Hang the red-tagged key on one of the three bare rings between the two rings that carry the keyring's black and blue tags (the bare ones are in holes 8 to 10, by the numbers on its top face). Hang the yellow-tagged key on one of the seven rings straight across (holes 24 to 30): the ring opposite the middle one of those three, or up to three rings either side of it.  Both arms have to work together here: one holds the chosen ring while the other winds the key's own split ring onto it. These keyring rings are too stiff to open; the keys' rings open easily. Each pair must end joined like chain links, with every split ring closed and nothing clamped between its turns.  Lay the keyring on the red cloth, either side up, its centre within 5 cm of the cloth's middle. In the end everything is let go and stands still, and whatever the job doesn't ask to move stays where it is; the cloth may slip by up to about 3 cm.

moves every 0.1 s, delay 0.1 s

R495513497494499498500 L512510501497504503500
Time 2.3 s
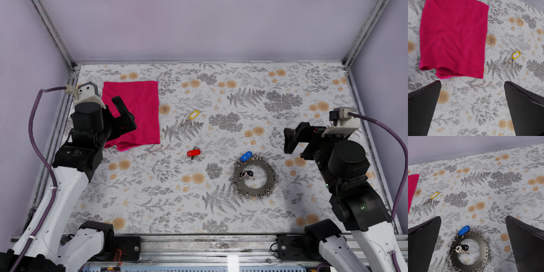C560 R563674358487520597597522509089 L435689376498548588593469518090

R490527495488499496500 L523520503494508505500
R489530494487499496500 L525522503493509506500
R490535493484500495500 L528526504492511507500
R494537493483502494500 L527525504493511509500
R496532493485503495500 L524520504495510508500
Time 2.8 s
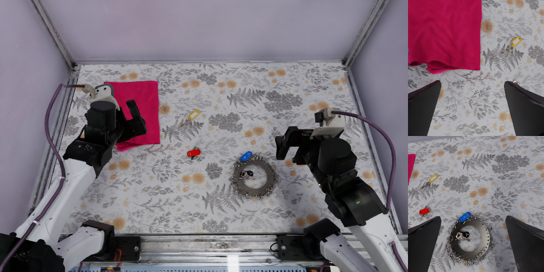C560 R558684356483535592598518511089 L444698376505557582596475511090

R494535493484503494500 L527521505495511508500
R494535492484503494500 L528519507496511508500
R495529493487503495500 L525514508497510507500
R494531492486503495500 L529515510497511508500
R494533492485503494500 L531512512498512507500
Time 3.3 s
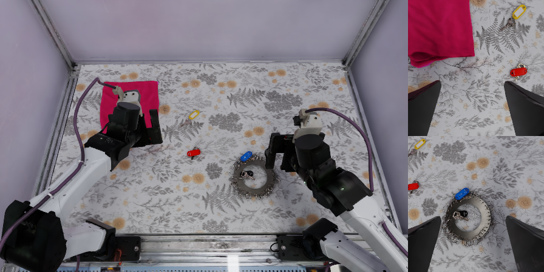C560 R553697353484556581599513510089 L453711375511568572599485500090

R495529493487503495500 L529505513500511506500
R494531492486503494500 L532506514500512506500
R493533492485502494500 L534508514499512506500
R494527492488502495500 L532504514500511505500
R494528492487502495500 L533508513499512505500
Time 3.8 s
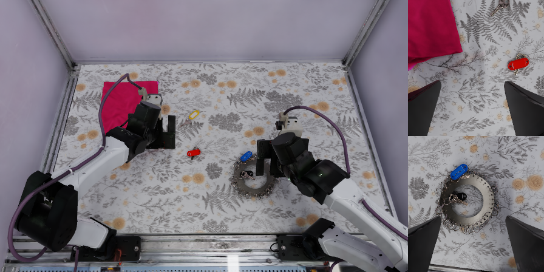C560 R548711350489573567599507509089 L464720377514576564599493486090

R493526492487501496500 L531508512499511505500
R491527492487501496500 L531507512499511504500
R493518493491500497500 L525503510500509503500
R493513494493500498500 L521501508500508502500
R494509495494500499500 L520499508500508502500
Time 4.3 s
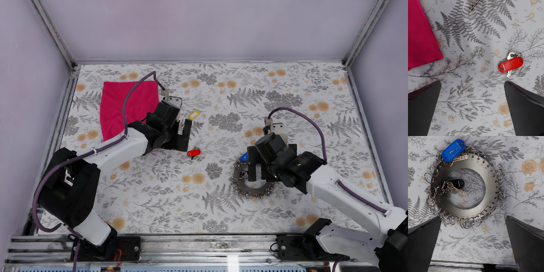C560 R546720348493583556600502509089 L471726378515580558597498477090

R494510496494500499500 L521499508500508501500
R494509496494500499500 L520501506499508502500
R494505497496500499500 L517501503499507502500
R493504498497500500500 L515499504499506501500
R493503499497500500500 L515499503499506501500
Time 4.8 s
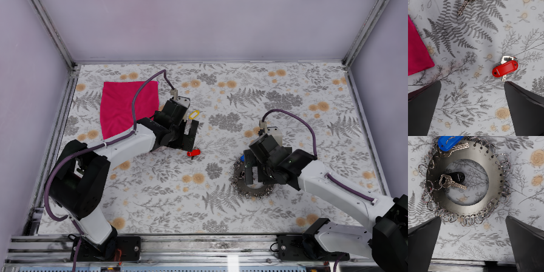C560 R545726346496587548600500509089 L476729380516582555596500472090

R494502500497500500500 L514499503499505501500
R494501501 L514500503499505501500
R494497502 L512498502500505501500
R494494503 L510496502500504501500
R494493504 L508494502501504500500
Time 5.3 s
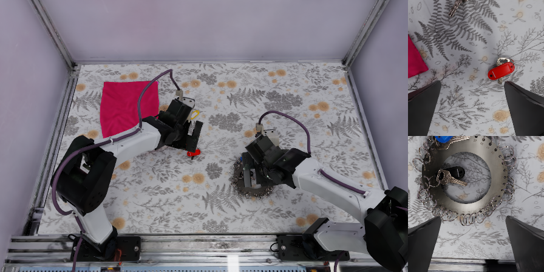C560 R544729345497590544600499510089 L478731380517583553595501469090

R495493504 L508493503501503500500
R495493504 L507494502501503500500
R495493504 L507494502
R496494504 L507495502
R499496502 L505497501
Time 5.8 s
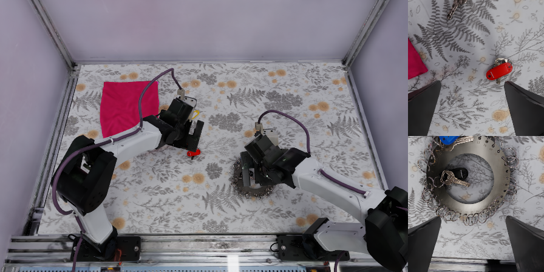C560 R543727345495589546600501510089 L479729381518583553594501467090

hold
hold
hold
hold
hold
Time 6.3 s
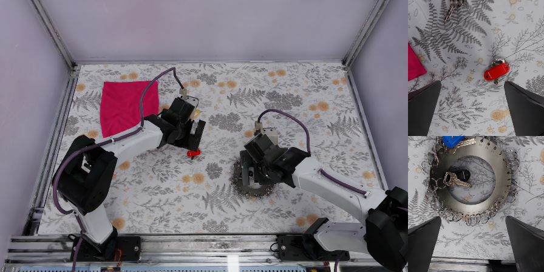C560 R542727345495589546600501509089 L480729381518583553594501466090

hold
R508503501497499506460 L500502510500506500460
R515506503493497513460 L500504520500513500460
R520509503491495520460 L499505529500519499460
R520513499490491523466 L497506534501522499467
R513514495490486526471 L497504537502523499472
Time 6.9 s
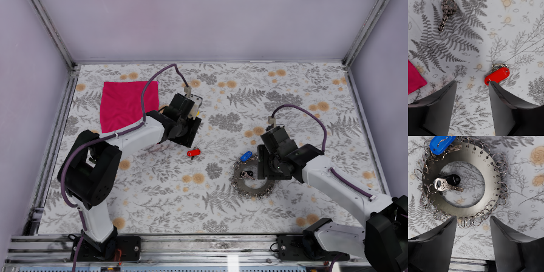C560 R551728348486590541599514503032 L480732386524585548589501454033

R508513495490484528485 L501502536502525498485
R507512496491484529500 L503501535502526498500
R506513495491483529500 L501503532501526498500
R498509493495484523500 L499503519500519499500
R497505494497485522500 L498504515500518499500
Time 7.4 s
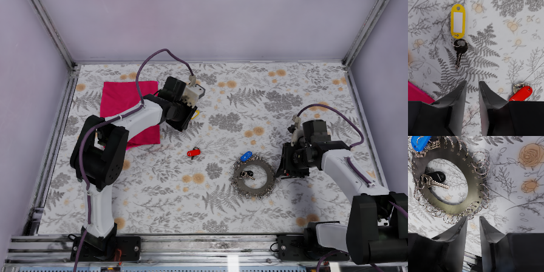C560 R560733349460588527591541503018 L480733401537583541573501432019

R496500496498486522500 L498504511499517499500
R500500497497489522500 L499502515499516499500
R499499498498492517500 L496502512499511499500
R496496496500492516500 L495504508498510499500
R495495496500492515500 L495503505498509499500
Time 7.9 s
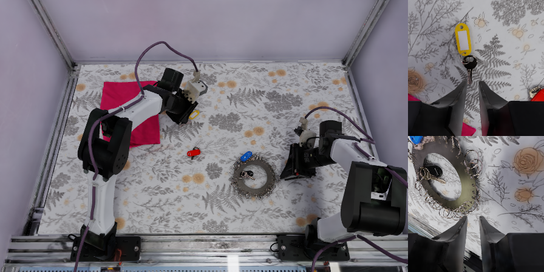C560 R562735349445581519583555508018 L481734406543583535561501421019

R497496497498493515500 L497502507498509498500
R498497496498495515500 L496503507498508498500
R497496495498495515500 L495503507498507498500
R497495494498496515500 L495503506498507499500
R496495495498496514500 L495502505498506499500
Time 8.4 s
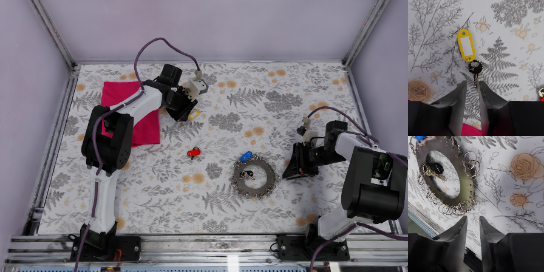C560 R564736350437576515578562509018 L481735409546583530553501415019

R494494495499497512500 L496502502498504499500
R492493495500497510500 L495501499498502498500
R491493495500498509500 L495501498498501498500
R492493496500499509500 L496501498
R492493496500499508500 L495501499
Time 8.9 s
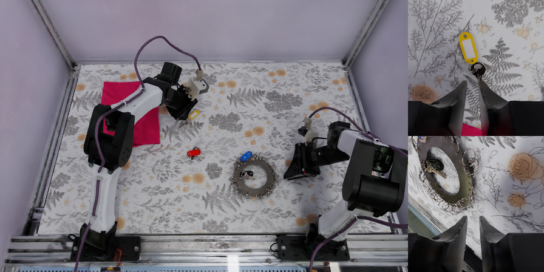C560 R565736350434574513575565511018 L481735410548583528550501413019

R493494497500500507500 L495501499
R494496498500500506500 L497501498
R496497499500500504500 L499501498
R498499499 L501501497
L501501497
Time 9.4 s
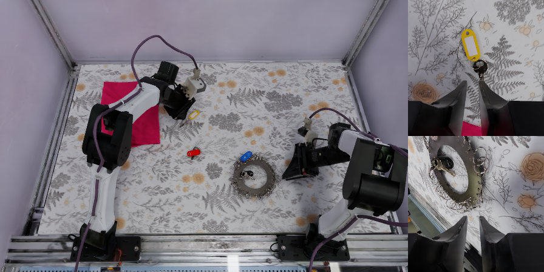C560 R563735349429569512570570511018 L480735411549583528551499414019

L501502498
L500501498
L500501498
L500501498
L500501498
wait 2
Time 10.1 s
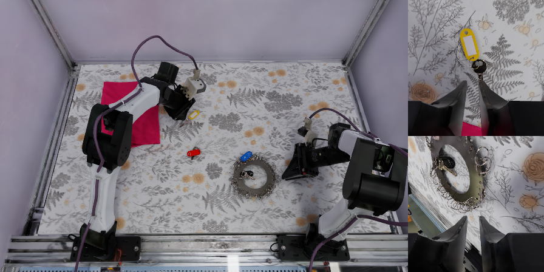C560 R563734349429569512570571511018 L480736410549583527551499414019

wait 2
R500502499501501499492 L500500502494496497491
R500504498502502499492 L500500503488492494491
R500505498503503498494 L501500506483489491494
R500506497503504498500 L499501508480486490500
R500504500505505498500 L497502506477484489500
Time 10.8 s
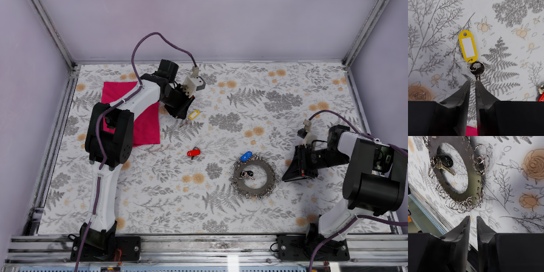C560 R562736348429569513570571511010 L480736412552583522555487418009

R501503502506505497500 L498501502476484489500
R500503502506506497500 L501500501475484488500
R500503502506505497500 L502499499475484488500
R500504502506505498500 L502499499475484488500
R501505503505505498500 L501499499474484488500
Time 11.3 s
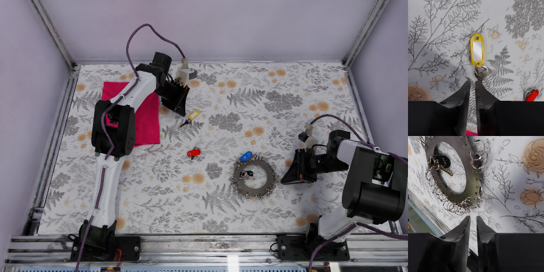C560 R562737347431569519572569510010 L480737414558580511566461436009

R501505502505505498500 L501499499474485488500
R501504503506506498500 L501498500474485488500
R501504503506506497500 L501499497473485488500
R501504503506506497500 L501498496473484488500
R501503504505504497500 L500497494478488491500
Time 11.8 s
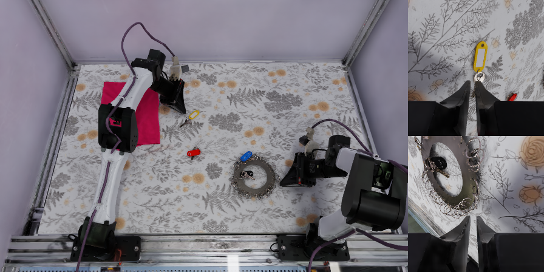C560 R561739346432569525573568509010 L480738417567574503569440460009

R502502505504503498500 L500496492484492494500
R502501505503502498500 L501494492490496496500
R502501504503502498500 L502493493493498497500
R502501503502501498500 L502494496496498497500
R502501502502501498500 L502495499498499497500
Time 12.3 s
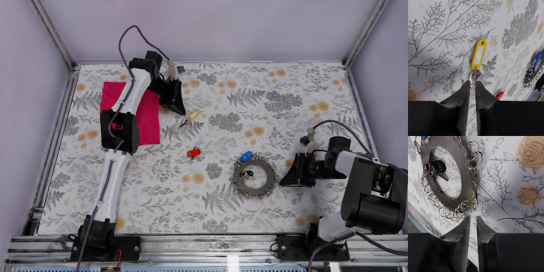C560 R561740346433569528573568509010 L480737416570572499568433471009

R502500502 L501499499498499498500
hold
hold
L498501501
L498501501
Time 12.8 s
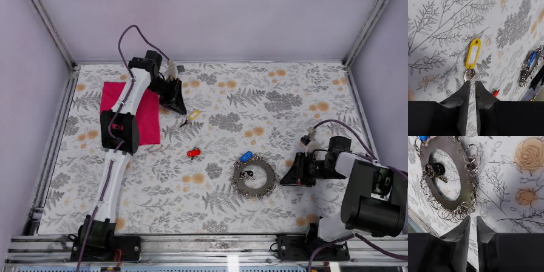C560 R562740347434569530574566509010 L480737415571570498567431473009

L498501501
hold
hold
hold
hold
hold
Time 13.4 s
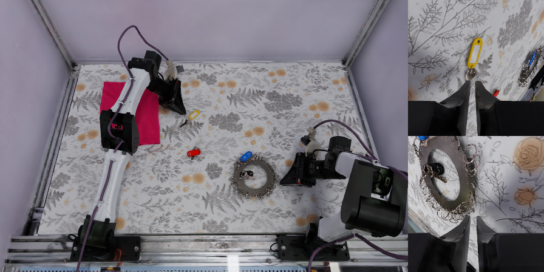C560 R562740347435570530575566509010 L480737415571570497568431474009

hold
L501497501
L501497501
L501496501
L501492502
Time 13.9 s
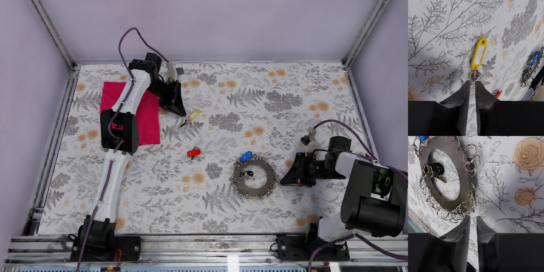C560 R562740347435570530575566509010 L480740415571571497568431475009

L501491502
L501491502
R498502500 L503493502
R496504501 L504494501
R495505502 L506495501
R495506503 L506497500
R495507504 L506499501
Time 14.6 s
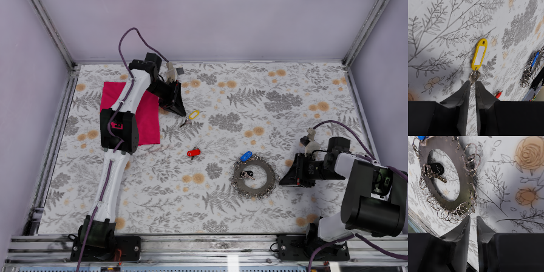C560 R561740347435569530574566509010 L480739415571570498568431474009

R495508504 L507502500
R496507503 L507502500
R498505503 L506500499
R499503503 L506498498
R499503502 L506499497
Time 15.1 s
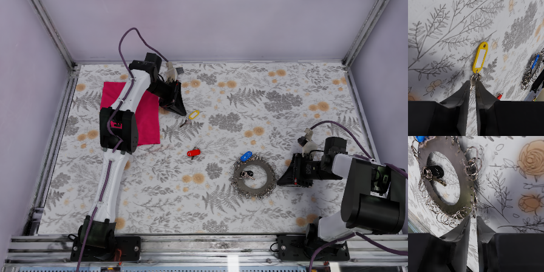C560 R560741347434569530574566509010 L480740416571570499568431474009

R499503501 L506499497
R499503501 L506498497
R499503501 L505497498
L503498499
L500498500
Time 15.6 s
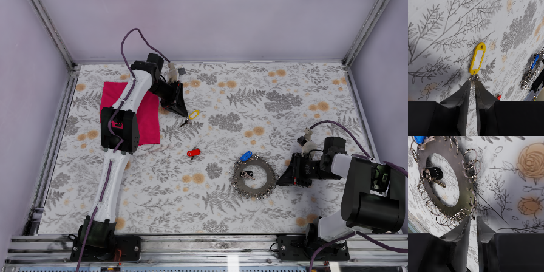C560 R560742348435570530574566509010 L482740415571570498567431474009

L498498501
L498499501
L498501501
L498502500
L498502500
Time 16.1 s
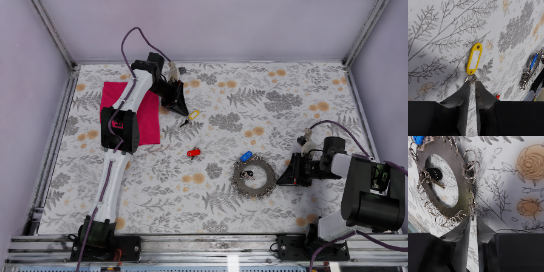C560 R560742348435570530575566509010 L482739415571570498567431474009

L498502500
L498502500
L498502500
hold
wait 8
R500500499500500500490 L501501500
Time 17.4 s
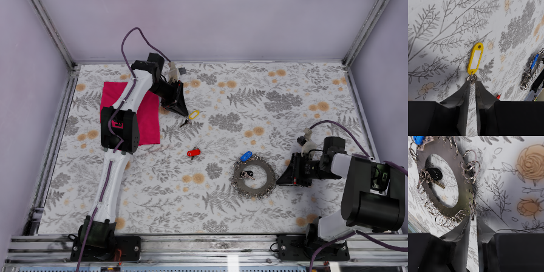C560 R560742348435570530575566509010 L482739415571570498568431474009

R500500499500500500490 L501502499
L502503499
L502504499
L502503501
L503503501
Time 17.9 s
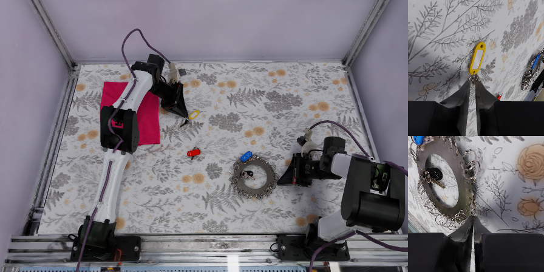C560 R559742348435570530574566509002 L482741415571571498568431474009

L503501500
L503500500
L503499500
L503498501
L503499500
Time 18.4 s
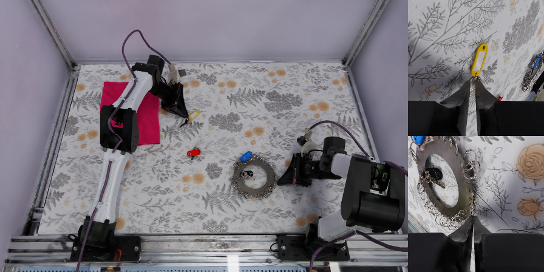C560 R559742348435569530574566509002 L482741415571571498568431474009

L503499500
L502499500
L502499500
L502499500
L502499500
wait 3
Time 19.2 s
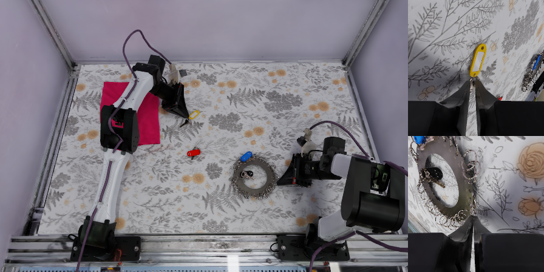C560 R559742348434569530574566509002 L482741415571571498568431474009

hold
hold
L500499501500500500491
L500499501500500500491
hold
L499503498
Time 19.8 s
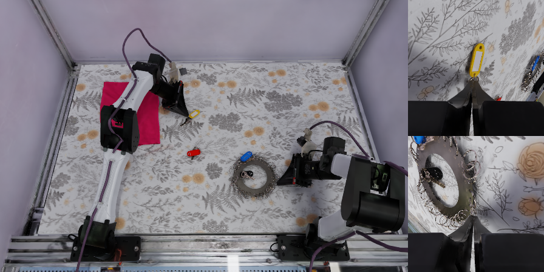C560 R559742348434569530574566509002 L483740416571570500567432472002

L498506496
L499506497
L499506498
L499505498
L499506499
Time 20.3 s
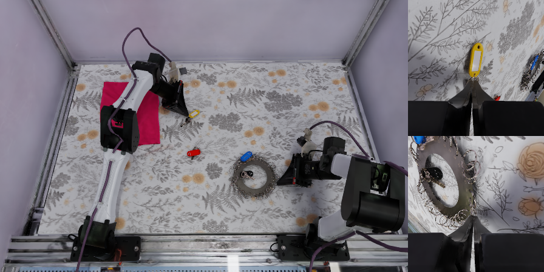C560 R559742348434569530574566509002 L483739415571570499568431473002

L499507499
L499507499
L499506499
L499507499
L499507499
L499506499
L499505499
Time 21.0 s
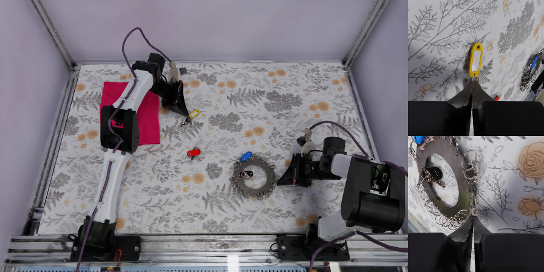C560 R559742348434569530574566509002 L483740415571570499568431474002

L500503500
L500502500
hold
hold
hold
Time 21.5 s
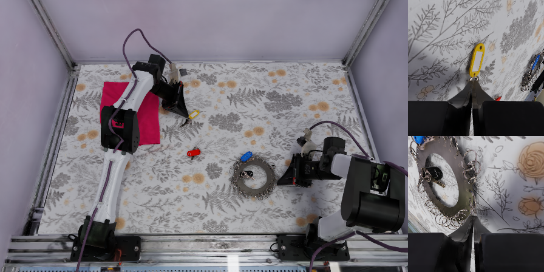C560 R559742348434569530574566509002 L483741415571571498568431474002

hold
R500495501503496499499 L500495499499498499499
R499491501506492498499 L499490498498496499499
R498487502509489498499 L499484497498495499499
R496483505511487498499 L497478499500494500499
R495480508513485499499 L498473501502494501499
R493478509514485499499 L498468502503494500499
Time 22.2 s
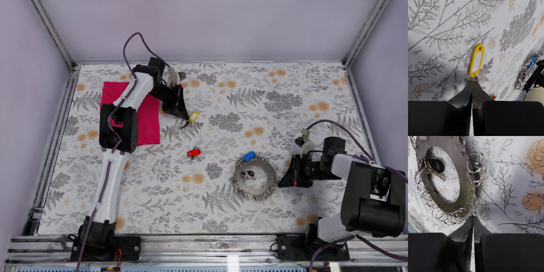C560 R560741346435571527576562520002 L483741411572569496568428483002

R493476509514485500499 L500463504504494499499
R491476507513484501499 L500459505504493498500
R491475508513484501499 L500455505504493498499
R491475507513484502499 L500454504504493498499
R491479506510488503499 L500460505504495498499
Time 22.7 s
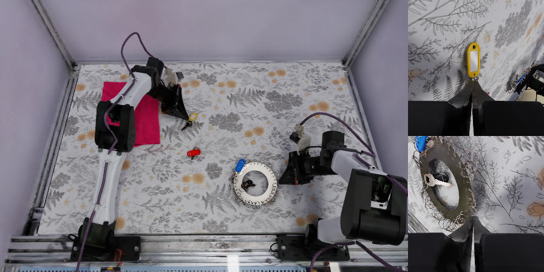C560 R559736347434571525574554541002 L483737410572569499569428490002

R492483506507493504499 L499467505505496498499
R492486506504496505499 L499473506505498498499
R492487507504497506499 L498475505505498499499
R492487508504498506499 L498474505506499499499
R492487508504498506499 L498474505506499499499
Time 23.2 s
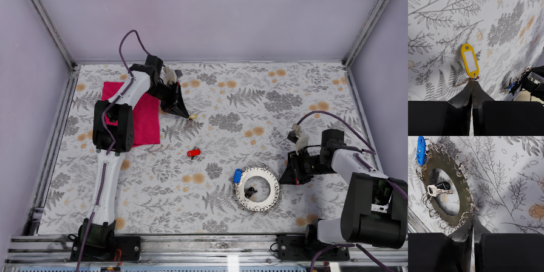C560 R559735346434571523572551547002 L483735410572569500569428492002

R492488508503499506499 L498476505506499499500
R493490506502499506499 L498482504504499499500
R494493503501499505499 L498492502
R495496500500500503499 L499503500
R497499498 L500508499
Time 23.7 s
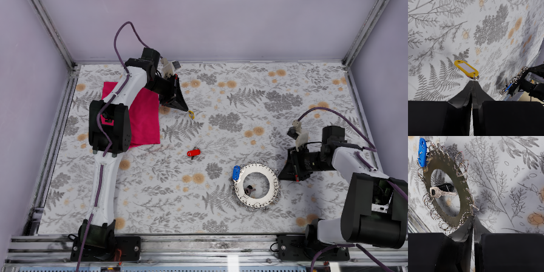C560 R558732349431567525569552550002 L483727412573568505568428488002

R499500498 L500508498
L501507498
L501507498
L500507499
L500507499
L500507499
L500506499
L500506499
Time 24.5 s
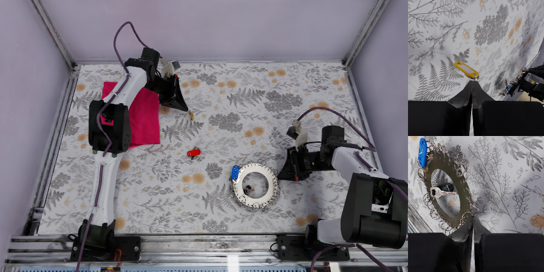C560 R557731349430567525568553550002 L483727412573568505568428489002

R501502499 L500505499
R500502499 L501503499
R500502499
R500502499 L501497500
R501502499 L501497500
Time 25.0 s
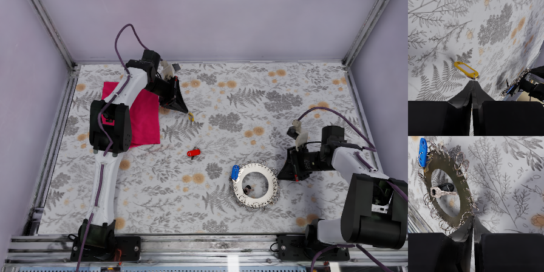C560 R557731349430567525569553549002 L483729412573568504568428490002

R501502499 L501498500
R501502499 L501498500
R501502499 L501498500
L500498500
L500498501
L500498501
L501498500
L501498500
R499496501505496500499 L500494499499498498500
R497491501509492501499 L500490497498495496500
R494486501512488501499 L500487495496493495500
R491482501514486503499 L501480495496492493500
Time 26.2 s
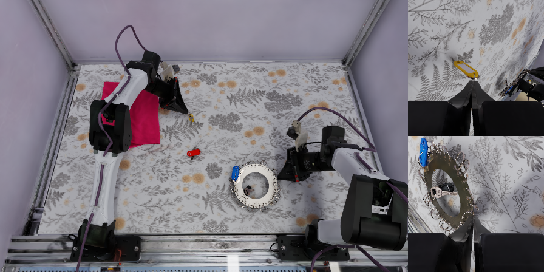C560 R557731348430567525567550555002 L483731409573568502568427497002

R487478501515485504499 L501471500500491492500
R485475504516484505499 L501467501501490491500
R483471506517483505499 L500465501500490490500
R483470508517483506499 L501464502500490489500
R482468508517484506499 L501466502500491489500
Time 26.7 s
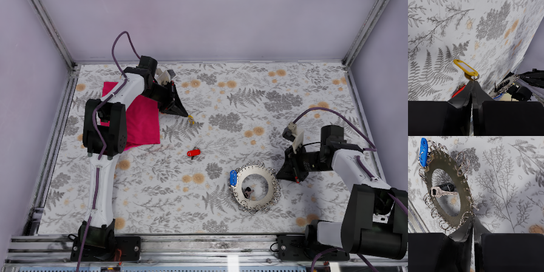C560 R554726348426563523556540572002 L483727408576565507564424509002

R481468507517484506499 L501469499499491490500
R480467506517484507499 L502469499499491490500
R480466507518485508499 L502468499500491490500
R479465507518486510499 L502467499500491489500
R478463507518488512499 L501466499500490489500
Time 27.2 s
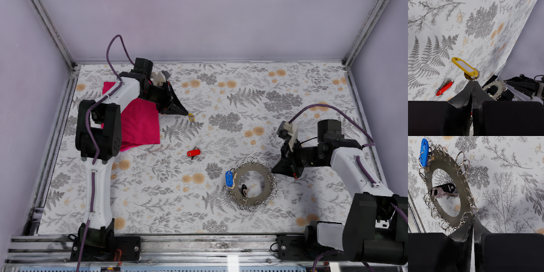C560 R549719350420556521542528586002 L483723405579560512557421522002

R476460509518488513499 L500467499500490489500
R474458511519489514499 L500467499500491490500
R473456514520489515499 L500467500500491490500
R472455515520489515499 L501468499500491490500
R471456516520489516499 L500469498500491490500
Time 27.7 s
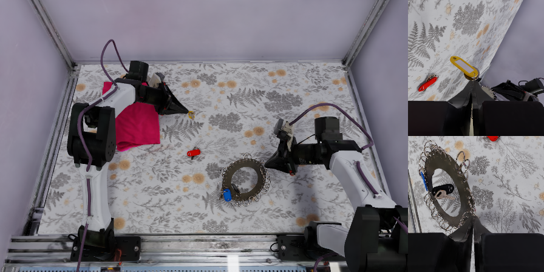C560 R542710351412543520529516594002 L483717404581555518547419534002

R471457517519489515499 L500470497500491490500
R472460519517491516499 L500469498500491490500
R473463519514493515499 L500469498500491490500
R474466522511495515499 L500469498500491490500
R474471523508496515499 L500470497500491490500
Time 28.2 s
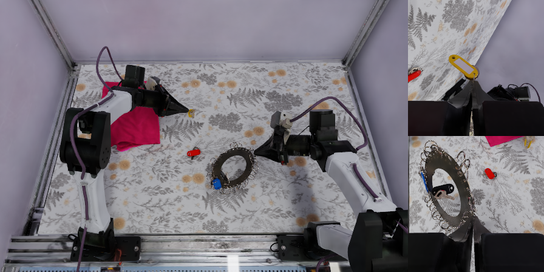C560 R533700356406527519520503598002 L484713401583551525536418545002

R474475528505497515499 L499470497500491491500
R475477532504498514499 L500470497500491491500
R476478535504498513499 L500471498500491492500
R479478533506499512499 L500474498501492492500
R482478530506499510499 L500477499502493494500
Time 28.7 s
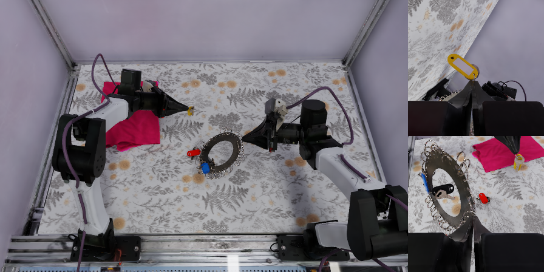C560 R525697366402514517518506598002 L484707399584545531524419553002

R485477527507499509499 L500481500502494495500
R487477524508500508499 L500482500503494496500
R488477523508500507499 L499484500504495497500
R489478521508500506499 L499485500504495498500
R491479520508500505499 L499485501505496498500
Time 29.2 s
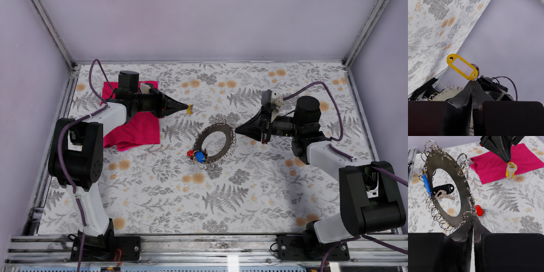C560 R521695372402507517517507598002 L484704399584543534517420558002

R492480520507501504499 L499486501504496498500
R492482519507501504499 L499487500504497498500
R492483518506501504499 L499487500504497498500
R493485516506501503499 L499488500505497499500
R494486514506502503499 L499488500506498499500
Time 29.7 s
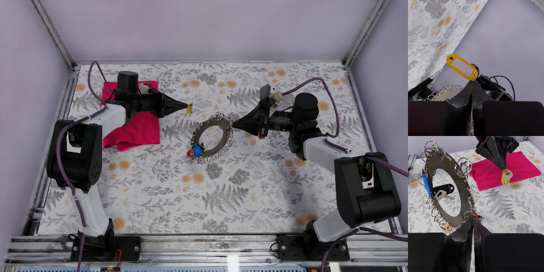C560 R519694375401503516516506598002 L483703399583542536514421559002

R495486512506502502499 L499489501506498500500
R496486512506502502499 L499489501506499500500
R496488512505502502499 L499490501506499500500
R497488512505502502499 L499490501505499500500
R497490510504502501499 L500493501504499500500
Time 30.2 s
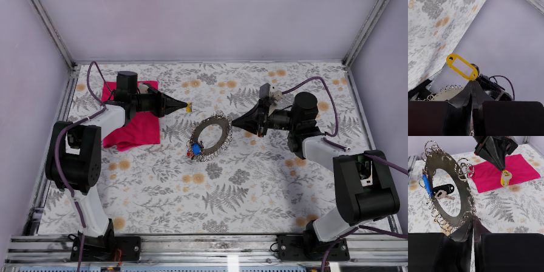C560 R519692376401502516516504599002 L483701399583540538513419557002

R498493507503502501499 L500498501
R499497504
R500499503 L500503500
R501501502 L500502499
R501502501 L500502499
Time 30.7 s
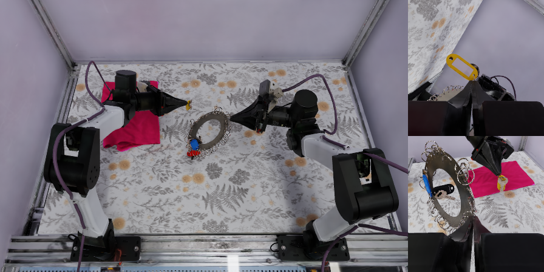C560 R518690378401500517517500599002 L483700399583540540513417555002

R501502501 L500502499
R501502500 L500502500
R501502500
R501502500
R501502500
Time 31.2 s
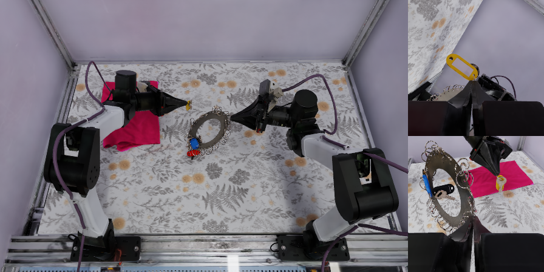C560 R518690378401500517517501599002 L483700399583540540513417555002

R501502500
hold
hold
hold
hold
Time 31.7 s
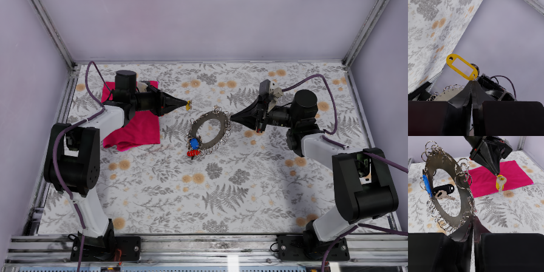C560 R518690378401500517517501599002 L483700399583540540513418555002

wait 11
R499500499503498494499
R498500498506497489499
R498498499509497484499
R498492497513496482499
R498491494514496481499
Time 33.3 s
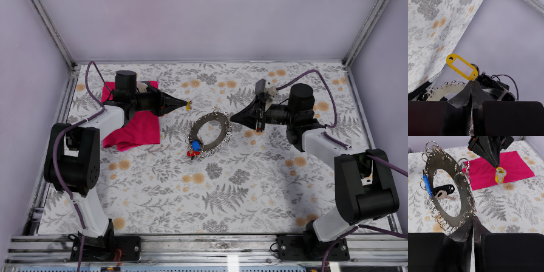C560 R518691379402511516516496599001 L483700399583540540513418555002

R499495492513496480499
R499499491512496479499
R500500491512495479499
R500497492513495479499
R501496492513495480499
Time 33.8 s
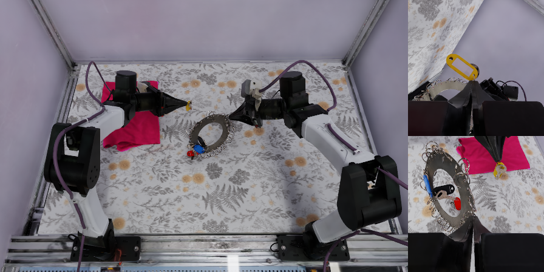C560 R517691379407533515509481598001 L483700399583540540513418555002

R501497493513495480499
R501498493513494480499
R500497495513494480499
R500497496513494480499
R500498497512495480499
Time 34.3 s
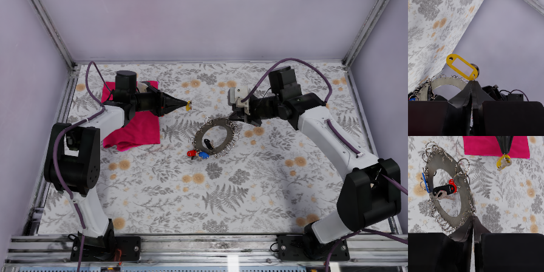C560 R516690377416552516497466594001 L483700399583540540513418555002

R500500498512495480499
R501500499506499482499
R501499501501503484499
R501497502496508487499
R501497502492511489499
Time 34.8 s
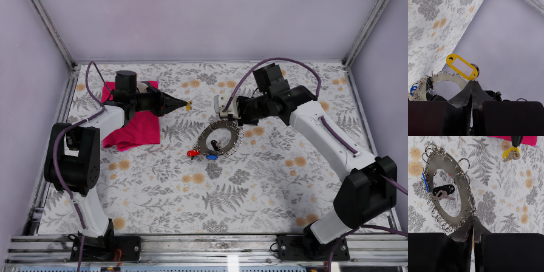C560 R516691377429568519489463592001 L483700399583540540513418555002

R501497501489514490499
R501497500487515491499
R502497499487516491499
R502498498486516491499
R502498497486516491499
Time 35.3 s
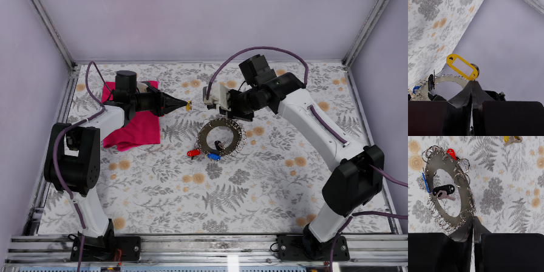C560 R516691379442579519500476597001 L483700399583540540513418555002

R502498496486516491499
R502499495486516490499
R503498494485516490499
R503498494489512493499
R504498492492508496499
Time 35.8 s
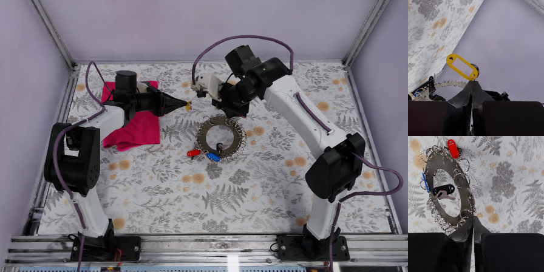C560 R515691381454587516516490598001 L483700399583540540513418555002

R505498490495504497499
R502496492498502499499
R499494495
R498494497
R498494497
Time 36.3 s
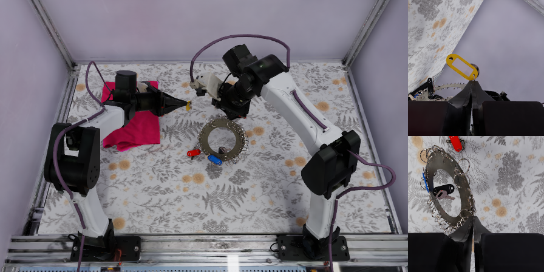C560 R517692378458589514519494598001 L483700399583540540513418555002

R499494498
R499495499
R500496499
R500497500
R500497500
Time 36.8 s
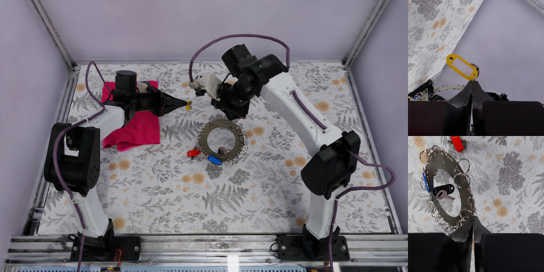C560 R516692378458589514519494598001 L483700399583540540513418555002

R500497500
R500497500
R500497500
R500497500
R500497500
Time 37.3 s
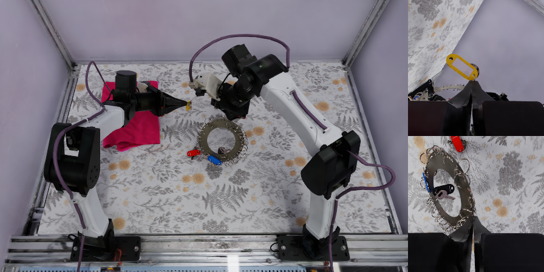C560 R516692378458589514519494598001 L483700399583540540513418555002

R500497500
R500497500
R500497500
R500498500
hold
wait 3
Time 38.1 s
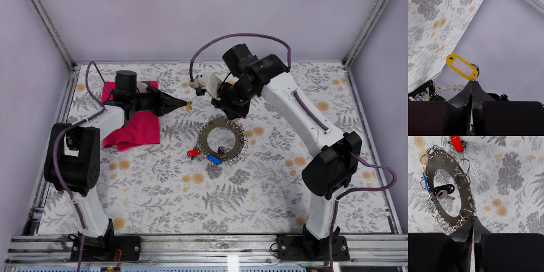C560 R516691378457589515519493598001 L483700399583540540513418555002

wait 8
R503503498502501495499
R507504495506502490499
R511505493508504485499
R514506491510505482499
R516506494511506481499
R519508496512508480499
R519508498511507479499
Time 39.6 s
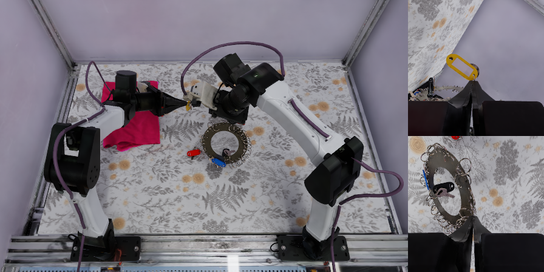C560 R518692374472593524517481597001 L483700399583540540513418555002

R519508499510507478499
R519506500509506477499
R521508498507506475499
R522511497504505473499
R522513497503505472499
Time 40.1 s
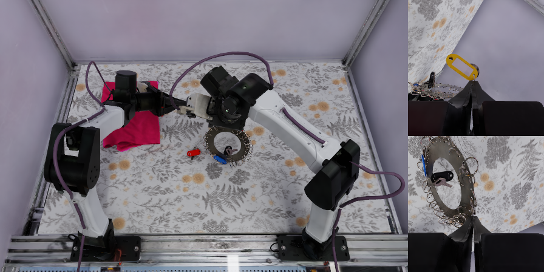C560 R521691372490593534514467593001 L483700399583540540513418555002

R519513500502505477499
R519511500503505476499
R519508500504504476499
R518507500505504473499
R518508499504503471499
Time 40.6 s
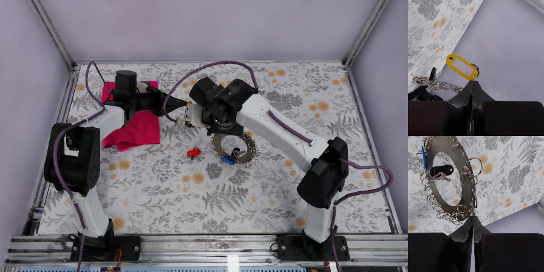C560 R524694370509593536508463592001 L483700399583540540513418555002

R517506501504503476499
R517503502503503481499
R516500503503503486499
R514499504503503488499
R512500504503502489499
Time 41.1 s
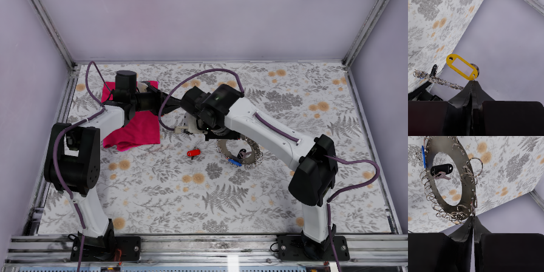C560 R525695369520590538505461592001 L483700399583540540513418555002

R512501504502502489499
R510502503502501490499
R508501502502501492499
R505499502502500495499
R503498501
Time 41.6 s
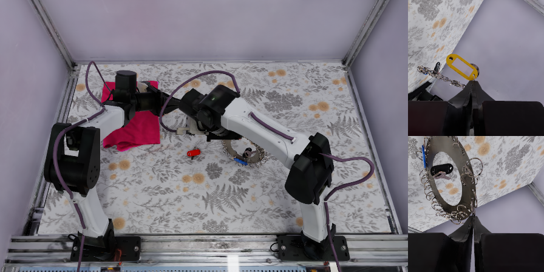C560 R527696370528588539503459591001 L483700399583540540513418555002

hold
hold
hold
hold
hold
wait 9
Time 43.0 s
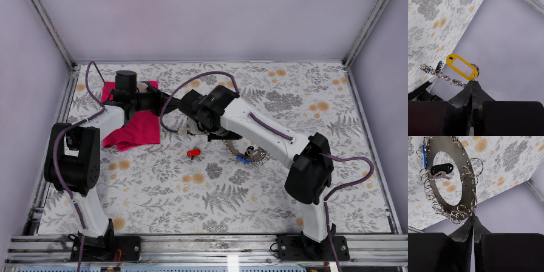C560 R528696371530587540502458591001 L483700399583540540513418555002

hold
hold
hold
hold
hold
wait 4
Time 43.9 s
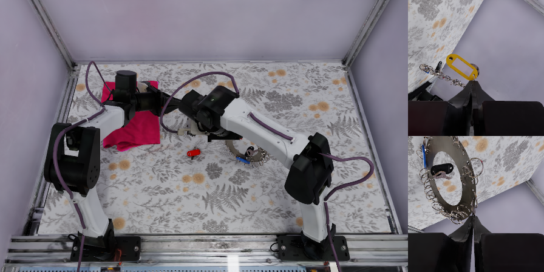C560 R528696370530587540502458591001 L483700399583540540513418555002

hold
hold
hold
hold
hold
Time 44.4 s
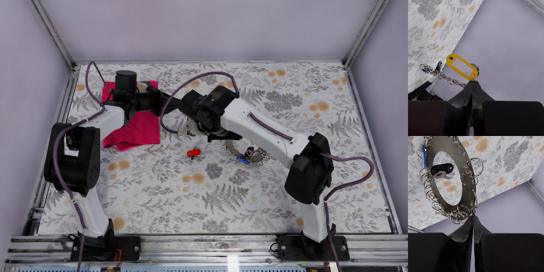C560 R528696370530587539502458591001 L483700399583540540513418555002

hold
hold
hold
hold
hold
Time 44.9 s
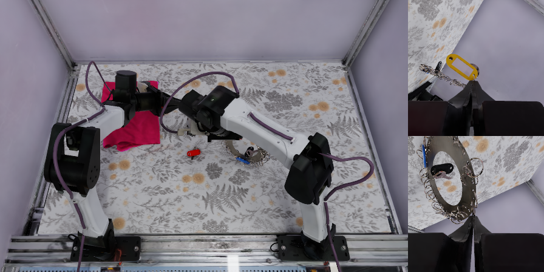C560 R528696370530587539502458591001 L483700399583540540513418555002

hold
hold
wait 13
R500502502498506504499
R500505505497511508499
R500506508496516513499
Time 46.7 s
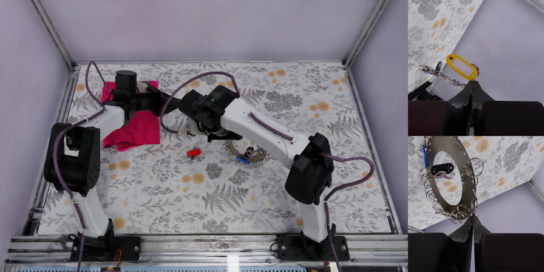C560 R527696370528588538504459591001 L483700399583540540513418555002

R500508511496519515499
R501512512495521515499
R499516510493521514499
R497519510492521515499
R497519510492521515499
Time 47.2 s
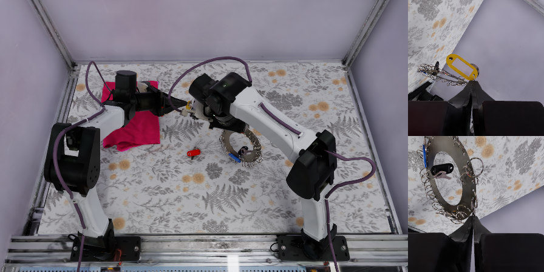C560 R529696374518593531530465589001 L483700399583540540513418555002

R497518510492521515499
R496517510493521516499
R495517510493521516499
R494517511493522517499
R493517513494522518499
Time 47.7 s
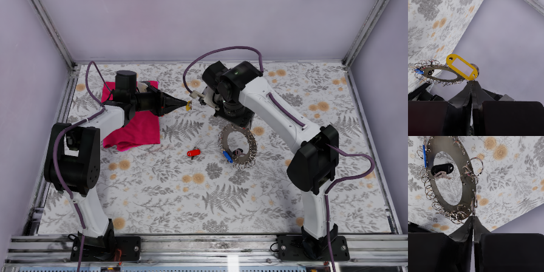C560 R531699375509598520553478582001 L483700399583540540513418555002

R491517515494522518499
R490517516495522518499
R490518515495522518499
R490518516497523516499
R492519515498524514499
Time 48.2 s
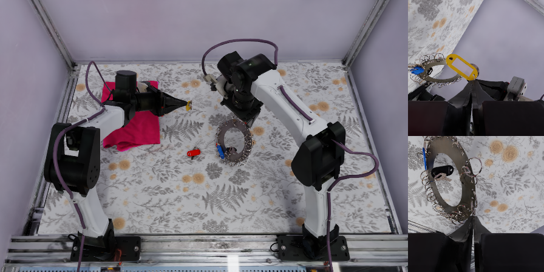C560 R532701378496599516574492567001 L483700399583540540513418555002

R492517514499525512499
R492514514500526511499
R493510515502527511499
R494509515503527511499
R495507515503528511499
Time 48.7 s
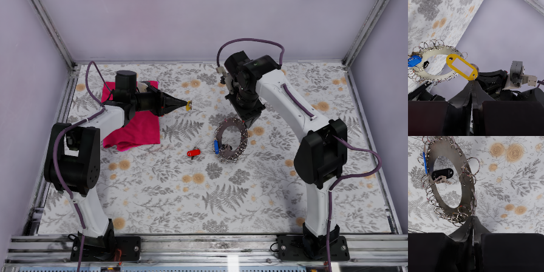C560 R532707381494598517589498545001 L483700399583540540513418555002

R495503516505528512499
R494498517506528512499
R494498517507528512499
R494498517507528512499
R495500517506528512499
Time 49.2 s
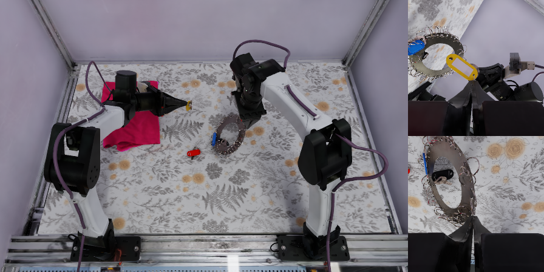C560 R531709382492597521598504518001 L483700399583540540513418555002

R496500518506528511499
R497499520507529511499
R497499520507529510499
R497499520507529510499
R497499522508529510499
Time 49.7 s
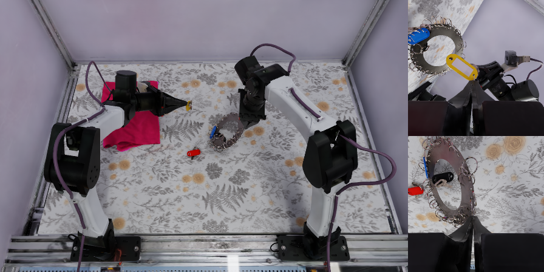C560 R531711384492596526599511489001 L483700399583540540513418555002

R498500522508529510499
R499500522508529510499
R499499523508529510499
R499500524509529509499
R499500524509529509499
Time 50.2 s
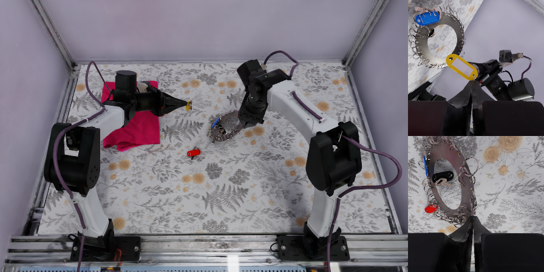C560 R531714386494595531591518462001 L483700399583540540513418555002

R499501524510529509499
R499501524512528510499
R499502525515527510499
R498502526518526510499
R496502529520525510499
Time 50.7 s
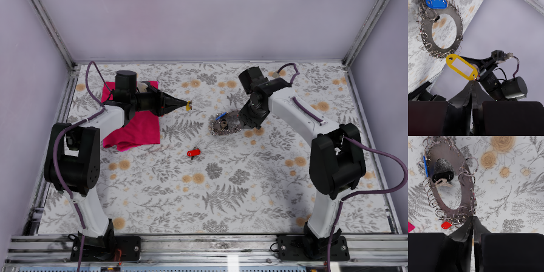C560 R532718387499593537576525440001 L483700399583540540513418555002

R495503532521525510499
R493504532522525510499
R492505532523524510499
R493506532523525510499
R493505534524525510499
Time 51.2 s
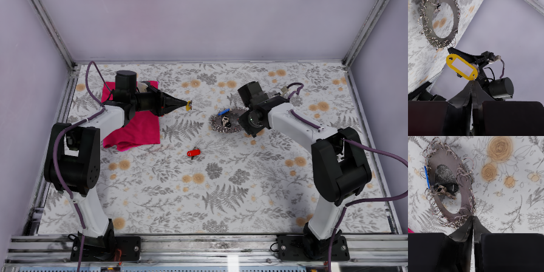C560 R532726390505586550558539428001 L483700399583540540513418555002

R494507534524525510499
R495508534524525510499
R495510534523524510499
R496511533521523509499
R497512530518520508499
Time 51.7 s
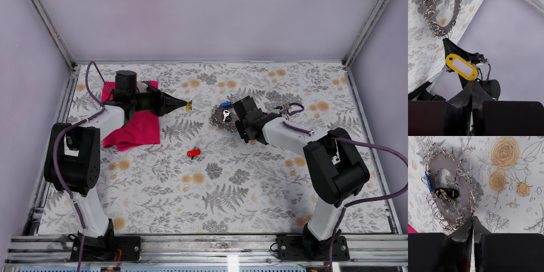C560 R531731395512576564538556426001 L483700399583540540513418555002

R498508525514516506499
R499506522513514505499
R499505521512512504499
R499508519512512504499
R500511517511512503499
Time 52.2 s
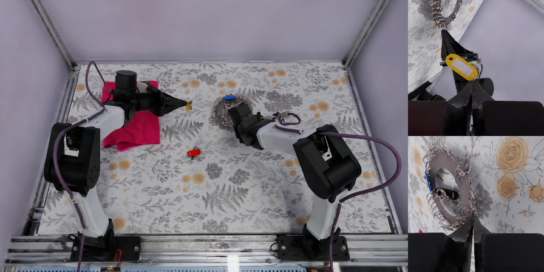C560 R530734398517571569527564428001 L483700399583540540513418555002

R501512516510512503499
R501510516510511503499
R501507515509509503499
R502504514508508502499
R501502513507506502499
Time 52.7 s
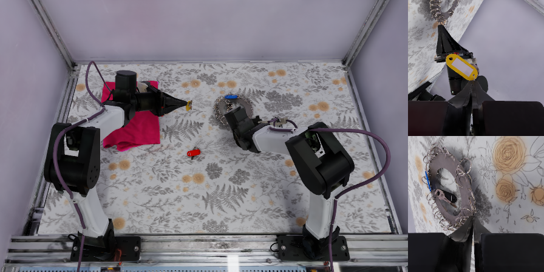C560 R530737400520568571521567429001 L483700399583540540513418555002

R501502512506506502499
R501503511506505501499
R501503511505505501499
R501503510505504501499
R500500507504503501499
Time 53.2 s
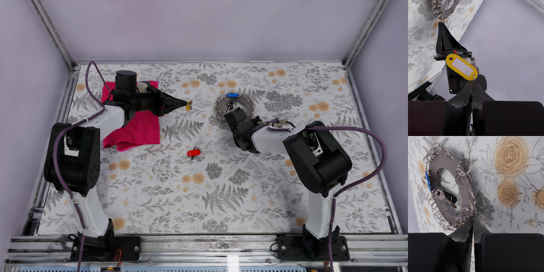C560 R530739401523566572518569430001 L483700399583540540513418555002

R499496506503502501499
R499495504
R499498502
R499498501
R498498501
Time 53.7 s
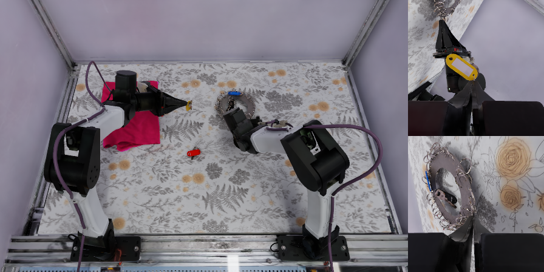C560 R530738403524564573516571432001 L483700399583540540513418555002

R498499501
R498498501
R498498501
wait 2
R500502499
R501502498
R501502498
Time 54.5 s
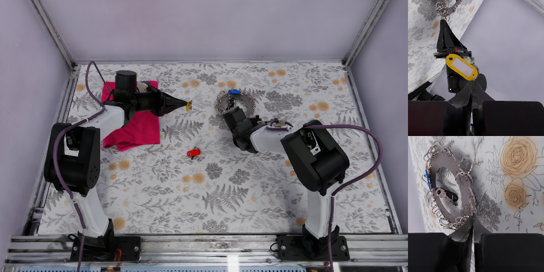C560 R530737403523564573516572432001 L483700399583540540513418555002

R501502498
R501502499
hold
hold
hold
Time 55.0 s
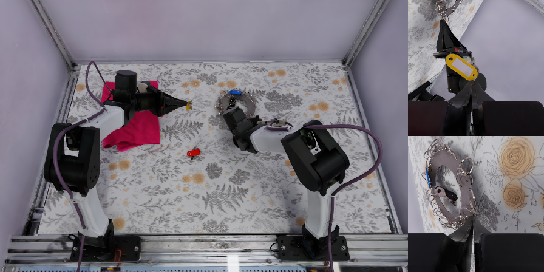C560 R530737403523564573516572432001 L483700399583540540513418555002

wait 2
R497501504
R494502509500502500499
R492504513500503500499
R492504514500505500499
R496503508501504500499
R499503506501505500499
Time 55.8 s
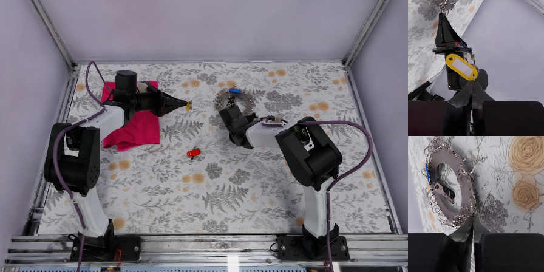C560 R527739407524565572514571431001 L483700399583540540513418555002

R501503505501505499499
R500504506501505499499
R500506505500504499499
R501509502500503499499
R502511502
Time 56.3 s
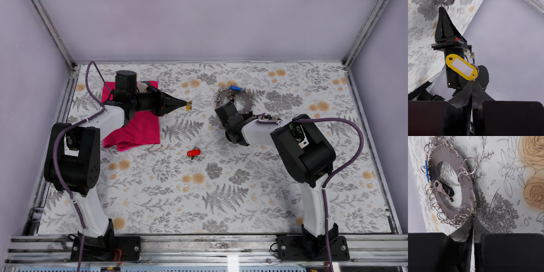C560 R525740410526564572512572432001 L483700399583540540513418555002

R503511500
R502510499
R501509498
R501508497
R501508497
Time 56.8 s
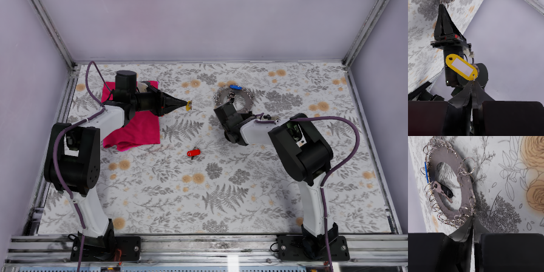C560 R526741411528563573512573433001 L483700399583540540513418555002

R501508497
R501507496
R501506496
R501505496
R501505496
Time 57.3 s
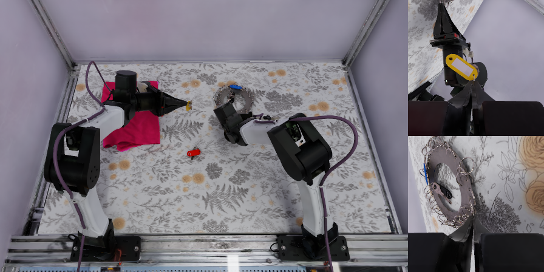C560 R526741411528563573511573433001 L483700399583540540513418555002

R501505496
R500505496
R501505496
R500505496
R501504496
R501504497
R501504497
R501504497
R500504497
R501504497
R501503497
R501503498
R501503498
R501503498
R500502498
R500502498
R500502499
R500502499
R500502499
R500502499
R500502499
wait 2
R500502499
hold
R500501499499500500514
R500501499499500499508
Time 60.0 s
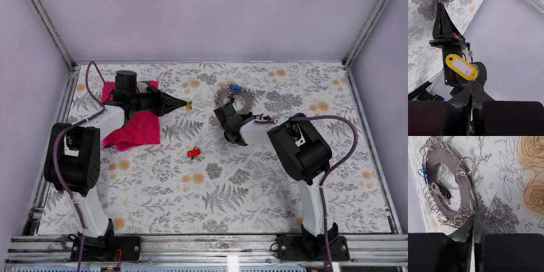C560 R526742411528564572511572432002 L483700399583540540513418555002

R501500500500500499506
R501497502
R501496503
R501496503
R501496503
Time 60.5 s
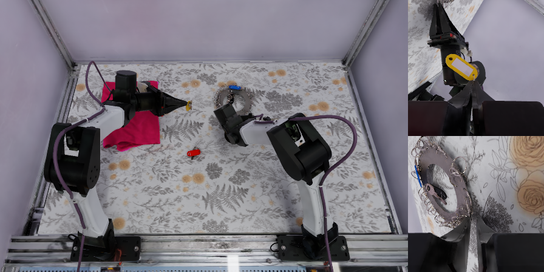C560 R526743410527565571511571431009 L483700399583540540513418555002

R501496503
R501496503
R501496502
R501497502
R501497502
R501497502
R501497502
R501497502
R500497501
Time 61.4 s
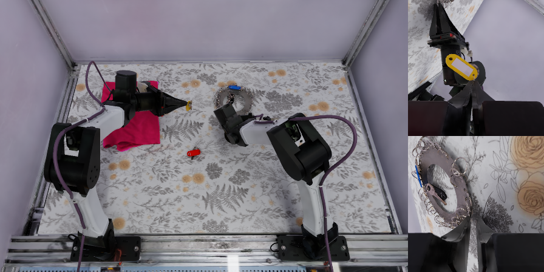C560 R526743410528564571512571431009 L483700399583540540513418555002

R500497501
R500498501
R499498501
R499498501
R499498501
R499498501
R497490496500498500500
R495482490499495499500
R496478490498488495500
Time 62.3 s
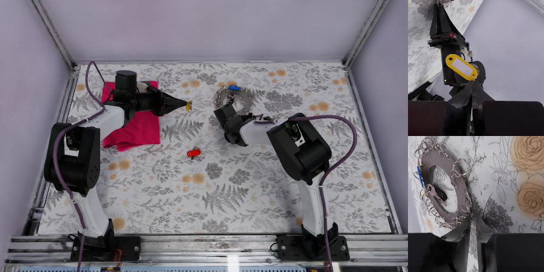C560 R526743410529564571513571431009 L483700399583540540513418555002

R496475492496482493500
R497473497496477492500
R497472502497475493500
R500473504497474493500
R501473506498473493500
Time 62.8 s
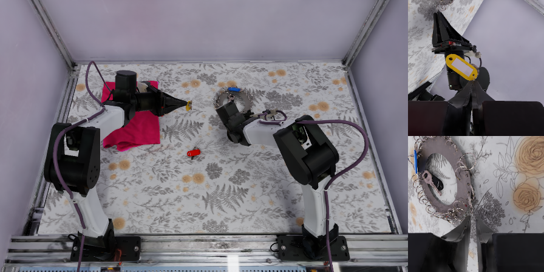C560 R527740405522568570538560430008 L483700399583540540513418555002

R499473507498472493500
R498473507499472493500
R497473508499471493500
R497472509499471494500
R496471511500471494500
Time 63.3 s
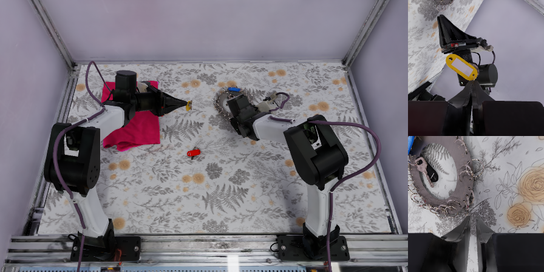C560 R530741404511574566565545439008 L483700399583540540513418555002

R494467514501472495500
R493465515503471495500
R493466515503471495500
R494469514506471495500
R494470514509472495500
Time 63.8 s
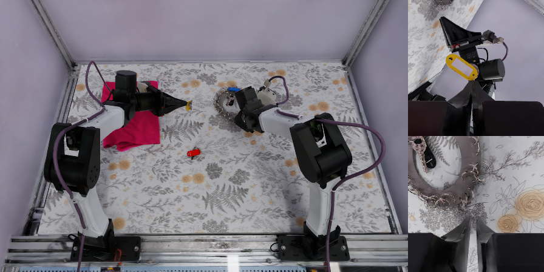C560 R532739405500579561586531459008 L483700399583540540513418555002

R493471514512471495500
R493470515514471496500
R493469517515471496500
R494469517516472497500
R494468517517471497500
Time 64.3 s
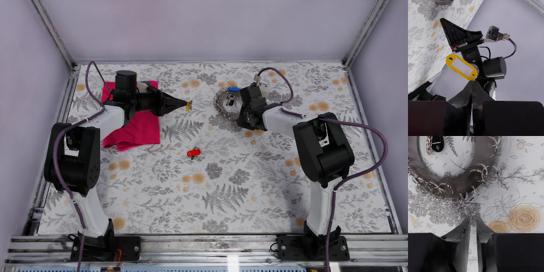C560 R533739404490579560597521489008 L483700399583540540513418555002

R494468517517471497500
R493467517518471497500
R493467519518471497500
R492467518518471497500
R493467518518471497500
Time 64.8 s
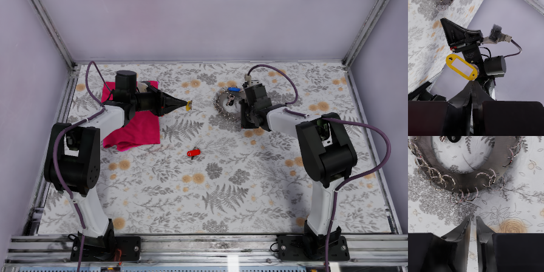C560 R534740405479578559597511521008 L483700399583540540513418555002

R493468517518471497500
R493468517518471497500
R493469516518470496500
R493469516517470496500
R493470516517470496500
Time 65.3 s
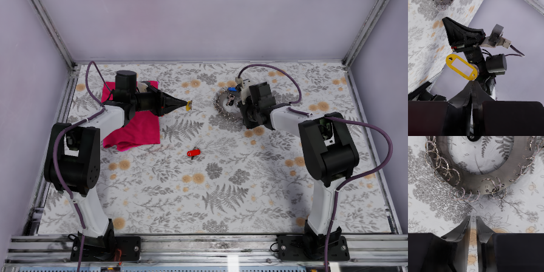C560 R535739406468577556586499551008 L483700399583540540513418555002

R493470516517470497500
R493471516516471497500
R493471516516470497500
R492472516516470496500
R492473517516470496500
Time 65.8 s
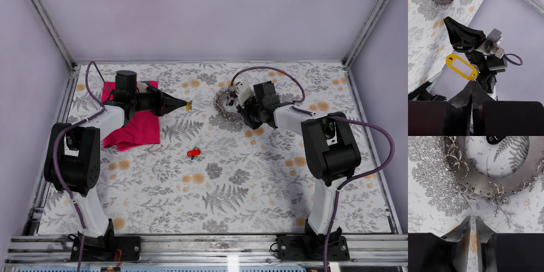C560 R536738406459577550565486575008 L483700399583540540513418555002

R492476516515470496500
R493479515514470496500
R493482514513470496500
R494486513512471495500
R494489511511471495500
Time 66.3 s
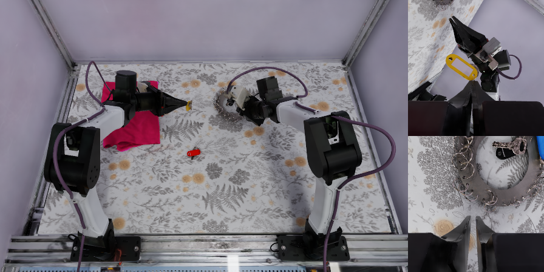C560 R537736408453578542536473589008 L483700399583540540513418555002

R494489510511471495500
R494488510510478499500
R493486510508485502500
R492486510507491505500
R491485511506494506500
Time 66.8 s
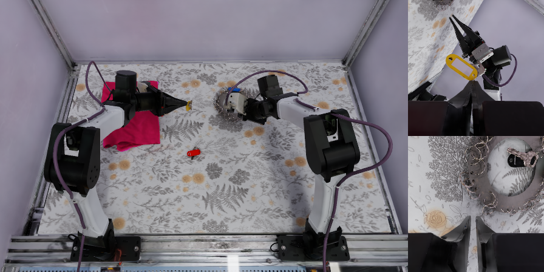C560 R538737408452580535513467594008 L483700399583540540513418555002

R491485512506495507500
R491485512505496507500
R492486512505497507500
R493489509504498505500
R495493506503499503500
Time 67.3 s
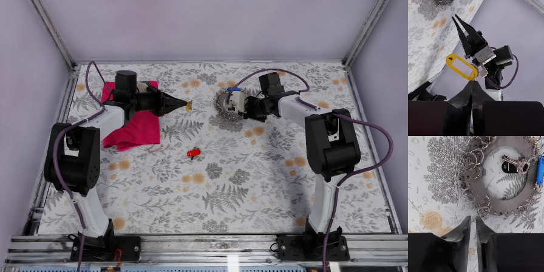C560 R536734410447577536511465593008 L483700399583540540513418555002

R497496503
R498497503
R499498502
hold
hold
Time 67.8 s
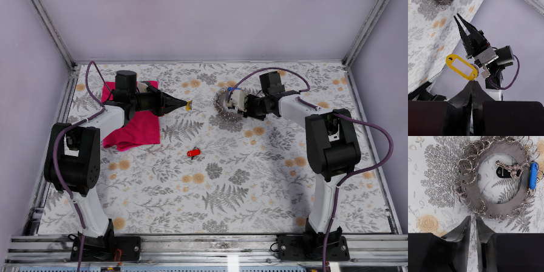C560 R535734411446575537511463592008 L483700399583540540513418555002

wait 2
R500501499504496499500
R500502498508491498500
R499504497511487497500
R499508492512484496500
R499507491513483496500
R499503493514482496500
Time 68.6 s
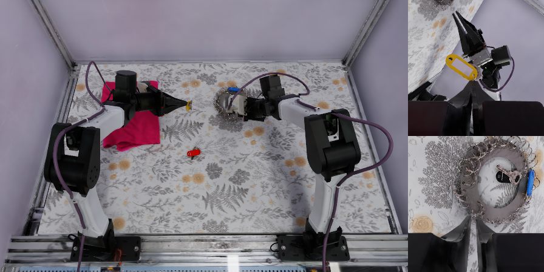C560 R535736411443574537499454589008 L483700399583540540513418555002

R498499494516482496500
R499497495516482496500
R500497495516482497500
R500495495517482497500
R500495495517482497500
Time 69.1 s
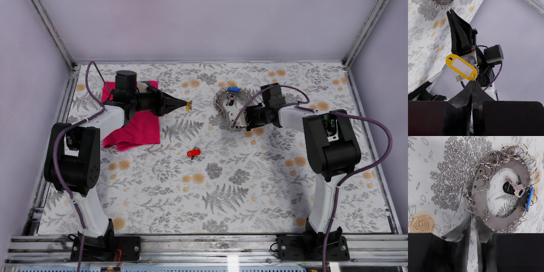C560 R534739410439571536479441578008 L483700399583540540513418555002

R499496494517482497500
R499495494517481497500
R499496494517481497500
R500498493516481497500
R499500492515482496500
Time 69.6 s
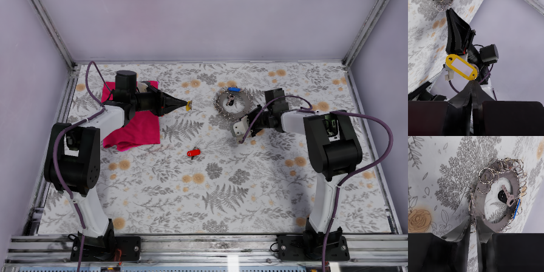C560 R534739410435566536462430560008 L483700399583540540513418555002

R499501492511486497500
R500502491506491499500
R501504491502495500500
R502506490499497500500
R502507490
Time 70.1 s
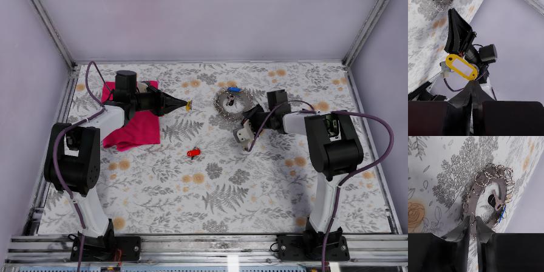C560 R533738411432564536454424547008 L483700399583540540513418555002

R502507489
R503506490
R502504493
R501500497
R500498499
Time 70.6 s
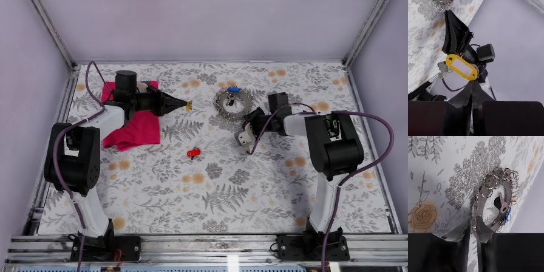C560 R533740409432564534454425548008 L483700399583540540513418555002

R500498499
hold
hold
R500498500
R500497500
R500497501
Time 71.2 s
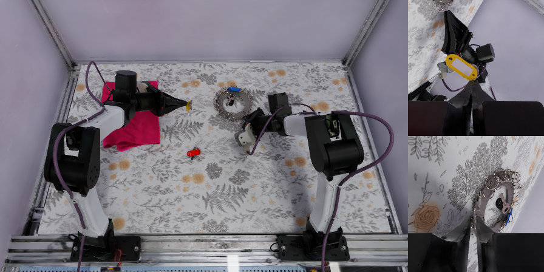C560 R533740408432565533454426549008 L483700399583540540513418555002

R500497501
R500497501
R500497501
hold
hold
hold
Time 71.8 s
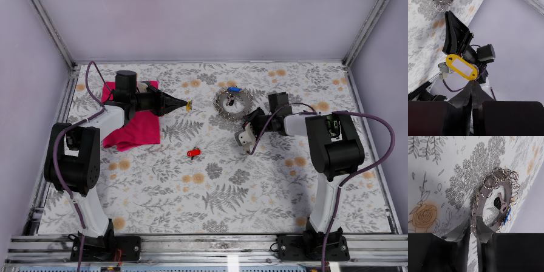C560 R533739408432565534454426548008 L483700399583540540513418555002

hold
R499502501
R498503502
R496504503
R495505503
R494506504
R495507505
R495507505
R495507505
R495507505
R495507505
R495507505
R496507505
R498507504
R500503503
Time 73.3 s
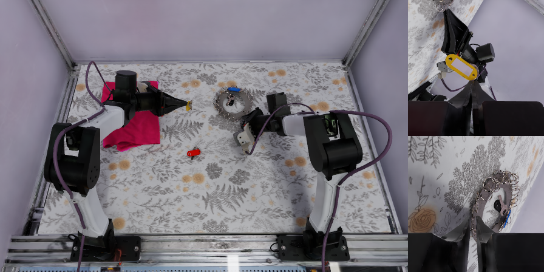C560 R532741409431564533454426548008 L483700399583540540513418555002

R501500503
R501499502
hold
hold
hold
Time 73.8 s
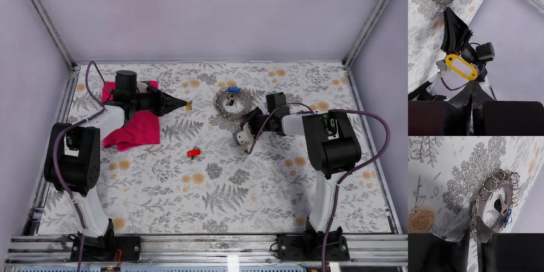C560 R532741410432564535454425548008 L483700399583540540513418555002

hold
R499501499
R499502499
R499502499
R499502500
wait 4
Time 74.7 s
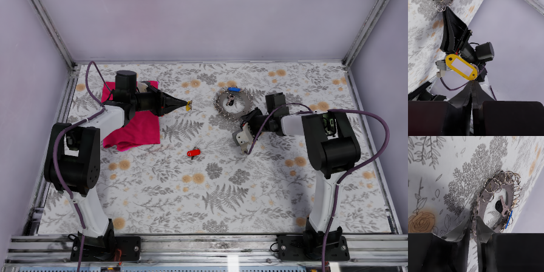C560 R532742409432565534454426548008 L483700399583540540513418555002

hold
hold
R500499500501500500491
R500500500500500500491
hold
hold
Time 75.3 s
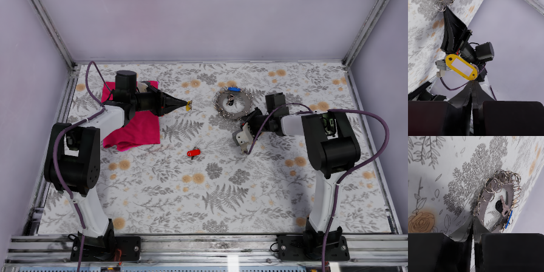C560 R532742410432565534454426548002 L483700399583540540513418555002

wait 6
R500489500497503502499
R500478500493507504499
R500469500490510506499
R501461499487511507499
R502457497487511508499
R501454497488511509499
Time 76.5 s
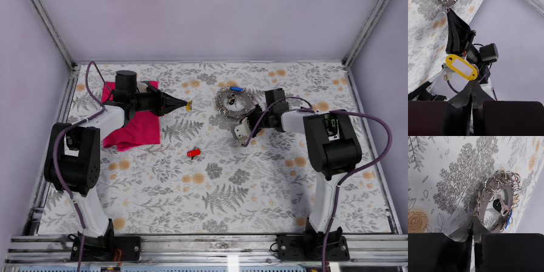C560 R532737410432565533463430561002 L483700399583540540513418555002

R500453497490509511499
R499452497491508513499
R498451497492507515499
R496450496492507516499
R497449495492507516499
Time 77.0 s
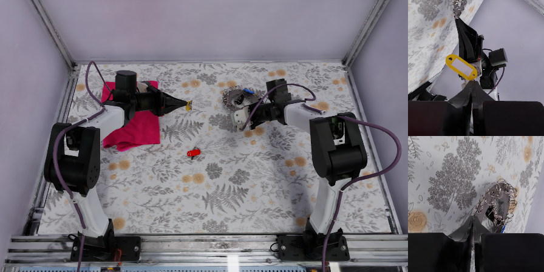C560 R531729408429564531478439576002 L483700399583540540513418555002

R497448496493507517499
R497449495493507517499
R497450494493506517499
R497451494493506517499
R496451494494506517499
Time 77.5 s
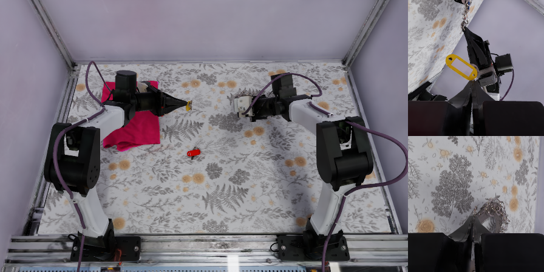C560 R530721406424557530495448585002 L483700399583540540513418555002

R496452493494505517499
R497452493494503518499
R497453492495502519499
R498453493495501519499
R497452492496500519499
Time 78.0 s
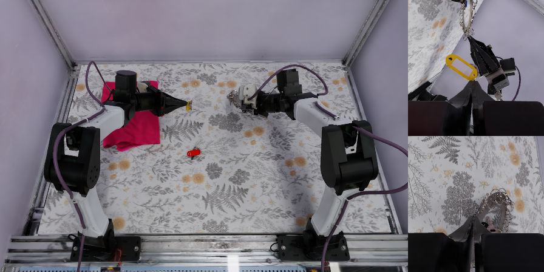C560 R529714403418549529510462592002 L483700399583540540513418555002

R496452491497500519499
R496453490497500520499
R496454488497499520499
R496459485496499520499
R496463482495499519499
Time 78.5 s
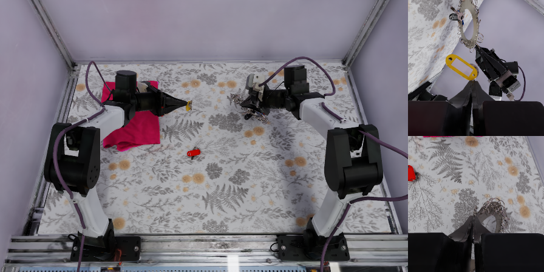C560 R528705401411536527519476595002 L483700399583540540513418555002

R496466480495499519499
R496465479495499519499
R497464477497498519499
R497464476498497518499
R496465472500496517499
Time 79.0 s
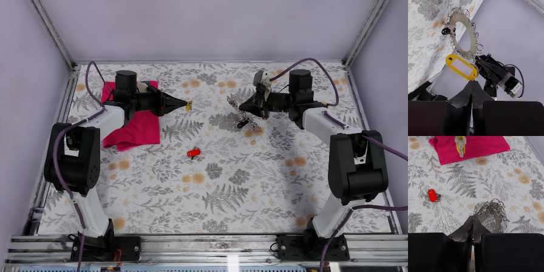C560 R526701394406522525525494597002 L483700399583540540513418555002

R495466472502496516499
R496469473503496513499
R497471477505496511499
R497473480505496509499
R498477482505497508499
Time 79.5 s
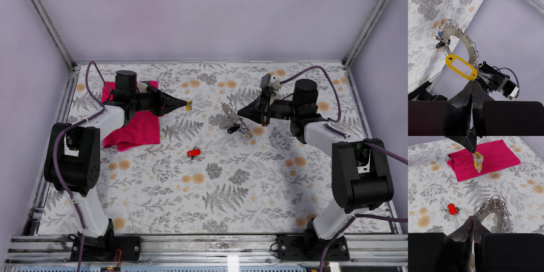C560 R524697387403510523523503597002 L483700399583540540513418555002

R499480483505498506499
R499481484506498505499
R499481484506498505499
R498482484506498505499
R498485485505498504499
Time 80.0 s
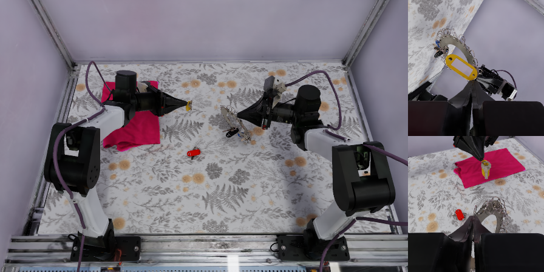C560 R524695384403504522522505597002 L483700399583540540513418555002

R499486488505498503499
R500486491506499502499
R501487492506499501499
R501488493506500501499
R501489493506500501499
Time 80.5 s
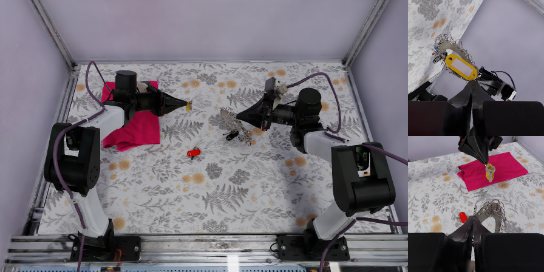C560 R523694382402502521521506598002 L483700399583540540513418555002

R501490494505500501499
R500494497503500500499
hold
hold
R500503501
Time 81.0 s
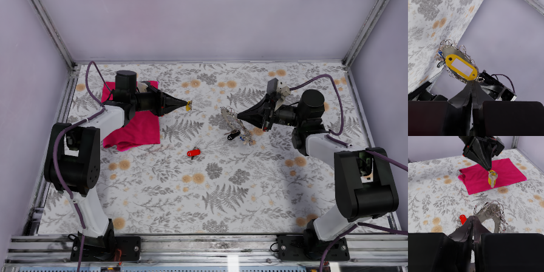C560 R523690380402500520520501598002 L483700399583540540513418555002

R500503501
R500503501
R500503501
R500502501
R500502501
hold
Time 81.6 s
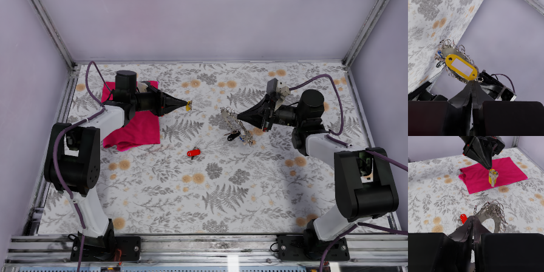C560 R523691380402501520520502598002 L483700399583540540513418555002

hold
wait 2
L511491495503504498499
L523482490506507497499
L533474486509511496499
L541466483512513495499
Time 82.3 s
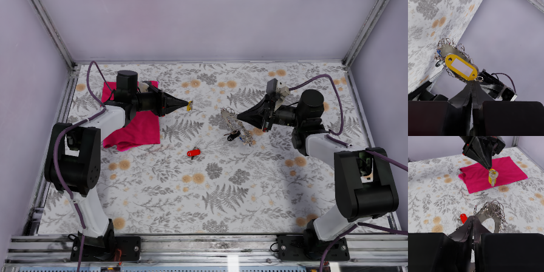C560 R523691380402501521521502598002 L487700397584539537515417553002

L541459483514514494499
L539455485515513493499
L538453485515513493499
L538453484515513493499
L539454483515513493499
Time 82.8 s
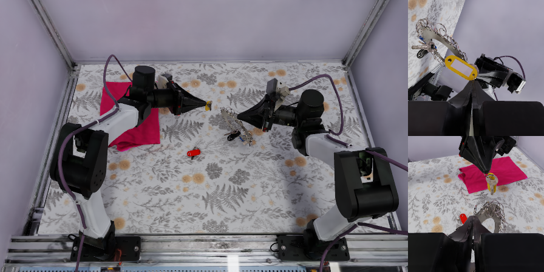C560 R523691380402501521521502598002 L502689392591530528518410540002

L539456482514513493499
L538458482514513494499
L538460483514513494499
L538464484513513494499
L538469484513513495499
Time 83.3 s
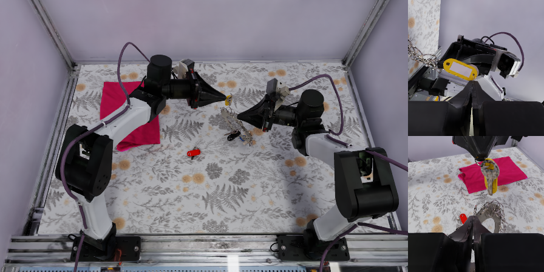C560 R523691380402501521521502598002 L516674386597519517516404522002

L527482489509509497499
L516491494506506498499
L506498498503503499499
L502500501
L502499501
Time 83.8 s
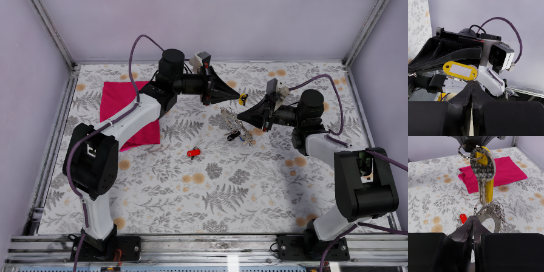C560 R523691380402501521521502598002 L522670383598516510515402515002

L502498501
L502498501
L502498501
L501498500
hold
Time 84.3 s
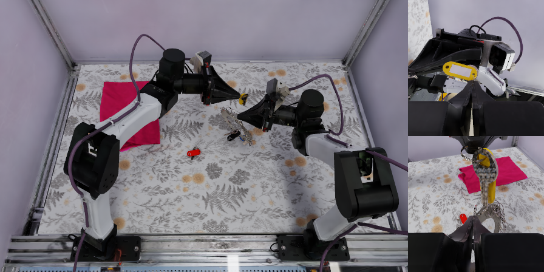C560 R523691380402501521521502598001 L523670383598516510514402513002

hold
hold
hold
L501503511502499497499
L501506523503498494499
L501512528505498491499
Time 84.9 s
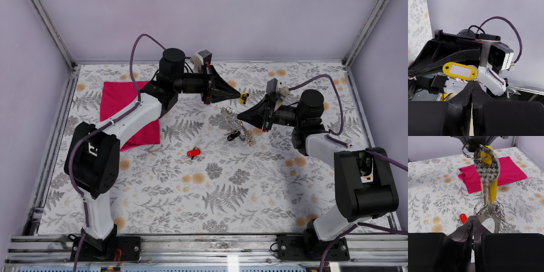C560 R523691380402501521521502598001 L523670385599513510512401510002

L499515528504497490499
L496515520503496491499
L493515512503494493499
L492522505501492496499
L493529504499491498499
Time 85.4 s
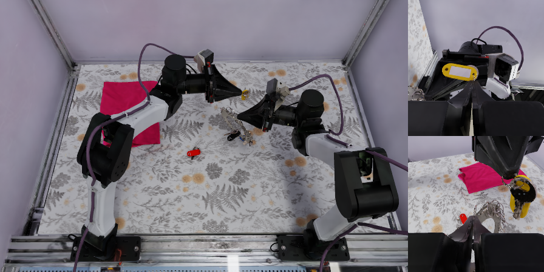C560 R523691380402501521521502598001 L524677390599504511503400504002

L494525505498491499499
L495522506498491499499
L496521507498491499499
L495523506497491500499
L493522504496492500499
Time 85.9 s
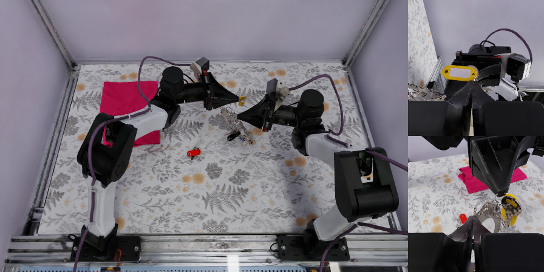C560 R523691380402501521521502598001 L523683390598502518502400502002

L492518501495494500499
L492515499496495500499
L492511498496496500499
L491510497496496500499
L491509496496496500499
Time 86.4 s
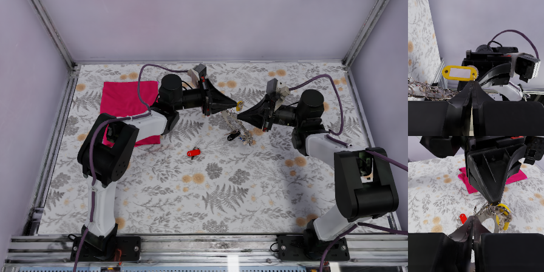C560 R523691380402501521521502598001 L522688389598503519502400503002

L491506496497496500499
L493501498497496500499
L494499499497496500499
L494498500497496500499
L494498500497496500499
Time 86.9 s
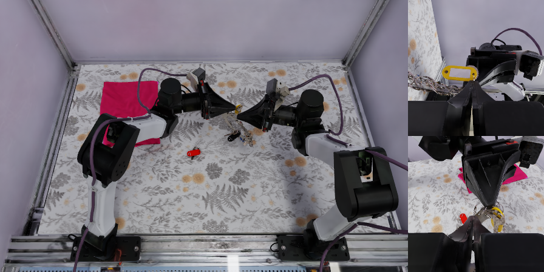C560 R523692380402501521521502598001 L521690388598503519502400504002

L494498500497496500499
L495498499497497500499
L497498499
L499498500
L500498501
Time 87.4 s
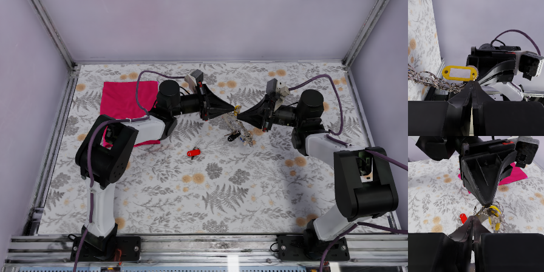C560 R523692380402501521521502598001 L520690387597504522502400506002

L500498501
L500498500
L500498500
L500498500
hold
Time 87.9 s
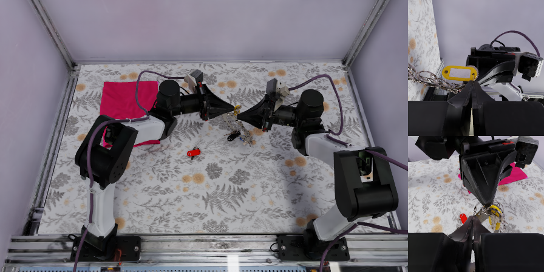C560 R523692380402501521521502598001 L520690387597504522502400507002

hold
hold
hold
hold
hold
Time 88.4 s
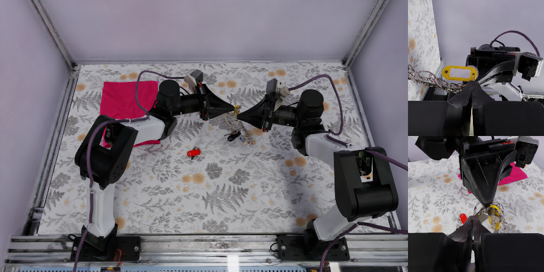C560 R523692380402501521521502598001 L520690387597504522502400507002

hold
hold
hold
hold
hold
hold
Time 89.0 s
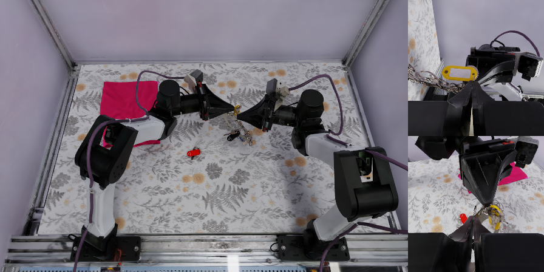C560 R523692380402501521521502598001 L520690387597504522502400507002

hold
hold
hold
hold
hold
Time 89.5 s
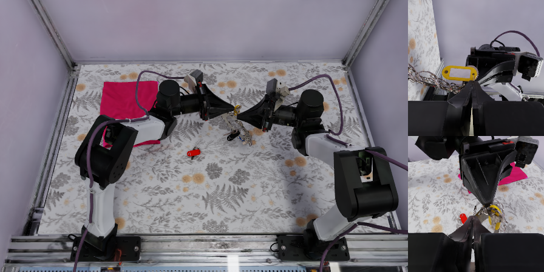C560 R523692380402501521521502598001 L520690387597504522502400507002

hold
hold
hold
hold
hold
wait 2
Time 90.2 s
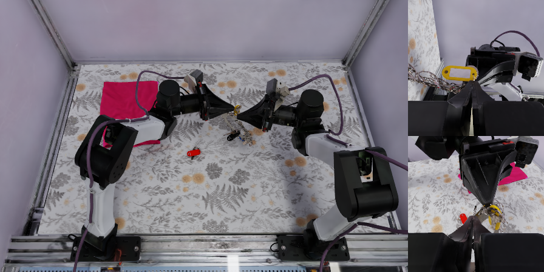C560 R523691380402501521521502598001 L520690387597504522502400507002

hold
hold
hold
hold
hold
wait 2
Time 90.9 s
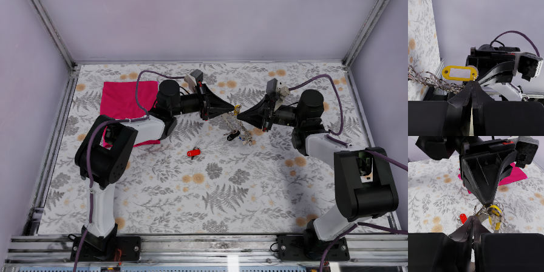C560 R523691380402501521521502598001 L520690387597504522502400507002

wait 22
L498500500
L496500499
L495500498
L493500498
L494501499
L495503498
L496506497
L497507497
L497507497
L497507497
L497507497
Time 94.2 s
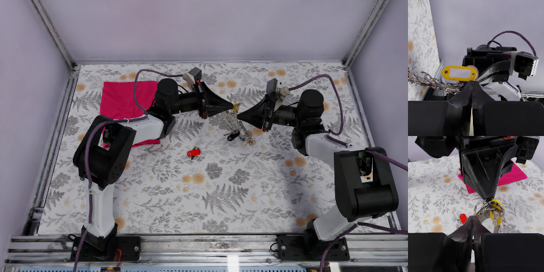C560 R523691380402501521521502598001 L519688388597503523502400505002

L498506497
L499503498
hold
hold
hold
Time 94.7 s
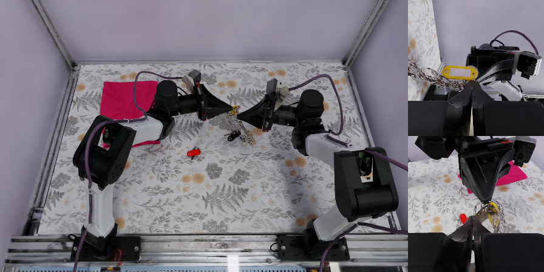C560 R523691380402501521521502598001 L519690387597504523502400507002

hold
hold
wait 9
L500500500500503500499
L500500500500506500499
L501500500500509500499
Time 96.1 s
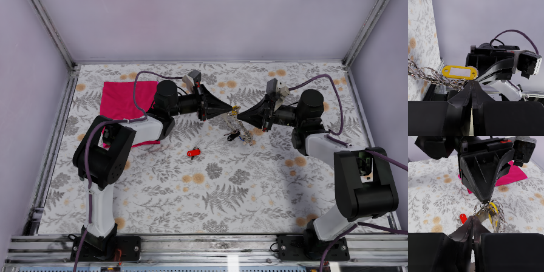C560 R523691380402501521521502598001 L518690386598504521502400507002

L501499501500510500499
L503502503500511500499
L503509503498511501499
L504516504496508502499
L503517505495505502499
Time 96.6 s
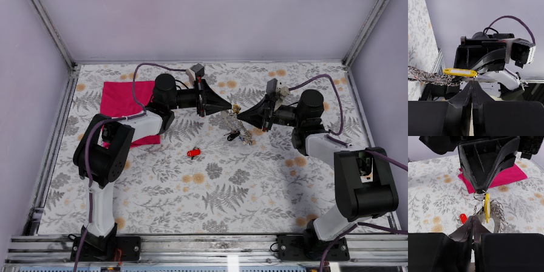C560 R523691380402501521521502598001 L518686385600501510501400501002

L503515505495503502499
L503513507495501502499
L503512508495500502499
L502513507495500502499
L501510505496500501499
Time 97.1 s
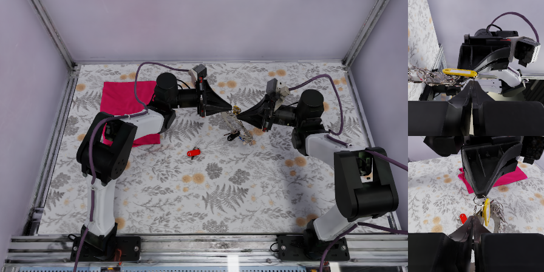C560 R523691380402501521521502598001 L519688386600502507502400504002

L501505503
hold
L500497500
L500497499
L500498499
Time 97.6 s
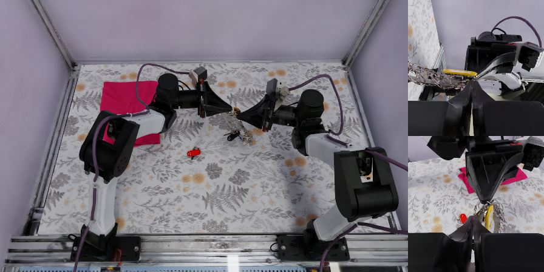C560 R523691380402501521521502598001 L519690387600503507502400507002

L500498499
L500498499
L500498499
L500498499
L500498499
L500498499
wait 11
L500499498
L500499497500501500499
L499500496
L499500496
L500499497
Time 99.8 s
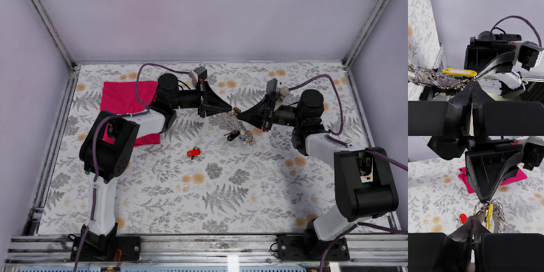C560 R523691380402501521521502598001 L519690387600502507502400506002

L500500497
L500500497
L500500497
L500500498
L500499498
L500498499
L500498499
L499498499
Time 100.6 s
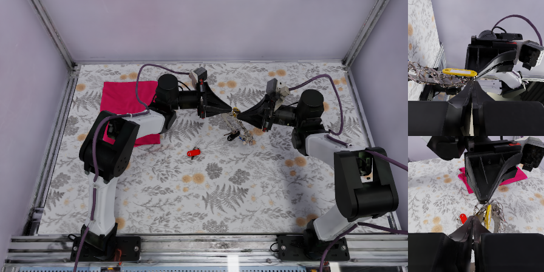C560 R523691380402501521521502598001 L519690386600503507502400506002

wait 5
L501500502
L501500504500499500499
L500501504
L499502504
L500502504
L500502504
L500502503
L500502503
L500502504
L500502503
L500502503
L500502503
L500502503
L500502503
L500502503
L500501502
L500502502
L500501502
L500501502
L500502502
L500502502
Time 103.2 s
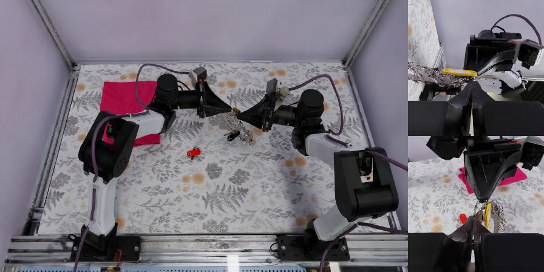C560 R523691380402501521521502598001 L518689386600502507502400505002

L501503501
L501503500
L501502500
hold
hold
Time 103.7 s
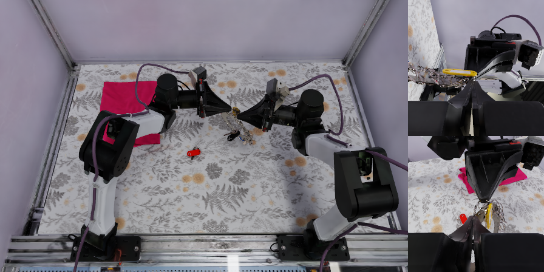C560 R523691380402501521521502598001 L518690387600502507502400505002

hold
hold
L500503499498500501499
L500504499497500502499
L500504499497500502499
L500503499
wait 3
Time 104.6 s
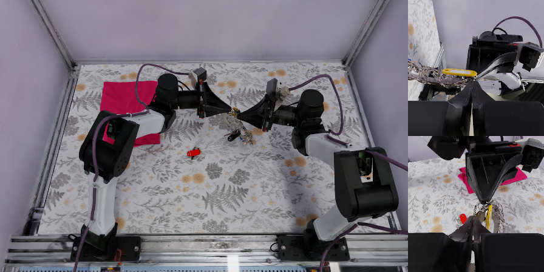C560 R523691380402501521521502598001 L518691387600504507503400508002

hold
hold
hold
hold
hold
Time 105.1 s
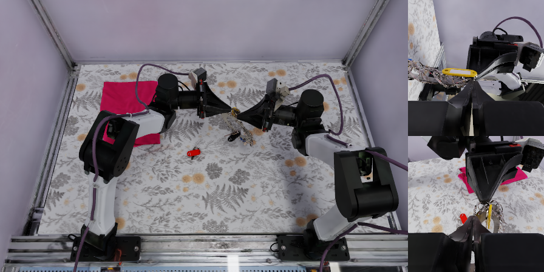C560 R523691380402501521521502598001 L518691387600504507503400508002

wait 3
L500498499
L500498498501501499499
L500498497
L499498497
L499497497501501499499
L499497497502502499499
L499497497
L499497496
L499497496
L500497496
L499497496
L499497497
L499498498
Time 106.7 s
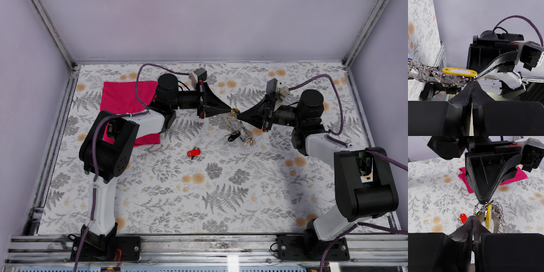C560 R523691380402501521521502598001 L518691386600504506503400507002

L500498498
L500499498
L500499498
L500499498
hold
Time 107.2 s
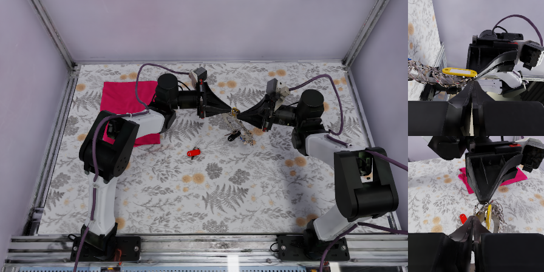C560 R523691380402501520520501598001 L518690386600503506503400506002

L499500498
L499500497
L499500497
L500500497
L499500498
L499500498
L499500498
L500500497
L500500498
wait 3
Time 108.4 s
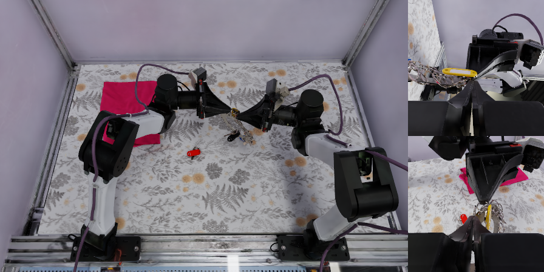C560 R523691380402501520520501598001 L518690386600503506503400506002

L499499499499501500499
hold
L500499498500502500499
L500498498
L500498498
L500498499
L500498499
L500498499
L500498499
L500498499
L500498499
L500498499
L500498499
L500498499
L500498499
L500498499
L500498499
L500497500
L500497500501501499499
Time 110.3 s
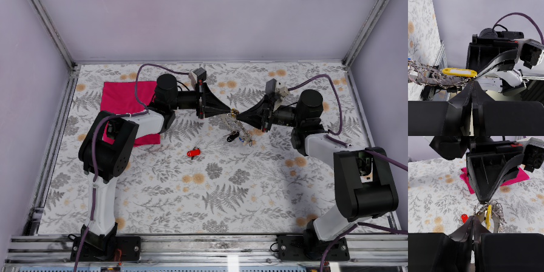C560 R522691380402501519519502598001 L518690386600503505503400506002

L500497500
L501498501502499499499
L501499501
hold
L501499501
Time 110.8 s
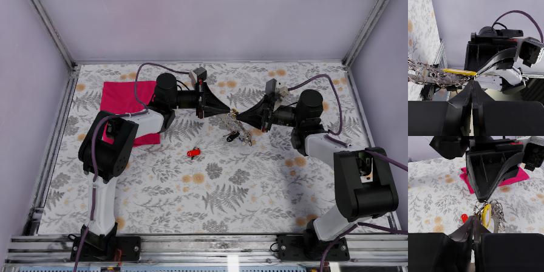C560 R522691380402501520520502598001 L517690385600503504503400506002

L501499502
L501499501
L501499501
hold
hold
hold
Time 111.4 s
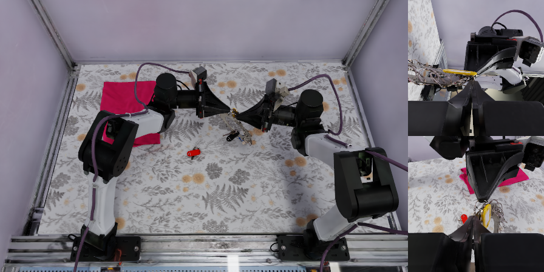C560 R522691380402501520520502598001 L517689385600502504502400504002

hold
L500501502
L500502502
L501502502
L500502502
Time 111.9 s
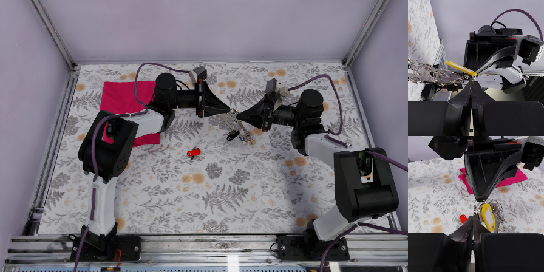C560 R523691380402500520520501598001 L517689385600502503502400503002

L500502502
L501502502499502500499
L501502502499505500499
L501502502499509500499
L501502502499512500499
R499502498 L500503501498513500499
R499502498 L499503500498513500500
R499502498 L498503500497513501500
R499502498 L498503500498514500500
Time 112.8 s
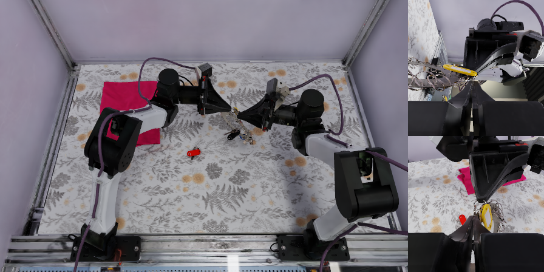C560 R523691380402500521521501598001 L519689386600501491501400503002

R499502498 L498503500498511501500
R498502497 L498504502498506501500
R498502496 L499505505497501501500
R498502496 L499504507497499501500
R498502497 L500504507497499501500
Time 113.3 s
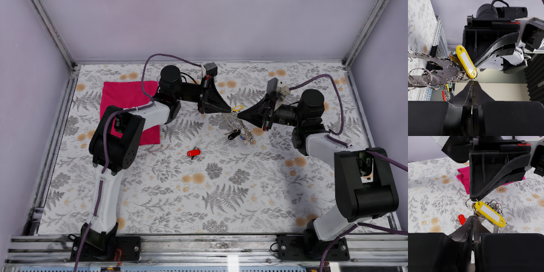C560 R523691381402500522522501598001 L518688384598501481501400502002

R498502497 L500505507497499501500
R498502497 L500504506497499501500
R498502497 L501504505497499501500
R499501498 L501504505497498500500
R500501498 L501504505498498500500
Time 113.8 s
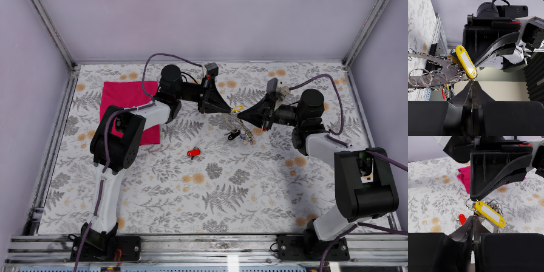C560 R523691381402501522522502598001 L518689384598501479501400503002

L501503504
L500502504
L500502503
L500502503
L500501503
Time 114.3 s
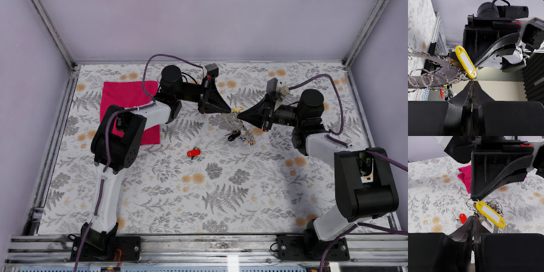C560 R523691381402501522522503598001 L518689384598501479502400504002

L500501503
L500502502
L500501502
L500501502
hold
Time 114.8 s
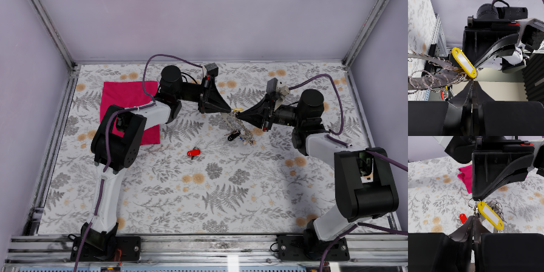C560 R523691381402501521521503598001 L518689384598500479501400504002

hold
hold
hold
hold
hold
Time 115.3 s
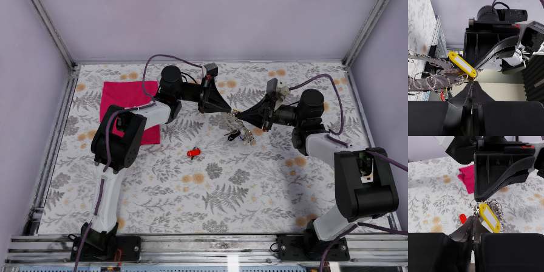C560 R523691380402501521521502598001 L518689385598500481501400504002

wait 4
R500500501500497500499 L500501499
R500500501500494500499 L500501499
R500500502500492500499 L500501498500502500500
R499498502500490500499
R500496502501489500499 L500497498
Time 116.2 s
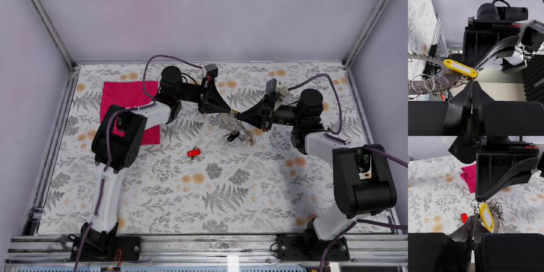C560 R523693380401501516516502599001 L518690385598501480502400505002

R501494502501489500499 L500496498501503500500
R501494502501489500499 L500496498501503500500
R501495503501490500499 L500497498501503500500
R501497502500493500499 L500499498
R501498502499496500499 L500501498
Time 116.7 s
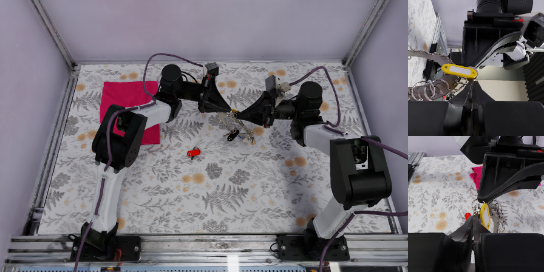C560 R523692380400500503503500600001 L518689385597501478501400503002

R501498502
R502497504
R502497504
R502498504
R501498503
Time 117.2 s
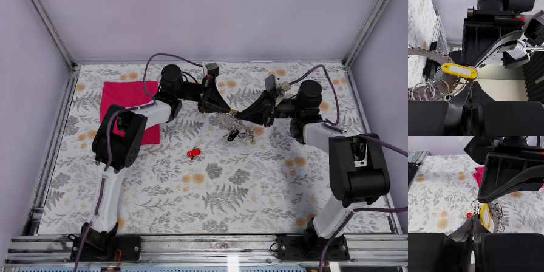C560 R523691381400500501501500600001 L518689385597501477501400504002

R501499502
hold
hold
hold
hold
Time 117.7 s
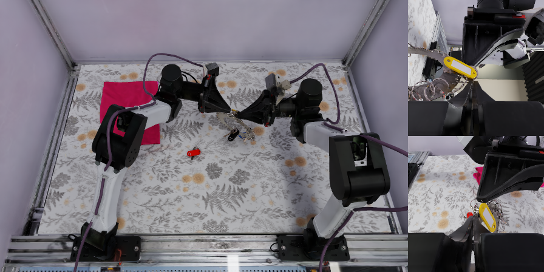C560 R523691381400500501501501600001 L518689385597501477501400504002

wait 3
L499501499499501500500
L499500498
L499500498
L499501498
L499501498
hold
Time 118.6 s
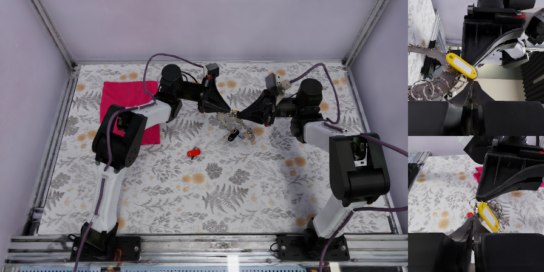C560 R523691381400500501501501600001 L518689384597501477502400505002

hold
L500502499
L500502499
hold
hold
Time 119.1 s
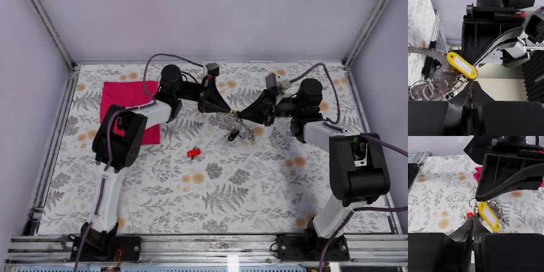C560 R523691381400500501501501600001 L518689384597500476501400504002

hold
hold
hold
hold
hold
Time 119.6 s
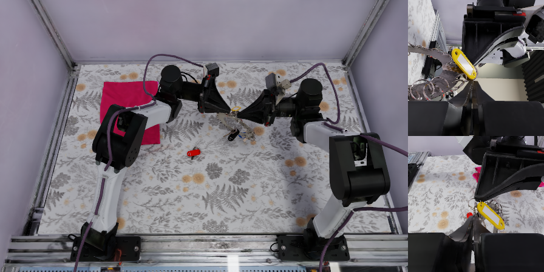C560 R523691381400500501501501600001 L518689384597500476501400504002

hold
hold
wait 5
L500500500500501500514
L500500500500501500507
L500500500500501500506
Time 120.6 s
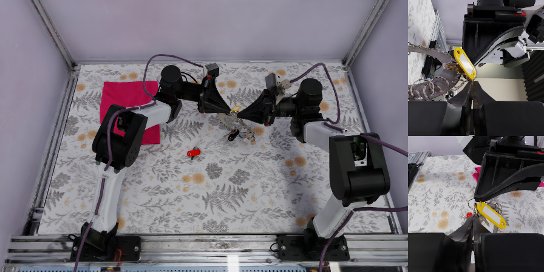C560 R523691381400500501501501600001 L518689384597500476501400504011

hold
hold
hold
hold
L500498501
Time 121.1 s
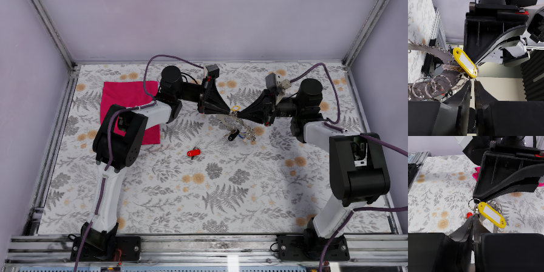C560 R523691381400500501501501600001 L518690384597501475502400505007

L500498501
L501498501
L501497501
L501498501
L500498501
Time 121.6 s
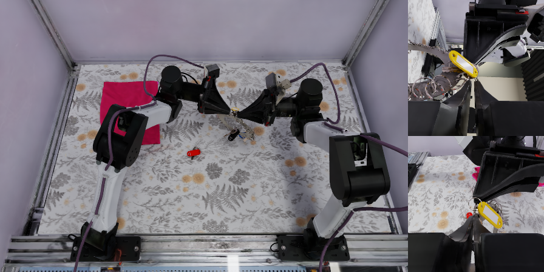C560 R523691381400500502502501600001 L518690384597500475502400505007

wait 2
L497499501
L494499502
R499500499500501500499 L493498501500493504500
R499500499500503500499 L491497501500487508500
R499500498500504500499 L491496499501481512500
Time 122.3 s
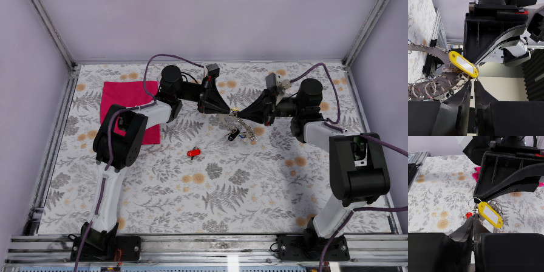C560 R523692381400500502502502600001 L517691384597502478504400505007

R500497498500506500499 L491491498504478513500
R500494499501507500499 L492491497507477514500
R500492499502507500499 L493496496507478514500
R500492500502507500499 L494503495507478515500
R499495500502507500499 L495505494507478515500
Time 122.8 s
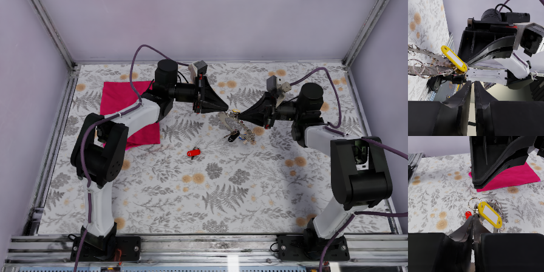C560 R524692381400501509509503600001 L515686385598517505517401502007

R498496500501507500499 L496503492509479515500
R498496499502507500499 L498499490510480514500
R497494499502507500499 L497497491512480512500
R497493499502507500499 L496498492512479510500
R497493499503507500499 L495501493512479507500
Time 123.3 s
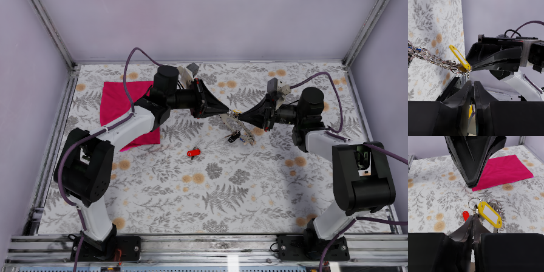C560 R524693381401501517517504599001 L515687383591530530532405498007

R498494500502507500499 L494501494512479504500
R498495499502507500499 L494498496513479501500
R498495500502507500499 L495492498514478498500
R498494499502507500499 L496487499515478496500
R498494499502507500499 L497483499515478494500
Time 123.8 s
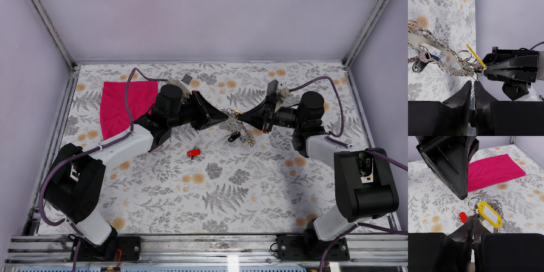C560 R524693380403501524524503597001 L515692379579532552539408497007

R498494499502507500499 L496482500515478493500
R498495499502507500499 L495482500515477493500
R498495500502507500499 L494482500514477493500
R498496500502507500499 L494482500514477492500
R498495500502508500499 L493481501514477492500
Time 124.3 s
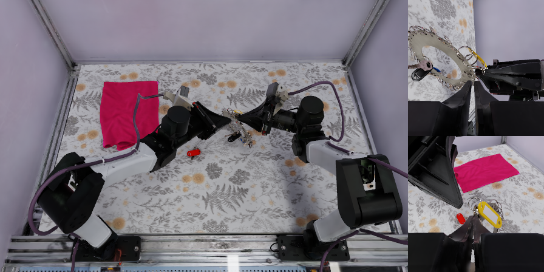C560 R524693380405501532532503595001 L516692377566522572539408493007

R498495500502508500499 L492482501514476492500
R498494500502507500499 L491483501514476492500
R499495500502507500499 L491486501514476492500
R499496500501507500499 L490492501512476492500
R499497499501508500499 L490498502511475494500
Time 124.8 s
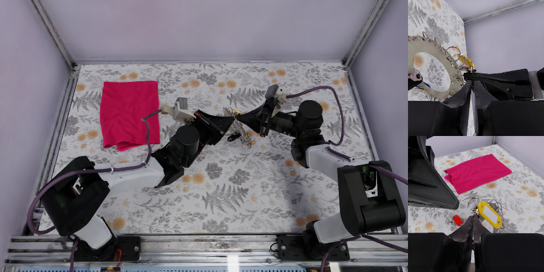C560 R523692380408502539539502592001 L518688377548506588534407488007

R498495500501506500499 L489500502508481496500
R499495501501504500499 L488497502506487498500
R499495501 L487496502504492499500
R499496501 L489497501503495500500
R499495500 L491501499502497501500
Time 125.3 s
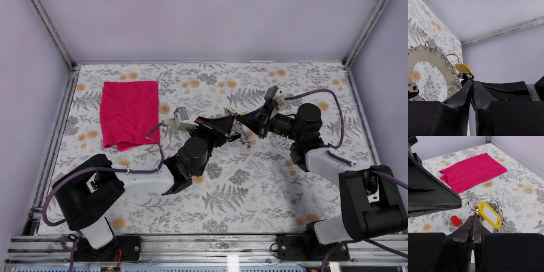C560 R523693380410502543543503590001 L517687378535499594532406487007

R499495500 L493502498
R499495499 L495503498
R499497500 L497500498
L499498498
L500498498
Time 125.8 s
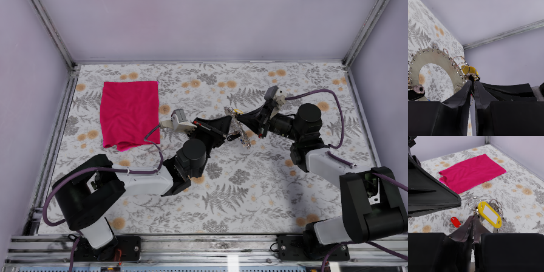C560 R523692379410502544544502590001 L515689378533498595534407487007

L500497498
L500497498
L500497498
L500497498
L501497499
L501498499
hold
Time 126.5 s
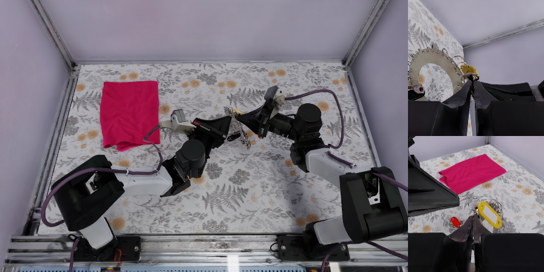C560 R523692379410502544544502590001 L515688377533498594534407486007

hold
L502500502
L504499504
L506499505
L507499507
L507499507
L507499507
L506501507
L505503507
L505503506
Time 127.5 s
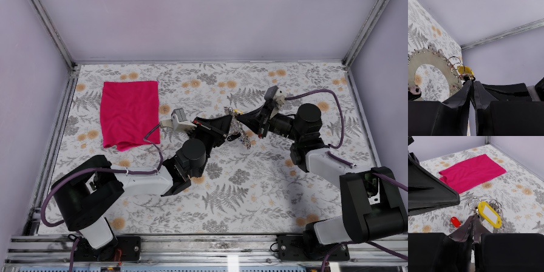C560 R523692379410502544544502590001 L516687377533497594533407485007

L505504506
L504504506
L502506504
L500505502
L500503500
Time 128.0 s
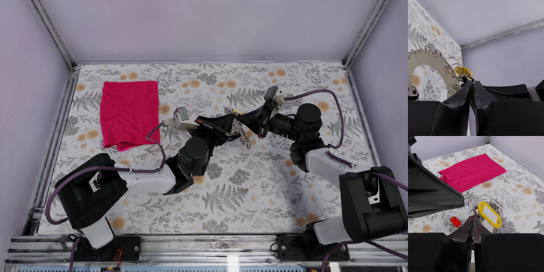C560 R523692380410502544544502590001 L517687378533498594534407486007

hold
hold
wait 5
L500500500500500499507
L500500500500500499507
L500500500500500499505
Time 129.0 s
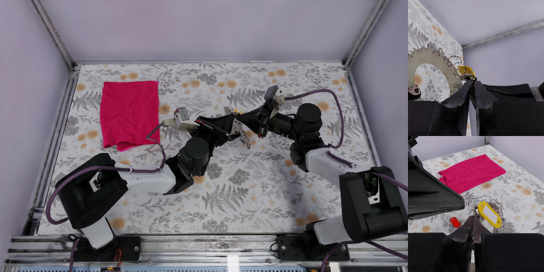C560 R523691380410501544544502590001 L517688378533498594534407486013

hold
hold
hold
hold
hold
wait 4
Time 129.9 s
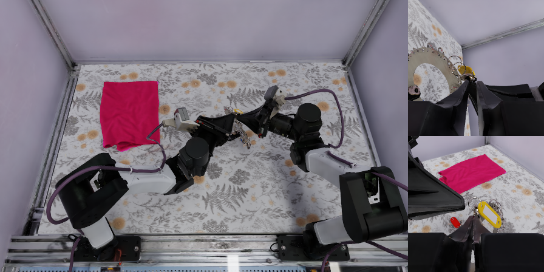C560 R523691380410501544544502590001 L517688378533498594533407486013

L500500501
L501501503
L501501504
L501500505
L501497506
L501495506
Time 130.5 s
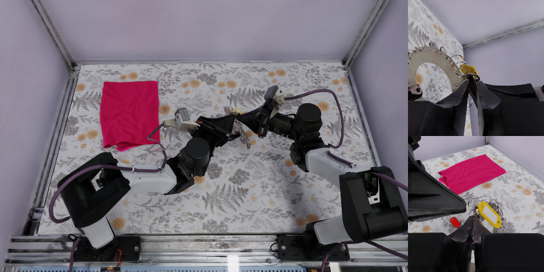C560 R523691380410501544544502590001 L518689379533498594534407487013

L501494506
L501494504
L501495503
L501495503
L501495503
L501495503
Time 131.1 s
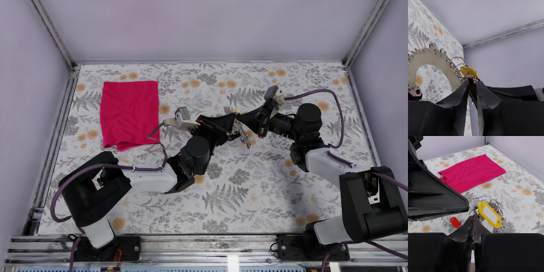C560 R523691380410501544544502590001 L518689380533498594534407486013

L500497502
hold
hold
hold
L499501500500500501495
L499502500499500501495
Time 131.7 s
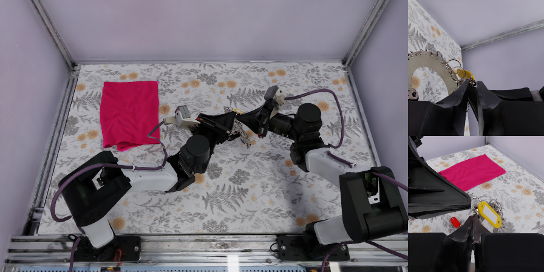C560 R523691380410501544544502590001 L518688380533497594533407486012

L499502500499500501495
L500502500499500501495
L500502499500500501495
hold
hold
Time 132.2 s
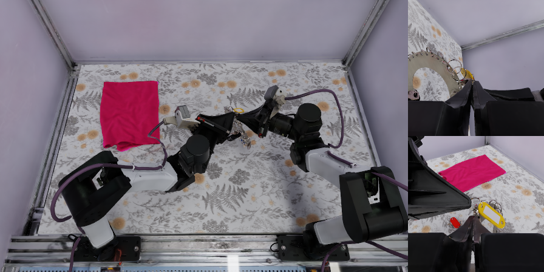C560 R523691380410501544544501590001 L518688380533498594533407486004

hold
L500501500500500501505
hold
L499501500500503500500
R500500500500498500499 L499502501499507499500
L499501501498509499500
R500500500500496500499 L499502500497511499500
R500500498500495500499 L498501498495511500500
R499499497501494500499 L498500497495511500500
R498497495501494500499 L497499496494511500500
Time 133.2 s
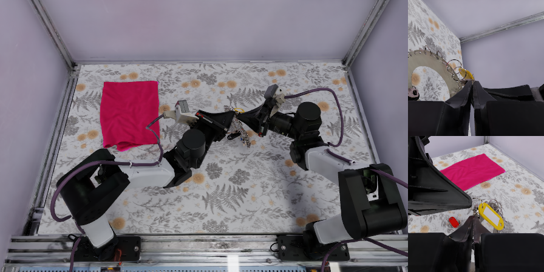C560 R523692381410502543543502590001 L518689382543501590532406486004

R499497496501494500499 L497499496494511499500
R499497496501494500499 L498499497494511499500
R500497497501494500499 L498499497494511499500
R500498498501495500499 L498499498494511500500
R500498498501495500499 L498499499494510500500
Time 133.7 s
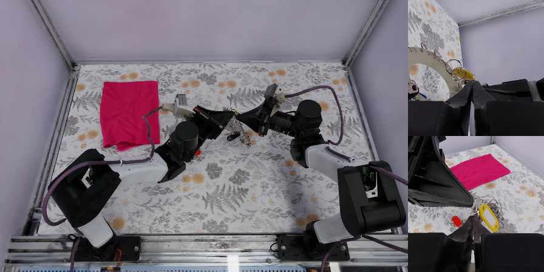C560 R523692380407502538538502593001 L518689382555506584529405488004

R500497500501496501499 L498499499494510500500
R501497500501496501499 L498498499494510500500
R500496500 L498498499496507500500
R501495500 L498496499497504500500
R501494501 L498495499
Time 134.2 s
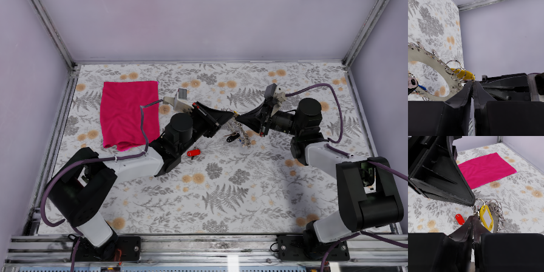C560 R523693380406502533534503594001 L518690382563511577528405490004

R501494501 L497495499
R500494502 L497495500
R500495502 L496496500
R500496502 L497497501
R501498502 L497499501
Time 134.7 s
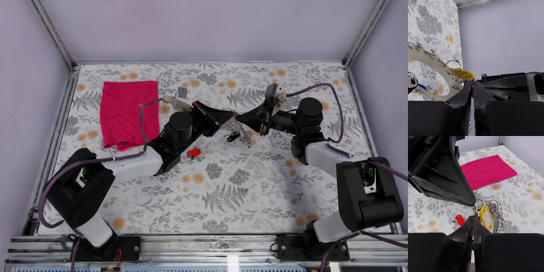C560 R523691379405501532532501595001 L518688381564511576527404491004

R501500502 L498501501
R501500502 L498501501
R501501502 L499501501
R501501502
R501500502
R501500502
R501501502
R501501502
R501500502
R501500502
R501501502
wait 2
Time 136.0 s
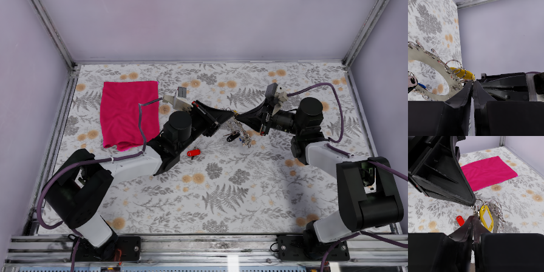C560 R523691379405500532532502595001 L518688381564511576527404491004

hold
hold
hold
hold
hold
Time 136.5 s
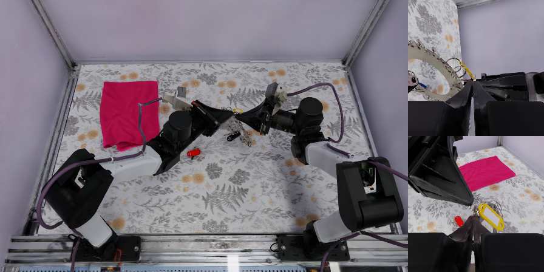C560 R523691380406500533533502594001 L517688382564511576527404491004

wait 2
L500501500499503500500
R500500499500498500499 L499501500498506500500
R500500499500497500499 L499501500497509500500
R500500499500496500499 L500502500496510500500
R500500499500495500499 L500502500495511499500
R500500499500495500499 L501501500495511499500
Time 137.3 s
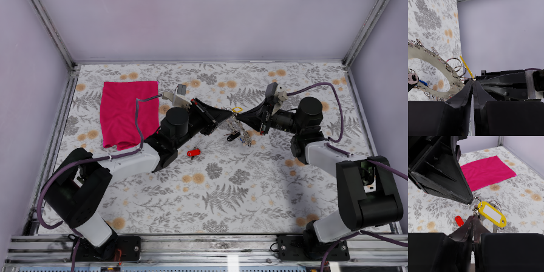C560 R523691380405501532532502595001 L517688382569513571527404492004

R500500499500495500499 L502501500495511499500
R501500499500496500499 L502502500495511498500
R501501499500496500499 L503503501495512498500
R502501499500496500499 L504503501495512498500
R502502500500496500499 L504503502494512498500
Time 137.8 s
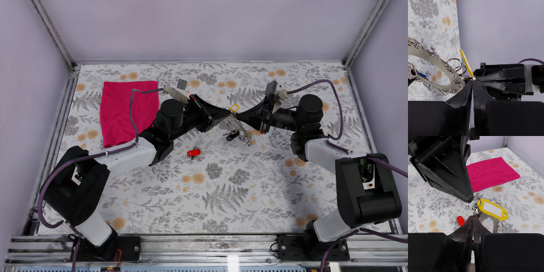C560 R523691380404500528528501596001 L516688382577516561526404494004

R501501500500496500499 L503503502495512498500
R500500500500496500499 L502502502495512497500
R500500500500497500499 L502502502495512497500
L502502501496509497500
L503502500497506498500
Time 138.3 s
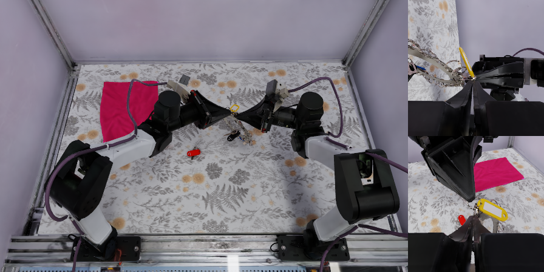C560 R523691380403500523523501597001 L516688382584518551523403496004

L502502500498504498500
L502502501499503499500
L502502502499502499500
L502502502
L502501502
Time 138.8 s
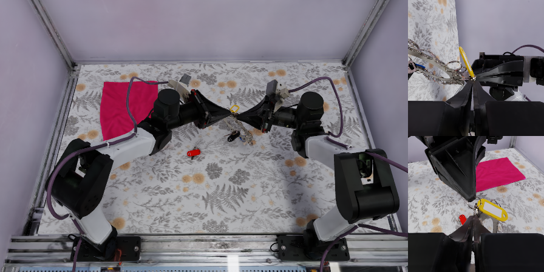C560 R523691380403500523523501597001 L517688382585519549523403497004

L502501501
hold
hold
hold
hold
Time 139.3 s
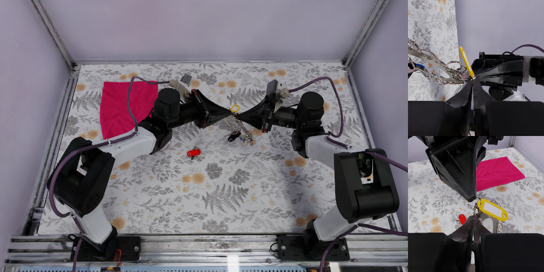C560 R523692380403500523523502597001 L517689382586518548522403497004

R499499500500498500499 L501500501499504499500
L501500501498507499500
R499499499500496500499 L501500501497510499500
R499501498499496500499 L501501498496511499500
R500501497499495499499 L501502497496512499500
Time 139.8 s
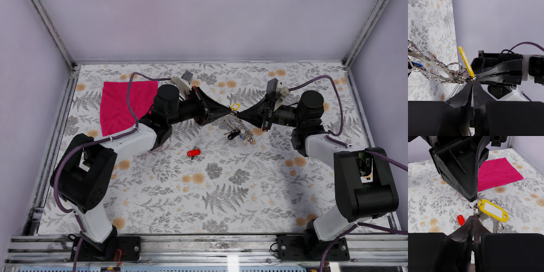C560 R523691381403500523523501597001 L517688384589517542520402497004

R500502496499494499499 L502503496495512499500
R500503496499494499499 L502503495495513499500
R500504496499494500499 L502504495494513500500
R499505495499494500499 L501505494494513500500
R499504495499493500499 L501504494494513500500
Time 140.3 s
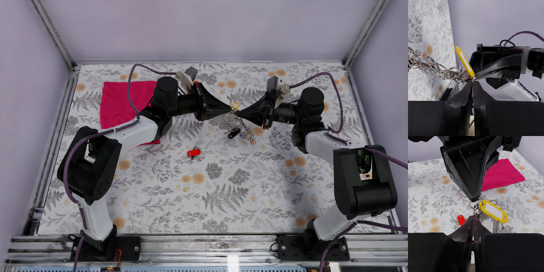C560 R523691382402500520520501598001 L517688385594516530518402498004

R499502495499493500499 L500503494495513499500
R500500495500493500499 L501501494495514499500
R500501495499494500499 L501501494495514499500
R500501495499494500499 L501502493495514499500
R500502495499495500499 L500502493496510499500
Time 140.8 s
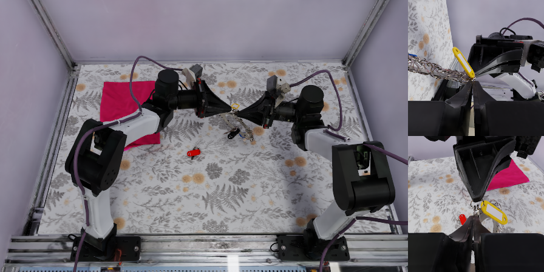C560 R523691382401500515515501599001 L518688386598515516515401499004

R499502495499495500499 L499502493496507500500
R500502496499497500499 L499501493497504500500
R500501498 L500500495498503500500
L500500496
L500501497
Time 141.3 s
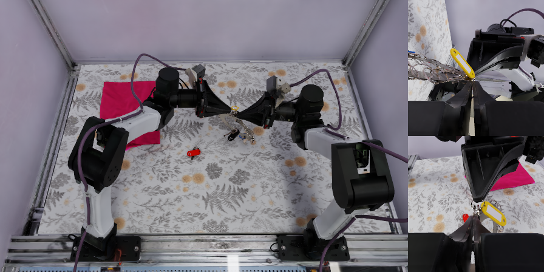C560 R523691381401500511511501599001 L518689384598514510514401501004

L500501498
hold
hold
hold
hold
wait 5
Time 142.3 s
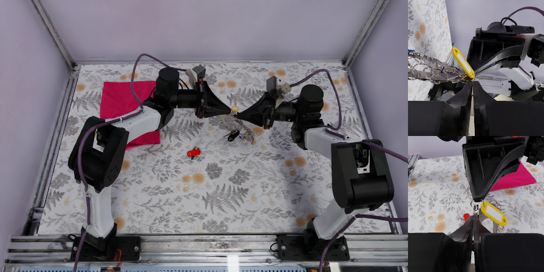C560 R523691380401500510510501599001 L518689384598515510514401502004

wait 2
R500500500500499500499 L500500499499503500500
L500500498499506499500
R500500500500498500499 L501500498498509499500
R500501499500497500499 L500500497498510498500
R500500499500496500499 L500500495498511498500
R500500498500495500499 L500500494498512498500
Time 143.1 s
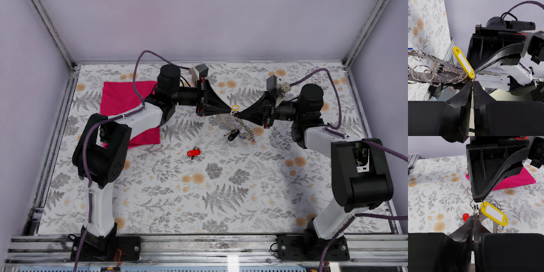C560 R523691381400500509509501600001 L518689385599513501513401503004

R500499498500495500499 L500499494498512498500
R500499498500495500499 L500498495498512498500
R500500498500496500499 L499499495498512498500
R500501498499496500499 L499499496497512498500
R500501498499496500499 L499499496497512498500
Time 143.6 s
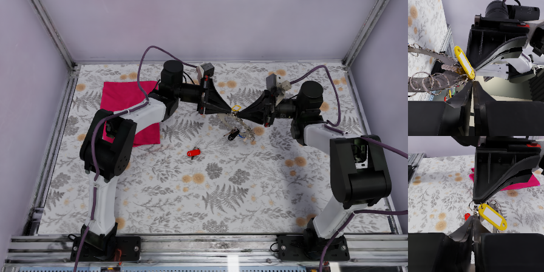C560 R523691381400500505505501600001 L518689384599510487511401503004

R500501499500496500499 L499499496497512498500
R500500499500497500499 L499498495498508498500
L498498495499505499500
L498497496
L499497497
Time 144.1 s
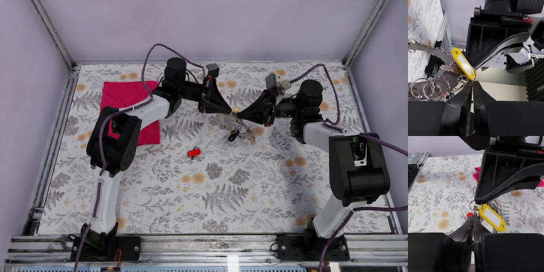C560 R523691381400500501501502600001 L518690384597508479510401505004

L499497498
L499497498
L499497499
L499497499
L500498499
L500498499
L500498499
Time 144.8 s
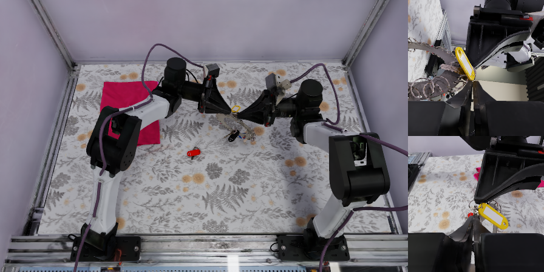C560 R523691381400500501501502600001 L518689384597508478509401505004

L499498499
L500498499
L500498499
L500498499
L500498499
L500498499
L500498499500501500514
L500498499500501500505
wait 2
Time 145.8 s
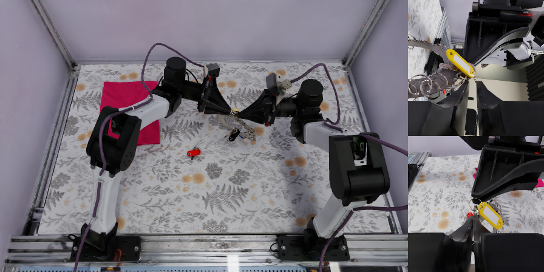C560 R523691381400500502502500600001 L518689383597508476509401505007

R499502498
R499503497
R499503497 L501500502
R499503497 L501499502
R499503497 L501499502
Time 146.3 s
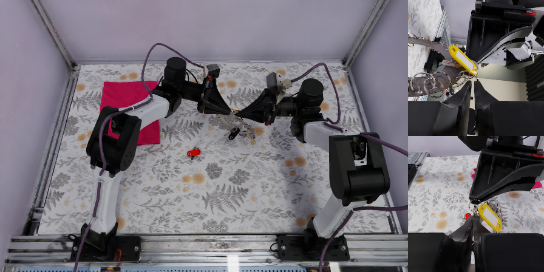C560 R523691382400500502502500600001 L518689383597508476509401505007

R499502497 L501499502
R499503497
R500502498
R500502498
R500502498
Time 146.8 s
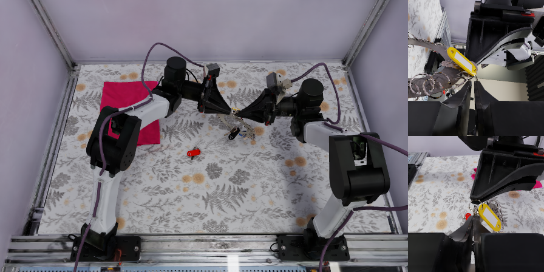C560 R523691382400500502502500600001 L518689383597508477509401505007

R500502498
R500502498
R500502498
R500502498
hold
hold
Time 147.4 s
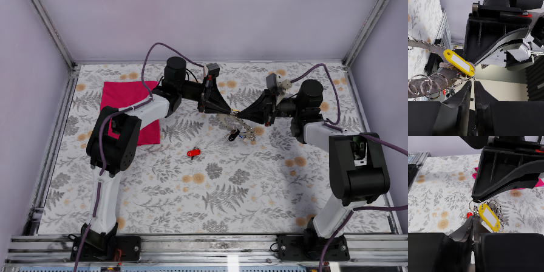C560 R523691381400500502502502600001 L518689383597508477509401505007

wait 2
L498500500
L496500500
R500499500500501500499 L493499501501493502500
R500499500500503500499 L490499501502487505500
R500499500500505500499 L490498499503482507500
R500497500501506500499 L491496498504479509500
R500494500502506500499 L494497498505478509500
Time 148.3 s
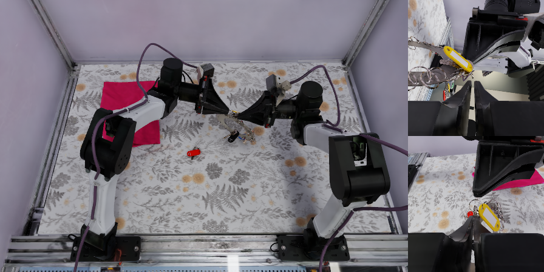C560 R524693381400500505505504600001 L516688383599513490514401503007

R500493501503506500499 L496502499504478510500
R499494501503506500499 L498507499504478510500
R499496501503507500499 L498509500504478510500
R498496500503507500499 L501509498505478510500
R498496500503506500499 L503507496506479510500
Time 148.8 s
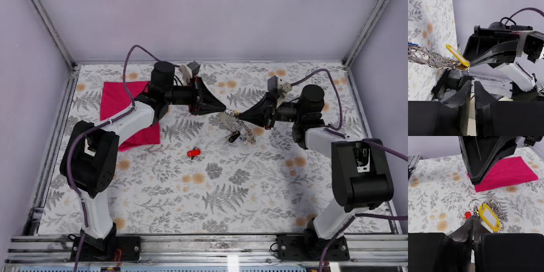C560 R524693380401501512512505599001 L514686384596524518524403502007

R498494501504506500499 L503505496508479510500
R498494501504506500499 L502506497509479509500
R498495501504506499499 L500507498509478507500
R497495500504506499499 L499509498508477504500
R498494501504506500499 L498508499509477501500
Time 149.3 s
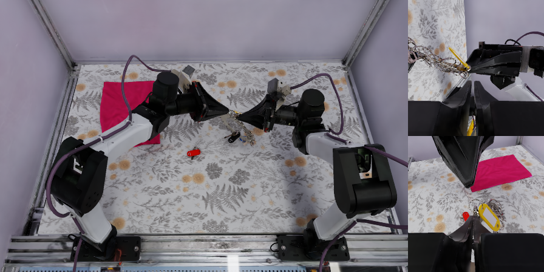C560 R524692380402501519519505598001 L515687381586531542534406499007

R498495501503506500499 L499503500510477499500
R498496501503506500499 L500497502511477497500
R498494501504506500499 L500493502512477495500
R498493501504506500499 L500492502512476494500
R498493501504506500499 L499493502512476494500
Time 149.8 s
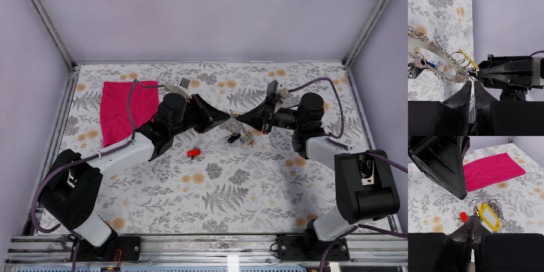C560 R524693380403502526526505596001 L516690379573527563537407497007

R498493501504506500499 L499493503512475494500
R498494501504507500499 L497492503512475493500
R499494501504507500499 L496492503512475492500
R499493502504507500499 L495492503511475492500
R499493502504506500499 L495493503511475492500
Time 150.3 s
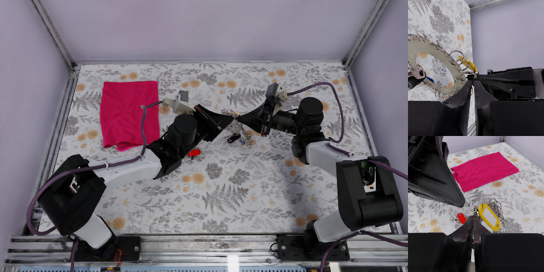C560 R524693379406502533533505594001 L518689378555516582537407493007

R498493502504506500499 L495498503510475493500
R498493501504506500499 L495506503509475494500
R498493501504506500499 L494512502508475495500
R499493501505506500499 L494512501509475496500
R499492502505506500499 L493509501509475496500
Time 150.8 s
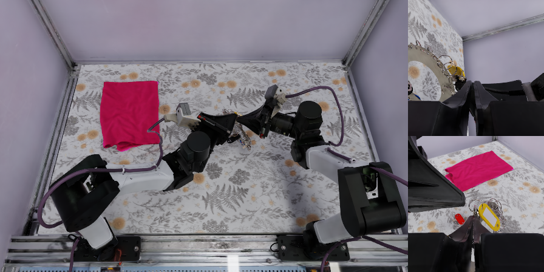C560 R523693379408503540540505592001 L519687378533502594533406490007

R499492502505505500499 L492506501507481497500
R499491502505503500499 L492501502505487497500
R499491502505502500499 L493496502503492496500
R499492502505501500499 L497497500502496497500
R498492501505500500499 L500501499501498498500
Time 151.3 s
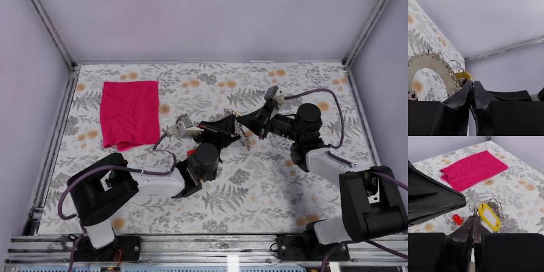C560 R524693379410503544544505590001 L517688379518496598533406490007

R498492501505500500499 L502502498
R499493501504500501499 L503503498
R499494501504500501499 L503505498
R500495501503500501499 L502504499
R500496501 L501503500
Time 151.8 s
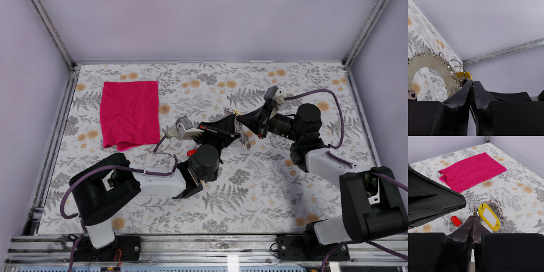C560 R523692380410502544544502590001 L517688378517495598532406489007

hold
hold
hold
hold
hold
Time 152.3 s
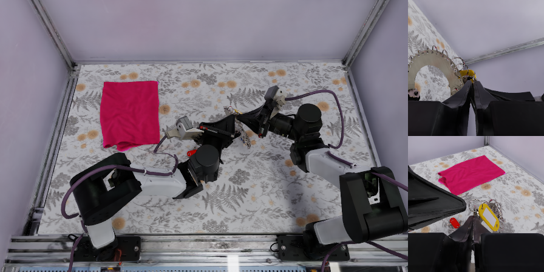C560 R523691380410501544544501590001 L517688378517495598532406489007

hold
L500501500500500501507
L500501500500500500507
L500501500500500500506
hold
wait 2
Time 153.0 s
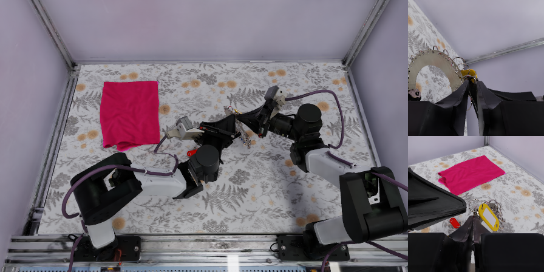C560 R523691380410501544544501590001 L518689378517495598532406489013

L500499501
L501498503
L501498505
L502497506
L502497506
L502497504
L501498503
L501499502
L501499502
L501499502
L501499502
L501500502
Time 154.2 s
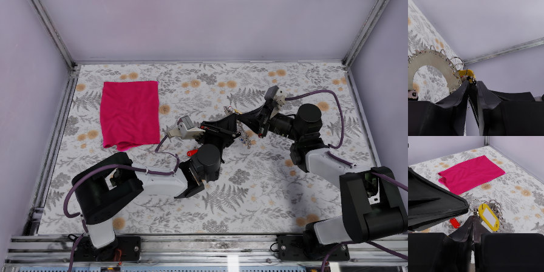C560 R523691380410501544544501590001 L519688379517494598532406489013

L500501502
L499502502
L499502502
hold
hold
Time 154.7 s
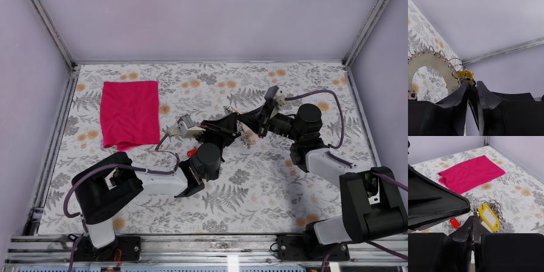C560 R523691380410501544544501590001 L519688379517495598532406489013

hold
hold
hold
L500499501
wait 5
L500500501500500500495
L500500500500500500495
L500500500500500500494
L500499500500500500495
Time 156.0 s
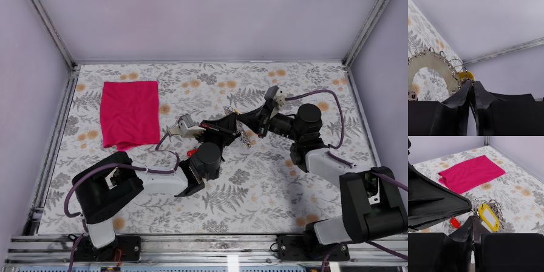C560 R523691380410501544544501590001 L519688380517495598533406489006

L500498500500500500495
L500498500
L500498500
L500498500
L500498500500500500505
L500498500
hold
L500498499
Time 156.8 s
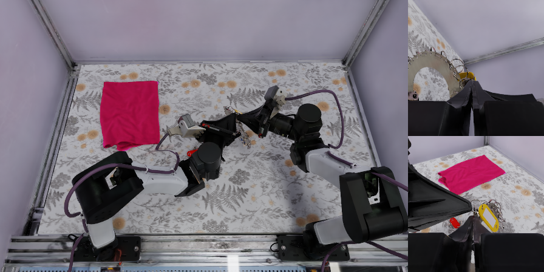C560 R523691380410501544544501590001 L519689380517495598533406490003

L500498499
hold
L500498499
hold
L500498499
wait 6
R500500500500499500499 L499499500501504498500
R500500500500498500499 L498499501502508496500
R500500500500497500499 L498499501500511496500
R499499499500496500499 L497498500499513497500
R498497499501494500499 L497496499497513497500
R498496498502494500499 L497495499496513497500
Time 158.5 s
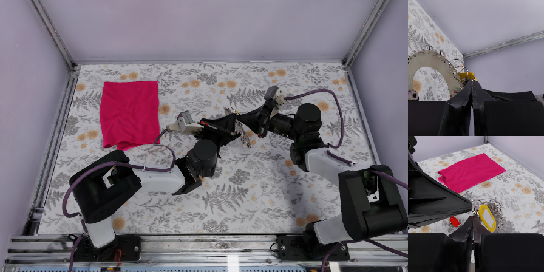C560 R523692380410501543543502590001 L519689381527497596532406488003

R499497498501494500499 L496496499496513497500
R500499498500495500499 L497498498495514497500
R500500498500494500499 L497499498495513497500
R500500499500495500499 L496499499495513497500
R500500499500495500499 L496499499496513497500
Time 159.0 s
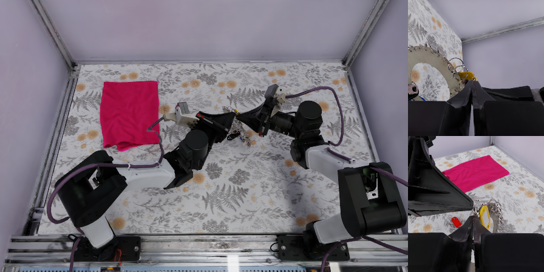C560 R523692380408501539539501592001 L518689381540504591530405491003

R500499499500495500499 L496498499496513497500
R500498500501495500499 L497497498496512497500
R501498500501495500499 L497497498496512497500
R501497501501496500499 L497497499496512497500
R502497501501496500499 L497496499497512497500
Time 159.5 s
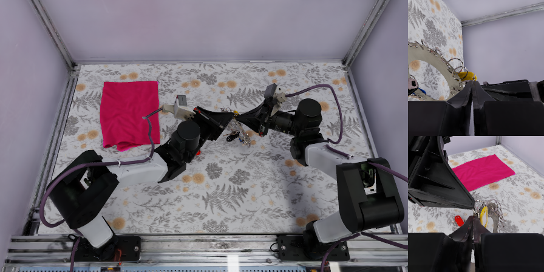C560 R522692380406501534534502594001 L518690381554510584529404493003

R502496502 L497495500498509497500
R503495502 L498494499499506497500
R503495503 L498493500500503497500
R503495503 L498493501
R503495504 L497493502
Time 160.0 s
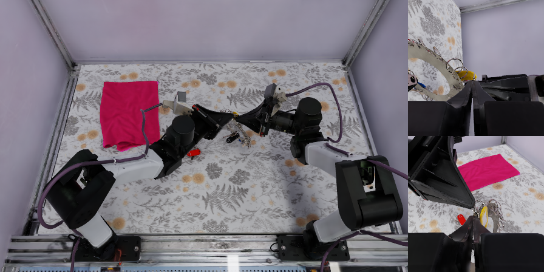C560 R522692379405501530530502595001 L518690381560512579527404494003

R502496503 L497495503
R502497503 L497496503
R502499503 L497497503
R502499503 L498498502
R502500503 L499498502
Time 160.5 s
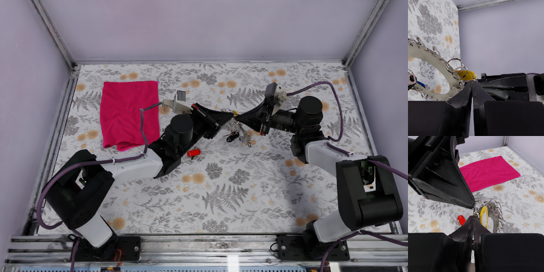C560 R522691379404501529529502596001 L518689381561511578525403494003

R502500503 L499498502
R502500502 L499499501
R502501502 L499499501
R502501502
R502501502
R502501502 L499499501
R502501502 L499499501
R502501502
R501501502
R501500502
R501501502
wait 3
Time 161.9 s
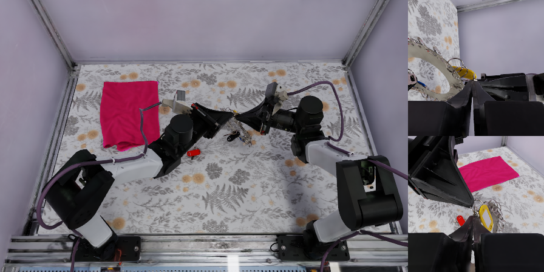C560 R523691380405501530530501595001 L517689381561511579525403494003

hold
hold
hold
hold
hold
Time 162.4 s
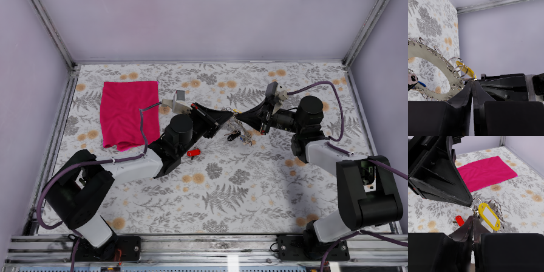C560 R523691380405501531531501595001 L517688381560510579525403494003

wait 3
L500500500499503500500
R499501499500498500499 L500501500498506500500
R499501499500497500499 L500501500497509500500
R500501499500496500499 L501500500496511500500
R500500500500496500499 L501501501495512500500
R500500501500496500499 L501501501495512500500
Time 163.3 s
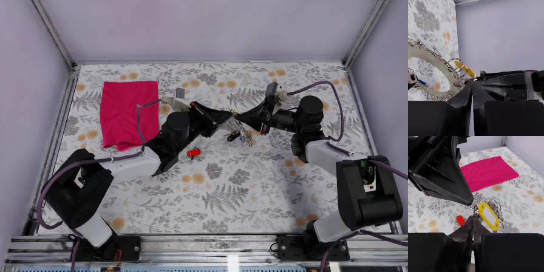C560 R523691379404501529529501596001 L517688381567511573523403493003

R501501502500496500499 L502501502494512500500
R502502502499497500499 L503502503493512501500
R503503503499497500499 L504503502493513501500
R503502502 L504502502493513500500
R502501501500497500499 L503501501493513500500
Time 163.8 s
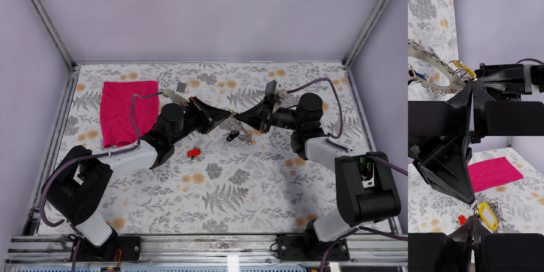C560 R522691380403501524524501597001 L516688381576513564522403494003

L503501501493513499500
R501500501500497500499 L502500501493513499500
R501500501500497500499 L502500502493513499500
R501500501500496500499 L502501502493513500500
R501500500500497500499 L502501501493513500500
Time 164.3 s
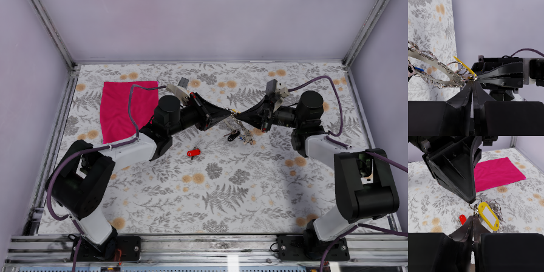C560 R523691380402500521521501598001 L517688382584515553520402495003

R500500499500496500499 L501501500493514500500
R500501498500496500499 L501501500493514499500
R499500499500496500499 L500501500493514499500
R500501498499496500499 L501501499493515499500
R499500498499495500499 L500501498493515500500
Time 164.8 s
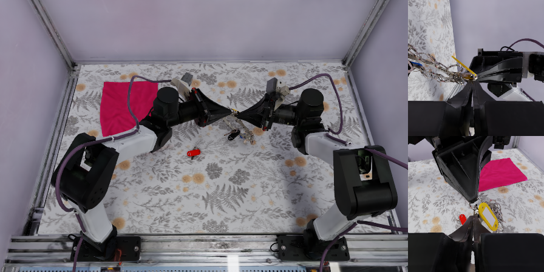C560 R523691381402500519519501598001 L517689383590515542518402496003

R500500498499495500499 L500500498493515500500
R499501497499496500499 L499501497493512500500
R499502496499497500499 L499502496494509500500
R499502496 L499502496494507500500
R499502497 L499502497494506501500
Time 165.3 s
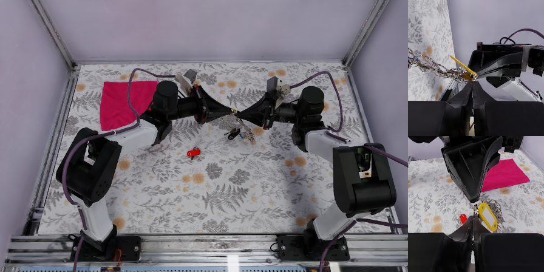C560 R523691381401500516516500599001 L517688383593514534516401497003

R499502498 L499502498495505501500
R499502499 L499502498495505501500
R499501499 L499501498496504500500
L499501498496503500500
hold
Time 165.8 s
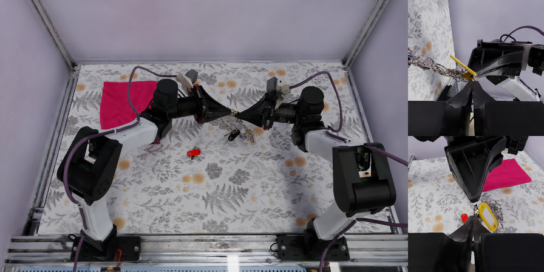C560 R523691380401500514514501599001 L517689383594516530517401500003

hold
hold
hold
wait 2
L500500500500503500500
R500500501500499500499 L500500500499506499500
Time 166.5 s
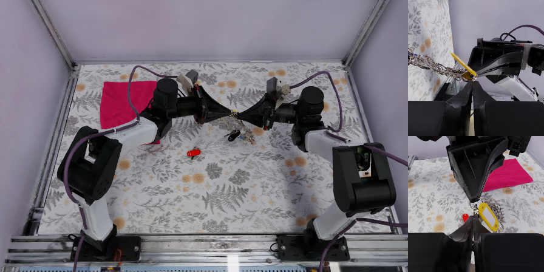C560 R523691380401500514514501599001 L517689383594516528517401501003

L500500500499509499500
R500500501500497500499 L500500499499511499500
R500500501500497500499 L500499498498511499500
R500500500500496500499 L500499497498512498500
R500500499500496500499 L501499495498513498500
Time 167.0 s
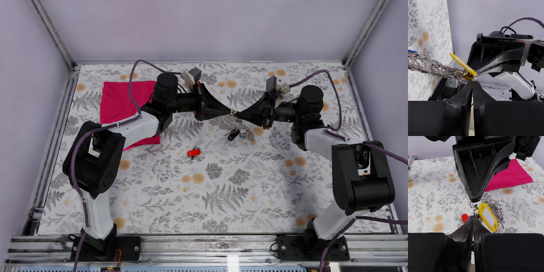C560 R523691381401500513513501599001 L517689384597515518515401502003

R501500498500495500499 L501499495498513498500
R501500498500495500499 L501499494498513498500
R501500497500495500499 L502499493498514498500
R501500497500495500499 L501499492498514498500
R501500497499494500499 L501499492497515498500
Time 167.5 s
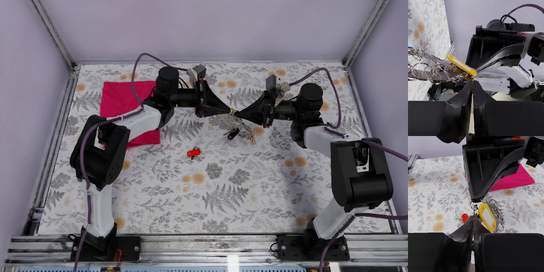C560 R523691382400500510510501600001 L518689385599513504513401502003

R500500497499494500499 L501500492497514498500
R500500497499495500499 L501499492497514498500
R500501497499495500499 L501500492497515498500
R500501497500495500499 L500500492497515498500
R499501497500495500499 L500500492497515498500
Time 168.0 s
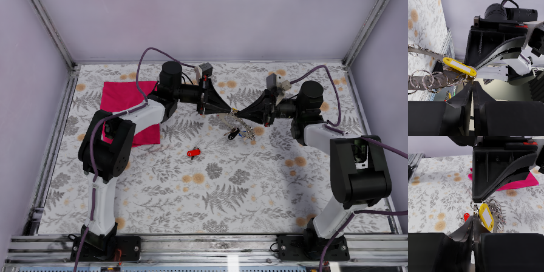C560 R523691382400500505505501600001 L518689385599510490510401502003

R499501496499495500499 L500500491496515499500
R499500497499496500499 L499499491497512499500
R499500497500497500499 L499499491497508500500
R499500497 L499500491497505500500
R499501498 L499500491498505500500
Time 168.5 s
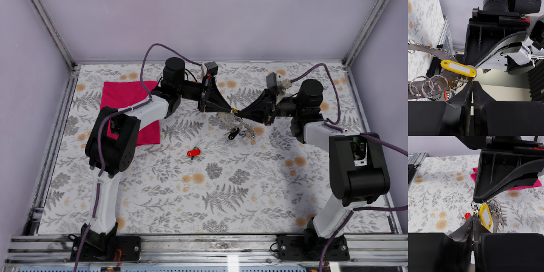C560 R523691382400500503503501600001 L518689385598508482509400503003

R499500498 L499500491498505500500
R499501498 L499500492499505500500
R499501498 L499500492499504500500
L499500492499504500500
L499500493499504500500
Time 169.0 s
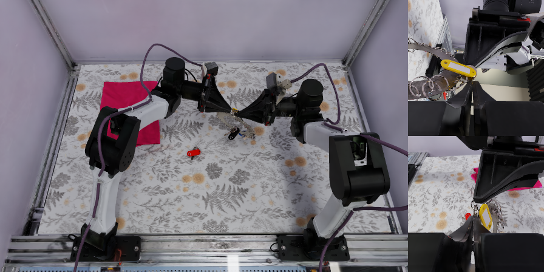C560 R523691381400500502502500600001 L518689384598508481509400503003

L499500493499504500500
L499500493499504500500
L499500493499504500500
L499500493499504500500
L500500493499504500500
L499500493499504500500
L499500493499504500500
R499501500 L500500493499504500500
R500501501499501500499 L500500493499504500500
L499501493499504500500
R500501502 L500500493499504500500
R499501502499502500499 L500500494499503500500
R500501503 L500500494499503500500
R500501503 L499501494499503500500
R500501503 L500501494499503500500
R500501503 L500500494499503500500
R500501503 L500500494499503500500
R500501503 L499500494499503500500
R500501503 L500501494499503500500
R500501503 L500501494499503500500
R500501503 L500501494499503500500
R500501503 L500500494499503500500
R500501503 L500500494499503500500
R500501503 L500500494499503500500
R500501503 L500501494499503500500
R500501503 L500500494499503500500
R500501504 L500500494499503500500
R500501504499503500499 L500500494499503500500
R500501505499504500499 L500501494499503500500
R500501506499504500499 L500501494499503500500
R500501506499504500499 L500500495499503500500
R500501506499504500499 L500501495499503500500
R500501506499504500499 L500500495
R500501506499504500499 L500500495
R500501506499504500499 L500500496
R500501506499504500499 L500500496
R500501506499504500499 L500500496
R500501506500504500499 L500500496
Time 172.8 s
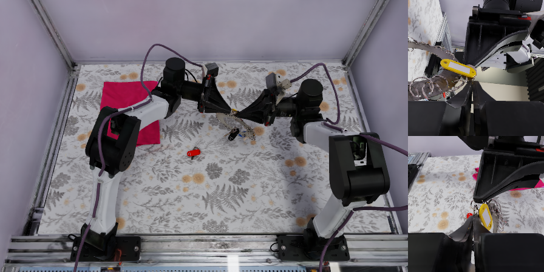C560 R523691381400500501501502600001 L518689384598508479509400504003

R500500506500504500499 L500499497
R500500506500504500499 L500499497
R501500506500504500499 L500499497
R501500506501504500499 L500499497
R501500506501503500499 L500499497
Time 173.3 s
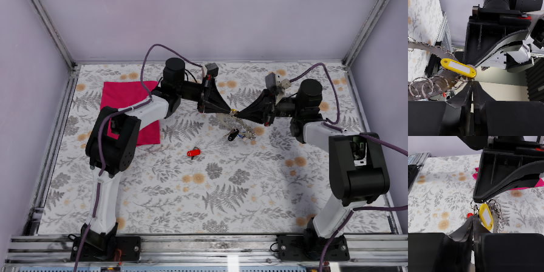C560 R523691381400500502502502600001 L518689384598508479509400504003

R501500506501503500499 L500499497
R501500505501503500499 L500499497
R501499505501503500499 L500499497
R501499505501503500499 L500499497
R501499506501503500499 L500499498
R501500506501503500499 L500499498
R501499506501503500499 L500499498
R501499506501503500499 L500499498
R501499506501503500499 L500499498
R501499506501503500499 L501499498
R501499506501503500499 L501499497
R501499506501503500499 L501499497
R501499506501503500499 L501499498
R501499506501503500499 L501499498
R501499506501503500499 L501499498
R501499506501503500499 L501499498
R501499506501503500499 L501499498
R501499506501503500499 L501499498
R501499506501503500499 L501499498
R501499505501503500499 L501499498
R501499505501503500499 L501499498
R501499506501503500499 L501499498
R501499506502503500499 L501499498
R501499506502503500499 L501498498
R501498506502503500499 L501498499
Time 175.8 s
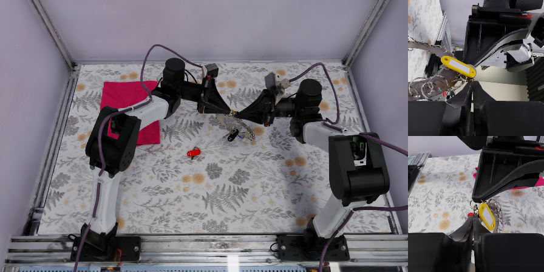C560 R523692381400500502502504600001 L518689384597508479509400504003

R501498506502503500499 L501498499
R501498506502503500499 L501498499
R501498506503503500499
R501498505503503500499 L501499499499500501500
R501498505503503500499
R501498505503502500499 L501500499498499501500
R501497504503502500499
R501497504504502500499 L500500499498499501500
R501497503503501500499
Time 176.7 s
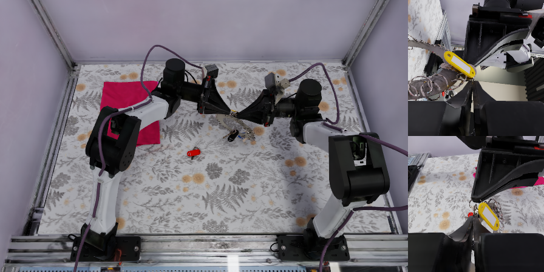C560 R523692381400500502502504600001 L518690383597508479509401506003

R501497502503501500499 L501500499498499502500
R501497502 L501500500
R501496502
R501496502
R501496502
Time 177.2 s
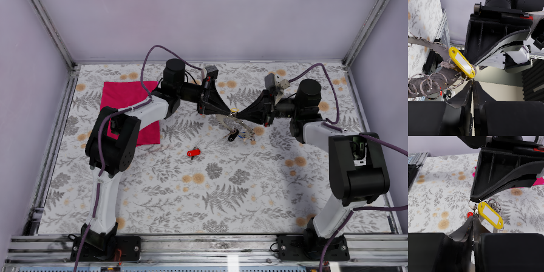C560 R523692381400501502502504600001 L518690383597509479511401509003

R501496502
R501496502
R501495502
R501496502
R501496502
R501496502
R501495502
R501496502
R501496502
R501496502 L501499500501501500500
R501495502502500500499 L501499500501502499500
R501495502502499500499 L501499500501503499500
R501496502 L502499500501504499500
R501496502501498500499 L502499500501506499500
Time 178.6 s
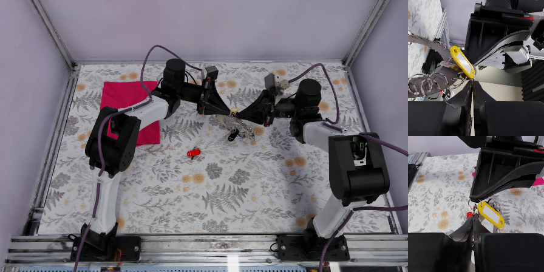C560 R523692382400501502502503600001 L518690383597509479511401509003

R501496502501497500499 L502499499501507498500
R501498501500496500499 L502501498500508498500
R501501499499496500499 L501504496499510498500
R501503497498496500499 L501507495499510499500
R501504497498496500499 L501508494499509499500
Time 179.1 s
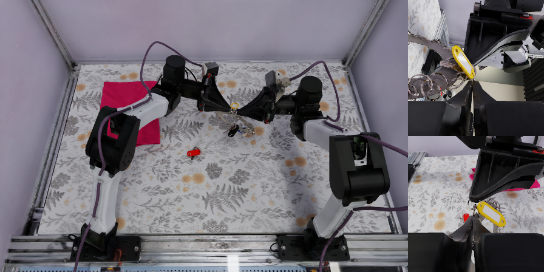C560 R523690383400500503503500600001 L518688384597508477510401507003

R500504496498496500499 L501508494498508499500
R500504496498496500499 L501508494498508499500
R500504496498496500499 L501508494499508499500
R500503496498496500499 L500507493499508499500
R500501495499496500499 L500504492499507500500
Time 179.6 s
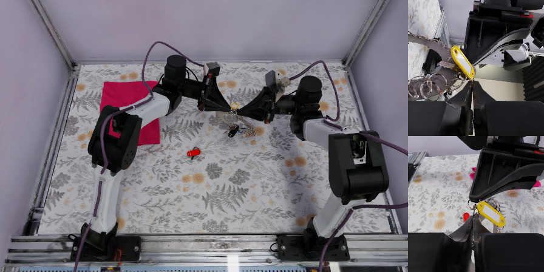C560 R523692384400500502502501600001 L518689385597507475510401508003

R499498495500497500499 L499501492499506500500
R499496495 L498500492499505500500
R498497496 L497500493499504500500
R498498496 L498501494499504500500
R498498497 L497501494499503500500
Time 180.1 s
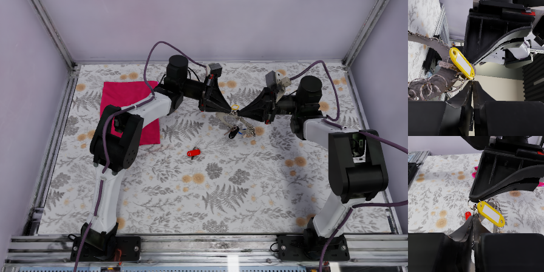C560 R524692383400500500500502600001 L519689384596507473510401508003

R499498498 L497501495499503500500
R498498498 L497501495
R499498498 L498501495
R499497498 L497500496
R499497499 L497500496
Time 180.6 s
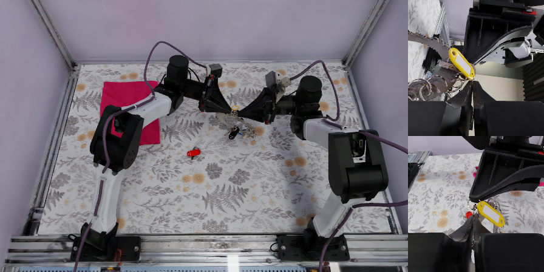C560 R524692383400500500500502600001 L519689384596507473510401508003

R499497499 L497500496
R499497499 L498500496
R499498499 L498500496
R499498500 L498500497
R499498500 L498500497
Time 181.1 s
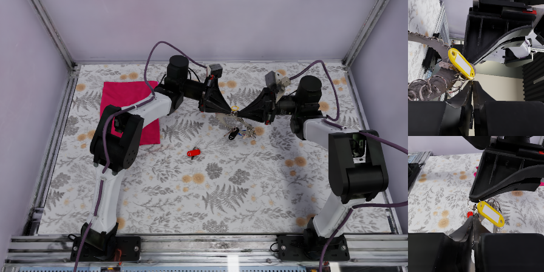C560 R523692382400501499499503600001 L518689384596507472510401508003

R499498500 L498500497
R499498500 L498500497
R500498500 L498501497
L498501498
L498500498
L499500498
L499501498
L499501498
L499501498
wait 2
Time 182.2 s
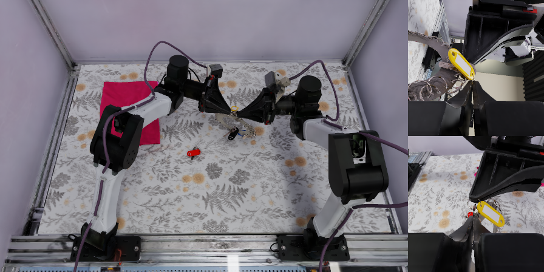C560 R523692382400501499499503600001 L518689383595507471510401508003

R500499500 L499501500
R501499499 L498500502
R501498499 L498500503
R500498498 L497499505
R500499499 L497499505
L497499505
L498499506
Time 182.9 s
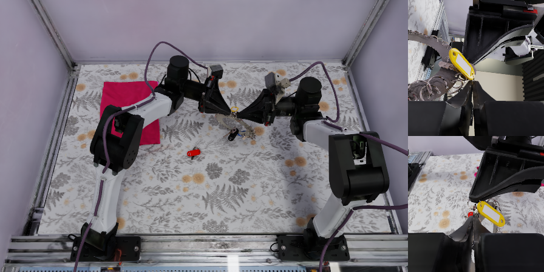C560 R523692381400501500500503600001 L518689382595507470510401508003

L498499506
L498499506
L498500506
L498501505
L498502505
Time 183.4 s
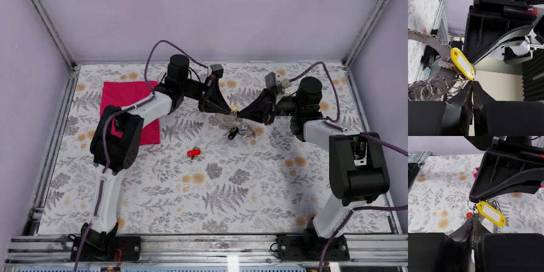C560 R523691381400500500500500600001 L518688383595507469510401508003

R501502499 L498503505
R501502499 L498503505
R500502499 L498503505
R500502499 L499503504
R501502499 L500503503
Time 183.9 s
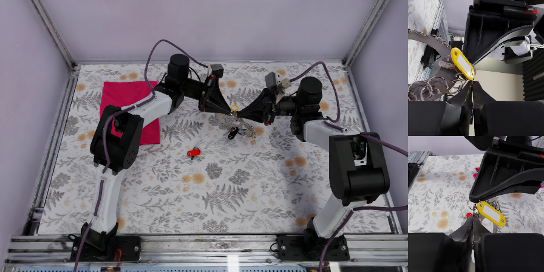C560 R523691381400500500500500600001 L518688383595507469510401508003

R501502499 L500502502
R500502499 L500502502
R500502499 L501502502
R500502499 L501502502
R501502499 L501502502
L501502502
L501501502
L501501502
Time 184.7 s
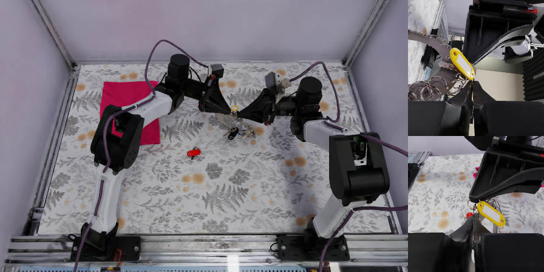C560 R523691381400500500500502600001 L518689383595507468509401507003

L501501502
L501501502
L501501502
L501501502
L501501502
L501501502
L501501502500499500514
L501501502500499500506
L501500503
R495500494499496500499 L504498507502494500500
R492500491499494500499 L505496509503493500500
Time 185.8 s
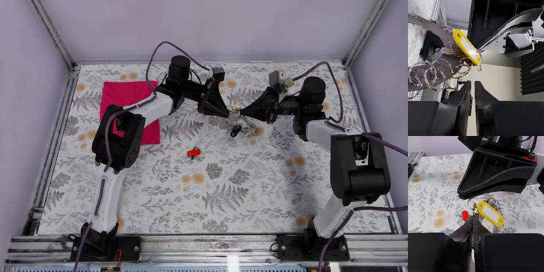C560 R525691384400500505505501600001 L517690381593505463510401509007

R493501492499495500499 L505497509502493500500
R494501492499495500499 L505498508502493501500
R496501494499496500499 L504498506501494501500
R498501496 L502499504501496501500
R499500498 L501498502
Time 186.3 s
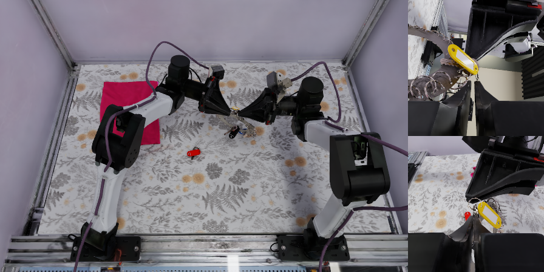C560 R524691382400500502502501600001 L518690382594506466510401509007

R499500498 L500497501
R499500498 L500496501
L501496501
L501496501
L500496501
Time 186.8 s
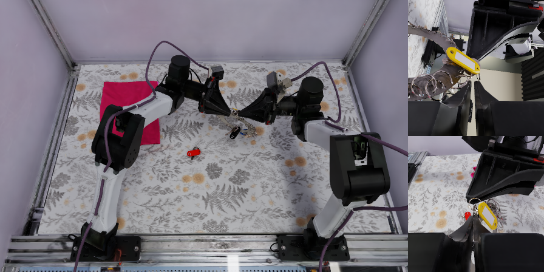C560 R524691382400500502502501600001 L518690382594507467510401509007

L500496501
L500496501
L500496501
L500497500
L500497500
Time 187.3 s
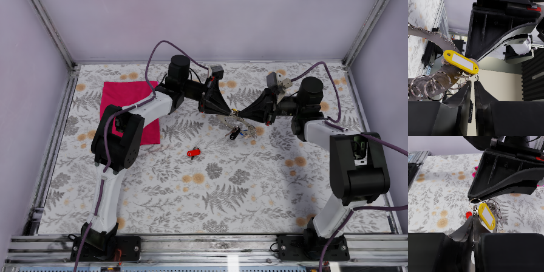C560 R524691382400500501501501600001 L518690383594507468510401509007

L500497500
L500498500
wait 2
L498498501
L497498501
R500500501500502500499 L493498502501494502500
R500501500500504500499 L490498503501487505500
R501501501500506500499 L490498502502483508500
R503501502500508500499 L491500499501481510500
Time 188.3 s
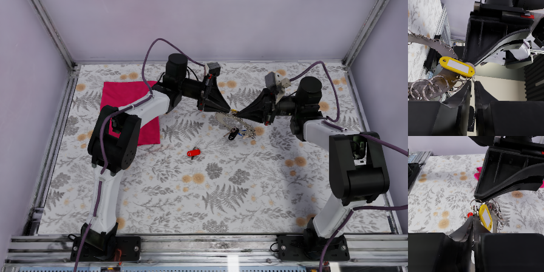C560 R522691381400500499499502600001 L517687384597511479512401506007

R505501502500509500499 L494505498501481511500
R505501502500511500499 L496511497500481512500
R505498501502511500499 L497514498500481512500
R505496502502512500499 L499514497501481512500
R505496502503512500499 L499513497502481512500
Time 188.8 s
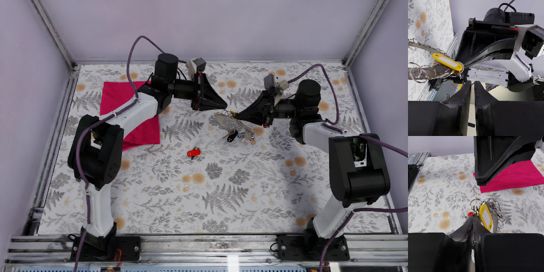C560 R522692380400501504504504600001 L514685386597523506523403504007

R506497503503512500499 L501512495503482511500
R506498503502512500499 L504512493504483510500
R506498504502512500499 L504513493504483509500
R506498504503512500499 L503514494504482507500
R506498503503512500499 L502514495505482504500
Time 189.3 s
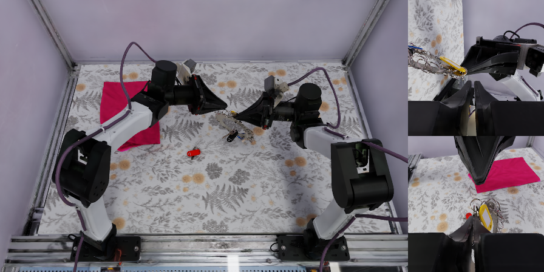C560 R522692380401501510511504599001 L514684384590532531533406503007

R506498503503512500499 L502512495506481502500
R506497503503512500499 L503508496507481500500
R506497503503512500499 L504504497508480499500
R507497504503512501499 L504502498508480498500
R507498504503512501499 L504502499509480497500
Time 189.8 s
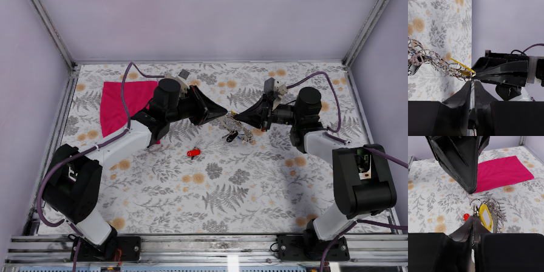C560 R522692380402501517517504598001 L514687381578532553537407501007

R507498504503512500499 L503503500509480497500
R507496504503512500499 L503504500508479497500
R507495503504512500499 L503503500508479496500
R508497503503512500499 L503502500509479496500
R508500503502512500499 L502502500509479496500
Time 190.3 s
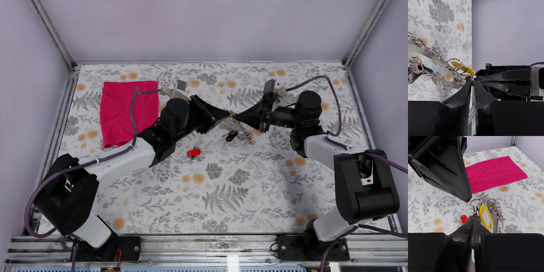C560 R522691379403501524524503597001 L515687380563524573537407499007

R508500504502512500499 L501502500509478496500
R508499504502512500499 L500502500509478496500
R508499504502512500499 L500504500509478496500
R508499504502512500499 L500507501508478496500
R508500504502511500499 L499512503505484498500
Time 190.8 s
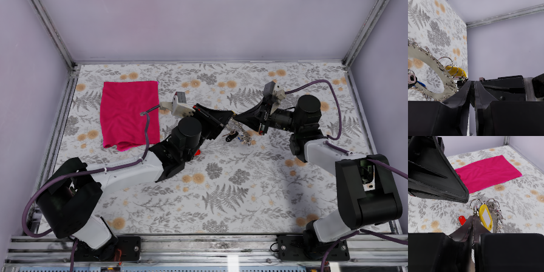C560 R521691379405501530530503595001 L517683379544510589534406494007

R508500504502509500499 L499519503502489500500
R509500504502508500499 L498521503500495501500
R509500504502507500499 L501521500499498502500
R509500503502507500499 L504524498498500503500
R508498503502506500499 L505525497497501503500
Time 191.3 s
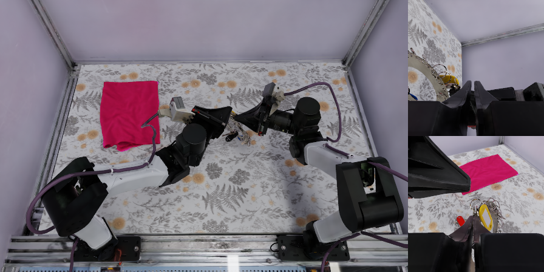C560 R522692379406502534534504594001 L515682381534505594531405494007

R506497503503504500499 L506524497497502504500
R504497503503502500499 L505515497498502502500
R503499502 L503504498
R502500502 L502498498
R501499501 L502498498
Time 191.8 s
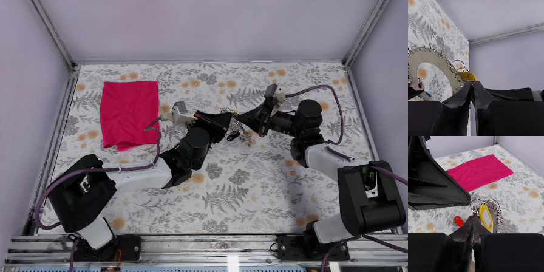C560 R523692380407501537537502593001 L516688380534509594535406496007

L502499498
hold
hold
hold
hold
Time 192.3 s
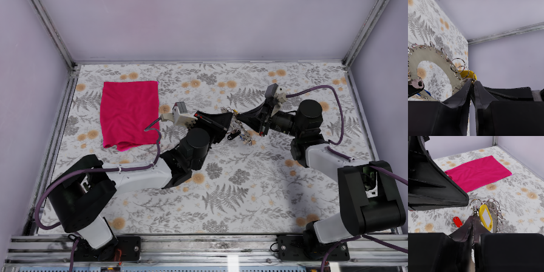C560 R523691380407501537537501593001 L516688380535508593534406496007

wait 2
L500499500500500500506
L500498500500500500506
L500498501500500500505
L501498502
L501498503
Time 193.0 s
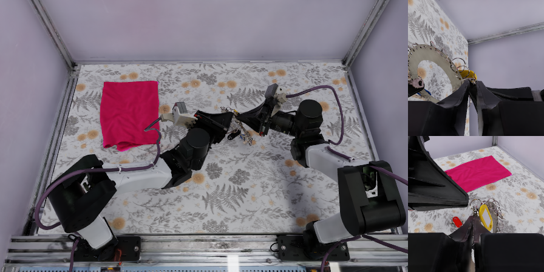C560 R523691380407501537537501593001 L516688380535508593534406496013

L502498504
L502498505
L503498506
L502498507
L502497506
L502495506
L502494506
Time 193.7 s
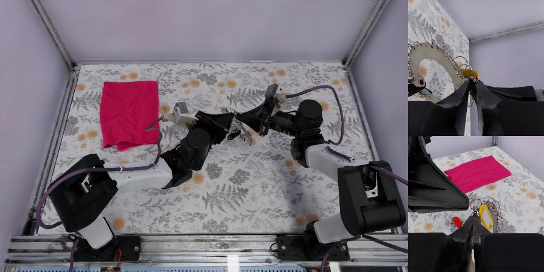C560 R523691380407501537537501593001 L517689380535509593535406496013

L501494506
L501494505
L501496503
L500498502
hold
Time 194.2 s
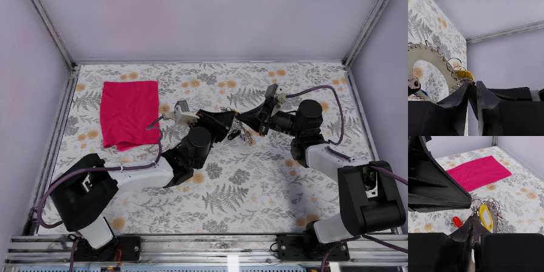C560 R523691380407501537537501593001 L518687380536508593534406495013

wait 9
L500500501
hold
L501501501
L501501501
hold
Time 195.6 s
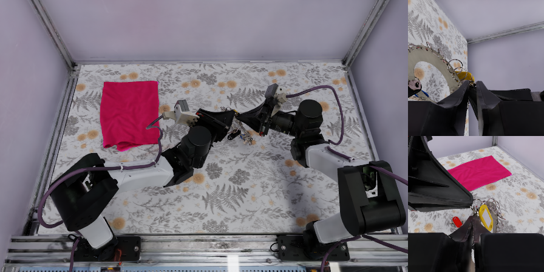C560 R523691380407501537537501593001 L518688381535509593534406496013

hold
hold
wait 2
L500499501500500500495
L500499501500500500495
L500499500500500500495
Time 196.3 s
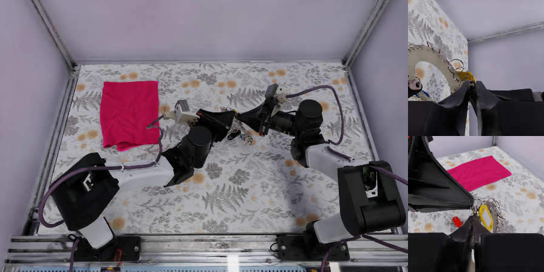C560 R523691380407501537537501593001 L518688381535509593534406496006

L501499500500500500495
hold
hold
hold
hold
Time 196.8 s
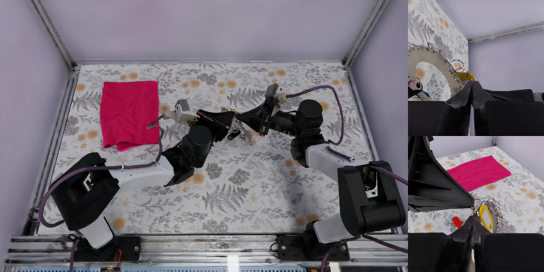C560 R523691380407501537537501593001 L518688381535509593535406496003

L500499499500500500505
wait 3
L500499499503504497500
R500500500499498500499 L499500499506507494500
R500500501 L499500500505510494500
R500500500499496500499 L498499499503512494500
R500498500500495500499 L498497498500512496500
R499496499501495500499 L497496498499512497500
R499496499501495500499 L496496496497512497500
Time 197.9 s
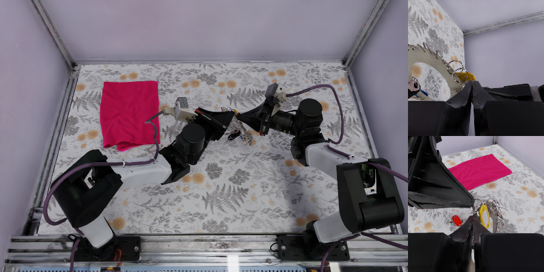C560 R523692381407501536536502593001 L518689383546507588531405492003

R499496498501494500499 L495496496496512497500
R498495498501494500499 L495496495496512497500
R498494498501494500499 L495495495496513498500
R499494498502494500499 L495495495496512498500
R499496499502495501499 L496496496495512498500
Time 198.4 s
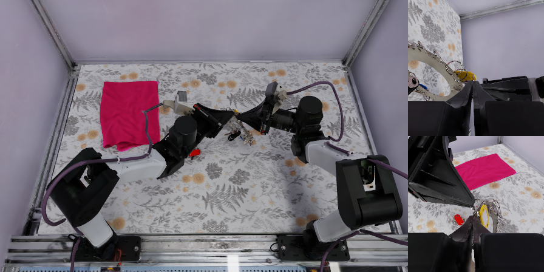C560 R523692381405502532532503595001 L518689382559510580528404492003

R500497499502495501499 L496497497494512499500
R500496501502496501499 L496496498494512499500
R501493501503496501499 L496493499495512498500
R501492502503497501499 L496492499496511497500
R501493502503497501499 L496493499496511497500
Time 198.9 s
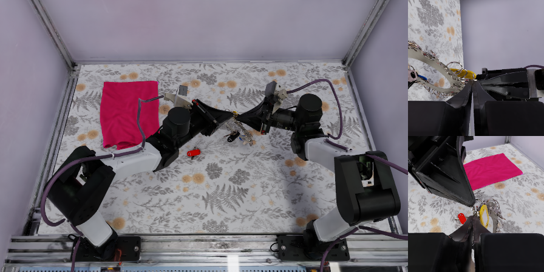C560 R523693380404502526526503596001 L518690382570515569526404495003

R502495502502497500499 L497495500496511497500
R502496503502497500499 L497496501496511498500
R503498504 L497497502495511498500
R502500503 L497500501496508498500
R502502503 L497501501497505499500
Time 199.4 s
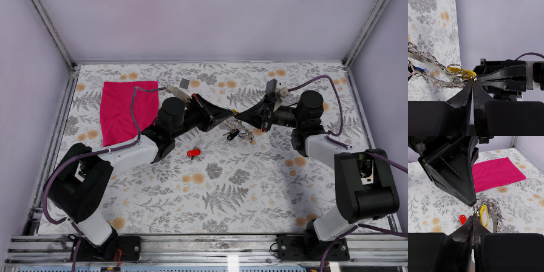C560 R523691380402501521521501598001 L518688382579517558524403495003

R502501503 L496501501498502499500
R502501503 L496500502
R502501503 L496500503
R502501503 L496500504
R502501503 L496500504
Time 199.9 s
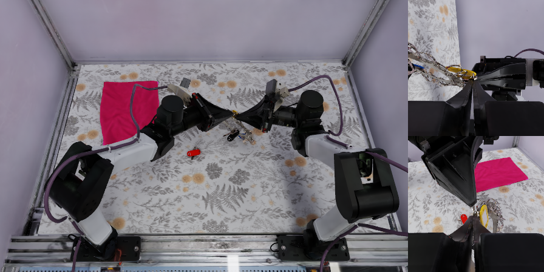C560 R523691379402501520520501598001 L518689381581517556524403496003

R502501503 L496500503
R502501503 L496500503
R502501503 L496500503
R502501503 L497500503
R502501503 L497500503
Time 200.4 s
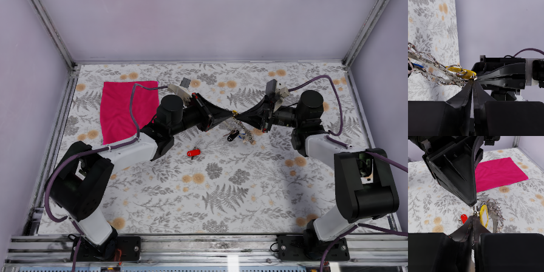C560 R523691379402501520520501598001 L518689381581517556523403497003

R501501503 L497500502
R501501503 L497500502
R502501503 L497500502
R502501503 L497500502
R501501503 L498500502
R501501503 L498500502
R502501503 L498500502
R502501503 L498500502
R501501503 L498500502
R501500503 L498500502
R502500503499501500499 L498500502499502499500
R501500503499500500499 L498500502498505499500
R502501503499499500499 L498500502497508499500
R502500503499498500499 L498500501497510499500
R502500502 L499500499497511499500
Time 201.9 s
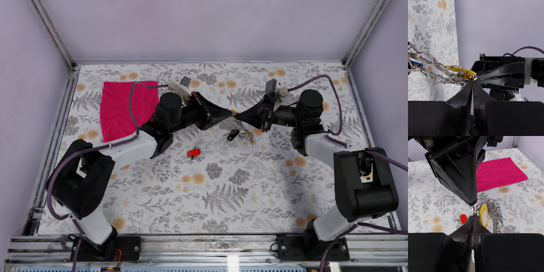C560 R522691380402501519519501598001 L517689382584517551522402498003

R502500501499497500499 L499500498496511499500
R503500501499497500499 L499500498496512499500
R503501500499496500499 L500501497496512499500
R504501499499496500499 L500501497496513499500
R504501498499496500499 L500501497496513499500
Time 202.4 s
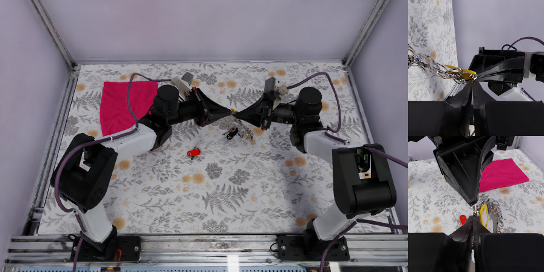C560 R522691381401501517517501599001 L517689383590517540520402499003

R504500498499495500499 L501500496496514499500
R504500498499495500499 L500500496496514499500
R504500497499494500499 L500500495496514499500
R504501496499494500499 L500501494495514499500
R504501495499494500499 L500501494495515499500
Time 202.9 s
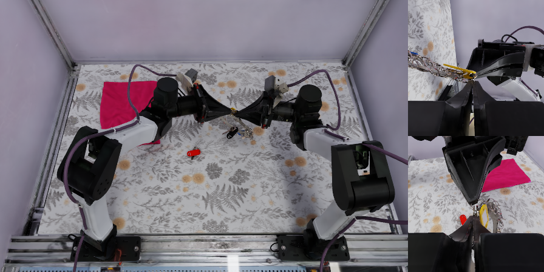C560 R522691382401500514514501599001 L517689384594517528518402500003

R503500495499494500499 L500501494495515499500
R503500495499495500499 L499500493496512499500
R502500494499495500499 L499500492497509499500
R502500494499496500499 L498500492498506499500
R502500495499496500499 L498500494498505500500
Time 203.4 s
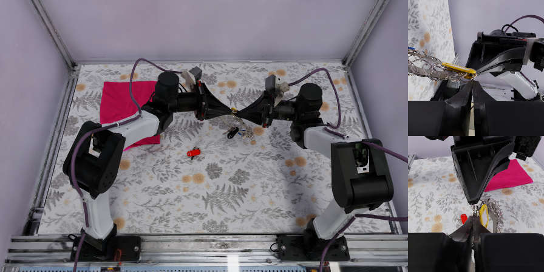C560 R523691382401500512512501599001 L518689384597516520517401501003

R502501496499497500499 L498500494498505500500
R502501497 L498500495498505500500
R502501497 L498501496498504500500
R502501497 L498500496499504500500
R502501497 L498500496499504500500
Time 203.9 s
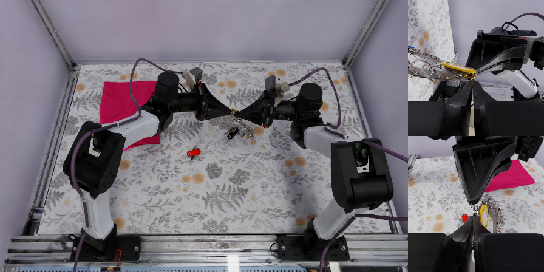C560 R523691381401500510510501599001 L518689383597516518517401501003

R502501498 L498500496499504500500
R502501498 L498500496499504500500
R502501498 L498500496499504500500
R502501498 L498500496499504500500
R502501498 L498500496499504500500
R502501498 L498500497499504500500
R502501498 L498500497499504500500
R502501498499498500499 L498501496498507499500
R502501498499497500499 L498501496497510499500
R501501498499496500499 L498501495497514498500
R501500498499495500499 L498500494496515498500
R501500497499495500499 L498500492496517498500
R501500495499494500499 L498500490495517498500
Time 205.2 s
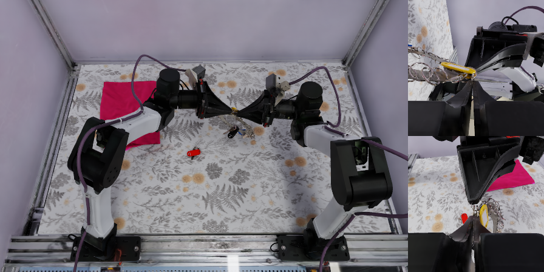C560 R523691383400500510510500600001 L518689384598515510515401501003

R500500495499494500499 L498501490495518498500
R500501494498493500499 L497502489495518498500
R499501494498493500499 L497501489495519498500
R499501493498492500499 L497501487494519498500
R499500492498492500499 L497501487494520498500
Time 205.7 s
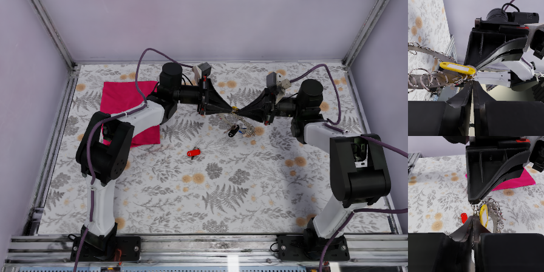C560 R524691384400500507507500600001 L519689385599512497512401501003

R498500491498492500499 L497501486494520498500
R498500491498493500499 L496501486495517499500
R497500490498493500499 L495501485495514500500
R497500490498494500499 L495501485496511500500
R497500491498494500499 L495501486497510500500
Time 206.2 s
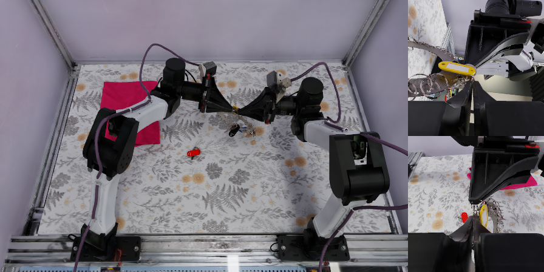C560 R524691384400500505505500600001 L519689385599510487511401502003

R497501491498495500499 L495501486497510500500
R497501491498495500499 L495501486497510500500
R497500491498495500499 L495501486497510500500
R497501491498495500499 L495501487498509499500
R497500491498495500499 L495501487498509499500
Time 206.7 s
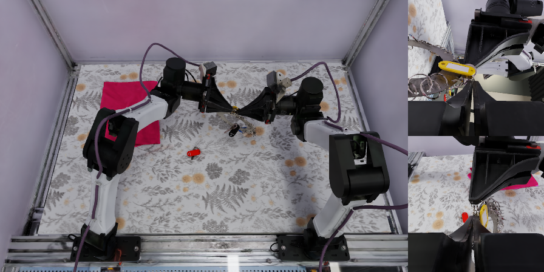C560 R524691384400500504504500600001 L519689385599511487511401503003

R498500492498496500499 L495501487498509499500
R497501492498496500499 L495501487498509499500
R497500492498496500499 L495501487498509499500
R498500492498496500499 L495501487498509499500
R498501492498496500499 L495501487498509499500
R497501492498496500499 L495501487498509499500
R497500492498496500499 L495501487498509499500
R497501492498496500499 L495501487498509499500
R498501492498496500499 L495501487498509499500
R498501492498496500499 L495501487498509499500
R497500492498496500499 L495501487498509499514
R497501492498496500499 L496501487498509499507
R497501492498496500499 L496501487498509499500
R494501493498496500499 L504502486498507500500
R493501494498497500499 L509503486499506500500
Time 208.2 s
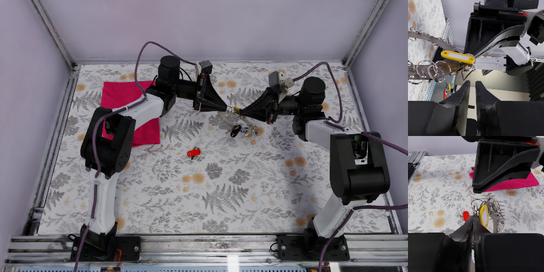C560 R525691383400500502502500600001 L515688385598509483510401504010

R494500496 L510503489499504501500
R495500497 L509504492
R496500498 L506504497
R498500499 L502503501
L499501504
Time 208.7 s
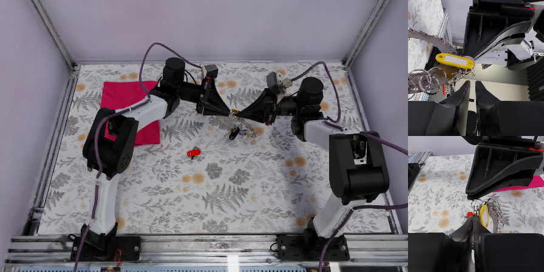C560 R524691381400500500500502600001 L517689382597509478511401504010

L499500504
L499499504
L499499503
L500500503
hold
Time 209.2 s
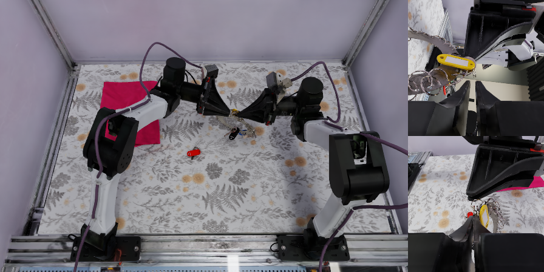C560 R524691381400500500500502600001 L517689382597510478511401504010

L499499503500496500500
L497498505501493501500
L496497504501487502500
L495497502501483503500
L494494500502479504500
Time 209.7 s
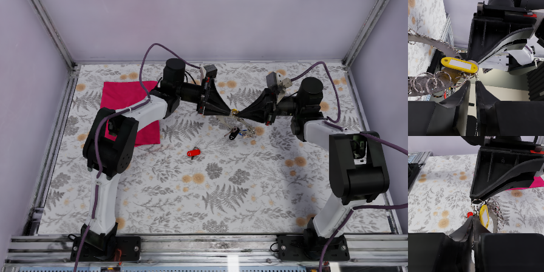C560 R524691382400500500500502600001 L517692383598512485513401507010

L495487502504477504500
L496483502506477503500
L496483501506477502500
L496485502506477502500
L498488500505477503500
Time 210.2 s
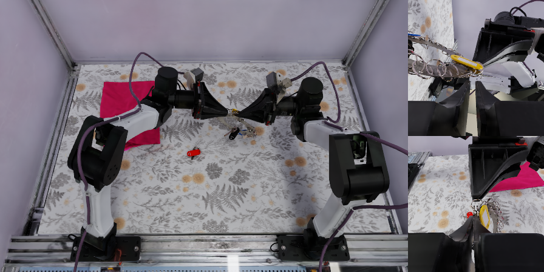C560 R524691382400500500500502600001 L515692384597520513519402508010

L500487500505478503500
L500486499505477502500
L499486500504477502500
L497489501503476502500
L497488503504476502500
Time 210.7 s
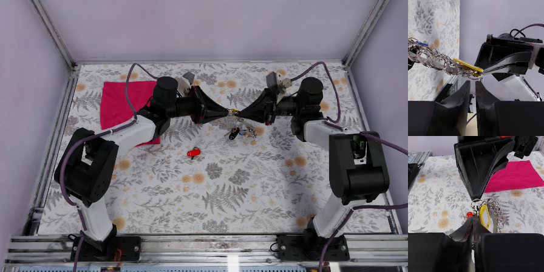C560 R524691382400500500500502600001 L515691384589526537524403509010

L496489503503476502500
L496490502503476502500
L495491502502476502500
L494492501502481500500
L493493502501487499500
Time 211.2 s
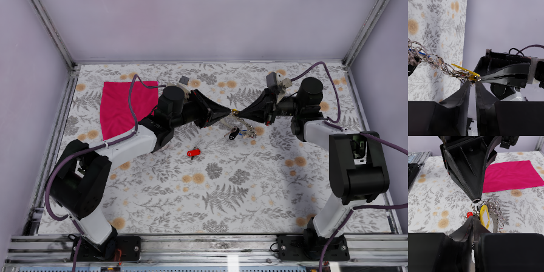C560 R524691382400500500500502600001 L516690384576529558528405512010

L493493502501492498500
L494493500500495498500
L496492497501497497500
L496492496500498497500
L497491496501499497500
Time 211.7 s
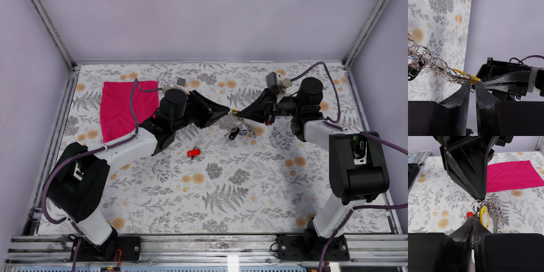C560 R524691382400500500500502600001 L515691386572530563528405514010

L500490497502500497500
L501493498
L501497499
L502499499
hold
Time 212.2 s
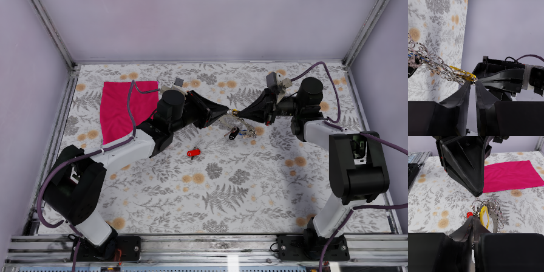C560 R524691382400500500500502600001 L514689385572528563526404513010

hold
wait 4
L502501500
L504502501
L507503502
L508504503
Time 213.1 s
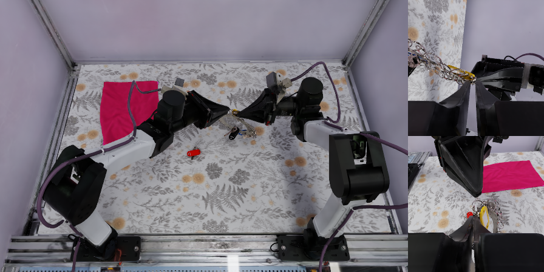C560 R524691382400500500500502600001 L515688384573527563525404512010

L508505506
L508506508
L507506510
L507504510
L506500509
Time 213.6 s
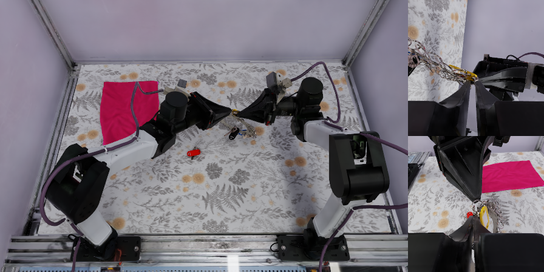C560 R524691382400500500500502600001 L517690384573528563526404513010

L505499508
L504500507
L504500507
L504501507
L504501505
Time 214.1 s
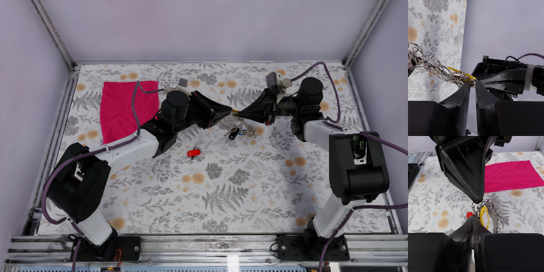C560 R524691382400500500500502600001 L517689386573527563525404512010

L502501503
hold
hold
hold
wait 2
L500502500499500500495
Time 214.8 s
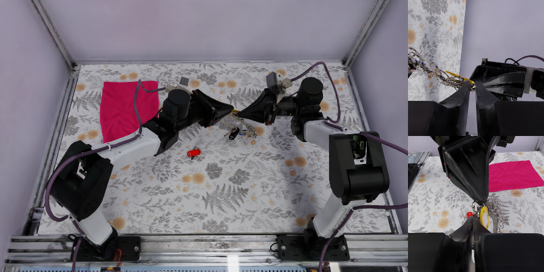C560 R524691382400500500500502600001 L518689386573527563525404512010

L499502500499500500495
L499502500499500500495
hold
hold
hold
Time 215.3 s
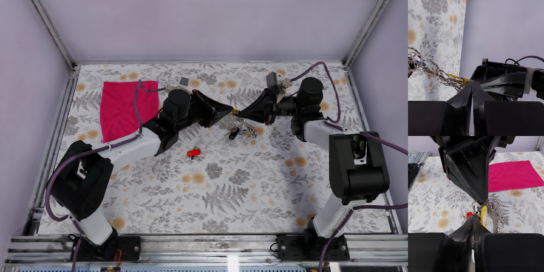C560 R524691382400500500500502600001 L518689386573527563525404512003

L499502500500500500505
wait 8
L500501499499503500500
L500502498498507500500
L500502498497510499500
L502502496497513499500
L502501495496515500500
L501501494496515500500
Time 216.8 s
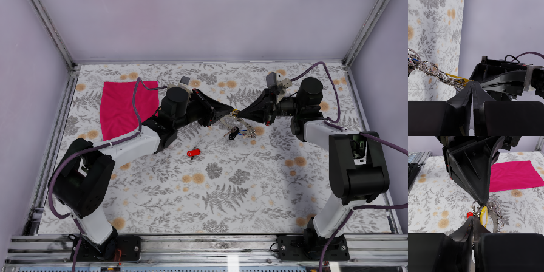C560 R524691382400500500500502600001 L518690386578526557523404512003

L501501493496516501500
L501501492496516501500
L501501493496516501500
L501500492496517501500
L501500492496517501500
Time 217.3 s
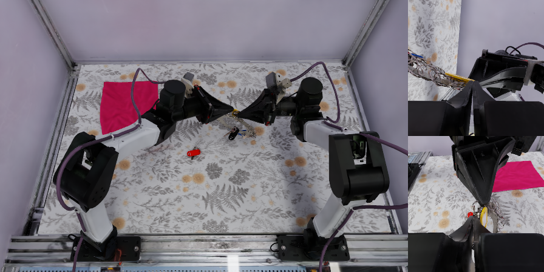C560 R523691381400500500500502600001 L519690387586527544523404513003

L501500492496517500500
L500500492497514500500
L500500492498510501500
L499499492499507501500
L499499493499506502500
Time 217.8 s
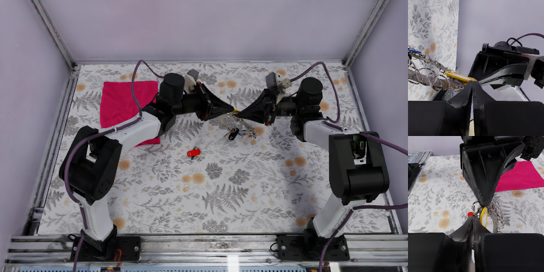C560 R523691381400500499499502600001 L519690386590527535524404513003

L499499493499505502500
L499500493499505502500
L499500494499505501500
R500500502 L499500494499504500500
R501500503 L500500495
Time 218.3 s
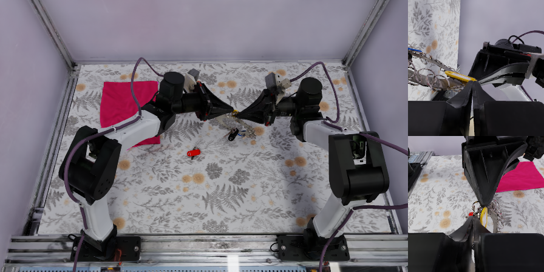C560 R523691380400500498498502600001 L519690386591528532525404513003

R501500503 L500500496
R502500504 L501500497
R502500504 L501500497
R501500504 L500500497
R501500504 L500500497
R501500504 L500500498
R501500504 L501500498
R501500504 L501500498
R501500504 L500500498
R501500504 L500500498
R501500504
R501500504 L501500498
R501500504 L501500498499504500500
R501500503 L500500497498508499500
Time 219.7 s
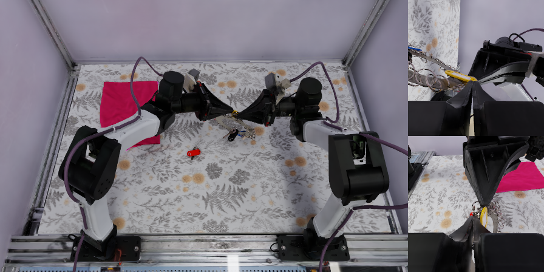C560 R523691380400500497497502600001 L519690385591528531525404513003

R501500503 L500500497497512499500
R501500503 L501500496497514499500
R501500503 L501500495497514499500
R501500502 L500500494497515499500
L501500493496515499500
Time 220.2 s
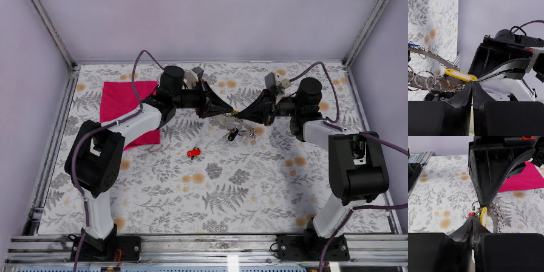C560 R523691381400500499499502600001 L519690386595527517525404513003

L501500493496516499500
L501500493497512499500
L500500493498508500500
L499500493498504500500
L499500494498503500500
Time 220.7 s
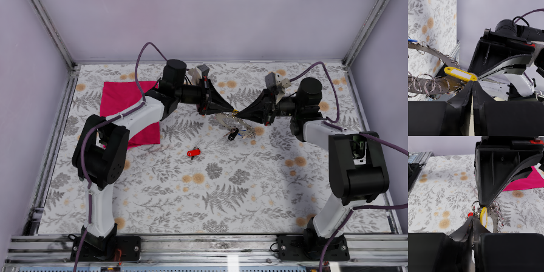C560 R523691381400500499499502600001 L519690386596526507525404512003

L499500494498503500500
L499500494498503500500
L499500494499503500500
L499500495499503500500
L499500495
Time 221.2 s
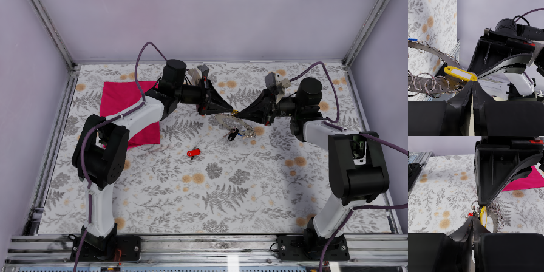C560 R523691381400500499499503600001 L519690386596526506525404512003

L499500496
L499500496
L499500497
L500500496
L500500497
L500500497
L499500498
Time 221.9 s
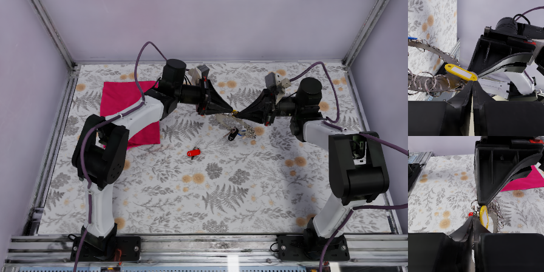C560 R523691381400500499499503600001 L519690385596526505525404512003

L499500498
L500500498
hold
hold
hold
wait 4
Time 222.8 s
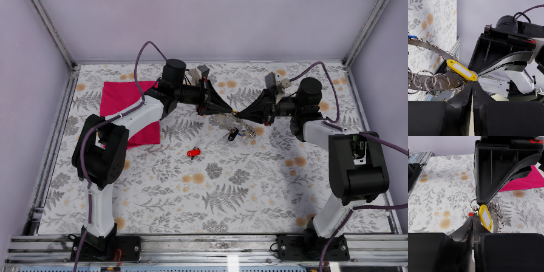C560 R523691381400500499499503600001 L519690385597526504525404513003

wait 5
R500499500 L500500499
R499499499 L499500499
R498499496501499500499 L498500496500498500500
R496499494 L496500494
R494499490501497500499 L494500490500497500500
R492499487501496500499 L492500486499495501500
R490499483501495500499 L489500482499494501500
R489498482501496500499 L489499482499493501500
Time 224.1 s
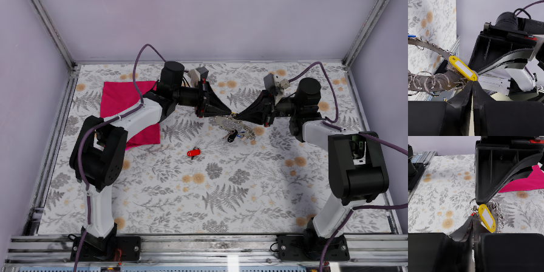C560 R522692378400500494494503600001 L517690382597525505524404512003

R489497481502497500499 L488498481499492501500
R489496480502497500499 L488497481499491501500
R488496479502496500499 L488497479500490501500
R488498478502496500499 L488498479500490501500
R488499478502496500499 L488499478499489501500
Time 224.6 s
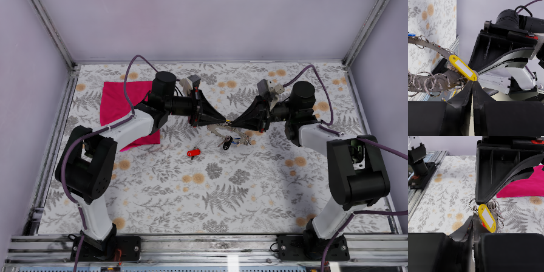C560 R517691371401500487487503599001 L512689374596525510523404513003

R488500476501496500499 L488500477499489501500
R488500476501495500499 L488500476499489501500
R487500475501495501499 L487500476499489501500
R487500475501495501499 L488500476499489501500
R487500474501495500499 L488500475499489501500
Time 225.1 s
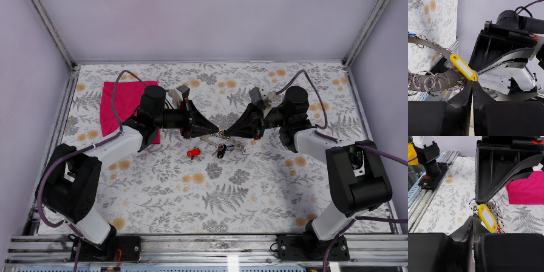C560 R512691363402500479479503598001 L507689365595526518523404516003

R488499475501495500499 L488498475500489501500
R488498475501495500499 L488497476501489500500
R488501476500495500499 L488500476500489501500
R488505476499495500499 L489504477498490501500
R488505477499495500499 L489505478498490501500
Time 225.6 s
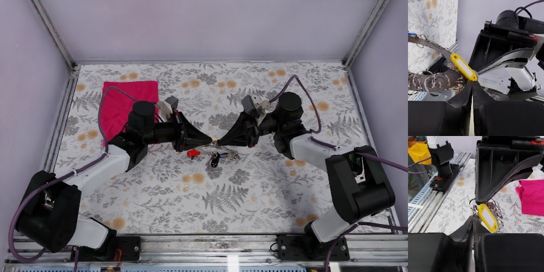C560 R507689354404500471471501596001 L502687356593525528521404516003

R489504477499496500499 L490504479498490501500
R489503479499496500499 L490502480498490500500
R491502481499497500499 L492502483498491500500
R493503486 L494503488498492500500
R494505488498499499499 L496504490498493500500
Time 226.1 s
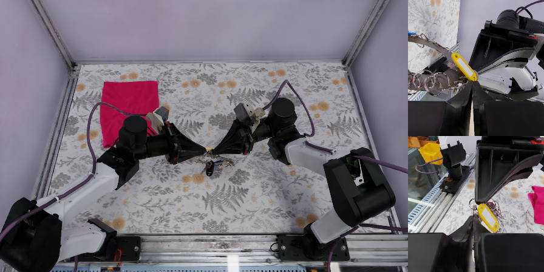C560 R504689347407500464464500593001 L498687349591526534521404517003

R494505489 L496504491498494500500
R494505489498500499499 L495504491498494500500
R494505489498500499499 L495504491498494500500
R494506489498500499499 L495505491498493500500
R494507490 L496506493497494500500
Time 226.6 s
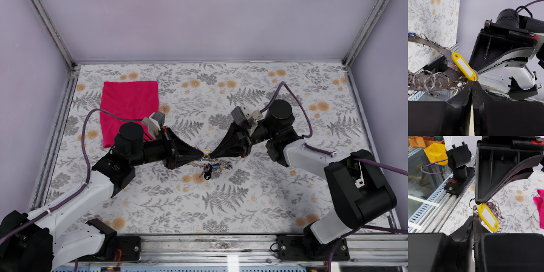C560 R502688344408500461461500592001 L496686346590525536520404517003

R495507492 L497507495497494501500
R496507495 L498506498497495501500
R497507496498502499499 L499506499498495501500
R497507497498502499499 L499506500498495500500
R497507497498502499499 L499506500498495500500
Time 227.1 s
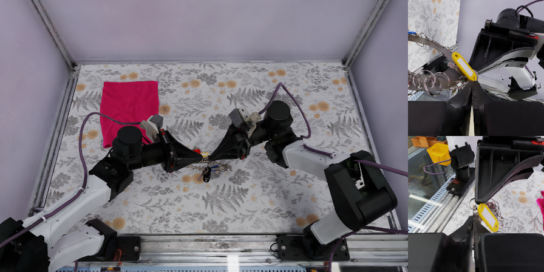C560 R502688343408500460460500592001 L496687345589526537520404518003

R497507497498502499499 L499506500498495500500
R497506498 L499505501499495500500
R498503500 L500502503500496500500
R498501501 L500500504
L500498503
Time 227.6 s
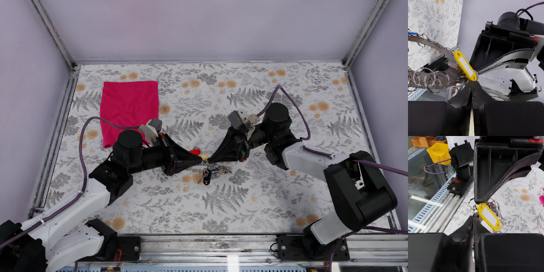C560 R501690343408500461461503592001 L495689344588527539520404521003

L501498503
L501498502
R499499498 L501498501
R499499498 L501498501
R500499498 L501498501
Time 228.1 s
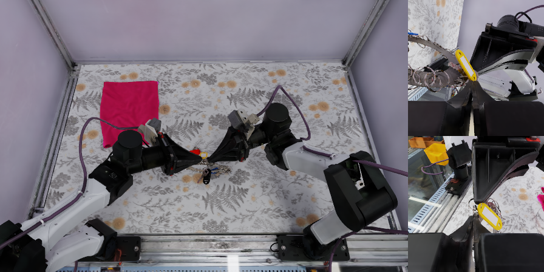C560 R501690343407500462463502593001 L495689344588527540520404521003

R500499498 L501498501
R500499498 L501498500
R500499498 L501498500
R500499498 L501498501
R500499498 L501498500
R500499498 L501498501
L501498501501500500514
L501498501501500500507
hold
R503501492499495500499 L496500509500496500500
R504501488498493499499 L494500513501494501500
R504502488498492499499 L495500512501494501500
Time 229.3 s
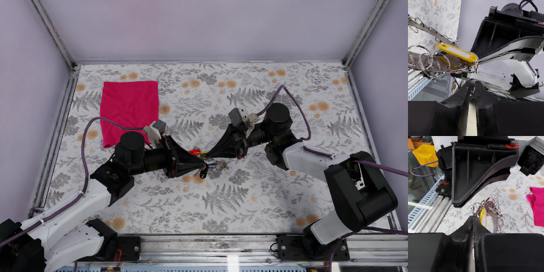C560 R500689346405499469469498595001 L497688341590526535520404521009

R504505487496492498499 L495499511501495500500
R504505489496493498499 L496499509501496500500
R503505492497495498499 L498499506501497500500
R502506495497497498499 L500499503
R502506496498498498499 L500499503
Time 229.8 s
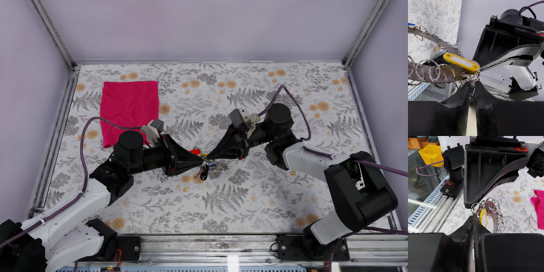C560 R501688344406499465465499594001 L496688342589526537520404521009

R501505496498498498499 L500499503
R501505496498498498499 L500499503
R501503496 L500497503
R501501497 L500496502
R500499498 L500496502
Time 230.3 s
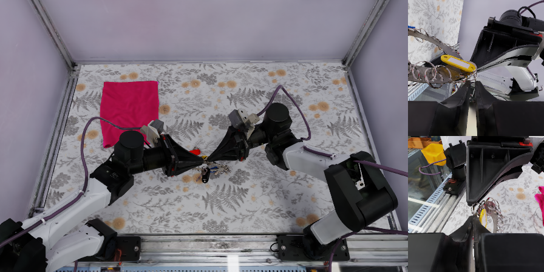C560 R502690343407501462462504592001 L496689344588527539520404521009

R498497502 L500498498
R498496504503503502499 L500499496
R498496504502503502499 L501499496
R498496504502502502499 L500499496
R498497504 L500499496
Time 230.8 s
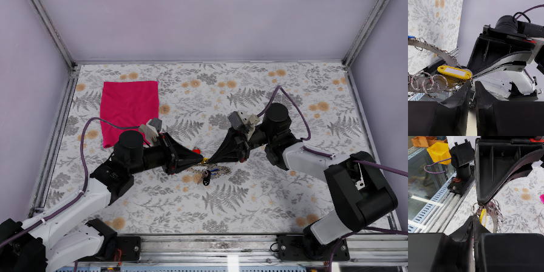C560 R502690342408500461461502592001 L496688345588526541519404520009

R498498504 L500500496
R498500504 L500502496
R499501504 L501503497
R499502504 L500504497
R499502504 L500504498
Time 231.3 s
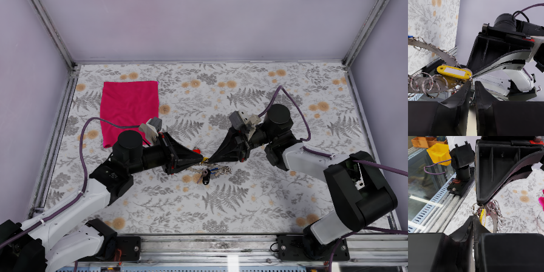C560 R502689342408500461461501592001 L496687344588525540518404519008

R499502503 L500504500
R500501502 L499504501
L498503503
L498503504
L498502506
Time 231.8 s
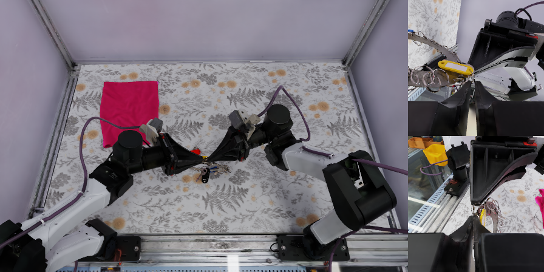C560 R501689343407500463463501593001 L496688343589526538519404521008

R501501499 L498501507
R501501498 L499501507
R501501498 L499500507
R501501498 L499500507
R501501498 L499499507502497501500
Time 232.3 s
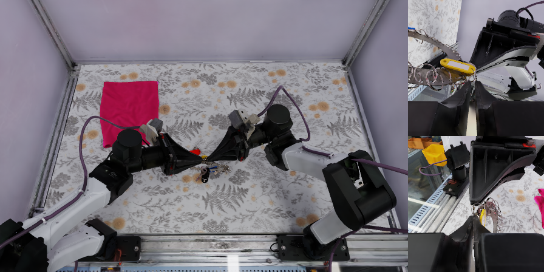C560 R501689344407500463463501593001 L495688343589526536519404522008

R501501498 L499499507502497501500
R501501497 L500499507502497501500
R501500498 L500499506
L500499505
L499499504
L499499504
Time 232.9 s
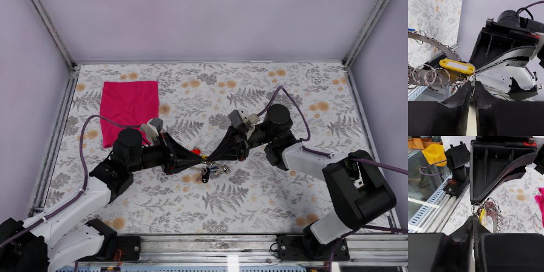C560 R501690344407500464464502593001 L496688344589527537520404521008

L499499503
hold
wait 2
L498501499
L496501498
L491501496
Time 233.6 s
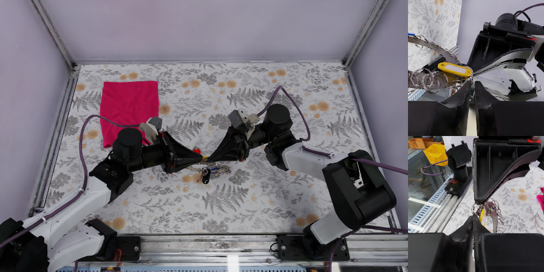C560 R501690343408500462462502592001 L495688345588526540520404520008

R499499501 L488500493
R498499503 L487499488499503499500
R498499503 L489501484498505500500
R498499503 L491505482497507500500
R498499503 L493507481496508500500
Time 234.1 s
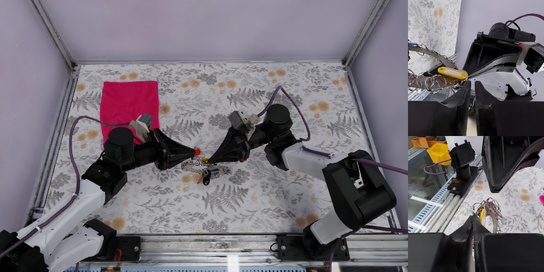C560 R502690342408500461461502592001 L490685347586525545518403518008

R499499503 L493507481496508500500
R499499503 L493507481496507500500
R499499502 L495507481496507500500
L498508482496507500500
L500510483496508500500
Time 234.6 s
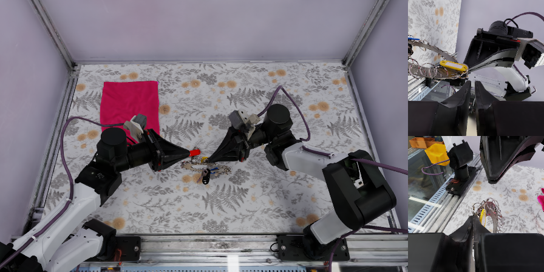C560 R501690343407500462462502593001 L487684346586525545518403518008

L501511485496507500500
L501510485496507500500
L502509486496507500500
L502509486496507500500
L502507487497506499500
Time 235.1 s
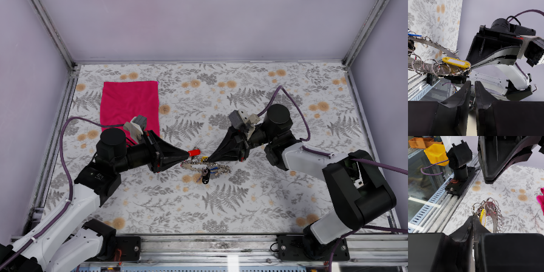C560 R501690343407500462462502593001 L487686344587526542519404519008

L501504491498504499500
L501501495
L501497498
L501498500
L501498501
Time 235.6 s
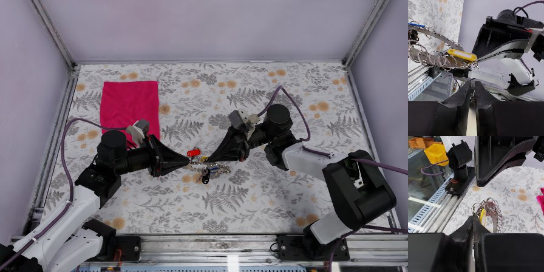C560 R501690343407500462462502593001 L487687342588527538520404521008

L501498501
L500498501
L500498502
L500498502
L500498502
L500498501
L500499502
hold
R499498505501507499499 L489491496
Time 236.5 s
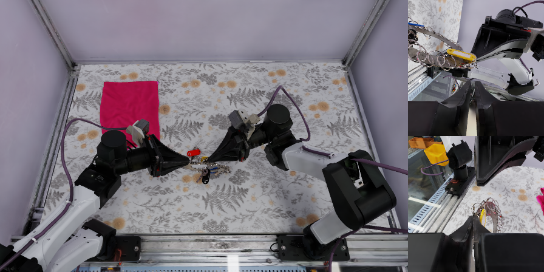C560 R501690343407500462462502593001 L487687342589526539519404521008

R498496510501515498499 L478483490
R498496509500514498499 L479483489
R498495511500518498499 L478481489503501503500
R498501512499520497499 L479484490504503505500
R498504514497524496499 L474485495508502508500
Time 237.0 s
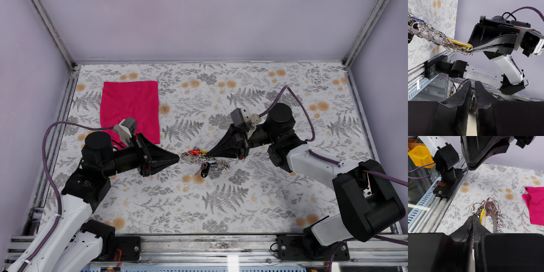C560 R500687347403501478478498597001 L480680341587524543518403517008

R499505514497526496499 L470486500511501510500
R500507515497527496499 L471485501515502511500
R500509516497527496499 L473486503516503511500
R501510517497528496499 L474489507516503512500
R502510518498528496499 L475489509516504512500
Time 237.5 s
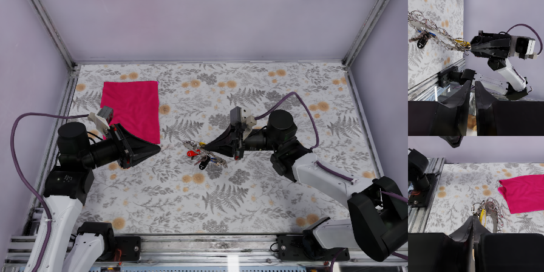C560 R499685351400503506506498600001 L467673345581524554528404501008

R504509518499529496499 L476490513516503511500
R505508518499529496499 L477490514517503511500
R506508518499529495499 L478490514518503511500
R507507518499529494499 L479488514519503511500
R508508519500529493499 L479487513520503511500
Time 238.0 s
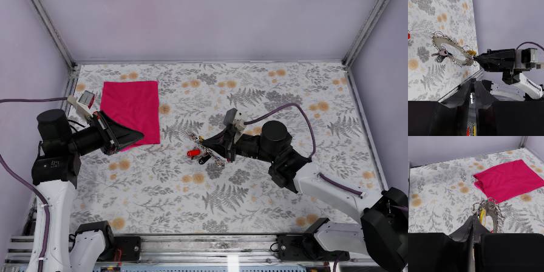C560 R497687356407508536536498593001 L456670354575524561541410485008

R508506520500529492499 L480489513519502511500
R508502522501529492499 L481489511520502511500
R508496523502529492499 L482489510520502512500
R507493524503529493499 L483488509519503514500
R507496524502529492499 L483488508517504517500
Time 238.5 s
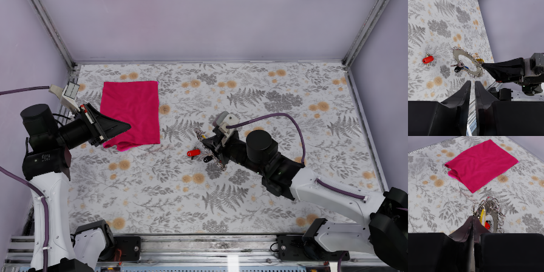C560 R498689360423519561561493579001 L448668359570521568553421469008

R507503523501529491499 L484490507515504519500
R508505522500529491499 L484494505512504519500
R508504520500529492499 L485499503509504519500
R509503519501529493499 L484501504508503519500
R509503518501529493499 L484502504508502519500
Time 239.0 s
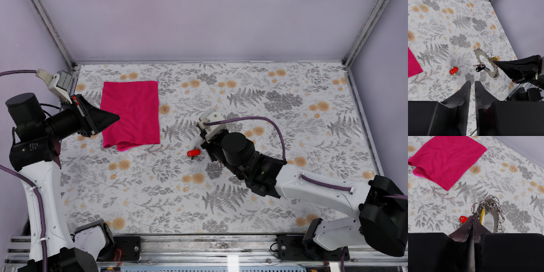C560 R497692365447527580579482559001 L441664363567524570568442455008

R509504516501530493499 L483503504508502519500
R509505514500530493499 L483503504508501520500
R510506512500530493499 L483502504508501520500
R511508510500529492499 L484503504508501520500
R513510508499529491499 L484502503508501520500
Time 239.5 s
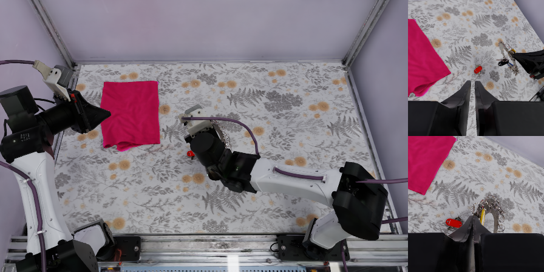C560 R496693370475531592590473534001 L435663366561530573578465449008

R514514506496527488499 L484502504508500520500
R515517505493525486499 L484502503508500520500
R518523503491523484499 L484502503508500520500
R520528501490523482499 L485501502508500520500
R524534499489522480499 L485500502509500520500
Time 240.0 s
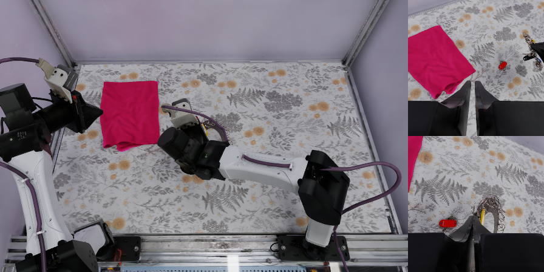C560 R493698373501541591593465514001 L430664368553535577584490446008

R526536498489522479499 L486499501509500520500
R532539494490518479499 L488498499510501520500
R535536492491514481499 L490498499509501519500
R536526493495511484499 L493499499507501516500
R531518495497508488499 L494501499505501513500
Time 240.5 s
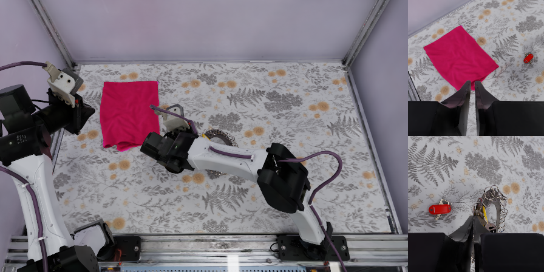C560 R496713371523552582587451507001 L425663369545537581584514447008

R526515496498506490499 L496503500504501510500
R524516496498505491499 L498504499503501508500
R525518495498504490499 L499504499502502507500
R525521495497504489499 L500504499502502506500
R524520495497504489499 L501504499501502505500
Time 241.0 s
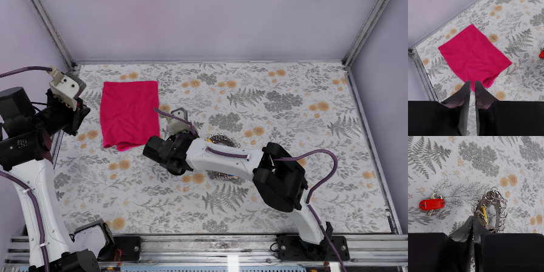C560 R499716370526553581586450505001 L423663369540537583582525449008

R523518496497503490499 L502505499501502504500
R523518495497503490499 L502505499501502504500
R523518495497503491499 L502505499500502504500
R521515496497503491499 L502505499500502503500
R520513497498503492499 L502504499
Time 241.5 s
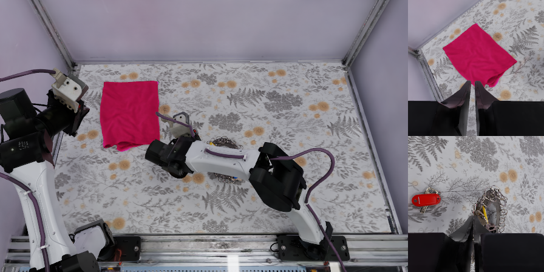C560 R500720369528553580585448505001 L423663369539538584581530449008

R519511498498503492499 L501504499
R519510498498503492499 L501502499
R518509498498503492499
R518509498498502492499
R517508498499502493499
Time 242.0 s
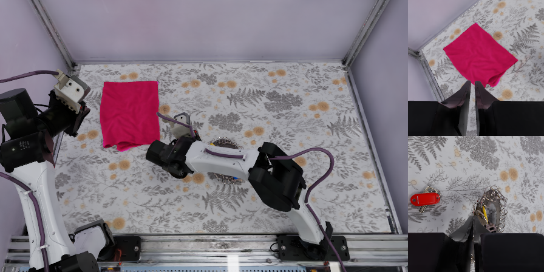C560 R501721369530554579585447504001 L423664369540538584580531448008

R514505498499501494499
R508500499500501496499
R503497500
R501497501
R499496502
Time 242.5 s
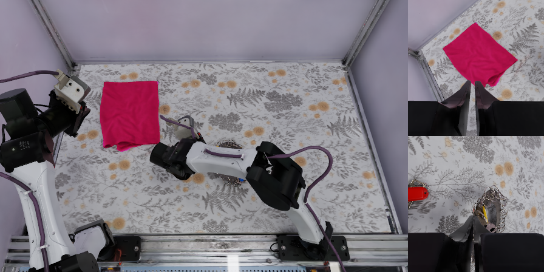C560 R505723368534554577582443505001 L423664369540538583580530448008

R498496502
R498496502
R498496502
R498496502
R497497502
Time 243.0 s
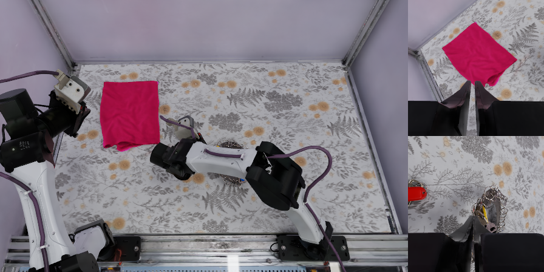C560 R505723368534553577581442504001 L423664368540538583580530448008

R497497501
R498498501
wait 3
R498506499498498497499
R497512499495496494499
R496517499493494492499
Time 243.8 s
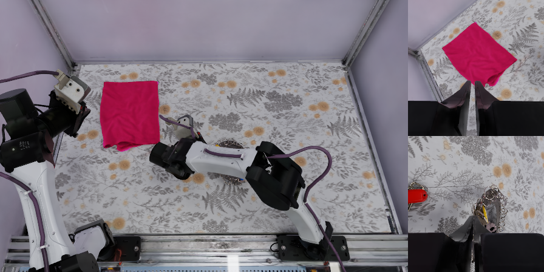C560 R505723369534553578581442504001 L423664368540538583580530448008

R495520499492493490499
R494520499491492490499
R491520499491492491499
R491520499490491491499
R490521499490491491499
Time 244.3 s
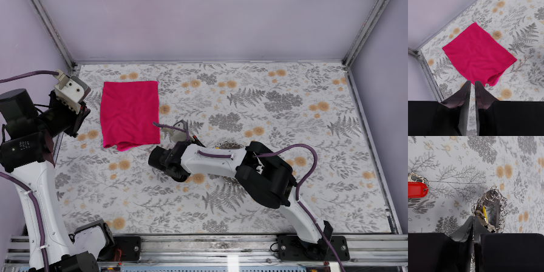C560 R505730369537553576571431513001 L423664368540538583580530448008

R491521498490491492499
R490520497490492493499
R490518496490493495499
R490514496492494498499
R491513495492495498499
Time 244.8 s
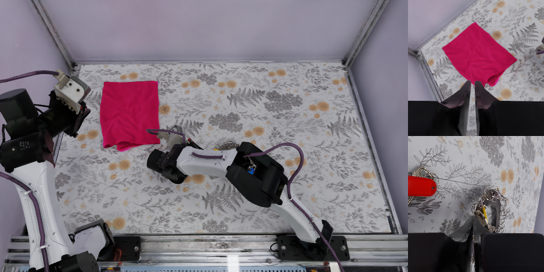C560 R504734370538553576561424523001 L423664368540538583580530448008

R491514495492495498499
R491517494491494497499
R491518493491494497499
R491515493492495499499
R491512493493496501499
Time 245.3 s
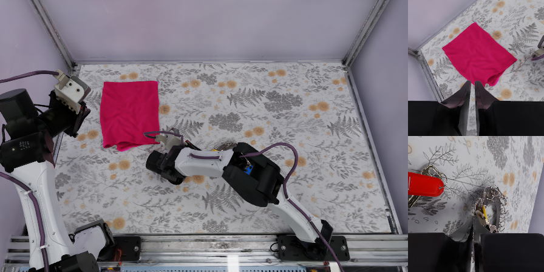C560 R504737371538554575556422528001 L423664368540538583580530448008

R491509494494497502499
R492509495494498503499
R492508494494498503499
R492509494494498503499
R493508495495499503499
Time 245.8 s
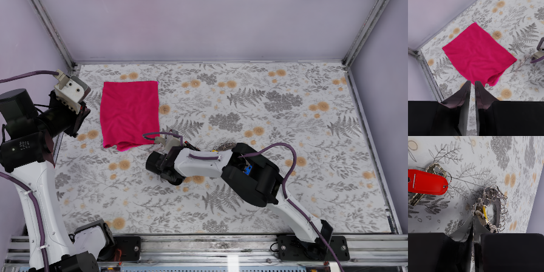C560 R503737370537555575554422531001 L423664368540538583580530448008

R494507496497499503499
R495506496497500503499
R497506497498501503499
R498506497499501503499
R498505498
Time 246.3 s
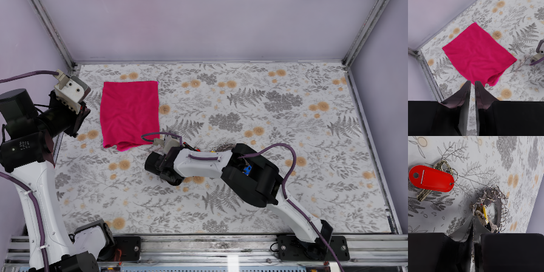C560 R502738369536557574554423534001 L423664368540538583580530448008

R499504499
R499503499
R499503500
R499502500
R500502500
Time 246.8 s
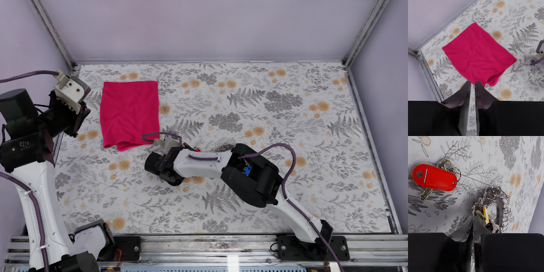C560 R502739369536558573555424534001 L423664368540538583580530448008

hold
hold
hold
hold
hold
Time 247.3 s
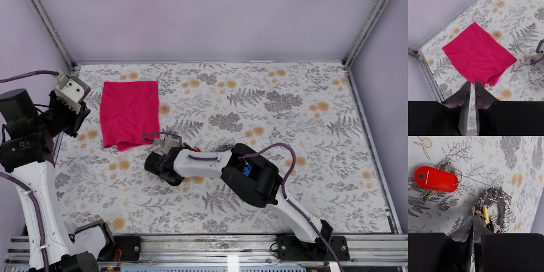C560 R501739369535558573556424533001 L423664368540538583580530448008

hold
hold
hold
hold
hold
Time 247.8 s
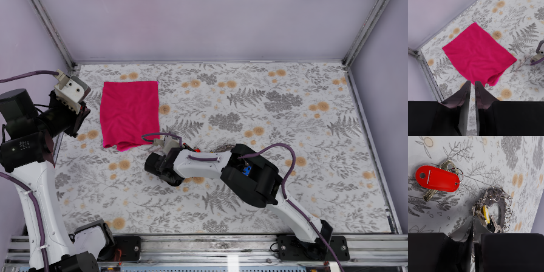C560 R501739369535558573556424533001 L423664368540538583580530448008

hold
R501501500499500499514
R501503500499500499508
R501502501500500499507
R504499502500499496500
R505497502501499495500
R506497502500499494500
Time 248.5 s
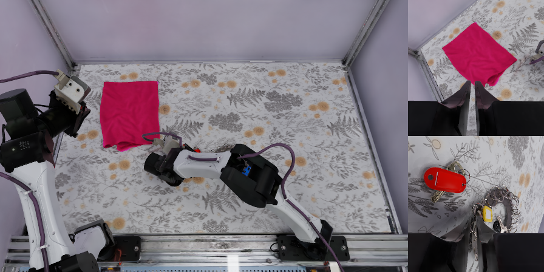C560 R500741368533560572560427533009 L423664368540538583580530448008

R507496502500499494500
R507496502500499494500
R506495502501499494500
R505495502501499495500
R504495502501499495500
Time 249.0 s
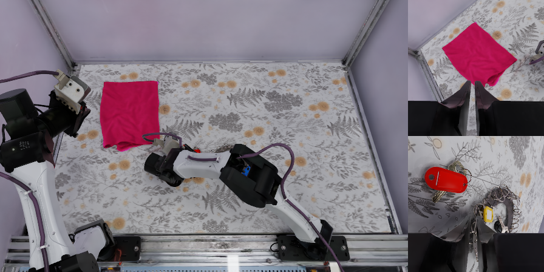C560 R500742368534560572559427533009 L423664368540538583580530448008

R504494503501499496500
R502494503502499497500
R500494503
R498495502
R498497502
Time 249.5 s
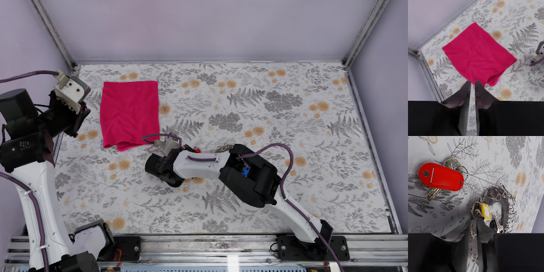C560 R502741369536558573556424534009 L423664368540538583580530448008

R498498501
R498498501
R498499501
R498498501
R498499501
hold
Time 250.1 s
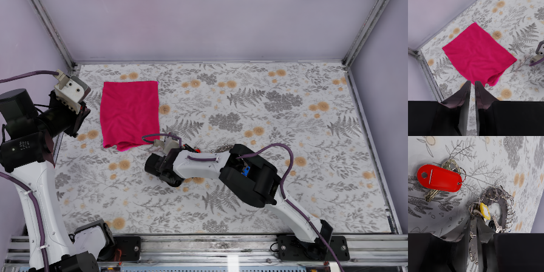C560 R501740369536558573556424533009 L423664368540538583580530448008

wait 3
R495489490499499502500
R489478479499499503500
R491458480499496510500
R492441484498494517500
R499441492496493523500
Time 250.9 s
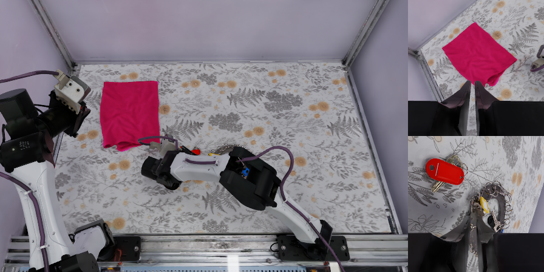C560 R499734364531559575556425535009 L423664368540538583580530448008

R499449499493493527500
R499473503490493526500
R498494504486492524500
R496505504484491524500
R493504504483491525500
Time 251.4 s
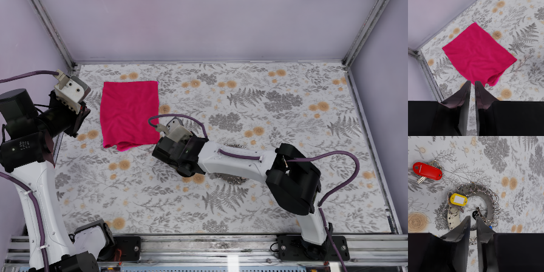C560 R502720366511569571572445543009 L423664368540538583580530448008

R490498506485490528500
R488494507486490530500
R488495507486489530500
R486495507486489530500
R485495507486488530500
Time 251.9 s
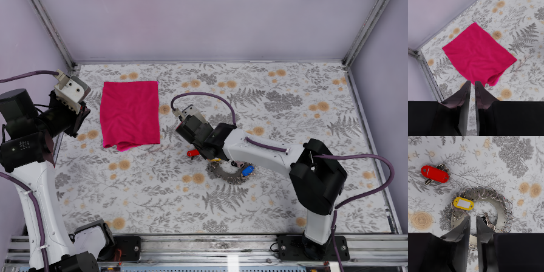C560 R505720371489580559581473552009 L423664368540538583580530448008

R485495506487488530500
R485494505487488531500
R484492505488488531500
R483490505488487532500
R482489504489487532500
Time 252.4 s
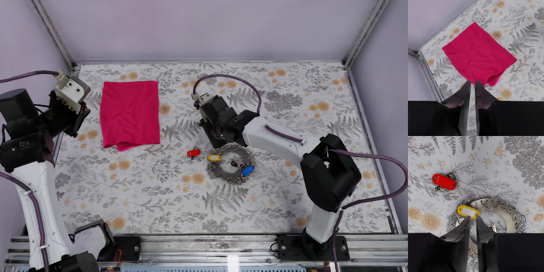C560 R506721377465582545582504557009 L423664368540538583580530448008

R481489503486488528500
R481491503482489523500
R480496504478490518500
R481501504475490515500
R486507499472491512500
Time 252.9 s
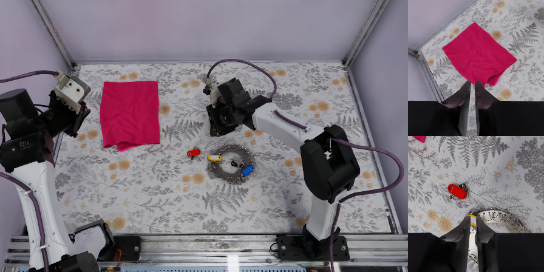C560 R503720384447579529576530557009 L423664368540538583580530448008

R490510495470492511500
R491511493469492511500
R491511492469493512500
R491513490469493512500
R491513488469493512500
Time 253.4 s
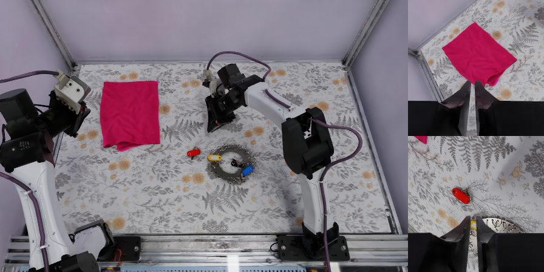C560 R502727389442581503573550546009 L423664368540538583580530448008

R490515485469493511500
R489516482469493511500
R488515478474494509500
R488511477479495508500
R488506478483497507500
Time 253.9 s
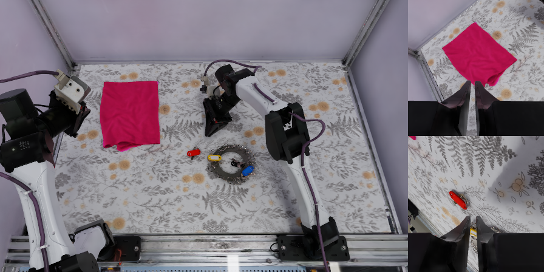C560 R500738389441578479571562534009 L423664368540538583580530448008

R486500483488497508500
R486499486490498509500
R485500486490497509500
R484500486490497508500
R484501487490497508500
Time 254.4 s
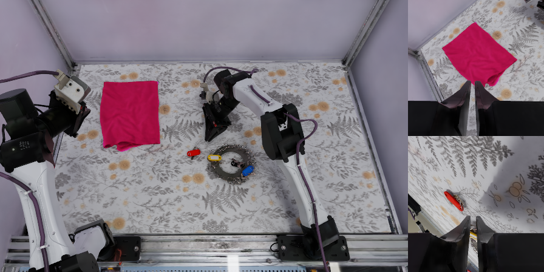C560 R499741388442577474571564530009 L423664368540538583580530448008

R485501485490498508500
R487498485491498508500
R488495487492498508500
R488494488493499508500
R488494489493499509500
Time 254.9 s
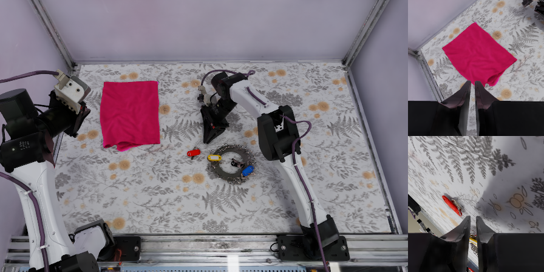C560 R498743387443577472571564529009 L423664368540538583580530448008

R489494488493499509500
R489494488493499509500
R490495489493499508500
R492496491494499506500
R494497493495499505500
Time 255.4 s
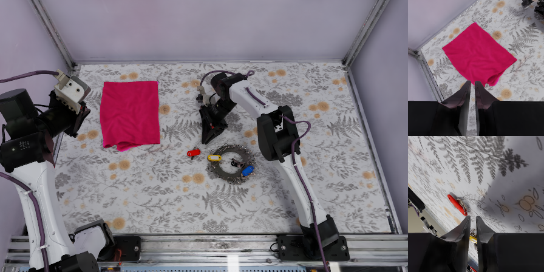C560 R496741385439573469568568527009 L423664368540538583580530448008

R497498495497499503500
R499497498
R500496500
R500497501
R501498501
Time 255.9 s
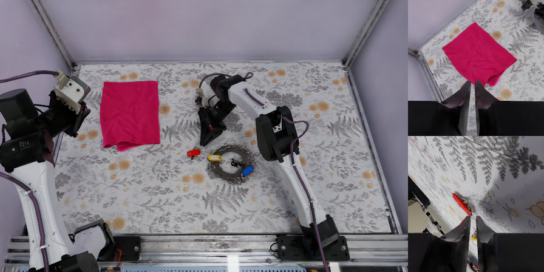C560 R495741383437570466566571525009 L423664368540538583580530448008

R500498502
R500498502
R500498502
R500498502
R500498502
R500498502
R498499501
R495499500
R494500499
R493501498
R493503499
R494504499
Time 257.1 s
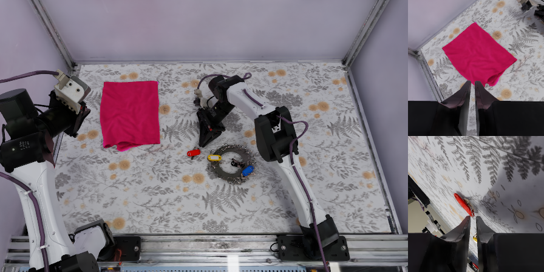C560 R494741382438570465565571527009 L423664368540538583580530448008

R496504500
R498504500
R499503500
R500503500
R500503499
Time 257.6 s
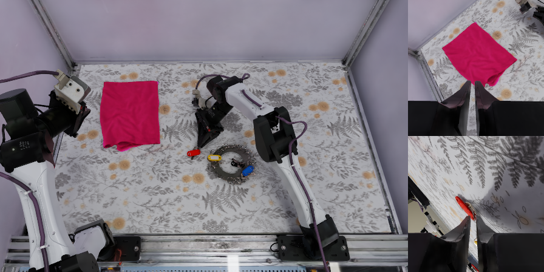C560 R493742382438570465565571527009 L423664368540538583580530448008

R500502499
R500501500
R499497502
R498496503
R499496502
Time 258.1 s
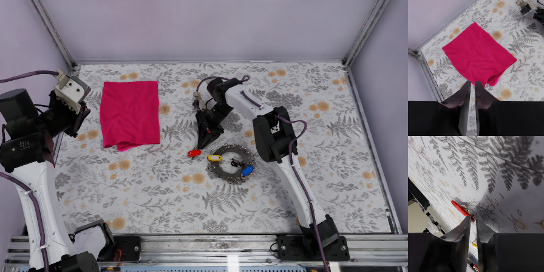C560 R493744382438570465566571525009 L423664368540538583580530448008

R500496501
R500496501
R500496501
R500496501
R500496501
R500497500
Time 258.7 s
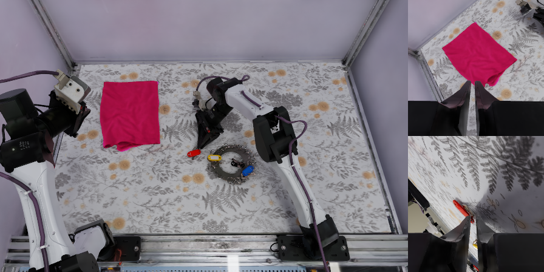C560 R493743382438571466566571526009 L423664368540538583580530448008

hold
hold
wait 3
R500503499
R500504498
R500504498
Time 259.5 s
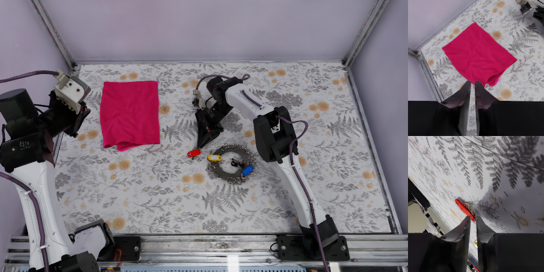C560 R493742382438571466566571526009 L423664368540538583580530448008

R500503499
hold
R499499502
hold
hold
R499498501500500501495
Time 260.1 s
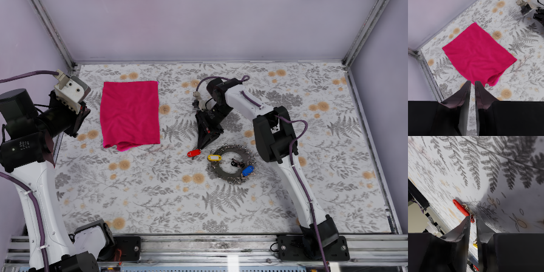C560 R493743381438571466566570525009 L423664368540538583580530448008

R499497501500500500495
R499497501500500500495
R499497501
R499497501
R499497501
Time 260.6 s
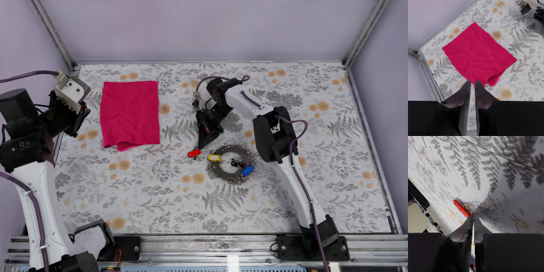C560 R493743382438571466566571526003 L423664368540538583580530448008

R499498501501500501504
R499498501
hold
hold
hold
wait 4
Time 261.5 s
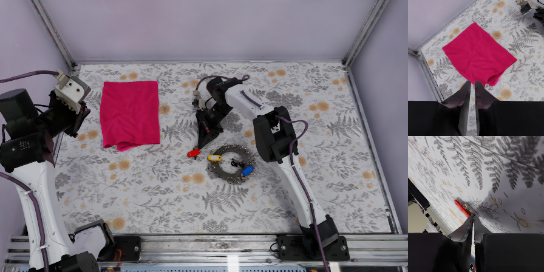C560 R493743382438571466566571526003 L423664368540538583580530448008

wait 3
R501499499499500500490
R500497499
R501493499
R500489500
R500483500
R500477500
R500473500
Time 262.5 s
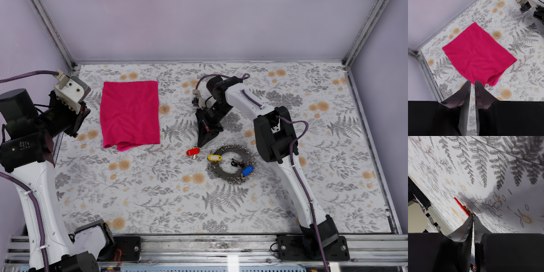C560 R493740382437571467566571526002 L423664368540538583580530448008

R501471499
R501479498
R502487496
R502494495497500499498
R502497497
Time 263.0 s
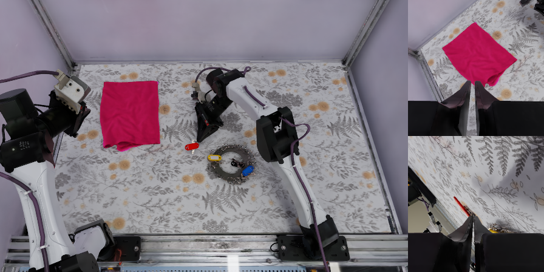C560 R493733383437571467565571527002 L423664368540538583580530448008

R501498498
R501498499
hold
R501502498
R501503499
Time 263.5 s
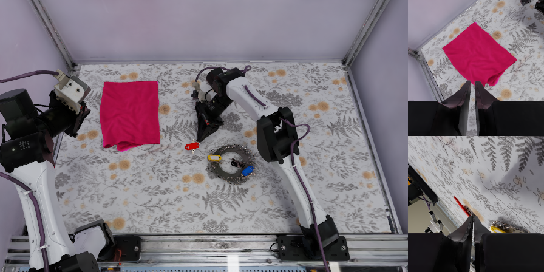C560 R493732382437571467566571526002 L423664368540538583580530448008

R500503499
R500503500
R500503500
R500503500
R500504500
R500504500
R500509500
R500514500499500502498
R500520500
R501524499498500502498
R500520500
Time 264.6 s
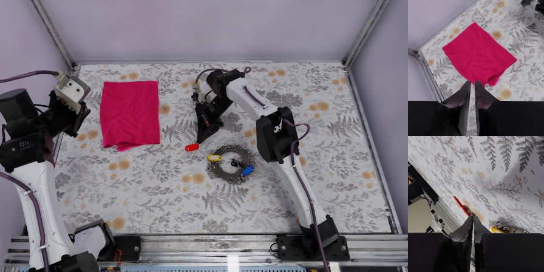C560 R493734381437569465565572525002 L423664368540538583580530448008

R500519501499500503498
R500519501
R501522500
R502521500
R503522500
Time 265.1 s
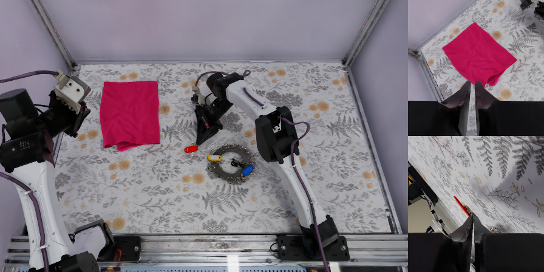C560 R492736381435568465563574525002 L423664368540538583580530448008

R503522500
R503522500
R503522500
R504521499
R504519499
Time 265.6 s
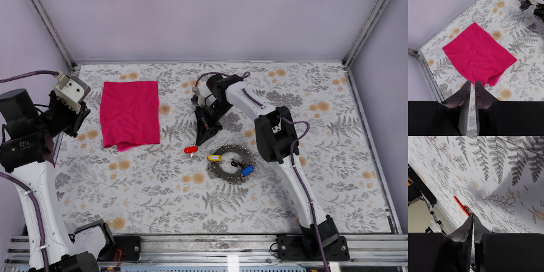C560 R491738382435567466563574526002 L423664368540538583580530448008

R504518498
R504517499
R504517499
R504515499
R503510500
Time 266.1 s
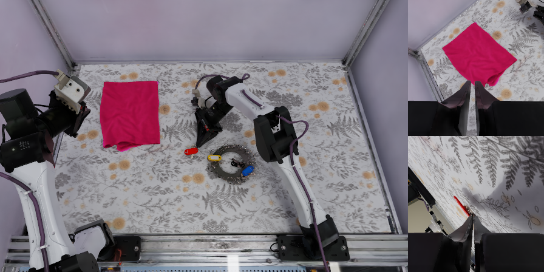C560 R492741381435567464563574524002 L423664368540538583580530448008

R502503501
R500498502
R500497501
R500497500
R500497500
R500497500
R500497500
R500497500
R500497500
R500498500
R500498500
R500497500500500501514
R501497501500500501507
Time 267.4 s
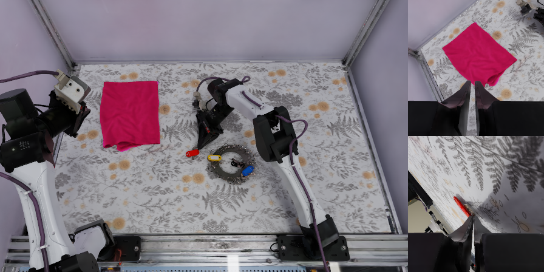C560 R493743381435567464563574524003 L423664368540538583580530448008

R501496501500500501505
R502496501
R501496501
R500496501
R500496501
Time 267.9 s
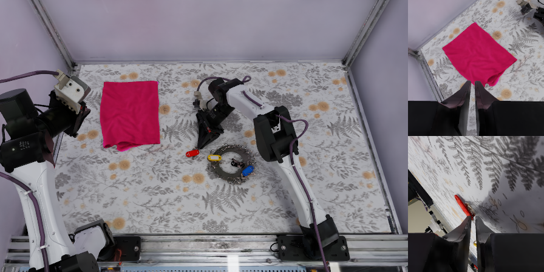C560 R493743381435567464562574524007 L423664368540538583580530448008

R500496501
R500497501
R500497501
R500497501
R500497501
R499497501
R499497501
R499497501
R499498501
R499498501
R499498501
hold
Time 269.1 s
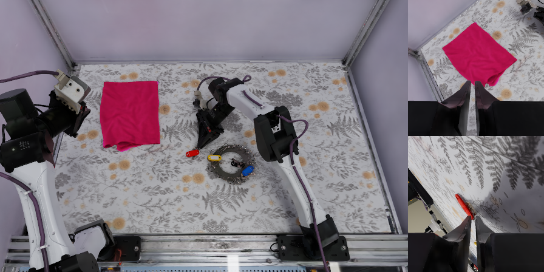C560 R493742382434567465562574524007 L423664368540538583580530448008

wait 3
R500501499
R501503499
R500504499
R499505499
R499505499
R499505499
R499504499
R500504498
R500504498
R500504498
R499503499
hold
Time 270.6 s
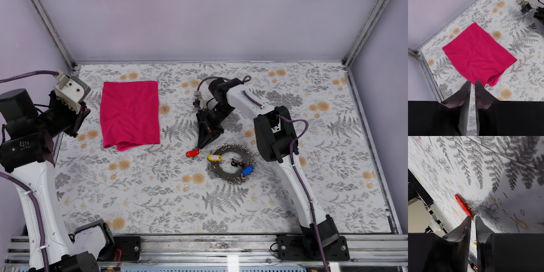C560 R493743382434567464562574524007 L423664368540538583580530448008

hold
hold
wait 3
R500501499
R499502498
R499502498
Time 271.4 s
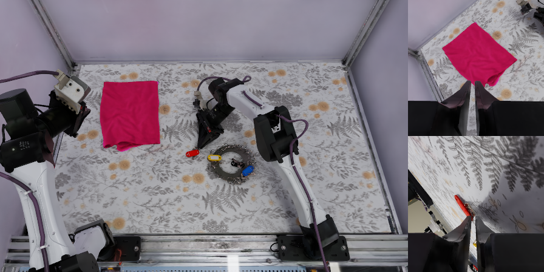C560 R493743382434567464562574524007 L423664368540538583580530448008

hold
hold
hold
hold
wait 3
R500498501501500500495
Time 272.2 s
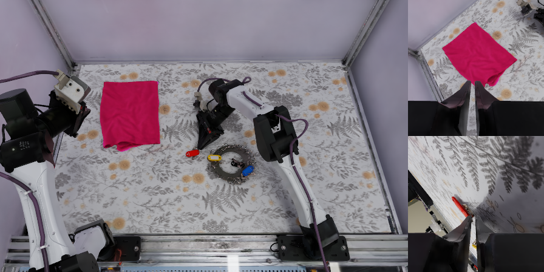C560 R493744381434566464563574523007 L423664368540538583580530448008

R500497501501500500495
R500497500
R500496500
R500496500
R500496501
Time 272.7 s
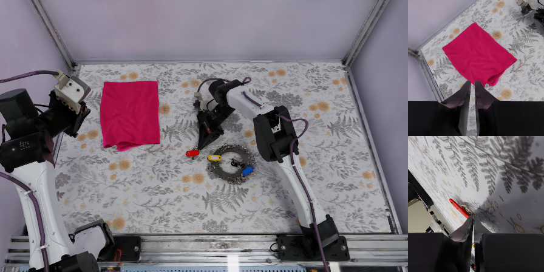C560 R493744381434566464563575523002 L423664368540538583580530448008

R500497501501500500504
R500496501
R500497501
R500497501
R500497501
R500497501
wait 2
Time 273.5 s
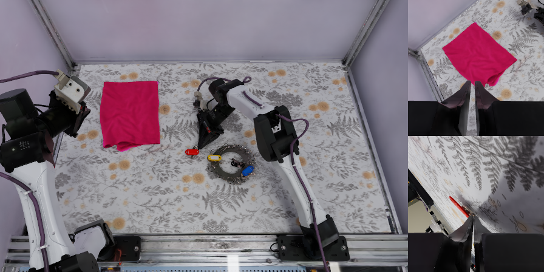C560 R493743381434566465562575524002 L423664368540538583580530448008

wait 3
R500498500500500499490
R500496500
R500492501
R500488501
R500482501
R499478501
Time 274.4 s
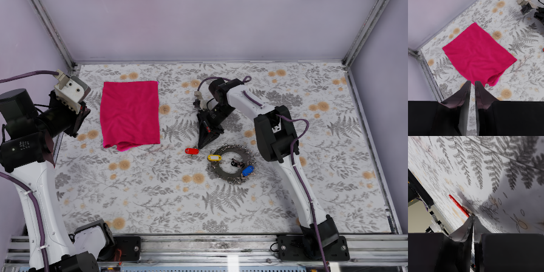C560 R493742381434567465563574524002 L423664368540538583580530448008

R499474501
R500472501
R500479499
R501487498
R501494497
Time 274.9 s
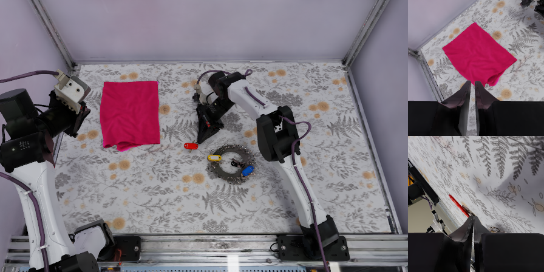C560 R493734382434567466562574525002 L423664368540538583580530448008

R501497498
R500498499
R500498499
hold
hold
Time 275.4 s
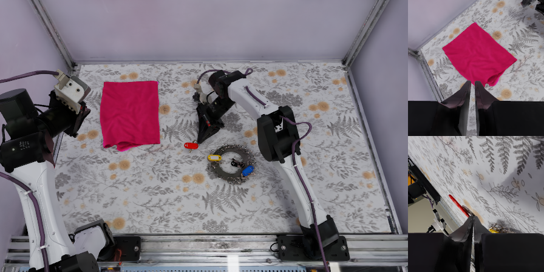C560 R493733382434567465562574524002 L423664368540538583580530448008

hold
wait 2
R500502500
R500502500
R500500500505496499499 L507507500498503497500
R499498500511493497499 L514514500496505495500
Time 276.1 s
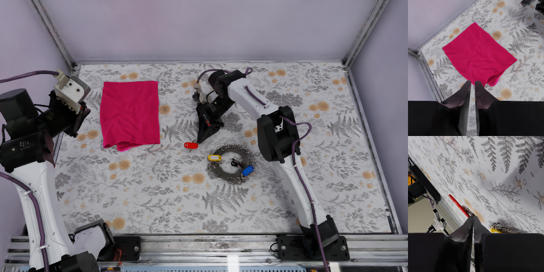C560 R493733382434567465563574524002 L423664368540538583580530448008

R498497499517489496499 L520521501494508492500
R499495498520487495499 L524528501493510490500
R499491500523486496499 L524530501492510489500
R501490502524486496499 L525530502492510489500
R503493503523485497499 L525528502492510489500
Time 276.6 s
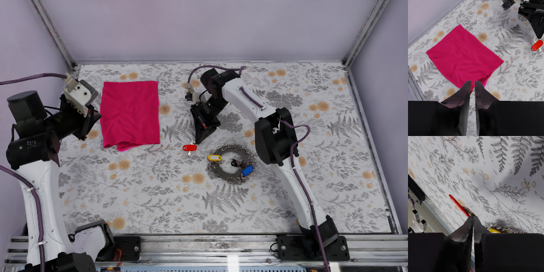C560 R491731380443577471562563546002 L430671368551540576576520438008

R502498504523484497499 L525527502492510489500
R502501504522483498499 L525527502492510489500
R502502504522482499499 L525527502492510489500
R501499504522481500499 L526527501492511489500
R500497506523481501499 L525527501492510488500
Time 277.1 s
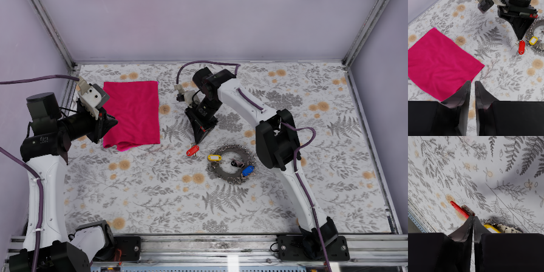C560 R491729379450584478553549569002 L439680369564539566570507429008

R499496506523481501499 L525527500492510488500
R498496506523481501499 L526527500492510488500
R498497506522482501499 L525525500493510489500
R498498507520483501499 L522521500494510490500
R499499508518486501499 L518518499495508491500
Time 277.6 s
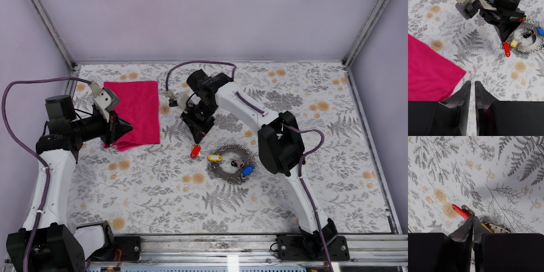C560 R491727378454588487537532587002 L447689370575536555562493422008

R499500509514490502499 L513512498496506493500
R500501508512491502499 L512512497496505494500
R499501508511492502499 L511511497496505495500
R499500506511492501499 L511514497495505495500
R498499505510492501499 L510515496494505495500
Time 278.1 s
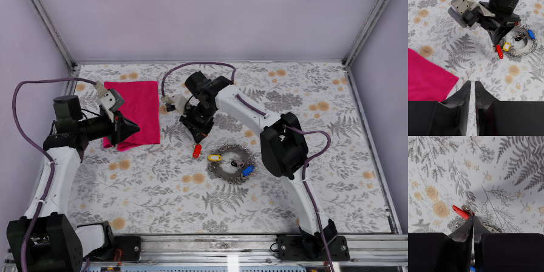C560 R491727378455589492528523593002 L451691371579533551557489419008

R498499505510492501499 L510515496494504495500
R498499505510493502499 L510515495495504495500
R499500505509494501499 L509513495495504495500
R499500505507496501499 L507511495496503496500
R498499507506497502499 L505509496496503497500
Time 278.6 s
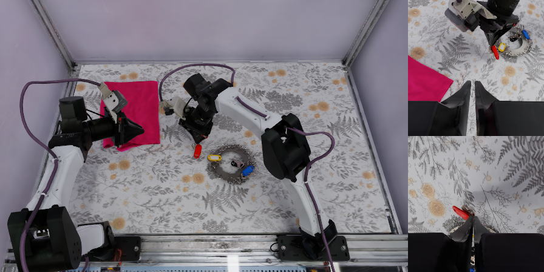C560 R491726378455589494523517596002 L453694371582532548554485417008

R498500506505498502499 L504508495496502498500
R499500506504498502499 L504508495496502498500
R499500505504498501499 L504508495496502498500
R500499504503499501499 L503508495497502498500
R501500502 L502506496497501498500
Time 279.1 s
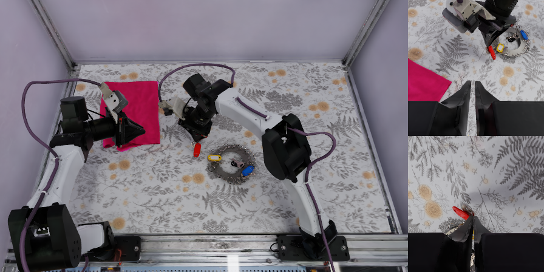C560 R490726379454589497520514597002 L454695371583532546553483417008

L501503498
hold
hold
hold
hold
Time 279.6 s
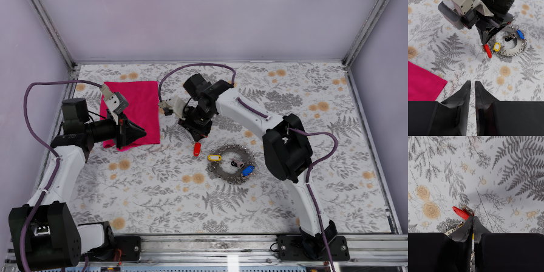C560 R490726380454589498520513597002 L454696370583531545552481417008

hold
R501499499504496503499 L502502501500501499500
R501498498509491506499 L505503501500502498500
R500495498513487509499 L507504502500503497500
R495489502517484512499 L509503502500504497500
R491486506519483514499 L510502503501504496500
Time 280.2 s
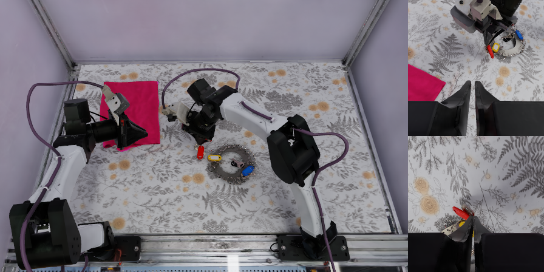C560 R493727377451587500511506599002 L456698370585530543550479416008

R490488505519482515499 L510501503502504496500
R490490505519482515499 L510501503502504496500
R491491505518482515499 L509500504502504496500
R491490506519482515499 L509500504502504496500
R492488507519482515499 L509501504501504496500
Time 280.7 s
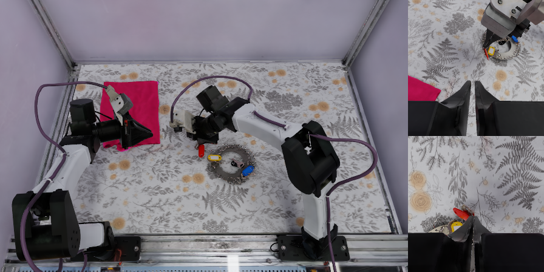C560 R493725376440579507492486599002 L459699371588525539545477414008

R492488507519482515499 L510501503501504496500
R492487506519481515499 L510501504501504496500
R492487506519481515499 L510501504502504496500
R493488504519481515499 L510501504502504496500
R492488504520483516499 L509501504502504496500
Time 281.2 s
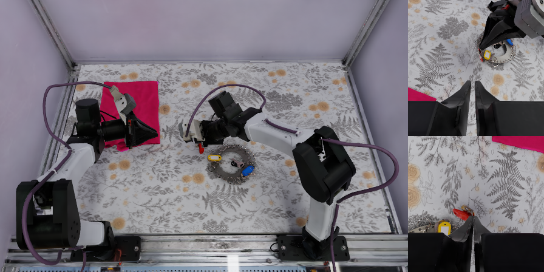C560 R494723376428569509476464590002 L463701372591521535539475412008

R493487503521485516499 L509500504502504496500
R492486503522487516499 L509500504502504496500
R492484504523487517499 L510500504502504496500
R492483505524488517499 L510500504502504496500
R493483506524488517499 L510500504502504496500
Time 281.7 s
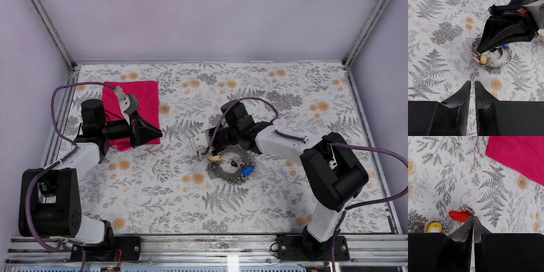C560 R495722375418556512471441576002 L466703373594516530533473410008

R493483506524488517499 L509500504502503496500
R493481505525488517499 L509500505502503496500
R494481504525488517499 L509500505502503496500
R494481503524488516499 L509499505502503496500
R494482504519490513499 L507498504502502497500
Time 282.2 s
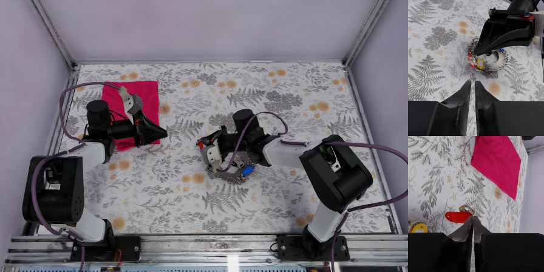C560 R495719375409539514475420555002 L470705374596511525527471408008

R495485504519490512499 L506498504503502497500
R496491502518490512499 L507498505503502497500
R498499500513491509499 L506499504502501498500
R498505500508493506499 L504499503
R497505500504495503499 L501497503
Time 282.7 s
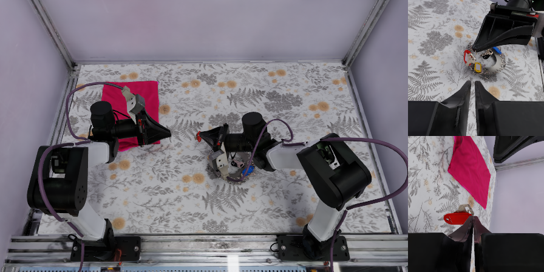C560 R494713376404524513482408536002 L472705374597508521522471407008

R497506500501497502499 L500497504
R499510500 L500498503
R499512500 L500499504
R500513500 L500499504
R500509500 L500499503
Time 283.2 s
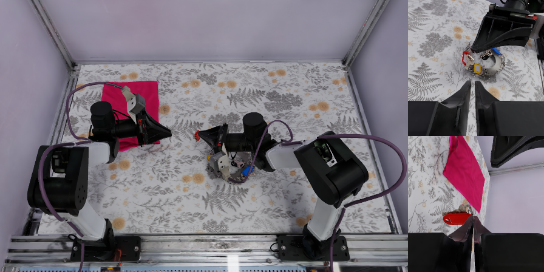C560 R493714376403522511483407533002 L472705375598507521522472407008

R500504500 L500499503
L500500503
L500500502
hold
hold
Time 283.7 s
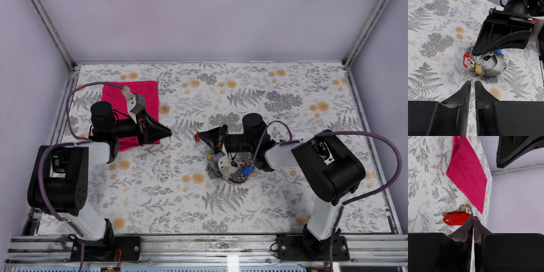C560 R493714376403522510482407533002 L472705375597507522523472407008

hold
hold
hold
R501500500493501500499 L500499499
R501498500486503500499 L501499498
R501497499481504499499 L502499497499500500500
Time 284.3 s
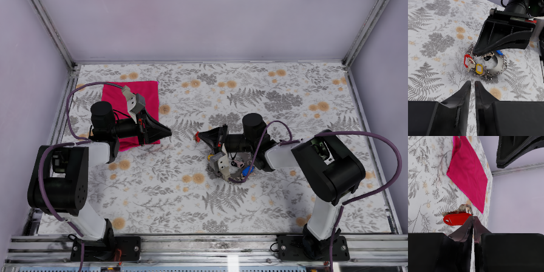C560 R494715376403522510483409537002 L472705375597507523524472407008

R500494500478504499499 L502499497
R499487501478504500499 L502499496498500499500
R498480503478505501499 L501499495
R499478503478505501499 L501499495498500499500
R499480502478505501499 L502498496
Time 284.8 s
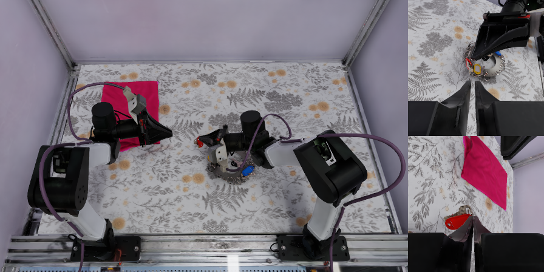C560 R494717375404527508484423562002 L473705374597507522523470408008

R500482501477505501499 L502498496498499500500
R500483500477504501499 L502498496
R499482499477504501499 L502498495
R499480500477504501499 L501497495498500500500
R499479499477504501499 L501497495
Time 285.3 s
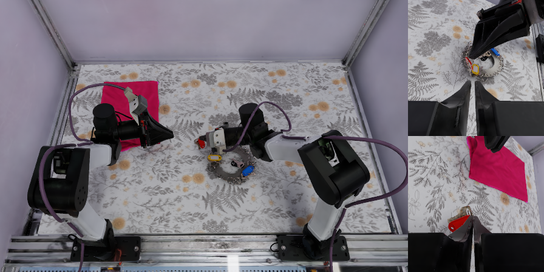C560 R494717376405530507488444582002 L474705373597507522524469408008

R499480498477504501499 L501498495
R499481498477504501499 L502498494497500500500
R499482498477503501499 L502498494497499500500
R499482498477503501499 L502498494497499500500
R500484498477503501499 L501498494497499500500
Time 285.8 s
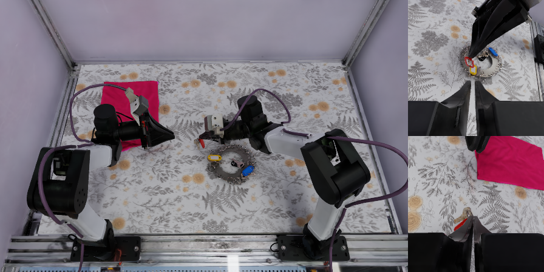C560 R494714376405532504493468595002 L475705372597508522523467408008

R500488497476504501499 L501499494497499499500
R500491496475504500499 L501499494496499499500
R499492497475505499499 L501499495497500500500
R498493498475505498499 L502497496
R499494498475506497499 L502496496499500500500
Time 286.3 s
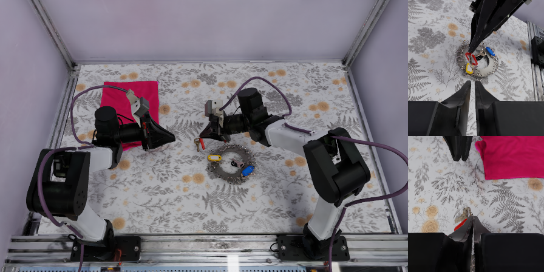C560 R494712375406533501500495600002 L475706371597508522524464410008

R500495497475506497499 L502496496
R500495497475506497499 L501497495498499500500
R500495497475506497499 L501498495
R500495498476506496499 L501498494497499500500
R500495498476507496499 L501499495497500500500
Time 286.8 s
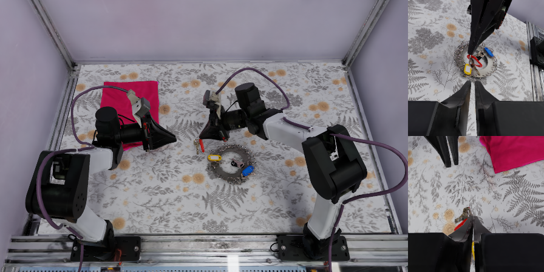C560 R494712375407537499508523597002 L476705370597508522524463410008

R500495497476507496499 L501499494497500499500
R501495497476507496499 L501499494497499499500
R501495498476507496499 L502499494497499500500
R501495499476507496499 L502497495
R501495498476507496499 L502496496499500500500
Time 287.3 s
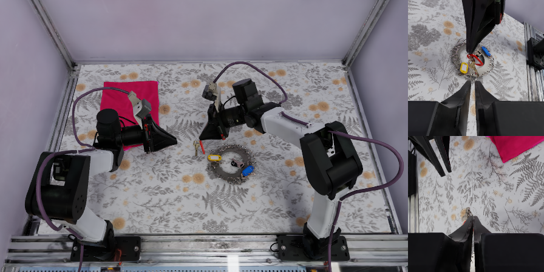C560 R494712374409541497518547586001 L477705368597509522524460411008

R501495497476507496499 L501497496
R501495496476507497499 L501499495497500500500
R501494496476507497499 L501500495497499500500
R500493496476507497499 L501500494497499500500
R500492496476506497499 L501499494497499500500
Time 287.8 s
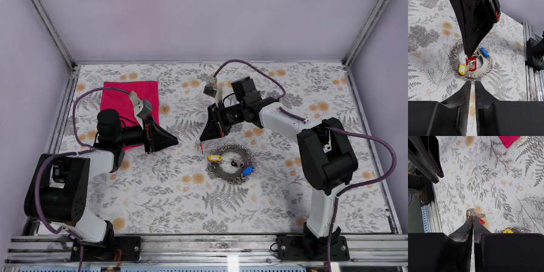C560 R495713373410544494529567568001 L478705367597509522524459412008

R499492496476506497499 L501498495
R500492495476506497499 L502498495497500499500
R501493494476506498499 L501499495497500499500
R501493494476506498499 L501499495497500500500
R500492495482504499499 L501499497
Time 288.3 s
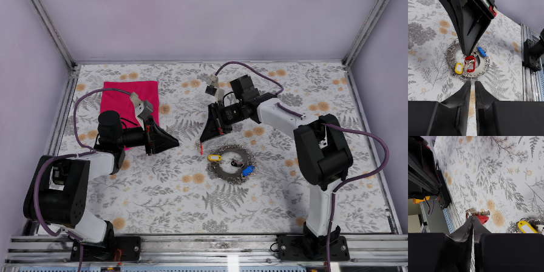C560 R495714372412547490538581544001 L478705366597509522524456413008

R499490497489502500499 L501498498
R498489497494500501499 L500498498
R498488499497499502499 L499498498
R498489499 L499498498
R498489499
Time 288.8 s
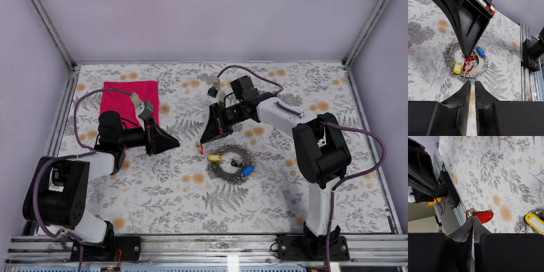C560 R495713372412547489540584535001 L479704366597509522524456413008

R499491499
R500495499 L500502500
R500498499
hold
hold
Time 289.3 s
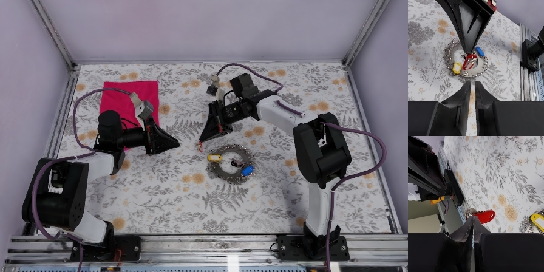C560 R495711371412545487539585535001 L479704365597509522524456414008

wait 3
L500501503492500499500
L500502506484500498500
L501503508477501498500
L501502511473501497500
L503499511472502497500
L503499509471502496500
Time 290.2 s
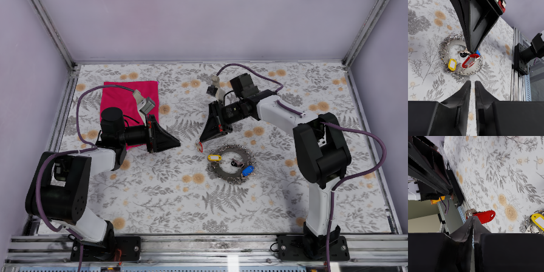C560 R495711371412545487539585535001 L480706367597512521524437426008

L504500507470503496500
L504501507470503496500
L506501506470503496500
L507500506470503496500
L508499506470503496500
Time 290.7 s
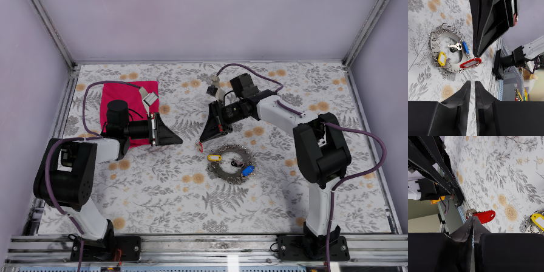C560 R495711371412545487539585535001 L481709370597515516521415452008

L509499505470503496500
L508498503479504496500
L509497500486504497500
L509495500492504497500
L511493502495504497500
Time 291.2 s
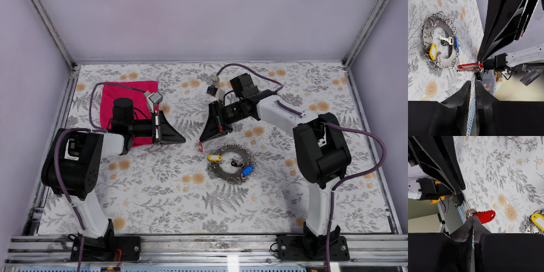C560 R495711371412545487539585535001 L484710371598516513519405477008

L511494503497503497500
L511495505498503498500
L509495505500502498500
L507494506
L504494506
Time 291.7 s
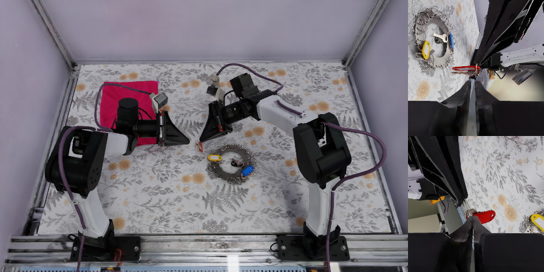C560 R495711371412545487538585535001 L487710370598516510517403482008

L503495507
L502495507
L502496507
L502496506
L501497503
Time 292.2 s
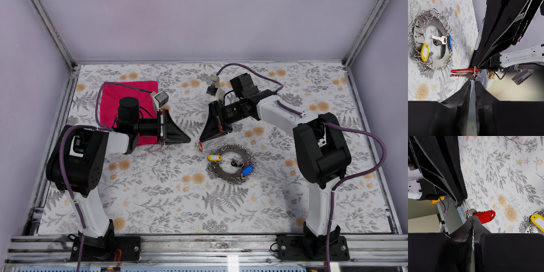C560 R495711371412545487538585535001 L487710372598515510517403480008

hold
hold
hold
hold
L502500496499501500507
L504501494499501500507
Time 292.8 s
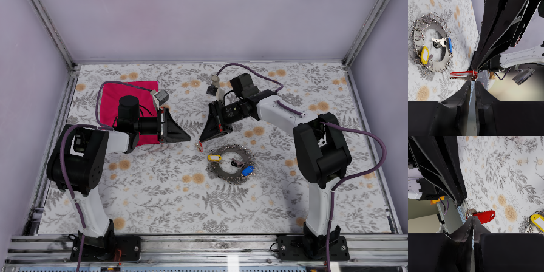C560 R495711371412545487538585535001 L487709372598515510516404479010

L504501494499501500505
L505502495
L505503496
L506504496
L508505497
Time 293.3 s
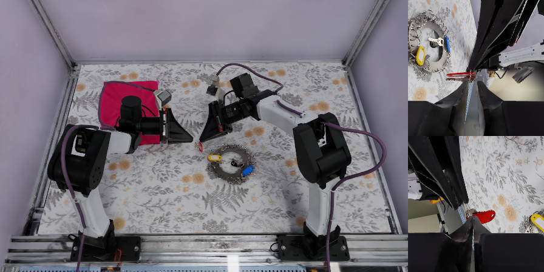C560 R495711371412545487538585535001 L490708371599514508515404478014

L505506498
L502506499498498501500
L499506500499497501500
L499506499
L499506499
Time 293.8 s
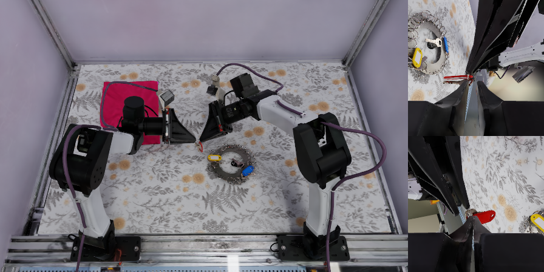C560 R495711372412545487539585535001 L491708371599513507515404478014

L499506499498498501500
L499506498
L499505498
L500503498
hold
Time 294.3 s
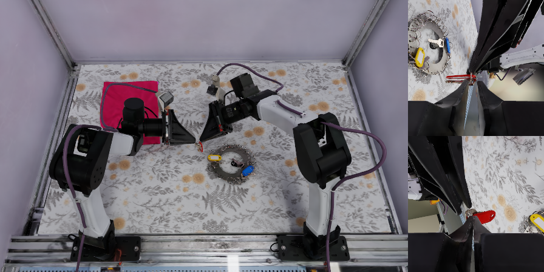C560 R495711372412545488539585535001 L491710371599514509516404479014

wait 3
L501501500
L502501500
L503502500
L503502501
L503501501
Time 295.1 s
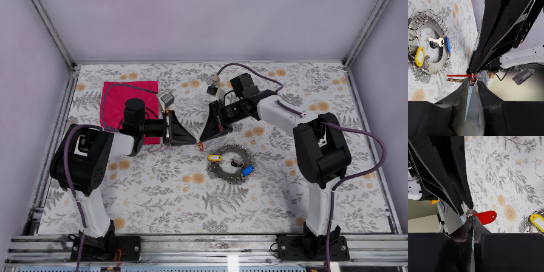C560 R495711372412545488539585535001 L492710370599515509516403480014

L501500501
L501499501
hold
hold
hold
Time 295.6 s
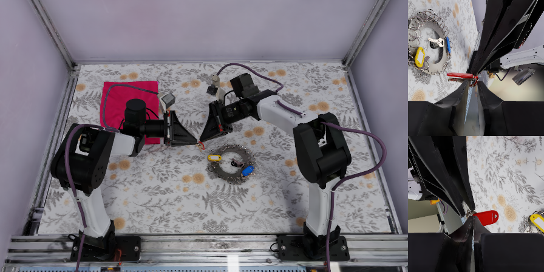C560 R495711372412545488539585535001 L492710370599515509516403480014

hold
hold
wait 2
L500500501500500500495
L500500501500500500495
L500500501500500500493
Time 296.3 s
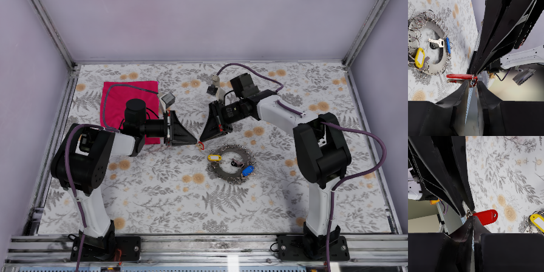C560 R495711372412545488539585535001 L492710370599515509516403480009

L500499501500500500495
L500499501500500500495
hold
hold
hold
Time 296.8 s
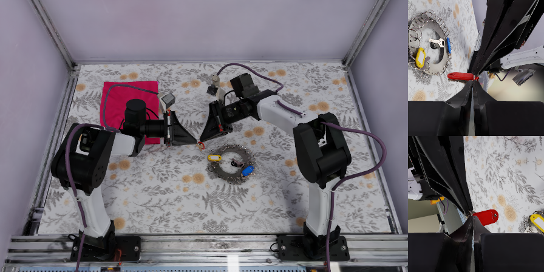C560 R495711372412545487539585535001 L492711370598515509516403480004

L500498500501500500504
hold
hold
hold
hold
hold
hold
hold
L500498500501500500490
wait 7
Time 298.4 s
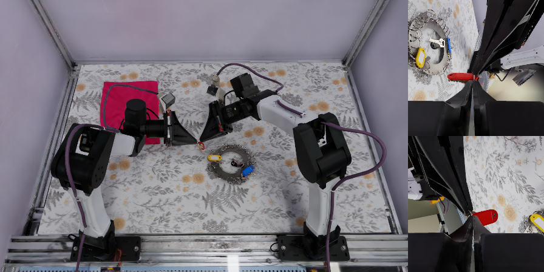C560 R495711372412545487539585535001 L492711370598515509517403480004

hold
R500500500500500500514
R500500500500500500509
R500500500500500500507
hold
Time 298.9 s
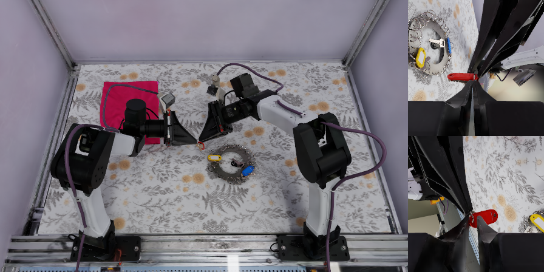C560 R495711372412545487539585535010 L492711370598515509517404480004

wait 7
R504498500
R507496501
R507496500
R507496499498500504500 L500500500499501498498
R505496498496500509500 L500499499499502496498
R504496495495499514500 L500499498498502495498
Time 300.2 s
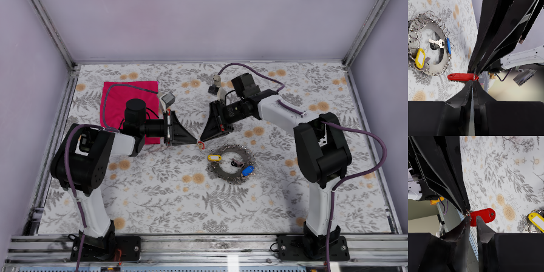C560 R496711372411544488537586534010 L492709371599514509515404478004

R503496494494499517500 L499502497497503494498
R500492494494499519500 L498507497495503495498
R499487497495499521500 L498511496494502495498
R499486498496499521500 L497511496493502496498
R500485499496499522500 L497511495494502496498
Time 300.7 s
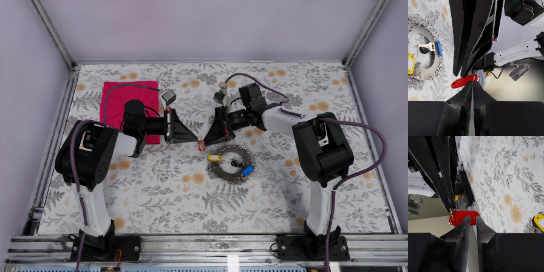C560 R497714370405526486522594525010 L493707370600505505507403476004

R500486499496499521500 L496511495493502496498
R501488499496498521500 L497512495493502495498
R501487500498498516500 L497512496493501497498
R502484501501498511500 L497511497494500498498
R503483500503499507500 L497509499494499500498
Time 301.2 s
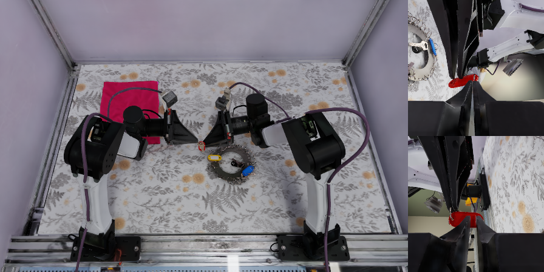C560 R496714369401506485504599517010 L493707369600500501500403477004

R503486501503499504500 L497510500494498500498
R503492500 L497513500493498501498
R503495500 L498513500494498501498
R503497501 L498511501495498501498
R502498500 L498506502497498501498
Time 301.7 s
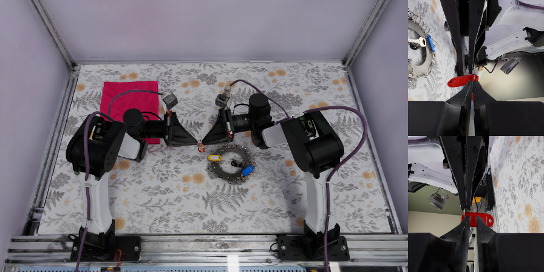C560 R497711369401503484500598519010 L493709368600500500500402481004

L499502503
L499500503
R499498500 L499500503
R499498500 L499500502
R499498500
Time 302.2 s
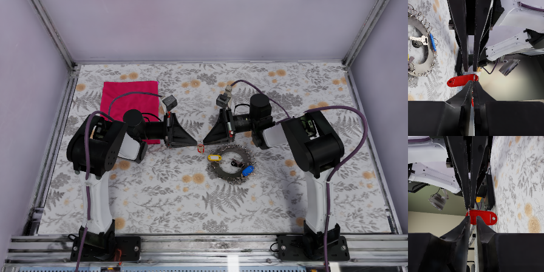C560 R497711369401503484500598519010 L492709368600500501501401483004

R499498500
R499498500
R499498500 L501498500
R499498500 L501498499
R499498500 L501497500
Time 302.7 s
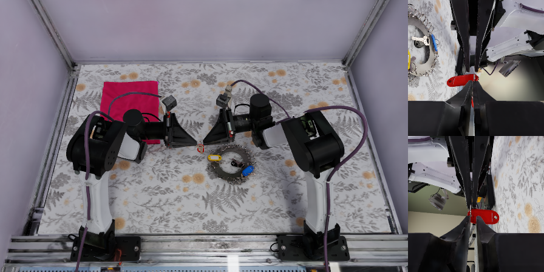C560 R497711369401503484500598519010 L492710369600501502501401483004

R498497499501500500504 L500497499
R497495499 L500497499
R496496499 L501497499
R495498499 L500497499
R493500499 L500498499
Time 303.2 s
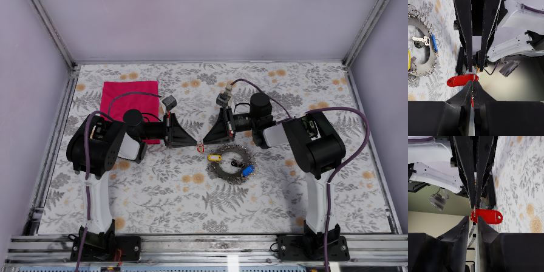C560 R497709369401503484500598520013 L492710369600501502501401483004

R491500498 L500498499
R492500499 L500498499
R494500501 L500498500
R496500502
R497500502
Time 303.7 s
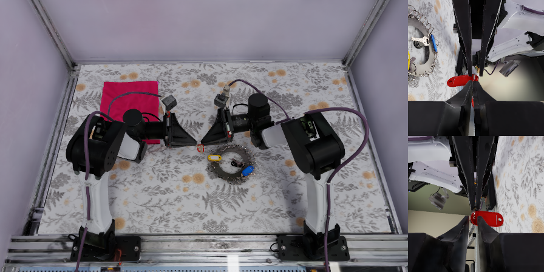C560 R496709368401503483500598520013 L492709369600501502501402482004

R497500502
R497500502
R497500502
R497500502
R498500501
R499500502
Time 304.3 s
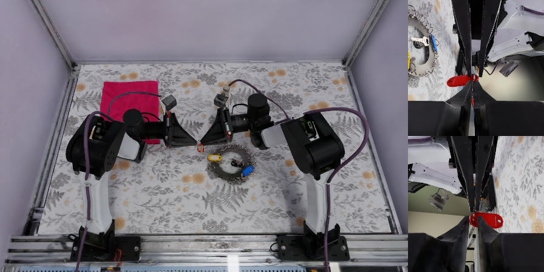C560 R495709368401503484500598520013 L492709369600501502501402482004

hold
hold
hold
hold
hold
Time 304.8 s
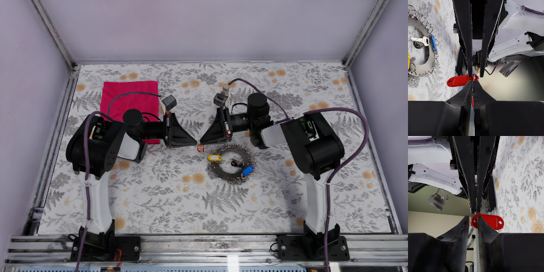C560 R495709368401503484500598520013 L492709369600500502501402482004

hold
hold
hold
R499502499
R498503499
R498503499
R498503499
R498503499
R499503499
R499503499
R499503500
R500503500
R500502500
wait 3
R500500499500500500487
R500500499500500500487
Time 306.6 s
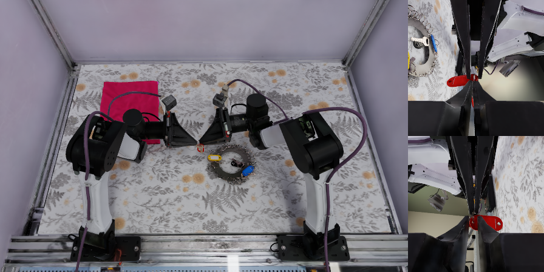C560 R495709368401503484500598520007 L492709369600501502501402482004

R500501499500500500493
R501502500500501500495
R500501500500501500495
R500502499500500500495
R500502500
R501502499
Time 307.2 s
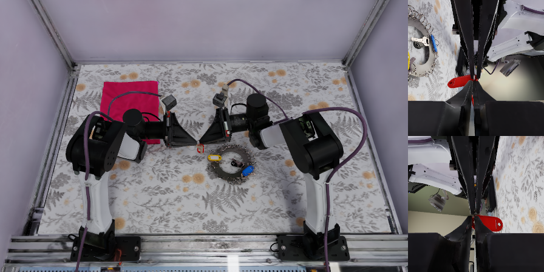C560 R495709369401503484500598520005 L492709369600500502501402481004

R500502499
hold
hold
R501502499
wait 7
R500502500499500499514
R500502499499500499505
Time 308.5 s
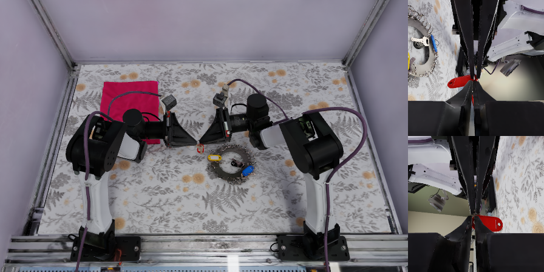C560 R495709369401503485500598521005 L492709369600500502501402481004

hold
hold
hold
hold
hold
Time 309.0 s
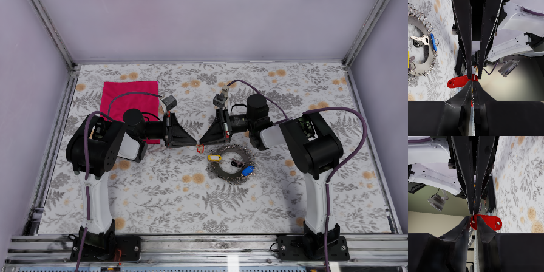C560 R495710368401503485500598520011 L492709369600501502501401484004

hold
hold
R500499502
R500498503
R500498503
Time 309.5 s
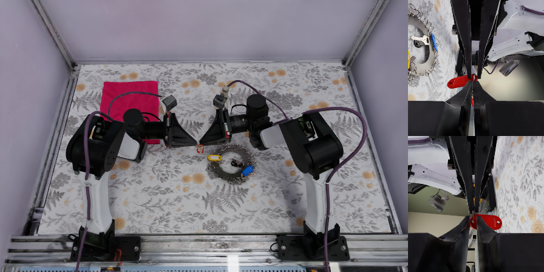C560 R495710368401504485501598518011 L492710368600501501501401483004

R500497502
R500497502
R500497503
R500498503
R500498502
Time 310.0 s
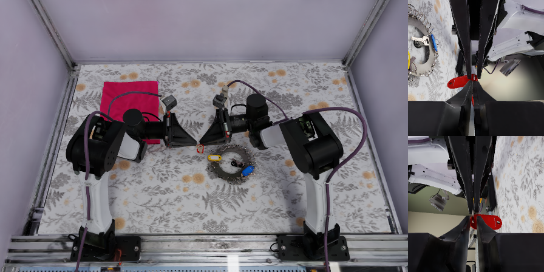C560 R495710368401504484501598519011 L492709368600501501501402481004

R500498502
R500499502
R500499502
R500499502
R499499502
R499499501
hold
R500499502
R500499502
R500499501
R499499502
R499498503501502501500
R499498503
R499499502
hold
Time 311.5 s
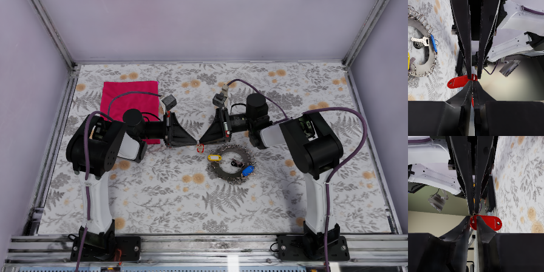C560 R494709369401503485500598520010 L492709369600500502501402482004

hold
L500501498
L500501497
R501500497 L500501497
R501501496 L500502498
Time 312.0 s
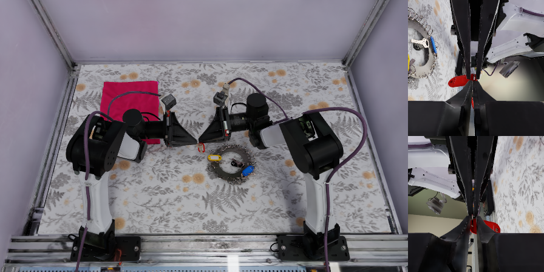C560 R494709370401503487500598522009 L492709369600500503500402482004

R501501496 L499502498
R501501496 L499502498
R501501497 L500502498
R501501498 L500502498
R501501498
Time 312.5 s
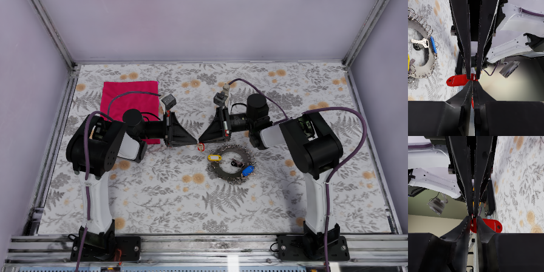C560 R494709370401503487500598520009 L492709369600500503500402482004

R501500498
hold
hold
hold
hold
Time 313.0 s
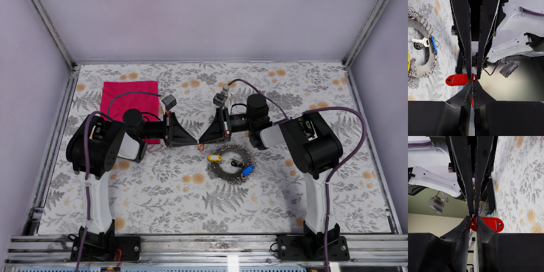C560 R494709369401503486500598520009 L492709369600500502501402482004

hold
hold
R501500501
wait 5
R502499500
R503499501
R503500501
R502499501
R502499501
R502499501
R502499501
R502499502
R501499501
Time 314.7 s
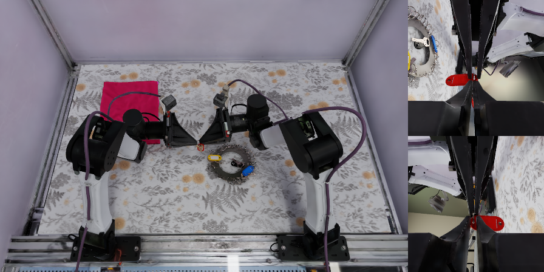C560 R495710369401503486500598520009 L492709369600500502501402482004

hold
hold
hold
R499499500
R498499500
R498499500
R498499500
R498499500
R498499500
R498499500
hold
hold
hold
hold
hold
hold
R498499500
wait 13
R500499501500500500490
R500500501500500500490
hold
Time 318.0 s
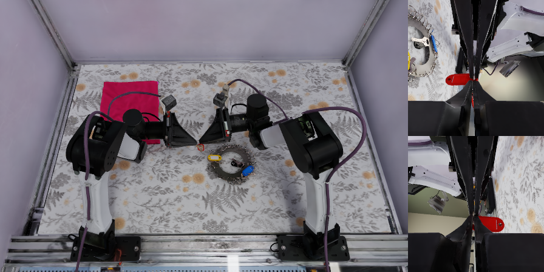C560 R494710369401503486500598520002 L492709369600500502501402482004

hold
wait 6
L500500500500500500514
L500500500500500500510
L500500500500500500509
hold
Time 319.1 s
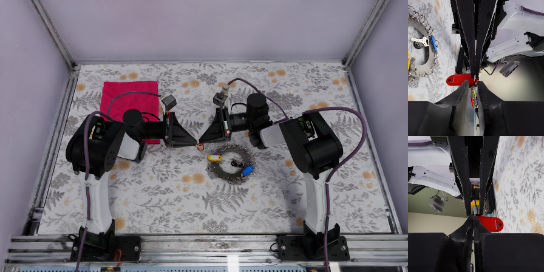C560 R494709370401503486500598521001 L492709369600500502501402482014

R501502499
R501502499
R501502499
R501502499
R501502499 L497500500
R501502499 L494500500
R501502499 L490500500
R501502499 L486500500
R501502499 L487500501
R501502499 L489499500
R501502499 L490498499
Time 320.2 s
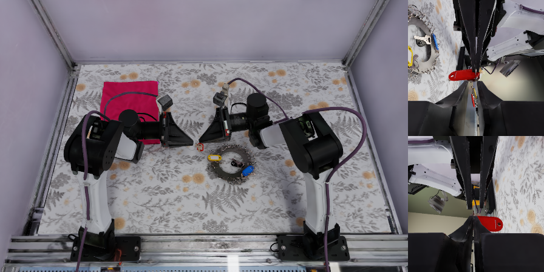C560 R494709370401503486500598521001 L489709369600500503501402481014

R501502499 L490497499
R500502499 L488497500
L489496500
L492497499
L495498499
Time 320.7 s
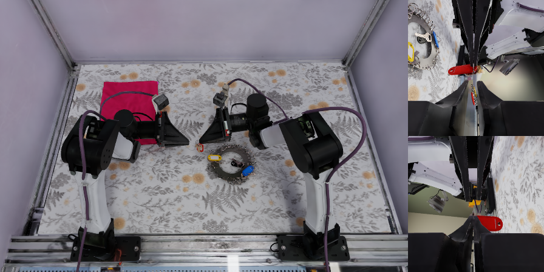C560 R494709369401503486500598520001 L486709369600500503501402481014

L497499499
L498499500
L498499501
L498499501
L498499501
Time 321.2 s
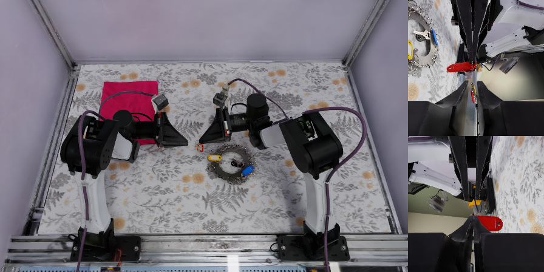C560 R494709369401503486500598520001 L485708368600500501500402482014

L498499501
hold
hold
hold
hold
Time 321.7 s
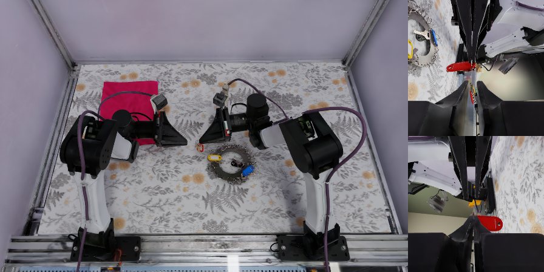C560 R494709369401503486500598520001 L485708368600500502500402482014

R509494506500505500499 L501500496507497504500
R517487512500511499499 L501499492513494508500
R524480517500516499499 L502499489518492511500
R528469523502519500499 L504502491521490513500
R528460524506520501499 L506514492519489515500
R527460523506519501499 L509524490515489517500
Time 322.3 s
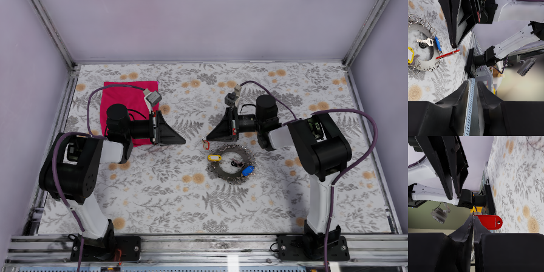C560 R502707374400505502506599516002 L484701365599507512511409459014

R527464521504519500499 L510525489515490518500
R528467521502520500499 L509521490517489518500
R529468520502520500499 L509519490518489518500
R530468519502520500499 L509518491518490519500
R530468518503520500499 L511519493516491522500
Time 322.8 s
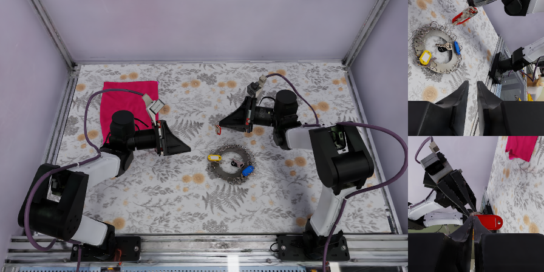C560 R512699381403506525511598515002 L488703359594519527532425442014

R531468518503520500499 L513521494514492524500
R531468517503520501499 L517525494512493527500
R531469517503520501499 L519525496512493528500
R532469516502521501499 L524523499513493529500
R532469516503521500499 L527520501515493528500
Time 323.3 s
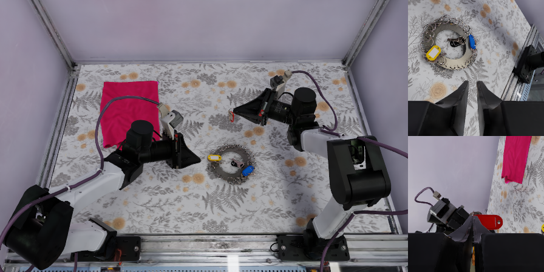C560 R523691388412507548514598512002 L496709353585539535552447433014

R534469515503521500499 L530521502516493528500
R534469515503521500499 L533524503516492528500
R525477510502515500499 L534529505514491528500
R515484506502509500499 L534529505514491527500
R507489502502504500499 L525522508512492521500
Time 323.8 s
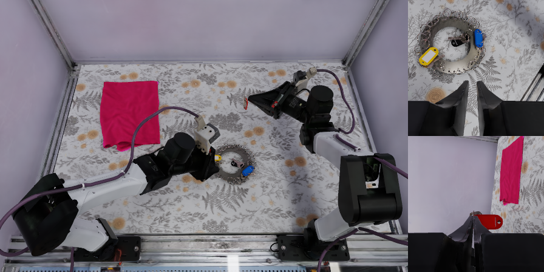C560 R533684393424507565518598509002 L511716348570556544565475428014

R504490501503503501499 L525520508513492520500
R503488500504502501499 L526518506513493519500
R503487500504502501499 L530517504512495518500
R503486500505501500499 L528518501511496517500
R502487499505501500499 L520516503509496515500
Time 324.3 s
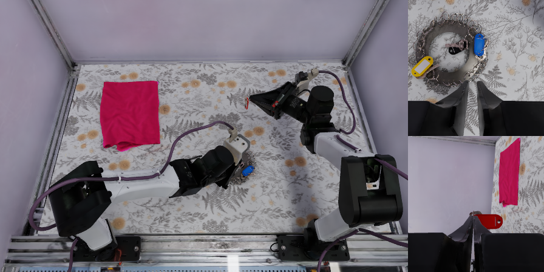C560 R534684393425508566517598508002 L522721348557563553570497429014

R501490500504500500499 L515514504508496513500
R500494500 L513512503507497511500
R500497501 L511511502506498510500
R500498501 L511511501506498509500
R499498501 L511510500505499508500
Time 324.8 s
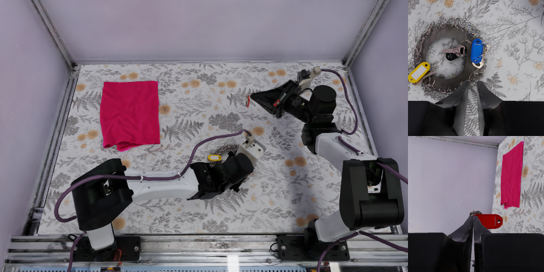C560 R534682393426506567517598510002 L527724349549564559572508431014

L511510499505499508500
L511510499504499508500
L509510500504499507500
L506509500503500506500
L504508500503500506500
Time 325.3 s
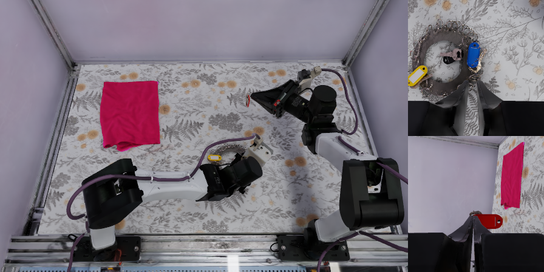C560 R534682393426506567517598511002 L529725348546565561572512432014

L504507500503500505500
L504507500503500505500
L504507499503500504500
L503507499502500504500
L501504499
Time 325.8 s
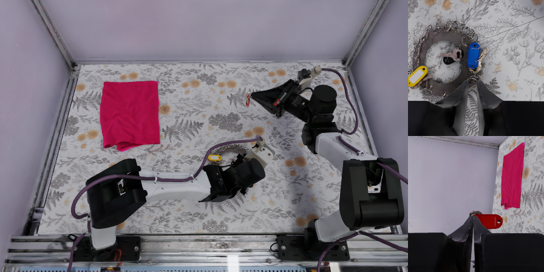C560 R534681393426505567517598511002 L530727348544565562572516432014

hold
R500502500 L500498501
R500502500
R500502500
hold
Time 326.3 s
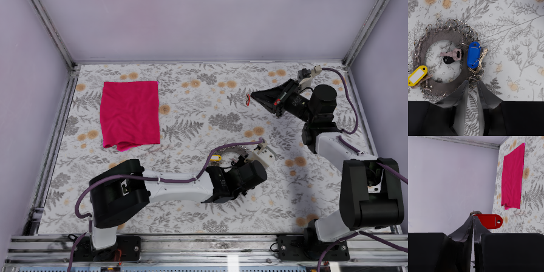C560 R534681393426505567517598511002 L530727348542565563572518433014

R500502500
L503501501499506504500
L505503502499512508500
L508505502498518511500
L507509501497521514500
L504512502497522516500
L502513503496522516500
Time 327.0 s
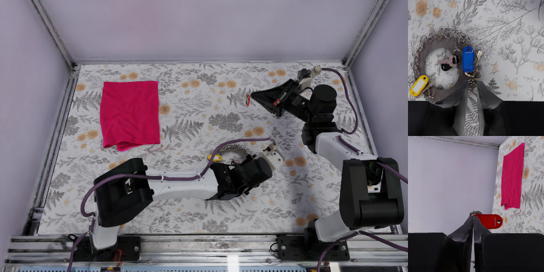C560 R534681393426505567517598511002 L534727348545570555557525422014

L502513503496522516500
L502512502496522516500
L502512501496522517500
L501512500496523517500
L500513500495523517500
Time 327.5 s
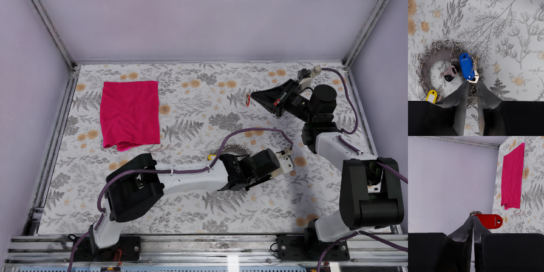C560 R534681393426505567517598511002 L537728350544579543531532410014

L498514501495522517500
L497514501495522517500
L497514501495522517500
L496513500495522517500
L496513499495522517500
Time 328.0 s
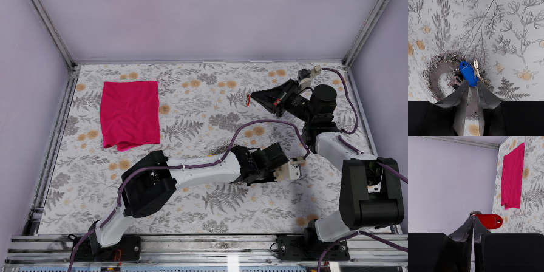C560 R534681393426505567517598511002 L540731352538587532502534406014

L495513499494522518500
L494514499494522518500
L491512499494516514500
L487511498494510510500
L486509497494505507500
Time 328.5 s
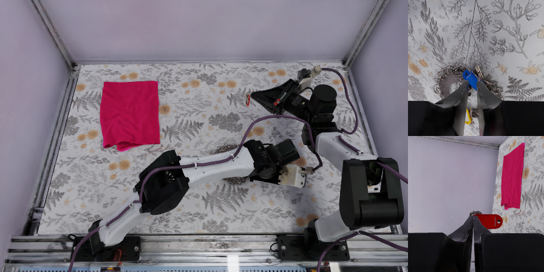C560 R534681393426505567517598511002 L541733352529593524476531408014

L491506499495502504500
L494505499495501502500
L495505500495501501500
L495506500496500501500
L496505500
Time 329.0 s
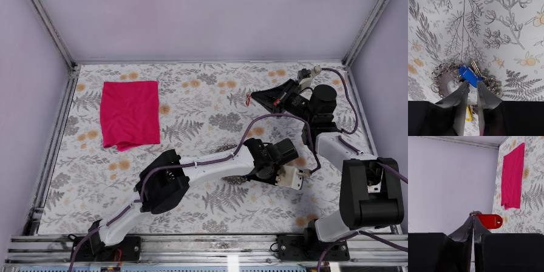C560 R534681393426505567517598511002 L540733352527594520473528408014

L498504498
L499503497
L500502497
L499502498
L499502498
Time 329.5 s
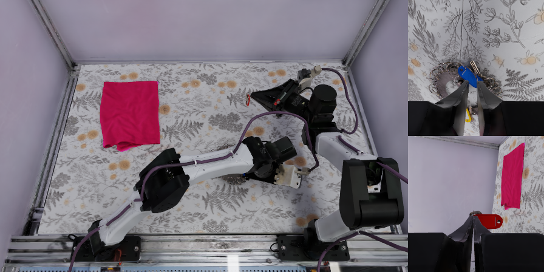C560 R534681393426505567517598511002 L539734352527594519473526407014

L499502498
L499502499
L499502499
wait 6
L504500499
L507502498
L509504497
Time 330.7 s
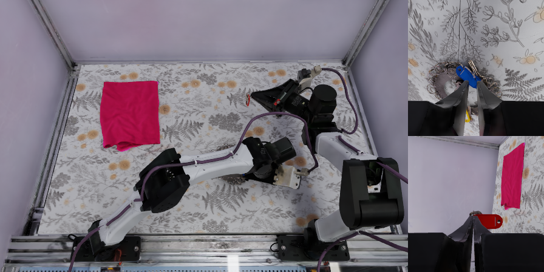C560 R534681393426505567517598511002 L539735352526595518473525407014

L511505496
L512500496
L513497496501500497500
L513496497501500496500
L513498499502500496500
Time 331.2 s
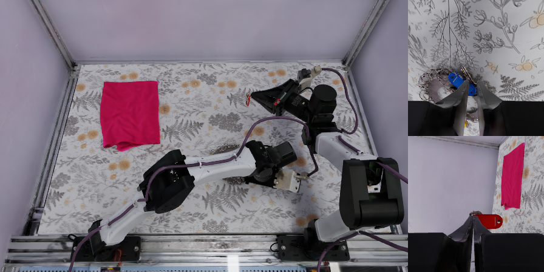C560 R534681393426505567517598511002 L539739351524596517472524407014

L512501499502500496500
L510502499501500497500
L508501498
L505501498
L505501498
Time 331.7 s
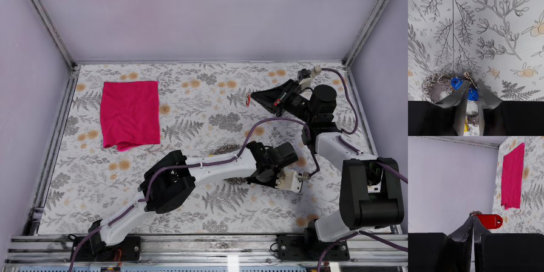C560 R534682393426506567517598511002 L541739351526595518473525407014

L505500498
L505500498
L505499498
L504498499
L504496500
L503496501
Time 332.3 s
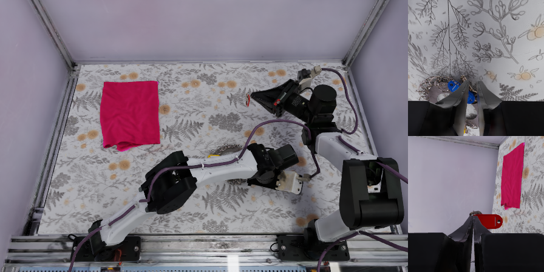C560 R534682393426506567517598511002 L541740350526595518473525407014

L502496502
L502496502
L502496501
L501497501
hold
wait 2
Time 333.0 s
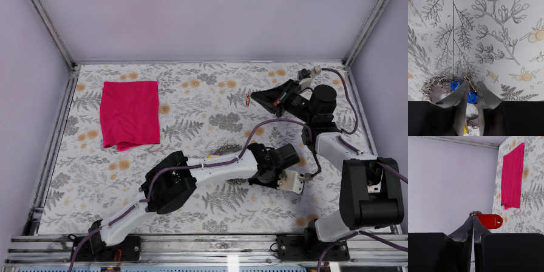C560 R534682393426506567517598511002 L542739350527594518473526407014

L498500502
L497501503
L497501505
L496501507
L497501508
L497501507
L497501509
L497501510
L497501511
L497502509
L497503508
L497504506
L497504506
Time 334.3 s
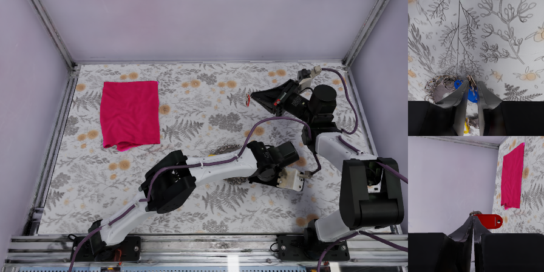C560 R534682393426506567517598511002 L543739352528594519474526407014

L496503505
L497502504
L498500501
hold
L500500498
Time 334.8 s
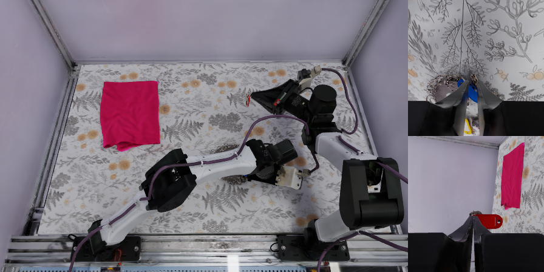C560 R534682393426506567517598511002 L542739354527594519473526407014

L500500498
L500500498
L500500498
L500500498
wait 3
L505500498
L509500498
L509500497
L505502495
L500503491
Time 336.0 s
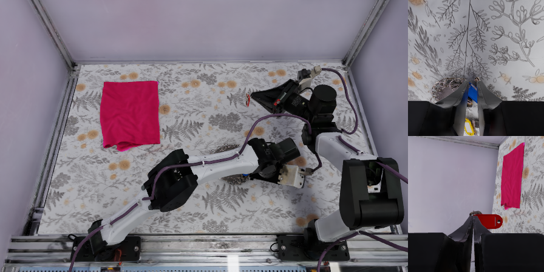C560 R534682393426506567517598511002 L544739355528594519473527407014

L499503488
L500503488
L498503487
L496503487
L493503490
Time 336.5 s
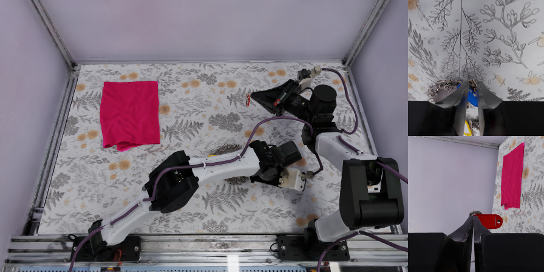C560 R534682393426506567517598511002 L543741352526595518472525407014

L493498493
L496493495502498497500
L500487497502498496500
L500487497502498497500
L501487497502498497500
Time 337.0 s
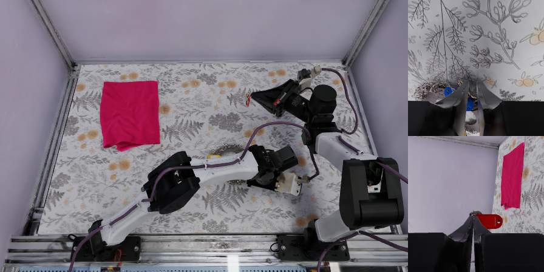C560 R534682393426506567517598511002 L541743350524595517472524407014

L501487497502499497500
L501487497502499497500
L501488498502499497500
L503488499502499497500
L503491501
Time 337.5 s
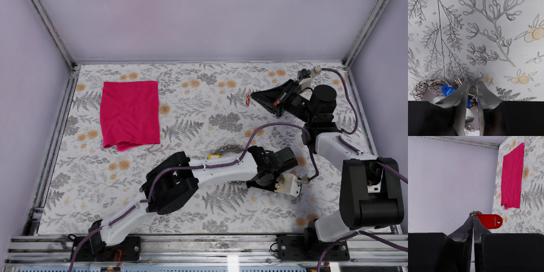C560 R534682393426506567517598511002 L541742349526595518473525407014

L502496502
L500501502
L499503501
L498503501
L498503501
L498503500
L499502500
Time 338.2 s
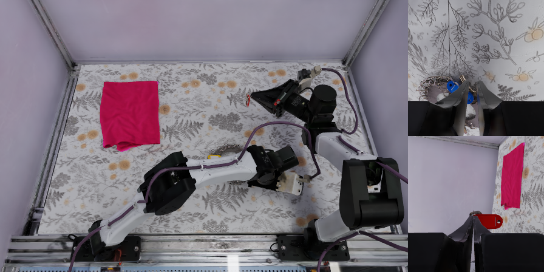C560 R534682393426506567517598511002 L541740349527594519474526407014

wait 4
L500502502
L499502503
L499502504
L499503505
L499502505
L499502505
L499502506
L499502507
L499502509
L499502510
L499501511
L500501510
L500501509
L501501507
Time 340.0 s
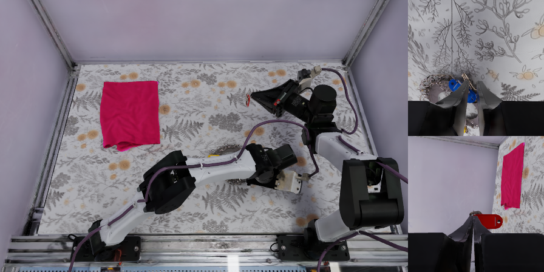C560 R534682393426506567517598511002 L541740351527594519474526407014

L501501506
L501501506
L501501506
L501502506
L500504503
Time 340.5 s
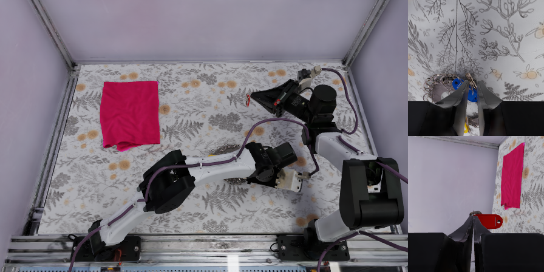C560 R534682393426506567517598511002 L542738353528594520474528408014

L498507500
L497509497498501503500
L497507497
L499504498
L499503498
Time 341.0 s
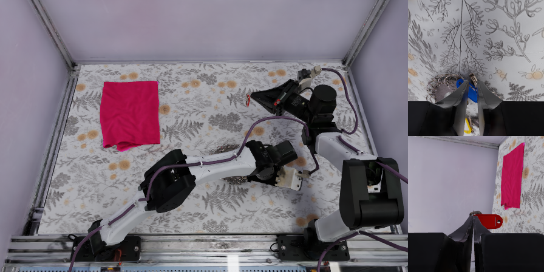C560 R534682393426506567517598511002 L541739353527594520473527408014

L499503497
L499503497
L499503498
L499503498
L499503498
L499503498
L499503498
L499503498
L498497500
L498491502
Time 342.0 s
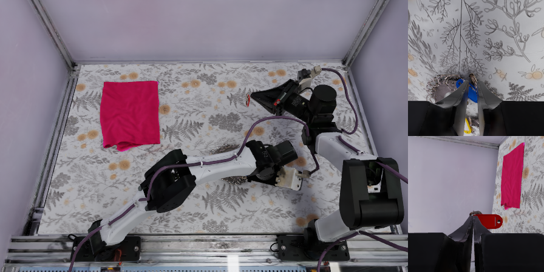C560 R534682393426506567517598511002 L541739353527594519473527408014

L497489503498499499500
L497487504498499497500
L495487505495498492500
L493487505492497489500
L490487503491497487500
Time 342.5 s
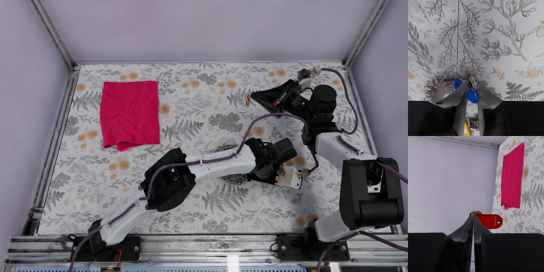C560 R534682393426506567517598511002 L541739353530594513474522406014

L489487501490496487500
L492487499492497487500
L496488497494497490500
L498489497497498494500
L499489498499498496500
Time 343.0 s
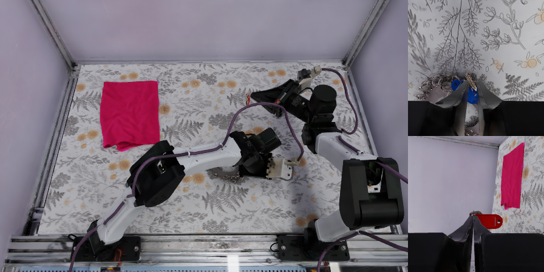C560 R534682393426506567517598511002 L538739353540591504478514404014

L499489499500498497500
L499489499501498497500
L499489499501498497500
L499489499501498497500
L500490501
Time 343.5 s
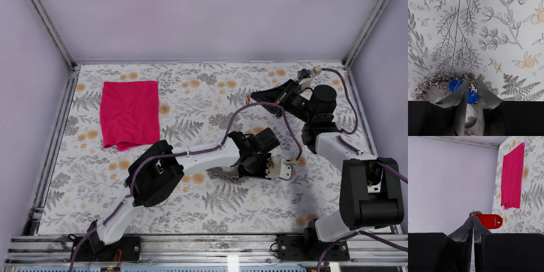C560 R534682393426506567517598511002 L537738352541591503479513403014

L502490503
L504490504502500498500
L504490504502500498500
L504491504502500498500
L504491504502500498500
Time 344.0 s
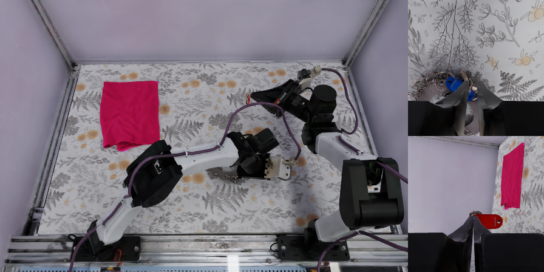C560 R534682393426506567517598511002 L536738352541591503480513403014

L504492504
L504495503
L503496503
L502498503
L501499502
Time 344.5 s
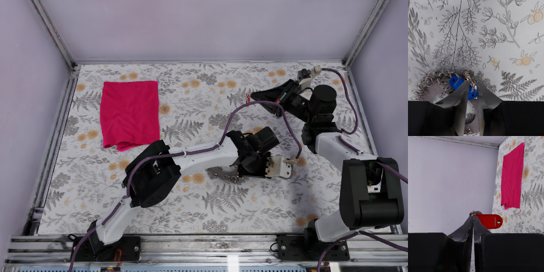C560 R534682393426506567517598511002 L537736352542590504480514403014

hold
hold
hold
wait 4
L500503496503498504500
L500504492506497507500
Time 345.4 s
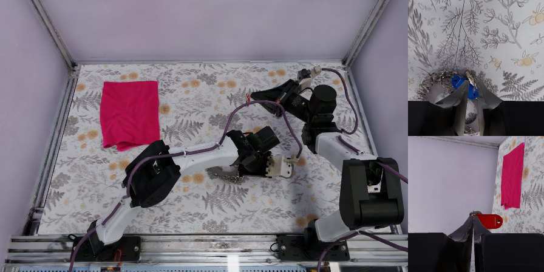C560 R534682393426506567517598511002 L537736353542590506481515403014

L501505491506497507500
L501510489505496508500
L500515488505496509500
L499516491503496508500
L497521493501497507500
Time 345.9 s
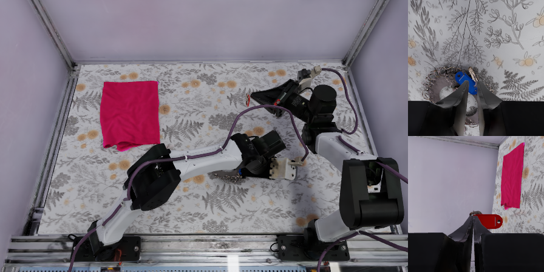C560 R534682393426506567517598511002 L539732352538591516484523404014

L496527494499498506500
L495531494499499506500
L496531493498500506500
L496530492498500505500
L497529492498500505500
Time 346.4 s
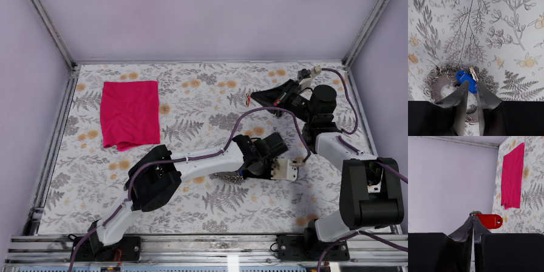C560 R534682393426506567517598511002 L538733353537592517484524404014

L497528492498500505500
L496528491498500505500
L496528491497500505500
L496526492497500505500
L497518494498500504500
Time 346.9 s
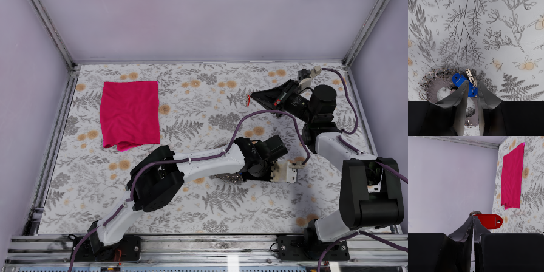C560 R534682393426506567517598511002 L538738351533593516484522404014

L499507497
hold
L499498501
L500498501
L500498501
L500498501
L500498501
L500498501
L500498501
L500498501
L500498501
L501497503500500500494
L502497505500500499494
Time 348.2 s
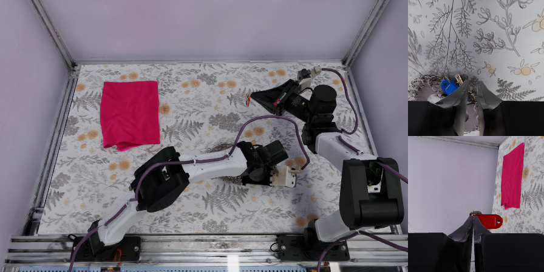C560 R534682393426506567517598511002 L537741350532594515484521404012

L503497507
L505497508
L506497509
L505498510
L503500511
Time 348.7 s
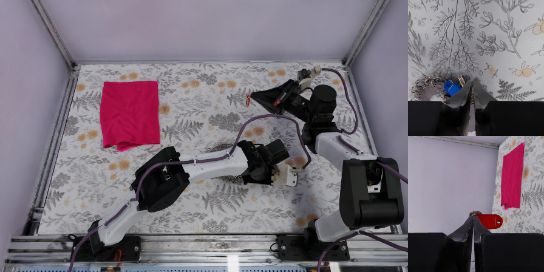C560 R534682393426506567517598511002 L539740351533593516484522404006

L501500512
L500500511
L500499508
L501499506
L502499504
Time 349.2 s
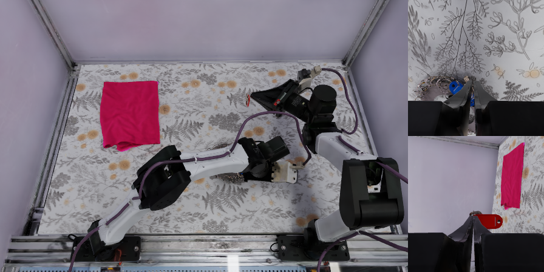C560 R534682393426506567517598511002 L539740353532593516485522404006

L502499504
L502500504
L501500504
L500500503
hold
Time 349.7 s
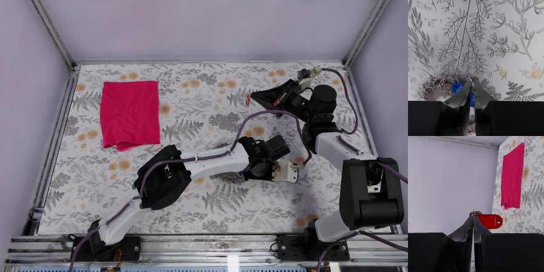C560 R534682393426506567517598511002 L539740355532593516484522404006

hold
L502500498
L501500498
hold
hold
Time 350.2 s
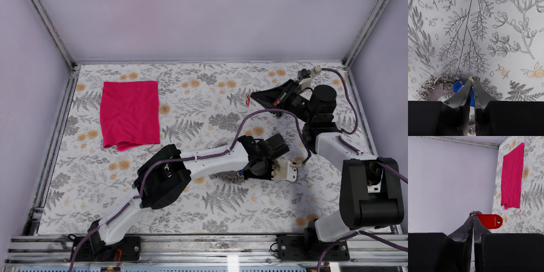C560 R534682393426506567517598511002 L539740355533593515483522404006

hold
L501500496
L501500493
L500499491
L498499490
L495499489
L492499488
L494496490
L498490494
L502484497502499496500
L502484497502499496500
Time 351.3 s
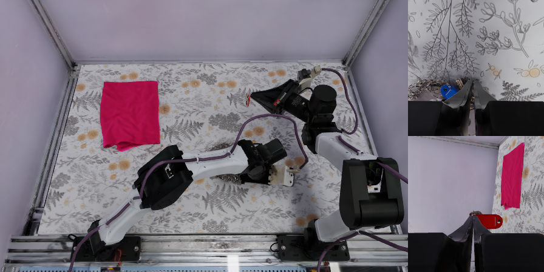C560 R534682393426506567517598511002 L537744352529595514482519404005

L502484496502499497500
L502484496502499497500
L503484497502499497500
L503488498502499497500
L501494500
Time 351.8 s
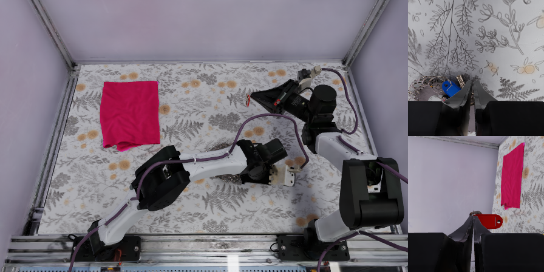C560 R534682393426506567517598511002 L537739351532593515483521404005

hold
L498504502
L499504502
L499504501
L500504501
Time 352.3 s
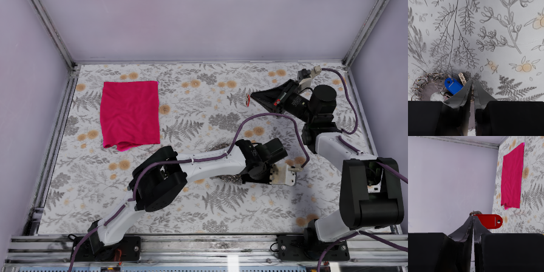C560 R534682393426506567517598511002 L537739351533593516484522404005

L500504501
L500503501
L499503500
L500503500
L500503500
L499503501500500501521
L499503500500500501521
L500503500500500501515
L500503500
L500503500
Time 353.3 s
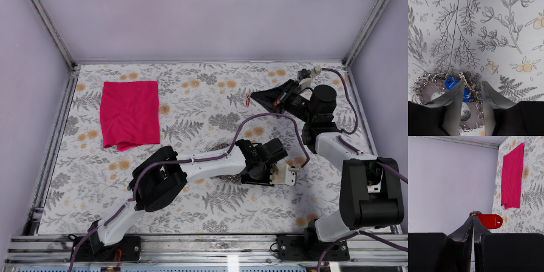C560 R534682393426506567517598511002 L537739351533593516484522404026

L500503500
L500503500
hold
hold
L501498500
L501498500
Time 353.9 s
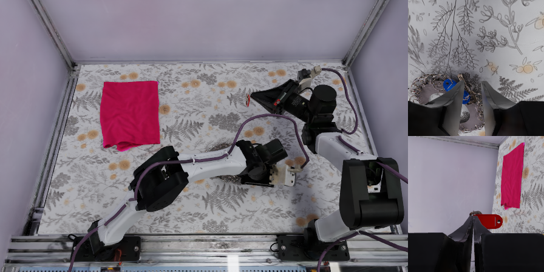C560 R534682393426506567517598511002 L537740351532593516484522404026

L501498500
L501498500
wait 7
L499500500503505502500
L499500499506509504500
L498500499509513505500
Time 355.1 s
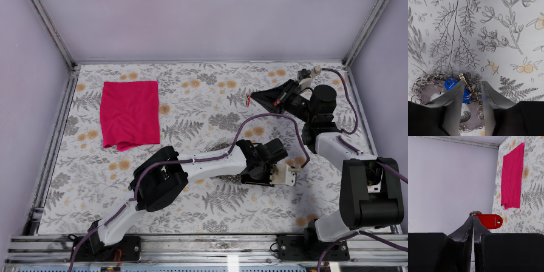C560 R534682393426506567517598511002 L537739352532593516482523404026

L498500498510516506500
L496500499511518507500
L494501500512518508500
L493501501512518508500
L494499501512518507500
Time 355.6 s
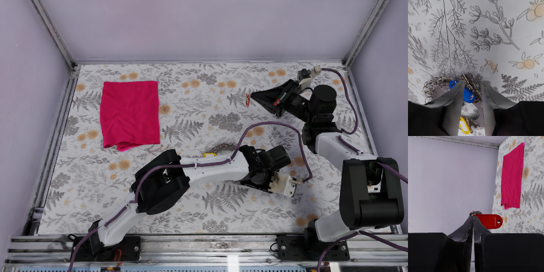C560 R534682393426506567517598511002 L537740351528594521462531413026

L496496501510513504500
L498494502507509502500
L500491503505505499500
L501490503503503498500
L501490502503502498500
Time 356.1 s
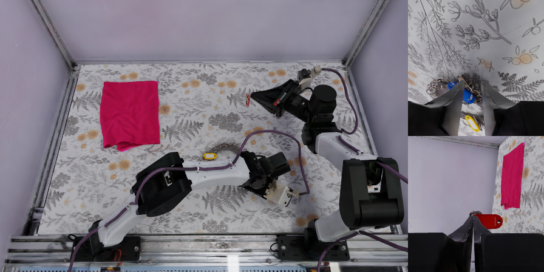C560 R534682393426506567517598511002 L536741351525594524451533419026

L500491501502502498500
L500491501502501498500
L501491501
L502490501
L502493500
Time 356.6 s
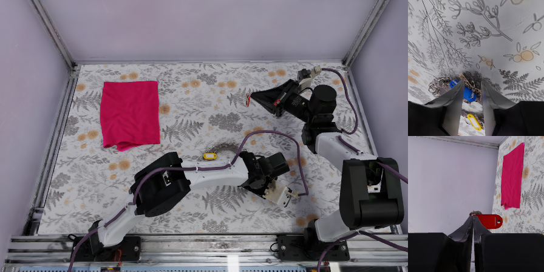C560 R534682393426506567517598511002 L536740351526593525451535420026

L501498500
hold
L498504499
L498504499
L498504499
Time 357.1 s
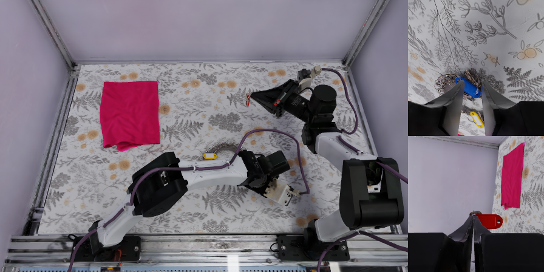C560 R534682393426506567517598511002 L536738351527593526451536421026

L499503499
L500502500
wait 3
L499502501
L497503502
L498503503
L498503504
L499502506
L500502507
L502501507
L503501507
L504501508
L504502509
L502504508
L500506507
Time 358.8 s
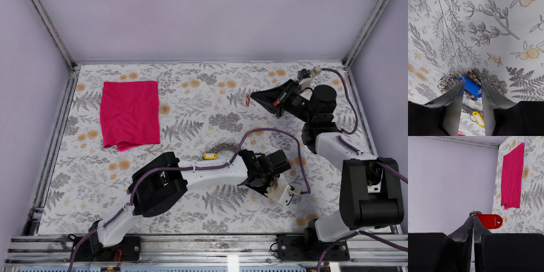C560 R534682393426506567517598511002 L538737352529592526451538422026

L498508507
L498509507
L498509507
L498509507
L498508506
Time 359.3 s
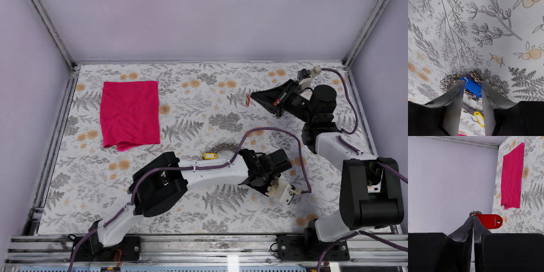C560 R534682393426506567517598511002 L538738353528592526451537421026

L498505503
hold
L501499499
L502498499
L501499499
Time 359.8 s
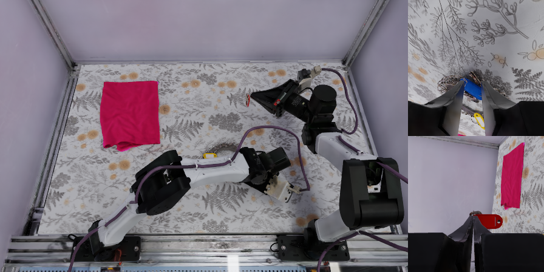C560 R534682393426506567517598511002 L537739354526593526451536421026

L501499499
L501499499
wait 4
L499500496
L498500494
L497500494
L495501494
L493501494
L492500496
L493496500
L497491501501500497500
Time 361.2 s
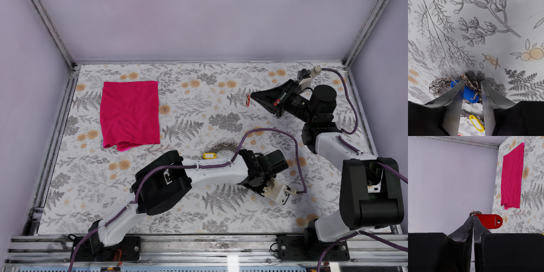C560 R534682393426506567517598511002 L534743353523594525450533420026

L500488502501500496500
L501487499501500496500
L501487499501500496500
L500487499501500497500
L500487499501500497500
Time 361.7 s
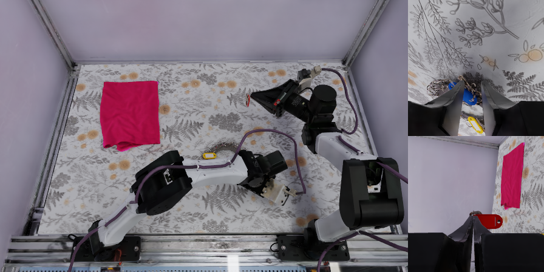C560 R534682393426506567517598511002 L534743353524594525450534420026

L501488499501500497500
L501492500
L501498500
L499503500
L499505499
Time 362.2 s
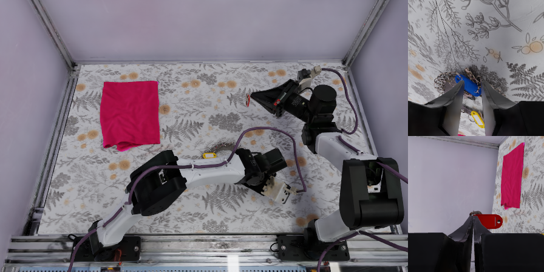C560 R534682393426506567517598511002 L535739353528593526451537421026

L499504499
L499504500
L499503500
L499503500
L500503500
L500503500
L500503500
L500503501
L500503503
L501503503
L501503504
L502503505
L503502505
L504502506
L504501507
L504502507
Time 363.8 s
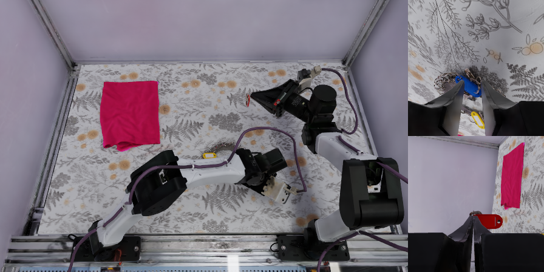C560 R534682393426506567517598511002 L536739353528592526451537421026

L502502507
L501503507
L499503506
L499503505
L499503504
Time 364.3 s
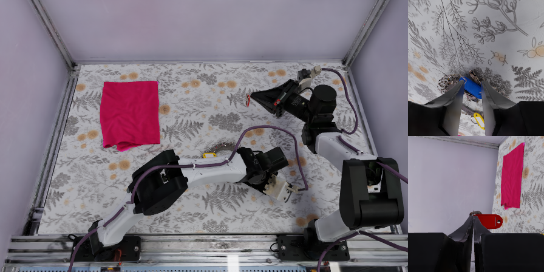C560 R534682393426506567517598511002 L536739354528592526451537421026

L500503504
L499503504
L499502502
L498501501
hold
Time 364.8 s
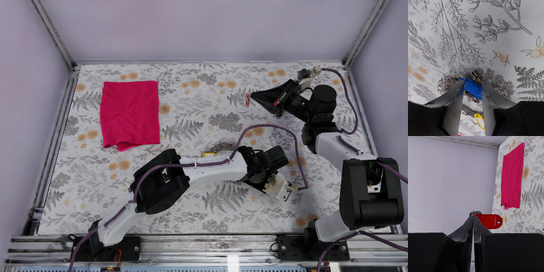C560 R534682393426506567517598511002 L536739355527593526451536421026

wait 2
L499500496
L498500492
L498500493
L496500491
L494500492
L492501492
L494498495
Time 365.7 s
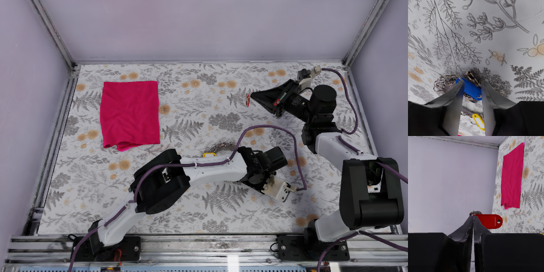C560 R534682393426506567517598511002 L534741355525594525450534420026

L495496498
L497494501502500497500
L498492501502500496500
L499492499502500497500
L499492499501500497500
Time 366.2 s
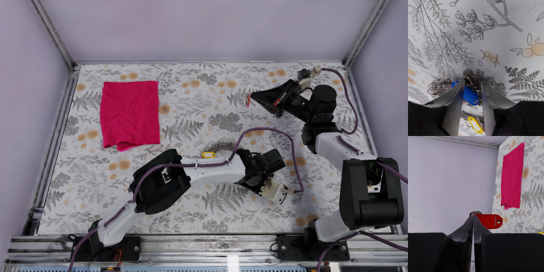C560 R534682393426506567517598511002 L533743354525594525450534420026

L499492499
L499492499
L499492499
L499493499
L500493499
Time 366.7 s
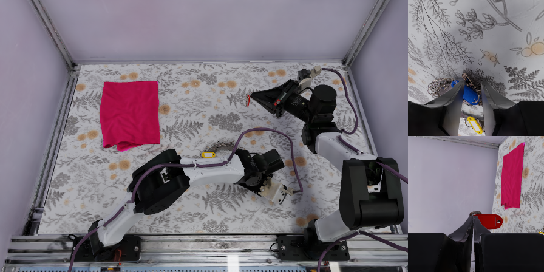C560 R534682393426506567517598511002 L533743354525594525450535421026

L501493500
L502494501
L502496500
hold
hold
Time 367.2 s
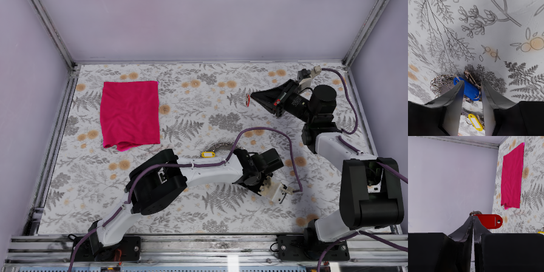C560 R534682393426506567517598511002 L533741354527593525450536421026

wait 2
R510510500501494497499
R520520499502489495499
R528530498504483492499
R528533495505480491499
R522532489507476490499
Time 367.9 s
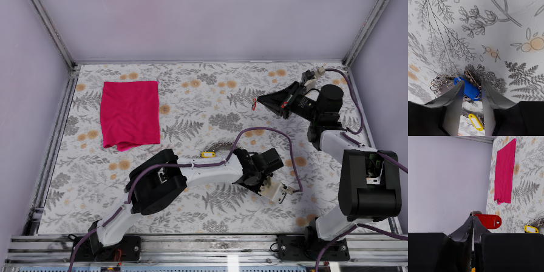C560 R543690394421510560521597512002 L533741354527593525451536421026

R517532484507474490499
R515535481507474490499
R514539478506474491499
R512540473504475492499
R509538470502478494499
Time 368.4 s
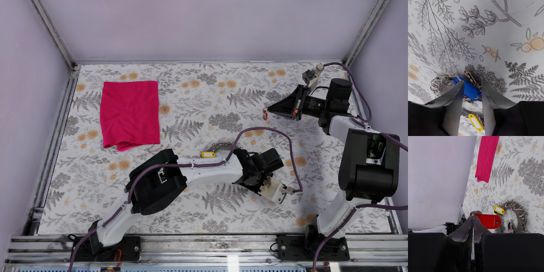C560 R550702393409517539530591529002 L533741354527593525451536421026

R506533467500481496499
R503527466499483499499
R501519469499486501499
R500512472499489502499
R499505477499491503499
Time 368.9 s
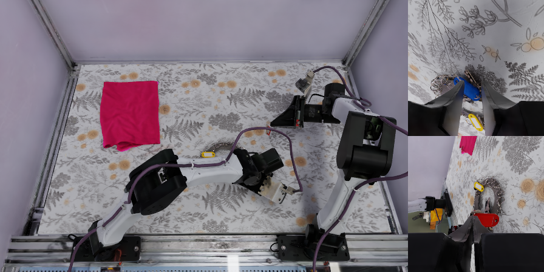C560 R552715386406525522532587537002 L533741354527593525451536421026

R500501482499493503499
R501501486499495503499
R501502486498496503499
R501502488497496502499
R501501491497497502499
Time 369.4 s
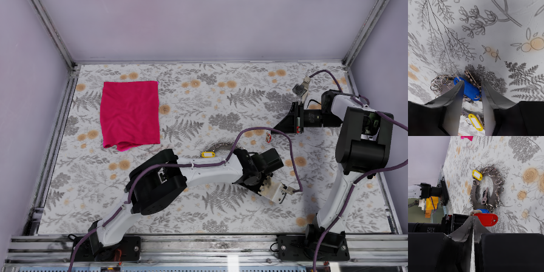C560 R553717382404525515529586542002 L533741354527593525451536421026

R501499493496498502499
R500498493495499502499
R500497494495500502499
R500497495495500503499
R500497495495501503499
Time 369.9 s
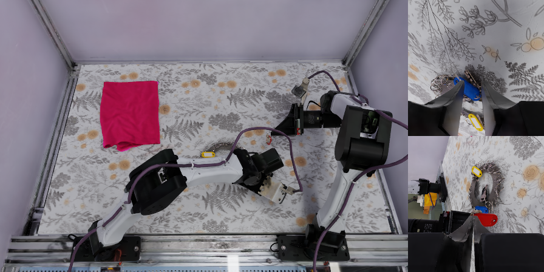C560 R553718381404525514529585544002 L533741354527593525451536421026

R500497496495501503499
R500497497496501502499
R500497497497501502499
R499497499
R499498500
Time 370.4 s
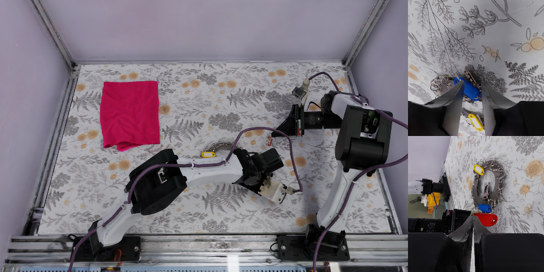C560 R553717380404525513528587540002 L533741354527593525451536421026

hold
hold
hold
R504500494
R507501489
R510502485
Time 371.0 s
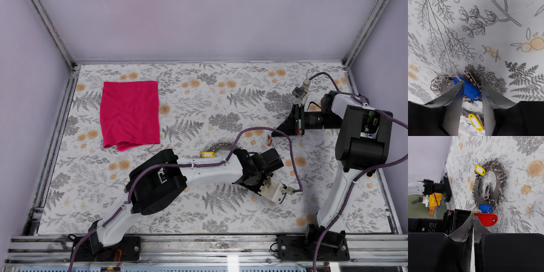C560 R554717380404524514528587540002 L533741354527593525451536421026

R507503486
R504503485
R503504486
R503505485
R505505486
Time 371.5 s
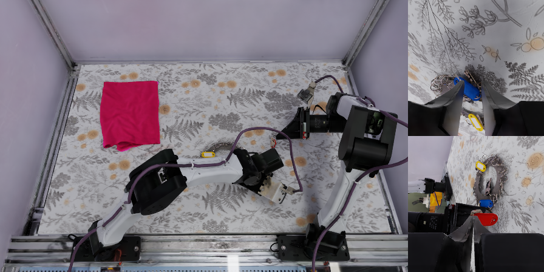C560 R557717377404523515527587540002 L533741354527593525451536421026

R505506485
R504506485
R502506486498498499499
R501506488498497499499
R500506490498497498499
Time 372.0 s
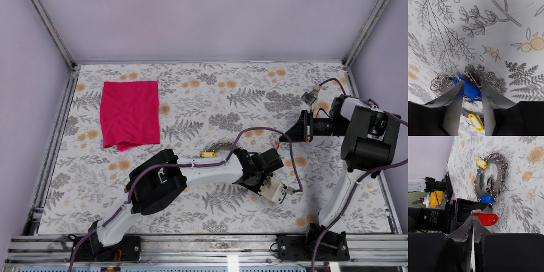C560 R558717375404522516527587541002 L533741354527593525451536421026

R500506492498497498499
R500505493499498498499
R500505493499498498499
R500505494499498498499
R500505494
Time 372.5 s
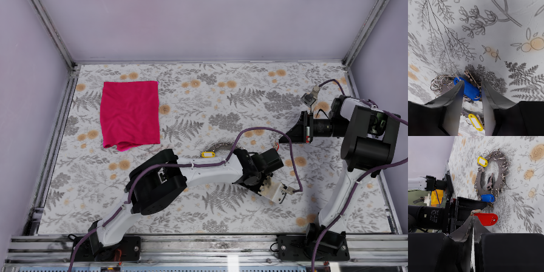C560 R558717374404522514526588540002 L533741354527593525451536421026

R500504496
R500503497
hold
hold
hold
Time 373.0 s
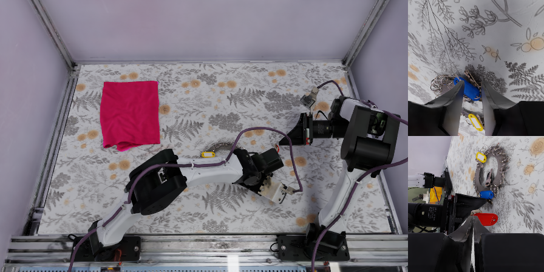C560 R558718372404524513527587540002 L533741354527593525451536421026

hold
L499499500
L499497499
L498497499
L497496499
L496497499
L494497500
L494497500
L494497499
L494497499
L494497499
L495497499
L495497499
L495496499
L498495500
L499495501
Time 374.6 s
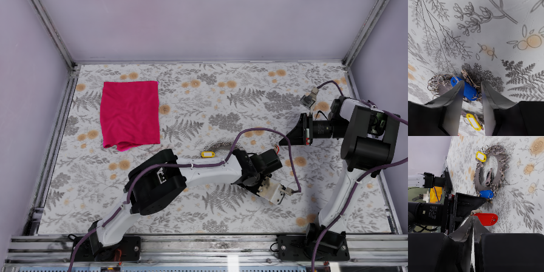C560 R558718372404524513527588540002 L532741353526593525450535421026

L500498501
hold
L499502501
L499502501
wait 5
L500501501
L500501502
L501501503
L502501504
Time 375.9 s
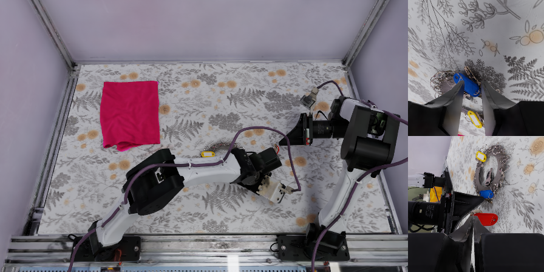C560 R558718372404524513527588540002 L531740354527593526451536421026

L503501503
L505501503
L506501503
L507501503
L507503503
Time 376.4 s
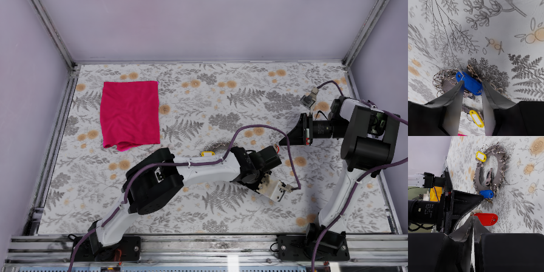C560 R558718372404524513527588540002 L532739355528592526451537421026

L506505503
L505508502
L504511502499501503500
L502512501499501503500
L501512501499500503500
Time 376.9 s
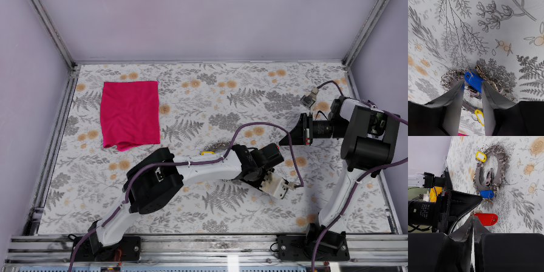C560 R558718372404524513527588540002 L534737356529592527451538421026

L501510500499500503500
L501510500499500503500
L501510500
L501511500
L500510500
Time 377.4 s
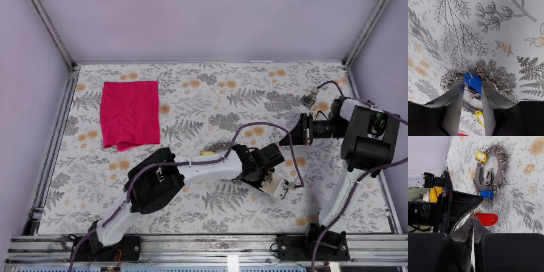C560 R558718372404524513527588540002 L534738357528592527451538421026

L499507500
hold
L501498500
L502497500
L501498500
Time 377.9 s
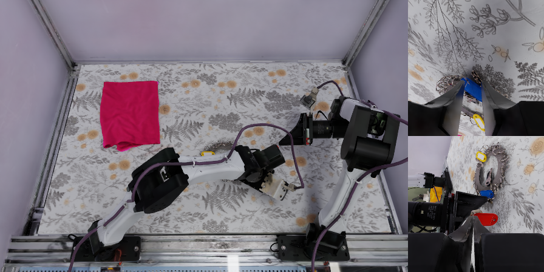C560 R558718372404524513527588540002 L534740356526593526450536421026

hold
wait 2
R505499505 L503493499500500499512
R510499510 L504487498500500499512
R515497515500501500499 L505487498498494498508
R518495518502502499499 L503491498496487497500
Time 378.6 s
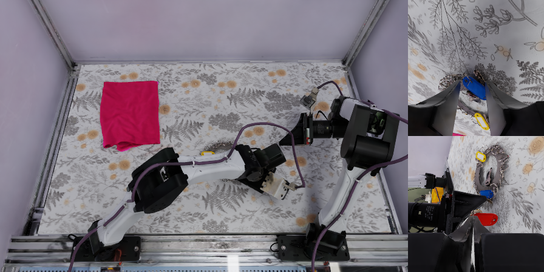C560 R560719374404523513526589538002 L535738357527593526451537421037

R518493517502502499499 L501496498493481496500
R517493515 L498503498491476496500
R517494515 L495507498490474496500
R517495515501500499499 L493508500490472496500
R512495509 L493506501490471495500
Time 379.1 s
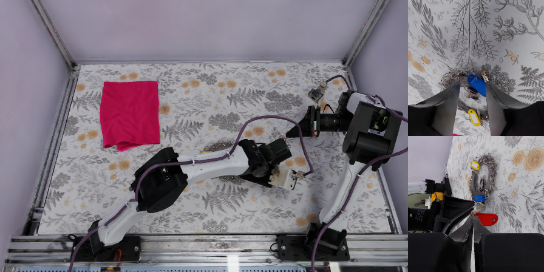C560 R566718382404522517527589538002 L537735357527593526472534410037

R507495503 L495504502490471494500
R503495499501498498499 L496504501490471494500
R502496499502498498499 L496505501490471494500
R503496500502498497499 L495505500489471494500
R503497501502498497499 L495506500489471494500
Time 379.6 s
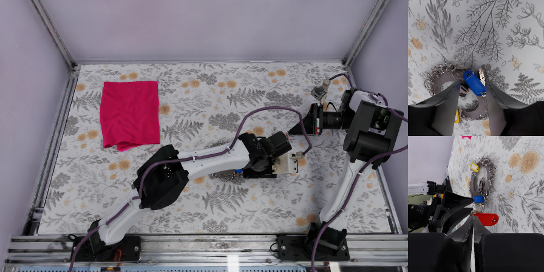C560 R567718382404522517527589537002 L536735358526593527505527404037

R503497500502498497499 L494505501489471494500
R502499499501498498499 L495505501489471494500
R501500498 L494505501489472494500
L494505501489472494500
L494506501489472493500
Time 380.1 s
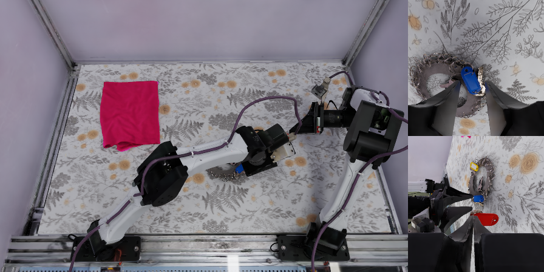C560 R568717383404523516528588539002 L534735359524594526536516408037

L494505501490472493500
L493504502490472493500
L492504502490472493500
L493504500492479495500
L492504499492480496500
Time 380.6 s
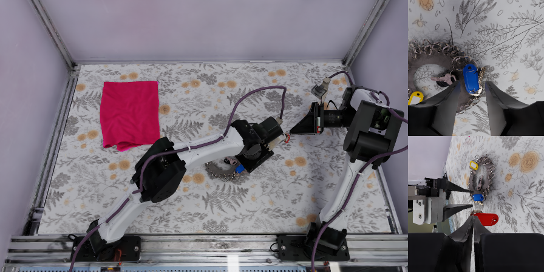C560 R568717382404524516528588539002 L532736361523594525563505422037

L492502499493480495500
L492502498493482495500
L492501499495486496500
L497496500497491496500
L501492500499495496500
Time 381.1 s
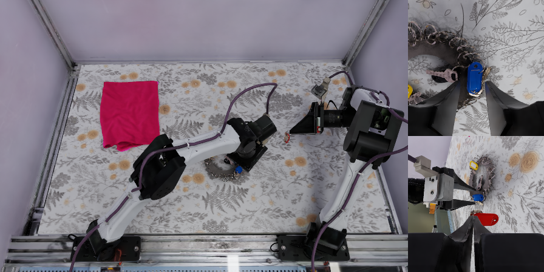C560 R568717382404524516528588539002 L529738361520595522575499434037

L502491499500497496500
L502491499500497496500
L502491499500498497500
L501491500501498497500
L501491500501499497500
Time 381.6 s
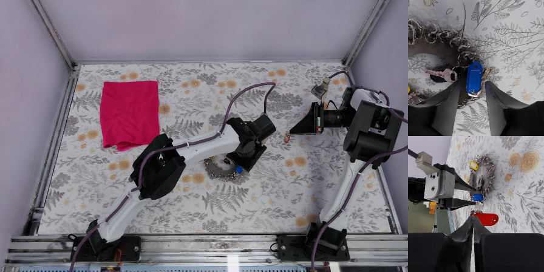C560 R568717382404524516528588539002 L530738361521595522577498436037

L501492501
L501495501
hold
L499503500
L499504500
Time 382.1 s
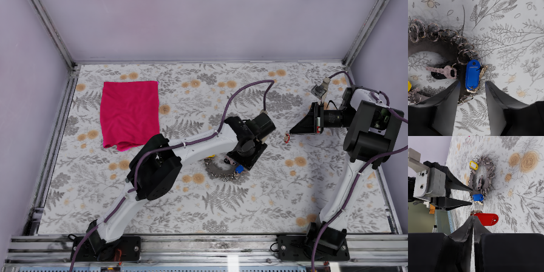C560 R568717382404524516528588539002 L530735361524594523577496436037

L498504500
L499503500
L499503500
L499503500
L499503500
L499503500
L499503500
L499506500
L500509500
L500512500
L500513501
L500513501
L500514501
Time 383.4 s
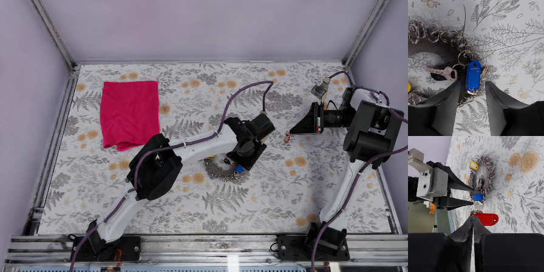C560 R568717382404524516528588539002 L530737361524594523577496436037

L501515501
L500515501
L500514500
L500513500
L499513500
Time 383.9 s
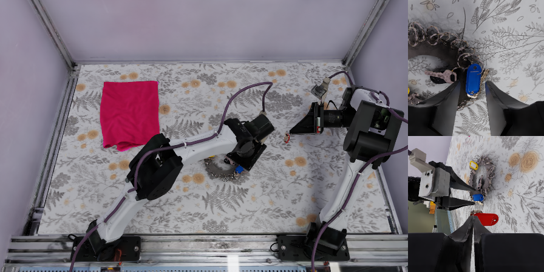C560 R568717382404524516528588539002 L530738361525594524577496436037

L499512500
L499512500
L499512499
L499509499
L499504500
L500500500
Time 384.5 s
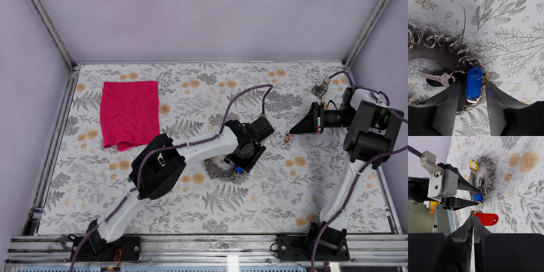C560 R568717382404524516528588539002 L530741361523595523577497437037

hold
hold
L500499500500500500495
L500499500500500500495
L500499500500500500490
L500499500500500500490
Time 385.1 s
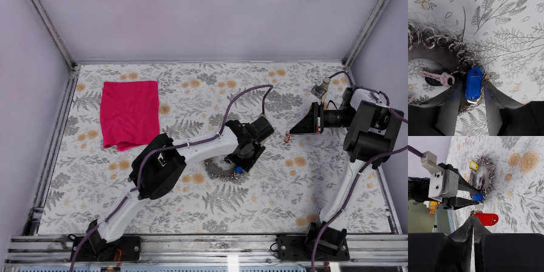C560 R568717382404524516528588539002 L530741361523595523577497437031

L500499500500500500490
L500499500500500500490
L500499500500500500490
L500499500500500500491
L500499500500500500492
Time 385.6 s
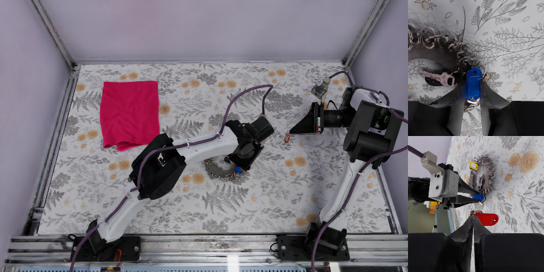C560 R568717382404524516528588539002 L530741361523595523577497437020

L500499500500500500495
L500500500500500500505
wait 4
L500497500
L500495499
L500493499
L500491499
L500491499
L500491499
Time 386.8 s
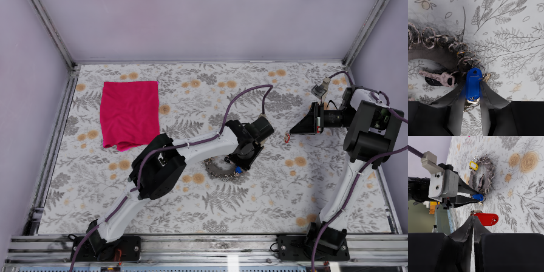C560 R568717382404524516528588539002 L530741361523595523577497437020

L500491499
L501491500
L501491500
L502492501
L503494501
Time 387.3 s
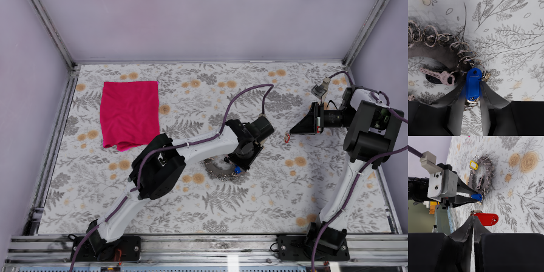C560 R568717382404524516528588539002 L529740361522595522577497437020

L503494501
L503495501
L502496501
L502496501
L502496501
L502497501
L502497501
L502497501
L502497501
L502497501
L502497501
L502497501
L502497501
L502500501
L502504501
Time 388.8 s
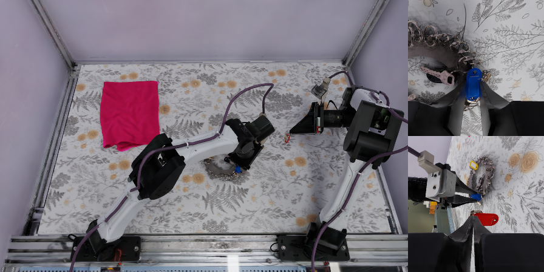C560 R568717382404524516528588539002 L530739361522595522577497437020

L501505501
L500506500500498500500
L498507500500496501500
L497507500499490501500
L496507499499485501500
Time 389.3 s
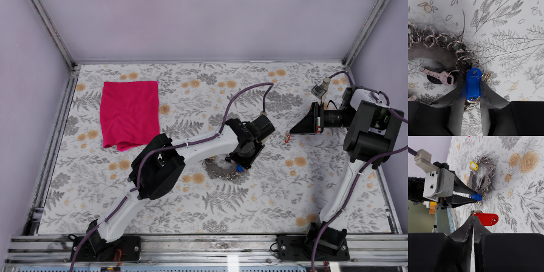C560 R568717382404524516528588539002 L531739362524594524578495438020

L495507499499481502500
L494507500499480502500
L493507499499479503500
L492508499499478503500
L492507499499478504500
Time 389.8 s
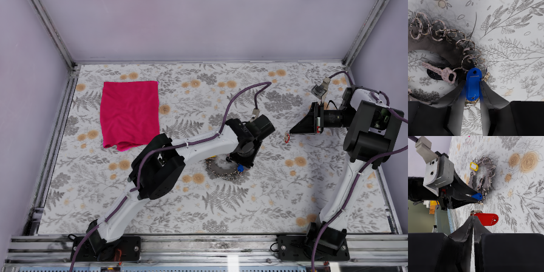C560 R568717382404524516528588539002 L531739363520594528590494456020

L492508499499477504500
L492508499499477504500
L492511498499477505500
L490514496498478506500
L490516496498478506500
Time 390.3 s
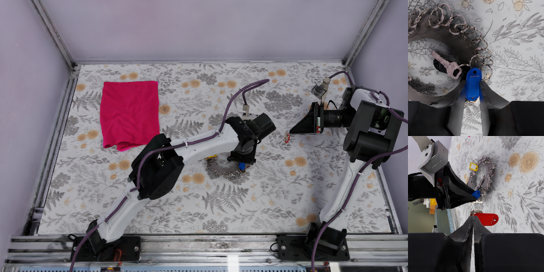C560 R568717382404524516528588539002 L531736364514593533598492480020

L490520494498484507500
L490523493497489508500
L491524492498494508500
L492524493498497508500
L492526493498498508500
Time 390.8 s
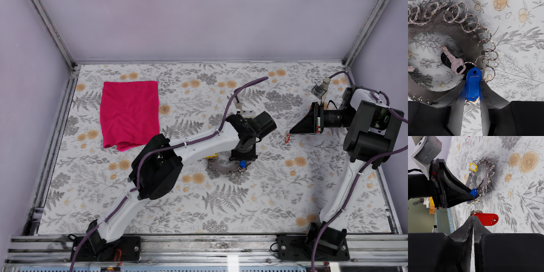C560 R568717382404524516528588539002 L531734365511593535599491493020

L491526493498499508500
L492524493497499508500
L492519495498500506500
L494511497499500504500
L497501500
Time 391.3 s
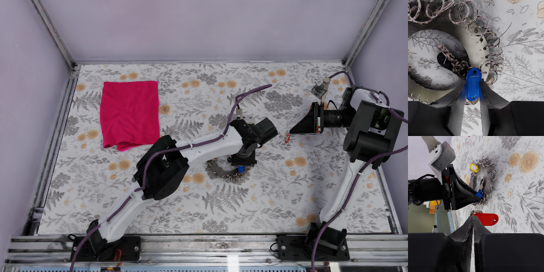C560 R568717382404524516528588539002 L529740363505594533600497494020

L497500501
L497500501
L497500500
L498500500
L498500500
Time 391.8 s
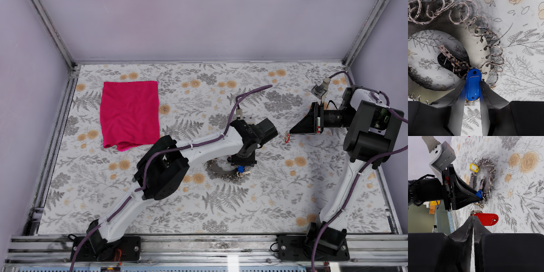C560 R568717382404524516528588539002 L529740363505594534600497494020

L498500499
L498500500
L498500500
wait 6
L498500499499494500500
L496500499499489500500
L495500499499483500500
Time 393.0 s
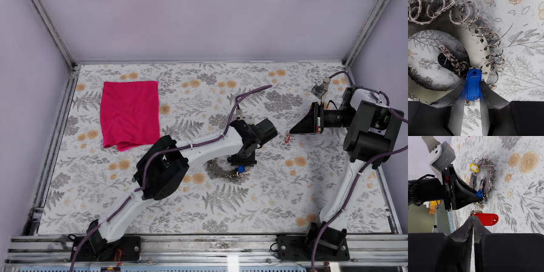C560 R568717382404524516528588539002 L529740363504594534600497496020

L494500499499480501500
L494500500500478501500
L493500500500477501500
L494501501500477501506
L496501502500477501500
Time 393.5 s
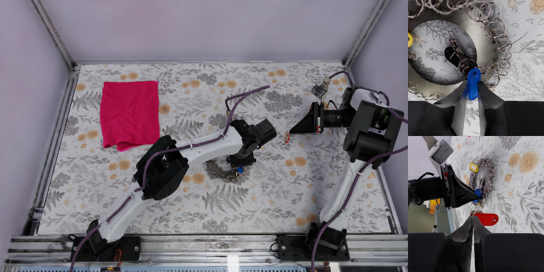C560 R568717382404524516528588539002 L527740362497594533598497519015

L497501502501477501500
L499502503501477500500
L499502502501477500500
L499502502501477500500
L499502502501477500500
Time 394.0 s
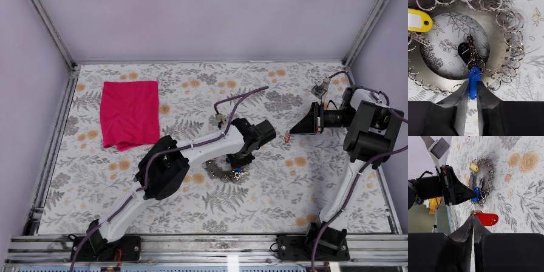C560 R568717382404524516528588539002 L525740362488594531590498543013

L499502501501477500500
L499502501502477500500
L499503500502477500500
L500503501502482500500
L502503501501488501500
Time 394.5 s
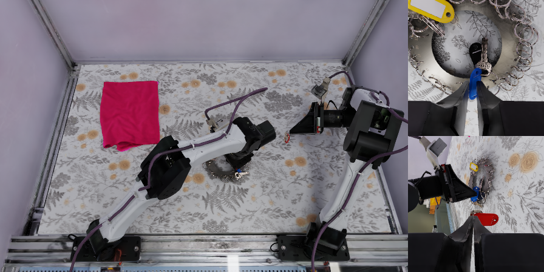C560 R568717382404524516528588539002 L523740361481594527577497563013

L503503502501493501500
L504503502501496501500
L504503501
L504503502
L504502501
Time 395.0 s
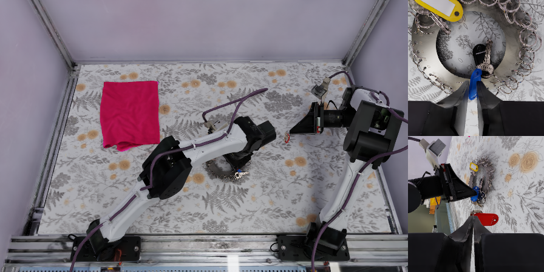C560 R568717382404524516528588539002 L523740362478594527574498568013

L503502500
L502501500
L501501499
hold
hold
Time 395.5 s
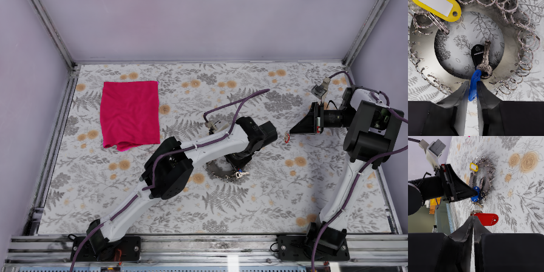C560 R568717382404524516528588539002 L524740362478594527573497568013

hold
L501501499500501499514
L501501500500501499514
L500501500500501499510
hold
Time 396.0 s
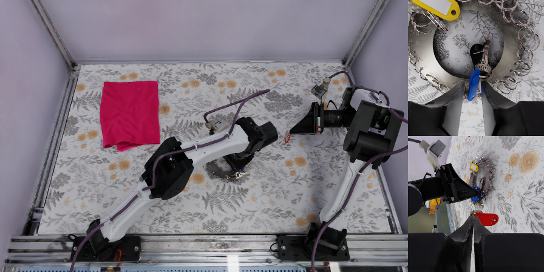C560 R568717382404524516528588539002 L524740362478594528573497568026

hold
hold
hold
hold
hold
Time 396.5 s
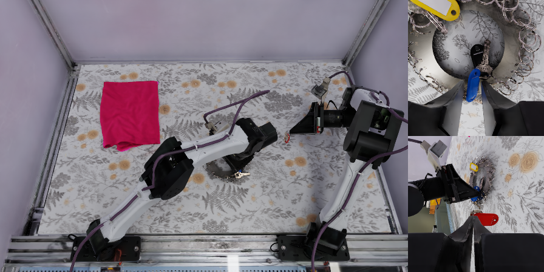C560 R568717382404524516528588539002 L524741362478594528573497568026

hold
hold
hold
hold
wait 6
L501492498499500500517
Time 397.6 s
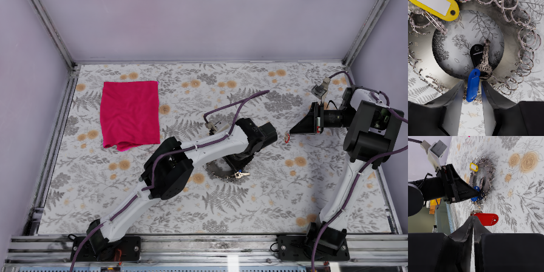C560 R568717382404524516528588539002 L524741362479594528574497567026

L501486497499500500517
L503483496499504500512
L506481497500508500500
L511482499501515499500
L514483498502521498500
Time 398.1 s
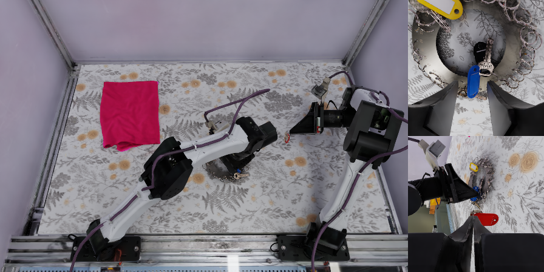C560 R568717382404524516528588539002 L523739360478594526577500564043

L518484496502524498500
L521484497503524496500
L520484498503520496500
L520484499503517495500
L519485500503515496500
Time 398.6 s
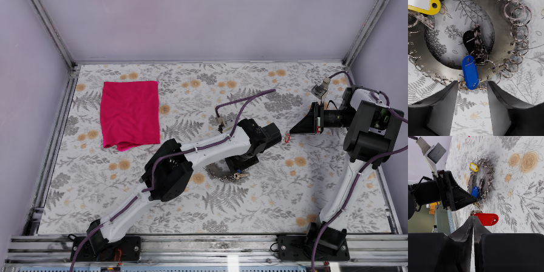C560 R568717382404524516528588539002 L526738358484594529590502543043

L520485500503515495500
L521485500503515495500
L521485501503511494500
L519485503504507494500
L517485504504504494500
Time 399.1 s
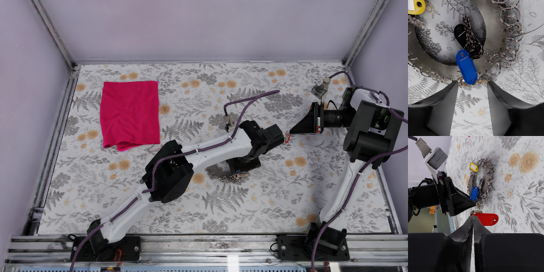C560 R568717382404523516528588539002 L528738357487595530595504530043

L515487504504502494500
L515487504504502494500
L515487504504501494500
L513487504504501495500
L510489503503501496500
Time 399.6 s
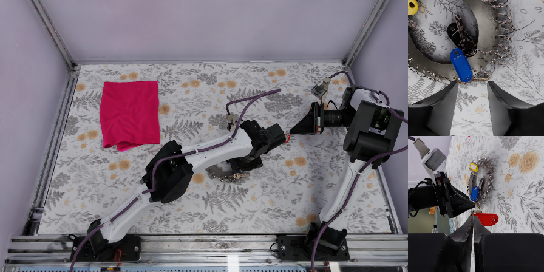C560 R568717382404523516528588539002 L530736357491594532596500528043

L504494502
L500497502
L498498502
L498498502
L498499501
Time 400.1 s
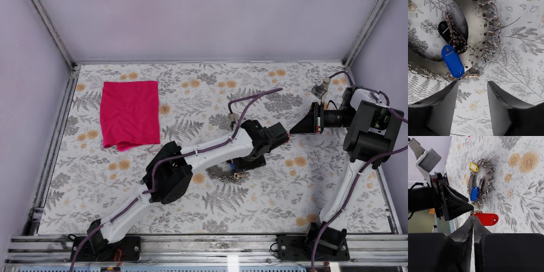C560 R568717382404523516528588539002 L532735357493594533596498527043

L498500501
L497502501
L497503501
L497503501
L497503501
L497503501
L498500500501506504469
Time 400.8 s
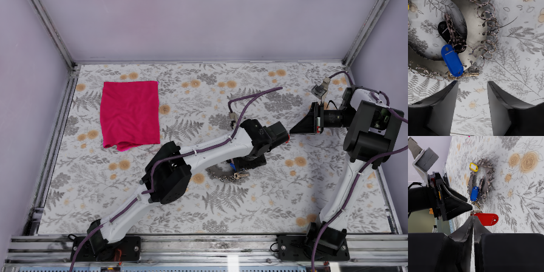C560 R568717382404523516528588539002 L532734358493594533596497527043

L500498499503513508469
L501496498504519510478
L503495497505522512500
L502502495505524514500
L500508494505525517500
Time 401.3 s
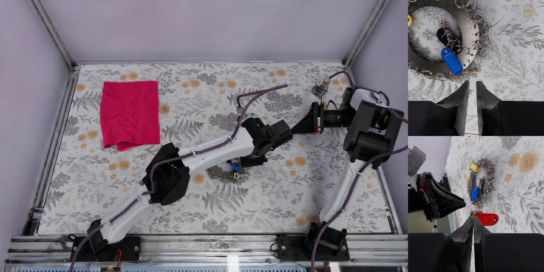C560 R568717382404523516528588539002 L533727358495591541600501509012

L498515495504525518500
L498518496504524519500
L498519496504524520500
L500517497505524520500
L500516496505524520500
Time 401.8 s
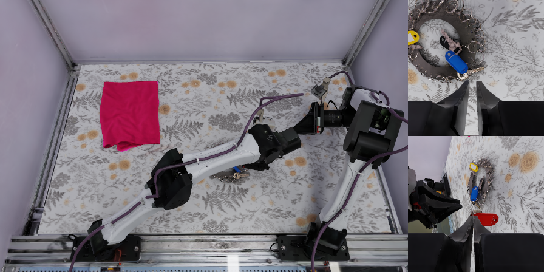C560 R568717382404523516528588539002 L534727357494587549597517481012

L500516496505523521500
L499517496505523521500
L500517498505523521500
L498518497505522521500
L499518498505522522500
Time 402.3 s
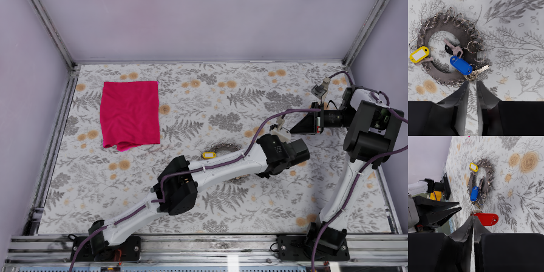C560 R568717382404523516528588539002 L534726355493582556583537457012

L500520499505521522500
L501522499505521523500
L501522499505521523500
L501520498505521523500
L501518498505521522500
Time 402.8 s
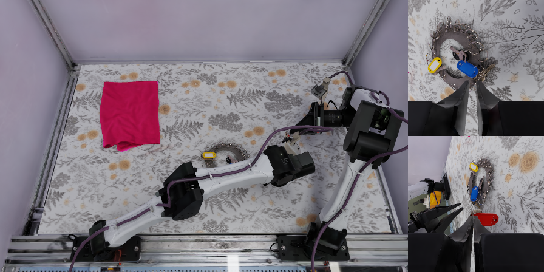C560 R568717382404523516528588539002 L535728355490577563559555442012

L502519499505520522500
L502523500504520523500
L501525500503520524500
L501526500502520525500
L502525500502520525500
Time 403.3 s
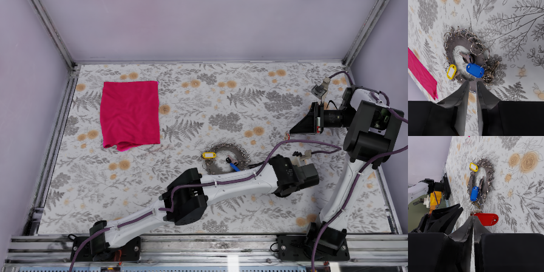C560 R568717382404523516528588539002 L536728354490572569531568433012

L501526499502519525500
L502526499502519525500
L501527501501515520500
L500527503501512516500
L498528505501508513500
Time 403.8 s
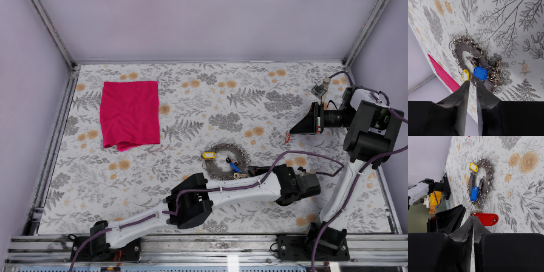C560 R568717382404523516528588539002 L536731355489569572501572431012

L498528506501506511500
L500525506501505508500
L499525505501504507500
L497525503500503507500
L498521502500502505500
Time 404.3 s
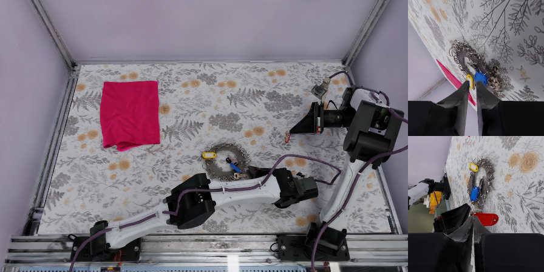C560 R568717382404523516528588539002 L536734356489568573491572432012

L499517502500501504500
L498516501500500503500
L498515501500499503500
L498515500
L498514500
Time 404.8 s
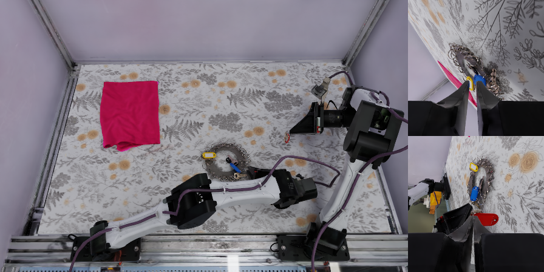C560 R568717382404523516528588539002 L536737356489567573489572432012

L499509500
hold
L502493501
L502493500
L500496500
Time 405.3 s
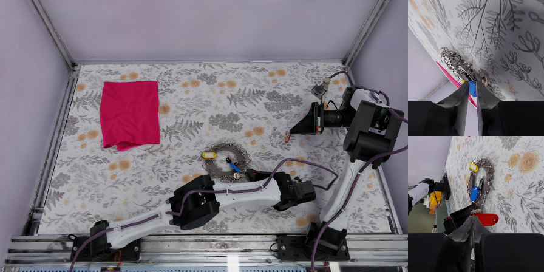C560 R568717382404523516528588539002 L536739356488567573488572432012

L499498499
L499498500
L499498500
hold
hold
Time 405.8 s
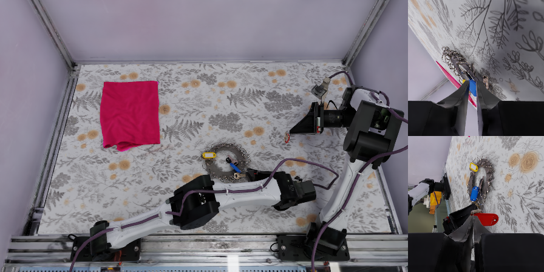C560 R568717382404523516528588539002 L536739356487567573488572432012

hold
L500501502
L500503504
L500505504
L499506505
L499508507
L499509508
L498510509
L497509508
L497509507
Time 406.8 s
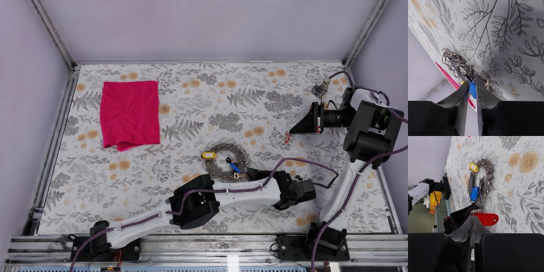C560 R568717382404523516528588539002 L536740357488567573490572432012

L497508505
L498507505
L498507504
L497507504
L497507504
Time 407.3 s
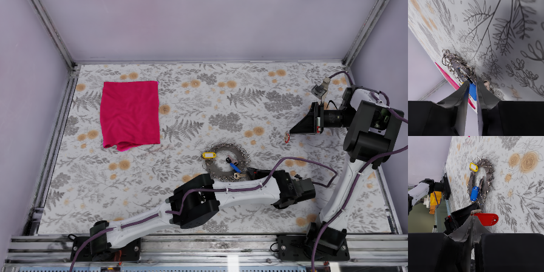C560 R568717382404523516528588539002 L536740358488567573489572432012

L497506503
L500503502
L501502500
L501502499
L500502499
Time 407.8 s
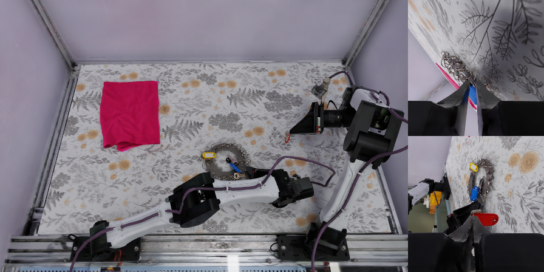C560 R568717382404523516528588539002 L536742359488567573488572432012

L500502499
L500502499
L500502499
L500502499
L500502499
L500502499
L500502499
hold
hold
hold
hold
L500501500
L500502501
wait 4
L499502501
L499503502
L499502502
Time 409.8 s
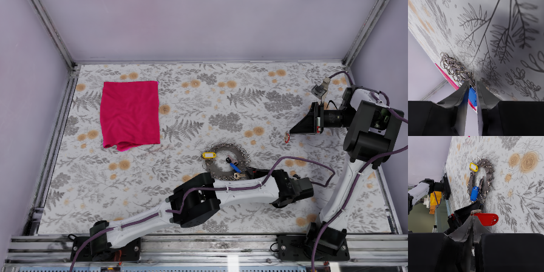C560 R568717382404523516528588539002 L536742359488567573488572432012

L499501502
L499500502
L499500502
L499500502
L499500502
L499500502
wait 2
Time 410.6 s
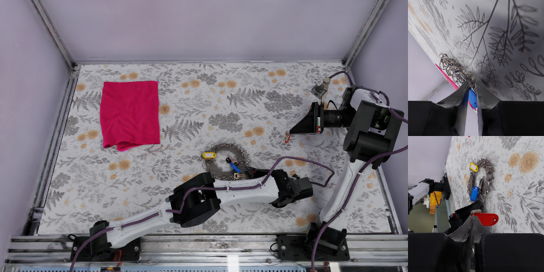C560 R568717382404523516528588539002 L536743360488567573488572432012

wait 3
L501498498
L501497496
L501497496
L501497496
L501497496
L501497497
L501497497
L501497497
L501497498
L501497499
L502498500
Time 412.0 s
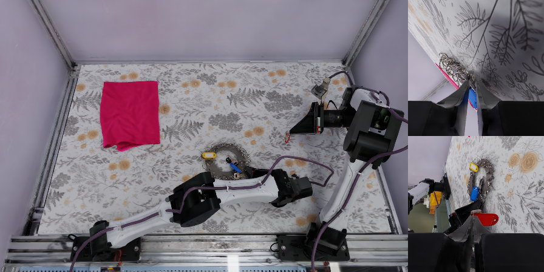C560 R568717382404523516528588539002 L535743360487567573487572432012

L502498500
L502498500
L502498500
hold
hold
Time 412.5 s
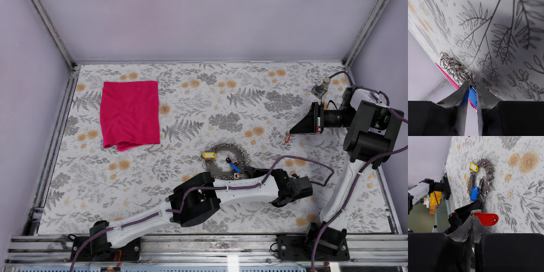C560 R568717382404523516528588539002 L535742360487567573488572432012

hold
hold
hold
L499501500500500500489
L499501500500500500489
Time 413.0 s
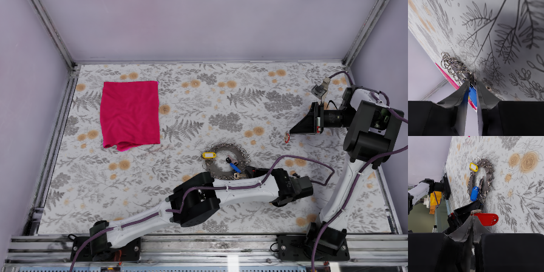C560 R568717382404523516528588539002 L535742360487567573489572432006

L499501500500501501494
hold
hold
hold
hold
hold
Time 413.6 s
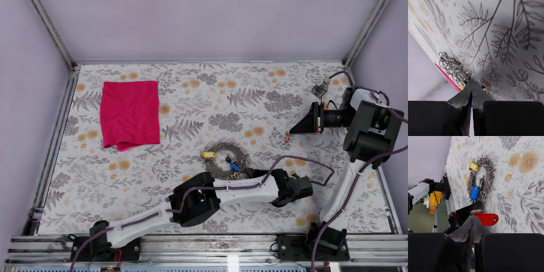C560 R568717382404523516528588539002 L535742360487567573488572432002

hold
hold
hold
hold
hold
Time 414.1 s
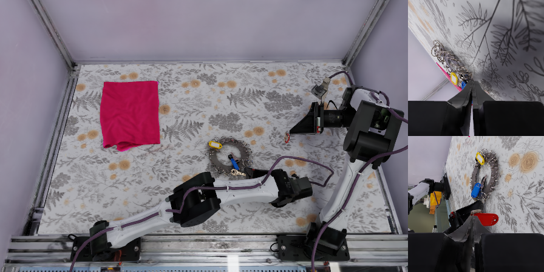C560 R568717382404523516528588539002 L535742360487566574487572432002

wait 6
L501499499499500499514
L501499499499500499510
L501499499499500499508
L500497501
L500497501
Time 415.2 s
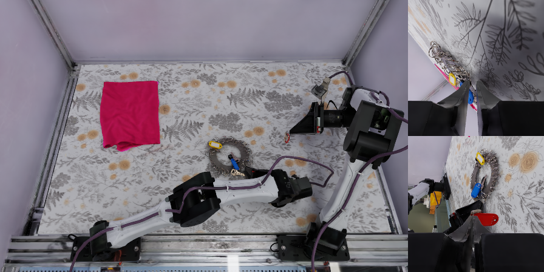C560 R568717382404523516528588539002 L535743359487568572487571431012

L500497501
L501497502
L501497502
L501495500504499499500
L500493498506498499500
L500492497508498499500
L500490495511497499500
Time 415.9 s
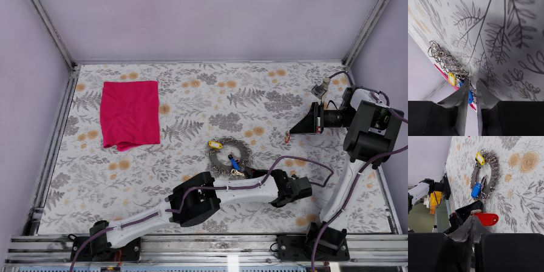C560 R568717382404523516528588539002 L535743359487568572488571431012

L500490496512498499500
L499491498512497500500
L497494501510498501500
L498493503509498500500
L498495503507499501500
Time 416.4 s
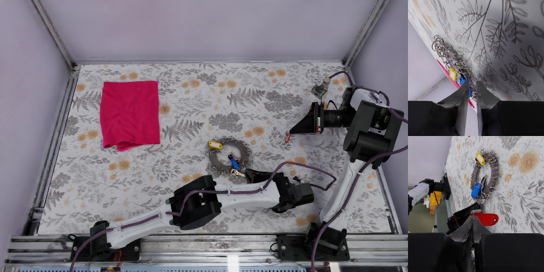C560 R568717382404523516528588539002 L535741357487563577490576436012

L498496502506499501500
L499496502505499501500
L499497501504499501500
L499499500503500501500
hold
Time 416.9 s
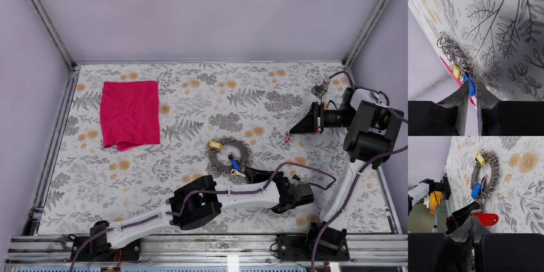C560 R568717382404523516528588539002 L535740358486559580491579440012

hold
L499503500
L499503500
L499503501
L499503500
L499503500
L499506502
L498508503
L498510505
L498511507
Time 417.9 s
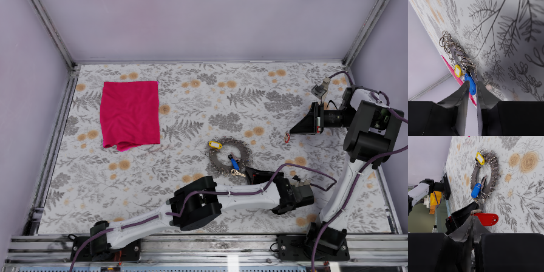C560 R568717382404523516528588539002 L535741358486558580490580441012

L500508507
L500508507
L499509509
L498508508
L498506508
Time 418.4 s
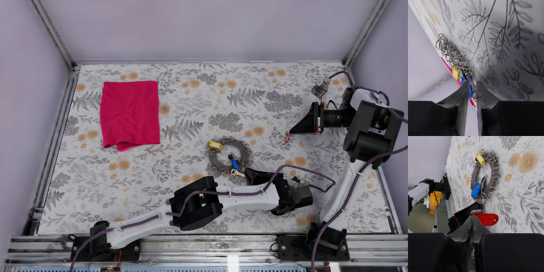C560 R568717382404523516528588539002 L535742358487558581490580441012

L498505507
L498505507
L498505507
L498504507
L498504506
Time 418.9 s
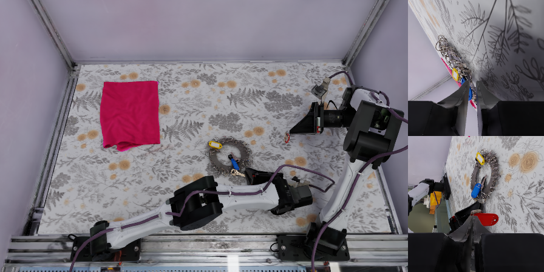C560 R568717382404523516528588539002 L535742359487558581490580441012

L498504503
L500504501
L500504498
L500504498
L500504498
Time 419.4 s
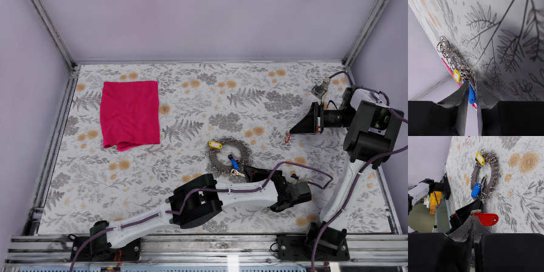C560 R568717382404523516528588539002 L535742361487558581490580441012

L500504498
L500504498
L500504498
L500503498
L500502498
L500502498
hold
L500501499499500500489
L499501500499500500489
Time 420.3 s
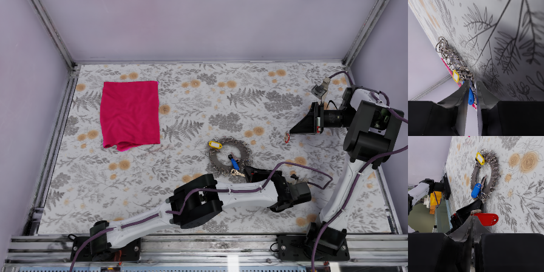C560 R568717382404523516528588539002 L535743361487558581490580441006

L499501500499500500495
hold
hold
hold
hold
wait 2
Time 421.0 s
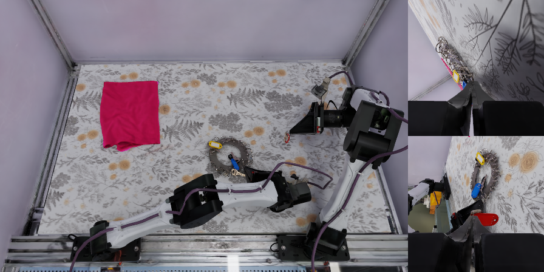C560 R568717382404523516528588539002 L535743361487557581490580441002

hold
hold
hold
L500501499
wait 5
L498496499497500498499
L497491499495500495499
L494485499493500491499
L494480499491500487499
L495473501489501483499
L498467505489501479499
L499461507491502477499
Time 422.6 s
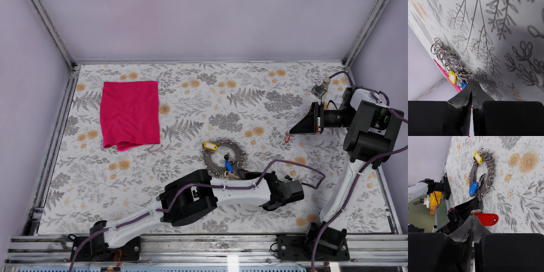C560 R568717382404523516528588539002 L528742358490568573492572431002

L501458508492502475499
L502457508494502474499
L502457508494503474499
L507463508498502478499
L512470509501501483499
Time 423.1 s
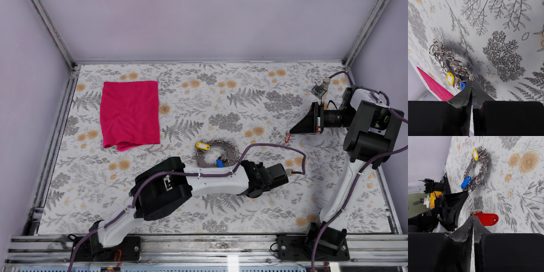C560 R568717382404523516528588539002 L521735358504578562502562421002

L517475509503500486499
L516479507504499489499
L514479507504499490499
L513479507505499490499
L512479507504498491499
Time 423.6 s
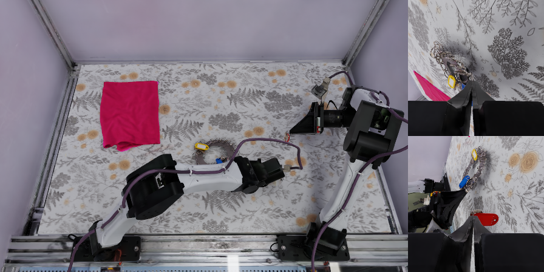C560 R568717382404523516528588539002 L523733359509578561504561421002

L509481506504498492499
L505484505503498495499
L502487505503498497499
L500490505503499499499
L499492505
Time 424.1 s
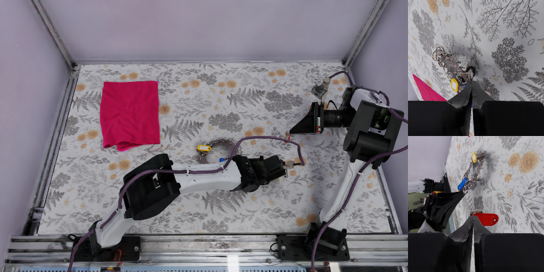C560 R568717382404523516528588539002 L525731359514577562509561422002

L499494504
L499495504
L499496503
L499496502
L498498502
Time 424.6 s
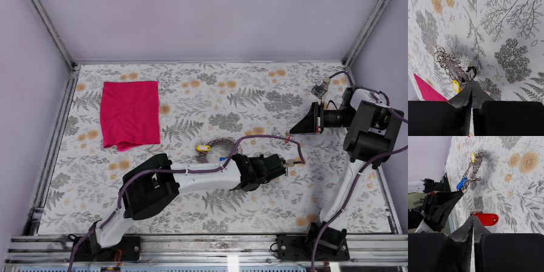C560 R568717382404523516528588539002 L526729360514576563510562422002

L498499501
hold
hold
hold
hold
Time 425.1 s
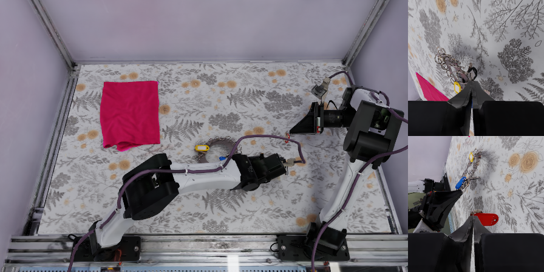C560 R568717382404523516528588539002 L526729360514575564511563423002

hold
hold
hold
hold
hold
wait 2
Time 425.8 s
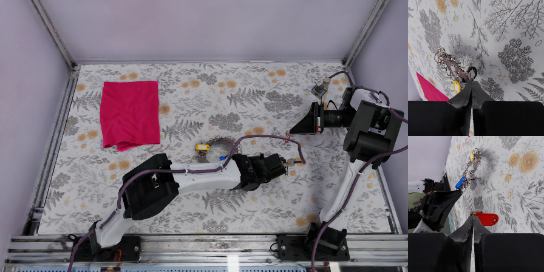C560 R568717382404523516528588539002 L525729360514575564510563423002

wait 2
R497495497499505502499 L493493499497502496499
R494490494498510504499 L487485499494503492499
R491485491498515505499 L483479498492506487499
R492476495501518505499 L487476499490507482499
R493471500503519505499 L492480497490510480499
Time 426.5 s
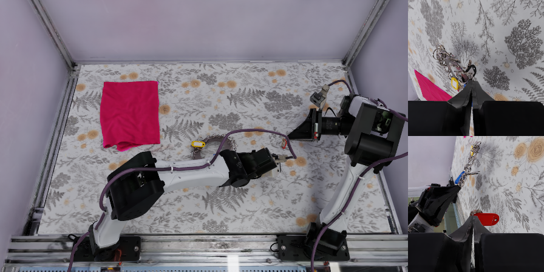C560 R564716376405522523528592527001 L517722361520577561514559421002

R493472504503520507499 L496486494489511480499
R492475504502519508499 L498491491488513481499
R492474504502519508499 L500491490488514480499
R490471502503519509499 L501490489489515479499
R487466498503520509499 L502488488489516478499
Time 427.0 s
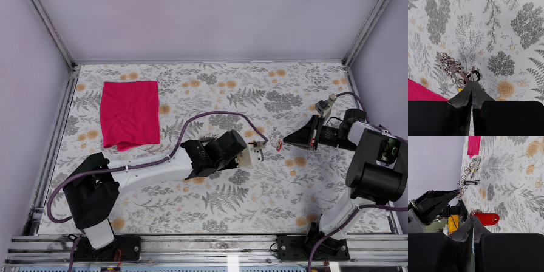C560 R560712372411519541528595516001 L508715360540577550519547414002

R483460493504518509499 L505486487490517477499
R481456490504517508499 L508484487490518476499
R478453487504516508499 L509482486490519475499
R478452486505515507499 L510480484490520474499
R481454489504513507499 L511478482490521474499
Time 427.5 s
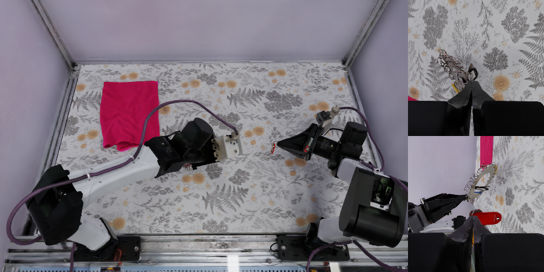C560 R552702363417512554520598509001 L502708358562569538519534408002

R482460488502513507499 L512476481491522473499
R481465485500512507499 L513473480491523473499
R480469483499512507499 L513472479491524472499
R479473483498513507499 L513471479492524472499
R479480484495514508499 L513470478492525471499
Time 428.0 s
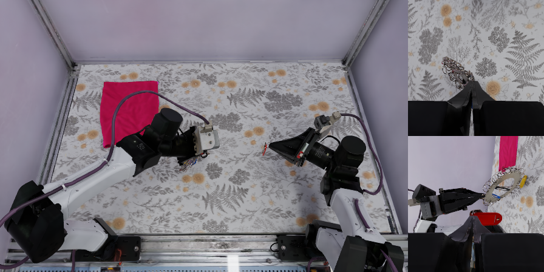C560 R543687353420504560514598512001 L499700355582552523513522403002

R479486486493515509499 L513470477491524473499
R480490490491516509499 L512469477490522474499
R481495496491516508499 L510469477489521475499
R481498501492515506499 L508470477488521476499
R481500506493515505499 L506471478488521477499
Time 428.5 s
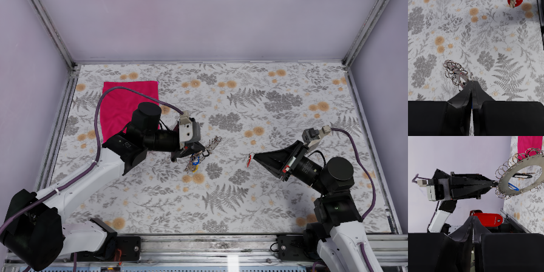C560 R530681341422501562505600506001 L499692353595531508505511401002

R479497507496514504499 L505473480488521477499
R479492508499513504499 L504478481489520480499
R482488510501513505499 L504483482491519483499
R486485514503513505499 L504488485492518487499
R494478515506513506499 L504495487494515491499
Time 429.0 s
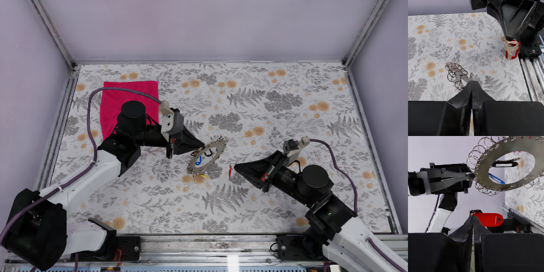C560 R518687337423510562508599494001 L499683350600508496496503400002

R496471515508512508499 L502500489494513494499
R495468513509510509499 L501503490495511497499
R492467510509508510499 L501506491495510498499
R492467508509506510499 L501509492495509499499
R494465508509506511499 L501511493495509500499
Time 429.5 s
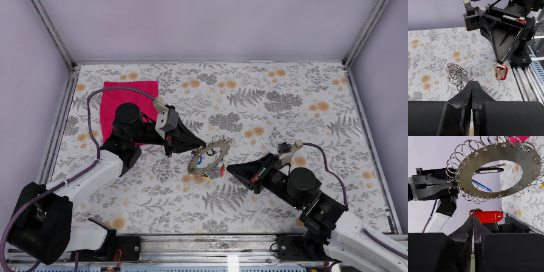C560 R514689338425512565510599493001 L499680349600501490490502401002

R494464508509506511499 L500511495495507500499
R493465507508506511499 L499505496497505499499
R493466507508505510499 L499501496499503499499
R497465508508506510499 L500498498
R500463509509506511499
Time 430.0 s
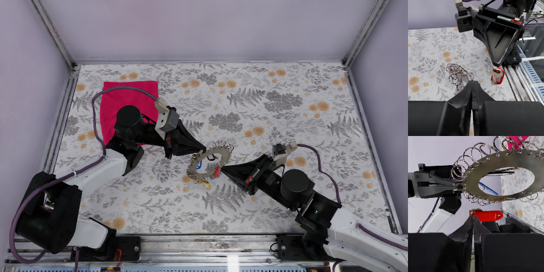C560 R511689337426512566510599493001 L499682347599500483483498401002

R501462508508505511499
R501462507508505511499 L501501502
R501464507508504510499 L501500502
R500467506508504510499 L501500502
R500475504506503508499 L501500502
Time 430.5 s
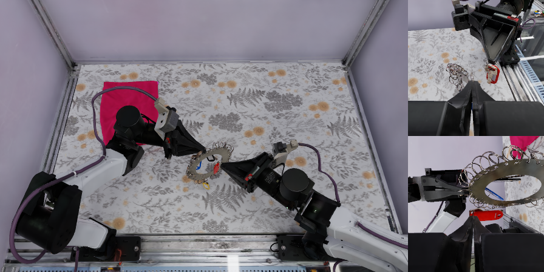C560 R511684339428506569505600496001 L499682347598500482482498402002

R500485502504502505499 L501501502
R500491501502500503499 L500500502
R500496500
hold
R499502499
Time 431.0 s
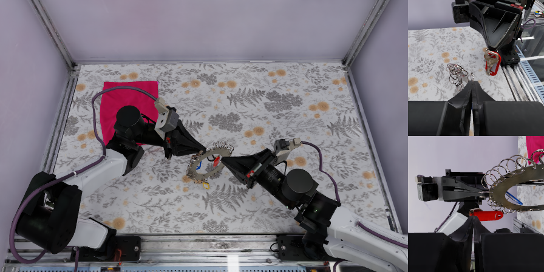C560 R511679340429499570500600501001 L499682347599500483483497402002

R499503499
R499503498
R499502498
R500502499
R500503500
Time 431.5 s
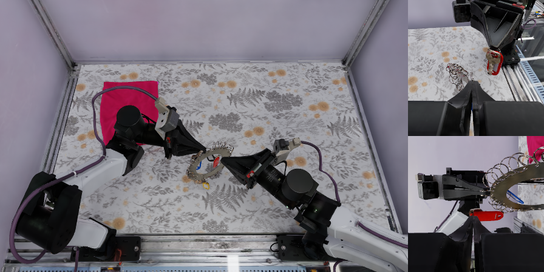C560 R511679339428499569499600500002 L499683347599500483483497401002

R500503500
R500503501
R500503501
R499502501507500500499
R498501502514500500499
R498501502520500501499
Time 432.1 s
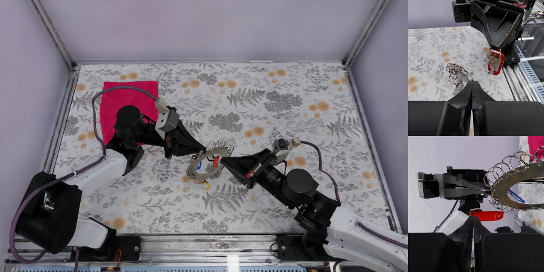C560 R510678339428496569498600504002 L499683347599500483483497401002

R498505502524499500499
R499500500527499501499
R499493499530499503499
R499487496531498505499
R501482494533498506499
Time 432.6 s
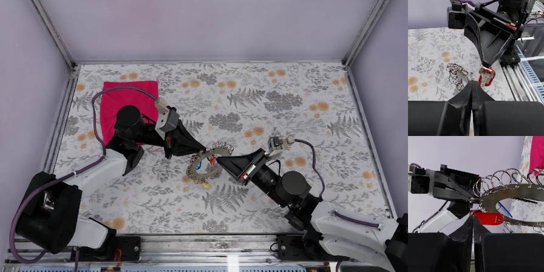C560 R507685343427485566502597524002 L499683347599500483483497401002

R504479492527498506499
R507477489521499506499
R508478488515499506499
R507487490510500503499
R506497493505500500499
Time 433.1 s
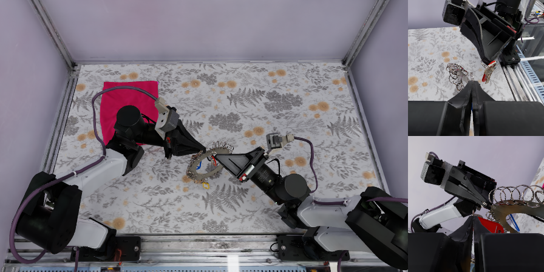C560 R507679342427467560495590544002 L499683347599500483483497401002

R505503495503500499499
R504504496
R502502498
hold
R500502500
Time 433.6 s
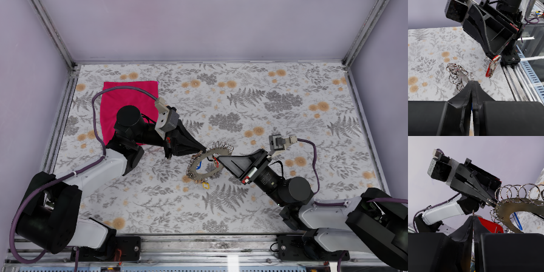C560 R508679341427465559495588547001 L499683347599500483483497401002

R500503500
R500503500
R499502501
R499502501
hold
hold
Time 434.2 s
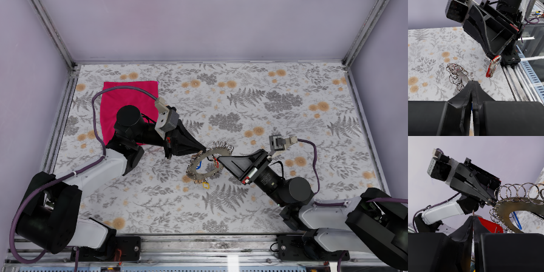C560 R508680341427466559496588546001 L499682347599500483483497401002

hold
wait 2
R499499500496501499499
R499499501492503497499
R497500501488503496499
R496501503485504495499
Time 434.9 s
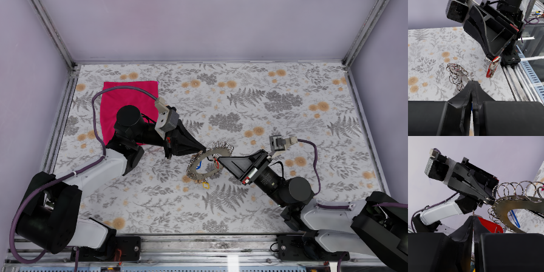C560 R509679340427467560497589545001 L499682347599500483483497401002

R492507508482505493499
R491512510480506491499
R491513510480506491499
R493512510481506491499
R494511510484506492499
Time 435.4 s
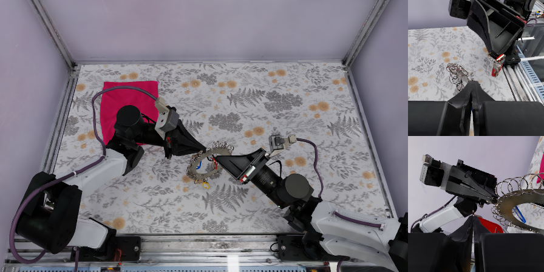C560 R507679341428483567504595529001 L499682347599500483483497401002

R494509508487505494499
R493507507489504496499
R493503507491504497499
R491500507492504498499
R491498507492503498499
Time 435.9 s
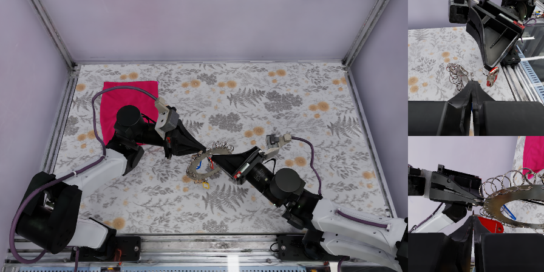C560 R504683343430496571512598518001 L499682347599500483483497401002

R493497505494503499499
R496496504496502500499
R498495502497502501499
R498495502
R499494502
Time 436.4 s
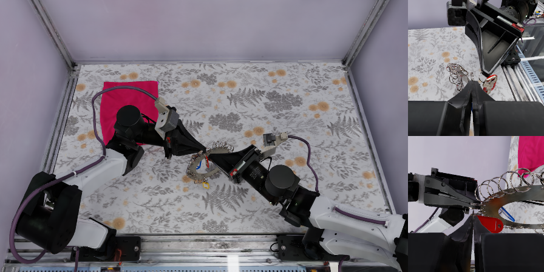C560 R503683344430500572513598514001 L499682347599500483483497401002

R498493501
R499493501
R499495500
hold
hold
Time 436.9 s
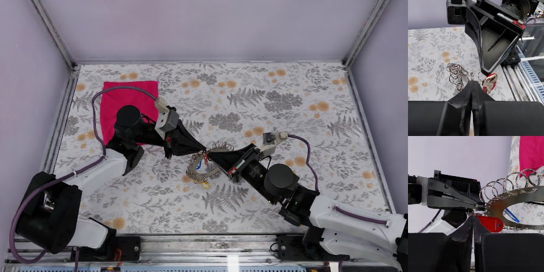C560 R503682344431500573513598512001 L499682347599500483483497401002

hold
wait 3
R501498501501496500499
R502498502501493500499
R502498502501489500499
R502498501501487500499
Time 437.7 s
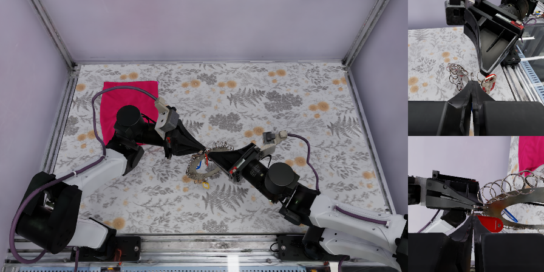C560 R504682346430501571513598512002 L499682347599500483483497401002

R500498498501484500499
R500498497501484500499
R499498497501488500499
R497498496501491500499
R497498496502494500499
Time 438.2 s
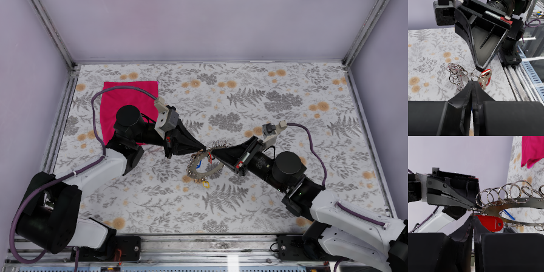C560 R505682346421501561511599513002 L499682348599500484484497401002

R497498498502496500499
hold
hold
R500498501
R500496501
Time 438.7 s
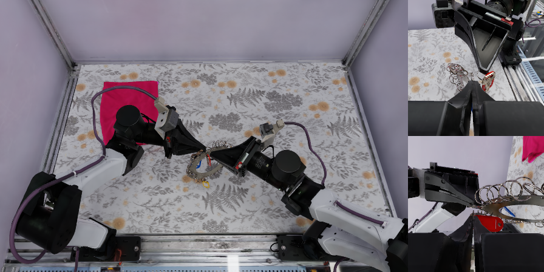C560 R504683345419502559511599512002 L499682348599500484484497401002

R500496500
R500498500
hold
hold
hold
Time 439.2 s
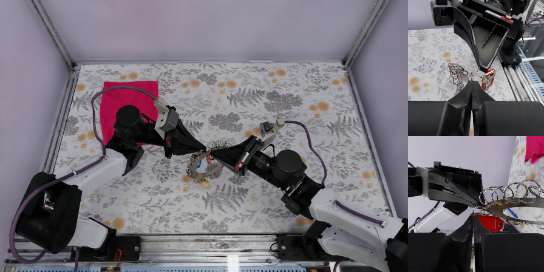C560 R504681345419499558510598515002 L499682348599500484484497401002

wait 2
R501503502
R501504503
R501504504
R501503503
R500502502
R501501503
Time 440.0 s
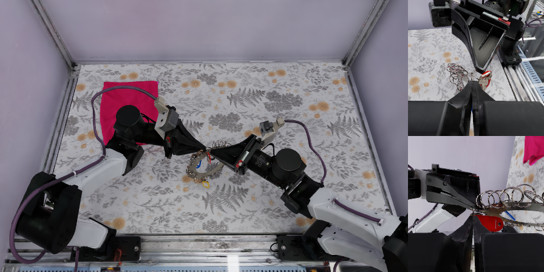C560 R504682346419500558511598515002 L499682348599500484484497401002

R501501502
R501500502
hold
hold
hold
R501499501
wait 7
R501499502
R501498503
R501498504
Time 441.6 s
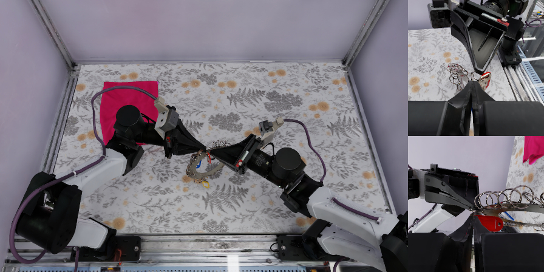C560 R504683347418500558511598515002 L499682348599500484484497401002

R501497505
R501498504
R500498504
R500497504 L500501498
R500497504
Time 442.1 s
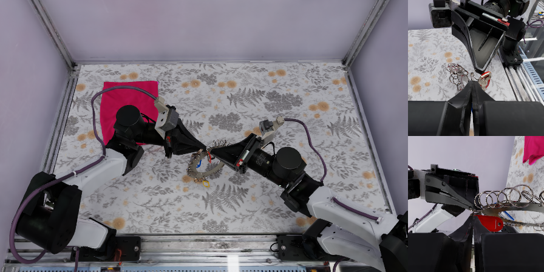C560 R504683347418500557511598515002 L499682348599500485485497401002

R500497503
R500497503
R500498503
R500497503
R501497502
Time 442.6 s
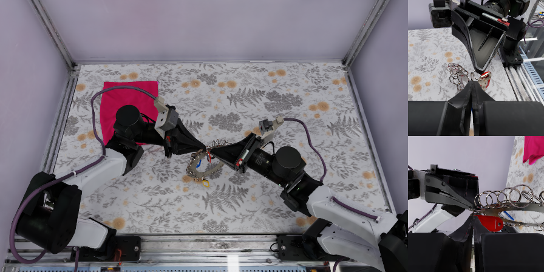C560 R504683347418501557511598514002 L499682349599500486486498401002

R501498502
R501498502
R501498501
R501498501
R501498501
R501498501
R501498501
R501498501
R501498501
R501498501
R501497501
R501497501
R501496501
R501496501501501501499
R501495501
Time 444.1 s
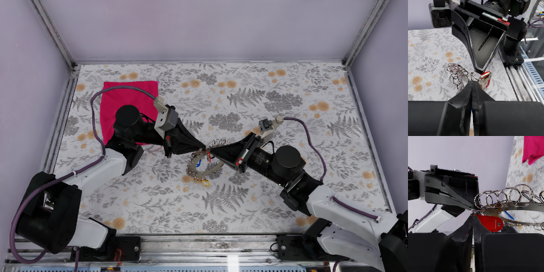C560 R504683348418501557511598514002 L499682349599500486486498401002

R501495502
R501495502
R501495501
R501495502
R501495502
R501495501
R501495501
R501495501
R501496501
R501496502
R501497502
R500497501
R500497501
R501496501
R500497501
R500497501
R500497501
R501497501
R500497501
R501496501502501502499
R501496501
R500495501502501502499
R500494501502501502499
R501494501503501502499
R501494501503501503499
R501494501503501503499
R501494501502501502499
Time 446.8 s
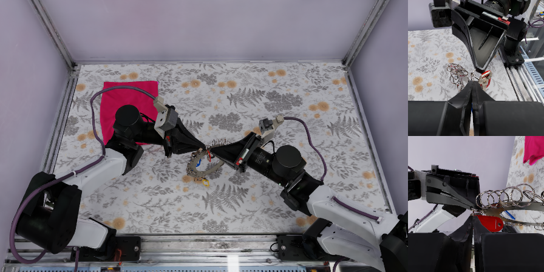C560 R504682348418500557511598515002 L499682349599499486486499401002

R501495501502501502499 L500502499
R500503500
R492523488494493495499 L502497510502494498499
R487536483491489491499 L503495516503491497499
R488537484490489491499 L503495517504491497499
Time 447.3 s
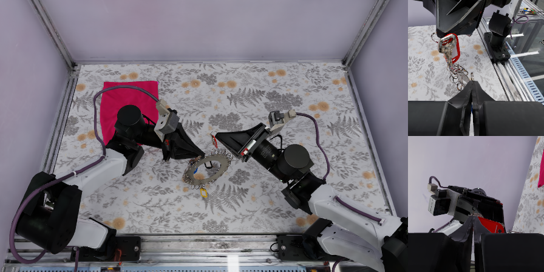C560 R507671353426486565503597524001 L498684344597501476476494403002

R489536485491490491499 L503494516504491497499
R491532487492491492499 L503496515503492498499
R494523490494494494499 L502497513502493498499
R497513494496496496499 L501498510501495499499
R499506497498498498499 L501498506501497499499
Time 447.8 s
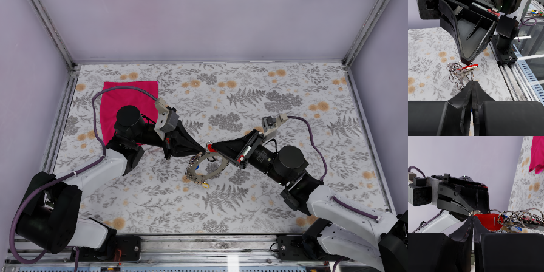C560 R505679349420495560507598518001 L499683346598500481481496402002

R499504498 L501498504
R500503499 L501498502
R500503499 L500498503
R500503499 L500497502
R500502499 L500497502
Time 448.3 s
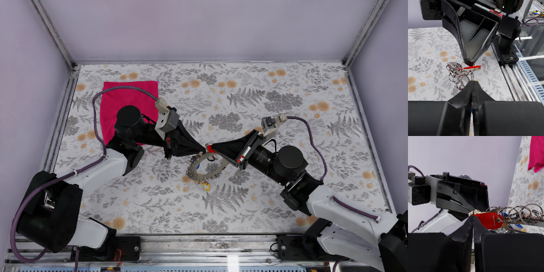C560 R505679349420496560508598517001 L499683347598500482482496402002

R500502499 L501497502
R500502499 L501498501
R499502499 L501498501
R499502499 L500498502
R499502499 L500498502
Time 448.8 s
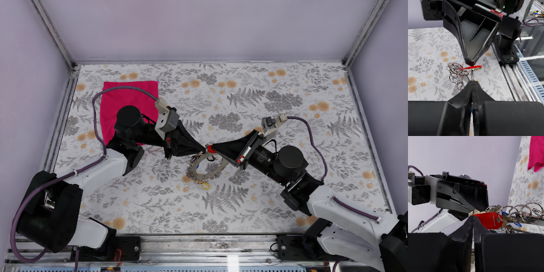C560 R505679349420496560508598517001 L499683347598500482482496402002

R499502500 L500498502
R499502500 L501498501
R499502500 L500498501
R499502500 L500498501
R499502500 L500498501
R499502500
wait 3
R499502499
R499502499
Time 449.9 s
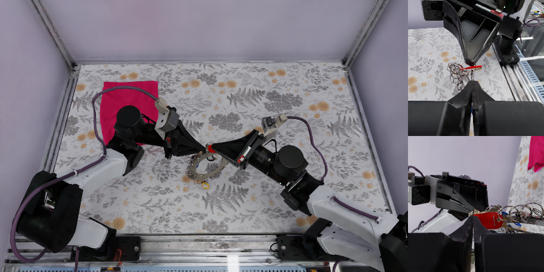C560 R505679349420496560508598517002 L499683347598500483483496402002

R499502499
R499501499
R499502499
R499502499
R499502499
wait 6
R501497496501501499499
R503493493503503498499
R503493490504505497499
R503492487506506497499
R502493486509508498499 L499500502
R504495491511511499499 L499501502
R510491504511515502499 L498504497499503502499
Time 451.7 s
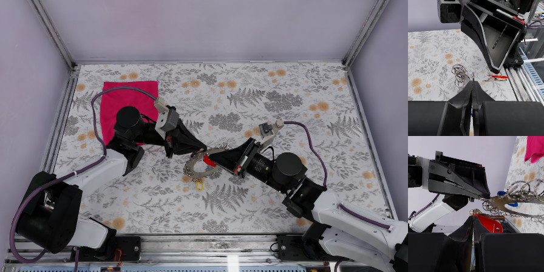C560 R501684339416503555517596521001 L500681349599498487487500401002

R516478516513519507499 L498507494497505503500
R517469521515519510499 L498508493496505503500
R516469521514518512499 L499507492496505503500
R514467522514516513499 L499506494496504502500
R513466524513515515499 L499505496497503502500
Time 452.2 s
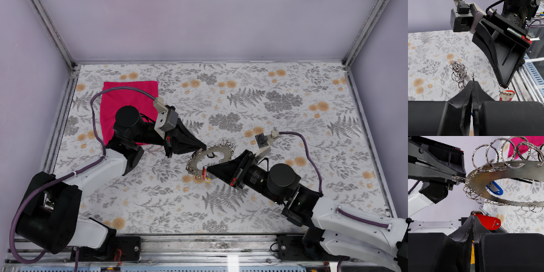C560 R502690338419506559526593525001 L499682348599499484484499401002

R512465523512514515499 L500503498
R513461521511513516499 L500503500
R514457520510513516499 L501501501
R514455520510513517499
R514457519509513516499
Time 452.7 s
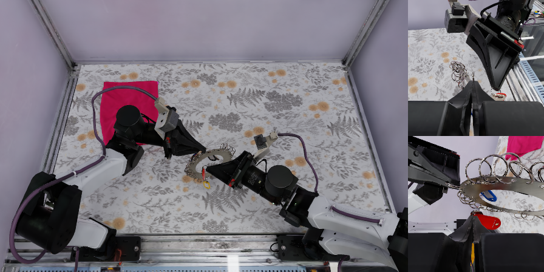C560 R501692339420505559526593527001 L499682347598500482482497402002

R514458519509513516499
R513461517508512515499
R512465515507510513499
R509471511506508511499
R506479507504505509499
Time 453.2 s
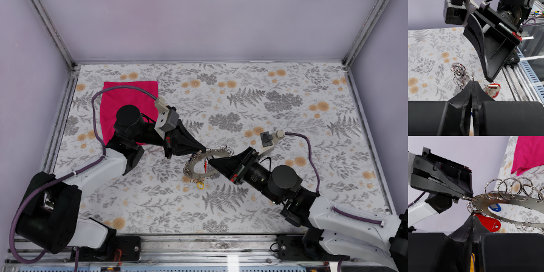C560 R504685343425495566521593531001 L499682347598500482482497402002

R502486503503503506499
R500492500501501504499
R499497499
R498501498
R498503498
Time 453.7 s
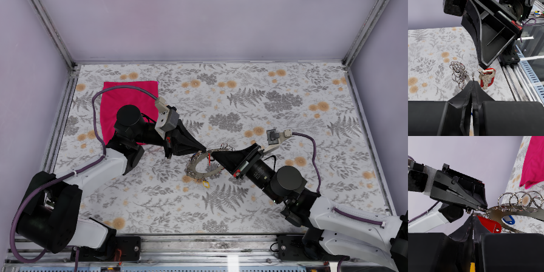C560 R505680344429488569516593533001 L499682347598500483483497402002

R498504498
R498504498
R498504498
R498504498
R498504498
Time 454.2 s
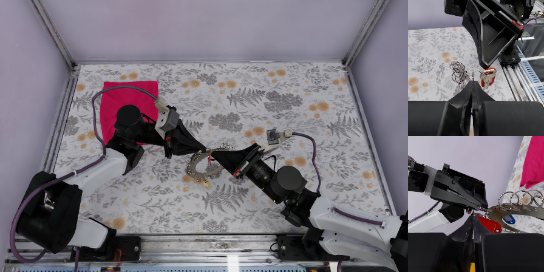C560 R505681344429488569516593532001 L499682347599500483483497401002

R498503499
R499502499
hold
hold
hold
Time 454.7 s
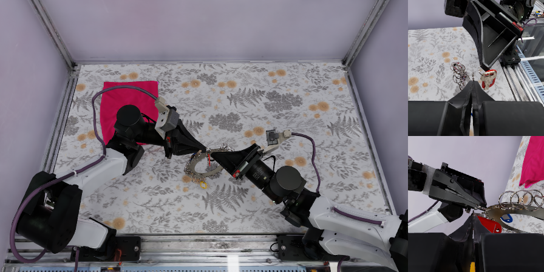C560 R505681344428489569517593532001 L499682347599500483483497401002

hold
hold
hold
hold
hold
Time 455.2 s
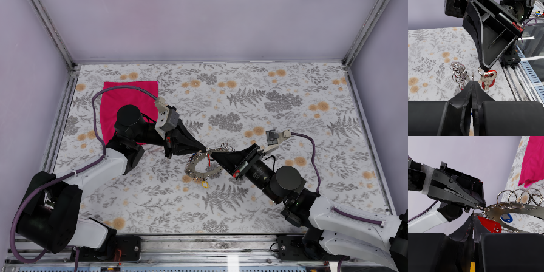C560 R505682344428490569517593532002 L499682347599500483483497401002

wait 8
R499500502
R499500503
R498501504
R498501505
R498500504
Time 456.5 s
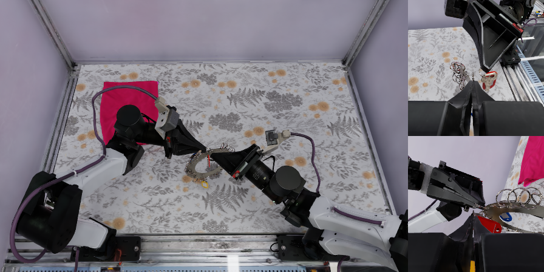C560 R504683344427491568518593531002 L499682347599500483483497401002

R499496504
R500494504
R500494504
R501494504
R501494503
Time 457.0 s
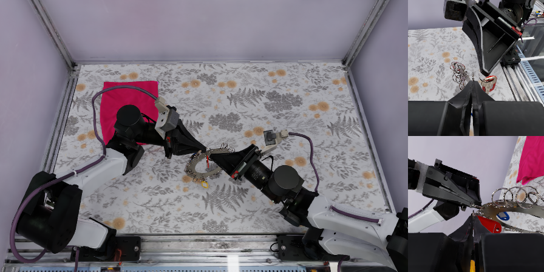C560 R504683344427491568518593531002 L499682347599500483483497401002

R501494502
R500496501
R499497501
R499498500
hold
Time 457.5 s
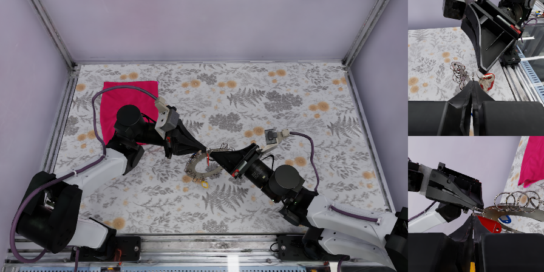C560 R504682345428490568517593532002 L499682347599500483483497401002

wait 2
R500497500
R500497501
R500497502
R500497503
R500499503
hold
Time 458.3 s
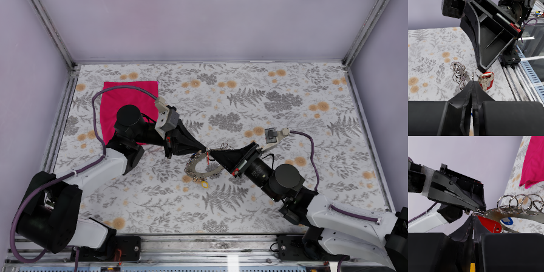C560 R504681345428488568516593533002 L499682347599500483483497401002

R500502501
R500503501
R500503501
R500503501
R500503501
R500503501
R500503501
R500502500
hold
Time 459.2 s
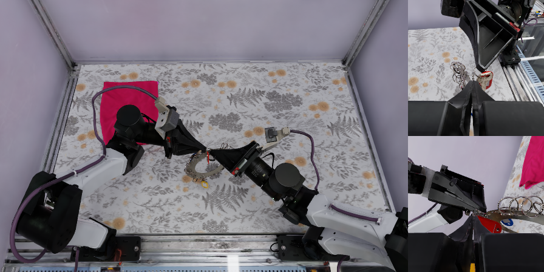C560 R504681346428489568517593532002 L499682347599500483483497401002

hold
hold
hold
hold
hold
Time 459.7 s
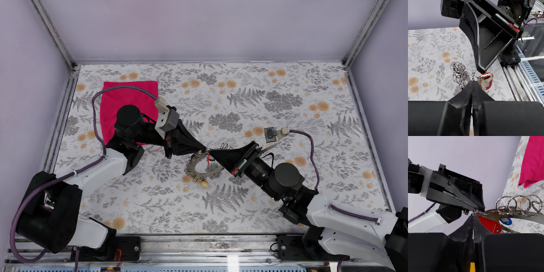C560 R504682346428490568517593532002 L499682347599500483483497401002

hold
R500499500
R500500500500499500499
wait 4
R500501500
R500501500500501499499
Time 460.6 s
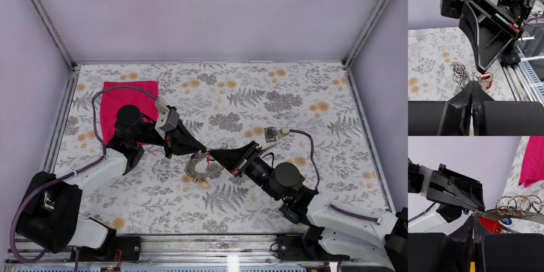C560 R504682346427490568517593532002 L499682347599500483483497401002

hold
hold
hold
hold
R501501501
R501502501
R501502501
R501502501
R501502501
R501502501
R501502501
hold
R501502501
R500502500
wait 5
R501502501
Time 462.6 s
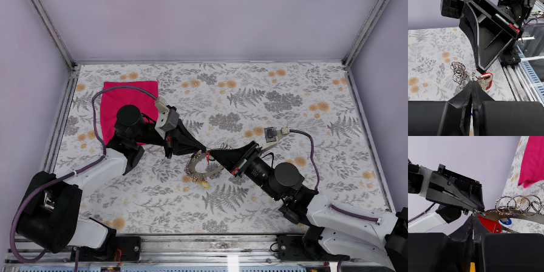C560 R504682346428490568517593532002 L499682348599500483483497401002

R501502501
R501502502
R501502502499501499499
R501502501
R501502501
R501502502
R501502502
R501502501
R501502501
R501502501
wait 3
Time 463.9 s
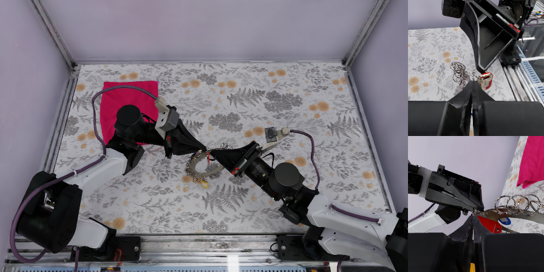C560 R504682346428491569518593531002 L499682348599500484484497401002

hold
R500500501
R500500502500501500499
R501499502
R501499502
R501498503501502501499
R501498503
R501498503
R501498502
R501498502
R501498502
R501498502
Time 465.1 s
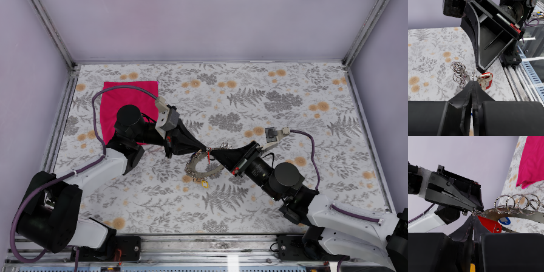C560 R504682346429491569518593531002 L499682348599500484484497401002

R501498501
R501498501
R501498501
hold
hold
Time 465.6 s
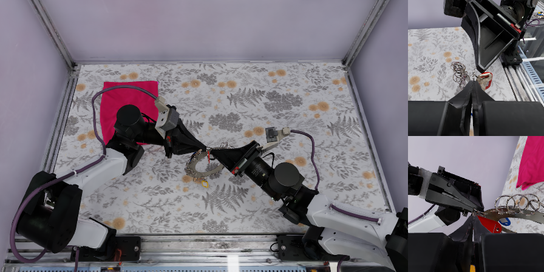C560 R504682347429491570518593531002 L499682348599500485485497401002

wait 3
R501499501
R501498501
R502498501500501501499
R501498501
R501498501
R501498501
R501498501
R501498501
R501498501
R501498501
R501498501
R501498501
R501498501
R501499501
R501499501
R501499501
R501498501
R502498502
R502498502
R502497502500501502499
R502498502
R502497502
R502498502
R502498502
R502498502
R502498502
R502498502
R502498502
R502499502
R502499502 L499502499
R501499502 L499502499
L499502499
L500502499
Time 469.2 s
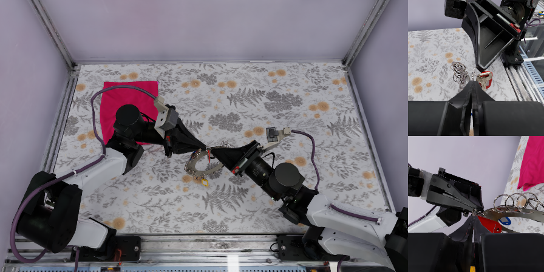C560 R505681347430490570517593531002 L499682349599500485485499401002

L500502499
L500502498
L500502498
L500502498
L500502498
L499502497499501500500
L499502496
L499502496
L499503496
L499503496
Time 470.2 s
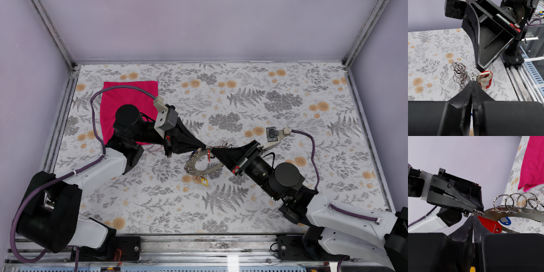C560 R505681347430489570517593531002 L499682349599499485485499401002

L499503496
L499503497
L500503497
L500502497
L500502497
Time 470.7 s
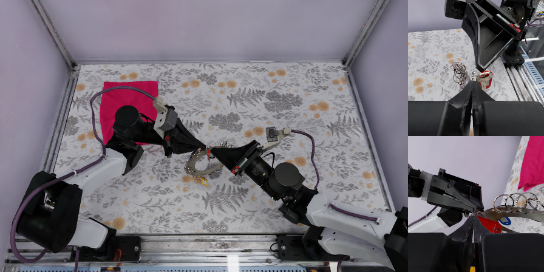C560 R505681347430489570517593531002 L499682349599499485485500401002

L500502497
L500502497
L500502497
L500502497
L500502497
L500502497
L500502497
L500502497
R500500502 L500502497
R499499502 L500502497
R499499503 L500502497
R499498503 L500501497
R499498503 L500501497
R499497502 L500500497
R499497502 L500500497
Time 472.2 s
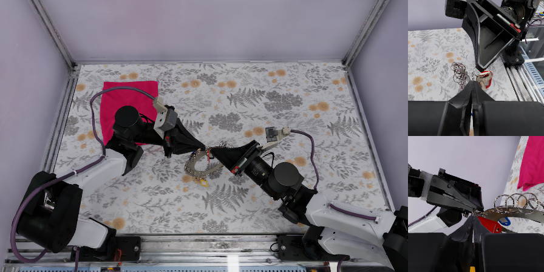C560 R504682347430490570517593531002 L499682349599499486486498401002

R500497502 L501500497
R500497502 L501500497
R500497502 L501500497
R500497502 L501500497
R500497502 L501500497
R500497502 L501500497
R500497502 L501500497
R500497502 L501500497
R500497502 L501500497
R500497502 L501500497
R499498502 L501500497
R499498502 L501500497
R499499502 L501500497
R499500502 L501500496
R498500502 L501500496
R498501502 L501500496
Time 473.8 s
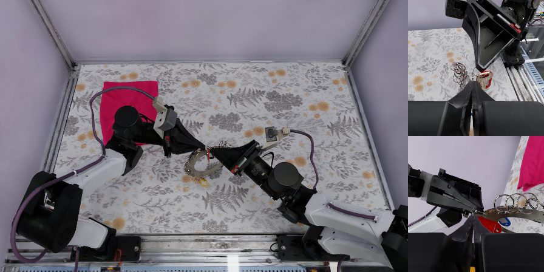C560 R504682347430489570517593531001 L499682349599499486486498401002

L501500496
L502500495500503500500
L502500495500503500500
L502500495500503500500
L502500495500503501500
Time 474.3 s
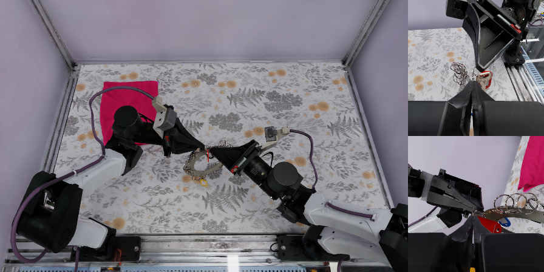C560 R504682348430489570517593531001 L498682349599499486486498401002

L502500495500503501500
L502500495500503501500
L502499495500503500500
L502499495501503500500
L502499495501503500500
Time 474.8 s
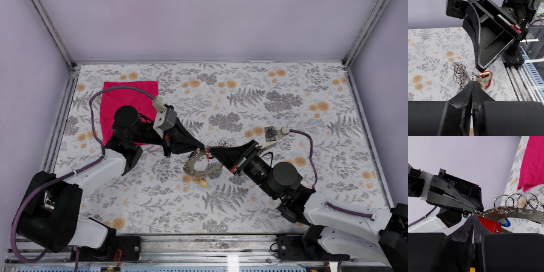C560 R504682348430489570517593531001 L498683349599499487487497401002

L502499495501503500500
L502499495501503500500
L502499495501503500500
R500500500499501501499 L502499495501503500500
R500500500498501502499 L502499495501503500500
R500500500496500503499 L502499495501503500500
R500500500495500503499 L502499495501503500500
R501500500494500504499 L502499495501503500500
R501500500493500504499 L502499495501503500500
R501500500493500504499 L502499496501503500500
R501500500493501504499 L502499496501503500500
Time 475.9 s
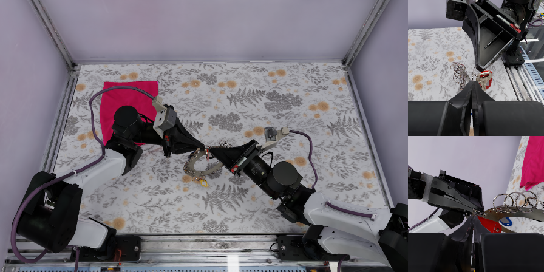C560 R504682348430490571513595527001 L498683349599499487487497401002

R501499500493501504499 L502499496
R501499500493501504499 L502499496
R501499500493501504499 L502499496
R501499500493501504499 L502499496
R501499500494501503499 L502499496
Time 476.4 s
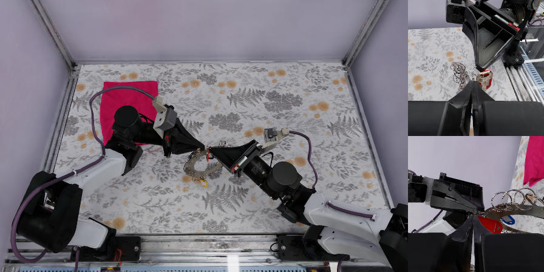C560 R504682348430491571509597521001 L498683349599499486486497401002

R501499500495501502499 L502499497
R501499500497501502499 L501499497
R501499500497501501499 L501499497
L501499497
L501499497
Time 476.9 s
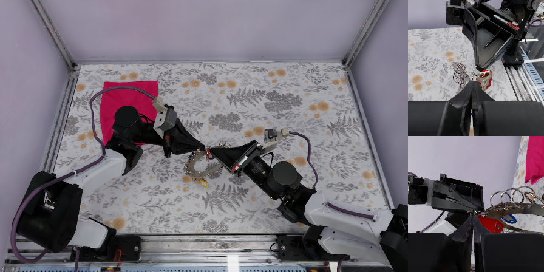C560 R504682348430492571508598519001 L498683349599499486486497401002

L501499497
L501499497
L501499497
L501499498
L501499498
L501499498
L501499498
R500499501498501501499 L501499498
R500499501497501502499 L501499498
R500499501496501503499 L501499498
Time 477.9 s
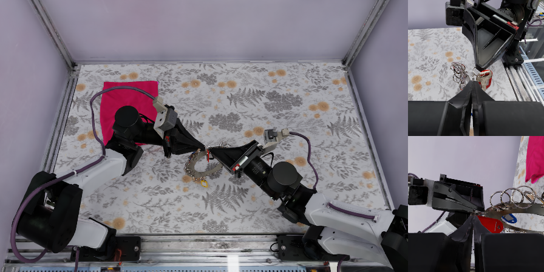C560 R504682347430492571507598517001 L499683349599499486486497401002

R500498501495501503499 L501499498
R500498502494501504499 L501499498
R500498502494501504499 L501499498
R500498502494501504499 L501499498
R500498502494501503499 L501499498
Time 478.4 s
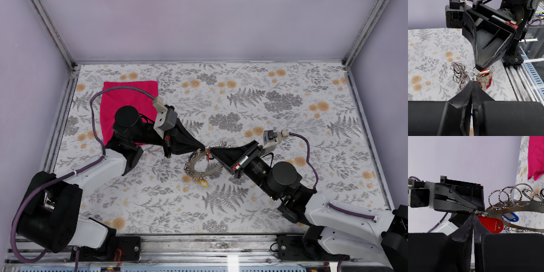C560 R504682347430493571503599512001 L499683349599499486486497401002

R500498502494501503499 L501499498
R500497502494501503499 L501499498
R500497503494501503499 L501499498
R500497503494501503499 L501499498
R500497503495501503499
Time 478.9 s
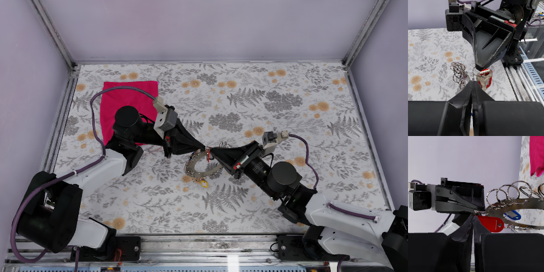C560 R504682347430495571499600507001 L499683349599499486486497401002

R500497503496501502499
R500497503497501501499
R500497503
R500497503
R500497503
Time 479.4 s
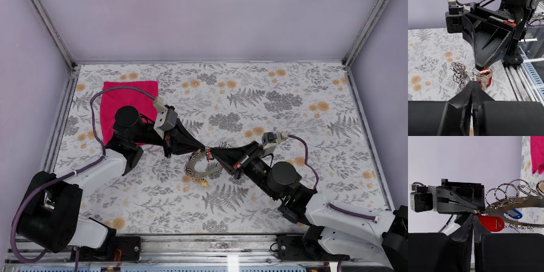C560 R504682347430495571498600505001 L499683349599499486486497401002

R500497503
R500497503
R500497503
R500497503
R500497503
R500497503
R500497503
R500499500
R499500497
R498501493
R498501490
R498499490500502500499 L500497499501499500500
R498497491502502500499 L501495501501496500500
R499493491505503500499 L501491502501492500500
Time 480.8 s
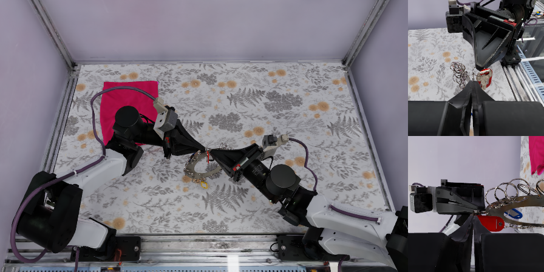C560 R504682346432495574498600504001 L499682347599500484484497401002

R499490490508504500499 L501488503500488500500
R500488491511506500499 L502486505500484499500
R501488492513507500499 L502486507500481500500
R502491494513508500499 L502489509499480500500
R501493496513508499499 L501492511499479501500
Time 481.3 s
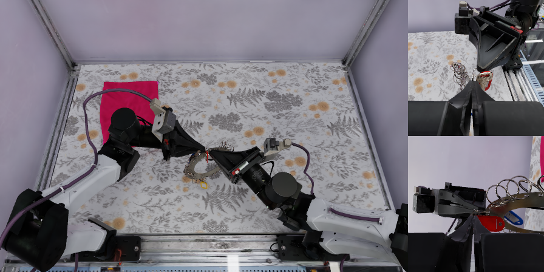C560 R504676343438484577494599516001 L499676345600499493493499400002

R501495498512508500499 L500494513498479501500
R501495498511507500499 L500494513498479501500
R501496497510506501499 L500495512499481501500
R501496497509505501499 L499495512499482501500
R500498497507503500499 L499498512499486501500
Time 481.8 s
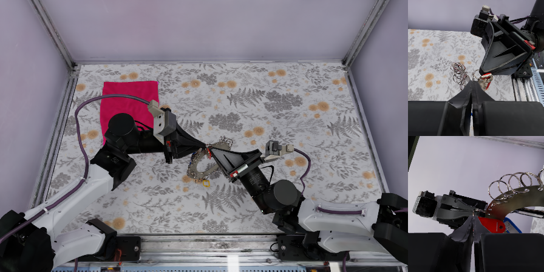C560 R504673343446472579492596528001 L499673345600500509509499400002

R500500496505502499499 L498500511499489501500
R500501496503500498499 L498501511499492501500
R499502495502500498499 L498502510499493501500
R499501495 L498502510500493501500
R499501495 L498502510500493501500
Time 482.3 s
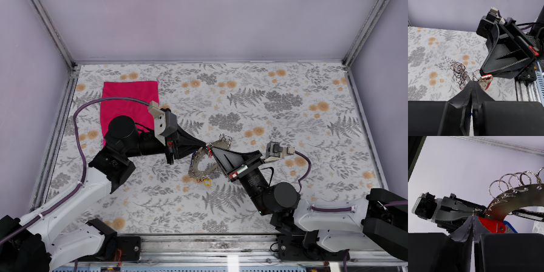C560 R505672344448470580493595531001 L499672345599500513513498401002

R498501495 L498501509500494501500
R497500495501497499499 L498500509500495500500
R497499495501497499499 L498500509501496500500
R497499495501497500499 L498499508501496500500
R497499495501497500499 L498499508501496500500
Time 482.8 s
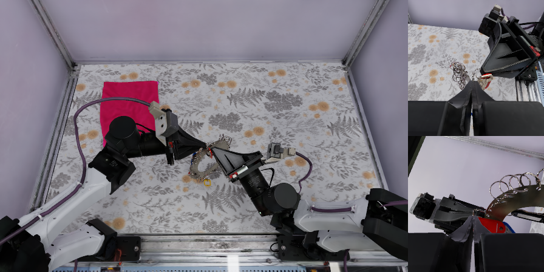C560 R505673344449470581495595532001 L499673345599501515515497401002

R497498495501497500499 L498499508501496499500
R492503494501495498499 L498494509503496498500
R488508493500493495499 L499491510505496497500
R487510493500493494499 L499491510505496497500
R488510493500493494499 L499491509504496497500
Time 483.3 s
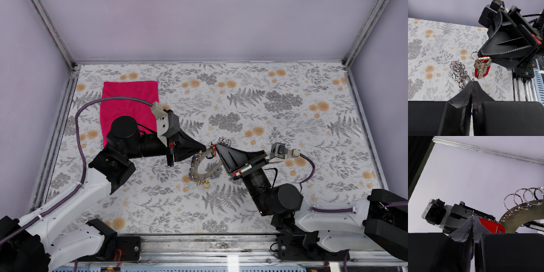C560 R507670344453467582491594533001 L499675345599503514514495401002

R490510495500494495499 L499493507504497498500
R492508497499496496499 L500495505502498498500
R495506498499498497499 L500498503
R498505500 L500499502
R500502501 L499501502
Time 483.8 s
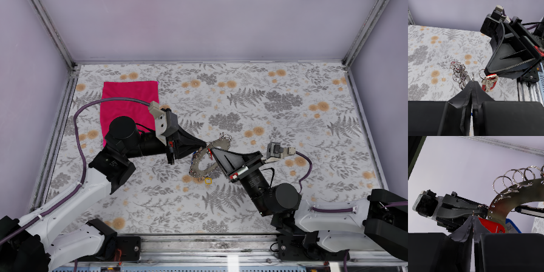C560 R505673343447469579494594533001 L500672346599500516516499401002

L499503501
L499503501
L500502500
L500502500
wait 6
R502499502
R503499504
R503499505
R503499506
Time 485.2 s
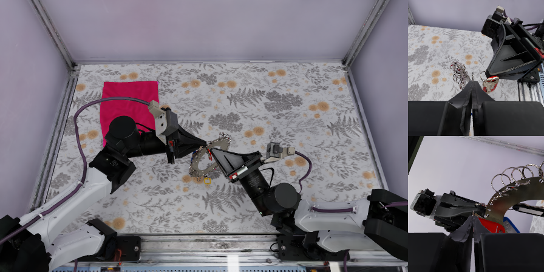C560 R505673344448470580495595532002 L500672346599500516516498401002

R501499503
hold
hold
hold
R498501499
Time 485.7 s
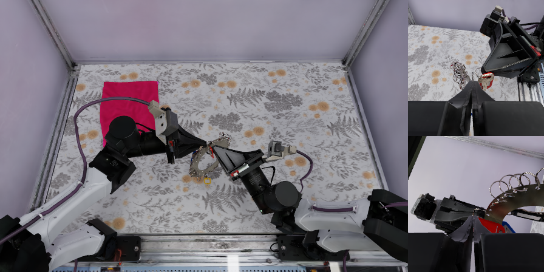C560 R506673345448470580494595532002 L500673346599500516516498401002

R497502499500498499499
R498502499
R498502499
R499503500
R499503500
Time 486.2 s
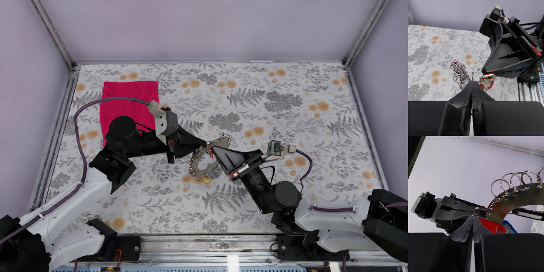C560 R505673344447469579494594532002 L500673346599500516516498401002

R499503500
R499503500
R499503500
R499503500
R499503500
R500502500
hold
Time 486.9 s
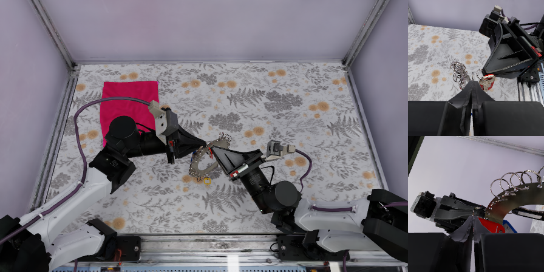C560 R505673344447470579494595532002 L500673346599500516516498401002

hold
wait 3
L500501499
L500502498500500501500
L500501498
hold
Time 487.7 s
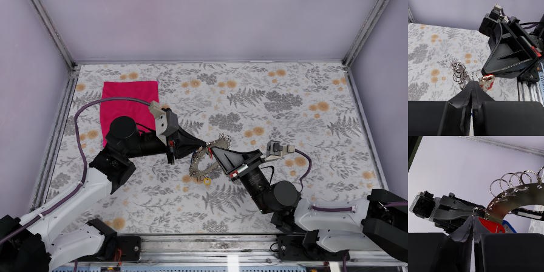C560 R505674345447471579495595532002 L499674346599501516516497401002

L500498498
L500497498
L500496499
L500496499
L500496499
L500496499
L500496499
L500496500
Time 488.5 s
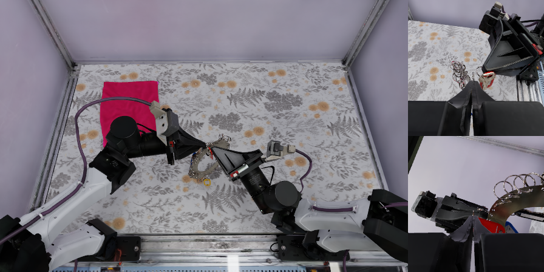C560 R505673344447470579494595532002 L499674346599502516516496401002

L500497500
L500498500
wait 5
R500501501502501498499
R500501501503501496499
R499502501504502494499
R499502501505503493499
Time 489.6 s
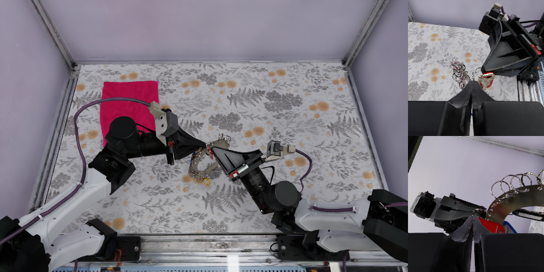C560 R505673345447470579496594533002 L499674346599502516516497401002

R499502501504502494499
R499501501503502496499
R499501500502501497499
R500501500502501498499
R499501500
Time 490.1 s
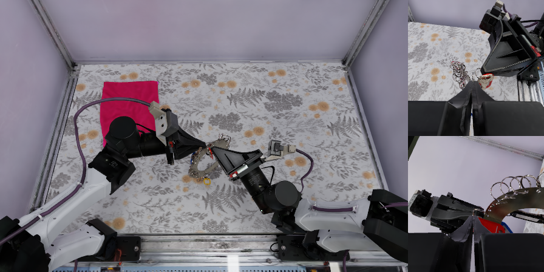C560 R505674345447470579499594535002 L499674346599502516517497401002

hold
hold
hold
R501498500
R501498500
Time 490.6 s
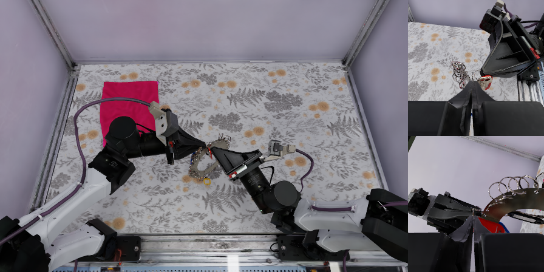C560 R505674345447470579502593536002 L499674346599502517517497401002

R501498500
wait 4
R500500501500501499499 L500499499500501500500
L500499498
L501499498500502500500
L501499497
L501499497500503500500
L501500497
L501500496500503500500
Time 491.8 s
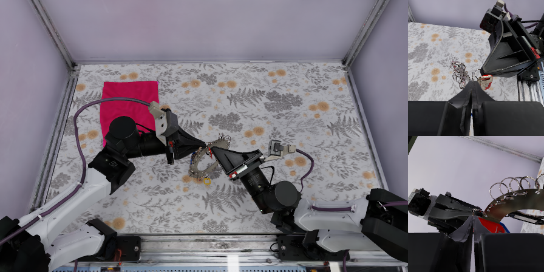C560 R505674345447470579502593537002 L499673346599501517517497401002

L501500495499503500500
L501500496499503500500
L501500496500503500500
L501500496500503500500
L501500495500503500500
L501500496499503500500
L501500496499503500500
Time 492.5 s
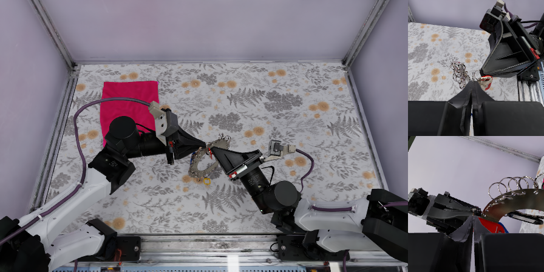C560 R505674345447471579502593536002 L499673346599501516516498401002

L501500496
L501500496
L501501497
R501498501 L501501498
hold
hold
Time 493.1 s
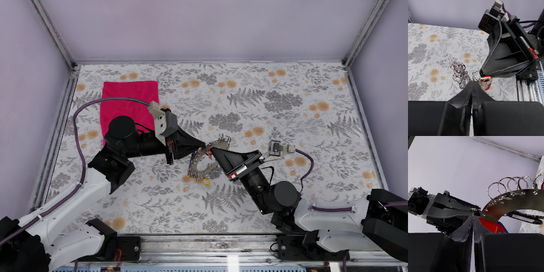C560 R505674344446471579502593536002 L499673346599501515515498401002

hold
hold
R500498500499499502499
R500498500499499503499
R500498500498499504499
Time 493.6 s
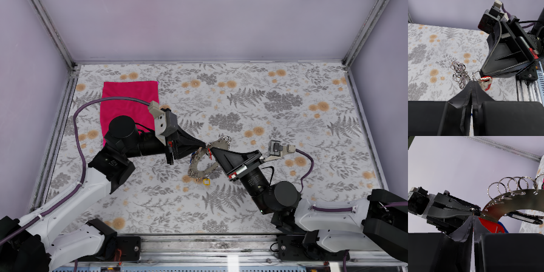C560 R505674344446471579502593536002 L499673346599501515515497401002

R500497500497498505499
R500497500497498505499
R500497500497498506499
R500497500498498505499
R501497500498499504499
R501498500499499503499
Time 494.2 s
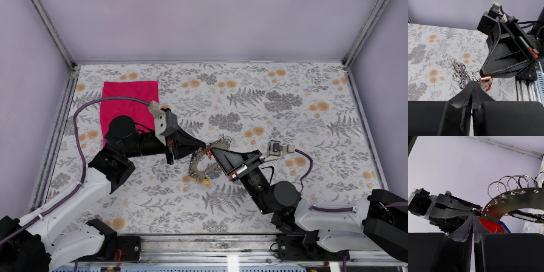C560 R505674344446471579499594534002 L499673346599501514514497401002

R501498500499499503499
R501498500
R501498500
hold
hold
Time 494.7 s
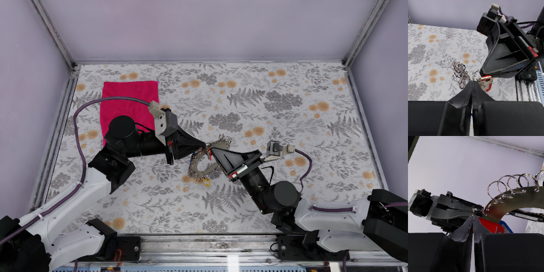C560 R505674344446471579497594533002 L499673346599501514514497401002

R501498500500500502499
R501498500499500503499
R501498500499499503499
R501498500498499504499
R501498500498499503499
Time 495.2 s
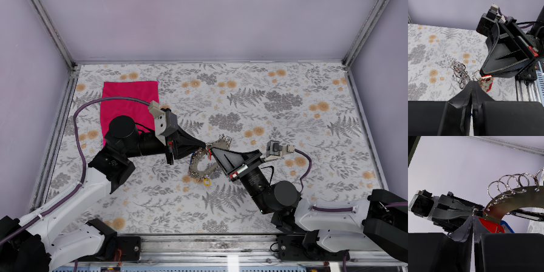C560 R505674344446471579495595532002 L499673346599501514514497401002

hold
hold
hold
hold
hold
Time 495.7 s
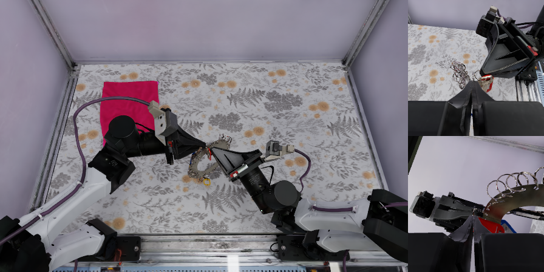C560 R505674344446471579493595530002 L499673346599501514514497401002

hold
hold
hold
hold
hold
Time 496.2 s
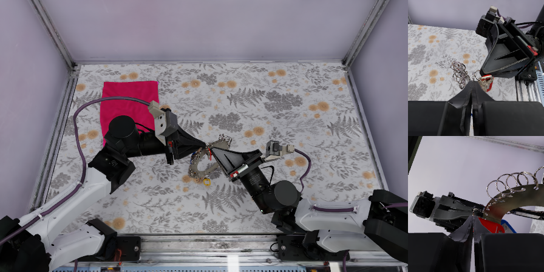C560 R505674344446471579493595530002 L499673346599501514514497401002

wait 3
R501499501500501501499
R502499501
R502499502500502501499
R502499502
R503499502
R503499503
R503499502
R503499502
R502500502
R502500502
R502500502
R502500502
R502500502
R502500501
R502500501
R501500501
hold
hold
R499503500
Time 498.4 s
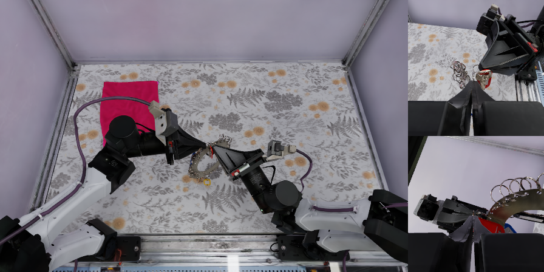C560 R507671346451468581490595531002 L499673345599502514514496401002

R492508496499497496499 L499499502
R489509494499495495499 L499498504
R489509493500495495499 L499498504
R491509495500495495499 L499498504
R491508495500496496499 L499498504
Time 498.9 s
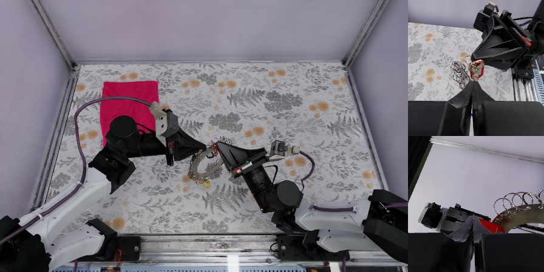C560 R508672347452469582491595531002 L499674344599502512512496401002

R493506495500496497499 L499498504
R494505496500497497499 L499498503
R495504496500497497499 L499498503
R495504496500498497499 L500498502
R497503497 L500498501
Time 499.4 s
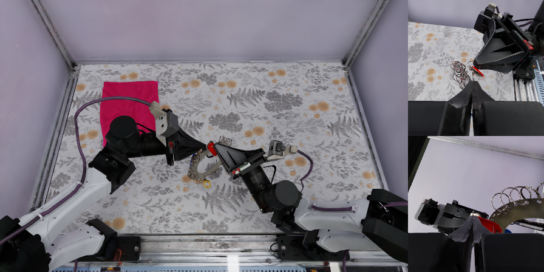C560 R506673345448470580492595530002 L499674345599502514514496401002

L500498500
R504499504 L500498500
R505499504 L500498499
R504499504 L500498499
R504499504 L500498500
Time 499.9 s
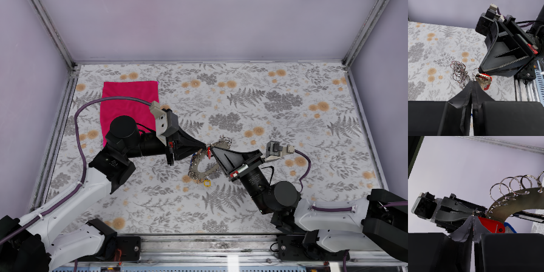C560 R505673344447471579493595530002 L499674345599502514514496401002

R504499503 L500498500
R503499502 L500498500
R503499502 L500498500
R502499502
R501500502
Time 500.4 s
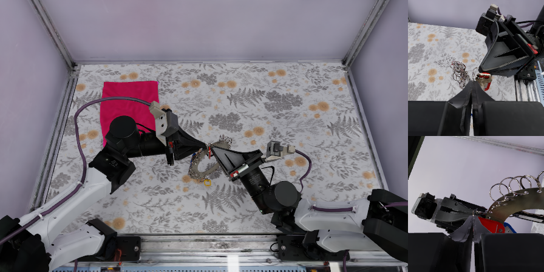C560 R505673344447470580493595531002 L499673345599501514514497401002

R501500501
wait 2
R501500500
R502500498
R502501497
R501502497
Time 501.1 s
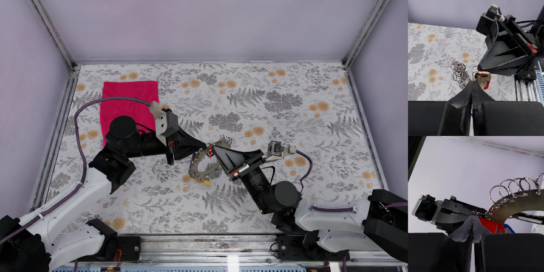C560 R506673345449470581493595530002 L499673345599501514514497401002

R500504496
R499505496
R499505496
R499505496
R499505496
R499505496
R499505496
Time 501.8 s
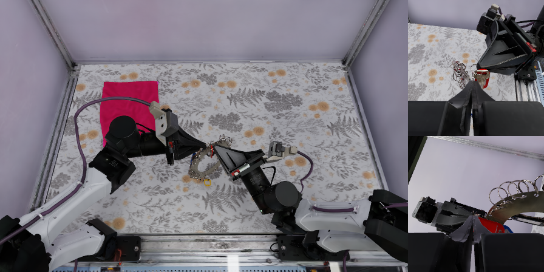C560 R506673345450470581493595530002 L499673345599501514514497401002

R499505496
R499504496
R499504497
R498503498
R498503499
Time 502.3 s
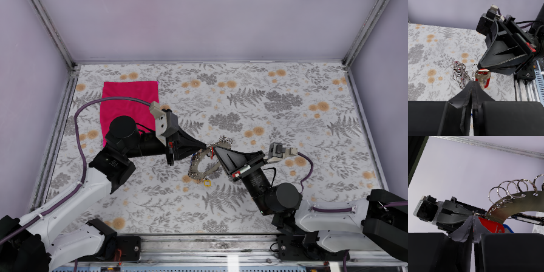C560 R507673344450470581492595531002 L499673345599501513513497401002

R499503500
R499502500
R499502500
R499502500
R499502500
R499502500
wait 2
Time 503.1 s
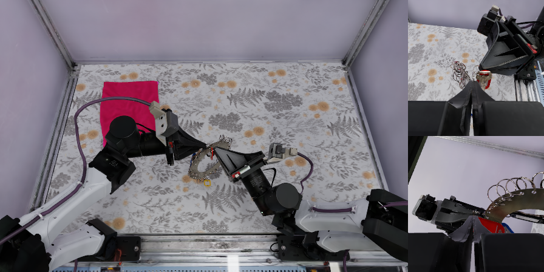C560 R506674344449470581493595530002 L499673345599501514514497401002

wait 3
R499500500
R498500500
R497501500
R497500500
R497500499
R499496500
R501493500501500503499
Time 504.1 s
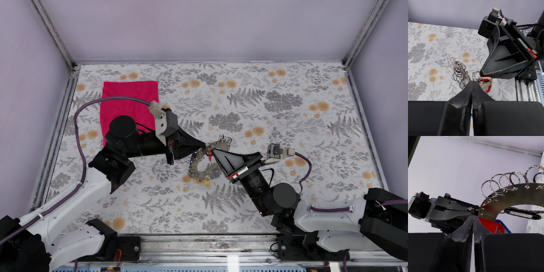C560 R505677344447473581496596529002 L499674346599502514514497401002

R502491500501500504499
R502490500501501504499
R502490500501501504499
R502490500501501504499
R502491500501500504499
R502491500501500504499
R502491500501500504499
R502492500501500504499
R501494500
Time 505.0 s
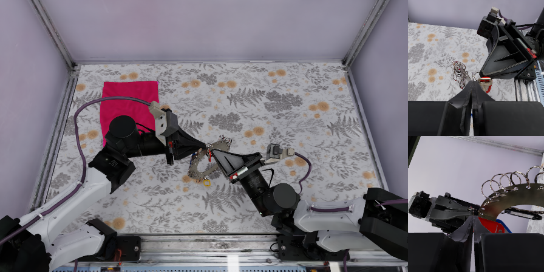C560 R505676344448472580494595530002 L499674345599502514514497401002

R501495501
R500498501
hold
hold
hold
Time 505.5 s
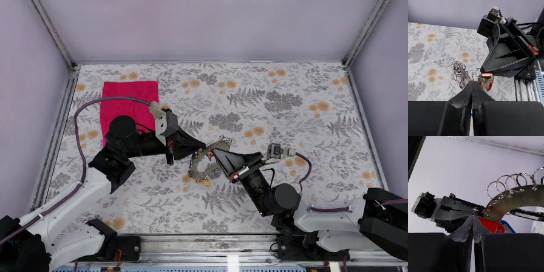C560 R506674344448470580492595530002 L499674345599502514514497401002

hold
L500499500
L500499499501501500500
L500499498
L500499497
L501500496500502500500
L501500496
L501500495500503500500
L501500494500503500500
L501500494500503500500
L501500494500503500500
L501500494500503500500
L501500494500503500500
L500500495500503500500
L500500495500503500500
L500500495500503500500
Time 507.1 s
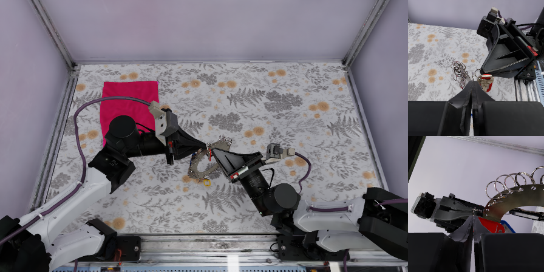C560 R505674344448470580492595530002 L499673345599501513513497401002

L500500495
L500501496
L500501496
L500501496
L500501497
L500501497
L500501497
L500501497
L500501497
L500501498
L500501498
L500501498
L500501498
L500501498
L500501498
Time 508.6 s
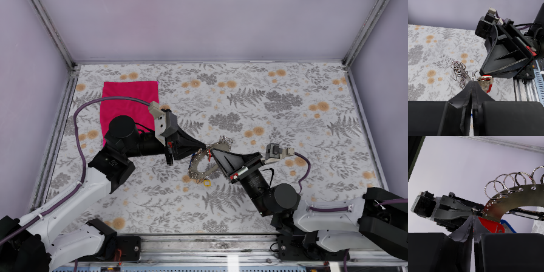C560 R505674343447470579491595530002 L499673344599501512512497401002

L500501498
R502500501 L500501498
R502501500 L500501498
R503501500 L500501498
R504501500
R504501501
R504501501
R504501502 L501502499
R504502503 L501502500
R504502503 L501502500
R504502503 L501502500
R504502503 L501502500
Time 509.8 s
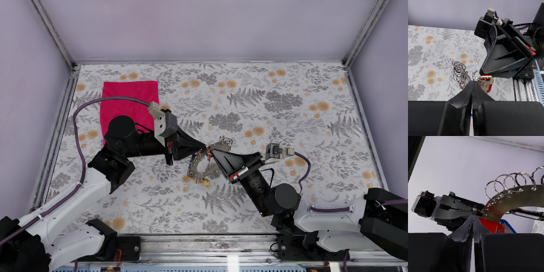C560 R505674343446470579491595530002 L499673344599501511512498401002

R504502503 L501502500
R503502503
R503502503
R503502502 L500502500
R503502502
R503502502 L500502500
R503502502 L500502500
R503502502
R502502502 L500502500
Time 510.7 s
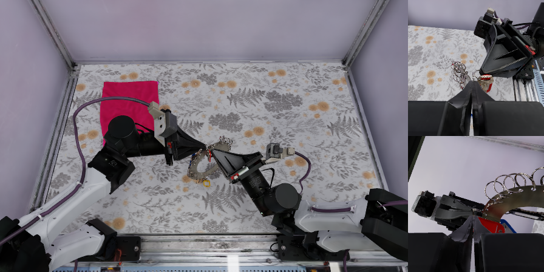C560 R505674343446470579491595530002 L499673344599501511511498401002

R502501502
R502501502
R501501502
R501501502
R501501502
R501501502
R501501502
R501501502
R501501502
R501501502
R501501502
R501501502
R502501502499502500499 L500501499
R502501503 L500501499500501500500
R502500503498502501499 L500501499
R503500503498502502499 L501501498
R503500503498502502499 L501502498
R503500503498502502499 L500501497
R503500503498502502499 L500501497
R503500503498502502499 L500501497
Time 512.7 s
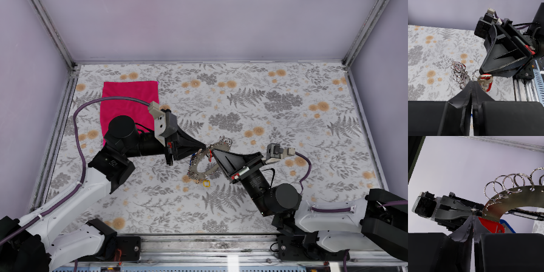C560 R505674343447470579491595530002 L499673344599501512512497401002

R503499503498502502499 L500501497
R503499503498502502499 L500501497
R503500503498502502499 L500501497
R503499503499502501499 L500501497
R503499503 L500501497
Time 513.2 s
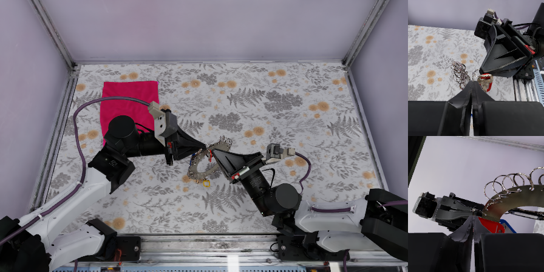C560 R505674343447470579490595529002 L499673344599501512512497401002

R503499503 L500501497
R502500503 L500501497
R503500503 L500501497
R503500503 L500501497
R503499503 L500501497
R502499503 L500501497
R502499503 L500501497
R502499503498502502499 L500501497
R503499503498502502499 L500501497
R503499503498502503499 L500501497
R502498503498501503499 L500501497
R502498502497501504499 L500501497
R502498502497501504499 L500501497
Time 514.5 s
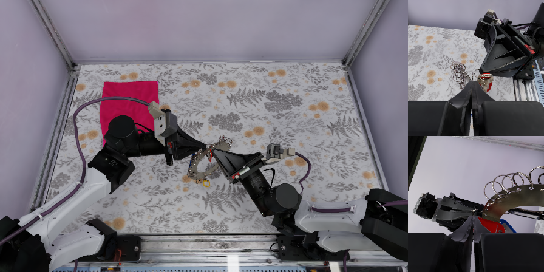C560 R506674343447470579489595528001 L499673344599501512512498401002

R502498502497501504499 L500501497
R502498502497501504499 L500501497
R502498502498501504499 L500501497
R502497502498501503499 L500501497
R502498502499501503499 L500501497
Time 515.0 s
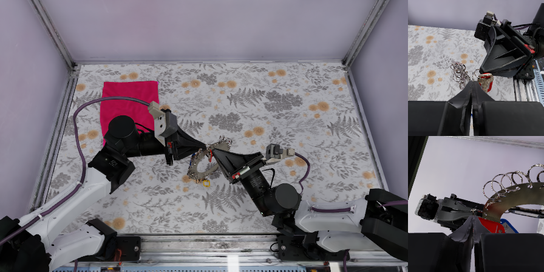C560 R506674343447471580487596526001 L499673345599501512512498401002

R502498502 L500501497
R502498502 L500501497
R502497502 L500501497
R502498502 L500501497
R502497502 L500501497
R502497502 L500501497
R502497502 L500501497
R502498502 L500501497
R502498502 L500501497
R502497502 L500501497
R502497502499501504499 L500501497
R502498502499501505499 L500501497
R502498502499500507499 L500501497
R502497503499500508499 L500501497
R501497502499500508499 L500501496
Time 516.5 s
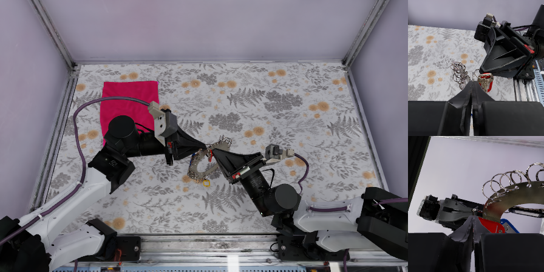C560 R506674343448469580483595525001 L499673345599501512512498401002

R501497502499499508499 L500501496
R501497502499499508499 L500501496
R501497502499499508499 L501501495
R501496502500499508499 L501501495500503500500
R501496502500499508499 L501501495500503500500
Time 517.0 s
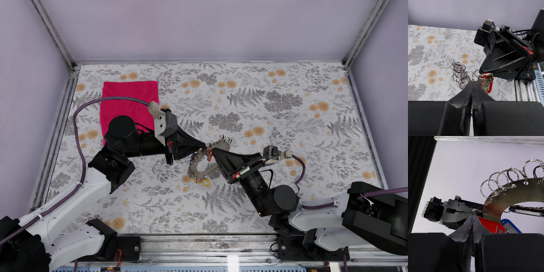C560 R505675344449467580476594524001 L499673345599501513513498401002

R501496501500499506499 L501501495500503500500
R501496501500499505499 L501501494500504500500
R501496501501499504499 L501501494500504500500
R501496501501499504499 L501502494500504500500
R500496500501499504499 L500501494500504500500
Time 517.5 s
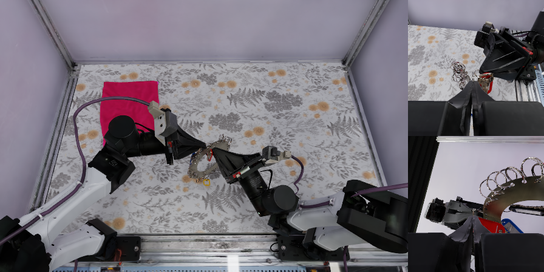C560 R506675344450467580474594523001 L499673345599501513513498401002

R500496500501499504499 L500501494500503500500
R500496500501499504499 L500501494499504501500
R500496500501499504499 L500502494499504501500
R500496500501499503499 L500501494500504501500
R500496500501499503499 L500501493500504500500
R500496500501499503499 L500501494499503500500
R500496500501499503499 L500501493499504501500
R500496500501499503499 L500501494499504500500
R500496500500499503499 L500501494499504500500
R499495500499498503499 L500502493499504501500
R499495500498498503499 L500501494499503501500
R499495500497498503499 L500502493499504501500
R498495500497498503499 L500501494499504500500
R498495500496498503499 L500501494500503500500
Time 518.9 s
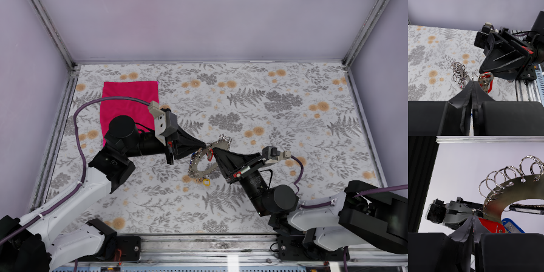C560 R506674344449468580473594521001 L499673345599501513513498401002

R497495499496497503499 L500501494500503500500
R496495499496497502499 L500501494500503500500
R496494499496497502499 L500501494500503500500
R495494499497498503499 L500501494500503500500
R495493499497498503499 L500500494500503500500
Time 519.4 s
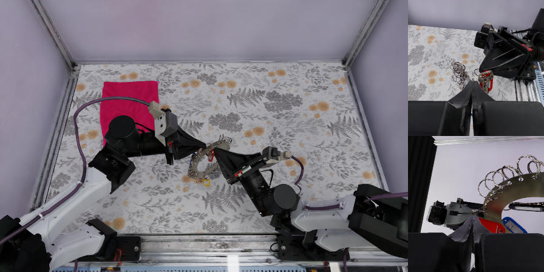C560 R506675344448471581472595516001 L499673345599501513513498401002

R495492500496498503499 L500500495
R495492500497498503499 L500500495
R494493500498498502499 L500500495
R495493500 L500500495
R495492499 L500500495
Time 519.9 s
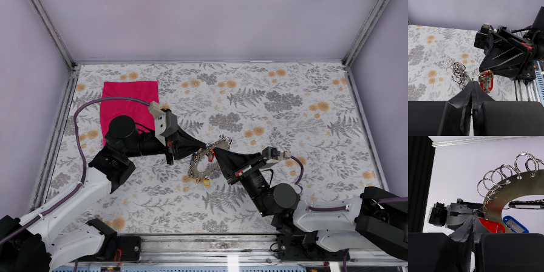C560 R506675344448473581471595513001 L499673345599501513513498401002

R495492499 L500500495
R495493500 L500500495
R495492500 L500500495
R495492499 L500500495
R495492499 L500500495
R495492499 L500500495
R495492499 L500500495
R495492500 L500500495
R495492499 L500500495
R494493500 L500500495
R494493500 L500500495
R494493500 L500500495
R494493500 L500500495
R494493500 L500500495
R493494500 L500500495
R493494500 L500500495
R493494500 L500500495
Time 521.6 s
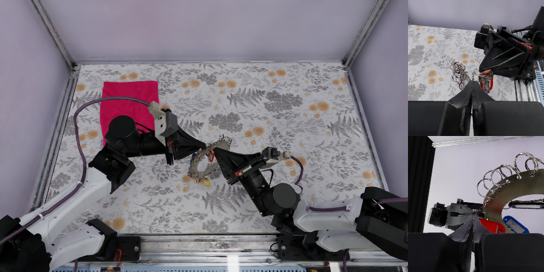C560 R506675344448473581471595513001 L499673345599501513513498401002

R493494499 L500500495
R493494499 L500500494500503500500
R494494499 L500500494
R494494499 L500500495
R493494499 L500500494
R493494499 L500500494
R493494499 L500500494
R493494499 L500500494
R494494499 L500500494
R494494499 L500500494500503500500
R493494499 L500500494
R493494499 L500500494500503500500
R494494499 L500500494500503500500
R493494499 L500500494
R493493499 L500500494
R492493499499498502499 L500500494500503500500
R492493499 L500500494
R492493499 L500500494500503500500
R492492498 L501500494500503500500
R491492498 L501500494500503500500
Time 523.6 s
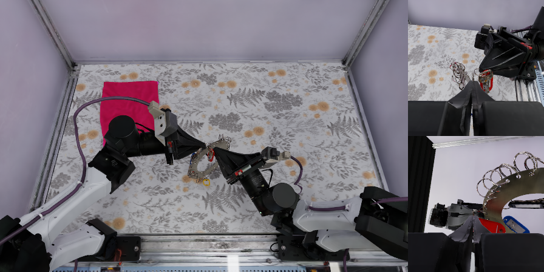C560 R506675344448473581470595512001 L499673345599501513513498401002

R491492498499498502499 L501500494500503500500
R491492498499498502499 L501500494500503500500
R490492498499497502499 L501500494500503500500
R490491497499497502499 L501500494500503500500
R490491497499497501499 L501500493500503500500
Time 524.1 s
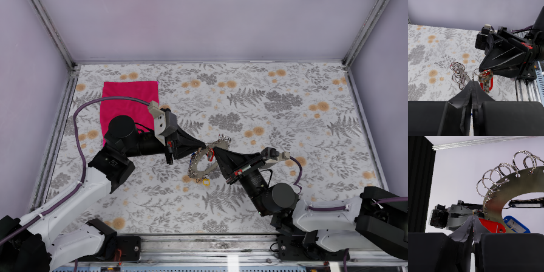C560 R506675345449474582469595511002 L499673346599501513513498401002

R490491497499497501499 L501500493500504500500
R490491497500497501499 L501500493500504500500
R491491497500497501499 L502500493500504500500
R491491496500497502499 L502500492500504500500
R491491496500497502499 L502500492500504500500
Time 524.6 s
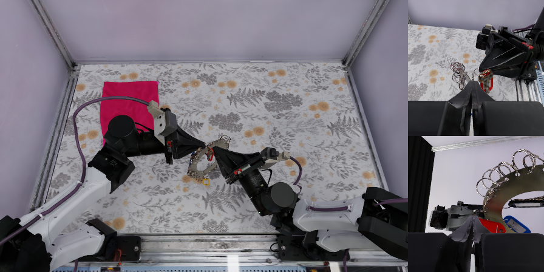C560 R506675345449475582470595510002 L499673346599501514514498401002

R491491496501497502499 L502500492500504500500
R491491496501496501499 L502500492500504500500
R491491496501496501499 L502500492500504500500
R491491496501496501499 L502500492500504500500
R491491496501496501499 L502500492500504500500
R491491496501496501499 L502500492500504500500
R491491496501496501499 L502500492500504500500
R491491496501496501499 L502500492500504500500
R491492496501496501499 L502500492500504500500
R491494496501496501499 L502500492500504500500
R491495496501496502499 L502500493501504500500
R491496495501496501499 L502500494502503500500
R491495495501496502499 L502500495505503501500
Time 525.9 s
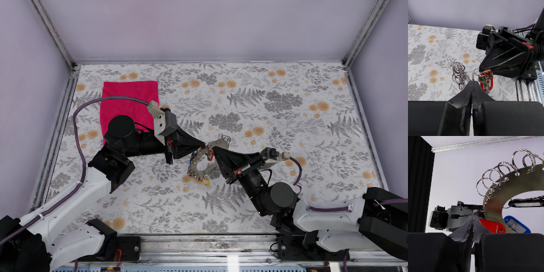C560 R506675345450475583469595509002 L499673346599501514514498401002

R491495494501496501499 L502500497507502501500
R490495493501496501499 L501500498508502501500
R490494492501496501499 L501499499509501501500
R490494492501496501499 L501499500510501501500
R490494492501496501499 L501499501510500501500
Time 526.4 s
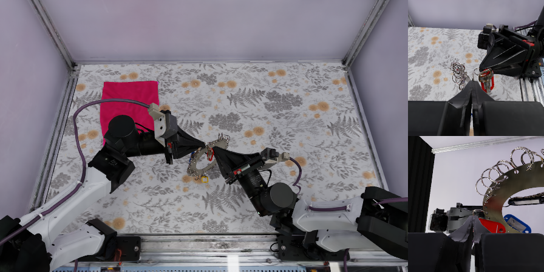C560 R506675345450476583469595509002 L499673346599501513513505401002

R489494492502495501499 L501499501508500500500
R489494492502495501499 L501498501505500500500
R488494491502494501499 L501498501504499500500
R489493491502494501499 L501498500503499500500
R490493492502494501499 L501498500
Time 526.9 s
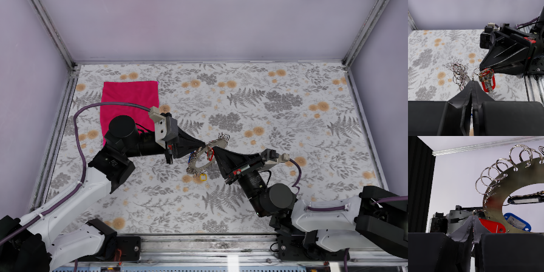C560 R506675345452476584469595509002 L499674346599502512512510401002

R490494492502494500499 L501498500
R492496493502494500499 L501498501
R492497493502495500499
R493498493502495499499
R494498494501496499499 L500499502
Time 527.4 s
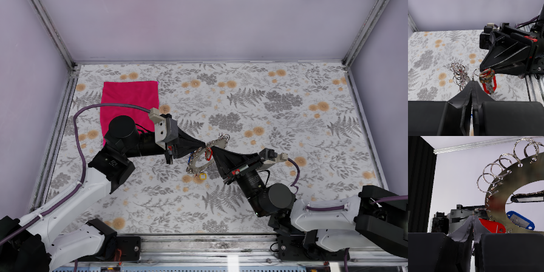C560 R504674344450475583468594509002 L499673346599501511511511401002

R496499495501496499499 L500498502
R497499496501496499499 L500498502
R497499496501497499499 L500499503
R497499497 L500499503
R498500498 L500499504
L499499505
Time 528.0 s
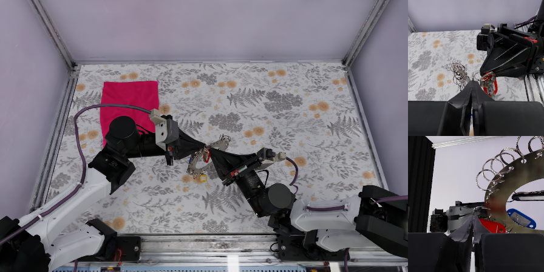C560 R503673343447474581468594509002 L500674344599502510510511401002

R501501500 L499498506
R502503501 L498497508501497499500
R502503501 L498497508501497499500
R502503501 L498497508501497499500
R502503501 L498497508501497499500
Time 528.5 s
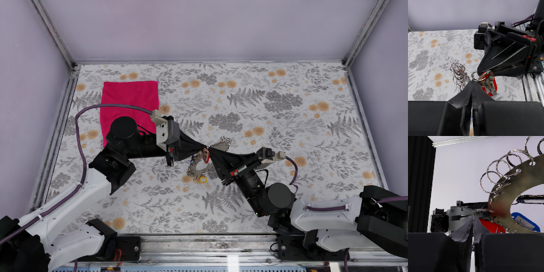C560 R503673343447474581468594509002 L500674344600502509509510401002

R502503501 L498497507501497499500
R501503500 L498497507501497499500
R501503500 L499497506
R501503500 L499497505
R500503499 L500498504
R500503499 L500499503
R499503498 L500499503
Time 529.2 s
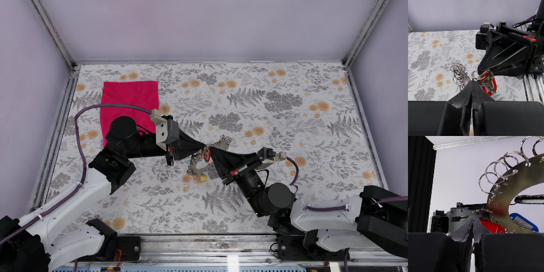C560 R503673344449474582468594509002 L500673345599502510510511401002

R499503498 L500499502
R499502498 L500499502
R499502498 L500499502
R499502498
R499502498
L500498501
L500498501
L500498500
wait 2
R500501498 L500498500
R501501496 L500498500500500499500
R503501496 L500498501496500499500
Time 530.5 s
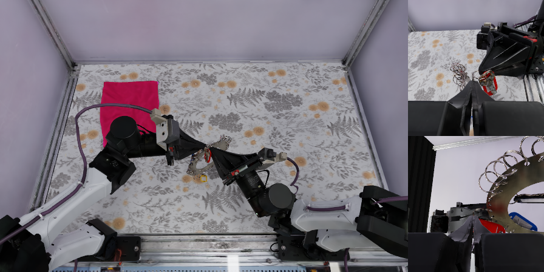C560 R504673344449474582468594509002 L500674345599502510510510401002

R504501495 L500498501493500498500
R504501498 L499499501489500498500
R504496500 L499501502486500498500
R504493501 L499504502484501499500
R504493502 L500505501484501499500
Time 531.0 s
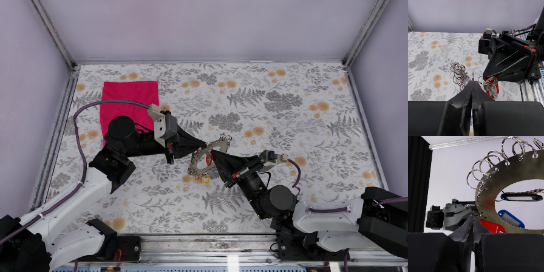C560 R505676343448477582470595508002 L500672346599499512512501401002

R503493502501499503499 L500505500485502500500
R502493502501499503499 L500504498487502500500
R501493501501499503499 L500504498490502500500
R500492500501499503499 L500503498493502501500
R501492500501499503499 L500504498495502501500
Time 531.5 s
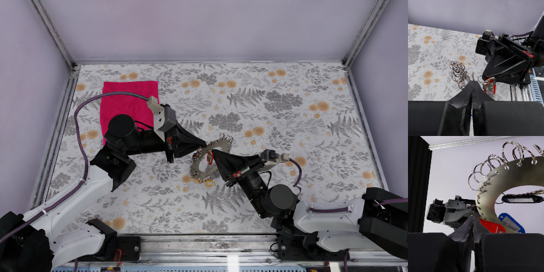C560 R505676343448477582471595509002 L500672346599498513512490401002

R501492500501499503499 L500505499496502502500
R501492500501499503499 L500505499496502502500
R501493500501499503499 L500504499497501501500
R501493500501500503499 L500504499497501501500
R501493499501500503499 L500504499
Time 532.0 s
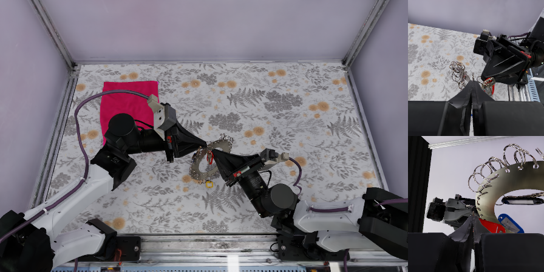C560 R505676344447476582471595509002 L500672346599499511511488401002

R501493499500500503499 L500504499
R501494499 L500503500
R500495500 L500502500
R499497500
hold
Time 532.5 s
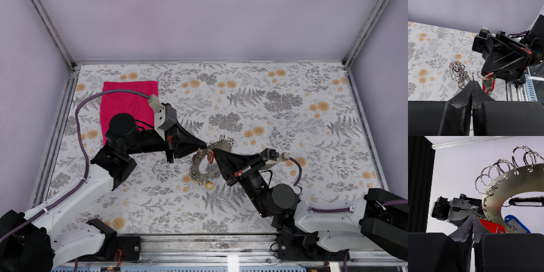C560 R506674343448475581468594509002 L500673346599500511511487401002

hold
hold
hold
hold
hold
R500502501
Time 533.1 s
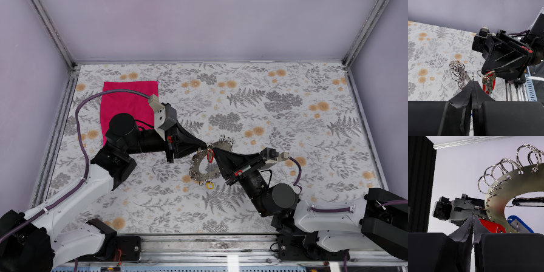C560 R505674343448474581468594509002 L500673346599500511511487401002

R500502501
R500502500
R500502501
R500502501
R500502501 L500501499
R500503501500501499499
R501502501
R501502501 L500501498500501500500
R501501501
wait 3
R501501501
hold
R501501501500501500499 L500501498
L500500498500501500500
R502500501 L500501498
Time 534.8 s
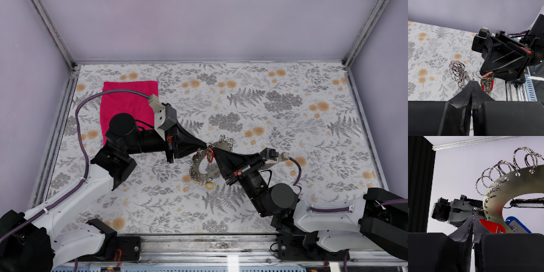C560 R505675344449475582469595509002 L500673345599500511511487401002

R502499500
R502498500 L500501498
R502498500
R502498500
R502499500
R502499500
R502499500
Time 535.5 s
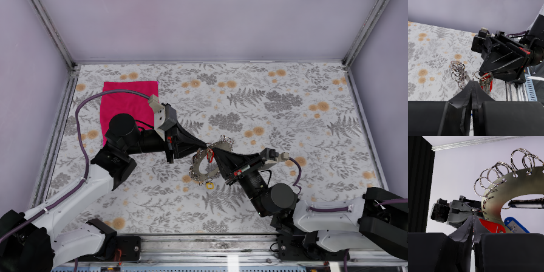C560 R505674344449475582468594509002 L500673345599499511510487401002

hold
hold
hold
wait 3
R500502500501501498499
R500502501501502497499
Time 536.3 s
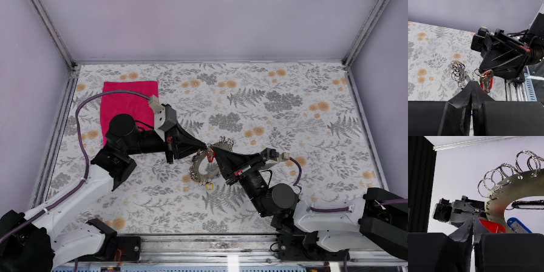C560 R506674344449474582468594509002 L500673345599499510510487401002

R500502501502502497499
R500502501501501497499
R500502501
R500502501
R500502501
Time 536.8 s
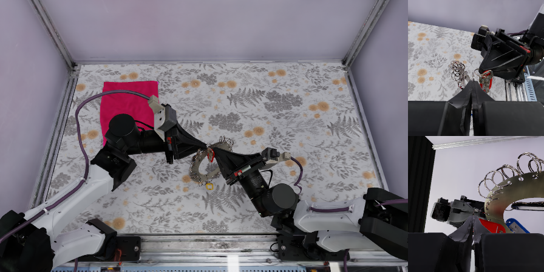C560 R506674344449474582470595512002 L500673345599499510510487401002

R499502501
R499502501
R499502501
R499502501
hold
hold
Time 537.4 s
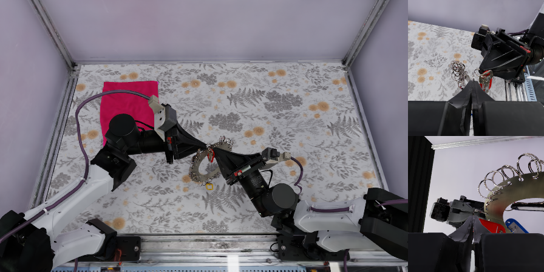C560 R506674344449475582471595511002 L499673345599500511510486402002

hold
hold
R500501500501501499499
hold
R499501500501501498499
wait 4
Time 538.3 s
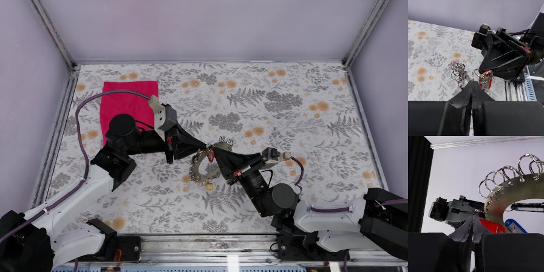C560 R506675344449475582473595513002 L499674345599500511511486402002

hold
hold
hold
hold
hold
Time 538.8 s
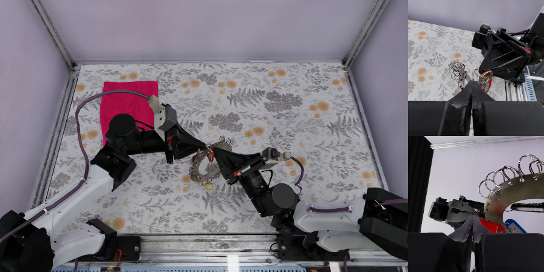C560 R506675344449474582473595513002 L499674345599500511511486402002

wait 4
L500498499501502500500
L500498499
L501498498
L501498497
L501497497
L500497498
L501497498
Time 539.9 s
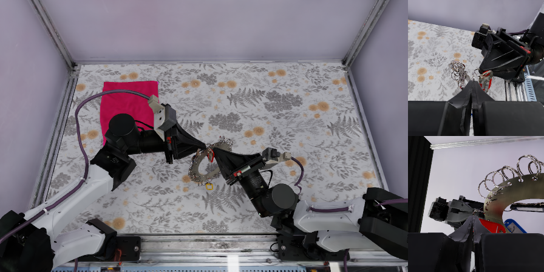C560 R506675344449475582473595513002 L499673345599500510510486402002

L501498499
L501498499
L501498498
L501498499
L501498499
L501498499
hold
R500502500
R500502500
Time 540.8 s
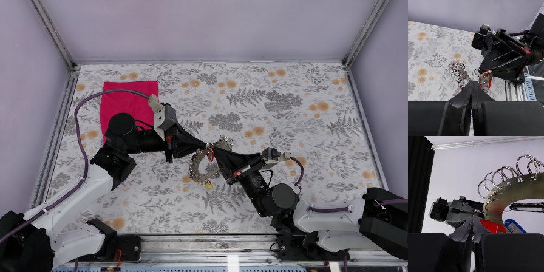C560 R506674344450474582472595513002 L499673345599500510510486401002

R500502500
R500502500
R499502500
R499502499
R498502498500498499499
R497501497499497500499
R497501496499496501499
R497501496498496502499
R496500496498496503499
R497501497498496503499
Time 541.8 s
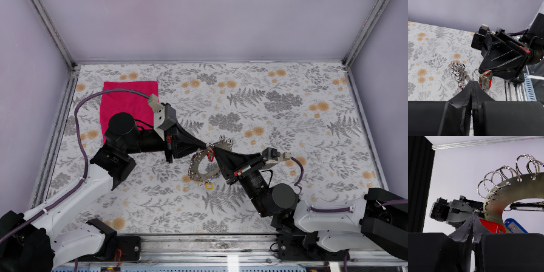C560 R506674344449474582471595512002 L499673345600500510510487401002

R497501497499496502499
R497501497500497501499
R497501497500497501499
R497501497
R497501497
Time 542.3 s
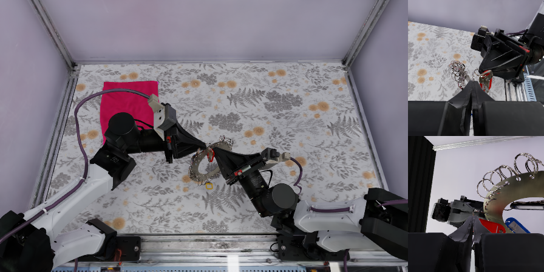C560 R506674344449474582469594510002 L499673345600500509509487401002

R497501497
R498501497
R498501498
R502498499 L499501502
R502498500 L499501503
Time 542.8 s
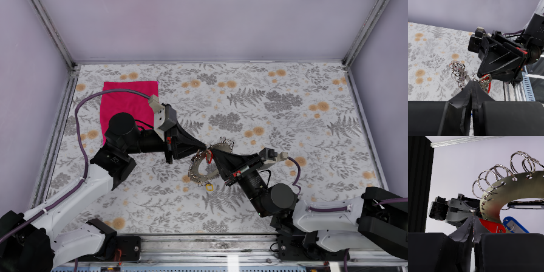C560 R505675343447475581469595509002 L500673344600500508508487401002

R502498500 L499501503
R502498500 L499501503
R502498500 L499501503
R502498500 L499501503
R502498500 L499501502
R502498500 L499501502
R502498500 L499501502
R502498500 L499501502
R502498500
R501497500
R501497500
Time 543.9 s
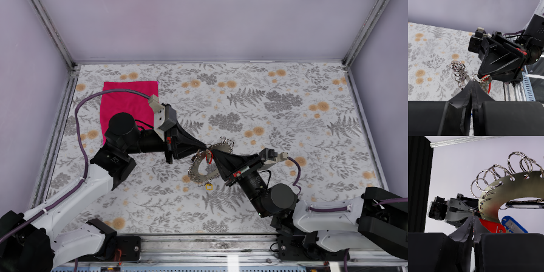C560 R505675343447475581469595509002 L500672344600500508508487401002

R501496500
R502497499
R503499498
R503499498
R503500497
R502497498
R501497498
R500497499
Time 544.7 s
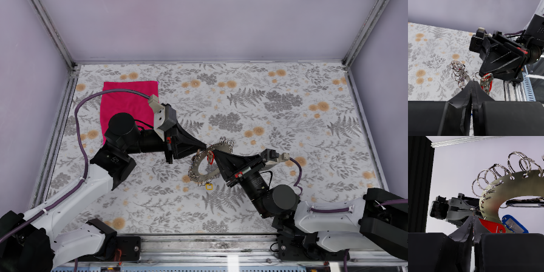C560 R506675343447474581468594510002 L499672344600500508508487401002

R499498499
R499499499
hold
R498501499
R498502500
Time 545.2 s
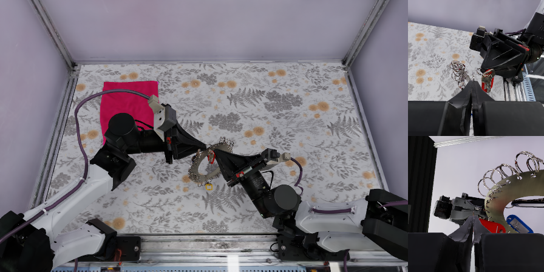C560 R506674342447473581467594510002 L499673344600500508508487401002

R498502500
R498502501
R498502500
R498501500
R498501500
R498501500
hold
R498499499
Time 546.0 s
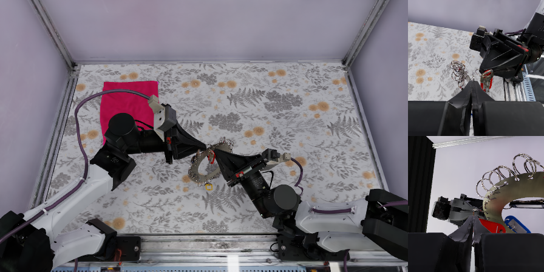C560 R506674343448474581469594510002 L499673344600500508508487401002

R499499499
R499498499
R500498500
R500498500
R499498501
R499497501499500502499
R499497501
R499497501498499503499
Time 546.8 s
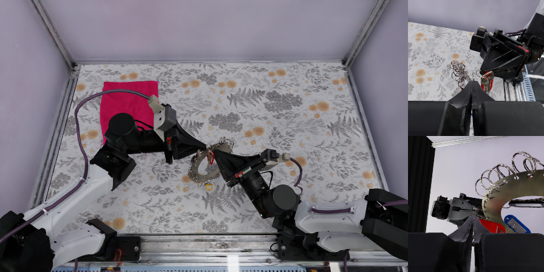C560 R506674343447474581469594510002 L499673344600500508508487401002

R499498501498499503499
R499498501498499504499
R499498501498499504499
R499497501498499504499
R501495500499499504499
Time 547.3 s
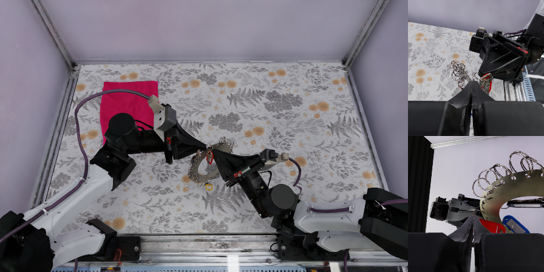C560 R505675343447475581468595508002 L499673344600500509508487401002

R501495500500499503499
R501496500
R502497500
R501497500
R501497499
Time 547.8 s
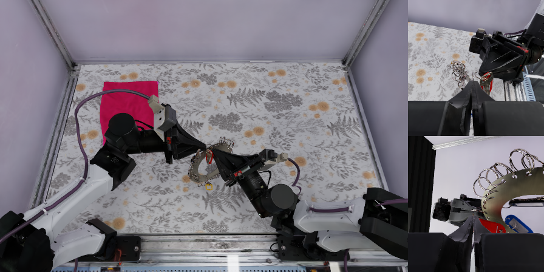C560 R505674343447475581466594507002 L499673344600500509509487401002

R501497499
R501497499
R501498499
hold
hold
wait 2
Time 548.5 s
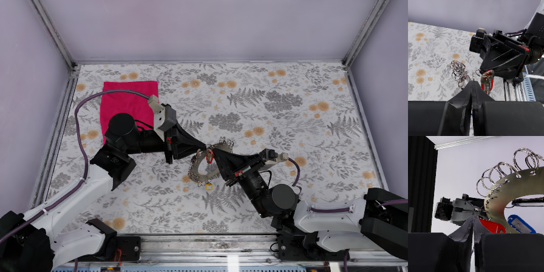C560 R505673343447474581465593507002 L499673344600500509509487401002

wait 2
R500502500501501498499
R499503501502502496499
R500503501502502496499
R499503501502501496499
R499503501501501497499
R499503501501501497499
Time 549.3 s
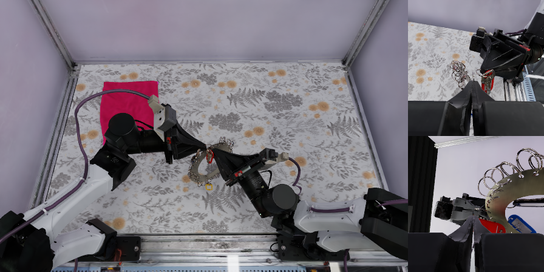C560 R505673343447473581466594509002 L499673344600500509509487401002

R500503501500501497499
R500503501
R500503501
R500503501
R499503501
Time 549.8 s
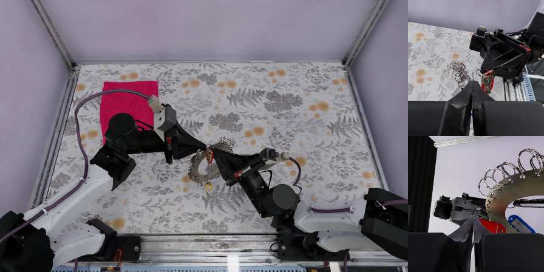C560 R505673343447474581468594510002 L499673344600500509509487401002

R500502501
hold
hold
hold
hold
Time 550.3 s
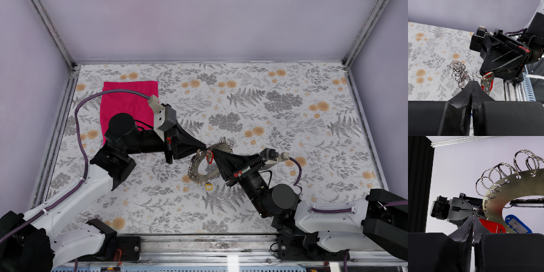C560 R505674343447475581469595509002 L499673344600500509509487401002

hold
hold
R500498500500500502499
R500498500499499503499
R500498500499499503499
R500498500499499503499
R500498500499500503499
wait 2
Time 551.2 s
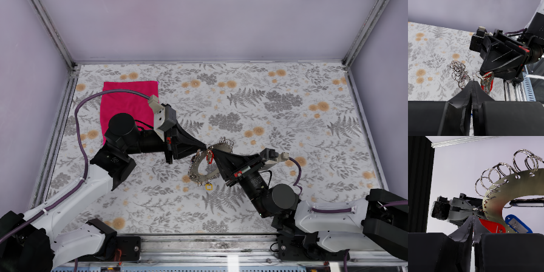C560 R505674343447475581468594508002 L499673344600500509509487401002

hold
hold
hold
hold
hold
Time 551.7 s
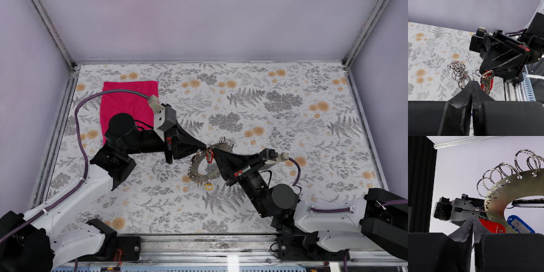C560 R505673343448474581467594508002 L499673344600500509509487401002

hold
R499502498497504500499
R499502497494509501499
R498503497491513501499
R500506500488516500499
R503509505490514498499
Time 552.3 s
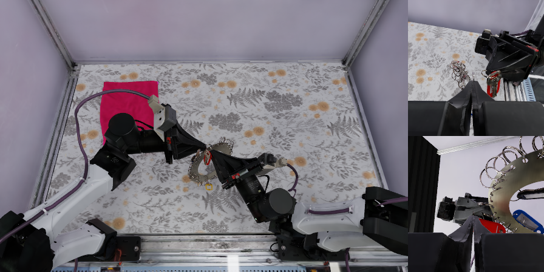C560 R504671340454476586462592506002 L499673344600500509509487401002

R505512506493510496499
R505515506496506494499
R502513503497503494499
R500511501498501495499
R499510500499501495499
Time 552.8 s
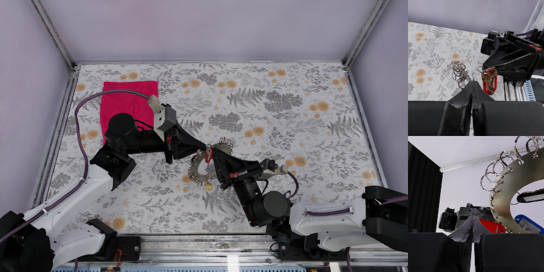C560 R505672342463481591463593504002 L499673344600500509509487401002

R499507500499500496499
R499505499
R499504499
R499502499
R499502499
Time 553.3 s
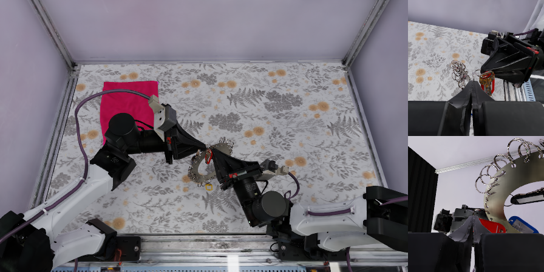C560 R505674342463483591466594503002 L499673344600500509509486401002

hold
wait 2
R501499499500499503499
R501498499499499505499
R501498499499499505499
R501499499499499504499
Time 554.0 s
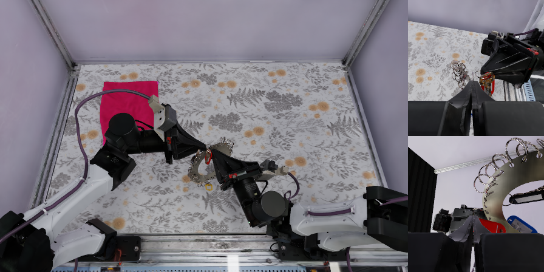C560 R505674342462484591465594502002 L499673344600500509509486401002

R501499500499499503499
hold
hold
hold
hold
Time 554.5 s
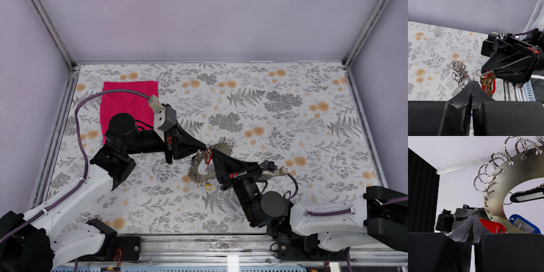C560 R505674342462484591463593501002 L499673344600500509509486401002

R500501500502501497499
R500502500503501493499
R500502500503501494499
R500503500503501494499
R500502501502501495499
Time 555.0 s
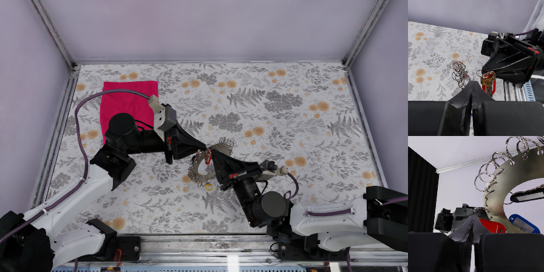C560 R505674342462483591465594502002 L499673344600500509509486401002

R500501501502501496499
R499501501501501497499
R499501500501501497499
hold
R500500501500500501499
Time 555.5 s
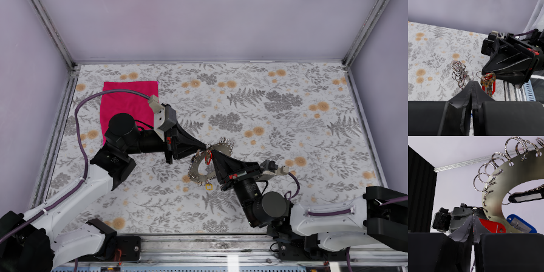C560 R505674342462483591467594504002 L499673344600500509509487401002

R501499501498500504499
R501499501498500504499
R500500500498499503499
R500500501498500503499
hold
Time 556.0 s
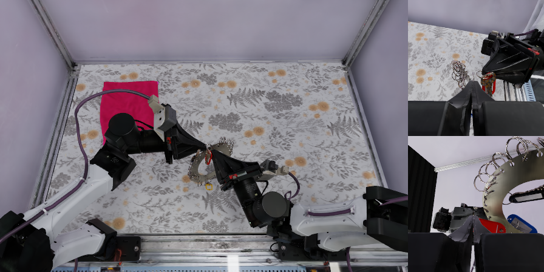C560 R505674342462483591466594503002 L499673344600500509509487401002

R501500501498500503499 L500500497500503500500
R502501502498502502499 L501500494500505500500
R502501502 L501500494500504500500
R502501502 L501501495500504500500
R501501502 L501501496
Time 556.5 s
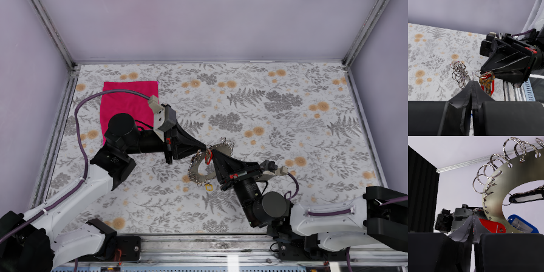C560 R505674342462483591464593502002 L499672344600499507507487401002

R501501502 L500501497
R501501502 L501502496499503500500
R501501502 L501502496499503501500
R501501502 L501503496499503501500
R501501502 L500503497499502501500
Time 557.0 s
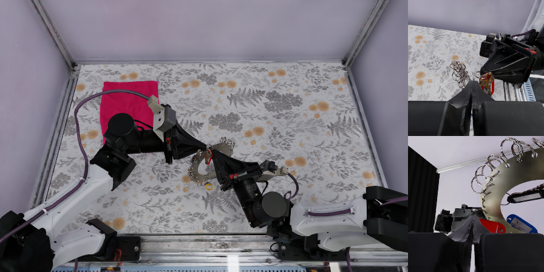C560 R505674342462483591464593502002 L500672344600499507507488401002

R501501502 L500502497
R501500502 L500502497
L500502497
L500501498
L500501498
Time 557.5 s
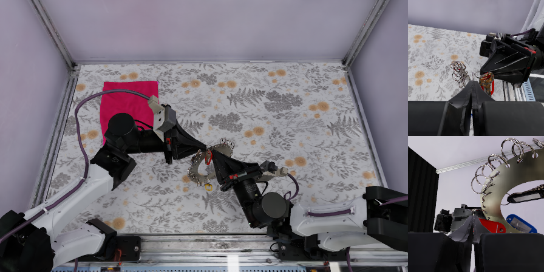C560 R505674342462484591464593502002 L499672344600499506506488401002

L500501498
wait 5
R501498501500500502499
R501498501500500503499
R501498501
R501497501
R502497501
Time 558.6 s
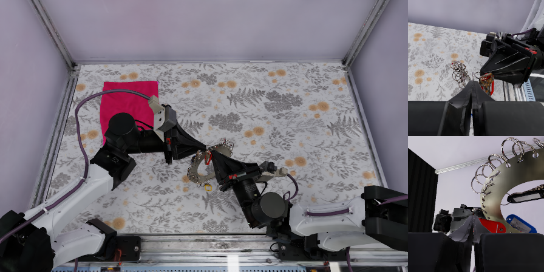C560 R505675342462484591464593501002 L499673344600500507507487401002

R502497500 L500499498
R502497500
R502497500
R502497500
R502497500
R502498500
R501499500
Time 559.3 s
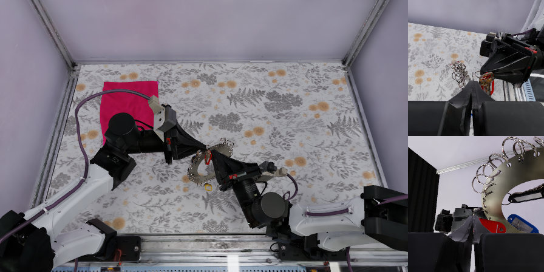C560 R505674342462483591463593502002 L499673344600500507507488401002

R501499500
hold
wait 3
R501500501499500501499
hold
hold
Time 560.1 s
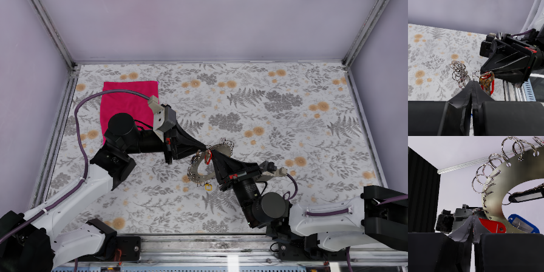C560 R505674342462483591462592501002 L499672344600499507506488401002

hold
hold
hold
hold
hold
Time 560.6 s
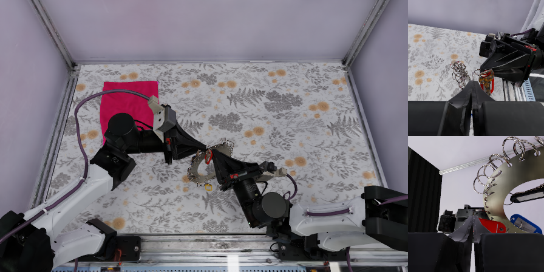C560 R505673342462483591460592501002 L499673344600499506506488401002

hold
hold
hold
hold
hold
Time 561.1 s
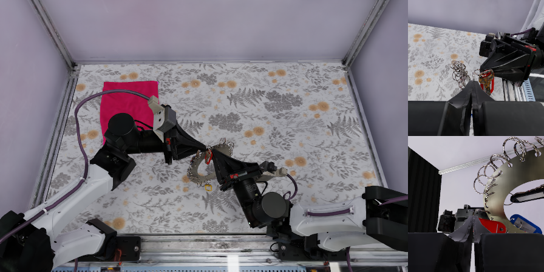C560 R505673342462483591461592501002 L499673344600500506506488401002

hold
hold
hold
hold
hold
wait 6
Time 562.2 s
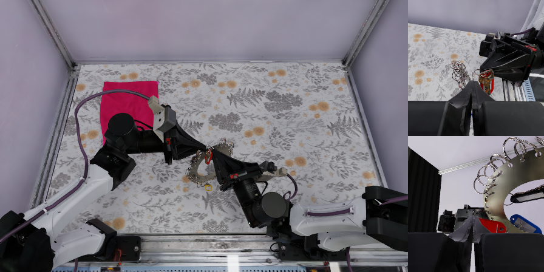C560 R505673342462483591461592501002 L499673344600500506506488401002

hold
hold
hold
hold
hold
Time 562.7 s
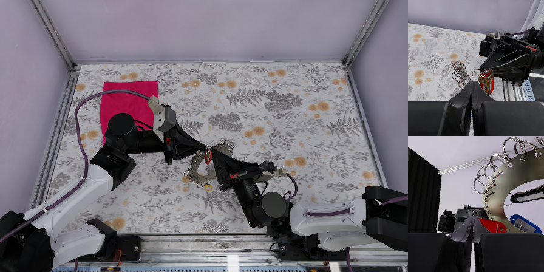C560 R505673342462483591461592501002 L499673344600500506506488401002

hold
hold
hold
hold
hold
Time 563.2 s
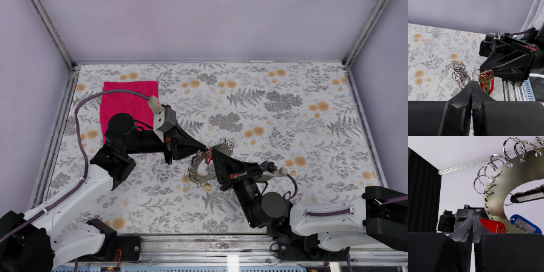C560 R505673342462483591461592501002 L499673344600500506506488401002

hold
hold
hold
hold
hold
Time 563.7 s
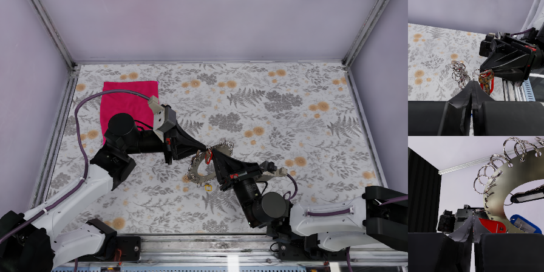C560 R505674342462483591461592501002 L499673344600500506506488401002

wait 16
R500501500501500498499
hold
hold
hold
hold
R499501499
R498501499501500497499
R499501499
R498501499
R499501499
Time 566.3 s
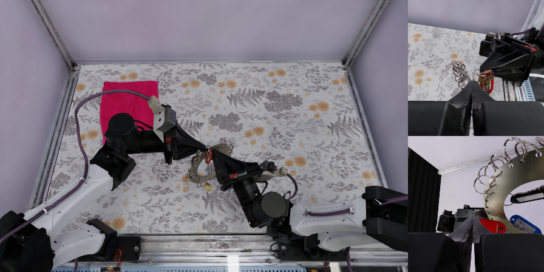C560 R505674342462483591461592501002 L499673344600500507506488401002

R499501499
R499501499
R499501499
hold
hold
hold
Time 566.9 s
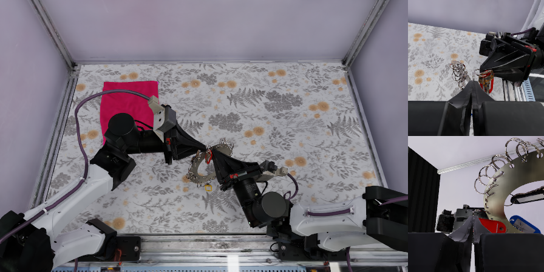C560 R505674342462483591463593502002 L499673344600500507506487401002

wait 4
R498500499
R498500498500498500499
R498500498
R498500498
R498500498
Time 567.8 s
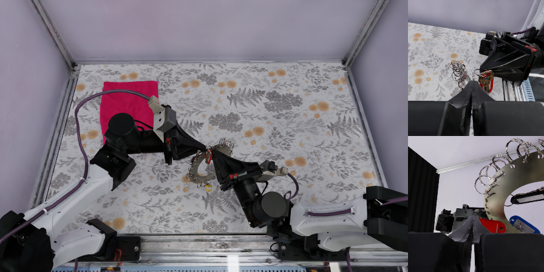C560 R505674342462483591464593502002 L499673344600500506506487401002

R498500499
R498500499
R498500499
R498500499
R498500499
R498500499
R498500499
R498500499
R498500499
R498500498
R498500499 L500499502
R498500499 L500499503500499500500
L500499503
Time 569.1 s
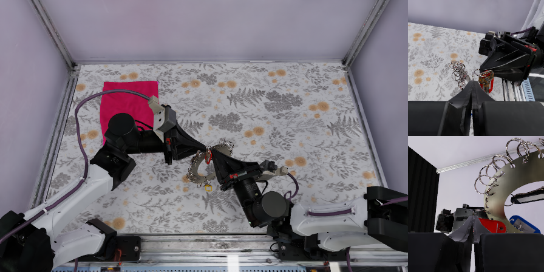C560 R505674342461483591463593501002 L499673343600500506506487401002

L500499503
L500499504
L500499504
L500499504
L500499504
L500499504
L501499504
L501499503
L500498503
L500498503
L500498503
L500498503
R501501500 L500498503
R501502500500501500499 L500498503
L500498503
L500498502
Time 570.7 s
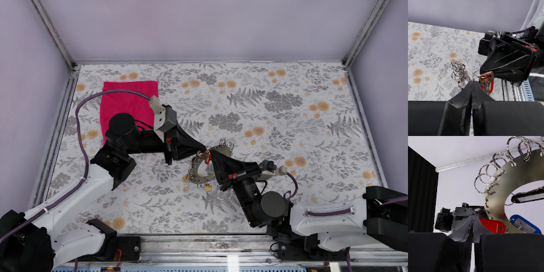C560 R504674342461483591464593501002 L499674344600500506506486401002

L500497502
L500497502
L500497501
L500497501
L500498501
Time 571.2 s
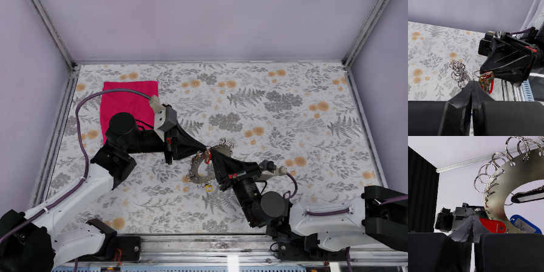C560 R504674342461483591463593501002 L499673344600500506506486401002

L500498501
L500498501
L500498501
hold
hold
hold
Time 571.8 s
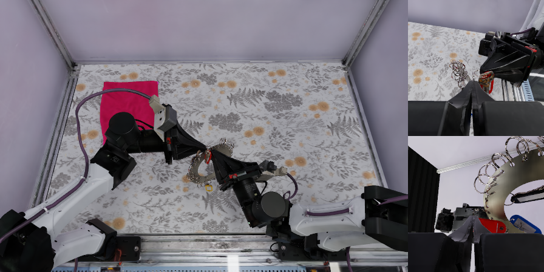C560 R505674342462483591463593502002 L499673344600500506506486401002

R500502500500500498499
R500503500
R500503500
R500503500
R500503500
R500503500
R500503500
R499502500
R499503500
R499502500
R499502500
R499502500
R499502500
R500496499
R501495499 L500503501
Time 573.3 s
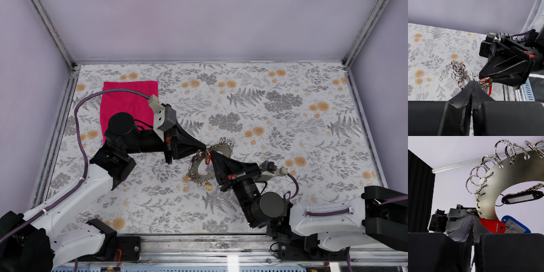C560 R504676342461485591467594501002 L499672344600500507507487401002

R501495499 L500503501
R501495499 L500503501
R501495499 L500503501
R501495497500501503499 L500503501496500500500
R501495495499503504499 L500503501493500499500
R501495495498506506499 L500503501490500499500
R501496496498508507499 L500505502487500499500
R500495499497510508499 L499507504485500500500
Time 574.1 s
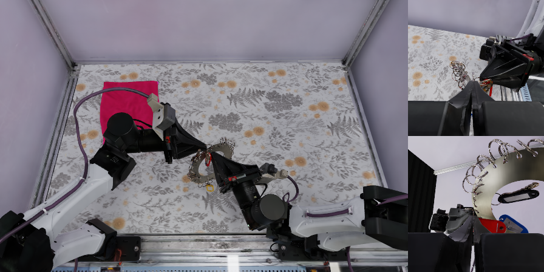C560 R505676340464485592465594501002 L500671343600498506506484402002

R500492500497511510499 L499508504484499500500
R500488501497511511499 L499508503484500500500
R498488500497511512499 L499507501484500500500
R498489500498508510499 L499509502487500501500
R498490500499505507499 L499509501490500501500
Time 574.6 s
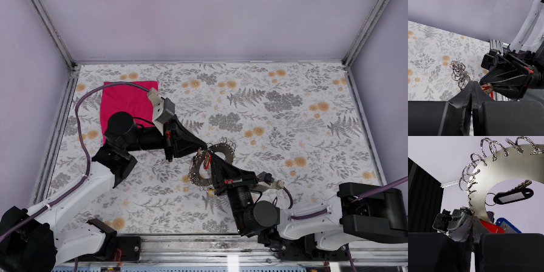C560 R504676341477487597458591503002 L500670344600496507506471404002

R499490500500502505499 L499509501492500502500
R498491500500501504499 L499510501493500502500
R497491500500501504499 L499511501493500502500
R497491499500500504499 L499511501494500502500
R497492499500500504499 L499510500495500502500
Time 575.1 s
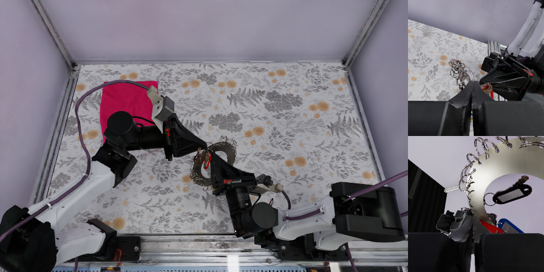C560 R505676341480487597457590503002 L500670345600496508506468405002

R498493499500499504499 L499510499496500502500
R498497499 L499508501497500502500
R498500499 L499507503
R498501499 L499505503
R498501499 L500503502
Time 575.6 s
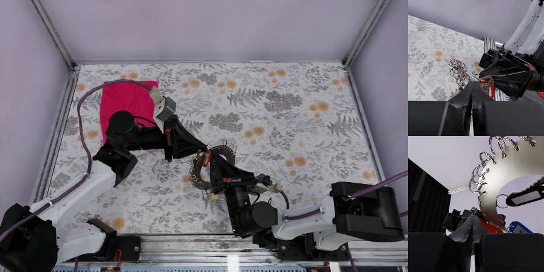C560 R505674341481486597454589504002 L500672343600498505504464407002

R498501499 L500501502
R498501499 L500499502
R498501499 L500499502
R498501499 L500499502
R498501499
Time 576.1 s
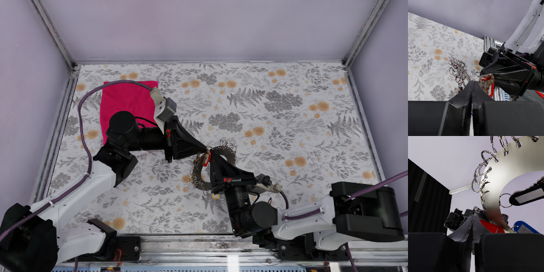C560 R505674341481486597454588503002 L500673343600499505504464407002

L500499502
hold
hold
hold
hold
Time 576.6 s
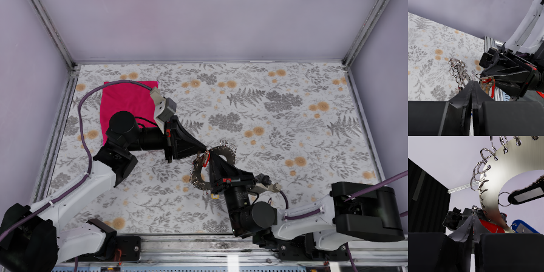C560 R504674341480486597454589503002 L500673344600499505504464407002

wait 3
R503501501500502500499 L500499499
R505501502499503501499 L500498498
R505501502499503501499 L500498498
R504502502499503500499 L500498499
R504502502499503500499 L499499499
R504502502499503500499 L499499499
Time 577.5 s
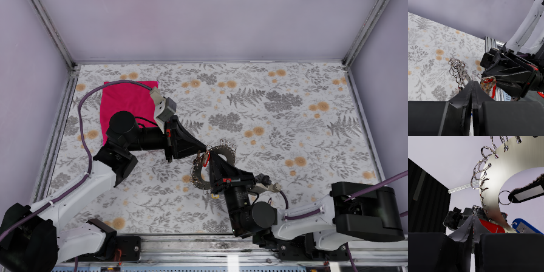C560 R504674341480486597454589503002 L500673344600499506505464407002

R504501501 L499499499
R503501501 L500498498
L499499498
L499499498
hold
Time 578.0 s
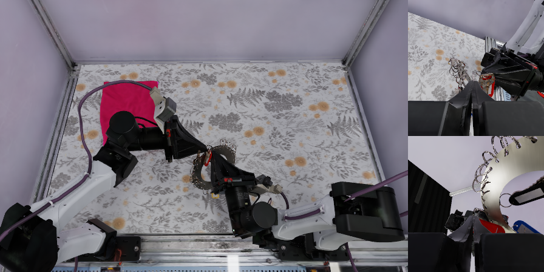C560 R505674341483487598453588503002 L500673344600499506505464407002

hold
hold
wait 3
R498500499501499499499
R496500499501498498499
R497500499501498498499
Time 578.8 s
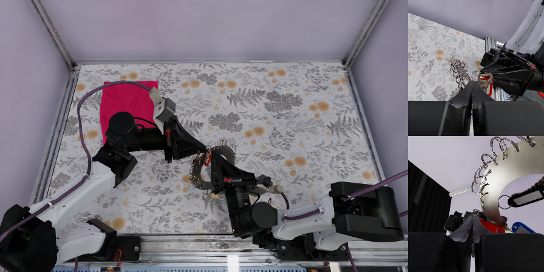C560 R505674341483487598454589504002 L499673344600498506505465407002

R497499499
R497500499
R497499499
R497499499
R497500499
R497500499
hold
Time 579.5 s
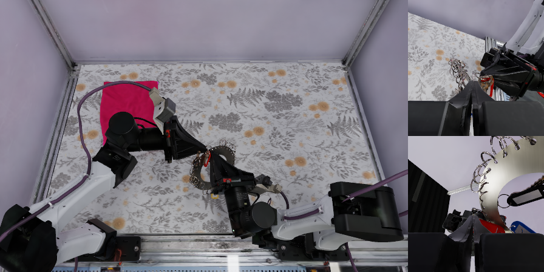C560 R504675341481487597456590503002 L499673344600498506505465407002

hold
R502498500
R502498500
R502498500
hold
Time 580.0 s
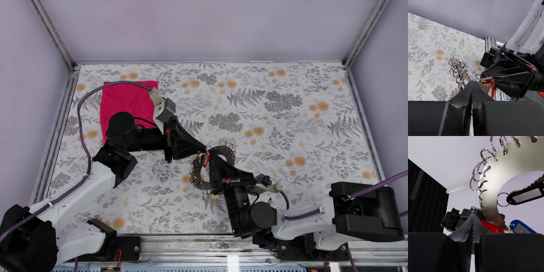C560 R504674341480487597456590503002 L499673344600498506505465407002

hold
hold
hold
R502500501
R502500501
R502500501
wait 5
R502501500499501501499
R503502501
R503502501
R502502501
R501502501
R501503501
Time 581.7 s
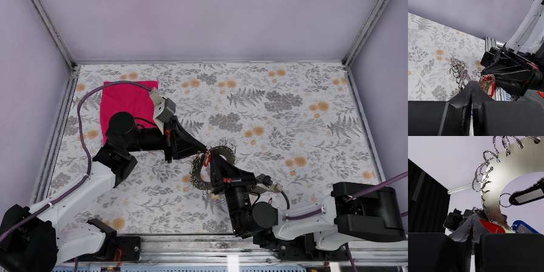C560 R505674341481487597455589503002 L499673344600498506505465407002

R501502501
R500503500
R500502500
R500502500
R500502500
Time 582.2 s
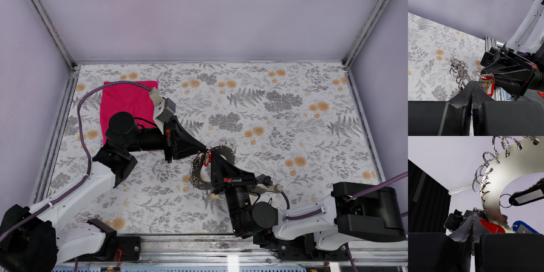C560 R505674341481487597455589503002 L499673344600498506505465407002

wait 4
R500500501500501500499 L500499497500503500500
R501501501 L500500494500505500500
L500500494501505500500
L501500494501504500500
L501500494501504500500
L501500494501504500500
L500500495501504500500
L500500496500504500500
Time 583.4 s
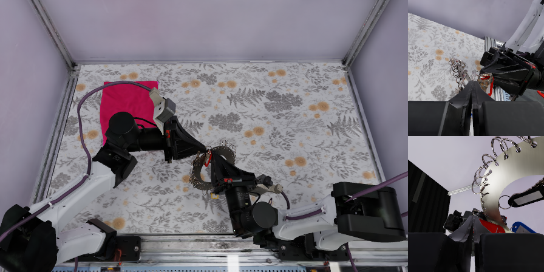C560 R505674341482487597454589503002 L499673343600498506505465407002

L500500496500504500500
L500500495500504500500
L501500496500503500500
L501500497
L501500497
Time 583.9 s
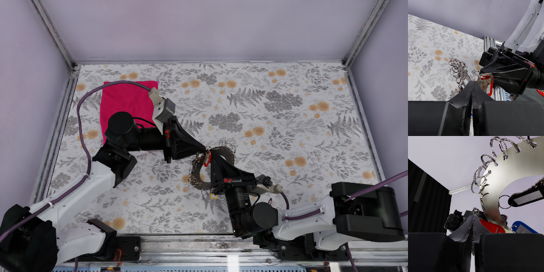C560 R505674341481487597454589503002 L499673343600498504503465406002

L501500498
L501500498
L500500498
L500500498
L500499498
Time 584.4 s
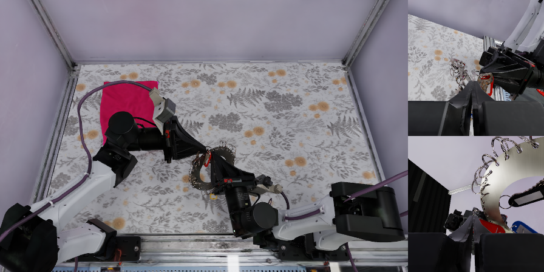C560 R505674341481487597454589503002 L499673343600498504503465406002

L500499498
L500500498
L500499498
R499501501 L500499498
R497501501 L500499498
R496501502
R495501502
R495500502 L500499498
R496500502 L500498498
R496499502 L501498498
R496499502 L501498498
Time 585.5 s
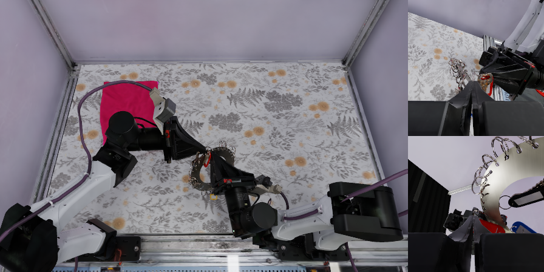C560 R505675341482487597454589503002 L499673343600499504503464407002

R496499502 L501498498
R496499502 L501498498
R497499501 L501498498
R498500501 L501498498
R498500501 L501498498
R498500501 L501498498
R498500501 L501498498
L501498498
L501498498
L501498498
L501498498
L501498498
L501498498
R499500498 L501498498
R498500495 L501498498
R498500495 L501498498
R497500492 L501498498
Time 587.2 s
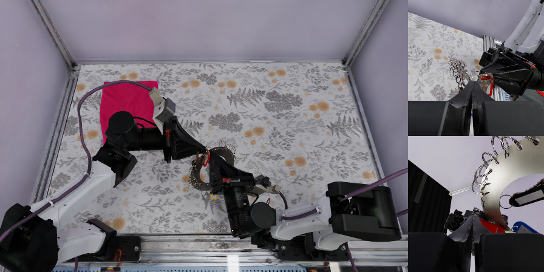C560 R504674341483487598453588503002 L499673343600499504503464407002

R497499490 L501498499
R498499491498499498499 L500498499501497500500
R498499493497498498499 L500498501501493499500
R498499494497497498499 L499498502501489499500
R498501495496496498499 L499500503501485500500
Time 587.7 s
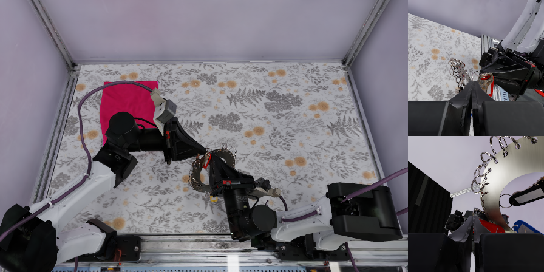C560 R505673339483488598451587502002 L500672341600498504503465406002

R497506496496495496499 L498505505500484501500
R497509497496495495499 L497508506499483502500
R497510498496495494499 L497510507499483502500
R497511499496495495499 L497510507499483502500
R497510500496495495499 L496510508500482501500
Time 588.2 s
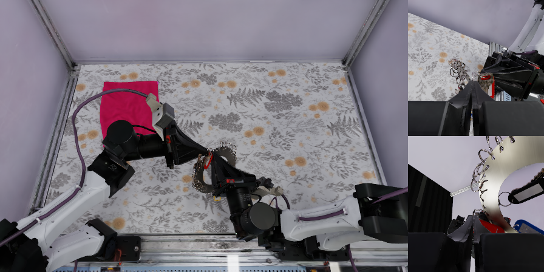C560 R505672338479492597450587496002 L500671340598498517516465408002

R497509501496495495499 L496509508500482501500
R497509501497496495499 L496508509500486501500
R497508500498497496499 L496507509501490502500
R497508500499498497499 L496508508501493502500
R497507499500498497499 L497507507501494501500
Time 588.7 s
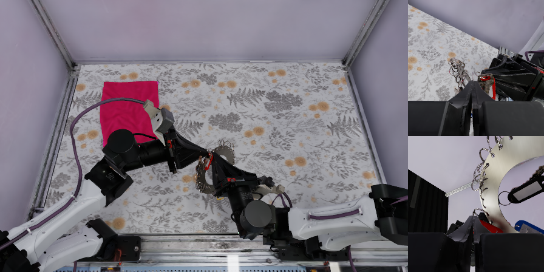C560 R505673339476496597452587492002 L500672340596499528525464410002

R498505499 L497505507502495501500
R498504499 L497504507502495501500
R498503499 L497503506501496500500
R499503498 L497503506501497500500
R499502498 L498502505
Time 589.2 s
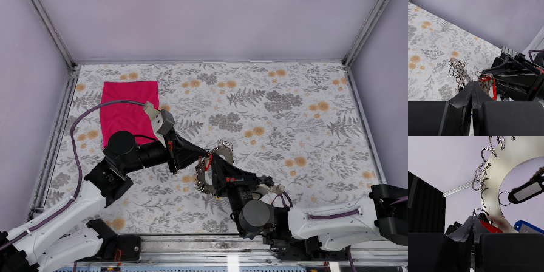C560 R505674339476496597454589492002 L499673341595499530528465410002

R500501498 L499500505
L499500505
L499500505
L499499505
L499498505
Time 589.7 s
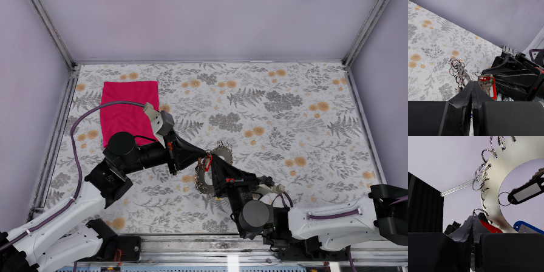C560 R505675339475497597455589492002 L499674341595500530528465411002

R499498499 L499498504
R499499499 L499498504
R500497499 L499501504
R500497499 L499504503
R501497500 L500505502
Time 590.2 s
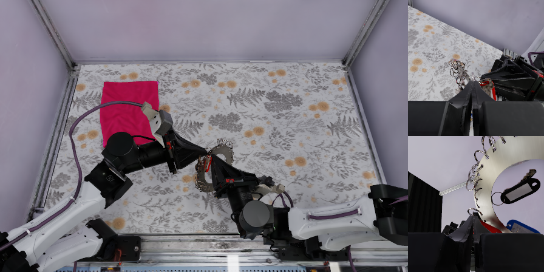C560 R505675339475497597456589492002 L499672341595497530528467410002

R501497501 L500505501
R501497501 L501504501
R501497500 L500504501
R501497500 L500504500
R501497500 L500503500
R500497500 L500503500
R500497500 L500503500
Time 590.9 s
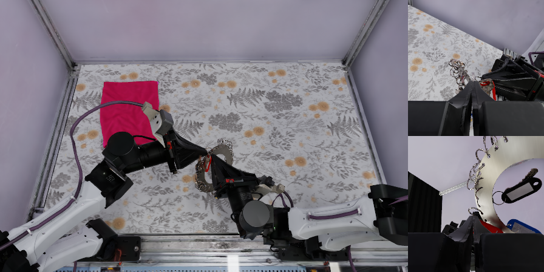C560 R505675339475497597456589492002 L500672341595498530528467410002

R501497499501499499499 L499503501499498499500
R502496499502498496499 L499502501501497496500
R502496499502498494499 L499502501502496493500
R503496499503497493499 L498502500503496491500
R502498499503497492499 L499499499503496490500
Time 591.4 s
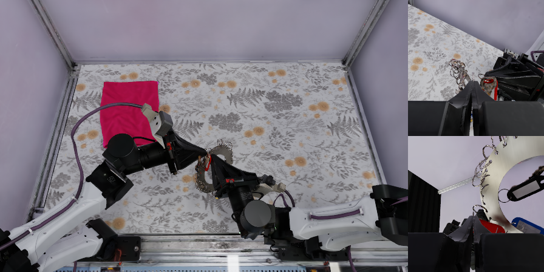C560 R505674338473496596458591493002 L499675342595496532529466411002

R501501500503497490499 L499494499504496489500
R501502501502498492499 L499491499504497491500
R501503501501498494499 L499491500503498493500
R501503501501499496499 L499493500502498495500
R502503501501499497499 L499496500501498496500
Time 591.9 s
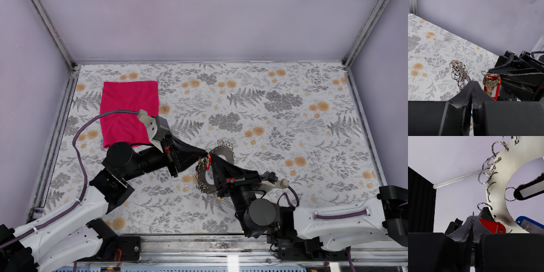C560 R505673338470495595464593494002 L499674341594489533528467410002

R502503501 L499499500501498497500
R502501501
R501499500
L500498499
hold
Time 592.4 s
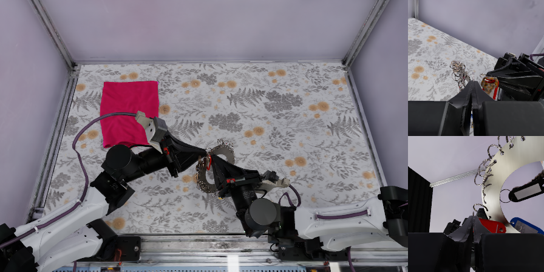C560 R505674338470495595467594494002 L499674342593486535529467410002

hold
hold
hold
hold
hold
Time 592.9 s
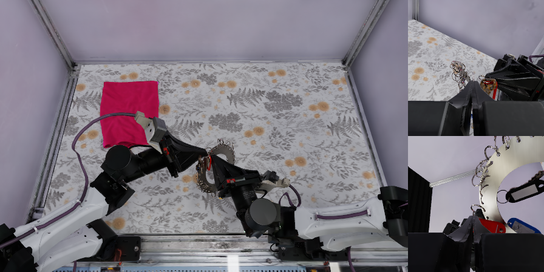C560 R505674338470495595467594494002 L499673341592485535529467410002

hold
hold
hold
hold
hold
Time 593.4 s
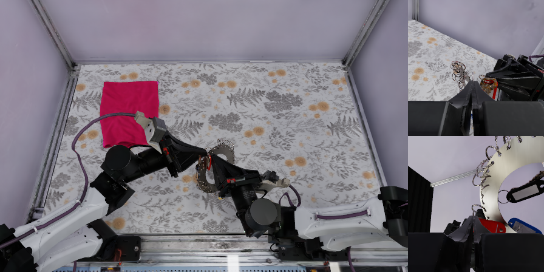C560 R505674338470495595466594494002 L499673341592485535529467410002

L500502498500502501500
L501502495500504501500
L501502495500504501500
L501502496
L501501498
L500501499
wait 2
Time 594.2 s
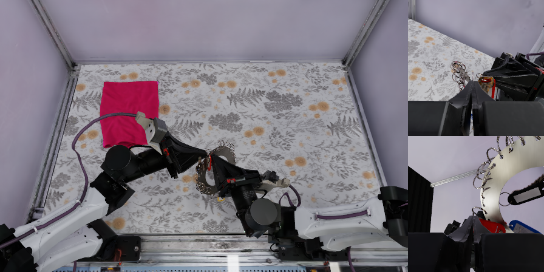C560 R505674338470495595466594494002 L499673340593486533527467409002

hold
hold
hold
hold
hold
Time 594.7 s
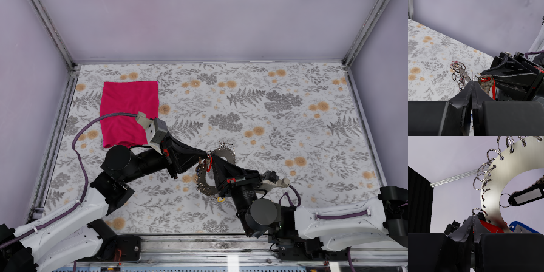C560 R505674338470495595466594494002 L500673340594486532526467409002

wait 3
L501501497500502501500
L502501494500503501500
L502501492501505501500
L502501492501505501500
L502501492501505501500
L502501492501504501500
L502500493500504501500
L502500494500504501500
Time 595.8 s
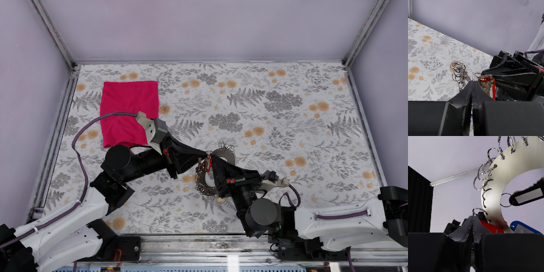C560 R505674338469495595466594494002 L499673340594486531525467409002

L502500494500504501500
L502500494500503501500
L502500494500503500500
L502500494500503500500
L502500495501503500500
L501500495501503500500
L501500495
L501500495
L501500495
L501500495
L501500495
L501500495
L501500496
L501500496
L501500496
L501500496
L501500496
L501500496
L501500496
L501500496
R501499502 L501500496
R500499504 L501500496
R501498505 L501500496
R501497505 L501500496
R501497505 L501500496
R501497505 L501500496
R501497505 L501500496
R501497505 L501500496
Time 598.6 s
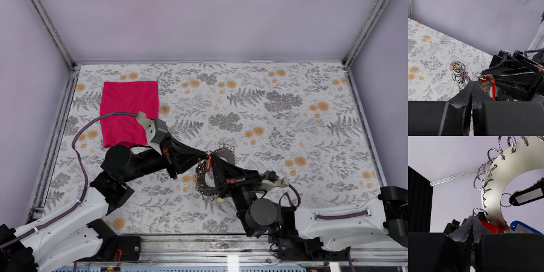C560 R505674338469495595466594494002 L499674340594486531525468409002

R501497505 L501500496
R501497505 L501500496
R501497505 L501500496
R501497505 L501500496
R501497505 L501500496
R501497505 L501500496
R501497505 L501500496
R501497505 L501500496
R501497504 L501500496
R502495505 L502500495
R502494505 L502500494500503500500
R502494505 L502500494500503500500
R502494505 L502500494500503500500
R502494505 L502500494500503500500
R502494506 L502500494
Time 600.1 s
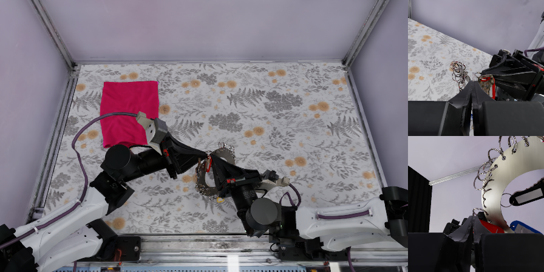C560 R505674338468495595467594493002 L499674340594486530525468409002

R502494506 L502500495
R502494506 L502500495
R502494506 L502500495
R502494505 L502500495
R502494505 L502500494
R502494505 L502500494
R502494505 L502500494
R502494505 L502500494
R502494505 L501500494
R502495503 L502501493500504501500
R502497500499502502499 L502502492499505501500
R503497500 L502502492499505501500
R503497501 L502502492499505501500
R503497502 L502502493499504501500
R502497502 L502502493499503501500
R502497502 L502502493499503501500
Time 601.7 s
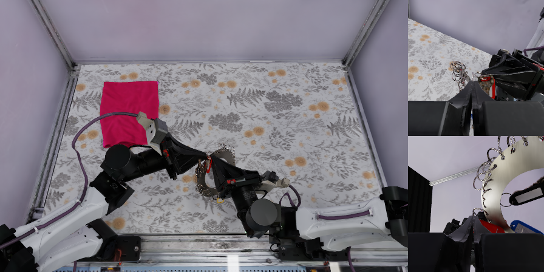C560 R505674338468496595466594493002 L499674339595487529524468408002

R502497502 L502502494499503501500
R502497502 L502502494499503501500
R503497503 L502502494499503501500
R502497503 L502502494499503501500
R502497502 L502502494499503501500
R502497502 L502502494499503501500
R502497503 L502502494499503501500
R502497503 L502502494499503501500
R502497503 L502502494499503501500
R504495504500503502499 L503503491499505501500
R506494506500503503499 L504505489498506502500
R507494506500504503499 L504505488498506502500
R507494506500504503499 L504505488498506502500
R507494506500504503499 L504505488498506502500
R507494506500504503499 L504505488498506502500
R507494506500504503499 L504505488498506502500
R507494506500504503499 L504505488498506502500
R507494506500504503499 L504505488498506502500
R507494506500504503499 L504505488498506502500
R507494506500504503499 L504505488498506502500
R507494506500504503499 L504505488498506502500
R507494506500504503499 L504505488498506502500
R507494506500504503499 L504505488498506502500
R507494506500504503499 L504505488498506502500
R507494506500504503499 L504505488498506502500
R507494506500504503508 L504505488498506502500
R507494506500504503500 L504505488498506502500
R507494506500504503500 L504505488498506502500
R507494506500504503500 L504505488498506502500
R507494506500504503500 L504505488498506502500
R506494506500504503500 L504505488498506502500
R507494506500504503500 L504505488498506502500
R507494506500504503500 L504505488498506502500
R507494506500504503500 L504505488498506502500
R507494506500504503500 L504505488498506502500
R507494506500504503500 L504505488498506502500
R507494506500504503500 L504505488498506502500
R507494506500504503500 L504505488498506502500
R507494506500504503500 L504505488498506502500
R507494506500504503500 L504505488498506502500
R507494506500504503500 L504505488498506502500
R507494506500504503500 L504505488498506502500
R507494506500504503500 L504505488498506502500
R507494506500504503500 L504505488498506502500
R507494506500504503500 L504505488498506502500
R507494506500504503500 L504505488498506502500
R507494506500504503500 L504505488498506502500
R507492506500504505500 L503507488498506503500
R508490506500504506500 L503508488497506503500
R508491506500504506500 L503508488497506503500
R508491506500504506500 L503508488497506503500
R508491506500504506500 L503508488497506503500
R508491506500504506500 L503508488497506503500
R508491507500504506500 L503508488497506503500
R508491506500504506500 L503508488497506503500
R508491506500504506500 L503508489497506503500
R508491506500504506500 L503508488497506503500
R508491506500504506500 L503508488497506503500
R508491506500504506500 L503508488497506503500
R508491506500504506500 L503508488497506503500
R508491506500504506500 L503508488497506503500
R508491507500504506500 L503508488497506503500
R509489507500505508500 L503509488497507504500
R510487507500505509500 L502510488496508504500
R510487507500505509500 L502510488496508504500
R510487507500505509500 L502510488496508504500
R511487507500505509500 L503510488496507504500
R511487507500505509500 L503510488496507504500
R511487507500505509500 L503510488496507504500
R511487507500505509500 L503510488496507504500
R511487507500505509500 L503510488496507504500
R511487507500505509500 L503510488496507504500
R511487507500505509500 L503510488496507504500
R511487507500505509500 L503510488496507504500
R511487507500505509500 L503510488496507504500
R511488507500505509500 L503510488496507504500
R511487507500505509500 L503510488496507504500
R509490504500504507500 L502508490497505503500
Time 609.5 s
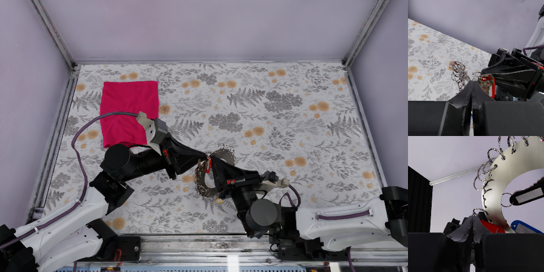C560 R505674337468496594466594493002 L499674339595487528523468408002

R507492502500504505500 L502506492498504502500
R506494500500503504500 L502505494498503502500
R505495499500502503500 L501504496499502501500
R503497498500501502500 L501502498499500501500
R501499497500500500500 L500501500500499500500
R501499496 L500500501
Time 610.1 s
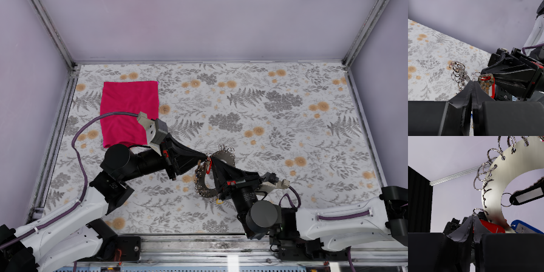C560 R505674337468496595466594493002 L499674338596487527521468408002

R501499497
R501499498 L500500503
L500500503499497499500
L500500503499497499500
L500500504500497499500
L500500504500497499500
L500500504499497500500
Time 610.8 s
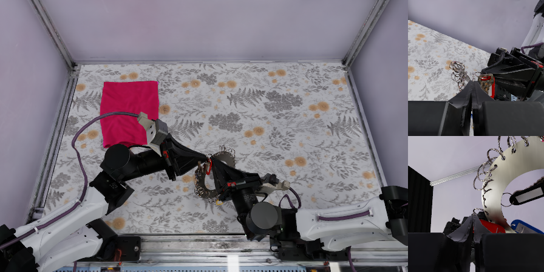C560 R505674336468496595465593493002 L500674338596487525520469407002

L500501504499497500500
L499502504499497500500
L499502504499497500500
L499502504499497500500
L499502504499497500500
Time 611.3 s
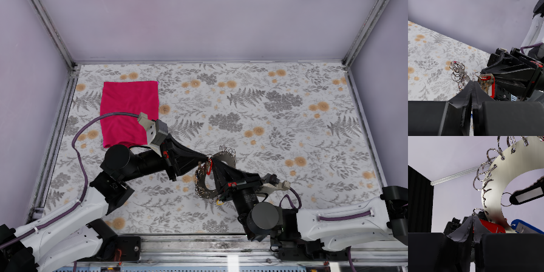C560 R505674336468496595465593493002 L500674337596487526520469407002

L499501504
L499501504
L498501504
L498501504
L499501503
L499500503
L499500503
L499499503
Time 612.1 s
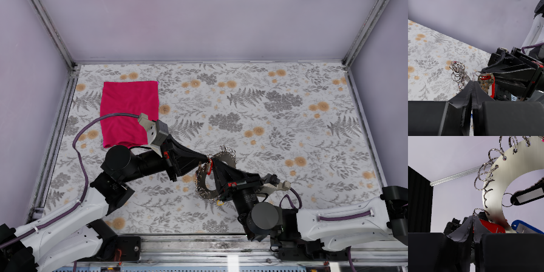C560 R505674336469496595466594493002 L500674337596487526521468408002

L499499503
L499499503
L499498503
L499498503
L499498502
L499498502
L499499502
L499499502
L499498502
L499498502
L499499502
hold
R500496501500501502500 L501495502501500500500
R501492502500502504500 L502491503502500501500
R502487504500503507500 L502485506503501502500
R502482504501504509500 L503478508505501503500
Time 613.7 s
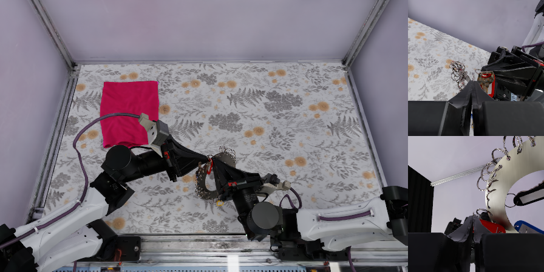C560 R506674336469495595464593493002 L500674337596489526521467408002

R503477506501505512500 L504471510507501504500
R503474506501506513500 L505472511508501505500
R504470508501506515500 L505475512507502507500
R504469509501507516500 L505478512507502508500
R503470509501506516500 L505480513506502508500
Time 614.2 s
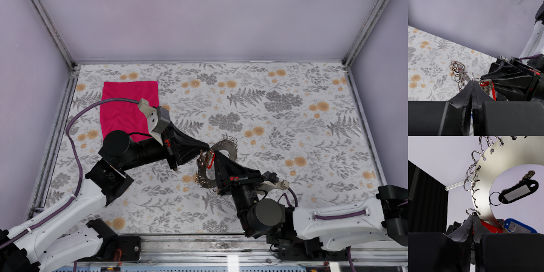C560 R507666339475490596452587497002 L501662341596489524521475406002

R502471509501506516500 L505481512506502508500
R502473509501505516500 L504483511506502508500
R502474509500504515500 L504483511506502508500
R501478507500503513500 L503486509506501507500
R501480506500503512500 L503489508505502506500
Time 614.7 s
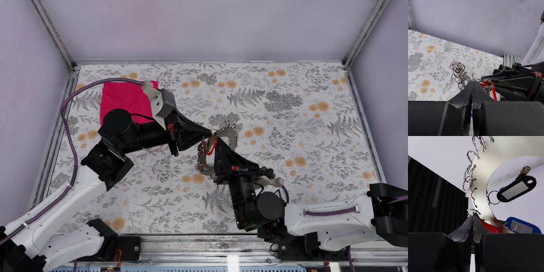C560 R508658343484486598439579501002 L503654345597494523522482404002

R499487503500502509500 L502495506504501505500
R498492502500501506500 L501499505502501504500
R499494500500500505500 L501501503502501503500
R499494500500500504500 L501499503
R498495500500500503500 L501497503503501501500
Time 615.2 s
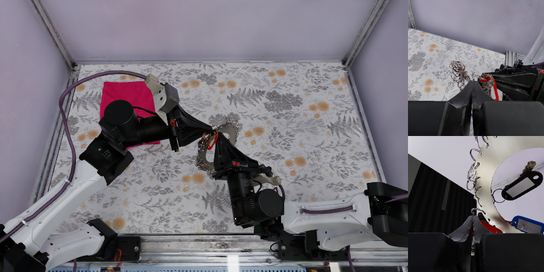C560 R508656344487485598434575503002 L503653346597498523522483404002

R498496500 L501496503503501501500
R498497500 L501496503
R499498500 L500497502
L500499501
hold
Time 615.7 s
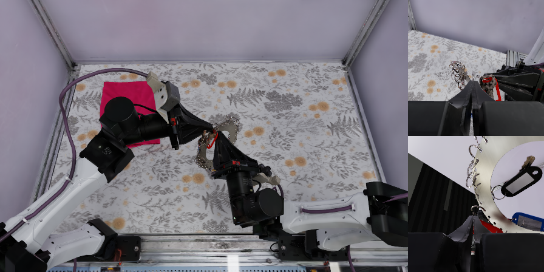C560 R508655344487485598433574503002 L503652347598498522521486403002

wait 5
L500501498
L501501497499501500500
L500501497
L500501497
L500501497
L500501498
L500501498
L500501498
L500501498
hold
hold
R499500500500500501500 L500501498
R500500500 L500501497500501500500
L500501498
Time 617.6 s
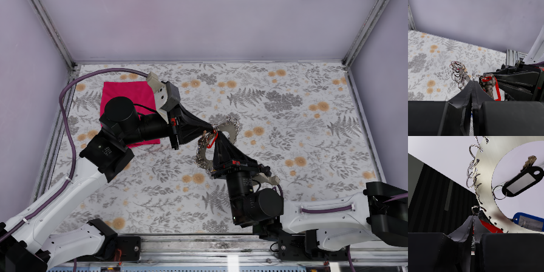C560 R508655344487485598433574503002 L503652346598498521520486403002

hold
R501498499
R501498499
R501498500
hold
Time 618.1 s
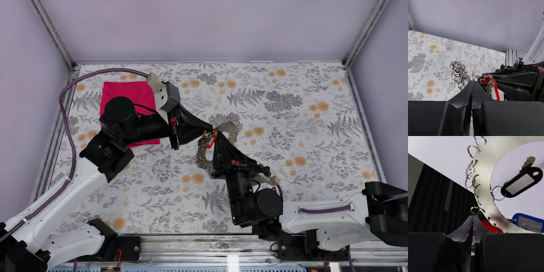C560 R508655344487485598432574503002 L503652346598498520520486403002

hold
hold
R500499499500499501500
hold
hold
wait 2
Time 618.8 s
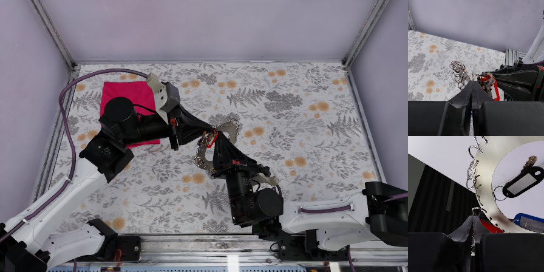C560 R508655344487485598431572503002 L503653346598498520520486403002

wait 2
L501499497500502500500
L501500494500504500500
L501500491500506500500
L501500492500506500500
L502499491500506500500
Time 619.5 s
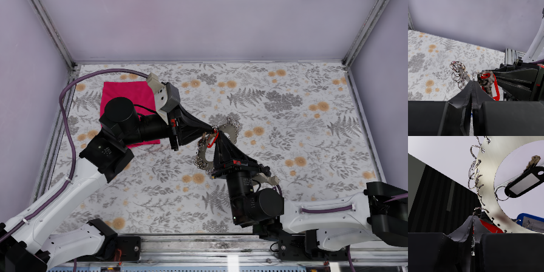C560 R508654344487485598431572502002 L503653346598498520519486403002

L502499491500505500500
L502499492500505500500
L501499493500505500500
L501499493500505500500
L502499493500504500500
L502499493500504500500
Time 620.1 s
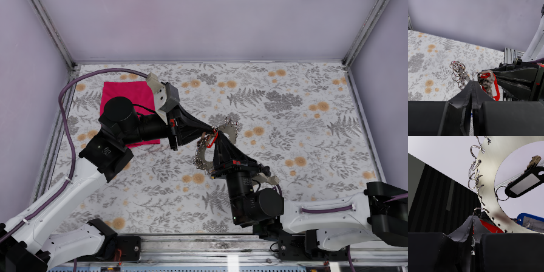C560 R508654344487484598431572502002 L503653346598498519518486403002

L502499494500504500500
L502499494500503500500
L502499495500503500500
L502499495
L502499495
L502499495
L502499496
L501499496
L501499496
L501499496
L501499496
L501499496
L501499496
L501499496
L501499497
L501499497
L501499496
L501499496
L501499496
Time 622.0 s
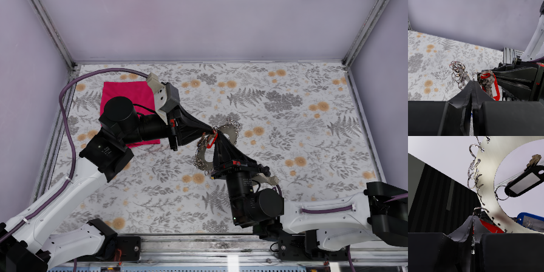C560 R508654343486484598431572502002 L503653345598498517517486402002

R500502501 L501499496
R500502501 L501499495500503500500
R500502501 L501499495
R500502501 L501499495
R500502501 L501499495
R500502501 L501499495
R500502501 L501499495
R500502501 L501499495
R500502501 L501499495
R500502501 L501499495
R500502501 L501499495
R500502501 L501499495
R500502501 L501499495
R500502501 L501499495
R500502501 L501499495
R499503501499501498500 L501499495
R498505501499501496500 L501499495
R498504501499501497500 L501499495
R499504501499501497500 L501499495
R499503501 L501499495
R499504501 L501499495
R499504501 L500499495
R499504501 L501499495
R499504501 L501499495
R499504501 L501499495
R499504501 L501499495
R499504501 L500499495
R499504501 L501499496
R499504501 L501499496
R499504501 L500499496
R499504501499501496500 L500499496
R498505501499501496500 L500499496
R498505502499501496500 L500499496
R498505502499501496500 L500499496
R498505502499501496500 L500499496
R498505502499501496500 L500499496
R498505502500501496500 L500499496
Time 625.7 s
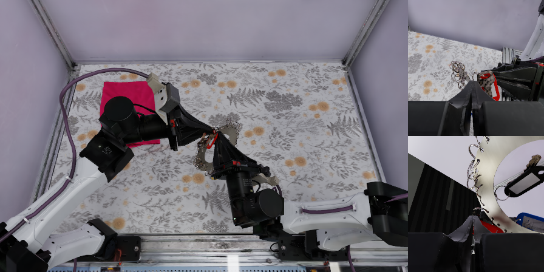C560 R508654343486485598431572502002 L503653345599498517516486402002

R498504502500501496500 L500499496
R498504502500501496500 L500499496
R498505502499501496500 L500499496
R498505502499501496500 L500499496
R498505502499501496500 L500499496
R498504502500501496500 L500499496
R498504502500501496500 L500499496
R498504502500501496500 L500499496
R498505502499501496500 L500499496
R498505502499501496504 L500499496
R498505502500501496500 L500499496
R498505502500501496500 L500499496
R498504502500501496500 L500499496
R498505502499501496500 L500499496
R498505502499501496500 L500499496
R498505502500501496500 L500499496
R498504502500501496500 L500499496
R498504502500501496500 L500499496
R498505502499501496500 L500499496
R498505502499501496500 L500499497
R498505502500501496500 L500499496
R498504502500501496500 L500499496
R498505502500501496500 L500499496
R498505502499501496500 L500499496
R498505502500501496500 L500499496
R498505502500501496500 L500499496
R498504502500501496500 L500499496
R498505502500501496500 L500499496
R499505502499501496500 L500499494500503500500
R500504502499502497500 L501499491500505500500
R500504502499502497500 L501499492500504500500
R501504502 L500499492500504500500
R501504502499502497500 L500499492500504500500
R500504502499502497500 L501499492500504500500
R500505502499502497500 L500499492500504500500
R500505502499502497500 L500499492500504500500
R500504502499502497500 L501499492500504500500
R500504502499502497500 L500499492500504500500
R500505502499502497500 L500499492500504500500
R500505502499502497500 L501499492500504500500
R500505502499502497500 L500499492500504500500
R500505502499502497500 L500499492500504500500
R500504502499502497500 L501499492500504500500
R500506502499502496500 L501499492500504500500
R499507503499502495500 L500499492500504500500
R499507503499502495500 L500499492500504500500
R499507503499502495500 L501499492500504500500
R500506503499502495500 L501499492500504500500
R500506502499502496500 L500499492500504500500
R500506502499502496500 L500499492500504500500
R500506503499502496500 L501499492500504500500
R500506503499502496500 L501499492500504500500
R500506502499502496500 L500499492500504500500
R500506502499502496500 L500499492500504500500
R500506503499502496500 L500499492500504500500
R500506503499502495500 L501499492500504500500
R500506502499502495500 L501499492500504500500
R500506502499502496500 L500499492500504500500
R500507503499502495500 L500499492500504500500
R499508503499502494500 L500499492500504500500
R499508503499502494500 L501499492500504500500
R500507503499502494500 L501499492500504500500
R499508503499502494500 L500499492500504500500
R499508503499502494500 L500499492500504500500
R499508503499502495500 L500499492500504500500
R499508503499502495500 L501499492500504500500
R499508503499502495500 L501499492500504500500
R499507503499502495500 L500499492500504500500
R499508503499502495500 L500499492500504500500
R499507503499502495500 L500499492500504500500
R499507503499502495500 L500499492500504500500
R499508503499502495500 L501499492500504500500
R499508503499502495500 L500499492500504500500
R499508503498503494500 L500499492500504500500
R499509503498503493500 L500499492500504500500
R499509503498503493500 L500499492500504500500
R499509503498503493500 L500499492500504500500
R499509503498503494500 L500499492500504500500
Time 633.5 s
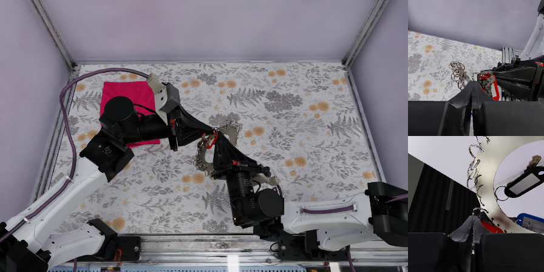C560 R508654343486485598431573502002 L503653345599498516516486402002

R499509503498503494500 L500499492500504500500
R499509503498503494500 L500499492500504500500
R499509503499503494500 L500499492500504500500
R499509503499503494500 L500499492500504500500
R499509503498503494500 L500499492500504500500
R499510503498503493500 L500499492500504500500
R499509503498503493500 L500499492500504500500
R499509503499503494500 L500499492500504500500
R499509503499503494500 L500499492500504500500
R499509503499503494500 L500499492500504500500
R498509503498503493500 L500499492500504500500
R498510504498503493500 L500499492500504500500
R498511504498503493500 L500499492500504500500
R499510504498503493500 L500499492500504500500
R498510504498503493500 L500499492500504500500
R499510504498503493500 L500499492500504500500
R499510504498503493500 L500499492500504500500
R499510504498503493500 L500499492500504500500
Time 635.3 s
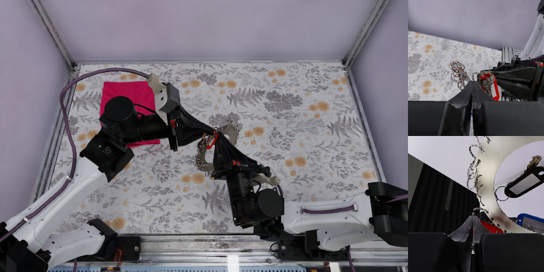C560 R508655343486485598432573502002 L503653345599498516516486402002

R498510504498503493500 L500499492500504500500
R498510504498503493500 L500499492500504500500
R498510504498503493500 L500498492500504500500
R498510504498503493500 L500498492500504500500
R498510504499503493500 L500498492500504500500
R498510503499503493500 L500498492500504499500
R498510503499503493500 L500498492500504499500
R498510503499503493500 L500498492500504499500
R499508503499503496500 L500498492501504500500
R501505503499503498500 L500498492501504500500
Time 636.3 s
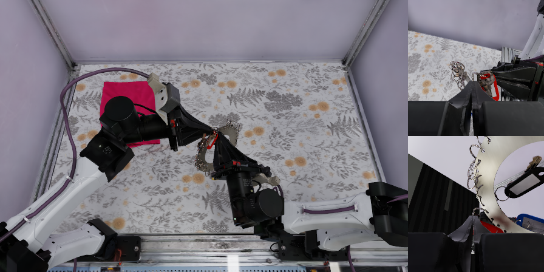C560 R508655343486485598432573502002 L503653345599498516516486402002

R502504503499502499500 L500498492501504500500
R502504503 L500498492501504500500
R502504503 L500498492501504500500
R502504503 L500498492501504500500
R501504503 L500498492501504500500
R501504503 L500498492501504500500
R502504503 L500498492501504500500
R502504503 L500498492501504500500
R502504503 L500498492501504500500
R502504503 L500498492501504500500
R501504503 L500498492501504500500
R502505503499502499500 L500498492501504500500
R502504503 L500498492501504500500
R501504503 L500498492501504500500
R502503503499502500500 L500499492500504500500
R503501503499502502500 L500500491500504500500
R503501503 L500500491500504500500
R503502503 L500500491500504500500
R503502503 L500500491500504500500
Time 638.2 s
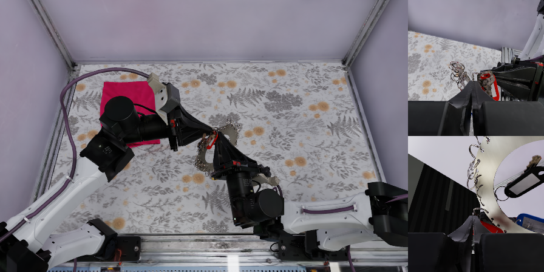C560 R508655343486485598431573502002 L503653345599498516516486402002

R503502503 L500500491500504500500
R503502503 L500500491500504500500
R503502503 L500500491500504500500
R503502503 L500500491500504500500
R503502503 L500500491500504500500
R503502503 L500500491500504500500
R503502503 L500500491500504500500
R503502503 L500500491500504500500
R503502503 L500500491500504500500
R503502503 L500500491500504500500
R504501503 L500501491499505501500
R504500502500502503500 L500502490499505501500
R504500503500502503500 L500502490499505501500
R504500503499502502500 L500502490499505501500
R504501503 L500503491499504501500
R504501503 L500503491498504501500
R504501503 L500503491498504501500
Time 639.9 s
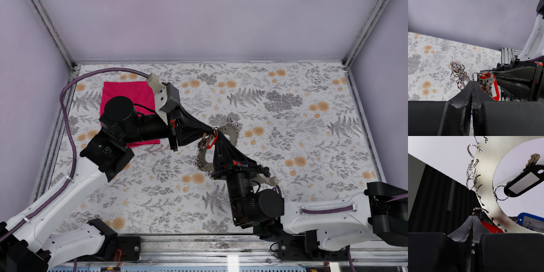C560 R508654343486485598430571501002 L503653345599498516515486402002

R504501503 L500503491498504501500
R504501503 L500503491498504501500
R504501503 L500503491499504501500
R504501503 L500503491499504501500
R504501503 L500503491499504501500
R504501503 L500503491499504501500
R504501503 L500503491499504501500
R504501503 L500503491499504501500
R504500503499502501500 L500504490498505502500
R505499503500502502500 L500505490498505502500
R505499503 L500505490498505502500
R505499503 L500505490498505502500
R505499503 L500505490498505502500
R505500503 L500505490498505502500
R505500503 L500505490498505502500
R505500503 L500505490498505502500
R505500503 L500505490498505502500
R505500503 L500505490498505502500
R505500503 L500505490498505502500
R505500503 L500505490497505502500
R505500503 L500505490497505502500
R505500503 L500505490497505502500
R505500503 L500505490497505502500
R505499503500502502500 L499506489497505502500
R505499503500502502500 L500507489497505503500
R505499503500502502500 L500507489497505503500
R505499503500502502500 L500507489497505503500
R505499503500502502500 L499507489497505503500
R505499503500502502500 L499507489497505503500
R505499503500502502500 L500507489497505503500
R505499503500502502500 L500507489497505503500
R505499503500502502500 L499507489497505503500
R505499503500502502500 L499507489497505502500
R505499503500502502500 L500507489497505503500
R505499503500502502500 L500507489497505503500
R505499503500502502500 L499507489497505503500
R505499503500502502500 L499507489497505503500
R505499503500502502500 L499507489497505503500
R506498503500502503500 L500507488497506503500
R506498503500502504500 L500507488497506503500
R506498503500502504500 L500507488497506503500
R506498503500502503500 L500507488497506503500
R506499503499503502500 L499506489497505502500
R502501501 L498501506499496500500
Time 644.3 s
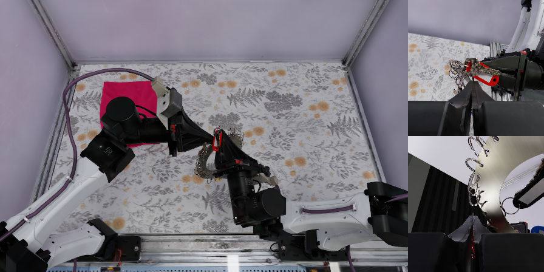C560 R510653344489484598426568503002 L504655336600501499499482402002

R499502499 L496497519502489499500
R498502498 L497497521502487498500
R497502498 L497496521502487498500
R498502498 L497497521502488498500
R498502499 L498497519502489499500
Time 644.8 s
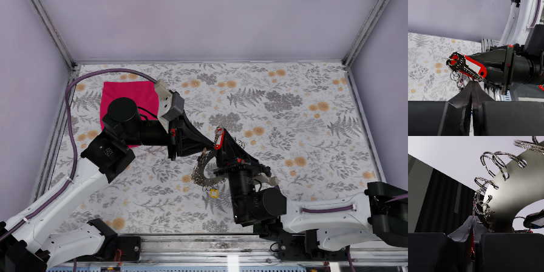C560 R510653344490484598426568503002 L504655335600501499499482402002

R498501499 L499499517502490499500
R498501499 L500500515501491499500
R498500499 L500501513501493500500
R498500499 L500501509500495500500
R498499499 L500502506
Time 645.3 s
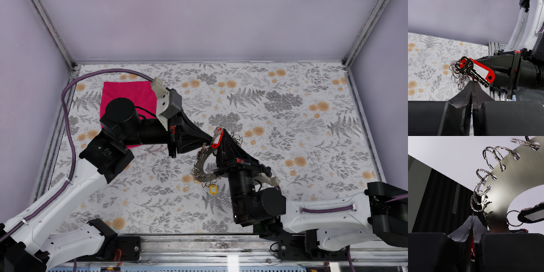C560 R510654344490485598428569503002 L504654339600500507506483402002

R499499499 L500502503
R499498499 L500503501
R500498499 L500503500
R500498499 L500503499
L501503499
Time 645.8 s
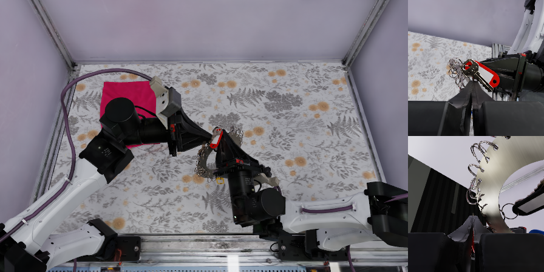C560 R510654344490485598428569503002 L504654340600500509508483402002

L501503499
L501503499
L501503499
L501502499
L501502499
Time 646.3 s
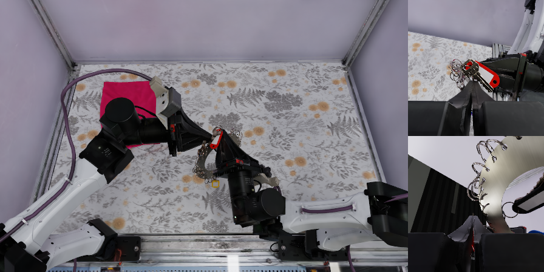C560 R510654344490485598428569503002 L504654340600500509508483402002

hold
hold
hold
hold
hold
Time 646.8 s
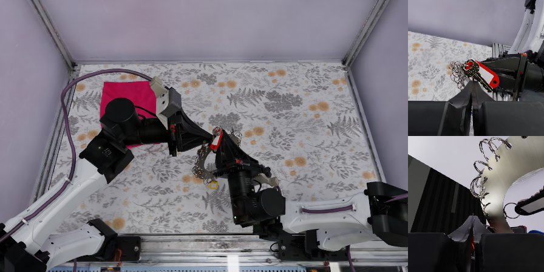C560 R510654344489485598428569503002 L504654340600500509508483402002

hold
hold
hold
hold
hold
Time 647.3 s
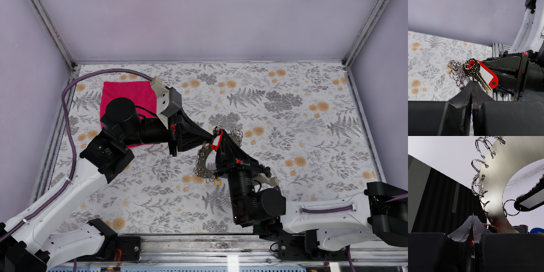C560 R510653344489485598428569503002 L504654340600500509508483402002

hold
hold
hold
hold
hold
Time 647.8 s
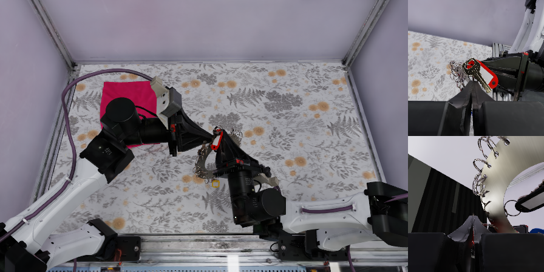C560 R510653344489485598428569503002 L504654340600500509508483402002

hold
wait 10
R503499497500501496500
R506497493500502492500
R508496490500502488500
R511496489499504486500
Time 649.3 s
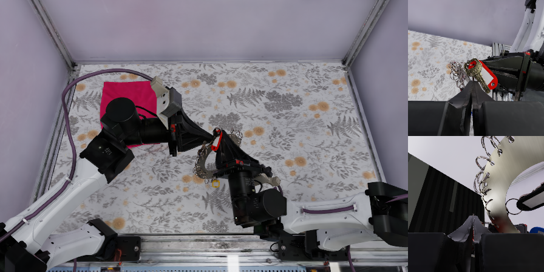C560 R510652342488484598431572503002 L504654340600500509508483402002

R512499492499505484500
R510503495499505482500
R509505497499505481500
R508507497499504480500
R506509497499504478500
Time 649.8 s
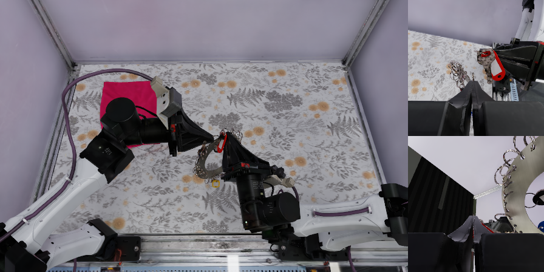C560 R514649340489485598442581506002 L504654340600500509508483402002

R504511497499503476500
R503513498500503475500
R502513498500503475500
R501514499500503475500
R499515499500503474500
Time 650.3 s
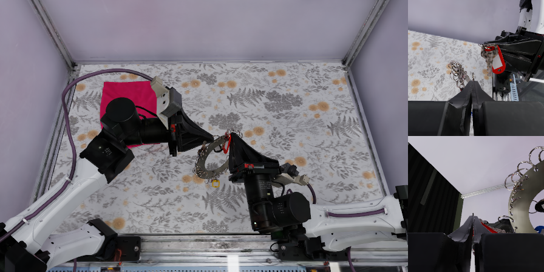C560 R516649339488486598459591508002 L504654340600500509508483402002

R500514500500502475500
R500513500500502475500
R500512501500502475500
R499511502500501476500
R498509503500501476500
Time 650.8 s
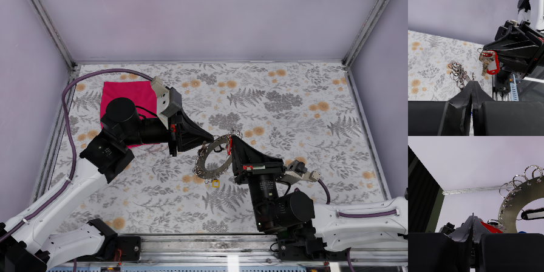C560 R517652339486488598482598509002 L504654340600500509508483402002

R498507504500501477500
R497506505501501477500
R497508506501501477500
R498507505501500482500
R499505503500500487500
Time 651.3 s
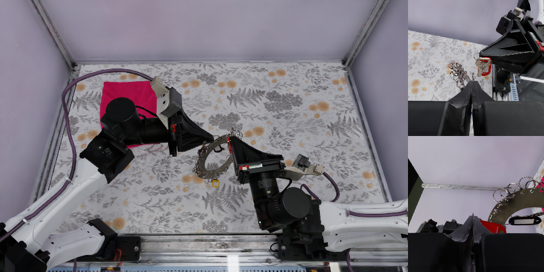C560 R516654340484491598503599510002 L504654340600500509508483402002

R500502502500500492500
R500501502500501495500
R500500502500501496500
R501499502500502497500
R501499502
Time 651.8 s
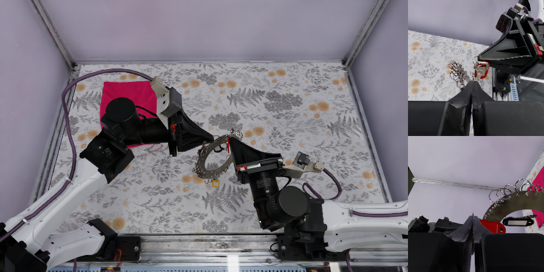C560 R516654340482491598509599510002 L504654340600500509508483402002

hold
R501501501
R500502501
hold
hold
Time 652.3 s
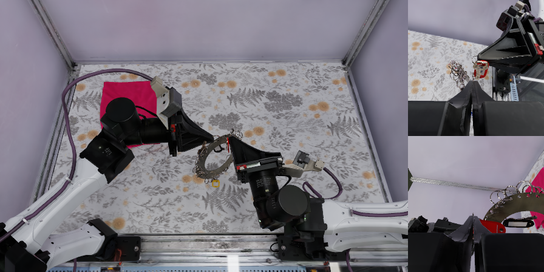C560 R516654340482491598511599511002 L504654340600500509508483402002

hold
R502499501
hold
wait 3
R515499501498499501500
R530498503495499501500
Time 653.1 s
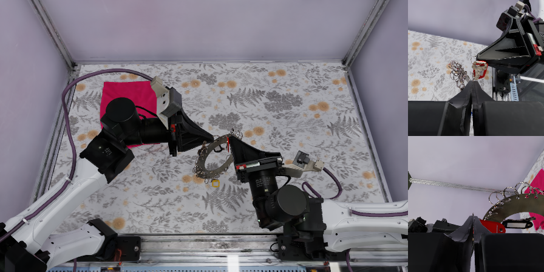C560 R516655340484492598512599510002 L504654340600500509508483402002

R535497503494499501500
R537499505493498498500
R532510506492496492500
R530519510492495482500
R531521511492494476500
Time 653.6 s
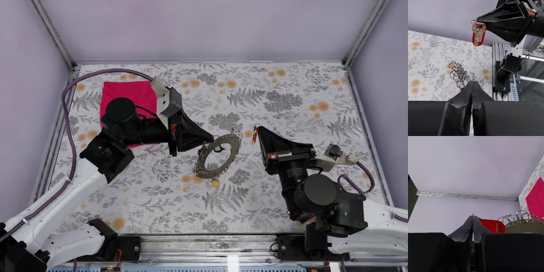C560 R535649344488497599509599504002 L504654340600500509508483402002

R529521512493492473500
R526522513493491471500
R520524514493489470500
R514523514493486470500
R504521515493484471500
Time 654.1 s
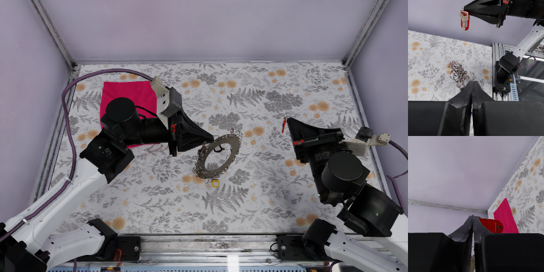C560 R553654353494508599538592495002 L504654340600500509508483402002

R497518516494483472500
R487518519494482473500
R483518523495482473500
R485517528498484474500
R488514531500485475500
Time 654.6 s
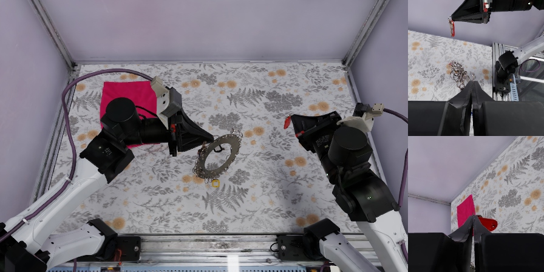C560 R555663361487524596567574491002 L504654340600500509508483402002

R490512535503487477500
R491509539505487478500
R491500530507490484500
R492501531508490485500
R493501532509491484500
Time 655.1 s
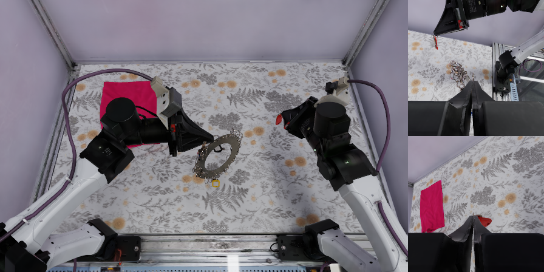C560 R553675373484536592585552494002 L504654340600500509508483402002

R494498530509492487500
R495507533507492485500
R495509534507492484500
R495504531508493487500
R494509532507493485500
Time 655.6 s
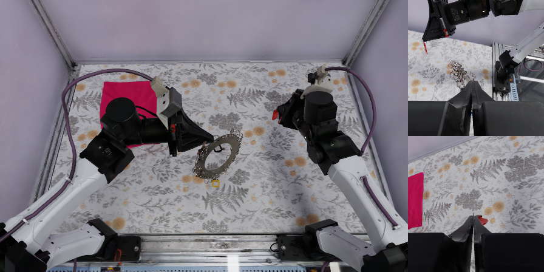C560 R553684383483541590594534502002 L504654340600500509508483402002

R494511532508492484500
R495505527508493487500
R495511527508494486500
R495514526508494486500
R492522527508494488500
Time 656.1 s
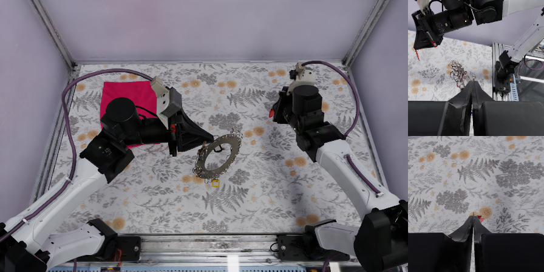C560 R552692392484544588598517509002 L504654340600500509508483402002

R492532525506495489500
R492525518505497493500
R490525515506497494500
R488521514507497496500
R488524513507497496500
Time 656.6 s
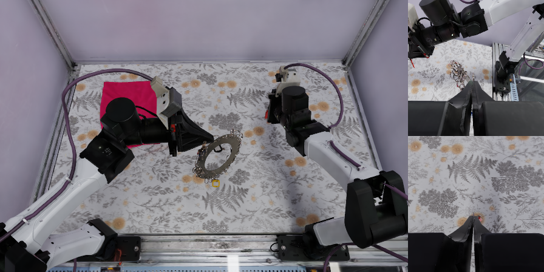C560 R550705398484546587599507514002 L504654340600500509508483402002

R489525511505498496500
R490518509506499497500
R491511508506499498500
R492508506506499499500
R493507505506499499500
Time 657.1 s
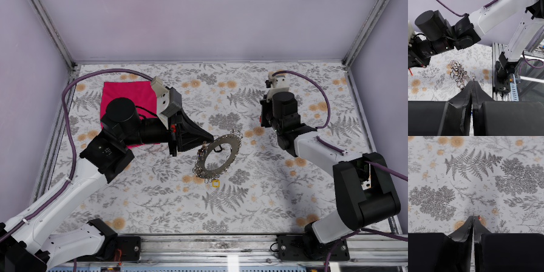C560 R548714401484547587599502517002 L504654340600500509508483402002

R494508503505500499500
R493508502504500499500
R494508502504500499500
R494508502504499499500
R495506501504500500500
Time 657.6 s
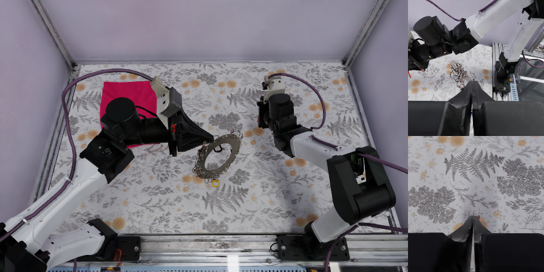C560 R546717402484547587598500517002 L504654340600500509508483402002

R496504500504500500500
R496501500504500500500
R496500500504500500500
R496501499503500500500
R496501499503500500500
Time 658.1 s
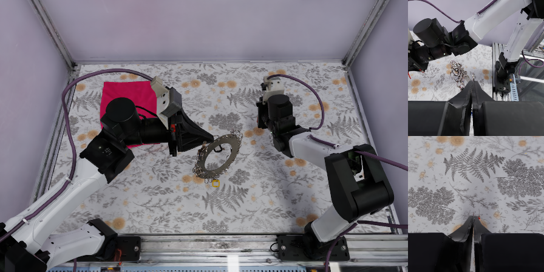C560 R546718402485546587598500517002 L504654340600500509508483402002

R497501499
hold
R500498501
R500498501
hold
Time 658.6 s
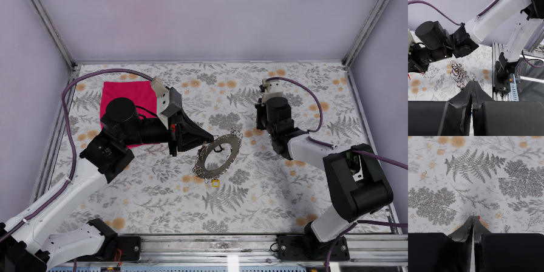C560 R545718402485544588599499517002 L504654340600500509508483402002

hold
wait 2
R500507499
R500514498
R500518496
R500518495
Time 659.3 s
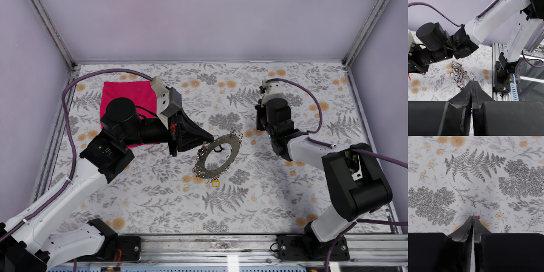C560 R546722401485545588598499517002 L504654340600500509508483402002

R500512496
R500507497
R501505494503500501500
R502505490
R502504488
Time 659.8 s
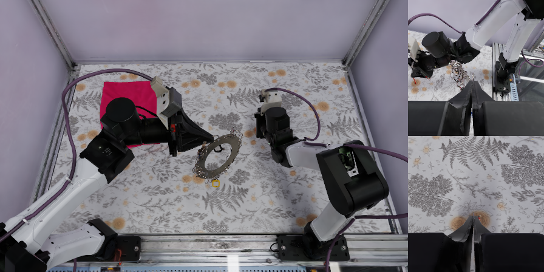C560 R546728397485546587598499518002 L504654340600500509508483402002

R502501488
R501499489503500502500
R502500487
R502500488
R502501489
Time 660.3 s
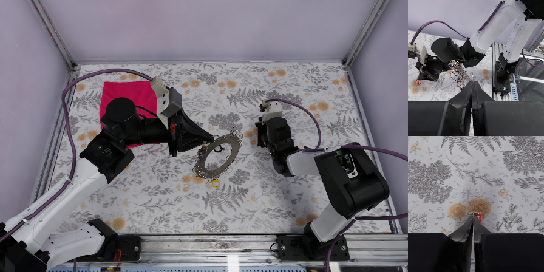C560 R547733391484547587598498519002 L504654340600500509508483402002

R501496494503501502500
R499490500504501503500
R499489501504501503500
R499491499504501503500
R500493497504501502500
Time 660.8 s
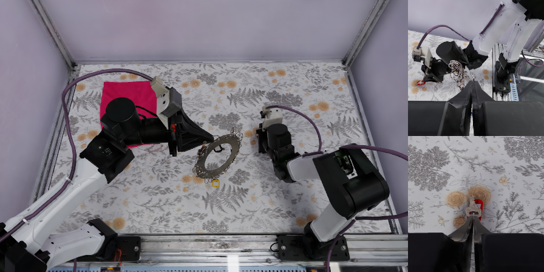C560 R548735389484547587598498519002 L504654340600500509508483402002

R500494497503501502500
R499491500504501503500
R499489503504501503500
R499489503503501503500
R499489503503501503500
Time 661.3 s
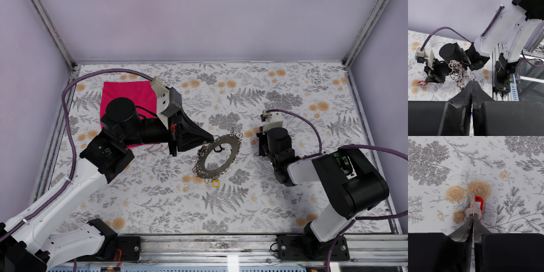C560 R548736387484547587598498519002 L504654340600500509508483402002

R499490503503501503500
R499490503503501503500
R499491503503501503500
R499493502502501502500
R500496501
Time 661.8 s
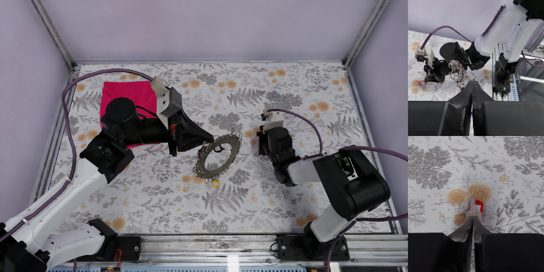C560 R548734388484544588598499518002 L504654340600500509508483402002

hold
hold
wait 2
R501503498
R501505496
R501507495
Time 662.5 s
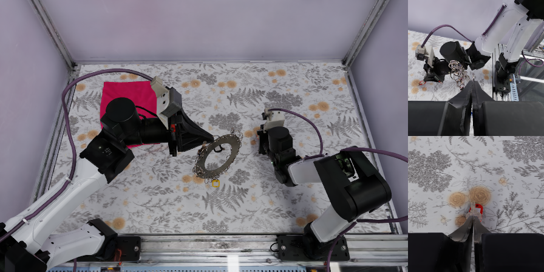C560 R548734388484544588598499518002 L504654340600500509508483402002

R501507495
R500506496
R499507496
R499508495
R499510495
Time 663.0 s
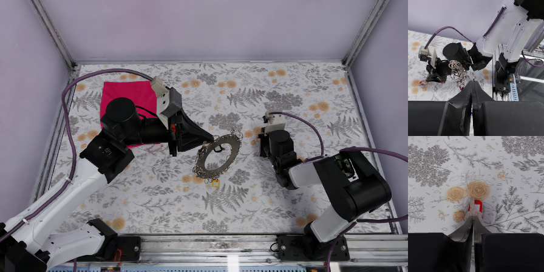C560 R549735386484543589598499518002 L504654340600500509508483402002

R500512495
R500513495
R499514496
R499514497
R499512498
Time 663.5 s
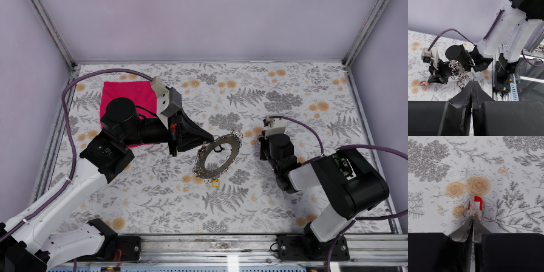C560 R549737384484543589598500518002 L504654340600500509508483402002

R499510498
R499508499
R499507499
R499508499
R500508498
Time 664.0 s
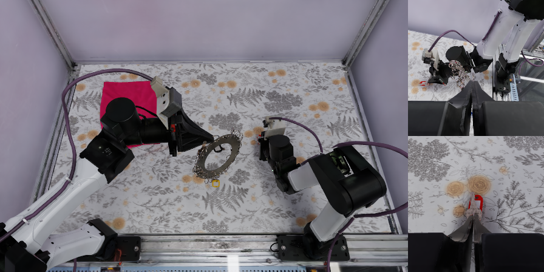C560 R549738384484542589598500518002 L504654340600500509508483402002

R500508498
R500504499
hold
hold
hold
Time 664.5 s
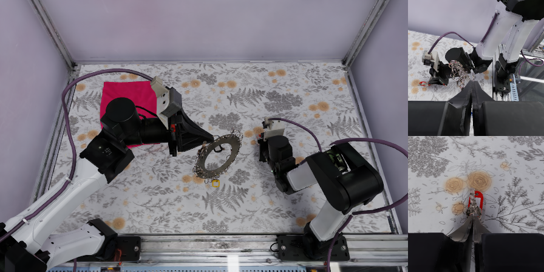C560 R549739384484544588598499518002 L504654340600500509508483402002

hold
hold
R500501500
hold
R500502500
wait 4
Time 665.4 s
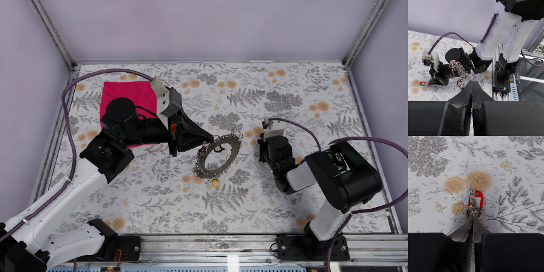C560 R549740384484544589598499518002 L504654340600500509508483402002

hold
R500501500
R500502500
R500502500
R500502499
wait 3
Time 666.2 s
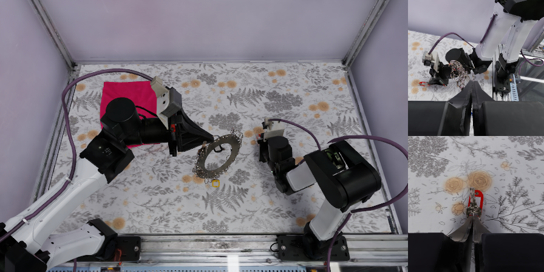C560 R549740384484543589598499518002 L504654340600500509508483402002

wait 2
R500502499
R500503499
R500503499
R500503499
R500503499
R500503499
R500503499
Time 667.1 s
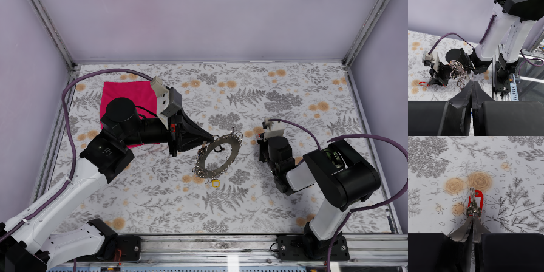C560 R548740384484543589598500518002 L504654340600500509508483402002

R500503498
R500503499
R500503498
R501503498
R501503499
R501503498
R501503499
R501503499
R501503499
R501503499
R501501499499500500514
R501500498499500500506
hold
R499492503
R499491504
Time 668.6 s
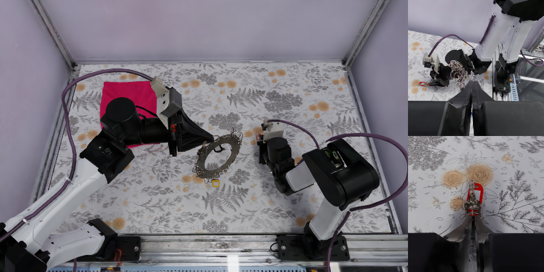C560 R549742383485546587598499518006 L504654340600500509508483402002

R499491504
R499491504
R499491504
R499491504
R499492504
R499492503
R498493503
R499495503
R499496502
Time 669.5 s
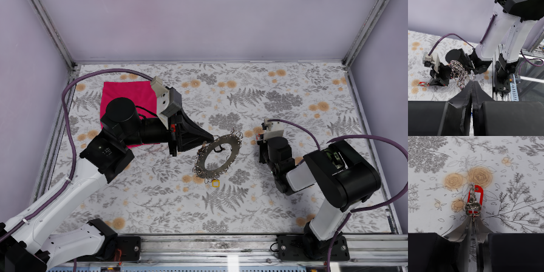C560 R549741383484545588598499518006 L504654340600500509508483402002

R499497502
R498498501
R499498502
R499498502
hold
hold
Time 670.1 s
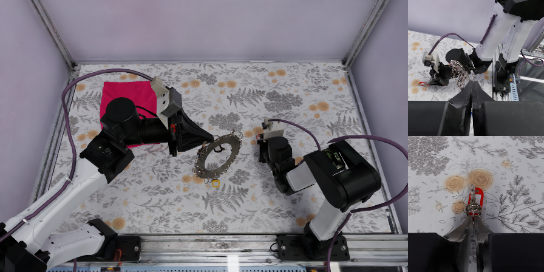C560 R548740384484544588598500518006 L504654340600500509508483402002

hold
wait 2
R500501500496500499500
R500500501492500498500
R500500501489500498500
R499498503487500498500
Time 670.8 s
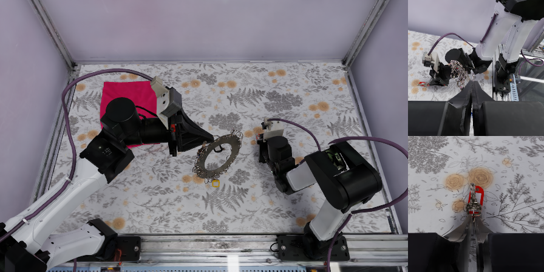C560 R548740384484547587598499519006 L504654340600500509508483402002

R500501501486501498500
R503507498483501497500
R504509495483501497500
R504508495483501497500
R504505495483502497500
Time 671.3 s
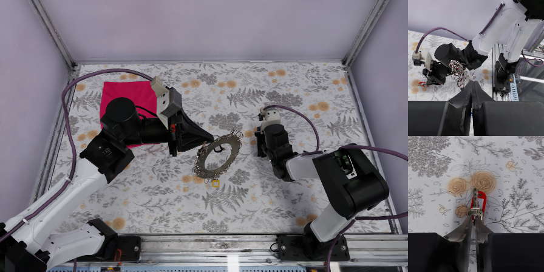C560 R547740385485558580598499519006 L504654340600500509508483402002

R503503497483502498500
R503502497484502498500
R504504495483502498500
R505507493482501497500
R505509492482501497500
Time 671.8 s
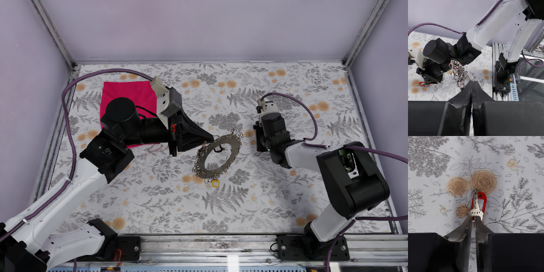C560 R547737387486569571598500519006 L504654340600500509508483402002

R505511492485501497500
R505513489487501497500
R505513489490502498500
R504509493493502498500
R503507496494502499500
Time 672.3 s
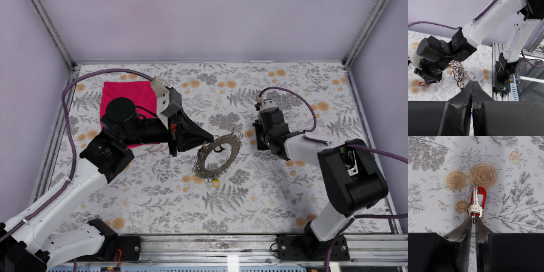C560 R547739385487575565598500519006 L504654340600500509508483402002

R503506497495502499500
R502505498496501499500
R502503498
R502501499
hold
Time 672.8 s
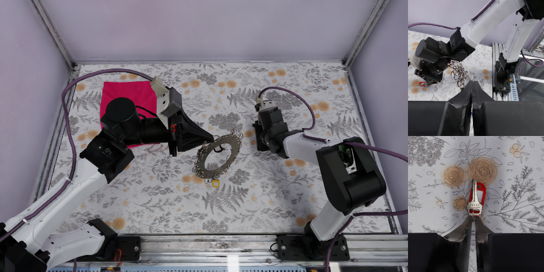C560 R548740384489578561598500518006 L504654340600500509508483402002

hold
hold
R500499502
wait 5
R499500502497500500500
R498500502493500499500
R499501502489500498500
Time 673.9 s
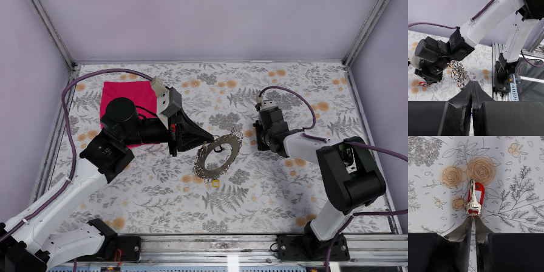C560 R548740386489579561598500518006 L504654340600500509508483402002

R500504497485500497500
R502507492483500497500
R503509488482500497500
R504509486481500497500
R503509486481500496500
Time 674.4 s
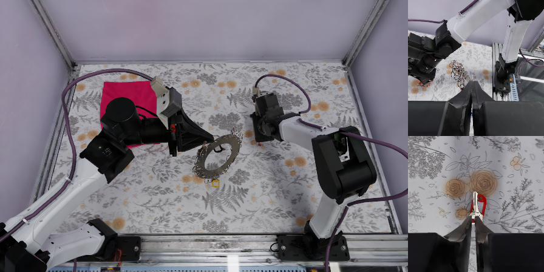C560 R547739389490586550598500518006 L504654340600500509508483402002

R503508487481500496500
R503508486481500496500
R504507484481500496500
R505507484481501497500
R505506484480500497500
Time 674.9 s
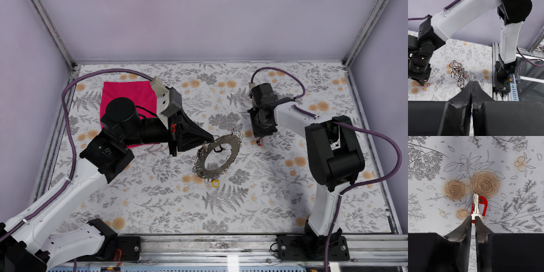C560 R546740390493593535598500518006 L504654340600500509508483402002

R505506484480500496500
R505506483480500496500
R505506481480500496500
R505504480484500497500
R505503481487500497500
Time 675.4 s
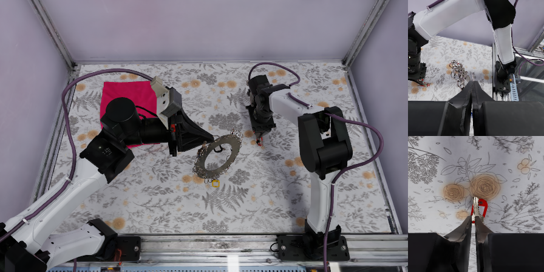C560 R546741391496598520598501517006 L504654340600500509508483402002

R505502481491500498500
R504501484493499498500
R503502487494499499500
R503502487495499499500
R503502489496500499500
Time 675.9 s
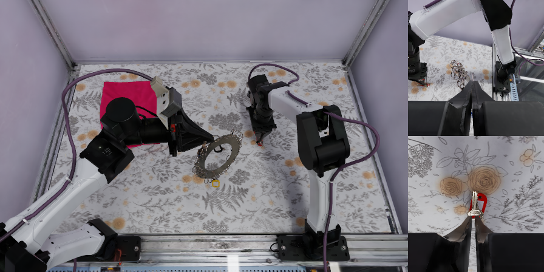C560 R547741388497599514598501517006 L504654340600500509508483402002

R502502493497500499500
R502502494
R501501496
R501501498
R500501498
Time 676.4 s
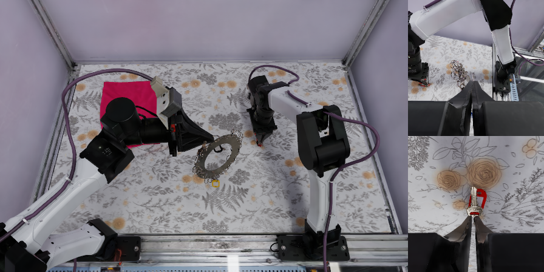C560 R547741387497599512598500517006 L504654340600500509508483402002

R500501499
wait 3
R501501499
R501500499
R501499499
R500498499
R500497500
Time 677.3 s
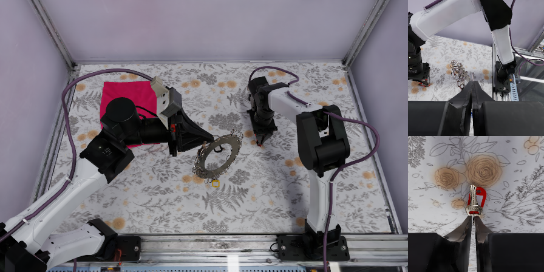C560 R548741386498599511598500517006 L504654340600500509508483402002

R500497501
R499495503
R499495503
R499495503
R499495503
R499496503
R499496503
R499496503
R500496502
R499496502
R499496502
R500496502
R500498502
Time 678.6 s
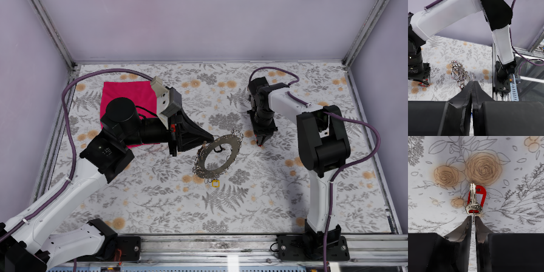C560 R548741385498599511598500517006 L504654340600500509508483402002

hold
hold
hold
hold
R500501500500500500495
R500501500500500500495
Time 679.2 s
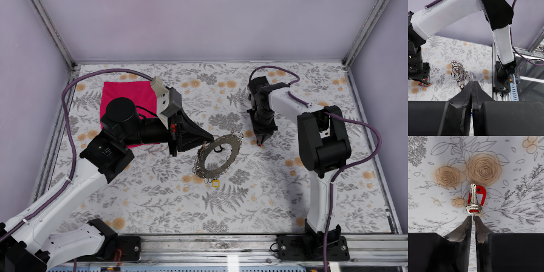C560 R548741386498599512598500517003 L504654340600500509508483402002

hold
hold
hold
R501501499499500500504
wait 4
R500494500502500500500
R500487501504500501500
R499480504508500501500
R499475509511500502500
R497474514513500502500
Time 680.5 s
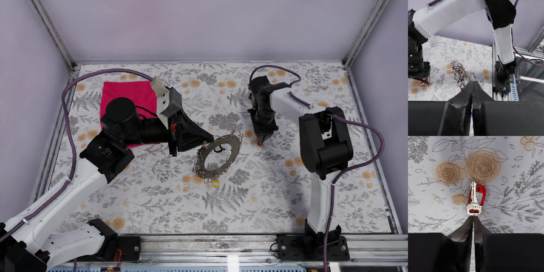C560 R548737386496599516598501517002 L504654340600500509508483402002

R497476517514500502500
R498479517514500501500
R498480516515500501500
R498478517517500501500
R498475517519500501500
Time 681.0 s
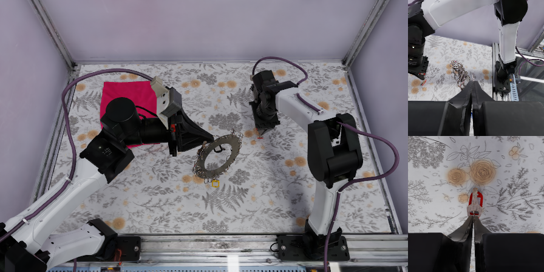C560 R547730390493595530598502517002 L504654340600500509508483402002

R498473518521500501500
R497472518522500502500
R497479517517500501500
R496486515512500500500
R496493513508499499500
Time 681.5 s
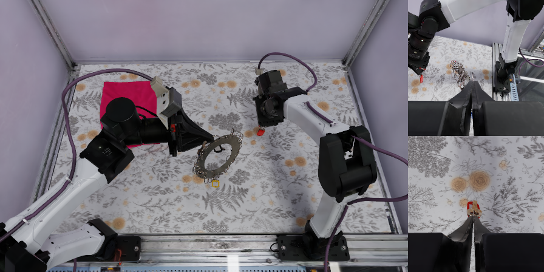C560 R547722393491588546599502517002 L504654340600500509508483402002

R497497509505499499500
R497497507504499499500
R497498506504499499500
R497498505503499499500
R497499503
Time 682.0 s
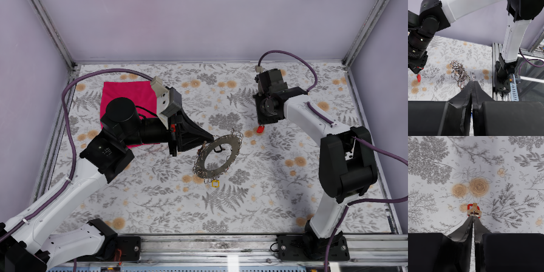C560 R547722395491587549599501517002 L504654340600500509508483402002

R499499502
hold
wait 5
R501488495504501502490
R503475491509501503498
R504462487513502505498
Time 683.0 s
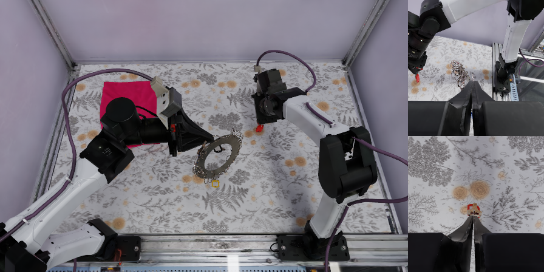C560 R547721394491586551598500518002 L504654340600500509508483402002

R503452488516502506498
R502450491517502507498
R501456490516503507498
R502462488514503507498
R502463487513503507498
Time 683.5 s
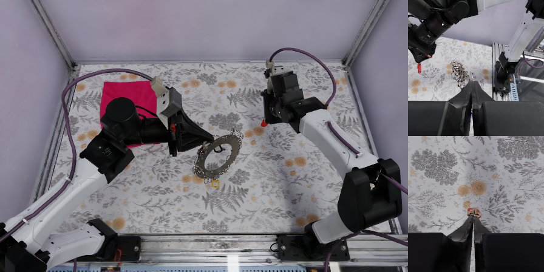C560 R549702388486572568598503517002 L504654340600500509508483402002

R500474493509502506498
R498486498506502504498
R497499501502502503498
R497506501
R497505501
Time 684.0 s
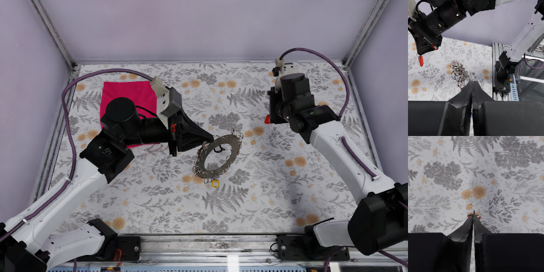C560 R550695386484566574599505517002 L504654340600500509508483402002

R497503502
R497502502
R498502501
R499502501
R500503500
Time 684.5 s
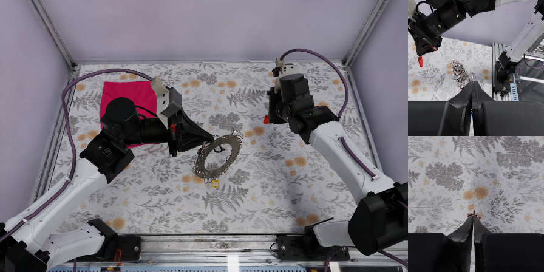C560 R549695386484565574599507515002 L504654340600500509508483402002

R500503500
R500503500
R500502500
hold
hold
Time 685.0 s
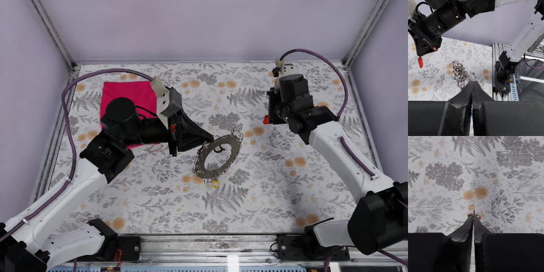C560 R549696387484565574599507515002 L504654340600500509508483402002

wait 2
R501487493502500505498 L500500500
R502473486504500511498 L500501501501500500500
R502470484505500513498
R501459479507500517498
R502458476506500519498 L500501501502500500500
R501470479503500516498
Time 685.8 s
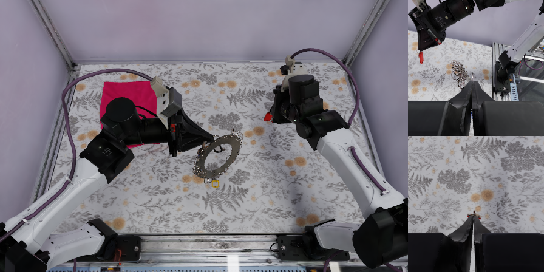C560 R549685383477556579597518515002 L504654340600500509508483402002

R500471476503499518498 L500501502503500500500
R499471473503499520498
R500469470504499522498 L500501502503500500500
R499463469506499524498 L500502502
R498466469506498525498 L500502502502499501500
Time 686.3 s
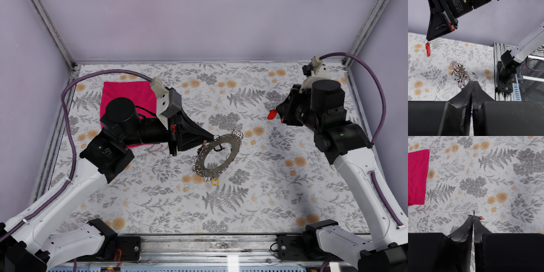C560 R551673375468544584591538515002 L504654340600500508508487401002

R496470471505497525498 L500503502
R494474473502494525498 L500503502
R491473475499490525498 L500504502501499501500
R488473475498487525498 L500504501
R485474474496485525498 L500503501
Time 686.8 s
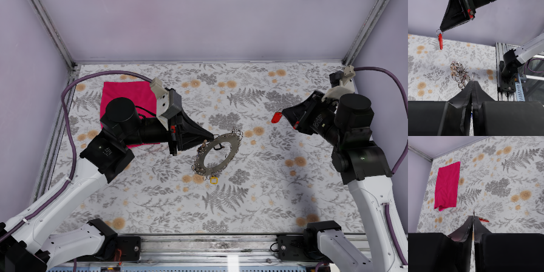C560 R552665367457532584577561516002 L504654341600500508508489401002

R482474470496484525498 L500503501501499501500
R480474468497484525498 L500504501
R479475468497484525498 L500504502
R478478468496484525498 L500504502501499501500
R478480471496484525498 L500503502
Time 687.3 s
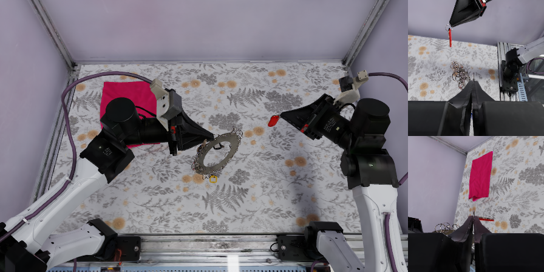C560 R547659359439521576554581521002 L504654341600500509508491401002

R479482472496485525498 L500503502501499501500
R479483474497484523498 L500503502
R480483475498483522498 L500503502501498501500
R478482475499480518498 L500503502
R476484475499477515498 L500503502502499501500
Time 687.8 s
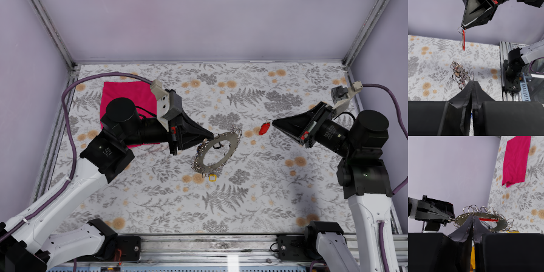C560 R540656352425508565527594520002 L504655342599500510510493401002

R472484474500475512498
R469487474500473511498
R467491477499473510498 L500500500502500500500
R467493480498474510498 L500500501
R465493484499477508498 L500500501502500500500
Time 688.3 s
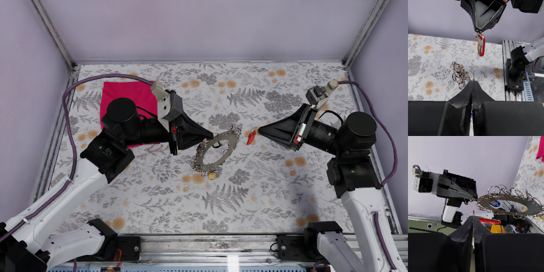C560 R528654345408497540507597522002 L504655342599501511511495401002

R467492488500481507498
R475491491501486505498
R481492494502492504498 L500499500502500500500
R484493497502496502498
R485495498
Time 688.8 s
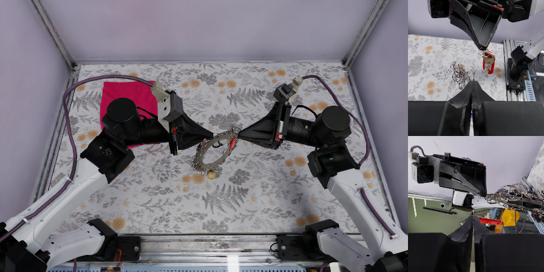C560 R517654342403493522497598519002 L504655343599501511511497401002

R487496500501500500498
R490494503
R491493503501501500498
R491493503
R491492503 L500499500
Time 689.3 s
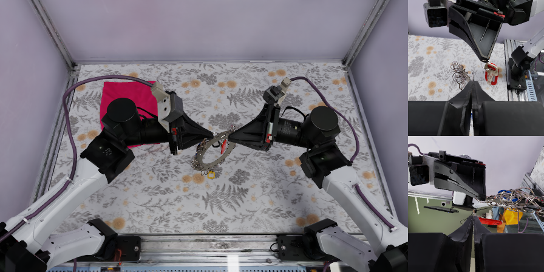C560 R512655342402494520497599516002 L504655343599501511511497401002

R492491502
R495490502503501500498
R498489502504501500498
R500489501504501500498
R501490501504501500498
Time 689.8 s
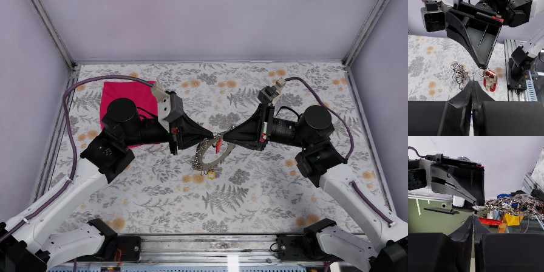C560 R510655342402494520497599515002 L504655343599501511511497401002

R501491500504500500498
R501491500504500500498
R501492500503500500498
R501496500
hold
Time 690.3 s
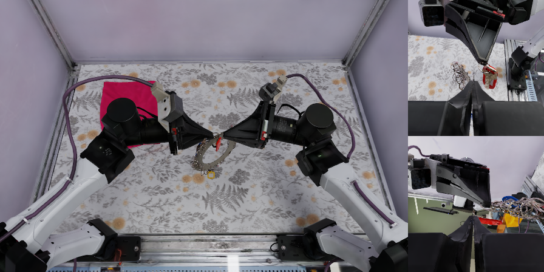C560 R510652342402493520497598519002 L504655343599501511511497401002

hold
hold
hold
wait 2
R515499498501501501498
R530497498502502501498
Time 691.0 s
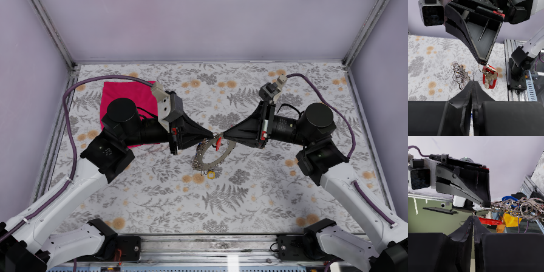C560 R511653342402493520497598518002 L504655343599501511511497401002

R535497498503502501498
R537500494502504500498
R536506492500505498498
R537509496499510495498
R537510501498515493498
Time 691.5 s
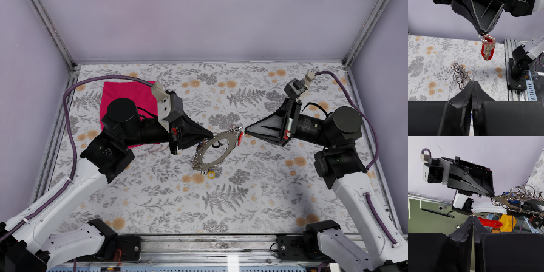C560 R526649343406491532500596527002 L504655343599501511511497401002

R532513506497517492498
R530513511497519491498
R527511515498520491498
R525511517499521491498
R522512519500521488498
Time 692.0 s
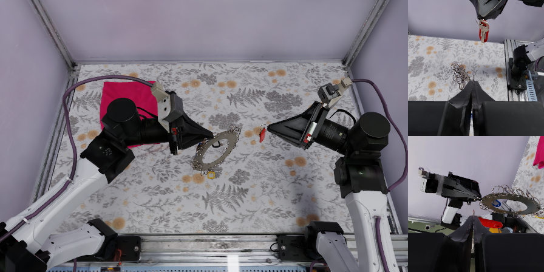C560 R538650346415499553515595527002 L504655343599501511511497401002

R521512521500519485498
R520512523501517481498
R520515525501515478498
R520522528500514477498
R519527529499514476499
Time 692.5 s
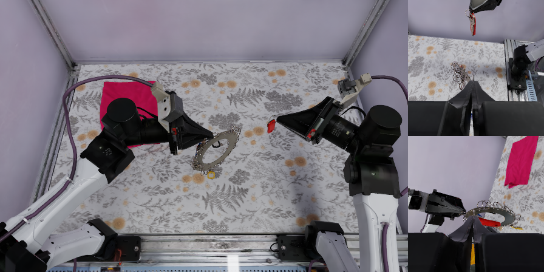C560 R544650353428511568539588528002 L504655343599501511511497401002

R517528527500513475499
R515525526501512475499
R514524526502512474499
R514523527503512474499
R512523528503512474499
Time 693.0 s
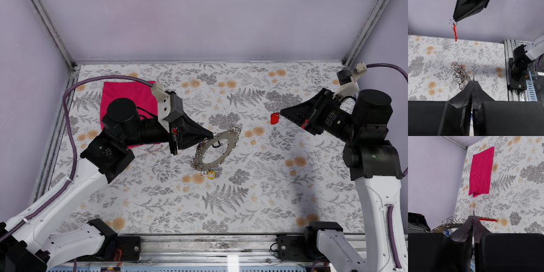C560 R548659363443529576565573521002 L504655343599501511511497401002

R512523530504513474499
R510523531501510475499
R510522533498507475499
R509522536494504476499
R507525536491501476499
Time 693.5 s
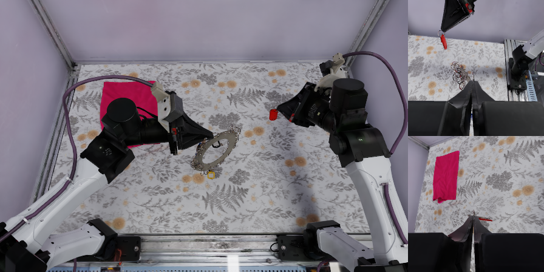C560 R549667374459545579585551515002 L504655343599501511511497401002

R505531534489499476499
R504534532489498476499
R503537530488497476499
R502537529488497477499
R502538527488497477499
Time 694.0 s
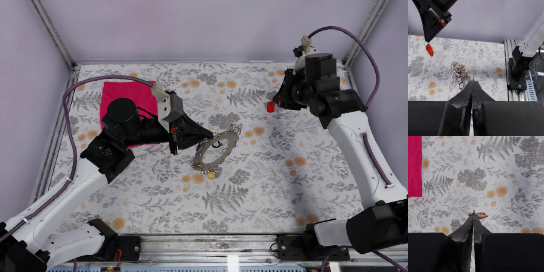C560 R548679388471566569595528513002 L504655343599501511511497401002

R502540524488497477499
R502542519486497479499
R503543516485497481499
R503545513483498485499
R502547510481498488499
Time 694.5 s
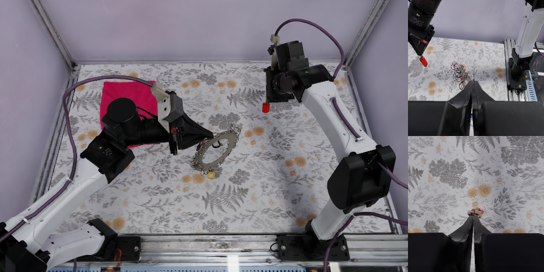C560 R547695397485582555599508515002 L504655343599501511511497401002

R501536504485499492499
R500537502485499493499
R499534499485499494499
R498533502486499494499
R497534500486499494499
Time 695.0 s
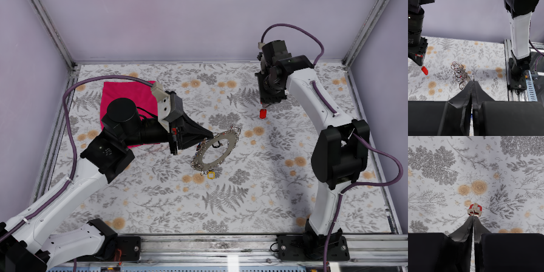C560 R547708402490592539599504516002 L504655343599501511511497401002

R498531495487499495499
R499523494490499496499
R499517494492499496499
R499514495493499497499
R499514496494500497499
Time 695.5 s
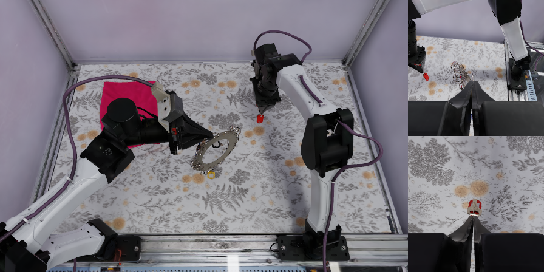C560 R546717402493595529599502517002 L504655343599501511511497401002

R499515495494500497499
R499515494493500497499
R499514495494500497499
R499511495495500497499
R500509493495500497499
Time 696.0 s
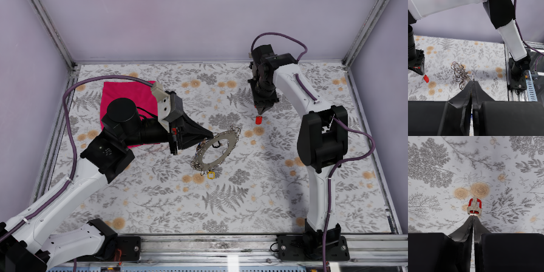C560 R545720403494597525599502517002 L504655343599501511511497401002

R500506494496500498499
R500505494497500498499
R501505494497500498499
R501505494497500498499
R501505494497500498499
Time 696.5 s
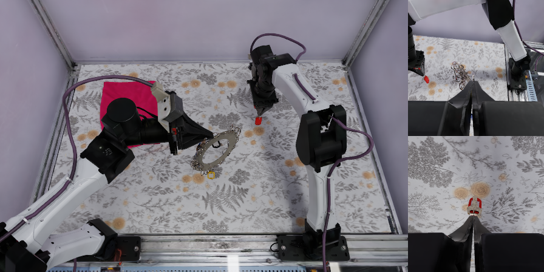C560 R545721402494597524598502517002 L504655343599501511511497401002

R501505495497500498499
R501504497
R501502499
hold
R500498501
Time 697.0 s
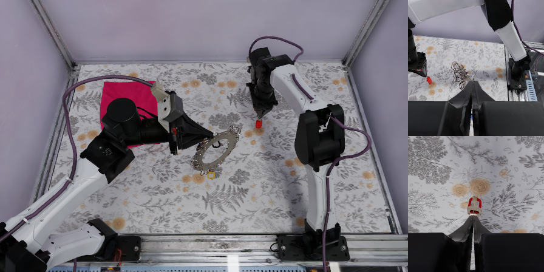C560 R545722400496598520598500518002 L504655343599501511511497401002

R500497502
R500497502
R500498502
R500498501
hold
hold
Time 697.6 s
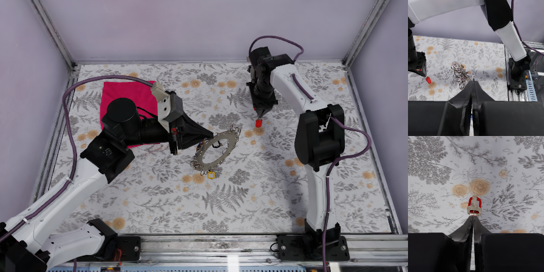C560 R545722401496598521598500518002 L504655343599501511511497401002

R500506499499500500499
R500513499497500500499
R501518497495500499499
R501523496494500499499
R501523493494500499499
R502519490494501500499
R503517485495501500499
R503518480495500500499
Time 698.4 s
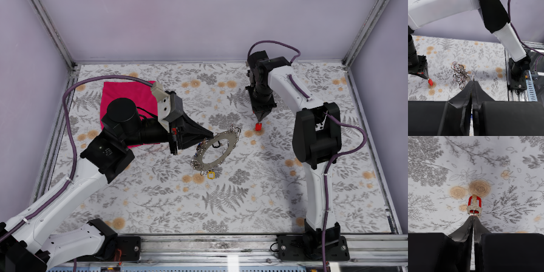C560 R546728399498599516598499518002 L504655343599501511511497401002

R503517479496500500499
R502512482
R500510486
R499507487503501502499
R497498494505501503499
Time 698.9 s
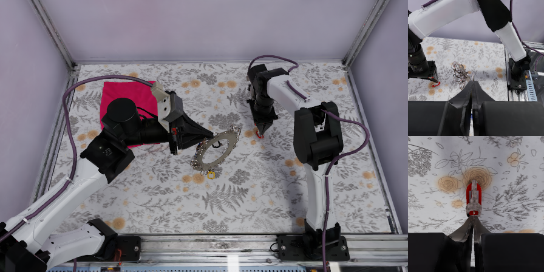C560 R548737390501600507598498518002 L504655343599501511511497401002

R496495497506501503499
R496495497506501503499
R497498494504501503499
R497497494503501503499
R497497496503501503499
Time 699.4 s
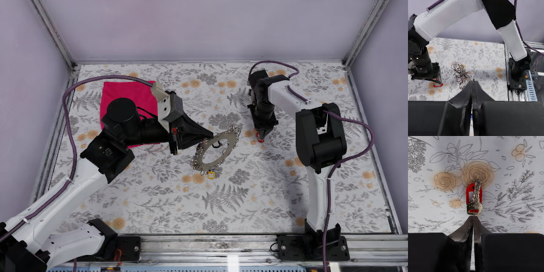C560 R549739389500600508598499518002 L504655343599501511511497401002

R497497496503501503499
R497498494503501503499
R497499493503501503499
R497497495503501503499
R496495497503500503499
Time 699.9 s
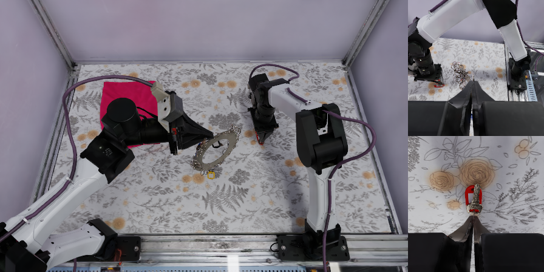C560 R549740387500600509598499518002 L504655343599501511511497401002

R496495498503500502499
R496495498503500502499
R496495498503500502499
R496495498502501502499
R497495498
R497495500
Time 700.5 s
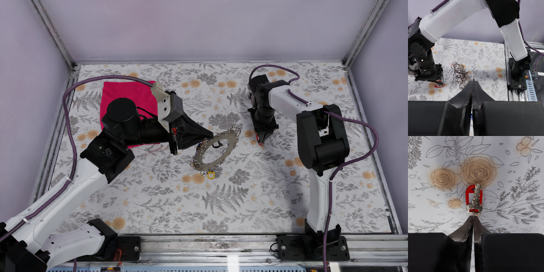C560 R549740387499599511598499518002 L504655343599501511511497401002

R498497499
R498498499
hold
hold
hold
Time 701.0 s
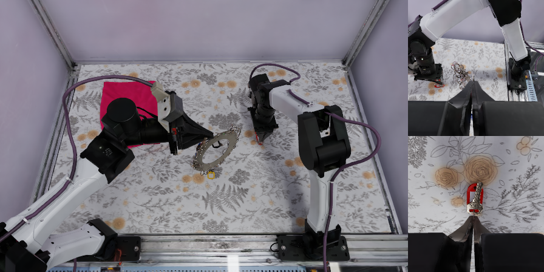C560 R548739387498599512599500517002 L504655343599501511511497401002

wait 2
R501502499
R501504498
R501505498
R501505498
R500504499
R500504501
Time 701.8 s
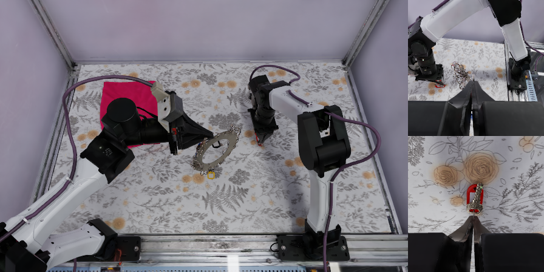C560 R548740386498599511599500517002 L504655343599501511511497401002

R500503501
R500502502
R500502501
R500502501
R500502501
hold
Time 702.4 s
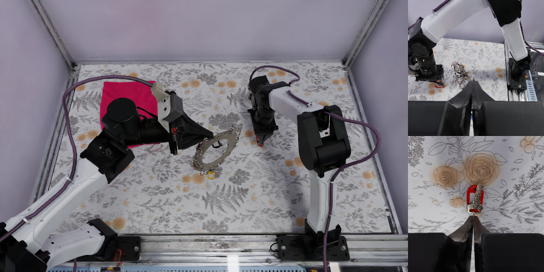C560 R548740386498599511599500517002 L504655343599501511511497401002

hold
R500502501
R500503501
R500503501
R500503501
R500503501
R500503501
R500503501
R500502501
R500502500
R500502501
R501502500
R501503499
R501503499
R501502499
R501502499
R501502499
R501503498500499500514
R501503499500499500507
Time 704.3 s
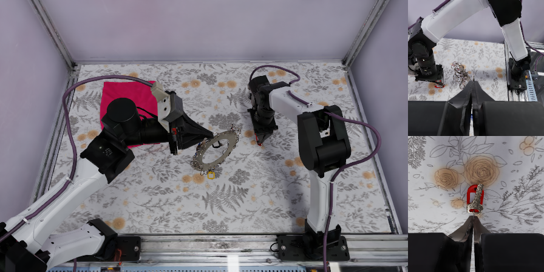C560 R548740387498599512599500517002 L504655343599501511511497401002

R501503498499500500505
R501498499
R500497500
R500497500
R500498499
R500498499
hold
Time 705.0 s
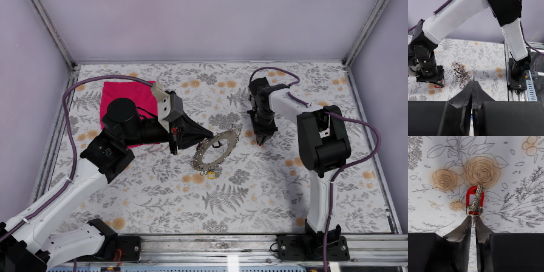C560 R548742386498599512599500517006 L504655343599501511511497401002

hold
hold
hold
hold
hold
hold
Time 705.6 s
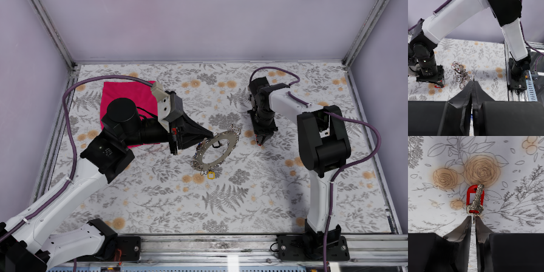C560 R548741386498599512599500517006 L504655343599501511511497401002

hold
R500500500500500500495
R500500501500500500495
R500500501
hold
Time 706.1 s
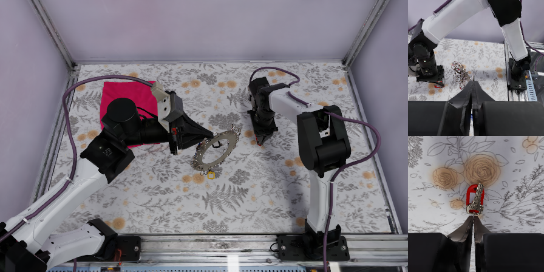C560 R548742386498599511599500517003 L504655343599501511511497401002

hold
R500500500500499500504
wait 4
R500492501504500500490
R500484503507500501497
R499476507511500501498
R499470512515500502498
R498464517518500503498
R498464520520500503498
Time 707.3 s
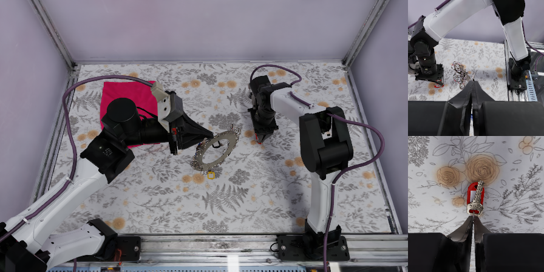C560 R547737388495598518599501517003 L504655343599501511511497401002

R498466519521500502498
R499467517523500502498
R500466516525500502498
R499463517527500502498
R498469516522500502498
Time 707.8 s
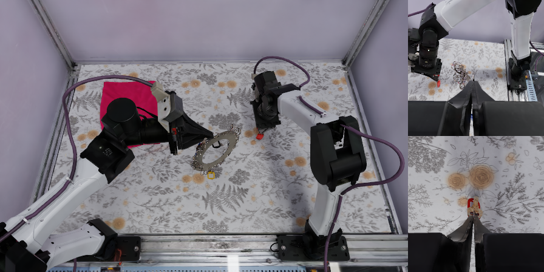C560 R547728391492593537598502518003 L504655343599501511511497401002

R498477515517501501498
R499485512512501500498
R500491507508501499498
R501492505507501499498
R500491505507501499498
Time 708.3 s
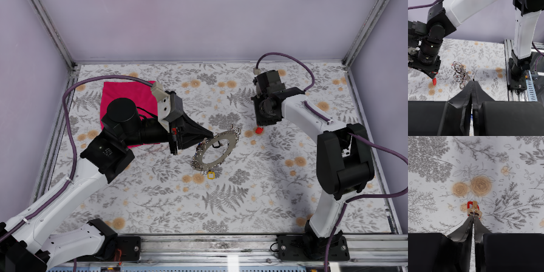C560 R546725394491588546598501518003 L504655343599501511511497401002

R500491504506501500498
R500491504505500500498
R500493503503500500498
R501498501
R501502499
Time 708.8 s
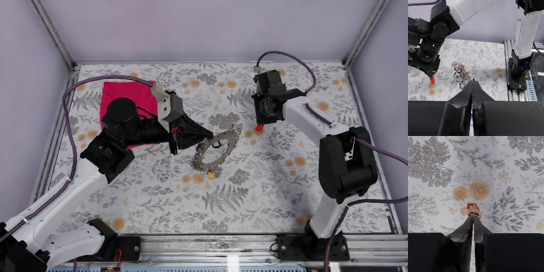C560 R546722395491585551598500517003 L504655343599501511511497401002

R500503499
R500503499
R500503499
R500503499
R500503499
R500503499
R500503499
R500503499
R500503499
R500503499
R502485494504501502498
R504468490509501504498
R506452484514502506498
R506436484519502508498
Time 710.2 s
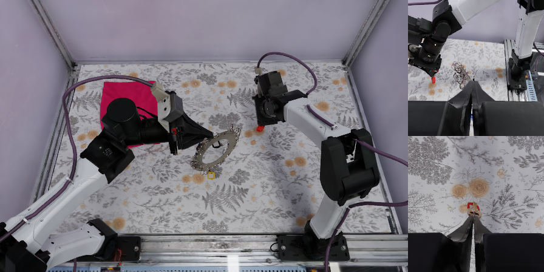C560 R548719392491584553598500518003 L504655343599501511511497401002

R504432486522503509498
R503438486521503509498
R502447485518504512498
R501451484515504516498
R500450483514504521498
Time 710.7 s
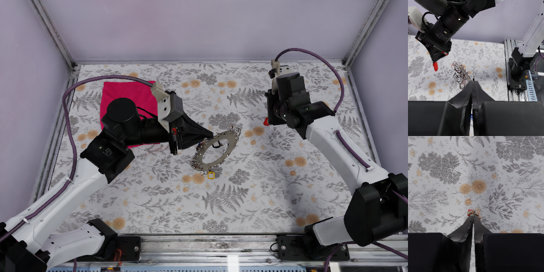C560 R550696385484568571598506517003 L504655343599501511511497401002

R499448481513503525498
R499448479512503527498
R498450477511502528498
R496454476510501528498
R495458475509500528498
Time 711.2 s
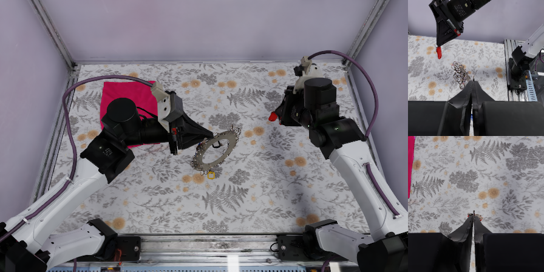C560 R551678376471551581594529515003 L504655343599501511511497401002

R495463475508500528498
R494465476508499528498
R493468478505496528498
R491469479502493528498
R489471480499490528498
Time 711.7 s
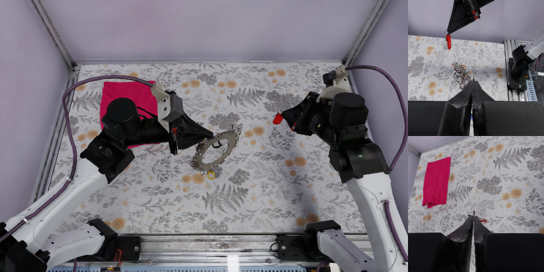C560 R552667367461535585583554516003 L504655343599501511511497401002

R485473478497487528498
R482474476497485528498
R480474473497484528498
R478475472497484527498
R477477473497484527498
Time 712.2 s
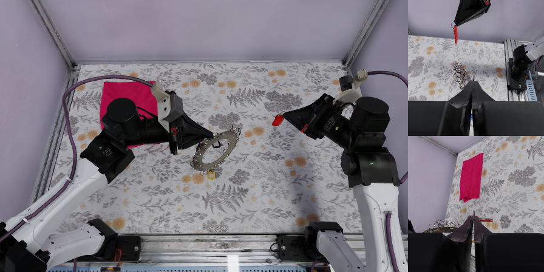C560 R549660360443525578561577520003 L504655343599501511511497401002

R477478474497485527498
R478480476497486526498
R479481477497485525498
R480482479498484523498
R478483479498480520498
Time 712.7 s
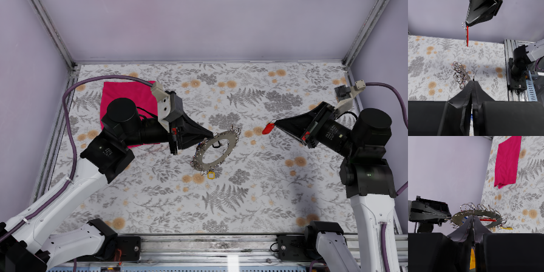C560 R542657352427512567533592520003 L504655343599501511511497401002

R476484479499477516498
R472484478500475514498
R468486477501473512498
R466491480499474512498
R466492483499475511498
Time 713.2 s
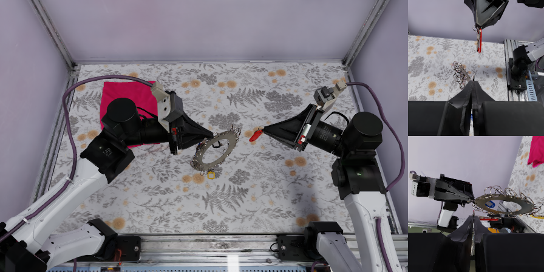C560 R532653345411500545512597523003 L504655343599501511511497401002

R464492487499478510498
R465491491500483509498
R474492494501488507498
R479492497502495505498
R484494500502500504498
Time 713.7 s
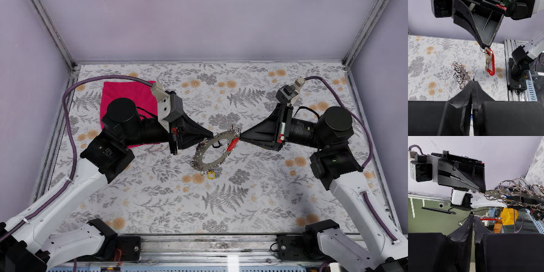C560 R519653342403494523499598519003 L504655343599501511511497401002

R484496501
R486497503500502502498
R489498506500503501498
R490498506500503501498
R491497505501503501498
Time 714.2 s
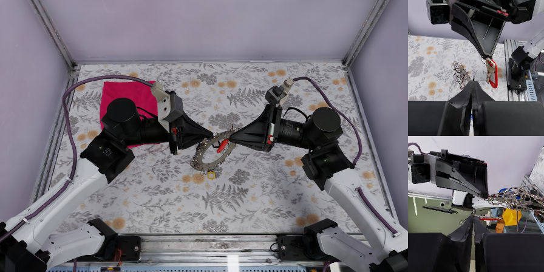C560 R513654341403494522498598518003 L504655343599501511511497401002

R491495504
R491495504
R494495504
R497493504502502501498
R499492503503502501498
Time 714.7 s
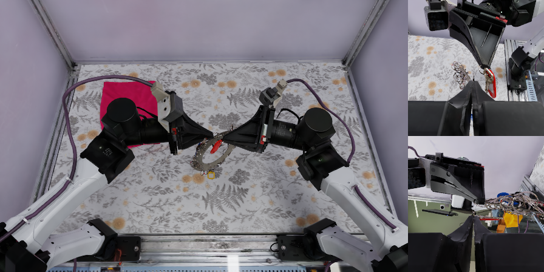C560 R510655341403495523498599516003 L504655343599501511511497401002

R500492502503501501498
R500492502503501501498
R500492501503501501498
R500492501503501501498
R500494501
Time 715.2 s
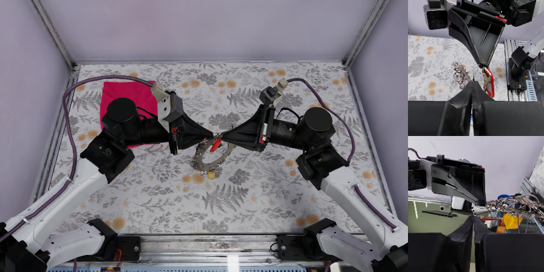C560 R510654342403494524498598518003 L504655343599501511511497401002

R500496500
hold
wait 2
R499501499499501503498
R498502499499502506498
R498503499498503509498
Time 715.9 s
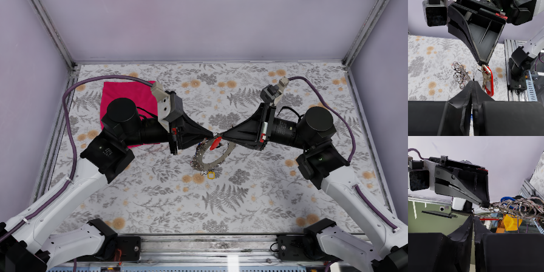C560 R510652342403492524497598520003 L504655343599501511511497401002

R499507499496504510498
R500506500496504510498
R501503499497504511498
R501501499497505512498
R501503499497505512498
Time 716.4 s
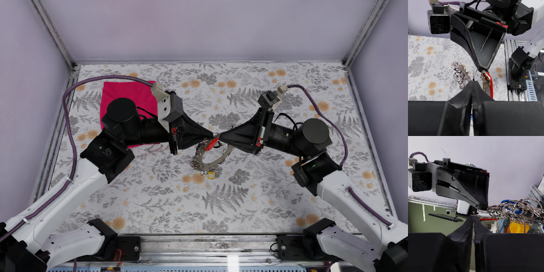C560 R508655342406483528488598518003 L504655343599501511511497401002

R501503499497505512498
R501502500497505512498
R501503500496505512498
R501504501496505512498
R502504501496504509498
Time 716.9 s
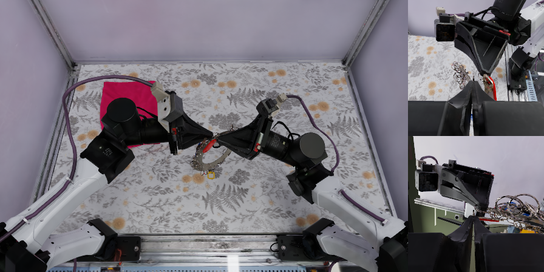C560 R507656341410473533477596516002 L504655343599501511511497401002

R504503502497503506498
R504502501498502504498
R504504500498501503498
R503506500497501502498
R502506500497500501498
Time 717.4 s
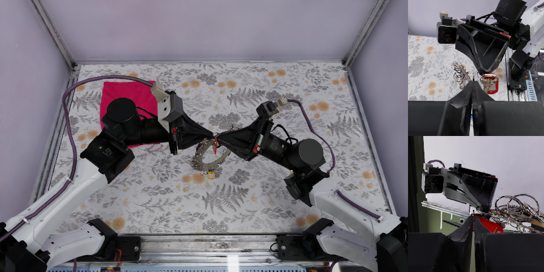C560 R507655341412469536473595516002 L504655343599501511511497401002

R501504500
hold
hold
hold
hold
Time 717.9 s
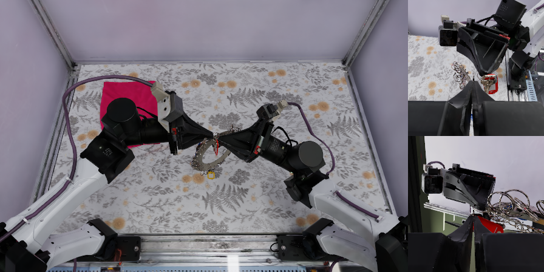C560 R508656341412469536472595515002 L504655343599501511511497401002

hold
R500501501
R501500503500502500498
R501500504
R501500504499503501498
R501500504
R501500503
R501499502
R501499502
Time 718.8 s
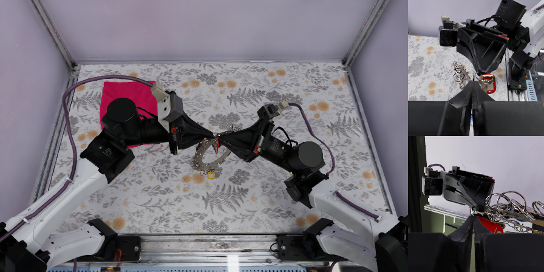C560 R508656342413469538472595514002 L504655343599501511511497401002

R501499502
R501499502
R500499502
R500499501
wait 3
R500498500
R501497500501500500498
R501497500
R501497500
R500497499
R500497499
R500497499
R501497500
R500497500
R500497499
R500497499
R500497499
R500497499
R500497499
R500497499
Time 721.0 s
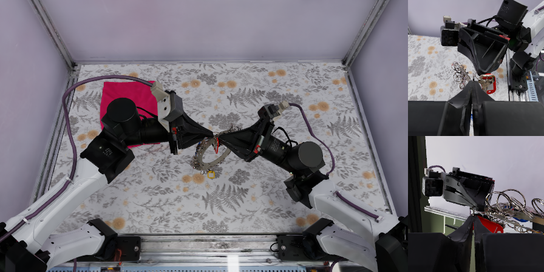C560 R508656342413469539472595514002 L504655343599501512512497401002

R500497499
R500496498502500501498
R500497498
hold
hold
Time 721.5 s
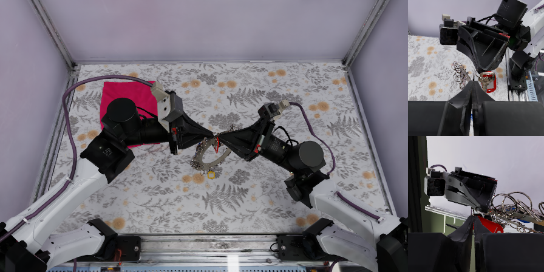C560 R508655342414468539471595515002 L504655343599501511511497401002

hold
hold
hold
R500502501
R500503501
R499504501
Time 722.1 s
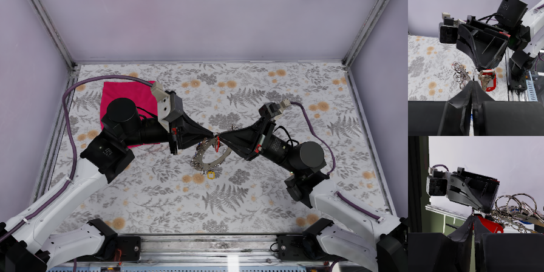C560 R508654342414466539471594517002 L504655343599501511511497401002

R499505501
R499505501
R499505501
R499505501
R500504500
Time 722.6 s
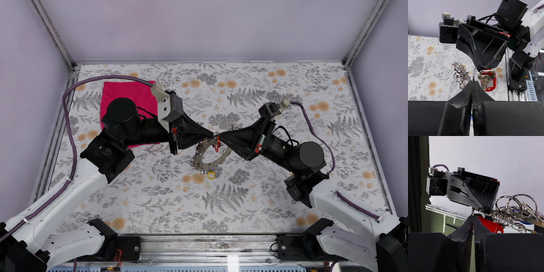C560 R508654342414466539471594517002 L504655343599501511511497401002

R500504500
R500504500
R500503500
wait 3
R500501499
R499501498500499499498
R499501498
R499502498499498499498
R499502499
R499503499
R498503498
R498503497
R498503498
R499503498
R498503498
R498502498
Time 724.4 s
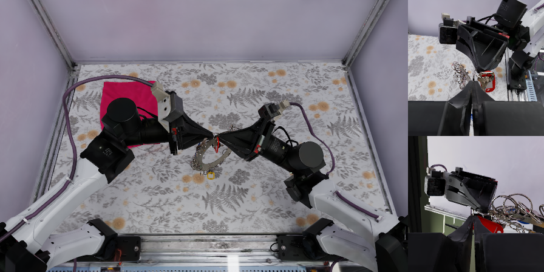C560 R508655342414467538471594516002 L504656343599501511511497401002

R499502499
hold
hold
hold
hold
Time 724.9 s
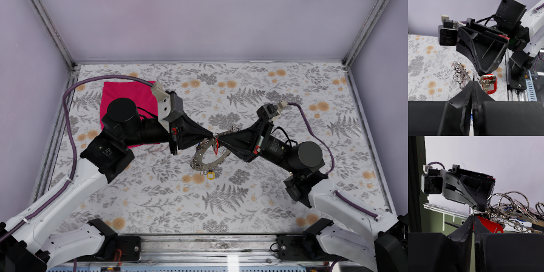C560 R508656342413468537472595515002 L504655343599501511511497401002

L500500500
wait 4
L500502500
L500502500
L500502500
L500503500
L500503500
L500503500
L500503500
L500503500
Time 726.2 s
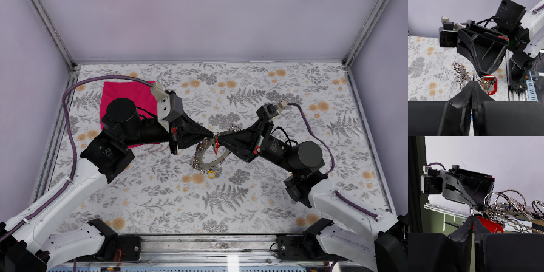C560 R508656342413468537472595515002 L504655343599501511511498401002

L500502500
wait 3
L500501499
L500501498
hold
hold
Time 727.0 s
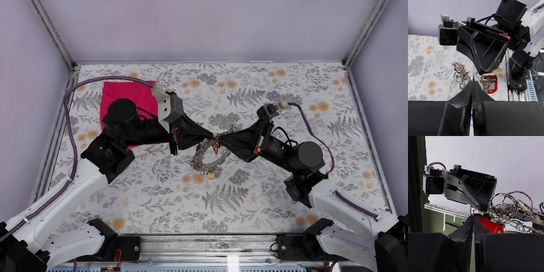C560 R508656342413468537472595515002 L504656343599501511511497401002

L500499498
L500499498
L500499498
L500498499
hold
hold
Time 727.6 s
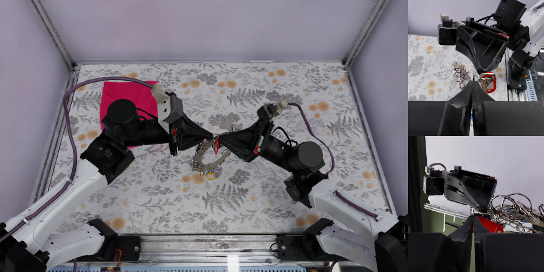C560 R508656342413468537472595515002 L503656343599501511511497401002

hold
hold
R499501500499500499498
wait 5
L500500498500502501500
L501499496
L501499494500504501500
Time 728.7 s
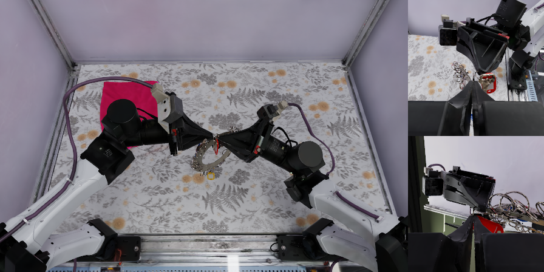C560 R508657342413469538472595514002 L503656343599501511511497401002

L501499494500504500500
L501498494500504500500
L501498494500504500500
L501498494500504500500
L501498494500504500500
L501498494500504500500
L501498494500504500500
L501498494500504500500
L501498494501504500500
L501498495500504500500
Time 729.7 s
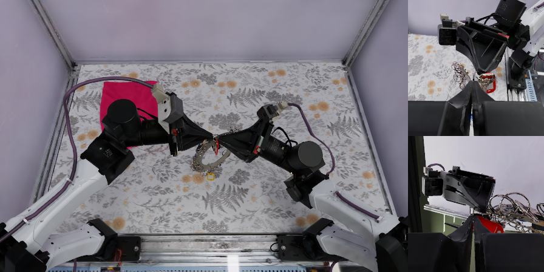C560 R508657341412469537472595514002 L503656342599501511511497401002

L500499496500503500500
R500500502 L500499497
R500501503 L500500498
R500501503
R501501503
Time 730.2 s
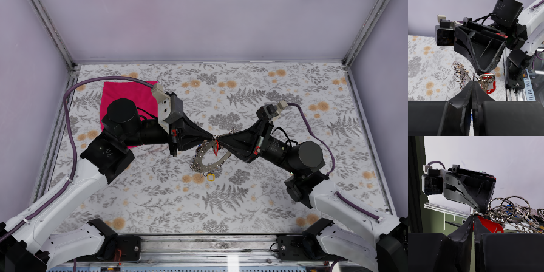C560 R507656341412469536472595514002 L504656342600501509509497400002

R500501503 L500500497
R500501503 L500500496500502500500
R501500503 L500500495500503500500
R501500503 L500500494500504500500
R501499502501501501498 L500500493500504500500
R501498502 L500500493500504500500
R501498502 L500500493500504500500
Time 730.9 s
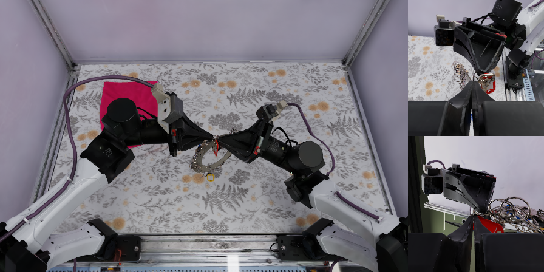C560 R507656341412469536472595514002 L504656342600501508508497400002

R501498502 L501500493500504500500
R501498502 L501500493500504500500
R501498502 L501500493500504500500
R501499503 L501500494500503500500
R501499503 L501501494500503500500
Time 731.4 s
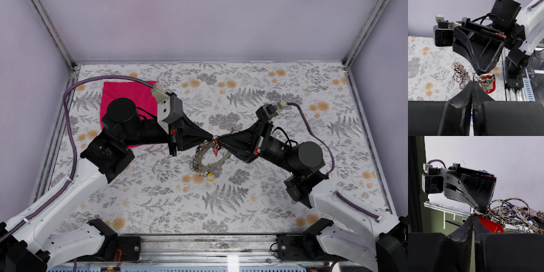C560 R507656340412468535472595515002 L504656341600501507507497400002

R501499503 L500501495
R501500503 L500501495
R501500503 L500502495
R501500503 L500502495
R501501503 L500502496
R501501503 L500502496
R501500503 L500502496
R501501503 L500502496
R501501503 L500502496
R501501503 L500502496
R501500503 L500502495
R501500503 L500502494499503501500
R501499503 L500502493499504501500
R502499503500502501498 L500502492499504501500
R502499503 L500502492499504501500
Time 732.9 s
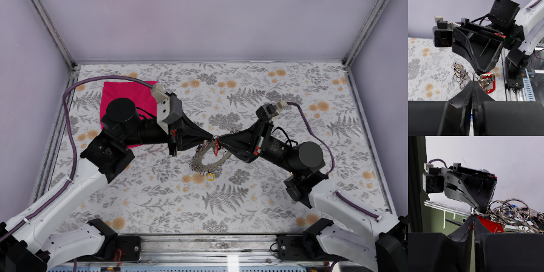C560 R507655340412468535471595515002 L504655341600501506506498400002

R502499503 L500502492499504501500
R502499503 L500502493498504501500
R502499504 L500502493498504501500
R502499504 L500503493498503501500
R502500504 L501503493498503501500
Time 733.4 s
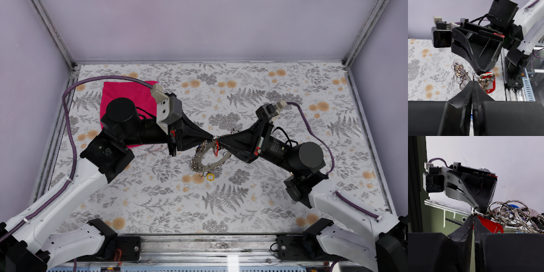C560 R507655340412467534471594516002 L504655341600500506506499400002

R502500504 L500503494498503501500
R502500504 L501503494498503501500
R502500504 L500503494498503501500
R502500504 L500503494498503501500
R502500504 L500503494498503501500
R502500504 L501503494498503501500
R502500504 L500503494498503501500
R502500504 L500503493498503501500
R502499504 L500503492498504501500
R502499504 L500503492498504501500
R502498504500503501498 L500503491498505501500
R502498504 L500503491498504501500
R502498504 L501503491498504501500
R502498504500503501498 L501504492498504501500
R502499504500503501498 L501504492498504501500
R502499504500503501498 L501503492498504501500
R502499505500503501498 L501504492498504501500
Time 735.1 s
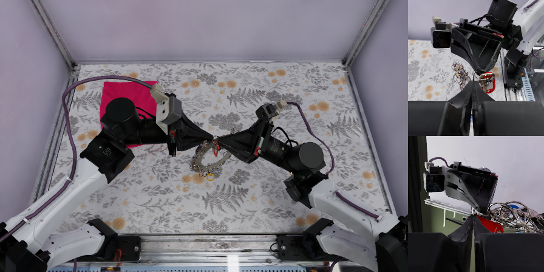C560 R507655340412467534471594517002 L504655340600500505505499400002

R502499505499503501498 L500504492497504501500
R502500505499503501498 L500504492497504501500
R502500505499503501498 L500505492497503501500
R502500505499503500498 L501505493497503501500
R502500505499503500498 L500505493497503502500
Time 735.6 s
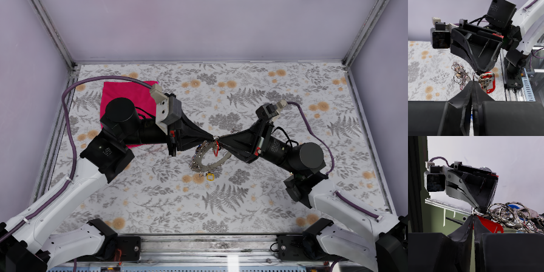C560 R507655339412466534470594517002 L504654340600500504504500400002

R502500505499503500498 L500505493497503502500
R502500505499503500498 L500505493497503502500
R502500505499503500498 L500505493499504502500
R502500505499503500498 L500505492502505502500
R502500505499503500498 L500505492505505501500
R502500505499503500498 L500505492506506501500
R502500506499503500498 L500505492507506501500
R502500505499503500498 L501505492507506501500
R502500506499503500498 L501505492505506501500
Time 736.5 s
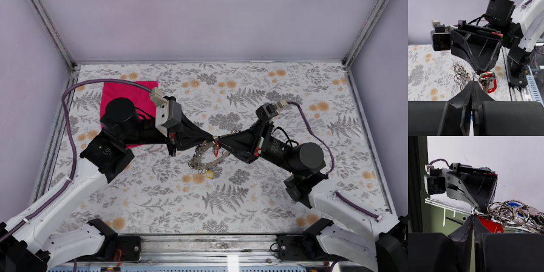C560 R507655339412466533470594517002 L504654340600500502502509400002

R502500506499503500498 L500505492503505501500
R502500506499503500498 L501505492501505501500
R502501506498503500498 L500505492500504501500
R502501506498503500498 L500505492499504501500
R502501506498503500498 L500505492499504502500
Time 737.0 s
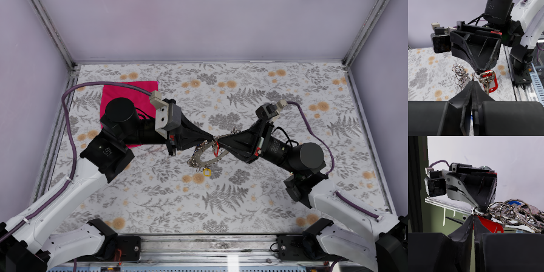C560 R507654339412466533470594517002 L504654340600500501501512401002

R502501506498503500498 L501505492498504502500
R502501506498503500498 L500505492498504502500
R502501507498503500498 L500505493498504502500
R502501506498503500498 L500505493498504502500
R502501506498503500498 L500505492498504502500
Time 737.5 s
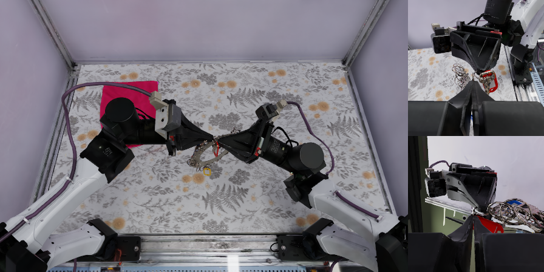C560 R507654339412466533470594517002 L504654340600500501501513401002

R502501507498504500498 L500505493497503501500
R502501507498504500498 L500505493497503502500
R503500508498504501498 L501505493497503502500
R503500509498505501498 L500505493497503502500
R503499510498506501498 L500505493497503501500
R504499511498506502498 L501505493497503502500
R504499511498506502498 L501505493497503502500
R504499511498506502498 L500505493497503502500
R504499511498506501498 L500505493497503501500
R504499511498506501498 L500505493497503502500
R504499511498506501498 L500505493497503502500
R504499511498506501498 L501505493497503502500
R504499511498506501498 L501505493497503502500
R504499511498506501498 L500505493497503502500
R504499511498506501498 L500505493497503502500
R504499511498506501498 L500505493497503502500
R504499511498506501498 L501505493497503502500
R504499511498506501498 L500505493497503502500
R504499511498506501498 L500505493497503502500
R505499510498506501498 L500505493497503502500
R506500510498506501498 L501505493497503502500
R507500510498506501498 L500505493497503502500
R508501510498506501498 L500505493497503502500
R508501510498506501498 L500505493497503502500
R509501509498506501498 L500505493497503502500
R509501510498506501498 L501505493497503502500
R509501510497506501498 L500505493497503502500
R509502510497506501498 L500506493497503502500
R509502510497506501498 L500506493497503502500
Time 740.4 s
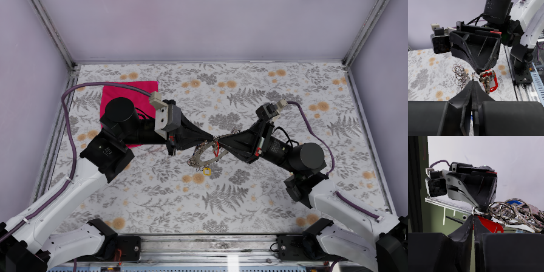C560 R508654339412466533470594518002 L504654340600500500500514401002

R509502510497506501498 L501506493497503502500
R508502510497506501498 L500506494497503502500
R508502510497506501498 L500506494497503502500
R508502510497506501498 L500506494496503502500
R508502510497506501498 L500506494496503502500
R508502511497506501498 L500507494496502502500
R508502511497506501498 L500507494496502502500
R508503511497506501498 L500507494496502502500
R508503511497506501498 L500507494496502502500
R508503511497506501498 L500507494496502502500
R508504512496507501498 L500507494496502502500
R509505513496507501498 L500507494496502502500
R509506513495507501498 L500507494496502502500
R509506513495507501498 L500507494496502502500
R509506513495507501498 L500507494496502502500
R509506513495507501498 L500507494496502502500
R509506513495507501498 L500507494496502502500
R509506513495507501498 L500507494496502502500
R509506513495507501498 L500507494496502502500
R509506513495507501498 L500507494496502502500
R509506513495507501498 L500507494496502502500
R509506513495507501498 L500507494496502502500
R509506513495507501498 L500507494496502502500
R509506513495507501498 L500507494496502502500
R509506513495507501498 L500507494496502502500
R509506513495507501498 L500507494496502502500
R509505513495507501498 L500507493496503502500
R508505513495507501498 L500506492496504502500
R508504512496507501498 L500506491497504502500
R507503512496506501498 L500506490497505502500
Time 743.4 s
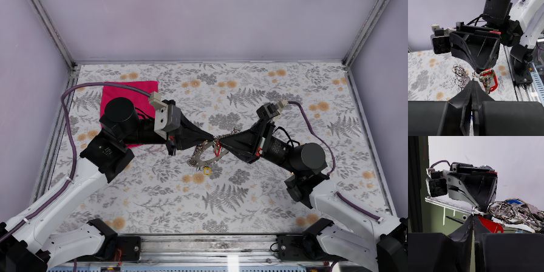C560 R508654339412465533470594518002 L504654340600499500500515401002

R507503512496506501498 L500506489497506502500
R506502511496506502498 L500506488497506502500
R506502511496506502498 L500506488497506502500
R506502512496506502498 L500506488497506502500
R506502512496506502498 L500506488497506502500
R506502512496506502498 L500506488497506502500
R506502512495506502498 L500506489497506502500
R506502512495506501498 L500506489497506502500
R506502512495506501498 L500506489496506502500
R506502512495506501498 L500506489496506502500
R506503512495506501498 L500506489496505502500
R506503512495506501498 L500507489496505502500
R506503512495506501498 L500507489496505502500
R506503512495506501498 L500507489496505502500
R506503512495506501498 L500507489496505502500
R506503513495507501498 L500507489496506502500
R505503513495507502498 L500506488496506502500
R505502514495507502498 L500506487496506502500
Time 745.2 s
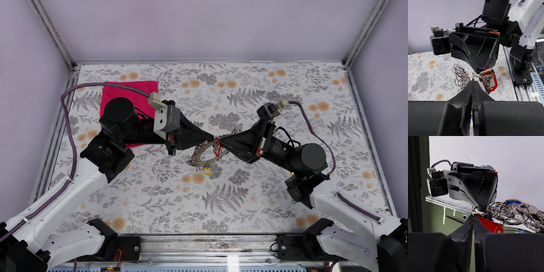C560 R508653338412465532470593519002 L504653339600498498499516401002

R505502514494507502498 L500506487496507502500
R505502514494507502498 L500506487496507502500
R505502514494507502498 L500506487496507502500
R505502514494507502498 L500506487496507502500
R505502514494507502498 L500507487496506502500
R505502514494507502498 L500506487496506502500
R505502514494507502498 L500506487496506502500
R505502514494507502498 L500506487496506502500
R505502514494507502498 L500506487496506502500
R505502514494507502498 L500506487496506502500
R505502514494507502498 L500506487496506502500
R505502514494507501498 L500506487496506502500
R505502514494507502498 L500506487496506502500
R505502514494507502498 L500506487496506502500
R505502514494507502498 L500507487496507500500
R505503514494507501498 L500507487496507498500
R505503514494507501498 L500507487496507496500
R504504515494507501498 L500508488496507495500
R504505516494507501498 L499509489495507495500
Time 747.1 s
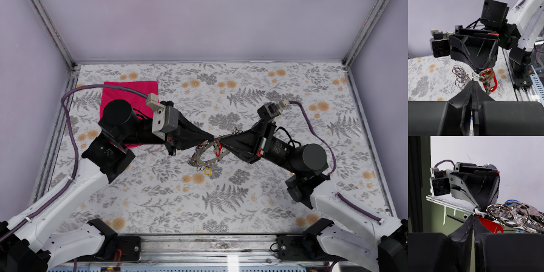C560 R508653338412464532469593519002 L504652339600494497498517401002

R504505516494507501498 L500509489495507495500
R504505516494507501498 L500509489496507495500
R504505515494507501498 L500508489496507495500
R504504515494507501498 L500508489496507495500
R504504515494507501498 L500508489496507495500
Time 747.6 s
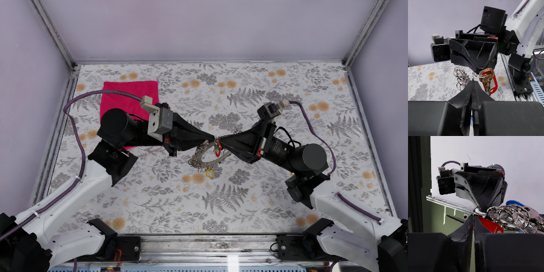C560 R508653338412464532469593519002 L504653339599485495497517401002

R504505515494507501498 L500508489496506497500
R504504515494507501498 L500507489497505498500
R504504515494507501498 L500508489497505500500
R504505516493507501498 L500508489497505501500
R504505516493507501498 L500508490497505501500
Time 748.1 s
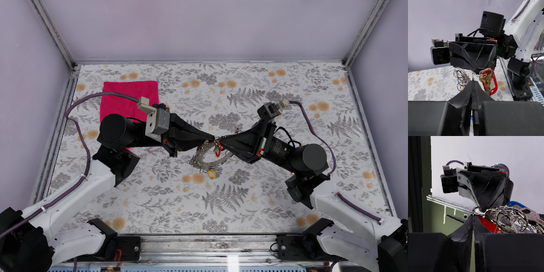C560 R508653338412464532469593520002 L504653339598481493496516401002

R504505516493507501498 L500508490497504501500
R504505516493507501498 L500508490497504501500
R504506516493507501498 L500508490497504501500
R504506516493507501498 L500509490497504501500
R504506516493507501498 L500509490497504501500
R504506516493507501498 L500509490497504501500
R504506516493507501498 L500509490497504501500
R504506516493507501498 L500509490497504501500
R503504515493507501498 L499509490496504502500
R503503514494507501498 L499509490496504502500
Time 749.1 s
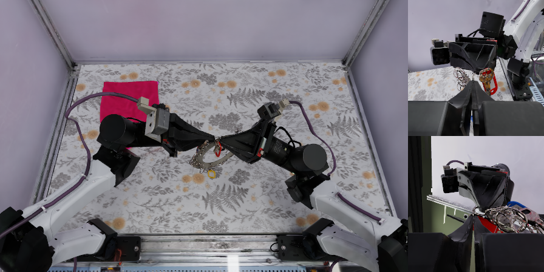C560 R508652338412464532469593520002 L504653339598481493496517401002

R503502513494506501498 L498509490496504502500
R503502512494506501498 L497509490496504502500
R503502513494506501498 L496510490496504501500
R503502513494506501498 L495510490496504501500
R503502513494507501498 L495510491497504501500
R504501514495507502498 L495509491497503502500
R504501514495507502498 L496509492497503502500
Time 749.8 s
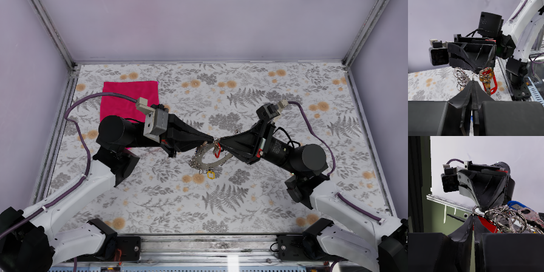C560 R508653337412464531469593519002 L503653338598481491494517402002

R505500515495508502498 L496509493496502502500
R505500515495508502498 L496509493496502501500
R505500515495508502498 L497509493496502501500
R505500515495508502498 L497508493496502501500
R506500515495508502498 L497508493496502502500
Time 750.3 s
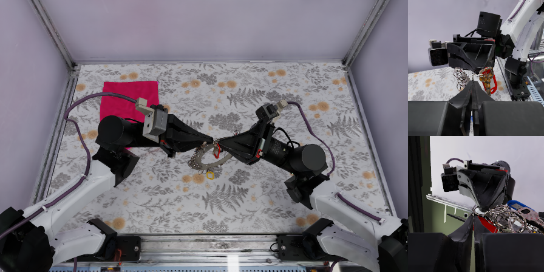C560 R508653337412464531469593519002 L503653338598481491494517402002

R506500515495508502498 L497508493496502502500
R506500515495508502498 L497508493497502502500
R506500515495508502498 L497508493497502501500
R506500515495508502498 L497508493497502501500
R506500515495508502498 L497508493497502501500
R506500515495508502498 L497508493496502502500
R506500515495508502498 L497508493496502502500
R506500515495508502498 L497509492497503502500
R506500515495508502498 L496509491497503502500
R506500515495508502498 L496509490497504502500
R506500515495508502498 L495509488497505502500
R506500516495508502498 L495509488498505502500
R506499516495508502498 L495510487498505502500
R506499516495508502498 L495510488498505502500
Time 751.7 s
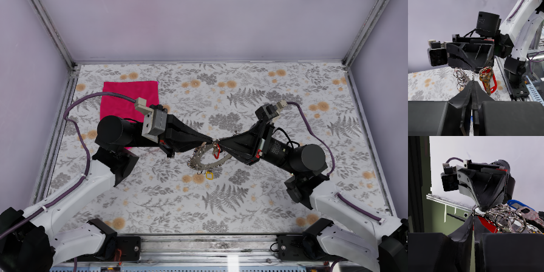C560 R507653337412465531469593518002 L503653338598481490493517402002

R506499516495508502498 L495510488497505502500
R506499516495508502498 L495510488497505502500
R506499516495508502498 L496510488497505502500
R506499516495508502498 L497510488497504502500
R506499517495509502498 L497510489497504503500
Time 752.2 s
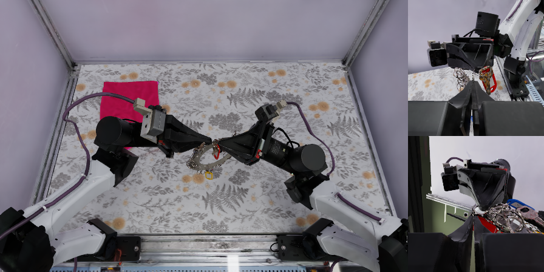C560 R507653337411465530469593518002 L502653337598481489493517402002

R507499517495509502498 L497510489497504503500
R507499517495509502498 L497510489497504503500
R507499517495509502498 L497510489497504503500
R506499517495509502498 L497510489497504503500
R506499517495509502498 L497510489497504503500
R507499517496509502498 L497510489497504503500
R507499517496509502498 L497510489497504503500
R507499517495509502498 L497510489497504503500
R506499517496509502498 L497510489497504503500
R505499516495509502498 L497510489497504503500
R505498515496509502498 L497510489497504502500
R504498515495509502498 L497510489497504502500
R503498514496509502498 L497509489497504502500
R503498515496509502498 L497510490496503502500
R504498516496509502498 L498510491496503502500
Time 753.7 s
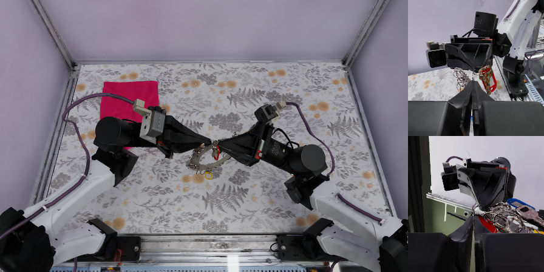C560 R507653336411465529469593518002 L502653337597481487491519402002

R504498517495510502498 L498510492495502502500
R504498518495510502498 L498510492495502502500
R504499518495510502498 L498510492495502502500
R504498518496510502498 L498510493495502502500
R504498518496510502498 L498510493495502502500
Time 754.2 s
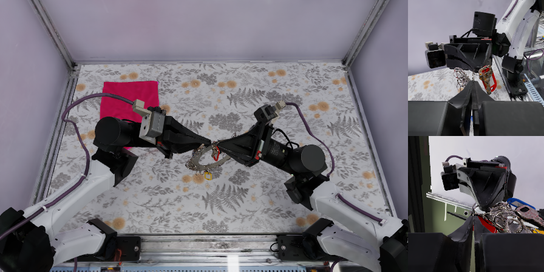C560 R507653336411465529469593518002 L502653336597482486490519402002

R504498518496510502498 L499510493495501502500
R505498519495510502498 L499510493495501502500
R505498519495510503498 L499510493495501502500
R505498518495510503498 L499510493495501502500
R505498518495510502498 L499510493495501502500
R505498519495510502498 L499510493495501502500
R504498517495510502498 L499510493495501502500
R502498516495510503498 L499510493495501502500
R501498515495510502498 L499510493495501502500
R501498514496510502498 L499510494495501502500
R502499516496510502498 L499510495495501502500
R503499517496510502498 L500510496494500502500
R503499517495510502498 L500511496494500502500
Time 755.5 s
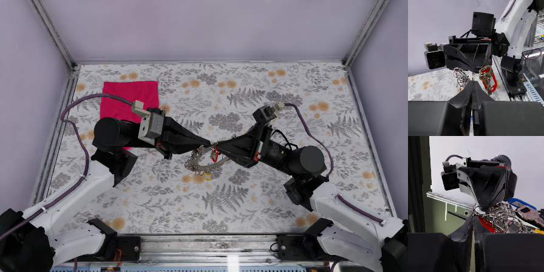C560 R506653335411464529469593518002 L501653335597482485489520403002

R503499517495510502498 L500511496494500502500
R503499517495510502498 L500511496494500502500
R503500517495510502498 L500511497494500502500
R503500518495510502498 L500511497494500502500
R504500518495510502498 L500511497494500502500
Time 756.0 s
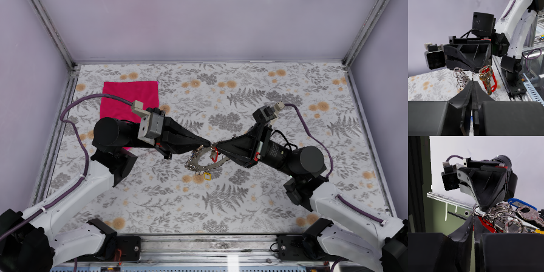C560 R506652335411464529468593518002 L501653335597482485489520403002

R504500517495510501498 L500511497494500502500
R504500517495510501498 L500511497494500502500
R504500517495510501498 L500511497494500502500
R504500518496510502498 L500511497494500502500
R504500518496510502498 L500511497494500502500
R504500518496510502498 L500511497494500502500
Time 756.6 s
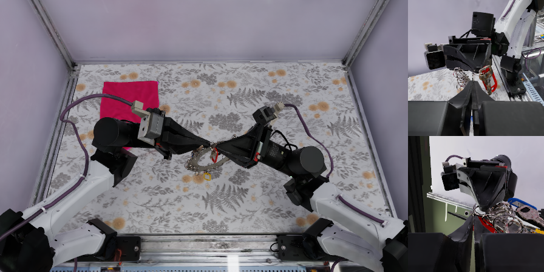C560 R506653335411465530469593518002 L501653335597482485489520403002

R503500518496510502498 L500511497494500502500
R502499517496510502498 L500511497494500502500
R502499517496510502498 L500511497494500502500
R501499516496510502498 L500511497494500502500
R501499516496509502498 L501511497494500502500
R501499516496509502498 L501511497494500502500
R502500516496509501498 L501511497493500502500
R502500516496509501498 L501511497493500502500
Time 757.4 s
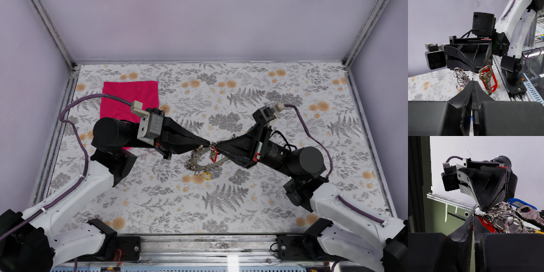C560 R506652335412464530468593518002 L501652335597482485489521403002

R502500516496509501498 L501511497493500502500
R502500516496509501498 L501511497493500502500
R502500516496509501498 L501511497493500502500
R502500516496509501498 L501511497493500502500
R502500516496509501498 L501511497493500502500
R502500516496509501498 L501511497493500502500
R502500516496509501498 L501511497493500502500
R502500516496509501498 L501511497493500502500
R502500516496509501498 L501512497493500502500
R501500516495509501498 L501511497493500502500
R499500515495509501498 L501511497493500502500
R498500514495509501498 L501511497493500502500
R498500514496509501498 L501512497493500502500
R499501515496509501498 L501511497493500502500
R501501516496508501498 L502511498493499502500
R501502516496508501498 L502511498493499502500
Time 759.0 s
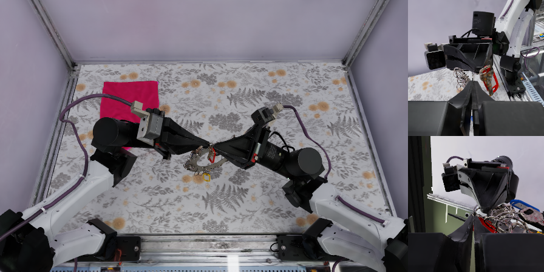C560 R505652334412464531468593518002 L501653335597482484488521403002

R501501515496508501498 L502511499493499502500
R502500515496508501498 L502511498493499502500
R502500515496508501498 L502510498493499502500
R502501515496508501498 L502510498493499501500
R501501515496508501498 L502510498493499502500
R501501515496508501498 L502510498493499502500
R501501515496508501498 L502511498493499502500
R501502514496507500498 L502510499494499501500
R500505502 L501503513493491498500
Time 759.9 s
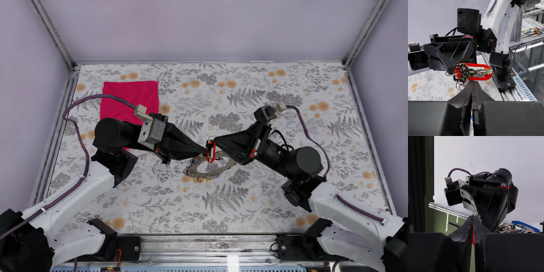C560 R505652340417464542468593517002 L501656328595488472474520405002

R499501491501496499498 L501500523493486496500
R499499487503494499498 L502496525495485495500
R498498486503494500498 L503494524496486495500
R499498487503494500498 L503491522497486495500
R499498489503495500498 L503491521497487495500
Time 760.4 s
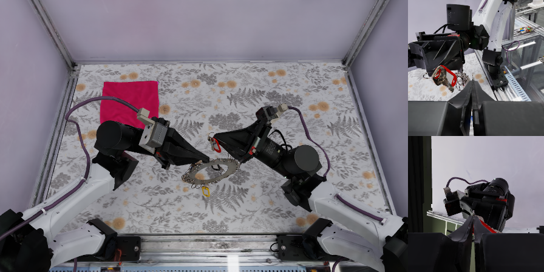C560 R505653341417465543469594516002 L501657328596488474476516404002

R499499492502496500498 L502492519498489495500
R499499495 L502494516499491496500
R500499497 L502495512499493497500
L502496510499494497500
L502496509499495498500
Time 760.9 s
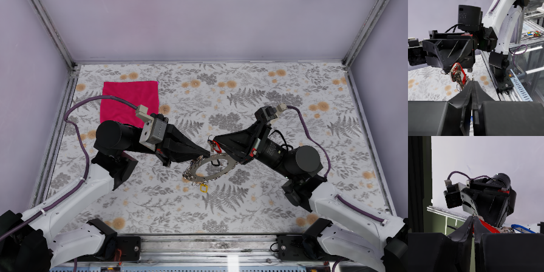C560 R505652339416465540469593517002 L501656331597485479482515403002

L501497508500496498500
R499501498 L501497507500496498500
R499502498 L501497506500497498500
R499502498 L501498505500497499500
R499503498 L501498504
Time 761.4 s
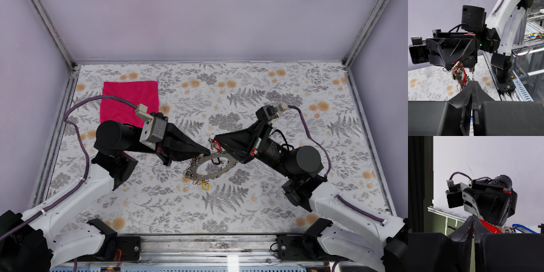C560 R506651340416464541468593518002 L502656332597484482484514402002

R499503498 L501498504
R499503498 L501498503
R498503498 L500498503
R498503498 L500499502
R498503498 L500498502
R498503498 L500498502
R499503498 L500498502
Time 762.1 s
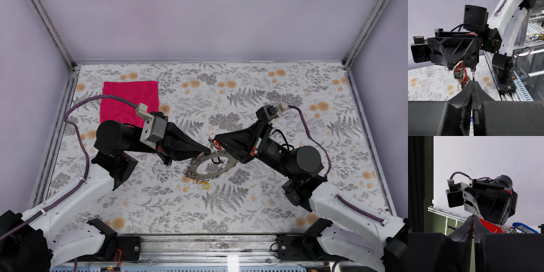C560 R506651340416463541468593518002 L502656332597484483485514402002

R499503498 L500498501
R499503498 L500498500
R499503498 L500498500
R499503498 L500498500
R499502498 L500497500
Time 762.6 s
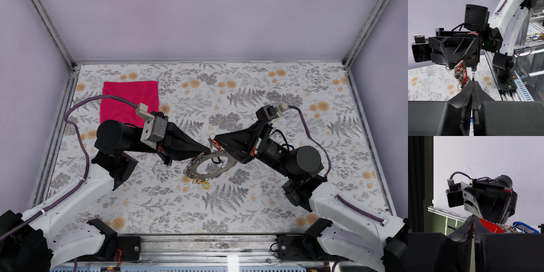C560 R506652340416464541468593518002 L502657333597485483485513402002

R498493498 L500497500
R498483499 L500497500
R499473499 L500497500
R499463499 L500497500
R501457499 L500498498
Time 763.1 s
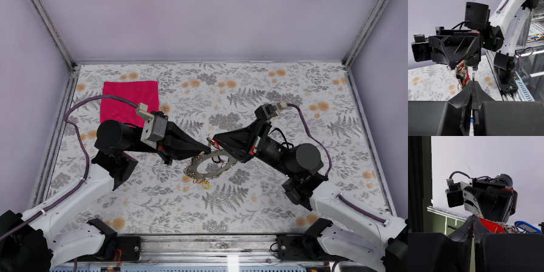C560 R505648339414465538469594517002 L502656334598483487489514402002

R502458502500503501498 L499500494501504500500
R503468501498509501498 L499503493499505502500
R504478500496516501498 L499505492499505502500
R506487500494523502498 L500506490498506503500
R510489506494531502498 L500506488499507503500
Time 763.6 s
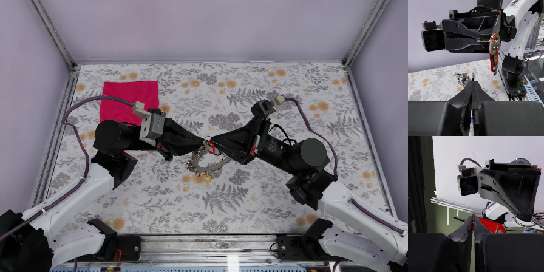C560 R502640329412466533469594514002 L502654336598481489492516402002

R511494511493536501498 L500506488499507503500
R513500515492539500498 L500506490499506503500
R514505520492541499498 L500505492499504502500
R515509524492543498498 L500504496499503502500
R517513530492542497498 L500503498
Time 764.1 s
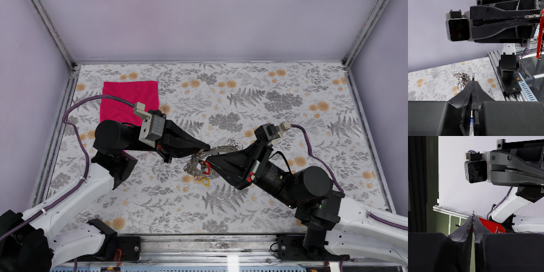C560 R501639318420466549469594514002 L501655334597483484487515402002

R519514533493539497498 L500502500
R521519536495533499498
R521523534496527500498
R519518529497521501498
R517513524498517502498
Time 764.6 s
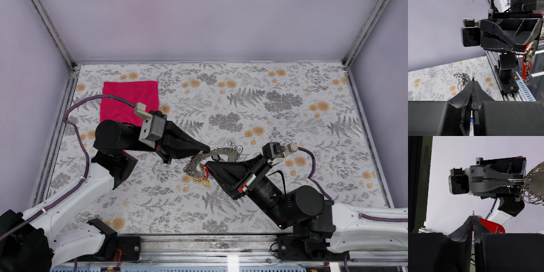C560 R501649322430472566478596517002 L501656333597484483486515402002

R516508521498515503498
R514511520498514502498
R513508520498514502498
R513506520498513502498
R513504521499513502498
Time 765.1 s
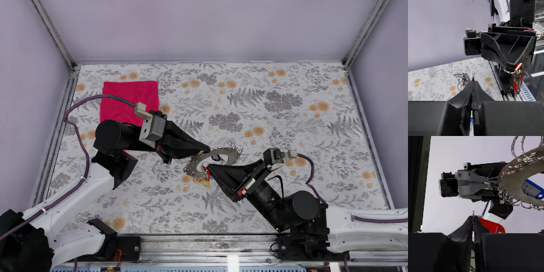C560 R502654322432471568477596517002 L501656333597484483486515402002

R513504521498513501498
R512505522498513501498
R513505523498513501498
R513507523498513501498
R512504521498512501498
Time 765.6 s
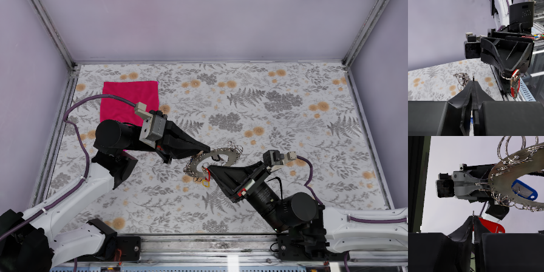C560 R503657324433471569477596517002 L501656333597484483486515402002

R511500519498511501498
R511497518498511502498
R511497518498511502498
R511497518498511502498
R510499518498511501498
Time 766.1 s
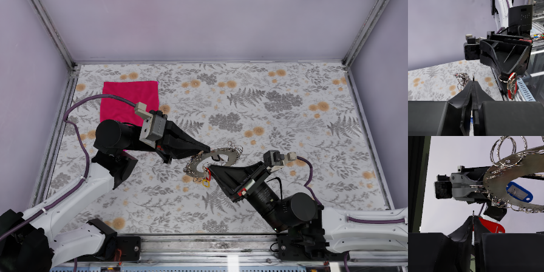C560 R503657324434471569476595518002 L501656333597484483486515402002

R510499517498510501498
R509499514498509500498
R507499510499507500498
R505499506499505500498
R503498503
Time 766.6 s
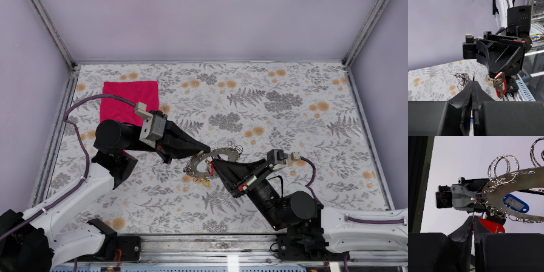C560 R505658328440472575477596518002 L501656333597484484486514402002

R501498501
R500497499
R499497498
R499497498
R499497498
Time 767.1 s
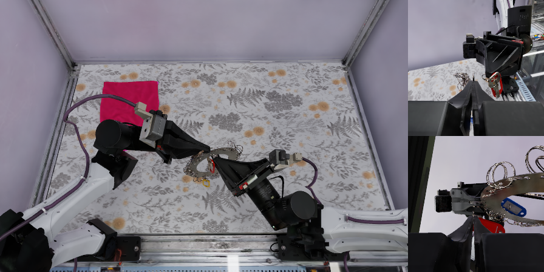C560 R506658329441472576478596518002 L501656333597484484486514402002

R499497499
R499497499
R499497499
R499497498
R499498498
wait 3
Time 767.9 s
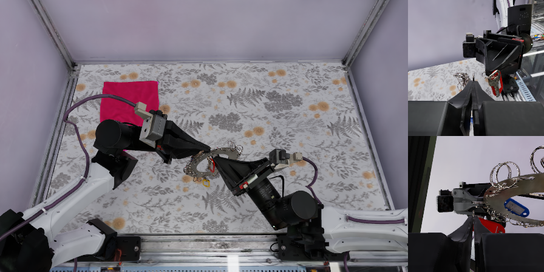C560 R506657329441472576477596518002 L501656333597484484486515402002

hold
hold
hold
R499500502
R499498504
R498498505
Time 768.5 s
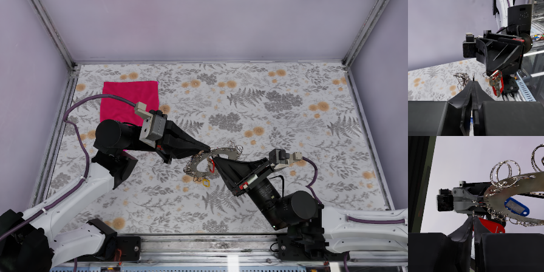C560 R505657329440472575477596518002 L501656333597484484486515402002

R499499507
R499501505
R498503504
R498502502
R498502502
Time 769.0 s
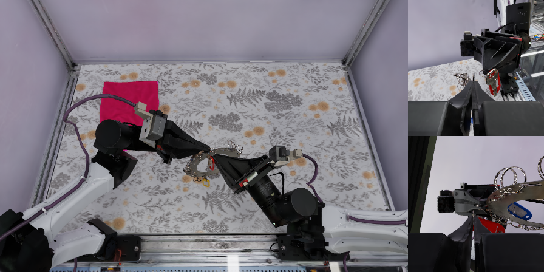C560 R505656330440471575478596519002 L501656333597484484486515402002

R499502502
R499502502
R499502502
R499502502
hold
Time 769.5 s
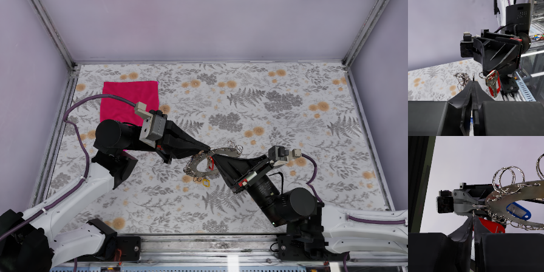C560 R505656330440472575478596518002 L501656333597484484486515402002

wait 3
L500501499
R501499500 L500502498
L500503498499501501500
L500504498
L500504498
L500504498
L500504498
L500504498
L500504498
L500504498
L500503498
L500503498
L500503498
L500503498
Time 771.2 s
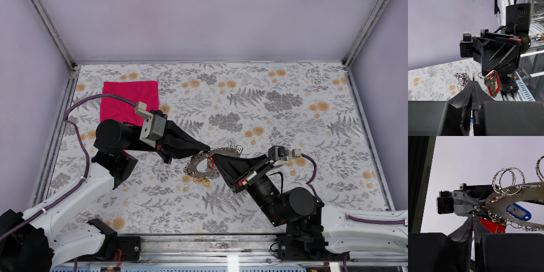C560 R505656330441472575477596518002 L501656333597484484486514402002

L500502498
L500502498
L500502499
L499502499
hold
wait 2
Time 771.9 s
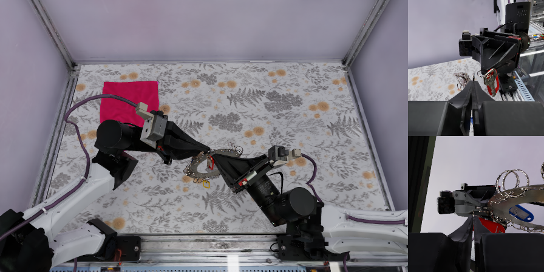C560 R505656330441472575477596518002 L501657333597484484486513402002

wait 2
R501502502
R503503503
R502503502
R501503500
R499505498
R498506499
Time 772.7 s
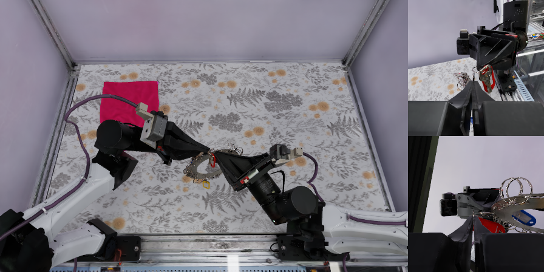C560 R506655331441471575476595519002 L501657333597484483485514402002

R498506499
R498506499
R499506499
R499506499
R499506499
R499506499
R499506500
R500505500
R500503500
R499502500
hold
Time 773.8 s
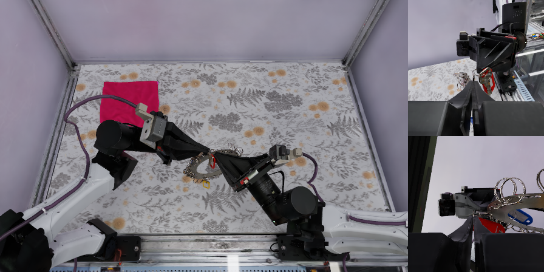C560 R506657331441471576477596518002 L501657333597485483485514402002

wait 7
R499502499
R499503497
R500502498
R500502498
R500502498
R500502499
R500502499
R499502499
R499502499
R499502499
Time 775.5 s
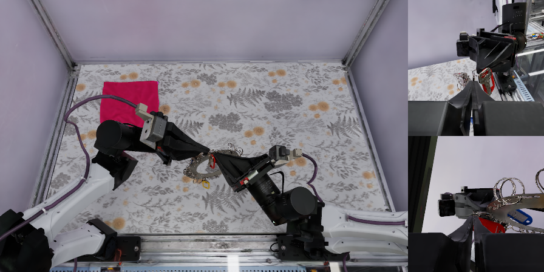C560 R506657331441471576477596518002 L501657333597485482485514402002

R500502499
R499502499
R499502499
R499502499
R499502499
R499502499 L501498502500499500500
R499501499 L501498504499498499500
L501498504
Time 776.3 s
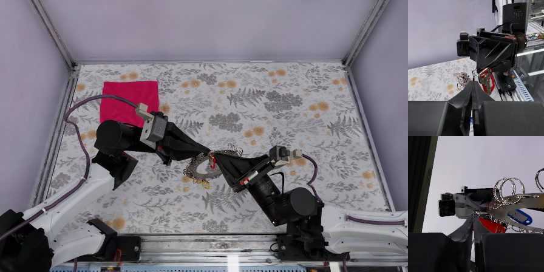C560 R506657331442471576477596518002 L501657333597485483484513402002

L501497504
L501497504
L501497504
L501497504
L501497504
L501497504
L501497503
L501497503
L501497503
L501497504
L500497503
L500498503
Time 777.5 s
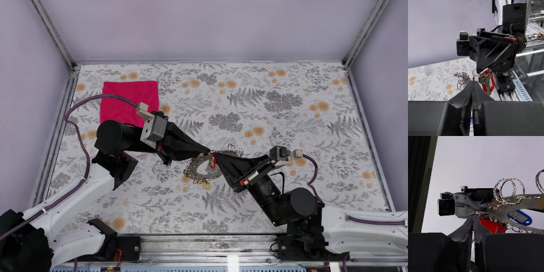C560 R506657331442471576477596518002 L502657332597485483484512402002

L501498502
L501498502
R499501500 L501498502
L500499503
L500499502
L500499502
L500499502
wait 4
R499499498
R500498497
R500498497
R500498497
R499499498
R499499498
R499499497
R499499497
R499499498
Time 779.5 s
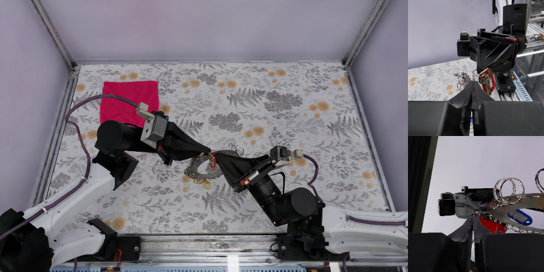C560 R506657331442471576477596518002 L502657333597484483485512402002

R499500498
R499500498
R499500498
R499501498
R499500498
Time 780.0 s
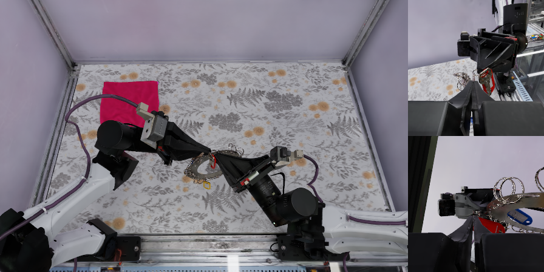C560 R506657331442472577477596518002 L502657333597484483485512402002

R499501498
R498501497
R498501496
R498501496
R499500496
R499500496
R499500497
R498501497
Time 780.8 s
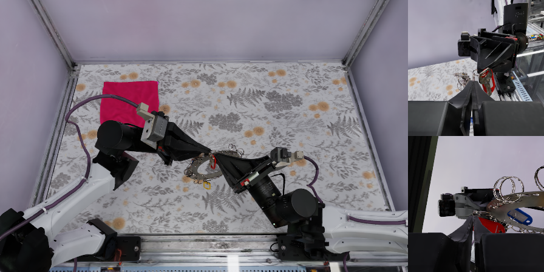C560 R507657331443472577477596518002 L502657332597484482484512402002

R498501497
R498501497
R498501497
R498501497
R498501497
R499500497
R499500497
R498500497
R498500497
R498500497
R499499496
R499499497
R498500497
R498499497
R498499497
R498499497
R498500497
R498500497
R498500497
R498500497
R498500497
R498499497
R498500497
R498499496
R498499495
R498499495
R498499494
R498499494
R498499495
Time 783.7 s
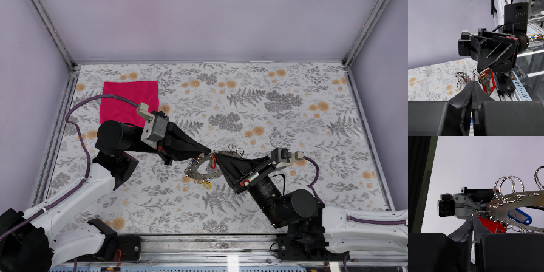C560 R507657331443472578478596518002 L502657332597484483484512402002

R498499495
R502497501 L500504491501505502500
R510491510499506506498 L503517476500513507500
R512490511499507507498 L503520473499514508500
R512490510499507507498 L502520474499514508500
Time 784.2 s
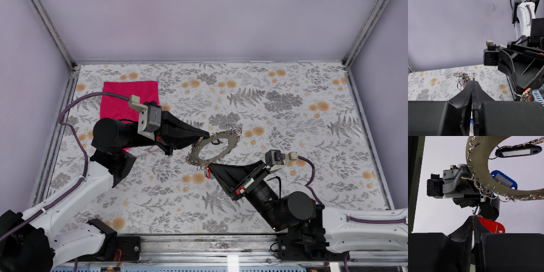C560 R503659326435474572481597518002 L501651340597477497500514401002

R511491509499506506498 L501520475499514508500
R508494507499504504498 L499518479499512507500
R505497504500502502498 L498515482500510506500
R502499502 L499510485500509505500
L499505488501507503500
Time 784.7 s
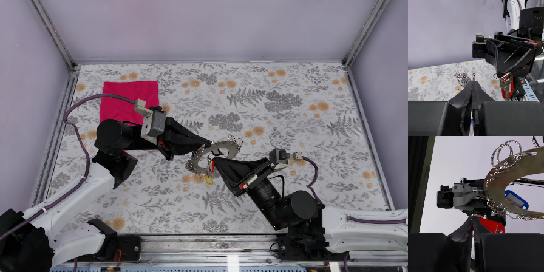C560 R506657329441472576478596518002 L502656336598482489491512401002

L498502492501505502500
L499500495
L499499498
hold
R499501499 L500498502
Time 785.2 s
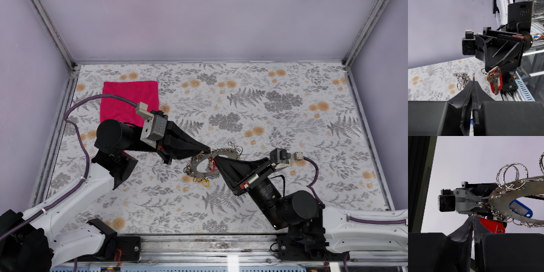C560 R506656329441471576477596518002 L501657333597485484486513402002

R499501498 L500499502
R498501498 L500498502
R498501498 L500498502
R498502499 L500499502
R498502499 L500498502
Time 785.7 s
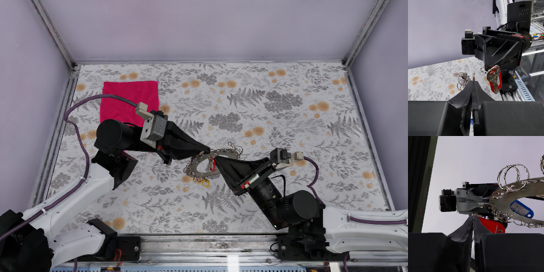C560 R506656329441471575477595519002 L501657333597485484486513402002

R498502499 L500499502
R499502500 L500499502
R499502500 L500499502
R498503501 L500499502
R498504503 L500499502
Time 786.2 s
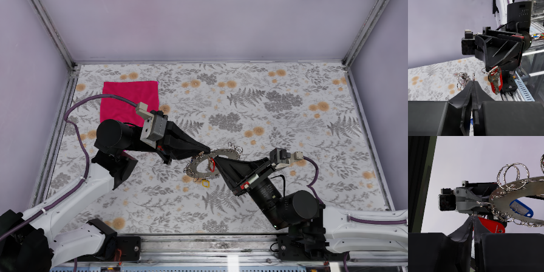C560 R506656329441471575477596519002 L501657333597485484486513402002

R498504504 L500499502
R499503506 L501499501
R500501505 L501499501
R500499504
R500499502
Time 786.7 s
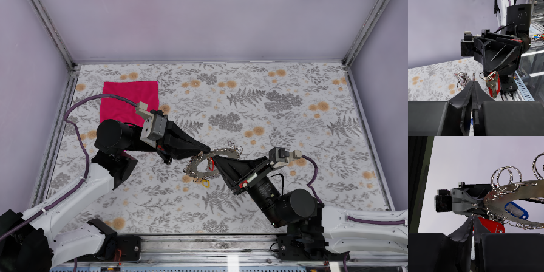C560 R505658330440472575479596519002 L501656334598484484486513402002

R500499502
R501498501
R501498502
R501499501
hold
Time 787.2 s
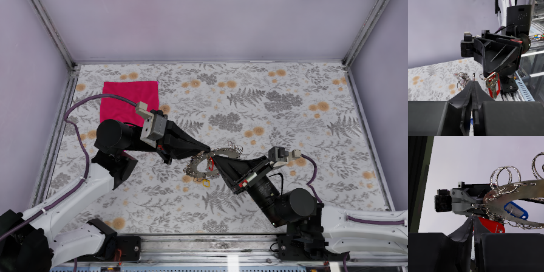C560 R505658330440472575478596518002 L501656334598484485487513402002

hold
hold
hold
hold
hold
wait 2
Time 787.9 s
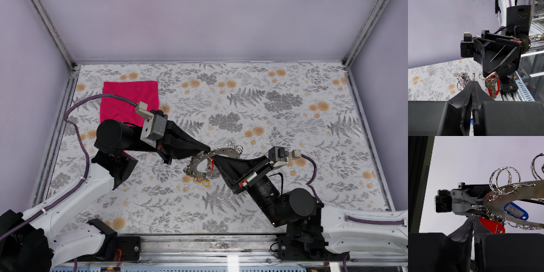C560 R505658330440472575478596518002 L501656334598484485487513402002

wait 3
R500500501
R501499502
R501499503
R501499503
R501499503
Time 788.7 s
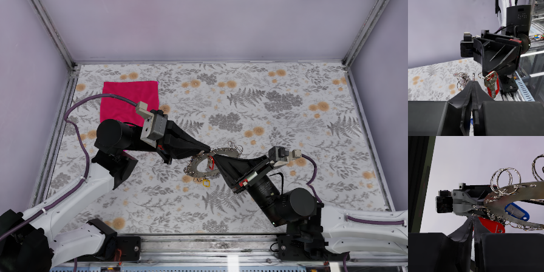C560 R506657331441472576477596518002 L502656334598484485487513402002

R500499502
hold
hold
hold
hold
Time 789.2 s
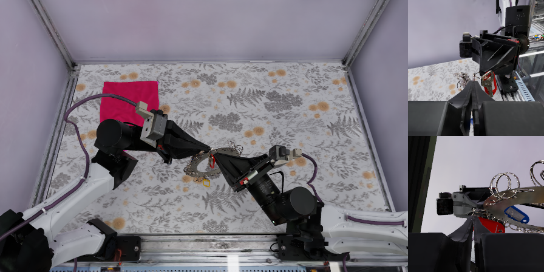C560 R506657331441471576477596518002 L502656334598484485487513402002

R499499499
R500498499500500500498
R500497499
R500496499
R500496499
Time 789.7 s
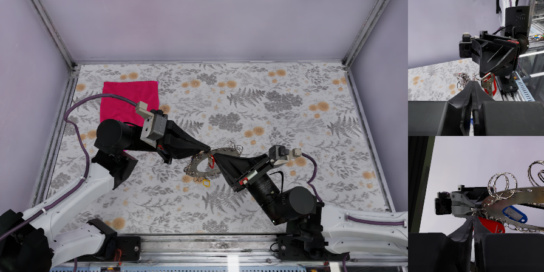C560 R506658332441472576478596518002 L502656334598484485487513402002

R500496499
R501496500
R501496500
R501496500
R501496500
R501496500
R501496500
R500497500
R500498500
hold
hold
hold
L500501500
hold
hold
hold
hold
hold
L500502500499500501500
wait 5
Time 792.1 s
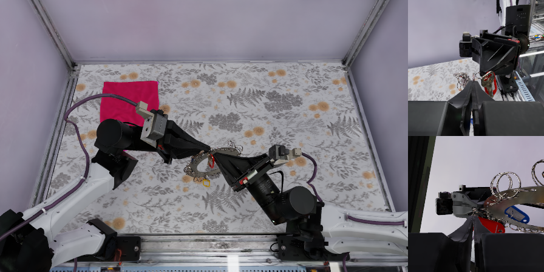C560 R506657332441472576477596518002 L502657334598485485487512402002

hold
R500502500
R500503500
R500503500 L499498499
R500503500 L499498499
R500503500 L499498499
R500503500
R500504500
R499506500
R499505500
R499505500
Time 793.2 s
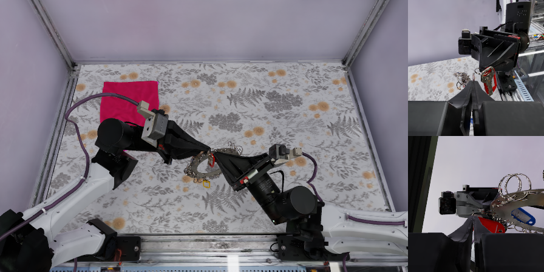C560 R506656332441471575476595519002 L502657334598485485486511402002

R499506500
R499507500
R499507500
R499507500
R499506500
R499504500
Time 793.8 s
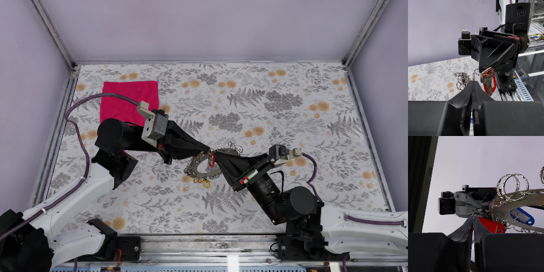C560 R506657332441471576477595519002 L502657334598485485486511402002

R499502500
R499502500
R499502500
R500502500
R500502500
R500503501
R500503501
R500502501
hold
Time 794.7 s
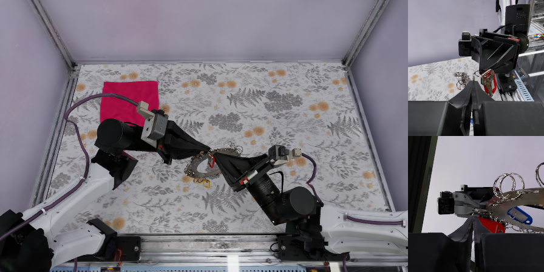C560 R506657331441471575476595519002 L502657334598485485486512402002

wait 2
L500500497501502500500
L499501494502504500500
L499501494502504500500
L499501495501503500500
R500502501 L500502495
R500502502 L500503496
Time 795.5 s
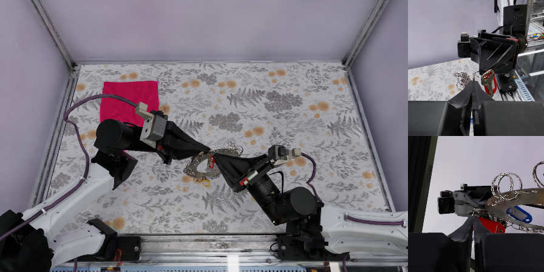C560 R506657331440470574476595519002 L501656333597485483485514402002

R500502502 L500503496
R500502502 L500503497
R500502502 L500503497
R500502502 L500503497
R500502502 L500503498
R500502502 L500503498
R500502502 L500502499
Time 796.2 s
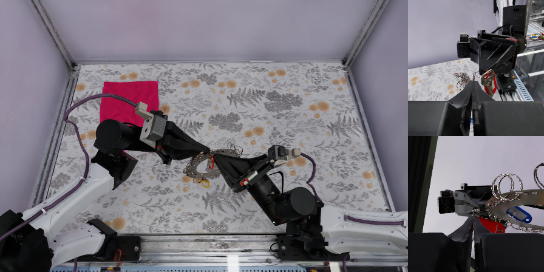C560 R505657330440470574475595518002 L501656333597485483485513402002

R500502502 L500502499
R500502503 L500502499
R501502503 L500502499
R501501502 L500502499
R502500502
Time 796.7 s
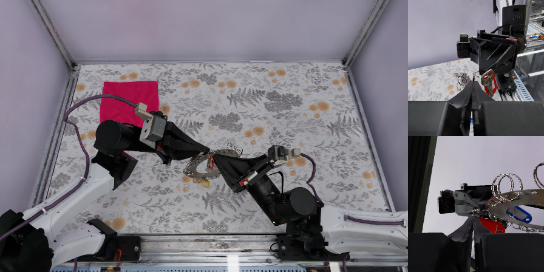C560 R505657330440470574476595518002 L501657333597484483485513402002

R501500502
R501500502
R501500503 L500501498500501501500
R502499504 L500502497500502501500
R503498504 L500502496501503502500
R502498505 L499502495501504502500
R502499505 L499502495501504502500
R501500505 L500502495501503501500
R502498504 L500501494501503501500
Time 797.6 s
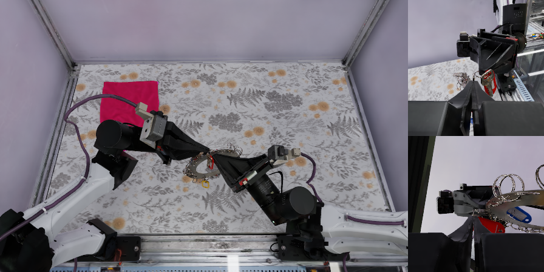C560 R505657331440472575477596518002 L501657333597485483485513402002

R502498504 L499501494501504501500
R502497503 L499501494501503501500
R502497503 L500500494501503501500
R502497503 L500500494501503501500
R502497502 L499500494501503501500
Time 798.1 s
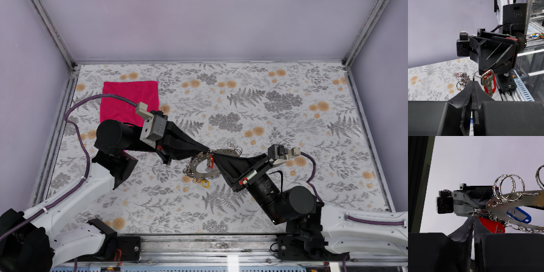C560 R505657331439471574477596518002 L501657333597485483485513402002

R502498502 L499500494501503501500
R502498502 L500500494501503501500
R502497503 L500500493501503501500
R502497502 L500500494501503501500
R502497502 L500500494501503501500
R502499503 L499500494501503501500
R502500503 L499500494501503501500
R501501503 L500500494501503501500
R502501503 L500500494501503501500
R502501503 L499500494501503501500
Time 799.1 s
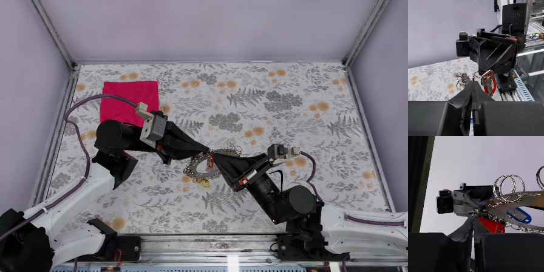C560 R505657331439471574477596518002 L501657333597485483485513402002

R502501503 L499500494501503501500
R503500503 L500500494501503501500
R503501503 L500500494501503501500
R503501503 L500500494501503501500
R503501503 L499500494501503501500
R503501503 L499500494501503501500
R503501503 L500500494501503501500
R503501503 L500500494501503501500
R503501503 L499500494501503501500
R503501503 L499500494501503501500
R503501503 L500500494501503501500
R503501503 L499500494501503501500
R503501503 L500500494501503501500
R503502503 L500500494501503501500
R503503503 L499500494501503501500
R504504503 L499500494501503501500
R504504503 L500500494500503501500
R504504503 L500500494501503501500
R504504503 L500500494501503501500
R504504503 L499500494501503501500
R504504503 L499500494500503501500
R504504503 L500500494500503501500
R504504503 L500500494500503501500
R504504503 L499500494500503501500
R504504503 L499500494500503501500
R504504503 L500500494500503501500
R504504503 L500500494500503501500
R504504503 L500500494500503501500
R504504503 L499500494500503501500
R503504503499501501498 L500500494500503501500
R501505503499501500498 L500500494501503501500
R500506503499501499498 L500500494500503501500
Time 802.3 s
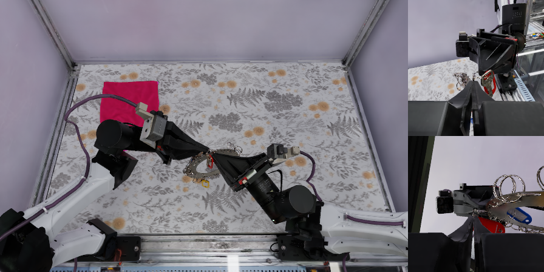C560 R505657331439471574477596518002 L501657333597485483485513402002

R499507503499502497498 L500500494500503501500
R500507503499502498499 L499500494500503501500
R500507503499502498498 L499500494500503501500
R500507503499502498498 L500500494500503501500
R500507503499502498498 L500500494500503501500
R500507503499502498498 L500500494501503501500
R500507503499502498498 L500500494500503501500
R500506503499502498498 L499500494500503501500
R500506503499502498498 L499500494500503501500
R500507503499502498498 L500500494500503501500
R500507503499502498498 L500500494500503501500
R500507503499502498498 L500500494500503501500
R500507503499502498498 L499500494500503501500
R500506503499502498499 L499500494500503501500
R499508503498502497498 L499499494501503500500
R499510503498502496498 L499497494502503500500
R499510503498502496498 L499497494502503500500
R499510503498502496499 L500497493502503500500
R499509503498502497499 L500497493502503500500
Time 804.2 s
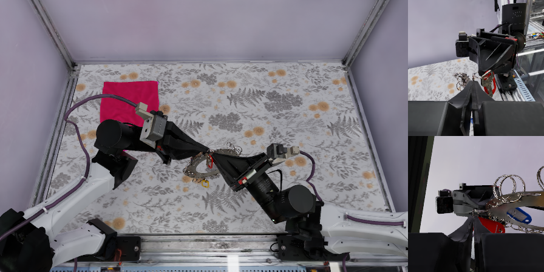C560 R505657331439472574478596518002 L501657333597485483485513402002

R499509503499502497498 L500497493502503500500
R500509503499502497498 L500497494502503500500
R499510503499502497498 L500497494502503500500
R499510503499502496498 L500497494502503500500
R499510503499502496498 L500497494502503500500
R499509503499502497498 L500497494502503500500
R499509503499502497499 L500497493502503500500
R499510503499502497499 L500497494502503500500
R499510503499502497499 L500497494502503500500
R499509503499502497498 L500497494502503500500
R501508505499503497498 L499498493502504500500
R502506506498504498499 L499498492502504500500
R504504507498504499499 L499499491502505501500
R505502508498505500498 L499500490502505501500
R505502508499505500498 L499500490502505501500
R505503508499505500499 L499500490502505501500
R505502508499505500498 L499500490502505501500
R505502508499505500498 L499500490502505501500
R505502508499505500499 L499500490502505501500
R505502508499505500499 L499500490502505501500
R505502508499505500498 L499500490502505501500
R505502508499505500498 L499500490502505501500
R505502508499505500498 L499500490502505501500
R505502508499505500498 L499500490502505501500
R505502508499505500499 L499500490502505501500
R505502508499505500498 L499500490502505501500
R505502508499505500498 L499500490502505501500
R506502509499506501499 L499500490501505501500
R508501511498507501499 L499501490501506502500
R509500512498508501498 L499502489501506502500
R510500513498508502498 L499503489501506502500
R510500513498508502498 L499502489501506502500
R510500513498508502499 L499502489501506502500
R510500513498508502499 L499502489501506502500
R510500512498508502499 L499503489501506502500
R510500512498508502499 L499502489501506502500
R510500513498508502498 L499502489501506502500
R510500513498508502499 L499502489501506502500
R510500512498508502498 L499502489501506502500
R510500512498508502499 L499502489501506502500
R510500513498508502498 L499502489501506502500
R510500513498508502499 L499502489501506502500
R510500512498508502499 L499502489501506502500
R510500512498508502499 L499502489501506502500
R508502512498508500498 L499501489501506502500
R507505511498507499499 L499500490501505501500
R507506511498507499498 L499500490502505501500
R506509511498507498499 L499499491502505501500
R504511510497506496498 L499498492502504500500
R504512510497506496498 L499498492502504500500
R504512510497506496499 L499498492502504500500
R504511510498506497499 L500498492502504500500
R505511510498506497498 L500498492502504500500
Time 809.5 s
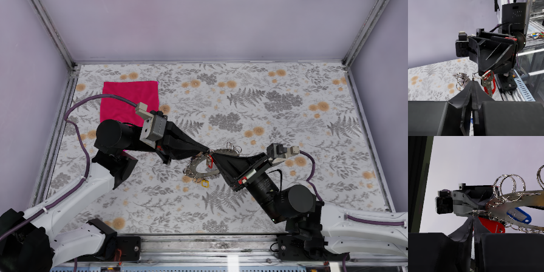C560 R505658331438472574478596518002 L501657333597485483485514402002

R504511510498506497499 L499498492502504500500
R504512510498506496498 L499498492502504500500
R504512510498506496499 L500498492502504500500
R504512510498506496499 L499498492502504500500
R504512510498506496499 L499498492503504500500
R504512510498506496499 L499498492502504500500
R504512510498506496499 L500498492502504500500
R504512510498506496499 L500498492502504500500
R504512510498506496499 L499498492502504500500
R504512510498506496499 L499498492502504500500
R503512509498506496499 L500497493503503500500
R503512508498505496499 L500496494503503499500
R502512507498504496499 L500496494503502499500
R501512507498504496499 L500495495503502499500
R501512507498504496499 L500495495503502499500
R501512507498504496499 L500495495503502499500
R501512507498504496499 L500495495503502499500
R501512507498504496499 L500495495503502499500
R501512507498504496499 L500495495503502499500
R501512507498504496499 L500495495503502499500
R501512507498504496499 L500495495503502499500
R501512507498504496499 L500495495503502499500
R501512507498504496499 L500495495503502499500
R501512507498504496499 L500495495503502499500
R501512507498504496499 L500495495503502499500
R501512507498504496499 L500495495503502499500
R501512507498504496499 L500495495503502499500
R501511507498504496499 L499495495502502499500
R502511507498504496499 L498495495502502499500
R502510507498504497499 L497495495502502499500
R502509507498504497499 L496494495502502499500
R503509508498505497499 L495494495502502499500
R503508508498505497499 L495494495503502499500
R503508508498505498499 L495494494503502498500
R504508508498505498499 L496493494503501498500
R504508508498505498499 L496493494503501498500
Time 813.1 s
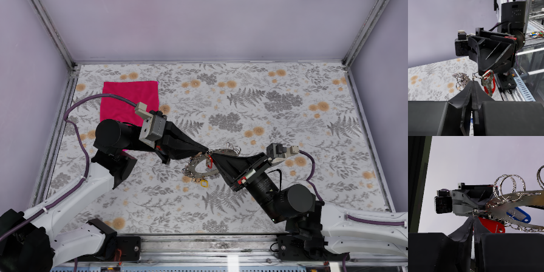C560 R504658331438473574479596518002 L500657333597485482484513402002

R504508508498505498499 L497494495503501498500
R504508508498505498499 L496494495503501498500
R504508508498505498499 L497494495503501498500
R504508508498505498499 L497494495503501498500
R504508508498505498499 L497494495503501498500
R504508508498505498498 L497494495503501498500
R504508508498505498499 L497494495503501498500
R504508508498505498499 L497494495503501498500
R504508508498505498499 L497494495503501498500
R504508508498505498499 L497494495503501498500
R505507509498506499499 L496495494502502499500
R506505510498506499499 L496497493
R507504510498507500499 L496498493501503500500
R507503511498507500499 L496499492501503501500
R508502512498508501499 L496501491501504501500
R509500512498508501499 L496502491500504502500
R509500512498508501499 L496502491500504502500
R509500512498508501499 L497501491500504501500
R509500512498508501499 L497501491500504501500
R509500512498508501499 L497501491500504501500
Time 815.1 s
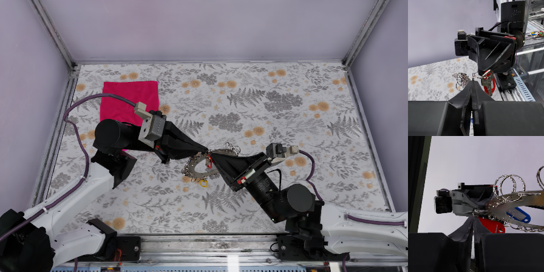C560 R504658331438473574479596517002 L500657333597486482484513402002

R509500512498508502499 L497501491500504501500
R509501512498508502499 L497501491500504501500
R510500512498508502499 L497501491500504501500
R510500512498508502499 L497501491501504501500
R510500512498508502499 L497501491501504501500
R510500512498508502499 L497501491501504501500
R510500512498508502499 L497501491501504501500
R510500512498508502499 L497501491501504501500
R510500512498508502499 L497501491501504501500
R508500511499507502499 L497502492500503501500
R507499509499506501499 L498502493
R506499508499505501499 L498502495500502501500
R505498507499505501499 L499502496499501501500
R504498505500504501499 L499502497
R503497504500503501499 L499503499499500501500
R503497504500503501499 L499503499
R503498504500503501499 L499503498
R503497504500503501499 L500503499
R503497504500503501499 L500503499
R503498504500503501499 L499503499
R503498504500503501499 L499503498
R503497504500503501499 L499503498
R504497504500503501499 L499502499
R504496504500503502499 L499502498
R504496504500503502499 L499501498
R504496504500503502499 L499501498
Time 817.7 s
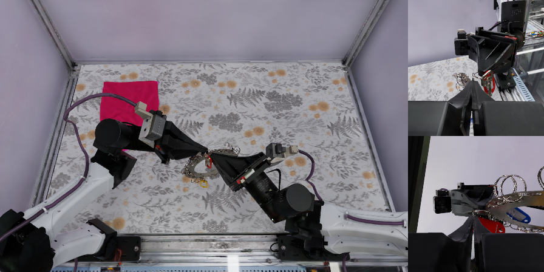C560 R504658332438474574480596517002 L500658334597486482484513402002

R504496503500503502499 L499501498
R504496503500503502499 L499501498
R504496503500503502499 L499501498
R504496503500503502499 L499501498
R504496501500503502499 L500500501499499500500
R503497498500503502499 L500499504498497499500
R502498497500503502499 L500498505498496499500
R503497497500502502499 L500498504499496499500
R503497497 L500497504499496499500
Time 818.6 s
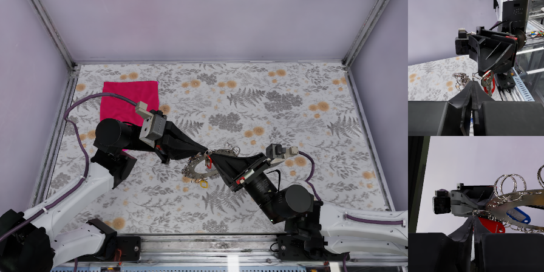C560 R504659332439474575480597517002 L500658334598487483484511402002

R502496497 L500497504499496498500
R501498498 L501497504499497498500
R501498498 L501496504500497498500
R502497497 L501497504500497498500
R501498498 L500497504500497498500
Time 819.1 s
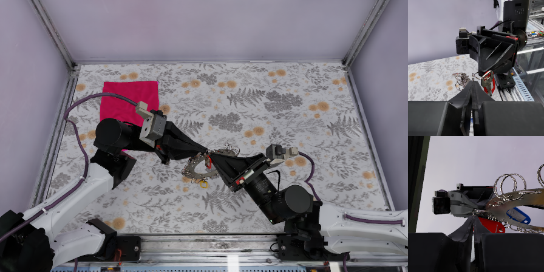C560 R504659332440474576480597517002 L500658334598487483485511402002

R501498497 L500497503500497498500
R500498497 L500497502
R499498497 L500498502
R499499497 L501498502
R499500497 L500499502
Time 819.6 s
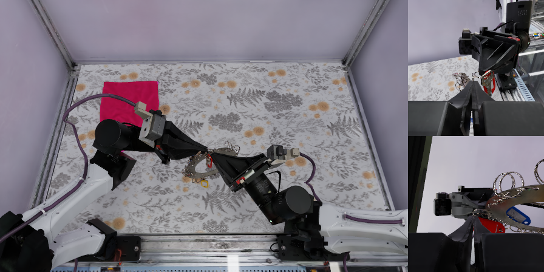C560 R504658332441474576480596517002 L500658334598485485487512402002

R499501497
R498501497
R498501497
R498501497
R498502497
R498502497
R498502498
R498502498
R498502498
R499502498 L500500501
R498502498 L500499501501500500500
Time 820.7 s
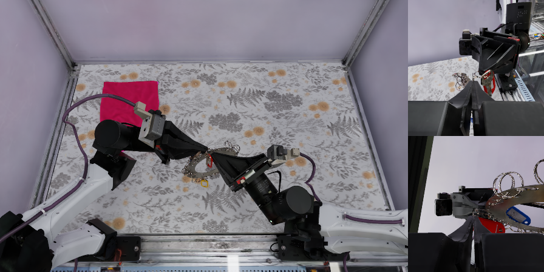C560 R504658332441473576479596518002 L500657334598485485487512402002

R498502498 L500498501
R498501498 L500497501502500499500
R498501499 L500497501
R498501499 L500497501
R498501499 L500498501
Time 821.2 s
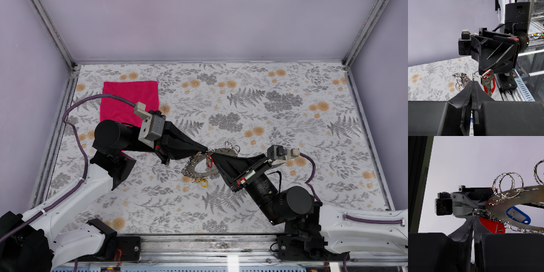C560 R504658332441473576479596518002 L500657334598485484486512402002

R499502499 L500498502
R499502500 L500498502
R499502500 L501498502
R499502500 L501498502
R499502500 L501498502
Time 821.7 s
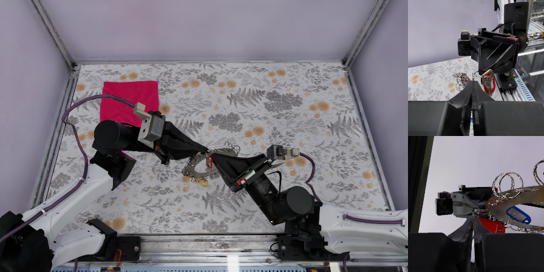C560 R504658331440473575478596518002 L500657333598485484486513402002

R499502500 L501498502
R499502500 L501498502
R499502500 L501499502
R499502500 L501499502
R499502500 L500499502
R499502500 L500498502
L500497501
R500498500 L500498501500500499500
R501498500 L500497500
R501498500 L500497500
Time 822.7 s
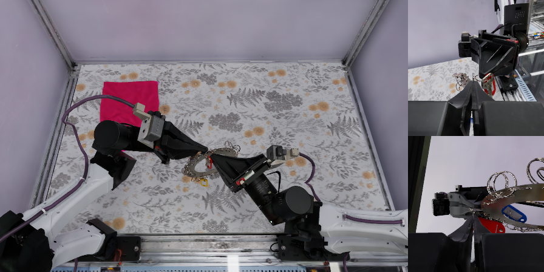C560 R504659332440474576481597517002 L500656334597484484486516402002

R501496499
R501496499
R501496499
R501496500 L500502501
R501496500 L500502500
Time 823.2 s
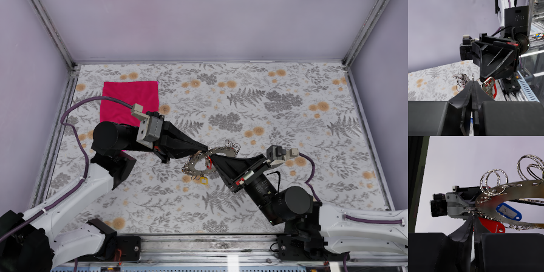C560 R504659332440475576481597517002 L500656334597483484486517402002

R501496500 L500502500
R501496499 L500502500
R501496499 L500502501
R501496500 L500502501
R501496500 L500502500
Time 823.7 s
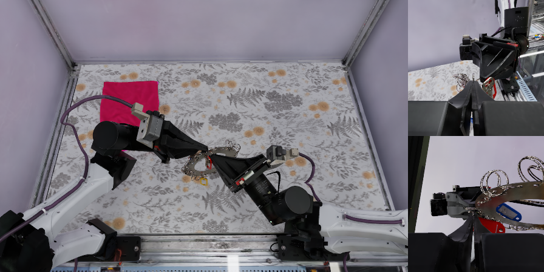C560 R504659332440475576481597517002 L500656334597483484486515402002

R501497500 L500502500
R501497500 L500503500
R501497500 L500503500
R501497500 L500502500
R501497500 L500502500
R501497500 L500502500
R501497500
R501498500
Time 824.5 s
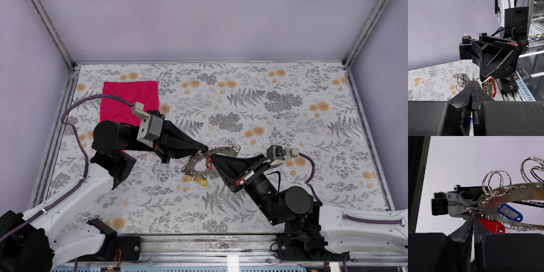C560 R504659331440474576480596517002 L500656334597484484486514402002

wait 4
R500497499
R500494498
R500494498
R500494498
R500494499
R499495499
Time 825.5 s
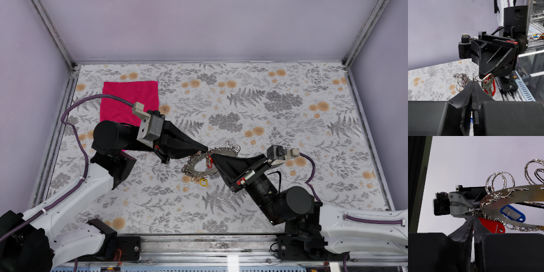C560 R504658331440473576479596517002 L500656333597484483485514402002

R499495499
R499495499
R499496499
R499497499
R499498499
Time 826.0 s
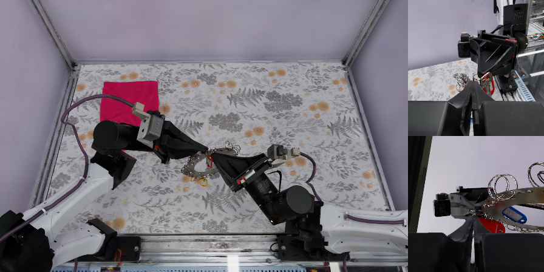C560 R504658332441474576480596517002 L500656333597484483485514402002

R500498499
R500498499
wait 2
R500498499
R499499499
R499499499
hold
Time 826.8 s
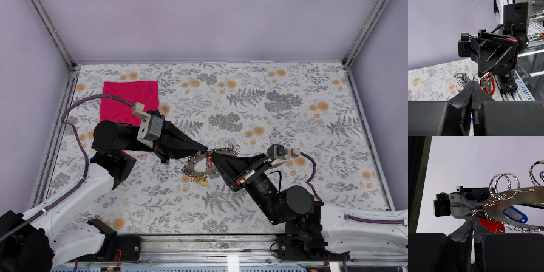C560 R504657331441474576480596517002 L500656333597484483485514402002

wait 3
R499499499
R498499499
hold
hold
R500502501
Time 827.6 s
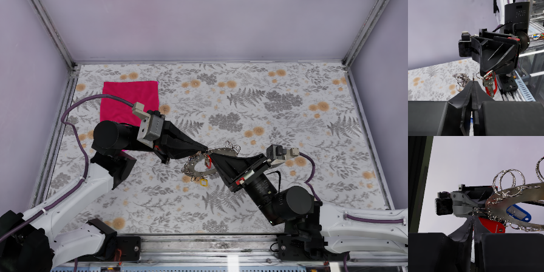C560 R504656331440473576479596518002 L500656333597484483486514402002

R500502501
R500502500
R500502501
R500502500
R500502500
R500502500
R500502500
R500502500
R500502500
R500502500
R499502500
R498502499
R498502499
R498502500
R499502500
R499502501
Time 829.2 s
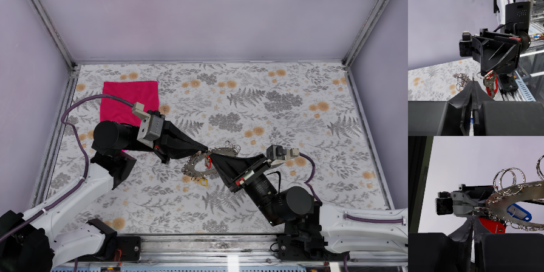C560 R504657331440473576479596518002 L500656333597484483486514402002

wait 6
R500500500
R499499499
hold
hold
hold
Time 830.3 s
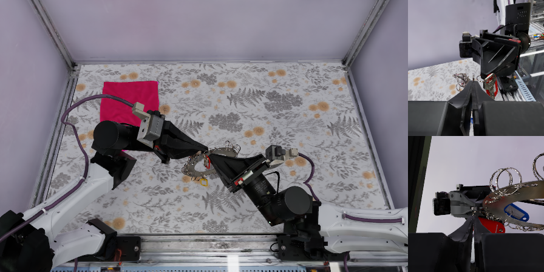C560 R503657331440474576480596517002 L500656333597484483486514402002

R500498499
R500498499
R500498499
R500498499
R500498499
R500498500
R500498500
R500498500
R501498500
R501498500
hold
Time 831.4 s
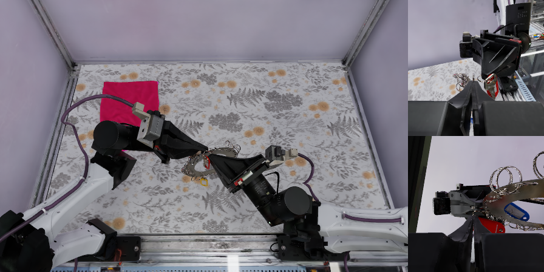C560 R503657331440474576480596517002 L500656333597484483486514402002

hold
R500498500
R499499499
hold
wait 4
R498500499
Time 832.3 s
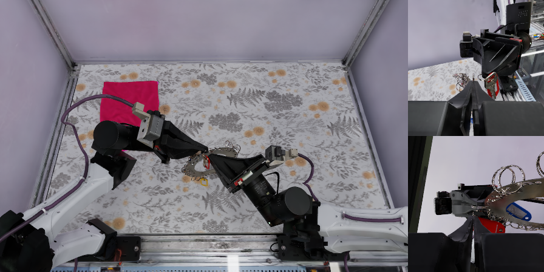C560 R503657330440474576480596518002 L500656333597484483486514402002

hold
hold
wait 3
R499500500
hold
hold
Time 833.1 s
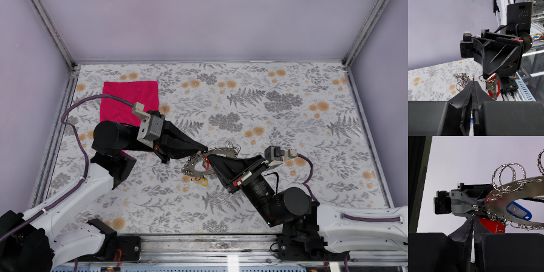C560 R502657330440474576480596518002 L500656333597484483486514402002

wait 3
R502500500
R504500501
R506501502
R507501503
R506504503
R503507503
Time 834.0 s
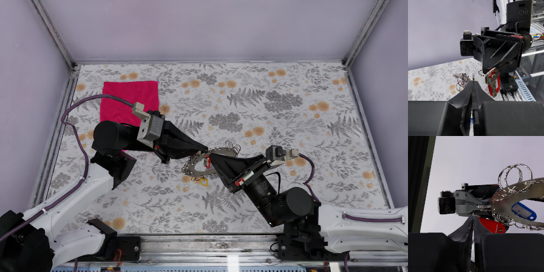C560 R504654330442471576477596518002 L500656333597484483486514402002

R500510502500500497499
R499511502500500496499
R499511502499500496499
R499511502499500497499
R499510502499500497499
R499509501
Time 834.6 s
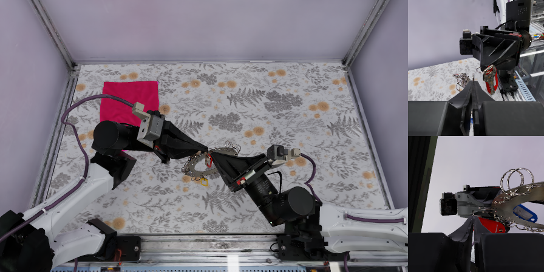C560 R504655331442472576477596518002 L500656333597484483486514402002

R499509500
R499508500
R499505500
hold
hold
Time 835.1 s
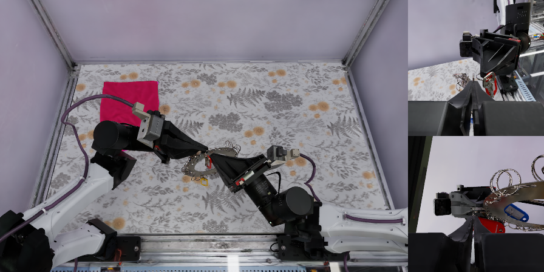C560 R504657331441474576480596518002 L500656333597484483486514402002

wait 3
R501498500
R501497500
R501497500
R501498500
R501498500
R500498500
R500498500
hold
hold
R500498500
R500498500
R500498500
R500498500
R500498500
R500498500
R500498500
R500497501
R500498501
R500498501
R500498500
R500498500
R500498500
hold
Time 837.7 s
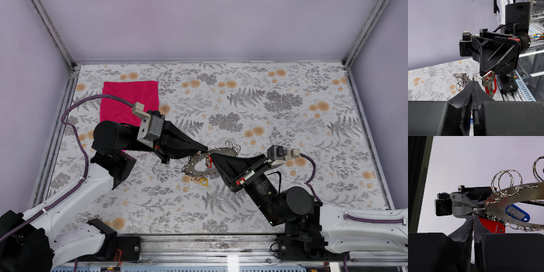C560 R504657331441473576480596518002 L500656333597484483486514402002

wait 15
R500501500
hold
hold
hold
hold
hold
R502501503500501500499
R504502505499503500499
R506502507498505500499
R505503506498505500499
R505503505499504500499
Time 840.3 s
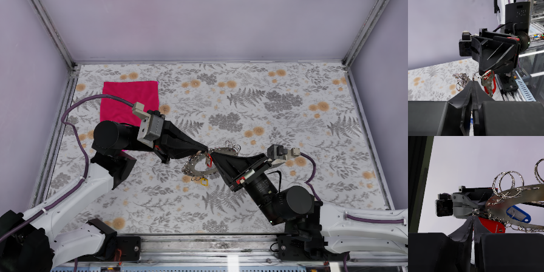C560 R504656332442473577479596517002 L500656334597484484486514402002

R505503505499504500499
R505502505499504500499
R504502505499504500499
R504503505499504500499
R504503505499504500499
R504502505499504500499
R503503504499503500499
R503503503 L499501498
R502503502 L499501497
R502503502 L499501497
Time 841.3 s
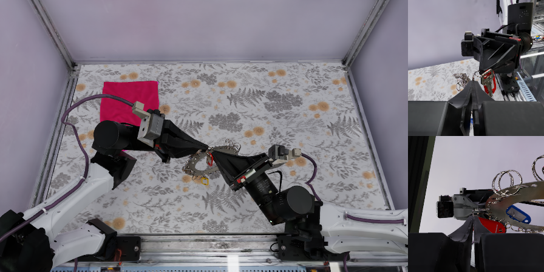C560 R505656332443473578479596517002 L500656334597483485488514402002

R501503502 L499501497
R501503502 L500501497
R501503501 L500501497
R501503501 L500500497
R501503501 L500500497
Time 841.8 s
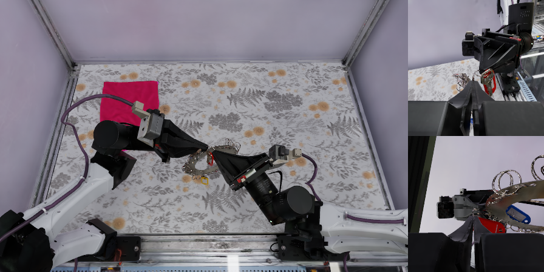C560 R505656332444473578479596517002 L500656335597483486488514402002

R500502501 L500501497
R500502501 L500501497
R500502501 L500500498
R500502501 L500500498
R500502501 L500500498
R500502501 L500501498
R501502502500502499499 L500501496501502501500
R503501503499503500499 L500502495501503501500
R504500505499504500499 L500503494501504502500
R505500506499504500499 L500503492500505502500
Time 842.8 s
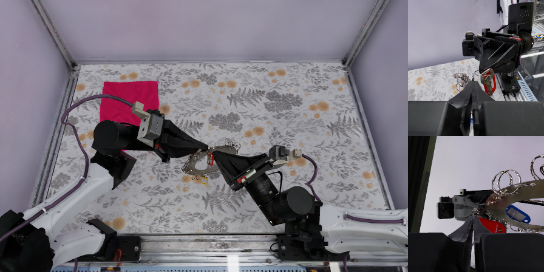C560 R505657332444474578479596517002 L500656335597483485488514402002

R505499506499504500499 L500503493500504502500
R505499506499504501499 L500503492500504502500
R505499505500504501499 L499502492500504502500
R505499505500504501499 L499502492500504502500
R505498505500504501499 L499502492500504502500
R505498505500504501499 L499502492501504501500
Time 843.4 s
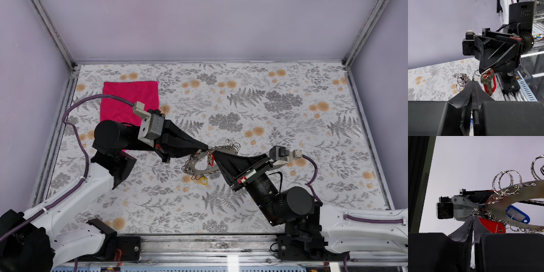C560 R505657332444474579479596517002 L500657335598484485488514402002

R505498505500503501499 L499501492501504501500
R504498505499503501499 L499501492501504501500
R504497505499503501499 L499501493501504501500
R504497505499503501499 L499501493501504501500
R504497505499503501499 L499501493501504501500
R504498505499503501499 L499501493501504501500
R504498505499503501499 L499501493501504501500
R505497505499504501499 L499502492501504502500
R506496506499504502499 L499503492500505502500
R506496506499504502499 L499505492500505502500
R507495507499505503499 L499505491499505503500
R508494507499505503499 L499507491499505503500
R509493508499506504499 L499508490499506503500
R509493508499506504499 L499508490499506503500
R509493508499506504499 L499507490499506503500
R509493507499505504499 L499507490499506503500
R509493507499505504499 L499507490499506503500
R509493507499505504499 L499507490499506503500
R509493507499505504499 L499507490499506503500
R509493507499505504499 L499507490499506503500
R509493507499505504499 L499507490499506503500
R509493507499505504499 L499507490499506503500
R509493507499505504499 L499507490499506503500
R509493507499505504499 L499507490499506503500
R509493507499505504499 L499507490499506503500
R509493507499505504499 L499507490499506503500
R509493508499506504499 L499508490499506503500
R509493508499506504499 L499508490498506504500
R510493508499506504499 L499509489498506504500
R510493509499506504499 L499510489497506504500
R510493509498506504499 L499510489497507505500
R510493509498507505499 L499511489497507505500
R510493509498507505499 L499511488497507505500
R510493509498507505499 L499510488497507505500
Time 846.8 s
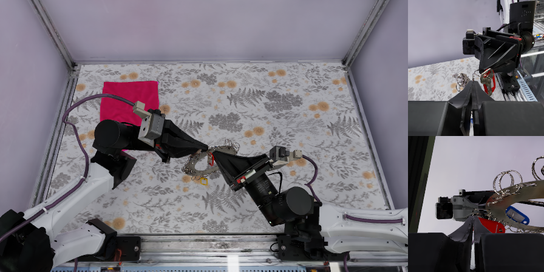C560 R505658333445475580480596517002 L500657335598484486488513402002

R511492509499506505499 L499510488497507504500
R511492508499506505499 L499509488498507504500
R510491508499506505499 L499509488498507504500
R510491508499506505499 L499509488498507504500
R510491508499506505499 L499509488498507504500
R511491508499506505499 L499509488498507504500
R511491508499506505499 L499509488498507504500
R510491508499506505499 L499509488498507504500
R510491508499506505499 L499509488498507504500
R510491508499506505499 L499509488498507504500
R510491508499506505499 L499509488498507504500
R510491508499506505499 L500509488498507504500
R510491508499506505499 L501510488498507504500
R510491508499506505499 L502510487498507504500
R510491508499505505499 L503510487498507504500
R510491508499505505499 L504511487498507504500
R510491508499505505499 L504511487498507504500
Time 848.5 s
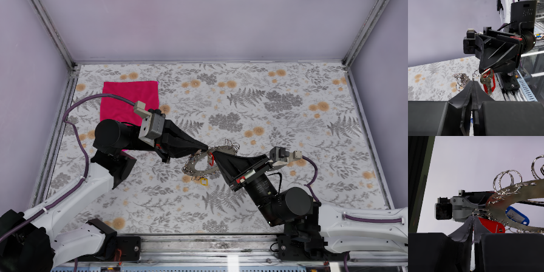C560 R505658333446475580480597517002 L500657335598484486488513402002

R510491508499505505499 L505511487497507504500
R510491508499505505499 L506512487497507504500
R510491508499505505499 L506512487497507504500
R510491508499505505499 L506511487496507504500
R510491507499505505499 L505511487496507504500
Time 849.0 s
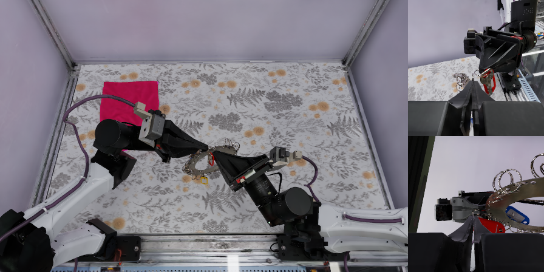C560 R506658333446475580481597517002 L500657335598485486488515402002

R510490507499505505499 L505511487496507504500
R510490507499505505499 L505511486496507504500
R510490507499505505499 L505511487496507504500
R510490507499505505499 L505511487496507504500
R510490507499505505499 L505511487496507504500
R510490507499505505499 L505511486496507504500
R510490507499505505499 L505511486496507504500
R510490507499505505499 L505511487496507504500
R510490507499505505499 L505511486495507504500
R509490507499505505499 L505511486496507504500
R505494507500503503499 L504508490497505503500
R501498507500502501499 L503506493497504502500
R499500506500500500499 L502504495498503502500
R498500506 L502504495498503501500
R498500503500497499499 L501502497499502501500
R497500499501494499499 L500500498500501500500
R496500497501492499499 L499498499501500499500
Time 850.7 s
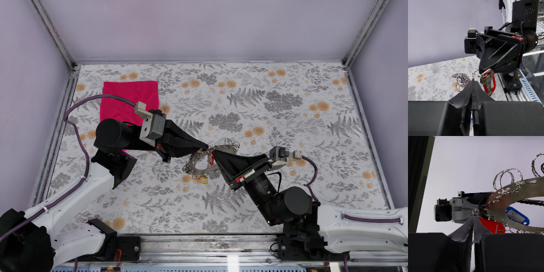C560 R505658334446475580481597517002 L500658336598485487489514402002

R495500494501493499499 L500498498
R493500491500494499499 L500498498
R493500491500495500499 L500498498
R494500491500495500499 L500498498
R494499492500495500499 L500498499
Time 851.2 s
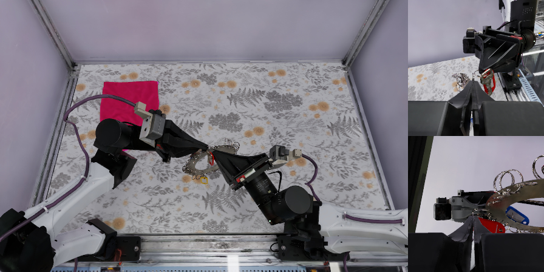C560 R505658333445475580481597517002 L500658336598485486488515402002

R494499493500495500499
R494499493500495500499
R494499493500495500499
R494499494500495500499
R495499494500495500499
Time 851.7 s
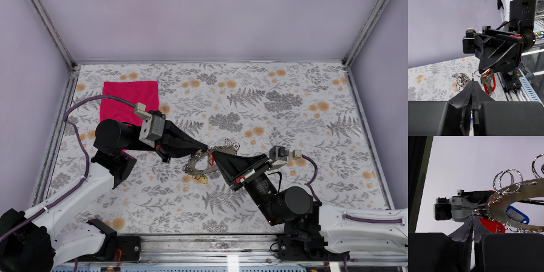C560 R505658333444475579481597517002 L500658335598485485487515402002

R495499495501495499499
R495500495501496499499
R495500495501496499499 L500498501
R496500496501497499499 L500499503
R497500497 L500499503
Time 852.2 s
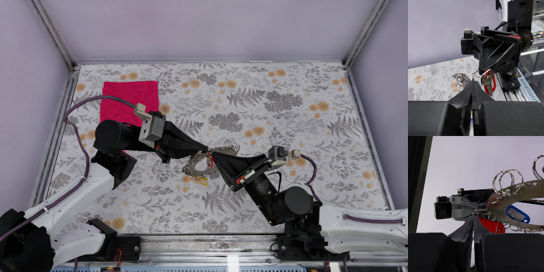C560 R505658332443475578480597516002 L500658334598485484486515402002

R497500498 L500499504
R498500499 L500498505
L500498505
L500498505
L500498504
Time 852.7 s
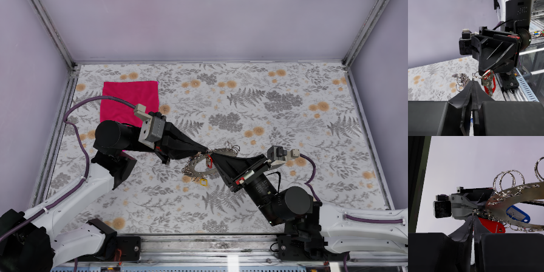C560 R504658332442475577481597516002 L500658334597485483486515402002

R499499499 L500498504
L500498504
L500498504
L500499504
L500499504
L500499504
L500499504
L500499503
R500498499 L500499503
R501497499 L500500503
R501497499 L500500502
R501496498
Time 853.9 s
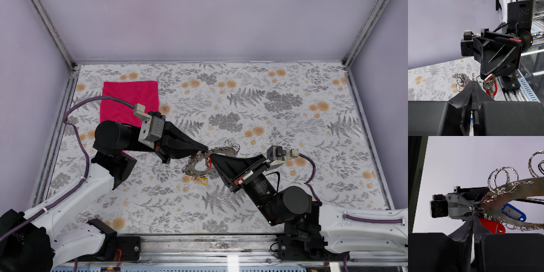C560 R504659332441476577483597516002 L500657334598484484487516402002

R501496498
R501496499
R502496500
R502496500
R502496500
R502497500
R502497500
R502497500
R501498500
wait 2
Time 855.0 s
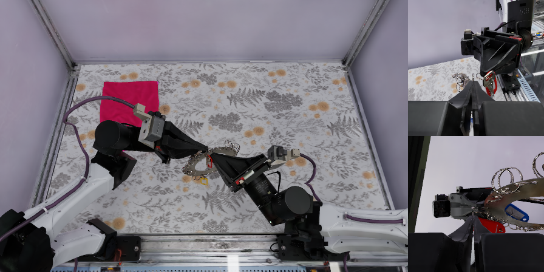C560 R504658332442475577481597517002 L500658334598484485487515402002

hold
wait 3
R500501501
hold
hold
hold
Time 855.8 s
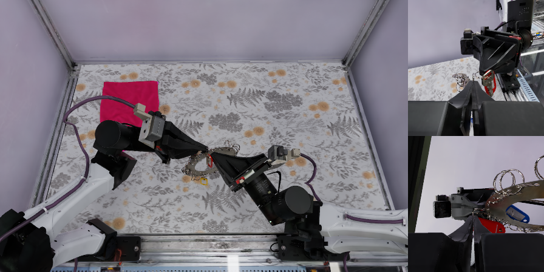C560 R504658332442475577481597517002 L500658334598485485487515402002

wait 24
L500500497501502500500
L499499494502504500500
L498499491504505500500
L498499490504506500500
L499500491503505501500
L499501492502505501500
L499501494501504501500
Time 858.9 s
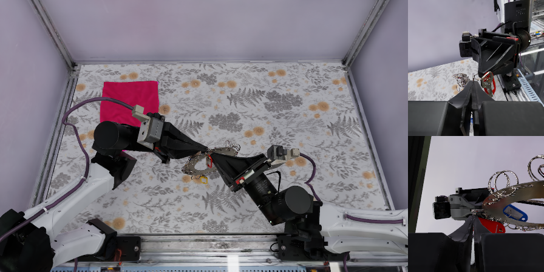C560 R504658332441475577481597517002 L500657334597484482485518403002

L499502495500504501500
L499501494501504501500
R500502501 L499501494500504501500
R500502501 L499501495500503501500
L499501496
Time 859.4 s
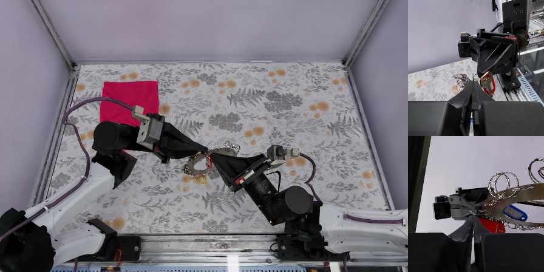C560 R504658332441475577481597517002 L500657333597484481484519403002

L500501497
R500502501 L500501497
L500501498
L500501498
L500501498
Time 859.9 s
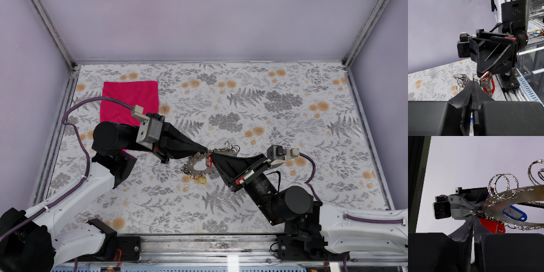C560 R504658332441475577481597517002 L500657333597484480484519403002

L500501498
L500501498
L500501498
L500501498
L500501498
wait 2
R500502498
R500502495
R500502495
R499501495
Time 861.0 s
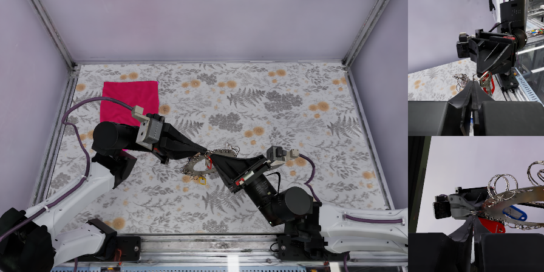C560 R504659331441475577480597516002 L500657332596485478481519404002

R499500495
R499498495 L501499503
R500497497 L501499503
R500497497 L501499503
R500497497 L501499503
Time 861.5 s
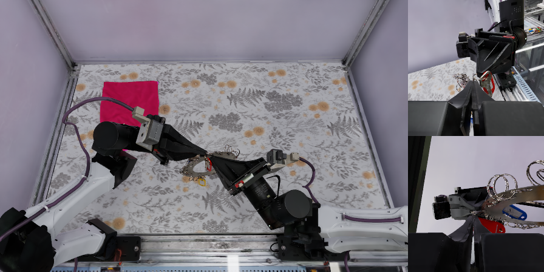C560 R504659330442476578480597516002 L500657332596486477480519404002

R500497497 L501499503
R500497497 L500499503
R499497497 L500499503
R499497497 L500499502
R499497497 L500499502
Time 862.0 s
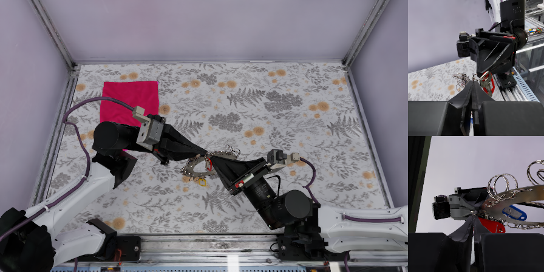C560 R504659330443476578481597516002 L500657332596486478481519404002

R499497497 L500499503
R499497498 L500499502
R498497498 L500499502
R498497498 L499499502
R499497499
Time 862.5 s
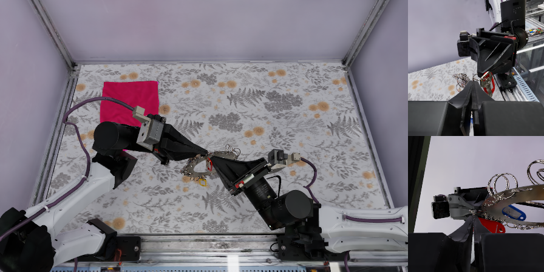C560 R504659330443476578482597517002 L500657332596485478481519404002

R499497499
R499497499
R499497498
R499497498
R499497498
R499498499
R499498499
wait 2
R500498499
R500498499
R500498500
R501498500
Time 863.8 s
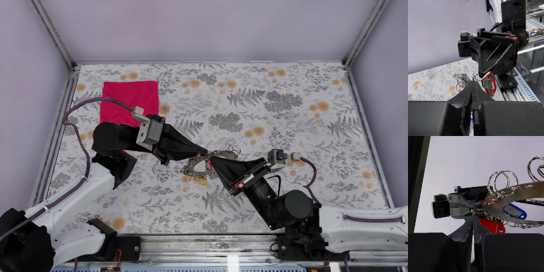C560 R504658330442476578482597517002 L500657332596485478481519404002

R501498500
R501498501
R501498501
R501498501
hold
hold
hold
hold
R501499501
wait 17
R500499500
hold
hold
hold
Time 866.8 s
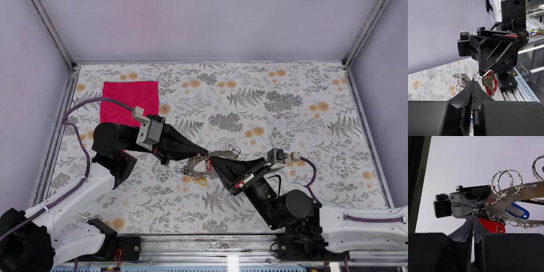C560 R504657329442475577481597517002 L500657332596485478481519404002

hold
hold
hold
R500502501
hold
hold
hold
hold
hold
hold
hold
R500502500
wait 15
R500502500
hold
hold
hold
hold
hold
hold
hold
hold
L500500497501502500500
L499501494502504501500
L498502491502505501500
L498501492502505501500
R500498500 L498501493502504501500
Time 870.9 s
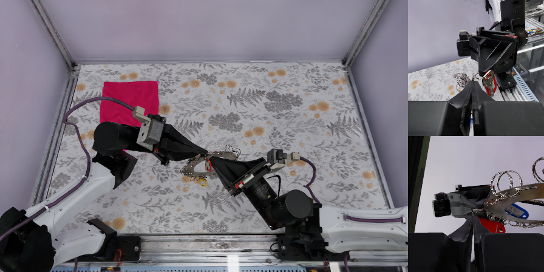C560 R504658329441475577481597517002 L500657332596485478481519404002

L498501493502504501500
R501498501 L498501494502504501500
L498501493502504501500
R501498501 L498501493502504501500
L499501494502503501500
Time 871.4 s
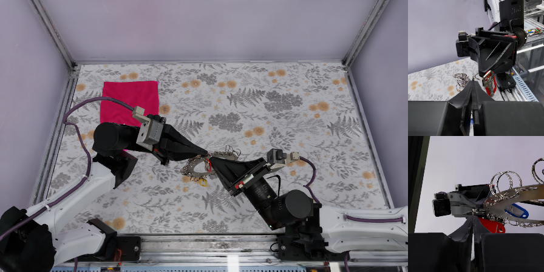C560 R503658329441475577481597517002 L500657331596485477480519404002

L499501495
R501498501 L499501497
R501498502 L499501497
R501498502 L499500497
R502498502 L499500498
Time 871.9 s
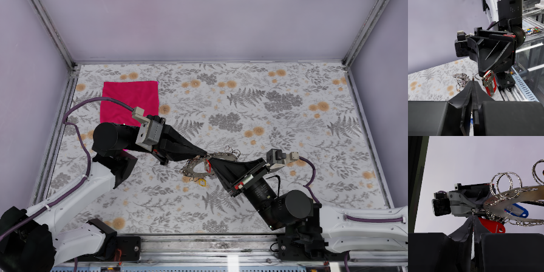C560 R503658329440475576482597517002 L500657331596486476479519404002

R502498502 L499500498
R502498502 L499500498
R502498502 L500500498
R501498502 L500500498
R502498502
R501498502 L500500498
R501498502
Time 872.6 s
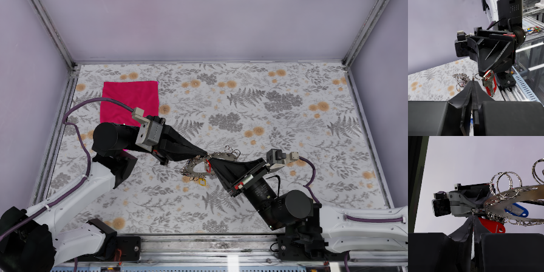C560 R503658329440475576482597517002 L500657331596486476479520404002

R501498502
R501498502
R502498501
R502498501
R502498501
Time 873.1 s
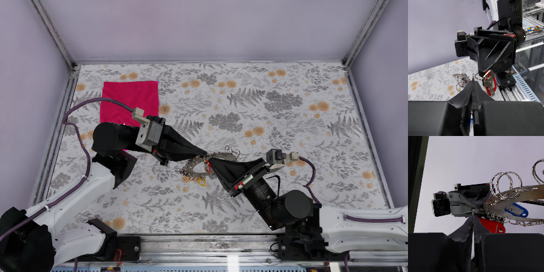C560 R503658329440475576482597517002 L499657331596486476479520404002

R502498501
R502498501
R502498501
R502498501
R502498501
R502498501
R502498501
R502498501
R502498501
R502498501
R502498501
R502498501
R502498501
R502498501
R502498501
R502498501
R502498501
R501498501
R501499502
R501499502
hold
R501499502
R501499502
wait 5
R500499501
hold
hold
hold
hold
L499501498
L499502497500502501500
L499502496
L499503495500503502500
L498504494500504502500
L498504493500505502500
L498504493500504502500
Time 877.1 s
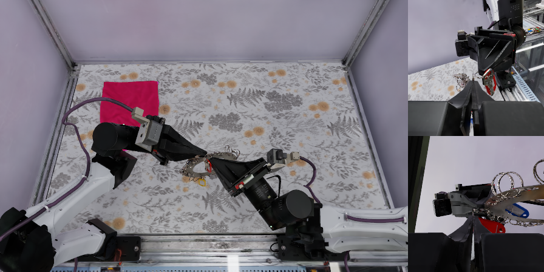C560 R503658329440475576481597517002 L499657331596485476480520404002

L498505494501504502500
L498506494501504503500
L498506494501505503500
L498506494501505503500
L498506494501505503500
L498506494501504503500
L498506494501504503500
L498506494501505503500
L498506494501505503500
L498506494501505503500
L498506494501504503500
L498506494501504503500
R500502501 L498506494501504503500
R500501502 L498506494501505503500
R501501503 L498506494501505503500
R501501503 L498506494501504503500
R501501503 L498506494501504503500
R501501503 L498506494501505503500
R501501503 L498506494501505503500
R500501503 L498506493501505503500
R501501503 L498506493501505503500
R500501502 L498506493501505503500
R500501502 L498506493501505503500
R500501502 L498506493501505503500
R501501502 L498506493501505503500
R501501502 L498506493501505503500
R501501502 L498506493501505503500
R501501503 L498506493501505503500
R501501502 L498506493501505503500
R501501503 L498506493501505503500
R502500504499502501499 L498507493501505503500
R503500505 L498507493500505503500
R504499506499503501499 L498507493500505503500
R505499507499504502499 L498508493500505504500
R506499507499505502499 L498508493500505504500
R506499507499504502499 L498508493500505504500
R506499507499504502499 L498508493500505504500
R506499507499504502499 L498508493500505504500
R506499507499504502499 L498508493500505504500
R506499507499504502499 L498508493500505504500
R506499507499504502499 L498508493500505504500
R506499507499504502499 L498508493500505504500
R506499507499504502499 L498508493500505504500
R506499507499504502499 L498508493500505504500
R506499507499504502499 L498508493500505504500
R506499507499504502499 L498508493500505504500
R506499507499504502499 L498508493500505504500
R506499507499504502499 L498508493500505504500
R506498507499504502499 L498509493499505504500
R507497507499505503499 L498510493499505504500
R507495507499505503499 L498510493498505505500
R508495507499505504499 L498511493498505505500
R508493507499505504499 L498512493498505505500
R509492507499505505499 L498512493497505505500
R509492508499505505499 L498512493497505505500
R509492507499505505499 L498512493497505505500
R509492507499505505499 L498512493498505505500
R509492507499505505499 L498512493498505505500
R509492507499505505499 L498512493498505505500
R509492507499505505499 L498512493497505505500
R509492507499505505499 L498512493497505505500
R509492507499505505499 L498512493497505505500
R509492507499505505499 L498512493498505505500
R509492507499505505499 L498512493498505505500
R509492507499505505499 L498512493498505505500
R509492507499505505499 L498512493497505505500
R509492507499505505499 L498512493498505505500
R508492507499505505499 L499512494497505505500
R508492506499504505499 L499512495497504505500
R508492506499504505499 L499512496497504505500
R507492505499504505499 L499511496497503505500
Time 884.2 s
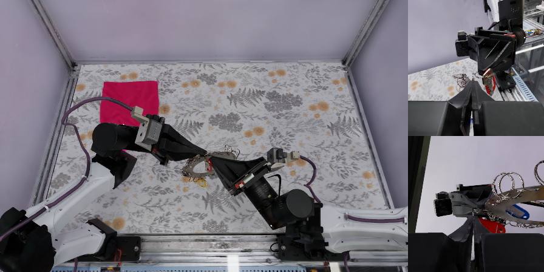C560 R504657329441475576481597517002 L499657331596485477480519404002

R506493505500503504499 L499511497497503505500
R506493504500503504499 L500510497497502504500
R506493504500502505499 L499510497498503504500
R501496498 L500507500
R485508484502490497498 L501502513498494499500
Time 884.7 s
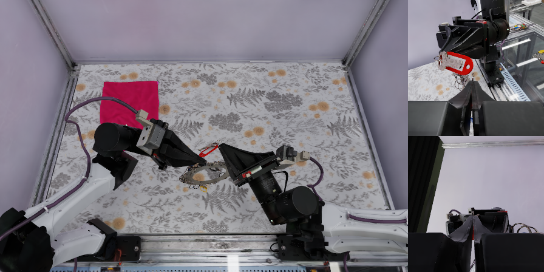C560 R512652337457472586474595518002 L499660325593491465467517407002

R476512478503485493498 L502499521497490498500
R474513478503484493498 L503498523497488497500
R476512480504485493498 L504498523497488497500
R478512483503486493498 L504497520497489496500
R482511485503488494498 L504496519498490496500
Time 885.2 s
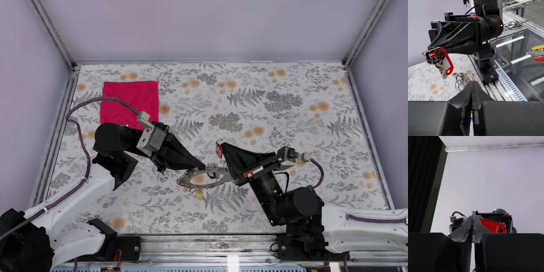C560 R509653334453472584475595517002 L499661325594492466467515407002

R486509488503490495498 L503497516499491496500
R490506491502493496498 L503497512500494497500
R494502494502495498498 L502498508500496498500
R497500496501497499498 L501498504
R499498498 L500498501
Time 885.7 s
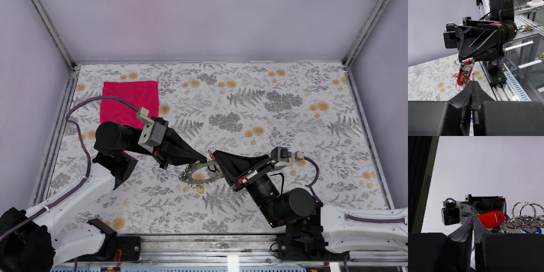C560 R506655331445473579478596517002 L500660329596489473475514404002

hold
R501498500 L500498499
R501498500
R502498500
R502498500
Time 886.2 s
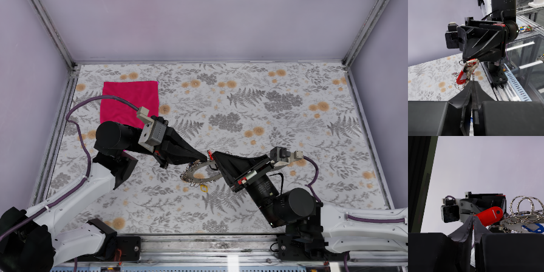C560 R506655331445473579478596517002 L500660329596489474475514404002

R501498500
hold
hold
hold
hold
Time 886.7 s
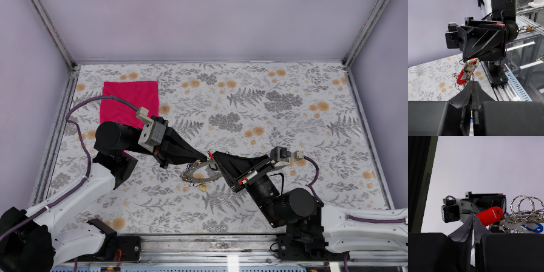C560 R506655331445473579478596517002 L500660329596489473475514404002

hold
hold
hold
hold
hold
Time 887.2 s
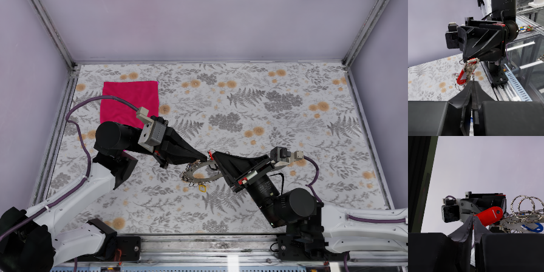C560 R506655331445473579478596517002 L500660329596489473475514404002

R501489501
R500479501
R500468501
R501460501
R502464501
R502471501500499499498
R501486496503494497498
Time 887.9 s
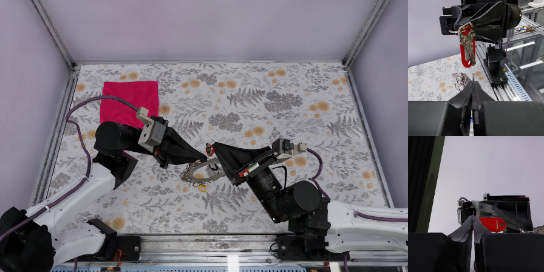C560 R505643331445472579476595518002 L500660329596489473475514404002

R499496490505489496498
R498505483507484495498
R496511477508481495498
R494521480507482494498
R492527484506483493498
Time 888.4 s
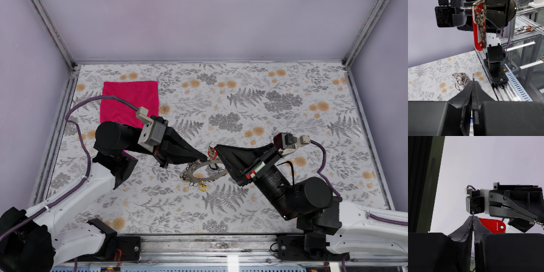C560 R506642326433468567475595520002 L500660329596489473475515404002

R493532491504488495498
R496534494503492497498
R498524495502495499498
R502515497502498502498
R505507499502499505498
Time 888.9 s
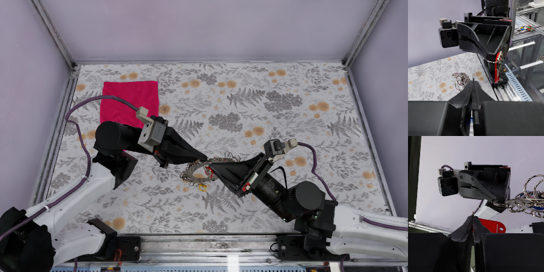C560 R503655323424473559481596520002 L500660329596489473475515404002

R505510501502500505498
R504507501502500504498
R505504503502500504498
R505501504502500504498
R505504505501501504498
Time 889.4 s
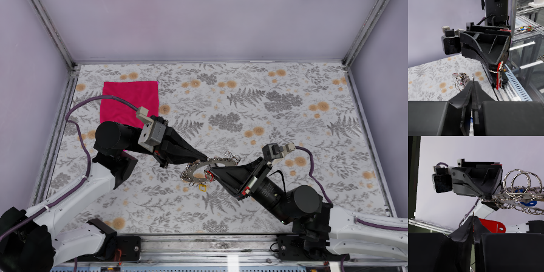C560 R504659324424472559480596520002 L500660329596489473475515404002

R504505504501500503498
R504505504501500503498
R505505505501500503498
R505504504501500503498
R504500502501500503498
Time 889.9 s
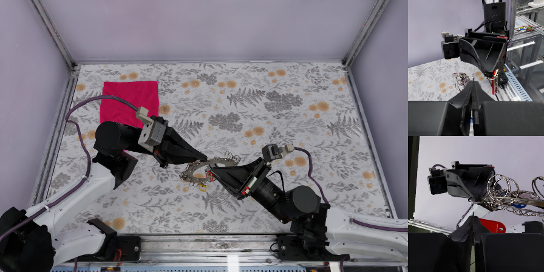C560 R504663325424472559480596520002 L500660329596489473475515404002

R504497501502500503498
R504497501502500503498
R504497501501501503498
R503499502
R503499502
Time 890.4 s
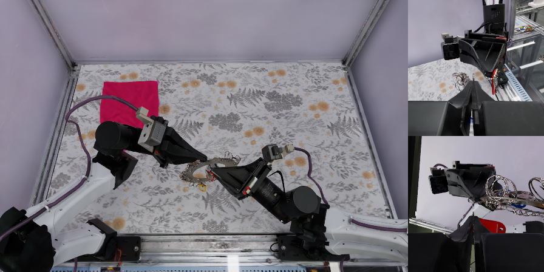C560 R504663325425470558478595521002 L500660329596489473475515404002

R502499502
R502499502
R502499502
hold
hold
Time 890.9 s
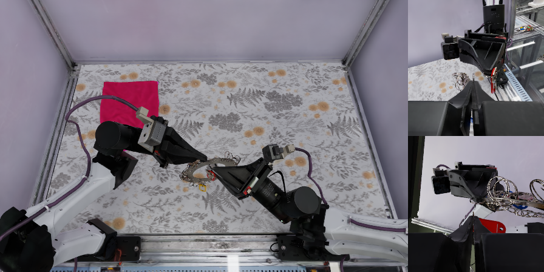C560 R505662325425469559477595521002 L500660329596489473475515404002

hold
hold
R501500501500502500498 L500501499501495499500
R503500501499505501498 L500501499503490498500
R504499503499505501498 L499501499503485497500
R505498503499504501498 L499502499504481496500
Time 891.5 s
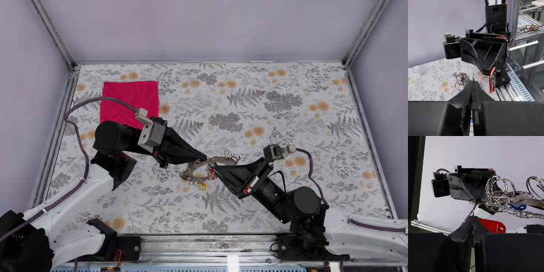C560 R505663326427469561477595521002 L499658329597488478480519404002

R505496505 L500509502502480496500
R504497505 L502515507500478498500
R501500504 L502517511498482500500
R499501502 L502515512497487501500
R498502500 L501515509497492502500
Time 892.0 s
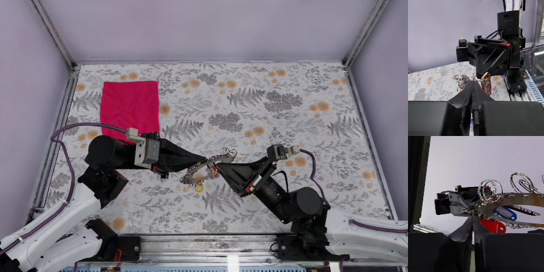C560 R507661327430467563476595522002 L499656327598483494499524403002

R498502500 L501515507497495502500
R498501500 L500514504498497501500
R498501500 L500512501
L500509500
hold
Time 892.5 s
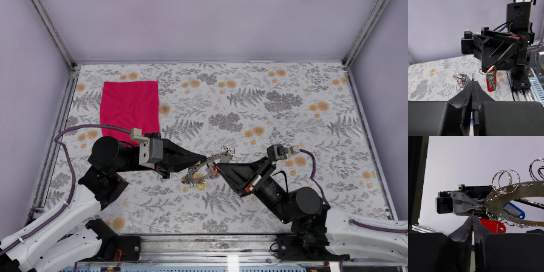C560 R507662327429469563477595521002 L499661330599486499503521402002

R499498499 L500497498
R500496499 L499497498
R500496499 L499497498
R500496499 L499497499
R501495499 L500497499
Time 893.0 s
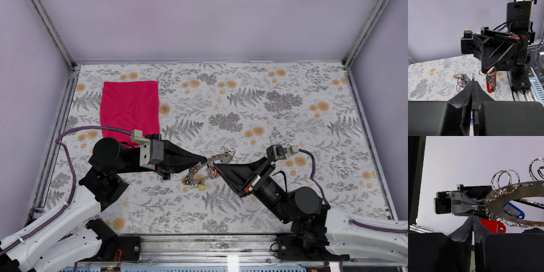C560 R506663327429470563478595521002 L499661329599485500503522402002

R501496500
R501496500
R500496500
R500497500
hold
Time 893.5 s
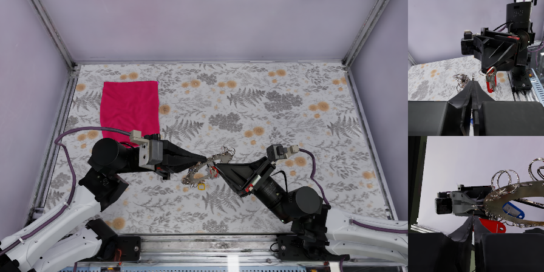C560 R506662327429469563477595521002 L499660329599484499503522403002

hold
hold
hold
R500501501
R500501501
R500501501
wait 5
R500500501
R500501502
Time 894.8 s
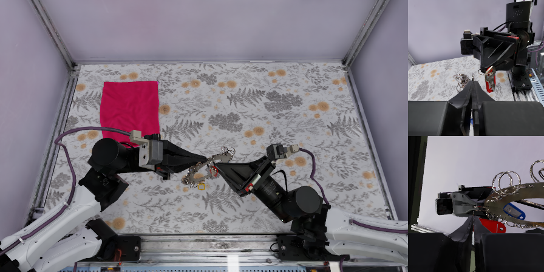C560 R506662327429469563477595521002 L499660329599484499503522403002

R500501502
hold
hold
hold
hold
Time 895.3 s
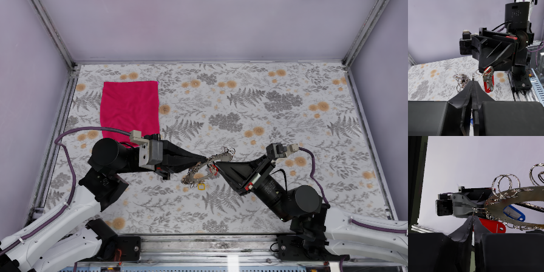C560 R506662328429469563477595521002 L499660329599484499503522403002

hold
R500502500
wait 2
R500502500
R499503500
R499503500
R500503500
R500503500
R500502500
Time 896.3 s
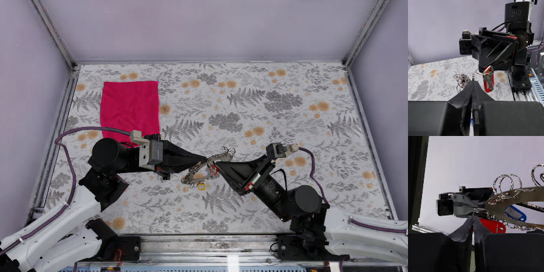C560 R506662328429468563477595521002 L499660329599484499503522403002

R500502500
R500502500
R500502500
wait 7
L500501500
L500501499500501500500
L500501498
L500501498
L499500497501502500500
L499500497
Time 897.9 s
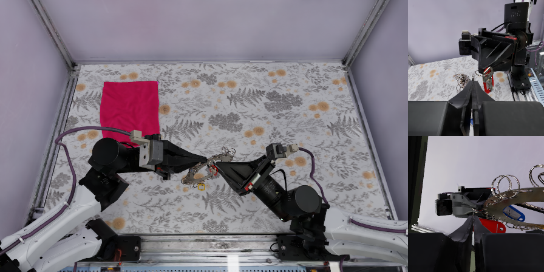C560 R506662328429469563477595521002 L500660329599485498502522402002

L499500497
hold
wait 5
L499500498501502500500
L499501497
L499501497
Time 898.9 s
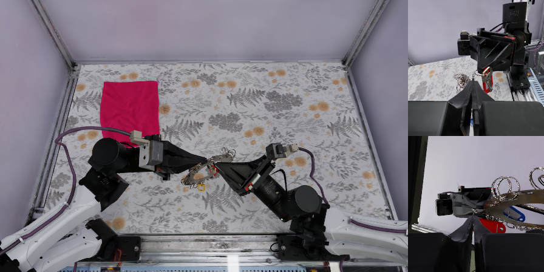C560 R506662328428468562477595521002 L500660328599485497501523403002

L500501496500503501500
L499502496
L499502495500503501500
L499502495500503501500
L499502494500504501500
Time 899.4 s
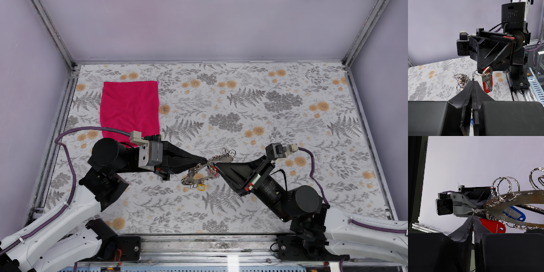C560 R506662327428468562476595521002 L499660328599485497500523403002

L499502493500504501500
L499502493500504501500
L500502494500504501500
L500502494500504501500
L500502494500504501500
L500502494500504501500
L500502494500504501500
R501501502 L500502494500503501500
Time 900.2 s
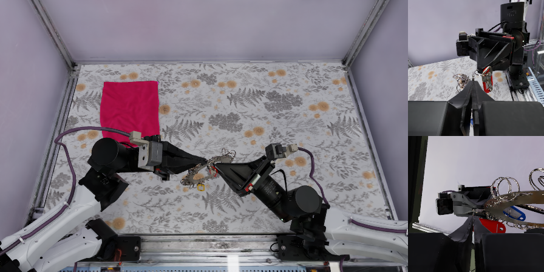C560 R506662327428468562476595521002 L499660328599485496499523403002

R501500502 L500502495
R501500502 L500502495
R501501502 L500502495
R501501502 L500502496
R501501502 L500502496
R501501502 L500502496
R501501502 L500502496
R501501502 L500502496
R500501502 L500501496
R500501502 L500502496
R501501502 L500501496
L500502497
L500501497
L500501497
L500501497
L500501497
R500500502 L500501496
R500500503 L500501496
R500500504 L500502495500503501500
R500499504 L500502495500503501500
R501498504 L500502495500503501500
R501497505 L500502494500503501500
R501497506 L500502494500503501500
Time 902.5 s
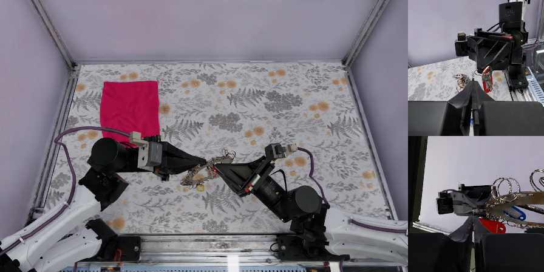C560 R506662327427468561476595521002 L499660328599485495499524403002

R501497507 L500502494500503501500
R501497507 L500502494500503501500
R501497506 L500502494500503501500
R501497506 L500502494500503501500
R501497506 L500502494500503501500
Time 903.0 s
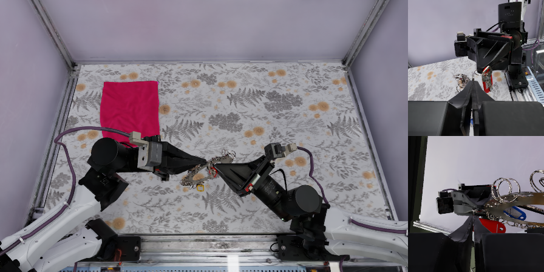C560 R506662327427468560476595521002 L499660328599485495498524403002

R501497506 L500502494500503501500
R501497506 L500502494500503501500
R501497506 L500502494500503501500
R501497506 L500502494500503501500
R501497506 L500502494500503501500
R501497506 L500502494500503501500
R501497506 L500502494500503501500
R501497506 L500502494500503501500
R501497506 L500502494500503501500
R502496506 L500502494500503501500
R502496507500503501498 L500502494500504501500
R502495507500503501498 L500502494500504501500
R502495507500503501498 L500502493500504501500
R503494507501504501498 L500501493500504501500
R503494507501504502498 L500502493500504501500
R503493507501504502498 L500502493500504501500
R504493508501504502498 L500502493500504501500
R504493508501504502498 L501501493500504501500
R504493507501504502498 L501501493500504501500
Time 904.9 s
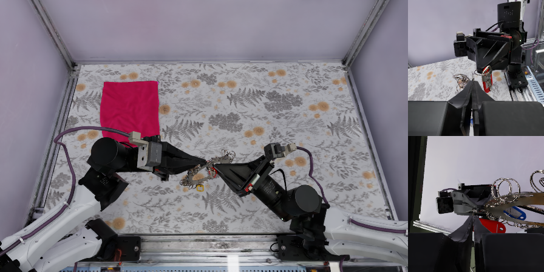C560 R506662327427468560476595521002 L499661327599485494498524403002

R504493507501504502498 L501502493500504501500
R504493507501504502498 L501502493500504501500
R504493507501504502498 L501501493500504501500
R504493508501504502498 L501502493500504501500
R504493507501504502498 L501502493500504501500
R504493507501504502498 L501502493500504501500
R504493507501504502498 L501501493500504501500
R504493507501504502498 L501501493500504501500
R504493507501504502498 L501502493500504501500
R504493507501504502498 L501502493500504501500
R504493508501504502498 L501501493500504501500
R504493508501504502498 L501502493500504501500
R504492508501504502498 L501502493500504501500
R505492508501504503498 L501502493500504501500
R505491508501505503498 L501503493499504501500
R505491508501505503498 L501503493499504501500
R505491508501505503498 L500503493499504501500
R505491508501505503498 L500503493499504501500
R505491508501505503498 L501503493499504501500
R505491508501505503498 L501503493499504501500
R505491508501505503498 L501503493499504501500
R505491508501505503498 L500503493499504501500
R505491508501505503498 L500503493499504501500
R505491508501505503498 L501503493499504501500
R505491508501505503498 L501503493499504501500
R505491508501505503498 L501503493499504501500
R505491508501505503498 L501503493499504501500
R505491508501505503498 L501503493499504501500
R505491508501505503498 L500503493499504501500
R505491508501505503498 L501503493499504501500
R505491508501505503498 L501504493499504502500
R506491508501505503498 L501504493499504502500
R506490509501505503498 L501504492499505502500
R506490509500505503498 L501505492499505502500
R506490509500505503498 L501505492498505502500
R506490509500506503498 L501506492498505502500
R506491510500506503498 L501506492498505502500
R506491510500506503498 L501507492498505503500
R506490510500506503498 L501507492498505503500
R506490510500506503498 L501507492498505503500
R506490510500506503498 L501507492498505503500
R507490510500506504498 L501506492498505503500
R507490510500506504498 L501507492498505503500
R506490510500506503498 L501507492498505503500
R506490509500506503498 L501506492498505503500
R507490510500506503498 L501507492498505503500
R506490510500506504498 L501507492498505503500
R506490510500506503498 L501506492498505503500
R506491510500506503498 L501507492498505503500
R507490509500506504498 L501507492498505503500
R506490509500506504498 L501507492498505503500
R507490510500506504498 L501507492498505503500
R507490510500506504498 L502508492498505503500
R507490510500506504498 L502508492498506503500
R507489510500506504498 L502509492497506503500
R507489510500506504498 L502509492497506503500
R507489510500506504498 L502510492497506504500
R507489510500506504498 L502510492497506504500
R507489510500506504498 L502510492497506504500
R507489510500506504498 L502509492497506504500
R507489510500506504498 L502509492497506504500
R507489510500506504498 L502509492497506504500
R507489510500506504498 L502509492497506504500
R507489510500506504498 L502510492497506504500
R507489510500506504498 L502510492497506504500
R507489510500506504498 L502509492497506504500
R507489510500506504498 L502510492497506504500
R507489510500506504498 L502510492497506504500
R507489510500506504498 L502510492497506504500
R507489510500506504498 L502510492497506504500
R507489510500506504498 L502509493497505503500
R507489510500506504498 L502508493497505503500
R507490510500506504498 L502508493498505503500
R507490509500506503498 L502507493498505503500
R507490509500506503498 L502507492498505503500
R507490509500506503498 L502507493498505503500
R505492510500506503498 L502507493498505503500
R505492510500506503498 L502507493498505503500
R506492510500506503498 L502507493498505503500
R507490510500506504498 L502507493498505503500
R507490509500506504498 L502507493498505503500
R507490509500506503498 L502507493498505503500
R507490509500506504498 L502507493498505503500
R507490510500506503498 L502507493498505503500
R506491510500506503498 L502507493498505503500
R506490509500506503498 L502507493498505503500
R506491510500506503498 L502507493498505503500
R506490510500506503498 L502507493498505503500
R506490510500506503506 L502507493498505503500
R507490509500506503500 L502507493498505503500
R507490509500506504500 L502507493498505503500
R506490510500506503500 L502507493498505503500
R506492510500506503500 L502507493498505503500
R506490509500506503500 L502507493498505503500
R507490509500506504500 L502507493498505503500
R507490510500506503500 L502507493498505503500
R506490510500506503500 L502507493498505503500
R507490509500506503500 L502507493498505503500
R506491510500506503500 L502507493498505503500
R506490510500506503500 L502507493498505503500
R506491510500506503500 L502507493498505503500
R506490509500506503500 L502507493498505503500
R507490509500506503500 L502507493498505503500
R506490510500506503500 L502507493498505503500
R506491510500506503500 L502507493498505503500
R506491510500506503500 L502507493498505503500
R507490510500506503500 L502507493498505503500
R507490509500506503500 L502507493498505503500
R506490510500506503500 L502507493498505503500
R506491510500506503500 L502507493498505503500
R506492510500506503508 L502507493498505503500
R506490510500506503500 L502507493498505503500
R506490509500506503500 L502507493498505503500
R507490509500506503500 L502507493498505503500
R507490510500506504500 L502507493498505503500
R506491510500506503500 L502507493498505503500
R506491510500506503500 L502507493498505503500
R507490509500506503500 L502507493498505503500
R507490509500506504500 L502507493498505503500
R506490510500506503500 L502507493498505503500
R506492510500506503500 L502507493498505503500
R506490509500506503500 L502507493498505503500
R507490509500506503500 L502507493498505503500
R507490510500506503500 L502507493498504503500
R506491510500506503500 L502507494498504502500
R505492510500506503500 L502507494498504502500
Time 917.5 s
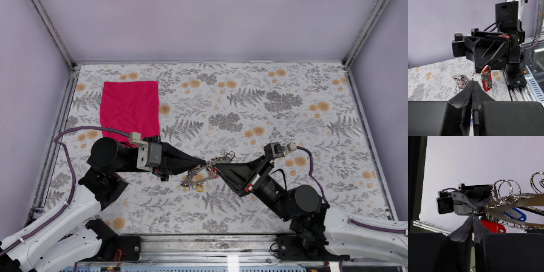C560 R506662327426468560476595521002 L499661327599486493497524403002

R506491510500506503500 L502507494497504502500
R507490509500506504500 L502507495497504502500
R507490509500506503500 L502507495497504502500
R507490509500506503500 L502506495498504502500
R506490510500506503500 L502506495498503502500
R505492510500506503500 L502506495498503502500
R505492510500506503500 L502506496498503502500
R507490509500506503500 L502506497497503502500
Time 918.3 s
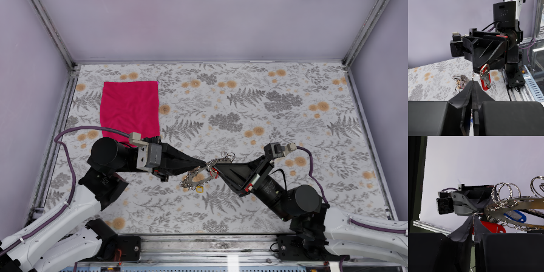C560 R506662327427468560476595521003 L499661326599486491495524403002

R507490509500506503500 L502506497497502502500
R507490509500506503500 L502506497497502502500
R505492509500506503500 L502506497498502502500
R505492509500505503500 L502506497498502502500
R505492509500505503500 L502506498498502502500
R506490509501505503500 L502505498498501502500
R504490504501503503500 L502503502
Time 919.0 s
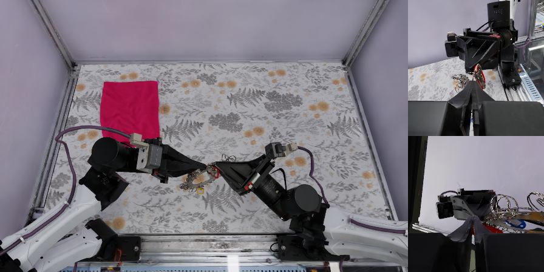C560 R506662328428469562476595521003 L499662325598487488492524403002

R504490504501503503500 L501503502
R504490503501503503500 L501502502
R503490503501502503500 L501501502
R503490502501502503500 L501501502
R503491502501502503500 L501500502
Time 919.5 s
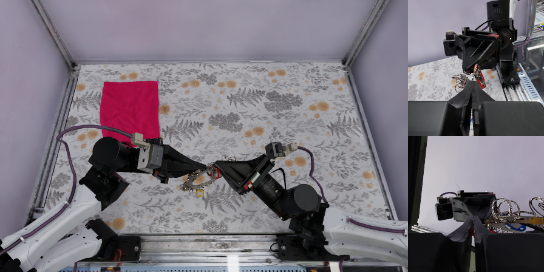C560 R506662329429469563477595521003 L499662325599488489492522403002

R502492500
R502493499
R501494499
R501495498
R501495497 L499500502
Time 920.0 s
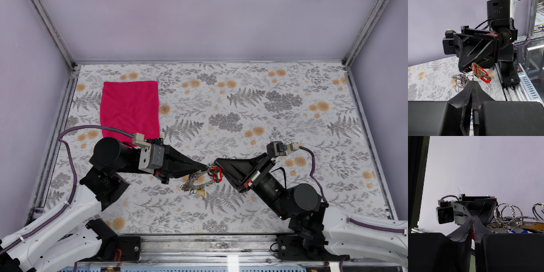C560 R507661331433468567476595522002 L500663324598489487489522403002

R498498493501495500500 L499498506
R488509484502489495500 L498493517501491497500
R484515482502487493500 L499492519501490496500
R483517483501487492500 L500492517501491496500
R483517484501488492500 L500493516501491496500
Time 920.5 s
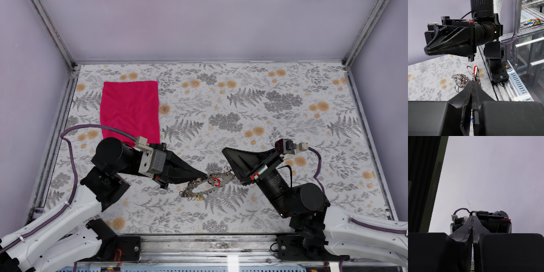C560 R511656334440463571471593524001 L500664321598491481484521404002

R486516487501490493500 L500494513501493497500
R489514489501492494500 L500496509501495498500
R491511491500493496500 L500498505
R494508493500495497500
R497503496
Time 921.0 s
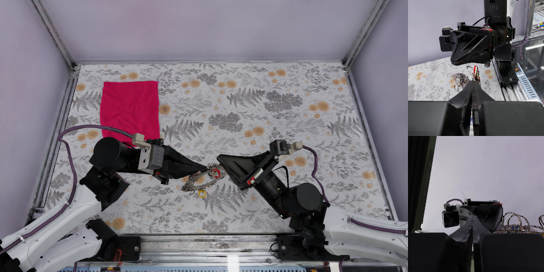C560 R507660331432467565475594522001 L500663324599488488491522403002

R499500498
hold
R502498501
R502498501
R502498501
R502498501
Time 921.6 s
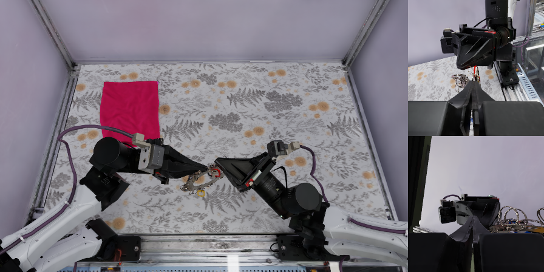C560 R507660330430467564476595522001 L500662324599488488491522403002

R502498501
R502498501
R505498501500501501490
R508499501
R510497500
R509498500
R508499501
R506501502
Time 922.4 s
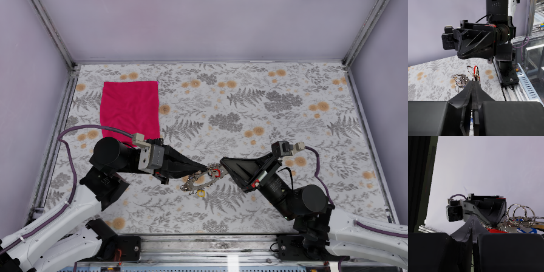C560 R511658329432464564473593523000 L500662324599488488491522403002

R505500502
R503501501
hold
hold
R498499502
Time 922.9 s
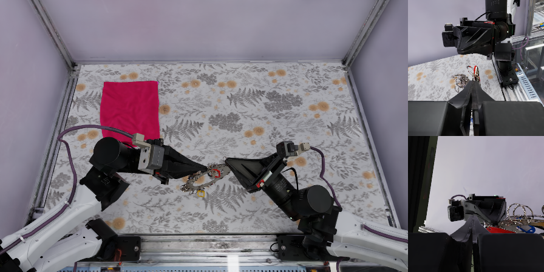C560 R512658329432466564474594522000 L500663324599488488490522403002

R499497502
R500496501
R500494500
R500493499
R501492500
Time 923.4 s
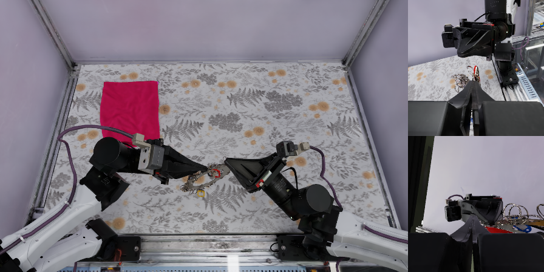C560 R512659329431467564475594522000 L500663324599488488490522403002

R501495500
R500498500
hold
hold
R500500499504496498514 L500500499500501501500
R499500498508491495512 L499500498500502502500
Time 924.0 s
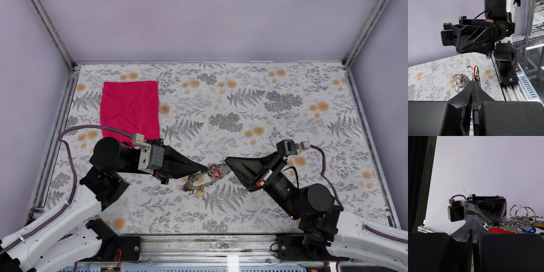C560 R512657329431466564475594522001 L500663324599488487490522403002

R499501496511487492511 L498500497500503502500
R496501491512482490500 L497498497500503503500
R493501485513479489500 L497496498501503503500
R492502483513477488500 L497495498501502503500
R491504483513477487500 L497496498501503503500
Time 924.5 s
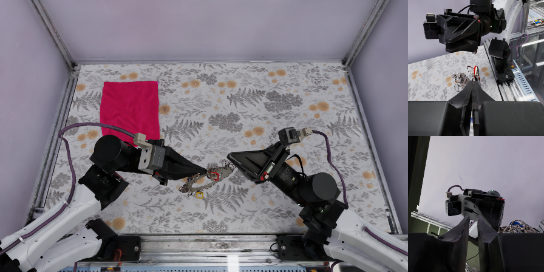C560 R513657331420466550480593531012 L499663323598492484486521403002

R492503483514478487500 L497497498501503503500
R493500482516478488500 L496497498501503503500
R495499482517479489500 L496497498501503503500
R496497483518479489500 L496497497501503503500
R496497484519480489500 L496498497501503504500
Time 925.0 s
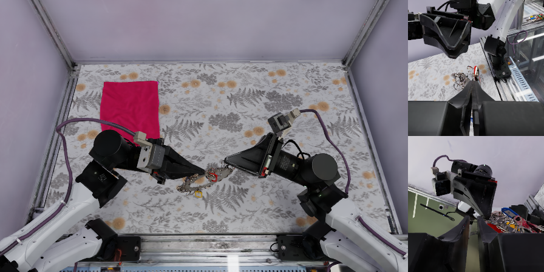C560 R511659329407476526487592537012 L498663322598495481482521404002

R496497486519481489500 L497498497501503504500
R497498487520482489500 L496498497501503504500
R496502489518482489500 L496499497501503504500
R496505491517483488500 L496499498500503504500
R495508492515484487500 L496499497500503504500
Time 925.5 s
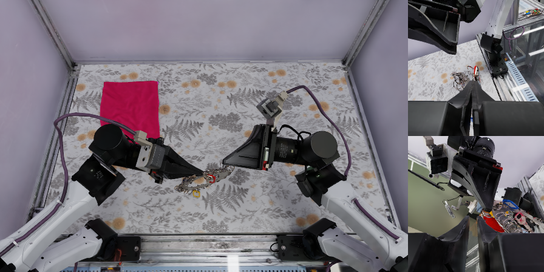C560 R509656327401485501487584553012 L497662321598500478478522405002

R495508494515485486500 L496500497500503504500
R495509494514485486500 L496500496500503504500
R495512495513485485500 L496500496500504504500
R494516494512485485500 L496500497500504504500
R494517492511485484500 L496500496500504504500
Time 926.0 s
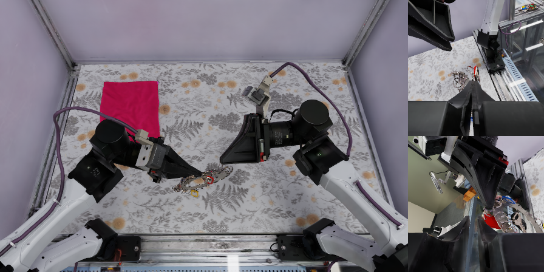C560 R507653327402500482488574567012 L496662321597504475475521406002

R494519489511485484500 L495500496500504504500
R495520488511485484500 L495499495500504504500
R496522486511485483500 L495499495500505503500
R497522485510485483500 L495500494500505504500
R498522484510486482500 L495501493500505504500
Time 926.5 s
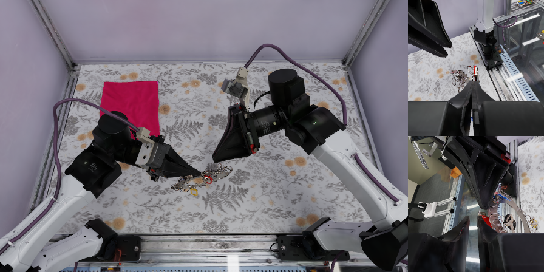C560 R503652326407519468486563577012 L495662320596508473471521407002

R500522484511487482500 L495500493500505504500
R503520486508490485500 L495501493500504503500
R504519486508490486500 L495501493499505503500
R504517487508490485500 L495501493499505502500
R502513489507491487500 L496499493499505502500
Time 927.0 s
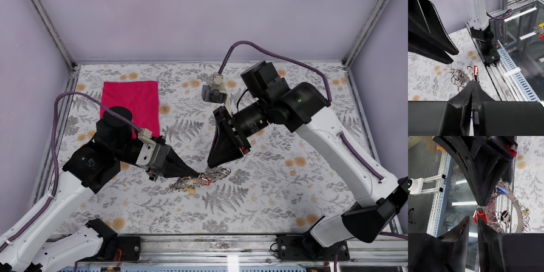C560 R500655324416537461485554583012 L495662320595513471468521408002

R504512490504493490500 L496498493499504501500
R508513492501496492500 L496497493498504500500
R507511493500497495500 L497497493498504500500
R505508494500498497500 L497497494498504499500
R503507495499498497500 L498497495499503499500
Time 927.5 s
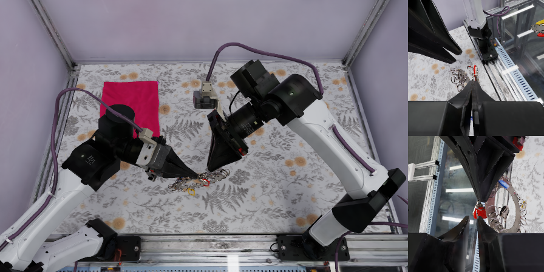C560 R501657323420544459485551584012 L494663319594514469467520408002

R502506495499498497500 L499497496
R502505495 L499498498
R501503497
hold
hold
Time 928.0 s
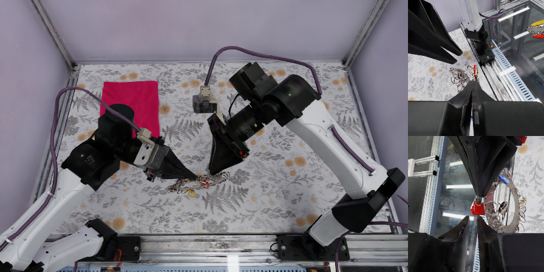C560 R502658321422546457484552584012 L494662318593513467465520409002

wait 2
R497502500
R495503498
R493504497
R491505498
R491503499
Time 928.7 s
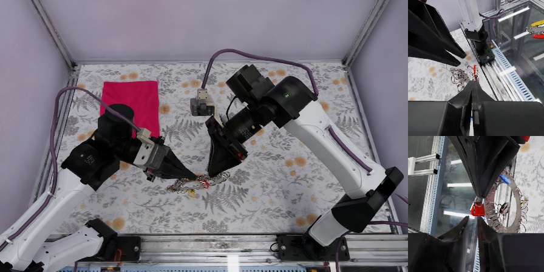C560 R500660320423546455484553583012 L494662318593513467465520409002

R491501499
R494499499501502502500
R496497500501502502500
R498496501501502503500
R499494500501502503500
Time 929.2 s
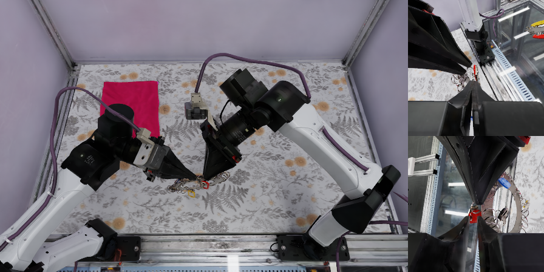C560 R498662320424547455484554583012 L494662318593513467465520409002

R500495500501502503500
R501493499502502503500
R501493499502501503500
R501494499
R500498500
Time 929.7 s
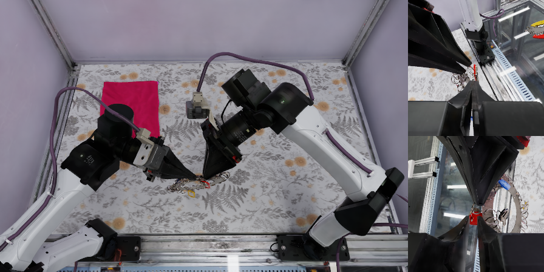C560 R498660320422545457484552584012 L494662318593513467465520409002

hold
hold
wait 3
R499502500
R499503499
R499503499
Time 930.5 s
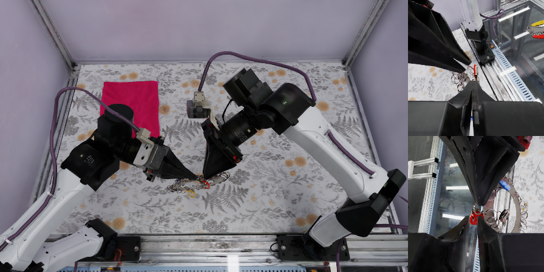C560 R498660320422545457484552584012 L494662318593513467465520409002

R499503498
R498501498
R499500498
R499498498
R500497498
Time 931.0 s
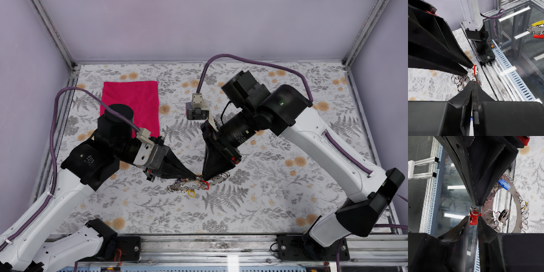C560 R498662320422545457485553583012 L494662318594513467465520408002

R500497498
R500497498
R500497498
R500498499
hold
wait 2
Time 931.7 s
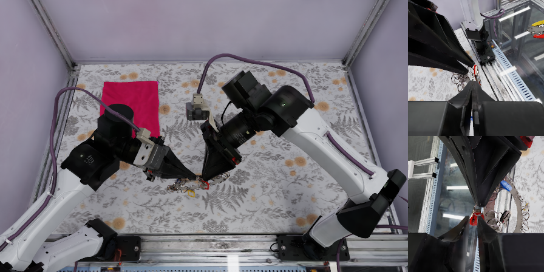C560 R498661319422545457484552584012 L494662318594513467465520408002

hold
hold
R500501500
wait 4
R501501500500500499495
R500500500500500500495
R500500500500500500495
R500500500500500500495
hold
hold
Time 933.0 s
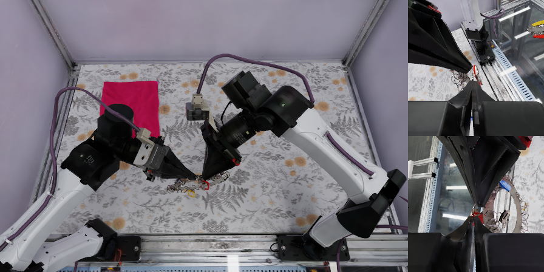C560 R498661319422545457484552584003 L494662318594513467465520408002

hold
hold
R500500500500500500505
R500500500
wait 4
R500500500
R500500500
R501500500
R500500500
hold
R500500500
hold
hold
hold
R501500500497502505500
R502500500494504509500
R502499501491505514500
R501496502490506516500
R502495503487507516500
R502495503486507515500
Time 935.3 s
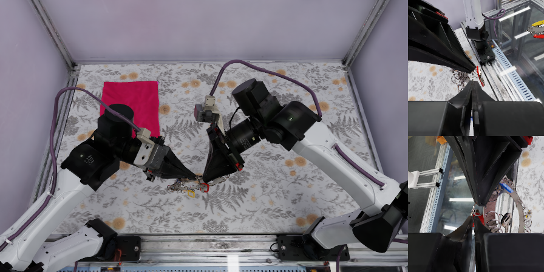C560 R499664318414531460482555581003 L494662318594513467465520408002

R500491503487507517500
R501491503486507516500
R501491503486507516500
R501491503485506516500
R501492503485506516500
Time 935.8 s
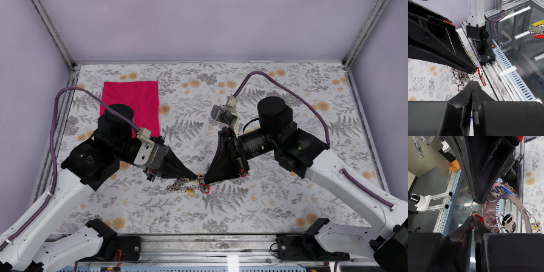C560 R499664318406508467478561576003 L494662319594513467465520408002

R502492504485506516500
R502492504486508515500
R503492504486509515500
R503493504486510515500
R503493504487510516500
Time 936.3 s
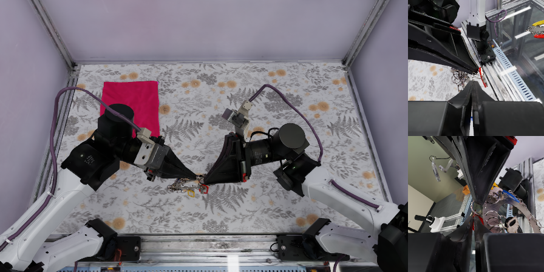C560 R499664318404486477474569568003 L494662319594513468466520408002

R503493503487510516500 L500499498
R503494503487510515500 L500500498
R503494502491507511500 L499500498
R502494503494504507500 L499501498
R502495503497502505500 L499501498
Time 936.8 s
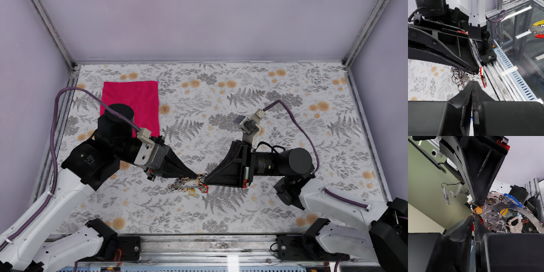C560 R499664319405471490471574561003 L494662319594513468466521409002

R501496502499500503500 L499501498
R501496502500501503500 L499502498
R501497502 L499502498
R501497501 L499502498
R501497501 L499502498
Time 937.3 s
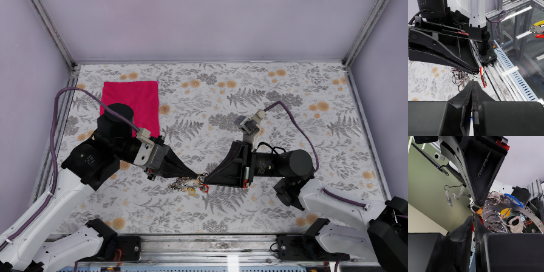C560 R499664319405470490470574560003 L494662319594512467465522409002

R501497501 L499502498
R501497501 L499502498
R501497501 L499502498
R501497501 L499502498
R501497501 L499502498
R501497501 L499502498
R501496502 L499502498
R501496503 L499502498
R501495504 L499502498
R501495505 L499502498
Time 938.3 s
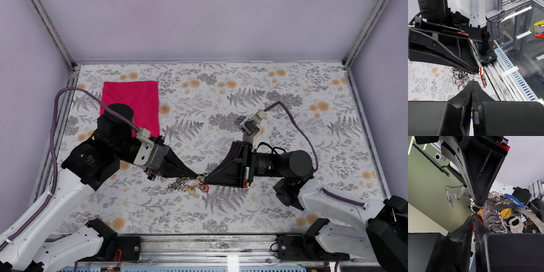C560 R499664319405469490470574560003 L494662319594512467465522409002

R501494505 L499502498
R501493506 L499502499
R501494506 L499502499
R501494506 L499502499
R501493506 L499502499
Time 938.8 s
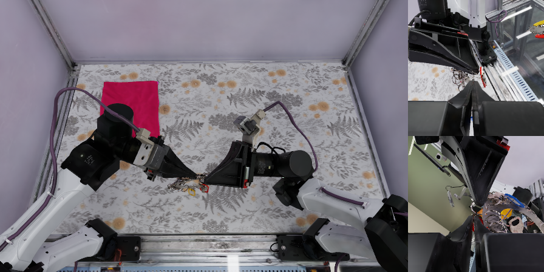C560 R499664318405469490469575559003 L494662319594512467465522409002

R501493506 L499502499
R501493506 L499502499
R501493506 L499502499
R501493506 L499502499
R501493506 L499502499
R501493506 L499502499
R501493506 L499502499
R501493506 L499502499
R501493506 L499502499
R501493506 L499502498
R501493506 L499503497
R501493506 L499504496
R501493505 L499504495
R501493505 L499505494
R501493505 L499506494
R501494505 L499508493
R501494505 L499507493
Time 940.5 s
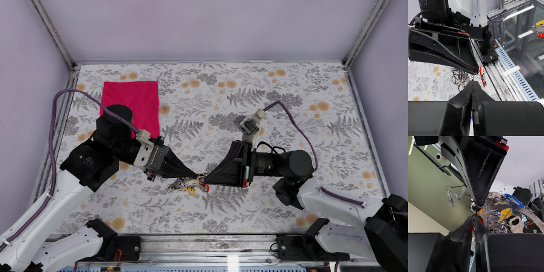C560 R499664319405469489469575559003 L494662319594513469467523409002

R501493506 L499507494497501501500
R501493506 L499507495496502502500
R501493507 L498507495496502502500
R501493507 L498507495496502502500
R501493506 L499507495496502501500
R501493506 L499507495496502501500
R501493506 L499507495496502501500
R501493507 L499507495497502502500
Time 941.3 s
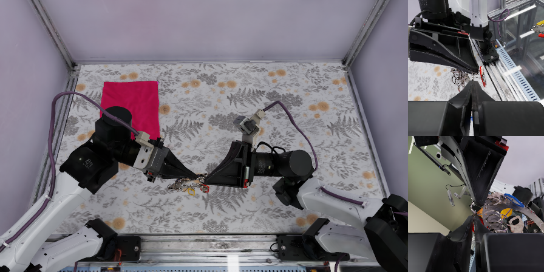C560 R499664318405470489469575559003 L494662318594513470467524408002

R501493507 L499507495497502502500
R501493507 L499507495497502502500
R501493507502502502500 L499507495497502502500
R501493507502502502500 L499506495497502501500
R501492505505501501500 L498506493498501499500
R501491503508500501500 L498506492500501497500
R500491501511499501500 L498506490501501495500
R500490500513498501500 L498506489501501494500
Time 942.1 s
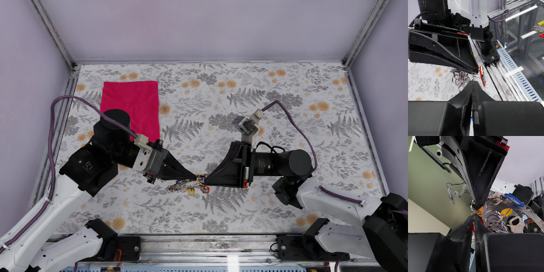C560 R499664318406470486468573560003 L494662318595510470469527409002

R500490500514497501500 L499506489501501494500
R500489500515497501500 L499506490501501494500
R500489500515497502500 L500505490500501494500
R500489500516497502500 L500506491501501494500
R500490500515497502500 L501507491501501494500
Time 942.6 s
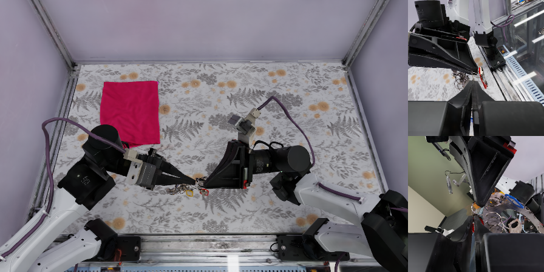C560 R499664315407474475464567565003 L493662315596503472473536411002

R500489500516497502500 L501506492501501494500
R500488500515496502500 L501506492501501494500
R499489500515496502500 L501506492502500494500
R499490501512497502500 L502506495501500495500
R498494501508499501500 L504504500501499497500
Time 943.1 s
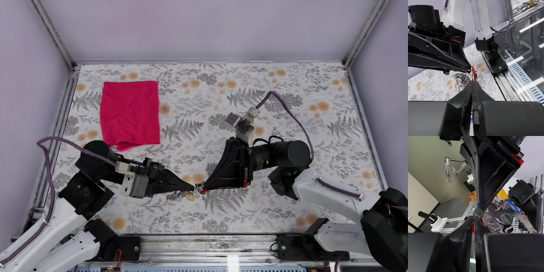C560 R499662314409477466459557571003 L492663312596497472476542412002

R498495503505500501500 L504504501
R498494503504501501500 L504504501
R498494504503501501500 L504504502
R498494504503501501500 L504504502
R498494504502502501500 L503505503
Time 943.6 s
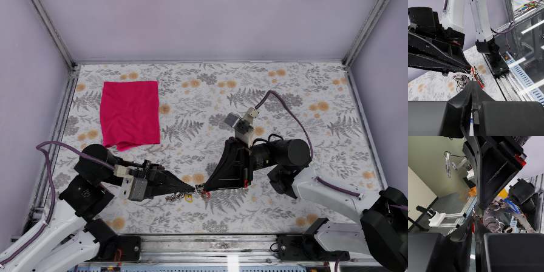C560 R499662313410478463457553573003 L493662311596496471476543413002

R497496505 L503505503
R498498505 L502505502
R498497505 L501503502
R498497504499503501500 L501502501
R498497504
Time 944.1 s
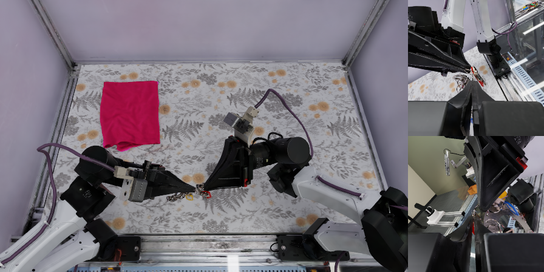C560 R499662314410479463457553573003 L493663311596495472477543413002

R498497503
R499497503
R499497503
R499497503
R499497503
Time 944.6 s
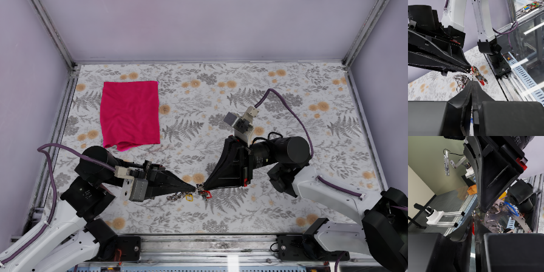C560 R499661314410479463458553574003 L493663312596495473478543412002

R499498503
R499498502
R499498502
R499498502
R499498502
R499498502
R499498502
R499499502
R499499502
R499499501
R499499501
hold
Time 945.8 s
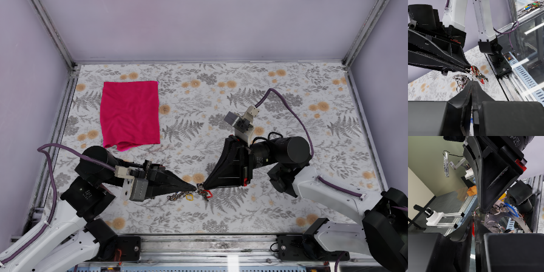C560 R499661314409478464458553574003 L493663312596495473478543412002

hold
hold
hold
hold
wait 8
R501501502496502501500 L500501500
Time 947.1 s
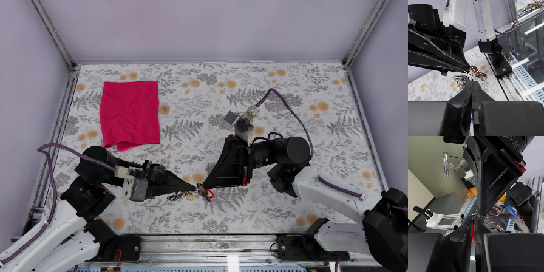C560 R499661314409478465458553574003 L493663312596495473478543412002

R501502503492504503500 L500501502499499500500
R502503504489506504500 L500500503499497500500
R502502505487507505500 L500499503500496500500
R502501505486507505500 L499498504501495499500
R502499506486507505500 L499496505502494498500
R503498505486508505500 L500494506502493498500
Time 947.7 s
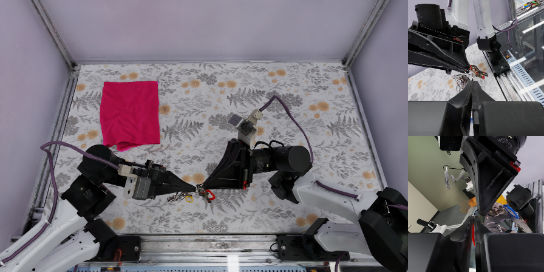C560 R499663315408470476462561570003 L493665313597497475478540411002

R503497505486508505500 L500494507502492498500
R503498505487509505500 L500494507502492498500
R503498504487508505500 L500493507502492497500
R503498504487509504500 L500493508502492497500
R504499504487508504500 L500493508502492497500
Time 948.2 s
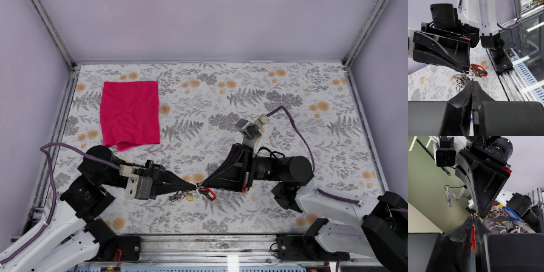C560 R499663317408463492467569564003 L493665314598497479482540410002

R504500504487508503500 L499493508502492497500
R503501504487508503500 L499494509502491498500
R503501503487508502500 L499494509502491498500
R503501502488508502500 L499495509502491498500
R503500501491505501500 L499493508502492498500
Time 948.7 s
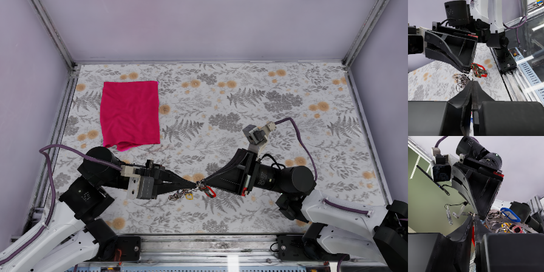C560 R499664318409460510473577558003 L494665315599497484486540409002

R502499500495502501500 L499493507502493498500
R502499499 L498493506502494497500
R502499497 L498492504503495497500
R502498495500497501500 L498492503503497497500
R502499494500496501500 L499494502502497498500
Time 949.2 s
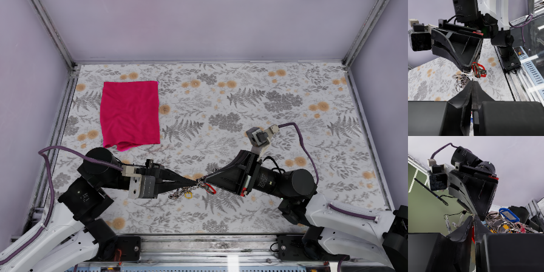C560 R500664320410461517476580556003 L494666316599497488490540409002

R502499494500496501500 L499494502502498498500
R501499494500496501500 L499494502502498498500
R501499494501496501500 L499494502502499498500
R501499494501497501500 L499495502
R501499494502497501500 L499495502
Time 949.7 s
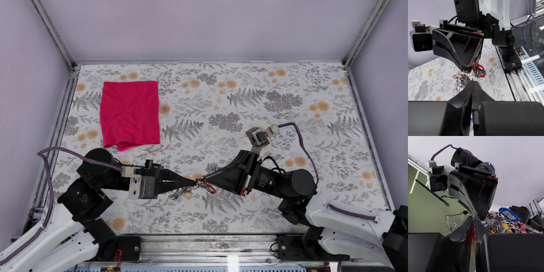C560 R500664320410461517475580554003 L494665316599497488490540409002

R501499494502497500500 L499495502
R501499494502497500500 L500496502
R500500495502497500500 L500497503
R500500495502497500500 L500498503
R500500495502497500500 L500498503
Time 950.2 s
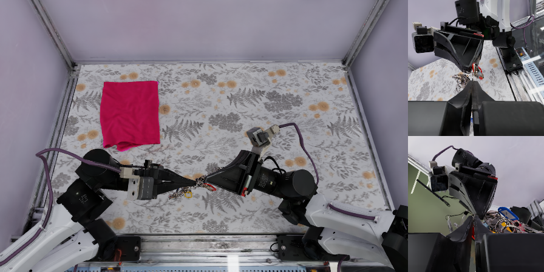C560 R500663320410460517474580555003 L493664316599496488491541409002

R500501495 L500499502
R500501496 L500499502
R499501497
R499501497 L500499503
R499501498 L500499502
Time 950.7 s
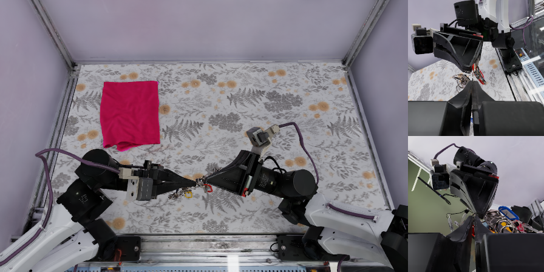C560 R500663319410459515473579556003 L493664315599496487490542410002

R499502498 L500500502
R499502498 L500500502
R499502498 L500501502
R499502498 L500501503
R499502498 L500501502
R499502499 L500501502
R499502499 L500501502
R499502499
R499502502496501501500 L501501505498495499500
R499503507492503504500 L501501508497492498500
R500503511489505506500 L501501512496489498500
R500504513487506506500 L501502515495487497500
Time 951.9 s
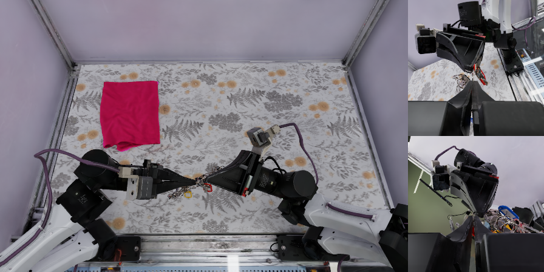C560 R500663320412457518471580553003 L493663316599494491494540409002

R500504515486507506500 L501504516495486497500
R499504516485508505500 L501504517495485497500
R499503517485508505500 L501503517496485497500
R500503517484509505500 L502502518496485496500
R500505518484510504500 L501503518495484496500
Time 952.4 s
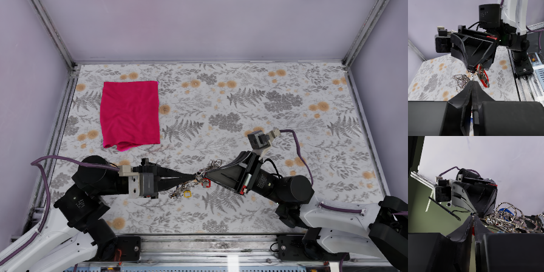C560 R500663323416454530468585542003 L493663320599491505508536407002

R500507518484510503500 L501504519495484496500
R500506519484510503500 L500502519495484496500
R500506519484510502500 L500502520496484496500
R499507516487509500500 L500503517497487497500
R499507516487509499500 L500503517497487497500
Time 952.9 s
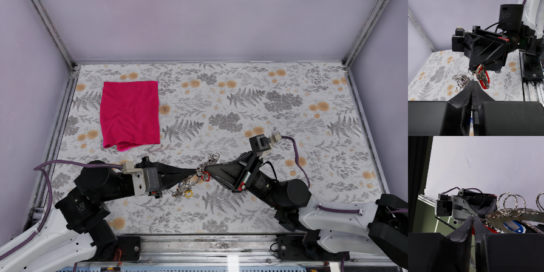C560 R500663327422456544467589531003 L494663324597489520522530407002

R499506515487509499500 L500502517497486496500
R499504513490507499500 L500501514498488496500
R499503510493505499500 L500500512499491497500
R499502509496504498500 L499499510500494497500
R498501506497503498500 L499498508501495497500
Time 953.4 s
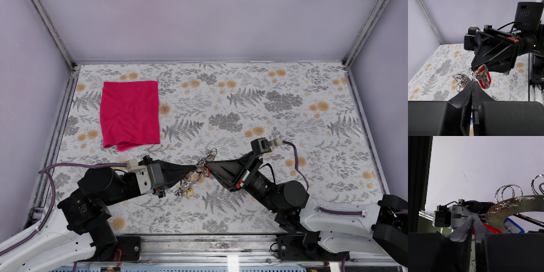C560 R500665330425460552468592524003 L494664326595490529531527409002

R498500505498502498500 L499498506501496497500
R498499504498502499500 L500498505501497498500
R498498503 L500497504501497498500
R498496501 L500496503502498498500
R498497500 L500496501
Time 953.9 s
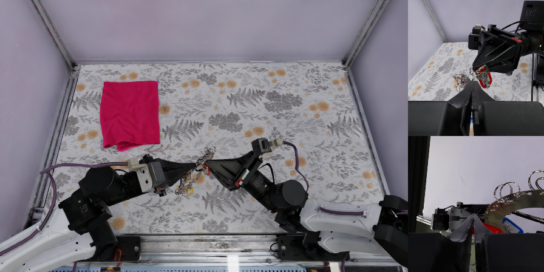C560 R500665331426462555470592523003 L493664328594489532534526410002

R499498499 L501498500
hold
hold
R499501499
R499501499
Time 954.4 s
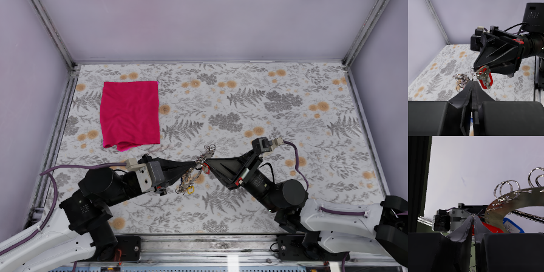C560 R500665331426461556469592523003 L493664328594487533535526410002

R499501499
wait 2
R499501500 L500501498
R499501501 L501501498
R499500502 L501501497
R498500502 L500501497
R498500503 L500501497
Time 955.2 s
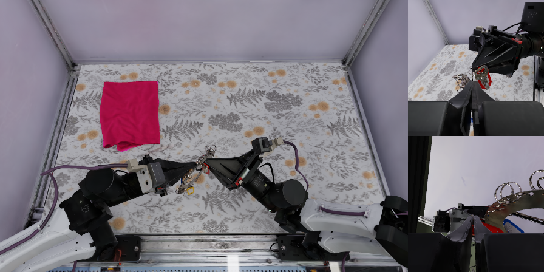C560 R500664331426461555469592523003 L494664328594487532535527410002

R498501503 L500501497
R498501504 L501502496
R498501504 L501503496
R499501504 L501503496
R499501504 L500502496
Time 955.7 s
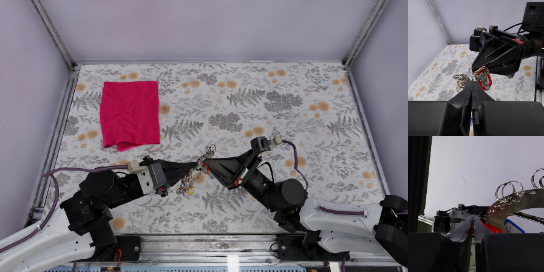C560 R500664331426461555469592523003 L494664328593487534537527411002

R499501504 L500502496
R499501504 L500502496
R500502504 L501502496
R500501503 L501502495499503500500
R501501502 L502502495499503500500
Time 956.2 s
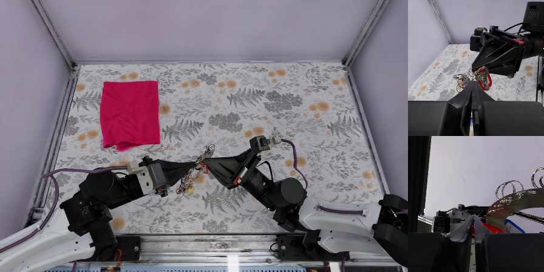C560 R499664331425461554469592523003 L493664328593487535538527412002

R501501502 L502502495499503500500
R501501502 L502501496499503501500
R501501502 L502501496499503501500
R501500502 L502501496499503501500
R501500502 L502501496499503500500
R501501502 L502501496
R501500502 L502501496
R501500502 L502501496
L502501496
L502501496
L502501496
R498500506497503499500 L499501501499498499500
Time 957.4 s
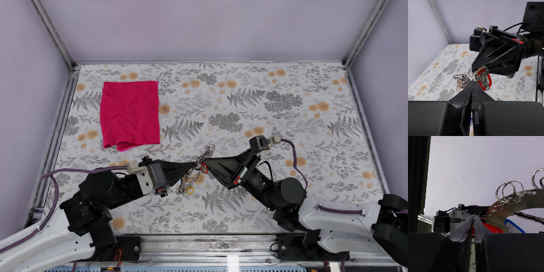C560 R499664331425461554469592523003 L493664328593486535538527411002

R496501511495505499500 L497501505498493498500
R493501515493507499500 L495501509498489496500
R491502519490509498500 L493502512498485495500
R489503521489511498500 L491503515497483495500
R489505521488512497500 L491504515497482496500
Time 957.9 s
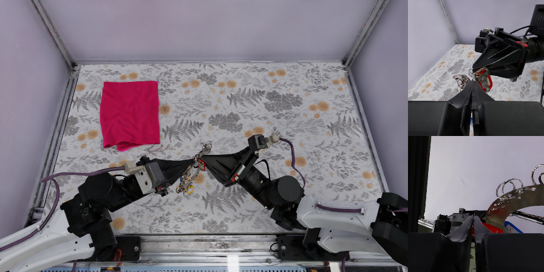C560 R497663334427464558469593520003 L492663330588482545548524416002

R489506522488512496500 L492506516496482496500
R489508521489512495500 L492508515496483497500
R490508520489511494500 L493508514497484497500
R491509519490511495500 L494509513497486498500
R493509517491510495500 L496509511497487499500
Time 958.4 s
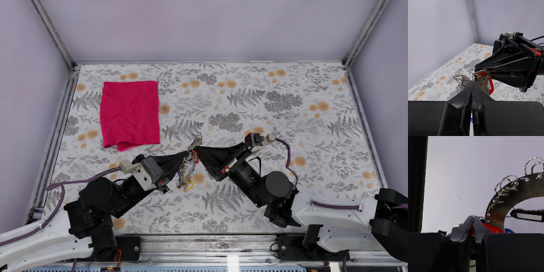C560 R494662339433471568473595514003 L488662335576478561565518426002

R493509515492509495500 L497509509498489500500
R493508513493508495500 L497508508498489500500
R493507512493508495500 L497507507499490500500
R494507511494507496500 L498507505499492500500
R496507508496505496500 L500507503499495501500
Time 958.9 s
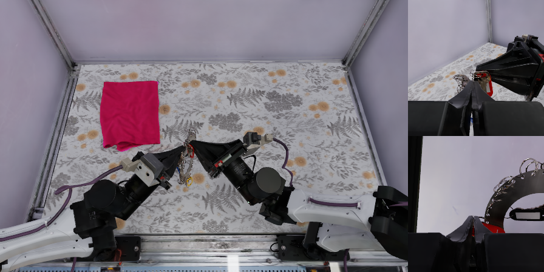C560 R491663343437478575477597509003 L486662339566477571575513435002

R497506505497504497500 L502507500500497502500
R498506503498503497500 L503507499
R498505503498502498500 L502506498
R498504502498502498500 L502505497
R498503502498501498500 L502504497
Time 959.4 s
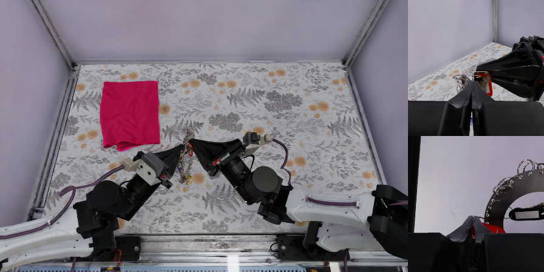C560 R491664344439479576478597509003 L486663340564477573577513437002

R498502502 L503503497
R498502501 L503503497
R499502501 L503503497
R499502501 L504503497
R499502501 L504503497
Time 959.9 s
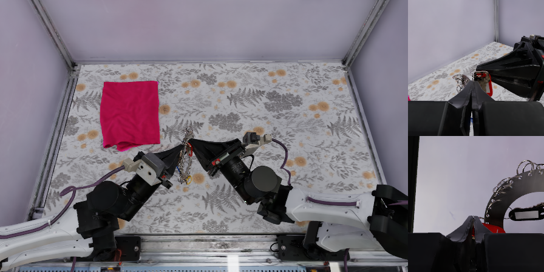C560 R491664344439480577478597508003 L485664340563477574577513438002

R499502501 L504503497
L504503497
L503502497
L504502496
R498501499499500501490 L504502496
R498501499498500503497 L503502496
R497501498497500504497 L504502497
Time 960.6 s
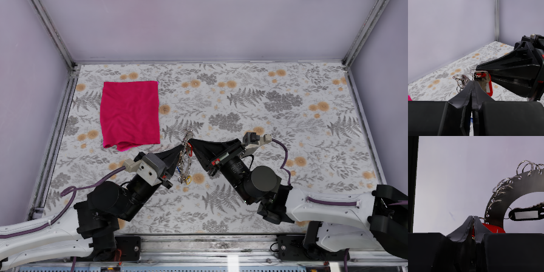C560 R491664345439481577478597507003 L485664340563477574578514438002

R496501497497499506497 L504502497
R496500496497499506497 L504502496500503501500
R496500496497498507497 L504502496500503501500
R496499495497497507497 L505502496500503501500
R495499494497497507497 L505502495500504501500
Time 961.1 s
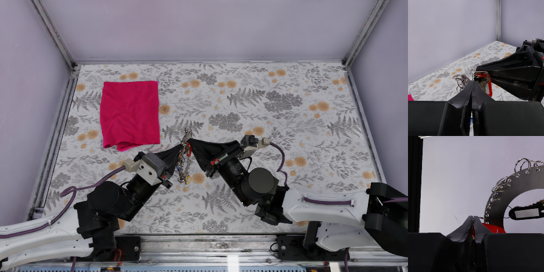C560 R490665345441480579472596503003 L485664340562477575578513439002

R496499493498497506497 L506502495500504502500
R496499493499497504497 L506503495500504502500
R496499493500496503497 L506503495500504502500
R496499493501496502497 L506503495500504502500
R496499493501496502497 L506503495500504502500
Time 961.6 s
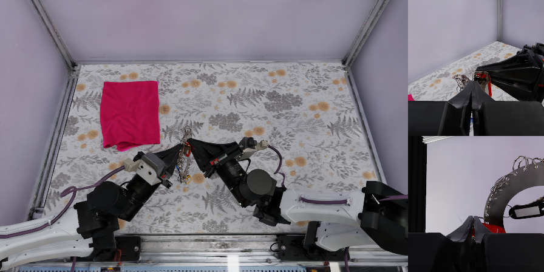C560 R490665345443480579469595501003 L485664340562477575579513440002

R496499493501496501497 L506503495500504502500
R496499493501496501497 L506503495500504502500
R496500493501496501497 L506503495500504502500
R496500493501496501497 L506503495500504502500
R497500494501496501497 L506503495500504502500
R497500494501496501497 L506504495500504502500
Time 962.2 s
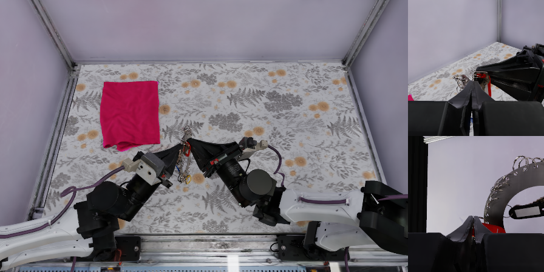C560 R490665345443480579468595501003 L485663340562477575579513440002

R497500494501496501497 L506504495500504502500
R497500493501496501497 L506504495500504502500
R495500494501496501497 L506504495500504503500
R494499495501496501497 L506504495500504502500
R493499495501496501497 L506504495500504502500
R492499496501496500497 L507504495500504502500
R492498496501496500497 L507504494500504502500
R491498496501496500497 L507504494500505502500
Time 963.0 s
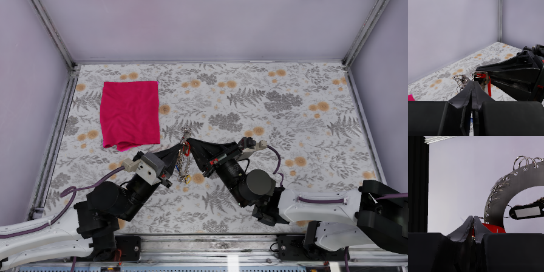C560 R490665345443479579467594501003 L484663340561477576579513440002

R491498496501496499497 L508504494500505502500
R491498496501496499497 L508504494500505502500
R492497496501496499497 L508504494500505502500
R492497496501496499497 L508504494500505502500
R492498496501496499497 L508504494500505502500
R492498496501496499497 L508504493500505502500
R492498496501496499497 L509505493500505502500
R492498496501496499497 L508505494500505502500
R492498495501496499497 L509505493500506502500
R492498495501496499497 L509505493500506502500
R492498496501496499497 L509505493500506502500
R492498496501496499497 L509505493500506502500
R492498495501496499497 L509505493500506502500
R493498498500499499497 L509505496500505502500
R493499500500502499497 L509505498501504501500
R494499502499505499497 L509505500502504501500
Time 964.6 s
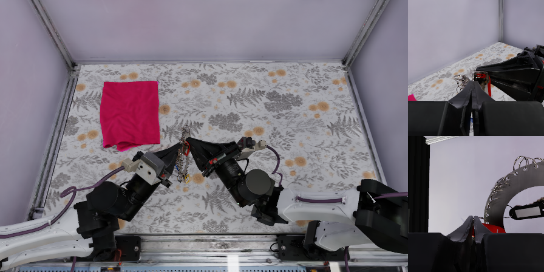C560 R489664345444479580466594501003 L484663341560476576580513441002

R494500504499507498497 L509506502502503501500
R495500505499508497497 L510506503502503501500
R496499505500508497497 L510505502502504500500
R496499505500508497497 L511505502503504500500
R496499504500508497497 L510505502503504500500
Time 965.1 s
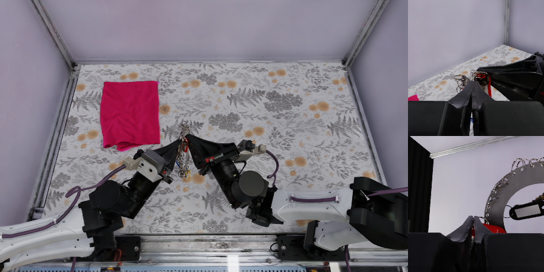C560 R489665348454481587467594503003 L484664344556474578582513445002

R496498504500509498497 L511504502503505501500
R497497505500509498497 L510502501504505500500
R496496504500508499497 L510501501504505500500
R496496503500507499497 L510500501504505500500
R495495500501503499497 L510500499504506501500
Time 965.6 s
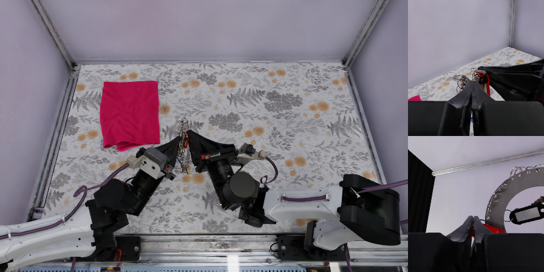C560 R490666352469485594468595505003 L484665347553472580584513448002

R494494498 L510499496503506501500
R493494496503497499497 L509499494503507501500
R492494495503496499497 L508499494502507501500
R492494495503496499497 L508499494502506501500
R492495496502495499497 L508500494502506501500
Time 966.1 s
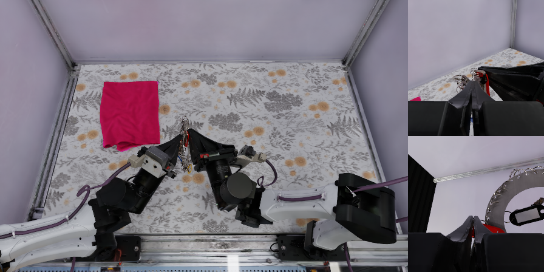C560 R491666352473485595469595506003 L484665348553471579584513448002

R492495496502495499497 L508500494502506501500
R491495496502495499497 L508500494502506501500
R491495496502495499497 L508500494502506501500
R491495496502495499497 L508500494502506501500
R492495496502495499497 L508500494502506501500
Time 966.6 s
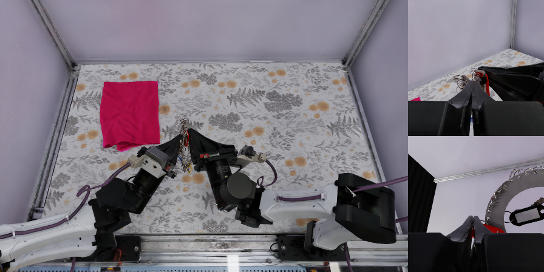C560 R491665352473485595468595506003 L484664348553470579584513448002

R492496496502495499497 L508501494502506501500
R492496496502495499497 L508501494502506502500
R493497496502495498497 L507501495501506502500
R494497497502495499497 L505501496501506502500
R495498497502495499497 L504501497501506502500
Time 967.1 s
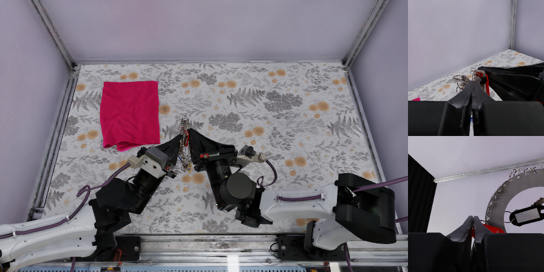C560 R491665352473485595468595506003 L484664348553470579584513448002

R496499497502495498497 L503502498501506502500
R497499498502495498497 L502503499501506502500
R498501498502495498497 L501504500500505502500
R497500498502494498497 L501504499500504501500
R497501497502494498497 L501504499499503501500
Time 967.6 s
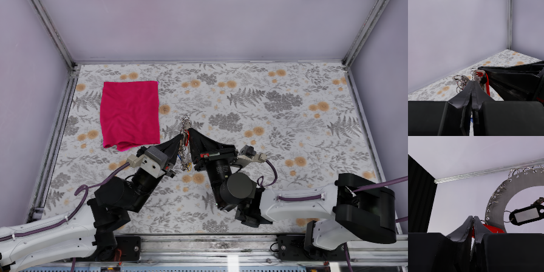C560 R491665353473485595468595506003 L484664348556469577582515445002

R497501497502494498497 L501504499
R497501497502495498497 L501504499
R497501497502495498497 L501504499
R497501497502495498497 L501504499
R498501497502495498497 L502504499
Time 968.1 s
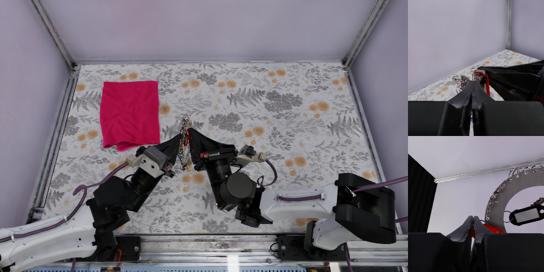C560 R491666353472484595469595506003 L484665348557469576582515445002

R498500497502496499497 L502503500
R498498497501497499497 L502501499
R498497497
R498497497
R498498497
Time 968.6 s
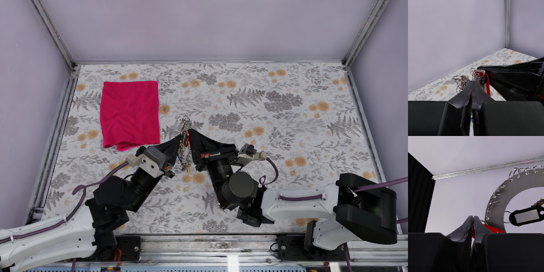C560 R491666352470484594470595507003 L484665348558470576581515444002

R498499498
R498500499
R498500499
R498500499
R498500499
R498500499
R498500499
R498500499
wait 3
R499500500500499500514
R499500500500499500506
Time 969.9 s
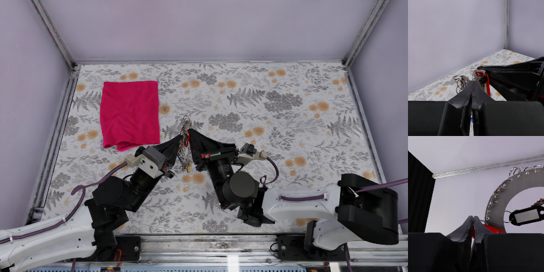C560 R491666352469484594470595507004 L484665347558470575581515443002

R499500500500499500505
R498501499 L497498502
L497497502
L497498502
L497498502
L498498502
L498498501
L498498501
L498498501
L498498501
L498498501
L498498501
L498498501
L498498501
L498498501
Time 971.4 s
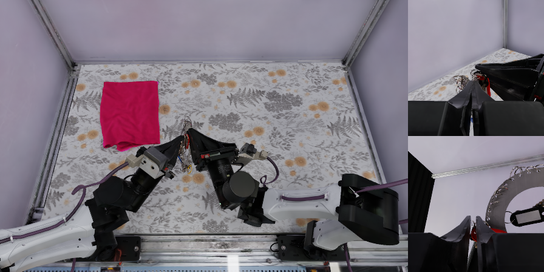C560 R491666352469484594470595506009 L485665347559470575580515443002

L498499501
L498499501
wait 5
R504502501
R507503501
R509504501
R512505500
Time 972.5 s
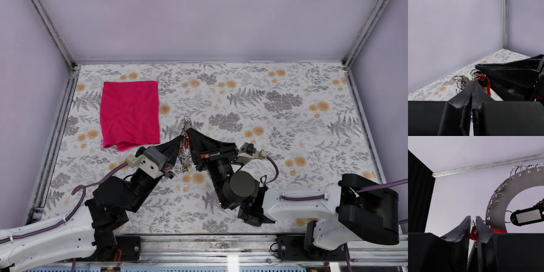C560 R490665352468483593470595506009 L485665347559470575581515443002

R513505497502498498500 L500500500500502501500
R513504495504495496500 L501500499500505502500
R514502494506493495500 L501499499500507502500
R513500493507492494500 L501498498500509501500
R513498491507492493500 L500496498500508501500
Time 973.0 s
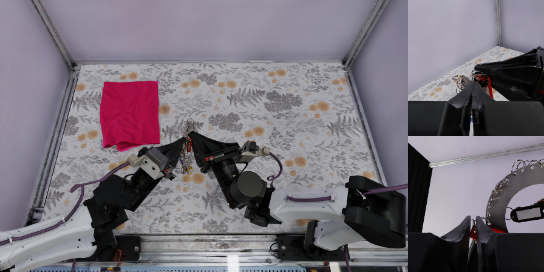C560 R492666350457481588472596507009 L487666346566472569574518436002

R512498491506491492500 L499495499500507501500
R512500491506491491500 L498496500499506501500
R512501491505491491500 L497496501499506501500
R513507492503492489500 L497492501500505500500
R513508493502492489500 L495489502500504499500
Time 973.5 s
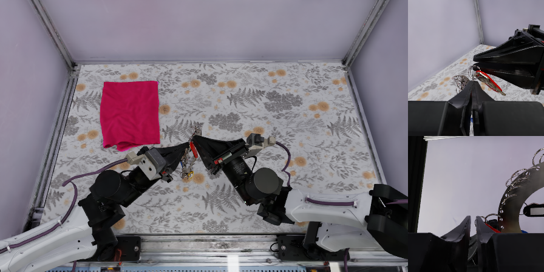C560 R494664345441479578478597510009 L489668343578476557562519424002

R514507493502492490500 L494487503501503499500
R514507494502492490500 L493487505501502499500
R514507494501492491500 L492488506501501499500
R514507494501491491500 L492488506500501499500
R514505493501491492500 L492487506500501499500
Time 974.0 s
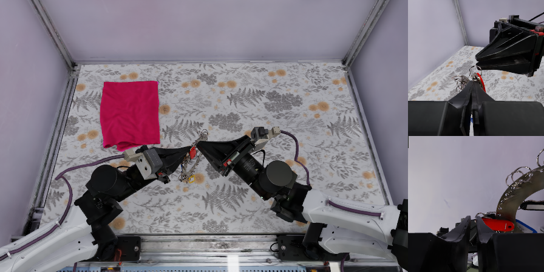C560 R497663341427482566485598510009 L490669341586479547551520416002

R513509495500491491500 L494483503502502498500
R511513496498491491500 L495477500504503497500
R510512497498491491500 L496474500505504496500
R509508498499490493500 L495474500504503496500
R508503499499490494500 L496474500504503496500
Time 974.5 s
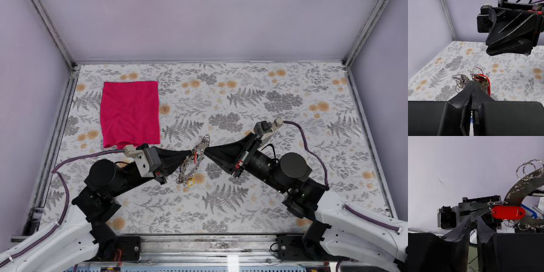C560 R501665337415489551492599508009 L490670339591483538540519410002

R507499500500490496500 L496474499505503496500
R507498500501489497500 L496476500505503496500
R506499500502489497500 L496476500505503497500
R505500501502489497500 L496476500505503496500
R503499500503489498500 L497474499505503496500
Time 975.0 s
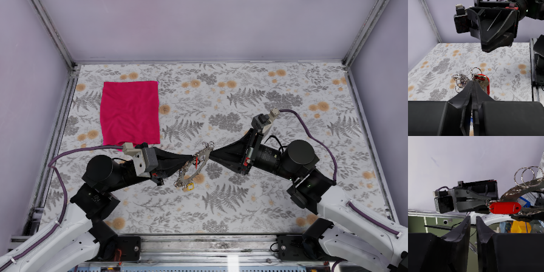C560 R503665335406493532495600507009 L491670335596486525527519406002

R503497499504489499500 L497476499505502496500
R503496499506489500500 L497474498506502496500
R503493500508489501500 L497474499506502496500
R502491500511489502500 L497475499505502496500
R501490500513489502500 L498477499505501496500
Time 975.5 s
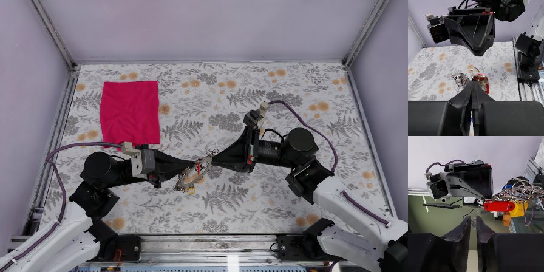C560 R504666332401495510496600507009 L492669330598487512514519403002

R500490499514489502500 L498477498505501496500
R500491499516489501500 L499477499505501496500
R499491499517489501500 L499477498505502496500
R499493499518490500500 L499477498505502497500
R498494499518490499500 L500478498505501497500
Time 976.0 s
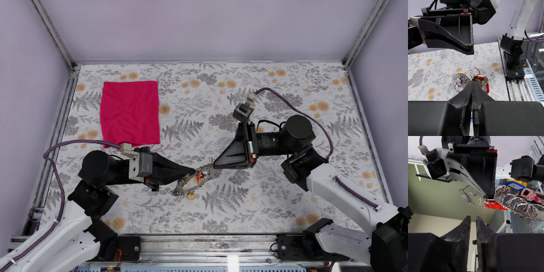C560 R504663327401495485492598519009 L493668324599489499501519402002

R497496499518491497500 L500478498505501496500
R495498499517491495500 L500480498504501497500
R494502498516491493500 L501483498503501497500
R493507496515492490500 L502481497504501497500
R492511493515492487500 L502482497503501497500
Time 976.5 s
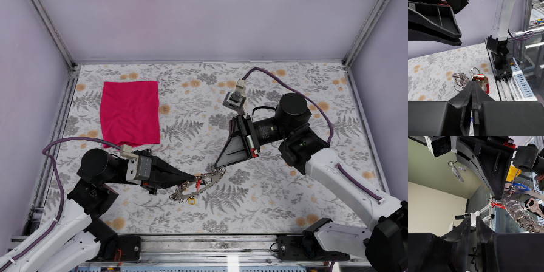C560 R504656324406502465486590541009 L493667319599490488490520403002

R493515491514493485500 L503482496503501497500
R496521490513495483500 L503483497503501497500
R498524490511496482500 L503484499503499497500
R501526490510498482500 L503484501502498497500
R502527491509499482500 L503484503502497497500
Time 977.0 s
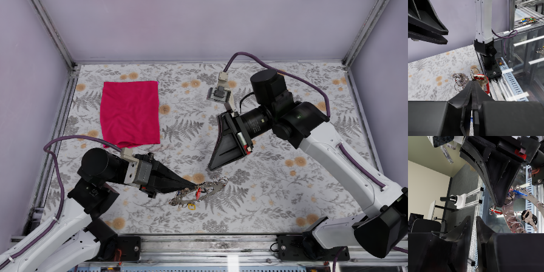C560 R501653320412515454486583554009 L493666314597491477480521404002

R503525492510500482500 L504484504502497497500
R502522493511499482500 L504485504502497497500
R503521496509501484500 L504486506502496497500
R504521500507502486500 L503486508501494497500
R505522502504504488500 L503486510502493496500
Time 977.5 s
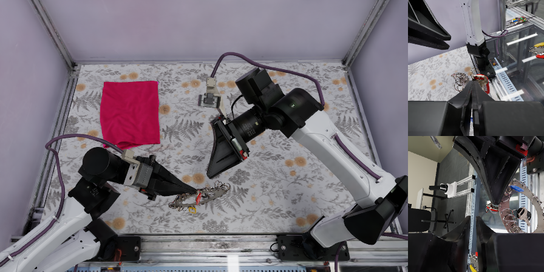C560 R501654316417527451491580560009 L493665311596493472474521406002

R504520504504504490500 L503486511502492496500
R503518504504504491500 L503486511501492496500
R502517504504503492500 L503486512502492496500
R502515504504503493500 L503487512501491496500
R501512504503503494500 L503490512501492497500
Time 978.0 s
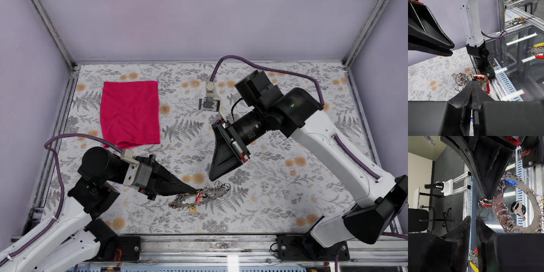C560 R502657316418532453496579561009 L493663312596492472475522406002

R500509504502502496500 L503494510500493498500
R500506503501501497500 L502498509499495499500
R500503502 L501499506500496499500
L501500503
hold
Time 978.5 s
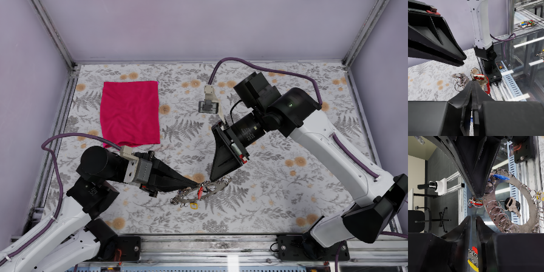C560 R502660318419537455501578562009 L494662314597490479482522404002

R500496499
R500496499 L500501499
R500496499 L499501498
R500496499 L500501498
R500497499 L500501498
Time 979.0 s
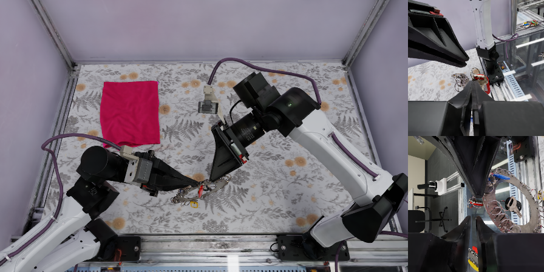C560 R502660318419537455501578563009 L494662315597490480482522404002

R500497499 L500502499
R500498499
R500498499
R500498499
R501498500503504504500 L499501500
R502497501507508507500 L500501501500499500500
R503498501510511509500 L500501502
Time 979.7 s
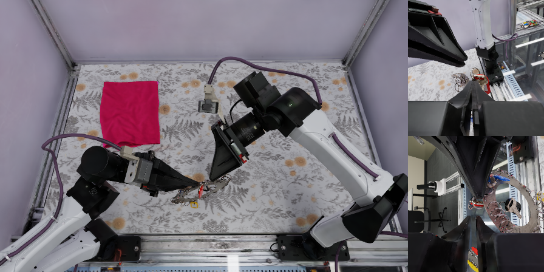C560 R502659317417536457500577564009 L494662314597490479482522404002

R503496504512514510500 L500501503500498500500
R500498509513515510500 L500502504500497500500
R498501512513517510500 L500502505500496500500
R496503514512517509500 L500501506499496500500
R496503514513518510500 L500501506499495500500
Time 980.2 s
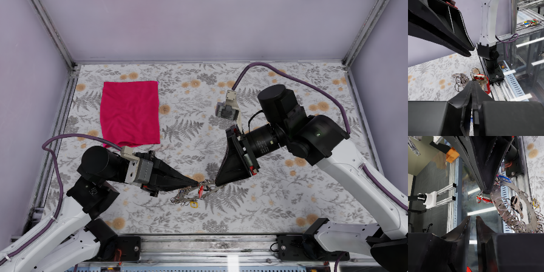C560 R505658315408530473500567574009 L495662315598490480483522404002

R495500513513518511500 L500500506500495500500
R495501513513518511500 L499500506500495500500
R494500514513519511500 L499499506500495500500
R493499515513519512500 L499498506500495499500
R493500516512520512500 L500497506501495499500
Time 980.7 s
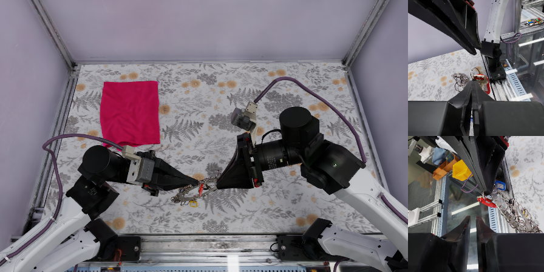C560 R505659314403521490504556583009 L495663316598491484486521403002

R493500517512520512500 L500496506501495499500
R493499518512521513500 L500496505501495499500
R493498519512521513500 L499496505501495499500
R493497519512522514500 L499495504501495498500
R494495520511522515500 L499494504501496498500
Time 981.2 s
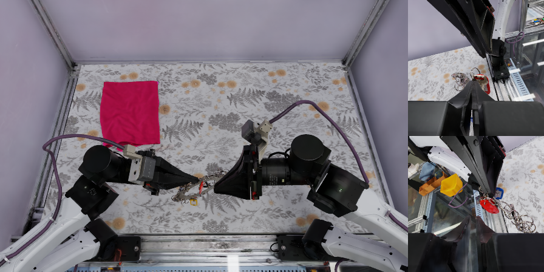C560 R504661313401510506510544589009 L494664318599492488490521403002

R494495521511523515500 L500494504501496498500
R495494522512523516500 L500495504501496499500
R497492522509520513500 L500496503501496499500
R499491522507516510500 L500495502501497499500
R501490522504513507500 L500494501502498498500
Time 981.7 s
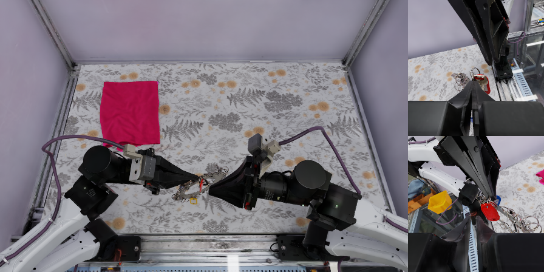C560 R502662313402497520517537591009 L495664319599492491493520402002

R501493518503510506500 L499493500502499498500
R501497515502508504500 L499493500
R501498513502507503500 L500494499
R501500511501506502500 L500495500
R501500508501505502500 L500496500
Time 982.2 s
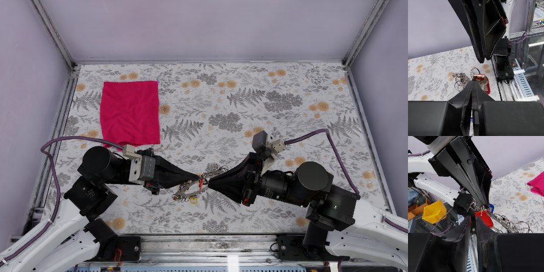C560 R502660316404493526522535591009 L494664319599491492494521402002

R500500505500503501500 L500496500
R500500503 L500497500
L500497500
hold
hold
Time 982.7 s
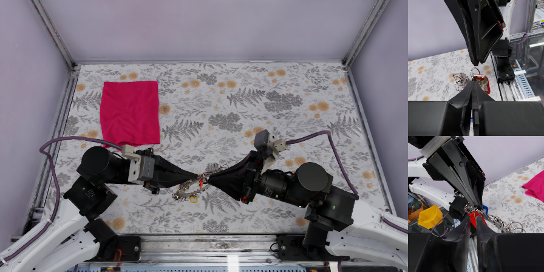C560 R502660318405491529524535590009 L494663319599490492494522403002

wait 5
R500500498
R499500498
R497500498
R496501499
R495500499
R494499500
R494498500
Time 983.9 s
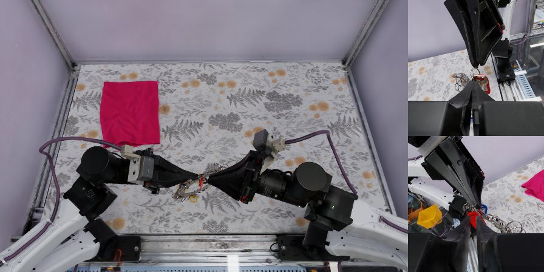C560 R501661318405493529525536590009 L494662319599490492494522403002

R494496499
R495495499
R496494498501500503500
R497494499
R498493499501500503500
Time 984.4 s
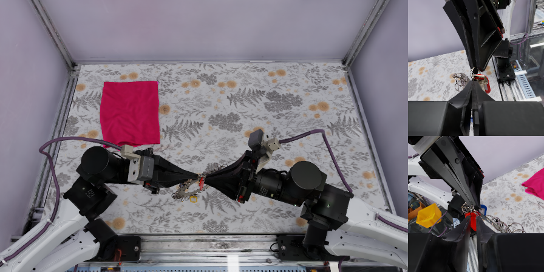C560 R500661318404493528524536590009 L494662319599490492494522403002

R498495499
R499496499
R499497499
R499497499
R500497499
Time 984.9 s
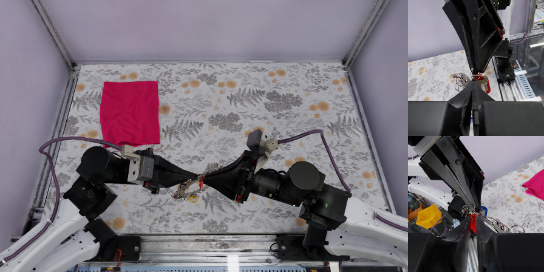C560 R499662319405493529525536590009 L494662319599490492494522403002

R500497499
R500498499
R500498499
R500498499
hold
hold
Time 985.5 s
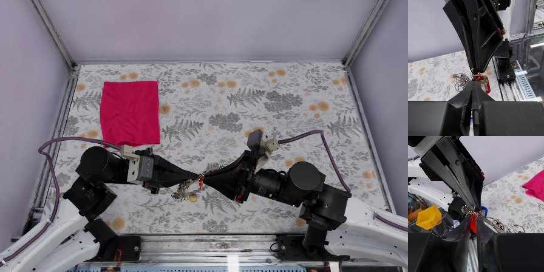C560 R499661319405492529524536590009 L494662319599490492494523403002

hold
hold
R499499500
L500502500
R499499499
R498499499
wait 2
L500502500
L500502500
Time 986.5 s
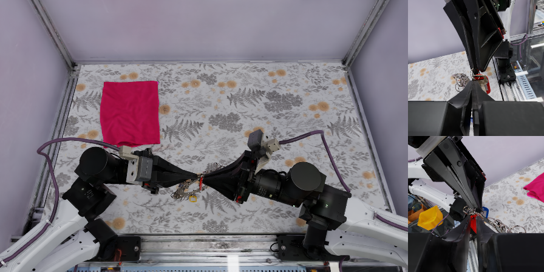C560 R499660318404491528523535591009 L494661319599489492495523403002

L500502500
R500502502
R501504502
R501503502
R501503502
R501503502
R501503502
R501503502
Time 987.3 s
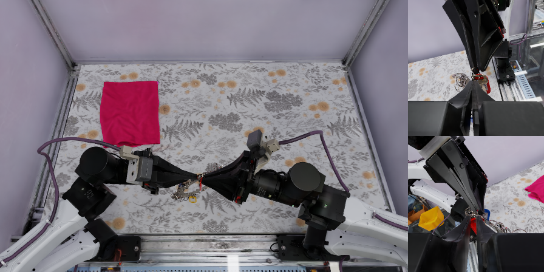C560 R498660318404490528522535591009 L494662319599490492494523403002

R501502502
R501501502
hold
hold
hold
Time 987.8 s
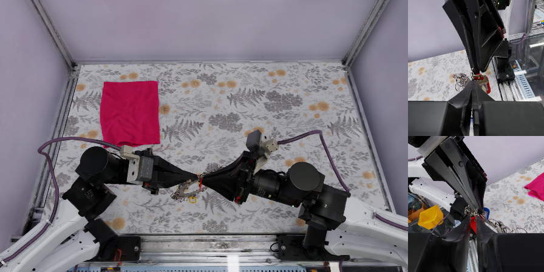C560 R498661318404492528523536591009 L494662319599490492494522403002

R500499501500501500495
R500499501500500500495
R500499500501500500494
hold
hold
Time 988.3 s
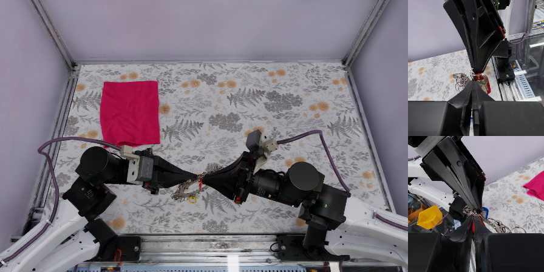C560 R499661318404492529524536590003 L494662319599490492494523403002

hold
hold
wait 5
R500499504496498504497 L500500504500498500500
R501499509492497507497 L500500507500497499500
R501500513488496511497 L500500511500496498500
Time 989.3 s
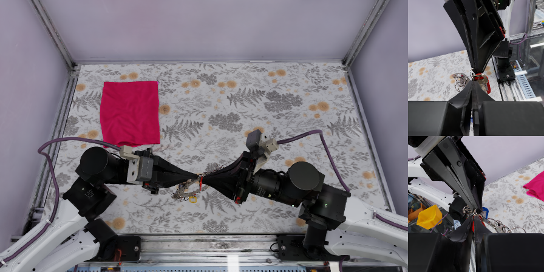C560 R499660319404491528523537590003 L494662320599489493496523403002

R501502513485495512497 L500501511500497498500
R501505512483495513497 L500502510500498499500
R501504511482494514497 L500500508499499498500
R501502510481495515497 L500500508499499498500
R501501510481495515497 L499500507499499498500
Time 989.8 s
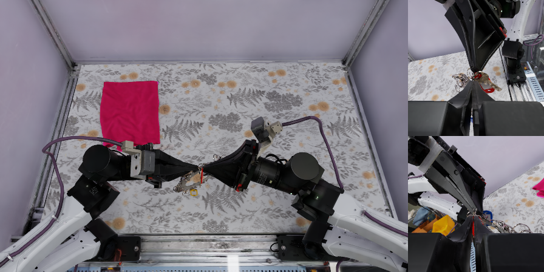C560 R499661326405484528515554583003 L495663326599487500503523403002

R501501509480495515497 L500499507499499498500
R502501510480496515497 L500499507499499498500
R503502510479497514497 L500500508499499498500
R503502510479498514497 L500501507499499499500
R503502506484498511497 L500501504
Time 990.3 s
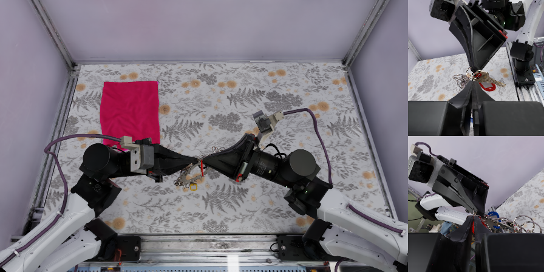C560 R499661331408476531504572569003 L494662330599484504508524403002

R503502506485500510497 L500501503499500499500
R503503507486501509497 L501502504
R503504509486502508497 L501503505498500500500
R503505511485503508497 L501504506497499500500
R504506511484503508497 L501504506497499500500
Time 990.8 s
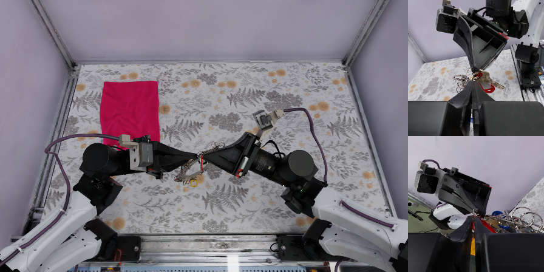C560 R499660333410473535498581558003 L494661332598482506511526404002

R504505510485503508497 L501505506496499500500
R504505508488502506497 L501506504497500500500
R503505506491502505497 L500506502497501501500
R503505504494501503497 L501506500497501501500
R503505503495501503497 L501506499496501502500
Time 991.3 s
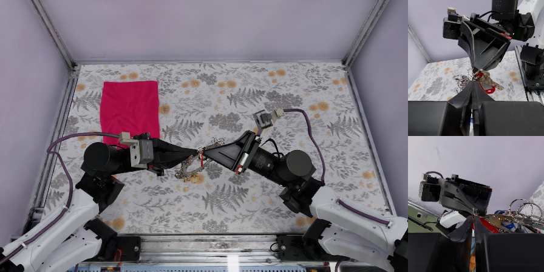C560 R499660335412473539495587550003 L494661334598480508513526404002

R503505502496501502497 L501506498496502502500
R503505502497501502497 L501506498496501502500
R503505502497502502497 L501506498497501502500
R503503502 L500505499497501502500
R502501502 L500502499
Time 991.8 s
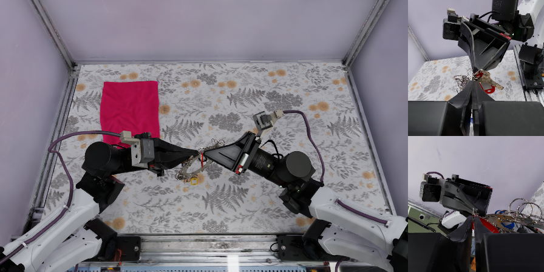C560 R499662335412473539494588547003 L494663334598482508512523403002

R502498502
R502497502 L500499499
R502497502 L499498499
R502497502 L499498499
R502497502 L499498499
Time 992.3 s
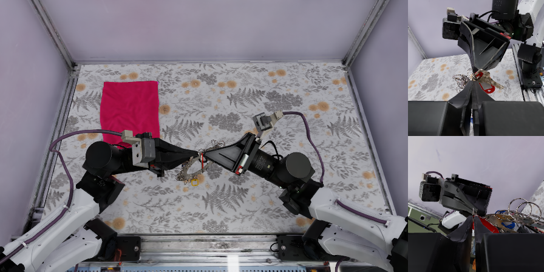C560 R499662335412473540494589546003 L494663334598483508512522403002

R502497502 L500498499
R502497502 L500498499
R502497502 L500498499
R502497502
R502497502500502503497 L500498499501498499500
R502497503499504505497 L500498499501495499500
R502497503499505506497 L500498499501493499500
R502497504498506507497 L500498499502491500500
R501499506497507507497 L500500501502491500500
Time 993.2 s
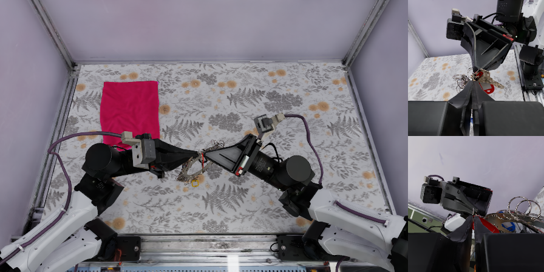C560 R500661336416468544491588546003 L494662334597481514518522404002

R498503503496505506497 L502504500501492501500
R498505504495506506497 L503506501500492502500
R498505505495506506497 L503507501500491502500
R498505505496504504497 L502507501500494502500
R497504505497502502497 L502506501500496502500
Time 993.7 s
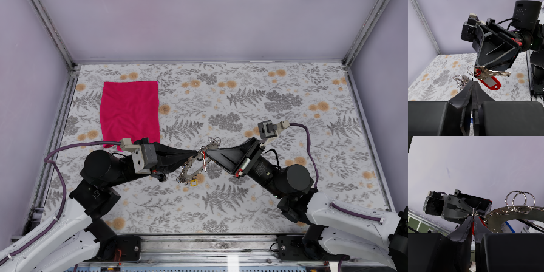C560 R501661336422463550486589544003 L494661334595480524528522407002

R497504504 L502507501
R497504503 L503506500
R497503502 L503505498
R498502501 L503505498
R498502500 L503505497
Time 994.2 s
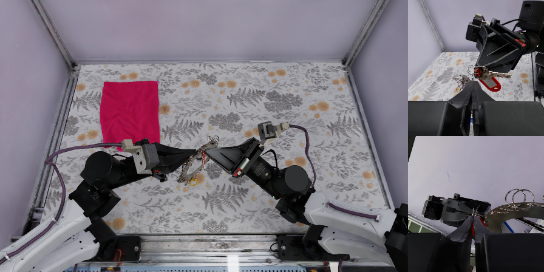C560 R500661337423463553487589543003 L494662335594481527531522408002

R498502499 L503505496500503502500
R498502499 L503504496500503501500
R498502499 L503504496499503501500
R498502499 L503505496499503501500
R498502499 L502504496499503501500
R498502499 L502504496499503501500
R498502499 L502504496
R498502499 L502504496
R498502499 L502503496
R498501499 L502502496
R499501499 L502502496
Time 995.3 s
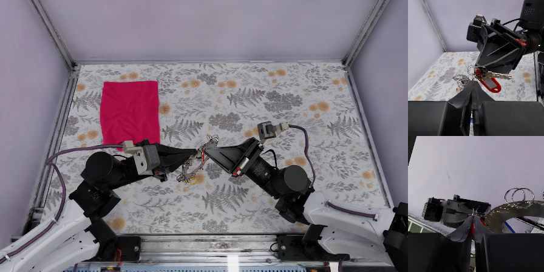C560 R500662337423463553486589543003 L494662335594481527531524408002

L501502496
L501501496
L501501496
L501501497
L501501497
L501501497
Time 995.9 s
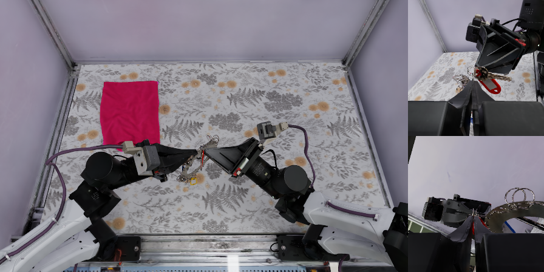C560 R500662337423463552486589543003 L494662335594481527531524408002

L501501497
L501501498
L501501498
L501501498
hold
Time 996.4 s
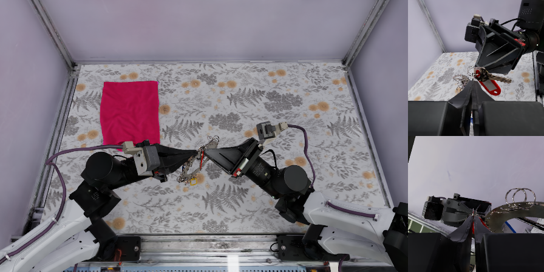C560 R500662336422463551486589543003 L494662335595481526530523408002

hold
hold
hold
hold
R500501501 L500500500
R500501500 L500501500
L499501500
R500501499 L499501501
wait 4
L499500502
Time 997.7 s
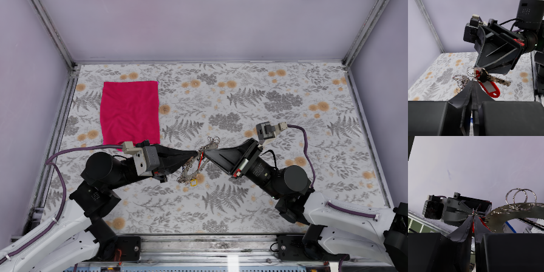C560 R500662336422463551486589543003 L494662334595481525529523407002

L499500502
L499500502
L499500502
L499500502
L499500502
L499500502
L499500502
L499500502
R501501501499502500514 L499500502
R501501501499502500510 L499500502
R500501501499502500508 L499500502
R499503501 L498499503
R500503501 L498499503
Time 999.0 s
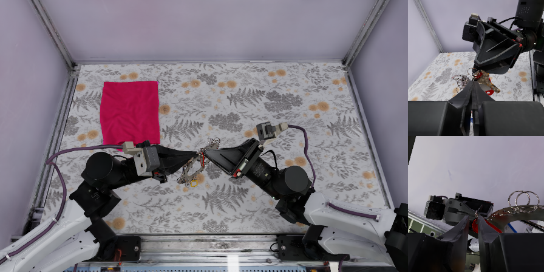C560 R500661336423463551486589542013 L494663334595482524528523407002

R500503501 L499499503
R500503501 L499499503
R500503501 L499499503
R500503501 L499499503
R500502501 L499498502
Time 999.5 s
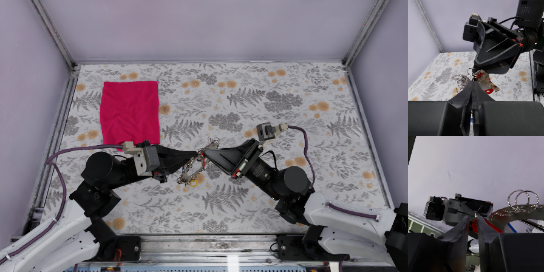C560 R500661336423463552486590542013 L494663334595482524528523407002

R500502500 L499498502
L499498502
L499498502
L499498502
L499498501
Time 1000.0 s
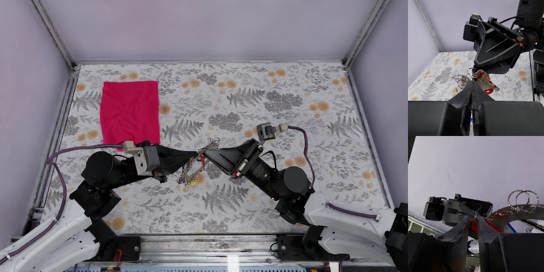C560 R500662336423464553486590542013 L494663334595482524528523407002

L499498501
L499498501
L500499502
L500499502
L500499502
L499498501
R502501499 L499498501
R505501498 L499498501
R507502498
R509501498 L499498502
R509501498 L499498504501497499500
R507502495501497499500 L498497508501495499500
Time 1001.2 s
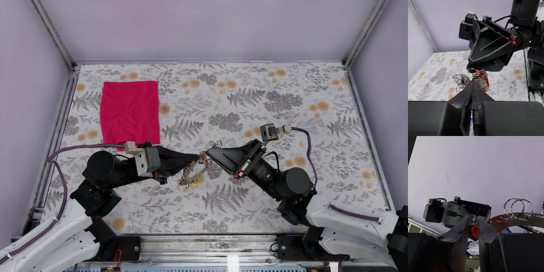C560 R503662337425463556488590542012 L495664331597484518522523405002

R503503492501495499500 L497496511501493499500
R500503492500494498500 L496496512501492499500
R497503491500494498500 L496496511501493499500
R497502490501493499500 L497496509501494499500
R497501489501493499500 L497495506502496499500
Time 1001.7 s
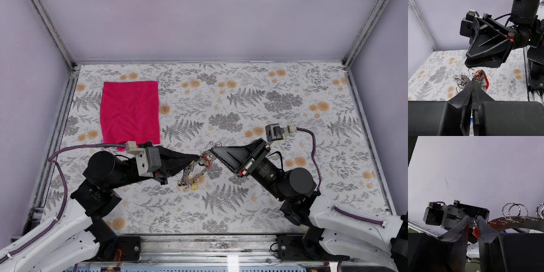C560 R504663338426464557489590542012 L495664333596484522525521406002

R497501489501493499500 L498495504502497499500
R497500490501494500500 L499496501
R497500492501495500500 L499496500
R498501495500496500500 L500496499
R499500496 L500496498
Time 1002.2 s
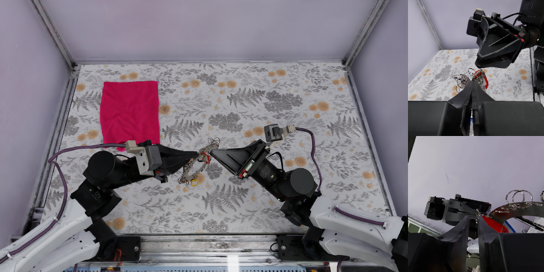C560 R504663336423464553488589543012 L494664335595484525529522407002

L500497498
L500497498
L500497498
L500497498
L500498498
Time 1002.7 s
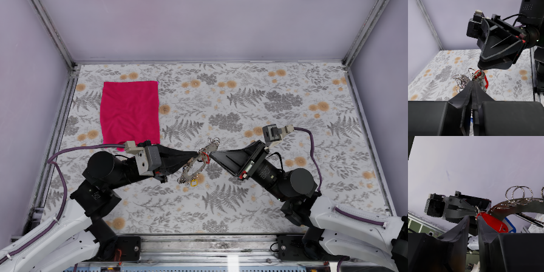C560 R504663336423464552487590542012 L494664334595483525529523407002

L500498499
L501498499
hold
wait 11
R500500498503496497500 L499500497500502501500
R500500495506492495500 L498500495500504502500
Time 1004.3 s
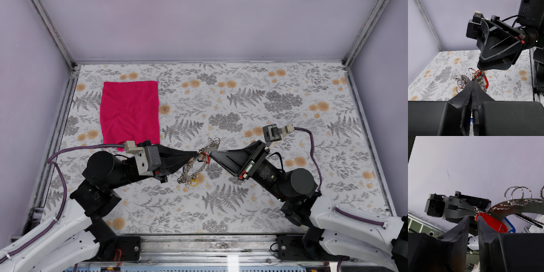C560 R504663335423464552487589543012 L494663334595483524528523407002

R500500492509488492500 L498500493500506502500
R498500489511485490500 L497501492500506503500
R496500486512482488500 L496502492500506503500
R494498486513482488500 L495502493499505504500
R494495486514481488500 L495502493499505504500
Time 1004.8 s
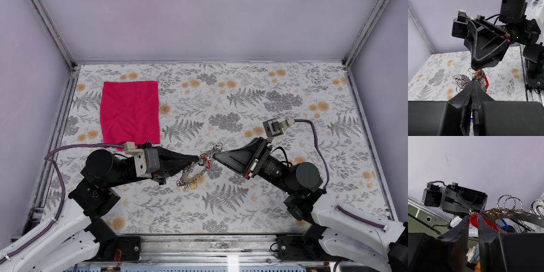C560 R506663334414466538487586550012 L495663330598485516519524405002

R493497486513481487500 L495502492499505504500
R493500488513482486500 L495503492499506504500
R494500488512482486500 L495504493499506504500
R494501490512483486500 L495504493500505505500
R494501491512483486500 L495504493499505505500
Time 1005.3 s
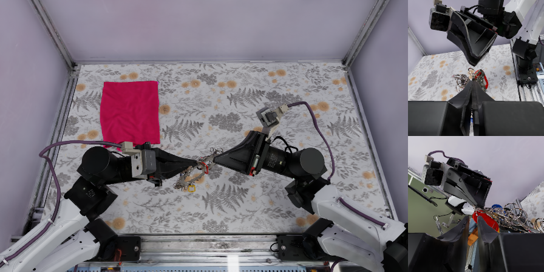C560 R505661330405472515486579560012 L494662327599488508510525404002

R494501492511484485500 L495505492499505505500
R494502493511484485500 L495506493499505505500
R494502493511485485500 L495506493499505505500
R494504494510485485500 L495506493500506505500
R493505494509485484500 L495505494500505504500
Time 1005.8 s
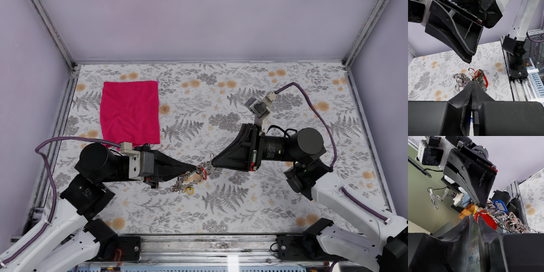C560 R503659327401485494485571569012 L493661324600492500502526403002

R494505494509485484500 L496506494499505505500
R493506493509485484500 L496507494499505505500
R493508492508485484500 L496507494499505505500
R493510489508485483500 L496508494498505505500
R493511487507485483500 L496508494498505506500
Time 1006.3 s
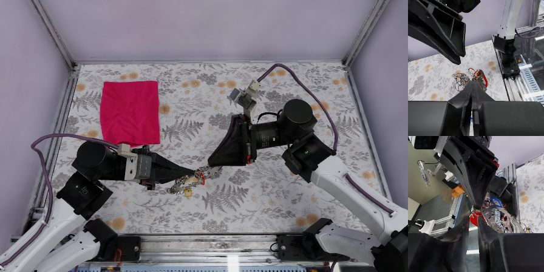C560 R500656326403501478483562577012 L492661320600495492493527404002

R495512486506486483500 L496508494498505506500
R496513486505487484500 L495507495498505505500
R499514487503488485500 L496509497498503505500
R500513486503489486500 L497511498497503505500
R500512485503489486500 L497510498497503505500
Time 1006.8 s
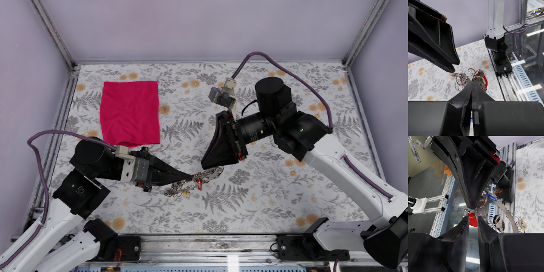C560 R497657324408518467482556581012 L491660317599498485487528405002

R500510485504490487500 L497509498497503505500
R502508488502492490500 L497509500497502504500
R505508492500495493500 L498509501497500504500
R506507494499497495500 L498509503497499503500
R504504495498498497500 L498509503497499503500
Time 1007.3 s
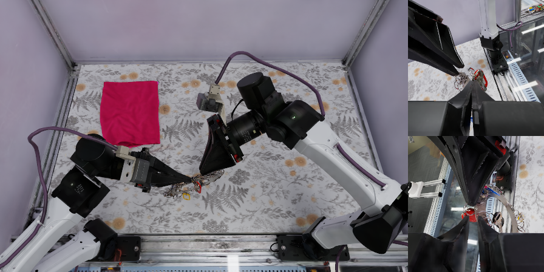C560 R497659321412528461481554582012 L491660316598500482483528406002

R502501496499498498500 L498508503497499503500
R501500497 L498508503497499502500
R501500497 L499507503498499502500
R501500498 L499506502
R501500497 L500505501
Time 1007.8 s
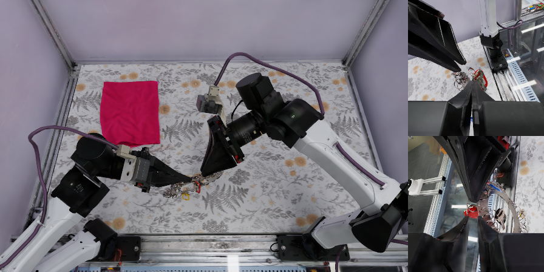C560 R497659321413529460481555581012 L491661316598501483483527405002

R500499498 L500504501
R499498498 L500503501
R499498499 L500502500
L500502500
L500502500
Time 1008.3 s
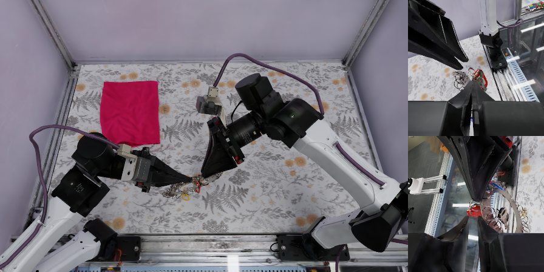C560 R497659320414530459481555581012 L490662317598501483483526405002

hold
hold
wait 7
R498500499
R497501498
R496502497
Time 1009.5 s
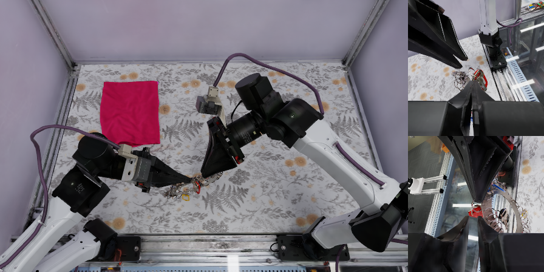C560 R497659320414529459480555581012 L490662317598502483483525405002

R496504496
R496506497
R496507497
R497509497499502497500
R497511497499503497500
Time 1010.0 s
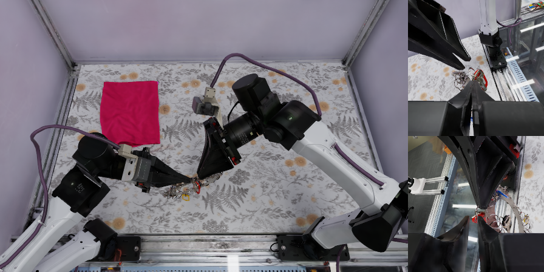C560 R495658319414527457477554581012 L490662317598502483483525405002

R498511498499503497500
R500511500499503497500
R501508501500503497500
R502507502501503498500
R502507501501503498500
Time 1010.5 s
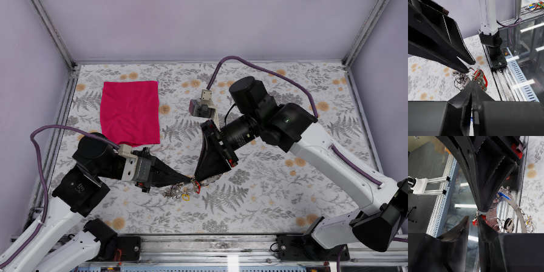C560 R494659318414527456477556580012 L490662317598501483483526405002

R502507501501503498500
R502506501501503498500
R502503500
hold
hold
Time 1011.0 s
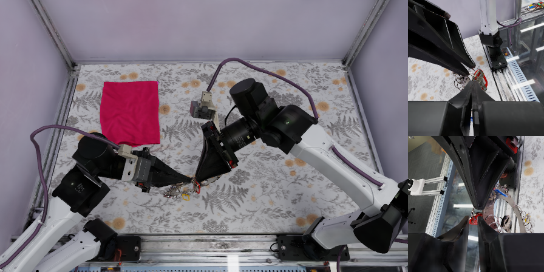C560 R494660318413529459481555581012 L490662317598501483483526405002

hold
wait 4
R500501500
R500501499
R501502499
R501502499
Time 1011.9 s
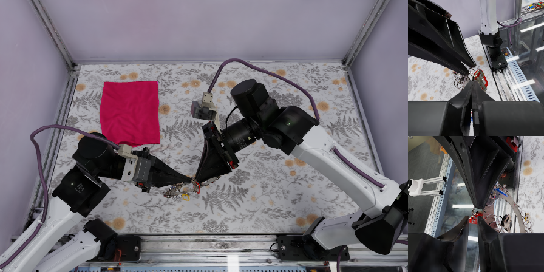C560 R494661318414529459481555581012 L490662317598501483483526405002

hold
hold
R501498499
R501497499
R501498499
R501498499
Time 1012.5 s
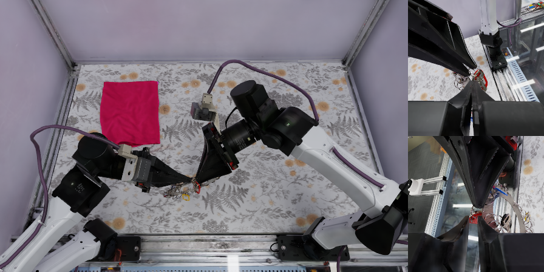C560 R495661318414529459481556581012 L490662317598501483483526405002

hold
hold
hold
R500500500499500500495
R500500500500500500495
R500500500500500500492
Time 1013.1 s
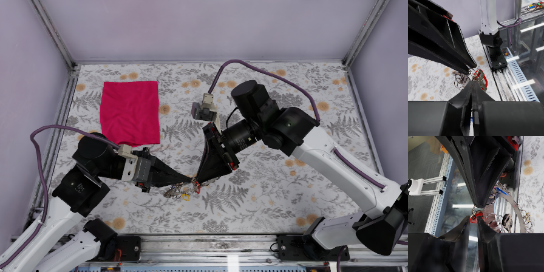C560 R495661318413529459481555581006 L490662317598501483483526405002

R500500500500500500495
hold
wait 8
R501500501499501501497
R501499503499502503497
R502499504499503505497
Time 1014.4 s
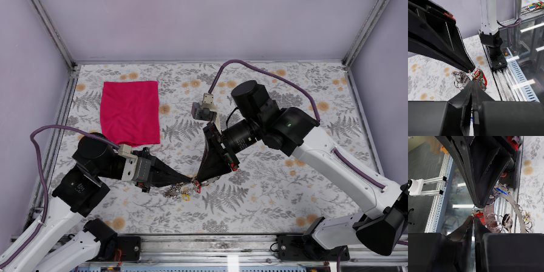C560 R495661318413529460481555581003 L490662317598501483483526405002

R502497504498503506497
R501496505499503505497
R500495505499502503497
R499496505
R499497504
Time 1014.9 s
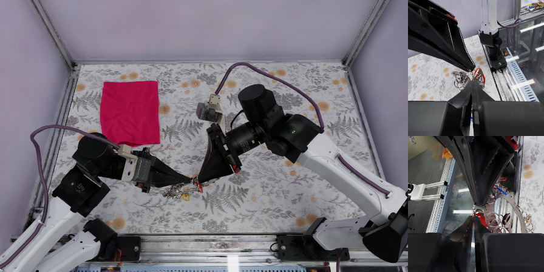C560 R495661318411525461480556581003 L490662317598501482483526405002

R499498504
R499498503
R499499503
R499499502
R499500502
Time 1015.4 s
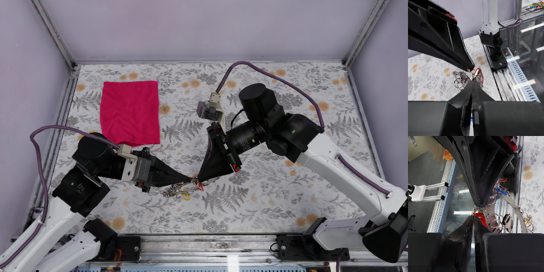C560 R495661318411524462481556580003 L491662317599501483483526405002

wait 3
R500500504496503504497 L500501502499499499500
R501500508492506508497 L500501504499498498500
R502501510488509511497 L500501506499497497500
R502497510487511512497 L500498506499496496500
R500490510488512513497 L500495507500496494500
R499488511488512513497 L500493507501496493500
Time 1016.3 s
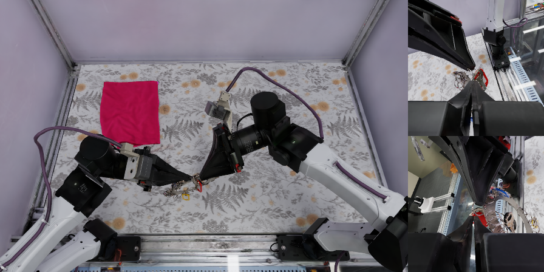C560 R496664321406510467482566573003 L491665319599500487487524404002

R499487511488514513497 L500492507501496493500
R499487511487515513497 L500491507501495493500
R500487512487518512497 L500491508501495493500
R500488514487519512497 L499491509502494493500
R500488515487520511497 L499492510501494493500
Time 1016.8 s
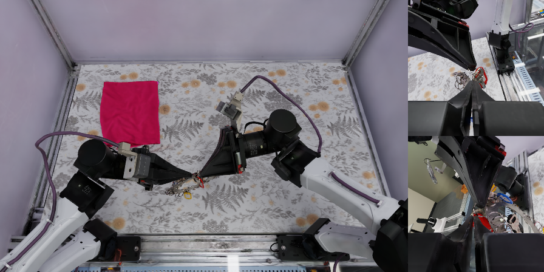C560 R497664323402495479483575564003 L491665321599495490491525403002

R500489516487521510497 L499493510501493493500
R499490514490517508497 L500493508501494494500
R499491510493512506497 L500493506500496496500
R499491508497509504497 L499494503500498497500
R499494507498507503497 L499496501
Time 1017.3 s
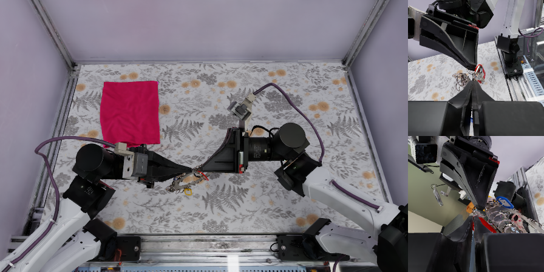C560 R497662326401488493486580558003 L491663324599490495497527404002

R499495506499507503497 L500498501
R499496505499506502497
R499497505499506502497
R499498505499505501497
R499499505499504501497
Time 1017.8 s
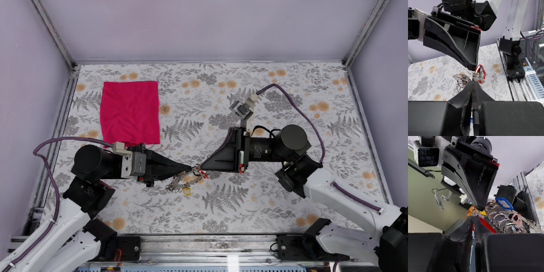C560 R497661326401486496486580558003 L491662324599488496499527404002

R499500504 L500502499
R499500503 L500502499
R499500502 L500502498
L500501498
L500501498
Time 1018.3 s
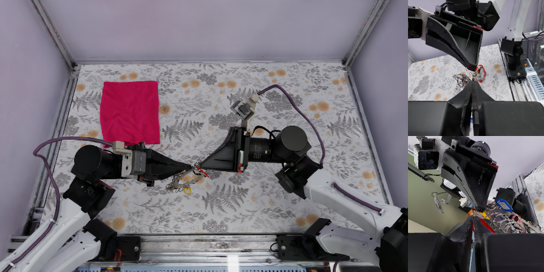C560 R497661327401485498487581558003 L491662325599488497500526404002

L500501498
R500501505497504503497 L500501503498499501500
R500501510494508507497 L500501507497497500500
R501501514491511510497 L500501511496495500500
R501500516490513512497 L500499513496494499500
R501498518489515512497 L500498515497493499500
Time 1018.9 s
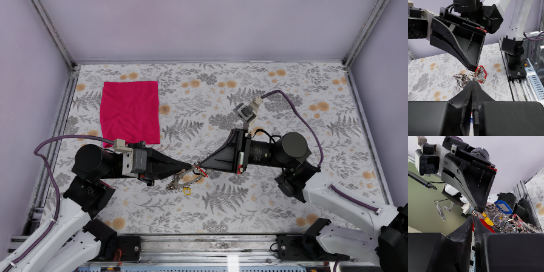C560 R497663329402479507486584553003 L490663327599488500503523403002

R500497519489516512497 L500497516497493499500
R501496520489516512497 L500496516497493499500
R501495520489516512497 L500495516497492499500
R502495520489517512497 L500494517497492498500
R502494519489517511497 L501493517497492498500
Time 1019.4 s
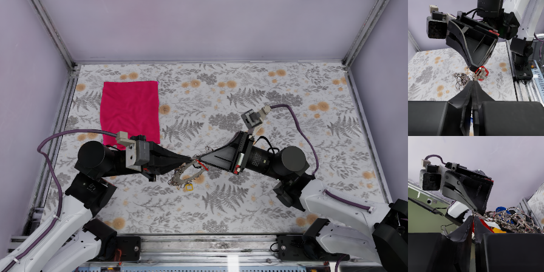C560 R496664334409471529486589543003 L490664332599489509511518402002

R503493519490517510497 L501493516497493498500
R503493518491516510497 L500491514498494498500
R504492516493514509497 L500490512499495498500
R504492515494514509497 L500489511499495498500
R504491515494513508497 L501488510499495498500
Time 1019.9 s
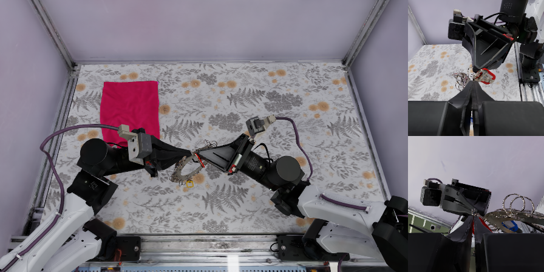C560 R496665338417470547487593535003 L490665337598489517518513403002

R504490513494513508497 L501488510500495498500
R504489510496509507497 L500489507500497499500
R503490507498506506497 L501490505
R503491506500503504497 L501491503
R502491504501502504497 L501491501
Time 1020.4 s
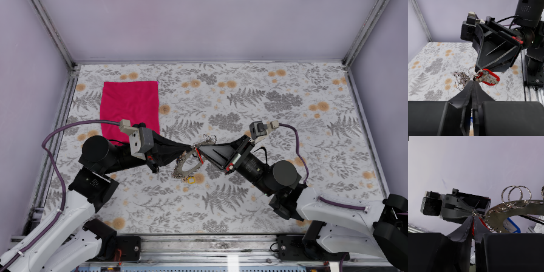C560 R496665341423470557486594531003 L490665340597489521522512403002

R502491503501501503497 L500491500
R502491503501501503497 L500491500
R501492502501501503497 L500492499
R501493501 L500494499
R500495501 L500496499
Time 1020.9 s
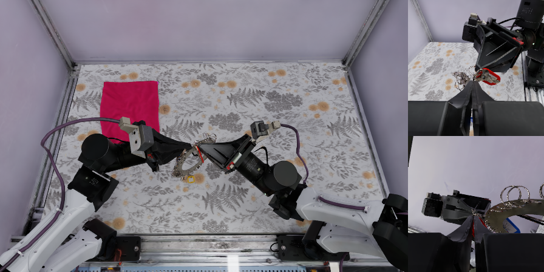C560 R497664341425468558484594531003 L490663340597489521523512403002

R499497501 L500498499
R499497501
R499498501 L501499499
R499498501
R499498501
hold
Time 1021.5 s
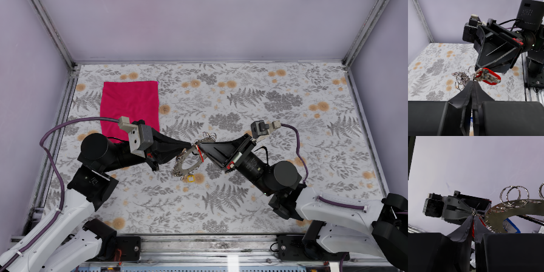C560 R497663341425468558484594531003 L490663340597489521523512403002

hold
hold
hold
hold
hold
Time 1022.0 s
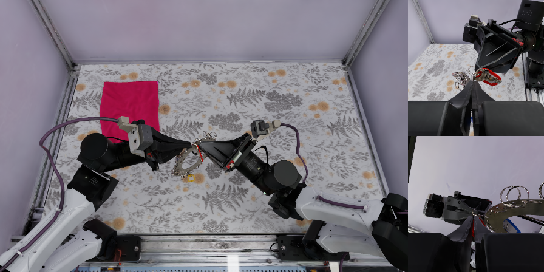C560 R497663342425467558484594531003 L490662340597488522523512403002

L500502498
L500501498
L500502498
R500501499 L500502499
L499501500
R500501498
R500501498 L499501501
R500501498
R500501498
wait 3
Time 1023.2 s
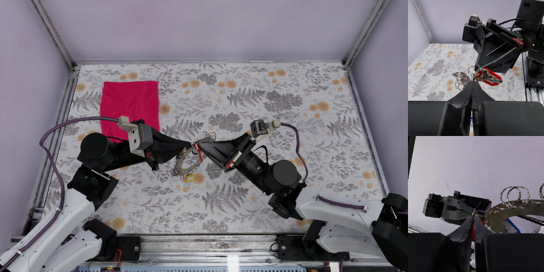C560 R496663342425468558484594531003 L490663340597489521522512403002

hold
R500500498
hold
hold
hold
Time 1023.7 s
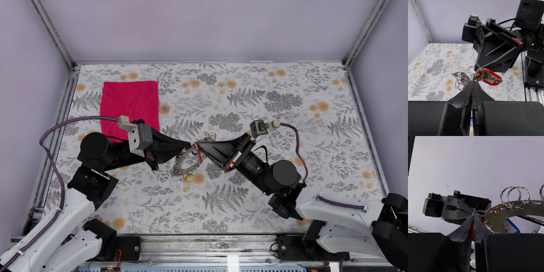C560 R496663342425468558484594531003 L490663340597489521522512403002

R501500499501500500514
R501500499501500500510
R501500499501499500508
R498503497 L499499504501497499500
R497505496500497498500 L499499506501496499500
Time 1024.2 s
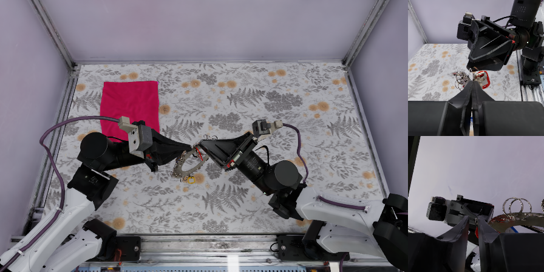C560 R497661342427466560483593532013 L490663338598489517518512402002

R497506496500497498500 L499499506501496499500
R497506497500497498500 L499499506501496499500
R497505497500497498500 L499499506501496499500
R497505498 L499499504501497499500
R498505498 L499499503
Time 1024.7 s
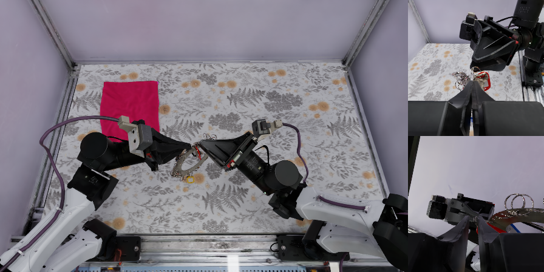C560 R497661342426466559483593532013 L490663340597489520521511403002

R498505499 L500500501
R499505500
R499505501
R499505501
R499505501
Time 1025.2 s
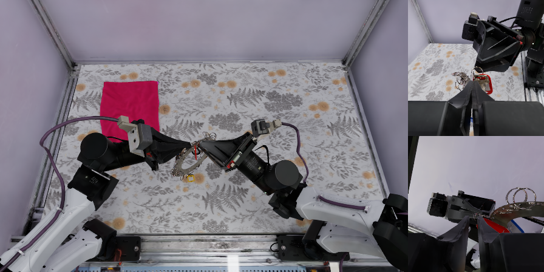C560 R497662341425466557483593532013 L490663340597488521522512403002

R499504501
R500503501
hold
hold
hold
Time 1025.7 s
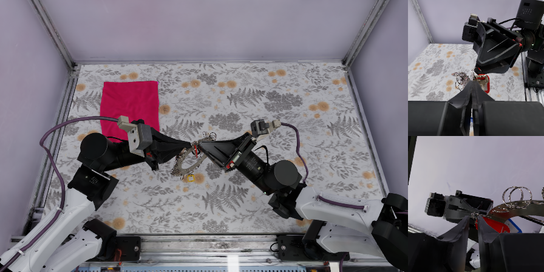C560 R497663342425467558483593532013 L490663340597488521522512403002

R503501500
R505502499
R507502499
R509499497
R510496497
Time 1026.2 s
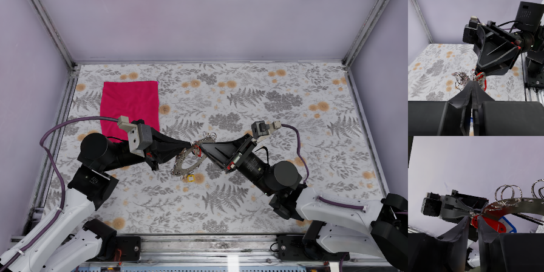C560 R498665342425469558485594531013 L490663340597488521522512403002

R511496496
R507497497
R504498498
R502498499
hold
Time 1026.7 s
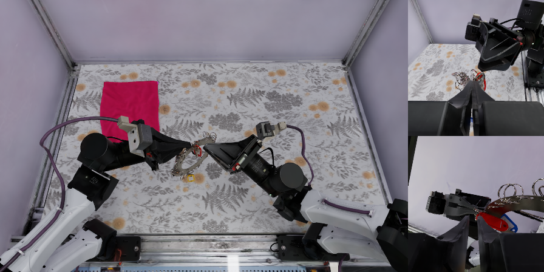C560 R500664341425467558484593532013 L490663340597488521522512403002

R501499500
R501498499
hold
hold
hold
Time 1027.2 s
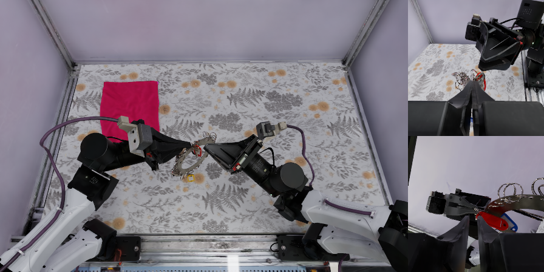C560 R501664341425467558484593532013 L490663340597488521522512403002

hold
hold
R500499499505497498500 L500500498499501500500
R501499497509494495500 L500500496499502499500
R502499495513491493500 L500500495499503499500
R501498492516489491500 L499500494499503498500
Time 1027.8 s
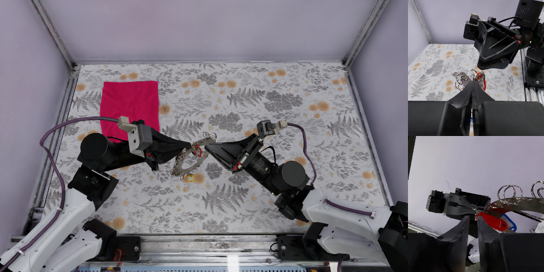C560 R502664342423468555485593534013 L490663340597488520521512403002

R499497489518486491500 L499498494498504498500
R498495488519485491500 L499498494498503497500
R496492489520485491500 L499496495498503497500
R495489489521485491500 L498497495498503497500
R495486489522485492500 L498497496497503498500
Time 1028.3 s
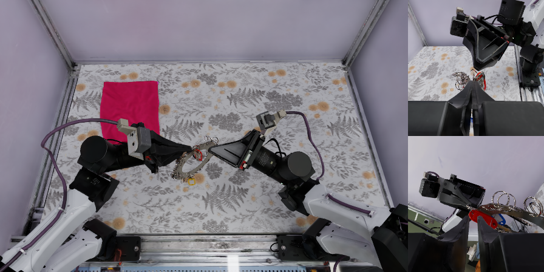C560 R502666340412470537490588546013 L490663338598486515517511402002

R496488490521485492500 L498497496497503498500
R495491492520485491500 L498498496497503498500
R495493493520485490500 L498499497497503498500
R494494494520485490500 L498500498497502498500
R493496494519486489500 L498500498496502498500
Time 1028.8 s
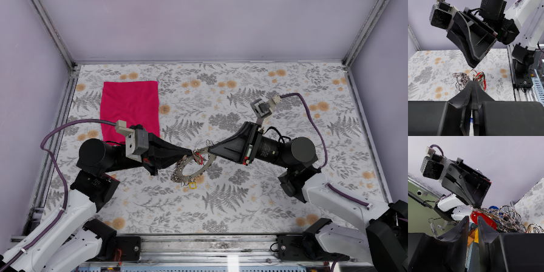C560 R502662338405473516488578562013 L491663335598484509511511401002

R493498495518486489500 L497500499496502498500
R492499495517486489500 L497500499496502498500
R492500497516486489500 L497500500496501498500
R492501498516487489500 L498501500496501498500
R492502498515487488500 L498501500496502498500
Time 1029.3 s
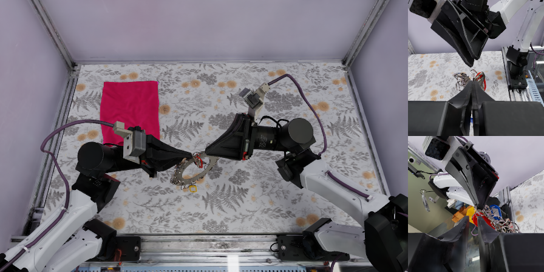C560 R500660336402483494484566573013 L491663333598482506508510401002

R492503498515487488500 L498501500496502498500
R494504499511491491500 L498500501496501499500
R496507500506494494500 L497499502496499499500
R497509500502497496500 L497499503496498500500
R497506502501498497500 L497500504496498500500
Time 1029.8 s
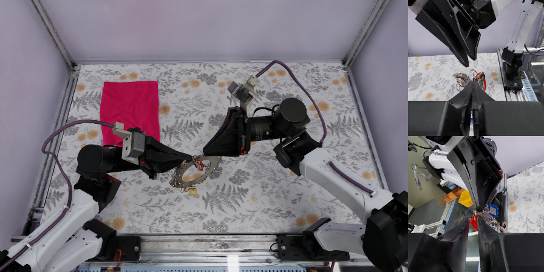C560 R499660335402493483482559579013 L491663331598481503504509400002

R497503502 L497500505497498500500
R497501503 L498500505496498500500
R497499503 L498501504497498500500
R498498502 L499500503
R499498501 L499500503
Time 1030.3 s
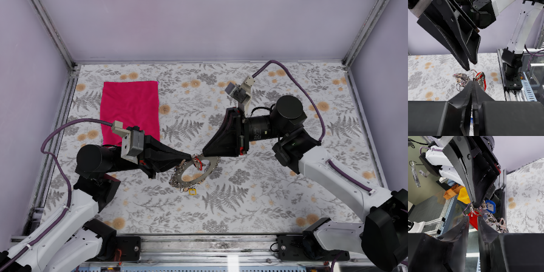C560 R498661335402495482483558579013 L490663332598480504505507400002

L500500502
hold
hold
hold
hold
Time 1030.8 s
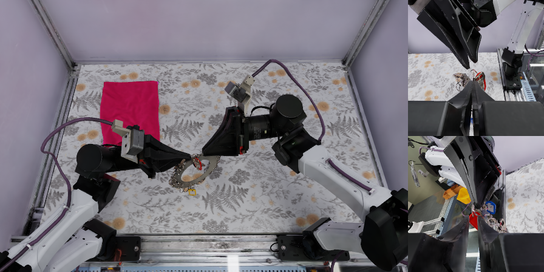C560 R498661336402495482482558580013 L490663332598481505506505400002

hold
hold
hold
hold
hold
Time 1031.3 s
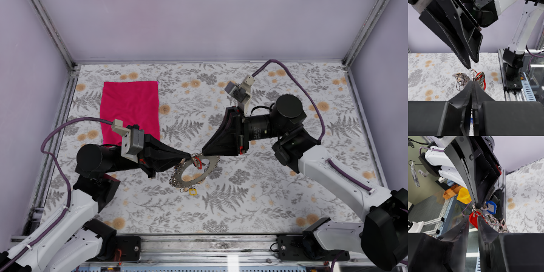C560 R498661336402495482482558580013 L490663333598481506507505400002

hold
R498501498
R496503497
R494504496
R493505497
R493505499
R493505502500503501500
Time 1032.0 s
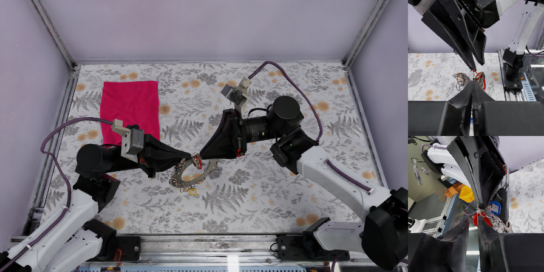C560 R496661333402495479480558579013 L490663333598481506507505400002

R494505503501504501500
R495505504501504501500
R496505504499507505500
R497506504498510508500
R498506504497512512500
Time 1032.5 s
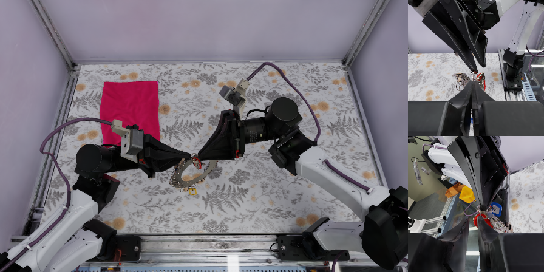C560 R496662333402493480480557580012 L490663333598481506507505400002

R498505503496513514500
R499501502496513515500
R501496503497514517500
R500495503497511513500
R500495503498509509500
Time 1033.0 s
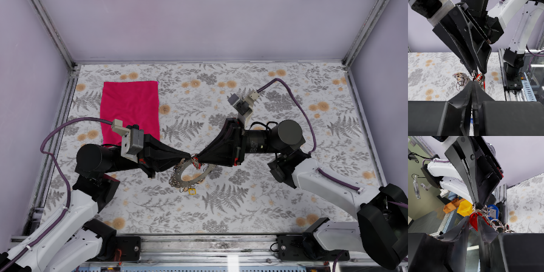C560 R495664333403479492481557580012 L490663333598481506507505400002

R500496503498506506500
R500499503498505504500
R500500503497505503500 L500503500
R500501503497504503500 L500503500
R500501503498504502500 L500503500
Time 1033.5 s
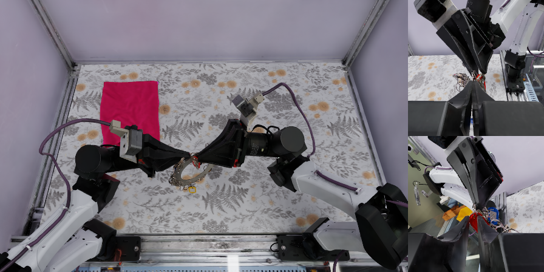C560 R495663333403475494481556581012 L490662333598479506508507401002

R500501503498503501500 L500503500
R500501503 L500503499
L500502499
L501502499
L501502499
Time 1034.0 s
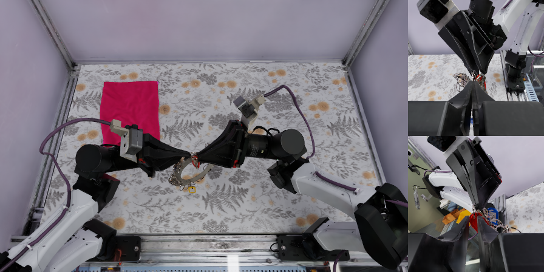C560 R495663333403474497482557580012 L490662333598480507508507401002

L500502499
R500499501 L500501498
R500498501 L500501498
R500497502 L500502499
R500496502 L500501499
R500496502 L500501498
R500496502
R500496502
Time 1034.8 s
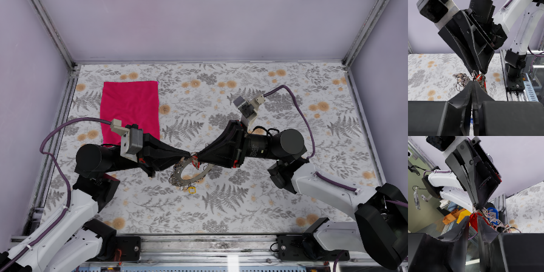C560 R495664334403475497483558579012 L490663334598480507508506401002

R500495502
R500496502
R500496502
R500495502
R500495502
R500495502
R500495502
R500495502
R500495502
R500495502
R499495502
R498494502
R498494502
R499495502
R499495501
R499495501
R499495501
R499495501
R499495501
R499495501
R499495501
R499495501
R499495501
R499495501
R499495501
R499495501502500501495
R499495501502500501495
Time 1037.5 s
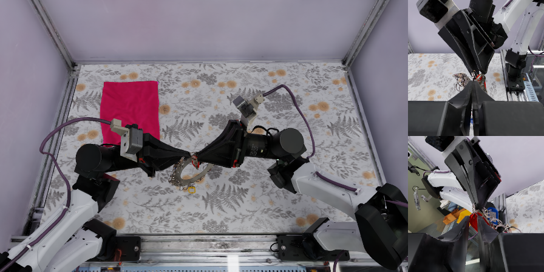C560 R495664334403475497483559579012 L489663334598480507508506401002

R499495501502500501494
R499496502502500501495 L501499498
R499497502501500501495 L501499498
R499497502501500501495 L501499498
R499497502501500501504 L501500498
R499498502 L501499498
R499497502 L501499498
R499498502 L501499498
R499498502 L501500498
R499498502 L501500498
R499498502 L501499498
R499497502 L501499498
R499497502 L501500498
R499498502 L501499498
R499498502 L501499498
R499498502 L501499498
R499498502 L501499498
R499498502 L501499498
R499498502 L501500498
R499498502 L501500498
R499497502 L501499498
R499498502501500501514 L501499498
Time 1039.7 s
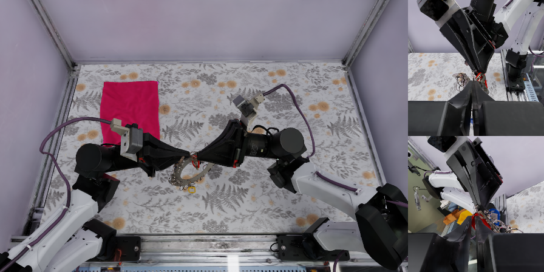C560 R495663334403475497482558579006 L489663334598480508509505401002

R499498502501500501505 L501500498
R499498501 L501499498
R499501502501500500495 L501500497
L501500497
L501500497
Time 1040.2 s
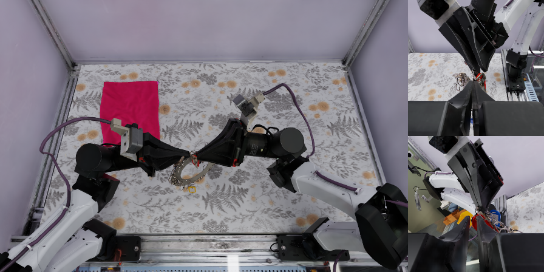C560 R495662334403474497482558579010 L489663334598480508509505401002

L501500498
L501500498
L501500498
L501500498
L501500498
L501500498
L501500498
L501500498
L501500498
L501500498
L501500498
L501500498
L501500498
L501500498
R500500501 L501500498
R500499502 L501500498
R500498502 L501500498
R501498503 L501500498
R501499503 L501501497
R500499502 L501502498
L501502498
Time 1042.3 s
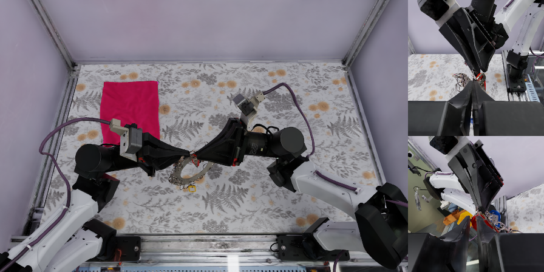C560 R495662334404474497482557580010 L489662334598479508510507401002

L501502497
L501502497
R501500502 L501502497
R501500502 L501502497
L501502497
L501502497
L501502497
L501502497
L501502498
L501502497
R500500501500500500495 L501502497
R500500501500500500495 L501502497
R500501501500500500495 L501502498
R500502501500500499495 L501502498
R500502501500500499495 L501502498
R500501501500500500495 L501502498
R500501501500500500504 L501502498
L501502498
L501501498
L501501498
L501501498
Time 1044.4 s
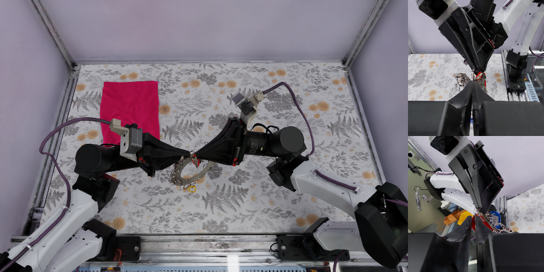C560 R495661334404474496481558580006 L489662334598480508509506401002

L501501498
L501501498
L501501498
L501501498
L501501498
L501501498
L501501498
L501501498
L501501498
L501501498
L501501498
L501501498
R501501501495503502490 L501501498
R501501501490506504494 L501501498
R501501501485509506494
R502502503482512508494
R502502503480514508494
R502502503480514508494
R502502503479515507494
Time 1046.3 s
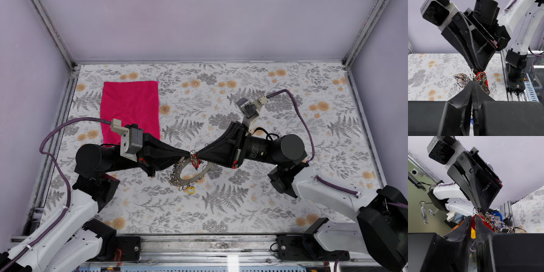C560 R495662334406469510485569571006 L489662334598480507509506401002

R502502503478515507494
R503503503478515506494
R503504503478515506494
R503505503478515505494 L501502500
R503506503478515505494 L501502500
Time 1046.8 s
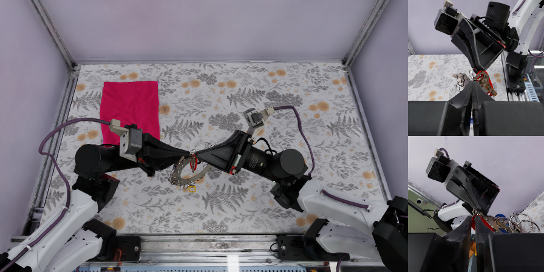C560 R495661334411466532490581557006 L489662334598480507509507401002

R503507503478515504494 L501503500
R503508503479514503494 L501504500
R503509502479514502494 L501505500
R503510502480514502494 L501505500
R503509502485510501494 L501504499
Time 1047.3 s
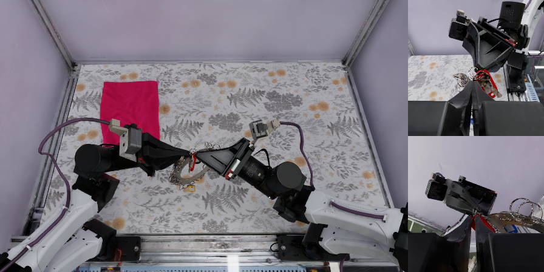C560 R495660333421472554494592539006 L490662334598480507508507401002

R502508502490506500494 L500503500
R502506502494502499494
R501505500496500499494
R500504500
R500504499
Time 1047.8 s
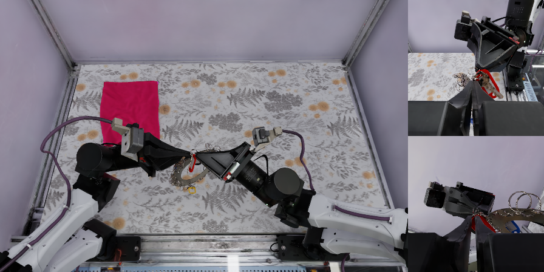C560 R495661334424475560495594533006 L490663334598481507508505400002

R500504499
R500504499
R500503499
R500502499 L499498499
L499497499
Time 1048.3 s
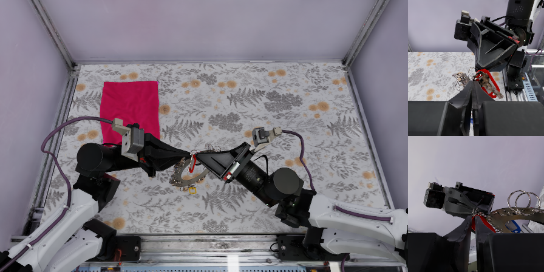C560 R495662334423477560496595531006 L490663334598481507508505400002

L499497499
L499497499
R500501500497503501494 L500497499498495498500
R500501500494506503494 L500497500495489497500
R501502503491510504494 L500498500493484496500
R501504505489512503494 L500500503491481497500
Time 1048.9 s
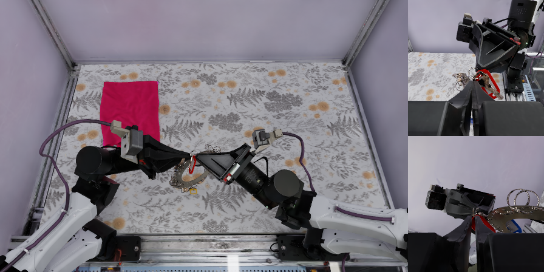C560 R495661332425476562493596528006 L490662332597478513514502401002

R501507509488514501494 L500503507489479498500
R500509511487515500494 L501507510487479499500
R499512512487516498494 L501510511487479500500
R500511511487516497494 L501511510487479500500
R500510510487516497494 L500511509487479500500
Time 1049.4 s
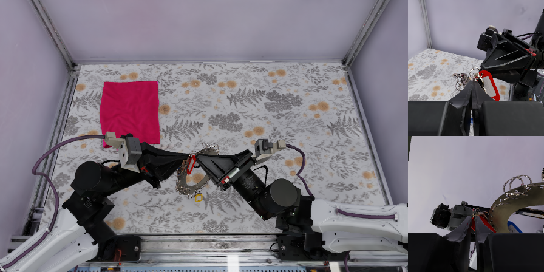C560 R496659332436482575491598516006 L490660332589474538536491407002

R499510509487515496494 L500510507487480500500
R499511508490512496494 L500509506490486501500
R500511508494508496495 L501508506494491503500
R499510506497504497495 L502506503497497503500
R499506504 L503501501
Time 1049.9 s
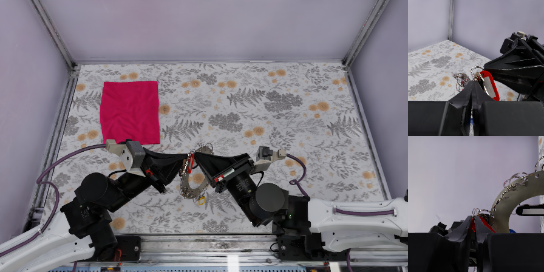C560 R495661333446493584496600506005 L489663333580479555552481417002

R499504503 L502498500
R499503503 L502497499
R498502502 L502496499
R498501502 L502495498
L502494498
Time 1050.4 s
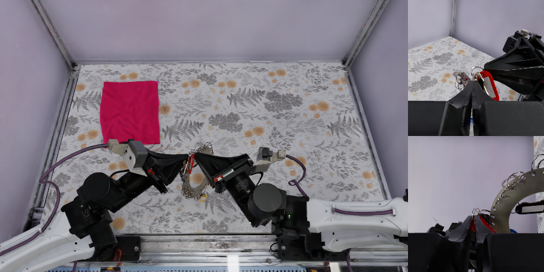C560 R495662334447494585497600505005 L489665334580480557554481418002

R498499500 L502493497
R498498499 L502493496
R498499499 L501493496501503499500
R498499499 L501494496501503499500
R498500499 L501494496501503499500
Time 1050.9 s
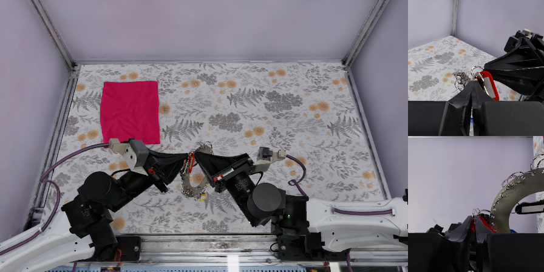C560 R495662334447494585497600505005 L489664334580481557554481418002

R498500499 L502495496501503499500
R498501499 L502496496501503499500
R498501499 L502496496501502499500
L502496496
L502496496
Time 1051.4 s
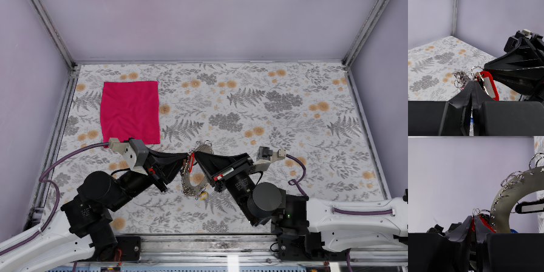C560 R495662334447493585496600506005 L489664334580481557554482418002

L502497496
R499502499 L502497496
R499502499 L502498496
R499502499 L502498496
R499503500 L501498497
R499502501500498499495 L501498497
R498503502 L502498497
R498503503500497499495 L502498496
R498503503500497499495 L502498496
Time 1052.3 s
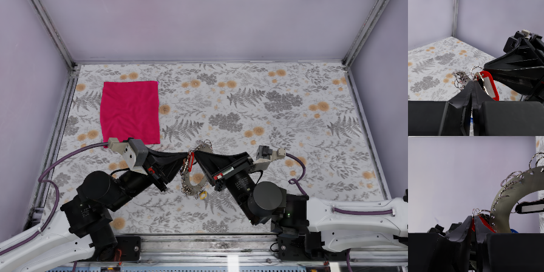C560 R495661335446493584496600506005 L489663334579481558555482418002

R498504503500497499495 L502499495500503499500
R498504502500497499495 L503499495500504499500
R498505502500497499496 L503499494500504499500
R499505502499497499496 L504499493500504499500
R499505501 L504499493500505499500
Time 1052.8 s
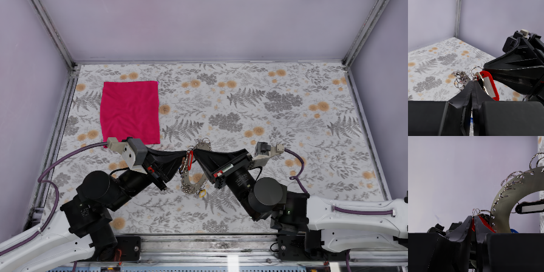C560 R494661336443492582495600506005 L488663335578480559556482419002

R499505500 L504500492500505499500
R499506500 L505500492500505499500
R500506500 L505501492500505499500
R500506500 L505501492500505499500
R500506500 L505501492500505499500
R500506500 L505501492500505499500
R500506500 L505501492500505499500
R500506500 L505501492500505499500
R500506500 L505501492500505499500
R500506500 L505501492500505499500
R500506500 L505501492499505499500
R500506500499498495506 L505501492500505499500
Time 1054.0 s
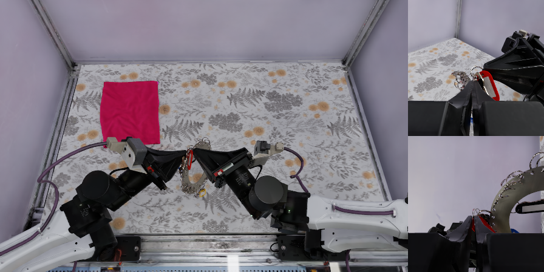C560 R494661336442492581494600506005 L488663335578480559556482419002

R500505501498496492500 L505501492500505499500
R500505501496494489500 L505501492500505499500
R499505500495493488500 L505501492500505499500
R500506499495492488500 L505501492499505499500
R500508497494491487500 L502502497
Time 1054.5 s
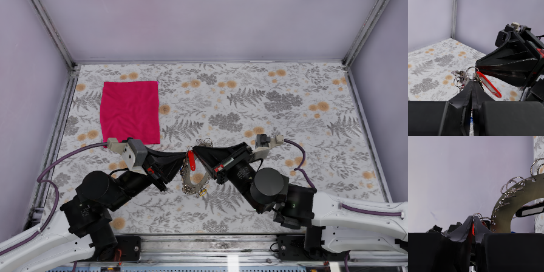C560 R494659338439499579502600503002 L490662332582479553551483416002

R499510493495492490506 L498503503
R499510493497494493500 L498503504
R499509492498496496500 L497503506499496500500
R499503492499497498506 L492505516499490501500
R500500494 L490505519499488501500
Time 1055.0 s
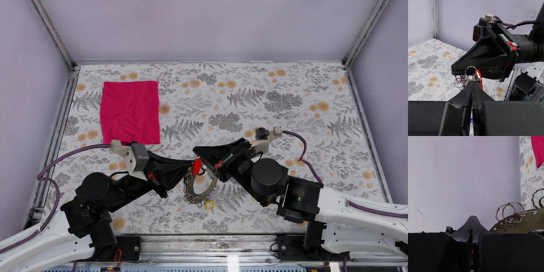C560 R494662338435508576511599499000 L492661328586478545542482411002

R500498494 L491506519499489501500
R500496494 L492506517499490501500
R501496495 L492506516499490501500
R501496496 L493505514499491501500
R500497495 L494505511499493501500
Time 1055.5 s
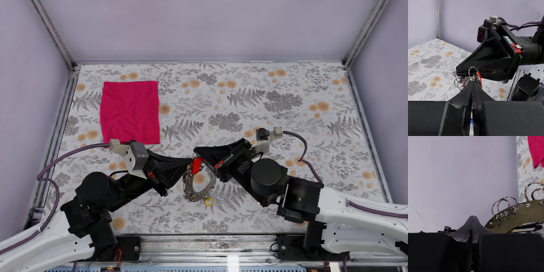C560 R495663338436509576512599499000 L491662330584478549546481413002

R499497496 L496505507499495501500
R498498496 L498504504500497501500
R497498496 L500504501
R497498496 L501503500
R497498496 L502503499
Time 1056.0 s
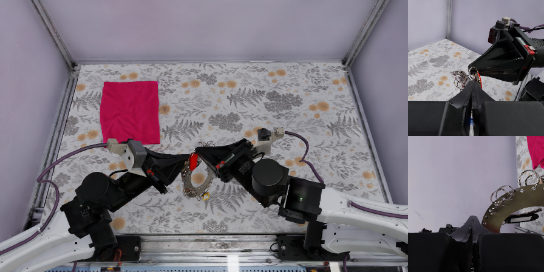C560 R495663338436509577512599499000 L490662332581478554551481416002

R497497496 L502502499
R497497496 L502502499
R497498497 L501502500
R497497497 L501502500
R497498497 L501502500
R497498497 L501502500
R497498497 L501502500
R497498497 L501502500
R498498497 L501502500
R498498497 L501502500
R498498497
R498498497 L501502500
R498498497 L501502500
R498498497
R498498497
R498498497
R498498497
R498498497
R498498497
R498498497
R498498497
R498498497
R498498497 L500502500
R498498497 L500502500
R498498497
R503497493
R508497489
R512497486 L501502500
R514500486 L500505502
R513504489 L498508505497498503500
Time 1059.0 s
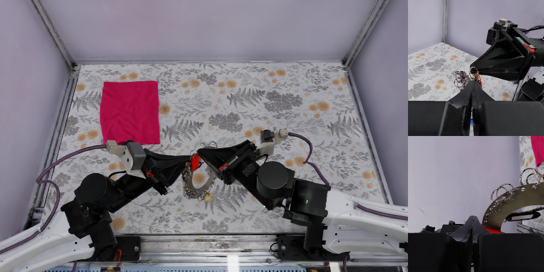C560 R496658331430505572508600501000 L490661331582477552549482415002

R514514505499506496500 L499505502
R518521519498513493500 L498494497
R520525523498515492500 L499487494502503496500
R523525522498516492500 L500487494502503496500
R524525522498517492500 L500488495502503496500
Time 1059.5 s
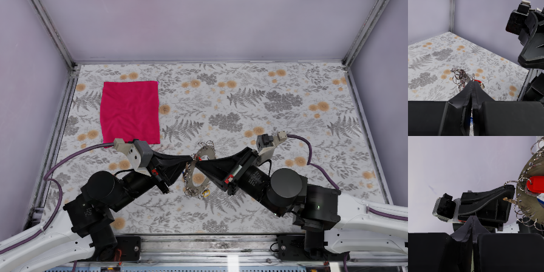C560 R496654324423501564503600502000 L490666334581483556553482417002

R523527523498517491500 L500489495502502497500
R520531527498518490500 L500490496501502497500
R519532530497519490500 L500491497501501497500
R518532531498519490500 L501492498
R518531531498519490500 L501492498
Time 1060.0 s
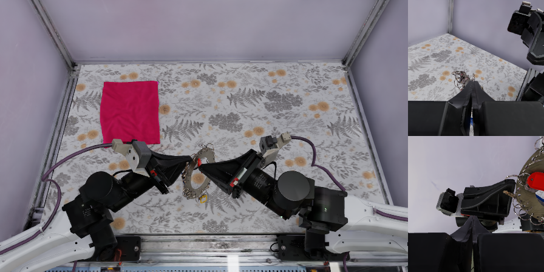C560 R498654322422501562503600502000 L490665333582482555552482416002

R518530531498519491500 L500494499
R518529531498519491500 L499495500
R517525529498518492500 L499496500
R515516526499517495500 L500497500
R513507521500514497500
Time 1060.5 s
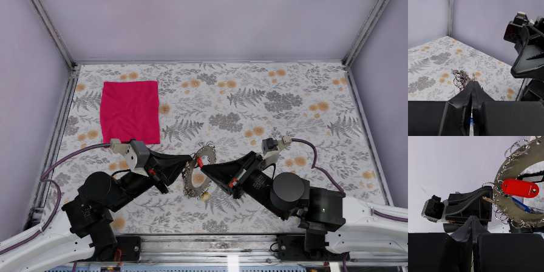C560 R500660326427508568510599500000 L490664333581480554551482416002

R510502515500511499500
R507500511501508500500
R504498507501505501500
R502497504
R500497502
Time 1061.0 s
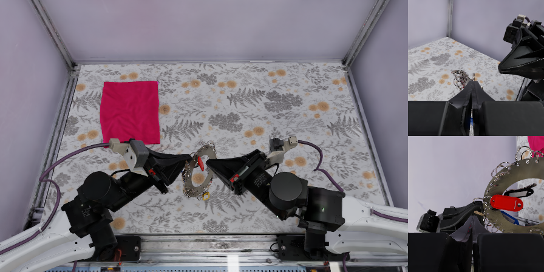C560 R502662330434509574512599499000 L490663333581480554551481416002

R499497500
R498497499
R498497498
R498498498
R499499498
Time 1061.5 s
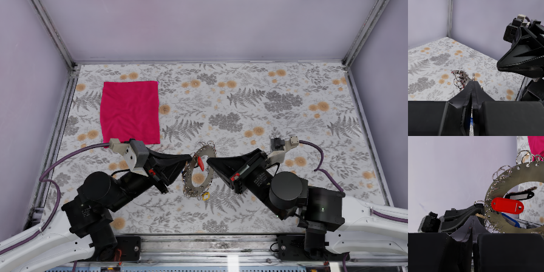C560 R502661330434508575511599499000 L490663333582480554551481416002

R499500498
R499500498
R499500498
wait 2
R505498492 L491501506499499502500
R511497486 L483501511498499503500
R517495480 L473502517497498504500
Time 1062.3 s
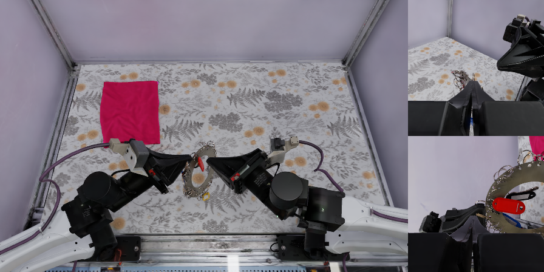C560 R502660328433506574509600500000 L489663334581480555552481417002

R522497480 L466503520495497506500
R523501484499504496500 L467508518493500507500
R522504487499505495500 L469512516491502509500
R518504493499505495500 L480517510491505508500
R519500494499506497500 L481519510490506508500
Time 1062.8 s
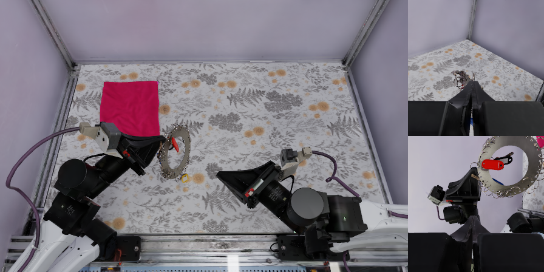C560 R509658319430505571509600501000 L471659345573483566564482425002

R520496494499506498500 L480519512489506508500
R518494492499505499500 L479517513490505507500
R520492494499505499500 L474515518490503507500
R521492496500506499500 L476516516490504506500
R521493495500505499500 L475514517490504506500
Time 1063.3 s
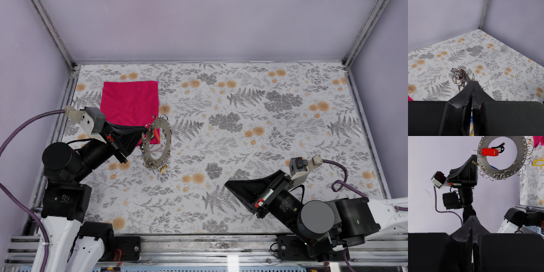C560 R513658314430506571509600500000 L461661352574493567565481427002

R517494499500505499500 L471515521490502506500
R514495504500506499500 L471516522491502507500
R510496508500506499500 L470517523491501507500
R508496507500505499500 L469518524491500507500
R507496505500504499500 L469519525491500506500
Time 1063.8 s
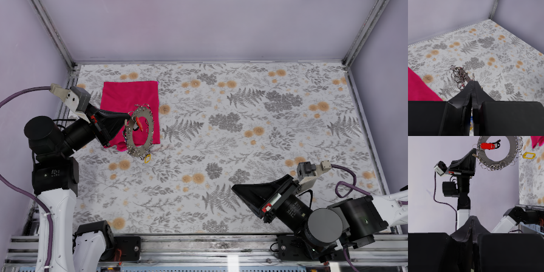C560 R516657312432507573509600500000 L448662365571503571570480431002

R506495504500503499500 L468520525490499506500
R505496503 L479517514492501504500
R503499502 L479518515492500504500
R501502500 L478519516492500504500
R499502499 L472519523491499504500
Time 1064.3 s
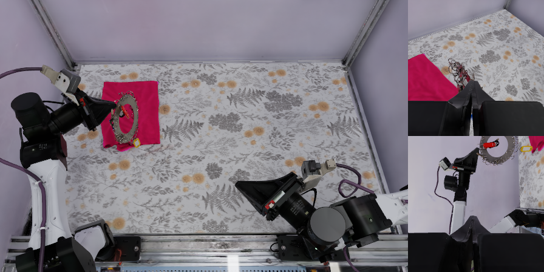C560 R518656314434507575510600499000 L438665375567512573574481435002

L478519516491499503500
L479521516491499503500
L479521517491498503500
L473520524491497504500
L469524529489495504500
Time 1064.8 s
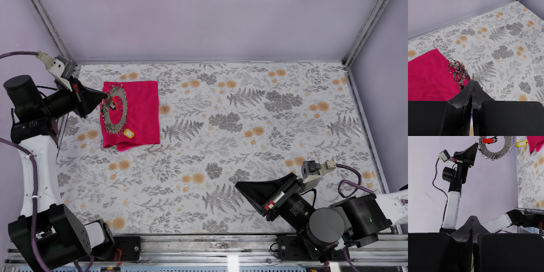C560 R517656313434507575511599500000 L429667386564520574577483438002

L468526529489495504500
L471524525489495504500
L472524525490495504500
L473524525489495504500
L476523521490496504500
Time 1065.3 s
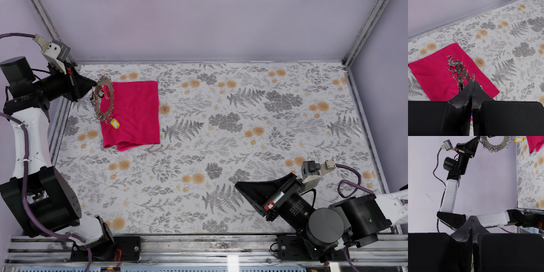C560 R517656313434507575511599500000 L418672400558529576582484444002

L476525522490496504500
L476526522489496503500
L481522516490497502500
L481523517490497502500
L482524516490497502500
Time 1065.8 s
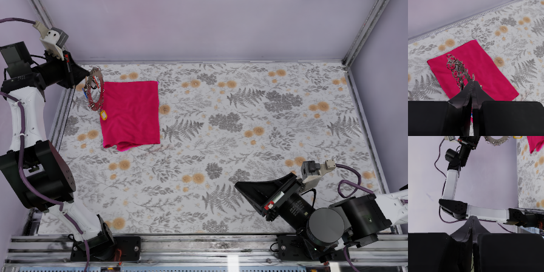C560 R517656313434507575510599499000 L410677412551537577585486450002

L483522518491497502500
L484523518491497502500
L493530507491498501500
L501534499492499500500
L509538493493501499500
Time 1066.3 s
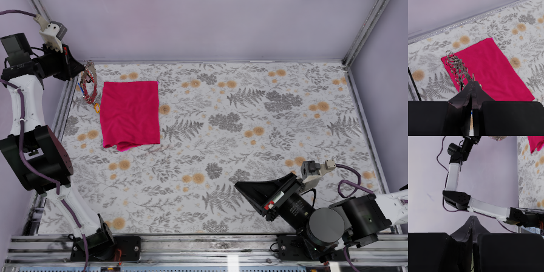C560 R517656313434507575510600499000 L403681421545543578589488455002

L515542492494502498500
L517541492496502498500
L517537494498501499500
L515531494
L514526495
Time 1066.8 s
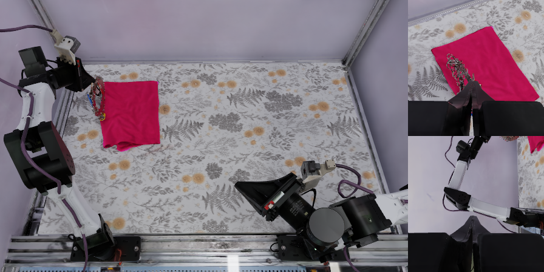C560 R517656313434507575510600499000 L408698420546547575588485455002

L513520495
L513518494
L519514493496501505500
L526514491490500512500
L533516490485499517500
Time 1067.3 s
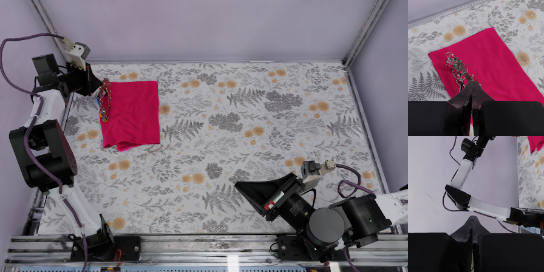C560 R517656313434507575510600499000 L413702424543546578589493455002

L535518487482498520500
L530520486482497522500
L522522486483496524500
L515525488484495526500
L513529489484494527500
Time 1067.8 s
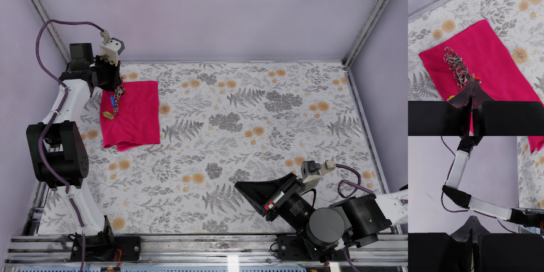C560 R517656313434507574510600499000 L429702424529564571589510455002

L504530488485495520500
L501531487486495520500
L497528487487495519500
L498524489489496519500
L497520489490497515500
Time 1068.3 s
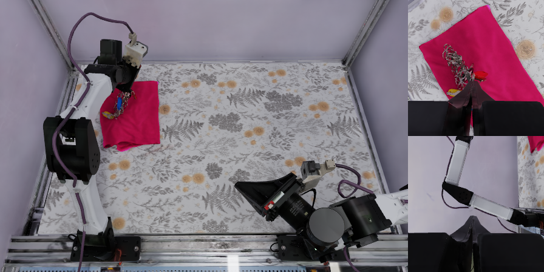C560 R517656313434507574510600499000 L435708425511574566587525458002

L499520488490498513500
L496518488491498512500
L495518489491498512500
L497519489491498512500
L498519489491499512500
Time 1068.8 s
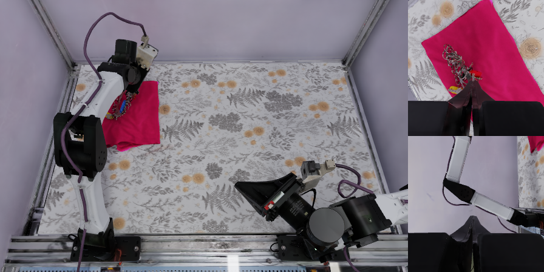C560 R517656313434507574510600499000 L438711425502577564585532458002

L498519488491499512500
L495517488491499510500
L492514488492499508500
L490511488492499507500
L489510487493499506500
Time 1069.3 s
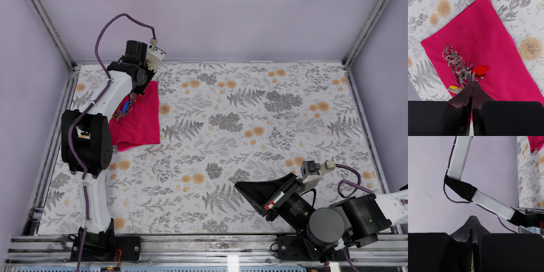C560 R517656313434507574510600499000 L440713425497578562583537458002

L490511488493499505500
L491512487493500505500
L492511488493500504500
L494510490494500504500
L495508493495500502500
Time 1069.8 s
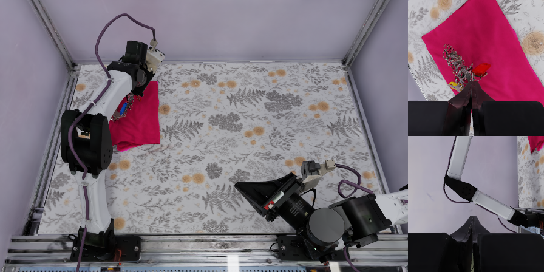C560 R517656313434507574510600499000 L438714423494580559582538457002

L497506496497500501500
L499504498
hold
hold
hold
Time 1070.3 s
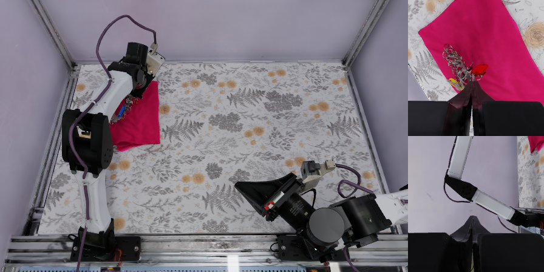C560 R517656313434507574510600499000 L438715422493582557581538456002

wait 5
L508508502499499506500
L513515503497498514500
L517522504496497521500
L519525503495497524500
L515524499495496526500
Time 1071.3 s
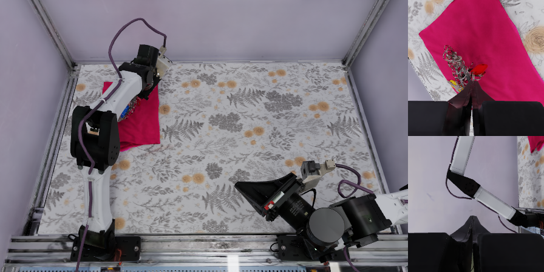C560 R517656313434507574510600499000 L442722424480581555574549454002

L509520498496495526500
L505520498496495526500
L503521498497495527500
L499517495496495520500
L495516491495496518500
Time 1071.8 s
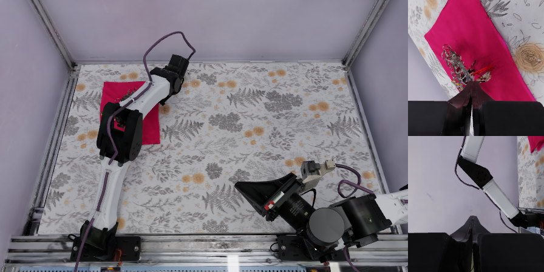C560 R517656313434507574510600499000 L449731427459574553559566453002

L490511490496495517500
L494506494498496516500
L495507496498496516500
L496504495498497514500
L497504493498498513500
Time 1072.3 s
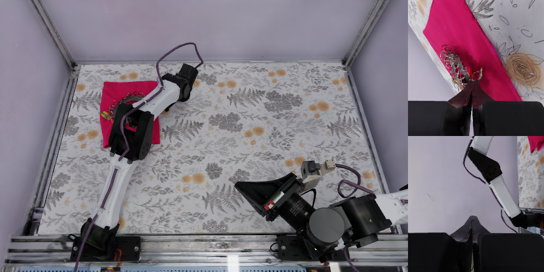C560 R517656313434507574510600499000 L448737426447569549550573452002

L496503493498498512500
L496503495498498512500
L497504495498498512500
L497506494498498512500
L498508493497499512500
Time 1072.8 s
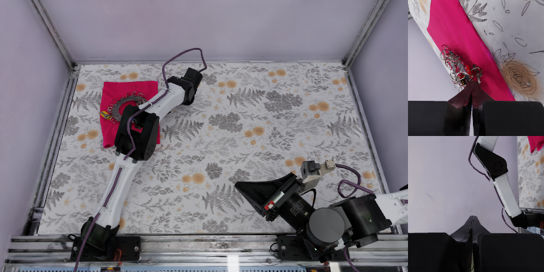C560 R517656313434507574510600499000 L447738426440563549543577453002

L499508493497499510500
L499507493497499508500
L500506492496500506500
L501506492496500504500
L501506492496500504500
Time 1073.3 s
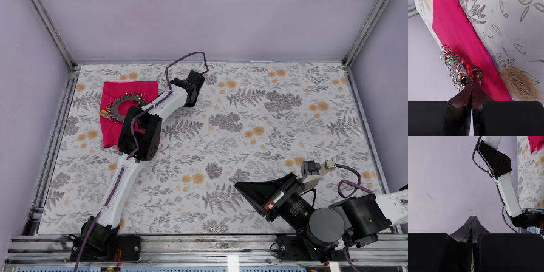C560 R517656313434507574510600499000 L447738427436559549539580454002

L501506492496500504500
L501505493496500503500
L502505494
L502502497
hold
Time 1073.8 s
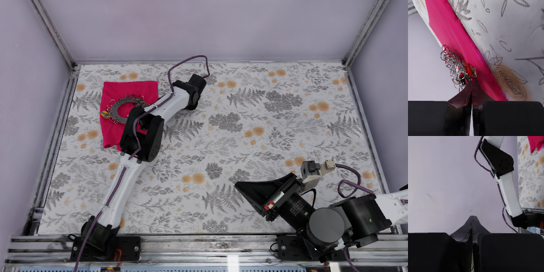C560 R517656313434507574510600499000 L447740425433558547535580451002

hold
hold
hold
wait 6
L500498500500500499514
L500498500500500499509
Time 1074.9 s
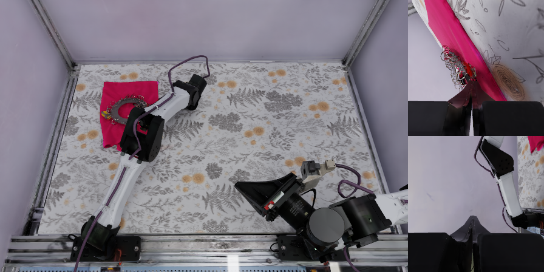C560 R517656313434507574510600499000 L447741425434559546536579451003

L500498500500500500507
L498495502
L498494502503499502500
L498494502503499502500
L498495502502499502500
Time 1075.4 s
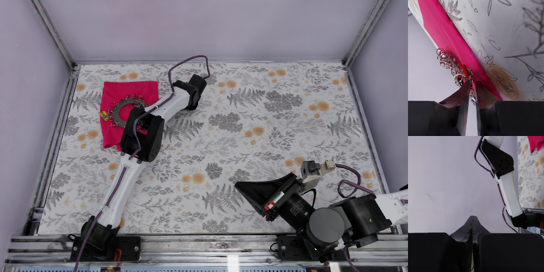C560 R517656313434507574510600499000 L448742424435561546537578449010

L498494502502499502500
L498495502
L501492500
L504491499
L508489496
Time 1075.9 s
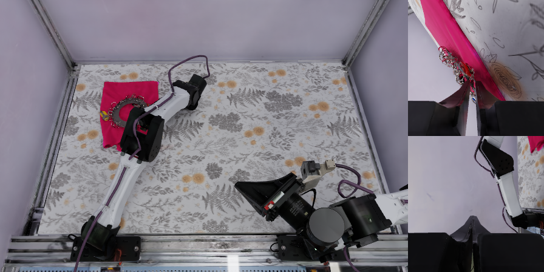C560 R517656313434507574510600499000 L447740424434560545537578450010

L512487493
L517483490
L519480488
L521471486
L521466483
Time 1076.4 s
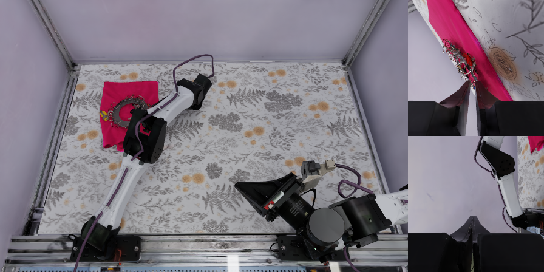C560 R517656313434507574510600499000 L453736421434559546536579450010

L521461478
L521457475
L522454471
L522453469
L520456466
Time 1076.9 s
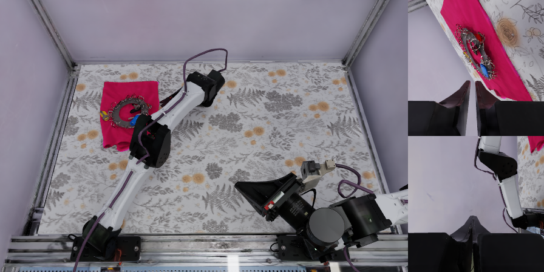C560 R517656313434507574510600499000 L463719415437559550539580454010

L517466462497501504500
L507488469493501506500
L500499479493500506500
L496496490496499503500
L495495494
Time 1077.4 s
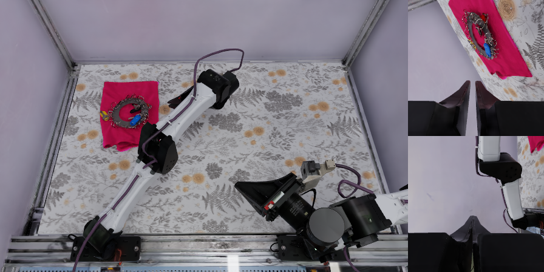C560 R517656313434507574510600499000 L470712407437559551536580452010

L495495496
L495495496
L496494496
L496494497
L497494498
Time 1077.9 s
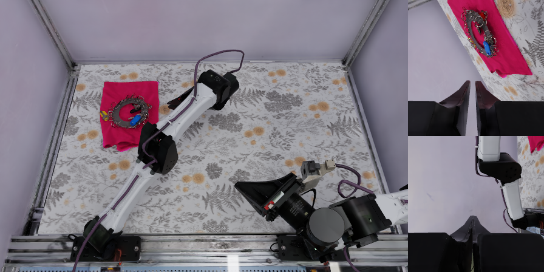C560 R517656313434507574510600499000 L469712406436558550535580452010

L497495498
L497498498
L497500498
L497501498
L497501498
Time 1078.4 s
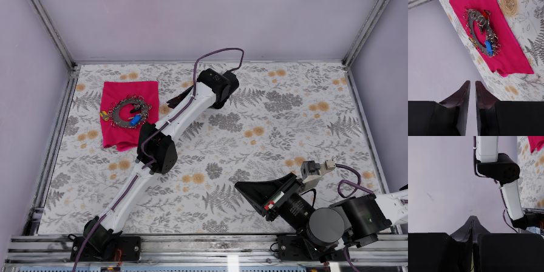C560 R517656313434507574510600499000 L469710406436559550536580452010

L498501498
L498501498
L498501498
L498500498
L499500498
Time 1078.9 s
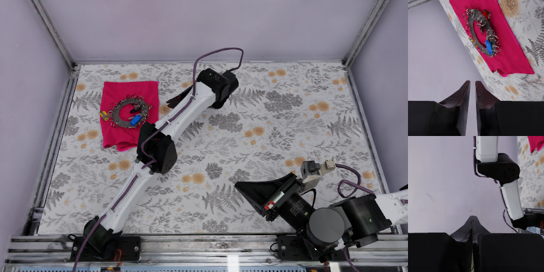C560 R517656313434507574510600499000 L469710406436559550536580452010

L499500498
L499500498
L499500498
L499500498
L499500498
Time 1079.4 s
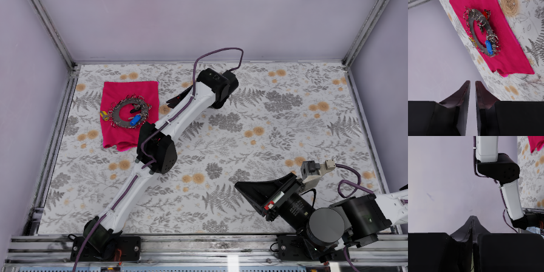C560 R517656313434507574510600499000 L469710406436559550536580452010

L499500498
L499500498
L499500498
L499500498
L499500498
L498500498
L498500498
done
